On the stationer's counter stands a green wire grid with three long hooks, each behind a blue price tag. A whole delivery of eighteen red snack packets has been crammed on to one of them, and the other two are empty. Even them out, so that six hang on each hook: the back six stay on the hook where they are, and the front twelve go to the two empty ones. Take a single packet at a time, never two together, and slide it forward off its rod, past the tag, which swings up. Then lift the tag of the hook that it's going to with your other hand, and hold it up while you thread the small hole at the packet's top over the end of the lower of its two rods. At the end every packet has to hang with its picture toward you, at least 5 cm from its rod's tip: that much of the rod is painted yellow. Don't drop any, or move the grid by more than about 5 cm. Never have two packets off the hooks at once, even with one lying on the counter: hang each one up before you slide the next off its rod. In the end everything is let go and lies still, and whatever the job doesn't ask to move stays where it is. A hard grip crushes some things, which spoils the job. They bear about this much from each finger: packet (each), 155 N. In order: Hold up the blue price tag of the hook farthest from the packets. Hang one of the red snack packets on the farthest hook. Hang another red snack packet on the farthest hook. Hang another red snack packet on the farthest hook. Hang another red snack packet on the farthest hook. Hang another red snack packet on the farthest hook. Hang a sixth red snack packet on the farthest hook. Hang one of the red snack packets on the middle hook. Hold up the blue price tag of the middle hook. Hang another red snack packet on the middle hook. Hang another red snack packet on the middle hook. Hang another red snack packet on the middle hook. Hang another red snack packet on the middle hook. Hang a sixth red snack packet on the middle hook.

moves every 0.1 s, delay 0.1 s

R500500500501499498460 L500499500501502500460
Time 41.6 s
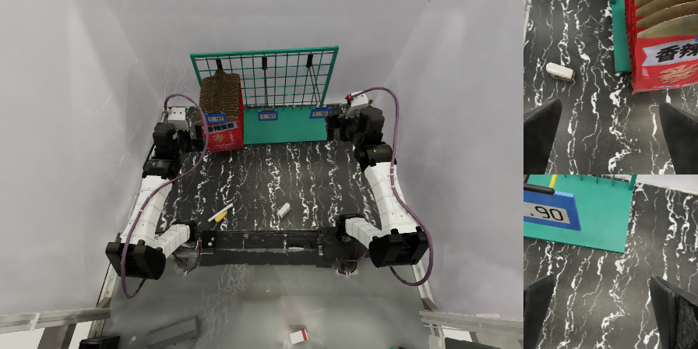C561 R562662392487538592598493517090 L421670387498539592600507499091

R500500500503497497460 L499499501501504499460
R499500500506495493460 L499498502503508498460
R499497500510492490460 L497495503504512497470
R498490501516489487460 L499492504507516496474
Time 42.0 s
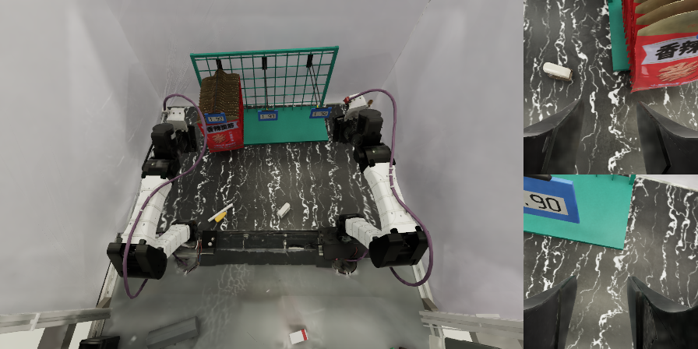C561 R563666391487539591598489519040 L420671387501540592600505496042

R497484502520487485468 L502486506509520496487
R497482503522485483489 L505484507511523496500
R496481504523484482500 L507483508511525496500
R496480504523484482500 L508485509511525496500
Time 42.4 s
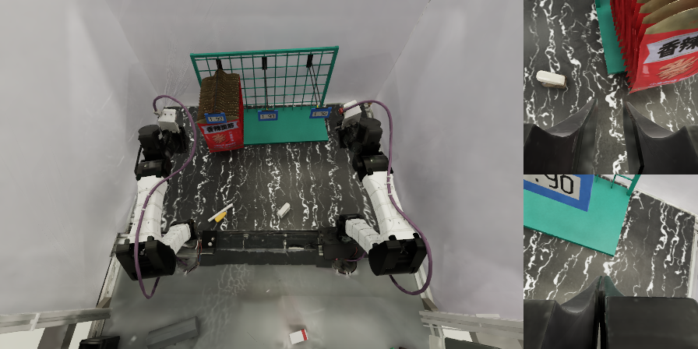C561 R563668390481532593593474527000 L417670388515536592599500484023

R495480504523484482500 L509488510510525496500
R494479503523483481500 L510487509511524496500
R494479503523483481500 L509485509511524497500
R493479502524483481500 L508484509511523497500
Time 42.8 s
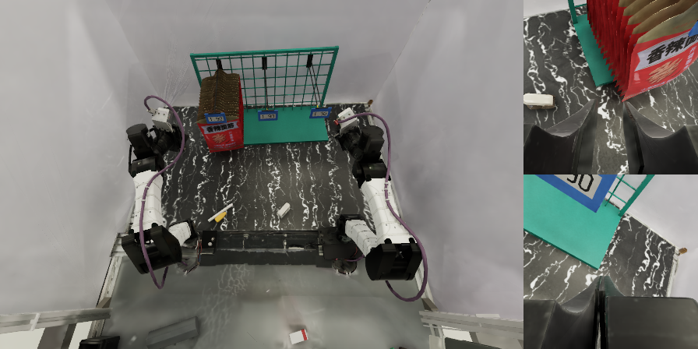C561 R563668391473522594583456534000 L417670390534530589594495466023

R493480501524483481500 L506485510511522497500
R492480500524482481500 L506482511512520498500
R492480500524482480500 L505478511513519499500
R491480499524482480500 L505475511513518499500
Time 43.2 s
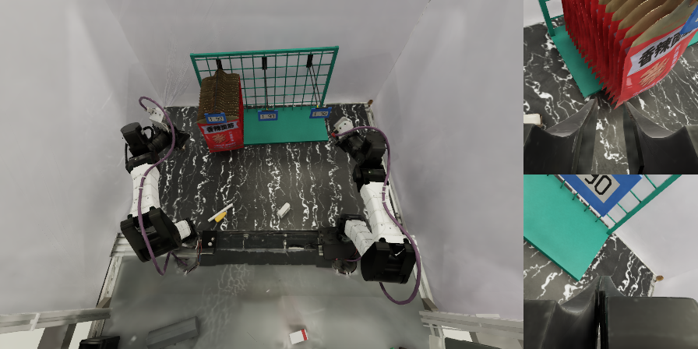C561 R563667391463512592569438536000 L418671393550524583587490451023

R490481499523482480500 L503476512513517499500
R491483498522482480500 L502478512512516499500
R491486498522482480500 L502481512511516499500
R492489498521482480500 L501481511510516499500
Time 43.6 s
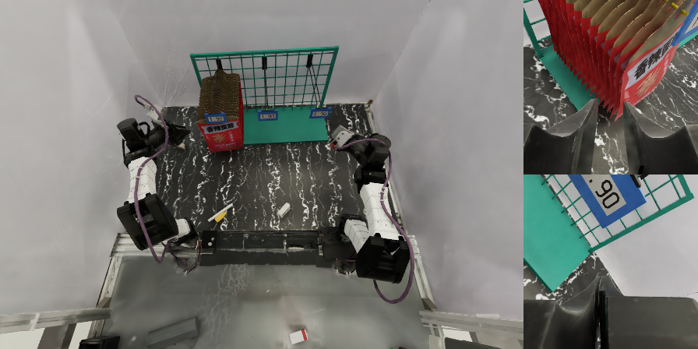C561 R562665392450503587550419532000 L419669397563516576578491438023

R491490497521482480500 L500481511510515499500
R490489497521482479500 L500482510510515499500
R490489496521482479500 L500483510510515499500
R491491495520483480500 L500484509509514498500
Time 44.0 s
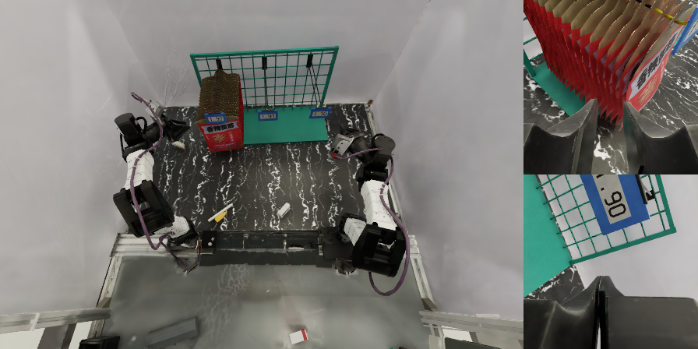C561 R562664392440500580533409525000 L419667401571511569570492429023

R492493495519484482500 L500484509508513498500
R493493495516486485500 L500485506507511498500
R493494495515487486500 L499485506506511499500
R494495495515487486500 L499486506506511499500
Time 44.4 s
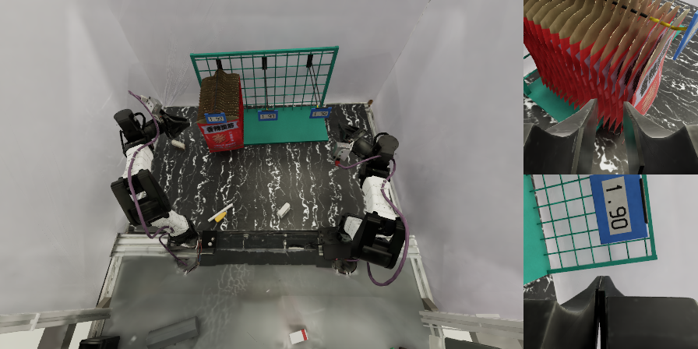C561 R561663392430499571516402514000 L419666404579505562562494422023

R495494496512490489500 L498487505505508499500
R496494497510492490500 L498490503504507499500
R496492497509493491500 L498490502503506499500
R497491499507495494500 L498491501502504500500
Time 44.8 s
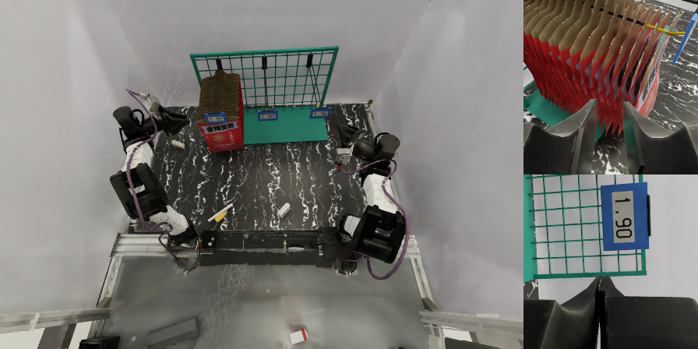C561 R559664391423500564504400505000 L419665405584501555555497417023

R499492500504496496500 L497493501502503500500
R500493501502498498500 L497493501
R500492501 L497493501
R501493501 L497495501
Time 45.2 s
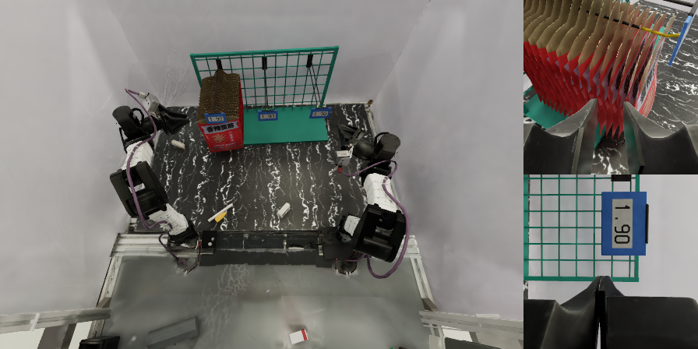C561 R559664391422500562501400501000 L419664405585501553553498415023

R501493501 L497496502
R501494501 L497497501
R500498501 L499499501
R500501500
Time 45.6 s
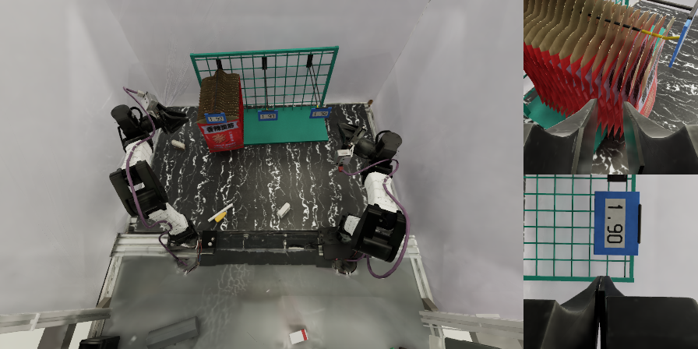C561 R559661391422500562500400500000 L419663406585500553553498415023

hold
hold
hold
hold
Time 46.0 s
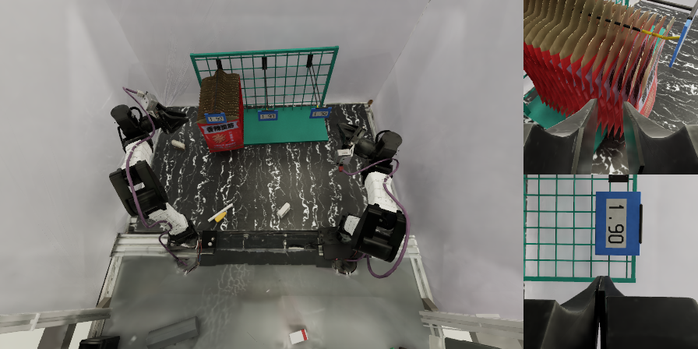C561 R559662391421501562500400501000 L418663406585500553553498415023

hold
R501498507500497500500 L501502499
R503497514500495500500 L502503498
R505494525500491500500 L504505497
R505490530502488500500 L507507496499501500500
R501487532504486499500 L509509494
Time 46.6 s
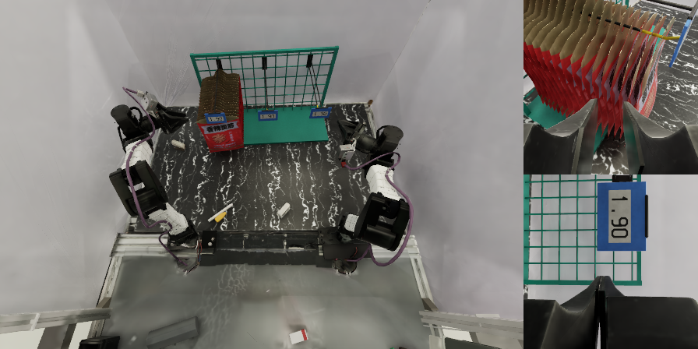C561 R561662398418501557502400505000 L418663406585500553553498415023

R496487532504484499500 L510511492
R485489527504484499500 L510512491499502499500
R476491524503484499500 L512510490
R464494516502488500500 L513506491
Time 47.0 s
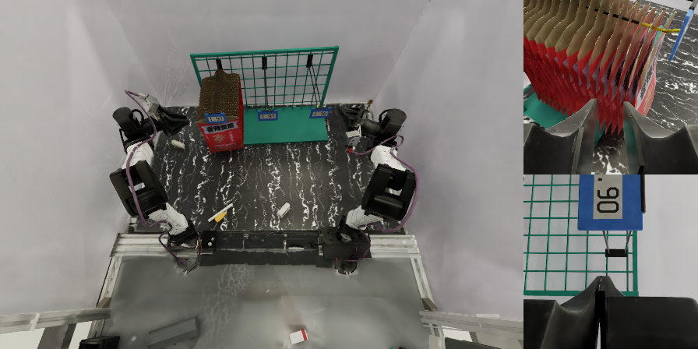C561 R561660409411500546501400502000 L419666405585500553553497415023

R460496511501492500500 L513504491
R469498495501497500500 L513502491
R480499485 L513502491501502501500
R492498474500504500500 L514501490501503501500
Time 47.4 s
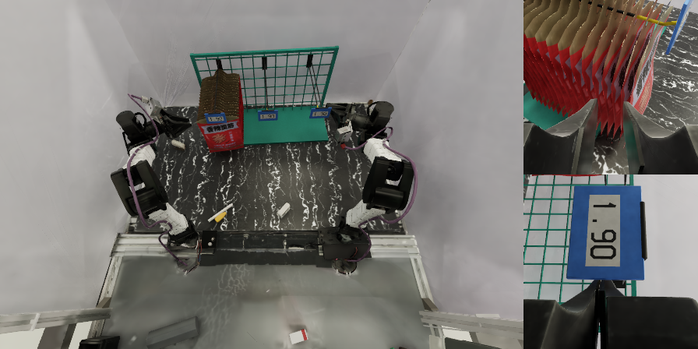C561 R551659410407500537500400501000 L420668404586500552552496415023

R495498463500505500500 L515501490501503501500
R497491461500508500500 L516503490500504500500
R499488466499510500500 L516504491500503500500
R501492479498510501500 L514503492
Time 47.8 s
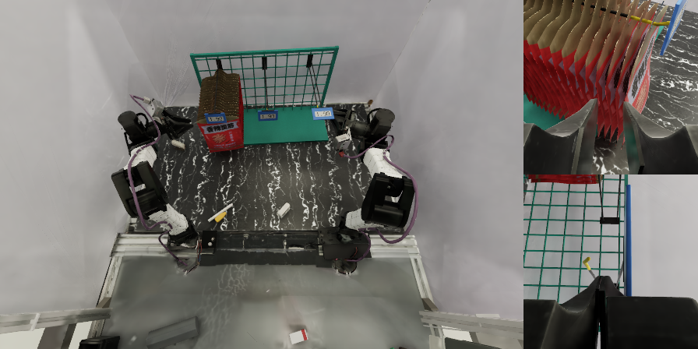C561 R549656400408500540499400499000 L422668403586500551551497414023

R502495489496511501500 L513501493500503500500
R503499497494512502500 L512500494
R503500499494513502500 L513499494
R502496498496512502500 L512499494
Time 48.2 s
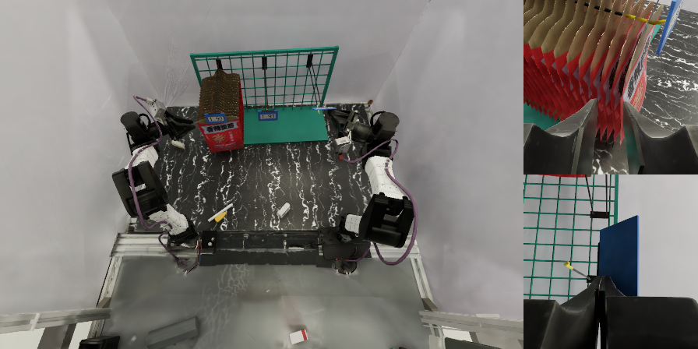C561 R549650395413500549499400499000 L424669403587500549549497413023

R500497498497509501500 L511499494501502500500
R499498500497508501500 L510499494
R500499502497508501500 L510499494
R499495502498508501500 L510500494500502500500
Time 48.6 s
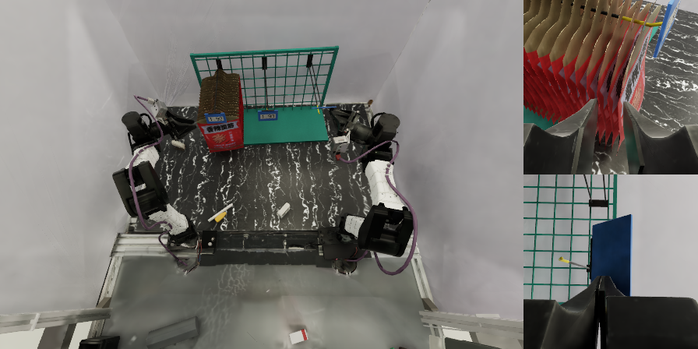C561 R550649394416500555500400501000 L425669403588500548548498412023

R499490501500508500500 L511501494
R499488501501508500500 L510501494
R499488501501506500500 L510501494
R499492500501504500500 L509501494
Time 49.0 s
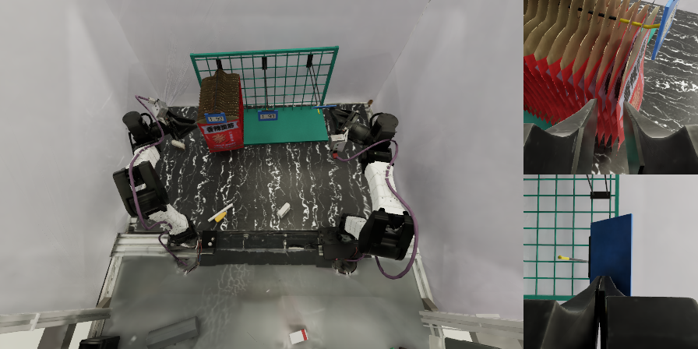C561 R549648395419501559500400502000 L426669403588500548547498412023

R500494500501503500500 L508501495
R499495500 L508501495
R498494499 L508501495
R498494499 L507501495
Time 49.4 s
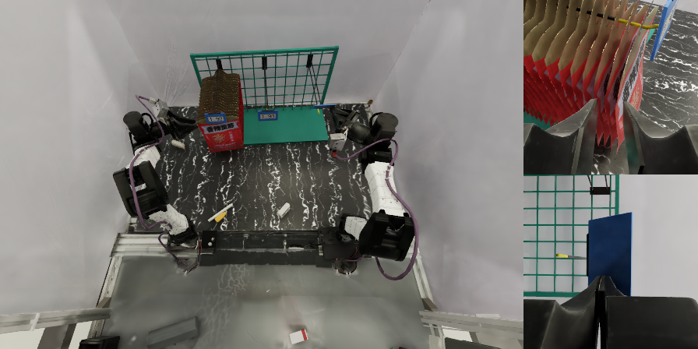C561 R550648395421502561501400503000 L427669402588500547547497412023

R498494498 L504499496
R499495499
R500497500
L499502501
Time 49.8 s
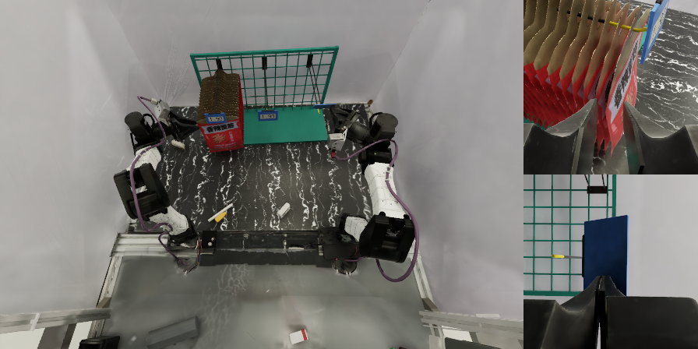C561 R549646395421501562500400502000 L428669401589500546546497411023

L499502501
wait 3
L501500501500502500500
L503498502
L506498502500503500500
L508498502500504500500
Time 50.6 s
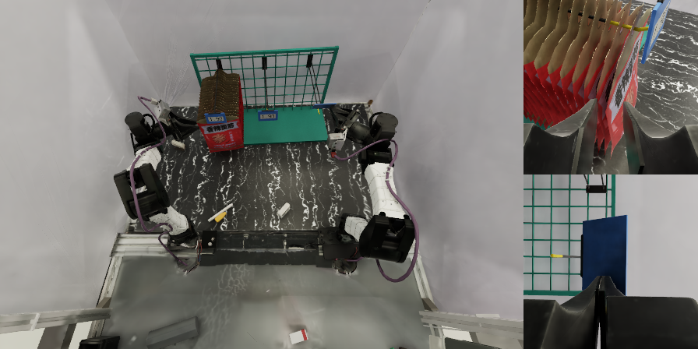C561 R549646395421501562500400502000 L428669401589500546546497411023

L509498502500504500500
L509498503500504500500
L506498503500503500500
L503498503
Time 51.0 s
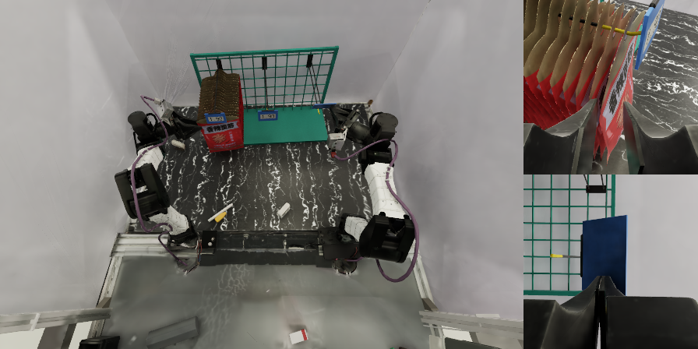C561 R549646395421501562500400502000 L431669401590500544544497410023

L500498504
L499498504
L499498504
L500498503
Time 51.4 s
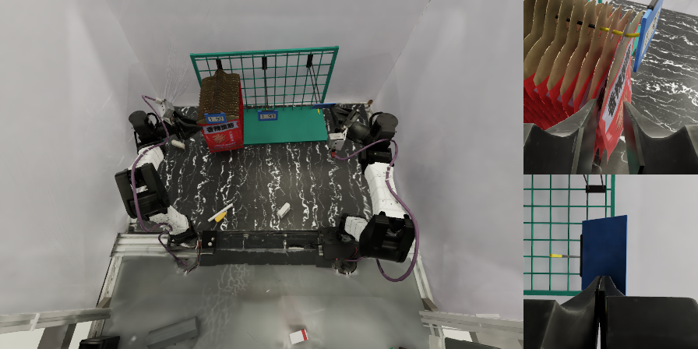C561 R549646395421501562500400501000 L432669401590500543543497410023

L500498502
hold
hold
hold
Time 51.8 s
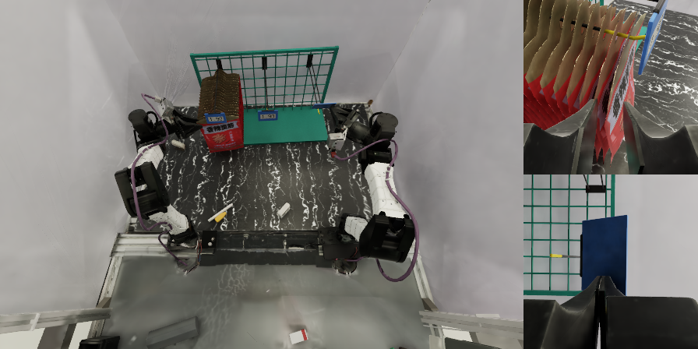C561 R549646395421501562500400501000 L432668402590500543543498410023

L506501499500502500500
L511502499500503500500
L514503498500504500500
L513504497500504500500
L510504497500503500500
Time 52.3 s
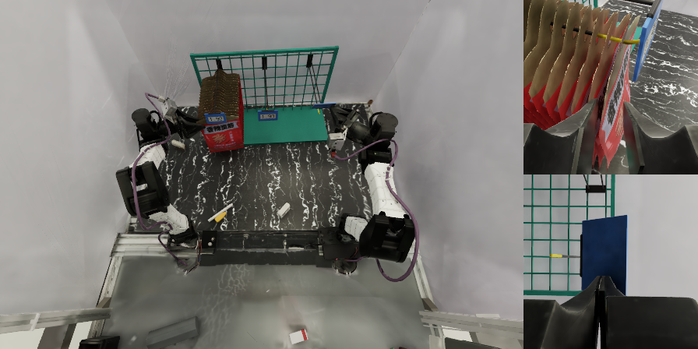C561 R549646395421501562500400501000 L435669402592500540540497408023

L507504498
L507504497500503500500
L507505497
L508506496500503500500
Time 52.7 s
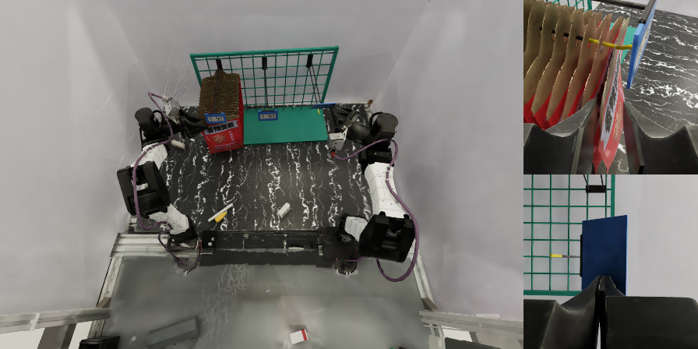C561 R549646395421501562500400501000 L437669401593500537537497407023

L507505496
L504505497
L502505497
L500505497
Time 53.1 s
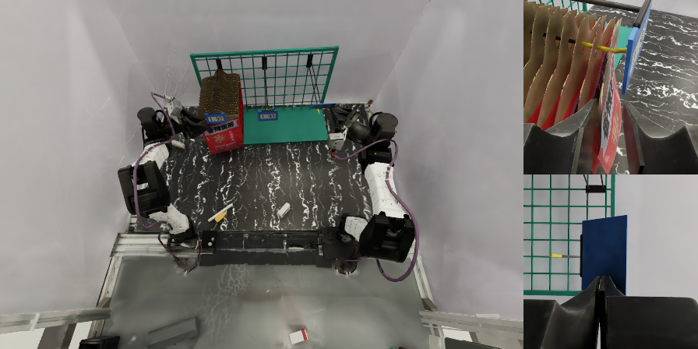C561 R549646395421501562500400501000 L439669401593500536536497407023

L500505497
L500505497
L500505498
L500503498
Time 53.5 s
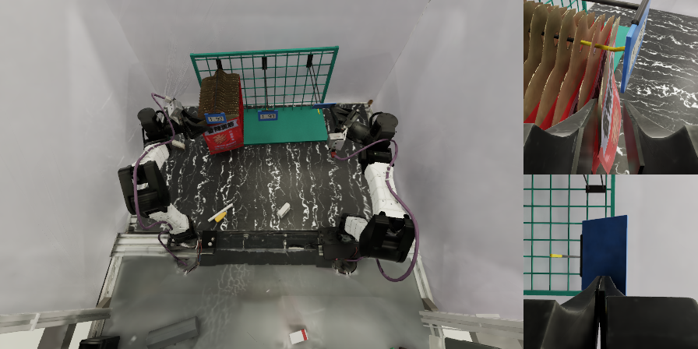C561 R549646395421501562500400501000 L439670400594500535535497406023

hold
hold
hold
hold
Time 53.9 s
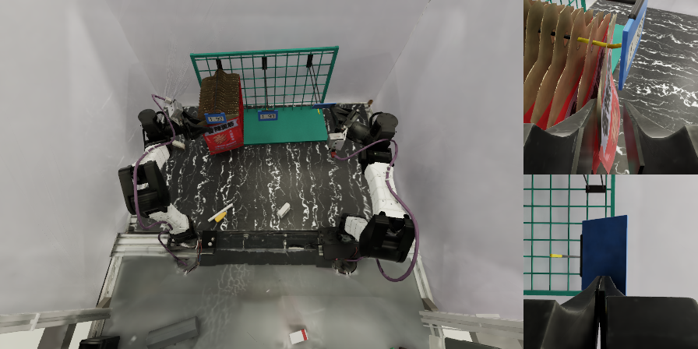C561 R549646395421501562500400501000 L440670400594500535535498406023

L500500500500500500477
L500500500500500500477
L500500500500500500486
hold
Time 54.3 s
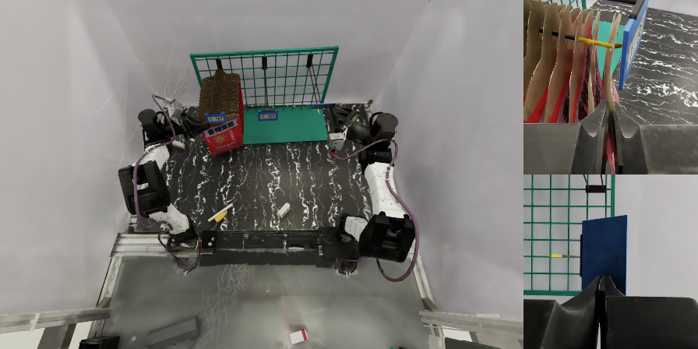C561 R549646395421501562500400501000 L439670400594500535535498407001

hold
hold
hold
hold
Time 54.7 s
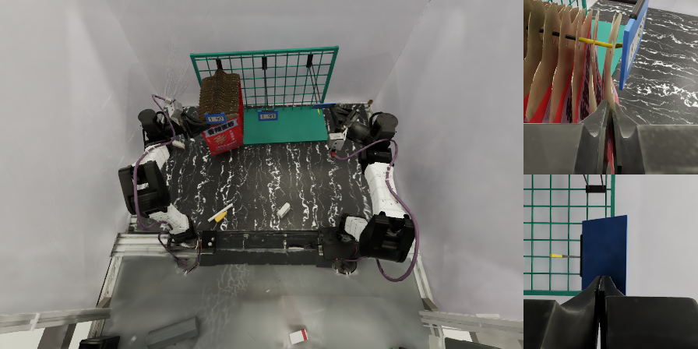C561 R549646395421501562500400501000 L439670400594500535535498407001

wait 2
L500497493
L501494486500499500500
L502493474500498500500
L503492464500497500500
L505494455499497500500
L507497451498498500500
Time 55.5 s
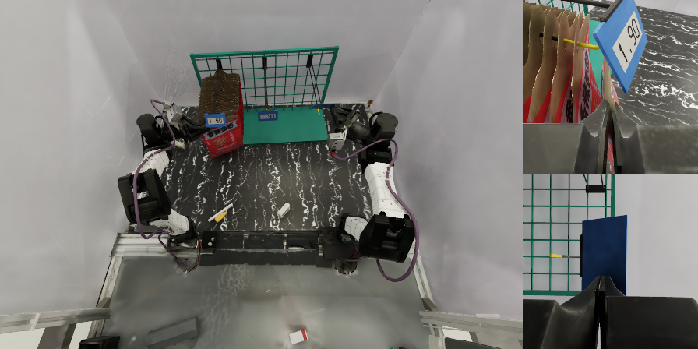C561 R549646395421501562500400501000 L441669394593500538538499407001

L503497466498497500500
L511496474500496500500
L520499481500495500500
L533502488498494500500
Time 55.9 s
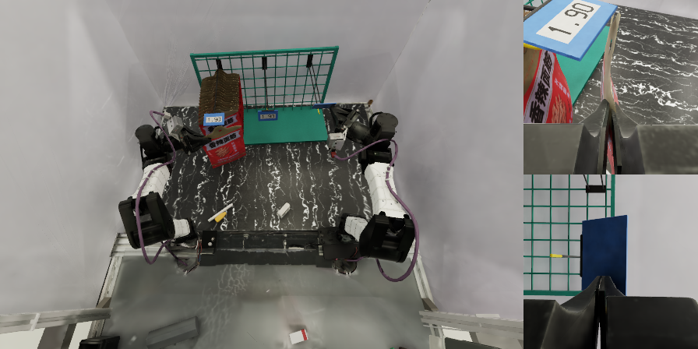C561 R549646395421501562500400501000 L444668381593500537537499407001

L541498496499494500500
L542497506500493500500
L539501511499491500500
L538502514499490500500
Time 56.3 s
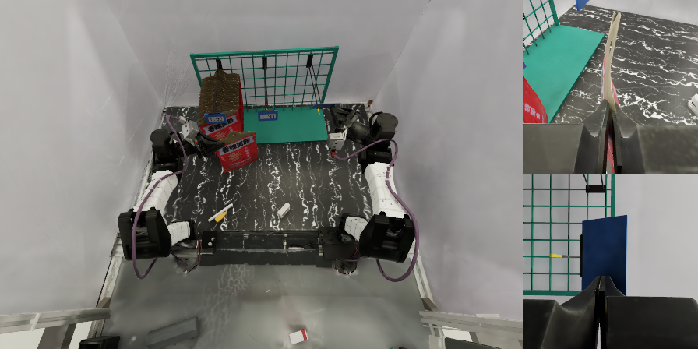C561 R549646395421501562500400501000 L460668376594501535535497406001

L538500514500489501500
L524499514501489501500
L524498516502489501500
L527497517502489501500
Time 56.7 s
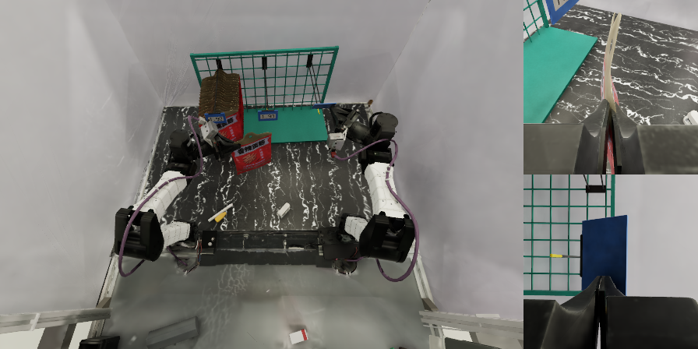C561 R549646395421501562500400501000 L472669375593502536536496407001

L536495517503490500500
L528491514504492500500
L526485518506491499500
L528479519508491499500
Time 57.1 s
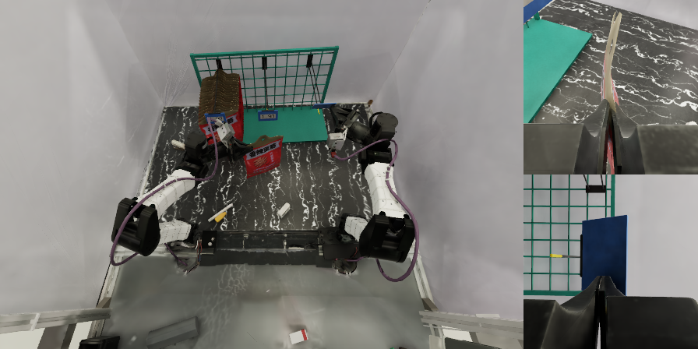C561 R549646395421501562500400501000 L483674375593506537538492408001

L537477519508491498500
L530478514508493498500
L528477516509492497500
L530475518509491497500
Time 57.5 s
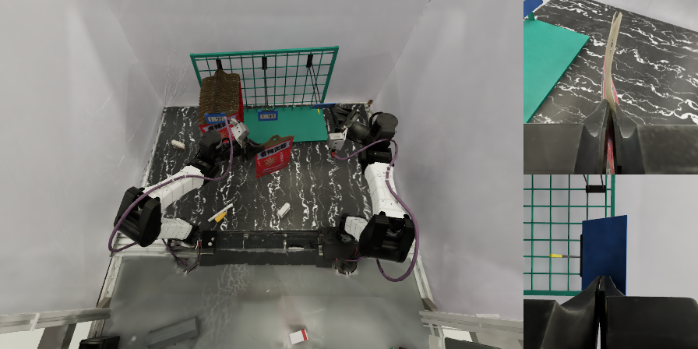C561 R549646395421501562500400501000 L494675376592509539540492409001

L540472518510492496500
L532473514510494496500
L530473516510493496500
L531472519509492495500
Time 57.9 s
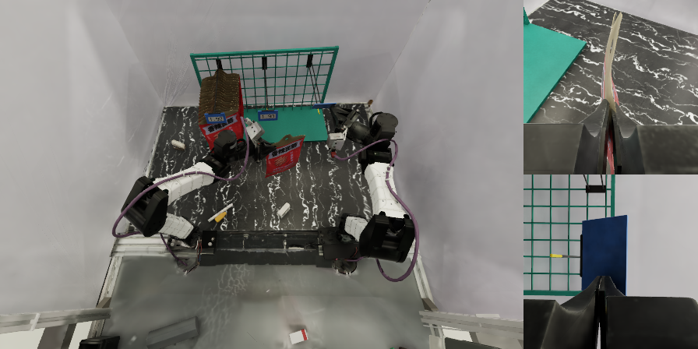C561 R549646395421501562500400501000 L505676377591510540541493409001

L540470520510492495500
L546471519509494495500
L544473521509494495500
L536472523509494494500
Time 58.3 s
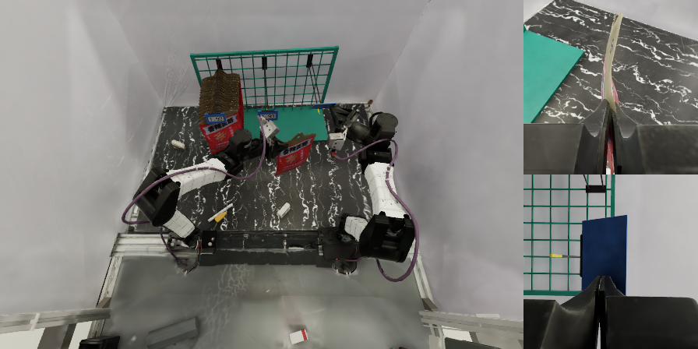C561 R549646395421501562500400501000 L519676380590511542543494410001

L534473524509494494500
L532473523508495494500
L532471523508495494500
L524470518508496494500
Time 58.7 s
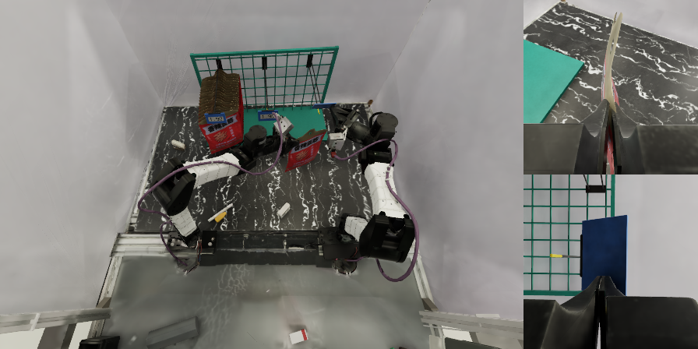C561 R549646395421501562500400501000 L528677384589510543544495410001

L518473517508496495500
L514475517507496495500
L514476518507496496500
L512478516506497496500
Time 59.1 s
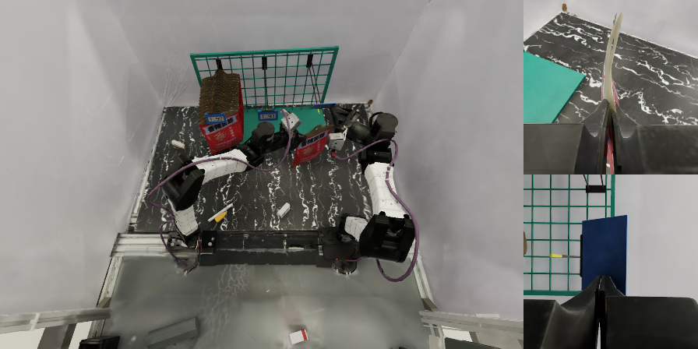C561 R549646395421501562500400501000 L534675388589508544545496411001

L509479512506497497500
L506479512506497497500
L504479513505497497500
L503479515505497497500
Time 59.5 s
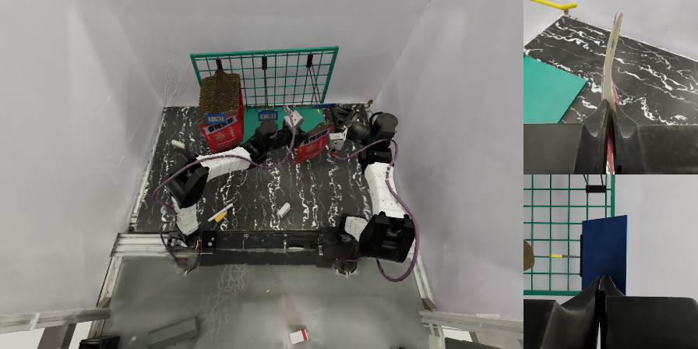C561 R549646395421501562500400501000 L536675390589508545545496411001

L502480516505497497500
L501480515505497497500
L501481512505498497500
L500481511505498497500
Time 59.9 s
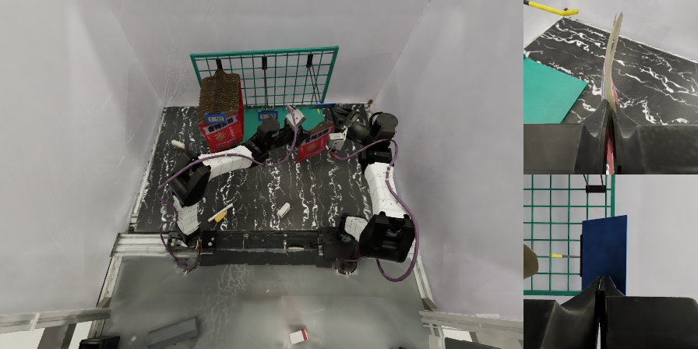C561 R549646395421501562500400501000 L537675391589508545545496411001

L499480510506498496500
L499479510506497496500
L499479510506497496500
L499480510505497496500
L499484508505498497500
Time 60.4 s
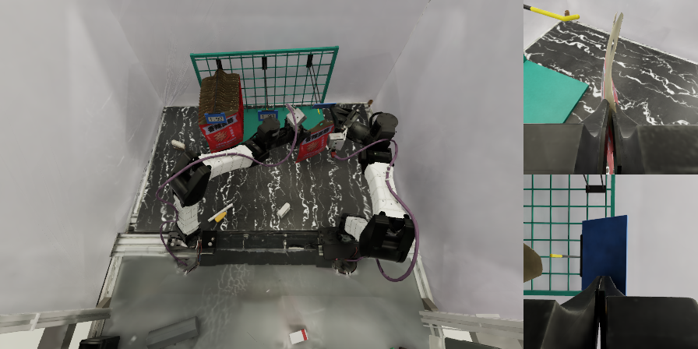C561 R549646395421501562500400501000 L538672392589506545545498411001

L498490506503498498500
L499496504
L500499501
L500499501
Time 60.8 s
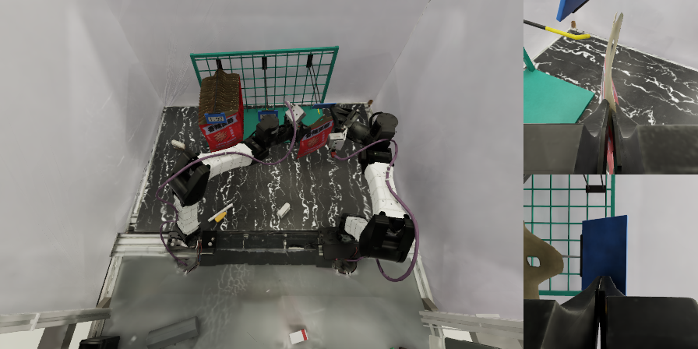C561 R549646395421501562500400501000 L538670394589504546546499411001

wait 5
L498498500
L496495502
L495495504
L494494506
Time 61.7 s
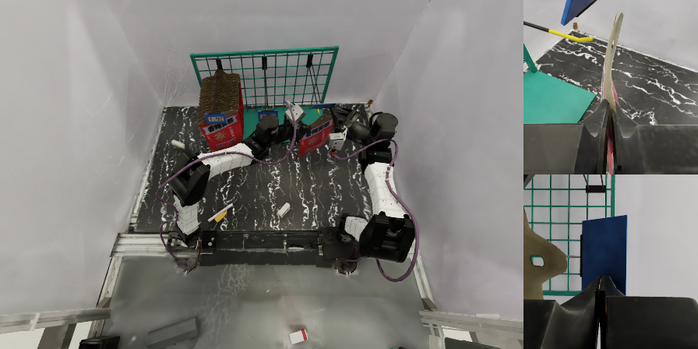C561 R549646395421501562500400501000 L537669395588502547547500412001

L496497504
L497500500
L499504497498502502500
L500506496498502502500
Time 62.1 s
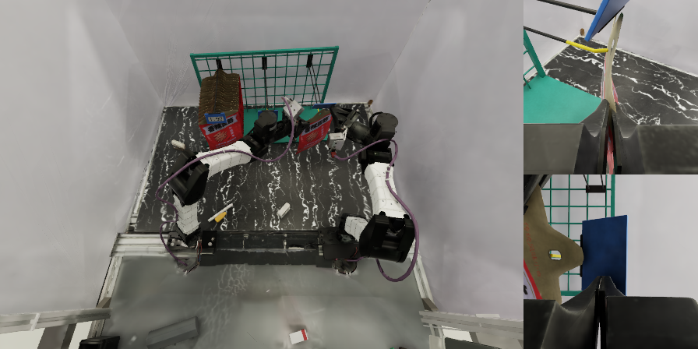C561 R549646395421501562500400501000 L536666397587501549549500413001

L500506496498502502500
L500506496498502502500
L500506496498502502500
L499505497
L499503498
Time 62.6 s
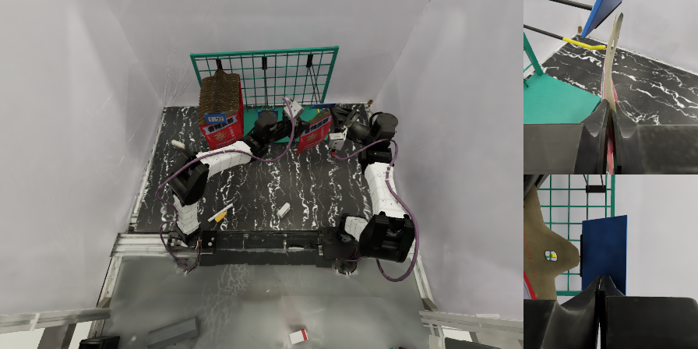C561 R549646395421501562500400501000 L536668396588503547547500412001

L499501499
hold
hold
hold
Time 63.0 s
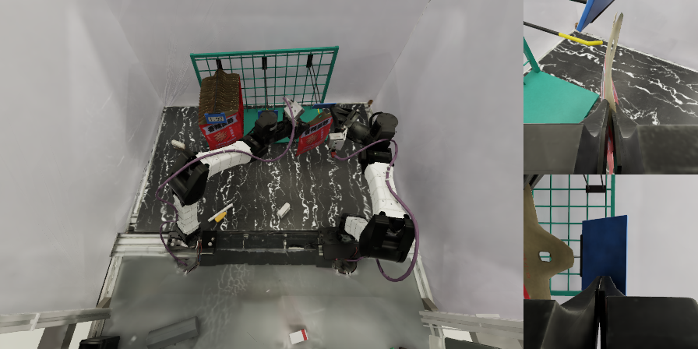C561 R549646395421501562500400501000 L536668396588504547547499412001

hold
L498498501
L497497502
L497497504500499500500
L498497506
L499497507
L500496509500498499500
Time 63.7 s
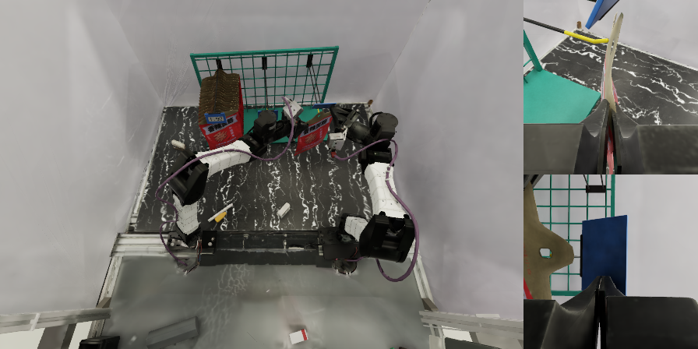C561 R549646395421501562500400501000 L535669397588504547547499412001

L501495509
L501497507
L501499507
L501501507
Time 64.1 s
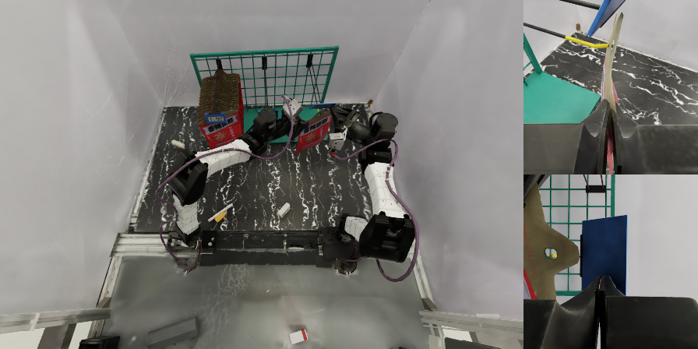C561 R549646395421501562500400501000 L535667397589503546546499411001

L501501507
L501501507
L500501506
L500501504
hold
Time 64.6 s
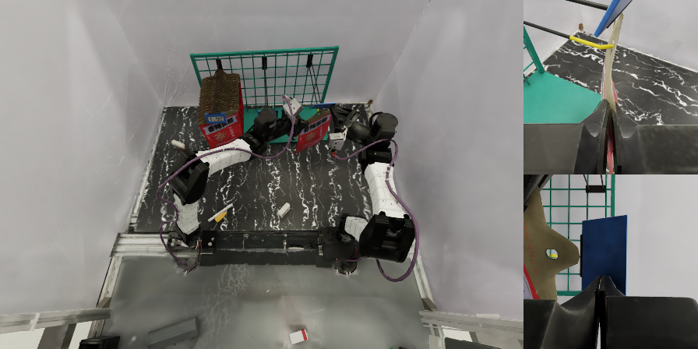C561 R549646395421501562500400501000 L535668398588504548548499412001

hold
hold
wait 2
L502501507500495500500
L503502515501490500500
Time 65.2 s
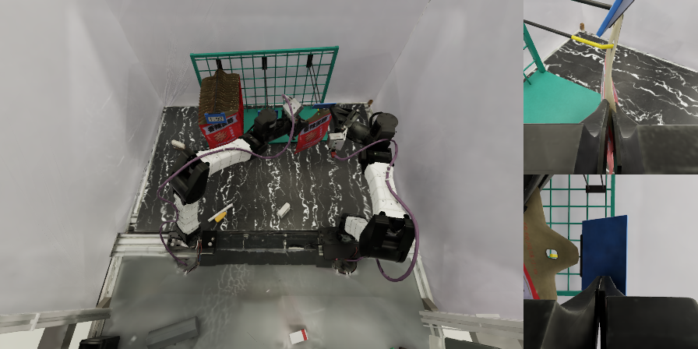C561 R549646395421501562500400501000 L536668399587503548548499412001

L504503527501483500500
L504502535501478500500
L503501540501477500500
L502502541500477501500
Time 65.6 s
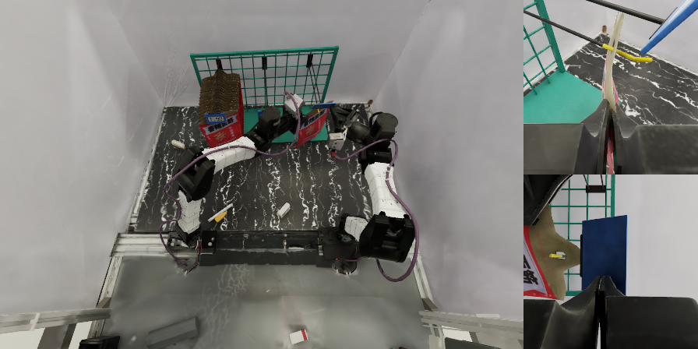C561 R549646395421501562500400501000 L536668408579502561561500421001

L501504541499479501500
L501504541499481501500
L500505535499484502500
L501505529499486502500
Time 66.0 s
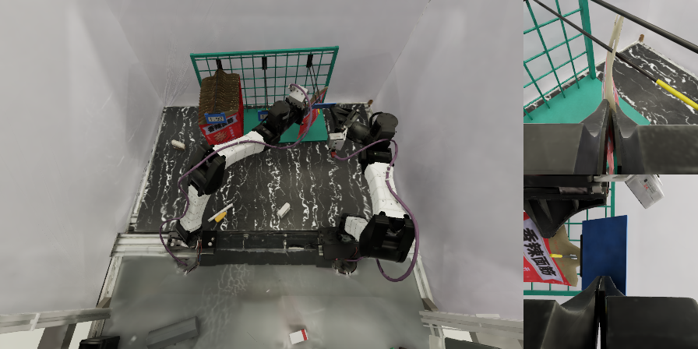C561 R549646395421501562500400501000 L537668422565501576576500435001

L500505516498491502500
L500505507498495502500
L500505499498499502522
L500504497499499502522
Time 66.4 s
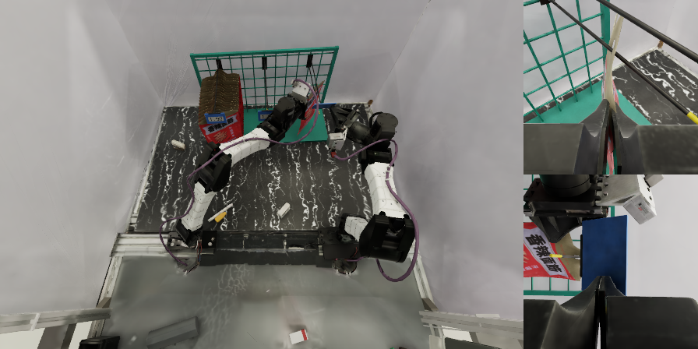C561 R549646395421501562500400501000 L538668428558502582582500442003

L500505497499500502519
L501505497
L502504496
L502505496
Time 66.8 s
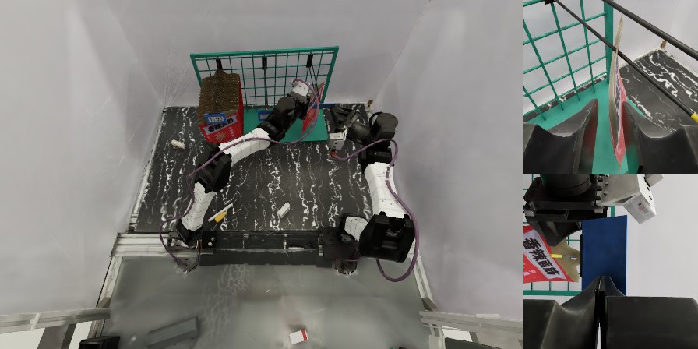C561 R549646395421501562500400501000 L537669429556502583583500444022

L502504496
L499503489499500501500
L494502482500498501500
L488501472500496500500
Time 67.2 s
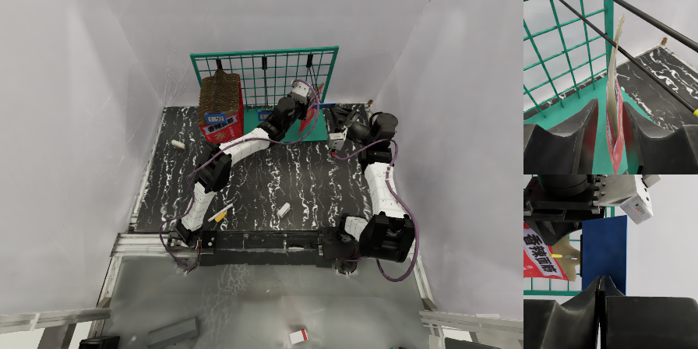C561 R549646395421501562500400501000 L537672428556505583583501444022

L484486464502495498500
L486467456506496494500
L487458454508497492500
L489461453508499492500
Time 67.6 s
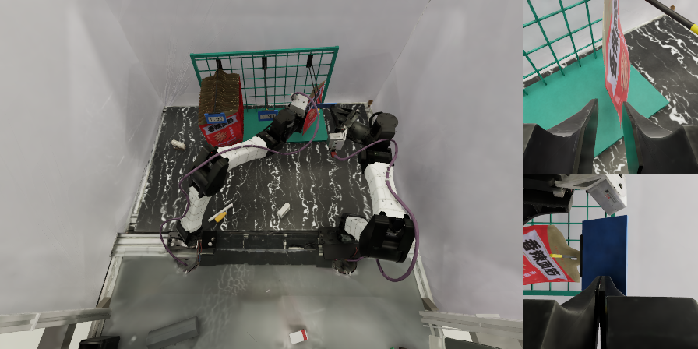C561 R549646395421501562500400501000 L532677416553511584584503446022

L491469453506501493500
L493476459505501494500
L489480460504502495500
L483481460504502495500
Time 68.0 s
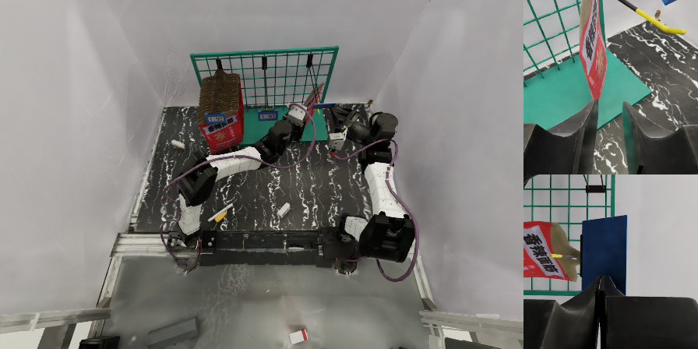C561 R549646395421501562500400501000 L530674403555508583583503444022

L482482468504501495500
L473479477504501494500
L466479487504502494500
L458485490503502495500
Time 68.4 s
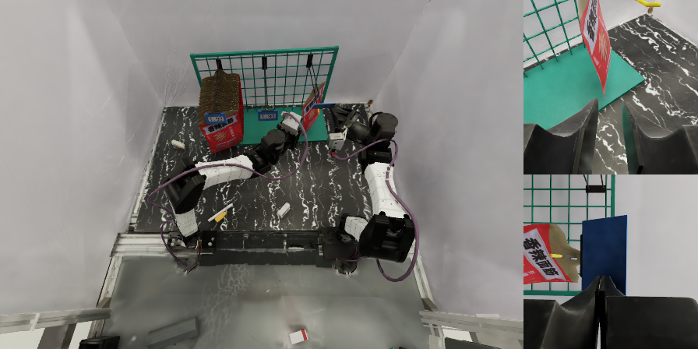C561 R549646395421501562500400501000 L525673394557508582582503443022

L455485493504503495500
L453484497504503495500
L454486497504504496500
L468488497503504496500
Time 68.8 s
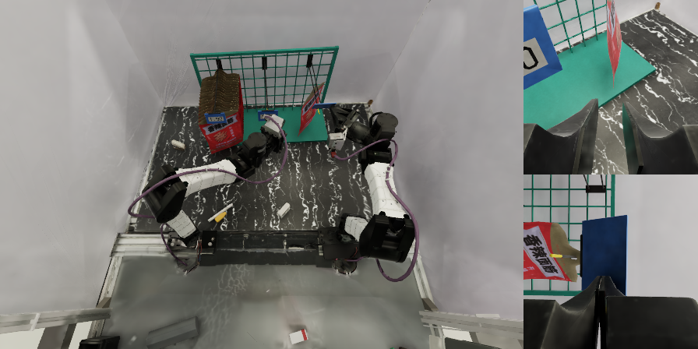C561 R549646395421501562500400501000 L510672392557507582582502443022

L469489496503505496500
L468492495503506497500
L459496495502506498500
L467492496503504497500
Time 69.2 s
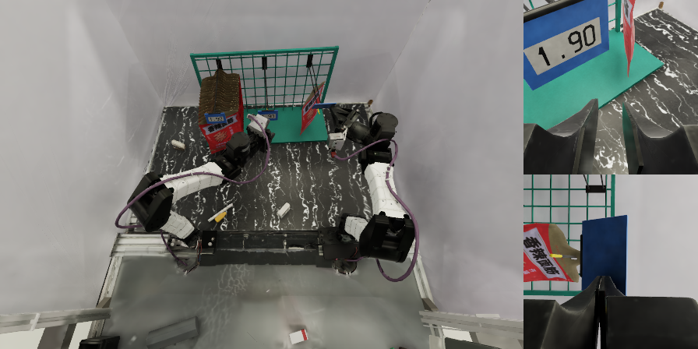C561 R549646395421501562500400501000 L496672392559507581581501441022

L469491494503505497500
L469496492502506499500
L460501493501506500500
L467499495501505500500
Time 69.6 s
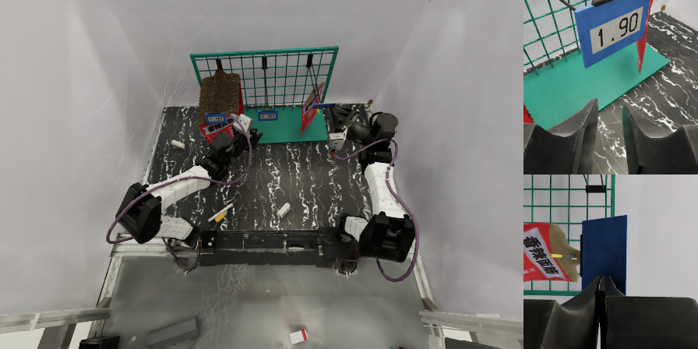C561 R549646395421501562500400501000 L486670392560504580580500440022

L470500493501506500500
L470505491500507500500
L462510492499507501500
L469507493499506501500
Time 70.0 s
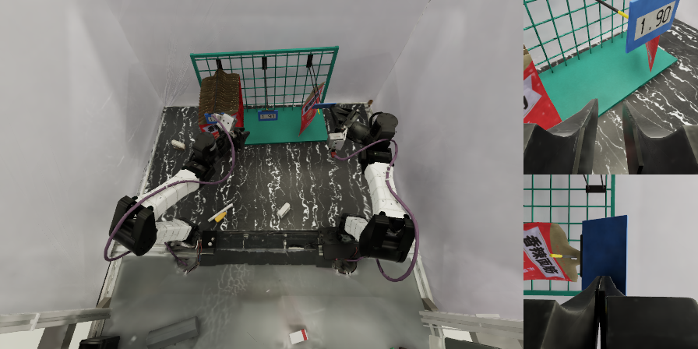C561 R549646395421501562500400501000 L474669392561502579580499439022

L472504491499507501500
L472505490499508501500
L464509490498508501500
L470508491498506501500
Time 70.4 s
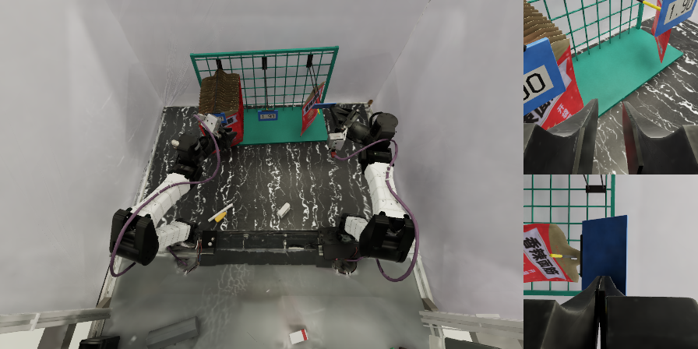C561 R549646395421501562500400501000 L459668392561501579579499439022

L474508489498508501500
L474509489498509500500
L466510489498509500500
L472509491498507500500
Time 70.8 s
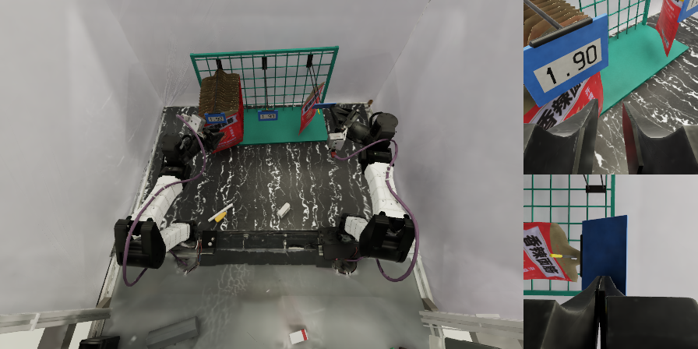C561 R549646395421501562500400501000 L450668392563501578578499437022

L476507489499509500500
L475506489499510500500
L466507490500509500500
L473506494500507500500
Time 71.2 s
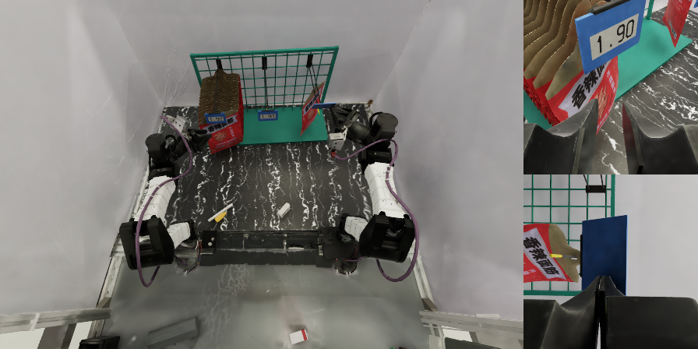C561 R549646395421501562500400501000 L438669390564502576577498436022

L479503498500509500500
L483500501501510501500
L484497503502508501500
L488493509503507501500
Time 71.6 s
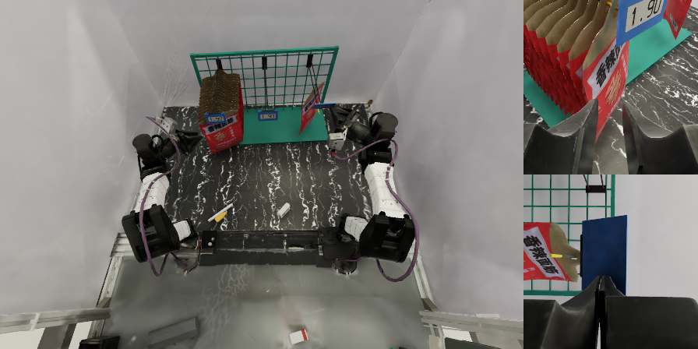C561 R549646395421501562500400501000 L429671391567503574574495433022

L499492512504508501500
L502491516503508501500
L502493515503506501500
L502494512502505501500
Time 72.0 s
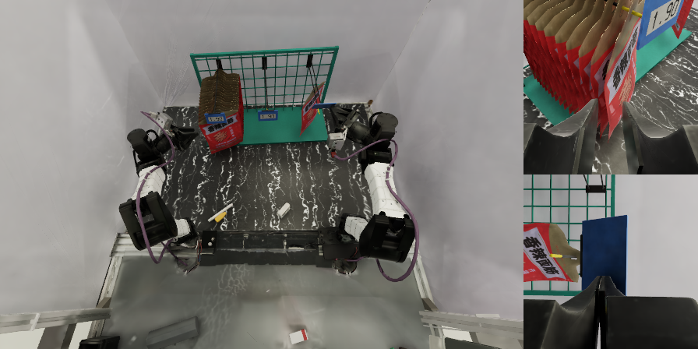C561 R549646395421501562500400501000 L426670396570502571571496430022

L506495508502505501500
L509495507502506501500
L511497507501506501500
L511497507501506501500
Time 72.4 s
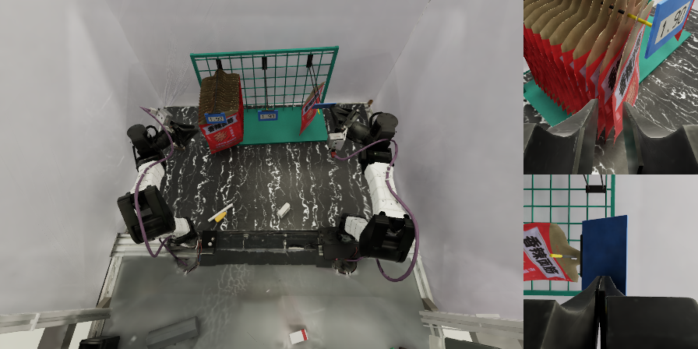C561 R549646395421501562500400501000 L427669398572502569569496428022

L509497506501505500500
L507499504501504500500
L505499502501503500500
L504498501501503501500
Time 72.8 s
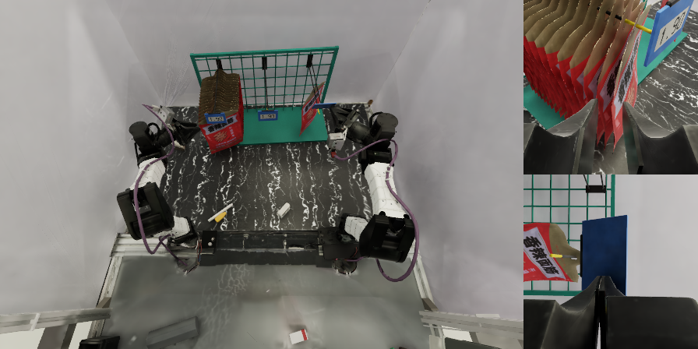C561 R549646395421501562500400501000 L428669399574502567567497426022

L504498501501503500500
L504498500501503500500
L504499500
L503499500
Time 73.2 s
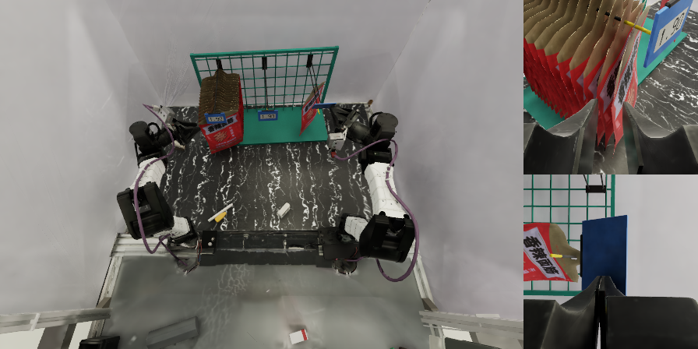C561 R549646395421501562500400501000 L429669399574501567567497426022

L502499500
hold
hold
hold
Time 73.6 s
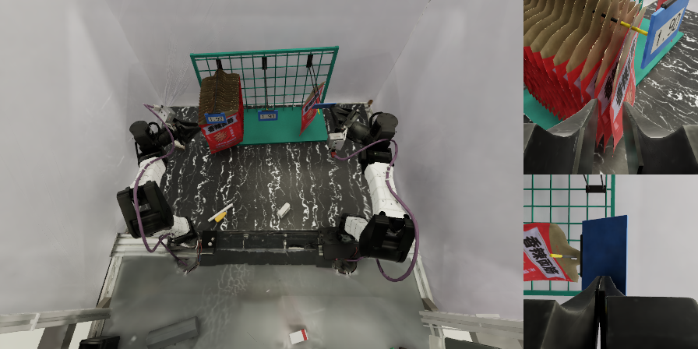C561 R549646395421501562500400501000 L429669399576501565565498424022

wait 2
L501499502
L503499503500501500500
L505499504
L507500505500502500500
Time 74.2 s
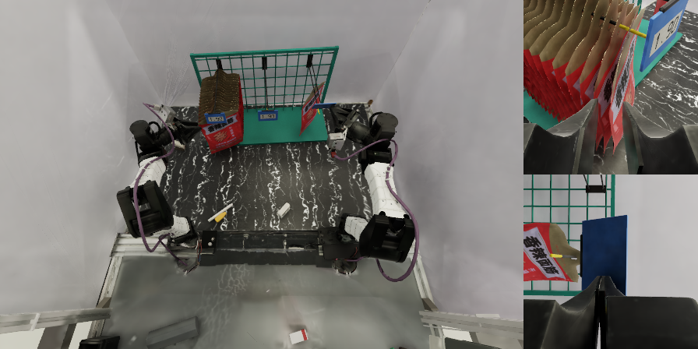C561 R549646395421501562500400501000 L430668400576501565565498424022

L507500504499502500500
L508500504500502500500
L505500503
L502501501
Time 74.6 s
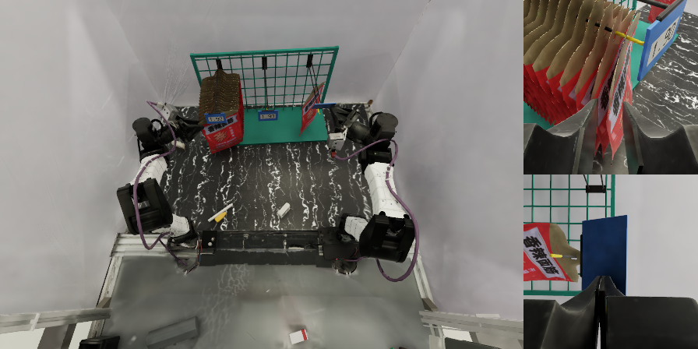C561 R549646395421501562500400501000 L433668401579501562562498421022

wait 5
L504501501500501500500
L509502501500503500500
L512503502500504500500
L513503503500509500500
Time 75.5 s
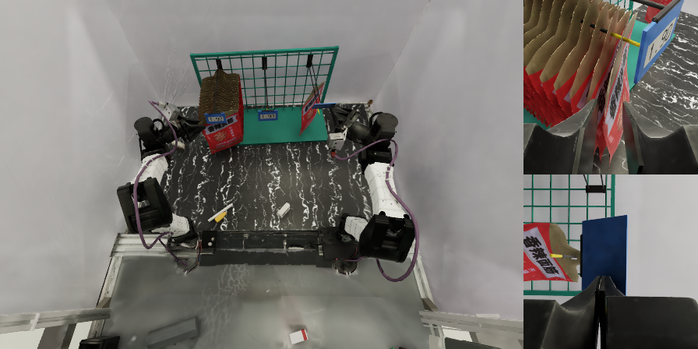C561 R549646395421501562500400501000 L435668401580501561561498421022

L511503503500514500500
L508502503500515501500
L509503500500518501500
L511503498501520501500
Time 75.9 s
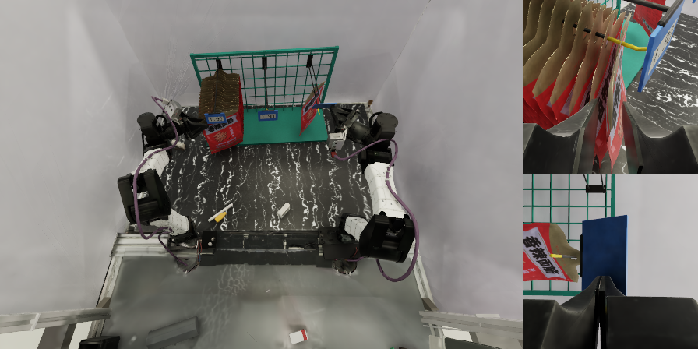C561 R549646395421501562500400501000 L437669403585501553553497415022

L510505496500519500500
L508506495500514500500
L506504493500508500500
L504499493501505500500
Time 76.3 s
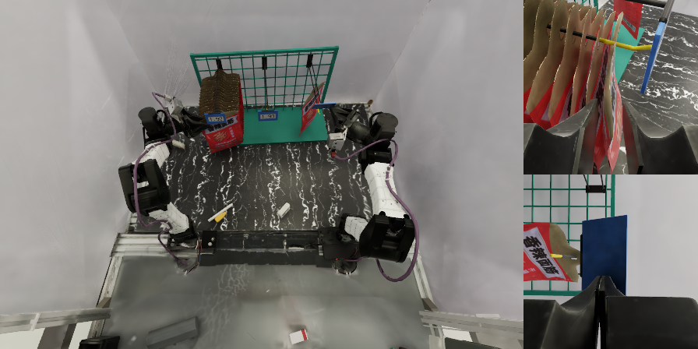C561 R549646395421501562500400501000 L439670404592500539539497408022

L503498495500503500500
L503499496
L502500497
L502500498
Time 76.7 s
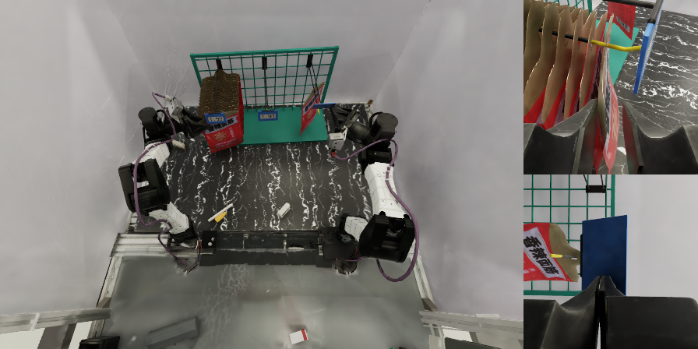C561 R549646395421501562500400501000 L439670403593500537537498407022

hold
hold
hold
L500500500500500500478
L500500500500500500478
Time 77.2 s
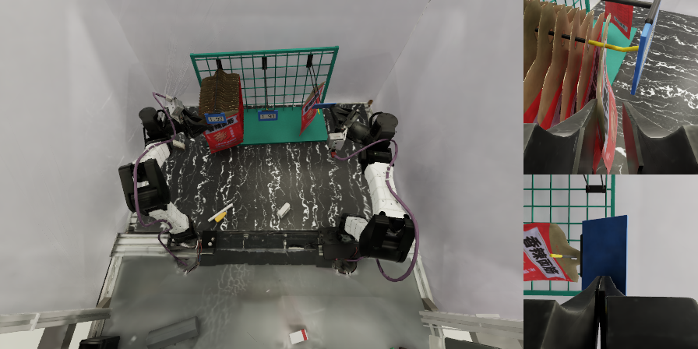C561 R549646395421501562500400501000 L440670403593500536536497407014

L500499500501500500487
hold
hold
hold
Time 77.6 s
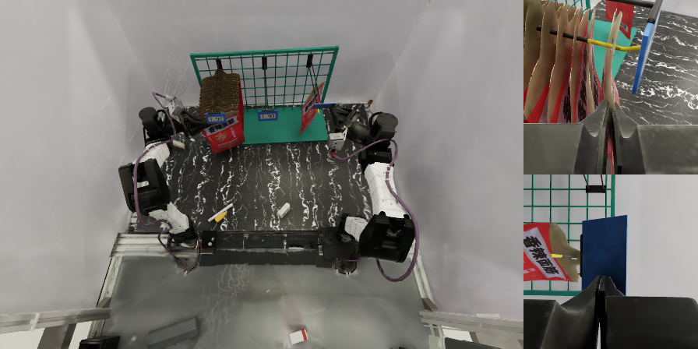C561 R549646395421501562500400501000 L439670403593500537537497407001

hold
hold
hold
hold
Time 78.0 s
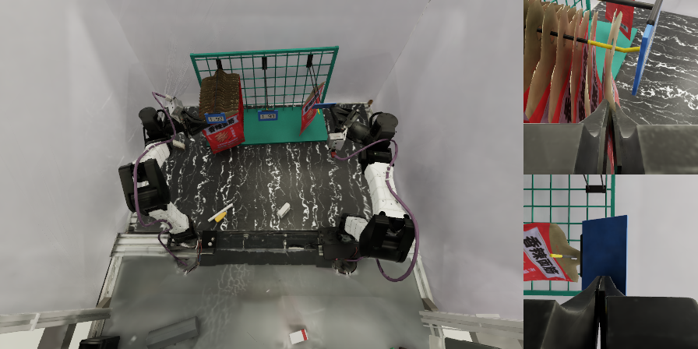C561 R549646395421501562500400501000 L439670403593500537537497407001

hold
hold
L500502499
L500502499
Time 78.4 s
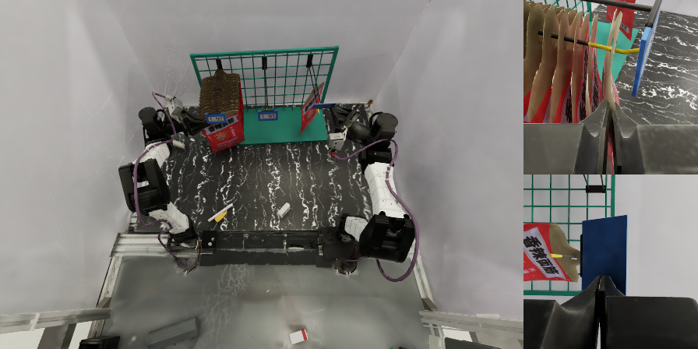C561 R549646395421501562500400501000 L439669403593500537537498407001

L500502499
L500503499
L500503499
L500503499
L500502499
L500502499
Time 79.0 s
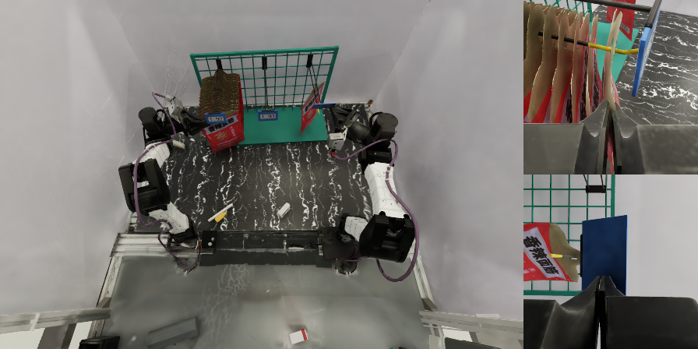C561 R549646395421501562500400501000 L439670403593500537537499407001

L500503499
L500502499
L500502499
L500502499
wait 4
L500499493
L501497485
L501494476
L502489469500498501500
L503489461501497501500
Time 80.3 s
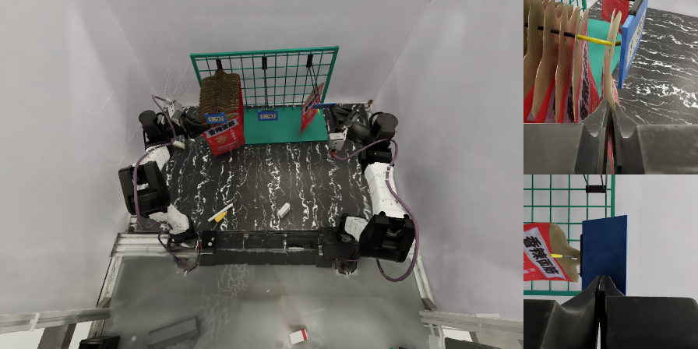C561 R549646395421501562500400501000 L440670398593500536536496407001

L503492456501496501500
L502495466502497501500
L506495473502494501500
L509495476502492501500
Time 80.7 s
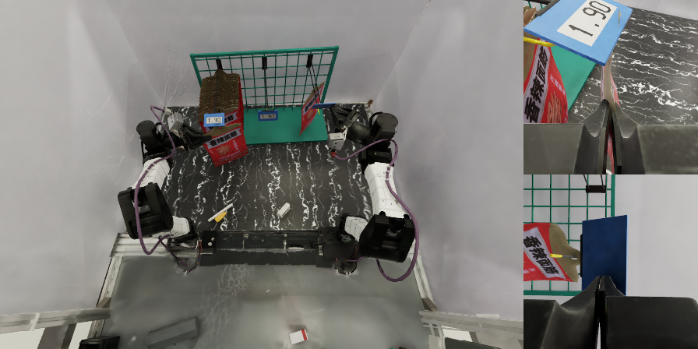C561 R549646395421501562500400501000 L443668384594501534534496406001

L521498483501491500500
L531494493503491501500
L536495505503491501500
L536498513501489500500
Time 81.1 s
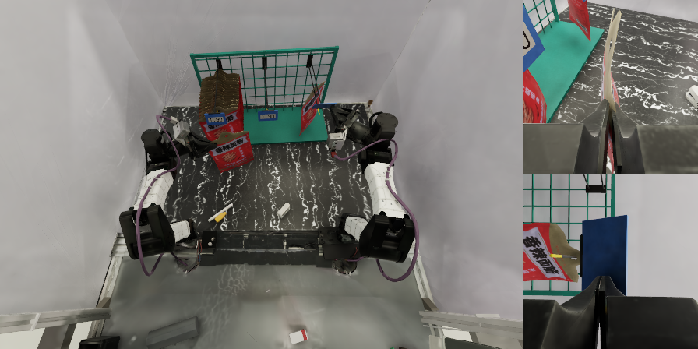C561 R549646395421501562500400501000 L452668375595501532532497405001

L534499517500486500500
L536496518502486500500
L524495518503486501500
L523493519504486501500
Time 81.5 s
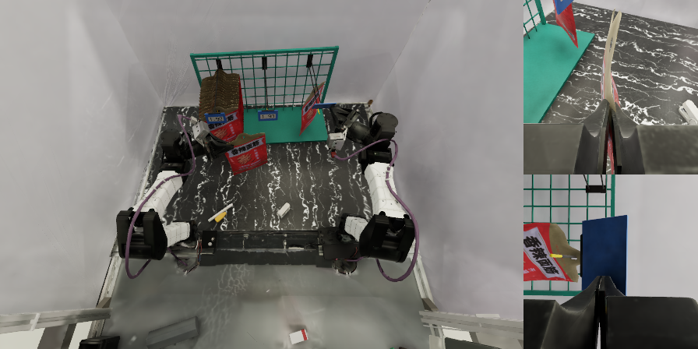C561 R549646395421501562500400501000 L466669374595502532532494405001

L525492520504486501500
L533490520505487500500
L526489519505488500500
L525485523506487500500
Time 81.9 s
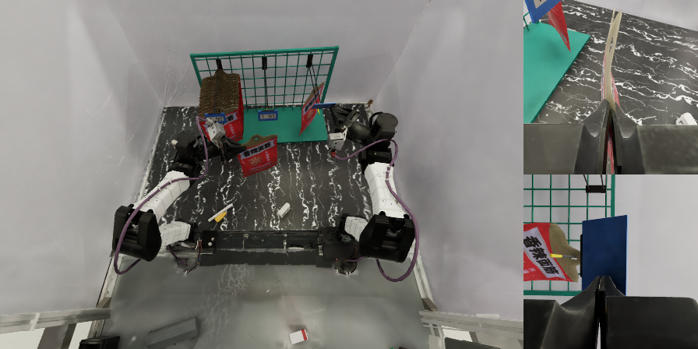C561 R549646395421501562500400501000 L480672373594505533534492406001

L527479525508486499500
L535477524509487499500
L528479521509489499500
L526478523509488498500
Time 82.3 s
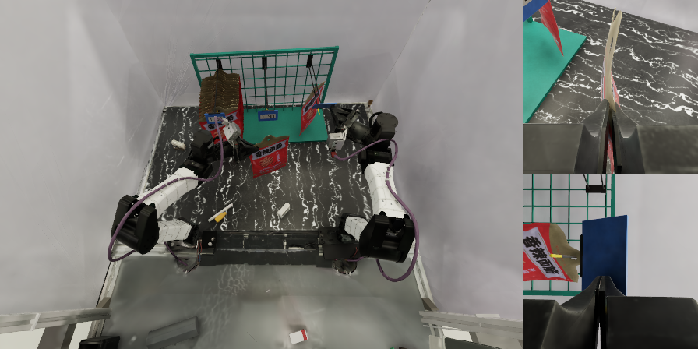C561 R549646395421501562500400501000 L489673374593507535536491407001

L528475524510487497500
L537472523510488497500
L531471520511490496500
L529469524511489495500
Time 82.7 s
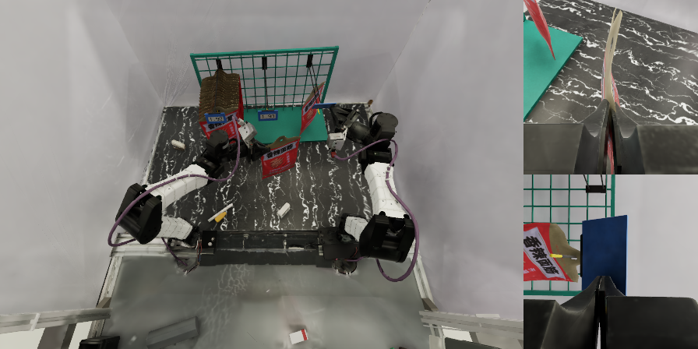C561 R549646395421501562500400501000 L500675374592511537538491408001

L530468526511488495500
L539467527511489494500
L531467522511490494500
L528468526511490494500
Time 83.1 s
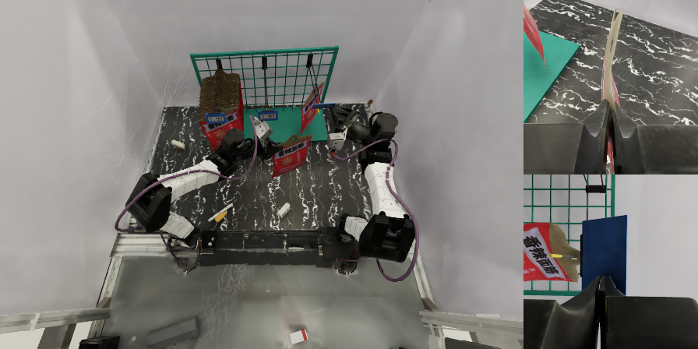C561 R549646395421501562500400501000 L512675376592512538539493408001

L528467531511490494500
L531465532511491493500
L535468533510492493500
L532470532510492494500
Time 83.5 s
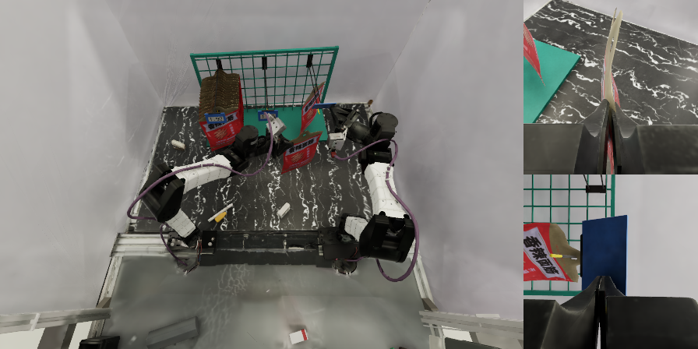C561 R549646395421501562500400501000 L522675380591512540541494409001

L530468533510492493500
L521468527510492493500
L515470525509493494500
L511470525509493494500
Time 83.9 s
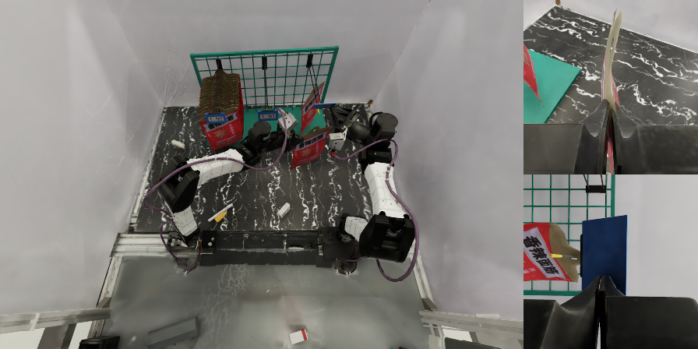C561 R549646395421501562500400501000 L531675385590511541542495409001

L512469526509493494500
L510472524508493495500
L506475521507493495500
L503476520507493496500
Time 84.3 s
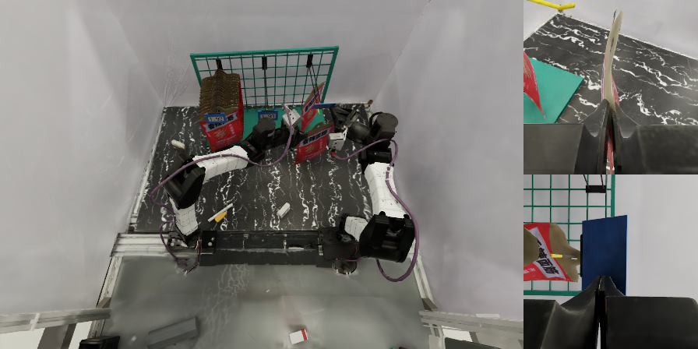C561 R549646395421501562500400501000 L535674389590509542542495409001

L501476521507494496500
L500475522507494496500
L499475524507494495500
L499476522507494495500
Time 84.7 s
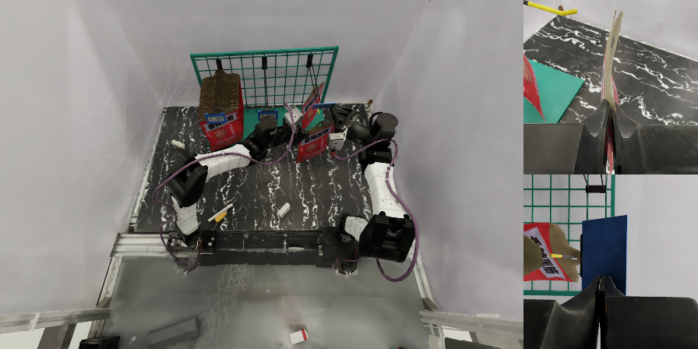C561 R549646395421501562500400501000 L536674390590509542542495409001

L498477520507494496500
L496475519507494495500
L495474518508494495500
L495473518508494495500
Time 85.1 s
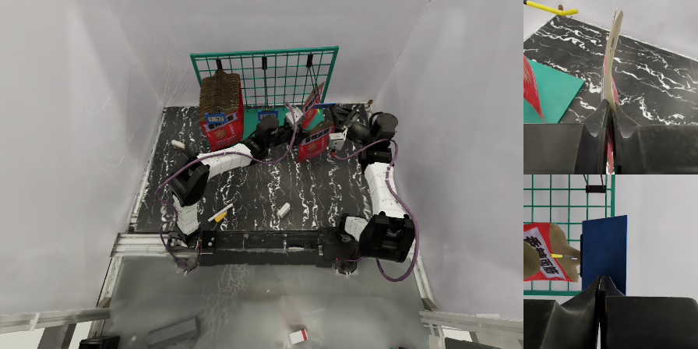C561 R549646395421501562500400501000 L537674391590510542542495410001

L495473518508494495500
L496475516507494495500
L497481512506495496500
L498490507504497498500
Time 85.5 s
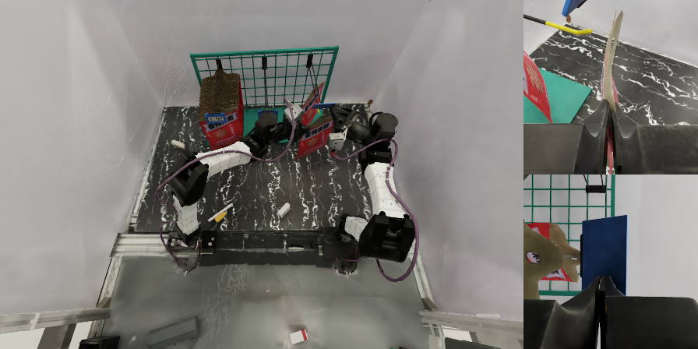C561 R549646395421501562500400501000 L536670394590506544544498410001

L499495503502498499500
L500498502
hold
hold
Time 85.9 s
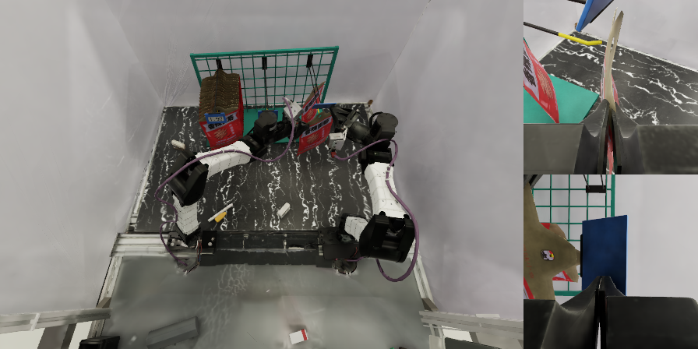C561 R549646395421501562500400501000 L536668396588503547547500412001

hold
L500502499
L500502499
L500502499
L500502499
L500502499
L500502499
L500502499
L501502499
L500502499
L500502499
L501502499
L500502499
L499502500
L497501502
L497502505500499500500
L497502508
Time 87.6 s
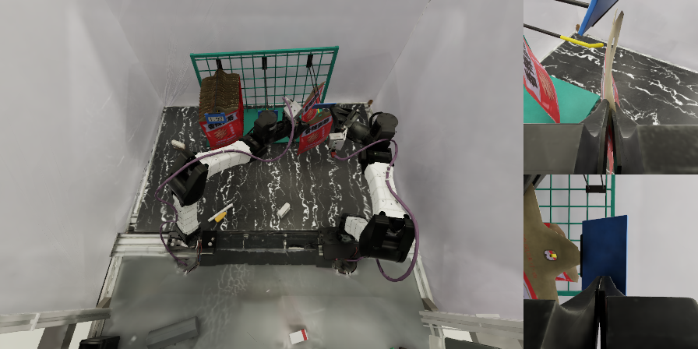C561 R549646395421501562500400501000 L536667396588503547547500412001

L498503509
L500502510500498500500
L500498508
L499495506
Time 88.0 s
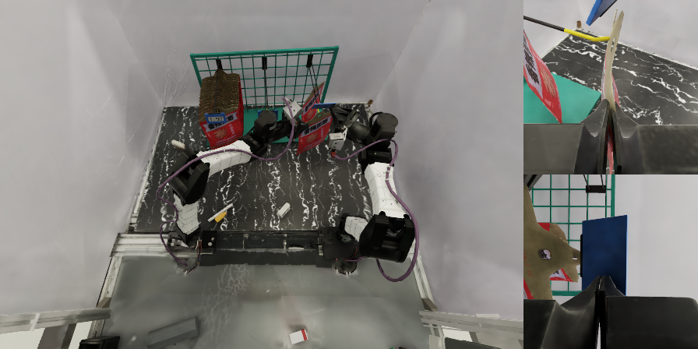C561 R549646395421501562500400501000 L536669397588504547547499412001

L498495505
L498496504
L499495504
L499495504
L499496504
L499498503
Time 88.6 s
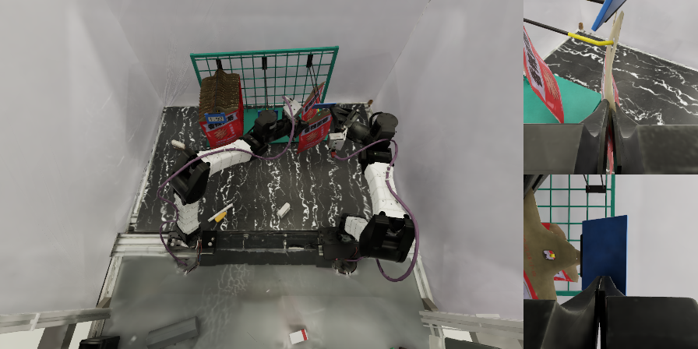C561 R549646395421501562500400501000 L536668398588503548548500412001

hold
hold
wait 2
L501502506500496500500
L503503513500492500500
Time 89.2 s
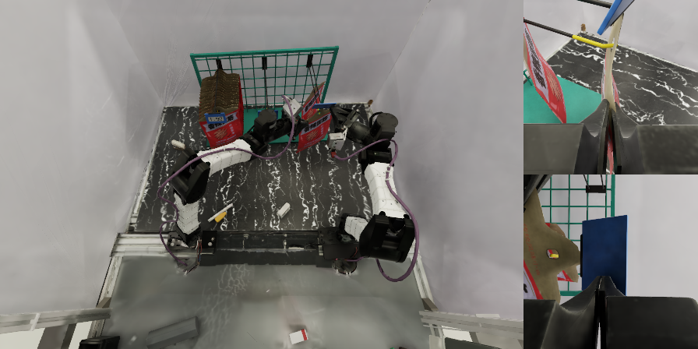C561 R549646395421501562500400501000 L535668399587503549549500413001

L503504524499485500500
L504502532500480500500
L503501536500479500500
L501503538499478501500
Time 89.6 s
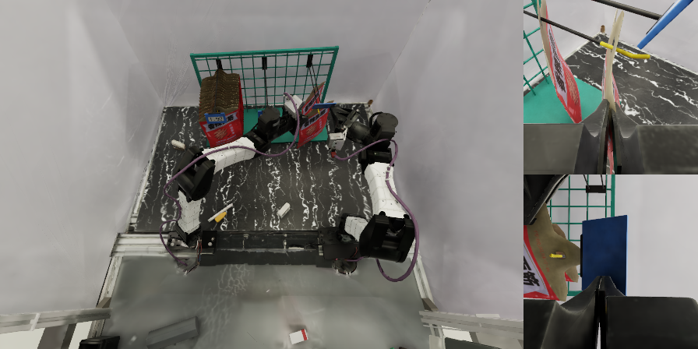C561 R549646395421501562500400501000 L536669409578502562562500422001

L501504538499480501500
L501505538498481501500
L500505533498484501500
L500506527498486502500
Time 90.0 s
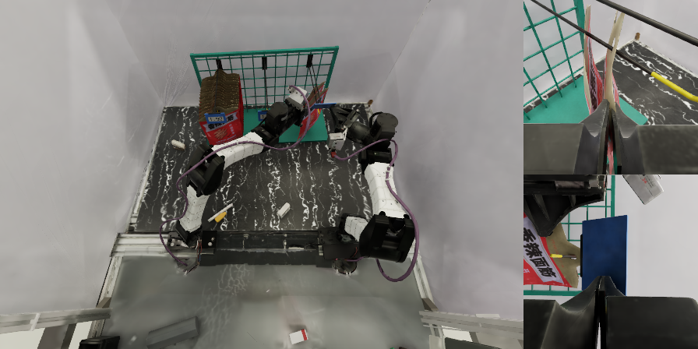C561 R549646395421501562500400501000 L537669421567501574574500433001

L500506514498491502500
L500505504498495502500
L500506498498498502522
L500505497498499502522
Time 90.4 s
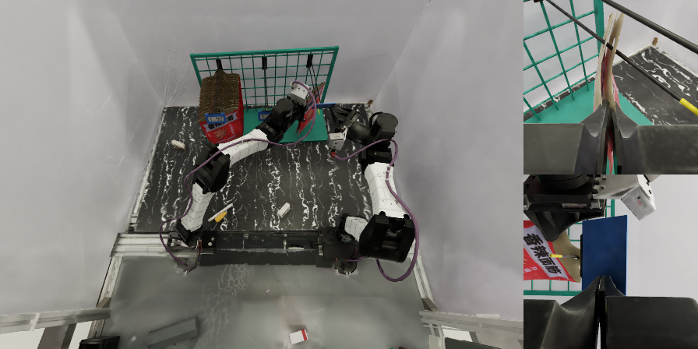C561 R549646395421501562500400501000 L537669426561501580580501439002

L501505497498499501519
L502505496
L503504496
L502503496
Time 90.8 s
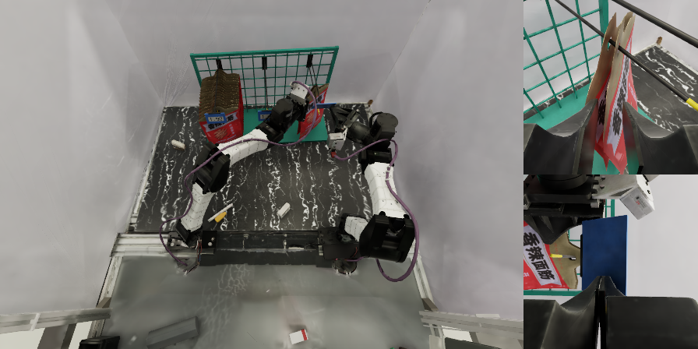C561 R549646395421501562500400501000 L537670427559502581581501441022

L501502497
L497500490500499500500
L493499483
L488498472500496500500
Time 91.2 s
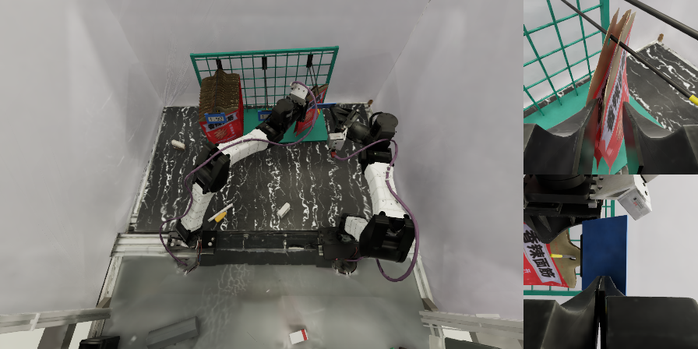C561 R549646395421501562500400501000 L536672427558505581581501442022

L484487464502495498500
L485470457505496495500
L485462454507498493500
L487465453506500493500
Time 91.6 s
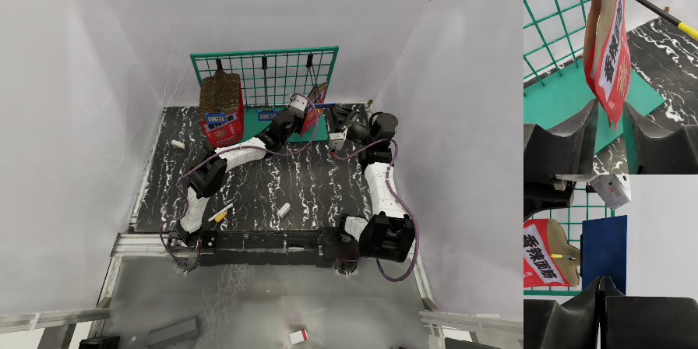C561 R549646395421501562500400501000 L532676414555511583583503444022

L489473452505502493500
L492479458504502494500
L485483461504503495500
L477484464504503495500
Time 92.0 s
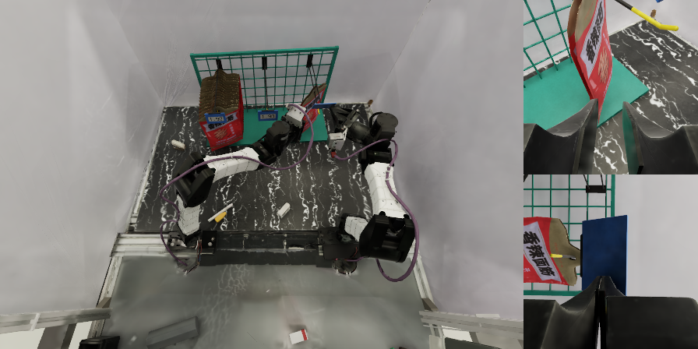C561 R549646395421501562500400501000 L530673402557508581582503442022

L476485472503502495500
L470481480504502495500
L466480487504503494500
L457488490503504496500
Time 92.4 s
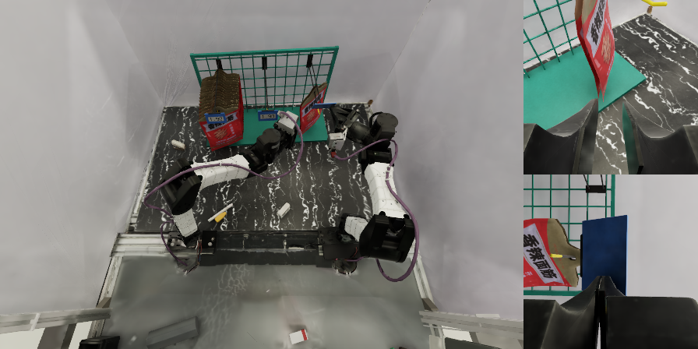C561 R549646395421501562500400501000 L521672394559507581581503441022

L468489494503504496500
L466487498503503496500
L466489496503504496500
L458496493502505497500
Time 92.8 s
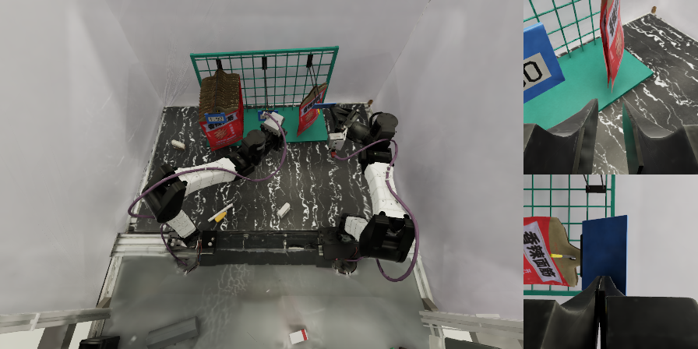C561 R549646395421501562500400501000 L510671393559507580580502440022

L465493495503504497500
L467490494503505496500
L467492493503506497500
L459498493502506498500
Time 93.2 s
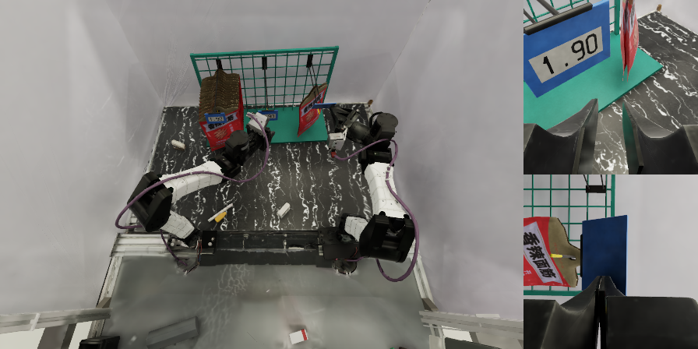C561 R549646395421501562500400501000 L499670393560506580580501440022

L467496494502505498500
L469496492502506498500
L469500491501507499500
L459506491500507500500
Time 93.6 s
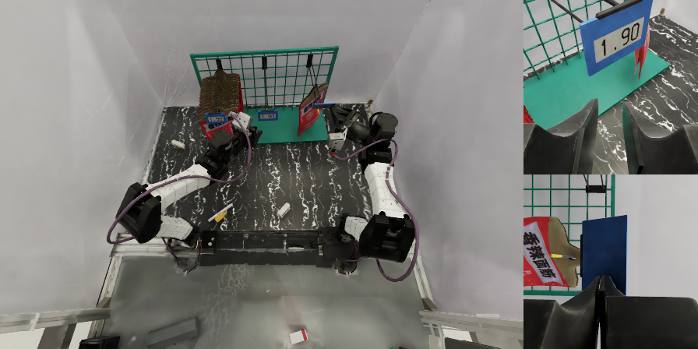C561 R549646395421501562500400501000 L487668393561503579579500439022

L468505493500506500500
L471505490500507500500
L471507489499508501500
L463511489498508501500
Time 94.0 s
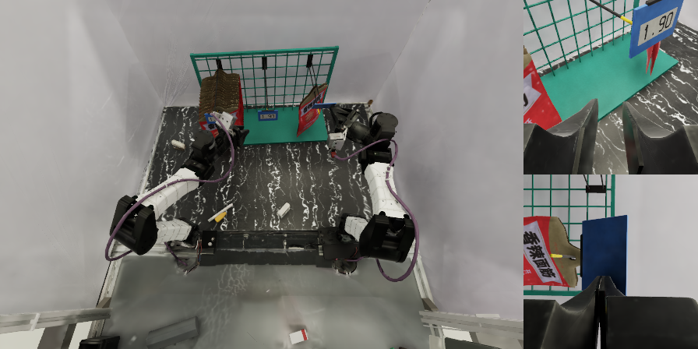C561 R549646395421501562500400501000 L475667393562501578578500438022

L469508491498506501500
L472508489499507501500
L473511487498509501500
L465513487497509501500
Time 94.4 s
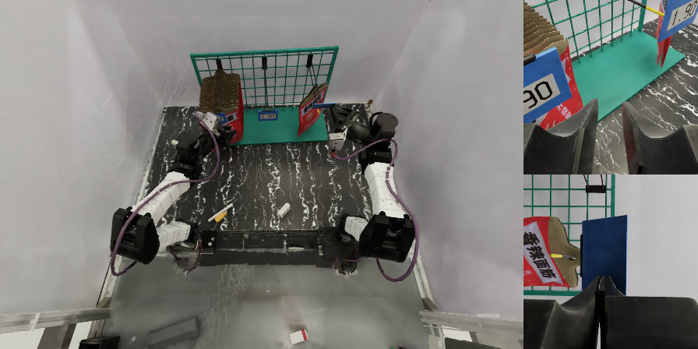C561 R549646395421501562500400501000 L463667393563501578578500437022

L471511490498507501500
L475510487498508500500
L475511486498509500500
L465511487498509500500
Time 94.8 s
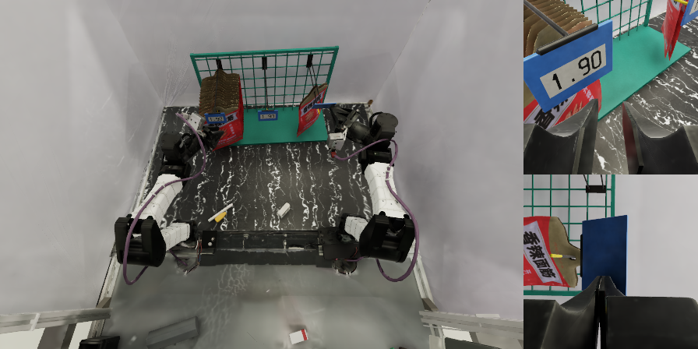C561 R549646395421501562500400501000 L451667392564501577577500436022

L472509489498507500500
L476508488498509500500
L476508488498510500500
L467509490498509500500
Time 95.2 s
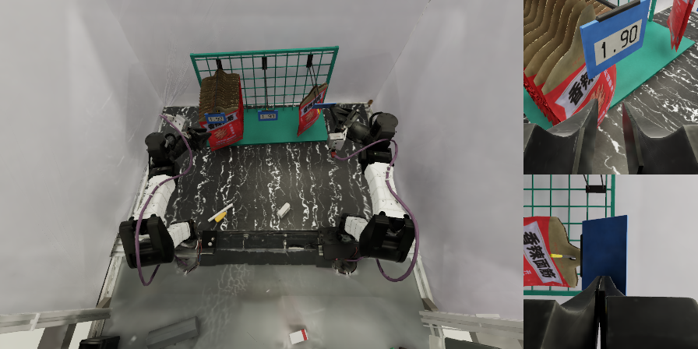C561 R549646395421501562500400501000 L439668391565501576576499435022

L465506502499509500500
L476500510501511500500
L489495511503511501500
L497494512504510501500
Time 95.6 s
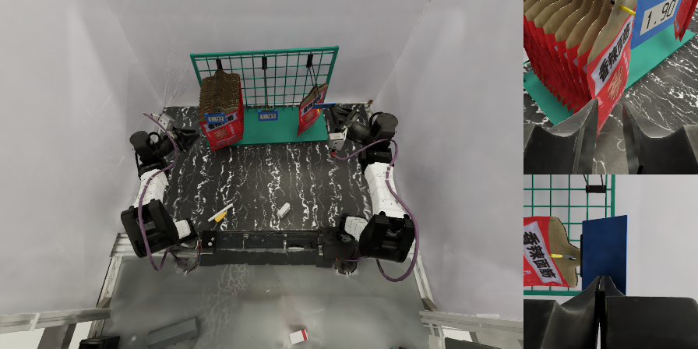C561 R549646395421501562500400501000 L427671393567503574574495433022

L503493511504509501500
L503493514503507501500
L503496514502506501500
L504497511501505501500
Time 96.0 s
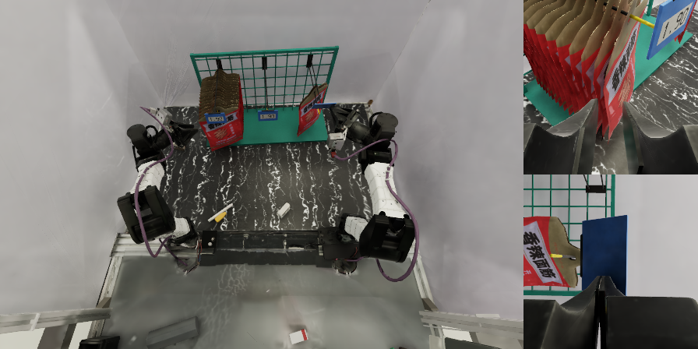C561 R549646395421501562500400501000 L426669399571502570570496429022

L505499506501505501500
L508499504501505501500
L510501503501505501500
L511501504501506500500
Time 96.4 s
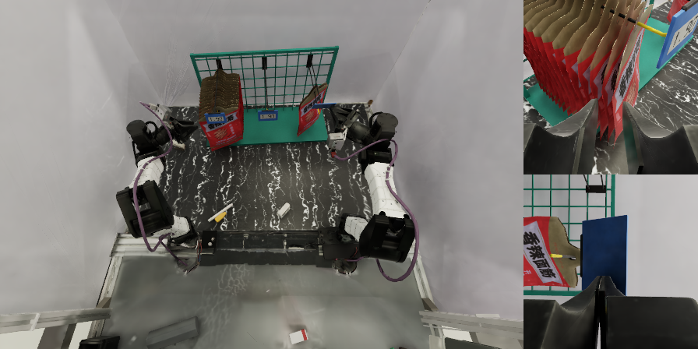C561 R549646395421501562500400501000 L426668401573501569569497428022

L511501505501506500500
L509501504501505501500
L507499502501504501500
L506498500501504501500
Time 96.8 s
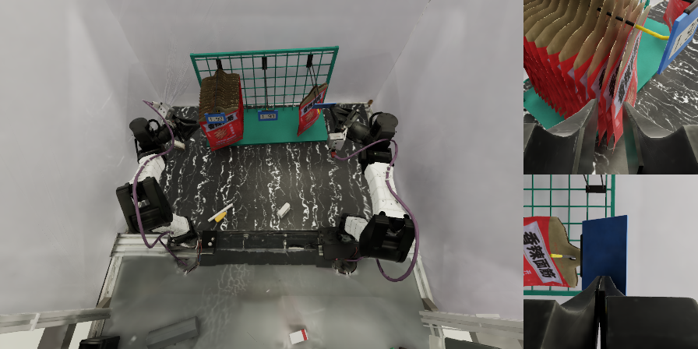C561 R549646395421501562500400501000 L428668403574501567567497426022

L504500499500503500500
L504502498500503500500
L504503498500503500500
L504503499
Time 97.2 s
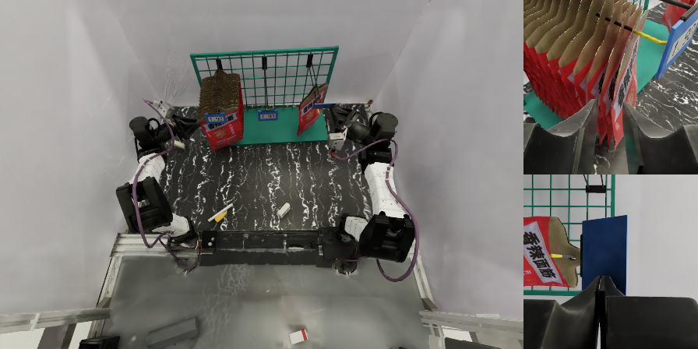C561 R549646395421501562500400501000 L429668403575501566566498425022

L503503499
L502501499
hold
hold
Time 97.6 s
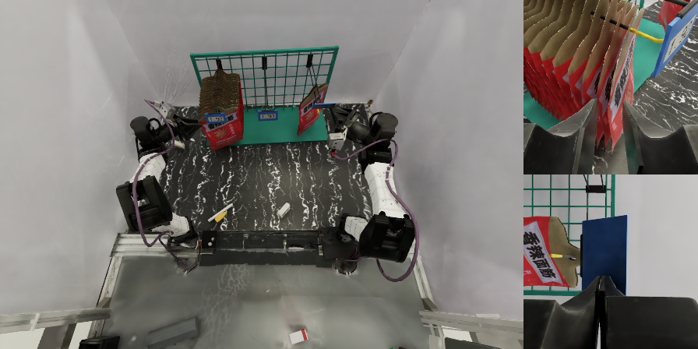C561 R549646395421501562500400501000 L430668403576501565565497424022

hold
hold
hold
hold
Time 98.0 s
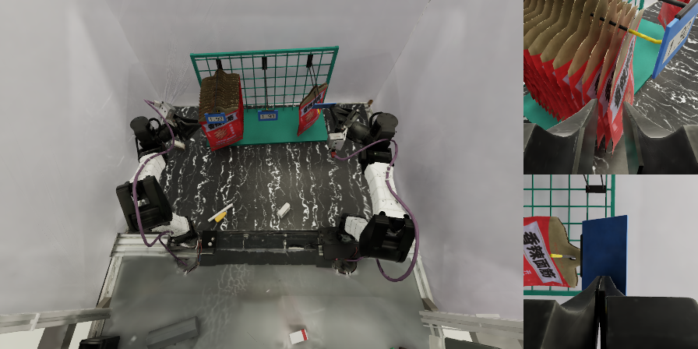C561 R549646395421501562500400501000 L430668403576501565565498424022

L502501501
L503501502499501500500
L506501503499502500500
L506501504
L507501505499502500500
L507499506500503500500
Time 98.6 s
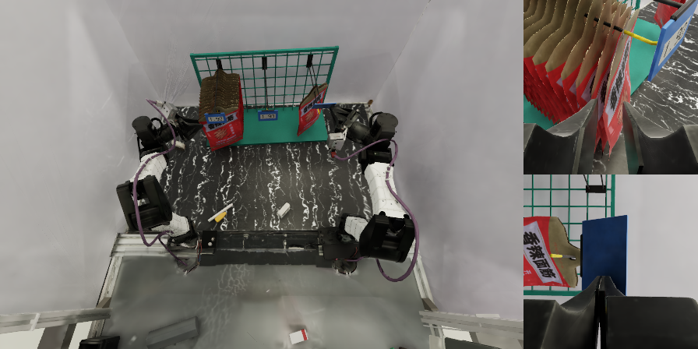C561 R549646395421501562500400501000 L432668403578501563563497422022

L504498506
L501496505
L500495503
L500494502
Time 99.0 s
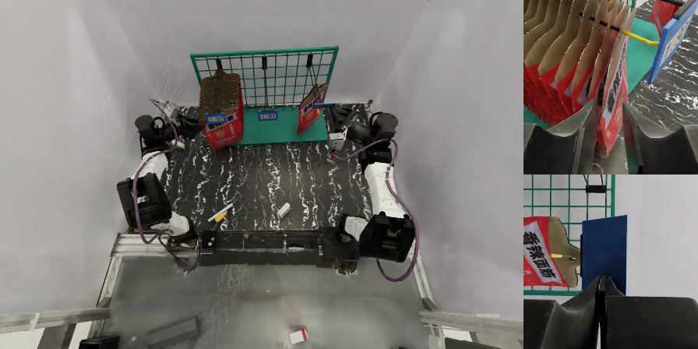C561 R549646395421501562500400501000 L433670403579502561561496421022

L500494502
L500494502
L499495502
L500498501
hold
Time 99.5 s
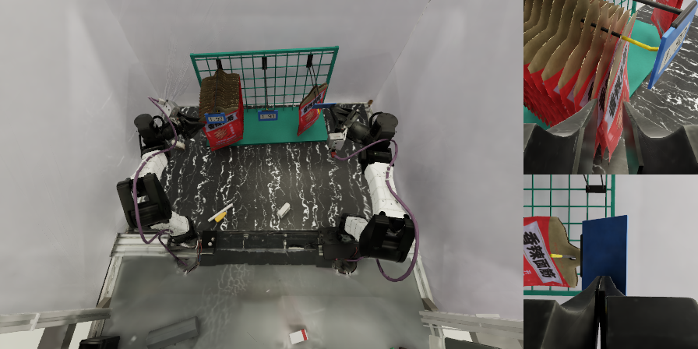C561 R549646395421501562500400501000 L433668404579501561561498421022

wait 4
L505502501499501500500
L510502502499503500500
L511503503500503500500
L510503504500507500500
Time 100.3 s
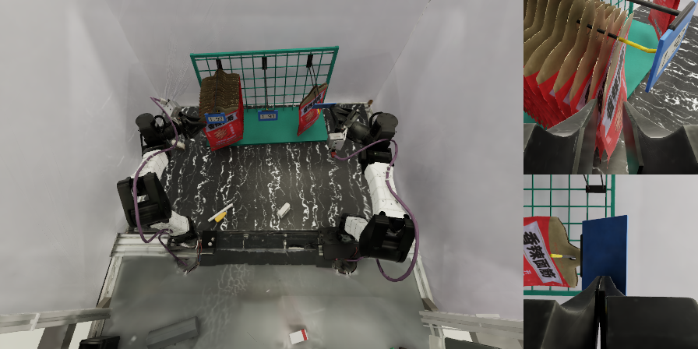C561 R549646395421501562500400501000 L435668404580501559559497420022

L507502504500511500500
L506500504501513500500
L507500502501516500500
L508500500502518500500
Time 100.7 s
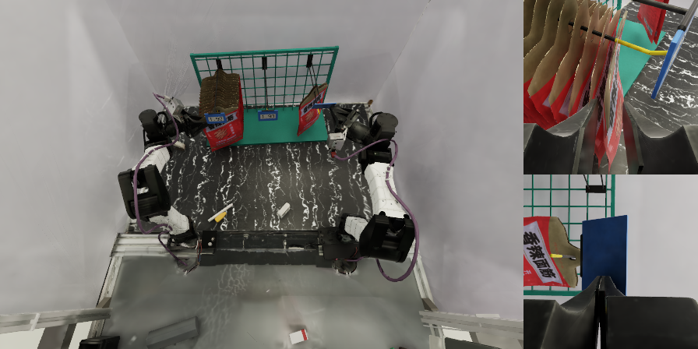C561 R549646395421501562500400501000 L437670406586501552552496415022

L508500498501516500500
L506499497501511500500
L504498494500507500500
L502496495500504500500
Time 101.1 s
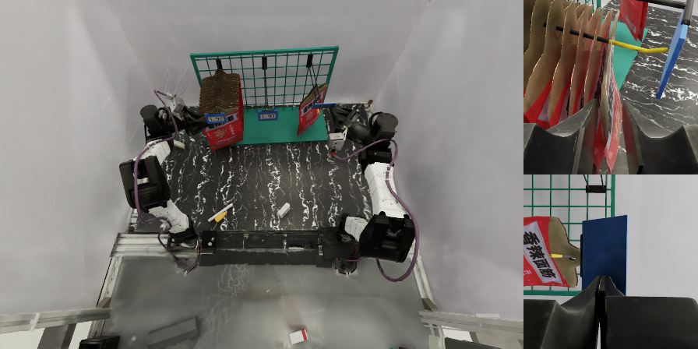C561 R549646395421501562500400501000 L439671407592501539539498408022

L501497497
L501498499
L500500499
hold
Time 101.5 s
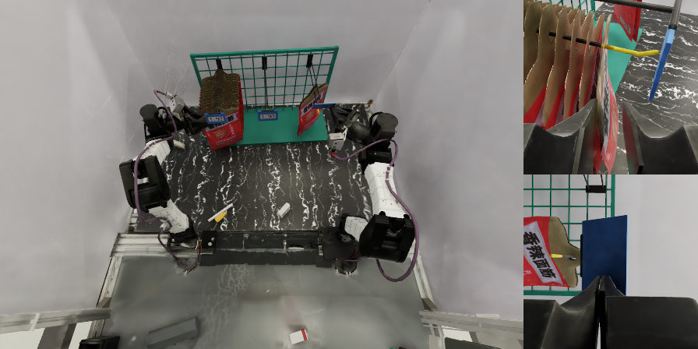C561 R549646395421501562500400501000 L439670406593500537537499407022

hold
L500501500499499500478
L500500500499499500478
L500500500499499500486
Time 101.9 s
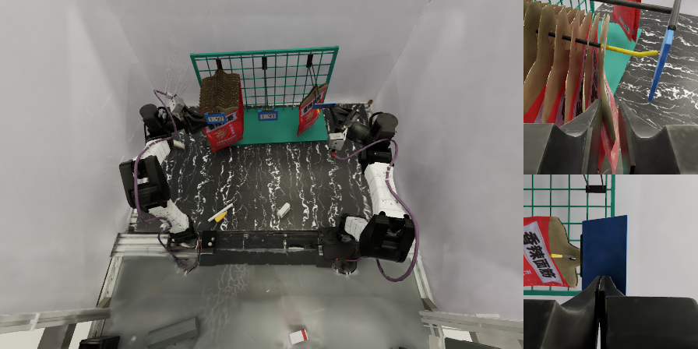C561 R549646395421501562500400501000 L439670406593500537537498407008

hold
hold
hold
hold
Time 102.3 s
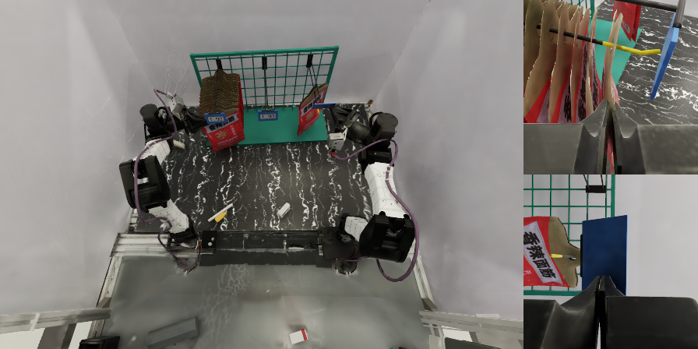C561 R549646395421501562500400501000 L439670406593501538538496407001

hold
hold
hold
hold
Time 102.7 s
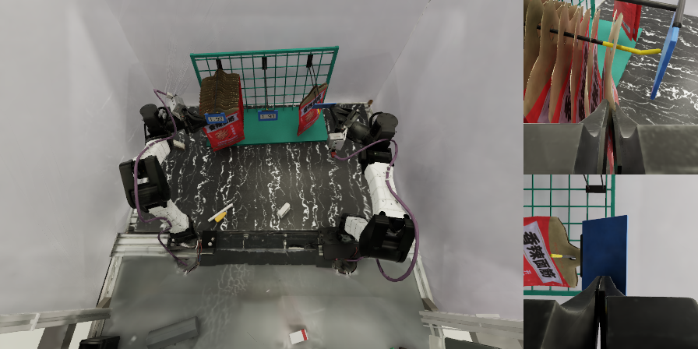C561 R549646395421501562500400501000 L439670406593501538538497407001

hold
hold
hold
L500497492
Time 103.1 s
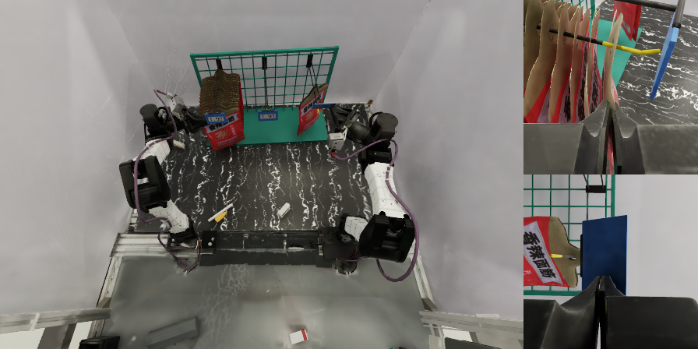C561 R549646395421501562500400501000 L439670406593501538538496407001

L501495484
L501494474
L502496467
L502499462
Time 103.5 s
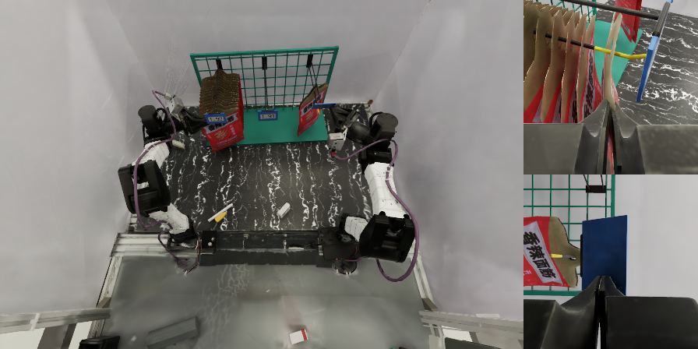C561 R549646395421501562500400501000 L439668402592501540540497409001

L503501459
L504500453501502500500
L505501449
L503505462
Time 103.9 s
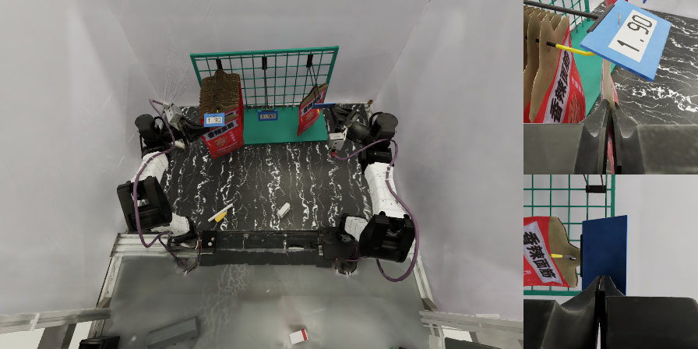C561 R549646395421501562500400501000 L442666388592500539539501408001

L511507471497499499500
L517511478495497498500
L529514485493495498500
L538511494494495498500
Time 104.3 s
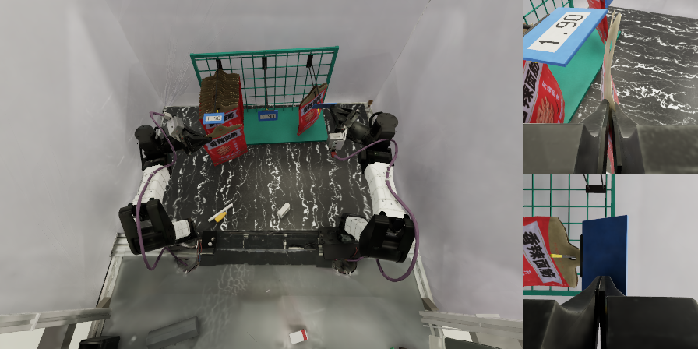C561 R549646395421501562500400501000 L446665379593500538538503407001

L540511505494494498500
L538515512493492498500
L537517515492491499500
L537514515494490500500
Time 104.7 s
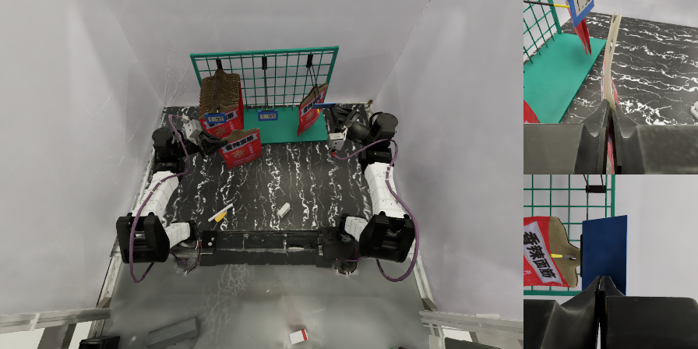C561 R549646395421501562500400501000 L464664375594500535535502406001

L523513515495490500500
L523511517497490500500
L526509518497490500500
L535508518498491500500
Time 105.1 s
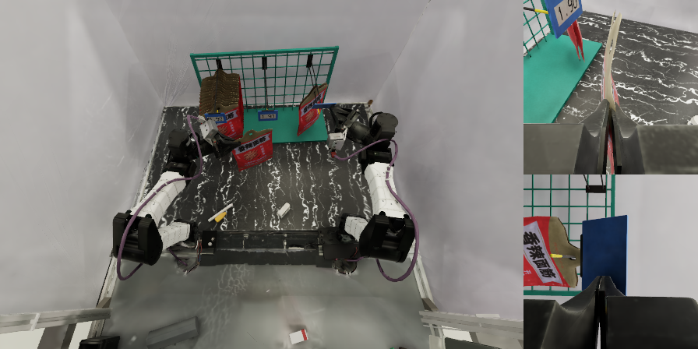C561 R549646395421501562500400501000 L473665375593501538538499407001

L528506515499493500500
L526501519500492500500
L528498520502491499500
L538497519502492499500
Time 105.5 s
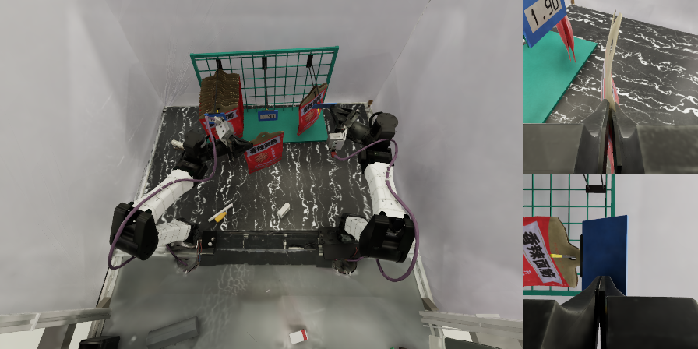C561 R549646395421501562500400501000 L484668375592504539539497408001

L530498515502494499500
L529496517503492499500
L530492519504492498500
L539491519504492498500
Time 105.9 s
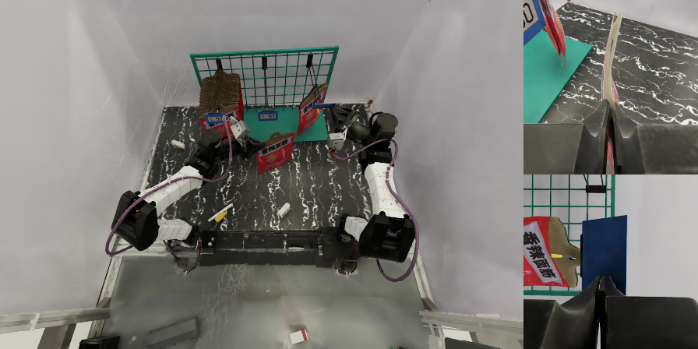C561 R549646395421501562500400501000 L495669376591506541541496409001

L532493515504494498500
L530494519504493497500
L531492521505493496500
L540490523505493496500
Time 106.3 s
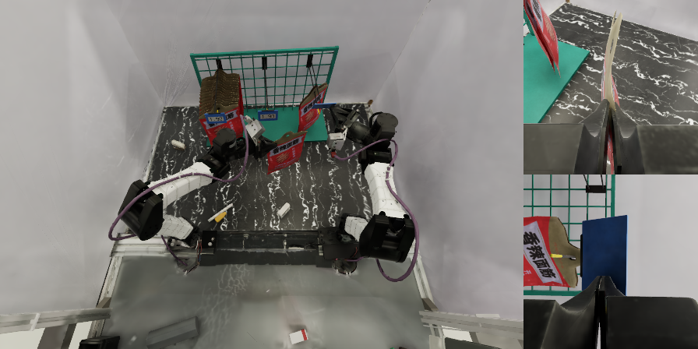C561 R549646395421501562500400501000 L507670377590508543543497410001

L546491523505495496500
L544491527504495496500
L535490528505495496500
L533491529504495496500
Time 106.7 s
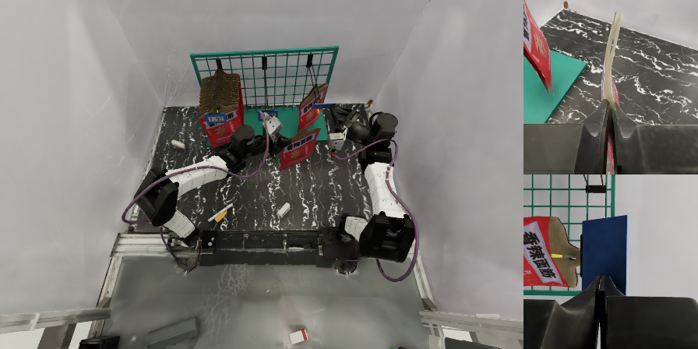C561 R549646395421501562500400501000 L520670380590508543543497410001

L531493527504496496500
L531494526504496496500
L523497522503497497500
L518499521503497497500
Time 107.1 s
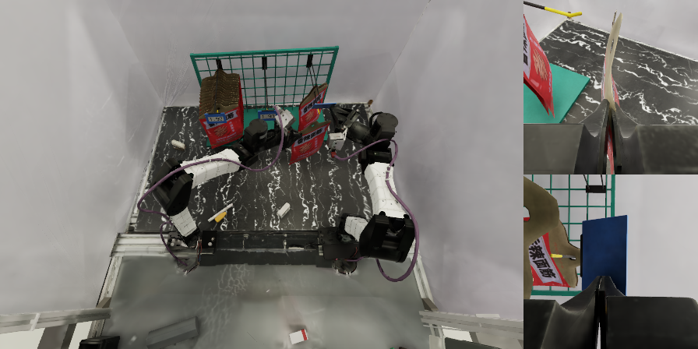C561 R549646395421501562500400501000 L529668386589507545545498411001

L514498520503497497500
L513498521502497497500
L512500519502498498500
L509501516502498498500
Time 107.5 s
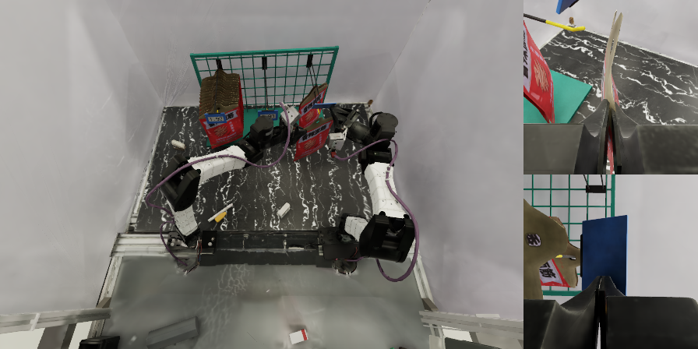C561 R549646395421501562500400501000 L533668389589505545545499411001

L506502515
L504503516
L503503518
L502503520
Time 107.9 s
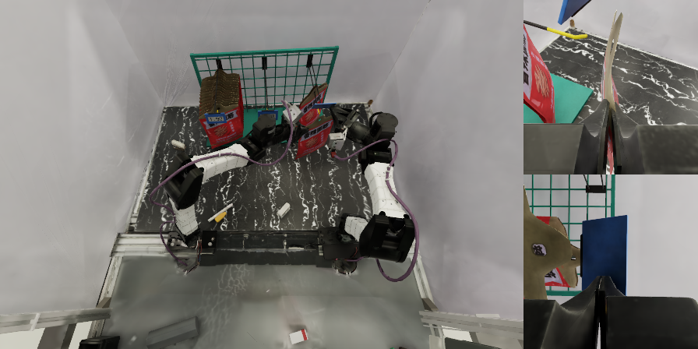C561 R549646395421501562500400501000 L535667391589505545545499411001

L502504518
L501504515
L500503515
L499503514
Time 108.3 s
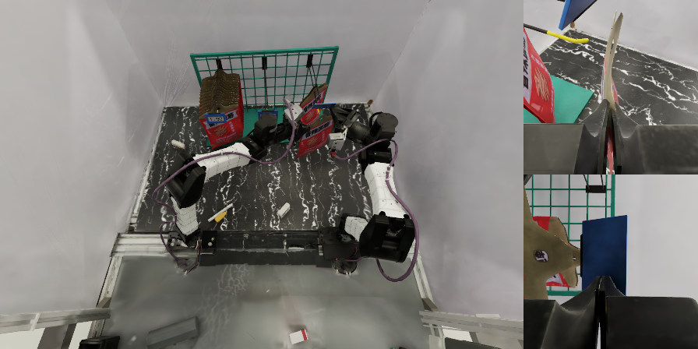C561 R549646395421501562500400501000 L536668392589505545545499411001

L499503514
L499503514
L499503514
L499503512
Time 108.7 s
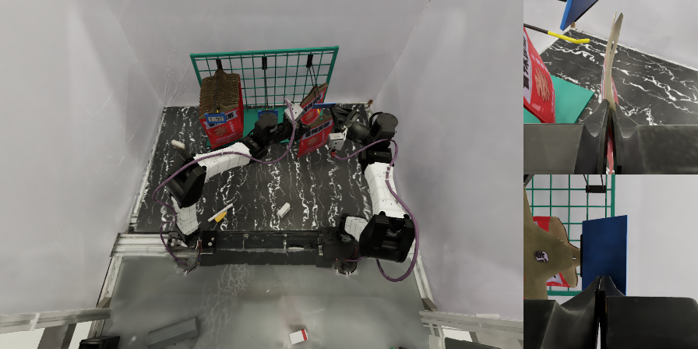C561 R549646395421501562500400501000 L536668393589505546546499411001

L499499508
L500493503502500497500
L501490500502500497500
L501493499
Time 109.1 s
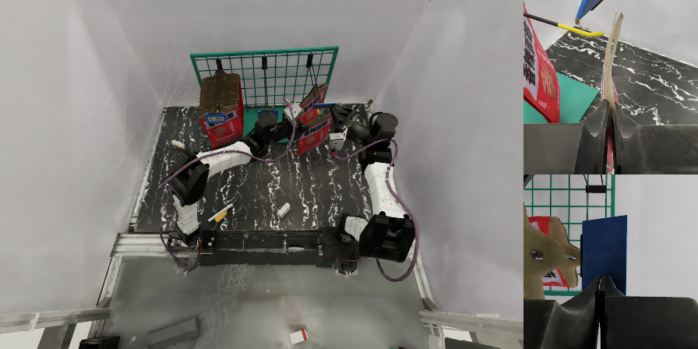C561 R549646395421501562500400501000 L536670396588504547547499412001

L500496499
L500498499
hold
hold
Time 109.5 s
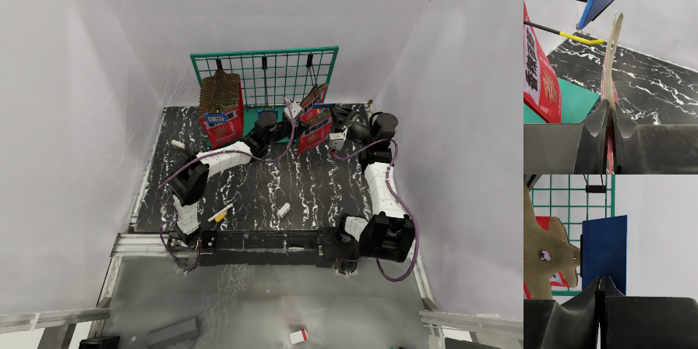C561 R549646395421501562500400501000 L536668396588503547547500412001

hold
L499499500
L497497501
L497497503
L497497506500499500500
L497498508
L498500510
L499504508
L499505506
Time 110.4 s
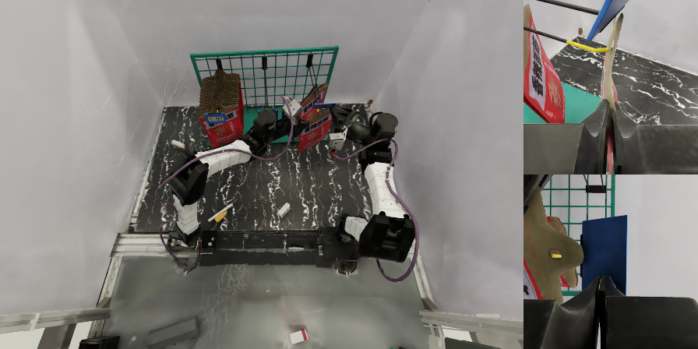C561 R549646395421501562500400501000 L536666397588501547547500412001

L499505505
L498505505498498502500
L498505505498498502500
L498505505
L498506504
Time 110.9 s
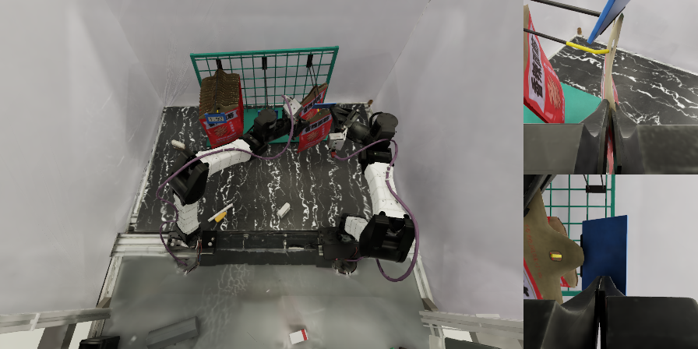C561 R549646395421501562500400501000 L536666397588502547547500411001

L498506504
L498505504
L498505503
L498504503
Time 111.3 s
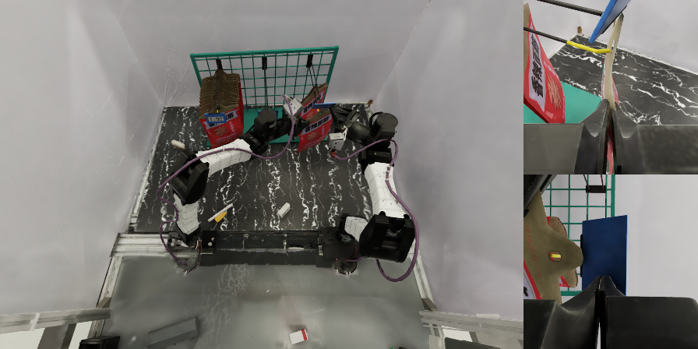C561 R549646395421501562500400501000 L536667398588503547547500412001

L500502500
L501501498
L501501498
L501501498
L501501498
L501501498
L501501498
L501501499
L501501498
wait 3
L501503507500496500500
L502504513500492500500
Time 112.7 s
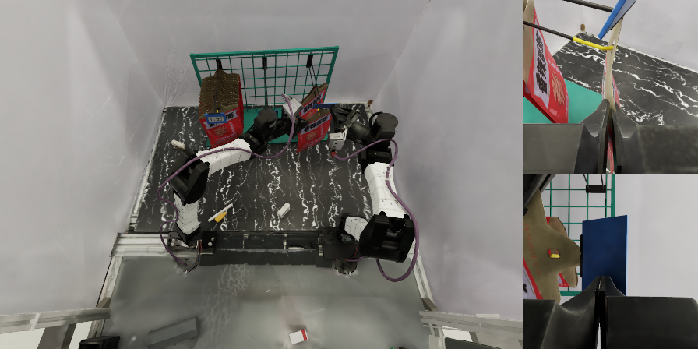C561 R549646395421501562500400501000 L535667399587503548548500412001

L503504523500485500500
L503503531500481500500
L502500537500479499500
L502499538501480499500
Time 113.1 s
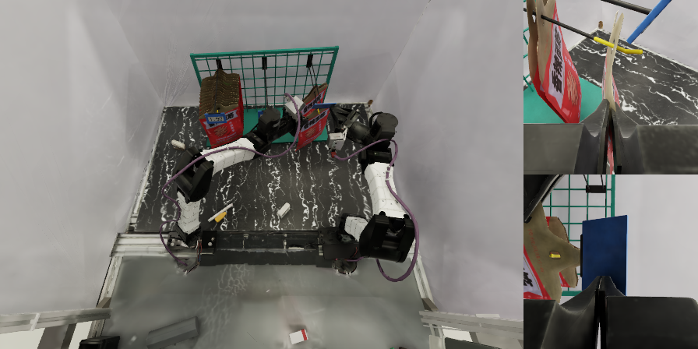C561 R549646395421501562500400501000 L536669406580504560560500420001

L502499539501482499500
L501500539501483499500
L501500533500486500500
L500500528500488500500
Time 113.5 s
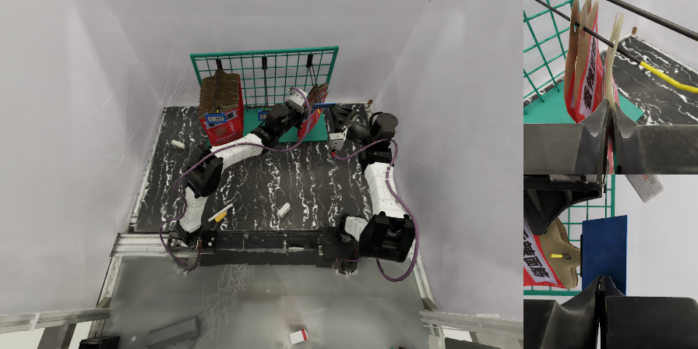C561 R549646395421501562500400501000 L537670419566504575575501434001

L500499516500493500500
L500498508501497499500
L500498503501499499522
L500498502501500499522
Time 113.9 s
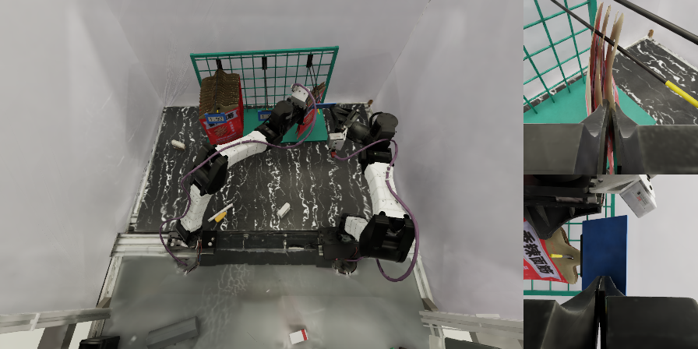C561 R549646395421501562500400501000 L537670423562505578578501438003

L501498501501500499519
L502498500
L503498499
L503497499
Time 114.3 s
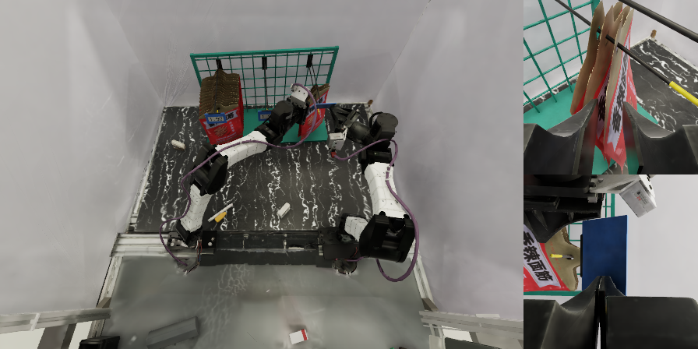C561 R549646395421501562500400501000 L537670423561504579579501439022

L503498499
L498498492501500499500
L494498485501499499500
L487500475500497500500
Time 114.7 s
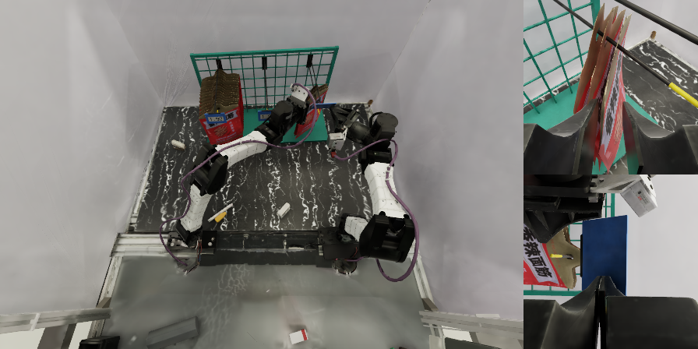C561 R549646395421501562500400501000 L537670423561504579579501439022

L480497467500494500500
L481481456502496498500
L482468451505497495500
L484467449505500494500
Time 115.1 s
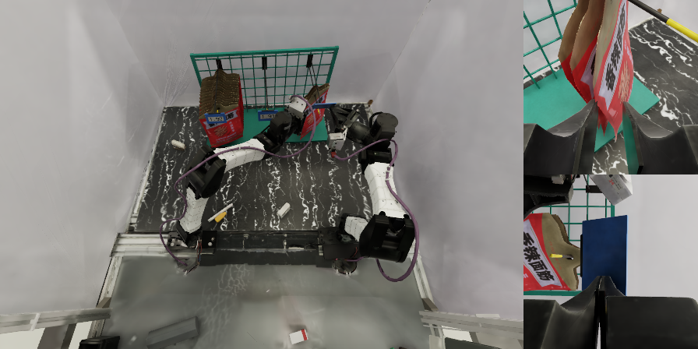C561 R549646395421501562500400501000 L533676412559509580581503441022

L484474450504501495500
L486483458503501496500
L477488463502502497500
L468490467501502498500
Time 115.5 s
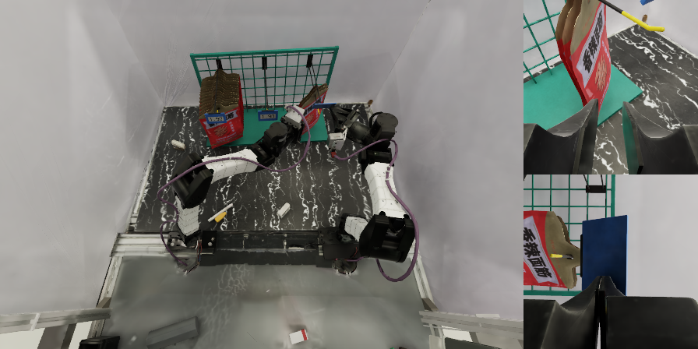C561 R549646395421501562500400501000 L530672399561505579579502439022

L468490475
L463485482502502497500
L460486489502502497500
L452496491501503499500
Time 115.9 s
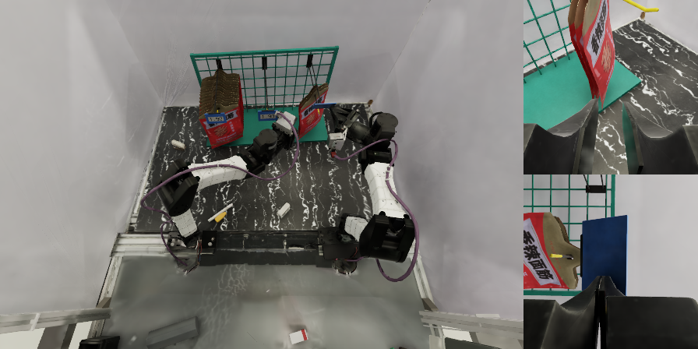C561 R549646395421501562500400501000 L520670393562504578578501438022

L461496496
L461495495501503498500
L462496493501504498500
L454501491500504500500
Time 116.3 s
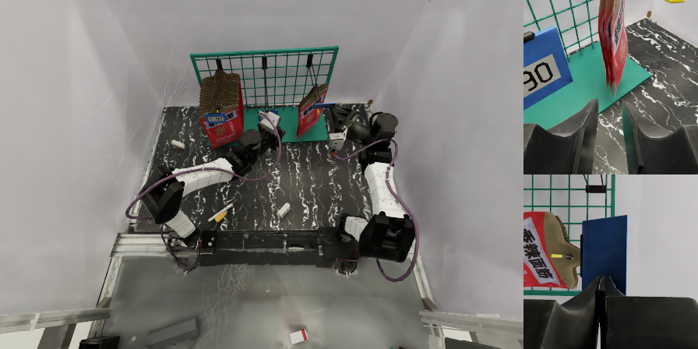C561 R549646395421501562500400501000 L509670393562504578579501438022

L463498493501503499500
L464496492501504499500
L464501490500505500500
L455506491499505501500
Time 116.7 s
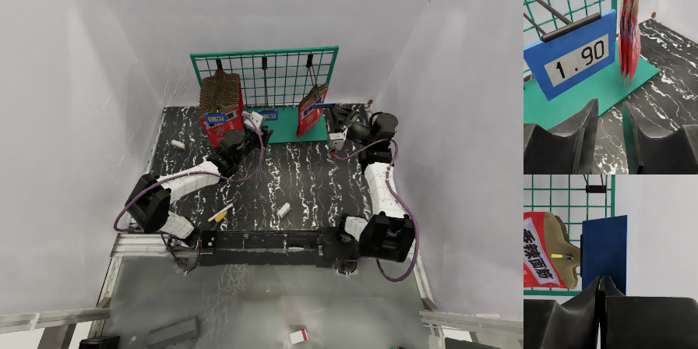C561 R549646395421501562500400501000 L497668393563502578578500437022

L464505491499504501500
L466505489499505501500
L466511488497506502500
L458516489496506503500
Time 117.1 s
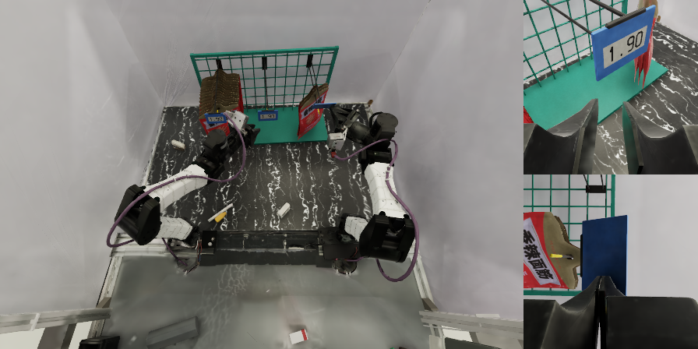C561 R549646395421501562500400501000 L484666393564499577577500436022

L465514490496504503500
L468512487496505502500
L469515486496507502500
L461518486495507502500
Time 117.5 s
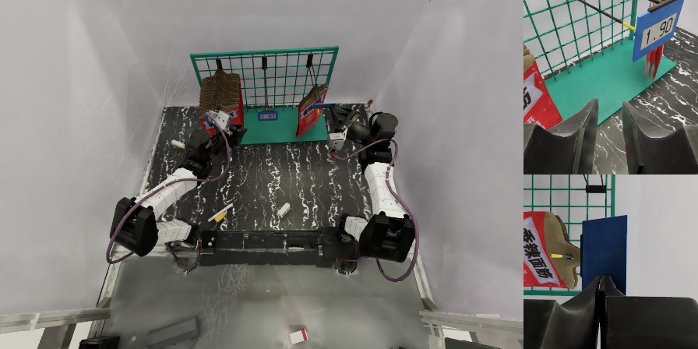C561 R549646395421501562500400501000 L473665393564498577577501436022

L467517489495505502500
L471516486495506502500
L472517485495508502500
L463519486494507502500
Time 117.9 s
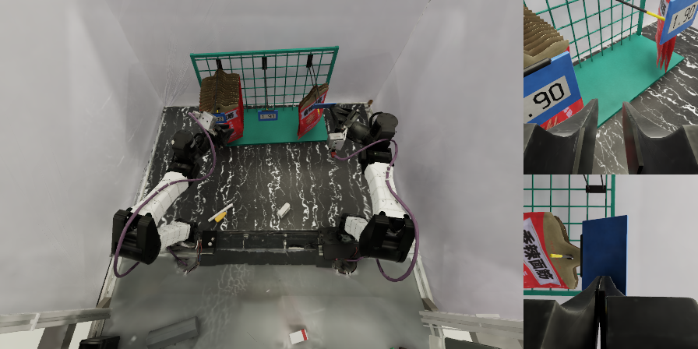C561 R549646395421501562500400501000 L461665393565498576576501435022

L469518488494505501500
L473517485494507501500
L474517484495508500500
L465517485495508500500
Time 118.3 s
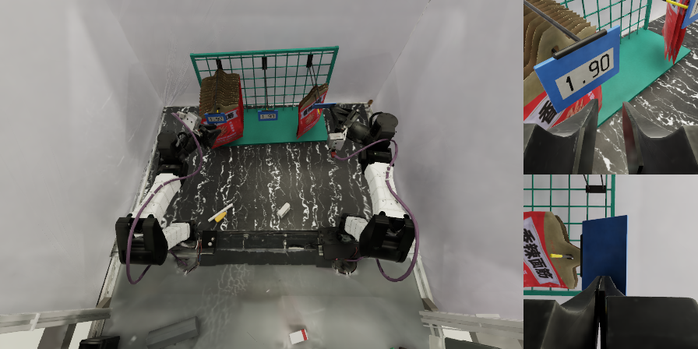C561 R549646395421501562500400501000 L449665393566499576576502434022

L472517487495506500500
L475515488495508500500
L475514490495509499500
L469513493496508499500
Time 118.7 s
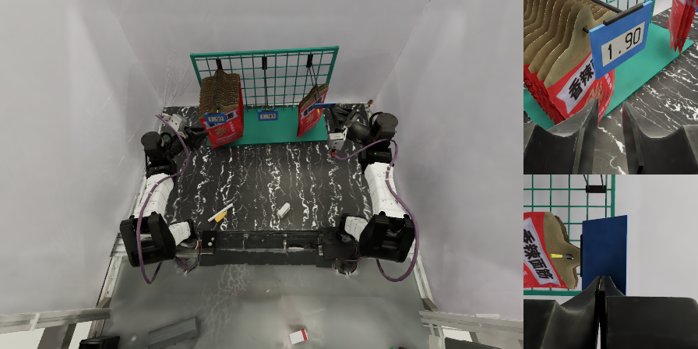C561 R549646395421501562500400501000 L436667391568500574574500432022

L471507507497507499500
L484499516499509500500
L494497519500509500500
L499498518500507500500
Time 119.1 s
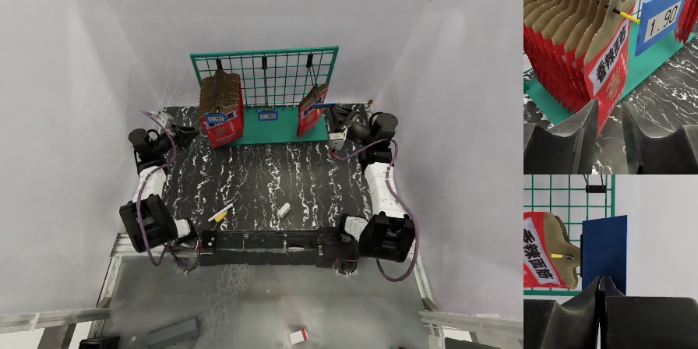C561 R549646395421501562500400501000 L427668397570501571571498430022

L502500514500506500500
L503499514499505500500
L503500512499504500500
L505501509498504500500
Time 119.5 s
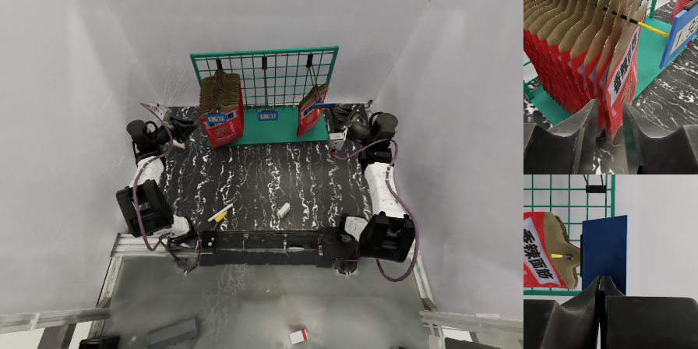C561 R549646395421501562500400501000 L425668402572501570570499428022

L507503504498504499500
L508503502498504499500
L510504501498504499500
L512503502498505499500
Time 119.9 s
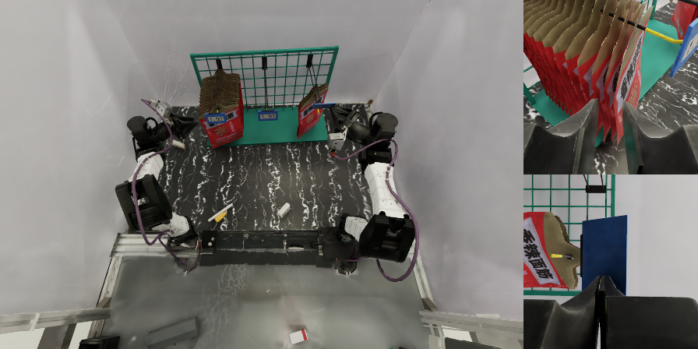C561 R549646395421501562500400501000 L426667405573501568568499427022

L513502503498505499500
L511502502498504499500
L508503500497503499500
L506503498497502499500
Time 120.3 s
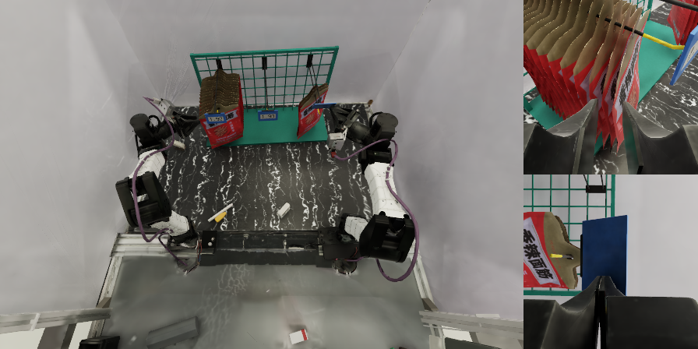C561 R549646395421501562500400501000 L428667406575500566566500425022

L504503498497502499500
L504505497497502499500
L504505497496502499500
L504505497497502499500
L504505497497501499500
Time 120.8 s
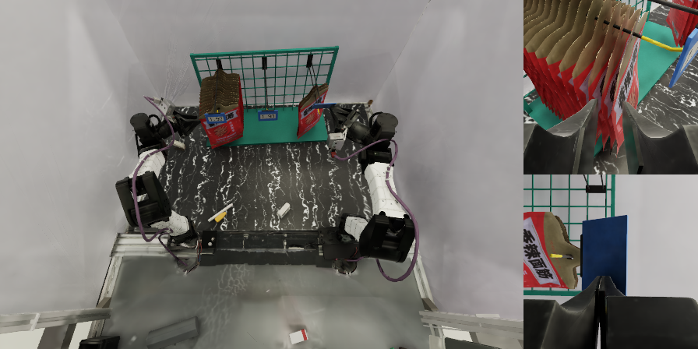C561 R549646395421501562500400501000 L429667407576500565565500424022

L502504498
L501504499
L500503499
L500502499
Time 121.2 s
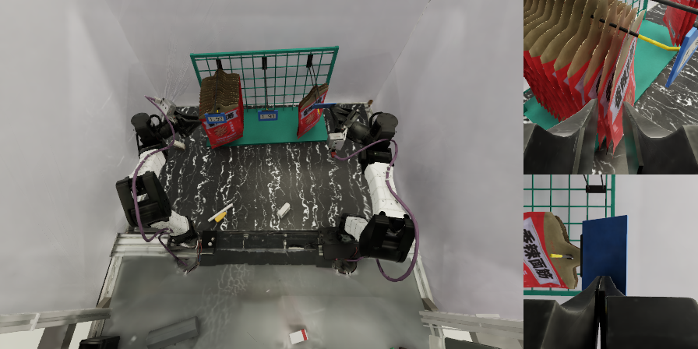C561 R549646395421501562500400501000 L429667406576501565565499424022

L500502499
hold
hold
hold
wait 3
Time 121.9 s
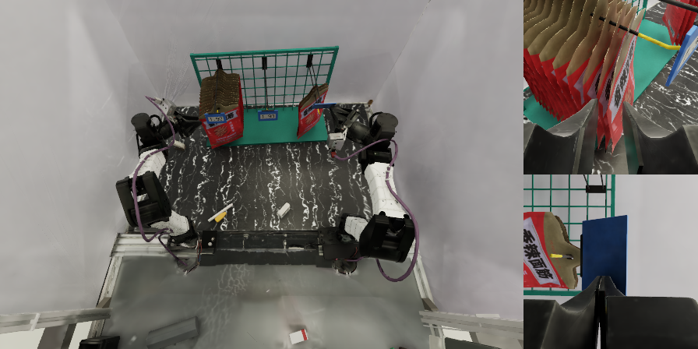C561 R549646395421501562500400501000 L430668406576501565565498424022

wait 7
L501498501
L503498503500502500500
L506498504
L508498505500503500500
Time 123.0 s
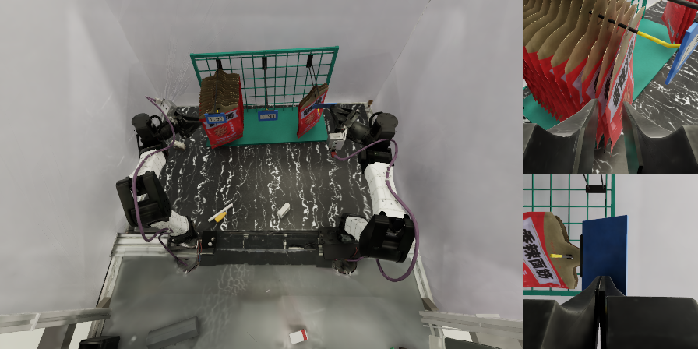C561 R549646395421501562500400501000 L430668406577501564564498423022

L508498507500503500500
L508498508500503500500
L504498508
L502497507
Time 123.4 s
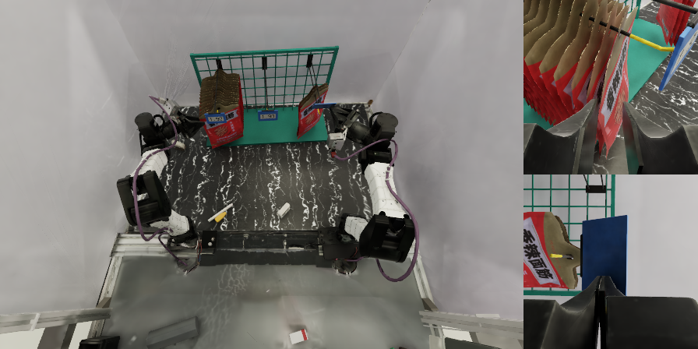C561 R549646395421501562500400501000 L433669406578502562562497422022

L500496506
L499495506
L499495506
L499495506
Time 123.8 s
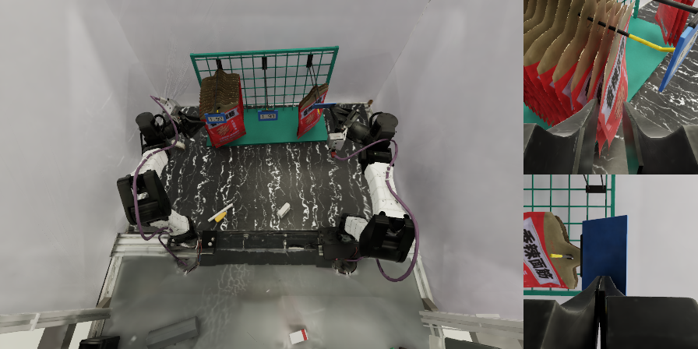C561 R549646395421501562500400501000 L433669406579502562562497421022

L500496505
L500499503
hold
hold
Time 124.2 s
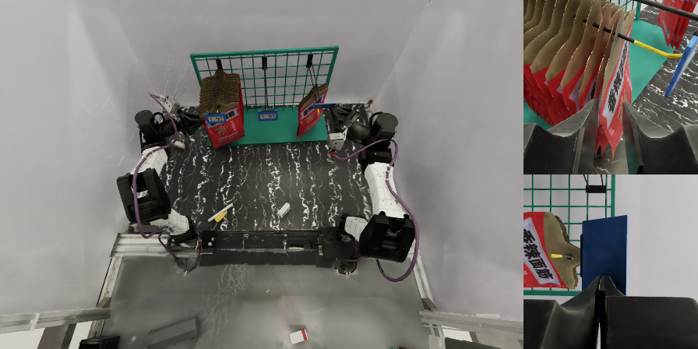C561 R549646395421501562500400501000 L433668408579501562562498421022

hold
L506501501500502500500
L511502502500503500500
L513502502500504500500
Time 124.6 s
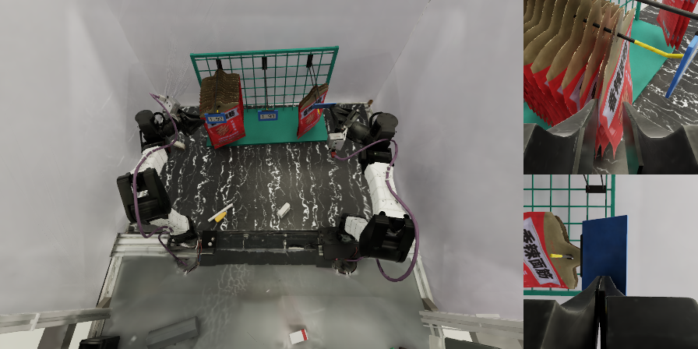C561 R549646395421501562500400501000 L433668408579501561561498421022

L513502502500509500500
L510500503501512500500
L507500503502515500500
L507503501501517500500
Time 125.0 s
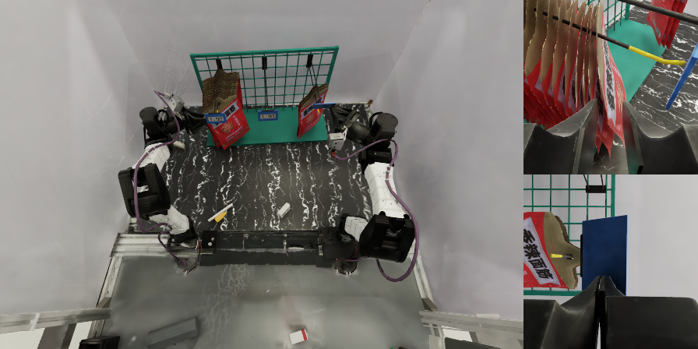C561 R549646395421501562500400501000 L437669410583502555555496417022

L508503498502519500500
L507500497502517501500
L506499495502512501500
L503498494502507501500
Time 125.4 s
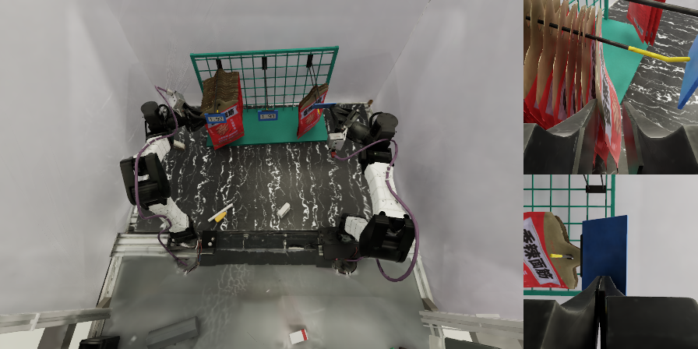C561 R549646395421501562500400501000 L439670411591501542542496409022

L502500494502504500500
L500502495
L500502497
L499504497
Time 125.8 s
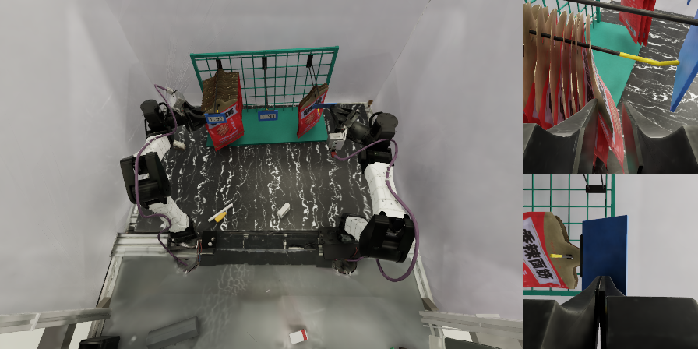C561 R549646395421501562500400501000 L439669411593500538538498407022

L499505498
L499506499
L499505499
L498503500
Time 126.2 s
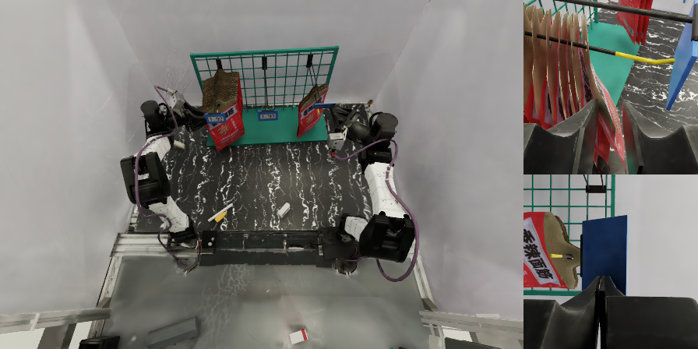C561 R549646395421501562500400501000 L440669410593500537537499407022

L498501500
hold
hold
hold
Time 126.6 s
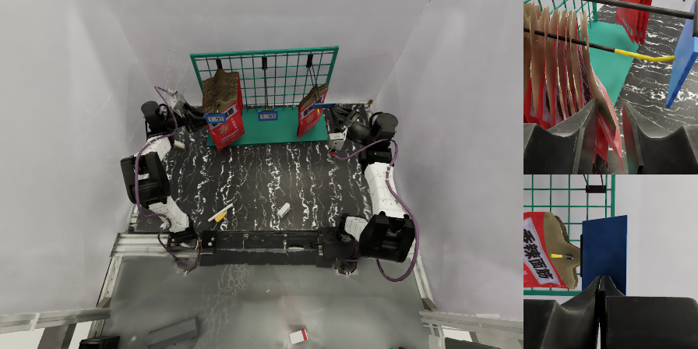C561 R549646395421501562500400501000 L440670410593500537537498407022

L500500501500499500478
L500500501500500500478
L500500501500500500487
L505498497
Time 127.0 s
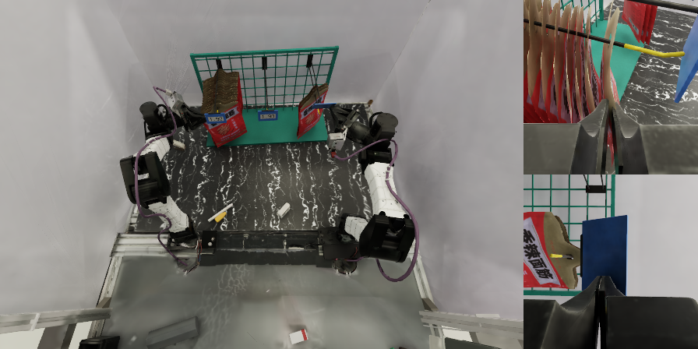C561 R549646395421501562500400501000 L438670411592500539539497408002

L504498498
L504498498
L504498498
L504498498
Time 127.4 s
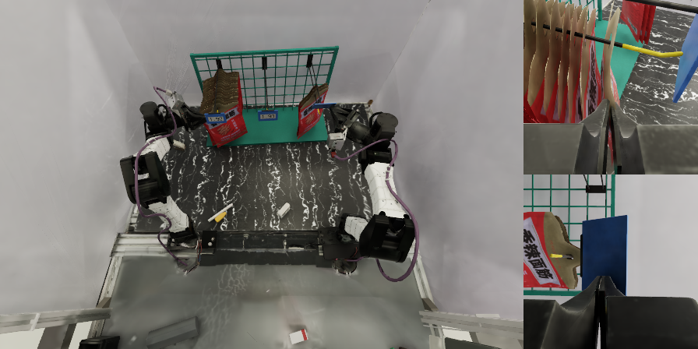C561 R549646395421501562500400501000 L438670411592500539539497408001

L504498498
L504498498
L504498498
L503498498
L503498498
L503498498
L503498498
L503497490
L503496481
L504494469
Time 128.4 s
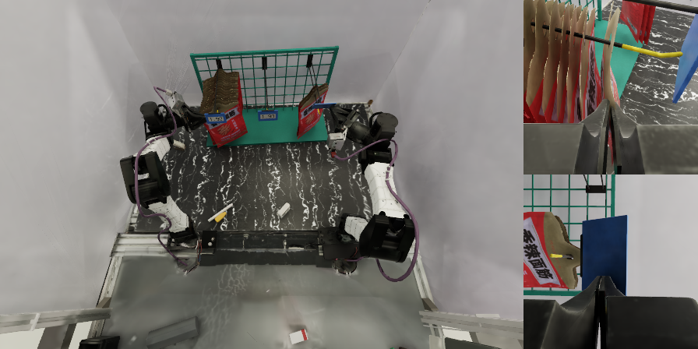C561 R549646395421501562500400501000 L438671410592500539539497408001

L504492457
L504489453
L504488453502503501500
L505490451502502501500
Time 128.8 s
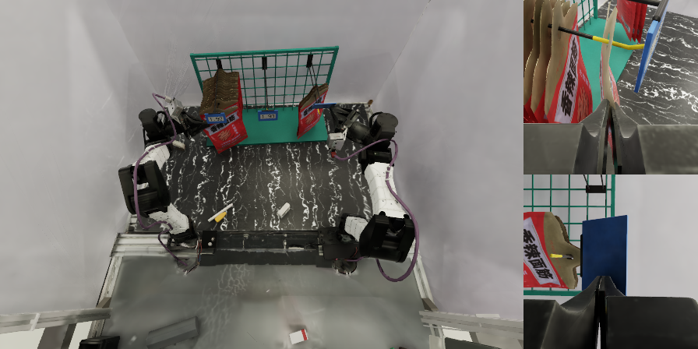C561 R549646395421501562500400501000 L439670400591500541541496409001

L506493446
L506495455501503501500
L512495456502503501500
L510500465500497500500
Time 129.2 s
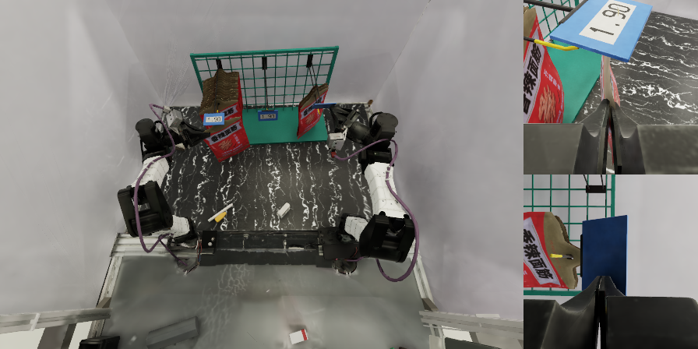C561 R549646395421501562500400501000 L443666387593500536536499407001

L503508478497493499500
L512506490497491499500
L520504503497490499500
L526508507495488499500
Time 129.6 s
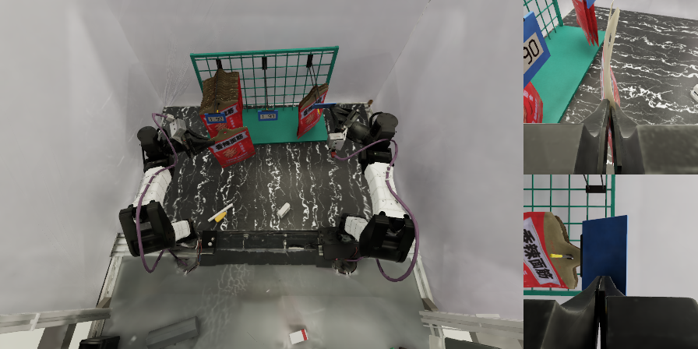C561 R549646395421501562500400501000 L451665376595500530530501405001

L528508512496486499500
L526507517497483500500
L528507520498483500500
L516508521498483500500
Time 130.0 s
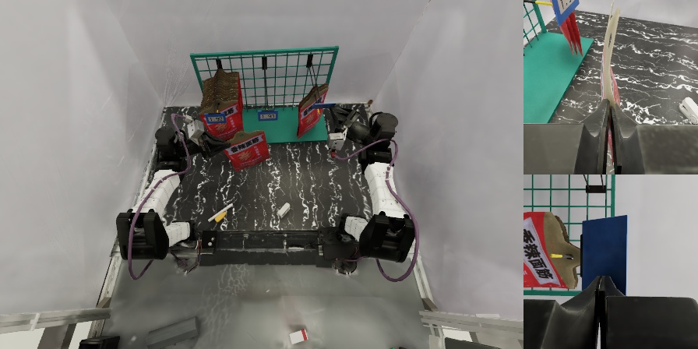C561 R549646395421501562500400501000 L464665373596500528528499404001

L515507523499482500500
L517506524499482501500
L525506524499483501500
L518506523499484501500
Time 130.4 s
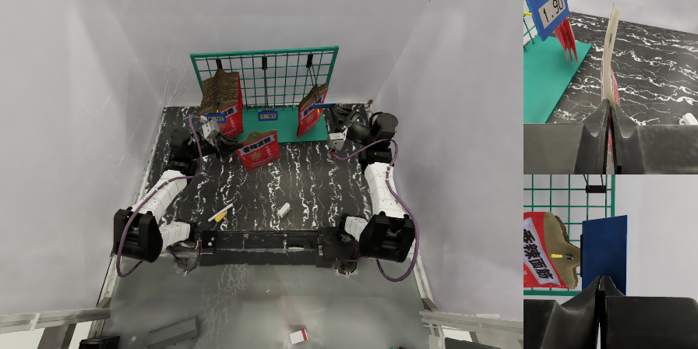C561 R549646395421501562500400501000 L478666372595501530530498405001

L516503528500483501500
L518496530502482500500
L526493529503483500500
L519492526504485500500
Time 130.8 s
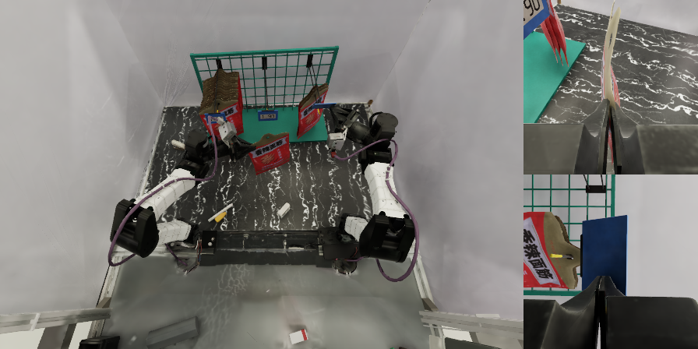C561 R549646395421501562500400501000 L487669373595504532532495406001

L517491529504484499500
L518489531505483499500
L527488530506484499500
L521487527506486498500
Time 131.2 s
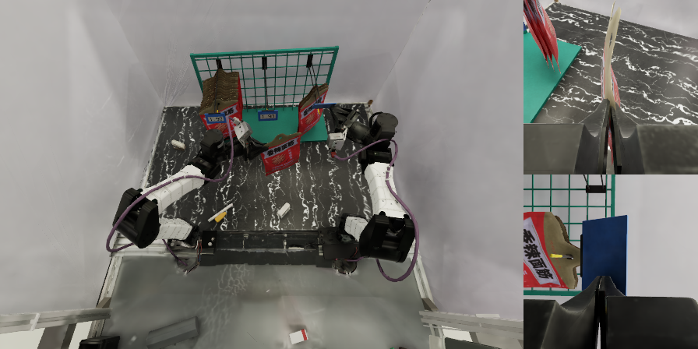C561 R549646395421501562500400501000 L499670373594506534534494406001

L519486530506485498500
L520484534507484497500
L529481534507485496500
L521483530507486496500
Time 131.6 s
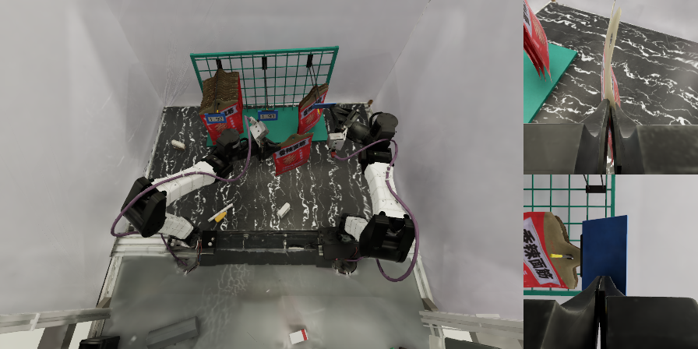C561 R549646395421501562500400501000 L510671374593508536536495407001

L518484535507486496500
L518482540507486496500
L521480541507487495500
L525482542507488496500
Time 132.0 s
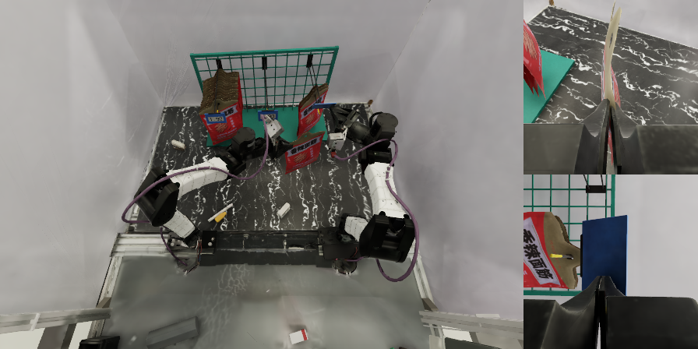C561 R549646395421501562500400501000 L521672376592509537538495408001

L521484542506488496500
L518483543506488496500
L509484538506489496500
L503486536505489497500
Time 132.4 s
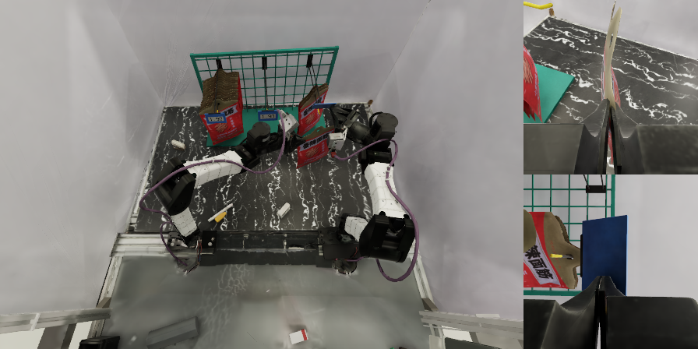C561 R549646395421501562500400501000 L533671382592507538539496408001

L500487536505489497500
L500487536505489497500
L499490535504490498500
L495492531504490498500
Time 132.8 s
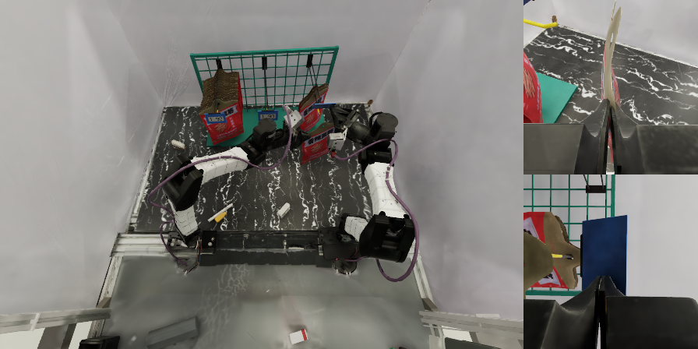C561 R549646395421501562500400501000 L537670385592506539539497408001

L492491531504490498500
L490491531504490498500
L489489534504490498500
L488490535504490498500
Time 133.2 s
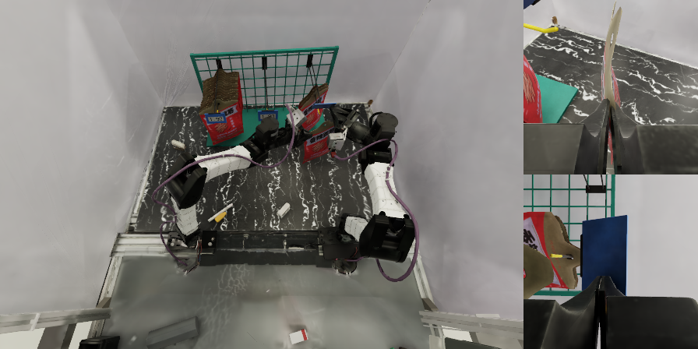C561 R549646395421501562500400501000 L539670387592506539539497408001

L487491534503490499500
L486492531503491499500
L485492530503490499500
L484492529504490498500
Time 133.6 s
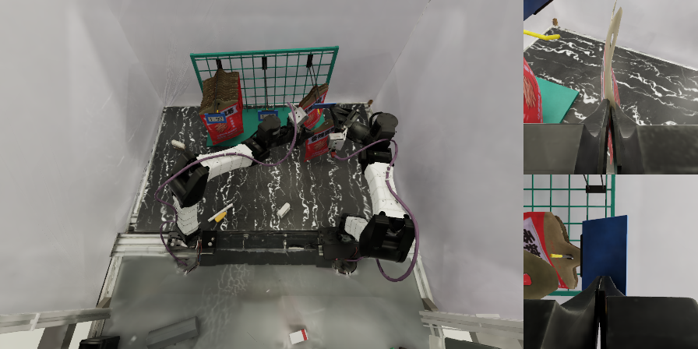C561 R549646395421501562500400501000 L540670388592506539539497408001

L484492529504490498500
L484491529504490498500
L484491529504490498500
L485491526504491498500
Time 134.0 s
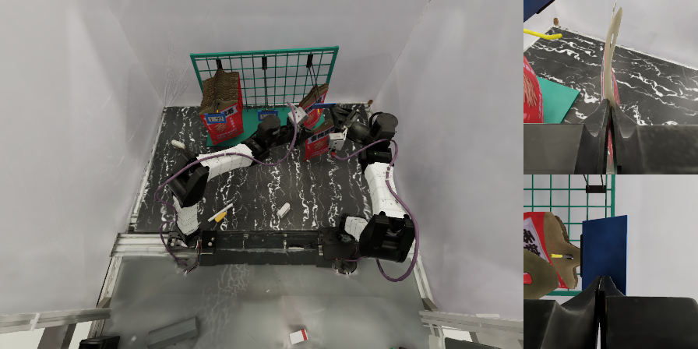C561 R549646395421501562500400501000 L539670390591506541541497409001

L490491520503493498500
L495492510503496498500
L500493503
L501496499
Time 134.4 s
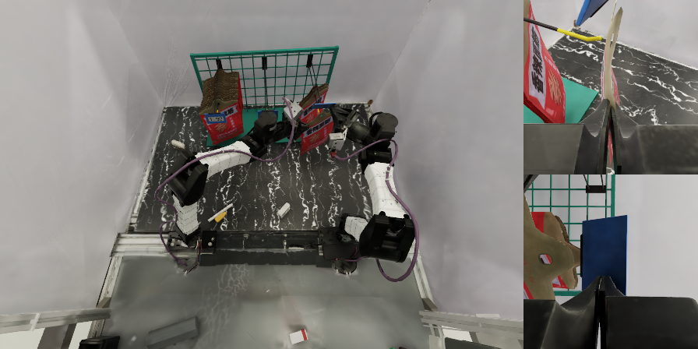C561 R549646395421501562500400501000 L536669395588504546547499412001

L501498498
L501500498
L501501498
L501501498
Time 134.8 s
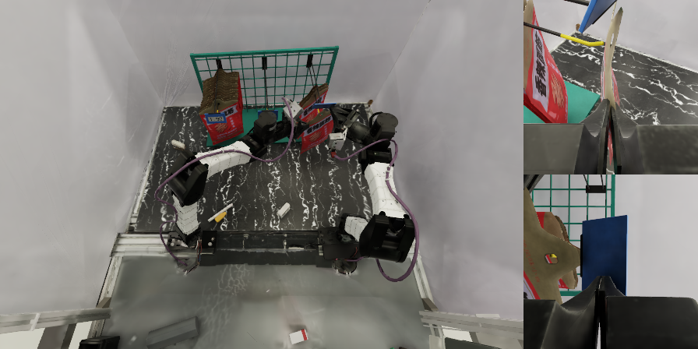C561 R549646395421501562500400501000 L536668396588503547547500412001

L501501498
L501501498
L501501498
L501501498
hold
L499501500
L497501501
L496501503499499500500
L495502503
L495502506
L496503508499498500500
L496503508
L497503507
L498502506
L497501505
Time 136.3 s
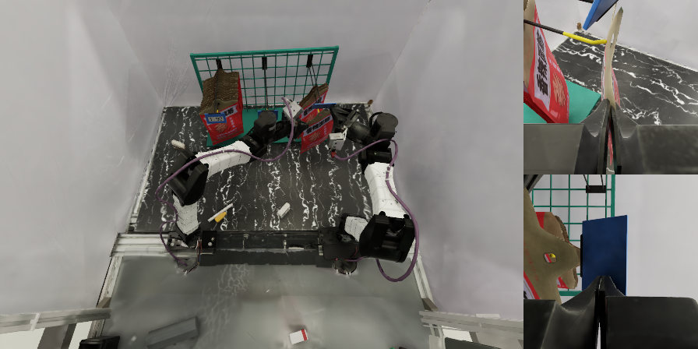C561 R549646395421501562500400501000 L535668396588503547547499412001

L497500505
L498499503
hold
hold
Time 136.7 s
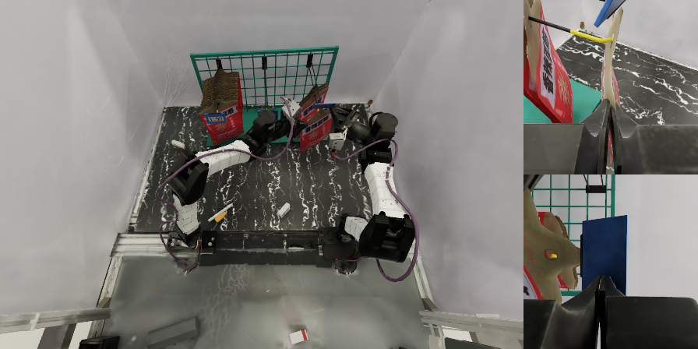C561 R549646395421501562500400501000 L535669398587503548548499412001

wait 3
L502502506500495500500
L503503514500490500500
L504504526500483500500
L503503536500477500500
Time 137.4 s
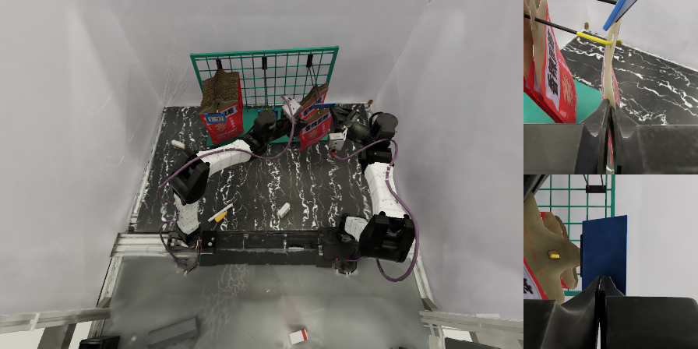C561 R549646395421501562500400501000 L535669402584503554554500416001

L503502541500476500500
L502504541499477501500
L500505537499480501500
L498505532498483502500
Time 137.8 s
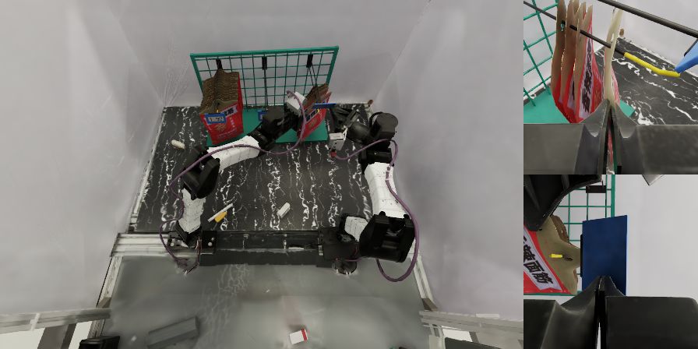C561 R549646395421501562500400501000 L537669416571501570570500429001

L498505519498489502500
L497505509498493502500
L497505501498496502522
L498505499498497502522
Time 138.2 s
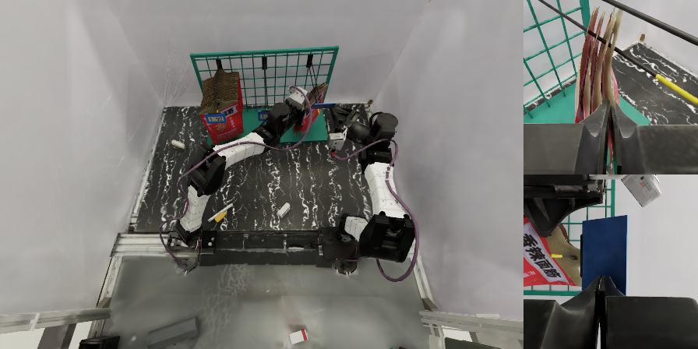C561 R549646395421501562500400501000 L537669420566501575575500434002

L498505499498497502519
L499505498498498502500
L499506498498499502500
L501505497
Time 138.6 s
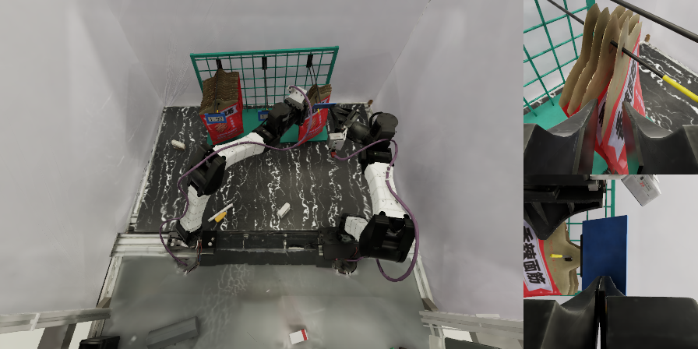C561 R549646395421501562500400501000 L536669421563502577577500437022

L501504496
L498502489499499501500
L494499483500498501500
L487498473500496501500
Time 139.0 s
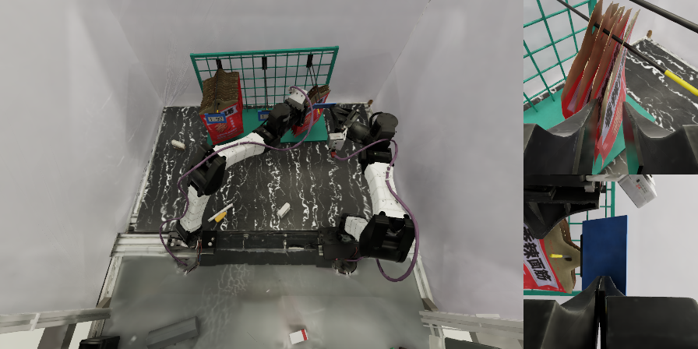C561 R549646395421501562500400501000 L536671420563504578578501437022

L480491467501495499500
L479480460503496497500
L481472457505498495500
L486473469505499494500
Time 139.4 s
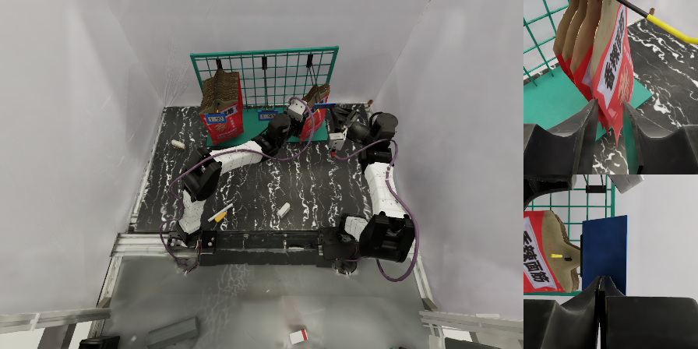C561 R549646395421501562500400501000 L532676410560510579580502439022

L486478468504501495500
L484485467504503496500
L483491468503503497500
L475487472503503496500
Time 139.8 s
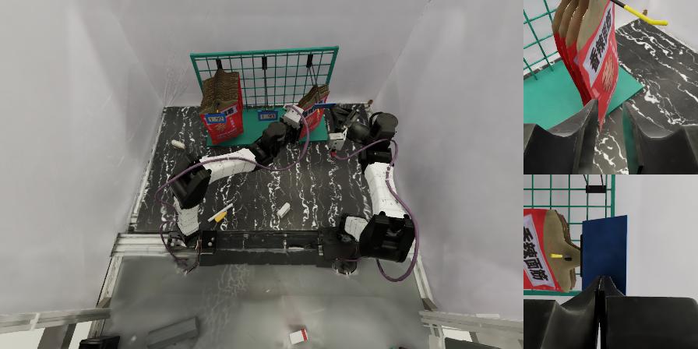C561 R549646395421501562500400501000 L528673400561508579579502438022

L466482480504503495500
L462486486503502496500
L459486490503503496500
L456487497504503495500
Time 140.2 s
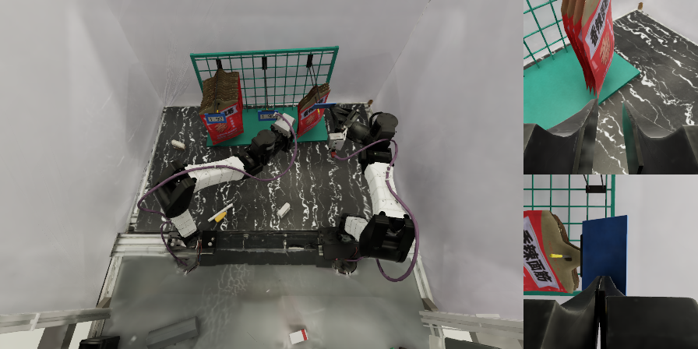C561 R549646395421501562500400501000 L520672392563508577577502437022

L451493499503503496500
L464494498503503497500
L467492496503504497500
L466492495503505497500
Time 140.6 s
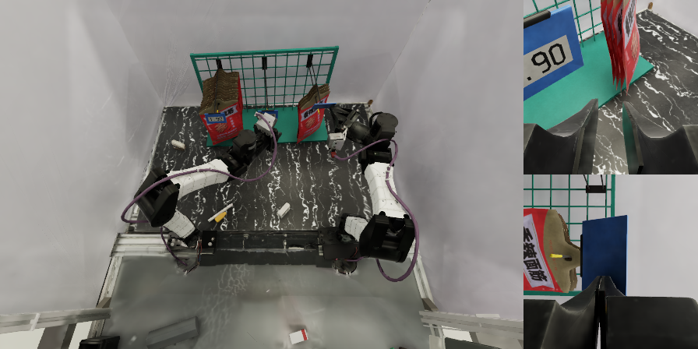C561 R549646395421501562500400501000 L506670392563506578578501437022

L456497495502504498500
L464496497502503498500
L466496495502504498500
L467501493501505499500
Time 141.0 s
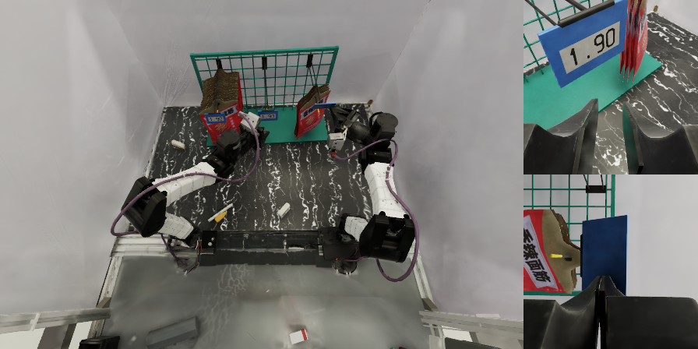C561 R549646395421501562500400501000 L495668392563504578578500437022

L457507493500505500500
L466504494500504500500
L468503492500505500500
L468506491499506501500
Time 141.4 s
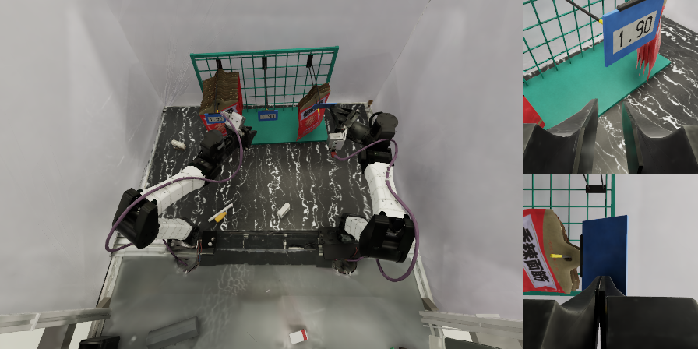C561 R549646395421501562500400501000 L483667392563502578578500437022

L459512491498506502500
L466511494498505501500
L470510491499506501500
L471512490498507501500
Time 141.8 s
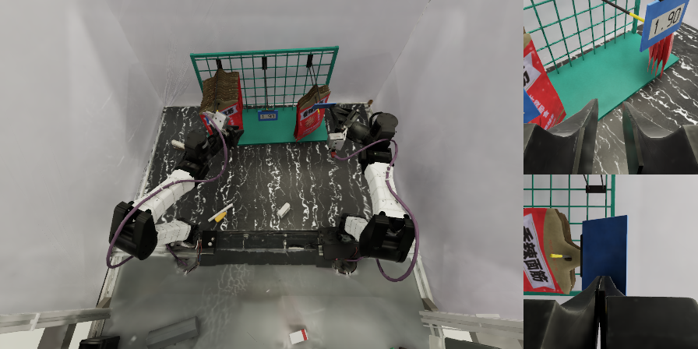C561 R549646395421501562500400501000 L470666392563501577577500437022

L462514489497507501500
L469511491498505501500
L472510489498507501500
L473512488498508501500
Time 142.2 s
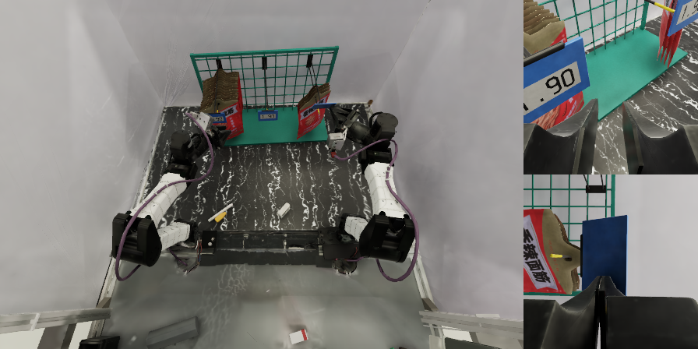C561 R549646395421501562500400501000 L458666392564500577577500436022

L463514489497508501500
L470513490497506501500
L474512488497508501500
L474512487498508500500
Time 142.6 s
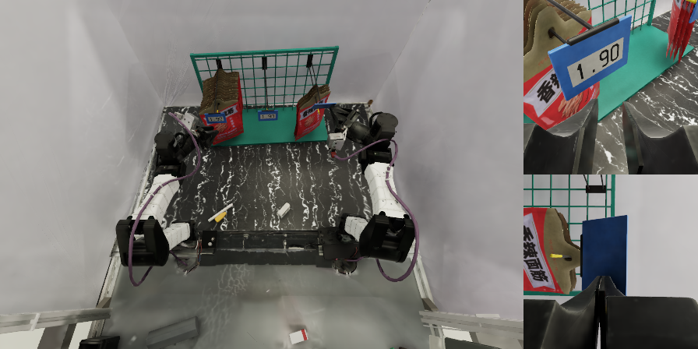C561 R549646395421501562500400501000 L446666392565501576576499435022

L464511487498508500500
L470511490498506500500
L475510496498508500500
L476509504499509500500
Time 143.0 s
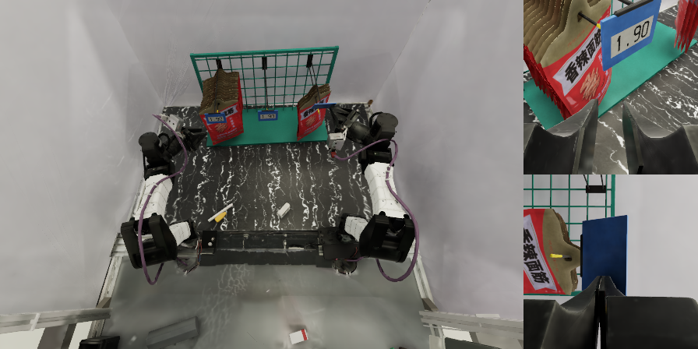C561 R549646395421501562500400501000 L435667391565501576576498435022

L475506507500508500500
L479499520502507501500
L491494526503508501500
L496493531504508502500
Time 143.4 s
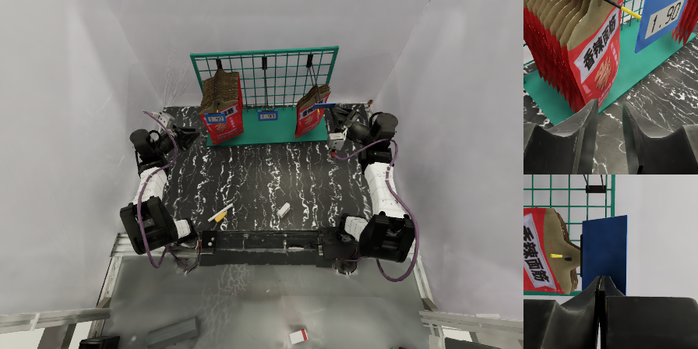C561 R549646395421501562500400501000 L427669397568503573573495432022

L497497523503506501500
L502498518502506501500
L505497515503506501500
L506497516502505501500
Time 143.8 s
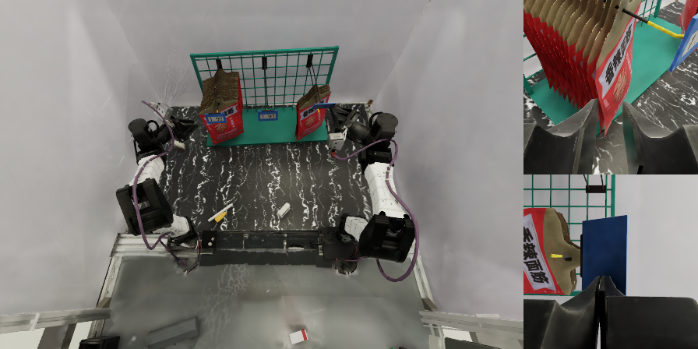C561 R549646395421501562500400501000 L426668405570502571571496430022

L504499514502505501500
L504501511501504501500
L502501507501503501500
L505501504501504501500
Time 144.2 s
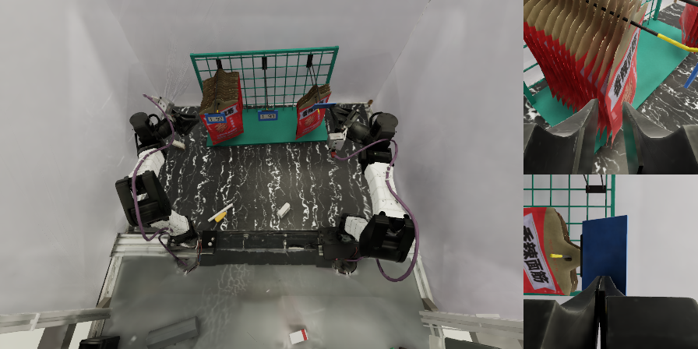C561 R549646395421501562500400501000 L426668409572502570570497428022

L507501504501504501500
L508502505501505500500
L509503505500505500500
L507503504500504500500
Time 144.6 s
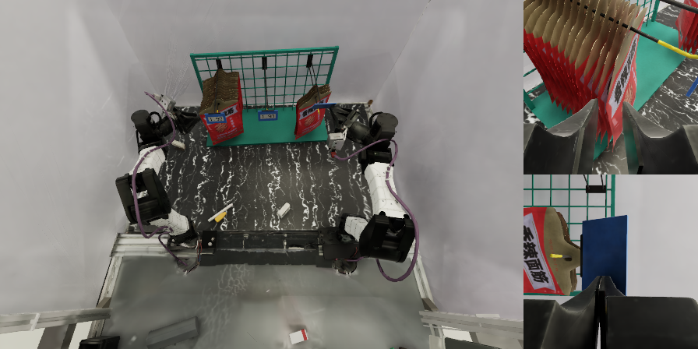C561 R549646395421501562500400501000 L428667411573502568568497427022

L505502502501503501500
L504501500
L502502500
L502502500
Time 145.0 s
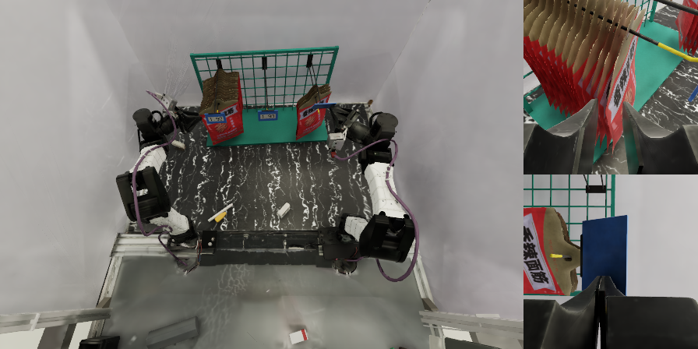C561 R549646395421501562500400501000 L429667411574502567567497426022

L502502500
L501502500
L501502499
hold
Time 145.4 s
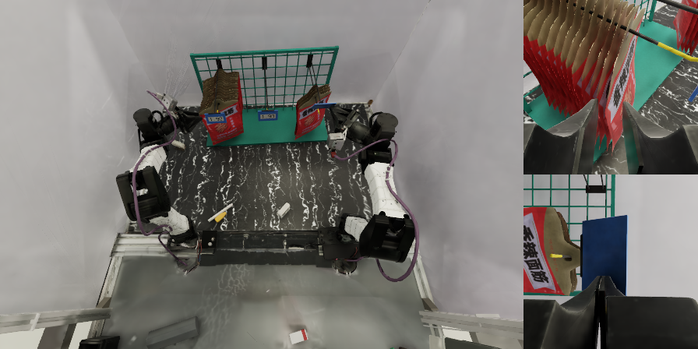C561 R549646395421501562500400501000 L429668411574502567567497426022

hold
hold
hold
hold
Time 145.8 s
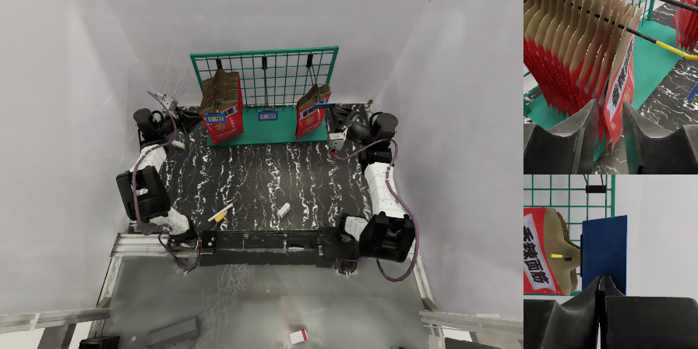C561 R549646395421501562500400501000 L430668411575502566566498425022

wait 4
L501500502499501499500
L503500503
L506500504499502499500
L508499504
L510498504500503500500
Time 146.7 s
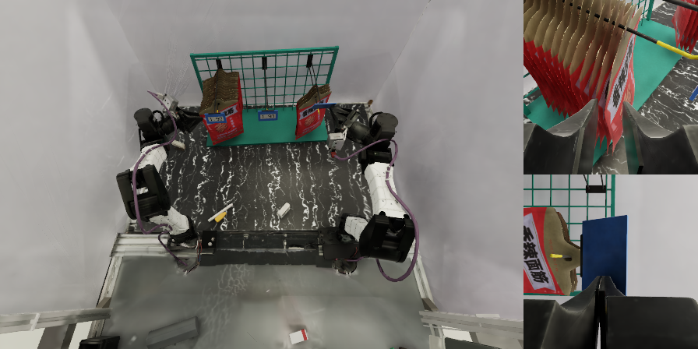C561 R549646395421501562500400501000 L430668412576502565565498424022

L510498504
L506498504
L504500502
L501500502
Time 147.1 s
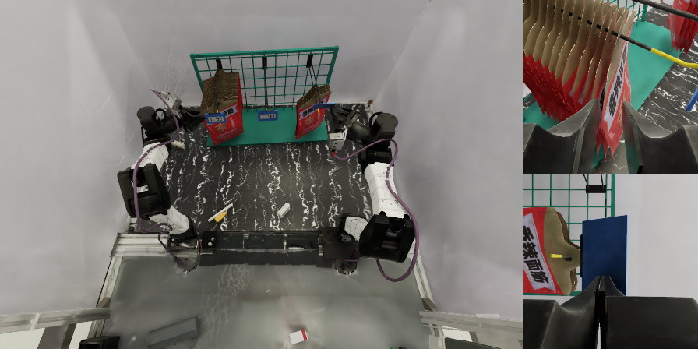C561 R549646395421501562500400501000 L433668412578501563563499422022

hold
hold
hold
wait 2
L506501502499502499500
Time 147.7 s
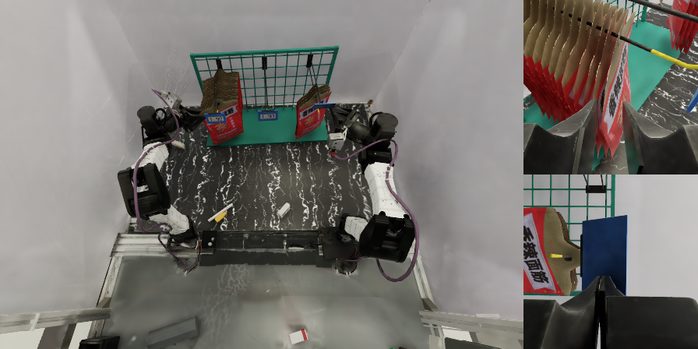C561 R549646395421501562500400501000 L433668413578501563563499422022

L510502503499503499500
L511503503499504499500
L510502503499508500500
L508501503500512500500
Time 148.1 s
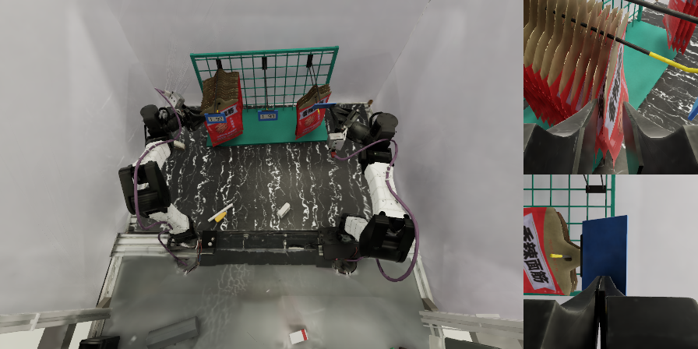C561 R549646395421501562500400501000 L436669414580502561561498421022

L507500503500514500500
L508504500499517499500
L509506497499519499500
L508504496500517500500
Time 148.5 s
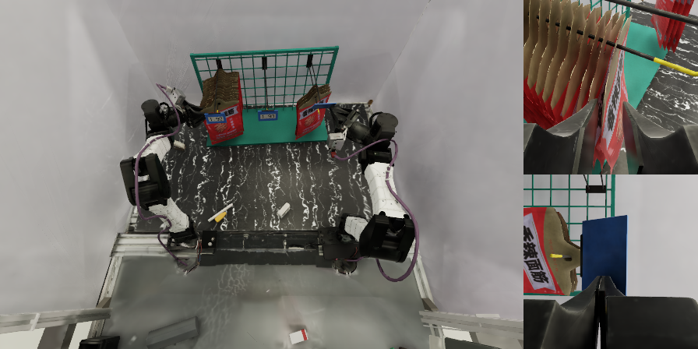C561 R549646395421501562500400501000 L437669417586501551551498414022

L506501494500512500500
L504499493500507500500
L503498493500505500500
L502499495499503500500
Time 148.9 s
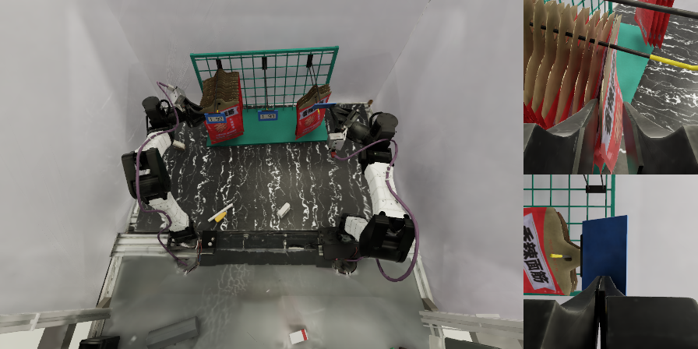C561 R549646395421501562500400501000 L439670417591501542542498409022

L502499496
L501500497
L501501497
hold
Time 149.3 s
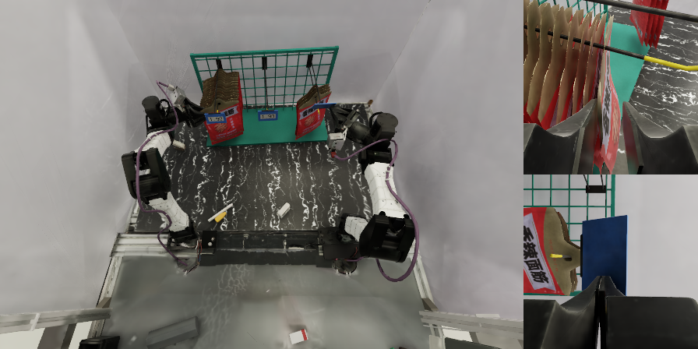C561 R549646395421501562500400501000 L439670416592501540540498408022

hold
hold
L500499499501500500478
L500499500501500500478
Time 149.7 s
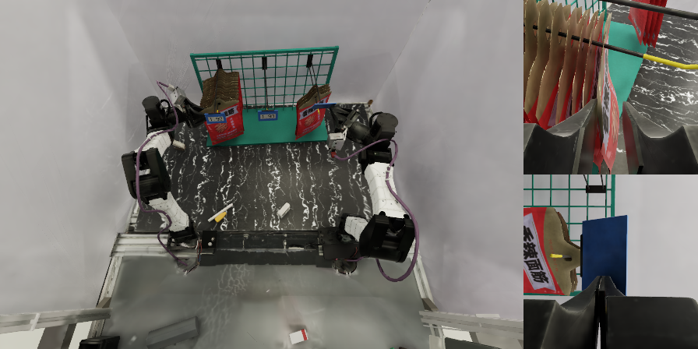C561 R549646395421501562500400501000 L439670416592501540540497408018

L500499500501500500486
L501499498
L501499498
L501499498
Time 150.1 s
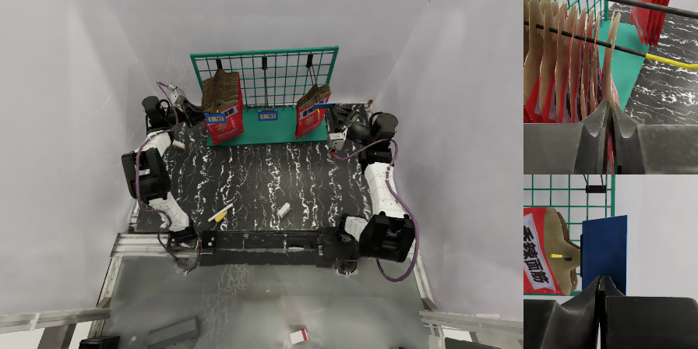C561 R549646395421501562500400501000 L439670416591501540540497409001

L501499498
L501499498
L501500498
L501500498
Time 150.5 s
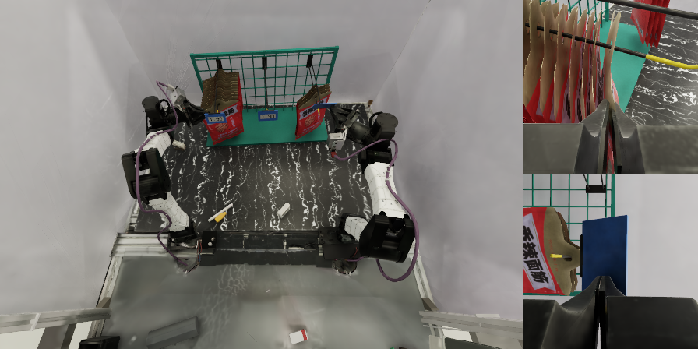C561 R549646395421501562500400501000 L439670416591501540540498409001

L501500498
L501500498
L501500498
L501500498
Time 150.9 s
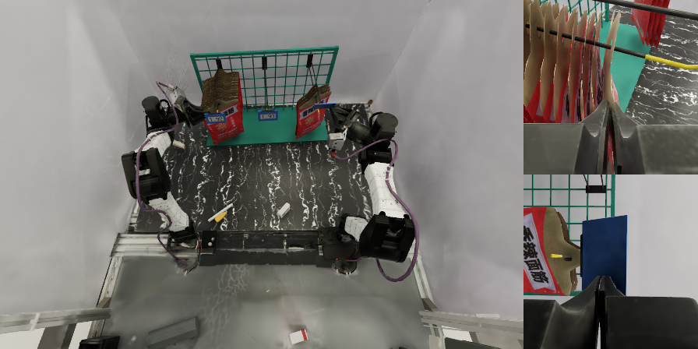C561 R549646395421501562500400501000 L439670416591501540540498409001

hold
L501501498
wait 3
L501498491
L501496483
L502494469
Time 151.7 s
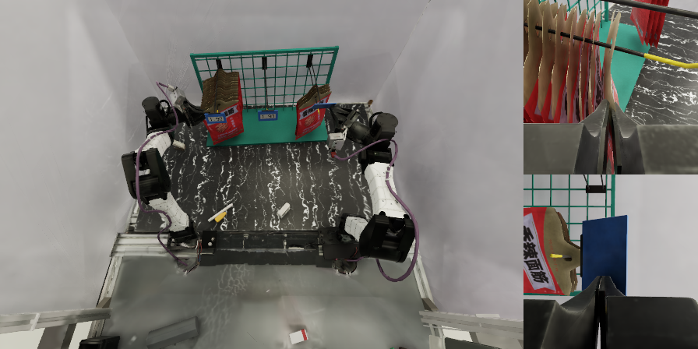C561 R549646395421501562500400501000 L439670415591501540540498409001

L502492459
L502492466
L502493469
L502496472
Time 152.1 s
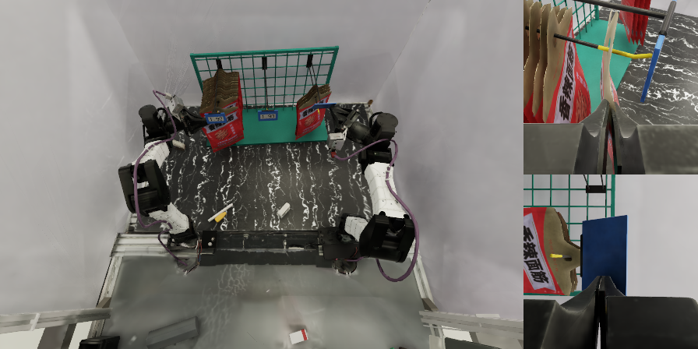C561 R549646395421501562500400501000 L439668404591501541541498409001

L502499468
L503497465
L504496461
L504498457
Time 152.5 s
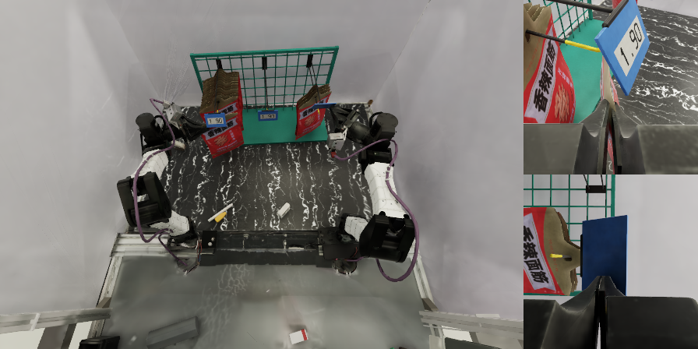C561 R549646395421501562500400501000 L441667392592501539539500408001

L500500471
L505502479497496499500
L512504484495493498500
L524507492494491498500
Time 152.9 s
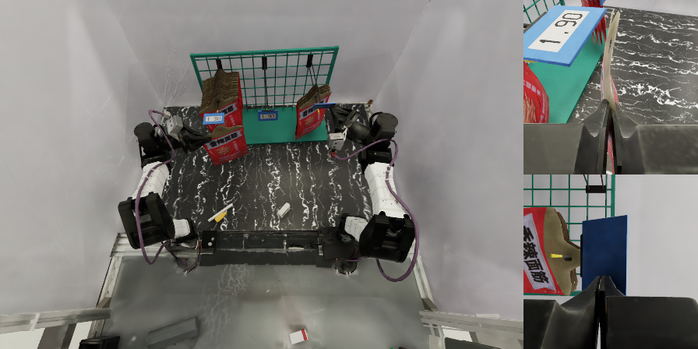C561 R549646395421501562500400501000 L445666379595500533533502405001

L533504501495490498500
L535502513496489499500
L533507521494486499500
L532509525494484499500
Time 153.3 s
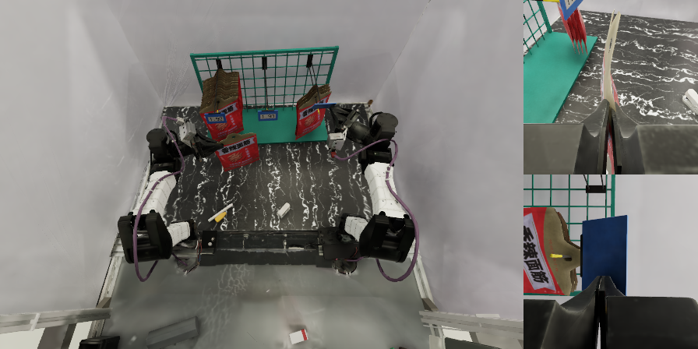C561 R549646395421501562500400501000 L460665373596500528528502404001

L533508525495483499500
L520506525497484500500
L520505526498483500500
L523505527498483501500
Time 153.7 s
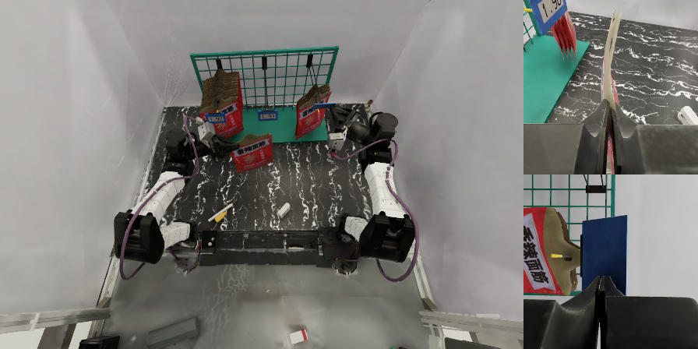C561 R549646395421501562500400501000 L472666373595500530530499405001

L532504527498484501500
L524504526498486501500
L522501530499484501500
L524495532501484500500
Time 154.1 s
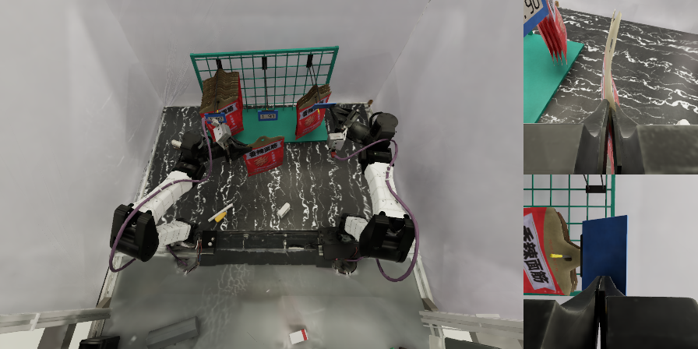C561 R549646395421501562500400501000 L483669372595503532532496405001

L533492530503485500500
L526492527503487500500
L525491529504485499500
L527487531505485499500
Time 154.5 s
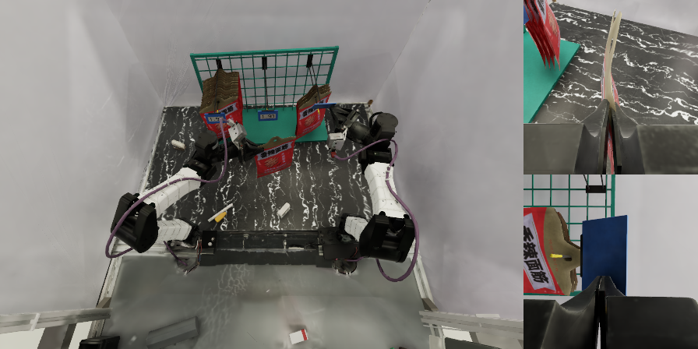C561 R549646395421501562500400501000 L493671372594506533533495406001

L536485530505485498500
L528485527506487498500
L527485530506486498500
L528484533506485497500
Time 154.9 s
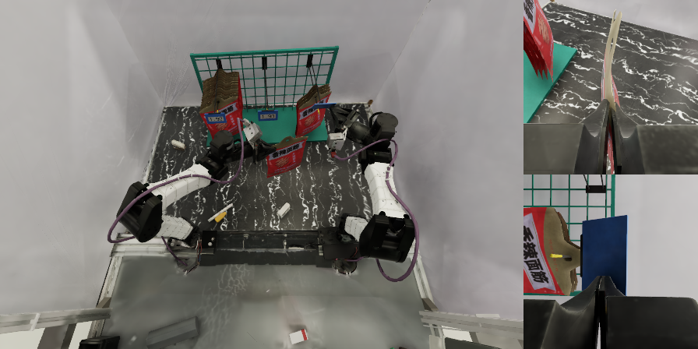C561 R549646395421501562500400501000 L505672372593508535536495407001

L538482534506486497500
L542485534506488497500
L540486539506488497500
L531485540506488496500
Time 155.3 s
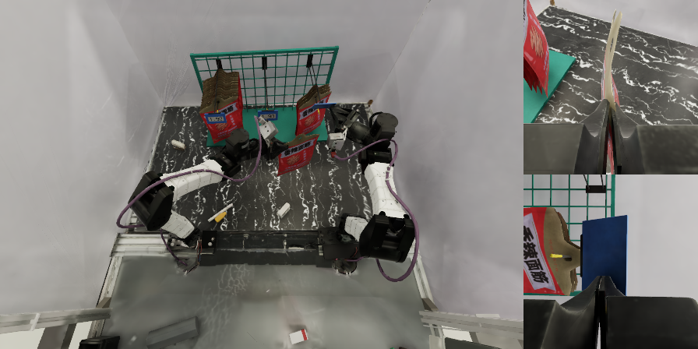C561 R549646395421501562500400501000 L518672376592508537538496407001

L530484542506488496500
L528484540506489496500
L528483539506490496500
L520487533505490497500
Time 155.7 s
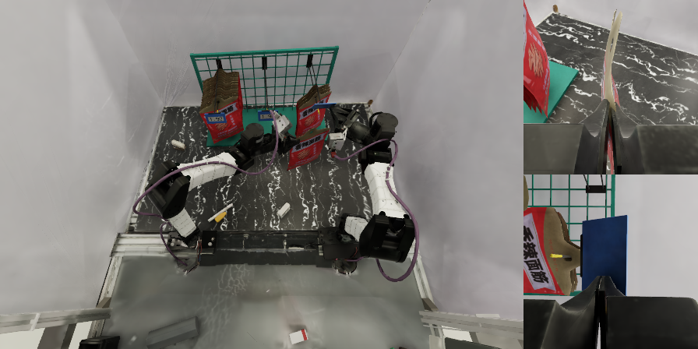C561 R549646395421501562500400501000 L527671381592508539539496408001

L514489532505490497500
L511490531504490498500
L510490532504491498500
L509492531504491498500
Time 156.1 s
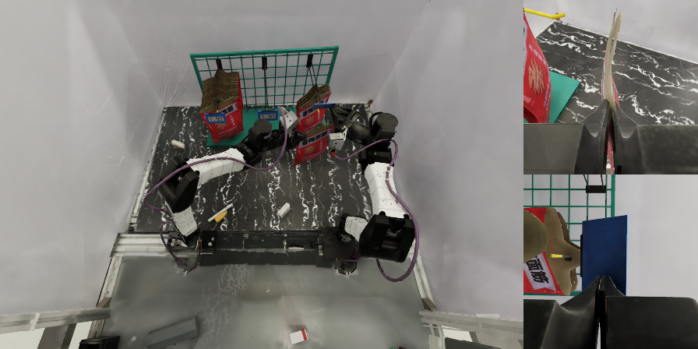C561 R549646395421501562500400501000 L534669386591505540540497408001

L505495527503491499500
L502497527503491499500
L500496528503491499500
L499494530503492499500
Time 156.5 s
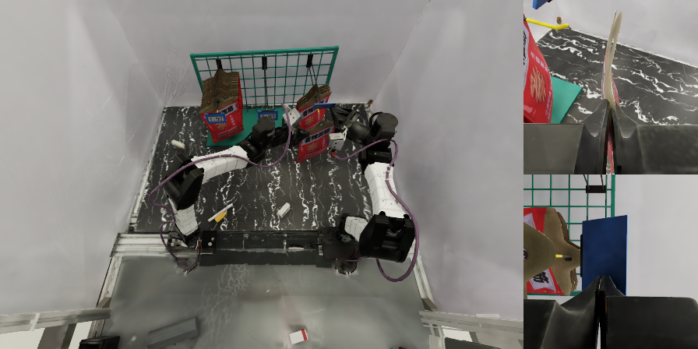C561 R549646395421501562500400501000 L536670387591505540540497409001

L498494532503492499500
L498495529503492499500
L496496527503492499500
L495497526503491499500
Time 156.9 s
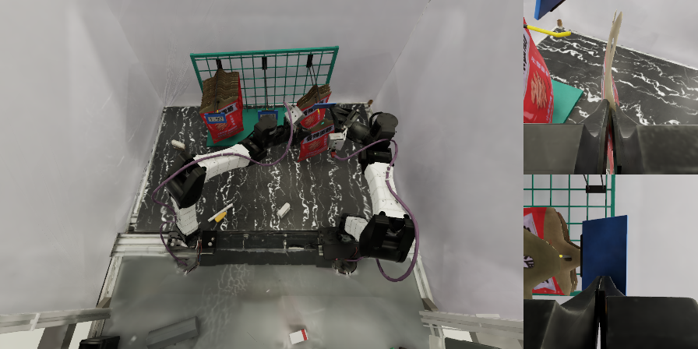C561 R549646395421501562500400501000 L537669389591505540540497408001

L494496525503491499500
L494496525503491499500
L494496525503491499500
L495496523503492499500
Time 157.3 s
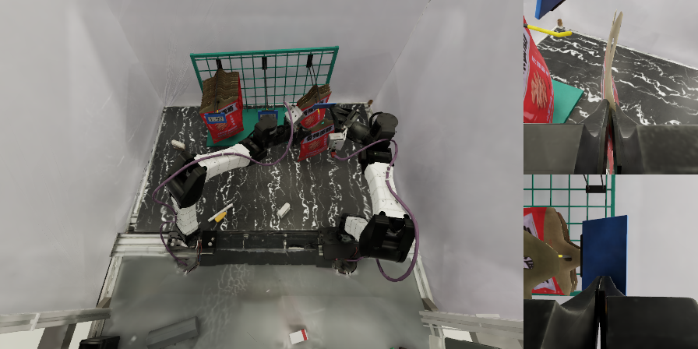C561 R549646395421501562500400501000 L537669390591505541541497409001

L495496518502494499500
L497495510502496499500
L499494503
L501495500
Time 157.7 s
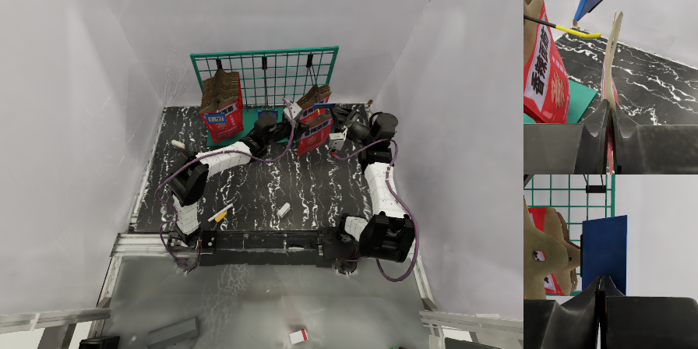C561 R549646395421501562500400501000 L536670395588505547547499412001

L501496498
L502496498
L501497497
L501498497
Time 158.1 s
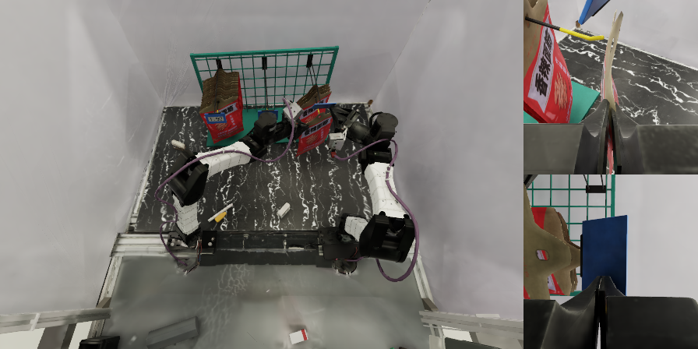C561 R549646395421501562500400501000 L536669396588504547547499412001

L501498497
L501499497
L501499497
L501499498
hold
L499498500
L499497501
L499497504
L500497505500499500500
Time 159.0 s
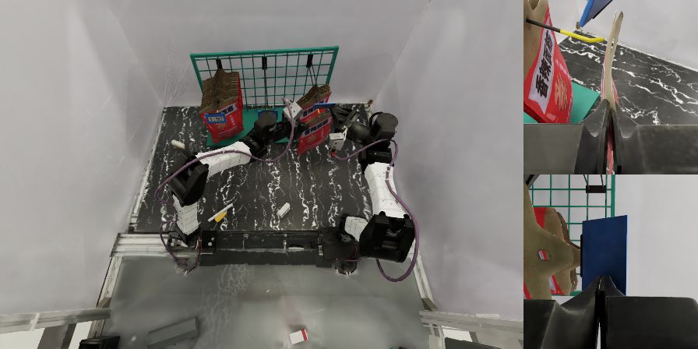C561 R549646395421501562500400501000 L536668396588503547547499412001

L500498508
L499502510
L499505509
L498505508
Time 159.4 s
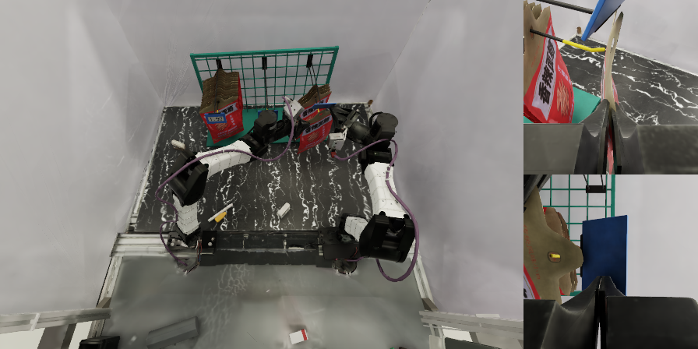C561 R549646395421501562500400501000 L536666397588502547547500412001

L498505506
L498505505
L498506505
L498506505
L498506505
L499505504
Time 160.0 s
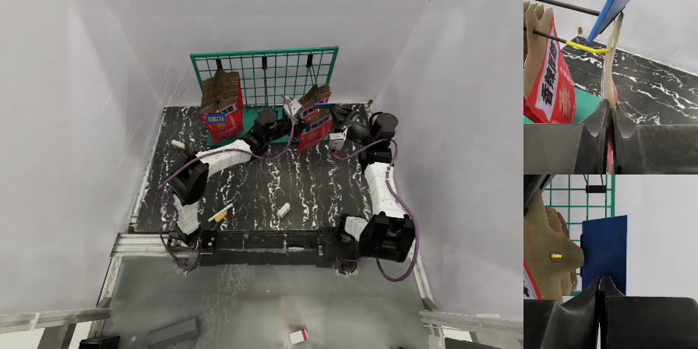C561 R549646395421501562500400501000 L536666397588502547547500412001

L499505502
L499505502
L498505502
L499504501
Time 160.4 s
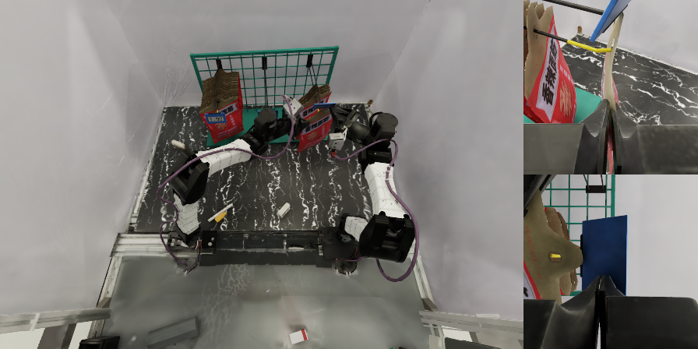C561 R549646395421501562500400501000 L536667398588502547547499412001

L500503499
L501502499
L501502499
L501502499
hold
L501501499
L501501498
L501501498
L501501498
hold
L501502506500495500500
L502504513500490500500
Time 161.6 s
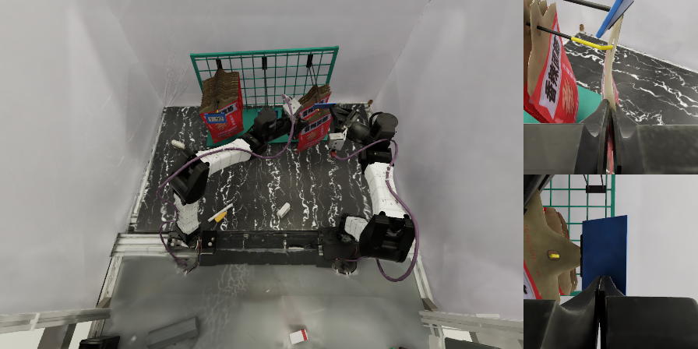C561 R549646395421501562500400501000 L535667399587503548548499413001

L502504525500483500500
L503501534500478500500
L503495540501478499500
L501496542501478499500
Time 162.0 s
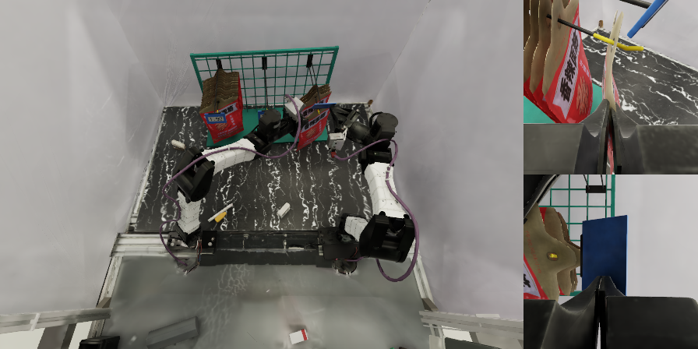C561 R549646395421501562500400501000 L536670406580504560560500420001

L499498538501482500500
L498499532500485500500
L498497520500490500500
L497497511500494500500
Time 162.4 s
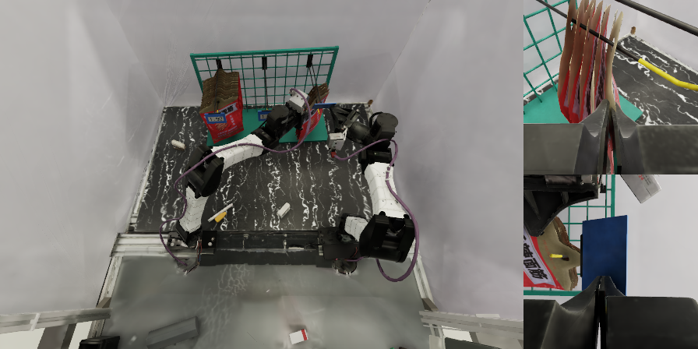C561 R549646395421501562500400501000 L537670417569504573573500431001

L498497504500497500522
L498497503500498500522
L499496502500498500519
L500497501
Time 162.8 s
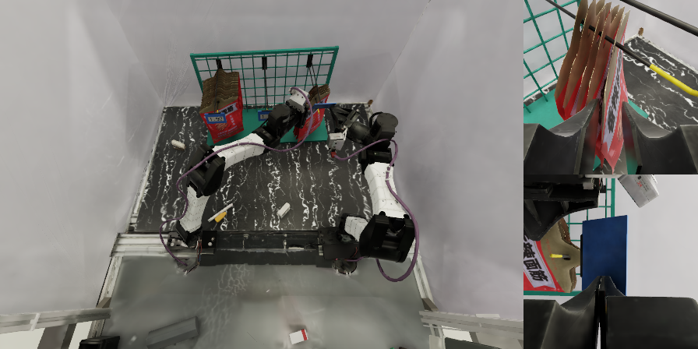C561 R549646395421501562500400501000 L537670418566504575575500434021

L500497501
hold
hold
L496501492500499500500
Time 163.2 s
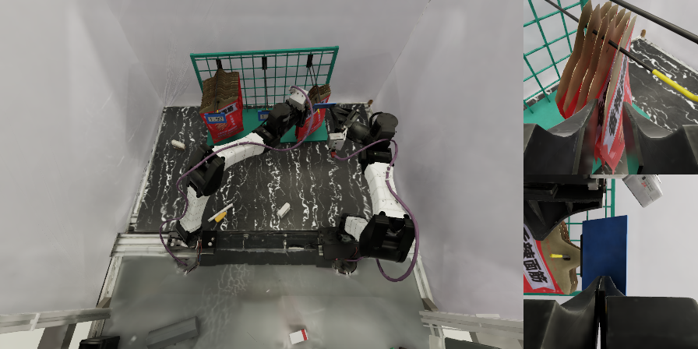C561 R549646395421501562500400501000 L537669419565503576576500435022

L492501485
L485502476500496500500
L481495466501495499500
L481477457504497496500
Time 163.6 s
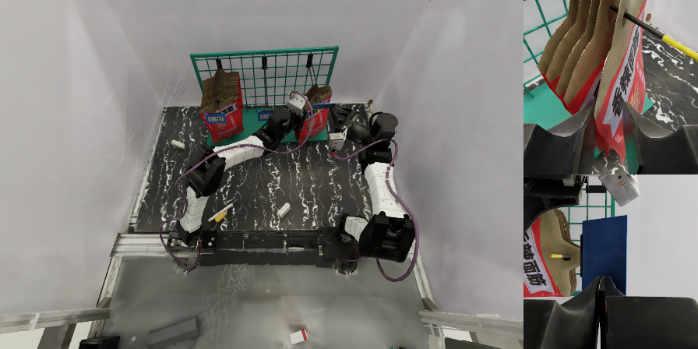C561 R549646395421501562500400501000 L534678416563511577577502437022

L482464453506499493500
L482463451507501492500
L481470452506503493500
L484478460505503494500
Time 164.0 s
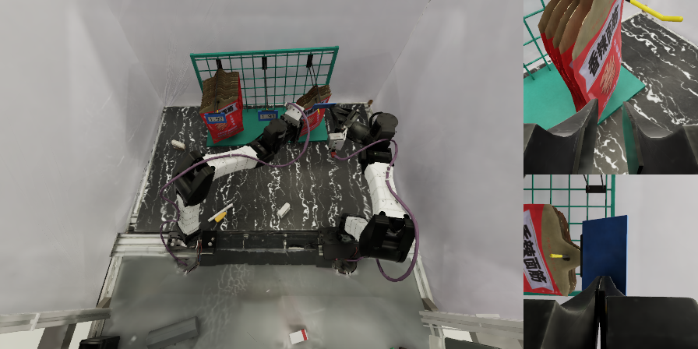C561 R549646395421501562500400501000 L529675403563509577578502437022

L475482471504503495500
L465483479504503495500
L463485484503502496500
L459483488504503495500
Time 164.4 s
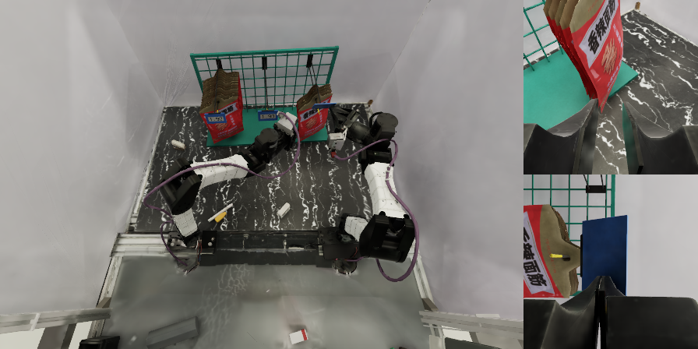C561 R549646395421501562500400501000 L523674394564509576576502435022

L456481494504503495500
L451488494503503496500
L464489494503503497500
L466489492503504497500
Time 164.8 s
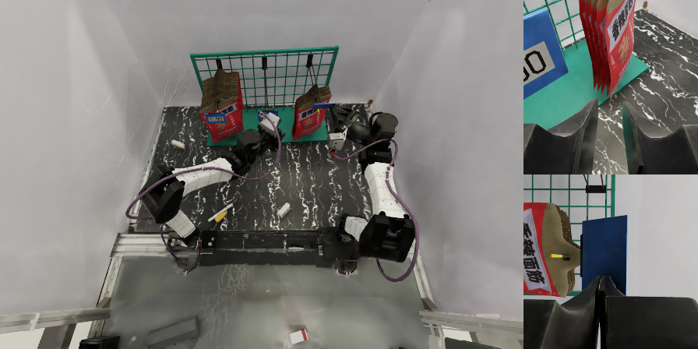C561 R549646395421501562500400501000 L509672393564507577577501436022

L466492491503505497500
L456497492502505498500
L464495493502504498500
L466492491503505498500
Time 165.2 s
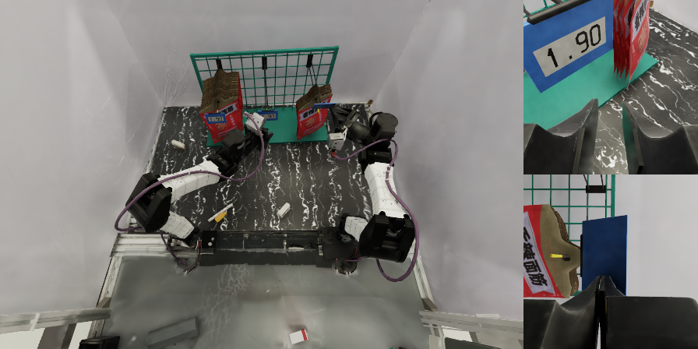C561 R549646395421501562500400501000 L497671393564506577577500436022

L467496489502506498500
L458503489501505500500
L466502491501504500500
L468502489500505500500
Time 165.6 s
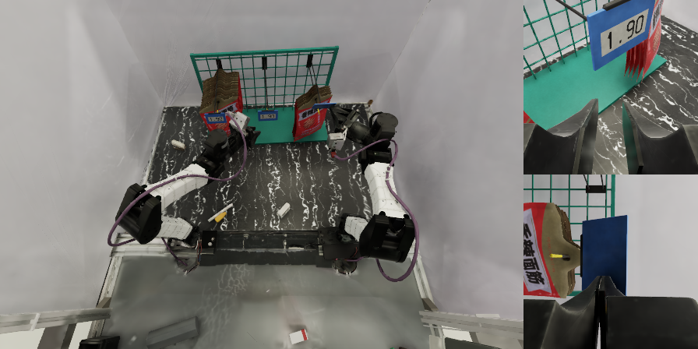C561 R549646395421501562500400501000 L483668393564503577577500436022

L468504487500506500500
L459509488499506501500
L468508489499505501500
L471507487499506501500
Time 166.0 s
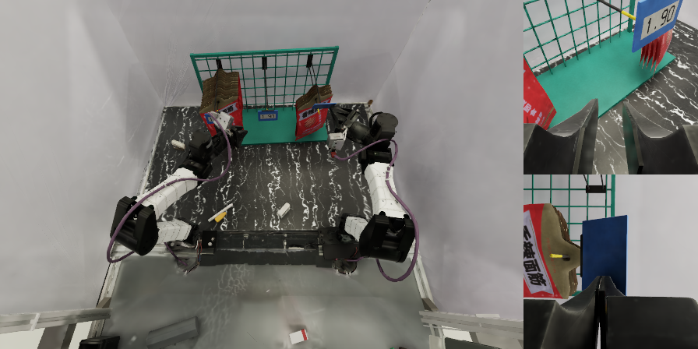C561 R549646395421501562500400501000 L473667393564502577577500436022

L471509486498507501500
L463512486498507501500
L469510488498506501500
L473510486498507501500
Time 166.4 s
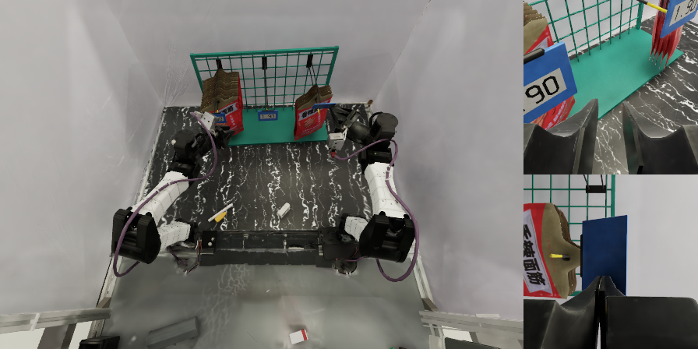C561 R549646395421501562500400501000 L460667393564501577577500436022

L473510485498508501500
L465511485498508500500
L472510487498506500500
L475511486498508500500
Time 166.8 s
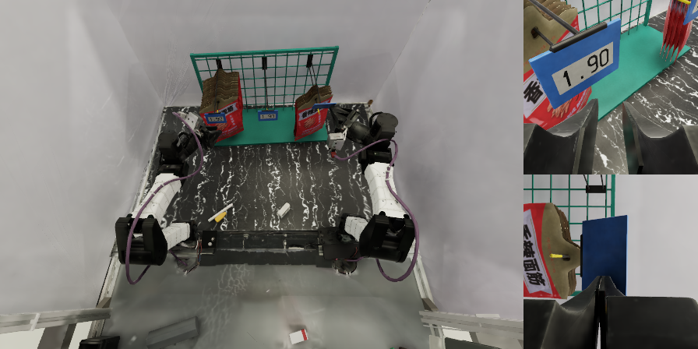C561 R549646395421501562500400501000 L448667393564501577577499436022

L476509485498509500500
L466509486498508500500
L473509489498506500500
L479508497499508500500
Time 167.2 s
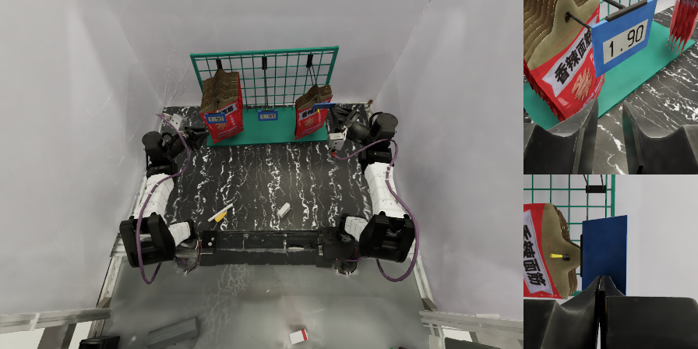C561 R549646395421501562500400501000 L434668392564502577577498436022

L480505506500510500500
L478501510501509500500
L482496521502507501500
L495493526503508501500
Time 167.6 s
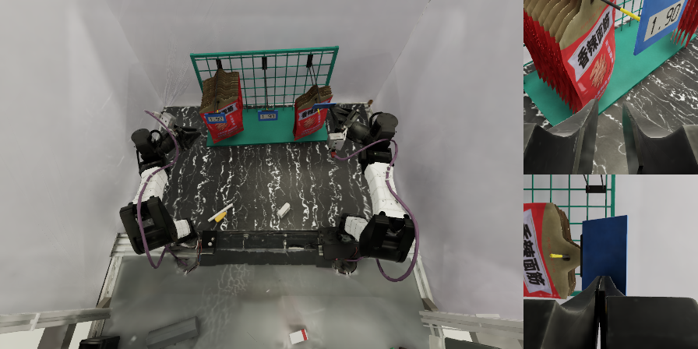C561 R549646395421501562500400501000 L428670395567503574574495433022

L501492530504508501500
L502496524503506501500
L506497518502506501500
L508495514502506501500
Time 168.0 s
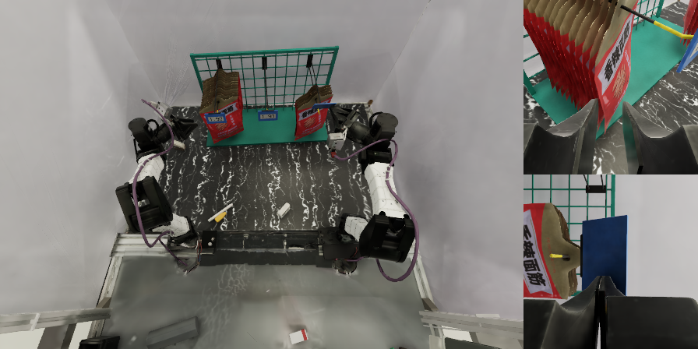C561 R549646395421501562500400501000 L425670406570503572572495431022

L508494514503506501500
L508498512502505501500
L507500509501504500500
L507499505501504501500
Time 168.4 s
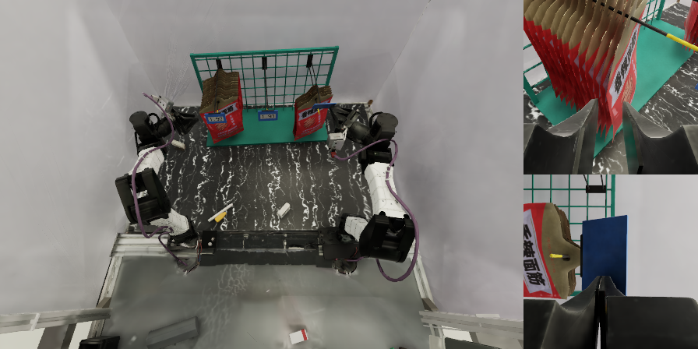C561 R549646395421501562500400501000 L426669411571502570570496429022

L508498503502504501500
L510498502501504501500
L512500503501505500500
L512500503501505500500
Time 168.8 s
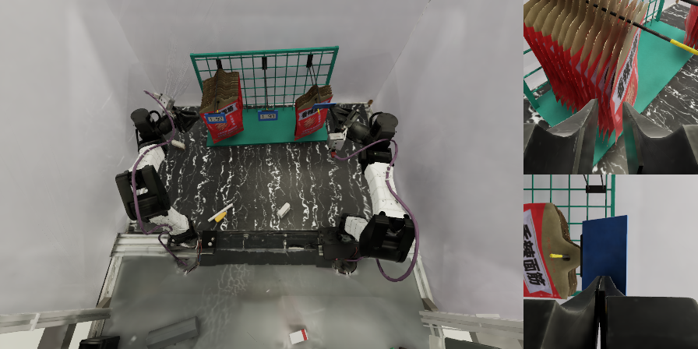C561 R549646395421501562500400501000 L427668413572502569569497428022

L510501502500504500500
L508500500500504500500
L506499499501503500500
L506500498
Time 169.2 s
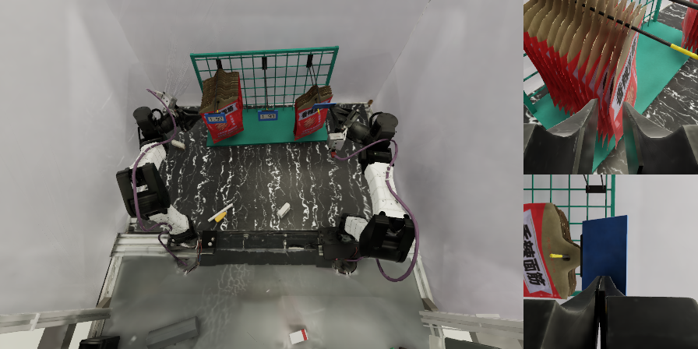C561 R549646395421501562500400501000 L428668414574502568568498426022

L506502497
L506502497
L505501497
L505502497
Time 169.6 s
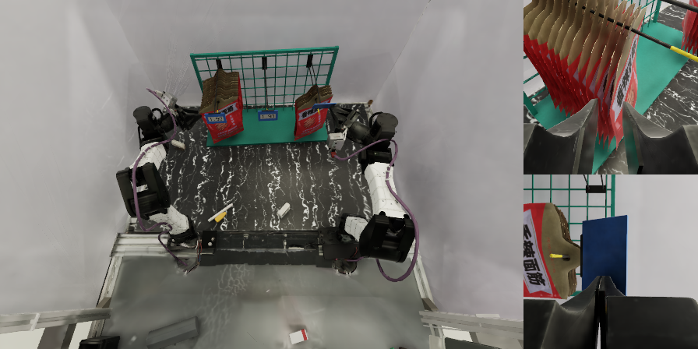C561 R549646395421501562500400501000 L428667414574501567567498426022

L503502497
L502503497
L501503498
L501503498
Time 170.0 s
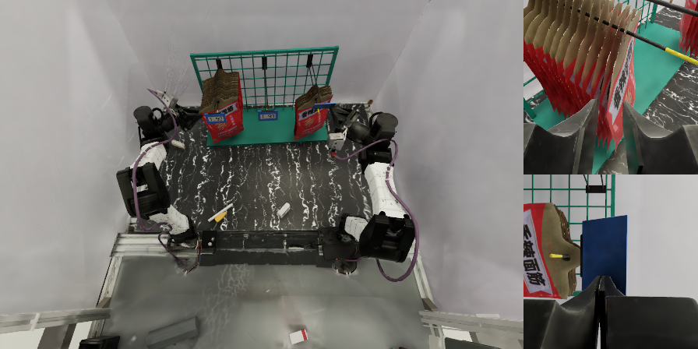C561 R549646395421501562500400501000 L429667414575501566566499425022

L501504499
L500504499
L500503499
hold
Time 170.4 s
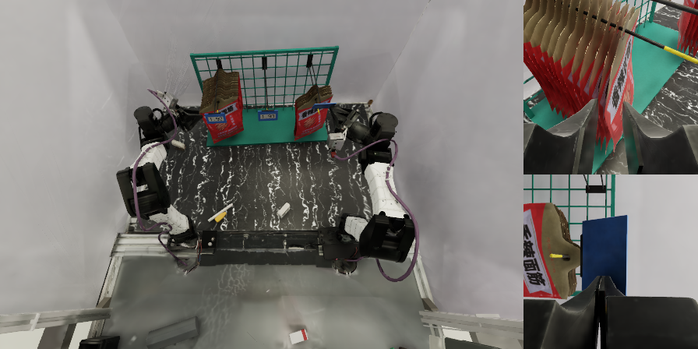C561 R549646395421501562500400501000 L430668414575501566566498425022

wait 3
L502500501
L504500502500501500500
L506500504
L507500505500502500500
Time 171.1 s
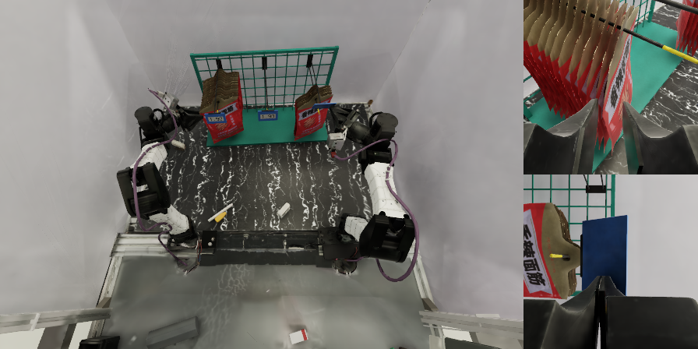C561 R549646395421501562500400501000 L430668414576501565565498424022

L507499506500502500500
L507497506500502500500
L505494506
L503491505
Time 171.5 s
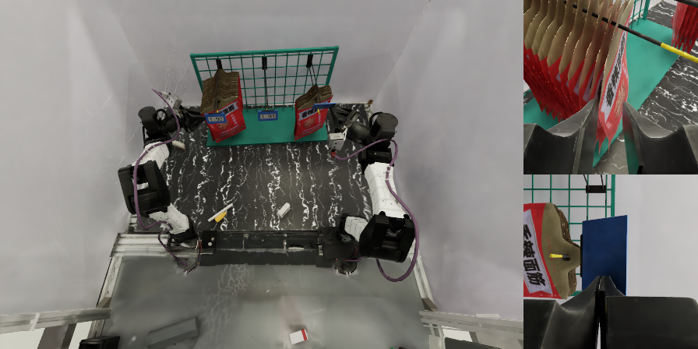C561 R549646395421501562500400501000 L433670414578502563563496422022

L500490505
L499490504
L499491504
L499491504
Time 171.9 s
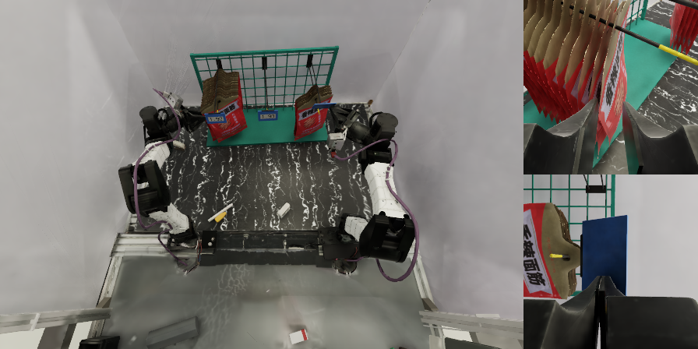C561 R549646395421501562500400501000 L433670414578502563563496422022

L499492504
L499496503
hold
hold
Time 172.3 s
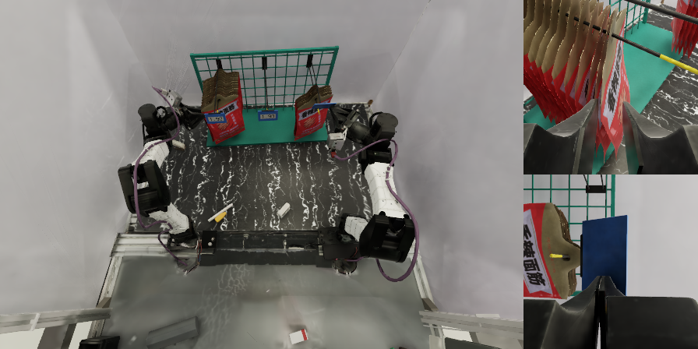C561 R549646395421501562500400501000 L433668415578501563563498422022

hold
hold
L505502502500502500500
L509502503500503500500
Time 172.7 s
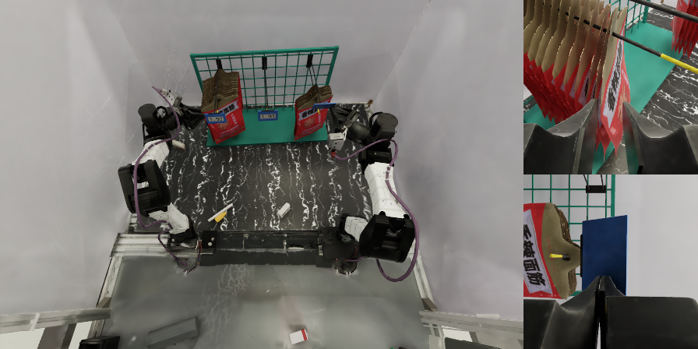C561 R549646395421501562500400501000 L433668415578501563563498422022

L511502504500503500500
L512501503501507500500
L511499503502511501500
L510498504503514501500
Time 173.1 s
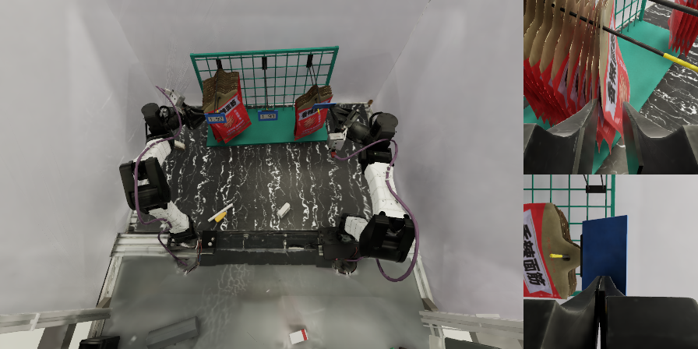C561 R549646395421501562500400501000 L435670417580502560561495421022

L511498502503517501500
L512498499503519501500
L511498497503517501500
L507500495502512500500
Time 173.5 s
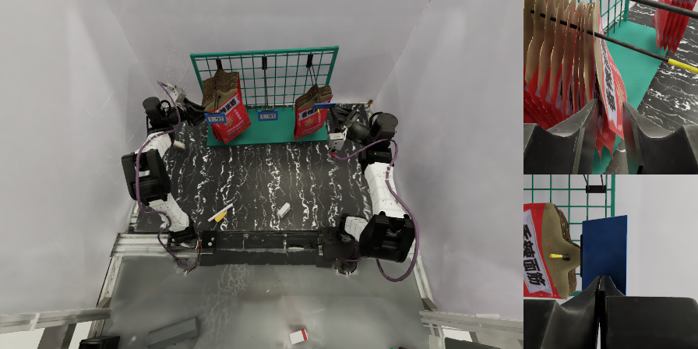C561 R549646395421501562500400501000 L438670420587502549549496413022

L505501494501507500500
L503500494502504500500
L502499496502503501500
L501499497
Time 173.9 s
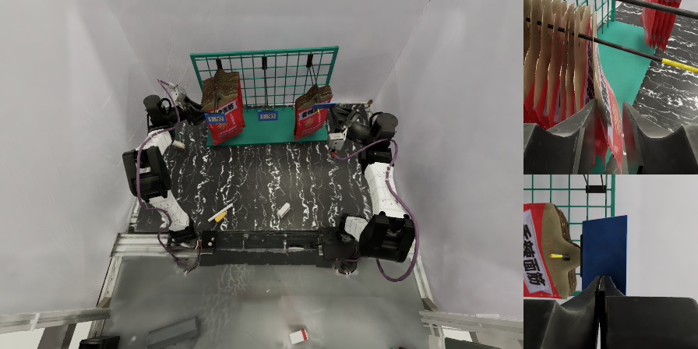C561 R549646395421501562500400501000 L439670419590501543543496410022

L501499497
L501499498
hold
hold
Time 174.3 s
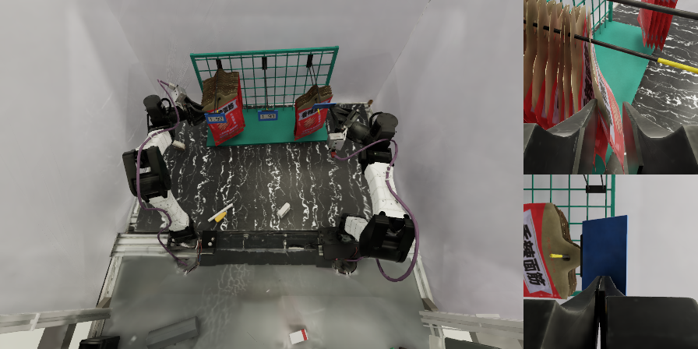C561 R549646395421501562500400501000 L439670418591501542542497409022

L500499499501500500478
L500499499500500500478
L500499500500499500487
L504499497
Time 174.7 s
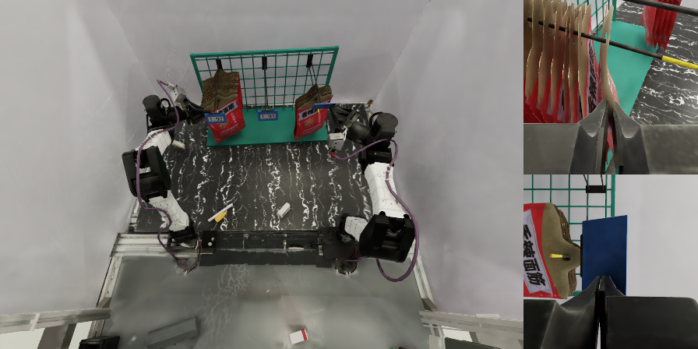C561 R549646395421501562500400501000 L438670419590501543543497410002

L503499497
L503499497
L503499497
L503499497
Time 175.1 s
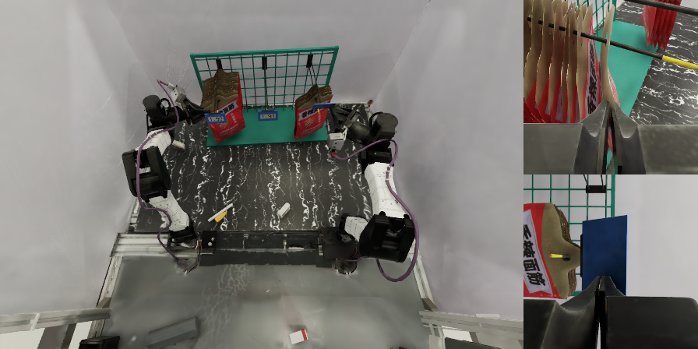C561 R549646395421501562500400501000 L438670419590501543543497410001

L503499497
L503499497
L503499497
L503499497
L503499497
L503499497
L502499497
L502499498
L502499498
L502499499
L502499499
L502497491
L502494482
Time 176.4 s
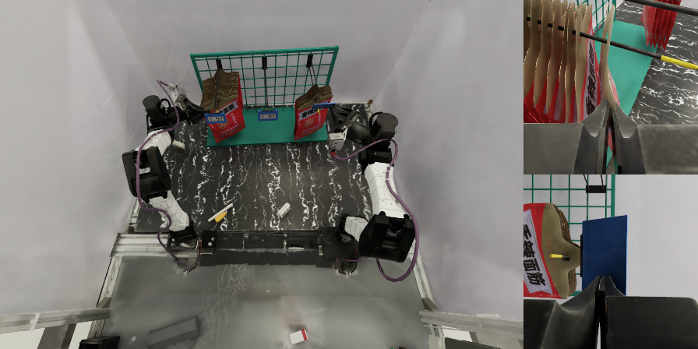C561 R549646395421501562500400501000 L438670419590501544544497410001

L503494468
L503493457501503500500
L503493461502504500500
L503494461502505500499
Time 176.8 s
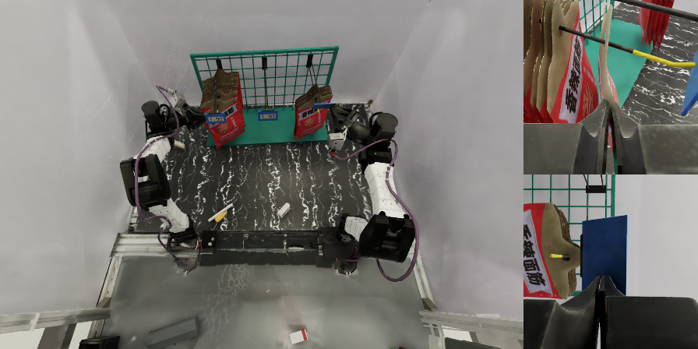C561 R549646395421501562500400501000 L439669409588502547547496412002

L502496461502505500499
L503497459502506500499
L503495459502506500499
L504494457502506500499
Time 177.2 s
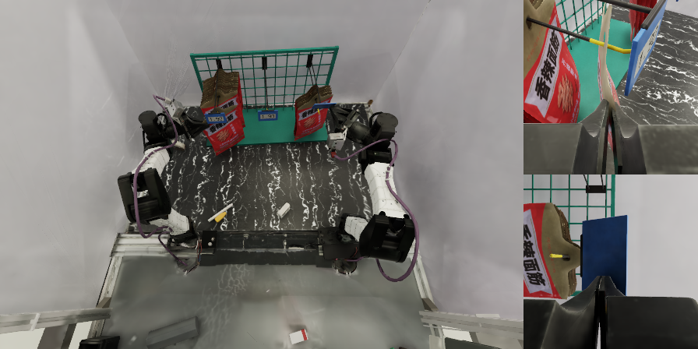C561 R549646395421501562500400501000 L439669400588502548548496412002

L505496452501507500499
L505496460501507500499
L511497460500508500499
L508502469
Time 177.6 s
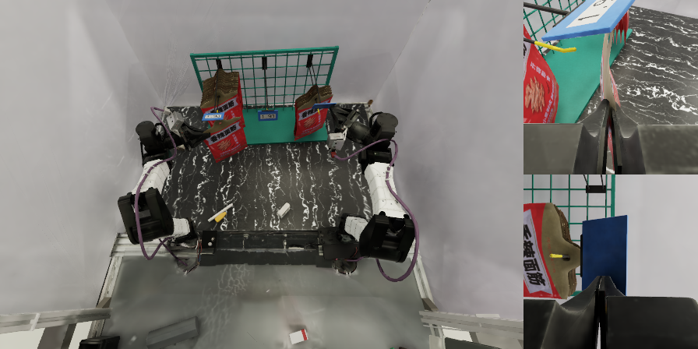C561 R549646395421501562500400501000 L443666385592500540540502408001

L500509485494495498500
L508508497494492498500
L517507510494490498500
L524510515492488498500
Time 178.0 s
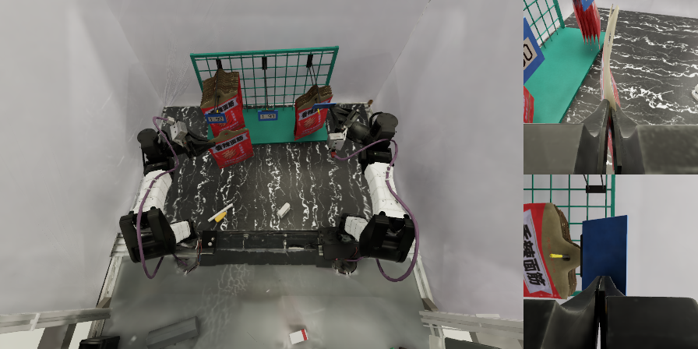C561 R549646395421501562500400501000 L450664374595500532532504405001

L526510520493486498500
L524508526494483499500
L526509529495482499500
L514509531495481499500
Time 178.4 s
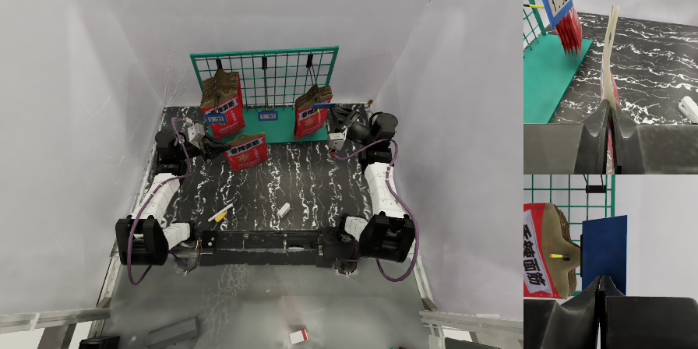C561 R549646395421501562500400501000 L465665371596500528528502404001

L514508532496481500500
L516508534496481500500
L524507534496482500500
L518507533496484500500
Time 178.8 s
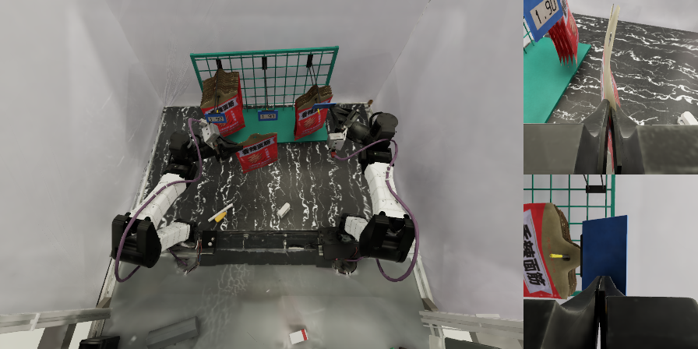C561 R549646395421501562500400501000 L476666370595501530530500405001

L517503537498482500500
L519497538500481500500
L528493537501482499500
L521493535502484499500
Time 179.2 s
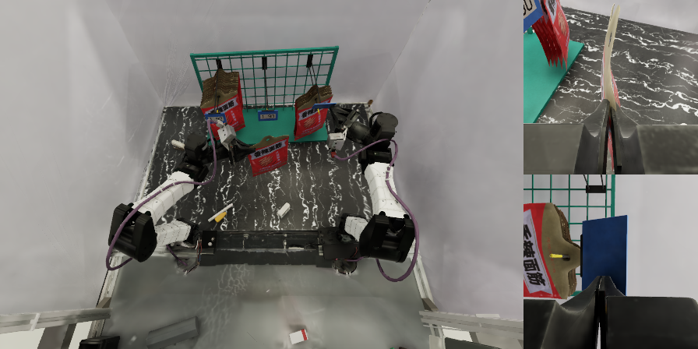C561 R549646395421501562500400501000 L489669370595504531532497405001

L519494538502483499500
L521492540503482499500
L530488539504483498500
L524488536504485498500
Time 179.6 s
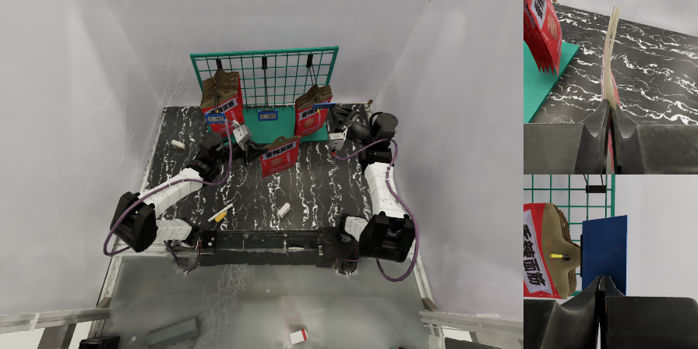C561 R549646395421501562500400501000 L498670370594506533534496406001

L522488539504484497500
L523488542505483497500
L532486542505484496500
L525487539505485496500
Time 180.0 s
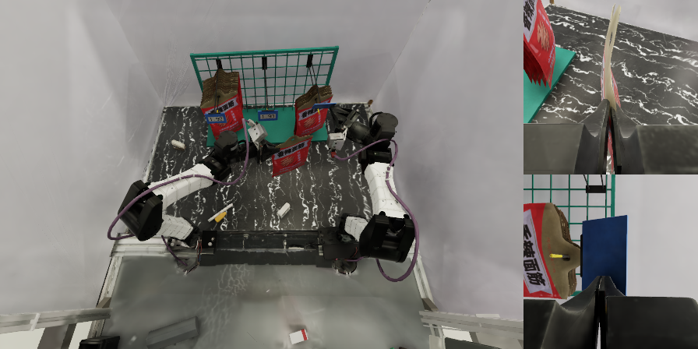C561 R549646395421501562500400501000 L509670371593508535535496407001

L523488544505485496500
L523487549505485496500
L526486549505486495500
L529488550504487496500
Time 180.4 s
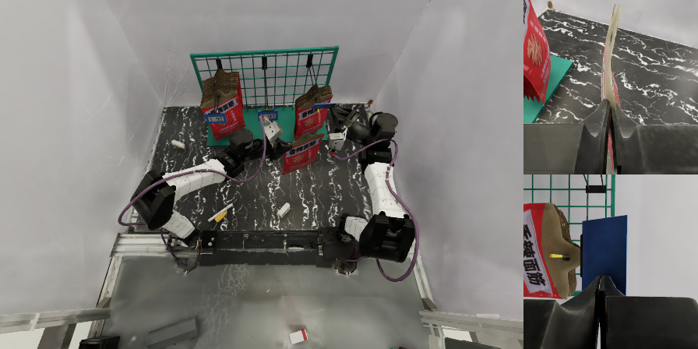C561 R549646395421501562500400501000 L520670374593508536537497407001

L525490550504487496500
L523489551504487496500
L513492546503487496500
L508495544503488497500
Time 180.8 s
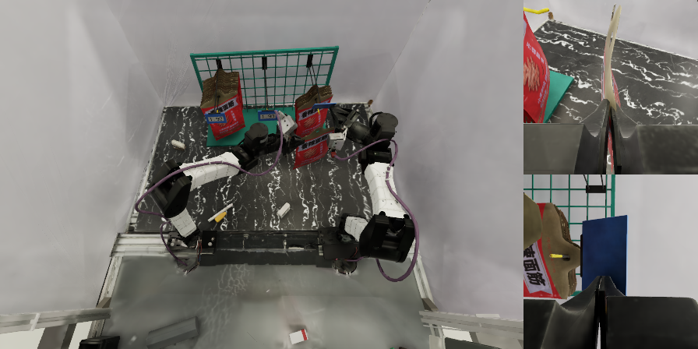C561 R549646395421501562500400501000 L531669379593506537537498407001

L505496543502488497500
L505495544503488497500
L504497543502488498500
L500499540502489498500
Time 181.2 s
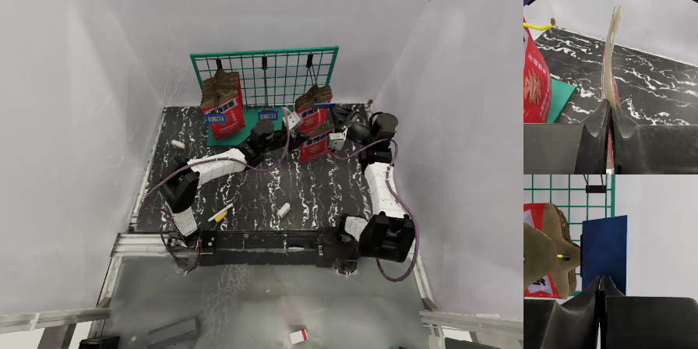C561 R549646395421501562500400501000 L536668383592505538538499408001

L497499539501489498500
L494500540501489498500
L493500542501489499500
L492500544501489499500
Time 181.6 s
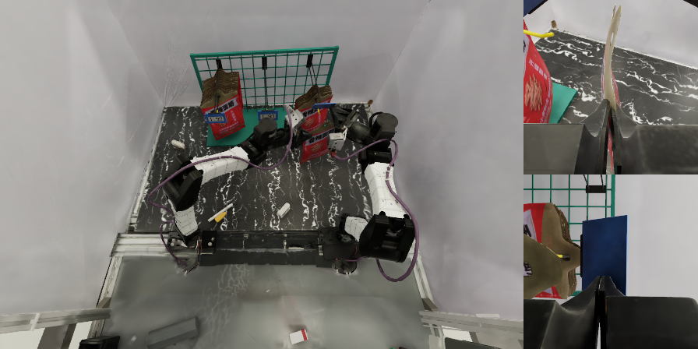C561 R549646395421501562500400501000 L537668384592505538538499408001

L492501542501489499500
L491502540501489499500
L489502538501489499500
L488502538501489498500
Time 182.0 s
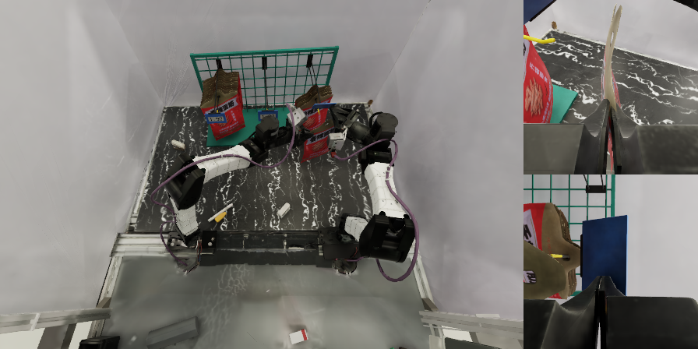C561 R549646395421501562500400501000 L539668386592505538538498408001

L488501537502489498500
L488500538502489498500
L489499533502490498500
L492495524502492498500
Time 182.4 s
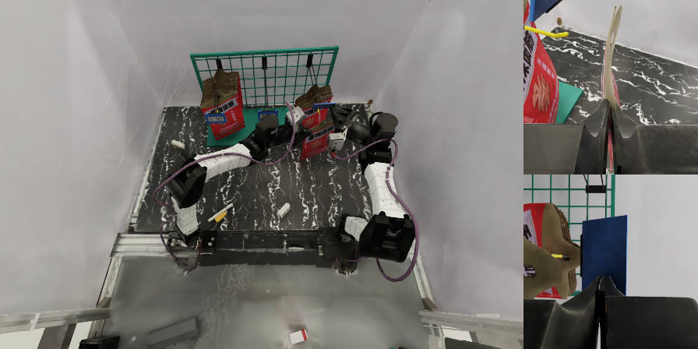C561 R549646395421501562500400501000 L537670390591506541542498409001

L497491511503496497500
L501490502502499497500
L502494499
L501499498
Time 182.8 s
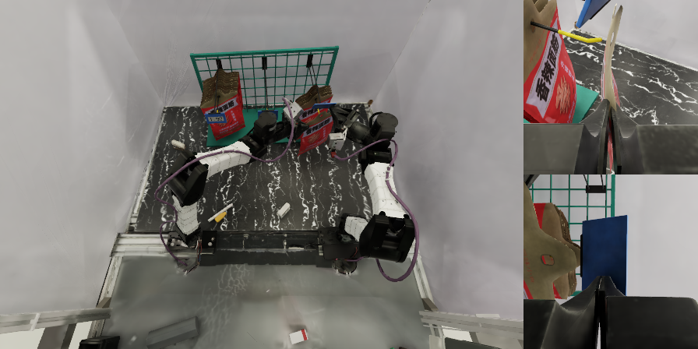C561 R549646395421501562500400501000 L536668395588503547547499412001

L501501498
L501502498
L501502498
L501502498
L501502498
L501502498
L500502498
L500502499
L500502499
L500502499
L500502499
L500502499
L500502499
L500502500
L497503498
L495504497
L495504496
L495504496
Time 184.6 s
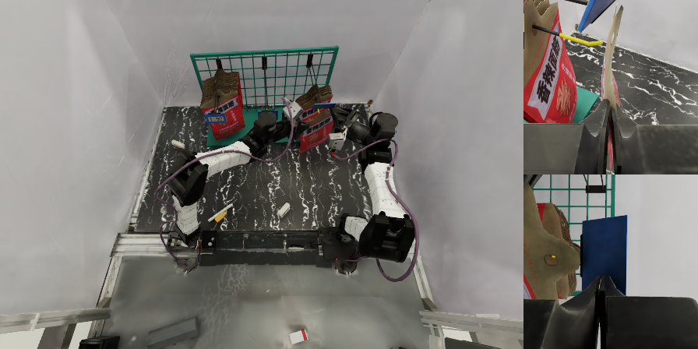C561 R549646395421501562500400501000 L536669395588503547547499412001

L496501496
L497499496
L497498496
L497497497
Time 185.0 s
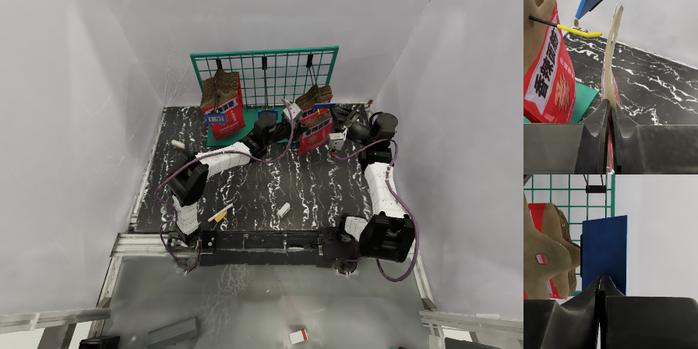C561 R549646395421501562500400501000 L535671395588505547547498412001

L497492498
L498489498
L499489498503500498500
L499493499
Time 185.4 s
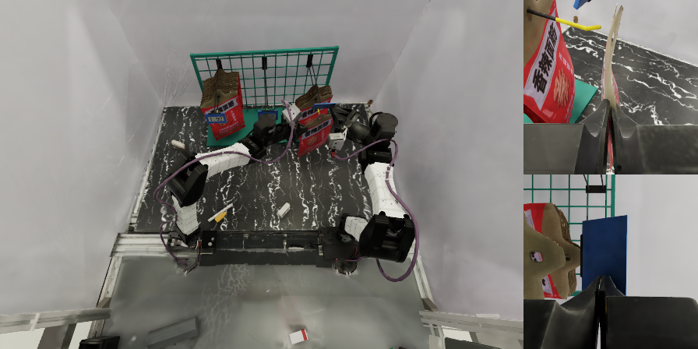C561 R549646395421501562500400501000 L535670394588505547547498412001

L500498500
L500503501
L501504501
L500503501
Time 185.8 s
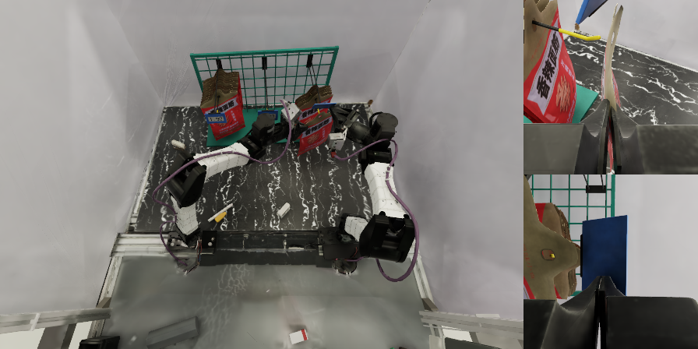C561 R549646395421501562500400501000 L534668394588503547547500412001

L501503501
L501503501
L501503501
L500503501
L501503501
L501503501
L501503501
L501503501
L500503501
L500502501
L501503500
L501502500
L500502502
L499501505499499501500
L499502507
L500502509499498501500
L500502512
L499500514
L498497512
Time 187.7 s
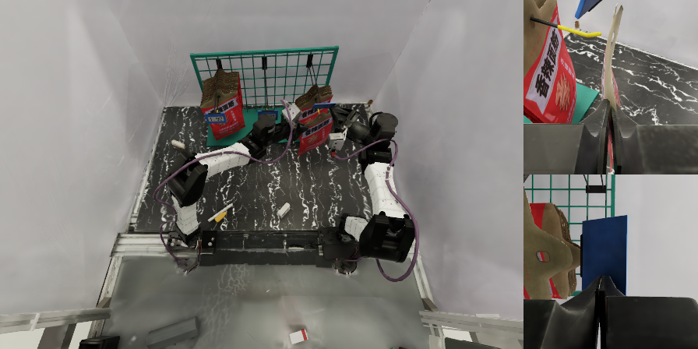C561 R549646395421501562500400501000 L535669395588503547547499412001

L498496510
L498497507
L499497506
L499498505
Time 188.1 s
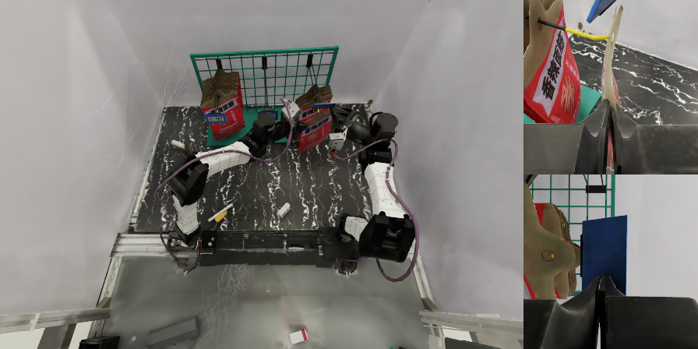C561 R549646395421501562500400501000 L535669397588503548548500412001

L499499505
L499499504
L499500503
L499501502
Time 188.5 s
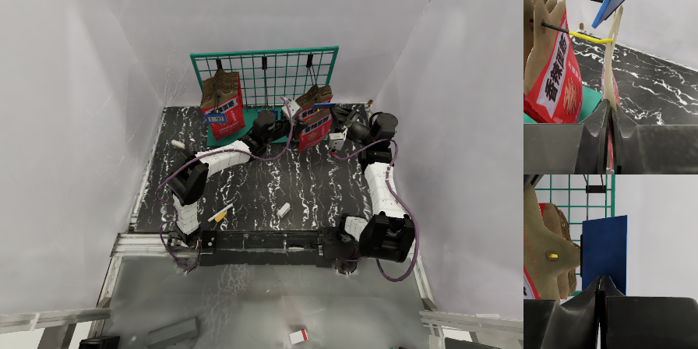C561 R549646395421501562500400501000 L534668398588503548548499412001

hold
hold
hold
hold
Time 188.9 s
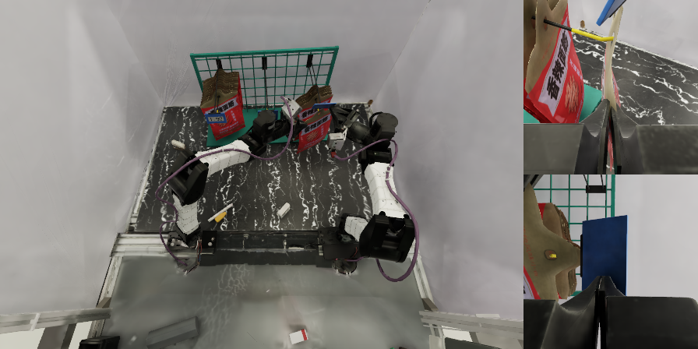C561 R549646395421501562500400501000 L534669398587504548548499413001

hold
L501501506500495499500
L502502512500491500500
L503502522500485500500
L504501528500480499500
L502501534500478499500
L503503535500478500500
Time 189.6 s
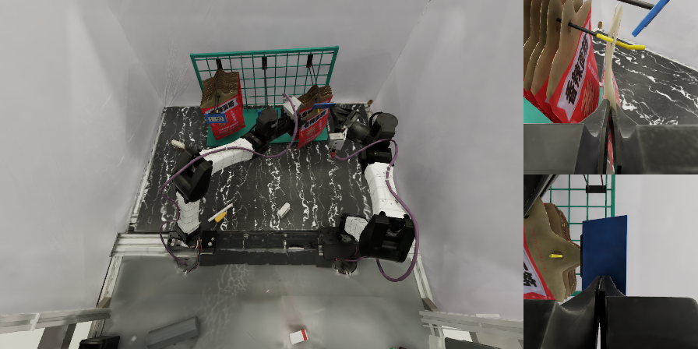C561 R549646395421501562500400501000 L535669407579503561561500421001

L502504531500482500500
L501505526499484500500
L499504514499489501500
L499502507499493501500
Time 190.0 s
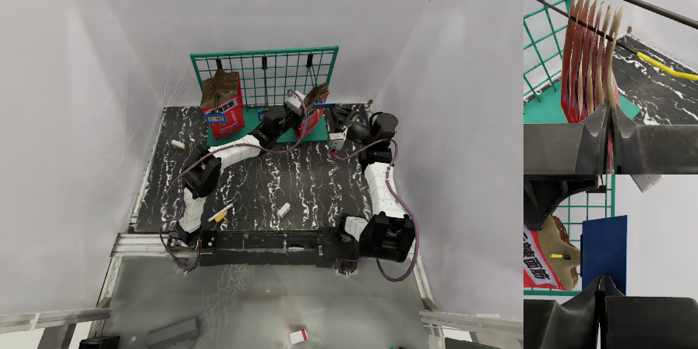C561 R549646395421501562500400501000 L536670415571503571571500429001

L499500501499495500522
L499499500500496500522
L499500500500497500519
L501501498
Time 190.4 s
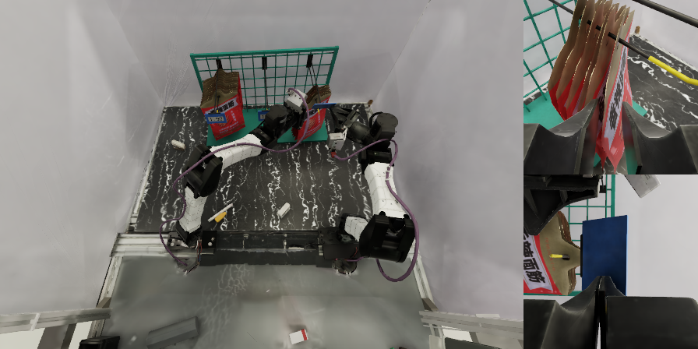C561 R549646395421501562500400501000 L535670417568504573573500432021

L502501497
L502501496
L503501496
L498500491500499500500
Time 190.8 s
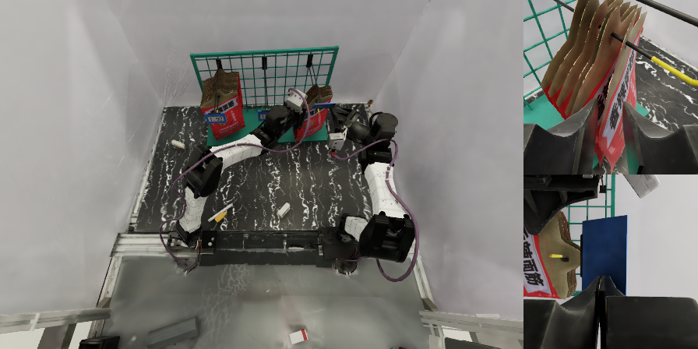C561 R549646395421501562500400501000 L535670417567504574574501433022

L493500487500498500500
L486500479500496500500
L480493472501495499500
L478476466503496497500
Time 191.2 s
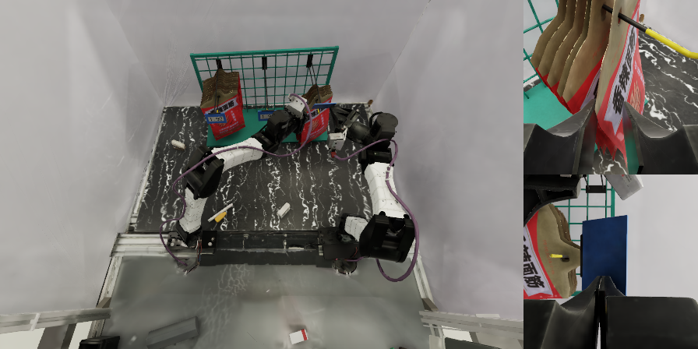C561 R549646395421501562500400501000 L534677413565509575575501434022

L479463465505497494500
L484464475505498494500
L487470478504500495500
L490479481502501497500
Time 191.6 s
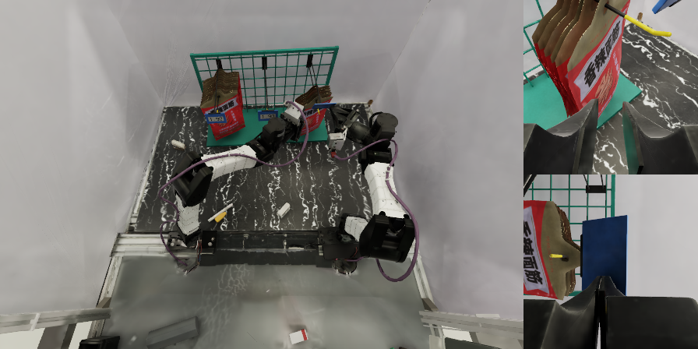C561 R549646395421501562500400501000 L530671404564506577577501436022

L490487479
L491487479501502498500
L492487481
L492490487
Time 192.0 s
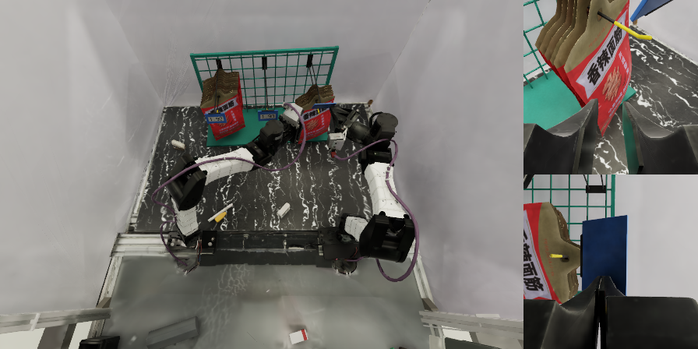C561 R549646395421501562500400501000 L529667398565505576576501435022

L492491489501501499500
L492492489
L492492487500502499500
L493490487
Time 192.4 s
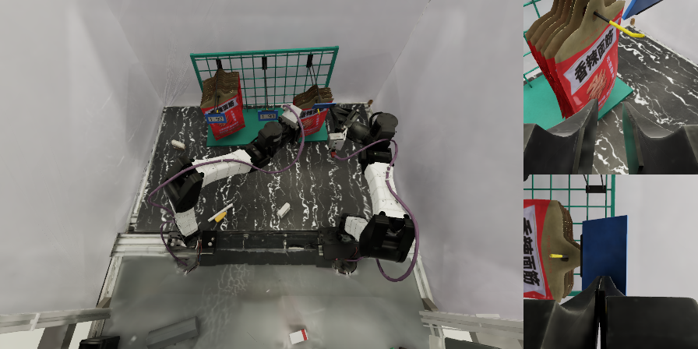C561 R549646395421501562500400501000 L529667396566504575575501434022

L493491487
L493494490
L494497492
L494499494
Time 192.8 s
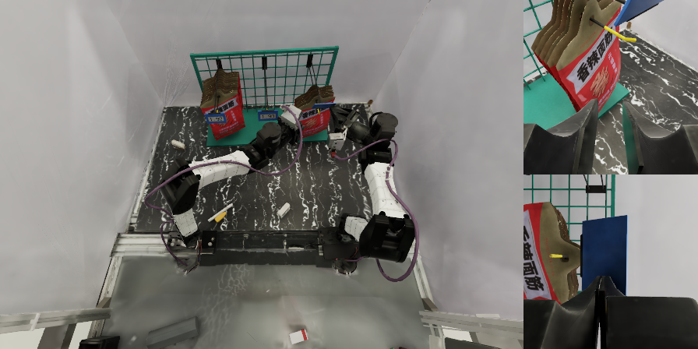C561 R549646395421501562500400501000 L528664394566503575575501434022

L494499495
L494499495
L494499495
L495499496
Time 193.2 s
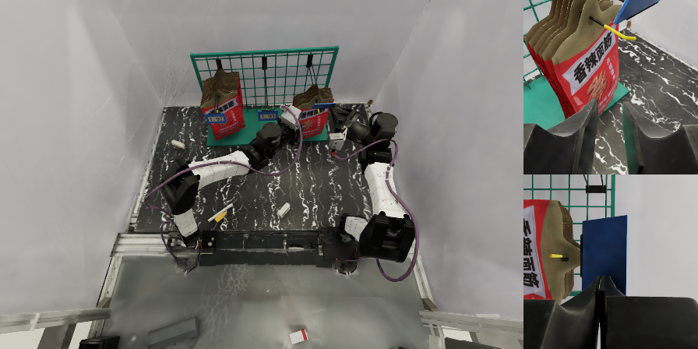C561 R549646395421501562500400501000 L528665394566503575575501434022

L497498497
L499499499
hold
L500503500
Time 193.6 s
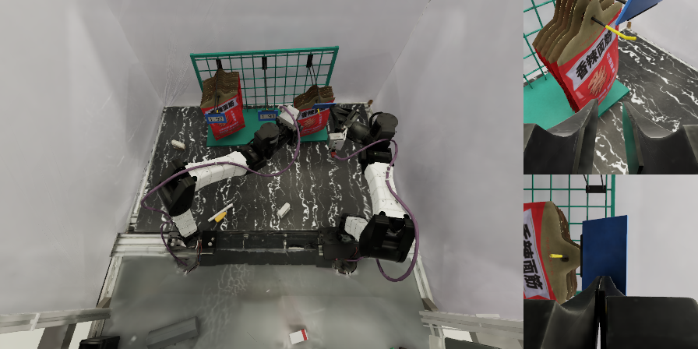C561 R549646395421501562500400501000 L527663393566503575575501434022

L500502500
hold
hold
hold
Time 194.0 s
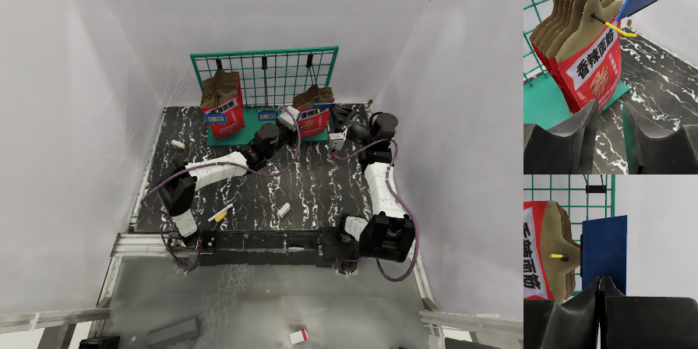C561 R549646395421501562500400501000 L527664393566504575575501434022

hold
hold
hold
hold
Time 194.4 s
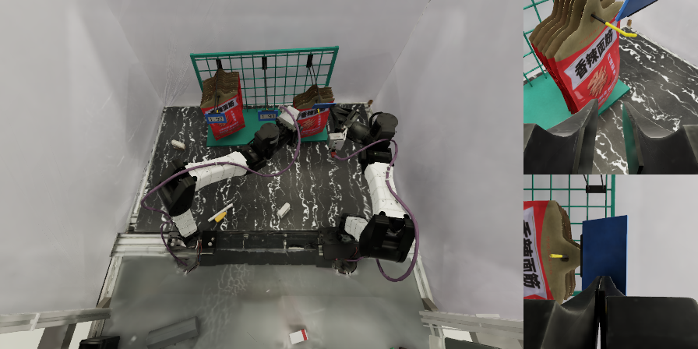C561 R549646395421501562500400501000 L527664393566504575575501434022

hold
hold
hold
hold
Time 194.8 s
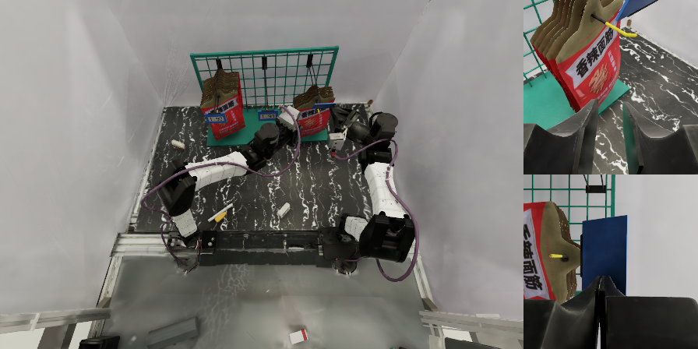C561 R549646395421501562500400501000 L527664393566504575575501434022

hold
hold
hold
hold
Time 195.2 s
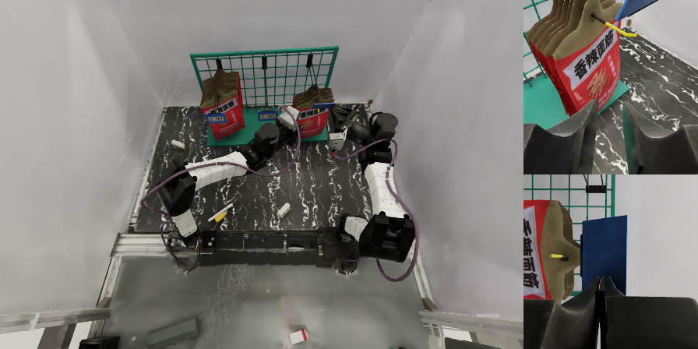C561 R549646395421501562500400501000 L527664393566504575575501434022

hold
hold
hold
hold
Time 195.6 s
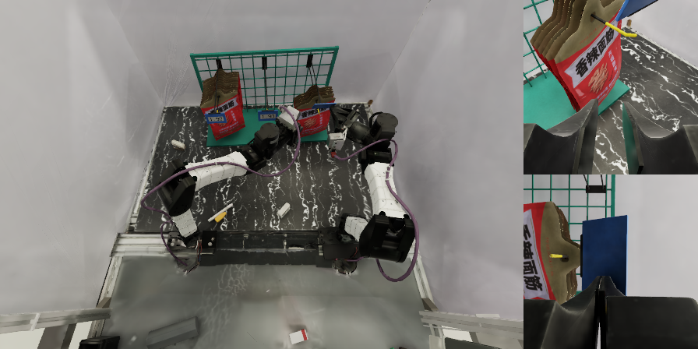C561 R549646395421501562500400501000 L527664393566504575575501434022

hold
hold
hold
hold
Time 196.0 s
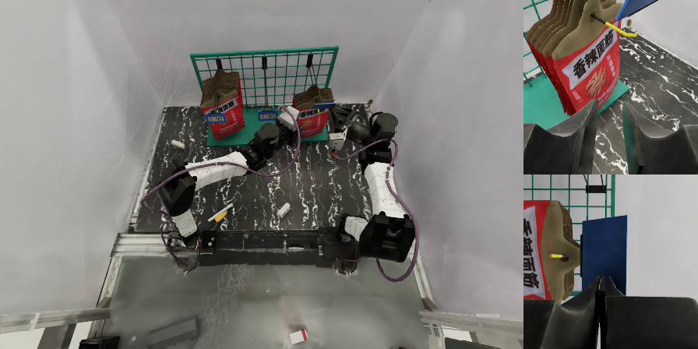C561 R549646395421501562500400501000 L527664393566504575575501434022

hold
hold
hold
hold
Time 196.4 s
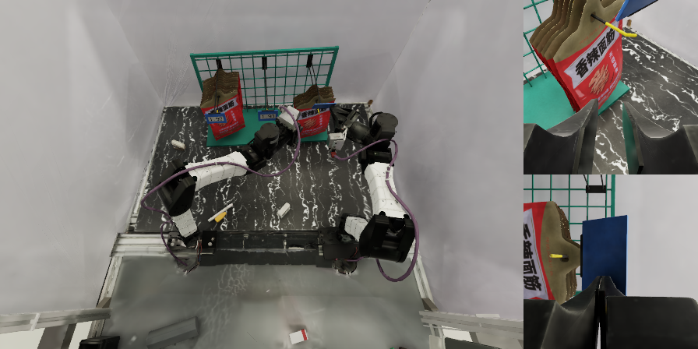C561 R549646395421501562500400501000 L527664393566504575575501434022

hold
hold
hold
hold
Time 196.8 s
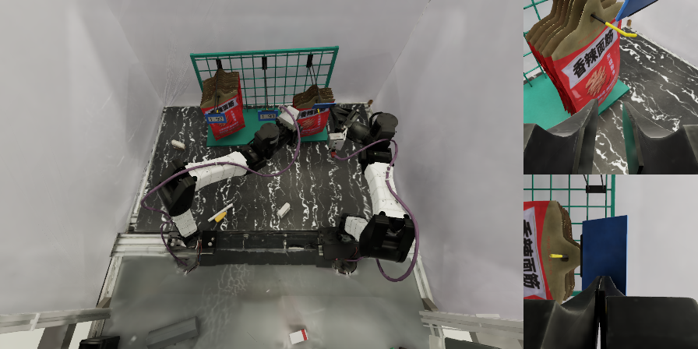C561 R549646395421501562500400501000 L527664393566504575575501434022

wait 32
R500506499 L492501500
R500513499 L484501499
R502523501 L470502498
R503531503 L457504497
R503525503 L459503499
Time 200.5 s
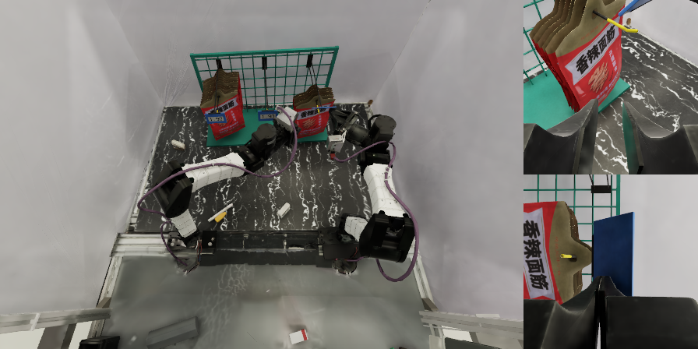C561 R549650395421501562501400503000 L523664392567504574574501433022

R503522511 L460503499
R504518517503500499500 L462505497
R504515518503500499500 L466511497
R504513522 L462510498
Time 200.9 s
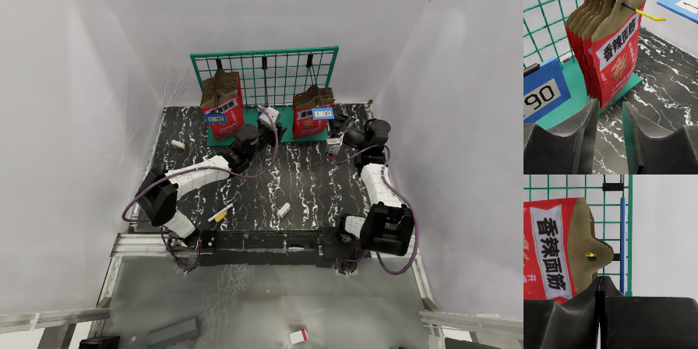C561 R550658398421502562501400504000 L510663392566503575575500434022

R504507526504500499500 L461508497
R504502524504500499500 L466510496500503501500
R511494522505500499500 L463510496500503501500
R519484517507501498500 L463511495500503501500
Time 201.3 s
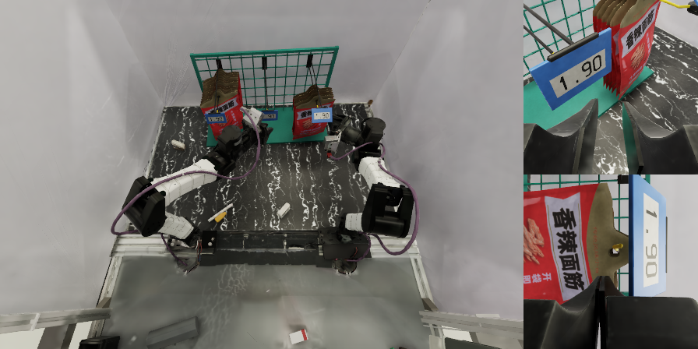C561 R551665405421504561502400508000 L498663392565502576576500435022

R516481511508500498500 L472514495499503502500
R518486498506500498500 L470513495499503502500
R517490486505498499500 L468513495498504502500
R515491484504498499500 L470518496497503502500
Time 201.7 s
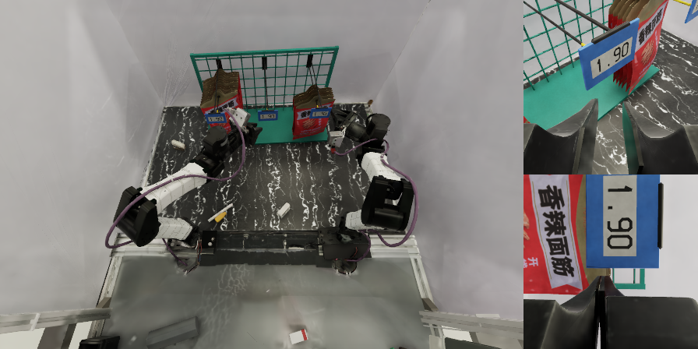C561 R557663409422502563501400505000 L487662391566500575575500434022

R510492475504498499500 L465518496497502503500
R503496467502497499500 L467520493496503503500
R500499468501497499500 L470523494496503503500
R498500469 L465524495495503503500
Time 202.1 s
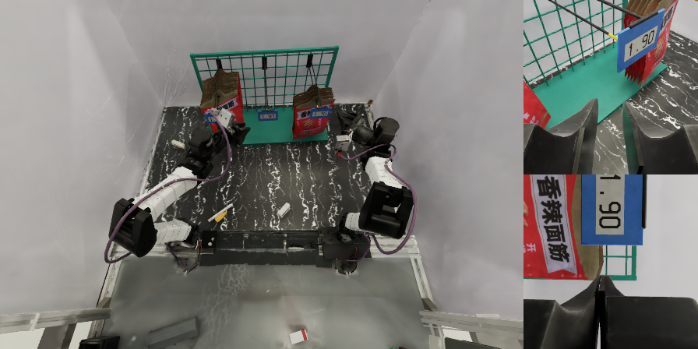C561 R561660402423500563500400501000 L476661392566498576576500434022

R493504471 L465524494495504503500
R493509477497498501500 L473524494494504503500
R485508484497499501500 L470524493494504503500
R477508492497499501500 L470524492494505502500
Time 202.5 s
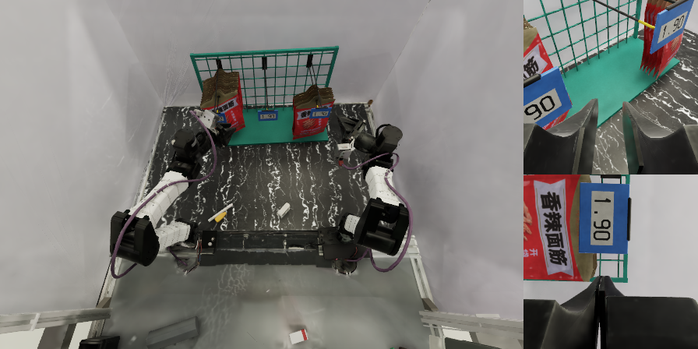C561 R559658394422499562499400498000 L464662392565498576576501435022

R471510496496500502500 L464526492494505502500
R467509497496501501500 L458526493494503502500
R470508499496503501500 L461524491494505502500
R472508501496505501500 L462524490494506501500
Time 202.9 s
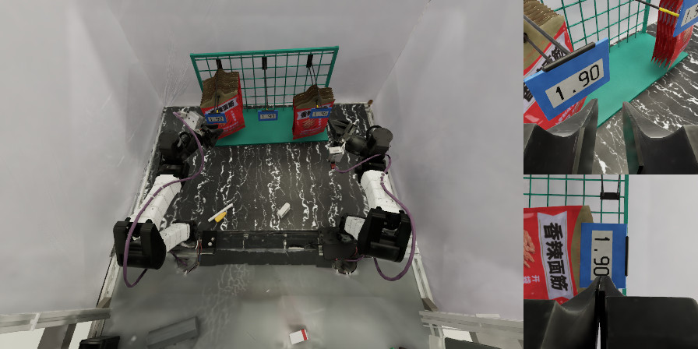C561 R547658392419499558500400498000 L448663391564498577577502436022

R482509502496505500500 L475523491494506501500
R483510503496506500500 L476524494493507500500
R481509503497506500500 L474522497494507500500
R473508501498504500500 L465522501494506500500
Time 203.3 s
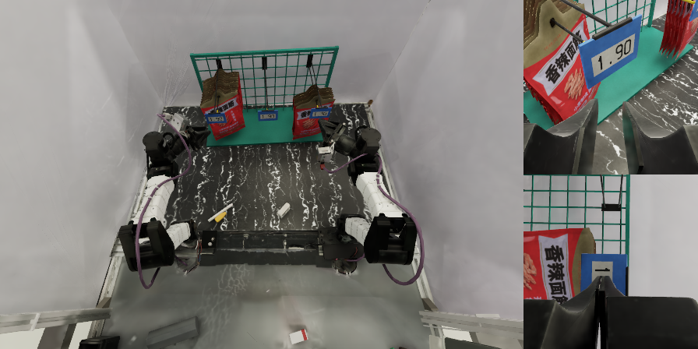C561 R540658391419500559500400500000 L439664390566499575575501434022

R470507499499504499500 L466518516495504500500
R471506501499505499500 L477511527498507500500
R476506502499506499500 L486505531500507500500
R476505503499506499500 L492504536500506501500
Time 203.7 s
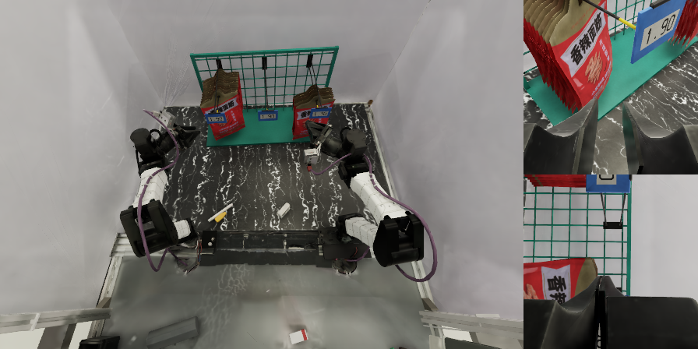C561 R528659390418500557500400501000 L429668396567502574574497433022

R477505505499506499500 L496504537500504501500
R477504505500506499500 L499502538500504501500
R482500505501506499500 L500506532
R486494505502506500500 L504509527499503500500
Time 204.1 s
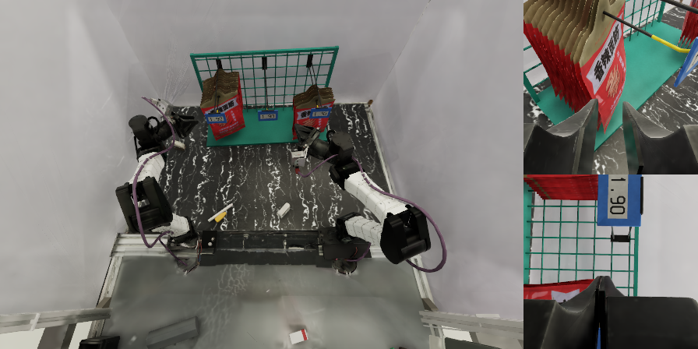C561 R518663389419504558499400504000 L426666409570501572572498430022

R489490505503505500500 L504509523
R489488505504504501500 L504508521
R490486505505503501500 L504508519498502500500
R491486504505503501500 L503509516
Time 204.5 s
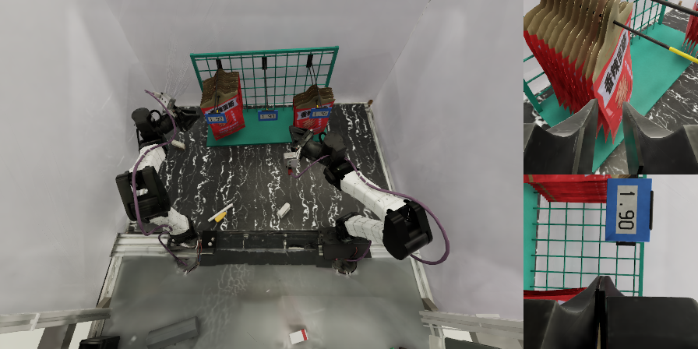C561 R514665389420506560498400506000 L427666414572501570570499428022

R495483504505502502500 L502510512
R495481503506502502500 L504512509497501499500
R494480503506502502500 L506513508496502499500
R492482502506501502500 L508512510497502500500
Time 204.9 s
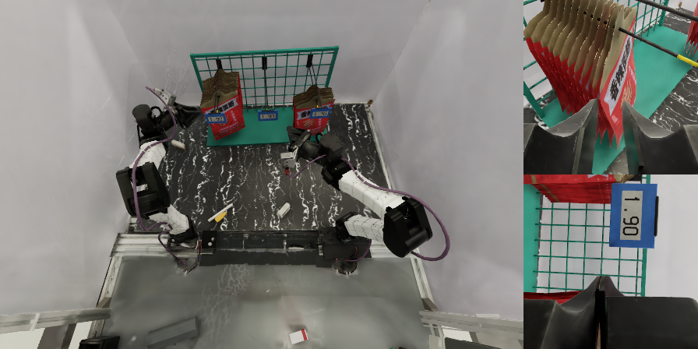C561 R513665389421506561497400507000 L428665416572500569569500428022

R490482502506501502500 L509511511497502500500
R493482503506501502500 L507512509496502500500
R495480503506501502500 L504513507496501499500
R498479503507501503500 L502514505496500499500
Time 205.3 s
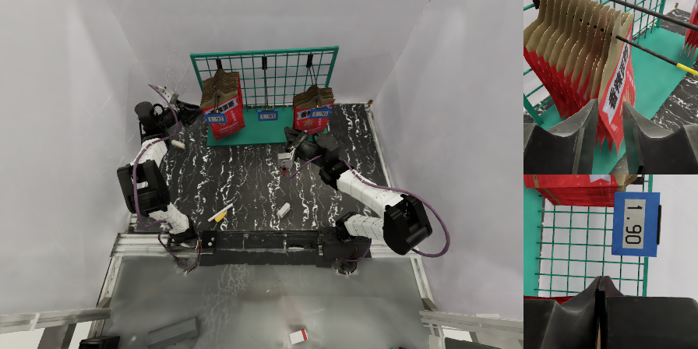C561 R511666389421507561496400507000 L430664418574500567567501426022

R498479502507501503500 L501516504495500499500
R498481502506501503500 L501516504495500499500
R498482502506501502500 L501516504495500499500
R498483502505501502500 L501514503496500499500
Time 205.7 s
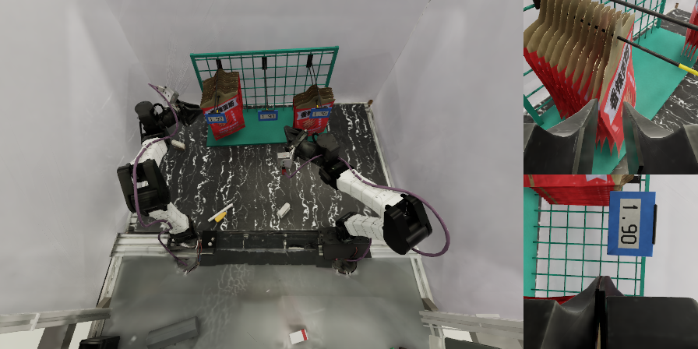C561 R511664389421506561497400506000 L430665419574500567567500426022

R499488501504500502500 L501510502497500500500
R500494501 L501505500
L500504500
R500502500 L500503500
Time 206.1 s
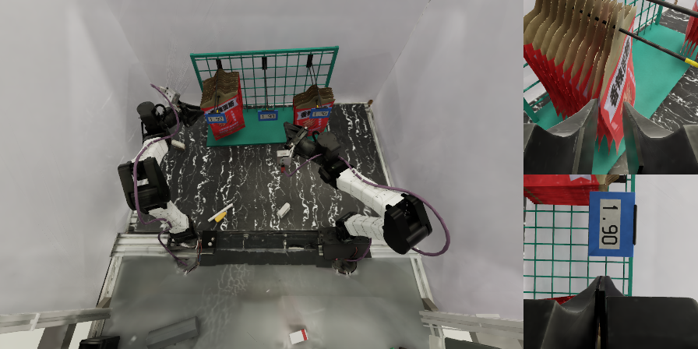C561 R510660390421501562499400501000 L430668419574501567567498426022

R500503500
R500502500
R500502500
R500502500
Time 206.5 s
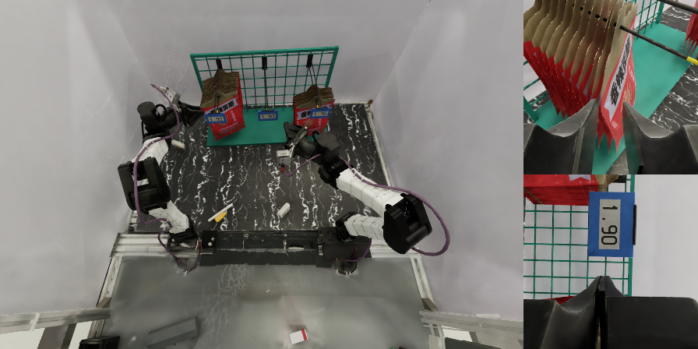C561 R510660390421501562499400501000 L430668419574502567567498426022

R501502500
R501502500
R501502500
R500502499
R500502499
R500502499
R500502500
R500502500
R500502500
R500502500
R500502500
R500502499 L499500500500499500500
R500502499 L498500501500497499500
R500502500 L499500503
R500502500 L501499504
L501496503
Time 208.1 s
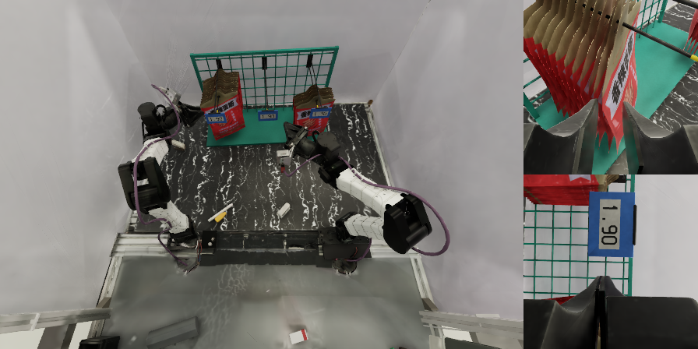C561 R510660390421501562499400501000 L430669420573502569569497427022

L500496503
L499496502
L499496502
L499496502
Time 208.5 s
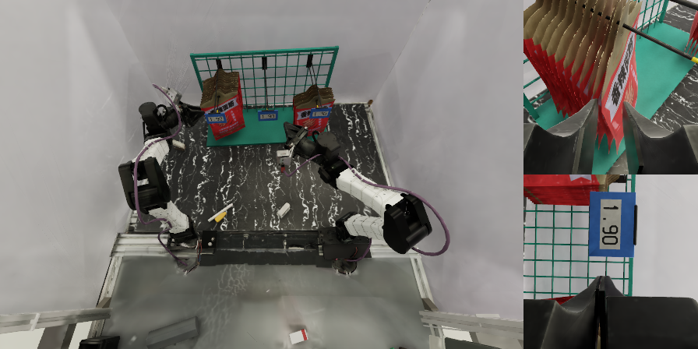C561 R510660390421501562499400501000 L430669420572503569569497428022

L499496502
L499496501
L499497501
L499497501
L499498501
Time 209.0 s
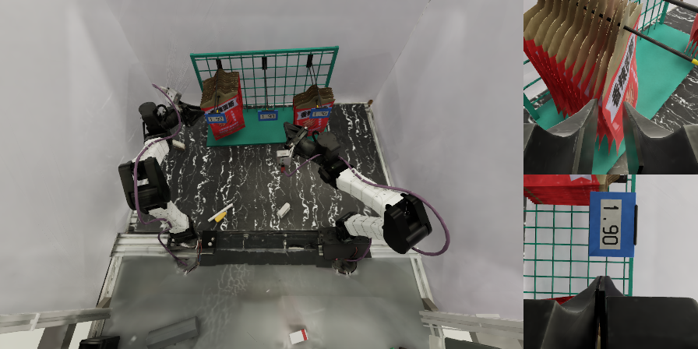C561 R510660390421501562499400501000 L430669420572502569569497428022

hold
hold
hold
hold
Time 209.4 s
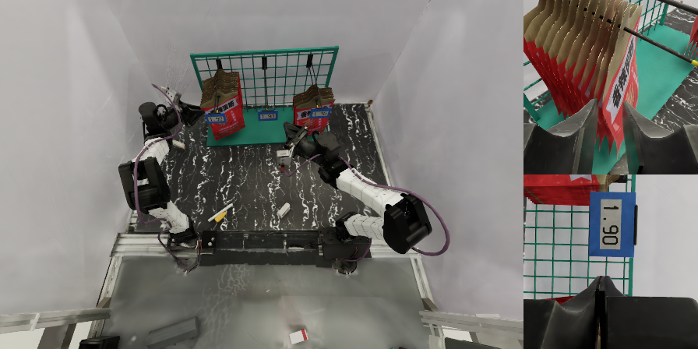C561 R510660390421501562499400501000 L430668421572502569569497428022

L499499501
hold
L499499501
L499498501
L499498501
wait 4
L502501501
L503501503500501501500
L505501504500502501500
L508501505
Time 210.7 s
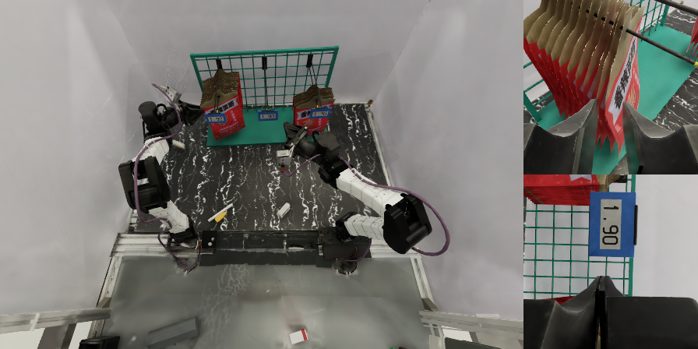C561 R510660390421501562499400501000 L430668421572501569569498428022

L511502503499503500500
L513503502499504500500
L510503502499503500500
L507502501
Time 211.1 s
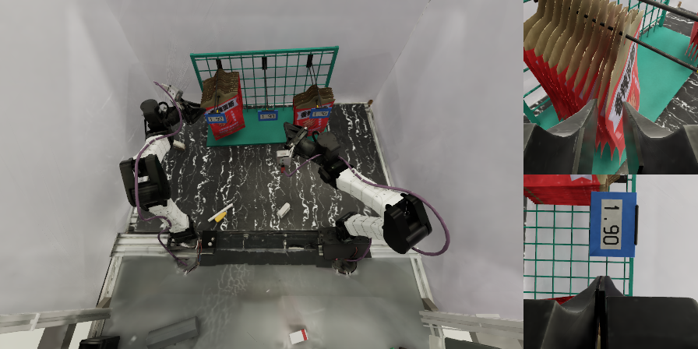C561 R510660390421502562499400501000 L432668423574501568568498426022

L505501499
L505501498
L505501498
L505501498
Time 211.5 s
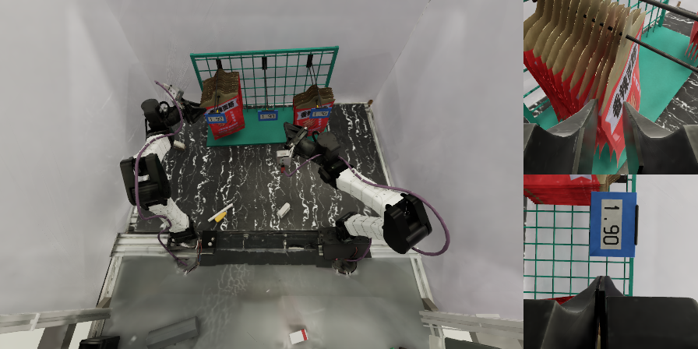C561 R510660390421502562499400501000 L432668423574501567567498426022

L504501498
L503501498
L501501499
hold
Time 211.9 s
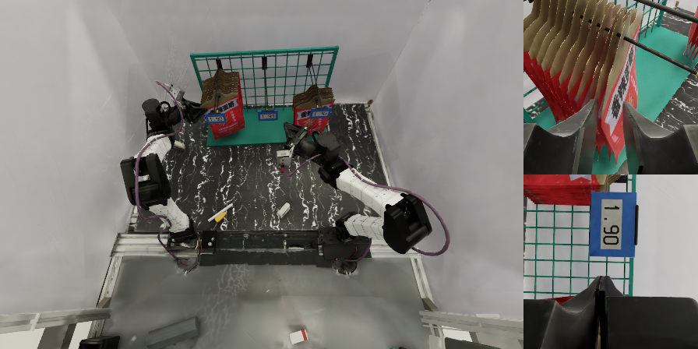C561 R510660390421502562499400501000 L433668423574501567567498426022

hold
hold
hold
hold
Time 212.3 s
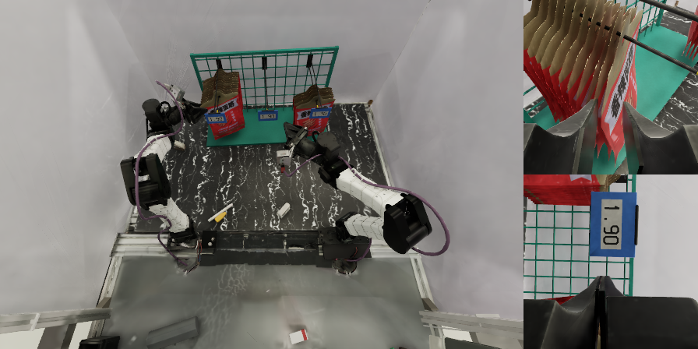C561 R510660390421502562499400501000 L433669423574502567567497426022

R502499508500498500500 L505500500501501501500
R504498516500495500500 L509500500501502501500
R506496528500490500500 L512502502500509500500
R507486535502487501500 L512503505500515500500
R495473535506486503500 L511505508500521500500
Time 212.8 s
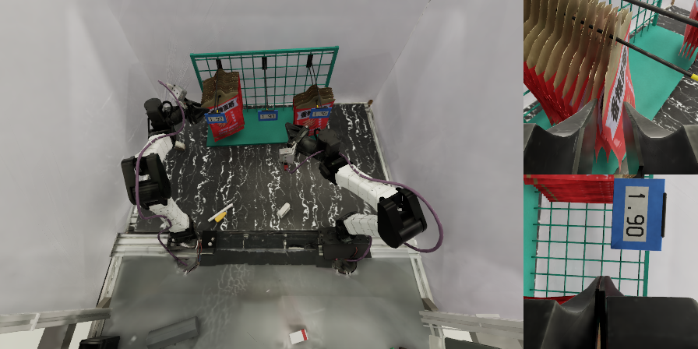C561 R513666396420508559496400508000 L436668424577502564564498423022

R485467531508486504500 L512510507499524500500
R471470524508489503500 L509509500499518500500
R465474521507492503500 L506506495498512500500
R466476509507496503500 L504503492499507500500
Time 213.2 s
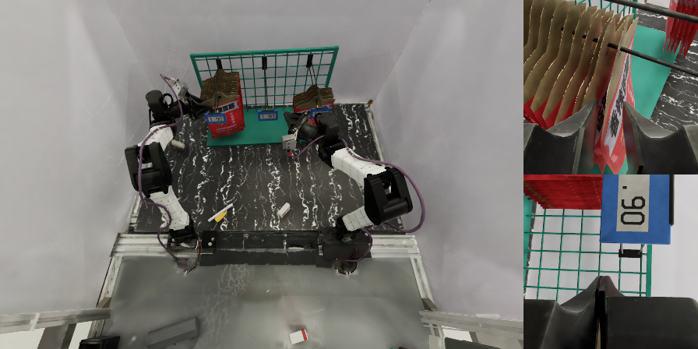C561 R510665408414507551497400508000 L438670427587501549549498413022

R466478496507497503500 L502501494499504500500
R479479480506500502500 L501500497
R491478471506502503500 L500501498
R498473463506502502500
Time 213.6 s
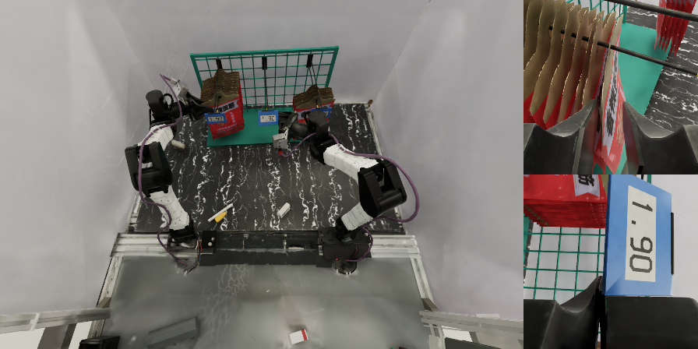C561 R502664407413506549497400506000 L439670426589502546546497411022

R497469457505500502500
R498471469505500502500
R501475482503505501500
R503483491500508500500
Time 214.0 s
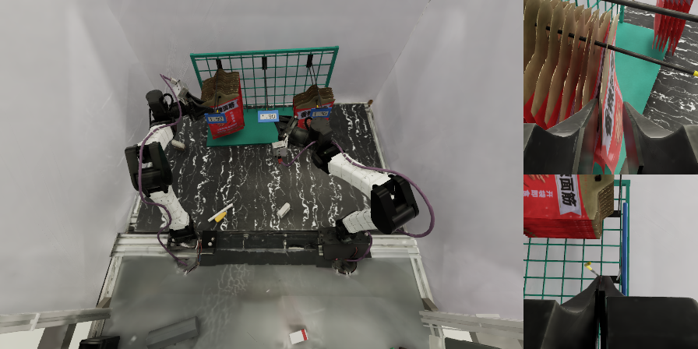C561 R500655395412500547500400500000 L439670426589502545545497411022

R502485493499509499500
R503479494500509500500
R505476497502508500500
R504473499503508501500
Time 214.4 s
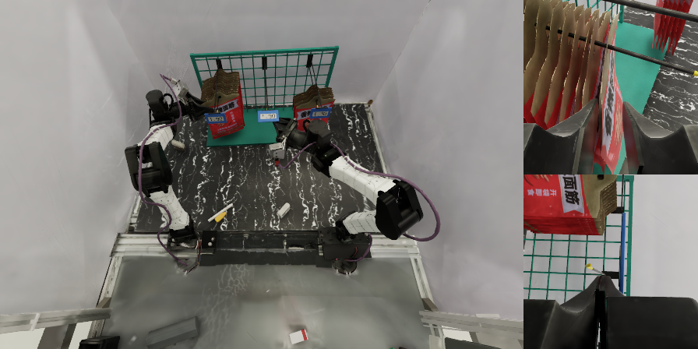C561 R500656393415505552497400504000 L439670426589502545545497411022

R504470500503508502500
R503468500504508502500
R503466499505508502500
R504465499505508503500
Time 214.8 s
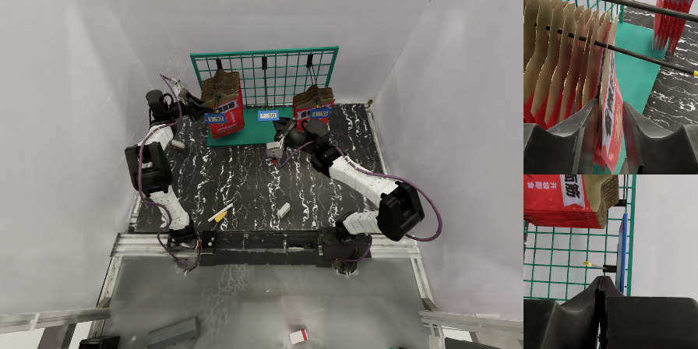C561 R499654393417506556496400505000 L439670426589502545545497411022

R504466499505508503500
R505469499505506503500
R505471499505505503500
R505473498505503503500
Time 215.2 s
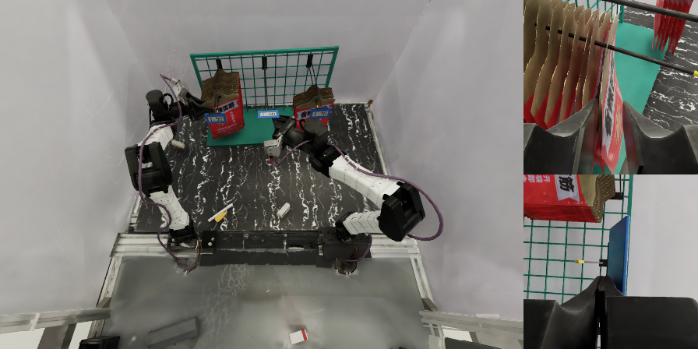C561 R499653393420507559496400505000 L439670426589502545545497411022

R504473498505502503500
R503472497505502503500
R503471497505502504500
R503473497505502503500
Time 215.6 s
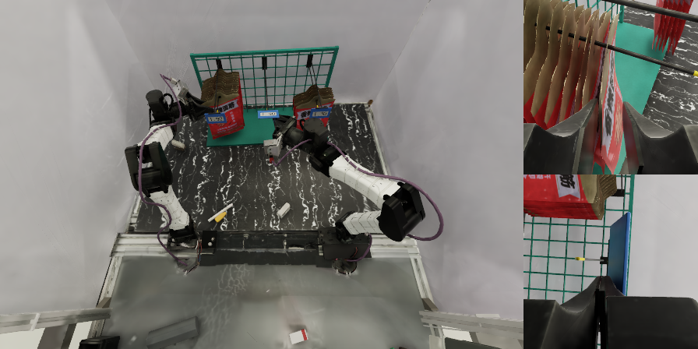C561 R500651393421507561496400505000 L439670426589502545545497411022

R502482497504501502500
R500495500
R499505501
R498507502
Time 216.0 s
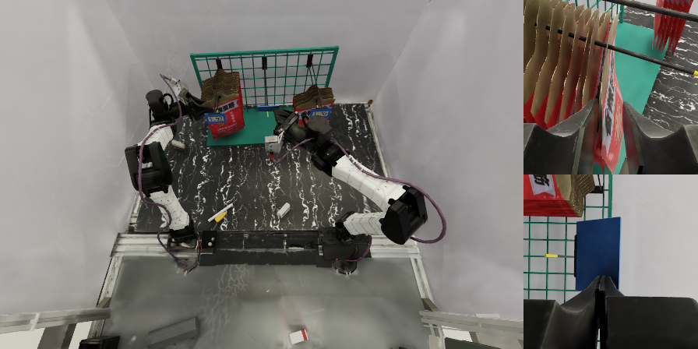C561 R501644392421501562500400501000 L439670426589502545545497411022

R498507502
R498507502
R498506502
R498506501
R499505501
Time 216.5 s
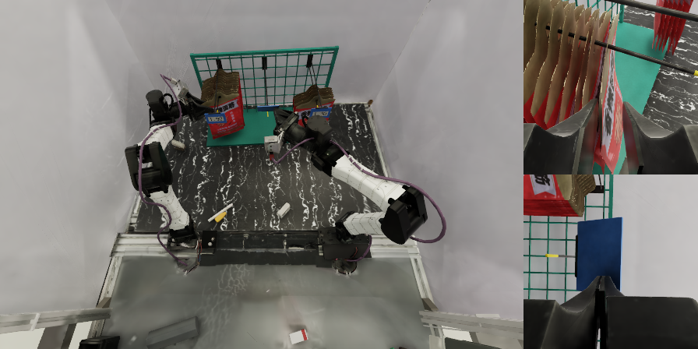C561 R501645393421501562499400501000 L439670426589502545545497411022

R499503500
R500503500
R500503500
R500502500
R500502500
R500502500
R500502500
R500502500
R500502500
R500502500 L500500500500500500478
R500502500 L500500500500500500478
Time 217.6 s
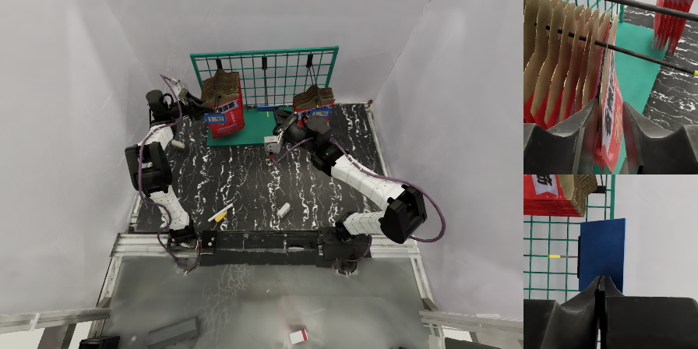C561 R501645393421502562498400501000 L439670426589502545545497411018

R500502500 L500500500500500500486
hold
hold
hold
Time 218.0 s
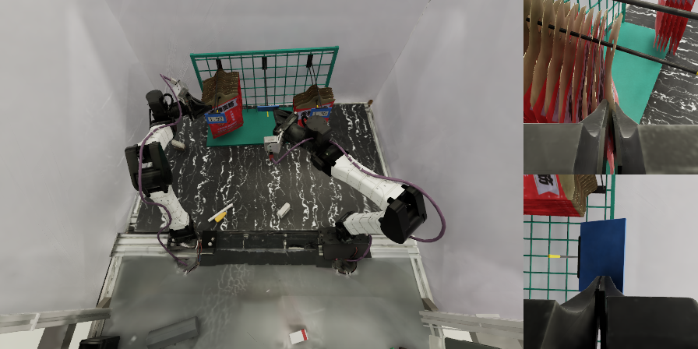C561 R500645393421502562498400501000 L439670426589502546546497411001

hold
hold
hold
hold
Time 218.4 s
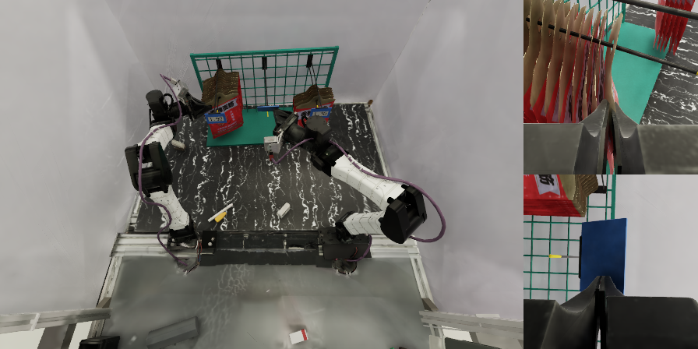C561 R501646393421502562498400501000 L439670426589502546546497411001

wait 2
L500497492501504500500
L500494484501508500500
L501494469501509500500
L504493456501509500500
L504494458501506500500
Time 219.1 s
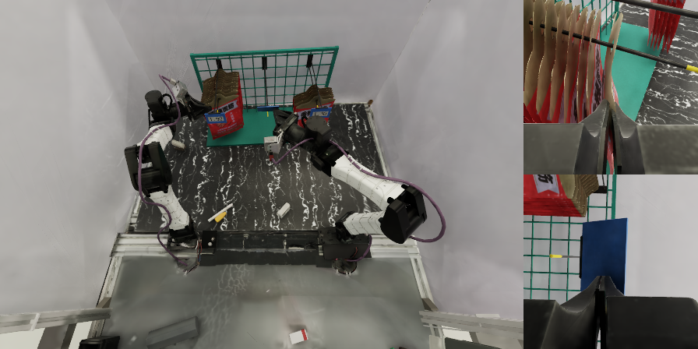C561 R501646393421502562498400501000 L439670423591502542542497409001

L504493453501504500500
L504493453502503500500
L504495458
L504493458502502500500
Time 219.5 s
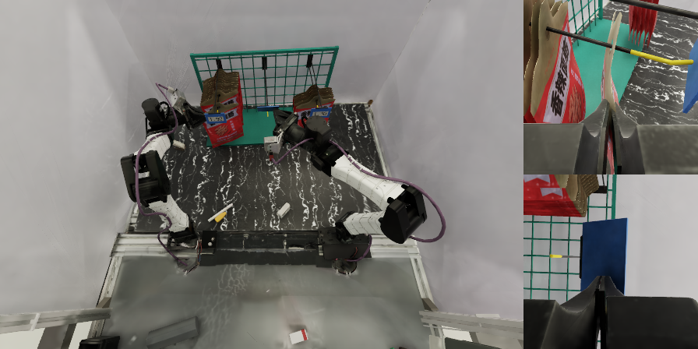C561 R501646393421502562498400501000 L439670409592502539539495408001

L504492459503502500500
L504495457
L504495458
L505494455501501500500
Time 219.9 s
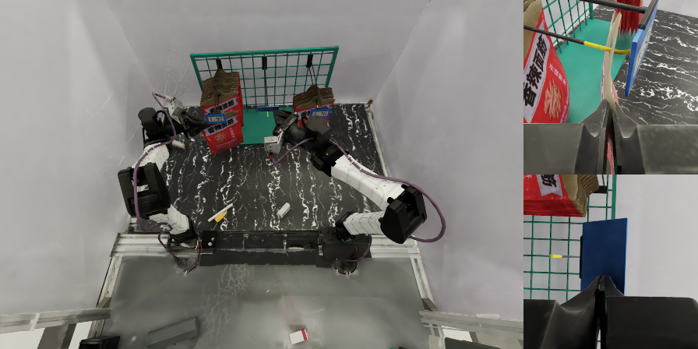C561 R501646393421502562498400501000 L440669400592501539539497408001

L506497451500500500500
L506499460
L509500462499498500500
L512504465497496499500
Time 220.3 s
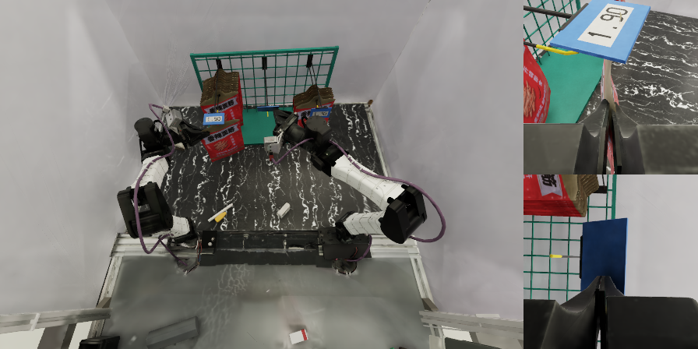C561 R501646393421502562498400501000 L442666387593500538538501407001

L524508471495495499500
L535505480496493499500
L537505492497493499500
L538510501495491498500
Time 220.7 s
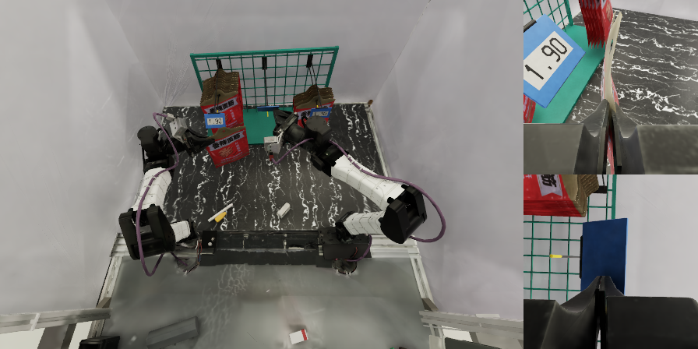C561 R501646393421502562498400501000 L450664377593500537537502407001

L536512508494489499500
L539510511495488499500
L526508510496489499500
L524506513498489500500
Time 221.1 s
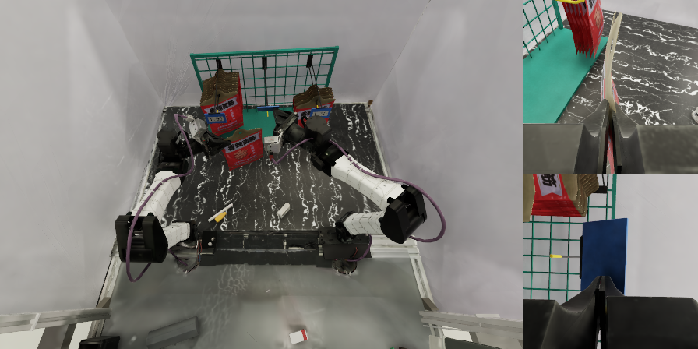C561 R501646393421502562498400501000 L466666376592501538538499408001

L525505517498490500500
L527505517498491500500
L533504519499493500500
L529498522501492499500
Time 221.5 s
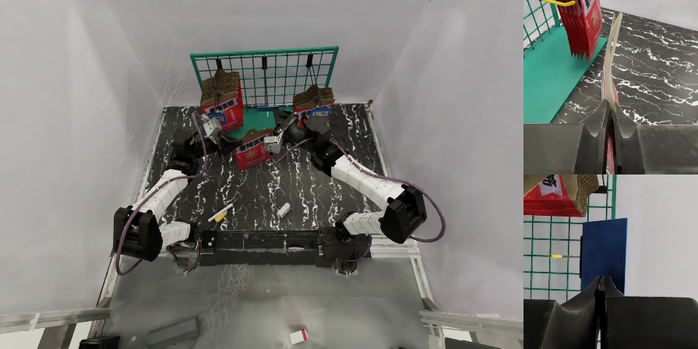C561 R501646393421502562498400501000 L474668378591504541541496409001

L527494523503493499500
L519491519505494498500
L514488519506494498500
L511486517506495497500
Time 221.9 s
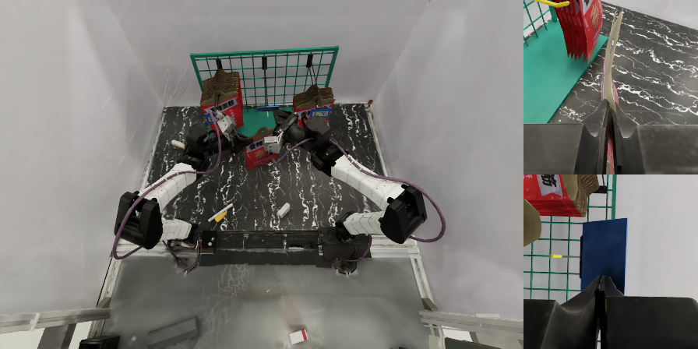C561 R501646393421502562498400501000 L483672383590507543544494410001

L512485516506496497500
L511486514506496497500
L508487511506497497500
L505486511506497497500
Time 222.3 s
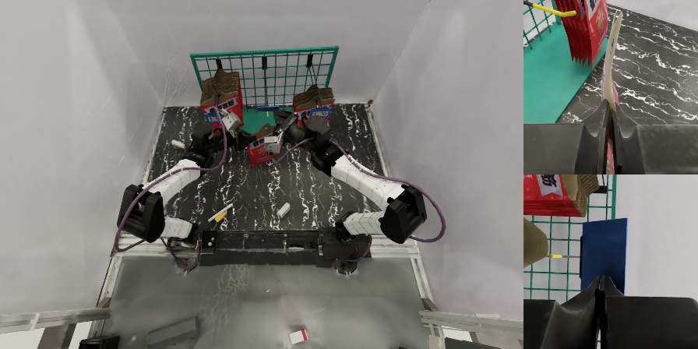C561 R501646393421502562498400501000 L486671386589507545545495411001

L503485512506497497500
L502485514506497497500
L502486514506498497500
L501487512505498497500
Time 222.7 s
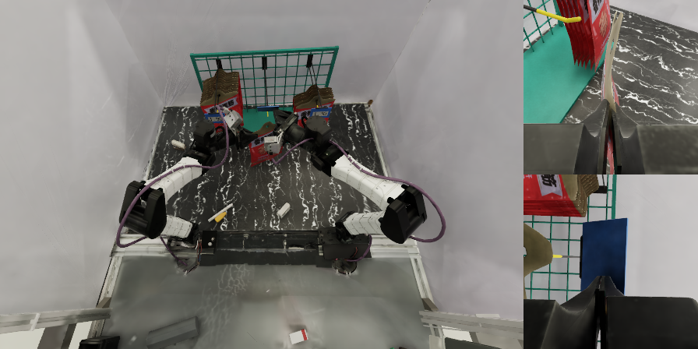C561 R501646393421502562498400501000 L487671388589507545545495411001

L500487509505498498500
L500486506505498497500
L500486505506498497500
L499488504505498498500
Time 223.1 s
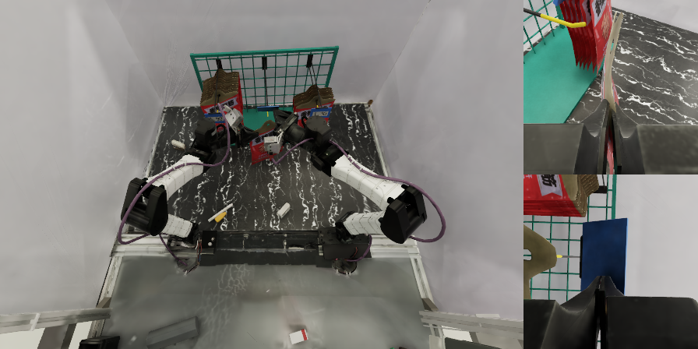C561 R501646393421502562498400501000 L487671390589507545545495411001

L499488504505498498500
L500490504504498498500
L500491503504498498500
L499493503503499499500
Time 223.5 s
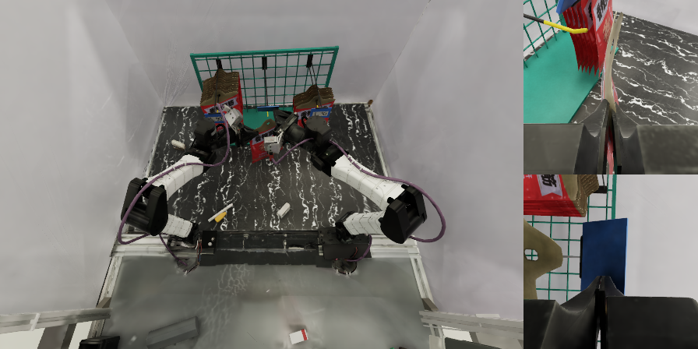C561 R501646393421502562498400501000 L487669390589504546546497411001

L499496502
L499498501
hold
hold
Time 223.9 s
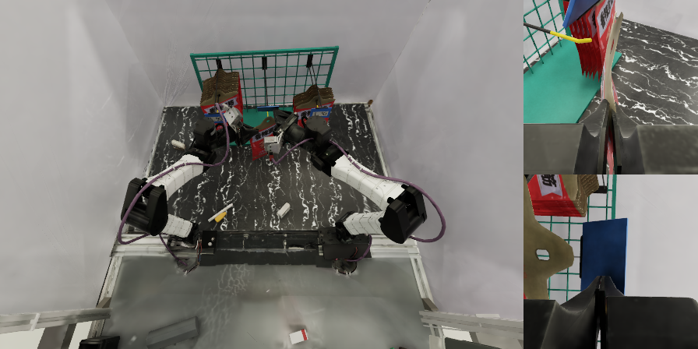C561 R501646393421502562498400501000 L488668391589502546546499411001

hold
hold
hold
hold
L500502499
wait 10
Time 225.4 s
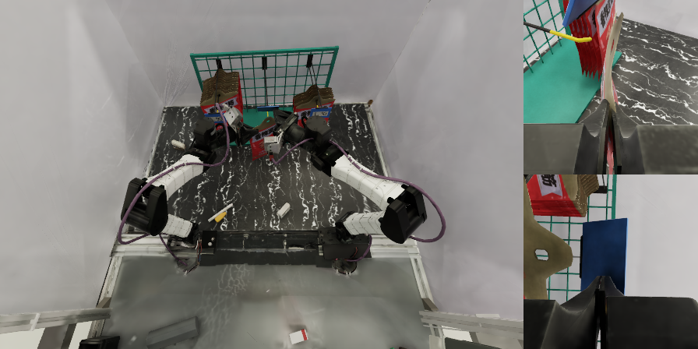C561 R501646393421502562498400501000 L487668391589503546546499411001

hold
L500500503
L500499506
L500499506
L500499509
L500501510
L499502509
L499502507
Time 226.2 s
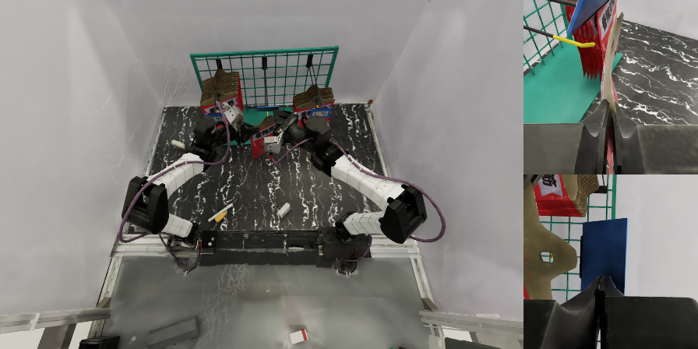C561 R501646393421502562498400501000 L488667392589503546546499411001

L498502505
L498501504
L499501504
L499501504
L499501503
L499500502
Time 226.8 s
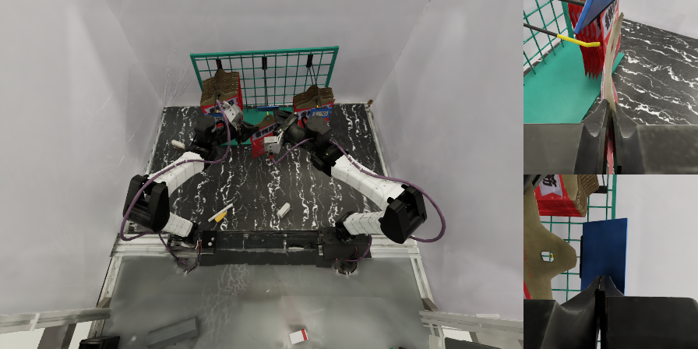C561 R501646393421502562498400501000 L488668393588503547547499412001

hold
hold
hold
hold
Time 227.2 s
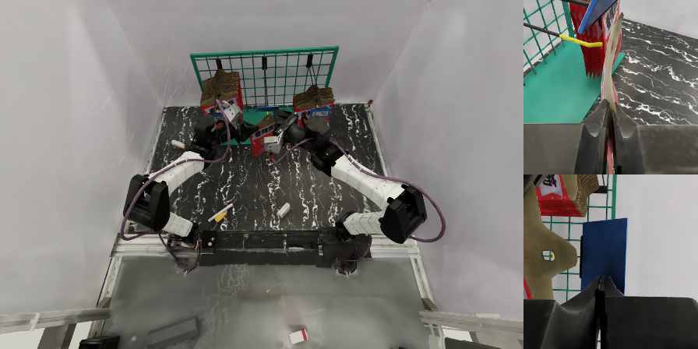C561 R501646393421502562498400501000 L488667394588503547547499412001

hold
L500500502
L499500503500499499500
L499500506
L499500507
L499499509
L500497509501499499500
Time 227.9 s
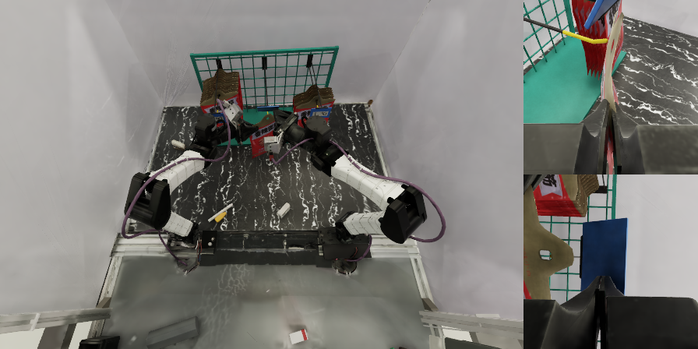C561 R501646393421502562498400501000 L487669395588504547547498412001

L500496506
L500496503
L500496501
L500496501
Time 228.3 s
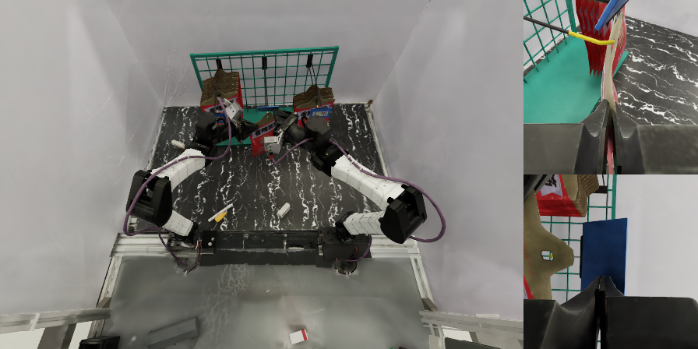C561 R501646393421502562498400501000 L487669397588504547547498412001

L500495501
L500496501
L500496501
L500497501
L500498501
hold
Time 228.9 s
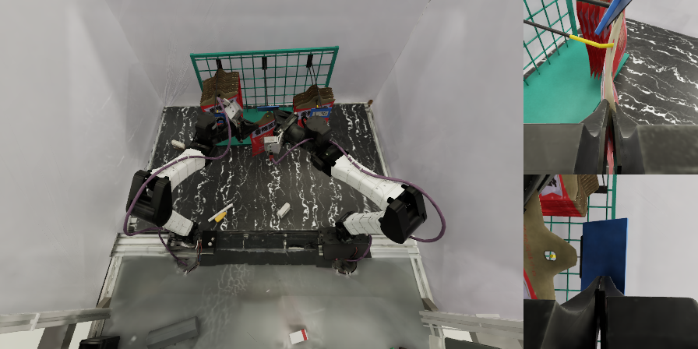C561 R501646393421502562498400501000 L487668397588503547547499412001

hold
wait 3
L501502507499494500500
L502504514500489500500
L503504527500482500500
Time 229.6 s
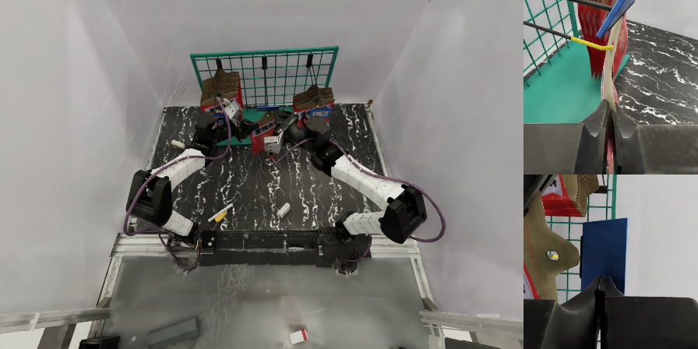C561 R501646393421502562498400501000 L487668398587502549549498413001

L502504538500476500500
L502502545500475500500
L501500547501476500500
L500500547501477500500
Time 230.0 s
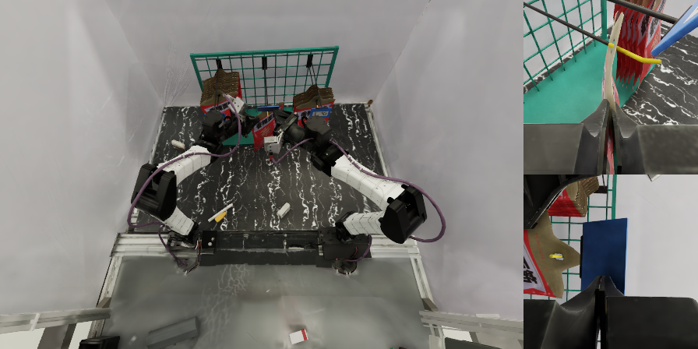C561 R501646393421502562498400501000 L488670408577504564564498423001

L500500546501478500500
L500500540501481500500
L500500534501484500500
L499500521500489500500
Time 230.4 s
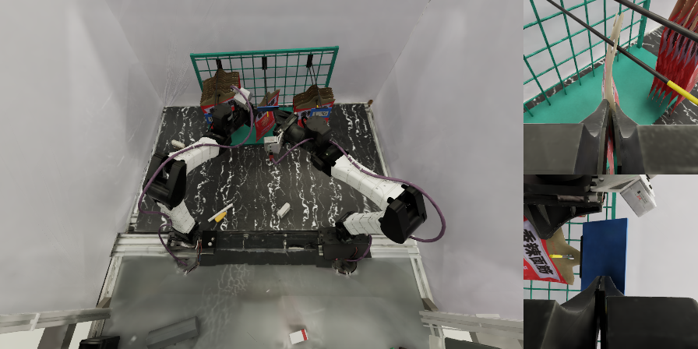C561 R501646393421502562498400501000 L489670422563503577577499437001

L498500510500492500500
L498501503500495501522
L498501501500496501522
L498501501500497501519
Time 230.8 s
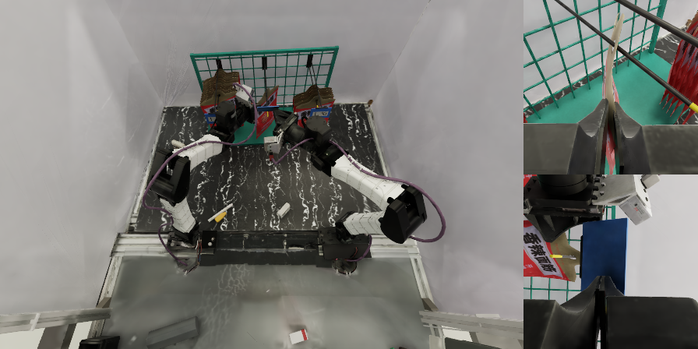C561 R501646393421502562498400501000 L489670427558503581581499442021

hold
L501501498
L502501498
L503501497
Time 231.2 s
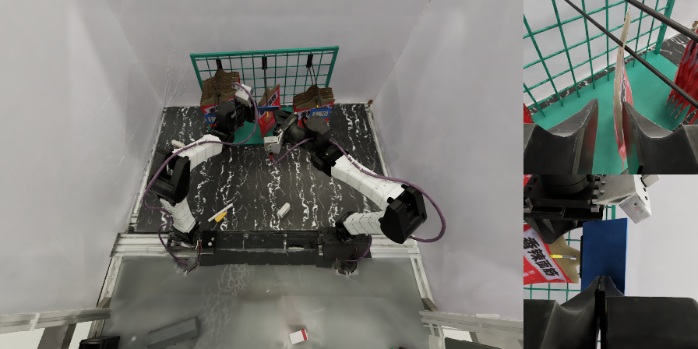C561 R501646393421502562498400501000 L488670427556503583583499444022

L499501489499499501500
L494501482499498501500
L487501472499496501500
L481500463500494500500
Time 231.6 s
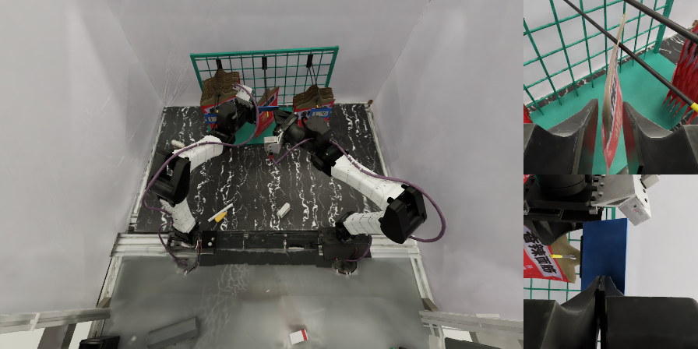C561 R501646393421502562498400501000 L488671424555504583583499445022

L482496456501496500500
L484496453
L489496465
L491499465501500500500
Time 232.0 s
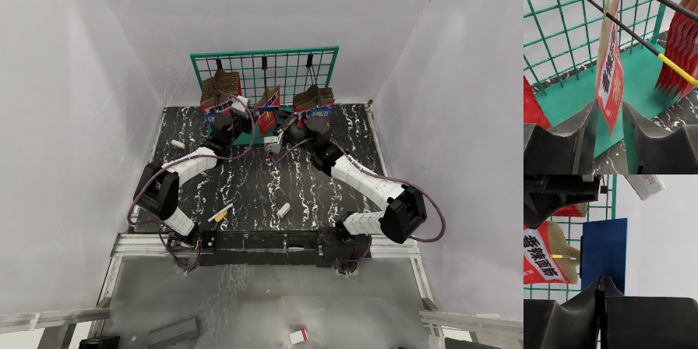C561 R501646393421502562498400501000 L484669410553503585585500447022

L492502463500501500500
L493507460499502501500
L486504458499504501500
L478504460499504501500
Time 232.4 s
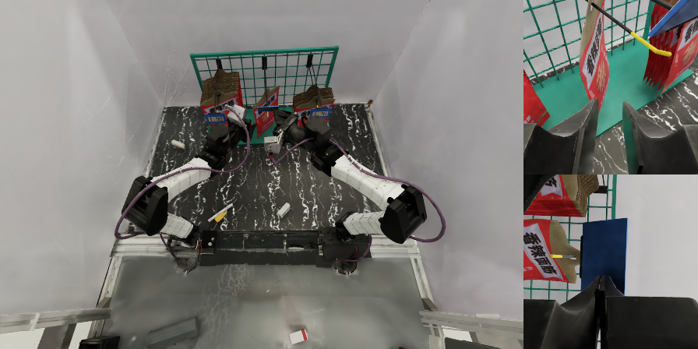C561 R501646393421502562498400501000 L483668401555501584584500445022

L477511468498503502500
L470514477497504502500
L463517488496505503500
L454521493495505504500
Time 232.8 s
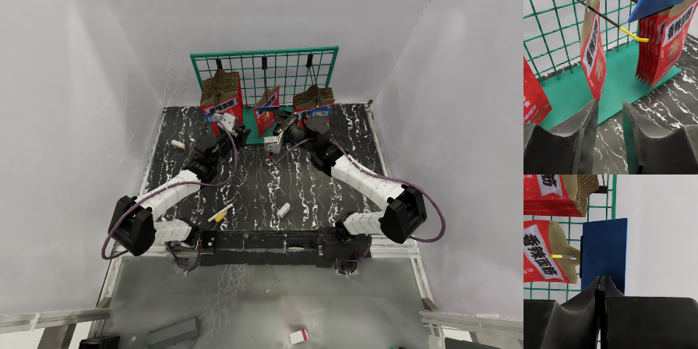C561 R501646393421502562498400501000 L474665392556498583583500444022

L467520492495506503500
L472518489495509503500
L471519489495510503500
L462520489494510502500
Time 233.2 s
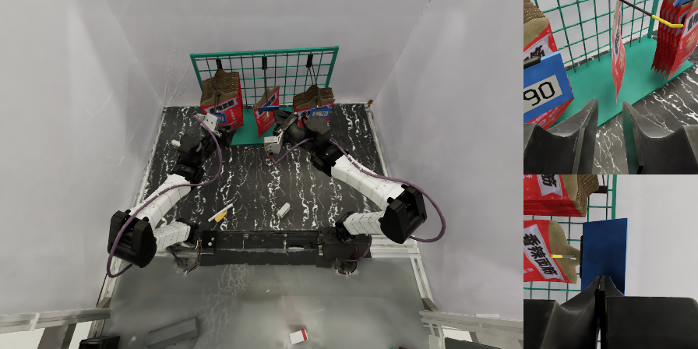C561 R501646393421502562498400501000 L462665392558498581581501442022

L468519490495508502500
L473518487495510502500
L474519486494511501500
L465519487494511501500
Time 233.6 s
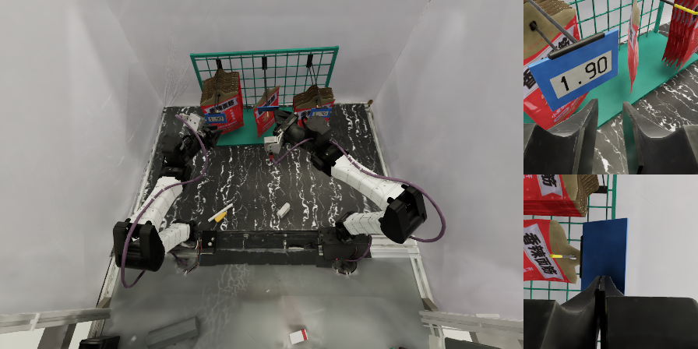C561 R501646393421502562498400501000 L449665392560499580580501440022

L469519489494508501500
L474518491495511500500
L475518495495512500500
L467517500495512500500
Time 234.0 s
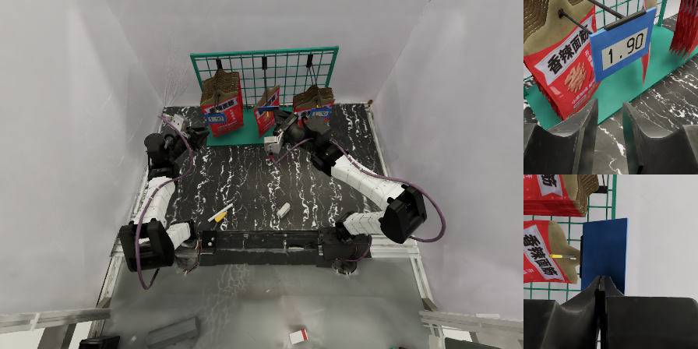C561 R501646393421502562498400501000 L437667391563500578578500437022

L470509514497510500500
L482499524500511500500
L491496531502510501500
L495499535501508501500
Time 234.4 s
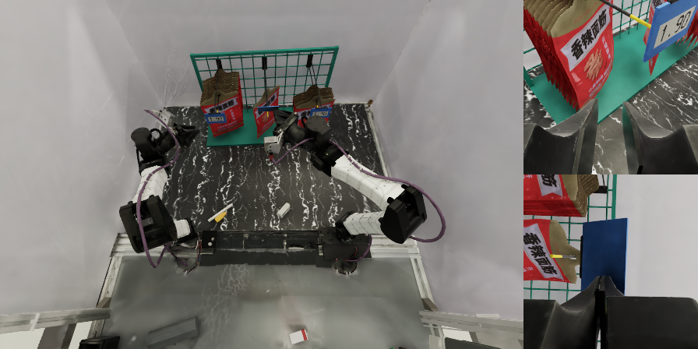C561 R501646393421502562498400501000 L427669398565502576576497435022

L498500537501506501500
L500500538501505500500
L503501530500505500500
L504502525500504500500
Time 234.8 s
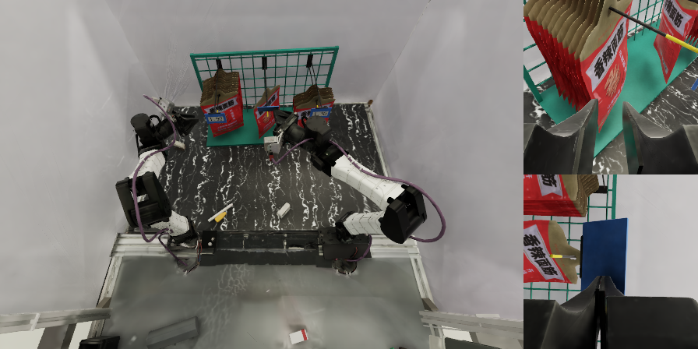C561 R501646393421502562498400501000 L426668411569501573573498431022

L503502521499503500500
L503502519499503500500
L502504517498503500500
L502507513498503499500
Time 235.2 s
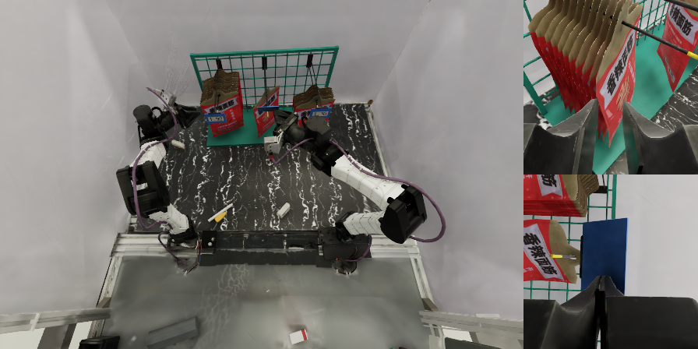C561 R501646393421502562498400501000 L426667418571501571571499429022

L501507508497502499500
L504508505497502499500
L506506504497503500500
L508505505497503500500
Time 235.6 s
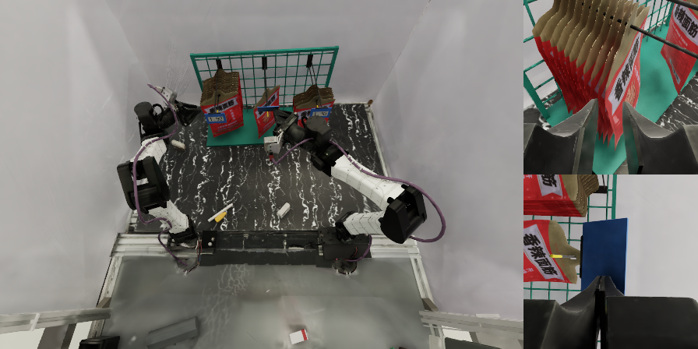C561 R501646393421502562498400501000 L427667421572500570570500428022

L508507506497503499500
L507510505496503499500
L504512503495502499500
L502510502496502499500
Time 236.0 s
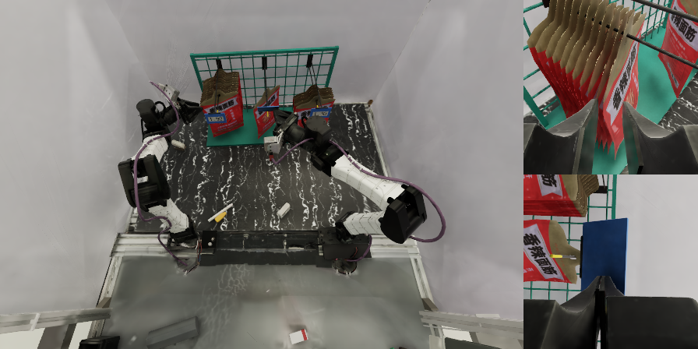C561 R501646393421502562498400501000 L429666423573500568568501427022

L501508500496501499500
L501509500496501499500
L501509500496501499500
L501509500496501499500
L501509500496501499500
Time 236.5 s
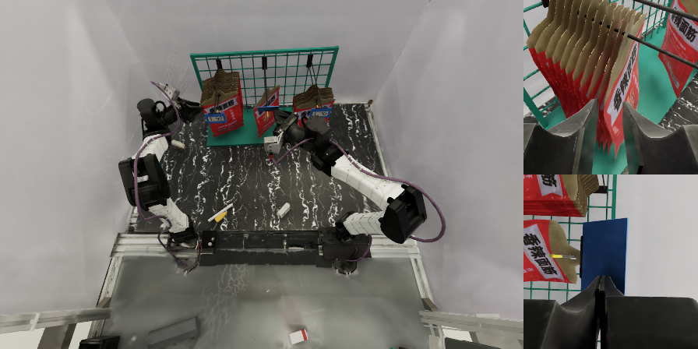C561 R501646393421502562498400501000 L429667423573500568568500427022

L501507499497501499500
L501504499
L501501499
hold
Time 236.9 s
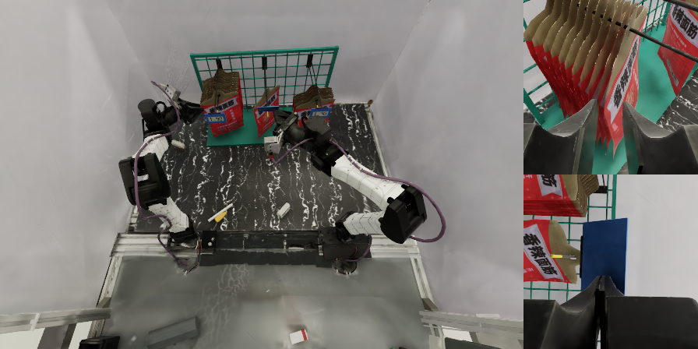C561 R501646393421502562498400501000 L429668424573501568568498427022

hold
L502500500
L504499501500501500500
L506499502500502500500
L507499503
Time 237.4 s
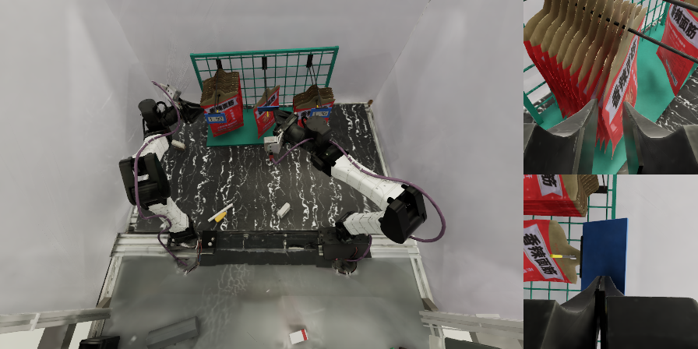C561 R501646393421502562498400501000 L430668424574502568568498426022

L507499504500502500500
L507499503500502500500
L505499503
L502499501
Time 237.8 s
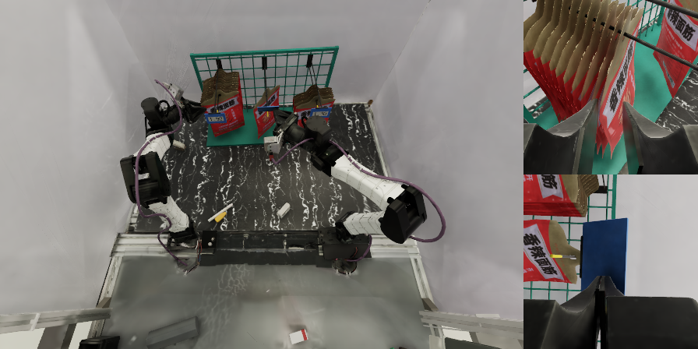C561 R501646393421502562498400501000 L432669425575502566566497425022

L501499501
L501498500
L501498500
L501498500
L501498500
L501498500
L501498500
L501498500
L501498500
L501498500
hold
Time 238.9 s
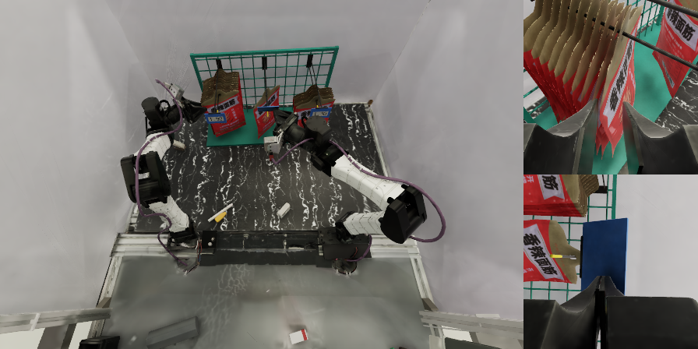C561 R501646393421502562498400501000 L432669425575502566566497425022

hold
hold
L497500500
L497500500
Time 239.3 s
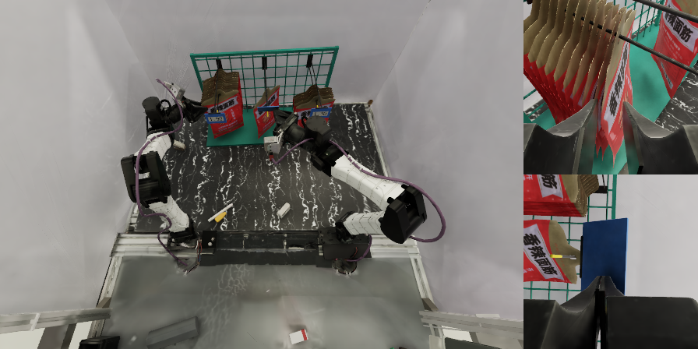C561 R501646393421502562498400501000 L433668425576502565565498424022

L497500500
L497500500
L498500500
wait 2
L503500500500501500500
L507501499
L510502500500507500500
L510503502500511500500
L512504504500516500500
L512505504499518500500
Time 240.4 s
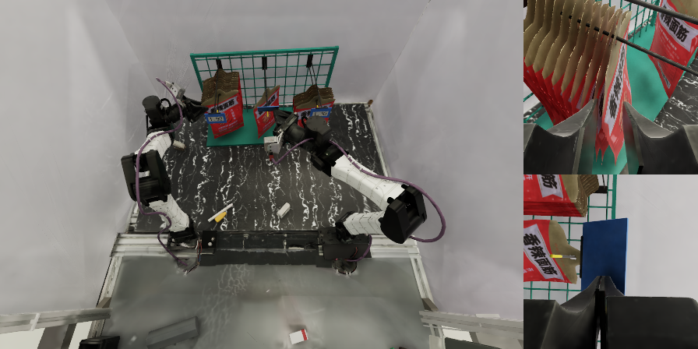C561 R501646393421502562498400501000 L435668426580501560560498420022

L512505501499517500500
L511504499499518500500
L511505499498518500500
L510506499498515500500
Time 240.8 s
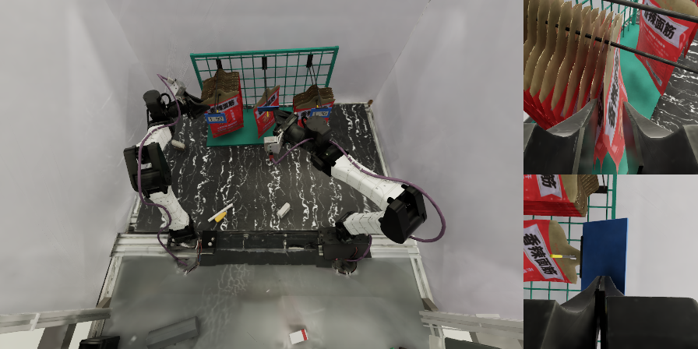C561 R500646393421502562498400501000 L437668428588500547547500412022

L508507497497510499500
L506508494496506499500
L505505495496504499500
L504505497496502499500
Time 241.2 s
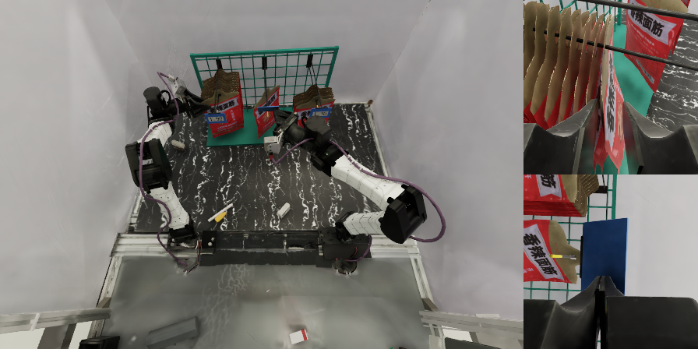C561 R501646393421502562498400501000 L438669428592500540540500408022

L504505498496501499500
L503505499496501499500
L503505499497501499500
L502504500497500499500
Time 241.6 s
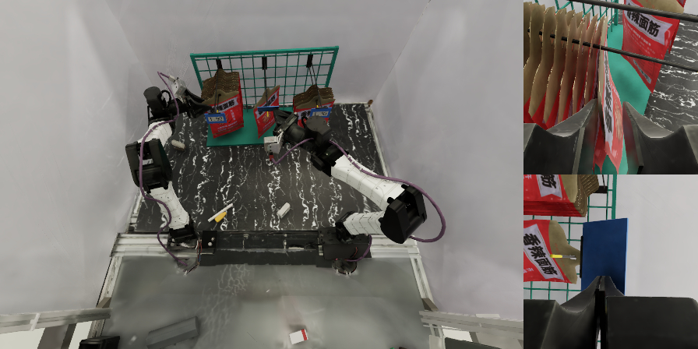C561 R501646393421502562498400501000 L438669427592500539539500408022

L501504500
L500502500
hold
hold
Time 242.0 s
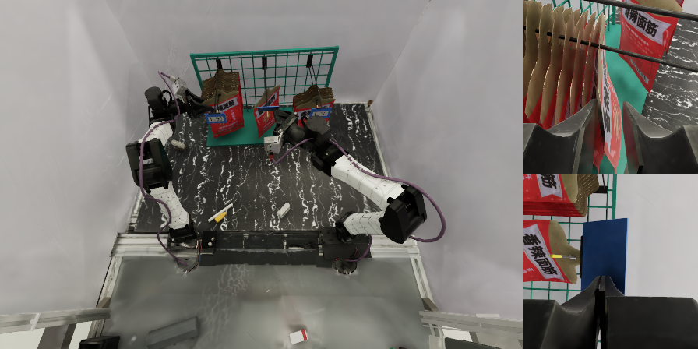C561 R501646393421502562498400501000 L439670427592501538538498408022

hold
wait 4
L500500500500500500478
L500500500500500500478
L500499500500500500487
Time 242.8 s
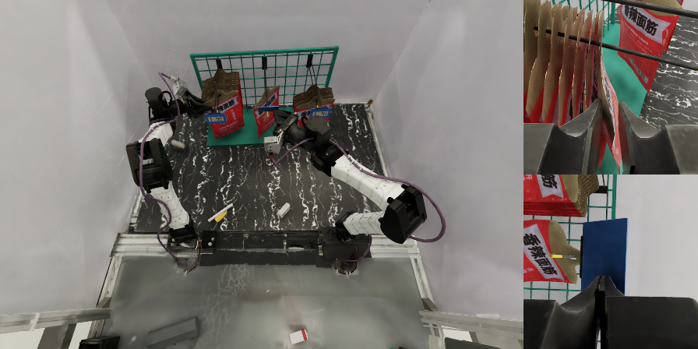C561 R501646393421502562498400501000 L438670427592501539539497408008

L502499498
L502499498
L502499498
L502499498
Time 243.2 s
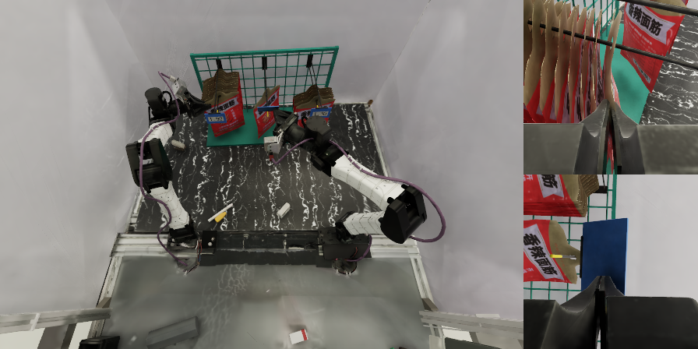C561 R501646393421502562498400501000 L438670428592501540540496409001

L502499498
L501499498
L501499498
L501499499
L501499499
L501499499
L501499499
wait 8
L501496491
L501494483
L502494469501501501500
L503492455
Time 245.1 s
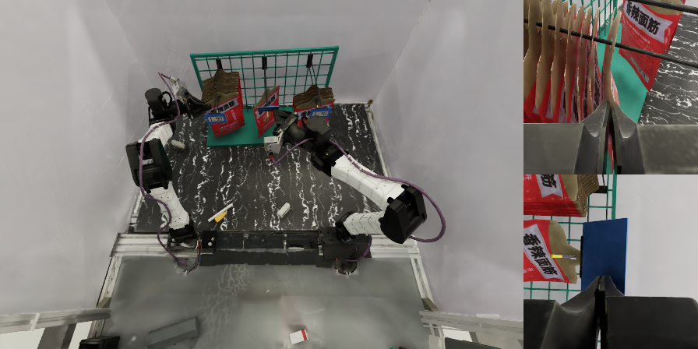C561 R501646393421502562498400501000 L438671425592501539539496408001

L502492459
L502491458
L502491457
L502493461
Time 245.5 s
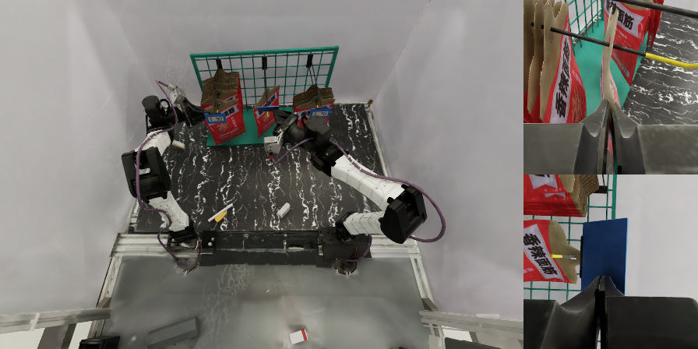C561 R501646393421502562498400501000 L439671414592501539539494408001

L502490460504500501500
L501490461504500501500
L502492459503500501500
L502490460504500501500
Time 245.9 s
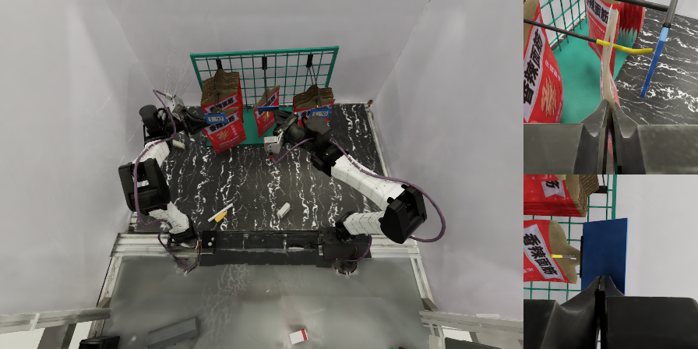C561 R501646393421502562498400501000 L439670403592501539539493408001

L503490458504499501500
L504493453503499501500
L504495463
L506496467502496500500
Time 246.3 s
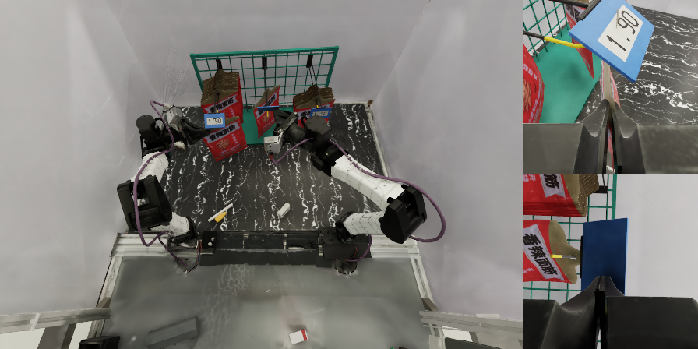C561 R501646393421502562498400501000 L442668389593501536536497407001

L507501473499491500500
L504506482497490499500
L515500492499489499500
L524501503499487499500
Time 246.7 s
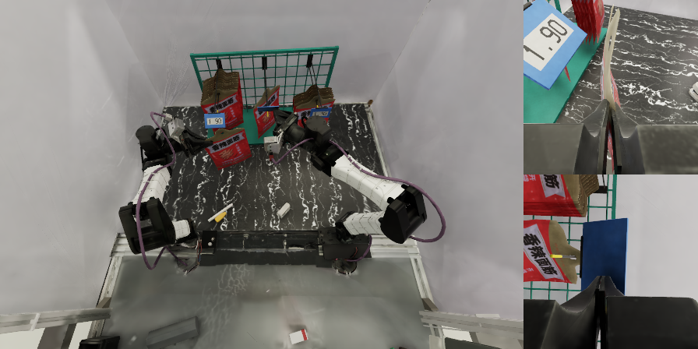C561 R501646393421502562498400501000 L446666377595501532532500405001

L529507508496485499500
L531505513497483499500
L529503520497481499500
L530506524497480499500
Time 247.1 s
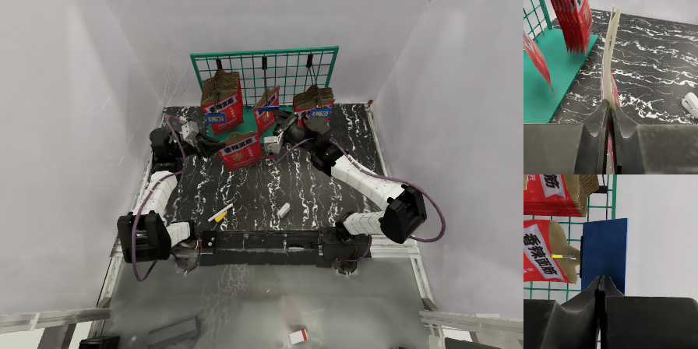C561 R501646393421502562498400501000 L459665373595500531531500405001

L516507525497480500500
L515507530497481500500
L516507535498482500500
L519506536499483500500
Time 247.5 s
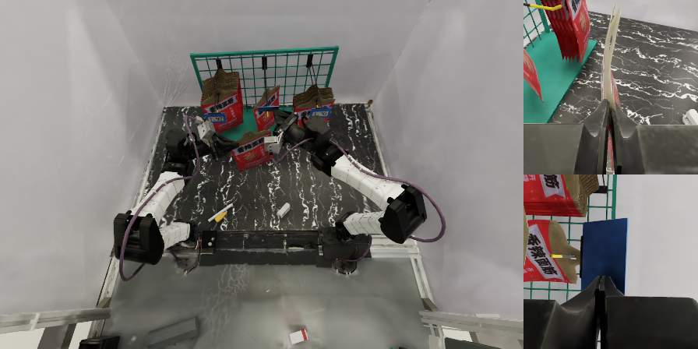C561 R501646393421502562498400501000 L471667374594502535535498406001

L524499538501485500500
L520489540505485499500
L518484541507485499500
L509484536507486498500
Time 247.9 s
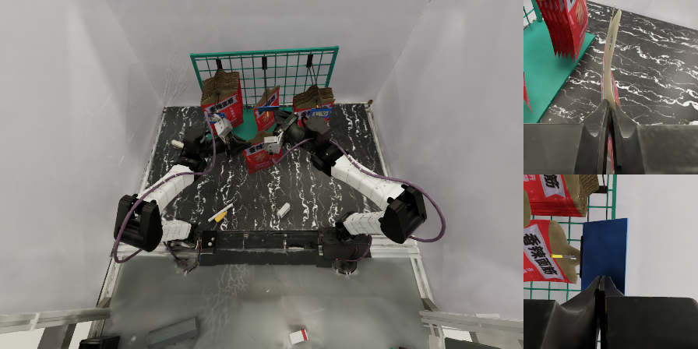C561 R501646393421502562498400501000 L483672380593506536536493407001

L504485534507486498500
L501484533508487498500
L502483533508488498500
L502484530507489498500
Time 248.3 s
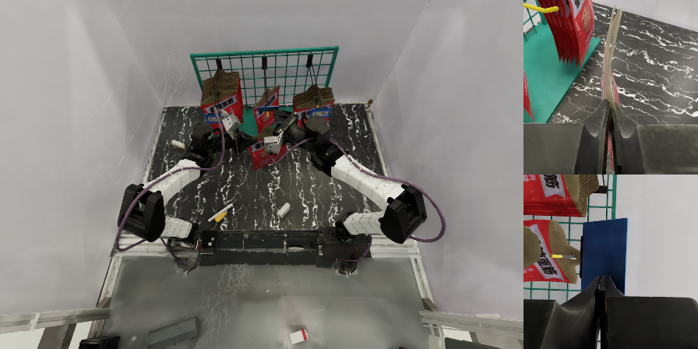C561 R501646393421502562498400501000 L487672384592507538538493408001

L498484527507489498500
L495483526507489498500
L493483527507489498500
L493483528508489498500
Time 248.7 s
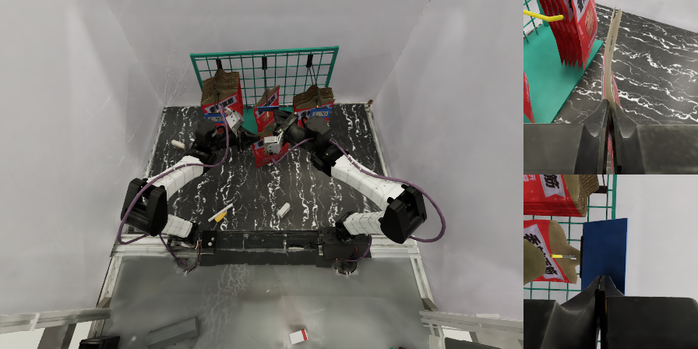C561 R501646393421502562498400501000 L489672386592507539539493408001

L492485529507490498500
L491486527507490498500
L490485525507490498500
L490484522508490498500
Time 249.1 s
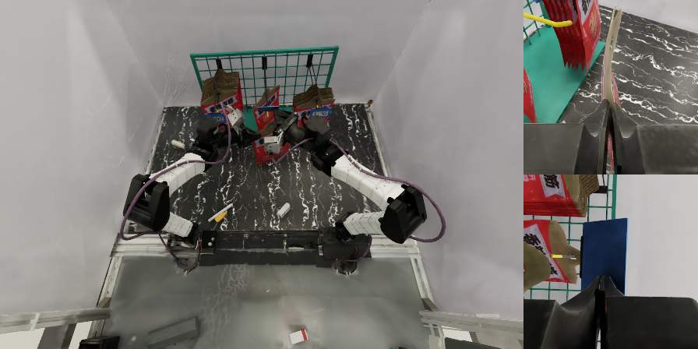C561 R501646393421502562498400501000 L490673389592507539539493408001

L490483520508490497500
L490483520508490497500
L489484520507490498500
L491486518506491498500
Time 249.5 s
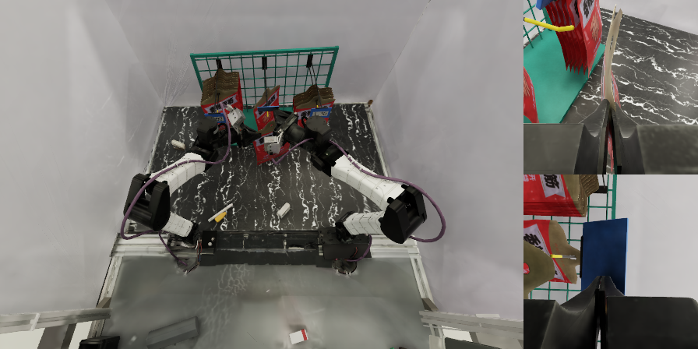C561 R501646393421502562498400501000 L490671389592506539540494408001

L491490515504492499500
L493495511503494499500
L496500506501496500500
L498501502
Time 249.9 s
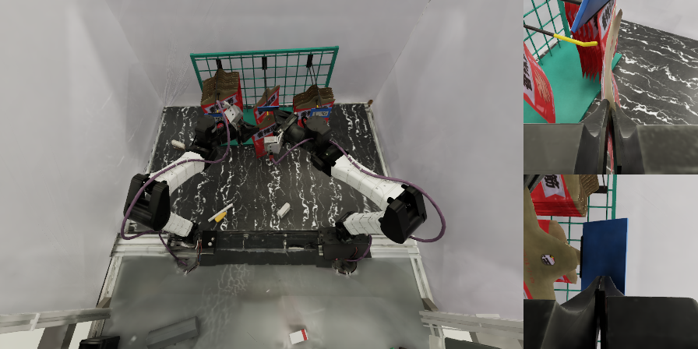C561 R501646393421502562498400501000 L488668393589502546546498411001

L500503500
L500503499
L500503498
L501503498
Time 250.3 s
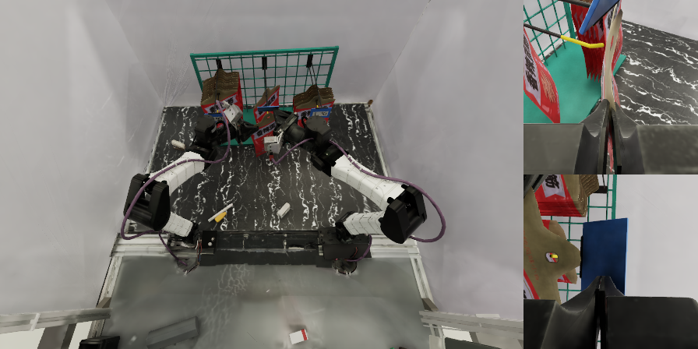C561 R501646393421502562498400501000 L488668394588502547547499412001

L501503498
L500503498
L500503498
L501503498
L500503498
L500503498
L500503499
L500503499
L500503499
L500503499
L500503499
L499502500
L497502501
L497502504
L497502506499499500500
L499502508
L500501509
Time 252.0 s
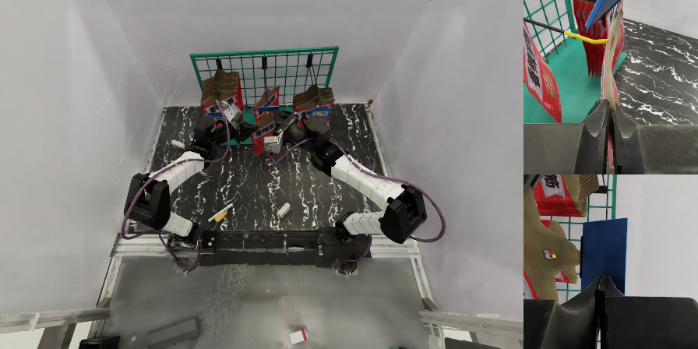C561 R501646393421502562498400501000 L487669395588503548548498412001

L500498508
L500496506
L500496505
L500496505
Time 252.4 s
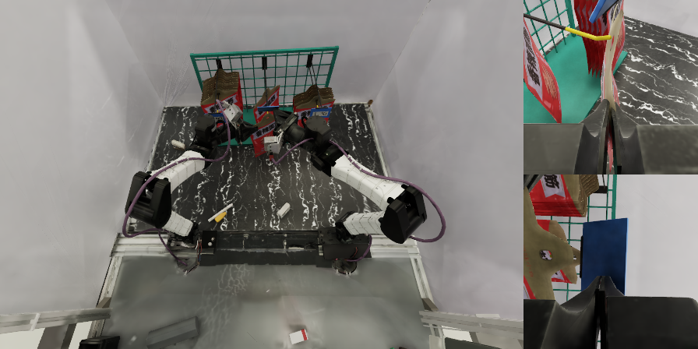C561 R501646393421502562498400501000 L487670396588503547547497412001

L500496505
L500496505
L500496504
L500496503
L500496501
L500495500
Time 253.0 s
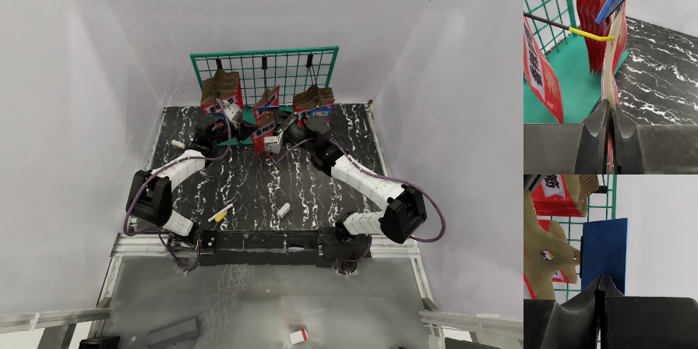C561 R501646393421502562498400501000 L487670397588503548548497412001

L500495500
L500496500
L500497499
hold
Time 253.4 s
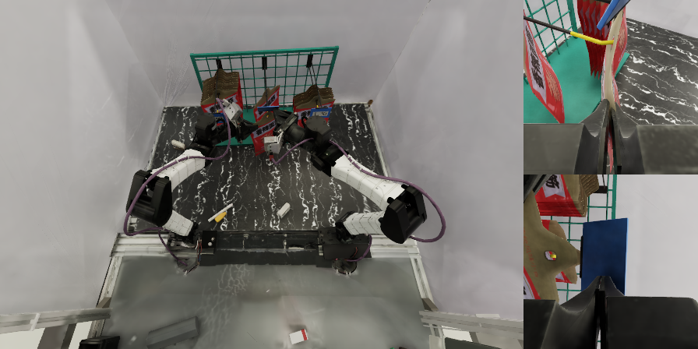C561 R501646393421502562498400501000 L487669397588503548548498412001

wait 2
L501501506500495500500
L502502513500490500500
L503503524500484500500
L503503535500478500500
L503504543500476500500
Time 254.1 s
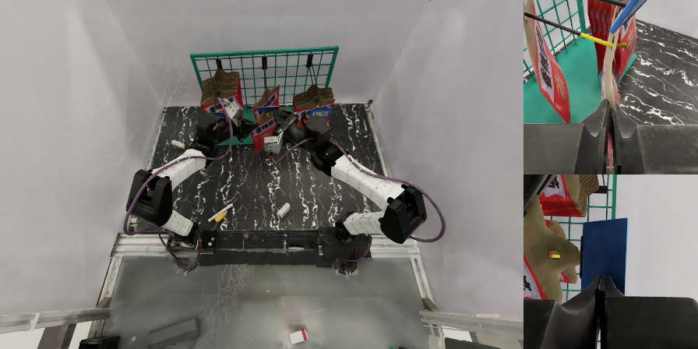C561 R501646393421502562498400501000 L487669400584503554554498416001

L502504545500476500500
L501502546501478500500
L501501545501479500500
L501501540501482500500
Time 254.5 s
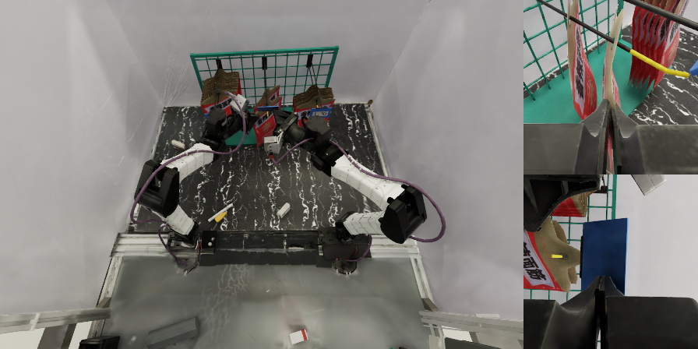C561 R501646393421502562498400501000 L488670413571504570570498429001

L500502534501484500500
L499503521501489500500
L499502512501492500500
L498502506501495500522
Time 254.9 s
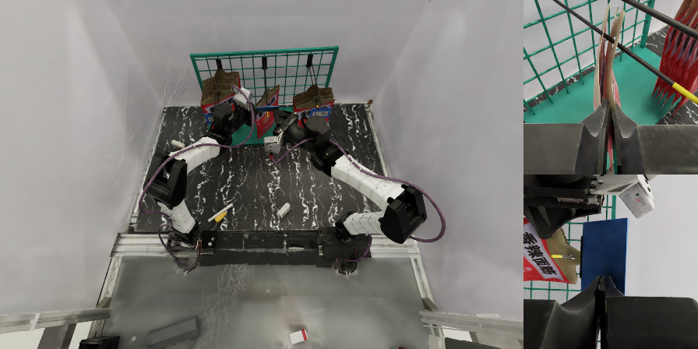C561 R501646393421502562498400501000 L489671422562504578578499438001

L499500505501496500522
L499500504501496500519
L502501502
L502502502
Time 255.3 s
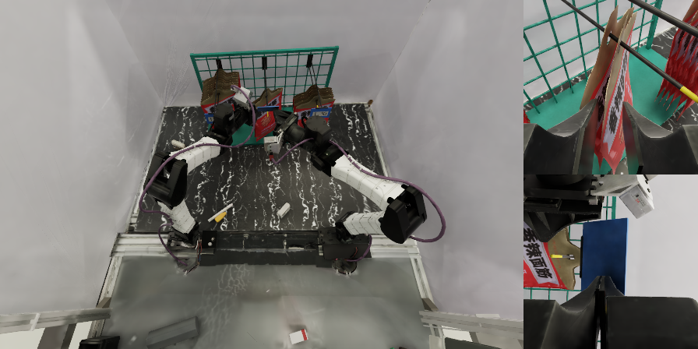C561 R501646393421502562498400501000 L488670423560504580580499440022

L503502500
L504501499
L500498490501500500500
L495496483501499500500
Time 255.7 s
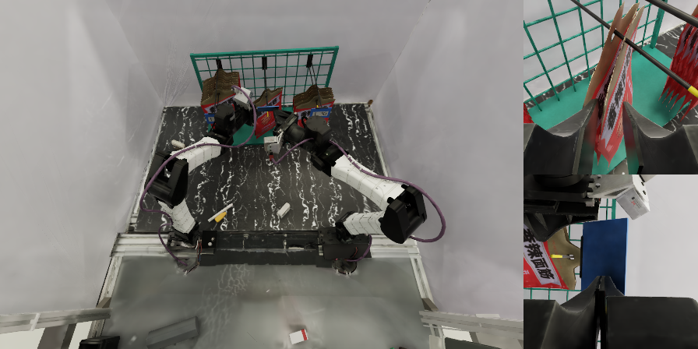C561 R501646393421502562498400501000 L488671424558504581581499442022

L488497473500496500500
L481495463500495500500
L481489455502496499500
L483488451
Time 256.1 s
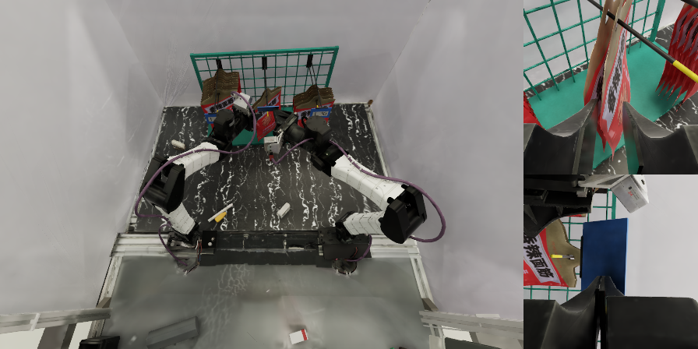C561 R501646393421502562498400501000 L485672415556505583583499444022

L488494463
L490499463500501500500
L490503462499503501500
L489507459498503501500
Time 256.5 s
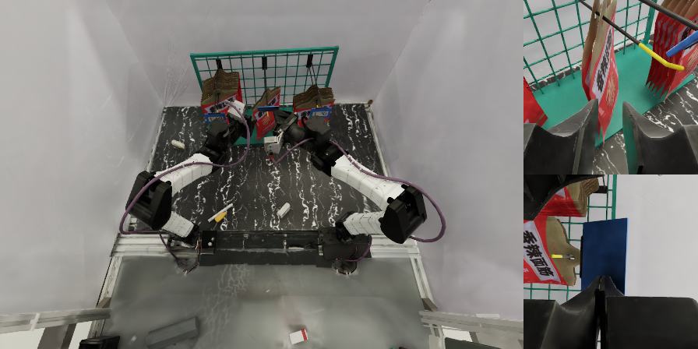C561 R501646393421502562498400501000 L483669406556502583583500444022

L481504459499504501500
L472505463498505501500
L472512471497505502500
L466515480495505503500
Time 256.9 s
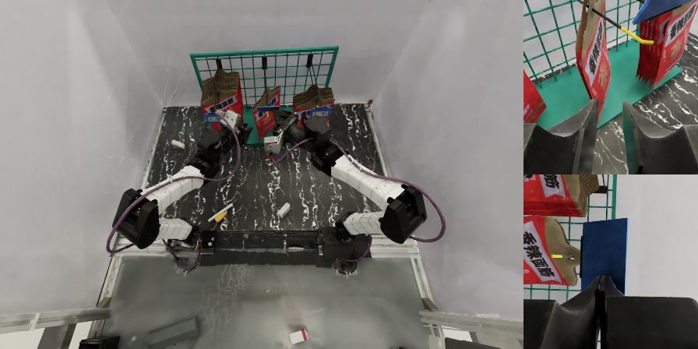C561 R500646393421502562498400501000 L476665394558498581581500442022

L462517488495506503500
L456520490494507504500
L467520489494507503500
L470519486494509503500
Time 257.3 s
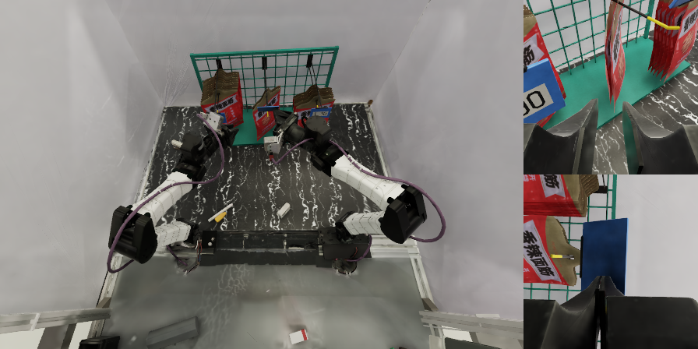C561 R500646393421502562498400501000 L464665394558498582582500442022

L471518485494510502500
L463520485494510502500
L469518487494508502500
L473518484494510501500
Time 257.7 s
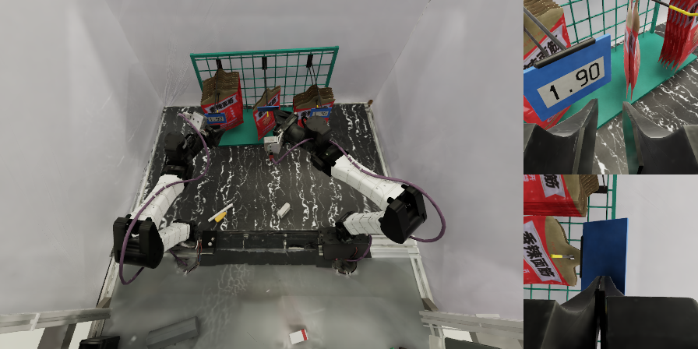C561 R500646393421502562498400501000 L449665394559499581581501441022

L473517484494511501500
L465517484495510501500
L471516486495508500500
L476516492495511500500
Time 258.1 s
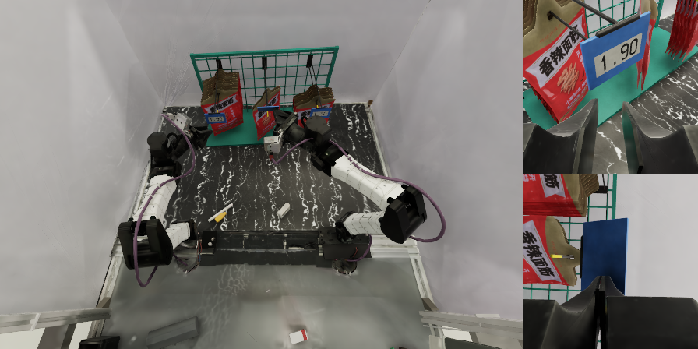C561 R500646393421502562498400501000 L438665392561499579579501439022

L475515499495512500500
L471512504496511500500
L475503516498509500500
L488497524501509500500
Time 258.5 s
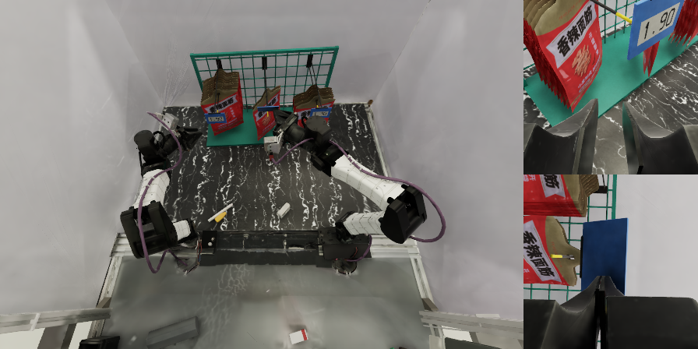C561 R500646393421502562498400501000 L428670395566502575575496434022

L495497533501509501500
L497500522500506500500
L500500524500505500500
L504499526500505500500
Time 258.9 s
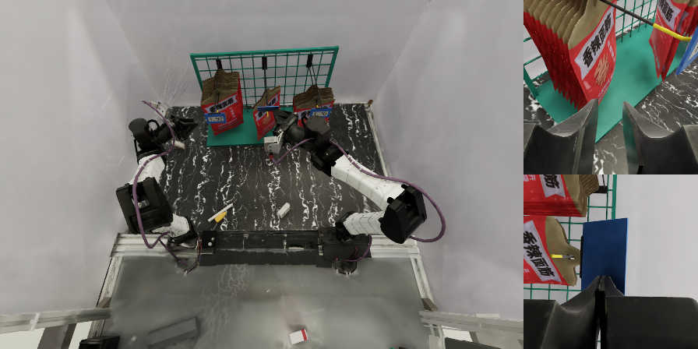C561 R500646393421502562498400501000 L425669405569502573573497432022

L504498534500505500500
L503502529498504500500
L503503522498503500500
L503502517498503500500
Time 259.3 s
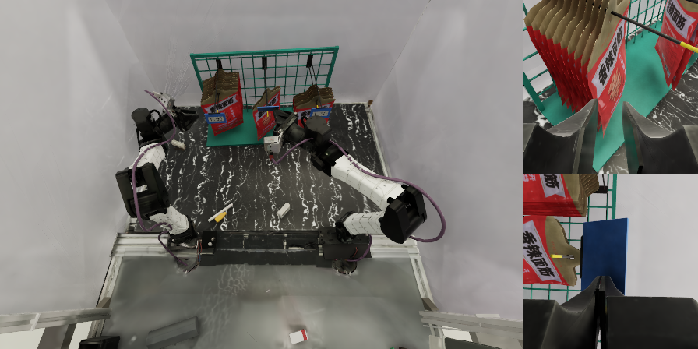C561 R500646393421502562498400501000 L426668416571501570570499429022

L503503516497503499500
L502505514497503499500
L502507511496502499500
L502506506496502499500
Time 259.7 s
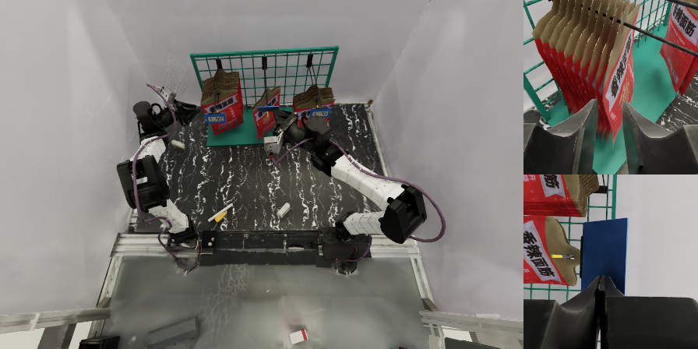C561 R500646393421502562498400501000 L426667422573500569569500427022

L505504503496502499500
L506505502496502499500
L508506503496503499500
L508508504495503499500
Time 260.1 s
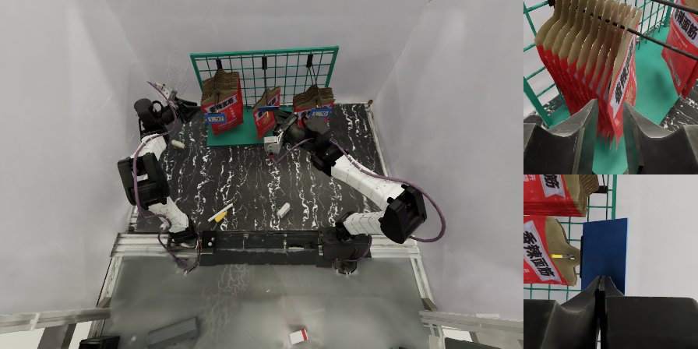C561 R500646393421502562498400501000 L427666424574500567567501426022

L507508503495502499500
L505508501495502499500
L503508499495501499500
L501508498495501499500
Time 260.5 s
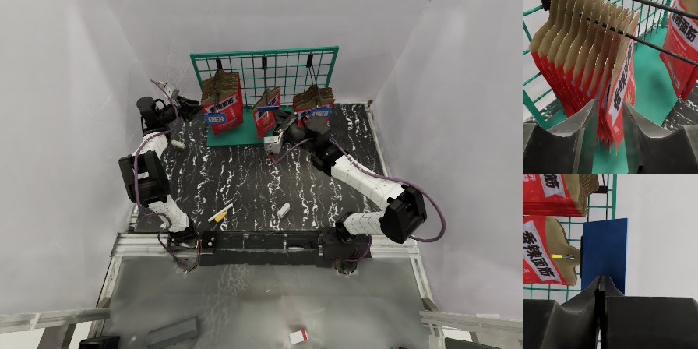C561 R500646393421502562498400501000 L429666425575500566566502425022

L500508498494501499500
L500508498495501499500
L500508498495501499500
L500509497495501499500
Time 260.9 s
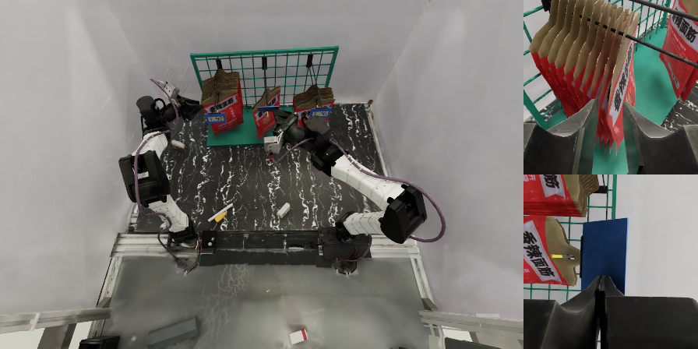C561 R500646393421502562498400501000 L429666425575500566566501425022

L501507497496501499500
L500505498
L500503499
L500502499
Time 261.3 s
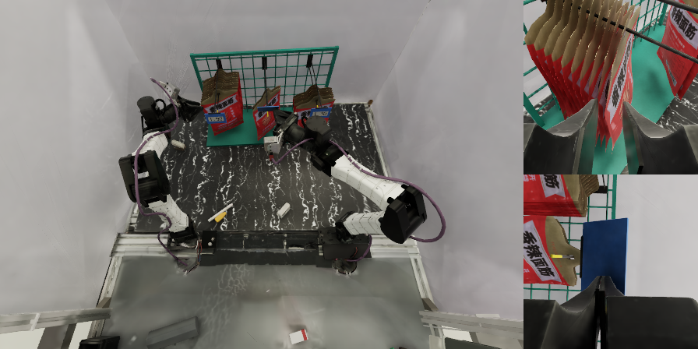C561 R500646393421502562498400501000 L429668425575502566566498425022

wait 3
L501500500
L504500502
L506500503500501500500
L508500504
L511499505500503500500
L511497505
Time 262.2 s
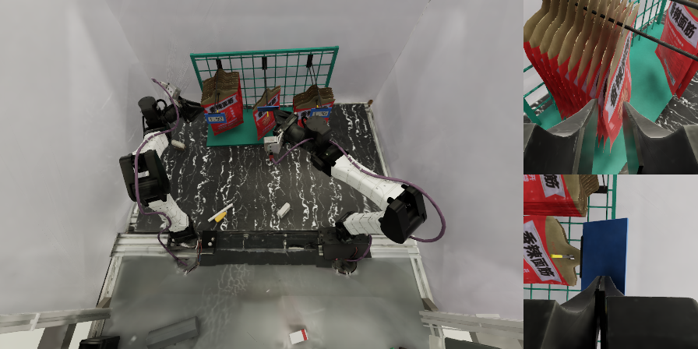C561 R500646393421502562498400501000 L430669425576502565565496424022

L509495505
L506494503
L504494502
L502493502
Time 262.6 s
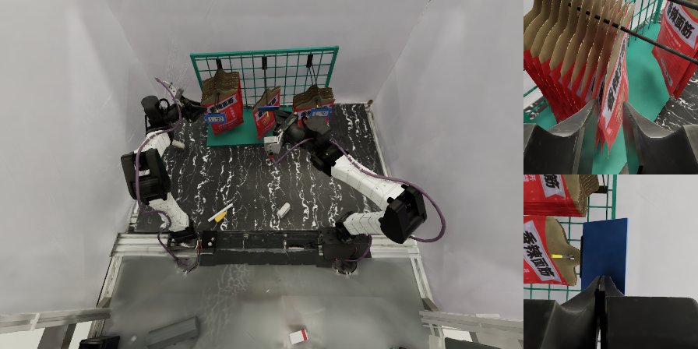C561 R500646393421502562498400501000 L432670426577503564564496423022

L502494502
L502494502
L502497501
hold
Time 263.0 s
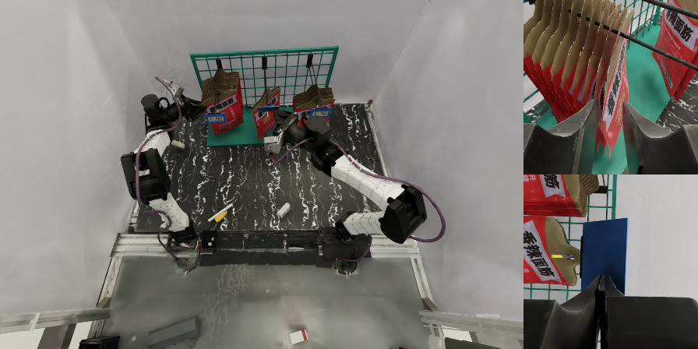C561 R500646393421502562498400501000 L433668426577502563563497423022

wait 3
L504501499500501500500
L509501499500502500500
L511502501500508500500
L511504503500512500500
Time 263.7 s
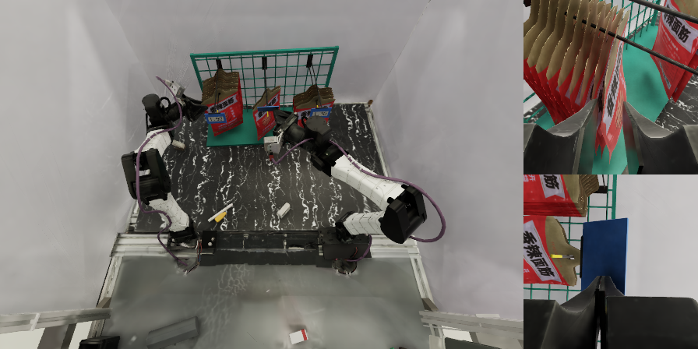C561 R500646393421502562498400501000 L434668426578502562562497422022

L508504504500514500500
L508506502500515500500
L509505500500516500500
L509503500500517500500
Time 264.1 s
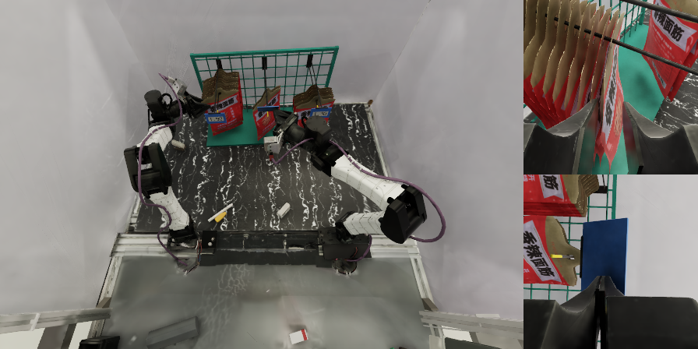C561 R500646393421502562498400501000 L436669429584502553553497416022

L508503498500514500500
L506503496499510500500
L504503493498506499500
L503501495499504499500
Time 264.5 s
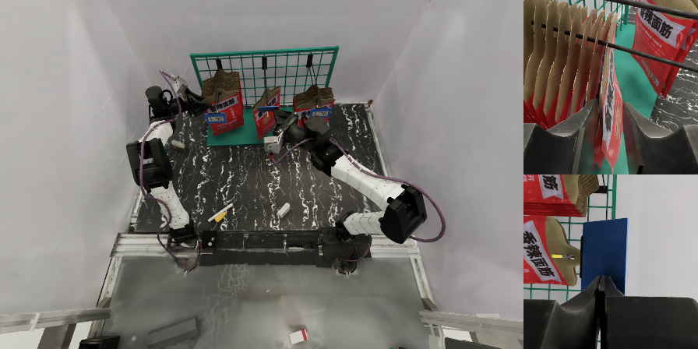C561 R500646393421502562498400501000 L438670430590501544544498410022

L502501496
L501501497
L501502498
L500502499
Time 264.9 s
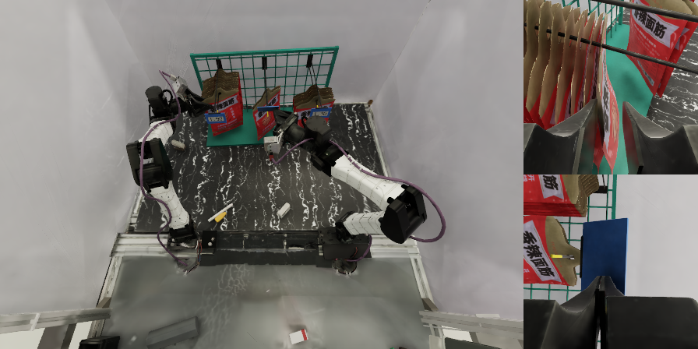C561 R500646393421502562498400501000 L438670429591501542542498409022

L500502500
L500502500
hold
hold
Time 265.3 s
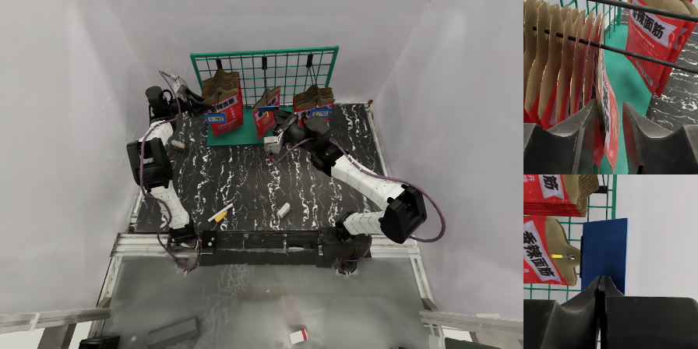C561 R500646393421502562498400501000 L439670429591500541541498409022

L500502500
hold
L500502500
L500502500
L500502500
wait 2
L500500500500500501478
L500500500500500501478
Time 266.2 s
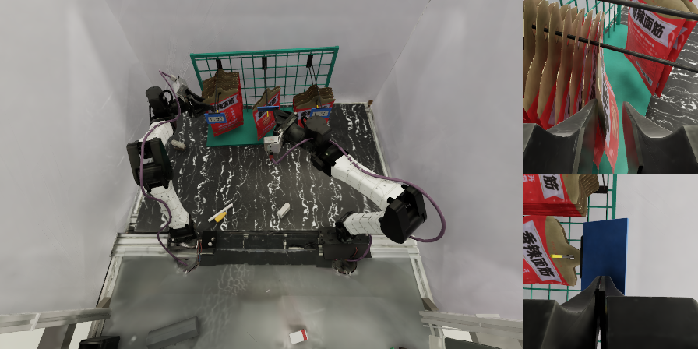C561 R500646393421502562498400501000 L439670429591501541541497409018

L500500500500500500486
L502499498
L502498498
L502498498
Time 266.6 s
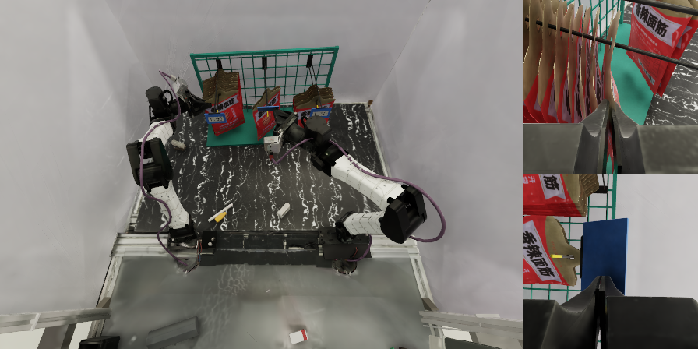C561 R500646393421502562498400501000 L438671430591501542542497409001

L502498498
L501498498
L501498498
L501498498
L501498498
L501499498
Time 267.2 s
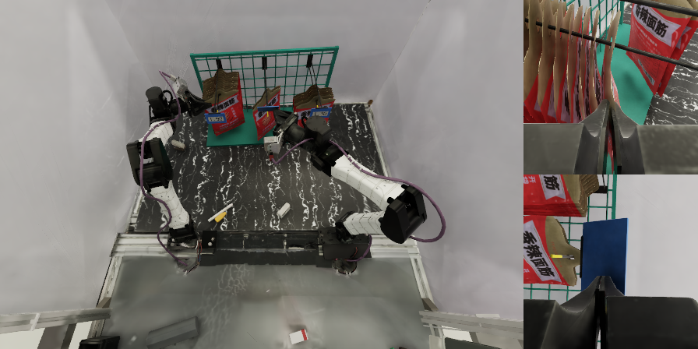C561 R500646393421502562498400501000 L438670429591501542542497409001

L501499498
L501499499
hold
hold
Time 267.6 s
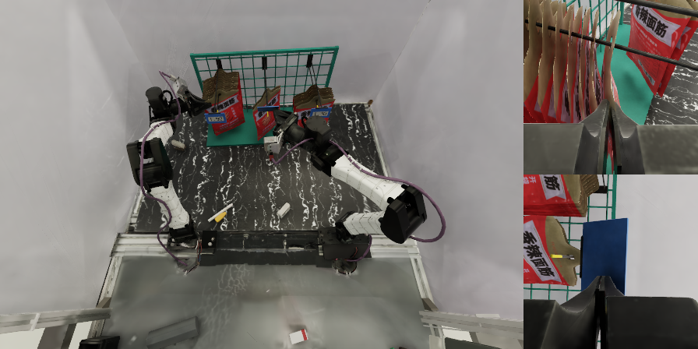C561 R500646393421502562498400501000 L438670429591501542542497409001

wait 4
L501497490500502500500
L501494482500504500500
L502494468500504500500
L503491456
L503491457
L502490456
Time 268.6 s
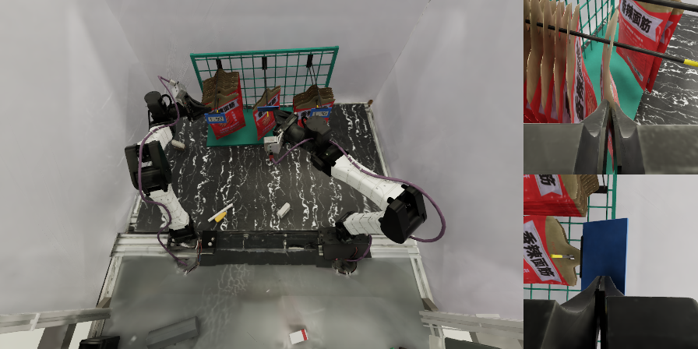C561 R500646393421502562498400501000 L439671420592501539539496408001

L502490456
L502491460
L502489458
L502489458
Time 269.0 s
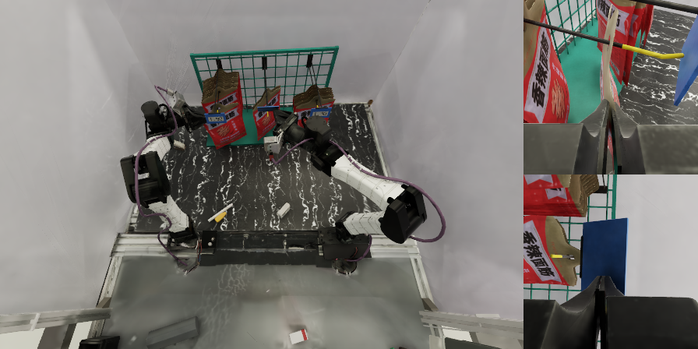C561 R500646393421502562498400501000 L439670408592501538538495408001

L502491457
L502489460
L503489459
L504492456501498501500
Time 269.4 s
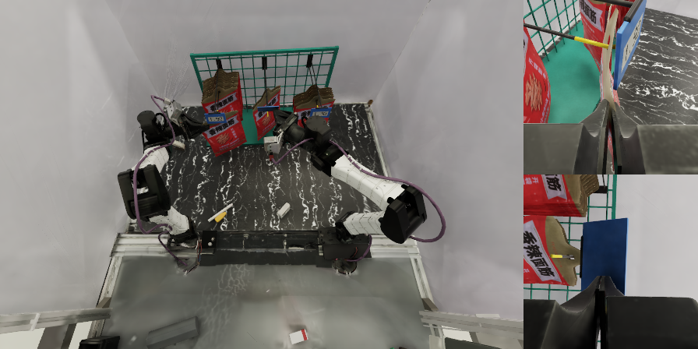C561 R500646393421502562498400501000 L439669396592500538538496408001

L504494465
L505494467500495501500
L505501472499492500500
L503508481496490499500
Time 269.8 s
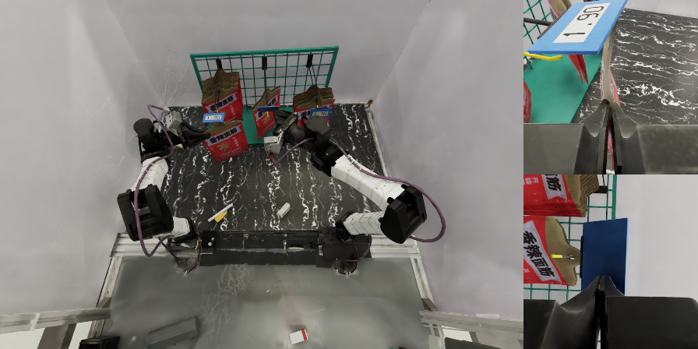C561 R500646393421502562498400501000 L443665383594500533533501406001

L514506490496489499500
L524504501497487499500
L528507506496486498500
L529507511496484499500
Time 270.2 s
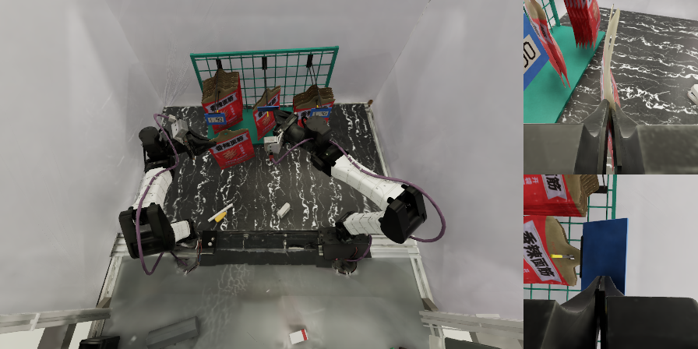C561 R500646393421502562498400501000 L451666375595500531531501405001

L528505519496481499500
L531506523496480499500
L519507523496480500500
L517507529496481500500
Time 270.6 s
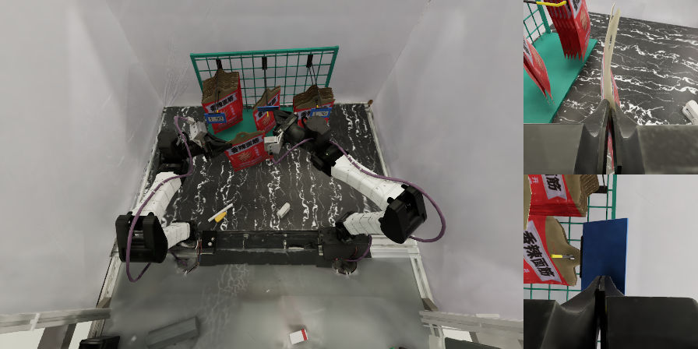C561 R500646393421502562498400501000 L466666373595500531531500405001

L517507533497481501500
L520506534498483501500
L525502537499485501500
L521494541502484500500
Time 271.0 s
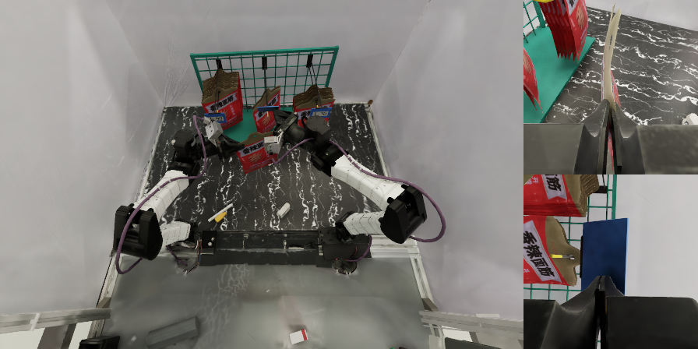C561 R500646393421502562498400501000 L476670375594503535535495406001

L519490542504485500500
L510489536505485500500
L505488535506486499500
L502486534506487499500
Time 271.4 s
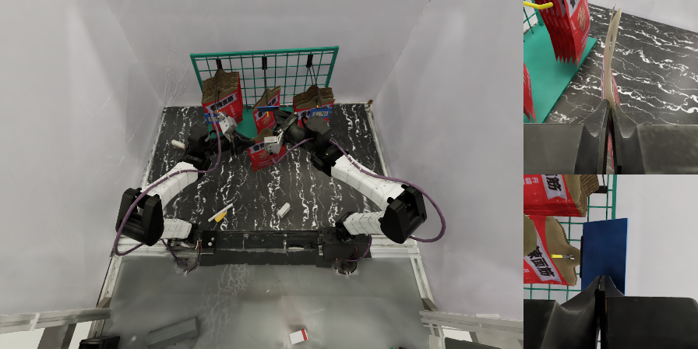C561 R500646393421502562498400501000 L485672381593506537538493408001

L503486533506488499500
L502487531506489499500
L499487526506489499500
L496486526506489499500
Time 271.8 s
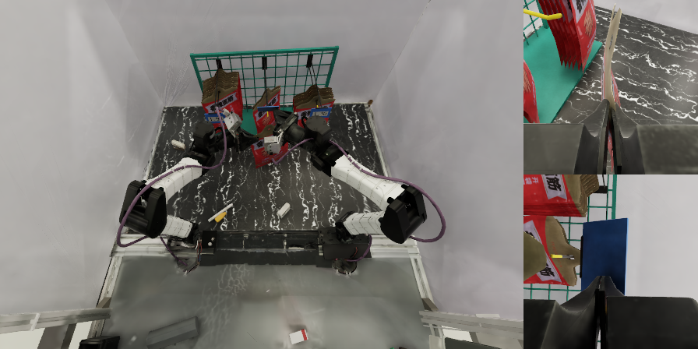C561 R500646393421502562498400501000 L488672385592506538538493408001

L494486527506489499500
L493486528506489499500
L493487529506489499500
L492488527505490499500
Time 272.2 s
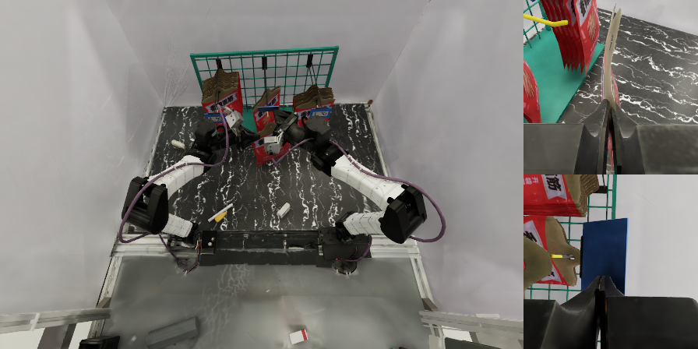C561 R500646393421502562498400501000 L489672387592505539539494408001

L491487525506490499500
L490486523506490499500
L490486520506490499500
L490486520506490499500
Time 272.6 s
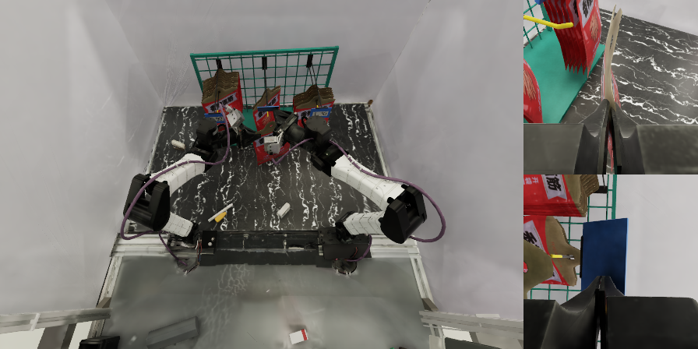C561 R500646393421502562498400501000 L490672389592505539539494408001

L490487520505490499500
L490487520505490499500
L491489518505491499500
L491493515504492500500
L493498511502494500500
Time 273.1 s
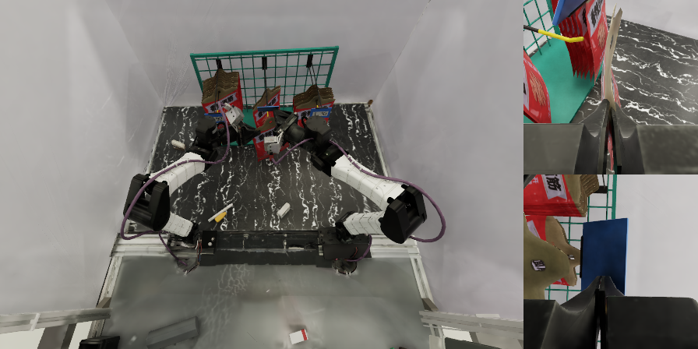C561 R500646393421502562498400501000 L489669391591503542542497409001

L495500507501496500500
L498500503
hold
hold
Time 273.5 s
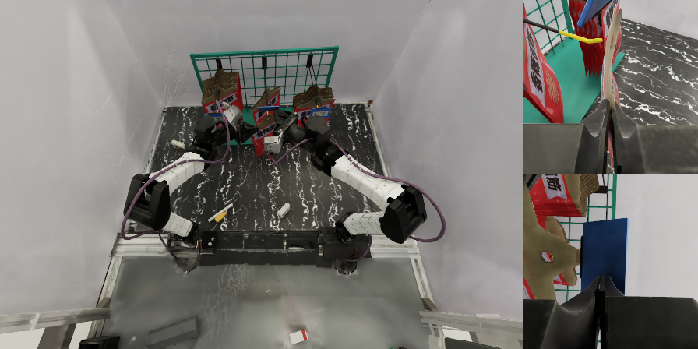C561 R500646393421502562498400501000 L487668394588502547547498412001

L501501498
L501501498
L501501498
L501501498
L500501498
L500501498
L501501498
L501502498
L500502499
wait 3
L499501500
L498501502499499501500
L498501504
L498501506
L498501509
L499501511
L499499509
L500497506
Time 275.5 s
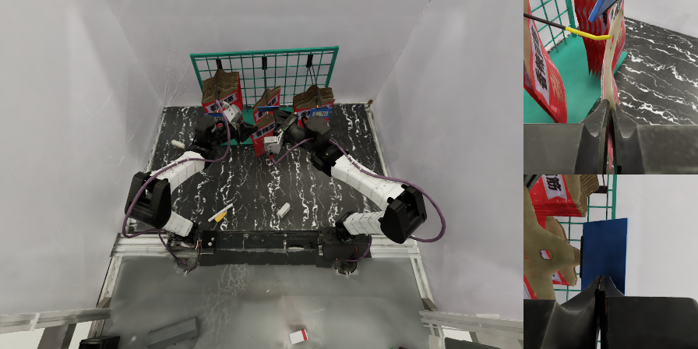C561 R500646393421502562498400501000 L487670396588503548548498412001

L500496503
L500496502
L500496502
L500496502
L500497502
hold
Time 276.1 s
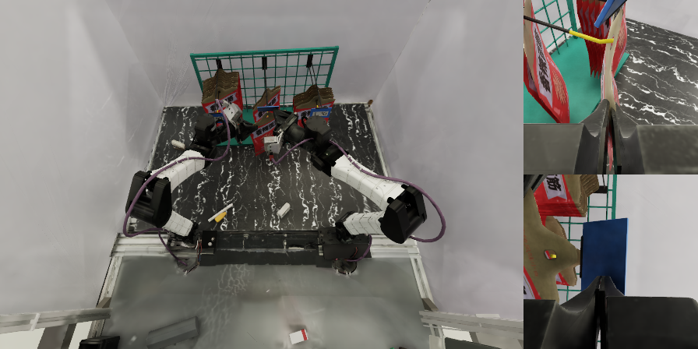C561 R500646393421502562498400501000 L487668397588502548548499412001

L500502501
L500503500
hold
hold
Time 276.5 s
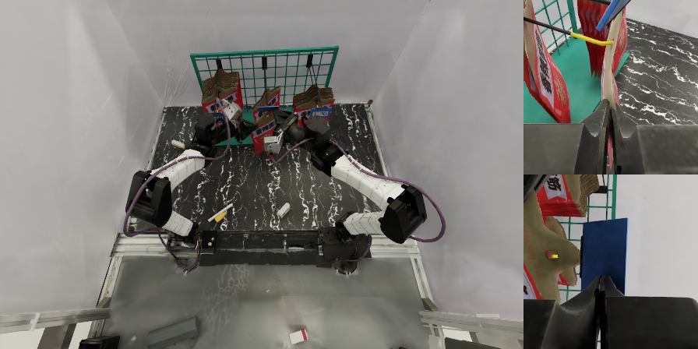C561 R500646393421502562498400501000 L487669397588503548548498412001

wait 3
L501501506500495499500
L502503513500490500500
L503503522500484500500
L502502532500478500500
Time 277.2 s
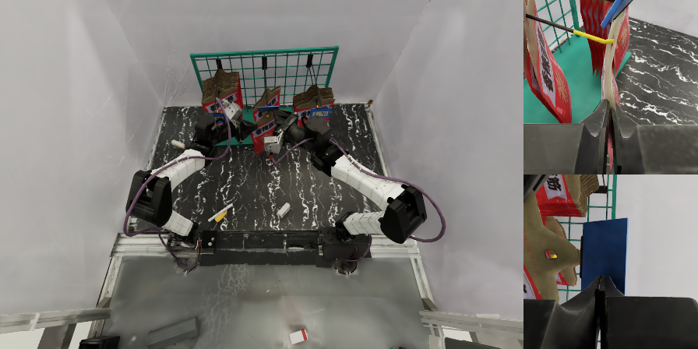C561 R500646393421502562498400501000 L487670399586504551552498414001

L502500539501477499500
L502498542502477499500
L500498543502479499500
L500498542502480499500
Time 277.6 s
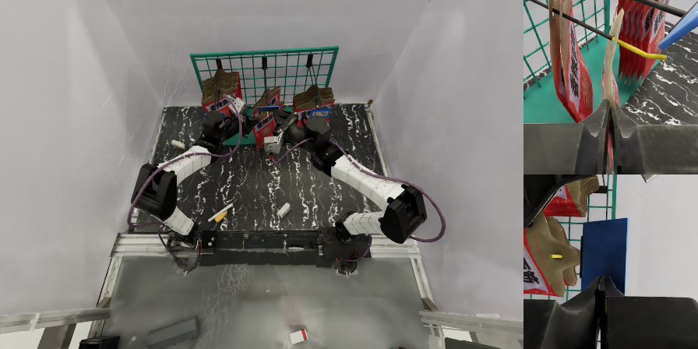C561 R500646393421502562498400501000 L488671410574505567567498426001

L500499536502483499500
L500499530501485499500
L499499519501489499500
L499499511501492499500
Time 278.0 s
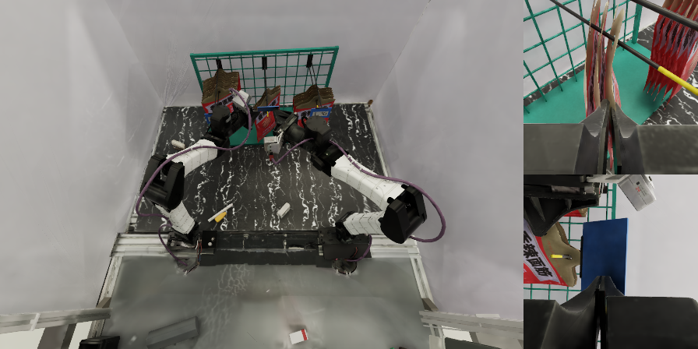C561 R500646393421502562498400501000 L488671419566504575575499434001

L498499505501494499522
L498499504500495499522
L498499503500496499519
hold
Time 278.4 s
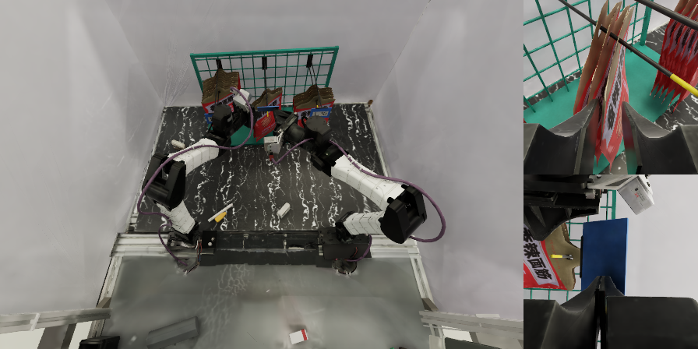C561 R500646393421502562498400501000 L488671421563504578578499437021

hold
L503499499
L504499499
L499499491501499500500
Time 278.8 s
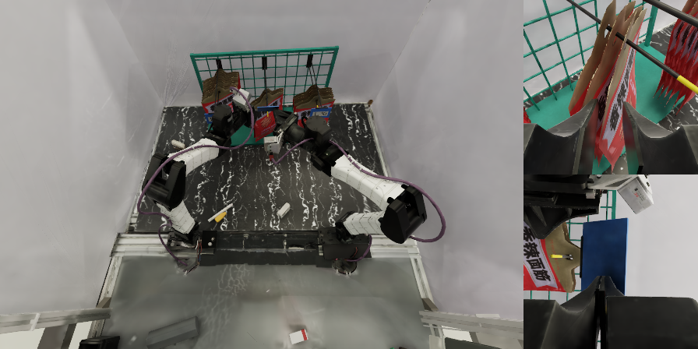C561 R500646393421502562498400501000 L487671421561504579579499439022

L494498484
L487498474501496500500
L481496465501495500500
L480489456502496499500
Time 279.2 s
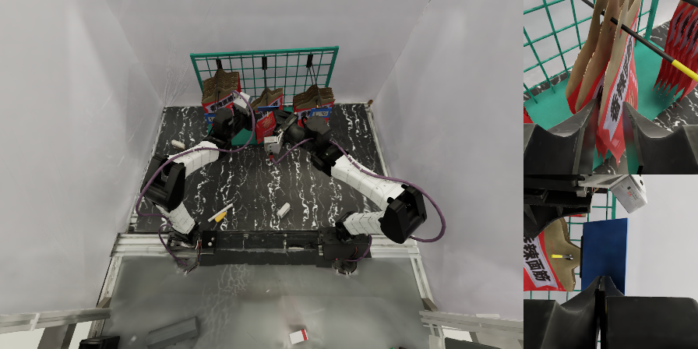C561 R500646393421502562498400501000 L486674416559507581581499441022

L482486453503498498500
L487492464
L489498464500501500500
L489504462499503500500
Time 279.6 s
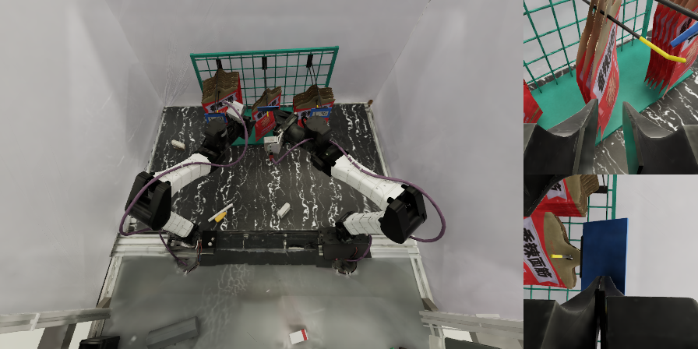C561 R500646393421502562498400501000 L482669406558502581581500442022

L489508460498504501500
L478506462498504501500
L470505467498505501500
L469511474497505502500
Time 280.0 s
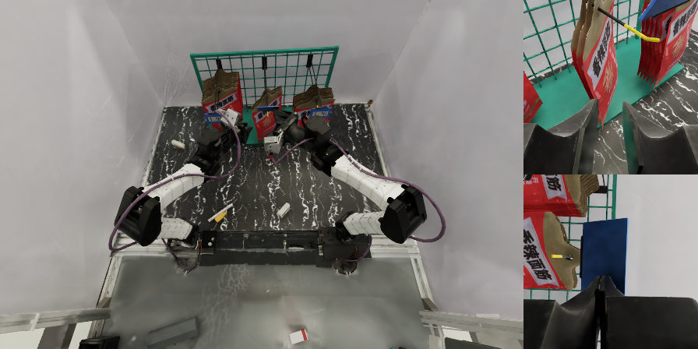C561 R500646393421502562498400501000 L478666395560500580580500440022

L463514482496505502500
L461515488496505502500
L457518490495506502500
L468518489495506502500
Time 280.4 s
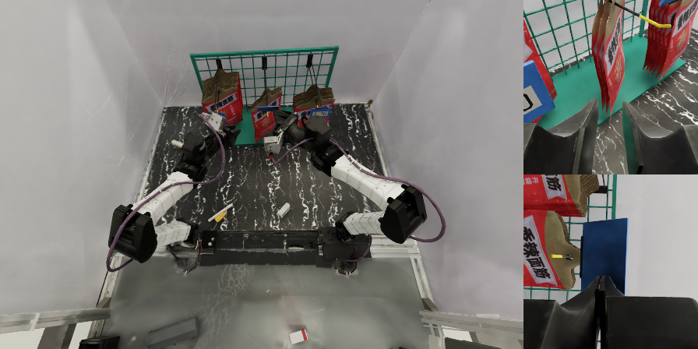C561 R500646393421502562498400501000 L464666393559499581581501441022

L471515486495508502500
L471515485495509502500
L463516485495509501500
L469516487495507501500
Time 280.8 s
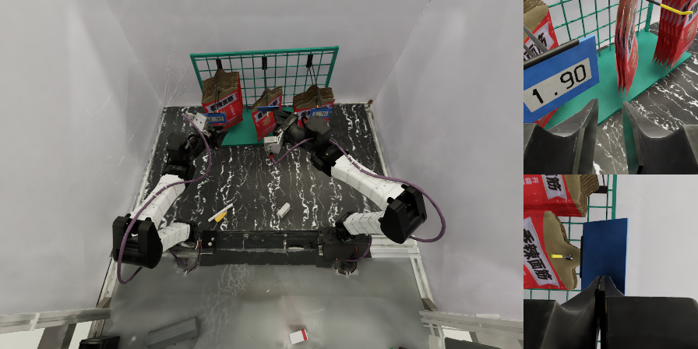C561 R500646393421502562498400501000 L451665393560499580580501440022

L473517485495509501500
L474516485495510500500
L465515485495509500500
L471515488495507500500
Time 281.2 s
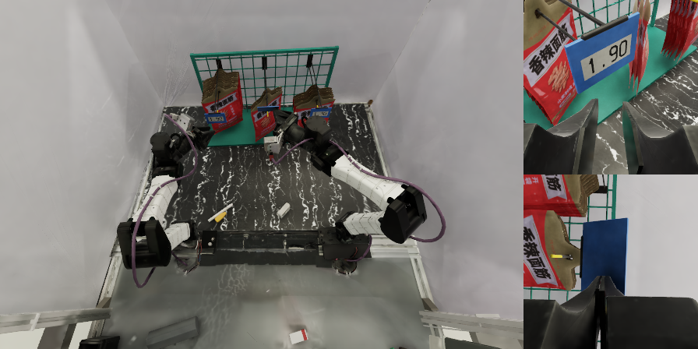C561 R500646393421502562498400501000 L439666392562499579579501438022

L477514496495509500500
L478511505496510500500
L475506510498509500500
L479500521500507500500
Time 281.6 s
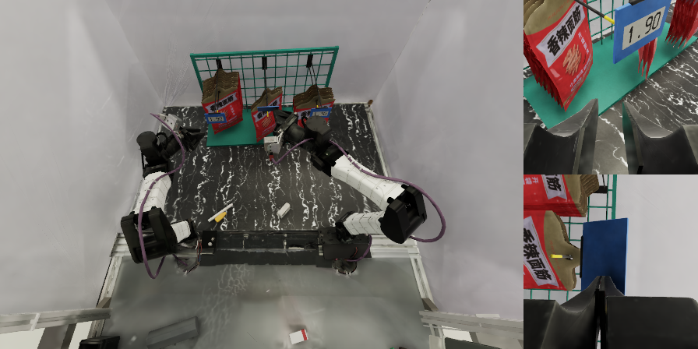C561 R500646393421502562498400501000 L431669394565503576576497435022

L492496527502508501500
L498495535502508501500
L499498525501506501500
L503499526501505501500
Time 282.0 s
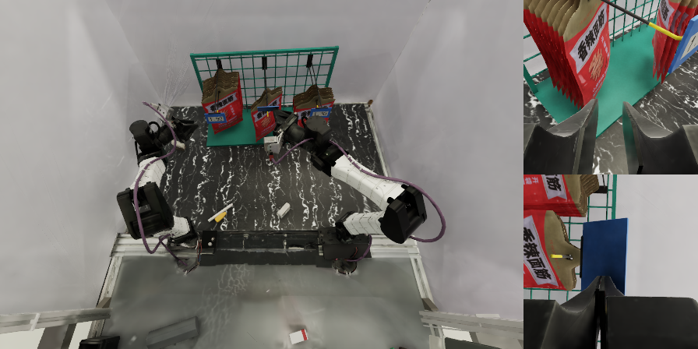C561 R500646393421502562498400501000 L425669405567502574574496433022

L504498527501505501500
L505497534501505501500
L503501528500504500500
L502503522
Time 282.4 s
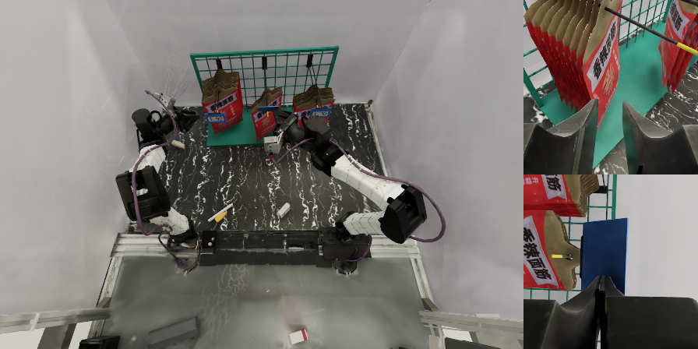C561 R500646393421502562498400501000 L426668415570502572572497430022

L503501517
L503499517
L503499515500502500500
L502501511
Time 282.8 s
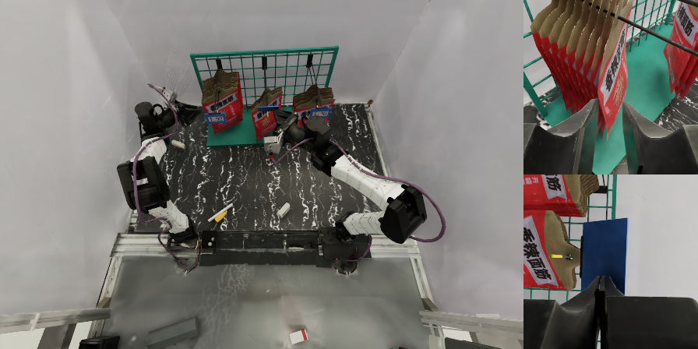C561 R500646393421502562498400501000 L427668422571501570570498429022

L501502506
L503502504499502500500
L505502504
L507502505
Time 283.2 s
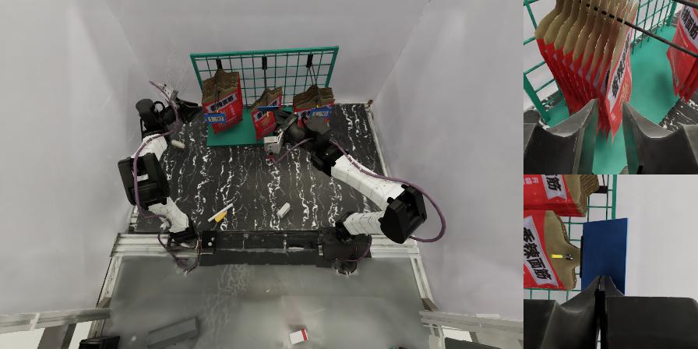C561 R500646393421502562498400501000 L427668425572501570570499428022

L508503505498503500500
L506503503498503500500
L503503502
L502505499497501499500
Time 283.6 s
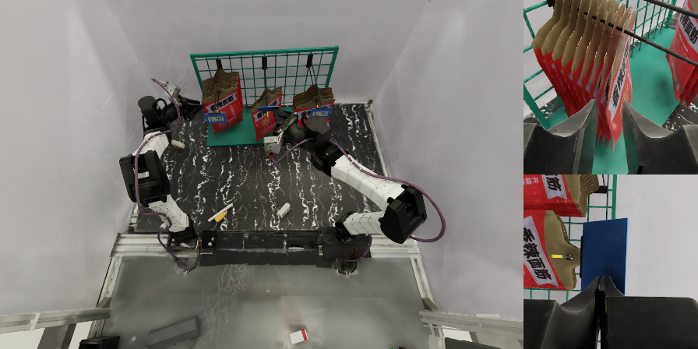C561 R500646393421502562498400501000 L429667427573501568568500427022

L502506497497501499500
L502506497497501499500
L501506497497501500500
L501506497497501500500
L501506497497501500500
L501505498
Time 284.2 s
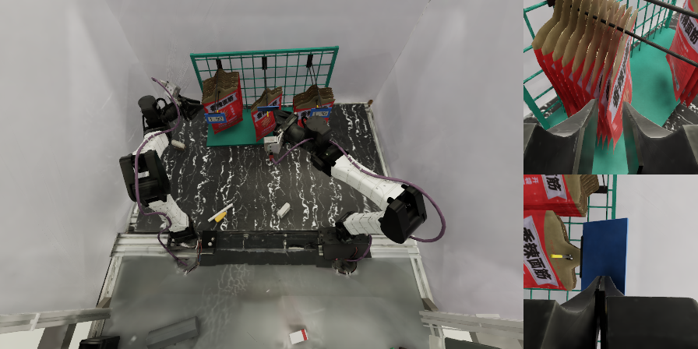C561 R500646393421502562498400501000 L429667427573501568568499427022

L501504498
L501502499
L501502499
hold
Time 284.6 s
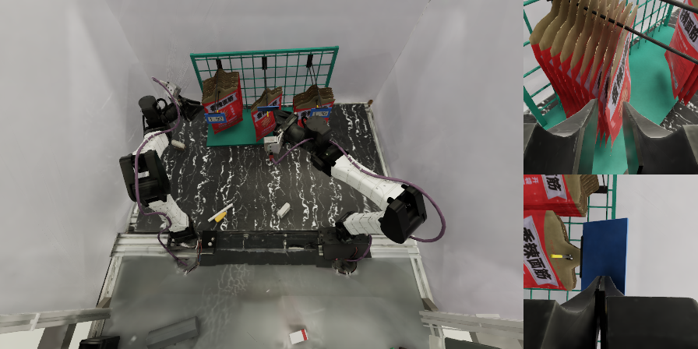C561 R500646393421502562498400501000 L429668427573502568568497427022

hold
hold
L502500500
L504500502500501499500
L506500503500502499500
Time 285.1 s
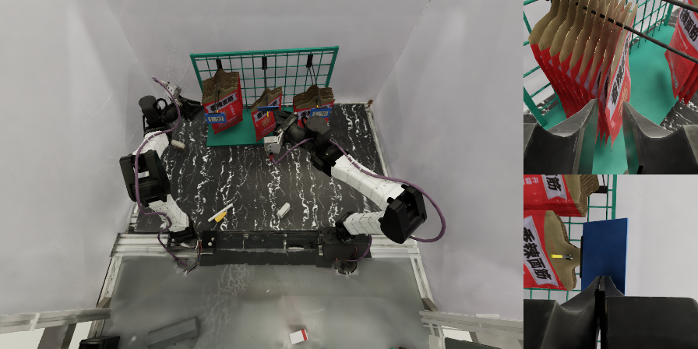C561 R500646393421502562498400501000 L429668427573502568568498427022

L507499504
L507499506500502500500
L508497506501502500500
L505495506
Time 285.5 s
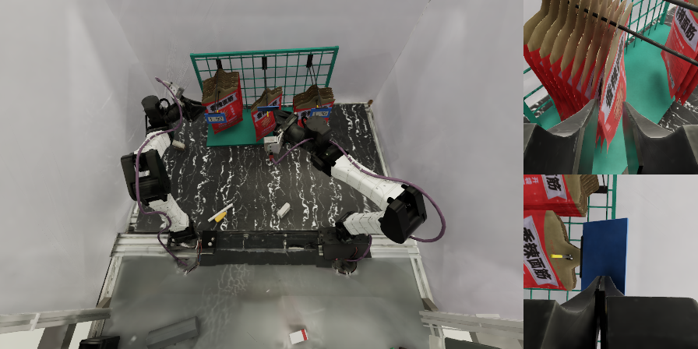C561 R500646393421502562498400501000 L432669427575503566567497425022

L502495505
L500494505
L499493504
L499493504
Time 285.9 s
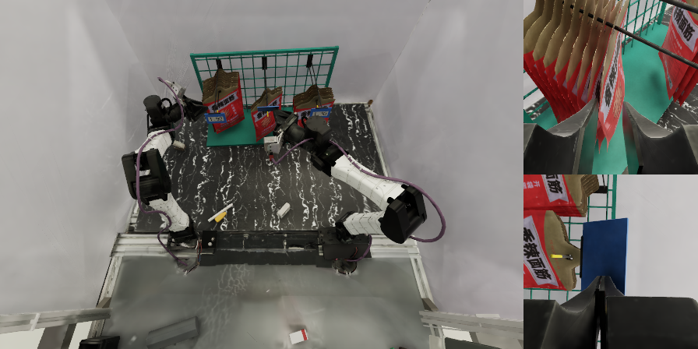C561 R500646393421502562498400501000 L433670427575503566566496425022

L499493504
L499494504
L499497503
hold
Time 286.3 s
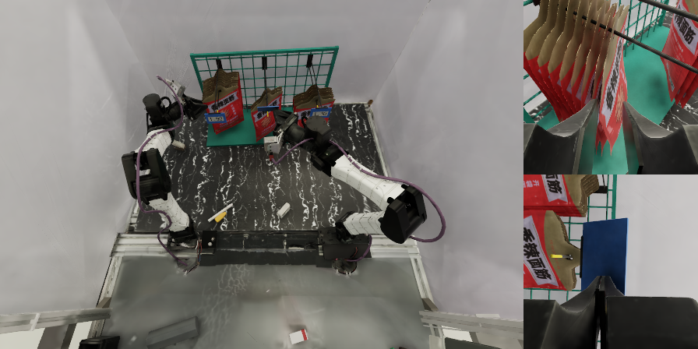C561 R500646393421502562498400501000 L433668428575502566566498425022

hold
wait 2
L504499500500501500500
L508500499500502500500
L510501501500507500500
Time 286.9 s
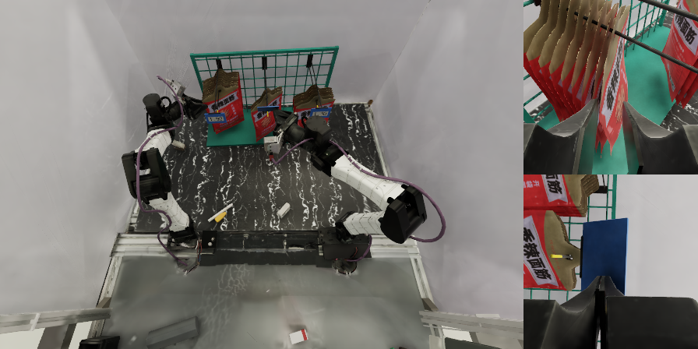C561 R500646393421502562498400501000 L433668428575502566566498425022

L512503502500512500500
L511503504500516499500
L511504502500519499500
L511501499500519500500
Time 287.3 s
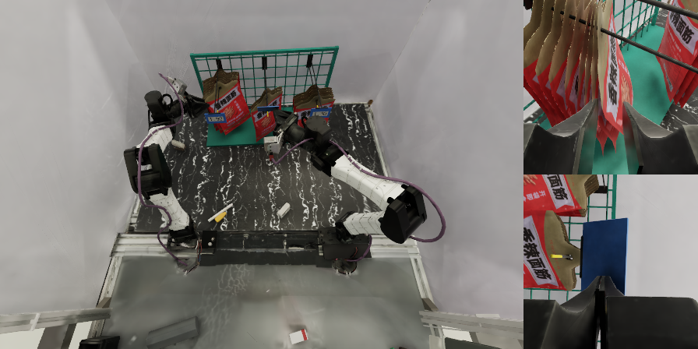C561 R500646393421502562498400501000 L435670431581502559559497420022

L510498498501520500500
L509496497502519500500
L507495497502517500500
L506496495502512500500
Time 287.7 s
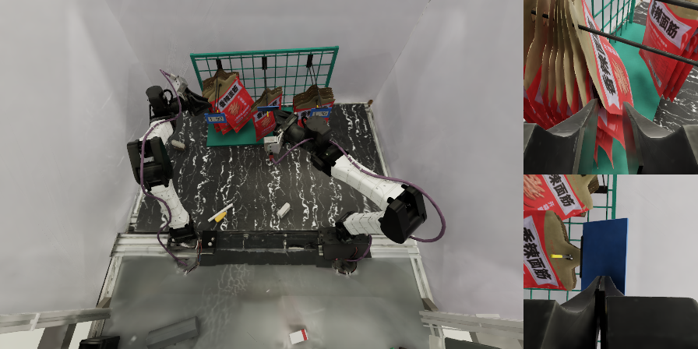C561 R500646393421502562498400501000 L437671433589502545545496411022

L504493494502507500500
L503492494502504501500
L502493495502503501500
L502493496502502501500
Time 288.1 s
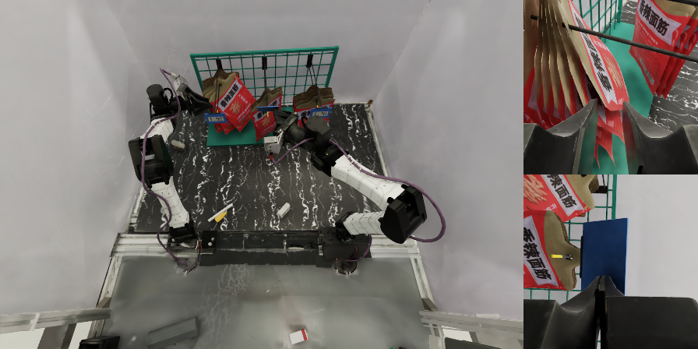C561 R500646393421502562498400501000 L438672432592501539539495408022

L502494497
L501495498
L501495498
L501495498
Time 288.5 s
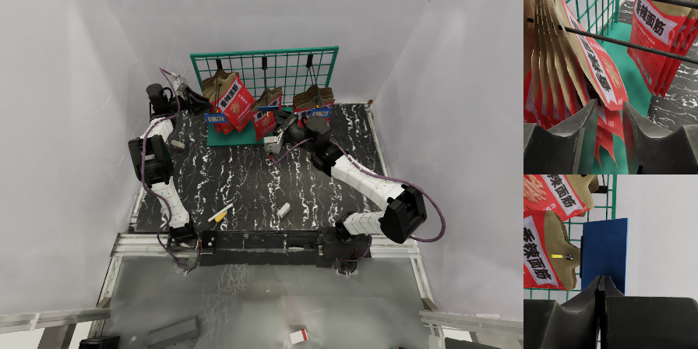C561 R500646393421502562498400501000 L438671432593501538538496407022

L501495498
L501495498
L501495498
L501495499
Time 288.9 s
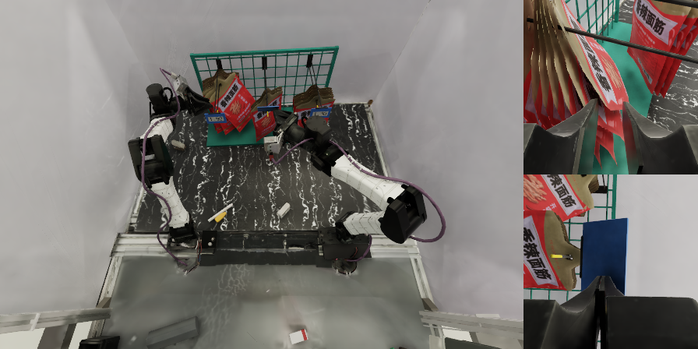C561 R500646393421502562498400501000 L438671432593501538538496407022

L501496499
L501497500
L501498500
hold
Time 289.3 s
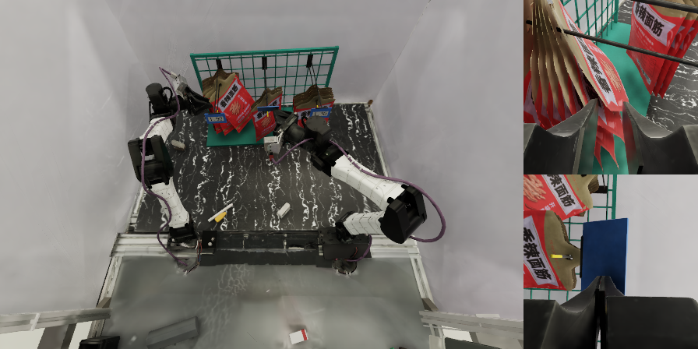C561 R500646393421502562498400501000 L438671432593502538538496407022

hold
L500499500501500500478
L500499500501500500478
L500499500501500500487
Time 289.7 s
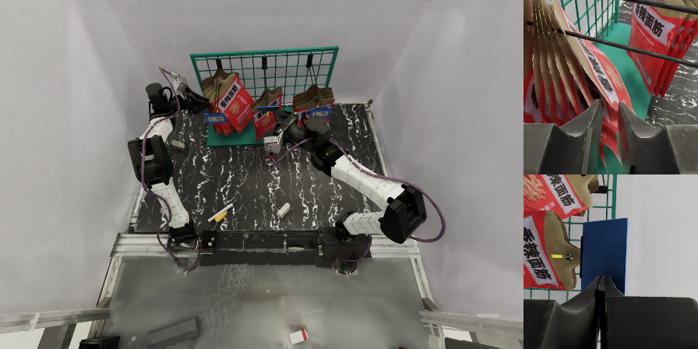C561 R500646393421502562498400501000 L438670432593501538538497407000

hold
L500502501
L500503501
L500503501
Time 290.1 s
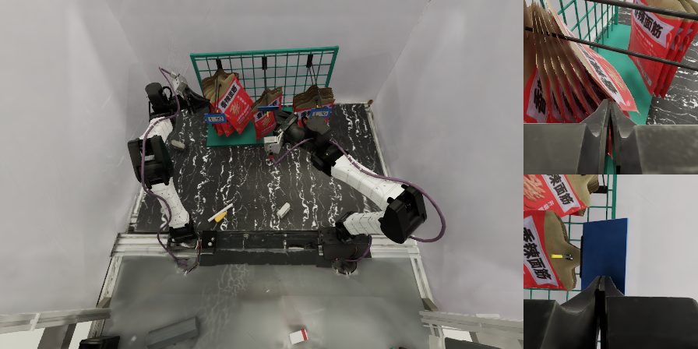C561 R500646393421502562498400501000 L438670431593501537537498407000

L500503500
L500503500
L500503500
L500503500
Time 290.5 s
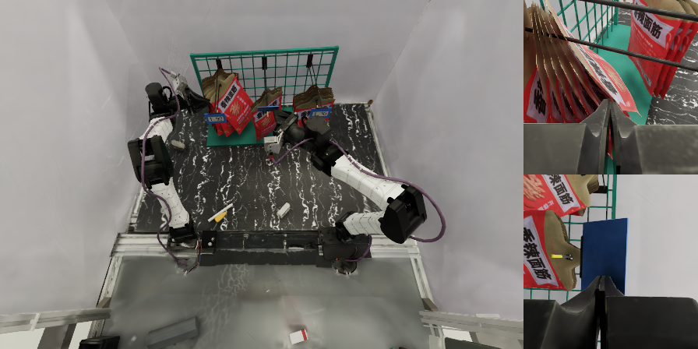C561 R500646393421502562498400501000 L438669431593501537537498407000

L500503500
L500503500
L500503500
L500503500
L500503500
L500503500
L500503500
L500503500
L500503500
L500503500
L500503500
L500502500
L499502501
L499502501
L499502501
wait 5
L500502501499500500522
L500501501499500500522
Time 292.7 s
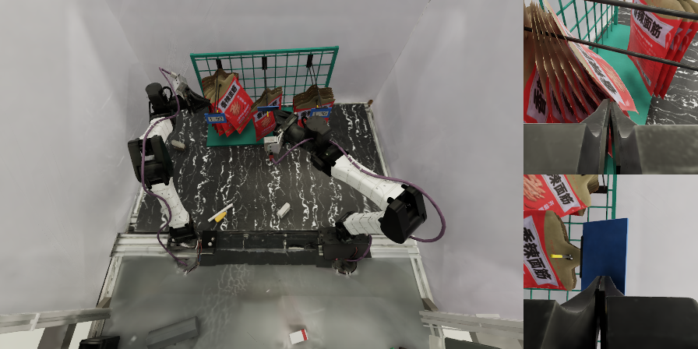C561 R500646393421502562498400501000 L438670431593501537537498407002

L500501501499500500520
L499500502
L499499502
L499499502
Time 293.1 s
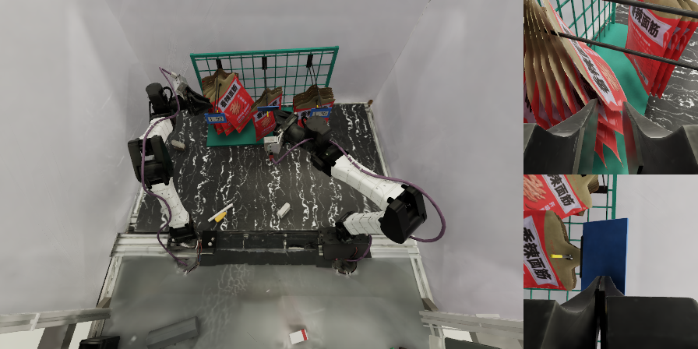C561 R500646393421502562498400501000 L439670431593501536536496407022

L499499502
L493499499501498500500
L487499497501496500500
L480499494501495500500
L475499490501493500500
L471497487501492500500
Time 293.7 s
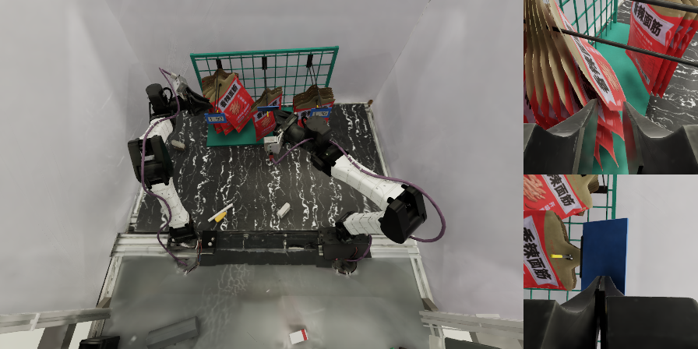C561 R500646393421502562498400501000 L437672431592501538538495408022

L471491485502491500500
L478485486504493501500
L485483487505491501500
L490485488504489501500
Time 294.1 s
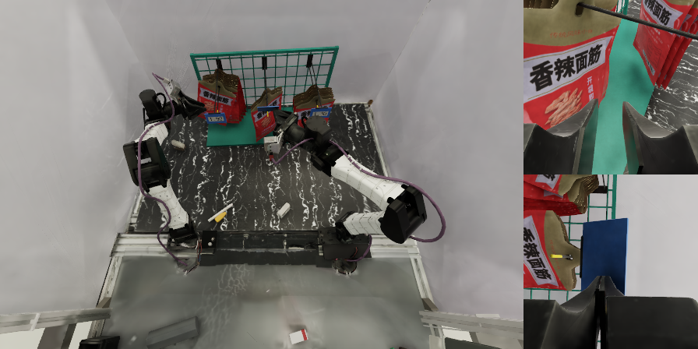C561 R500646393421502562498400501000 L430672429589502545545494411022

L491487488503483501500
L490485489503479501500
L491484491504478502500
L493485494504480502500
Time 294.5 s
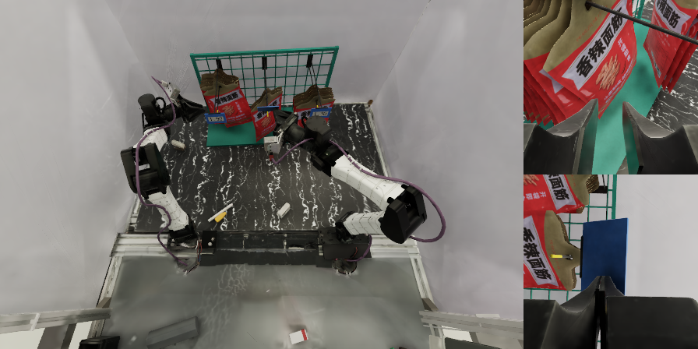C561 R500646393421502562498400501000 L429672426582503557557493418022

L495488499504486501500
L501493501503492501500
L505495502502497501500
L505495500
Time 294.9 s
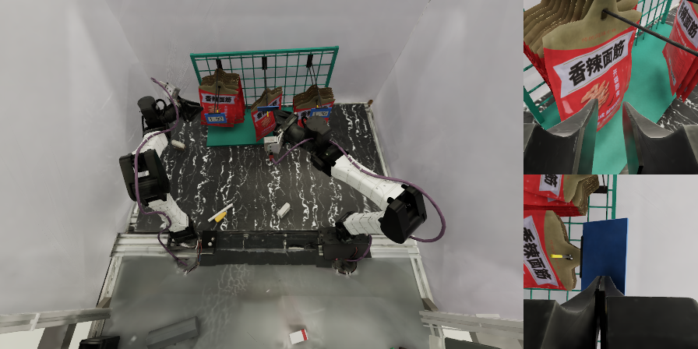C561 R500646393421502562498400501000 L429669427574503567567496426022

L503495498
L501495497
L500495497
L500495497
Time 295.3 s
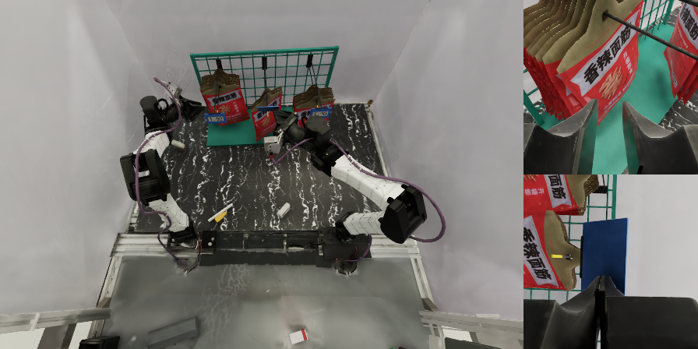C561 R500646393421502562498400501000 L430669427573503568568496427022

L500495496
L500495496
L500495496
L500495496
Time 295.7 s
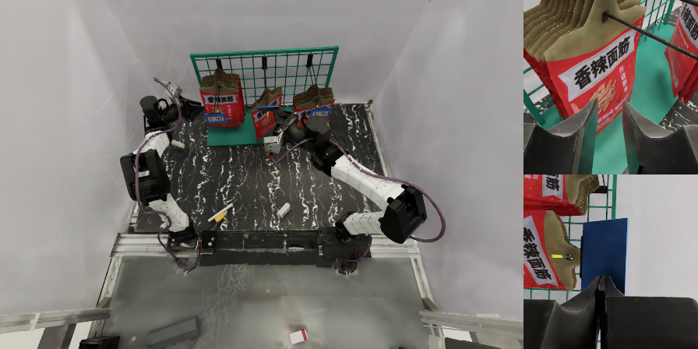C561 R500646393421502562498400501000 L430669427573503568568496427022

L500496497
L500499498
L500502499
L500504499
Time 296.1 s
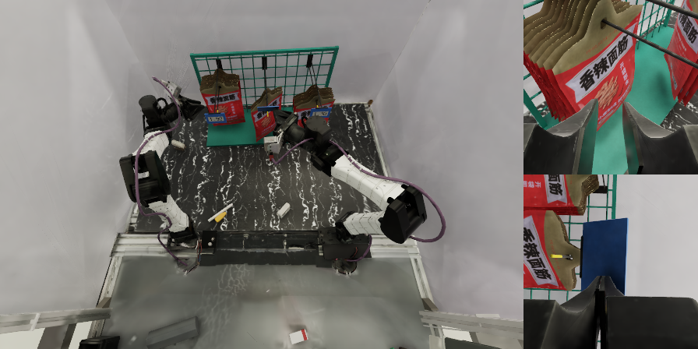C561 R500646393421502562498400501000 L430667427573502568568498427022

L500503499
hold
hold
hold
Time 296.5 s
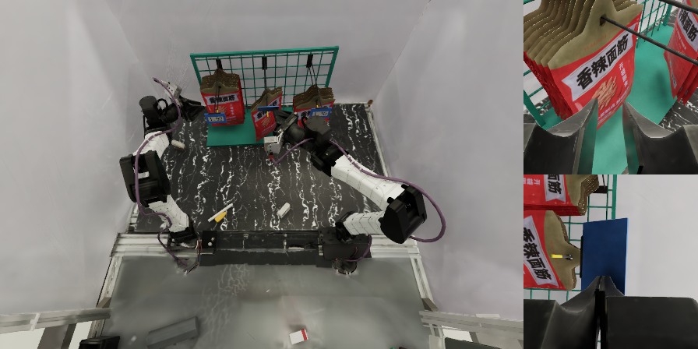C561 R500646393421502562498400501000 L430668426573503568568497427022

hold
hold
hold
hold
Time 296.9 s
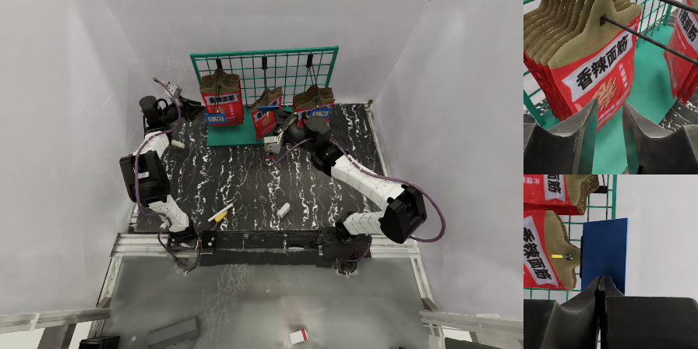C561 R500646393421502562498400501000 L430668426573503568568497427022

hold
hold
hold
hold
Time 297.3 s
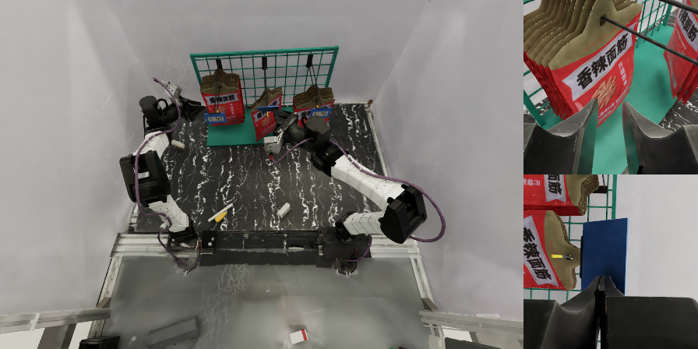C561 R500646393421502562498400501000 L430668426573503568568497427022

hold
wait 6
L498500505500503499500
L496500509500505499500
L492499518501510500500
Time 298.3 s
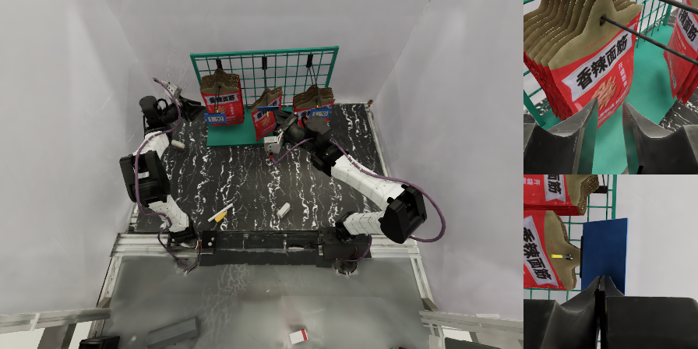C561 R500646393421502562498400501000 L430668426574502568568497426022

L489500527501513500500
L486502530499515499500
L486507526497515499500
L489508520496515499500
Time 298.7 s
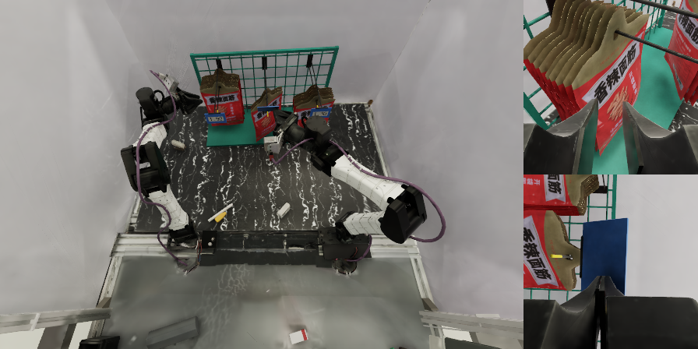C561 R500646393421502562498400501000 L427666434580500559559502420022

L493508513495512498500
L495508510495511498500
L496509508494510498500
L495508510494510498500
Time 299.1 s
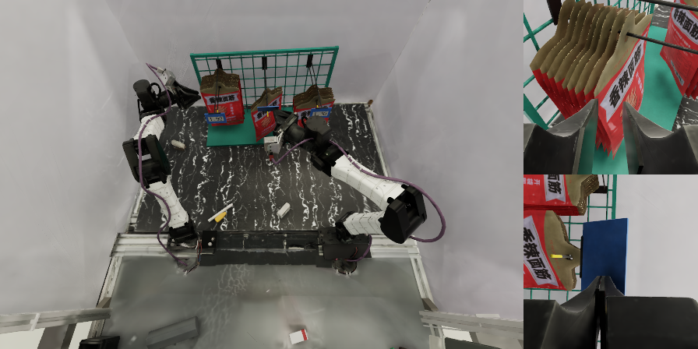C561 R500646393421502562498400501000 L426666439587500550550503413022

L498509508494507498500
L500511506493505498500
L503511504493504498500
L504509505494504498500
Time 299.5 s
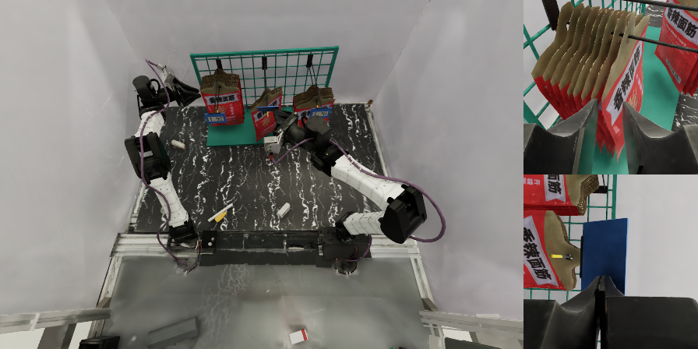C561 R500646393421502562498400501000 L426665441590500544544502410022

L503509505495503498500
L501511505494502498500
L500511504494501498500
L500510504495501499500
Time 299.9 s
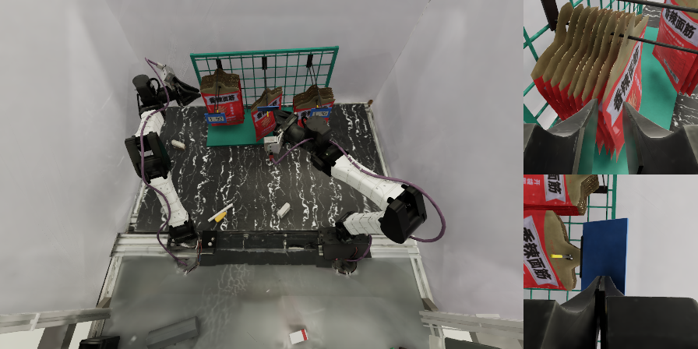C561 R500646393421502562498400501000 L426665441590500543543502410022

L500509504495501499500
L500509504495501499500
L501509504496501499500
L501508502497501499500
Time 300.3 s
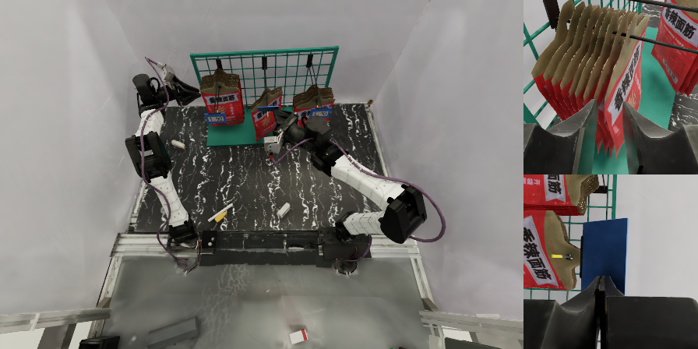C561 R500646393421502562498400501000 L426666442590501543543499410022

L501505501
hold
L501497499
L501497499
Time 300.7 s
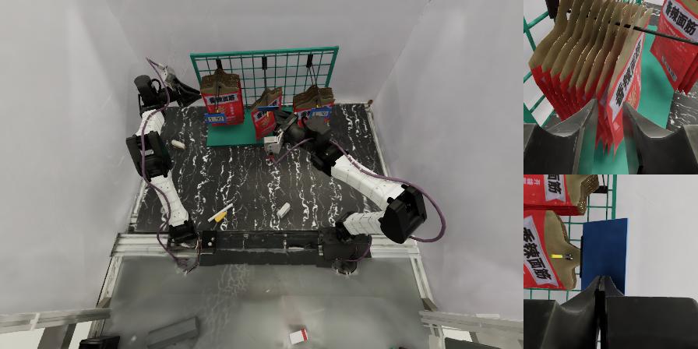C561 R500646393421502562498400501000 L426668442591501542542496409022

L501497500
L501497500
L501497500
L501498500
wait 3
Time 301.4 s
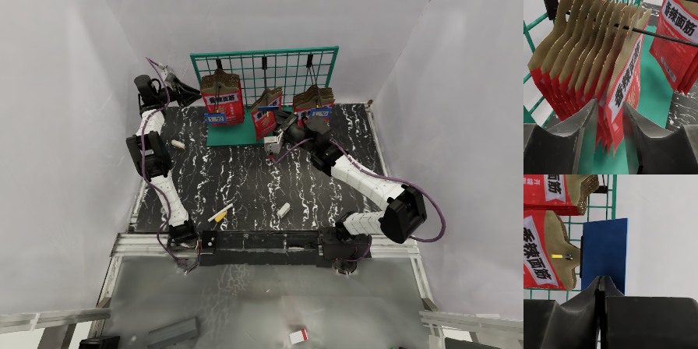C561 R500646393421502562498400501000 L426668442591501542542496409022

hold
hold
L502500501
L503502502
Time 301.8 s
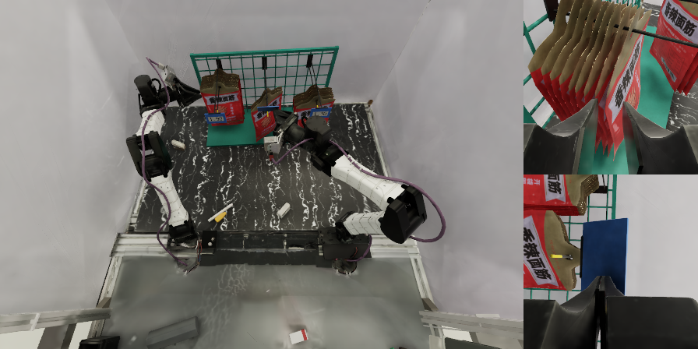C561 R500646393421502562498400501000 L426668442591501542542497409022

L506502502500501500500
L508502502
L509502502500502500500
L509503502
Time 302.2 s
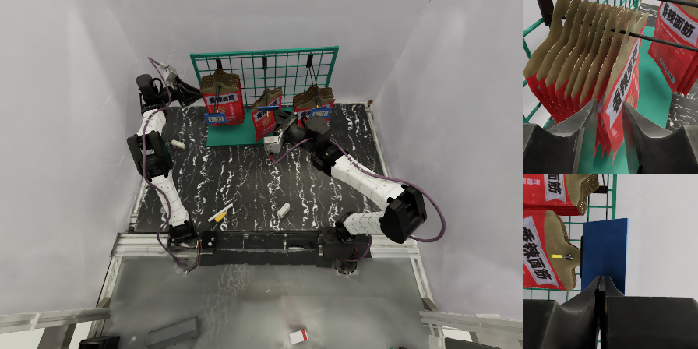C561 R500646393421502562498400501000 L428668442591501540540497409022

L505503503
L502504502
L499504502
L498505503
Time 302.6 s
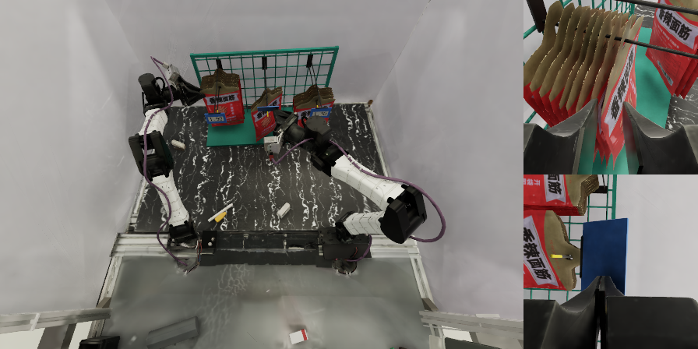C561 R500646393421502562498400501000 L430667442592501539539498408022

L498505503
L498505502
L499504502
L499503501
L499502501
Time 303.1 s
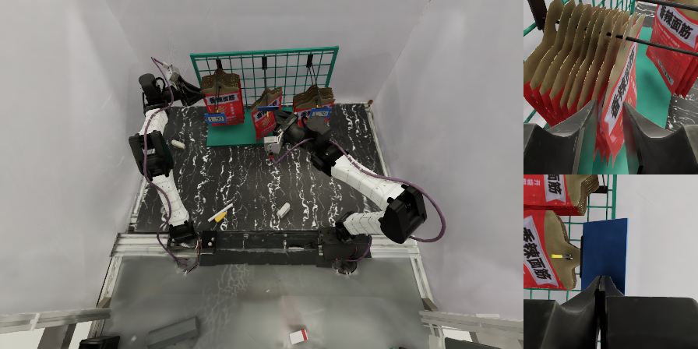C561 R500646393421502562498400501000 L430668443592501539539498408022

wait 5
L505501500500501500500
L509502499500502500500
L514503498500504500500
L516503498500506500500
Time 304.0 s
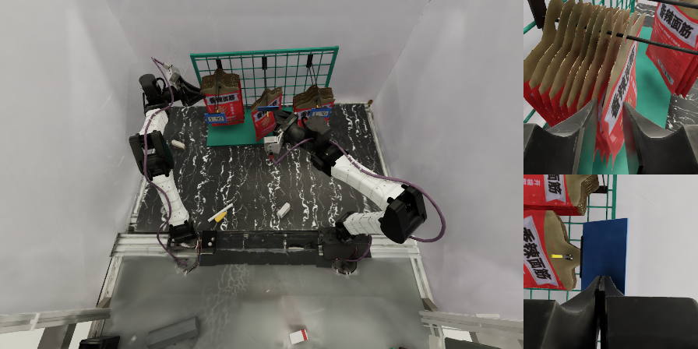C561 R500646393421502562498400501000 L431668443592501539539497408022

L516504497500506500500
L512503498500505500500
L510501496501506500500
L511500495501506500500
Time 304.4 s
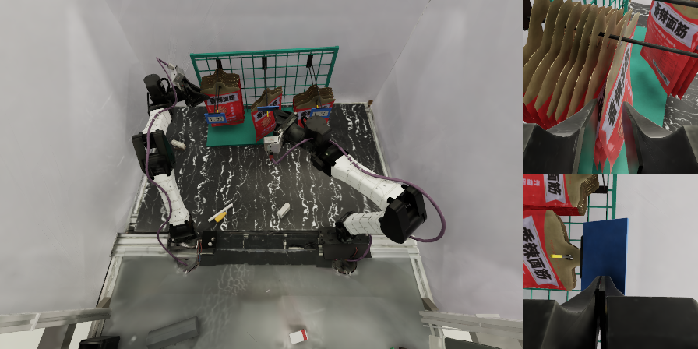C561 R500646393421502562498400501000 L434670443594501535535496406022

L512500495501507500500
L512500495501507500500
L510498496501506500500
L507498497501504501500
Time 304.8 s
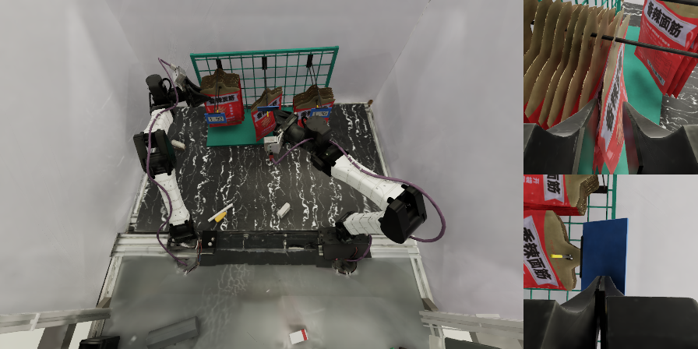C561 R500646393421502562498400501000 L436671442595500530530496405022

L505497497501503501500
L504497497
L505499497
L504499497
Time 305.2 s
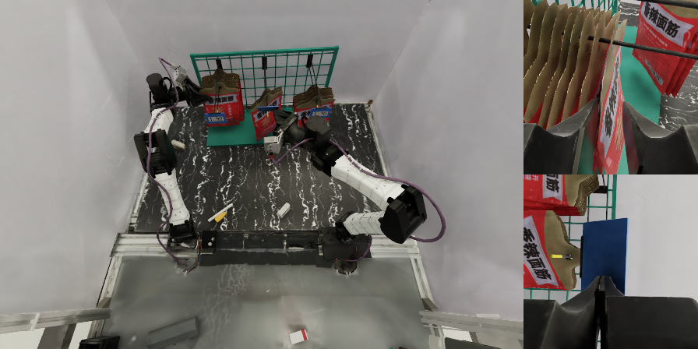C561 R500646393421502562498400501000 L436671442596501529529497404022

L504498498
L502497499
L501497499
L500497500
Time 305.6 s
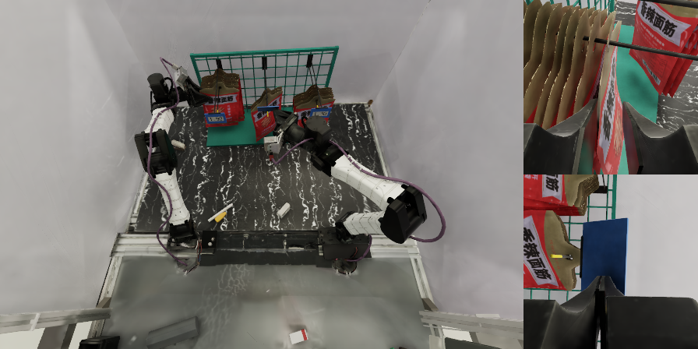C561 R500646393421502562498400501000 L438671442596501528528496404022

hold
hold
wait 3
L500499500501499500478
L500499500501499500478
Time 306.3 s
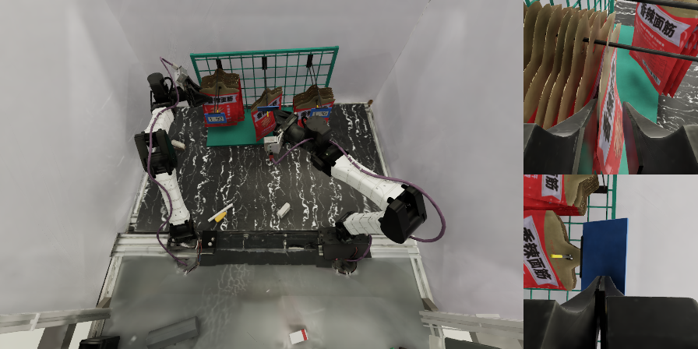C561 R500646393421502562498400501000 L438671442596501528528497404018

L500499500501499500486
hold
hold
hold
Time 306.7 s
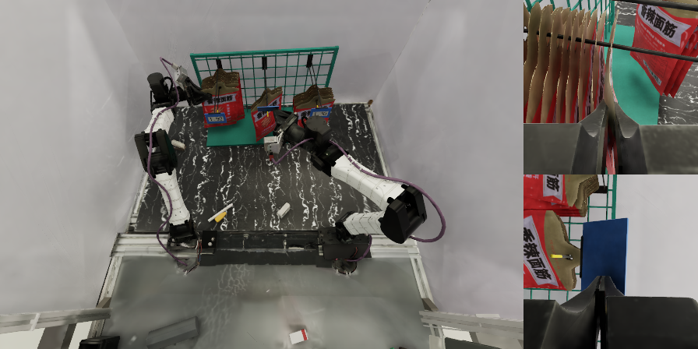C561 R500646393421502562498400501000 L438670442596501528528498404002

hold
hold
hold
L500499498
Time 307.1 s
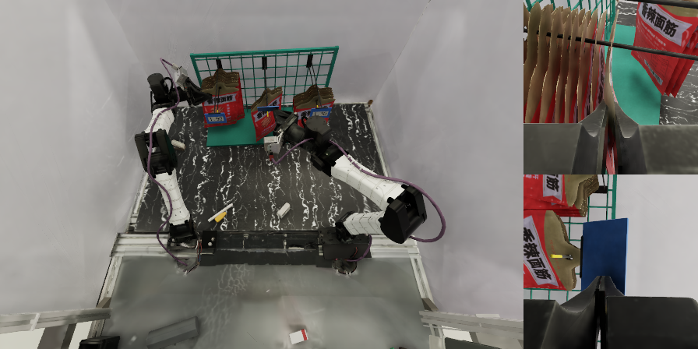C561 R500646393421502562498400501000 L438671442596501528528498404002

L500499498
L500499498
hold
hold
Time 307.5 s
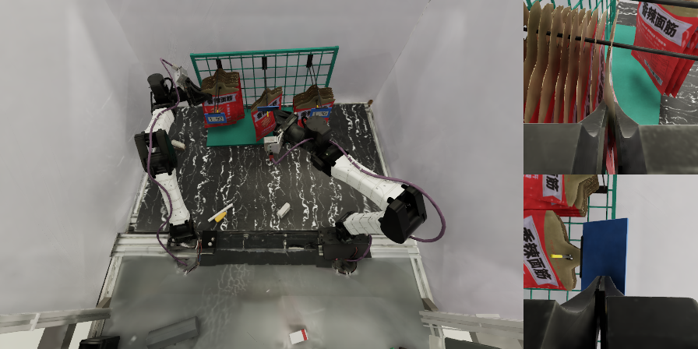C561 R500646393421502562498400501000 L438671442596501529529498404002

hold
L500496492
L500494484
L501494470
L501493460501500500499
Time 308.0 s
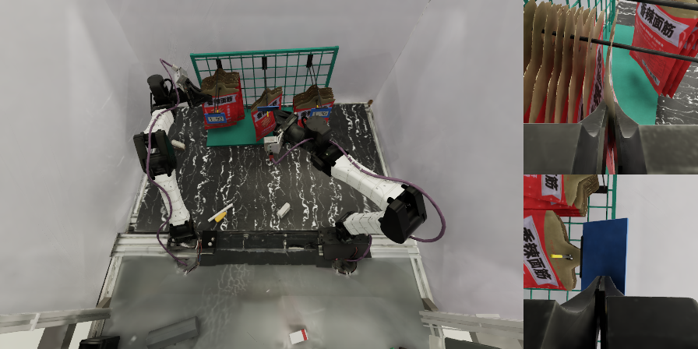C561 R500646393421502562498400501000 L438671438595501530530495405002

L501493466
L501493465504501501499
L500495464505500501499
L500499468504500501499
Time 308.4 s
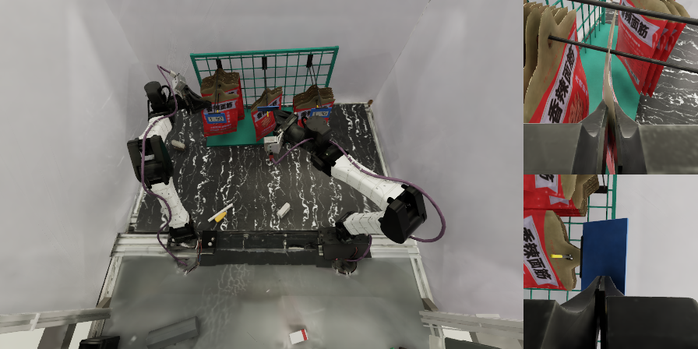C561 R500646393421502562498400501000 L439669428595501532532493405002

L500497465505501501499
L501495464506501501499
L500499468505501501499
L500497465504501501499
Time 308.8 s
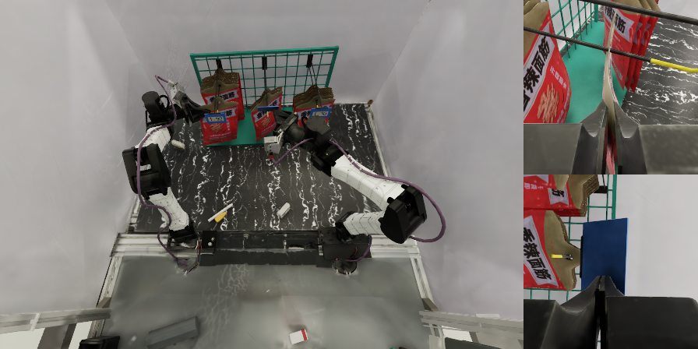C561 R500646393421502562498400501000 L439669416594501534534493406002

L501496463505501501499
L500499468503501501499
L500499469504501501499
L500498472503501501499
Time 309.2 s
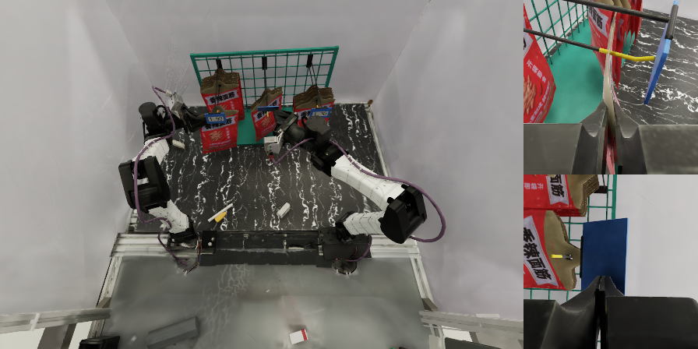C561 R500646393421502562498400501000 L440668405593501536536494407002

L500499468503500501499
L501497466503500501499
L502497462503499501499
L503499458
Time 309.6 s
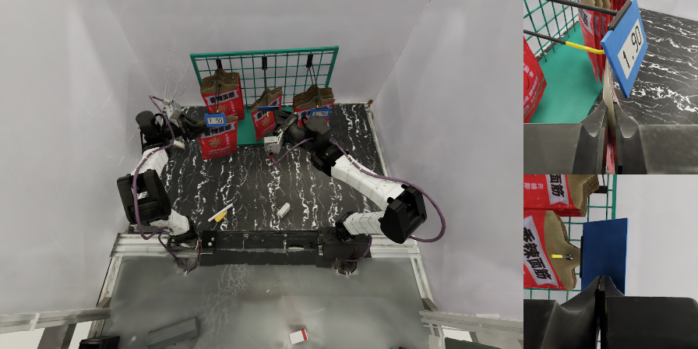C561 R500646393421502562498400501000 L441667393592501539539497408002

L500503470501499500499
L505503474500498500499
L509505477498495500499
L522506484498494500499
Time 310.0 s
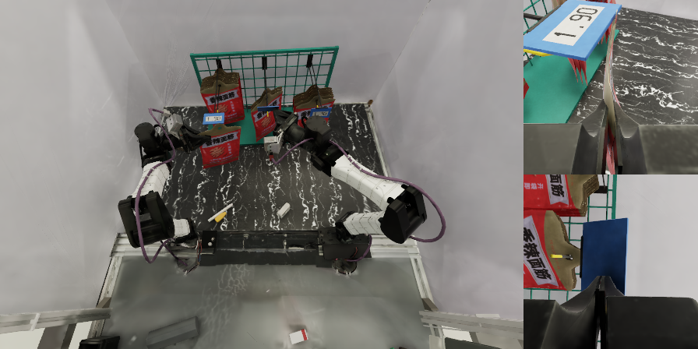C561 R500646393421502562498400501000 L444666380593500538538498407002

L532504492499493500499
L536506503498493500499
L535512514496490499499
L533511521496488500499
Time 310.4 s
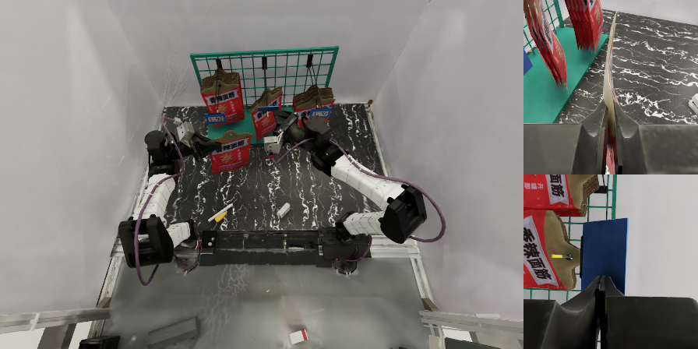C561 R500646393421502562498400501000 L455665374593500537537500407002

L535509523498488500499
L535507527499489501499
L534506532500490501499
L528505534501490501499
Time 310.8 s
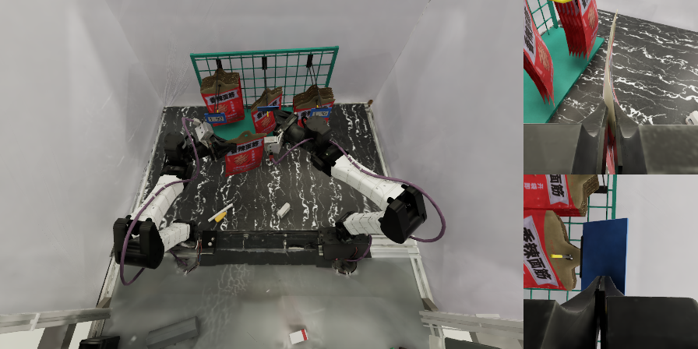C561 R500646393421502562498400501000 L471669375592502540540495408002

L527499538503491501499
L526490538506492500499
L526485537508494499499
L519485532509495499499
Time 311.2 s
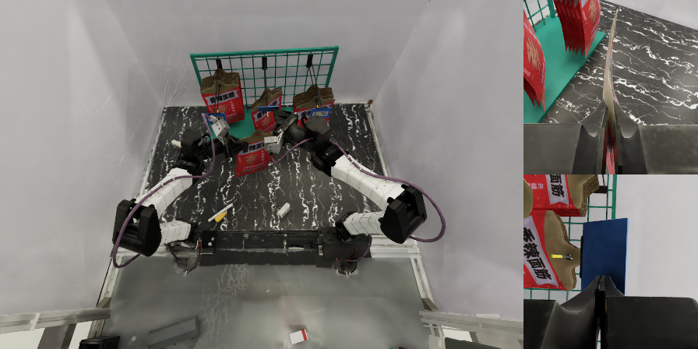C561 R500646393421502562498400501000 L479672380590506543543492410002

L515486530509495499499
L512485528509496499499
L513485528509496498499
L512486526508497498499
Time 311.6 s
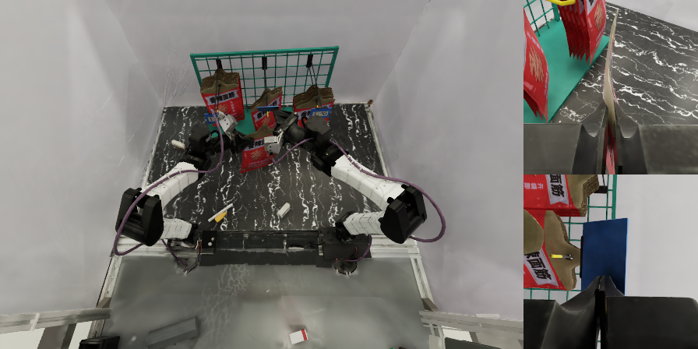C561 R500646393421502562498400501000 L484672385589507545545493411002

L508487522508497498499
L506486522508498498499
L504485522508498498499
L504485524508498498499
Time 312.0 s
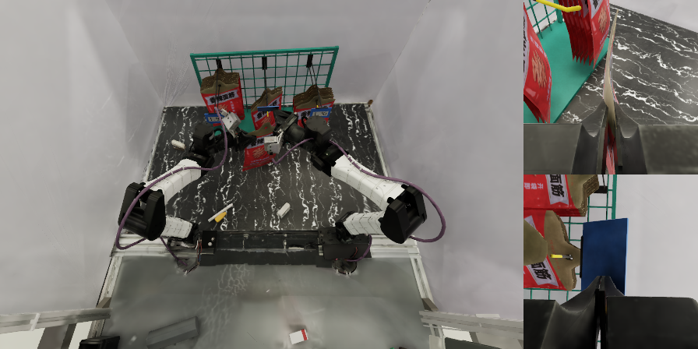C561 R500646393421502562498400501000 L486672387589507546546493411002

L503486524507498499499
L502487522507498499499
L501487520507499499499
L501490517507499499499
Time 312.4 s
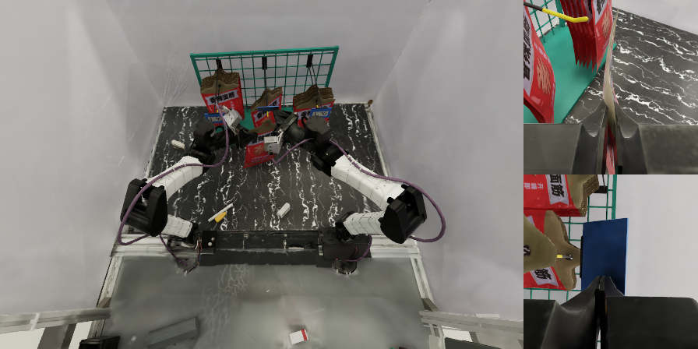C561 R500646393421502562498400501000 L487671389589506546546494411002

L501491516506499499499
L501491515506499499499
L501491515507499499499
L501491513506499499499
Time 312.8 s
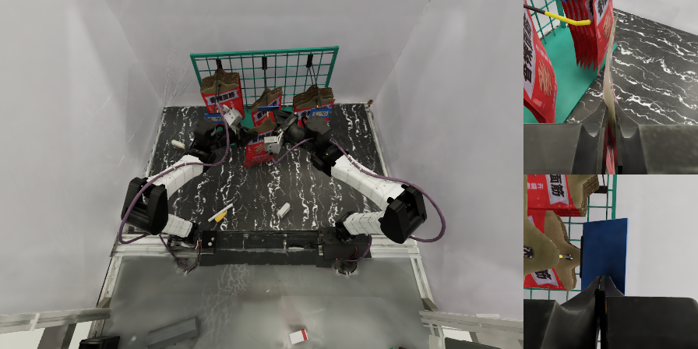C561 R500646393421502562498400501000 L487671391589505546546494411002

L499492509505499499499
L498493505504499499499
L498496503
hold
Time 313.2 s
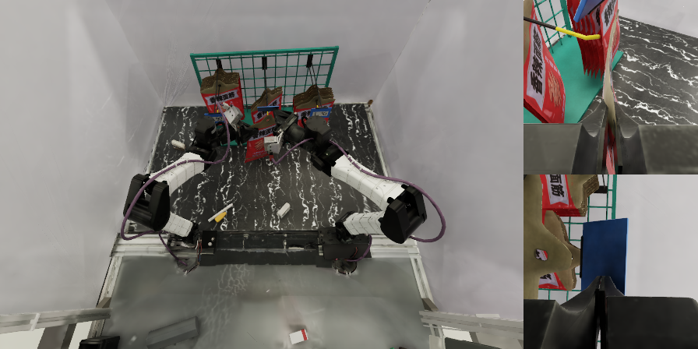C561 R500646393421502562498400501000 L487669393589502546546498411002

hold
L500503499
L500503499
L500503499
L500503499
L500503499
L500503500
L500503500
L500503499
L500503499
L500502499
L500503499
L500503499
L500503499
L500503499
L500501501
L500500503
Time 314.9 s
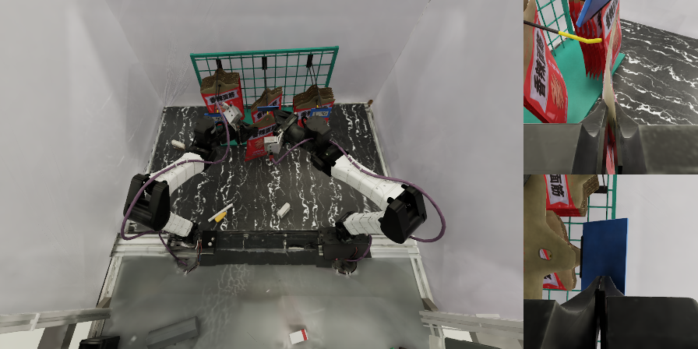C561 R500646393421502562498400501000 L487668394589502546546499411002

L500499505499499500499
L500498509
L500495511
L500493513
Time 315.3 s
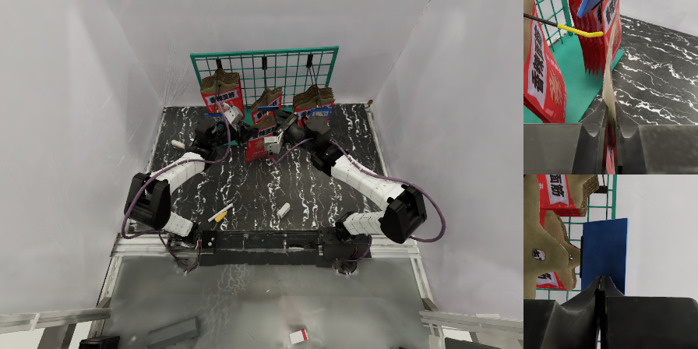C561 R500646393421502562498400501000 L487671395588504547547497412002

L500491510
L498491508
L497491506502498499499
L497491506502497499499
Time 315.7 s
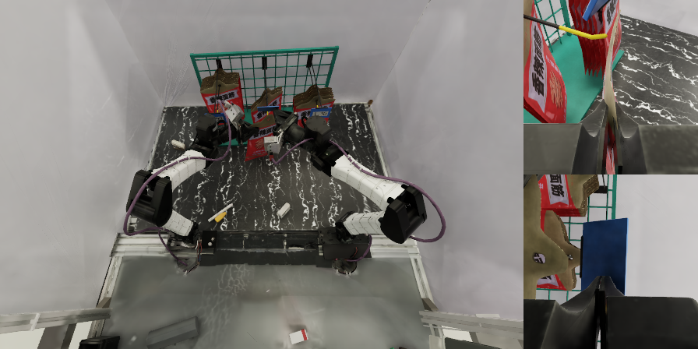C561 R500646393421502562498400501000 L488671395589504545545497411002

L497491506502497499499
L497491506502497499499
L497491506502497499499
L497492506502497499499
L498494505
L498496504
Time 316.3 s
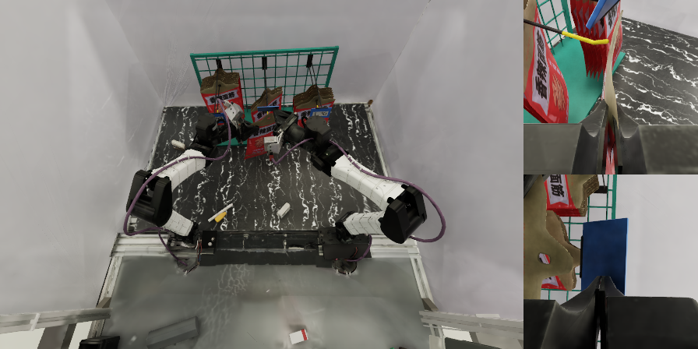C561 R500646393421502562498400501000 L488669396589503546546498411002

hold
L502500498
L502500498
L502500498
L502500498
L502500498
L502500498
L501500498
L502502506500495500499
L502503514500490500499
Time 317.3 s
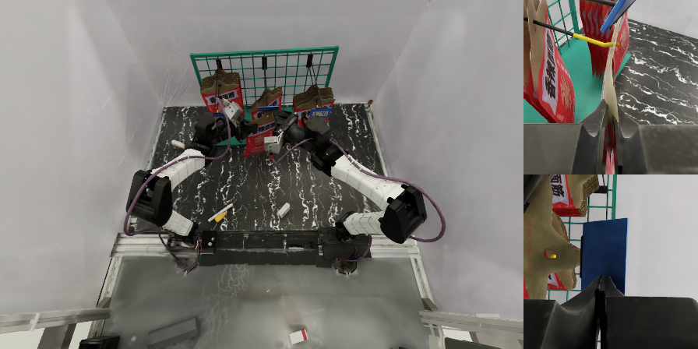C561 R500646393421502562498400501000 L487668398587503548548498413002

L502503528500482500499
L502504539500477500499
L502503547500476500499
L502501548501478500499
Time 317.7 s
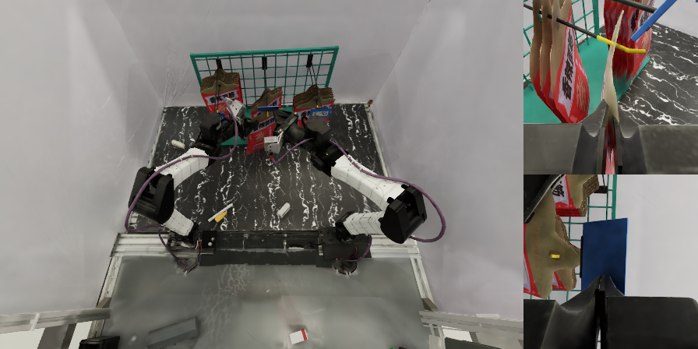C561 R500646393421502562498400501000 L488670405579503561562498421002

L500500543501482500499
L500501537501485500499
L500501523501490500499
L499501513500494500499
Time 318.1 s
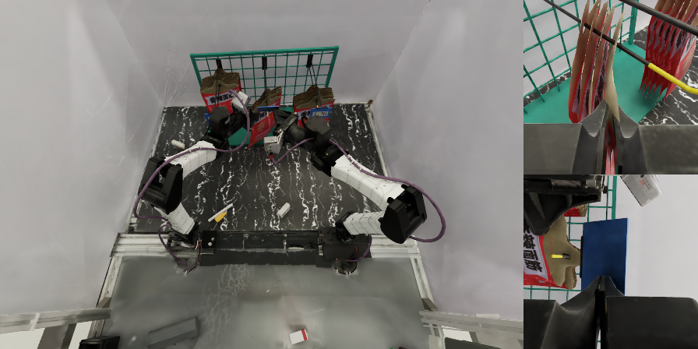C561 R500646393421502562498400501000 L488670417567503574574499433002

L499501506500497501521
L499501504500498501521
L500501504500499501518
L502503502
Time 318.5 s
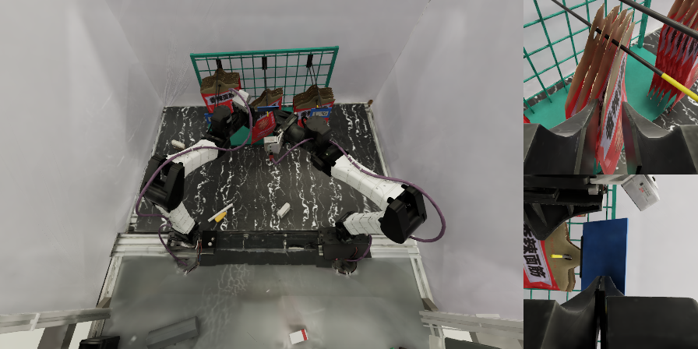C561 R500646393421502562498400501000 L488670419563503577577499437021

L502504501
L503505499
L502504499
L498503491499500501500
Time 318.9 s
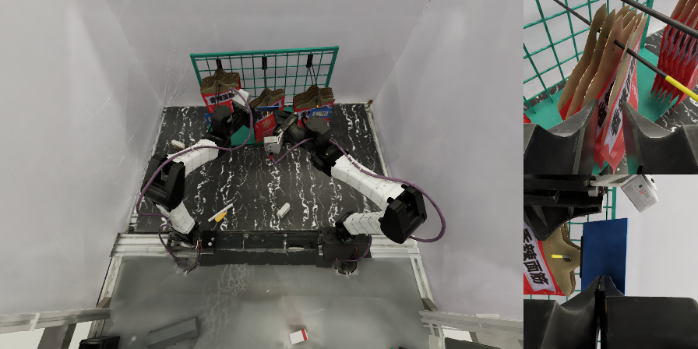C561 R500646393421502562498400501000 L488670420563503578578499437022

L492502484500498501500
L486503474500496501500
L480502464500495500500
L480494456502496500500
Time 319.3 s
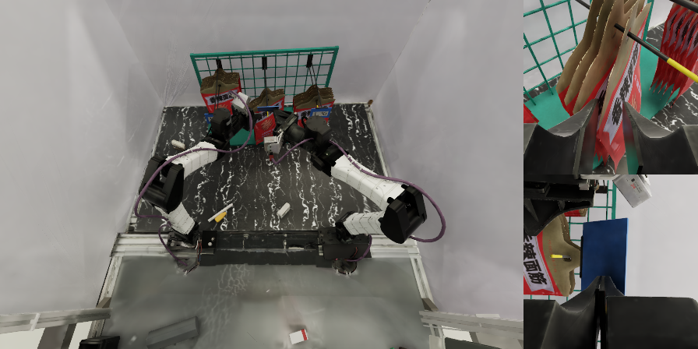C561 R500646393421502562498400501000 L486673417561505579579499439022

L482490452503498499500
L484492450502501499500
L486498450501503500500
L488503457499503500500
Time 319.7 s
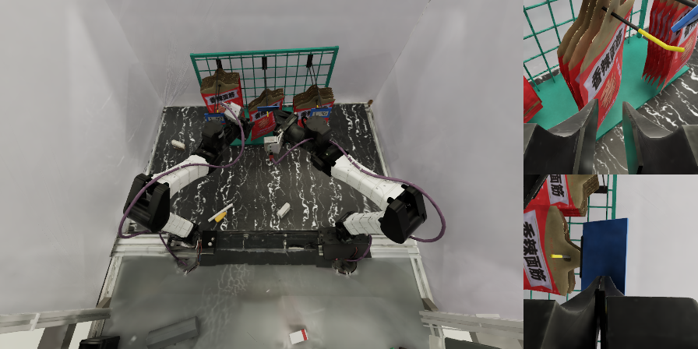C561 R500646393421502562498400501000 L480669403560502580580500440022

L480507464498505501500
L471510470497507502500
L468513476497508502500
L462513483497508502500
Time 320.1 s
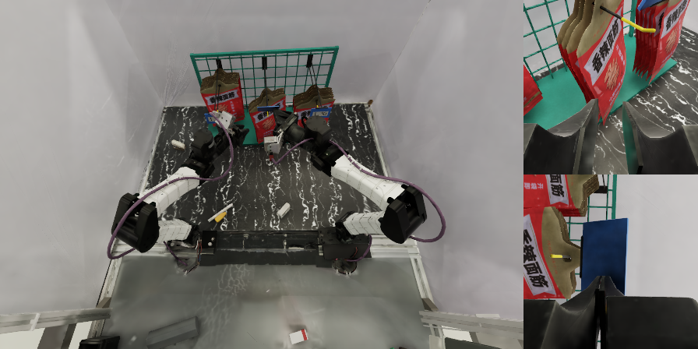C561 R500646393421502562498400501000 L474667394563500578578500437022

L463513485496510502500
L461515486496511502500
L472515486496510502500
L474514484496512501500
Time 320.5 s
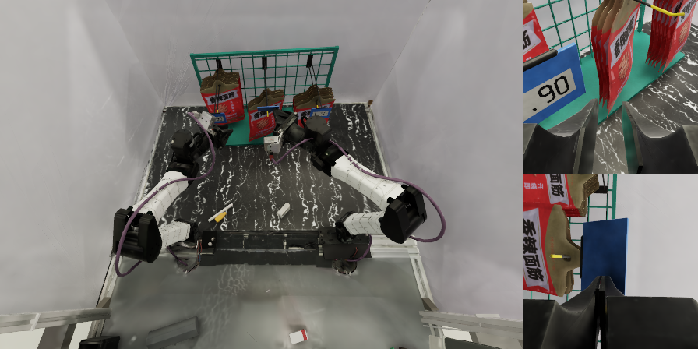C561 R500646393421502562498400501000 L459666394564500577577500436022

L474513483496513501500
L465513484496513501500
L472513486496510501500
L476512485496512500500
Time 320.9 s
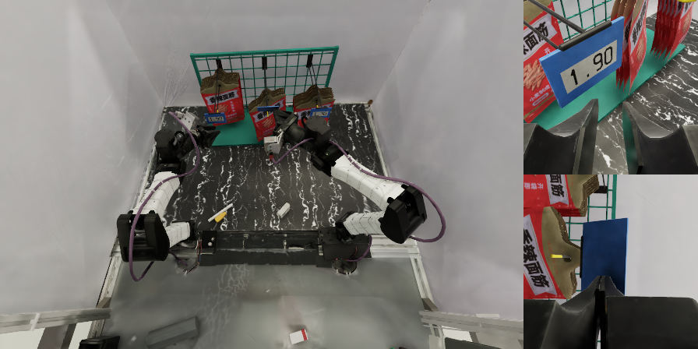C561 R500646393421502562498400501000 L447667393568500573573500432022

L475512487496513500500
L466510490497513500500
L471505492498510500500
L478498501501511500500
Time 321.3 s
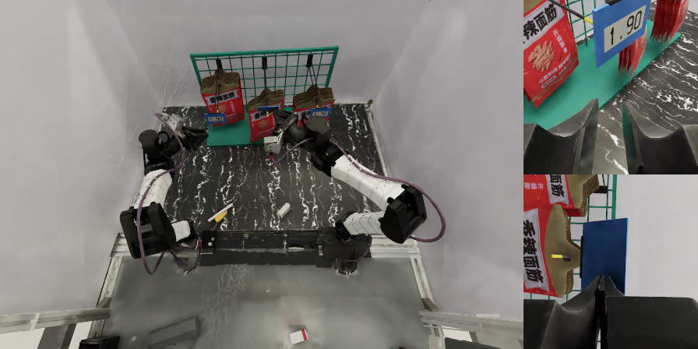C561 R500646393421502562498400501000 L435670392572502569569496428022

L481497509502512501500
L479498515501511501500
L482500525500507500500
L492500529500506500500
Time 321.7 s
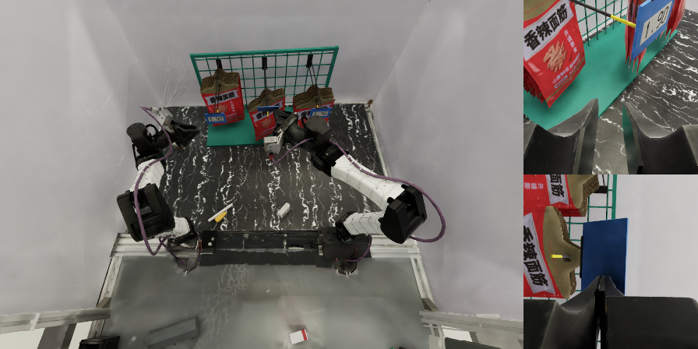C561 R500646393421502562498400501000 L426669398578501563563497422022

L497499536501505500500
L499500528500504500500
L503501529499504500500
L504500531499503500500
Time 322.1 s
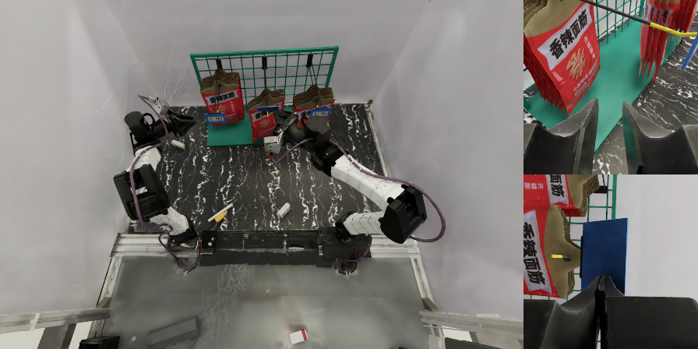C561 R500646393421502562498400501000 L424669409579501561561498421022

L503500539499503499500
L503505531497502499500
L502507531496502499500
L502504534497501499500
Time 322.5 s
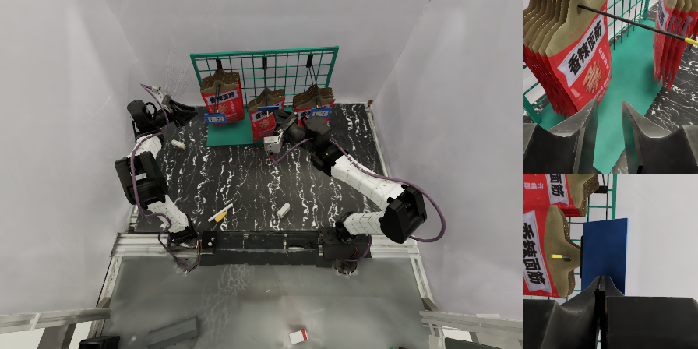C561 R500646393421502562498400501000 L424668420581501558558500419022

L501501538497501499500
L502506531495501498500
L503509525494500498500
L503508520494500498500
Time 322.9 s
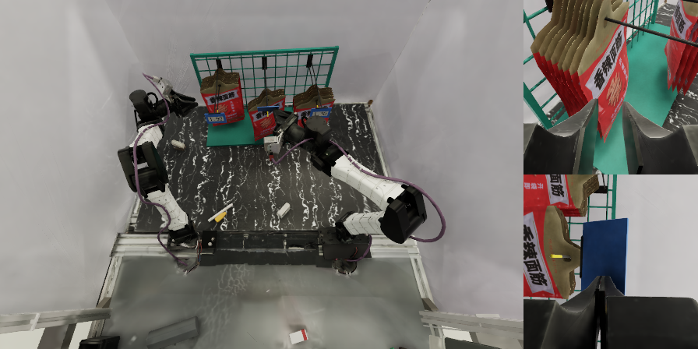C561 R500646393421502562498400501000 L423667432582500557557502418022

L504506519494500498500
L504507517494501498500
L504508514494500498500
L504509509494500498500
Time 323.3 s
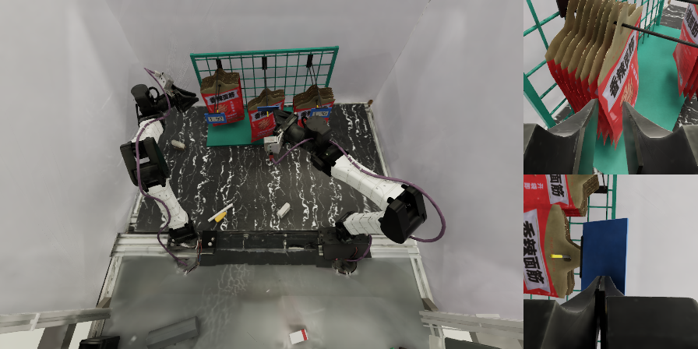C561 R500646393421502562498400501000 L423666437583500556556503417022

L506509505494501498500
L509507504494501498500
L511506505494502498500
L512507505494502498500
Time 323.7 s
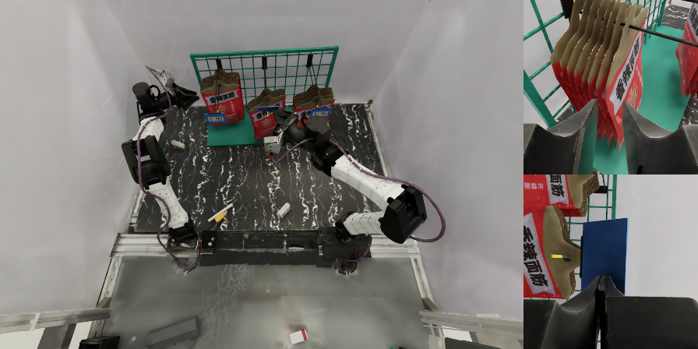C561 R500646393421502562498400501000 L424667439583500556556503417022

L511508504494502498500
L508509502494501498500
L505509500494500498500
L504508499494500498500
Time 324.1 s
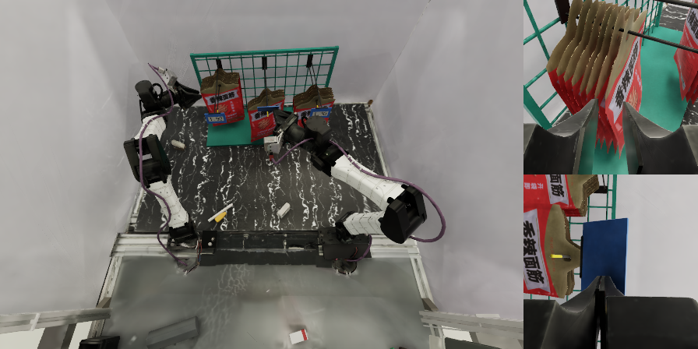C561 R500646393421502562498400501000 L426667441584500554554503416022

L503507499494500498500
L504507499494500498500
L503507499494500498500
L503505500496500499500
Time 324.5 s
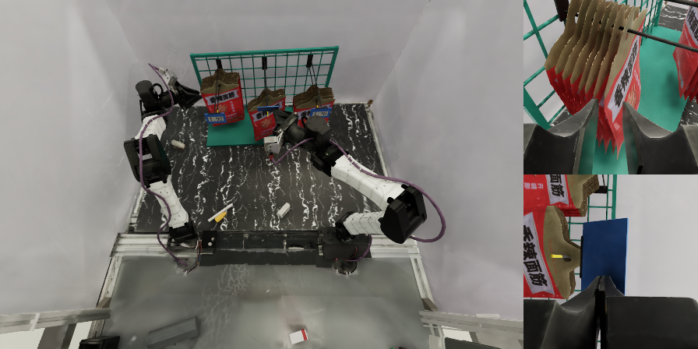C561 R500646393421502562498400501000 L426667441584500554554501416022

L501504500497500499500
hold
hold
hold
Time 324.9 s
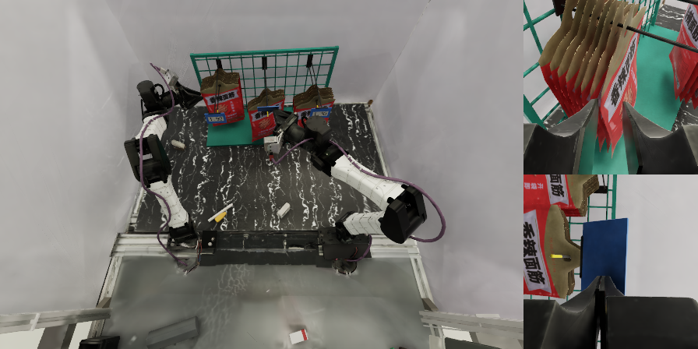C561 R500646393421502562498400501000 L427668440584501554554497416022

hold
hold
hold
hold
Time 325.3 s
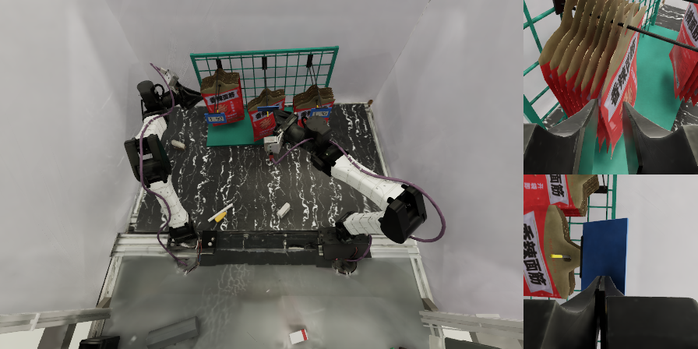C561 R500646393421502562498400501000 L427669441584501554554497416022

hold
hold
hold
hold
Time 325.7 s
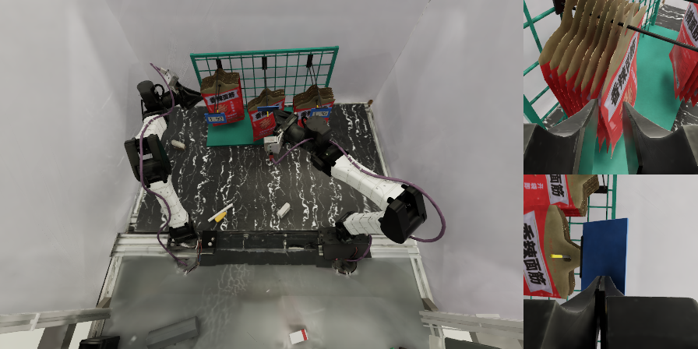C561 R500646393421502562498400501000 L427669441584501554554497416022

hold
hold
hold
hold
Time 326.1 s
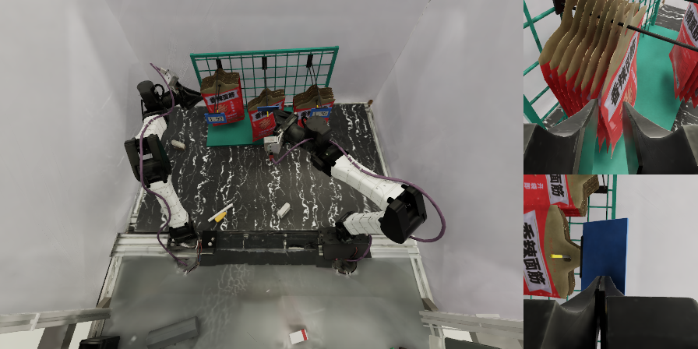C561 R500646393421502562498400501000 L427669441584501554554497416022

hold
hold
hold
hold
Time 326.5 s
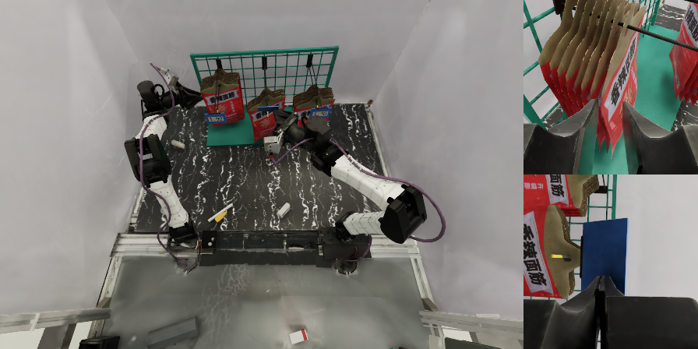C561 R500646393421502562498400501000 L427669441584501554554497416022

hold
hold
hold
hold
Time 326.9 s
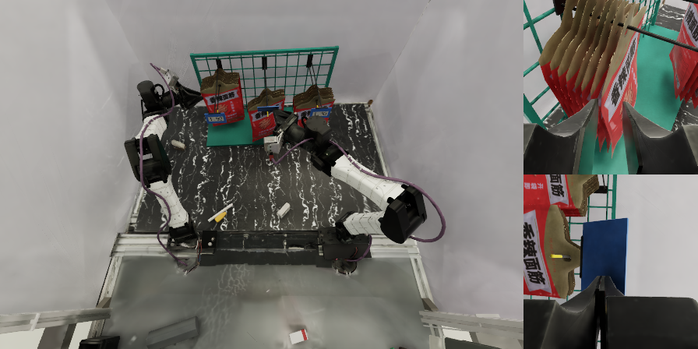C561 R500646393421502562498400501000 L427669441584501554554497416022

hold
hold
hold
hold
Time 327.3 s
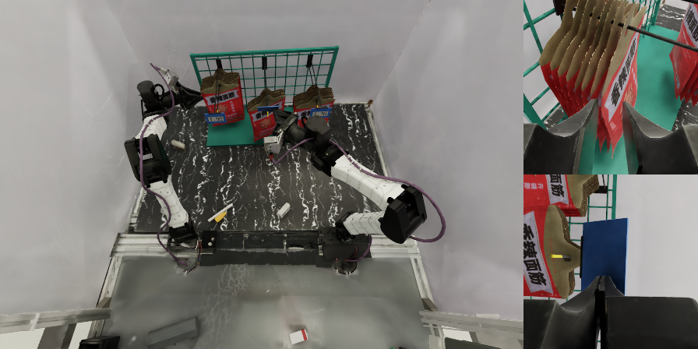C561 R500646393421502562498400501000 L427669441584501554554497416022

hold
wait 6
L500500502
L500500505500499500500
L500500505
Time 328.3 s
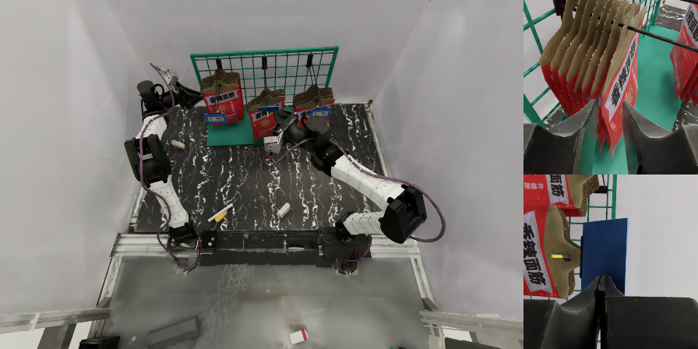C561 R500646393421502562498400501000 L427668441584501554554498416022

L500501503
hold
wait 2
L502501502
L504501503
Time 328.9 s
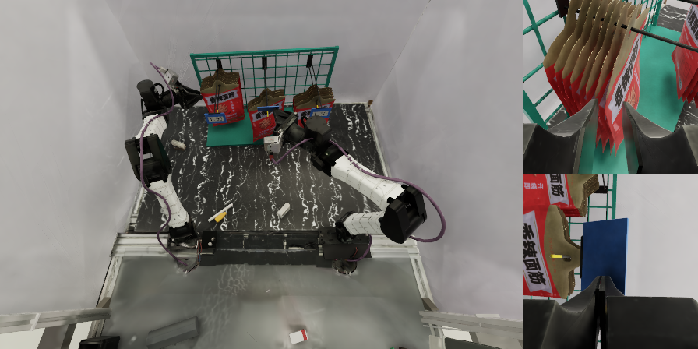C561 R500646393421502562498400501000 L427668442584501554554498416022

L507501503499501500500
L510501503
L512502502499503500500
L513503501498503500500
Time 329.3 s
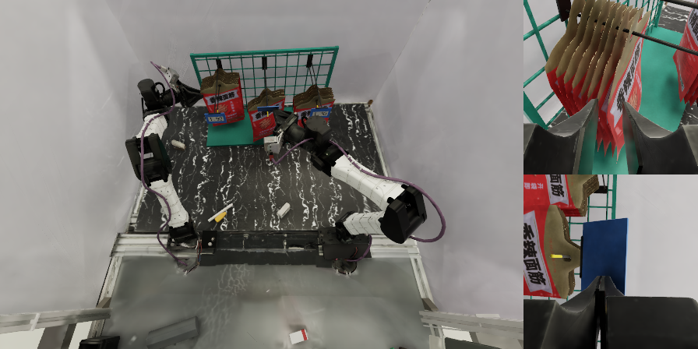C561 R500646393421502562498400501000 L428668443584501554554499416022

L509503500
L506504500
L504504499
L503504499
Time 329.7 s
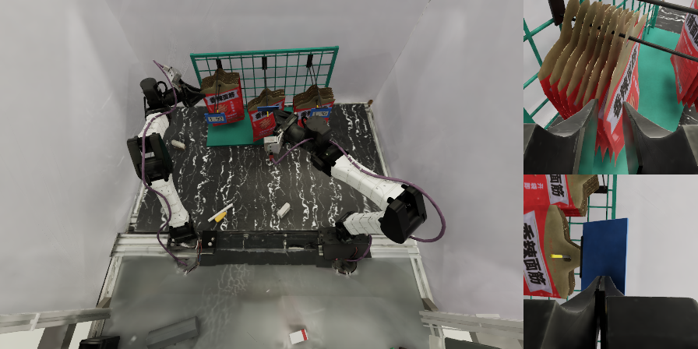C561 R500646393421502562498400501000 L430668443585501553553499415022

L503503499
L503503499
L503503499
L503502499
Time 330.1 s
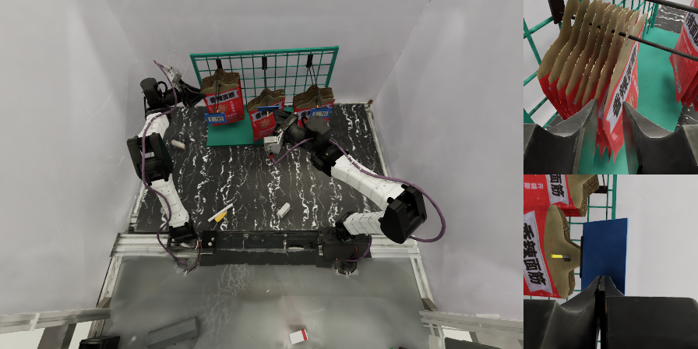C561 R500646393421502562498400501000 L430668443585501553553497415022

L502501499
hold
hold
hold
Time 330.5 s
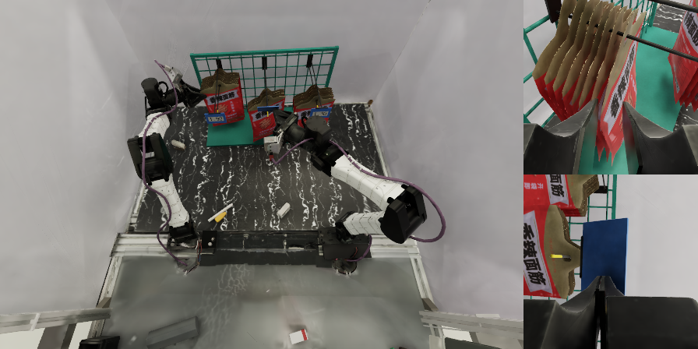C561 R500646393421502562498400501000 L431669443585502552552497415022

L505501501
L510502502500502500500
L512502502
L512503502500507500500
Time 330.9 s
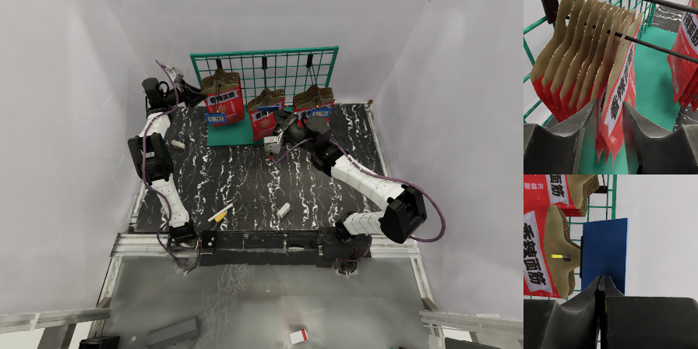C561 R500646393421502562498400501000 L433669443586502551551497414022

L510503502500511500500
L508501502501514500500
L509503499500517499500
L511504496499519499500
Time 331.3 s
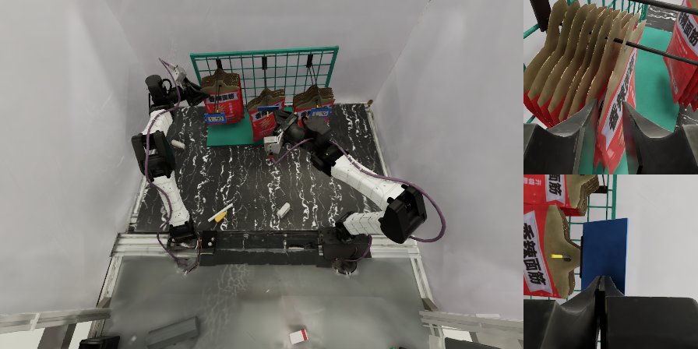C561 R500646393421502562498400501000 L434669445590501544544498410022

L511504494499518499500
L509501493499513500500
L507499491499508500500
L504495492499505500500
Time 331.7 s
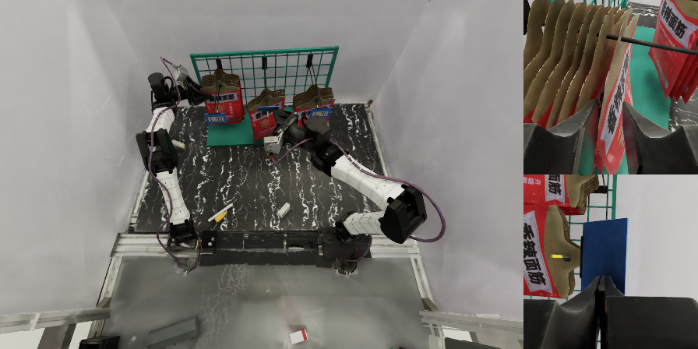C561 R500646393421502562498400501000 L436672446595501532532497405022

L503495494500503500500
L503495495
L502496496
L502496497
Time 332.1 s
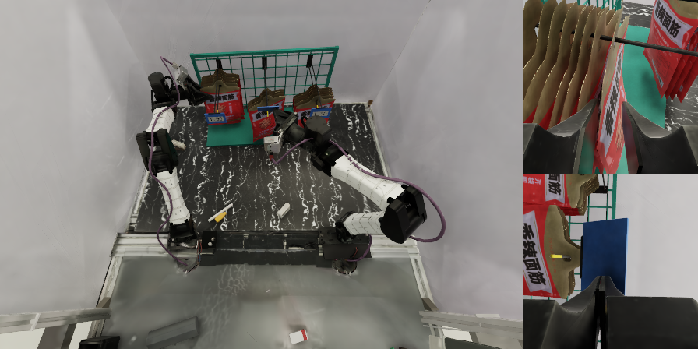C561 R500646393421502562498400501000 L437672445596501529529497404022

L502496497
L502496498
L501496498
L501496499
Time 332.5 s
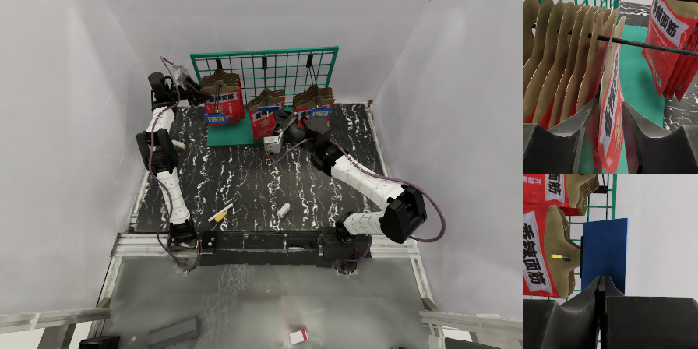C561 R500646393421502562498400501000 L437672445596501529529497404022

L500496499
L500496499
L500496499
L500496499
L500496499
L500496499
L500497499
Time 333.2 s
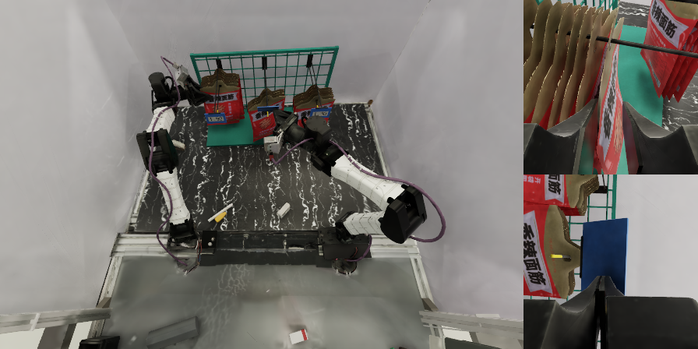C561 R500646393421502562498400501000 L437672444596501528528496404022

L500497499
L500498500
L500499500
hold
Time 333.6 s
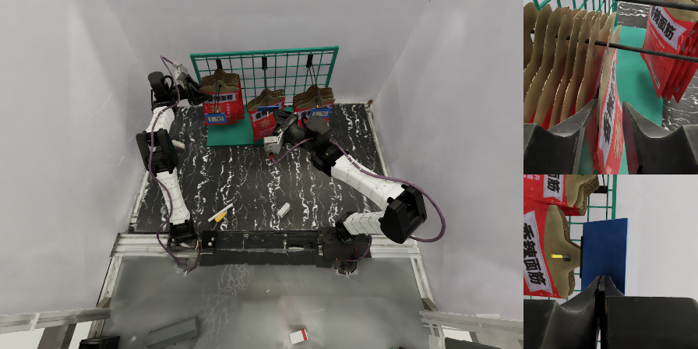C561 R500646393421502562498400501000 L438670444596501528528497404022

hold
hold
hold
L500502500500500500478
L500502500500500500478
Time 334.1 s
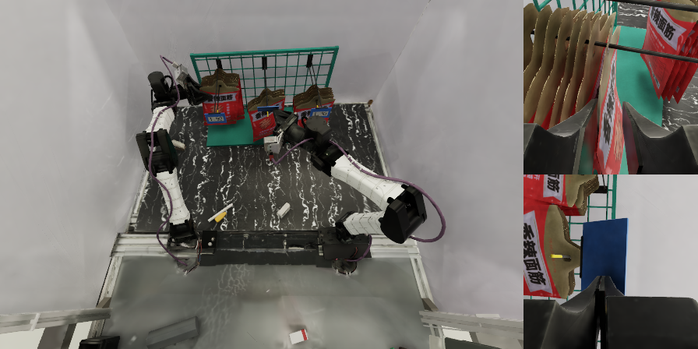C561 R500646393421502562498400501000 L438670444596501528528497404018

L499502500500500500487
hold
hold
hold
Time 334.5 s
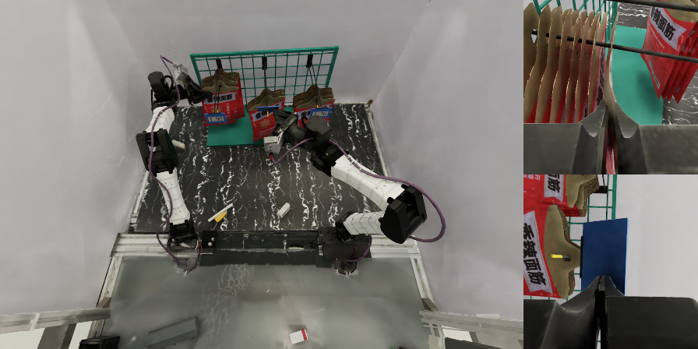C561 R500646393421502562498400501000 L438670444596501528528498404002

hold
hold
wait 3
L500499492
L500496484
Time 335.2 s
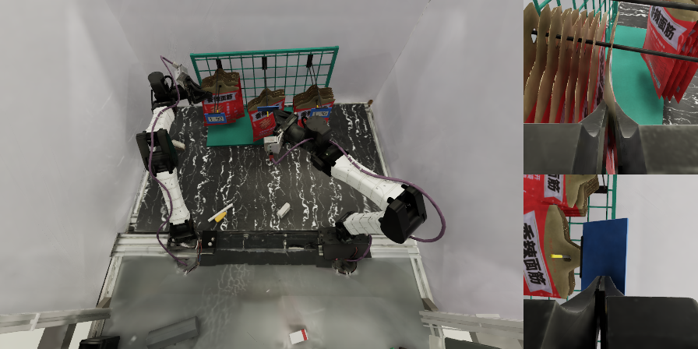C561 R500646393421502562498400501000 L438670444596501529529498404002

L501496470
L501495460500500500499
L501495465
L501495464
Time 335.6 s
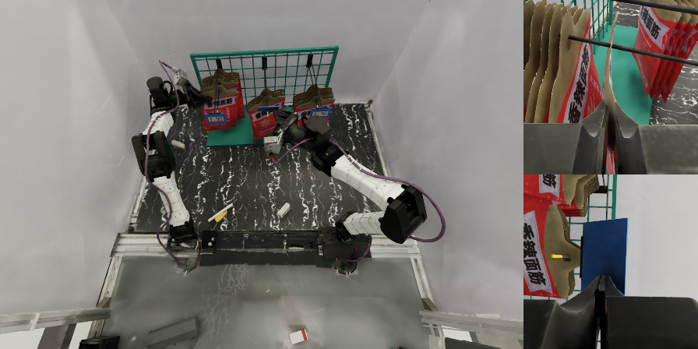C561 R500646393421502562498400501000 L438670433595501531531494405002

L501495463503500501499
L500498466
L501495463503500501499
L501495462504500501499
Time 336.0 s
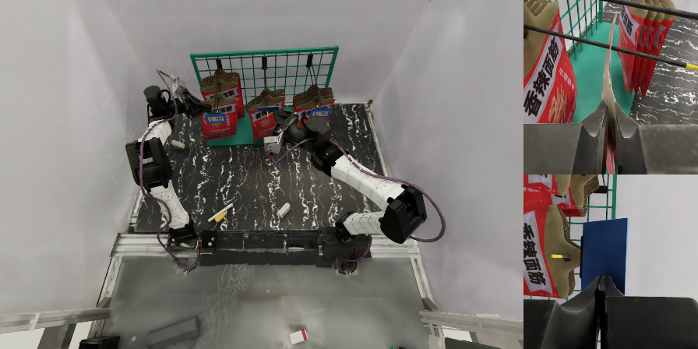C561 R500646393421502562498400501000 L439669423595501533533494406002

L500499467503500501499
L500497464504500501499
L501496463505500501499
L500499467504500501499
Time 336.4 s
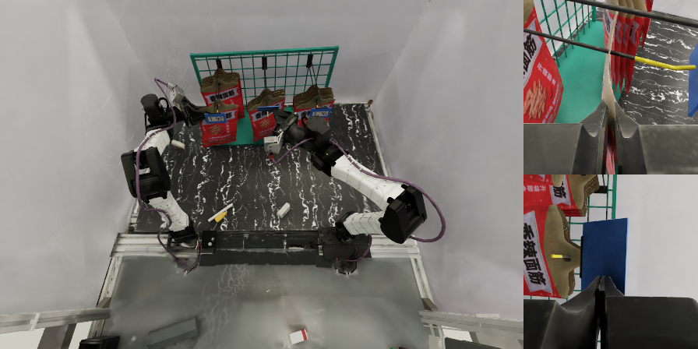C561 R500646393421502562498400501000 L439669413594501535535494406002

L501497467503501501499
L501496468503500501499
L501499465
L501498465501500500499
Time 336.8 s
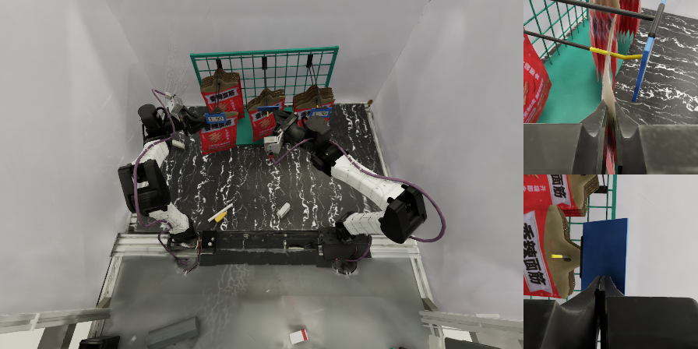C561 R500646393421502562498400501000 L440668400593501537537496407002

L501498463501499500499
L503500459501499500499
L502500468
L506499471500498500499
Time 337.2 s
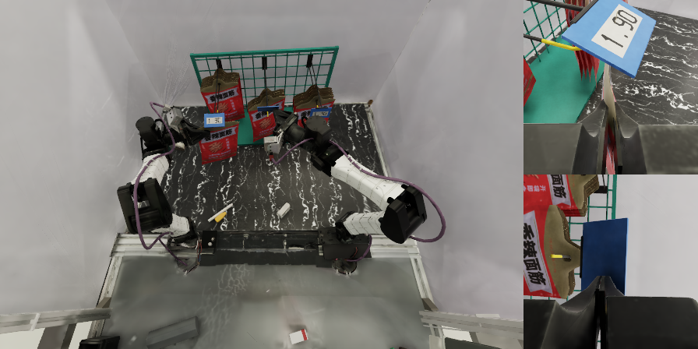C561 R500646393421502562498400501000 L442667386593500538538498407002

L508501473499496500499
L506506480497496499499
L517504489497495499499
L526505501497494499499
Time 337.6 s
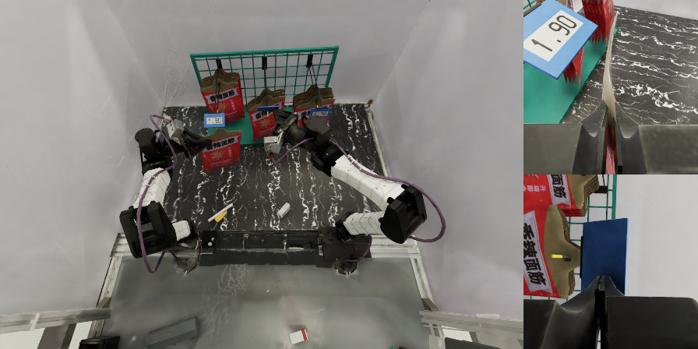C561 R500646393421502562498400501000 L445666378592500538538502408002

L533509505494493499499
L536509508495492499499
L535507514496490500499
L537509518496489500499
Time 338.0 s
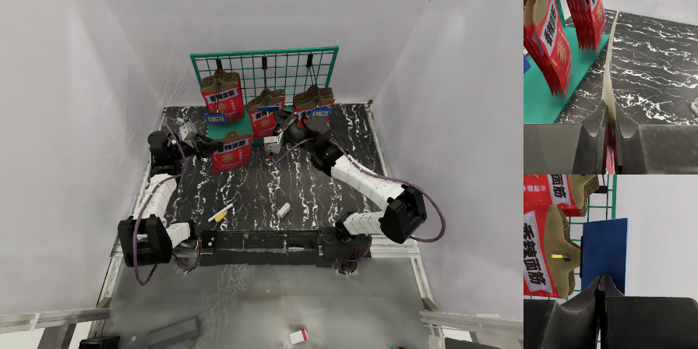C561 R500646393421502562498400501000 L457666375592500538538500408002

L524509519496489500499
L523508524497489500499
L525508529498490501499
L527508529498492501499
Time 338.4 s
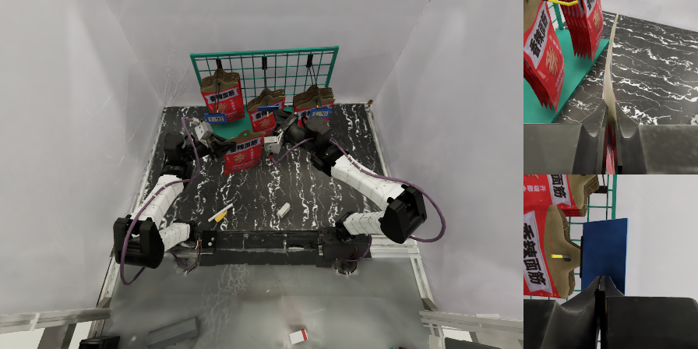C561 R500646393421502562498400501000 L469668376590501543543497410002

L533503531500494501499
L529492535504494500499
L528486535506494499499
L520486530507495499499
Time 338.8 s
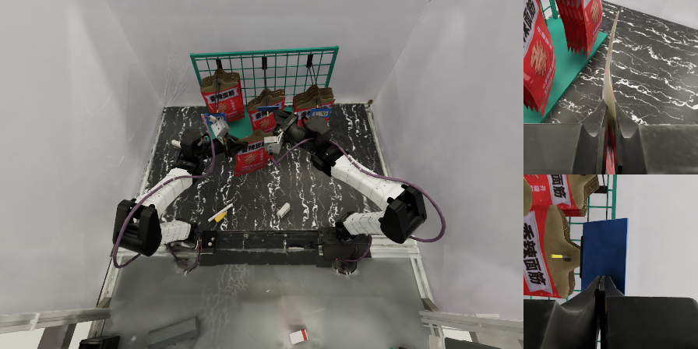C561 R500646393421502562498400501000 L480672381590506543544493410002

L516487527507495499499
L513486526507496499499
L514485526507497499499
L513486524507498499499
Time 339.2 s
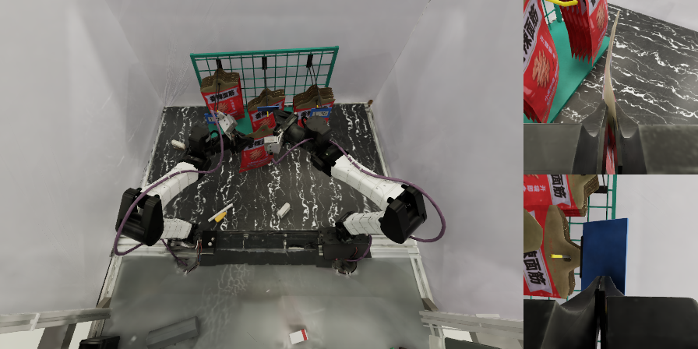C561 R500646393421502562498400501000 L483672385589506545546493411002

L509487520507498498499
L507487519507498498499
L505487520506498498499
L505487522506498499499
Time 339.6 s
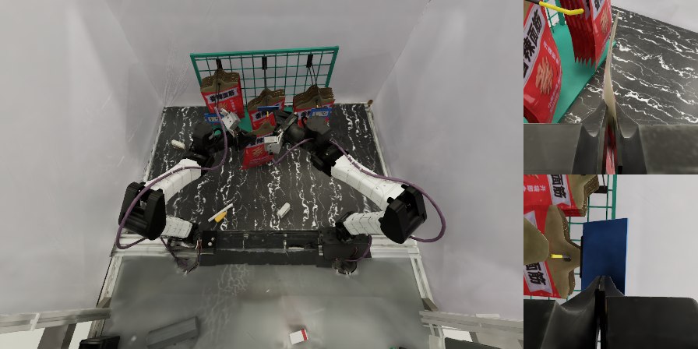C561 R500646393421502562498400501000 L485672388589506546546494411002

L505487522506499499499
L504488521506499499499
L503490517506499499499
L502490515506499499499
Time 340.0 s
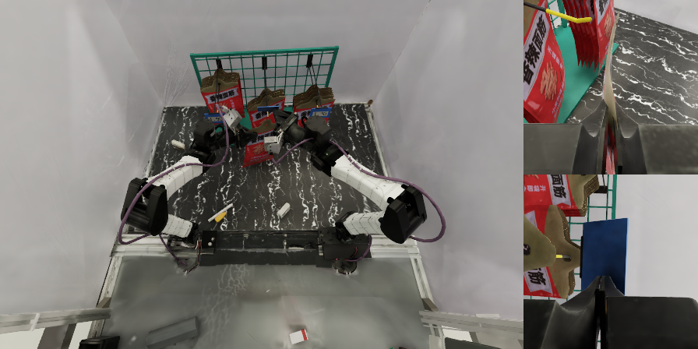C561 R500646393421502562498400501000 L486672390589506546546494412002

L501489513506499499499
L501488513506499498499
L502489513506499498499
L502488513506499499499
L502490511505499499499
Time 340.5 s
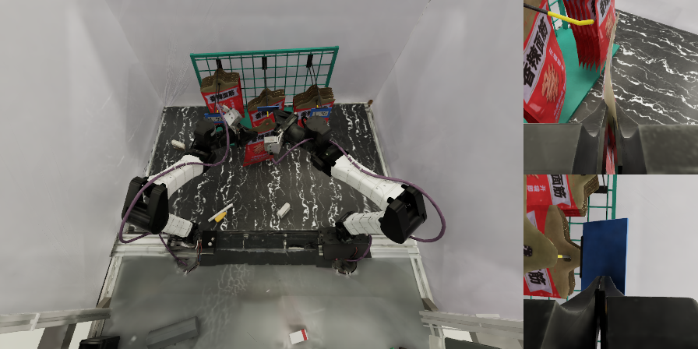C561 R500646393421502562498400501000 L487671391589505546546495411002

L501492507504499499499
L500496503
hold
L499502501
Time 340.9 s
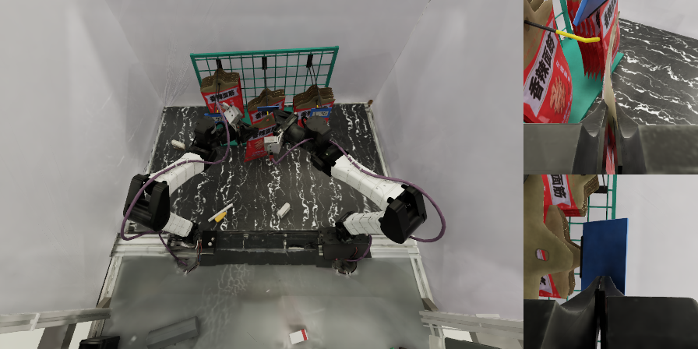C561 R500646393421502562498400501000 L487669393589502546546499411002

L499503501
L499503500
L499503500
L499503500
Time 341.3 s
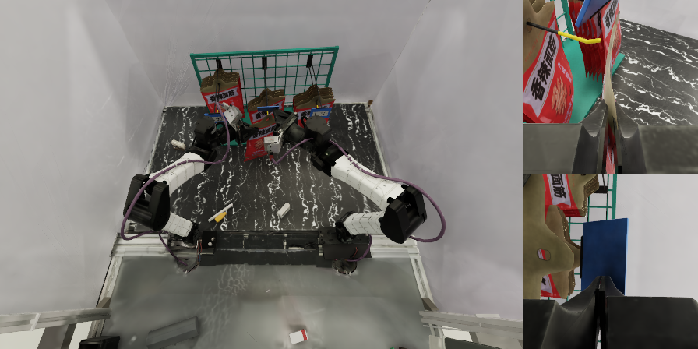C561 R500646393421502562498400501000 L487668393588502547547499412002

L499503500
L500503499
L500503499
L500503499
L500503499
L500503499
L500503499
L500503499
L500503499
L500502499
L500501500
L499500501
L499499503
L500499505
L500499507
L499497509
L499493510
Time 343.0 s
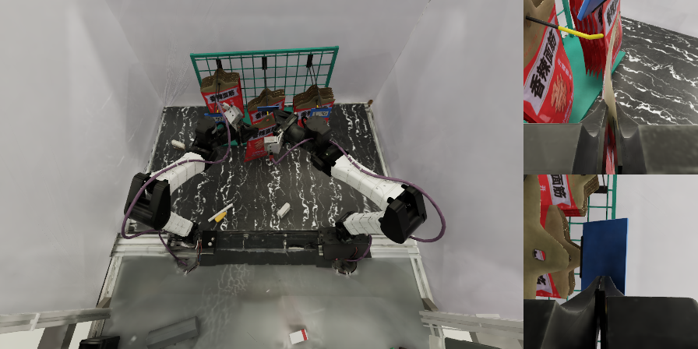C561 R500646393421502562498400501000 L488670394588503547547498412002

L499489511501499500499
L499488509
L498489508
L497490507
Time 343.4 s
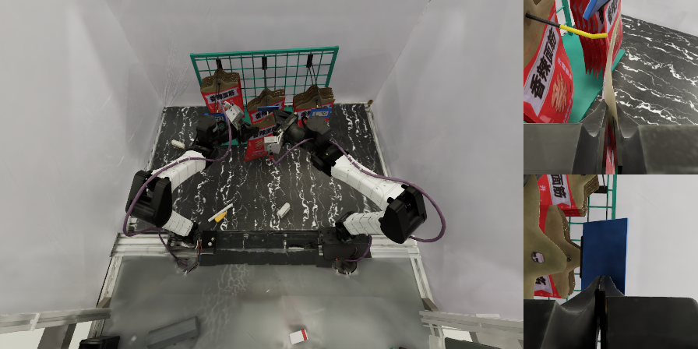C561 R500646393421502562498400501000 L488671395589504546546497411002

L497490507
L497490507
L497491507
L497494506
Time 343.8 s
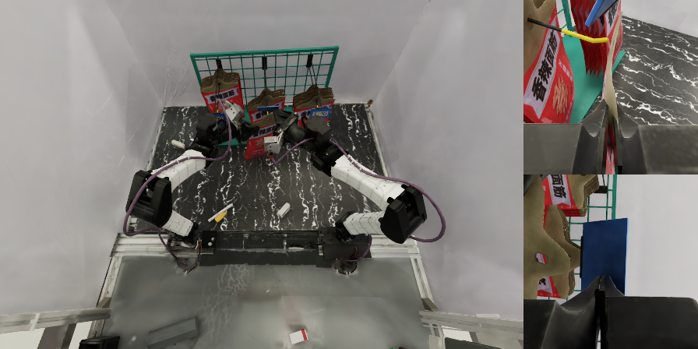C561 R500646393421502562498400501000 L488669396589504546546497411002

L497497505
hold
L501501498
L501500498
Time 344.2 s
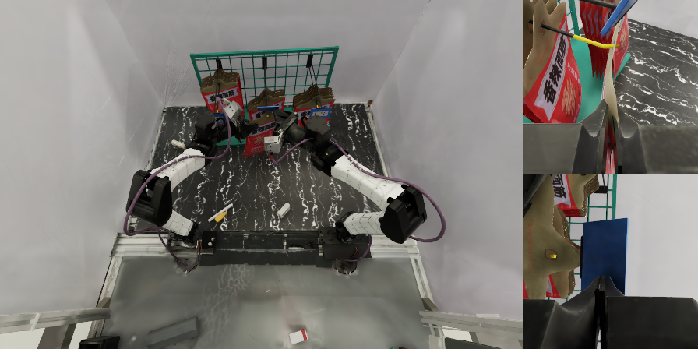C561 R500646393421502562498400501000 L487668398588503548548498412002

L501500498
L501500498
L501500498
L501500498
L501500498
L501500498
L501500498
L501500498
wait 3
L502502506500496500499
L502504513500491500499
L502504526500483500499
L502504537500477500499
L502503545501476500499
L500499549502476499499
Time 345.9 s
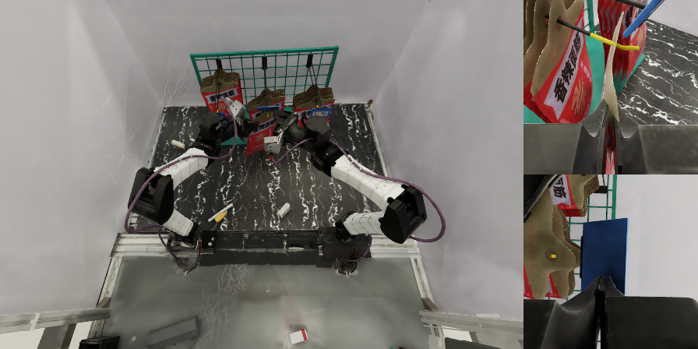C561 R500646393421502562498400501000 L488670403581504559559498419002

L498499545502479499499
L498500540501483499499
L497500526501488499499
L497500517501492499499
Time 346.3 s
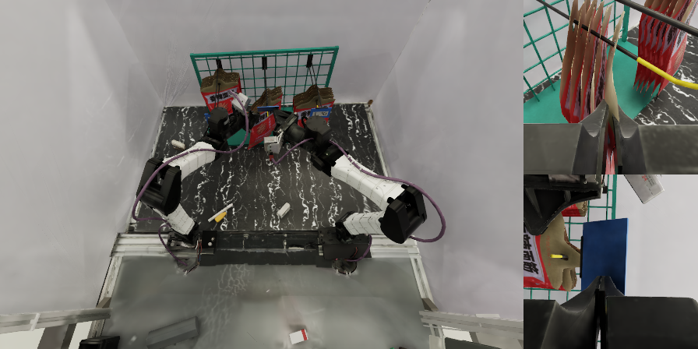C561 R500646393421502562498400501000 L489670416569504573573499431002

L497500509500495500521
L498501507500496500521
L499501506500496500518
L500501505
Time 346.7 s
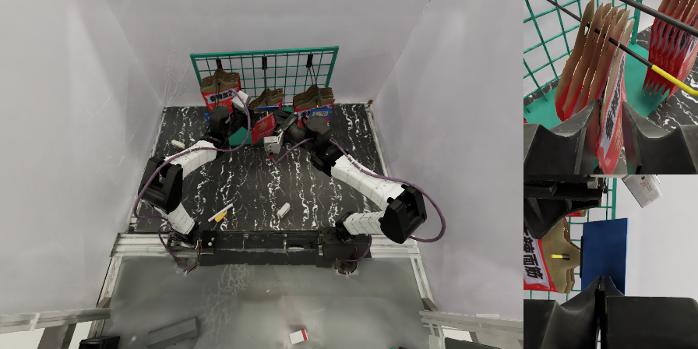C561 R500646393421502562498400501000 L488670417566504575575499434021

L501501503
L503500501
L503500499
L498500491
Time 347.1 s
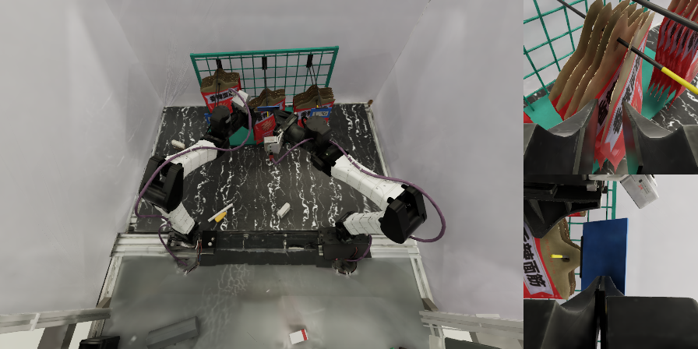C561 R500646393421502562498400501000 L487670418564504576577499436021

L493500484500499499500
L485501474500497500500
L479500464501495499500
L478493456502496499500
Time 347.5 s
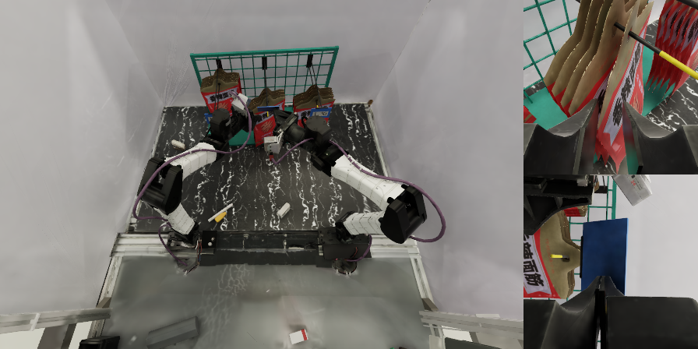C561 R500646393421502562498400501000 L486673415563506577577499437021

L480490453503498498500
L486492466503499498500
L486498466501502499500
L485503464500504500500
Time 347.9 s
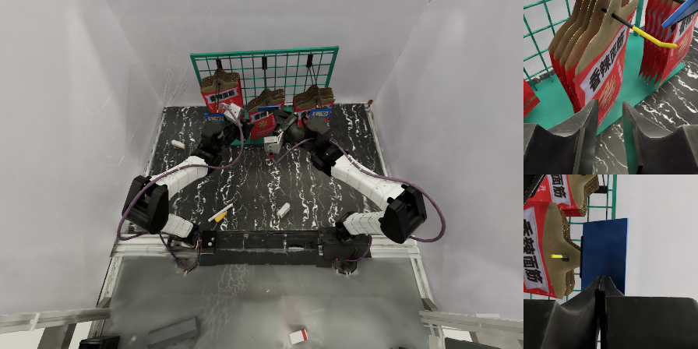C561 R500646393421502562498400501000 L481669403562503579579500438021

L485507463499504500500
L474503468499506500500
L466503477499508500500
L461510483497509501500
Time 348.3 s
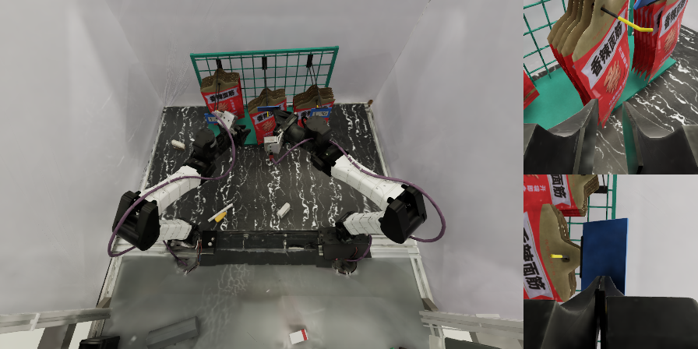C561 R500646393421502562498400501000 L475667394565500576576500435021

L458514485496509502500
L462515484496512502500
L462514483496513501500
L471514484496512501500
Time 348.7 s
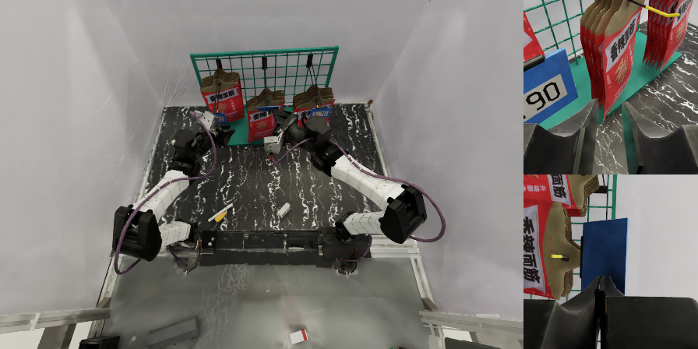C561 R500646393421502562498400501000 L461667394566500575575500434021

L473513483496513501500
L472512482496513500500
L464512483496513500500
L470511485496511500500
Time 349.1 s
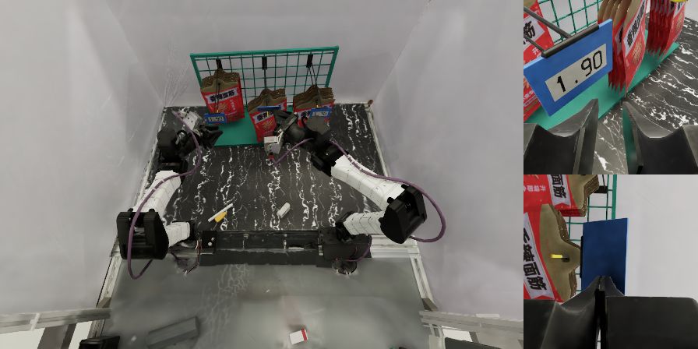C561 R500646393421502562498400501000 L446667393570500572572500430021

L474511487496513500500
L473508490497514500500
L464504493499514500500
L470500494500511500500
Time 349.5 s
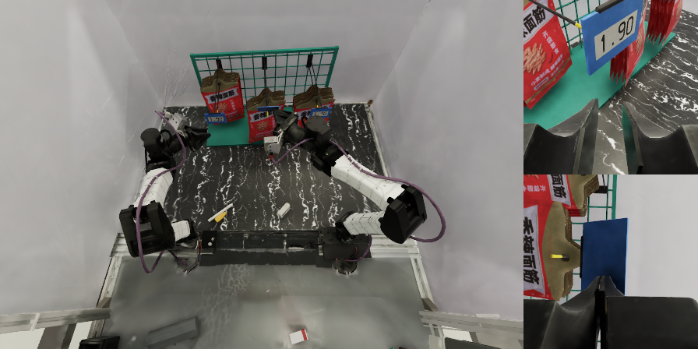C561 R500646393421502562498400501000 L437669392574502567567497426021

L480499503501511500500
L486498513501511500500
L484498522501509500500
L486501529500506500500
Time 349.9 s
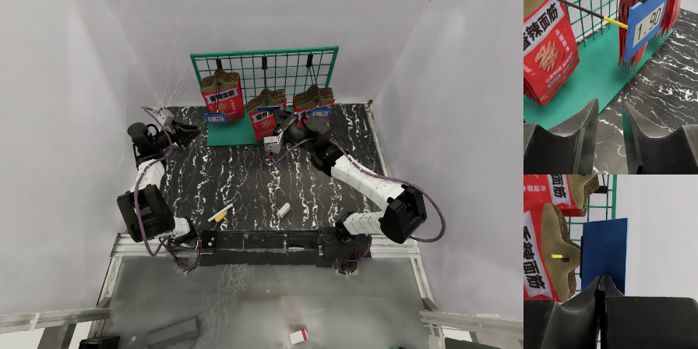C561 R500646393421502562498400501000 L429669397579501561561497421021

L491501532500505500500
L495499536500504500500
L498500528500503500500
L501502529499503500500
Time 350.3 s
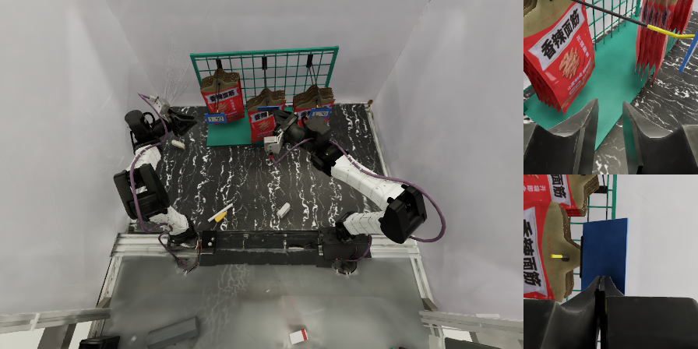C561 R500646393421502562498400501000 L424668411581501559559498419021

L501502531
L500500540499503500500
L499505532498502499500
L499507531496501498500
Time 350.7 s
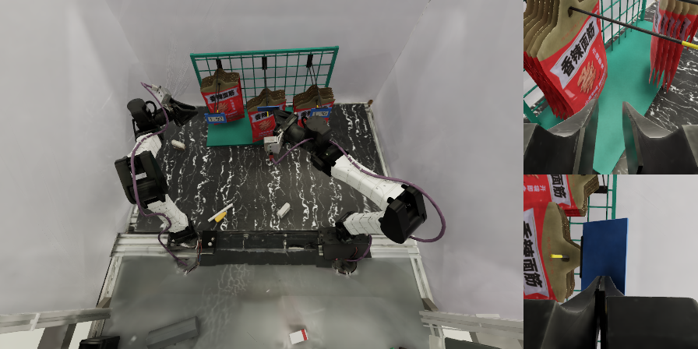C561 R500646393421502562498400501000 L425667421583500556556501417021

L499507532495501498500
L498503537496501499500
L499505531495501498500
L500509524493500498500
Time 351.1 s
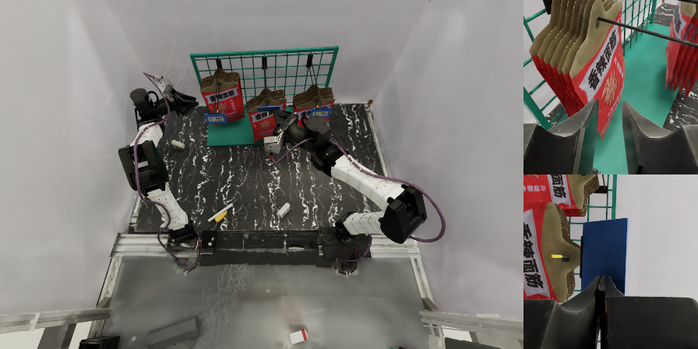C561 R500646393421502562498400501000 L424666432583500555555503417021

L500510519493501498500
L501508518494501498500
L501507516494501498500
L501509512494500498500
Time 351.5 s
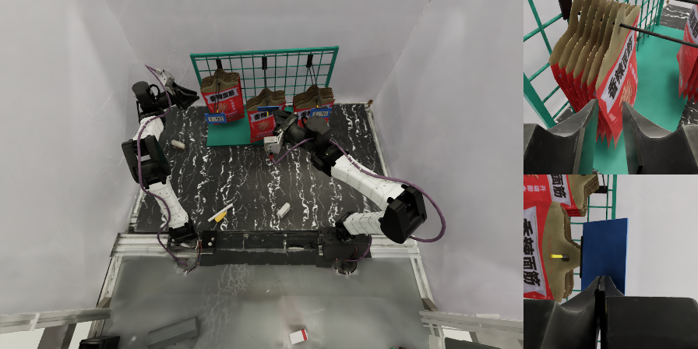C561 R500646393421502562498400501000 L424667441584500555554503416021

L501508507494500498500
L503508504494501498500
L505507503494501498500
L507507504494502498500
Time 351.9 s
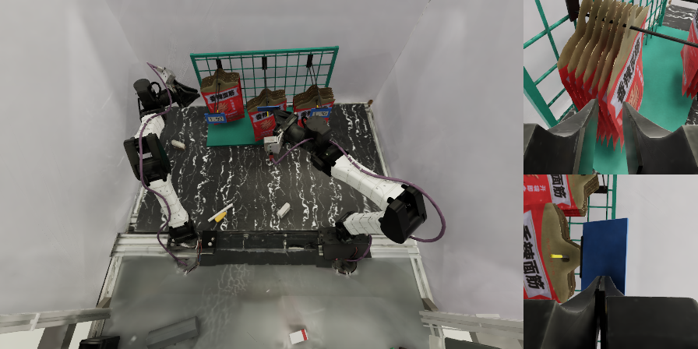C561 R500646393421502562498400501000 L424667443584500554554503416021

L509508503494502498500
L508508503494502498500
L505509501494501498500
L502508500494501498500
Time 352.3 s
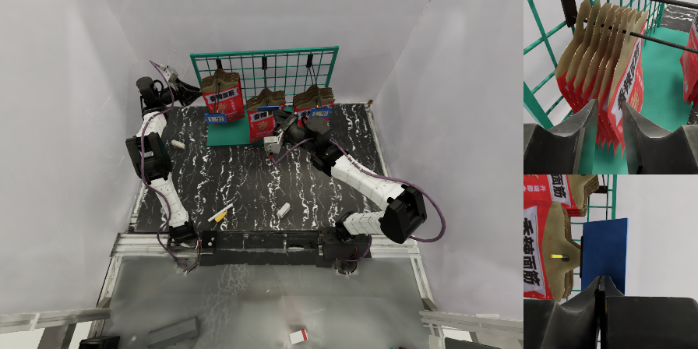C561 R500646393421502562498400501000 L426667445585500553553503415021

L500508498494500498500
L500508498494500498500
L500508498494500498500
L500508498494500498500
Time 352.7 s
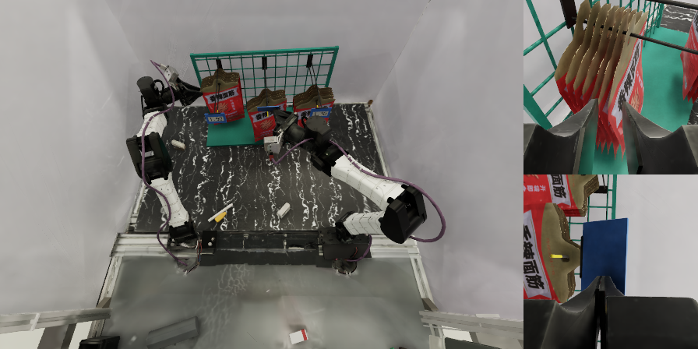C561 R500646393421502562498400501000 L427667445585500553553503415021

L500507498494500498500
L500506498495500498500
L500505499496500499500
L500504499
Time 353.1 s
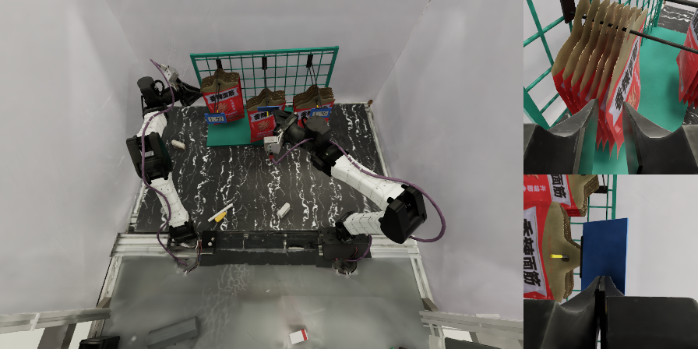C561 R500646393421502562498400501000 L427668445585501553553499415021

L500503499
hold
hold
hold
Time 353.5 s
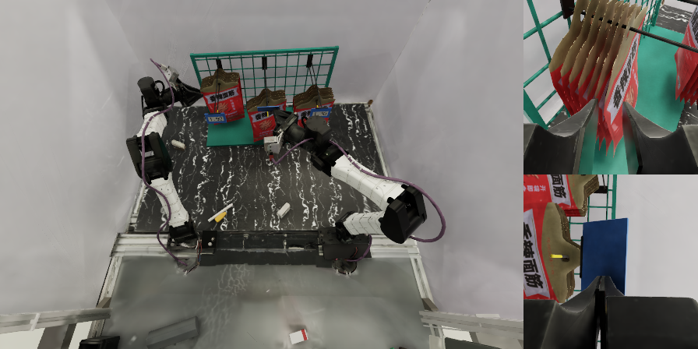C561 R500646393421502562498400501000 L427668444585502553553496415021

hold
hold
hold
hold
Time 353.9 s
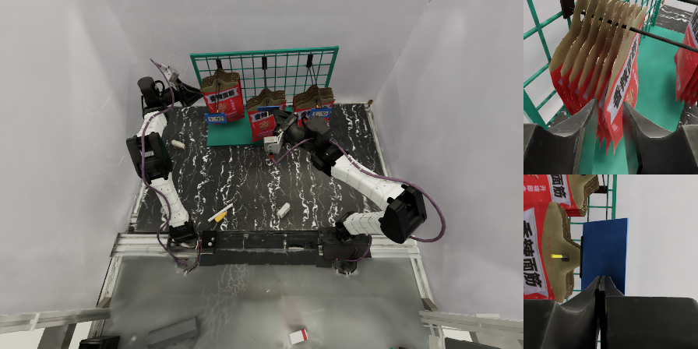C561 R500646393421502562498400501000 L427668444585502553553496415021

hold
hold
hold
hold
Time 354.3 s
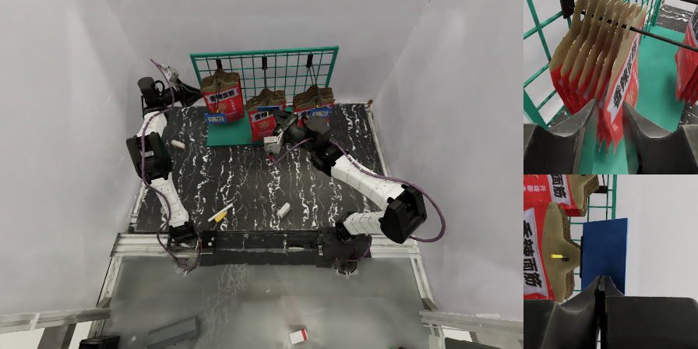C561 R500646393421502562498400501000 L427669444585502553553497415021

hold
hold
hold
hold
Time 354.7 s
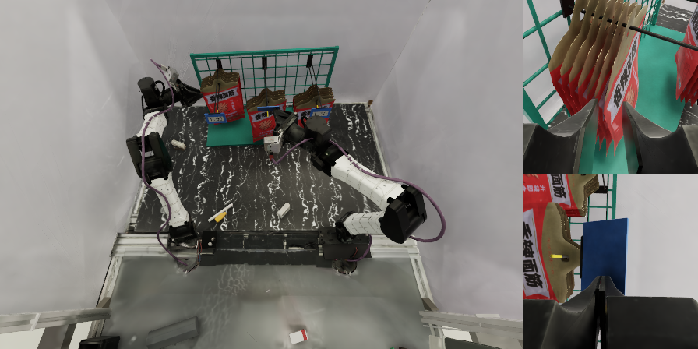C561 R500646393421502562498400501000 L427669444585502553553497415021

hold
hold
hold
hold
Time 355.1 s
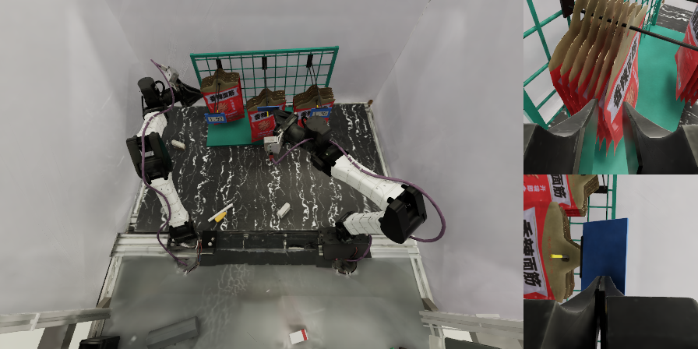C561 R500646393421502562498400501000 L427669444585502553553497415021

hold
hold
hold
hold
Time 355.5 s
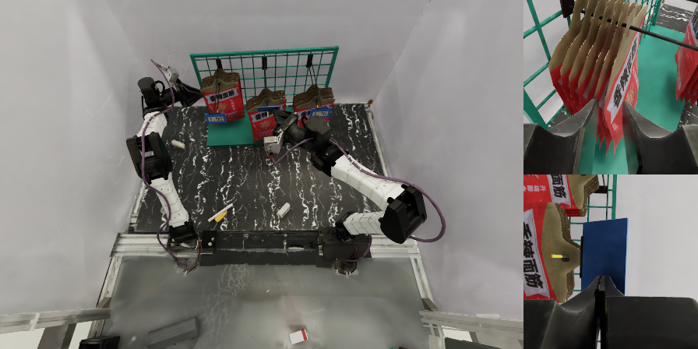C561 R500646393421502562498400501000 L427669444585502553553497415021

hold
hold
hold
hold
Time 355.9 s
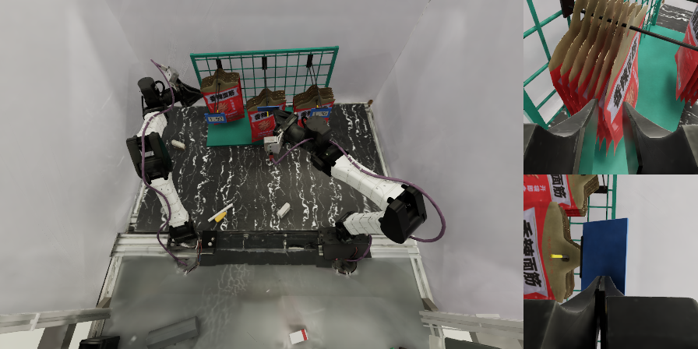C561 R500646393421502562498400501000 L427669444585502553553497415021

hold
hold
hold
hold
hold
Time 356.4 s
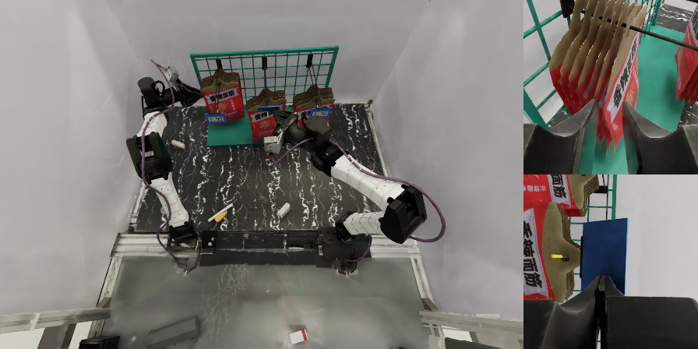C561 R500646393421502562498400501000 L427669444585502553553497415021

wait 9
L501499501
L503499503
L506499503501502500500
L508499504
L511499504
L513499504500503500500
L511499504
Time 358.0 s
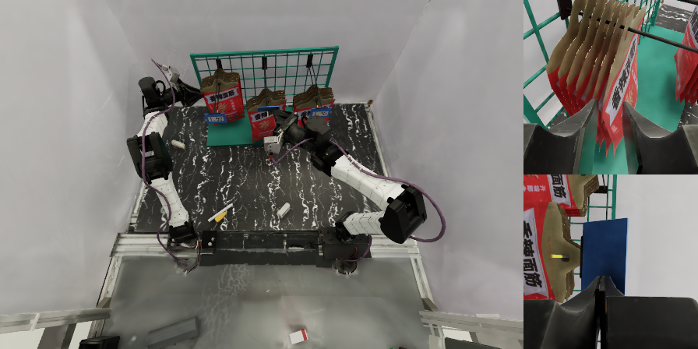C561 R500646393421502562498400501000 L428669444586502552552497415021

L507499505
L504500504
L503502504
L503503504
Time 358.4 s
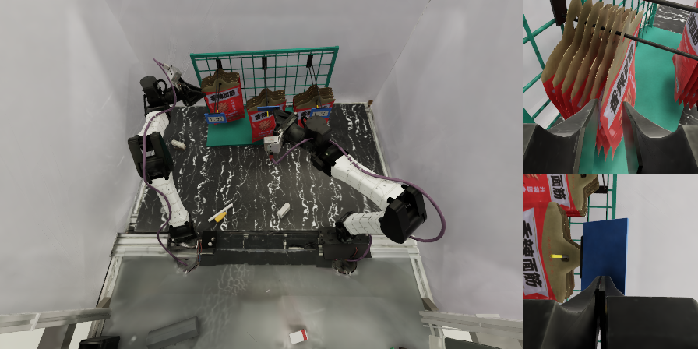C561 R500646393421502562498400501000 L430668444586501551551498414021

L503502504
L503502503
L503502501
L502501500
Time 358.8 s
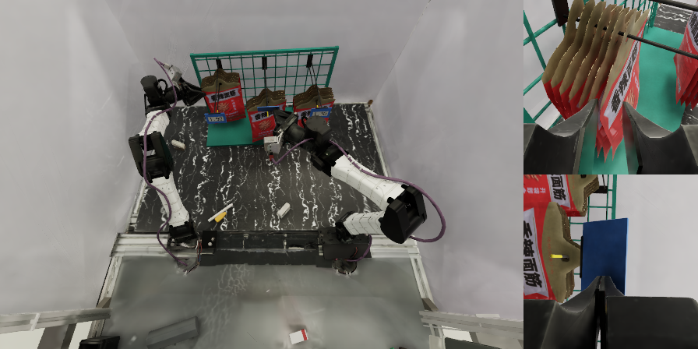C561 R500646393421502562498400501000 L430668446586501550550498414021

hold
hold
hold
hold
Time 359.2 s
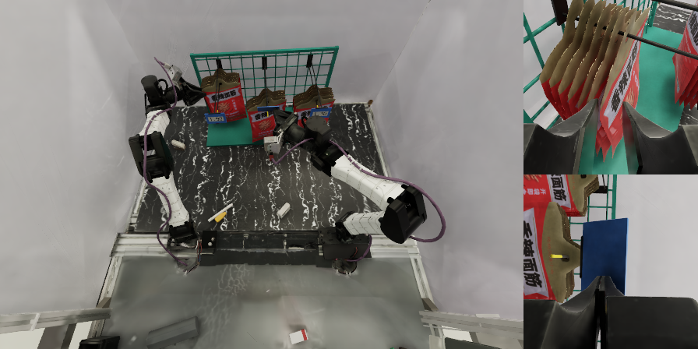C561 R500646393421502562498400501000 L430668446586502550550497414021

L507501501500501500500
L511501502501502500500
L512502502
L511502501501507500500
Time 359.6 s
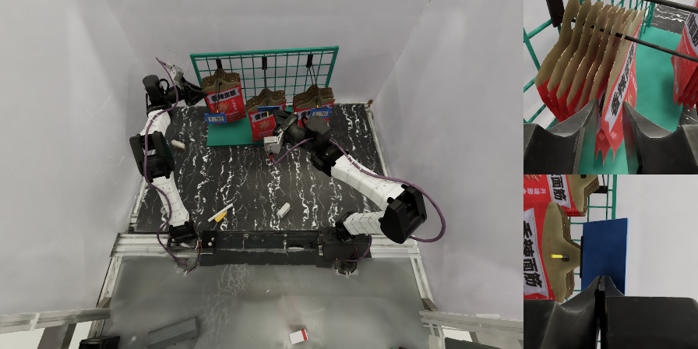C561 R500646393421502562498400501000 L432669446587502549549497413022

L507501501501510500500
L505501501501512500500
L506503498500514500500
L509505495498516500500
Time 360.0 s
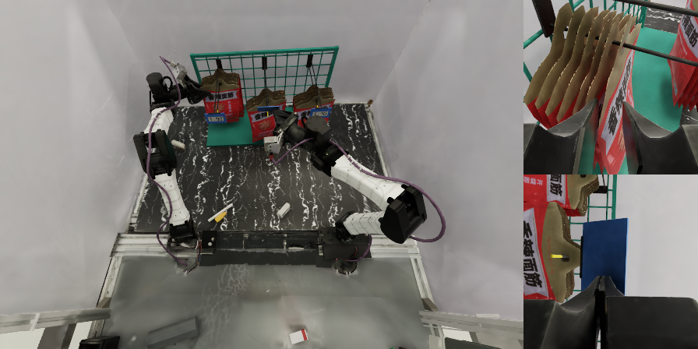C561 R500646393421502562498400501000 L435669448591501542542499409022

L509504494498516499500
L507504493498512499500
L505503493498508499500
L500500494499504500500
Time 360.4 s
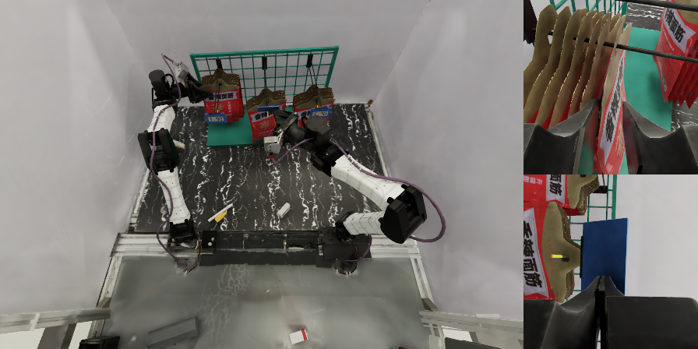C561 R500646393421502562498400501000 L438671448595501531531497405022

L498497496
L498497497
L497499498
L497499498
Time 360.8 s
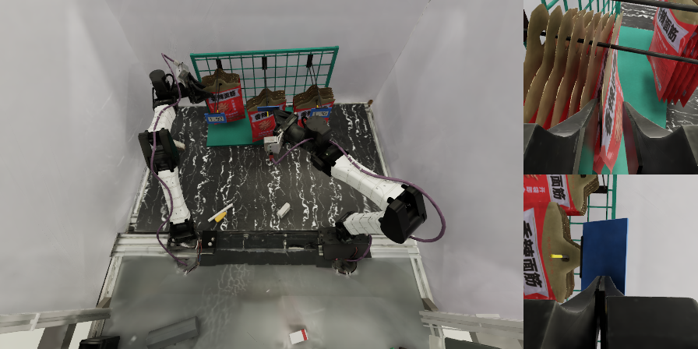C561 R500646393421502562498400501000 L438671447596501528528496404022

L497499499
L497499499
L498499500
L499498500
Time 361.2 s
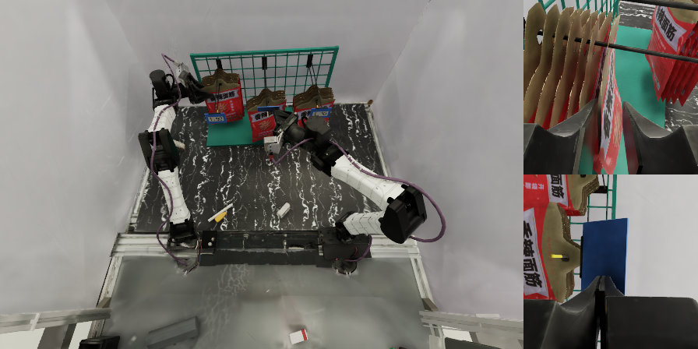C561 R500646393421502562498400501000 L438671447596501528528497404022

hold
L500498500
L500498500
L500498500
L500498500
L500498500
L500498500
L500498500
L500498500
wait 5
L500498499501500500479
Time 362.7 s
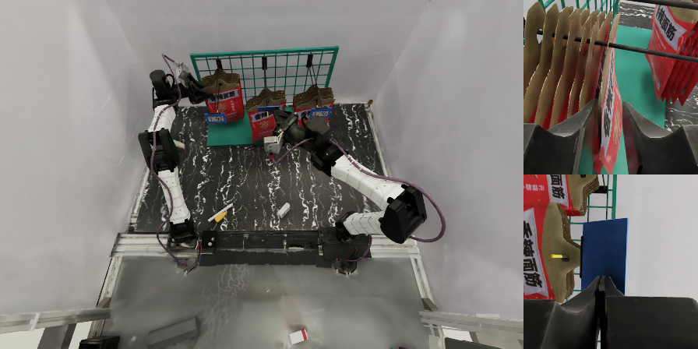C561 R500646393421502562498400501000 L438671447596501528528496404022

L500498499501500500479
L500498499501500500487
hold
hold
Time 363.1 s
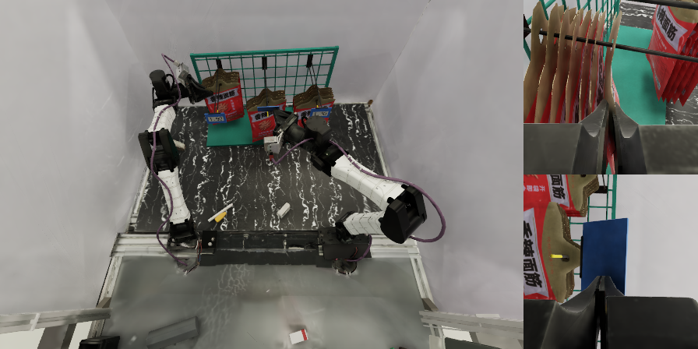C561 R500646393421502562498400501000 L438671447596501528528497404002

hold
hold
hold
hold
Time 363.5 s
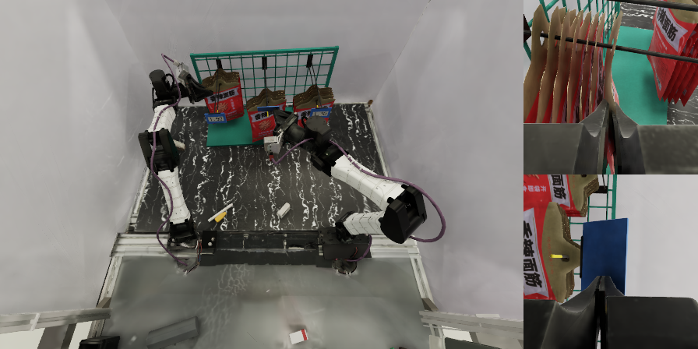C561 R500646393421502562498400501000 L438671447596501528528498404001

hold
hold
hold
hold
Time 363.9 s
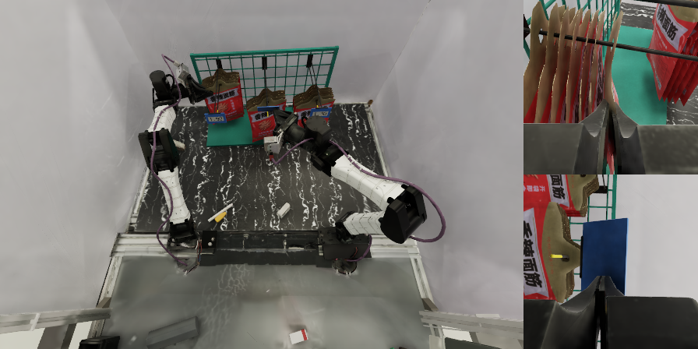C561 R500646393421502562498400501000 L438671447596501528528497404001

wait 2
L500496491
L501494483
L501494469
L502493461502499501500
L502495466
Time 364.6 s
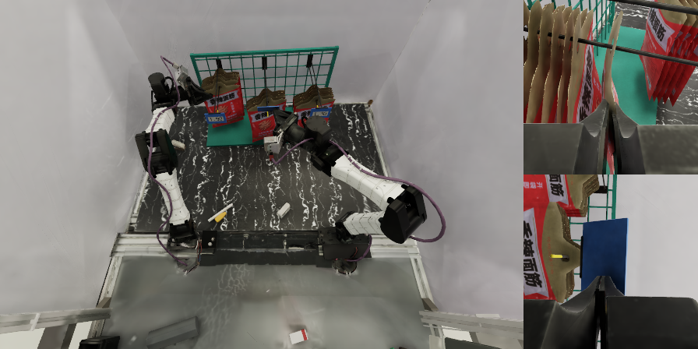C561 R500646393421502562498400501000 L438670440596501529529494404001

L502495466504500501500
L501499466505499501500
L501501469504500501500
L502498465505500501500
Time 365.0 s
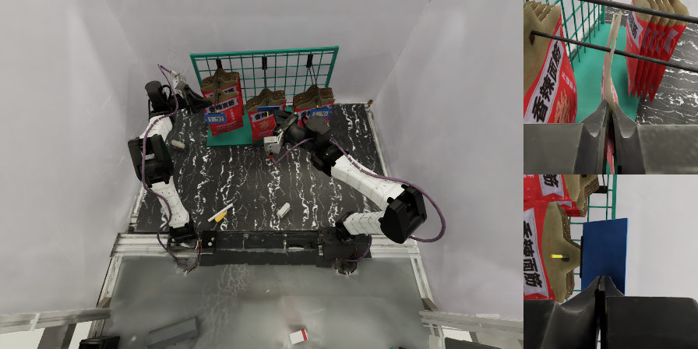C561 R500646393421502562498400501000 L439669426595501531531493405001

L502497465505500501500
L501500468504500501500
L502498465504500501500
L502499464503500501500
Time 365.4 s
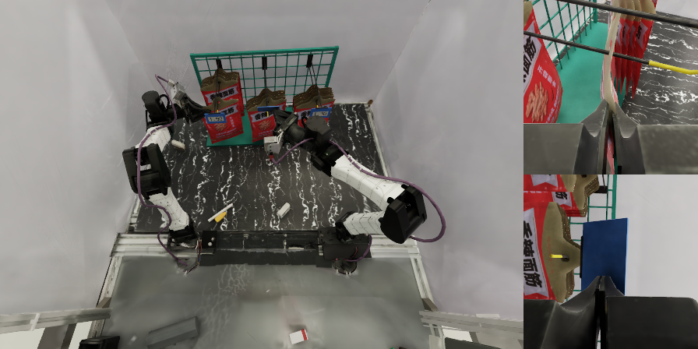C561 R500646393421502562498400501000 L439669417594501533533494406001

L502499467503500501500
L502499466504500501500
L501499465504501501500
L502498463504500501500
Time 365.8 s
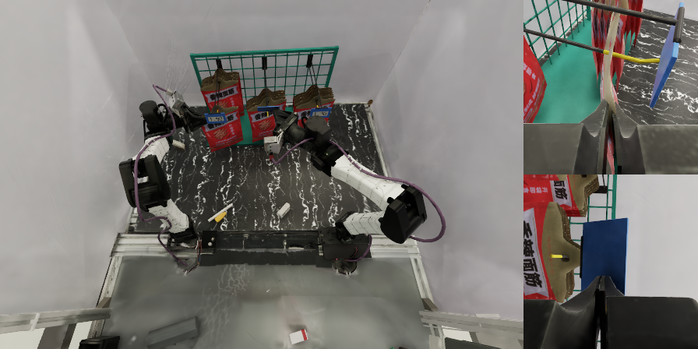C561 R500646393421502562498400501000 L440669404593501536536494407001

L502497466504500501500
L503497465503500501500
L503498461503499501500
L502503472
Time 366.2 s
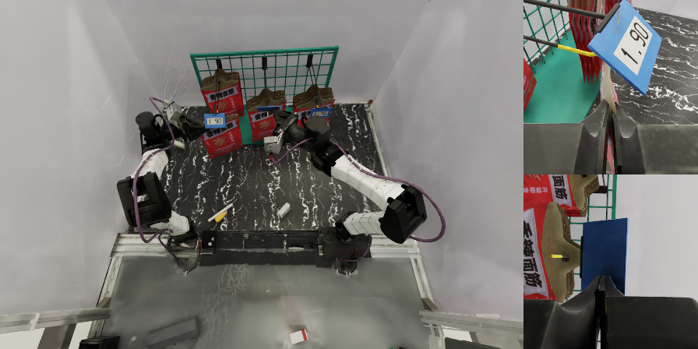C561 R500646393421502562498400501000 L441666391592501538538498408001

L504504472499498500500
L506508474497497499500
L505513481494496498500
L516511489495495499500
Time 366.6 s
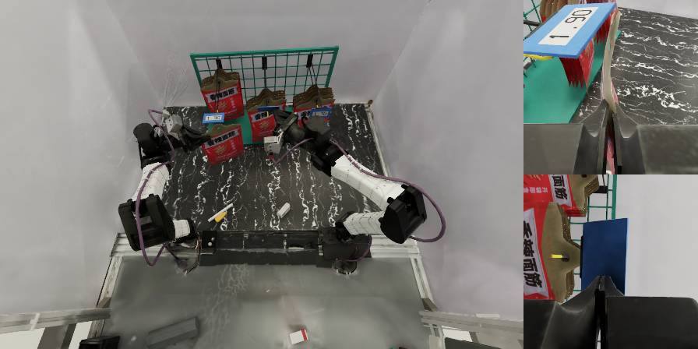C561 R500646393421502562498400501000 L444665380593500537537503407001

L527509500494494498500
L531514505493493498500
L536515509493493498500
L535513517493490499500
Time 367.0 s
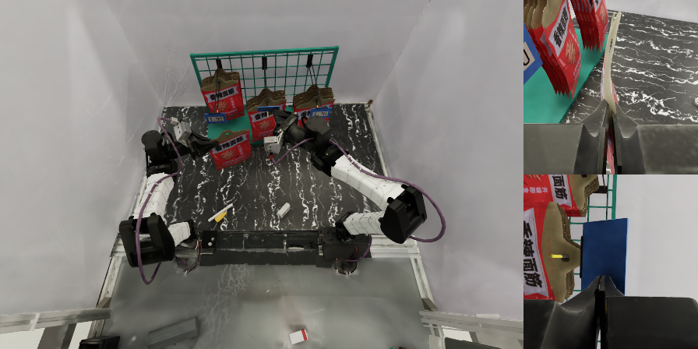C561 R500646393421502562498400501000 L454664374592499538538503408001

L539513520494489499500
L528514520494490500500
L526513525495490500500
L527513530496490501500
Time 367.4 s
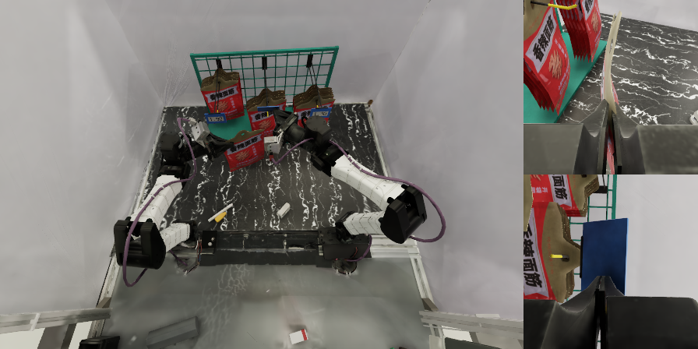C561 R500646393421502562498400501000 L466665375591500541541500409001

L530512531496492501500
L536508533498494501500
L532500536501493501500
L530495537504494500500
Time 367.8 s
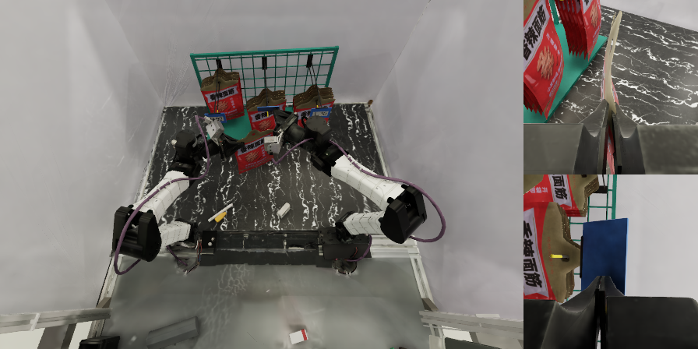C561 R500646393421502562498400501000 L477670379590504543543495410001

L522495531504495500500
L517495530505495500500
L515494527505496499500
L516493526505497499500
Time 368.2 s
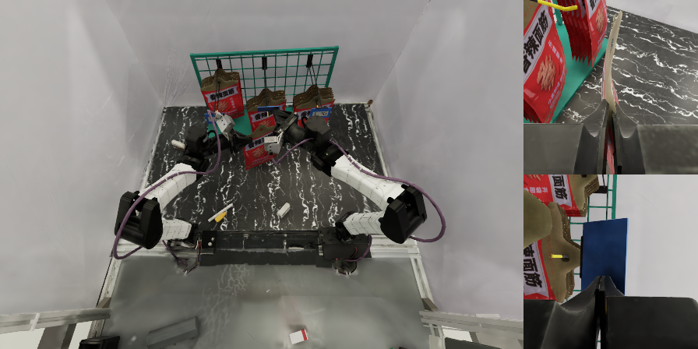C561 R500646393421502562498400501000 L482670384589505545545495411001

L516495525505498499500
L513495521504498500500
L510494521504498500500
L508494521504498500500
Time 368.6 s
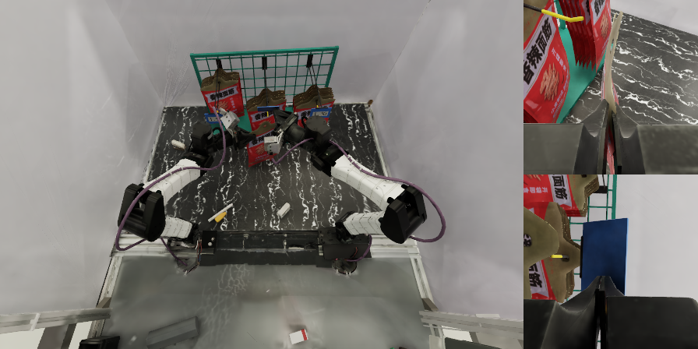C561 R500646393421502562498400501000 L485670387589505546546495411001

L506496522504499500500
L506500523503499500500
L505501521503499500500
L505498518504499500500
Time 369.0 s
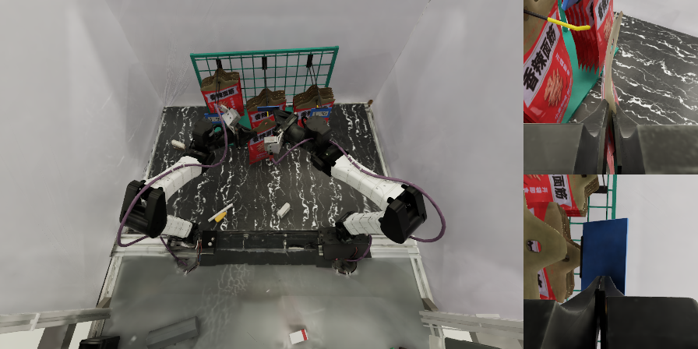C561 R500646393421502562498400501000 L486670390589505546546495412001

L505496515505499499500
L504495514505499499500
L504495514505499499500
L504497514504499500500
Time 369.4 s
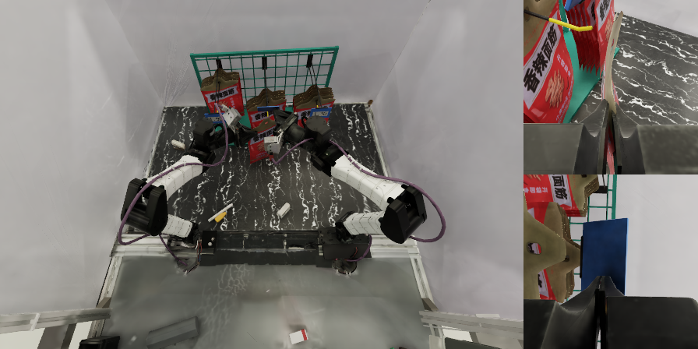C561 R500646393421502562498400501000 L486670391589504546546495411001

L503498512503499500500
L502498508
L500498504
L500498502
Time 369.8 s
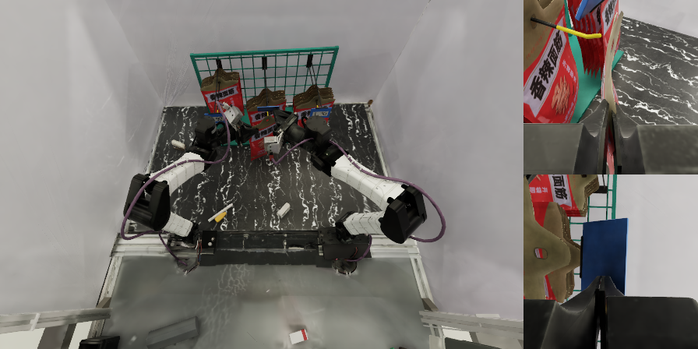C561 R500646393421502562498400501000 L487669393588503547547497412001

hold
hold
hold
hold
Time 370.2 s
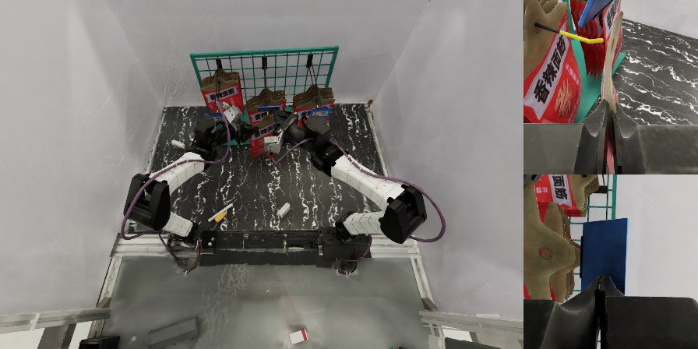C561 R500646393421502562498400501000 L487669394588502547547499412001

hold
L500501501
L500499502
L501499505
L501500507
L500502507
L499504507
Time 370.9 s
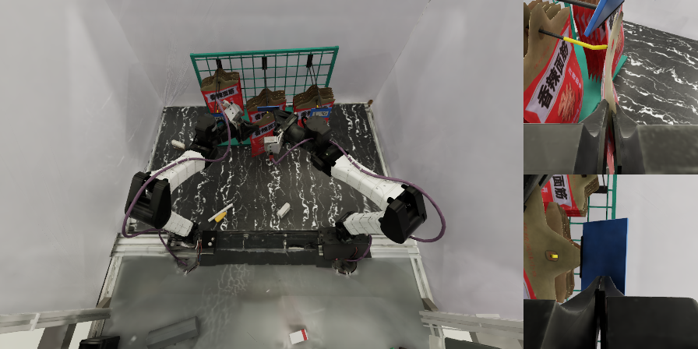C561 R500646393421502562498400501000 L488668396588502547547499412001

L498503505
L498502503
L498501501
L498501500
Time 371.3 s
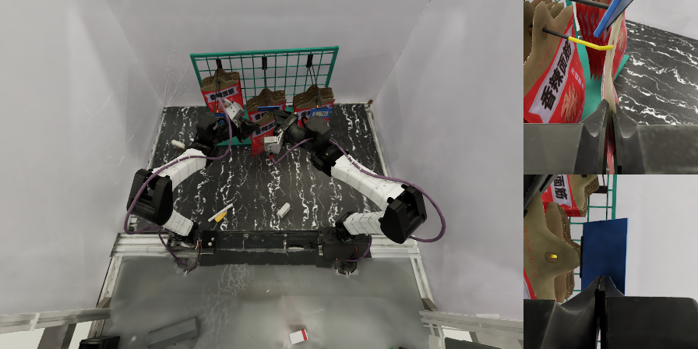C561 R500646393421502562498400501000 L488668397588502547547499412001

L498501500
L498501500
L498501500
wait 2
L500501498
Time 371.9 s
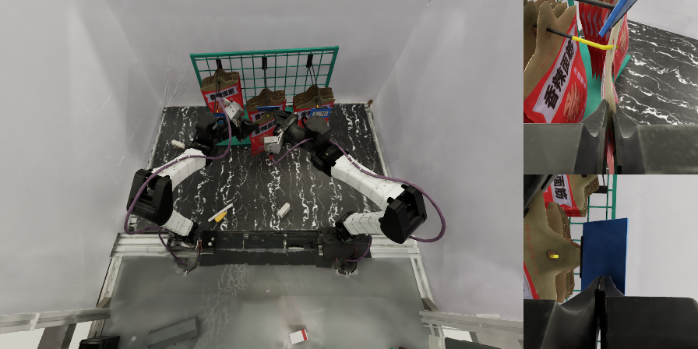C561 R500646393421502562498400501000 L488668398588502548548499412001

L500501499
L500501499
hold
hold
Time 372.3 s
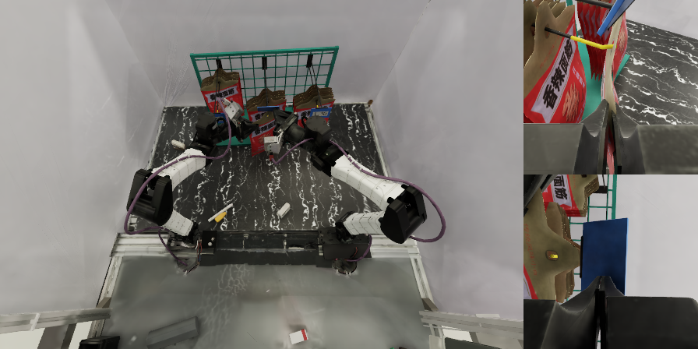C561 R500646393421502562498400501000 L488668398588502547547498412001

hold
L501502506500495500500
L502503513500490500500
L503503523500483500500
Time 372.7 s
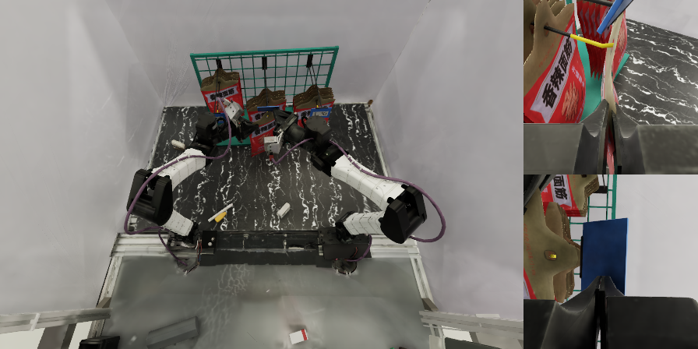C561 R500646393421502562498400501000 L488669398588503548548498412001

L502503532500478500500
L502502539501476500500
L501501542501477500500
L500501539501480500500
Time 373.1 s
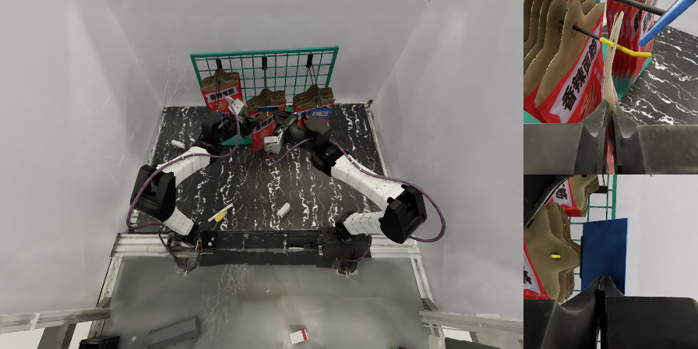C561 R500646393421502562498400501000 L488671408577504564564498423001

L499500533502483500500
L499500520501488500500
L499500511501492500500
L499500506501495500522
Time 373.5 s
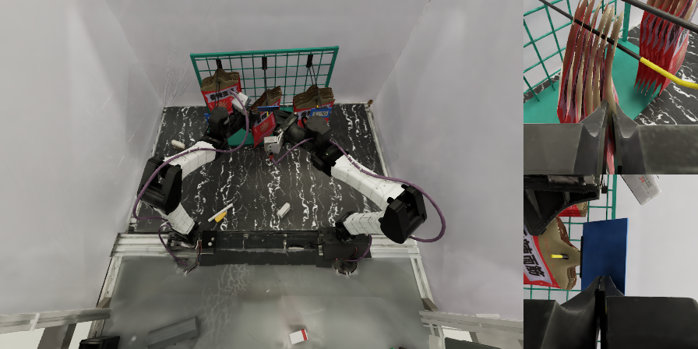C561 R500646393421502562498400501000 L489671415570504571571499430001

L499500505501496500522
L499500504501496500518
L500501503501497500500
L501501501
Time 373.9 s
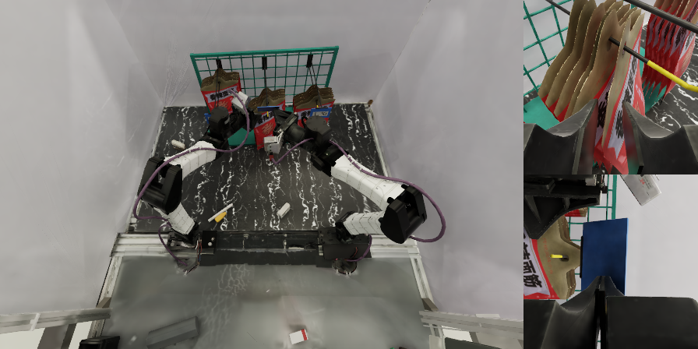C561 R500646393421502562498400501000 L488671416568504574574499432022

L502501500
L503500499
L499499492501500499500
L493499486501499499500
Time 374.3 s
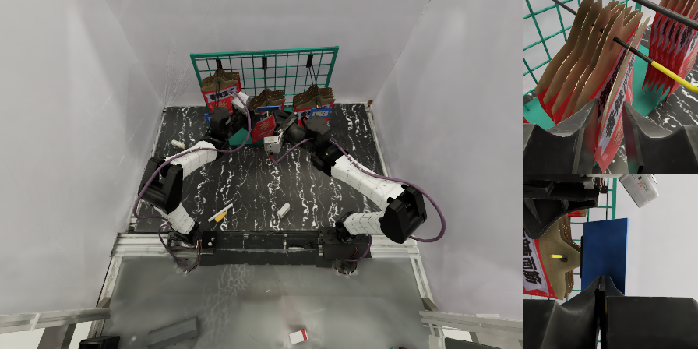C561 R500646393421502562498400501000 L488671416566504575575499434022

L486501476500497500500
L480498467500496500500
L479489461502496499500
L479484460502497499500
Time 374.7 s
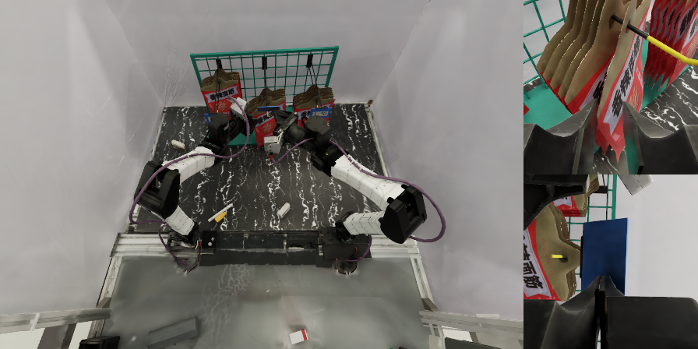C561 R500646393421502562498400501000 L485673411564505576577499436022

L486491471
L490496474499501500500
L493503476497502502500
L493508474495503502500
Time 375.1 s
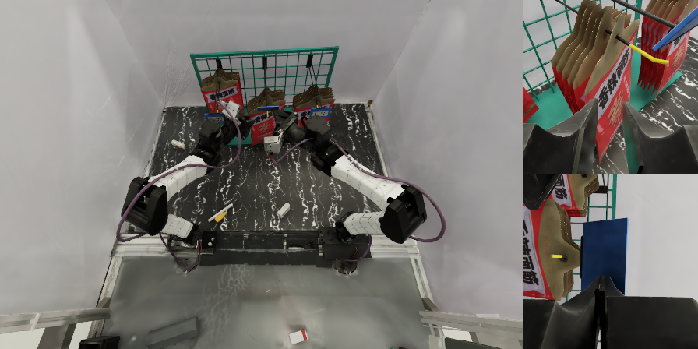C561 R500646393421502562498400501000 L481665403563499578578501437022

L494504473496504502500
L496503476496504502500
L498507481496503502500
L499511484495503502500
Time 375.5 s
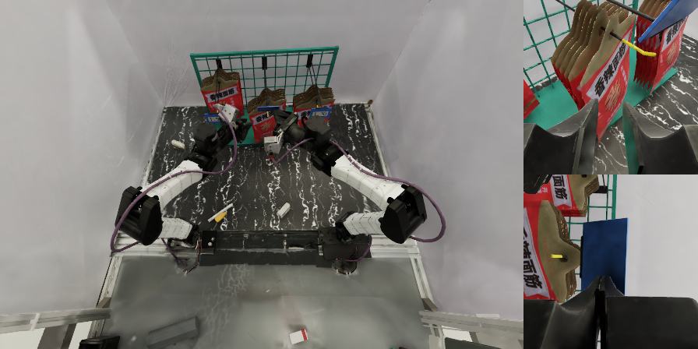C561 R500646393421502562498400501000 L479663398563499577577501437022

L499513484495504502500
L497511483495504502500
L497508482496504502500
L497506482496504502500
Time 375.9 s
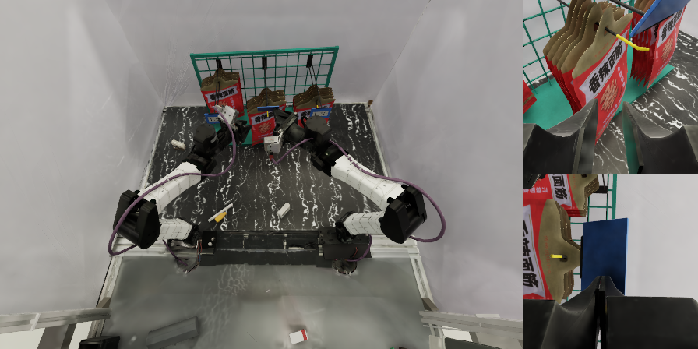C561 R500646393421502562498400501000 L479663395564500577577500436022

L498509485496504502500
L499512488496503502500
L500514490496503502500
L500514491496503502500
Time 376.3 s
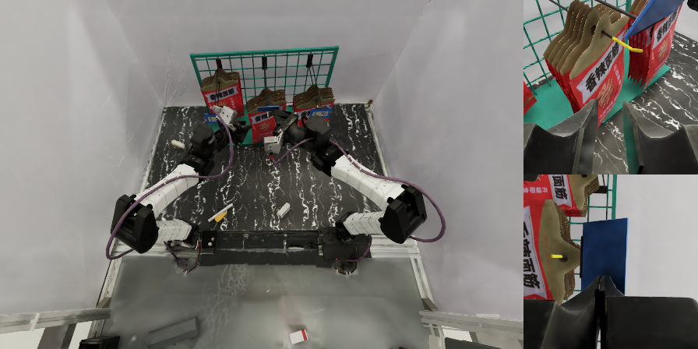C561 R500646393421502562498400501000 L478661394565499576576501435022

L500512491496503502500
L500511491496503502500
L500510492497502501500
L500506494
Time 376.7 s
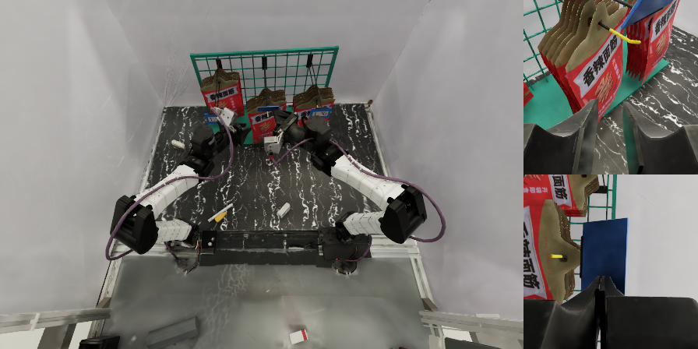C561 R500646393421502562498400501000 L478664392566502575575500434022

L500503497
hold
hold
hold
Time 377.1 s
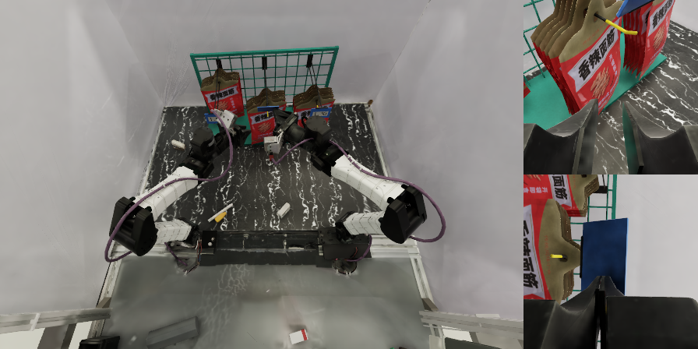C561 R500646393421502562498400501000 L478665391567503575575500433022

hold
hold
hold
hold
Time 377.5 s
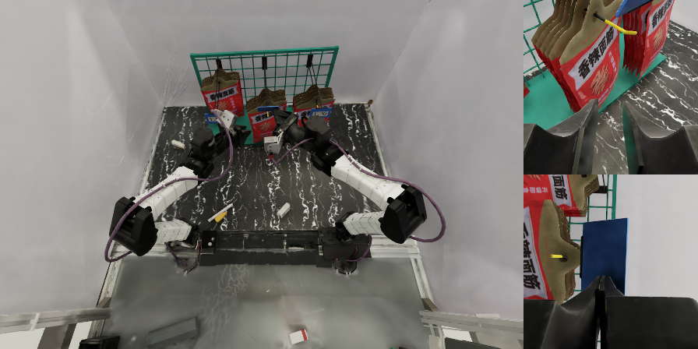C561 R500646393421502562498400501000 L478665391567503574575500433022

hold
hold
hold
hold
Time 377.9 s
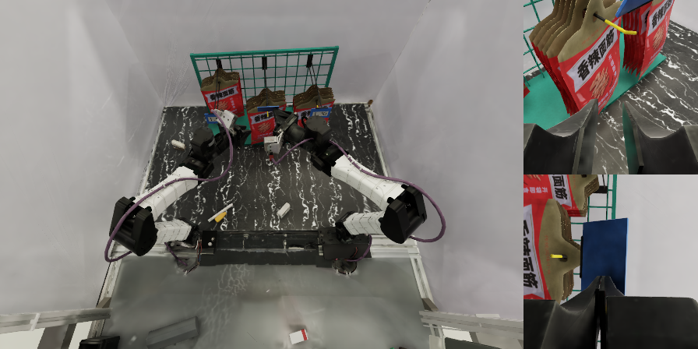C561 R500646393421502562498400501000 L478665391567503574575500433022

hold
hold
hold
hold
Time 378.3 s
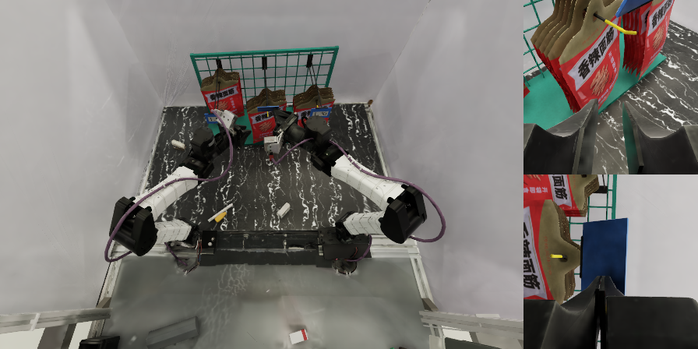C561 R500646393421502562498400501000 L478665391567503574575500433022

hold
hold
hold
hold
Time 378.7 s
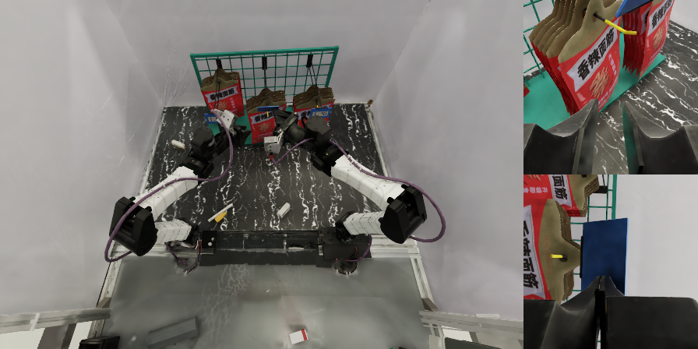C561 R500646393421502562498400501000 L478665391567503574575500433022

hold
hold
hold
hold
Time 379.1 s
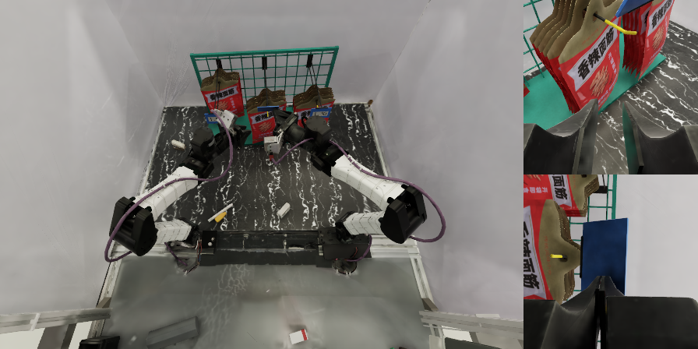C561 R500646393421502562498400501000 L478665391567503574575499433022

hold
hold
hold
hold
hold
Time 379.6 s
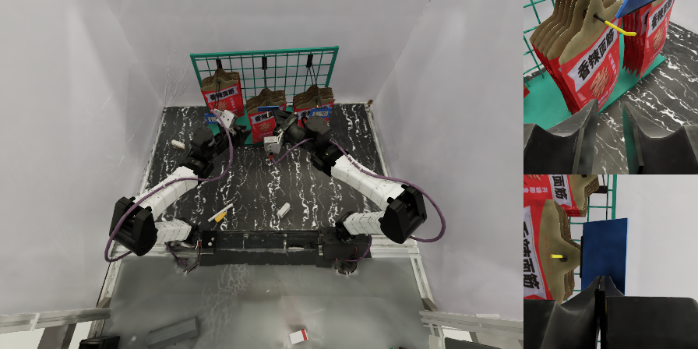C561 R500646393421502562498400501000 L478665391567503574575500433022

hold
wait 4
R501509499 L497500499500500500540
R501518499 L494500497500500500540
R503530503 L490500495500500500540
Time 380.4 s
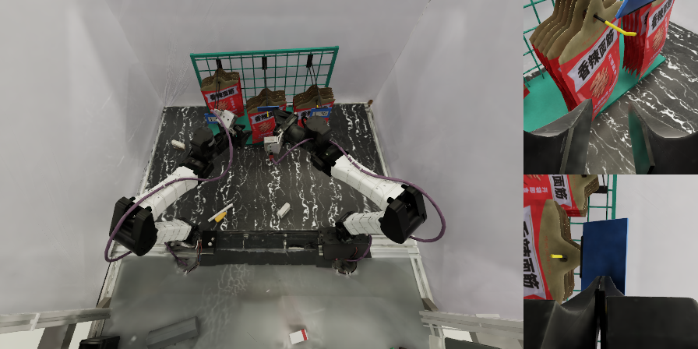C561 R501647393421502562498400501000 L478664391567502574575500433060

R504538507 L486501493499500501530
R505532519 L484505492498500501526
R504526530 L481510493497500502513
R505514536503499502500 L481515493496500502500
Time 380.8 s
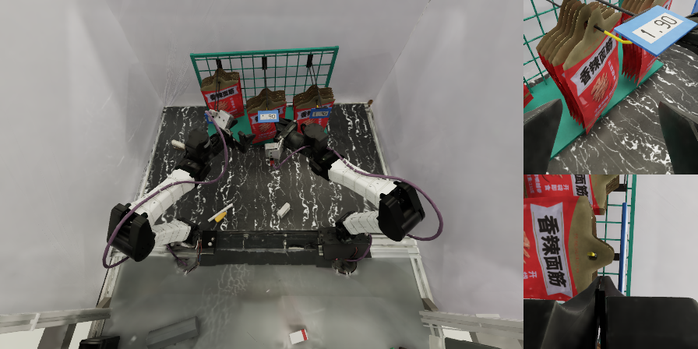C561 R502658396422505562496400504000 L476660389567498574574501433089

R506504536503498503500 L482517493495500503500
R514494522504497503500 L484517493495500503500
R522484510505497503500 L484516493494500503500
R521479489506497504500 L484517493494500503500
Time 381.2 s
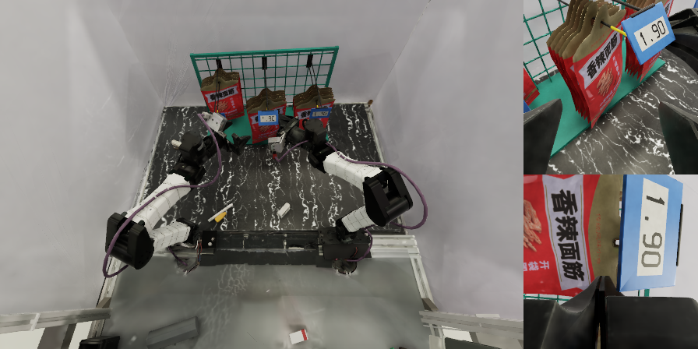C561 R507665407423507564496400506000 L471660386567498574574501433090

R517481472505496503500 L483517493494500503500
R511487457504496502500 L483518492494500503500
R508493453502496501500 L483518492494500503500
R510502457499498500540 L484518492494500502500
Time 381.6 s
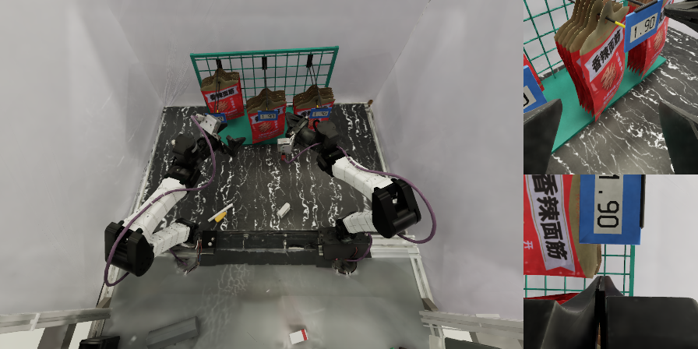C561 R513658398423499563500400499000 L466660384567498574574501433090

R511509463497498499540 L485518493494500502500
R510514476496499498540 L489519495494500502500
R510515481495499498540 L490519496494500502500
R510516485495500498540 L491519497493500502500
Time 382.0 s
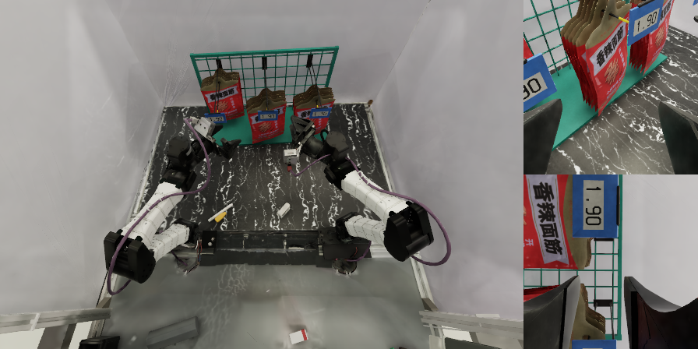C561 R516656388422497562501400496056 L463660382567497574574502433090

R512517485494500497534 L490518497493500502500
R511514486495500498513 L491517498494500502500
R510513489495500498507 L493517498494500502500
R508516492495499498500 L493518498494500502500
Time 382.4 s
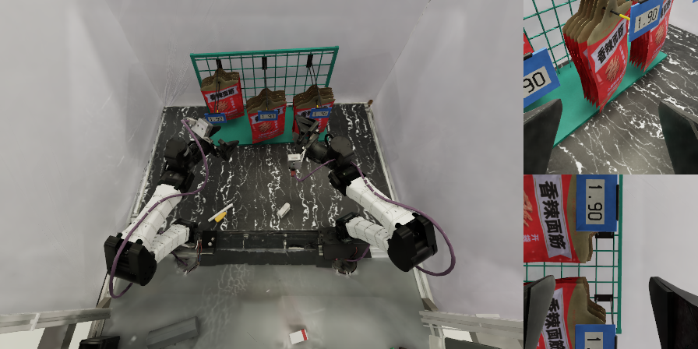C561 R519656384422497562501400497089 L462660381567498574574502433090

R507518493495499498500 L493518498493500502500
R507517493495499498500 L493518499494499502500
R507515492495499498500 L493517499494499502500
R506513493495499498500 L494517499494499502500
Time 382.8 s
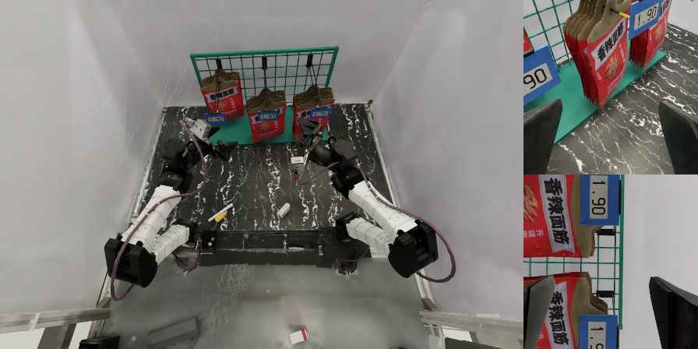C561 R521657382422498562500400497090 L461660380568498574574502432090

R504513495496499498500 L494517500494499502500
R501515498495499498500 L495517501494499502500
R500517499495500498500 L495518501494499502500
R500516500495500498500 L495518502494499502500
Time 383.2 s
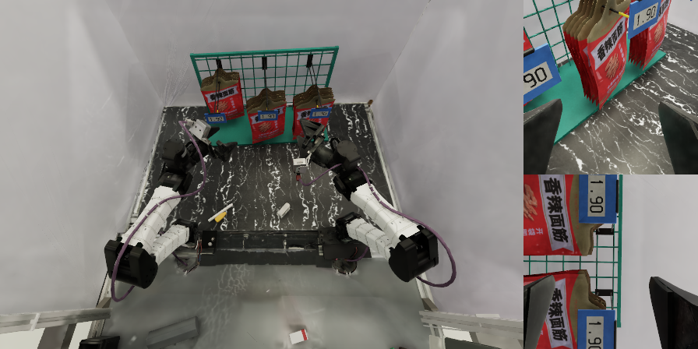C561 R522656381421498562500400497090 L461660380568498574574502432090

R500515500496500498500 L495518502494499502500
R501512500496500499500 L496515501495499501500
R500507500 L498511501496500501500
R500503500 L500506500
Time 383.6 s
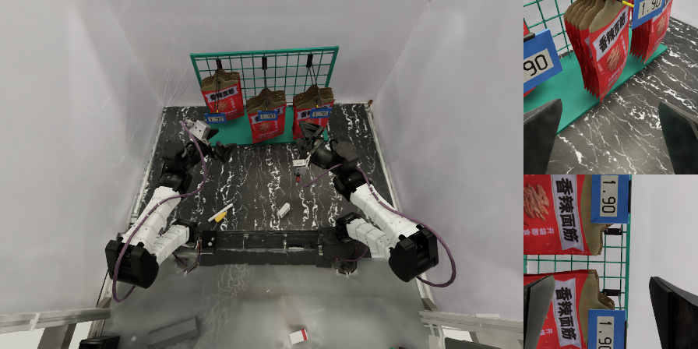C561 R522660380421501562499400500090 L459663380567501574574500433090

L500502501
hold
hold
L500498501
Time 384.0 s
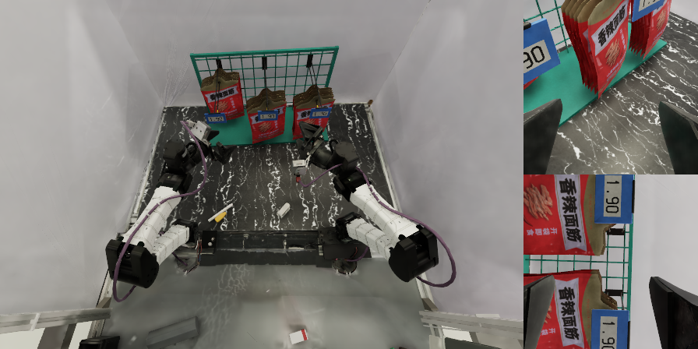C561 R522660380421502562499400501090 L459665380567503574574499433090

L500497500
L500497500
L500497500
L500497500
L500497500
L500497500
L500497500
L500497500
L500497500
L500497500
L500497500
L500497500
L500497500
L500497500
L500497500
L500497500
L500497500
L500497500
L500498500
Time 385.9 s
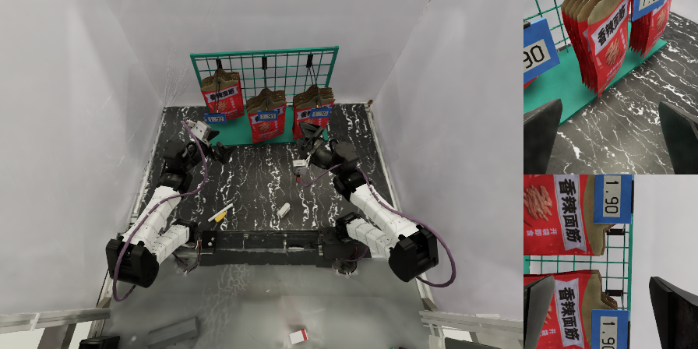C561 R522660380421501562499400501090 L459665380567503574574498433090

hold
hold
hold
hold
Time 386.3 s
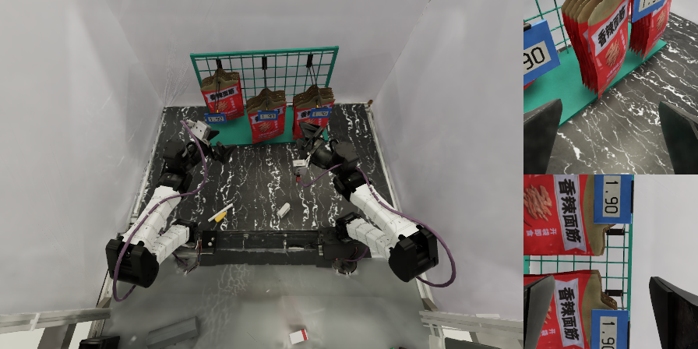C561 R522660380421501562499400501090 L459664380567503574574499433090

done
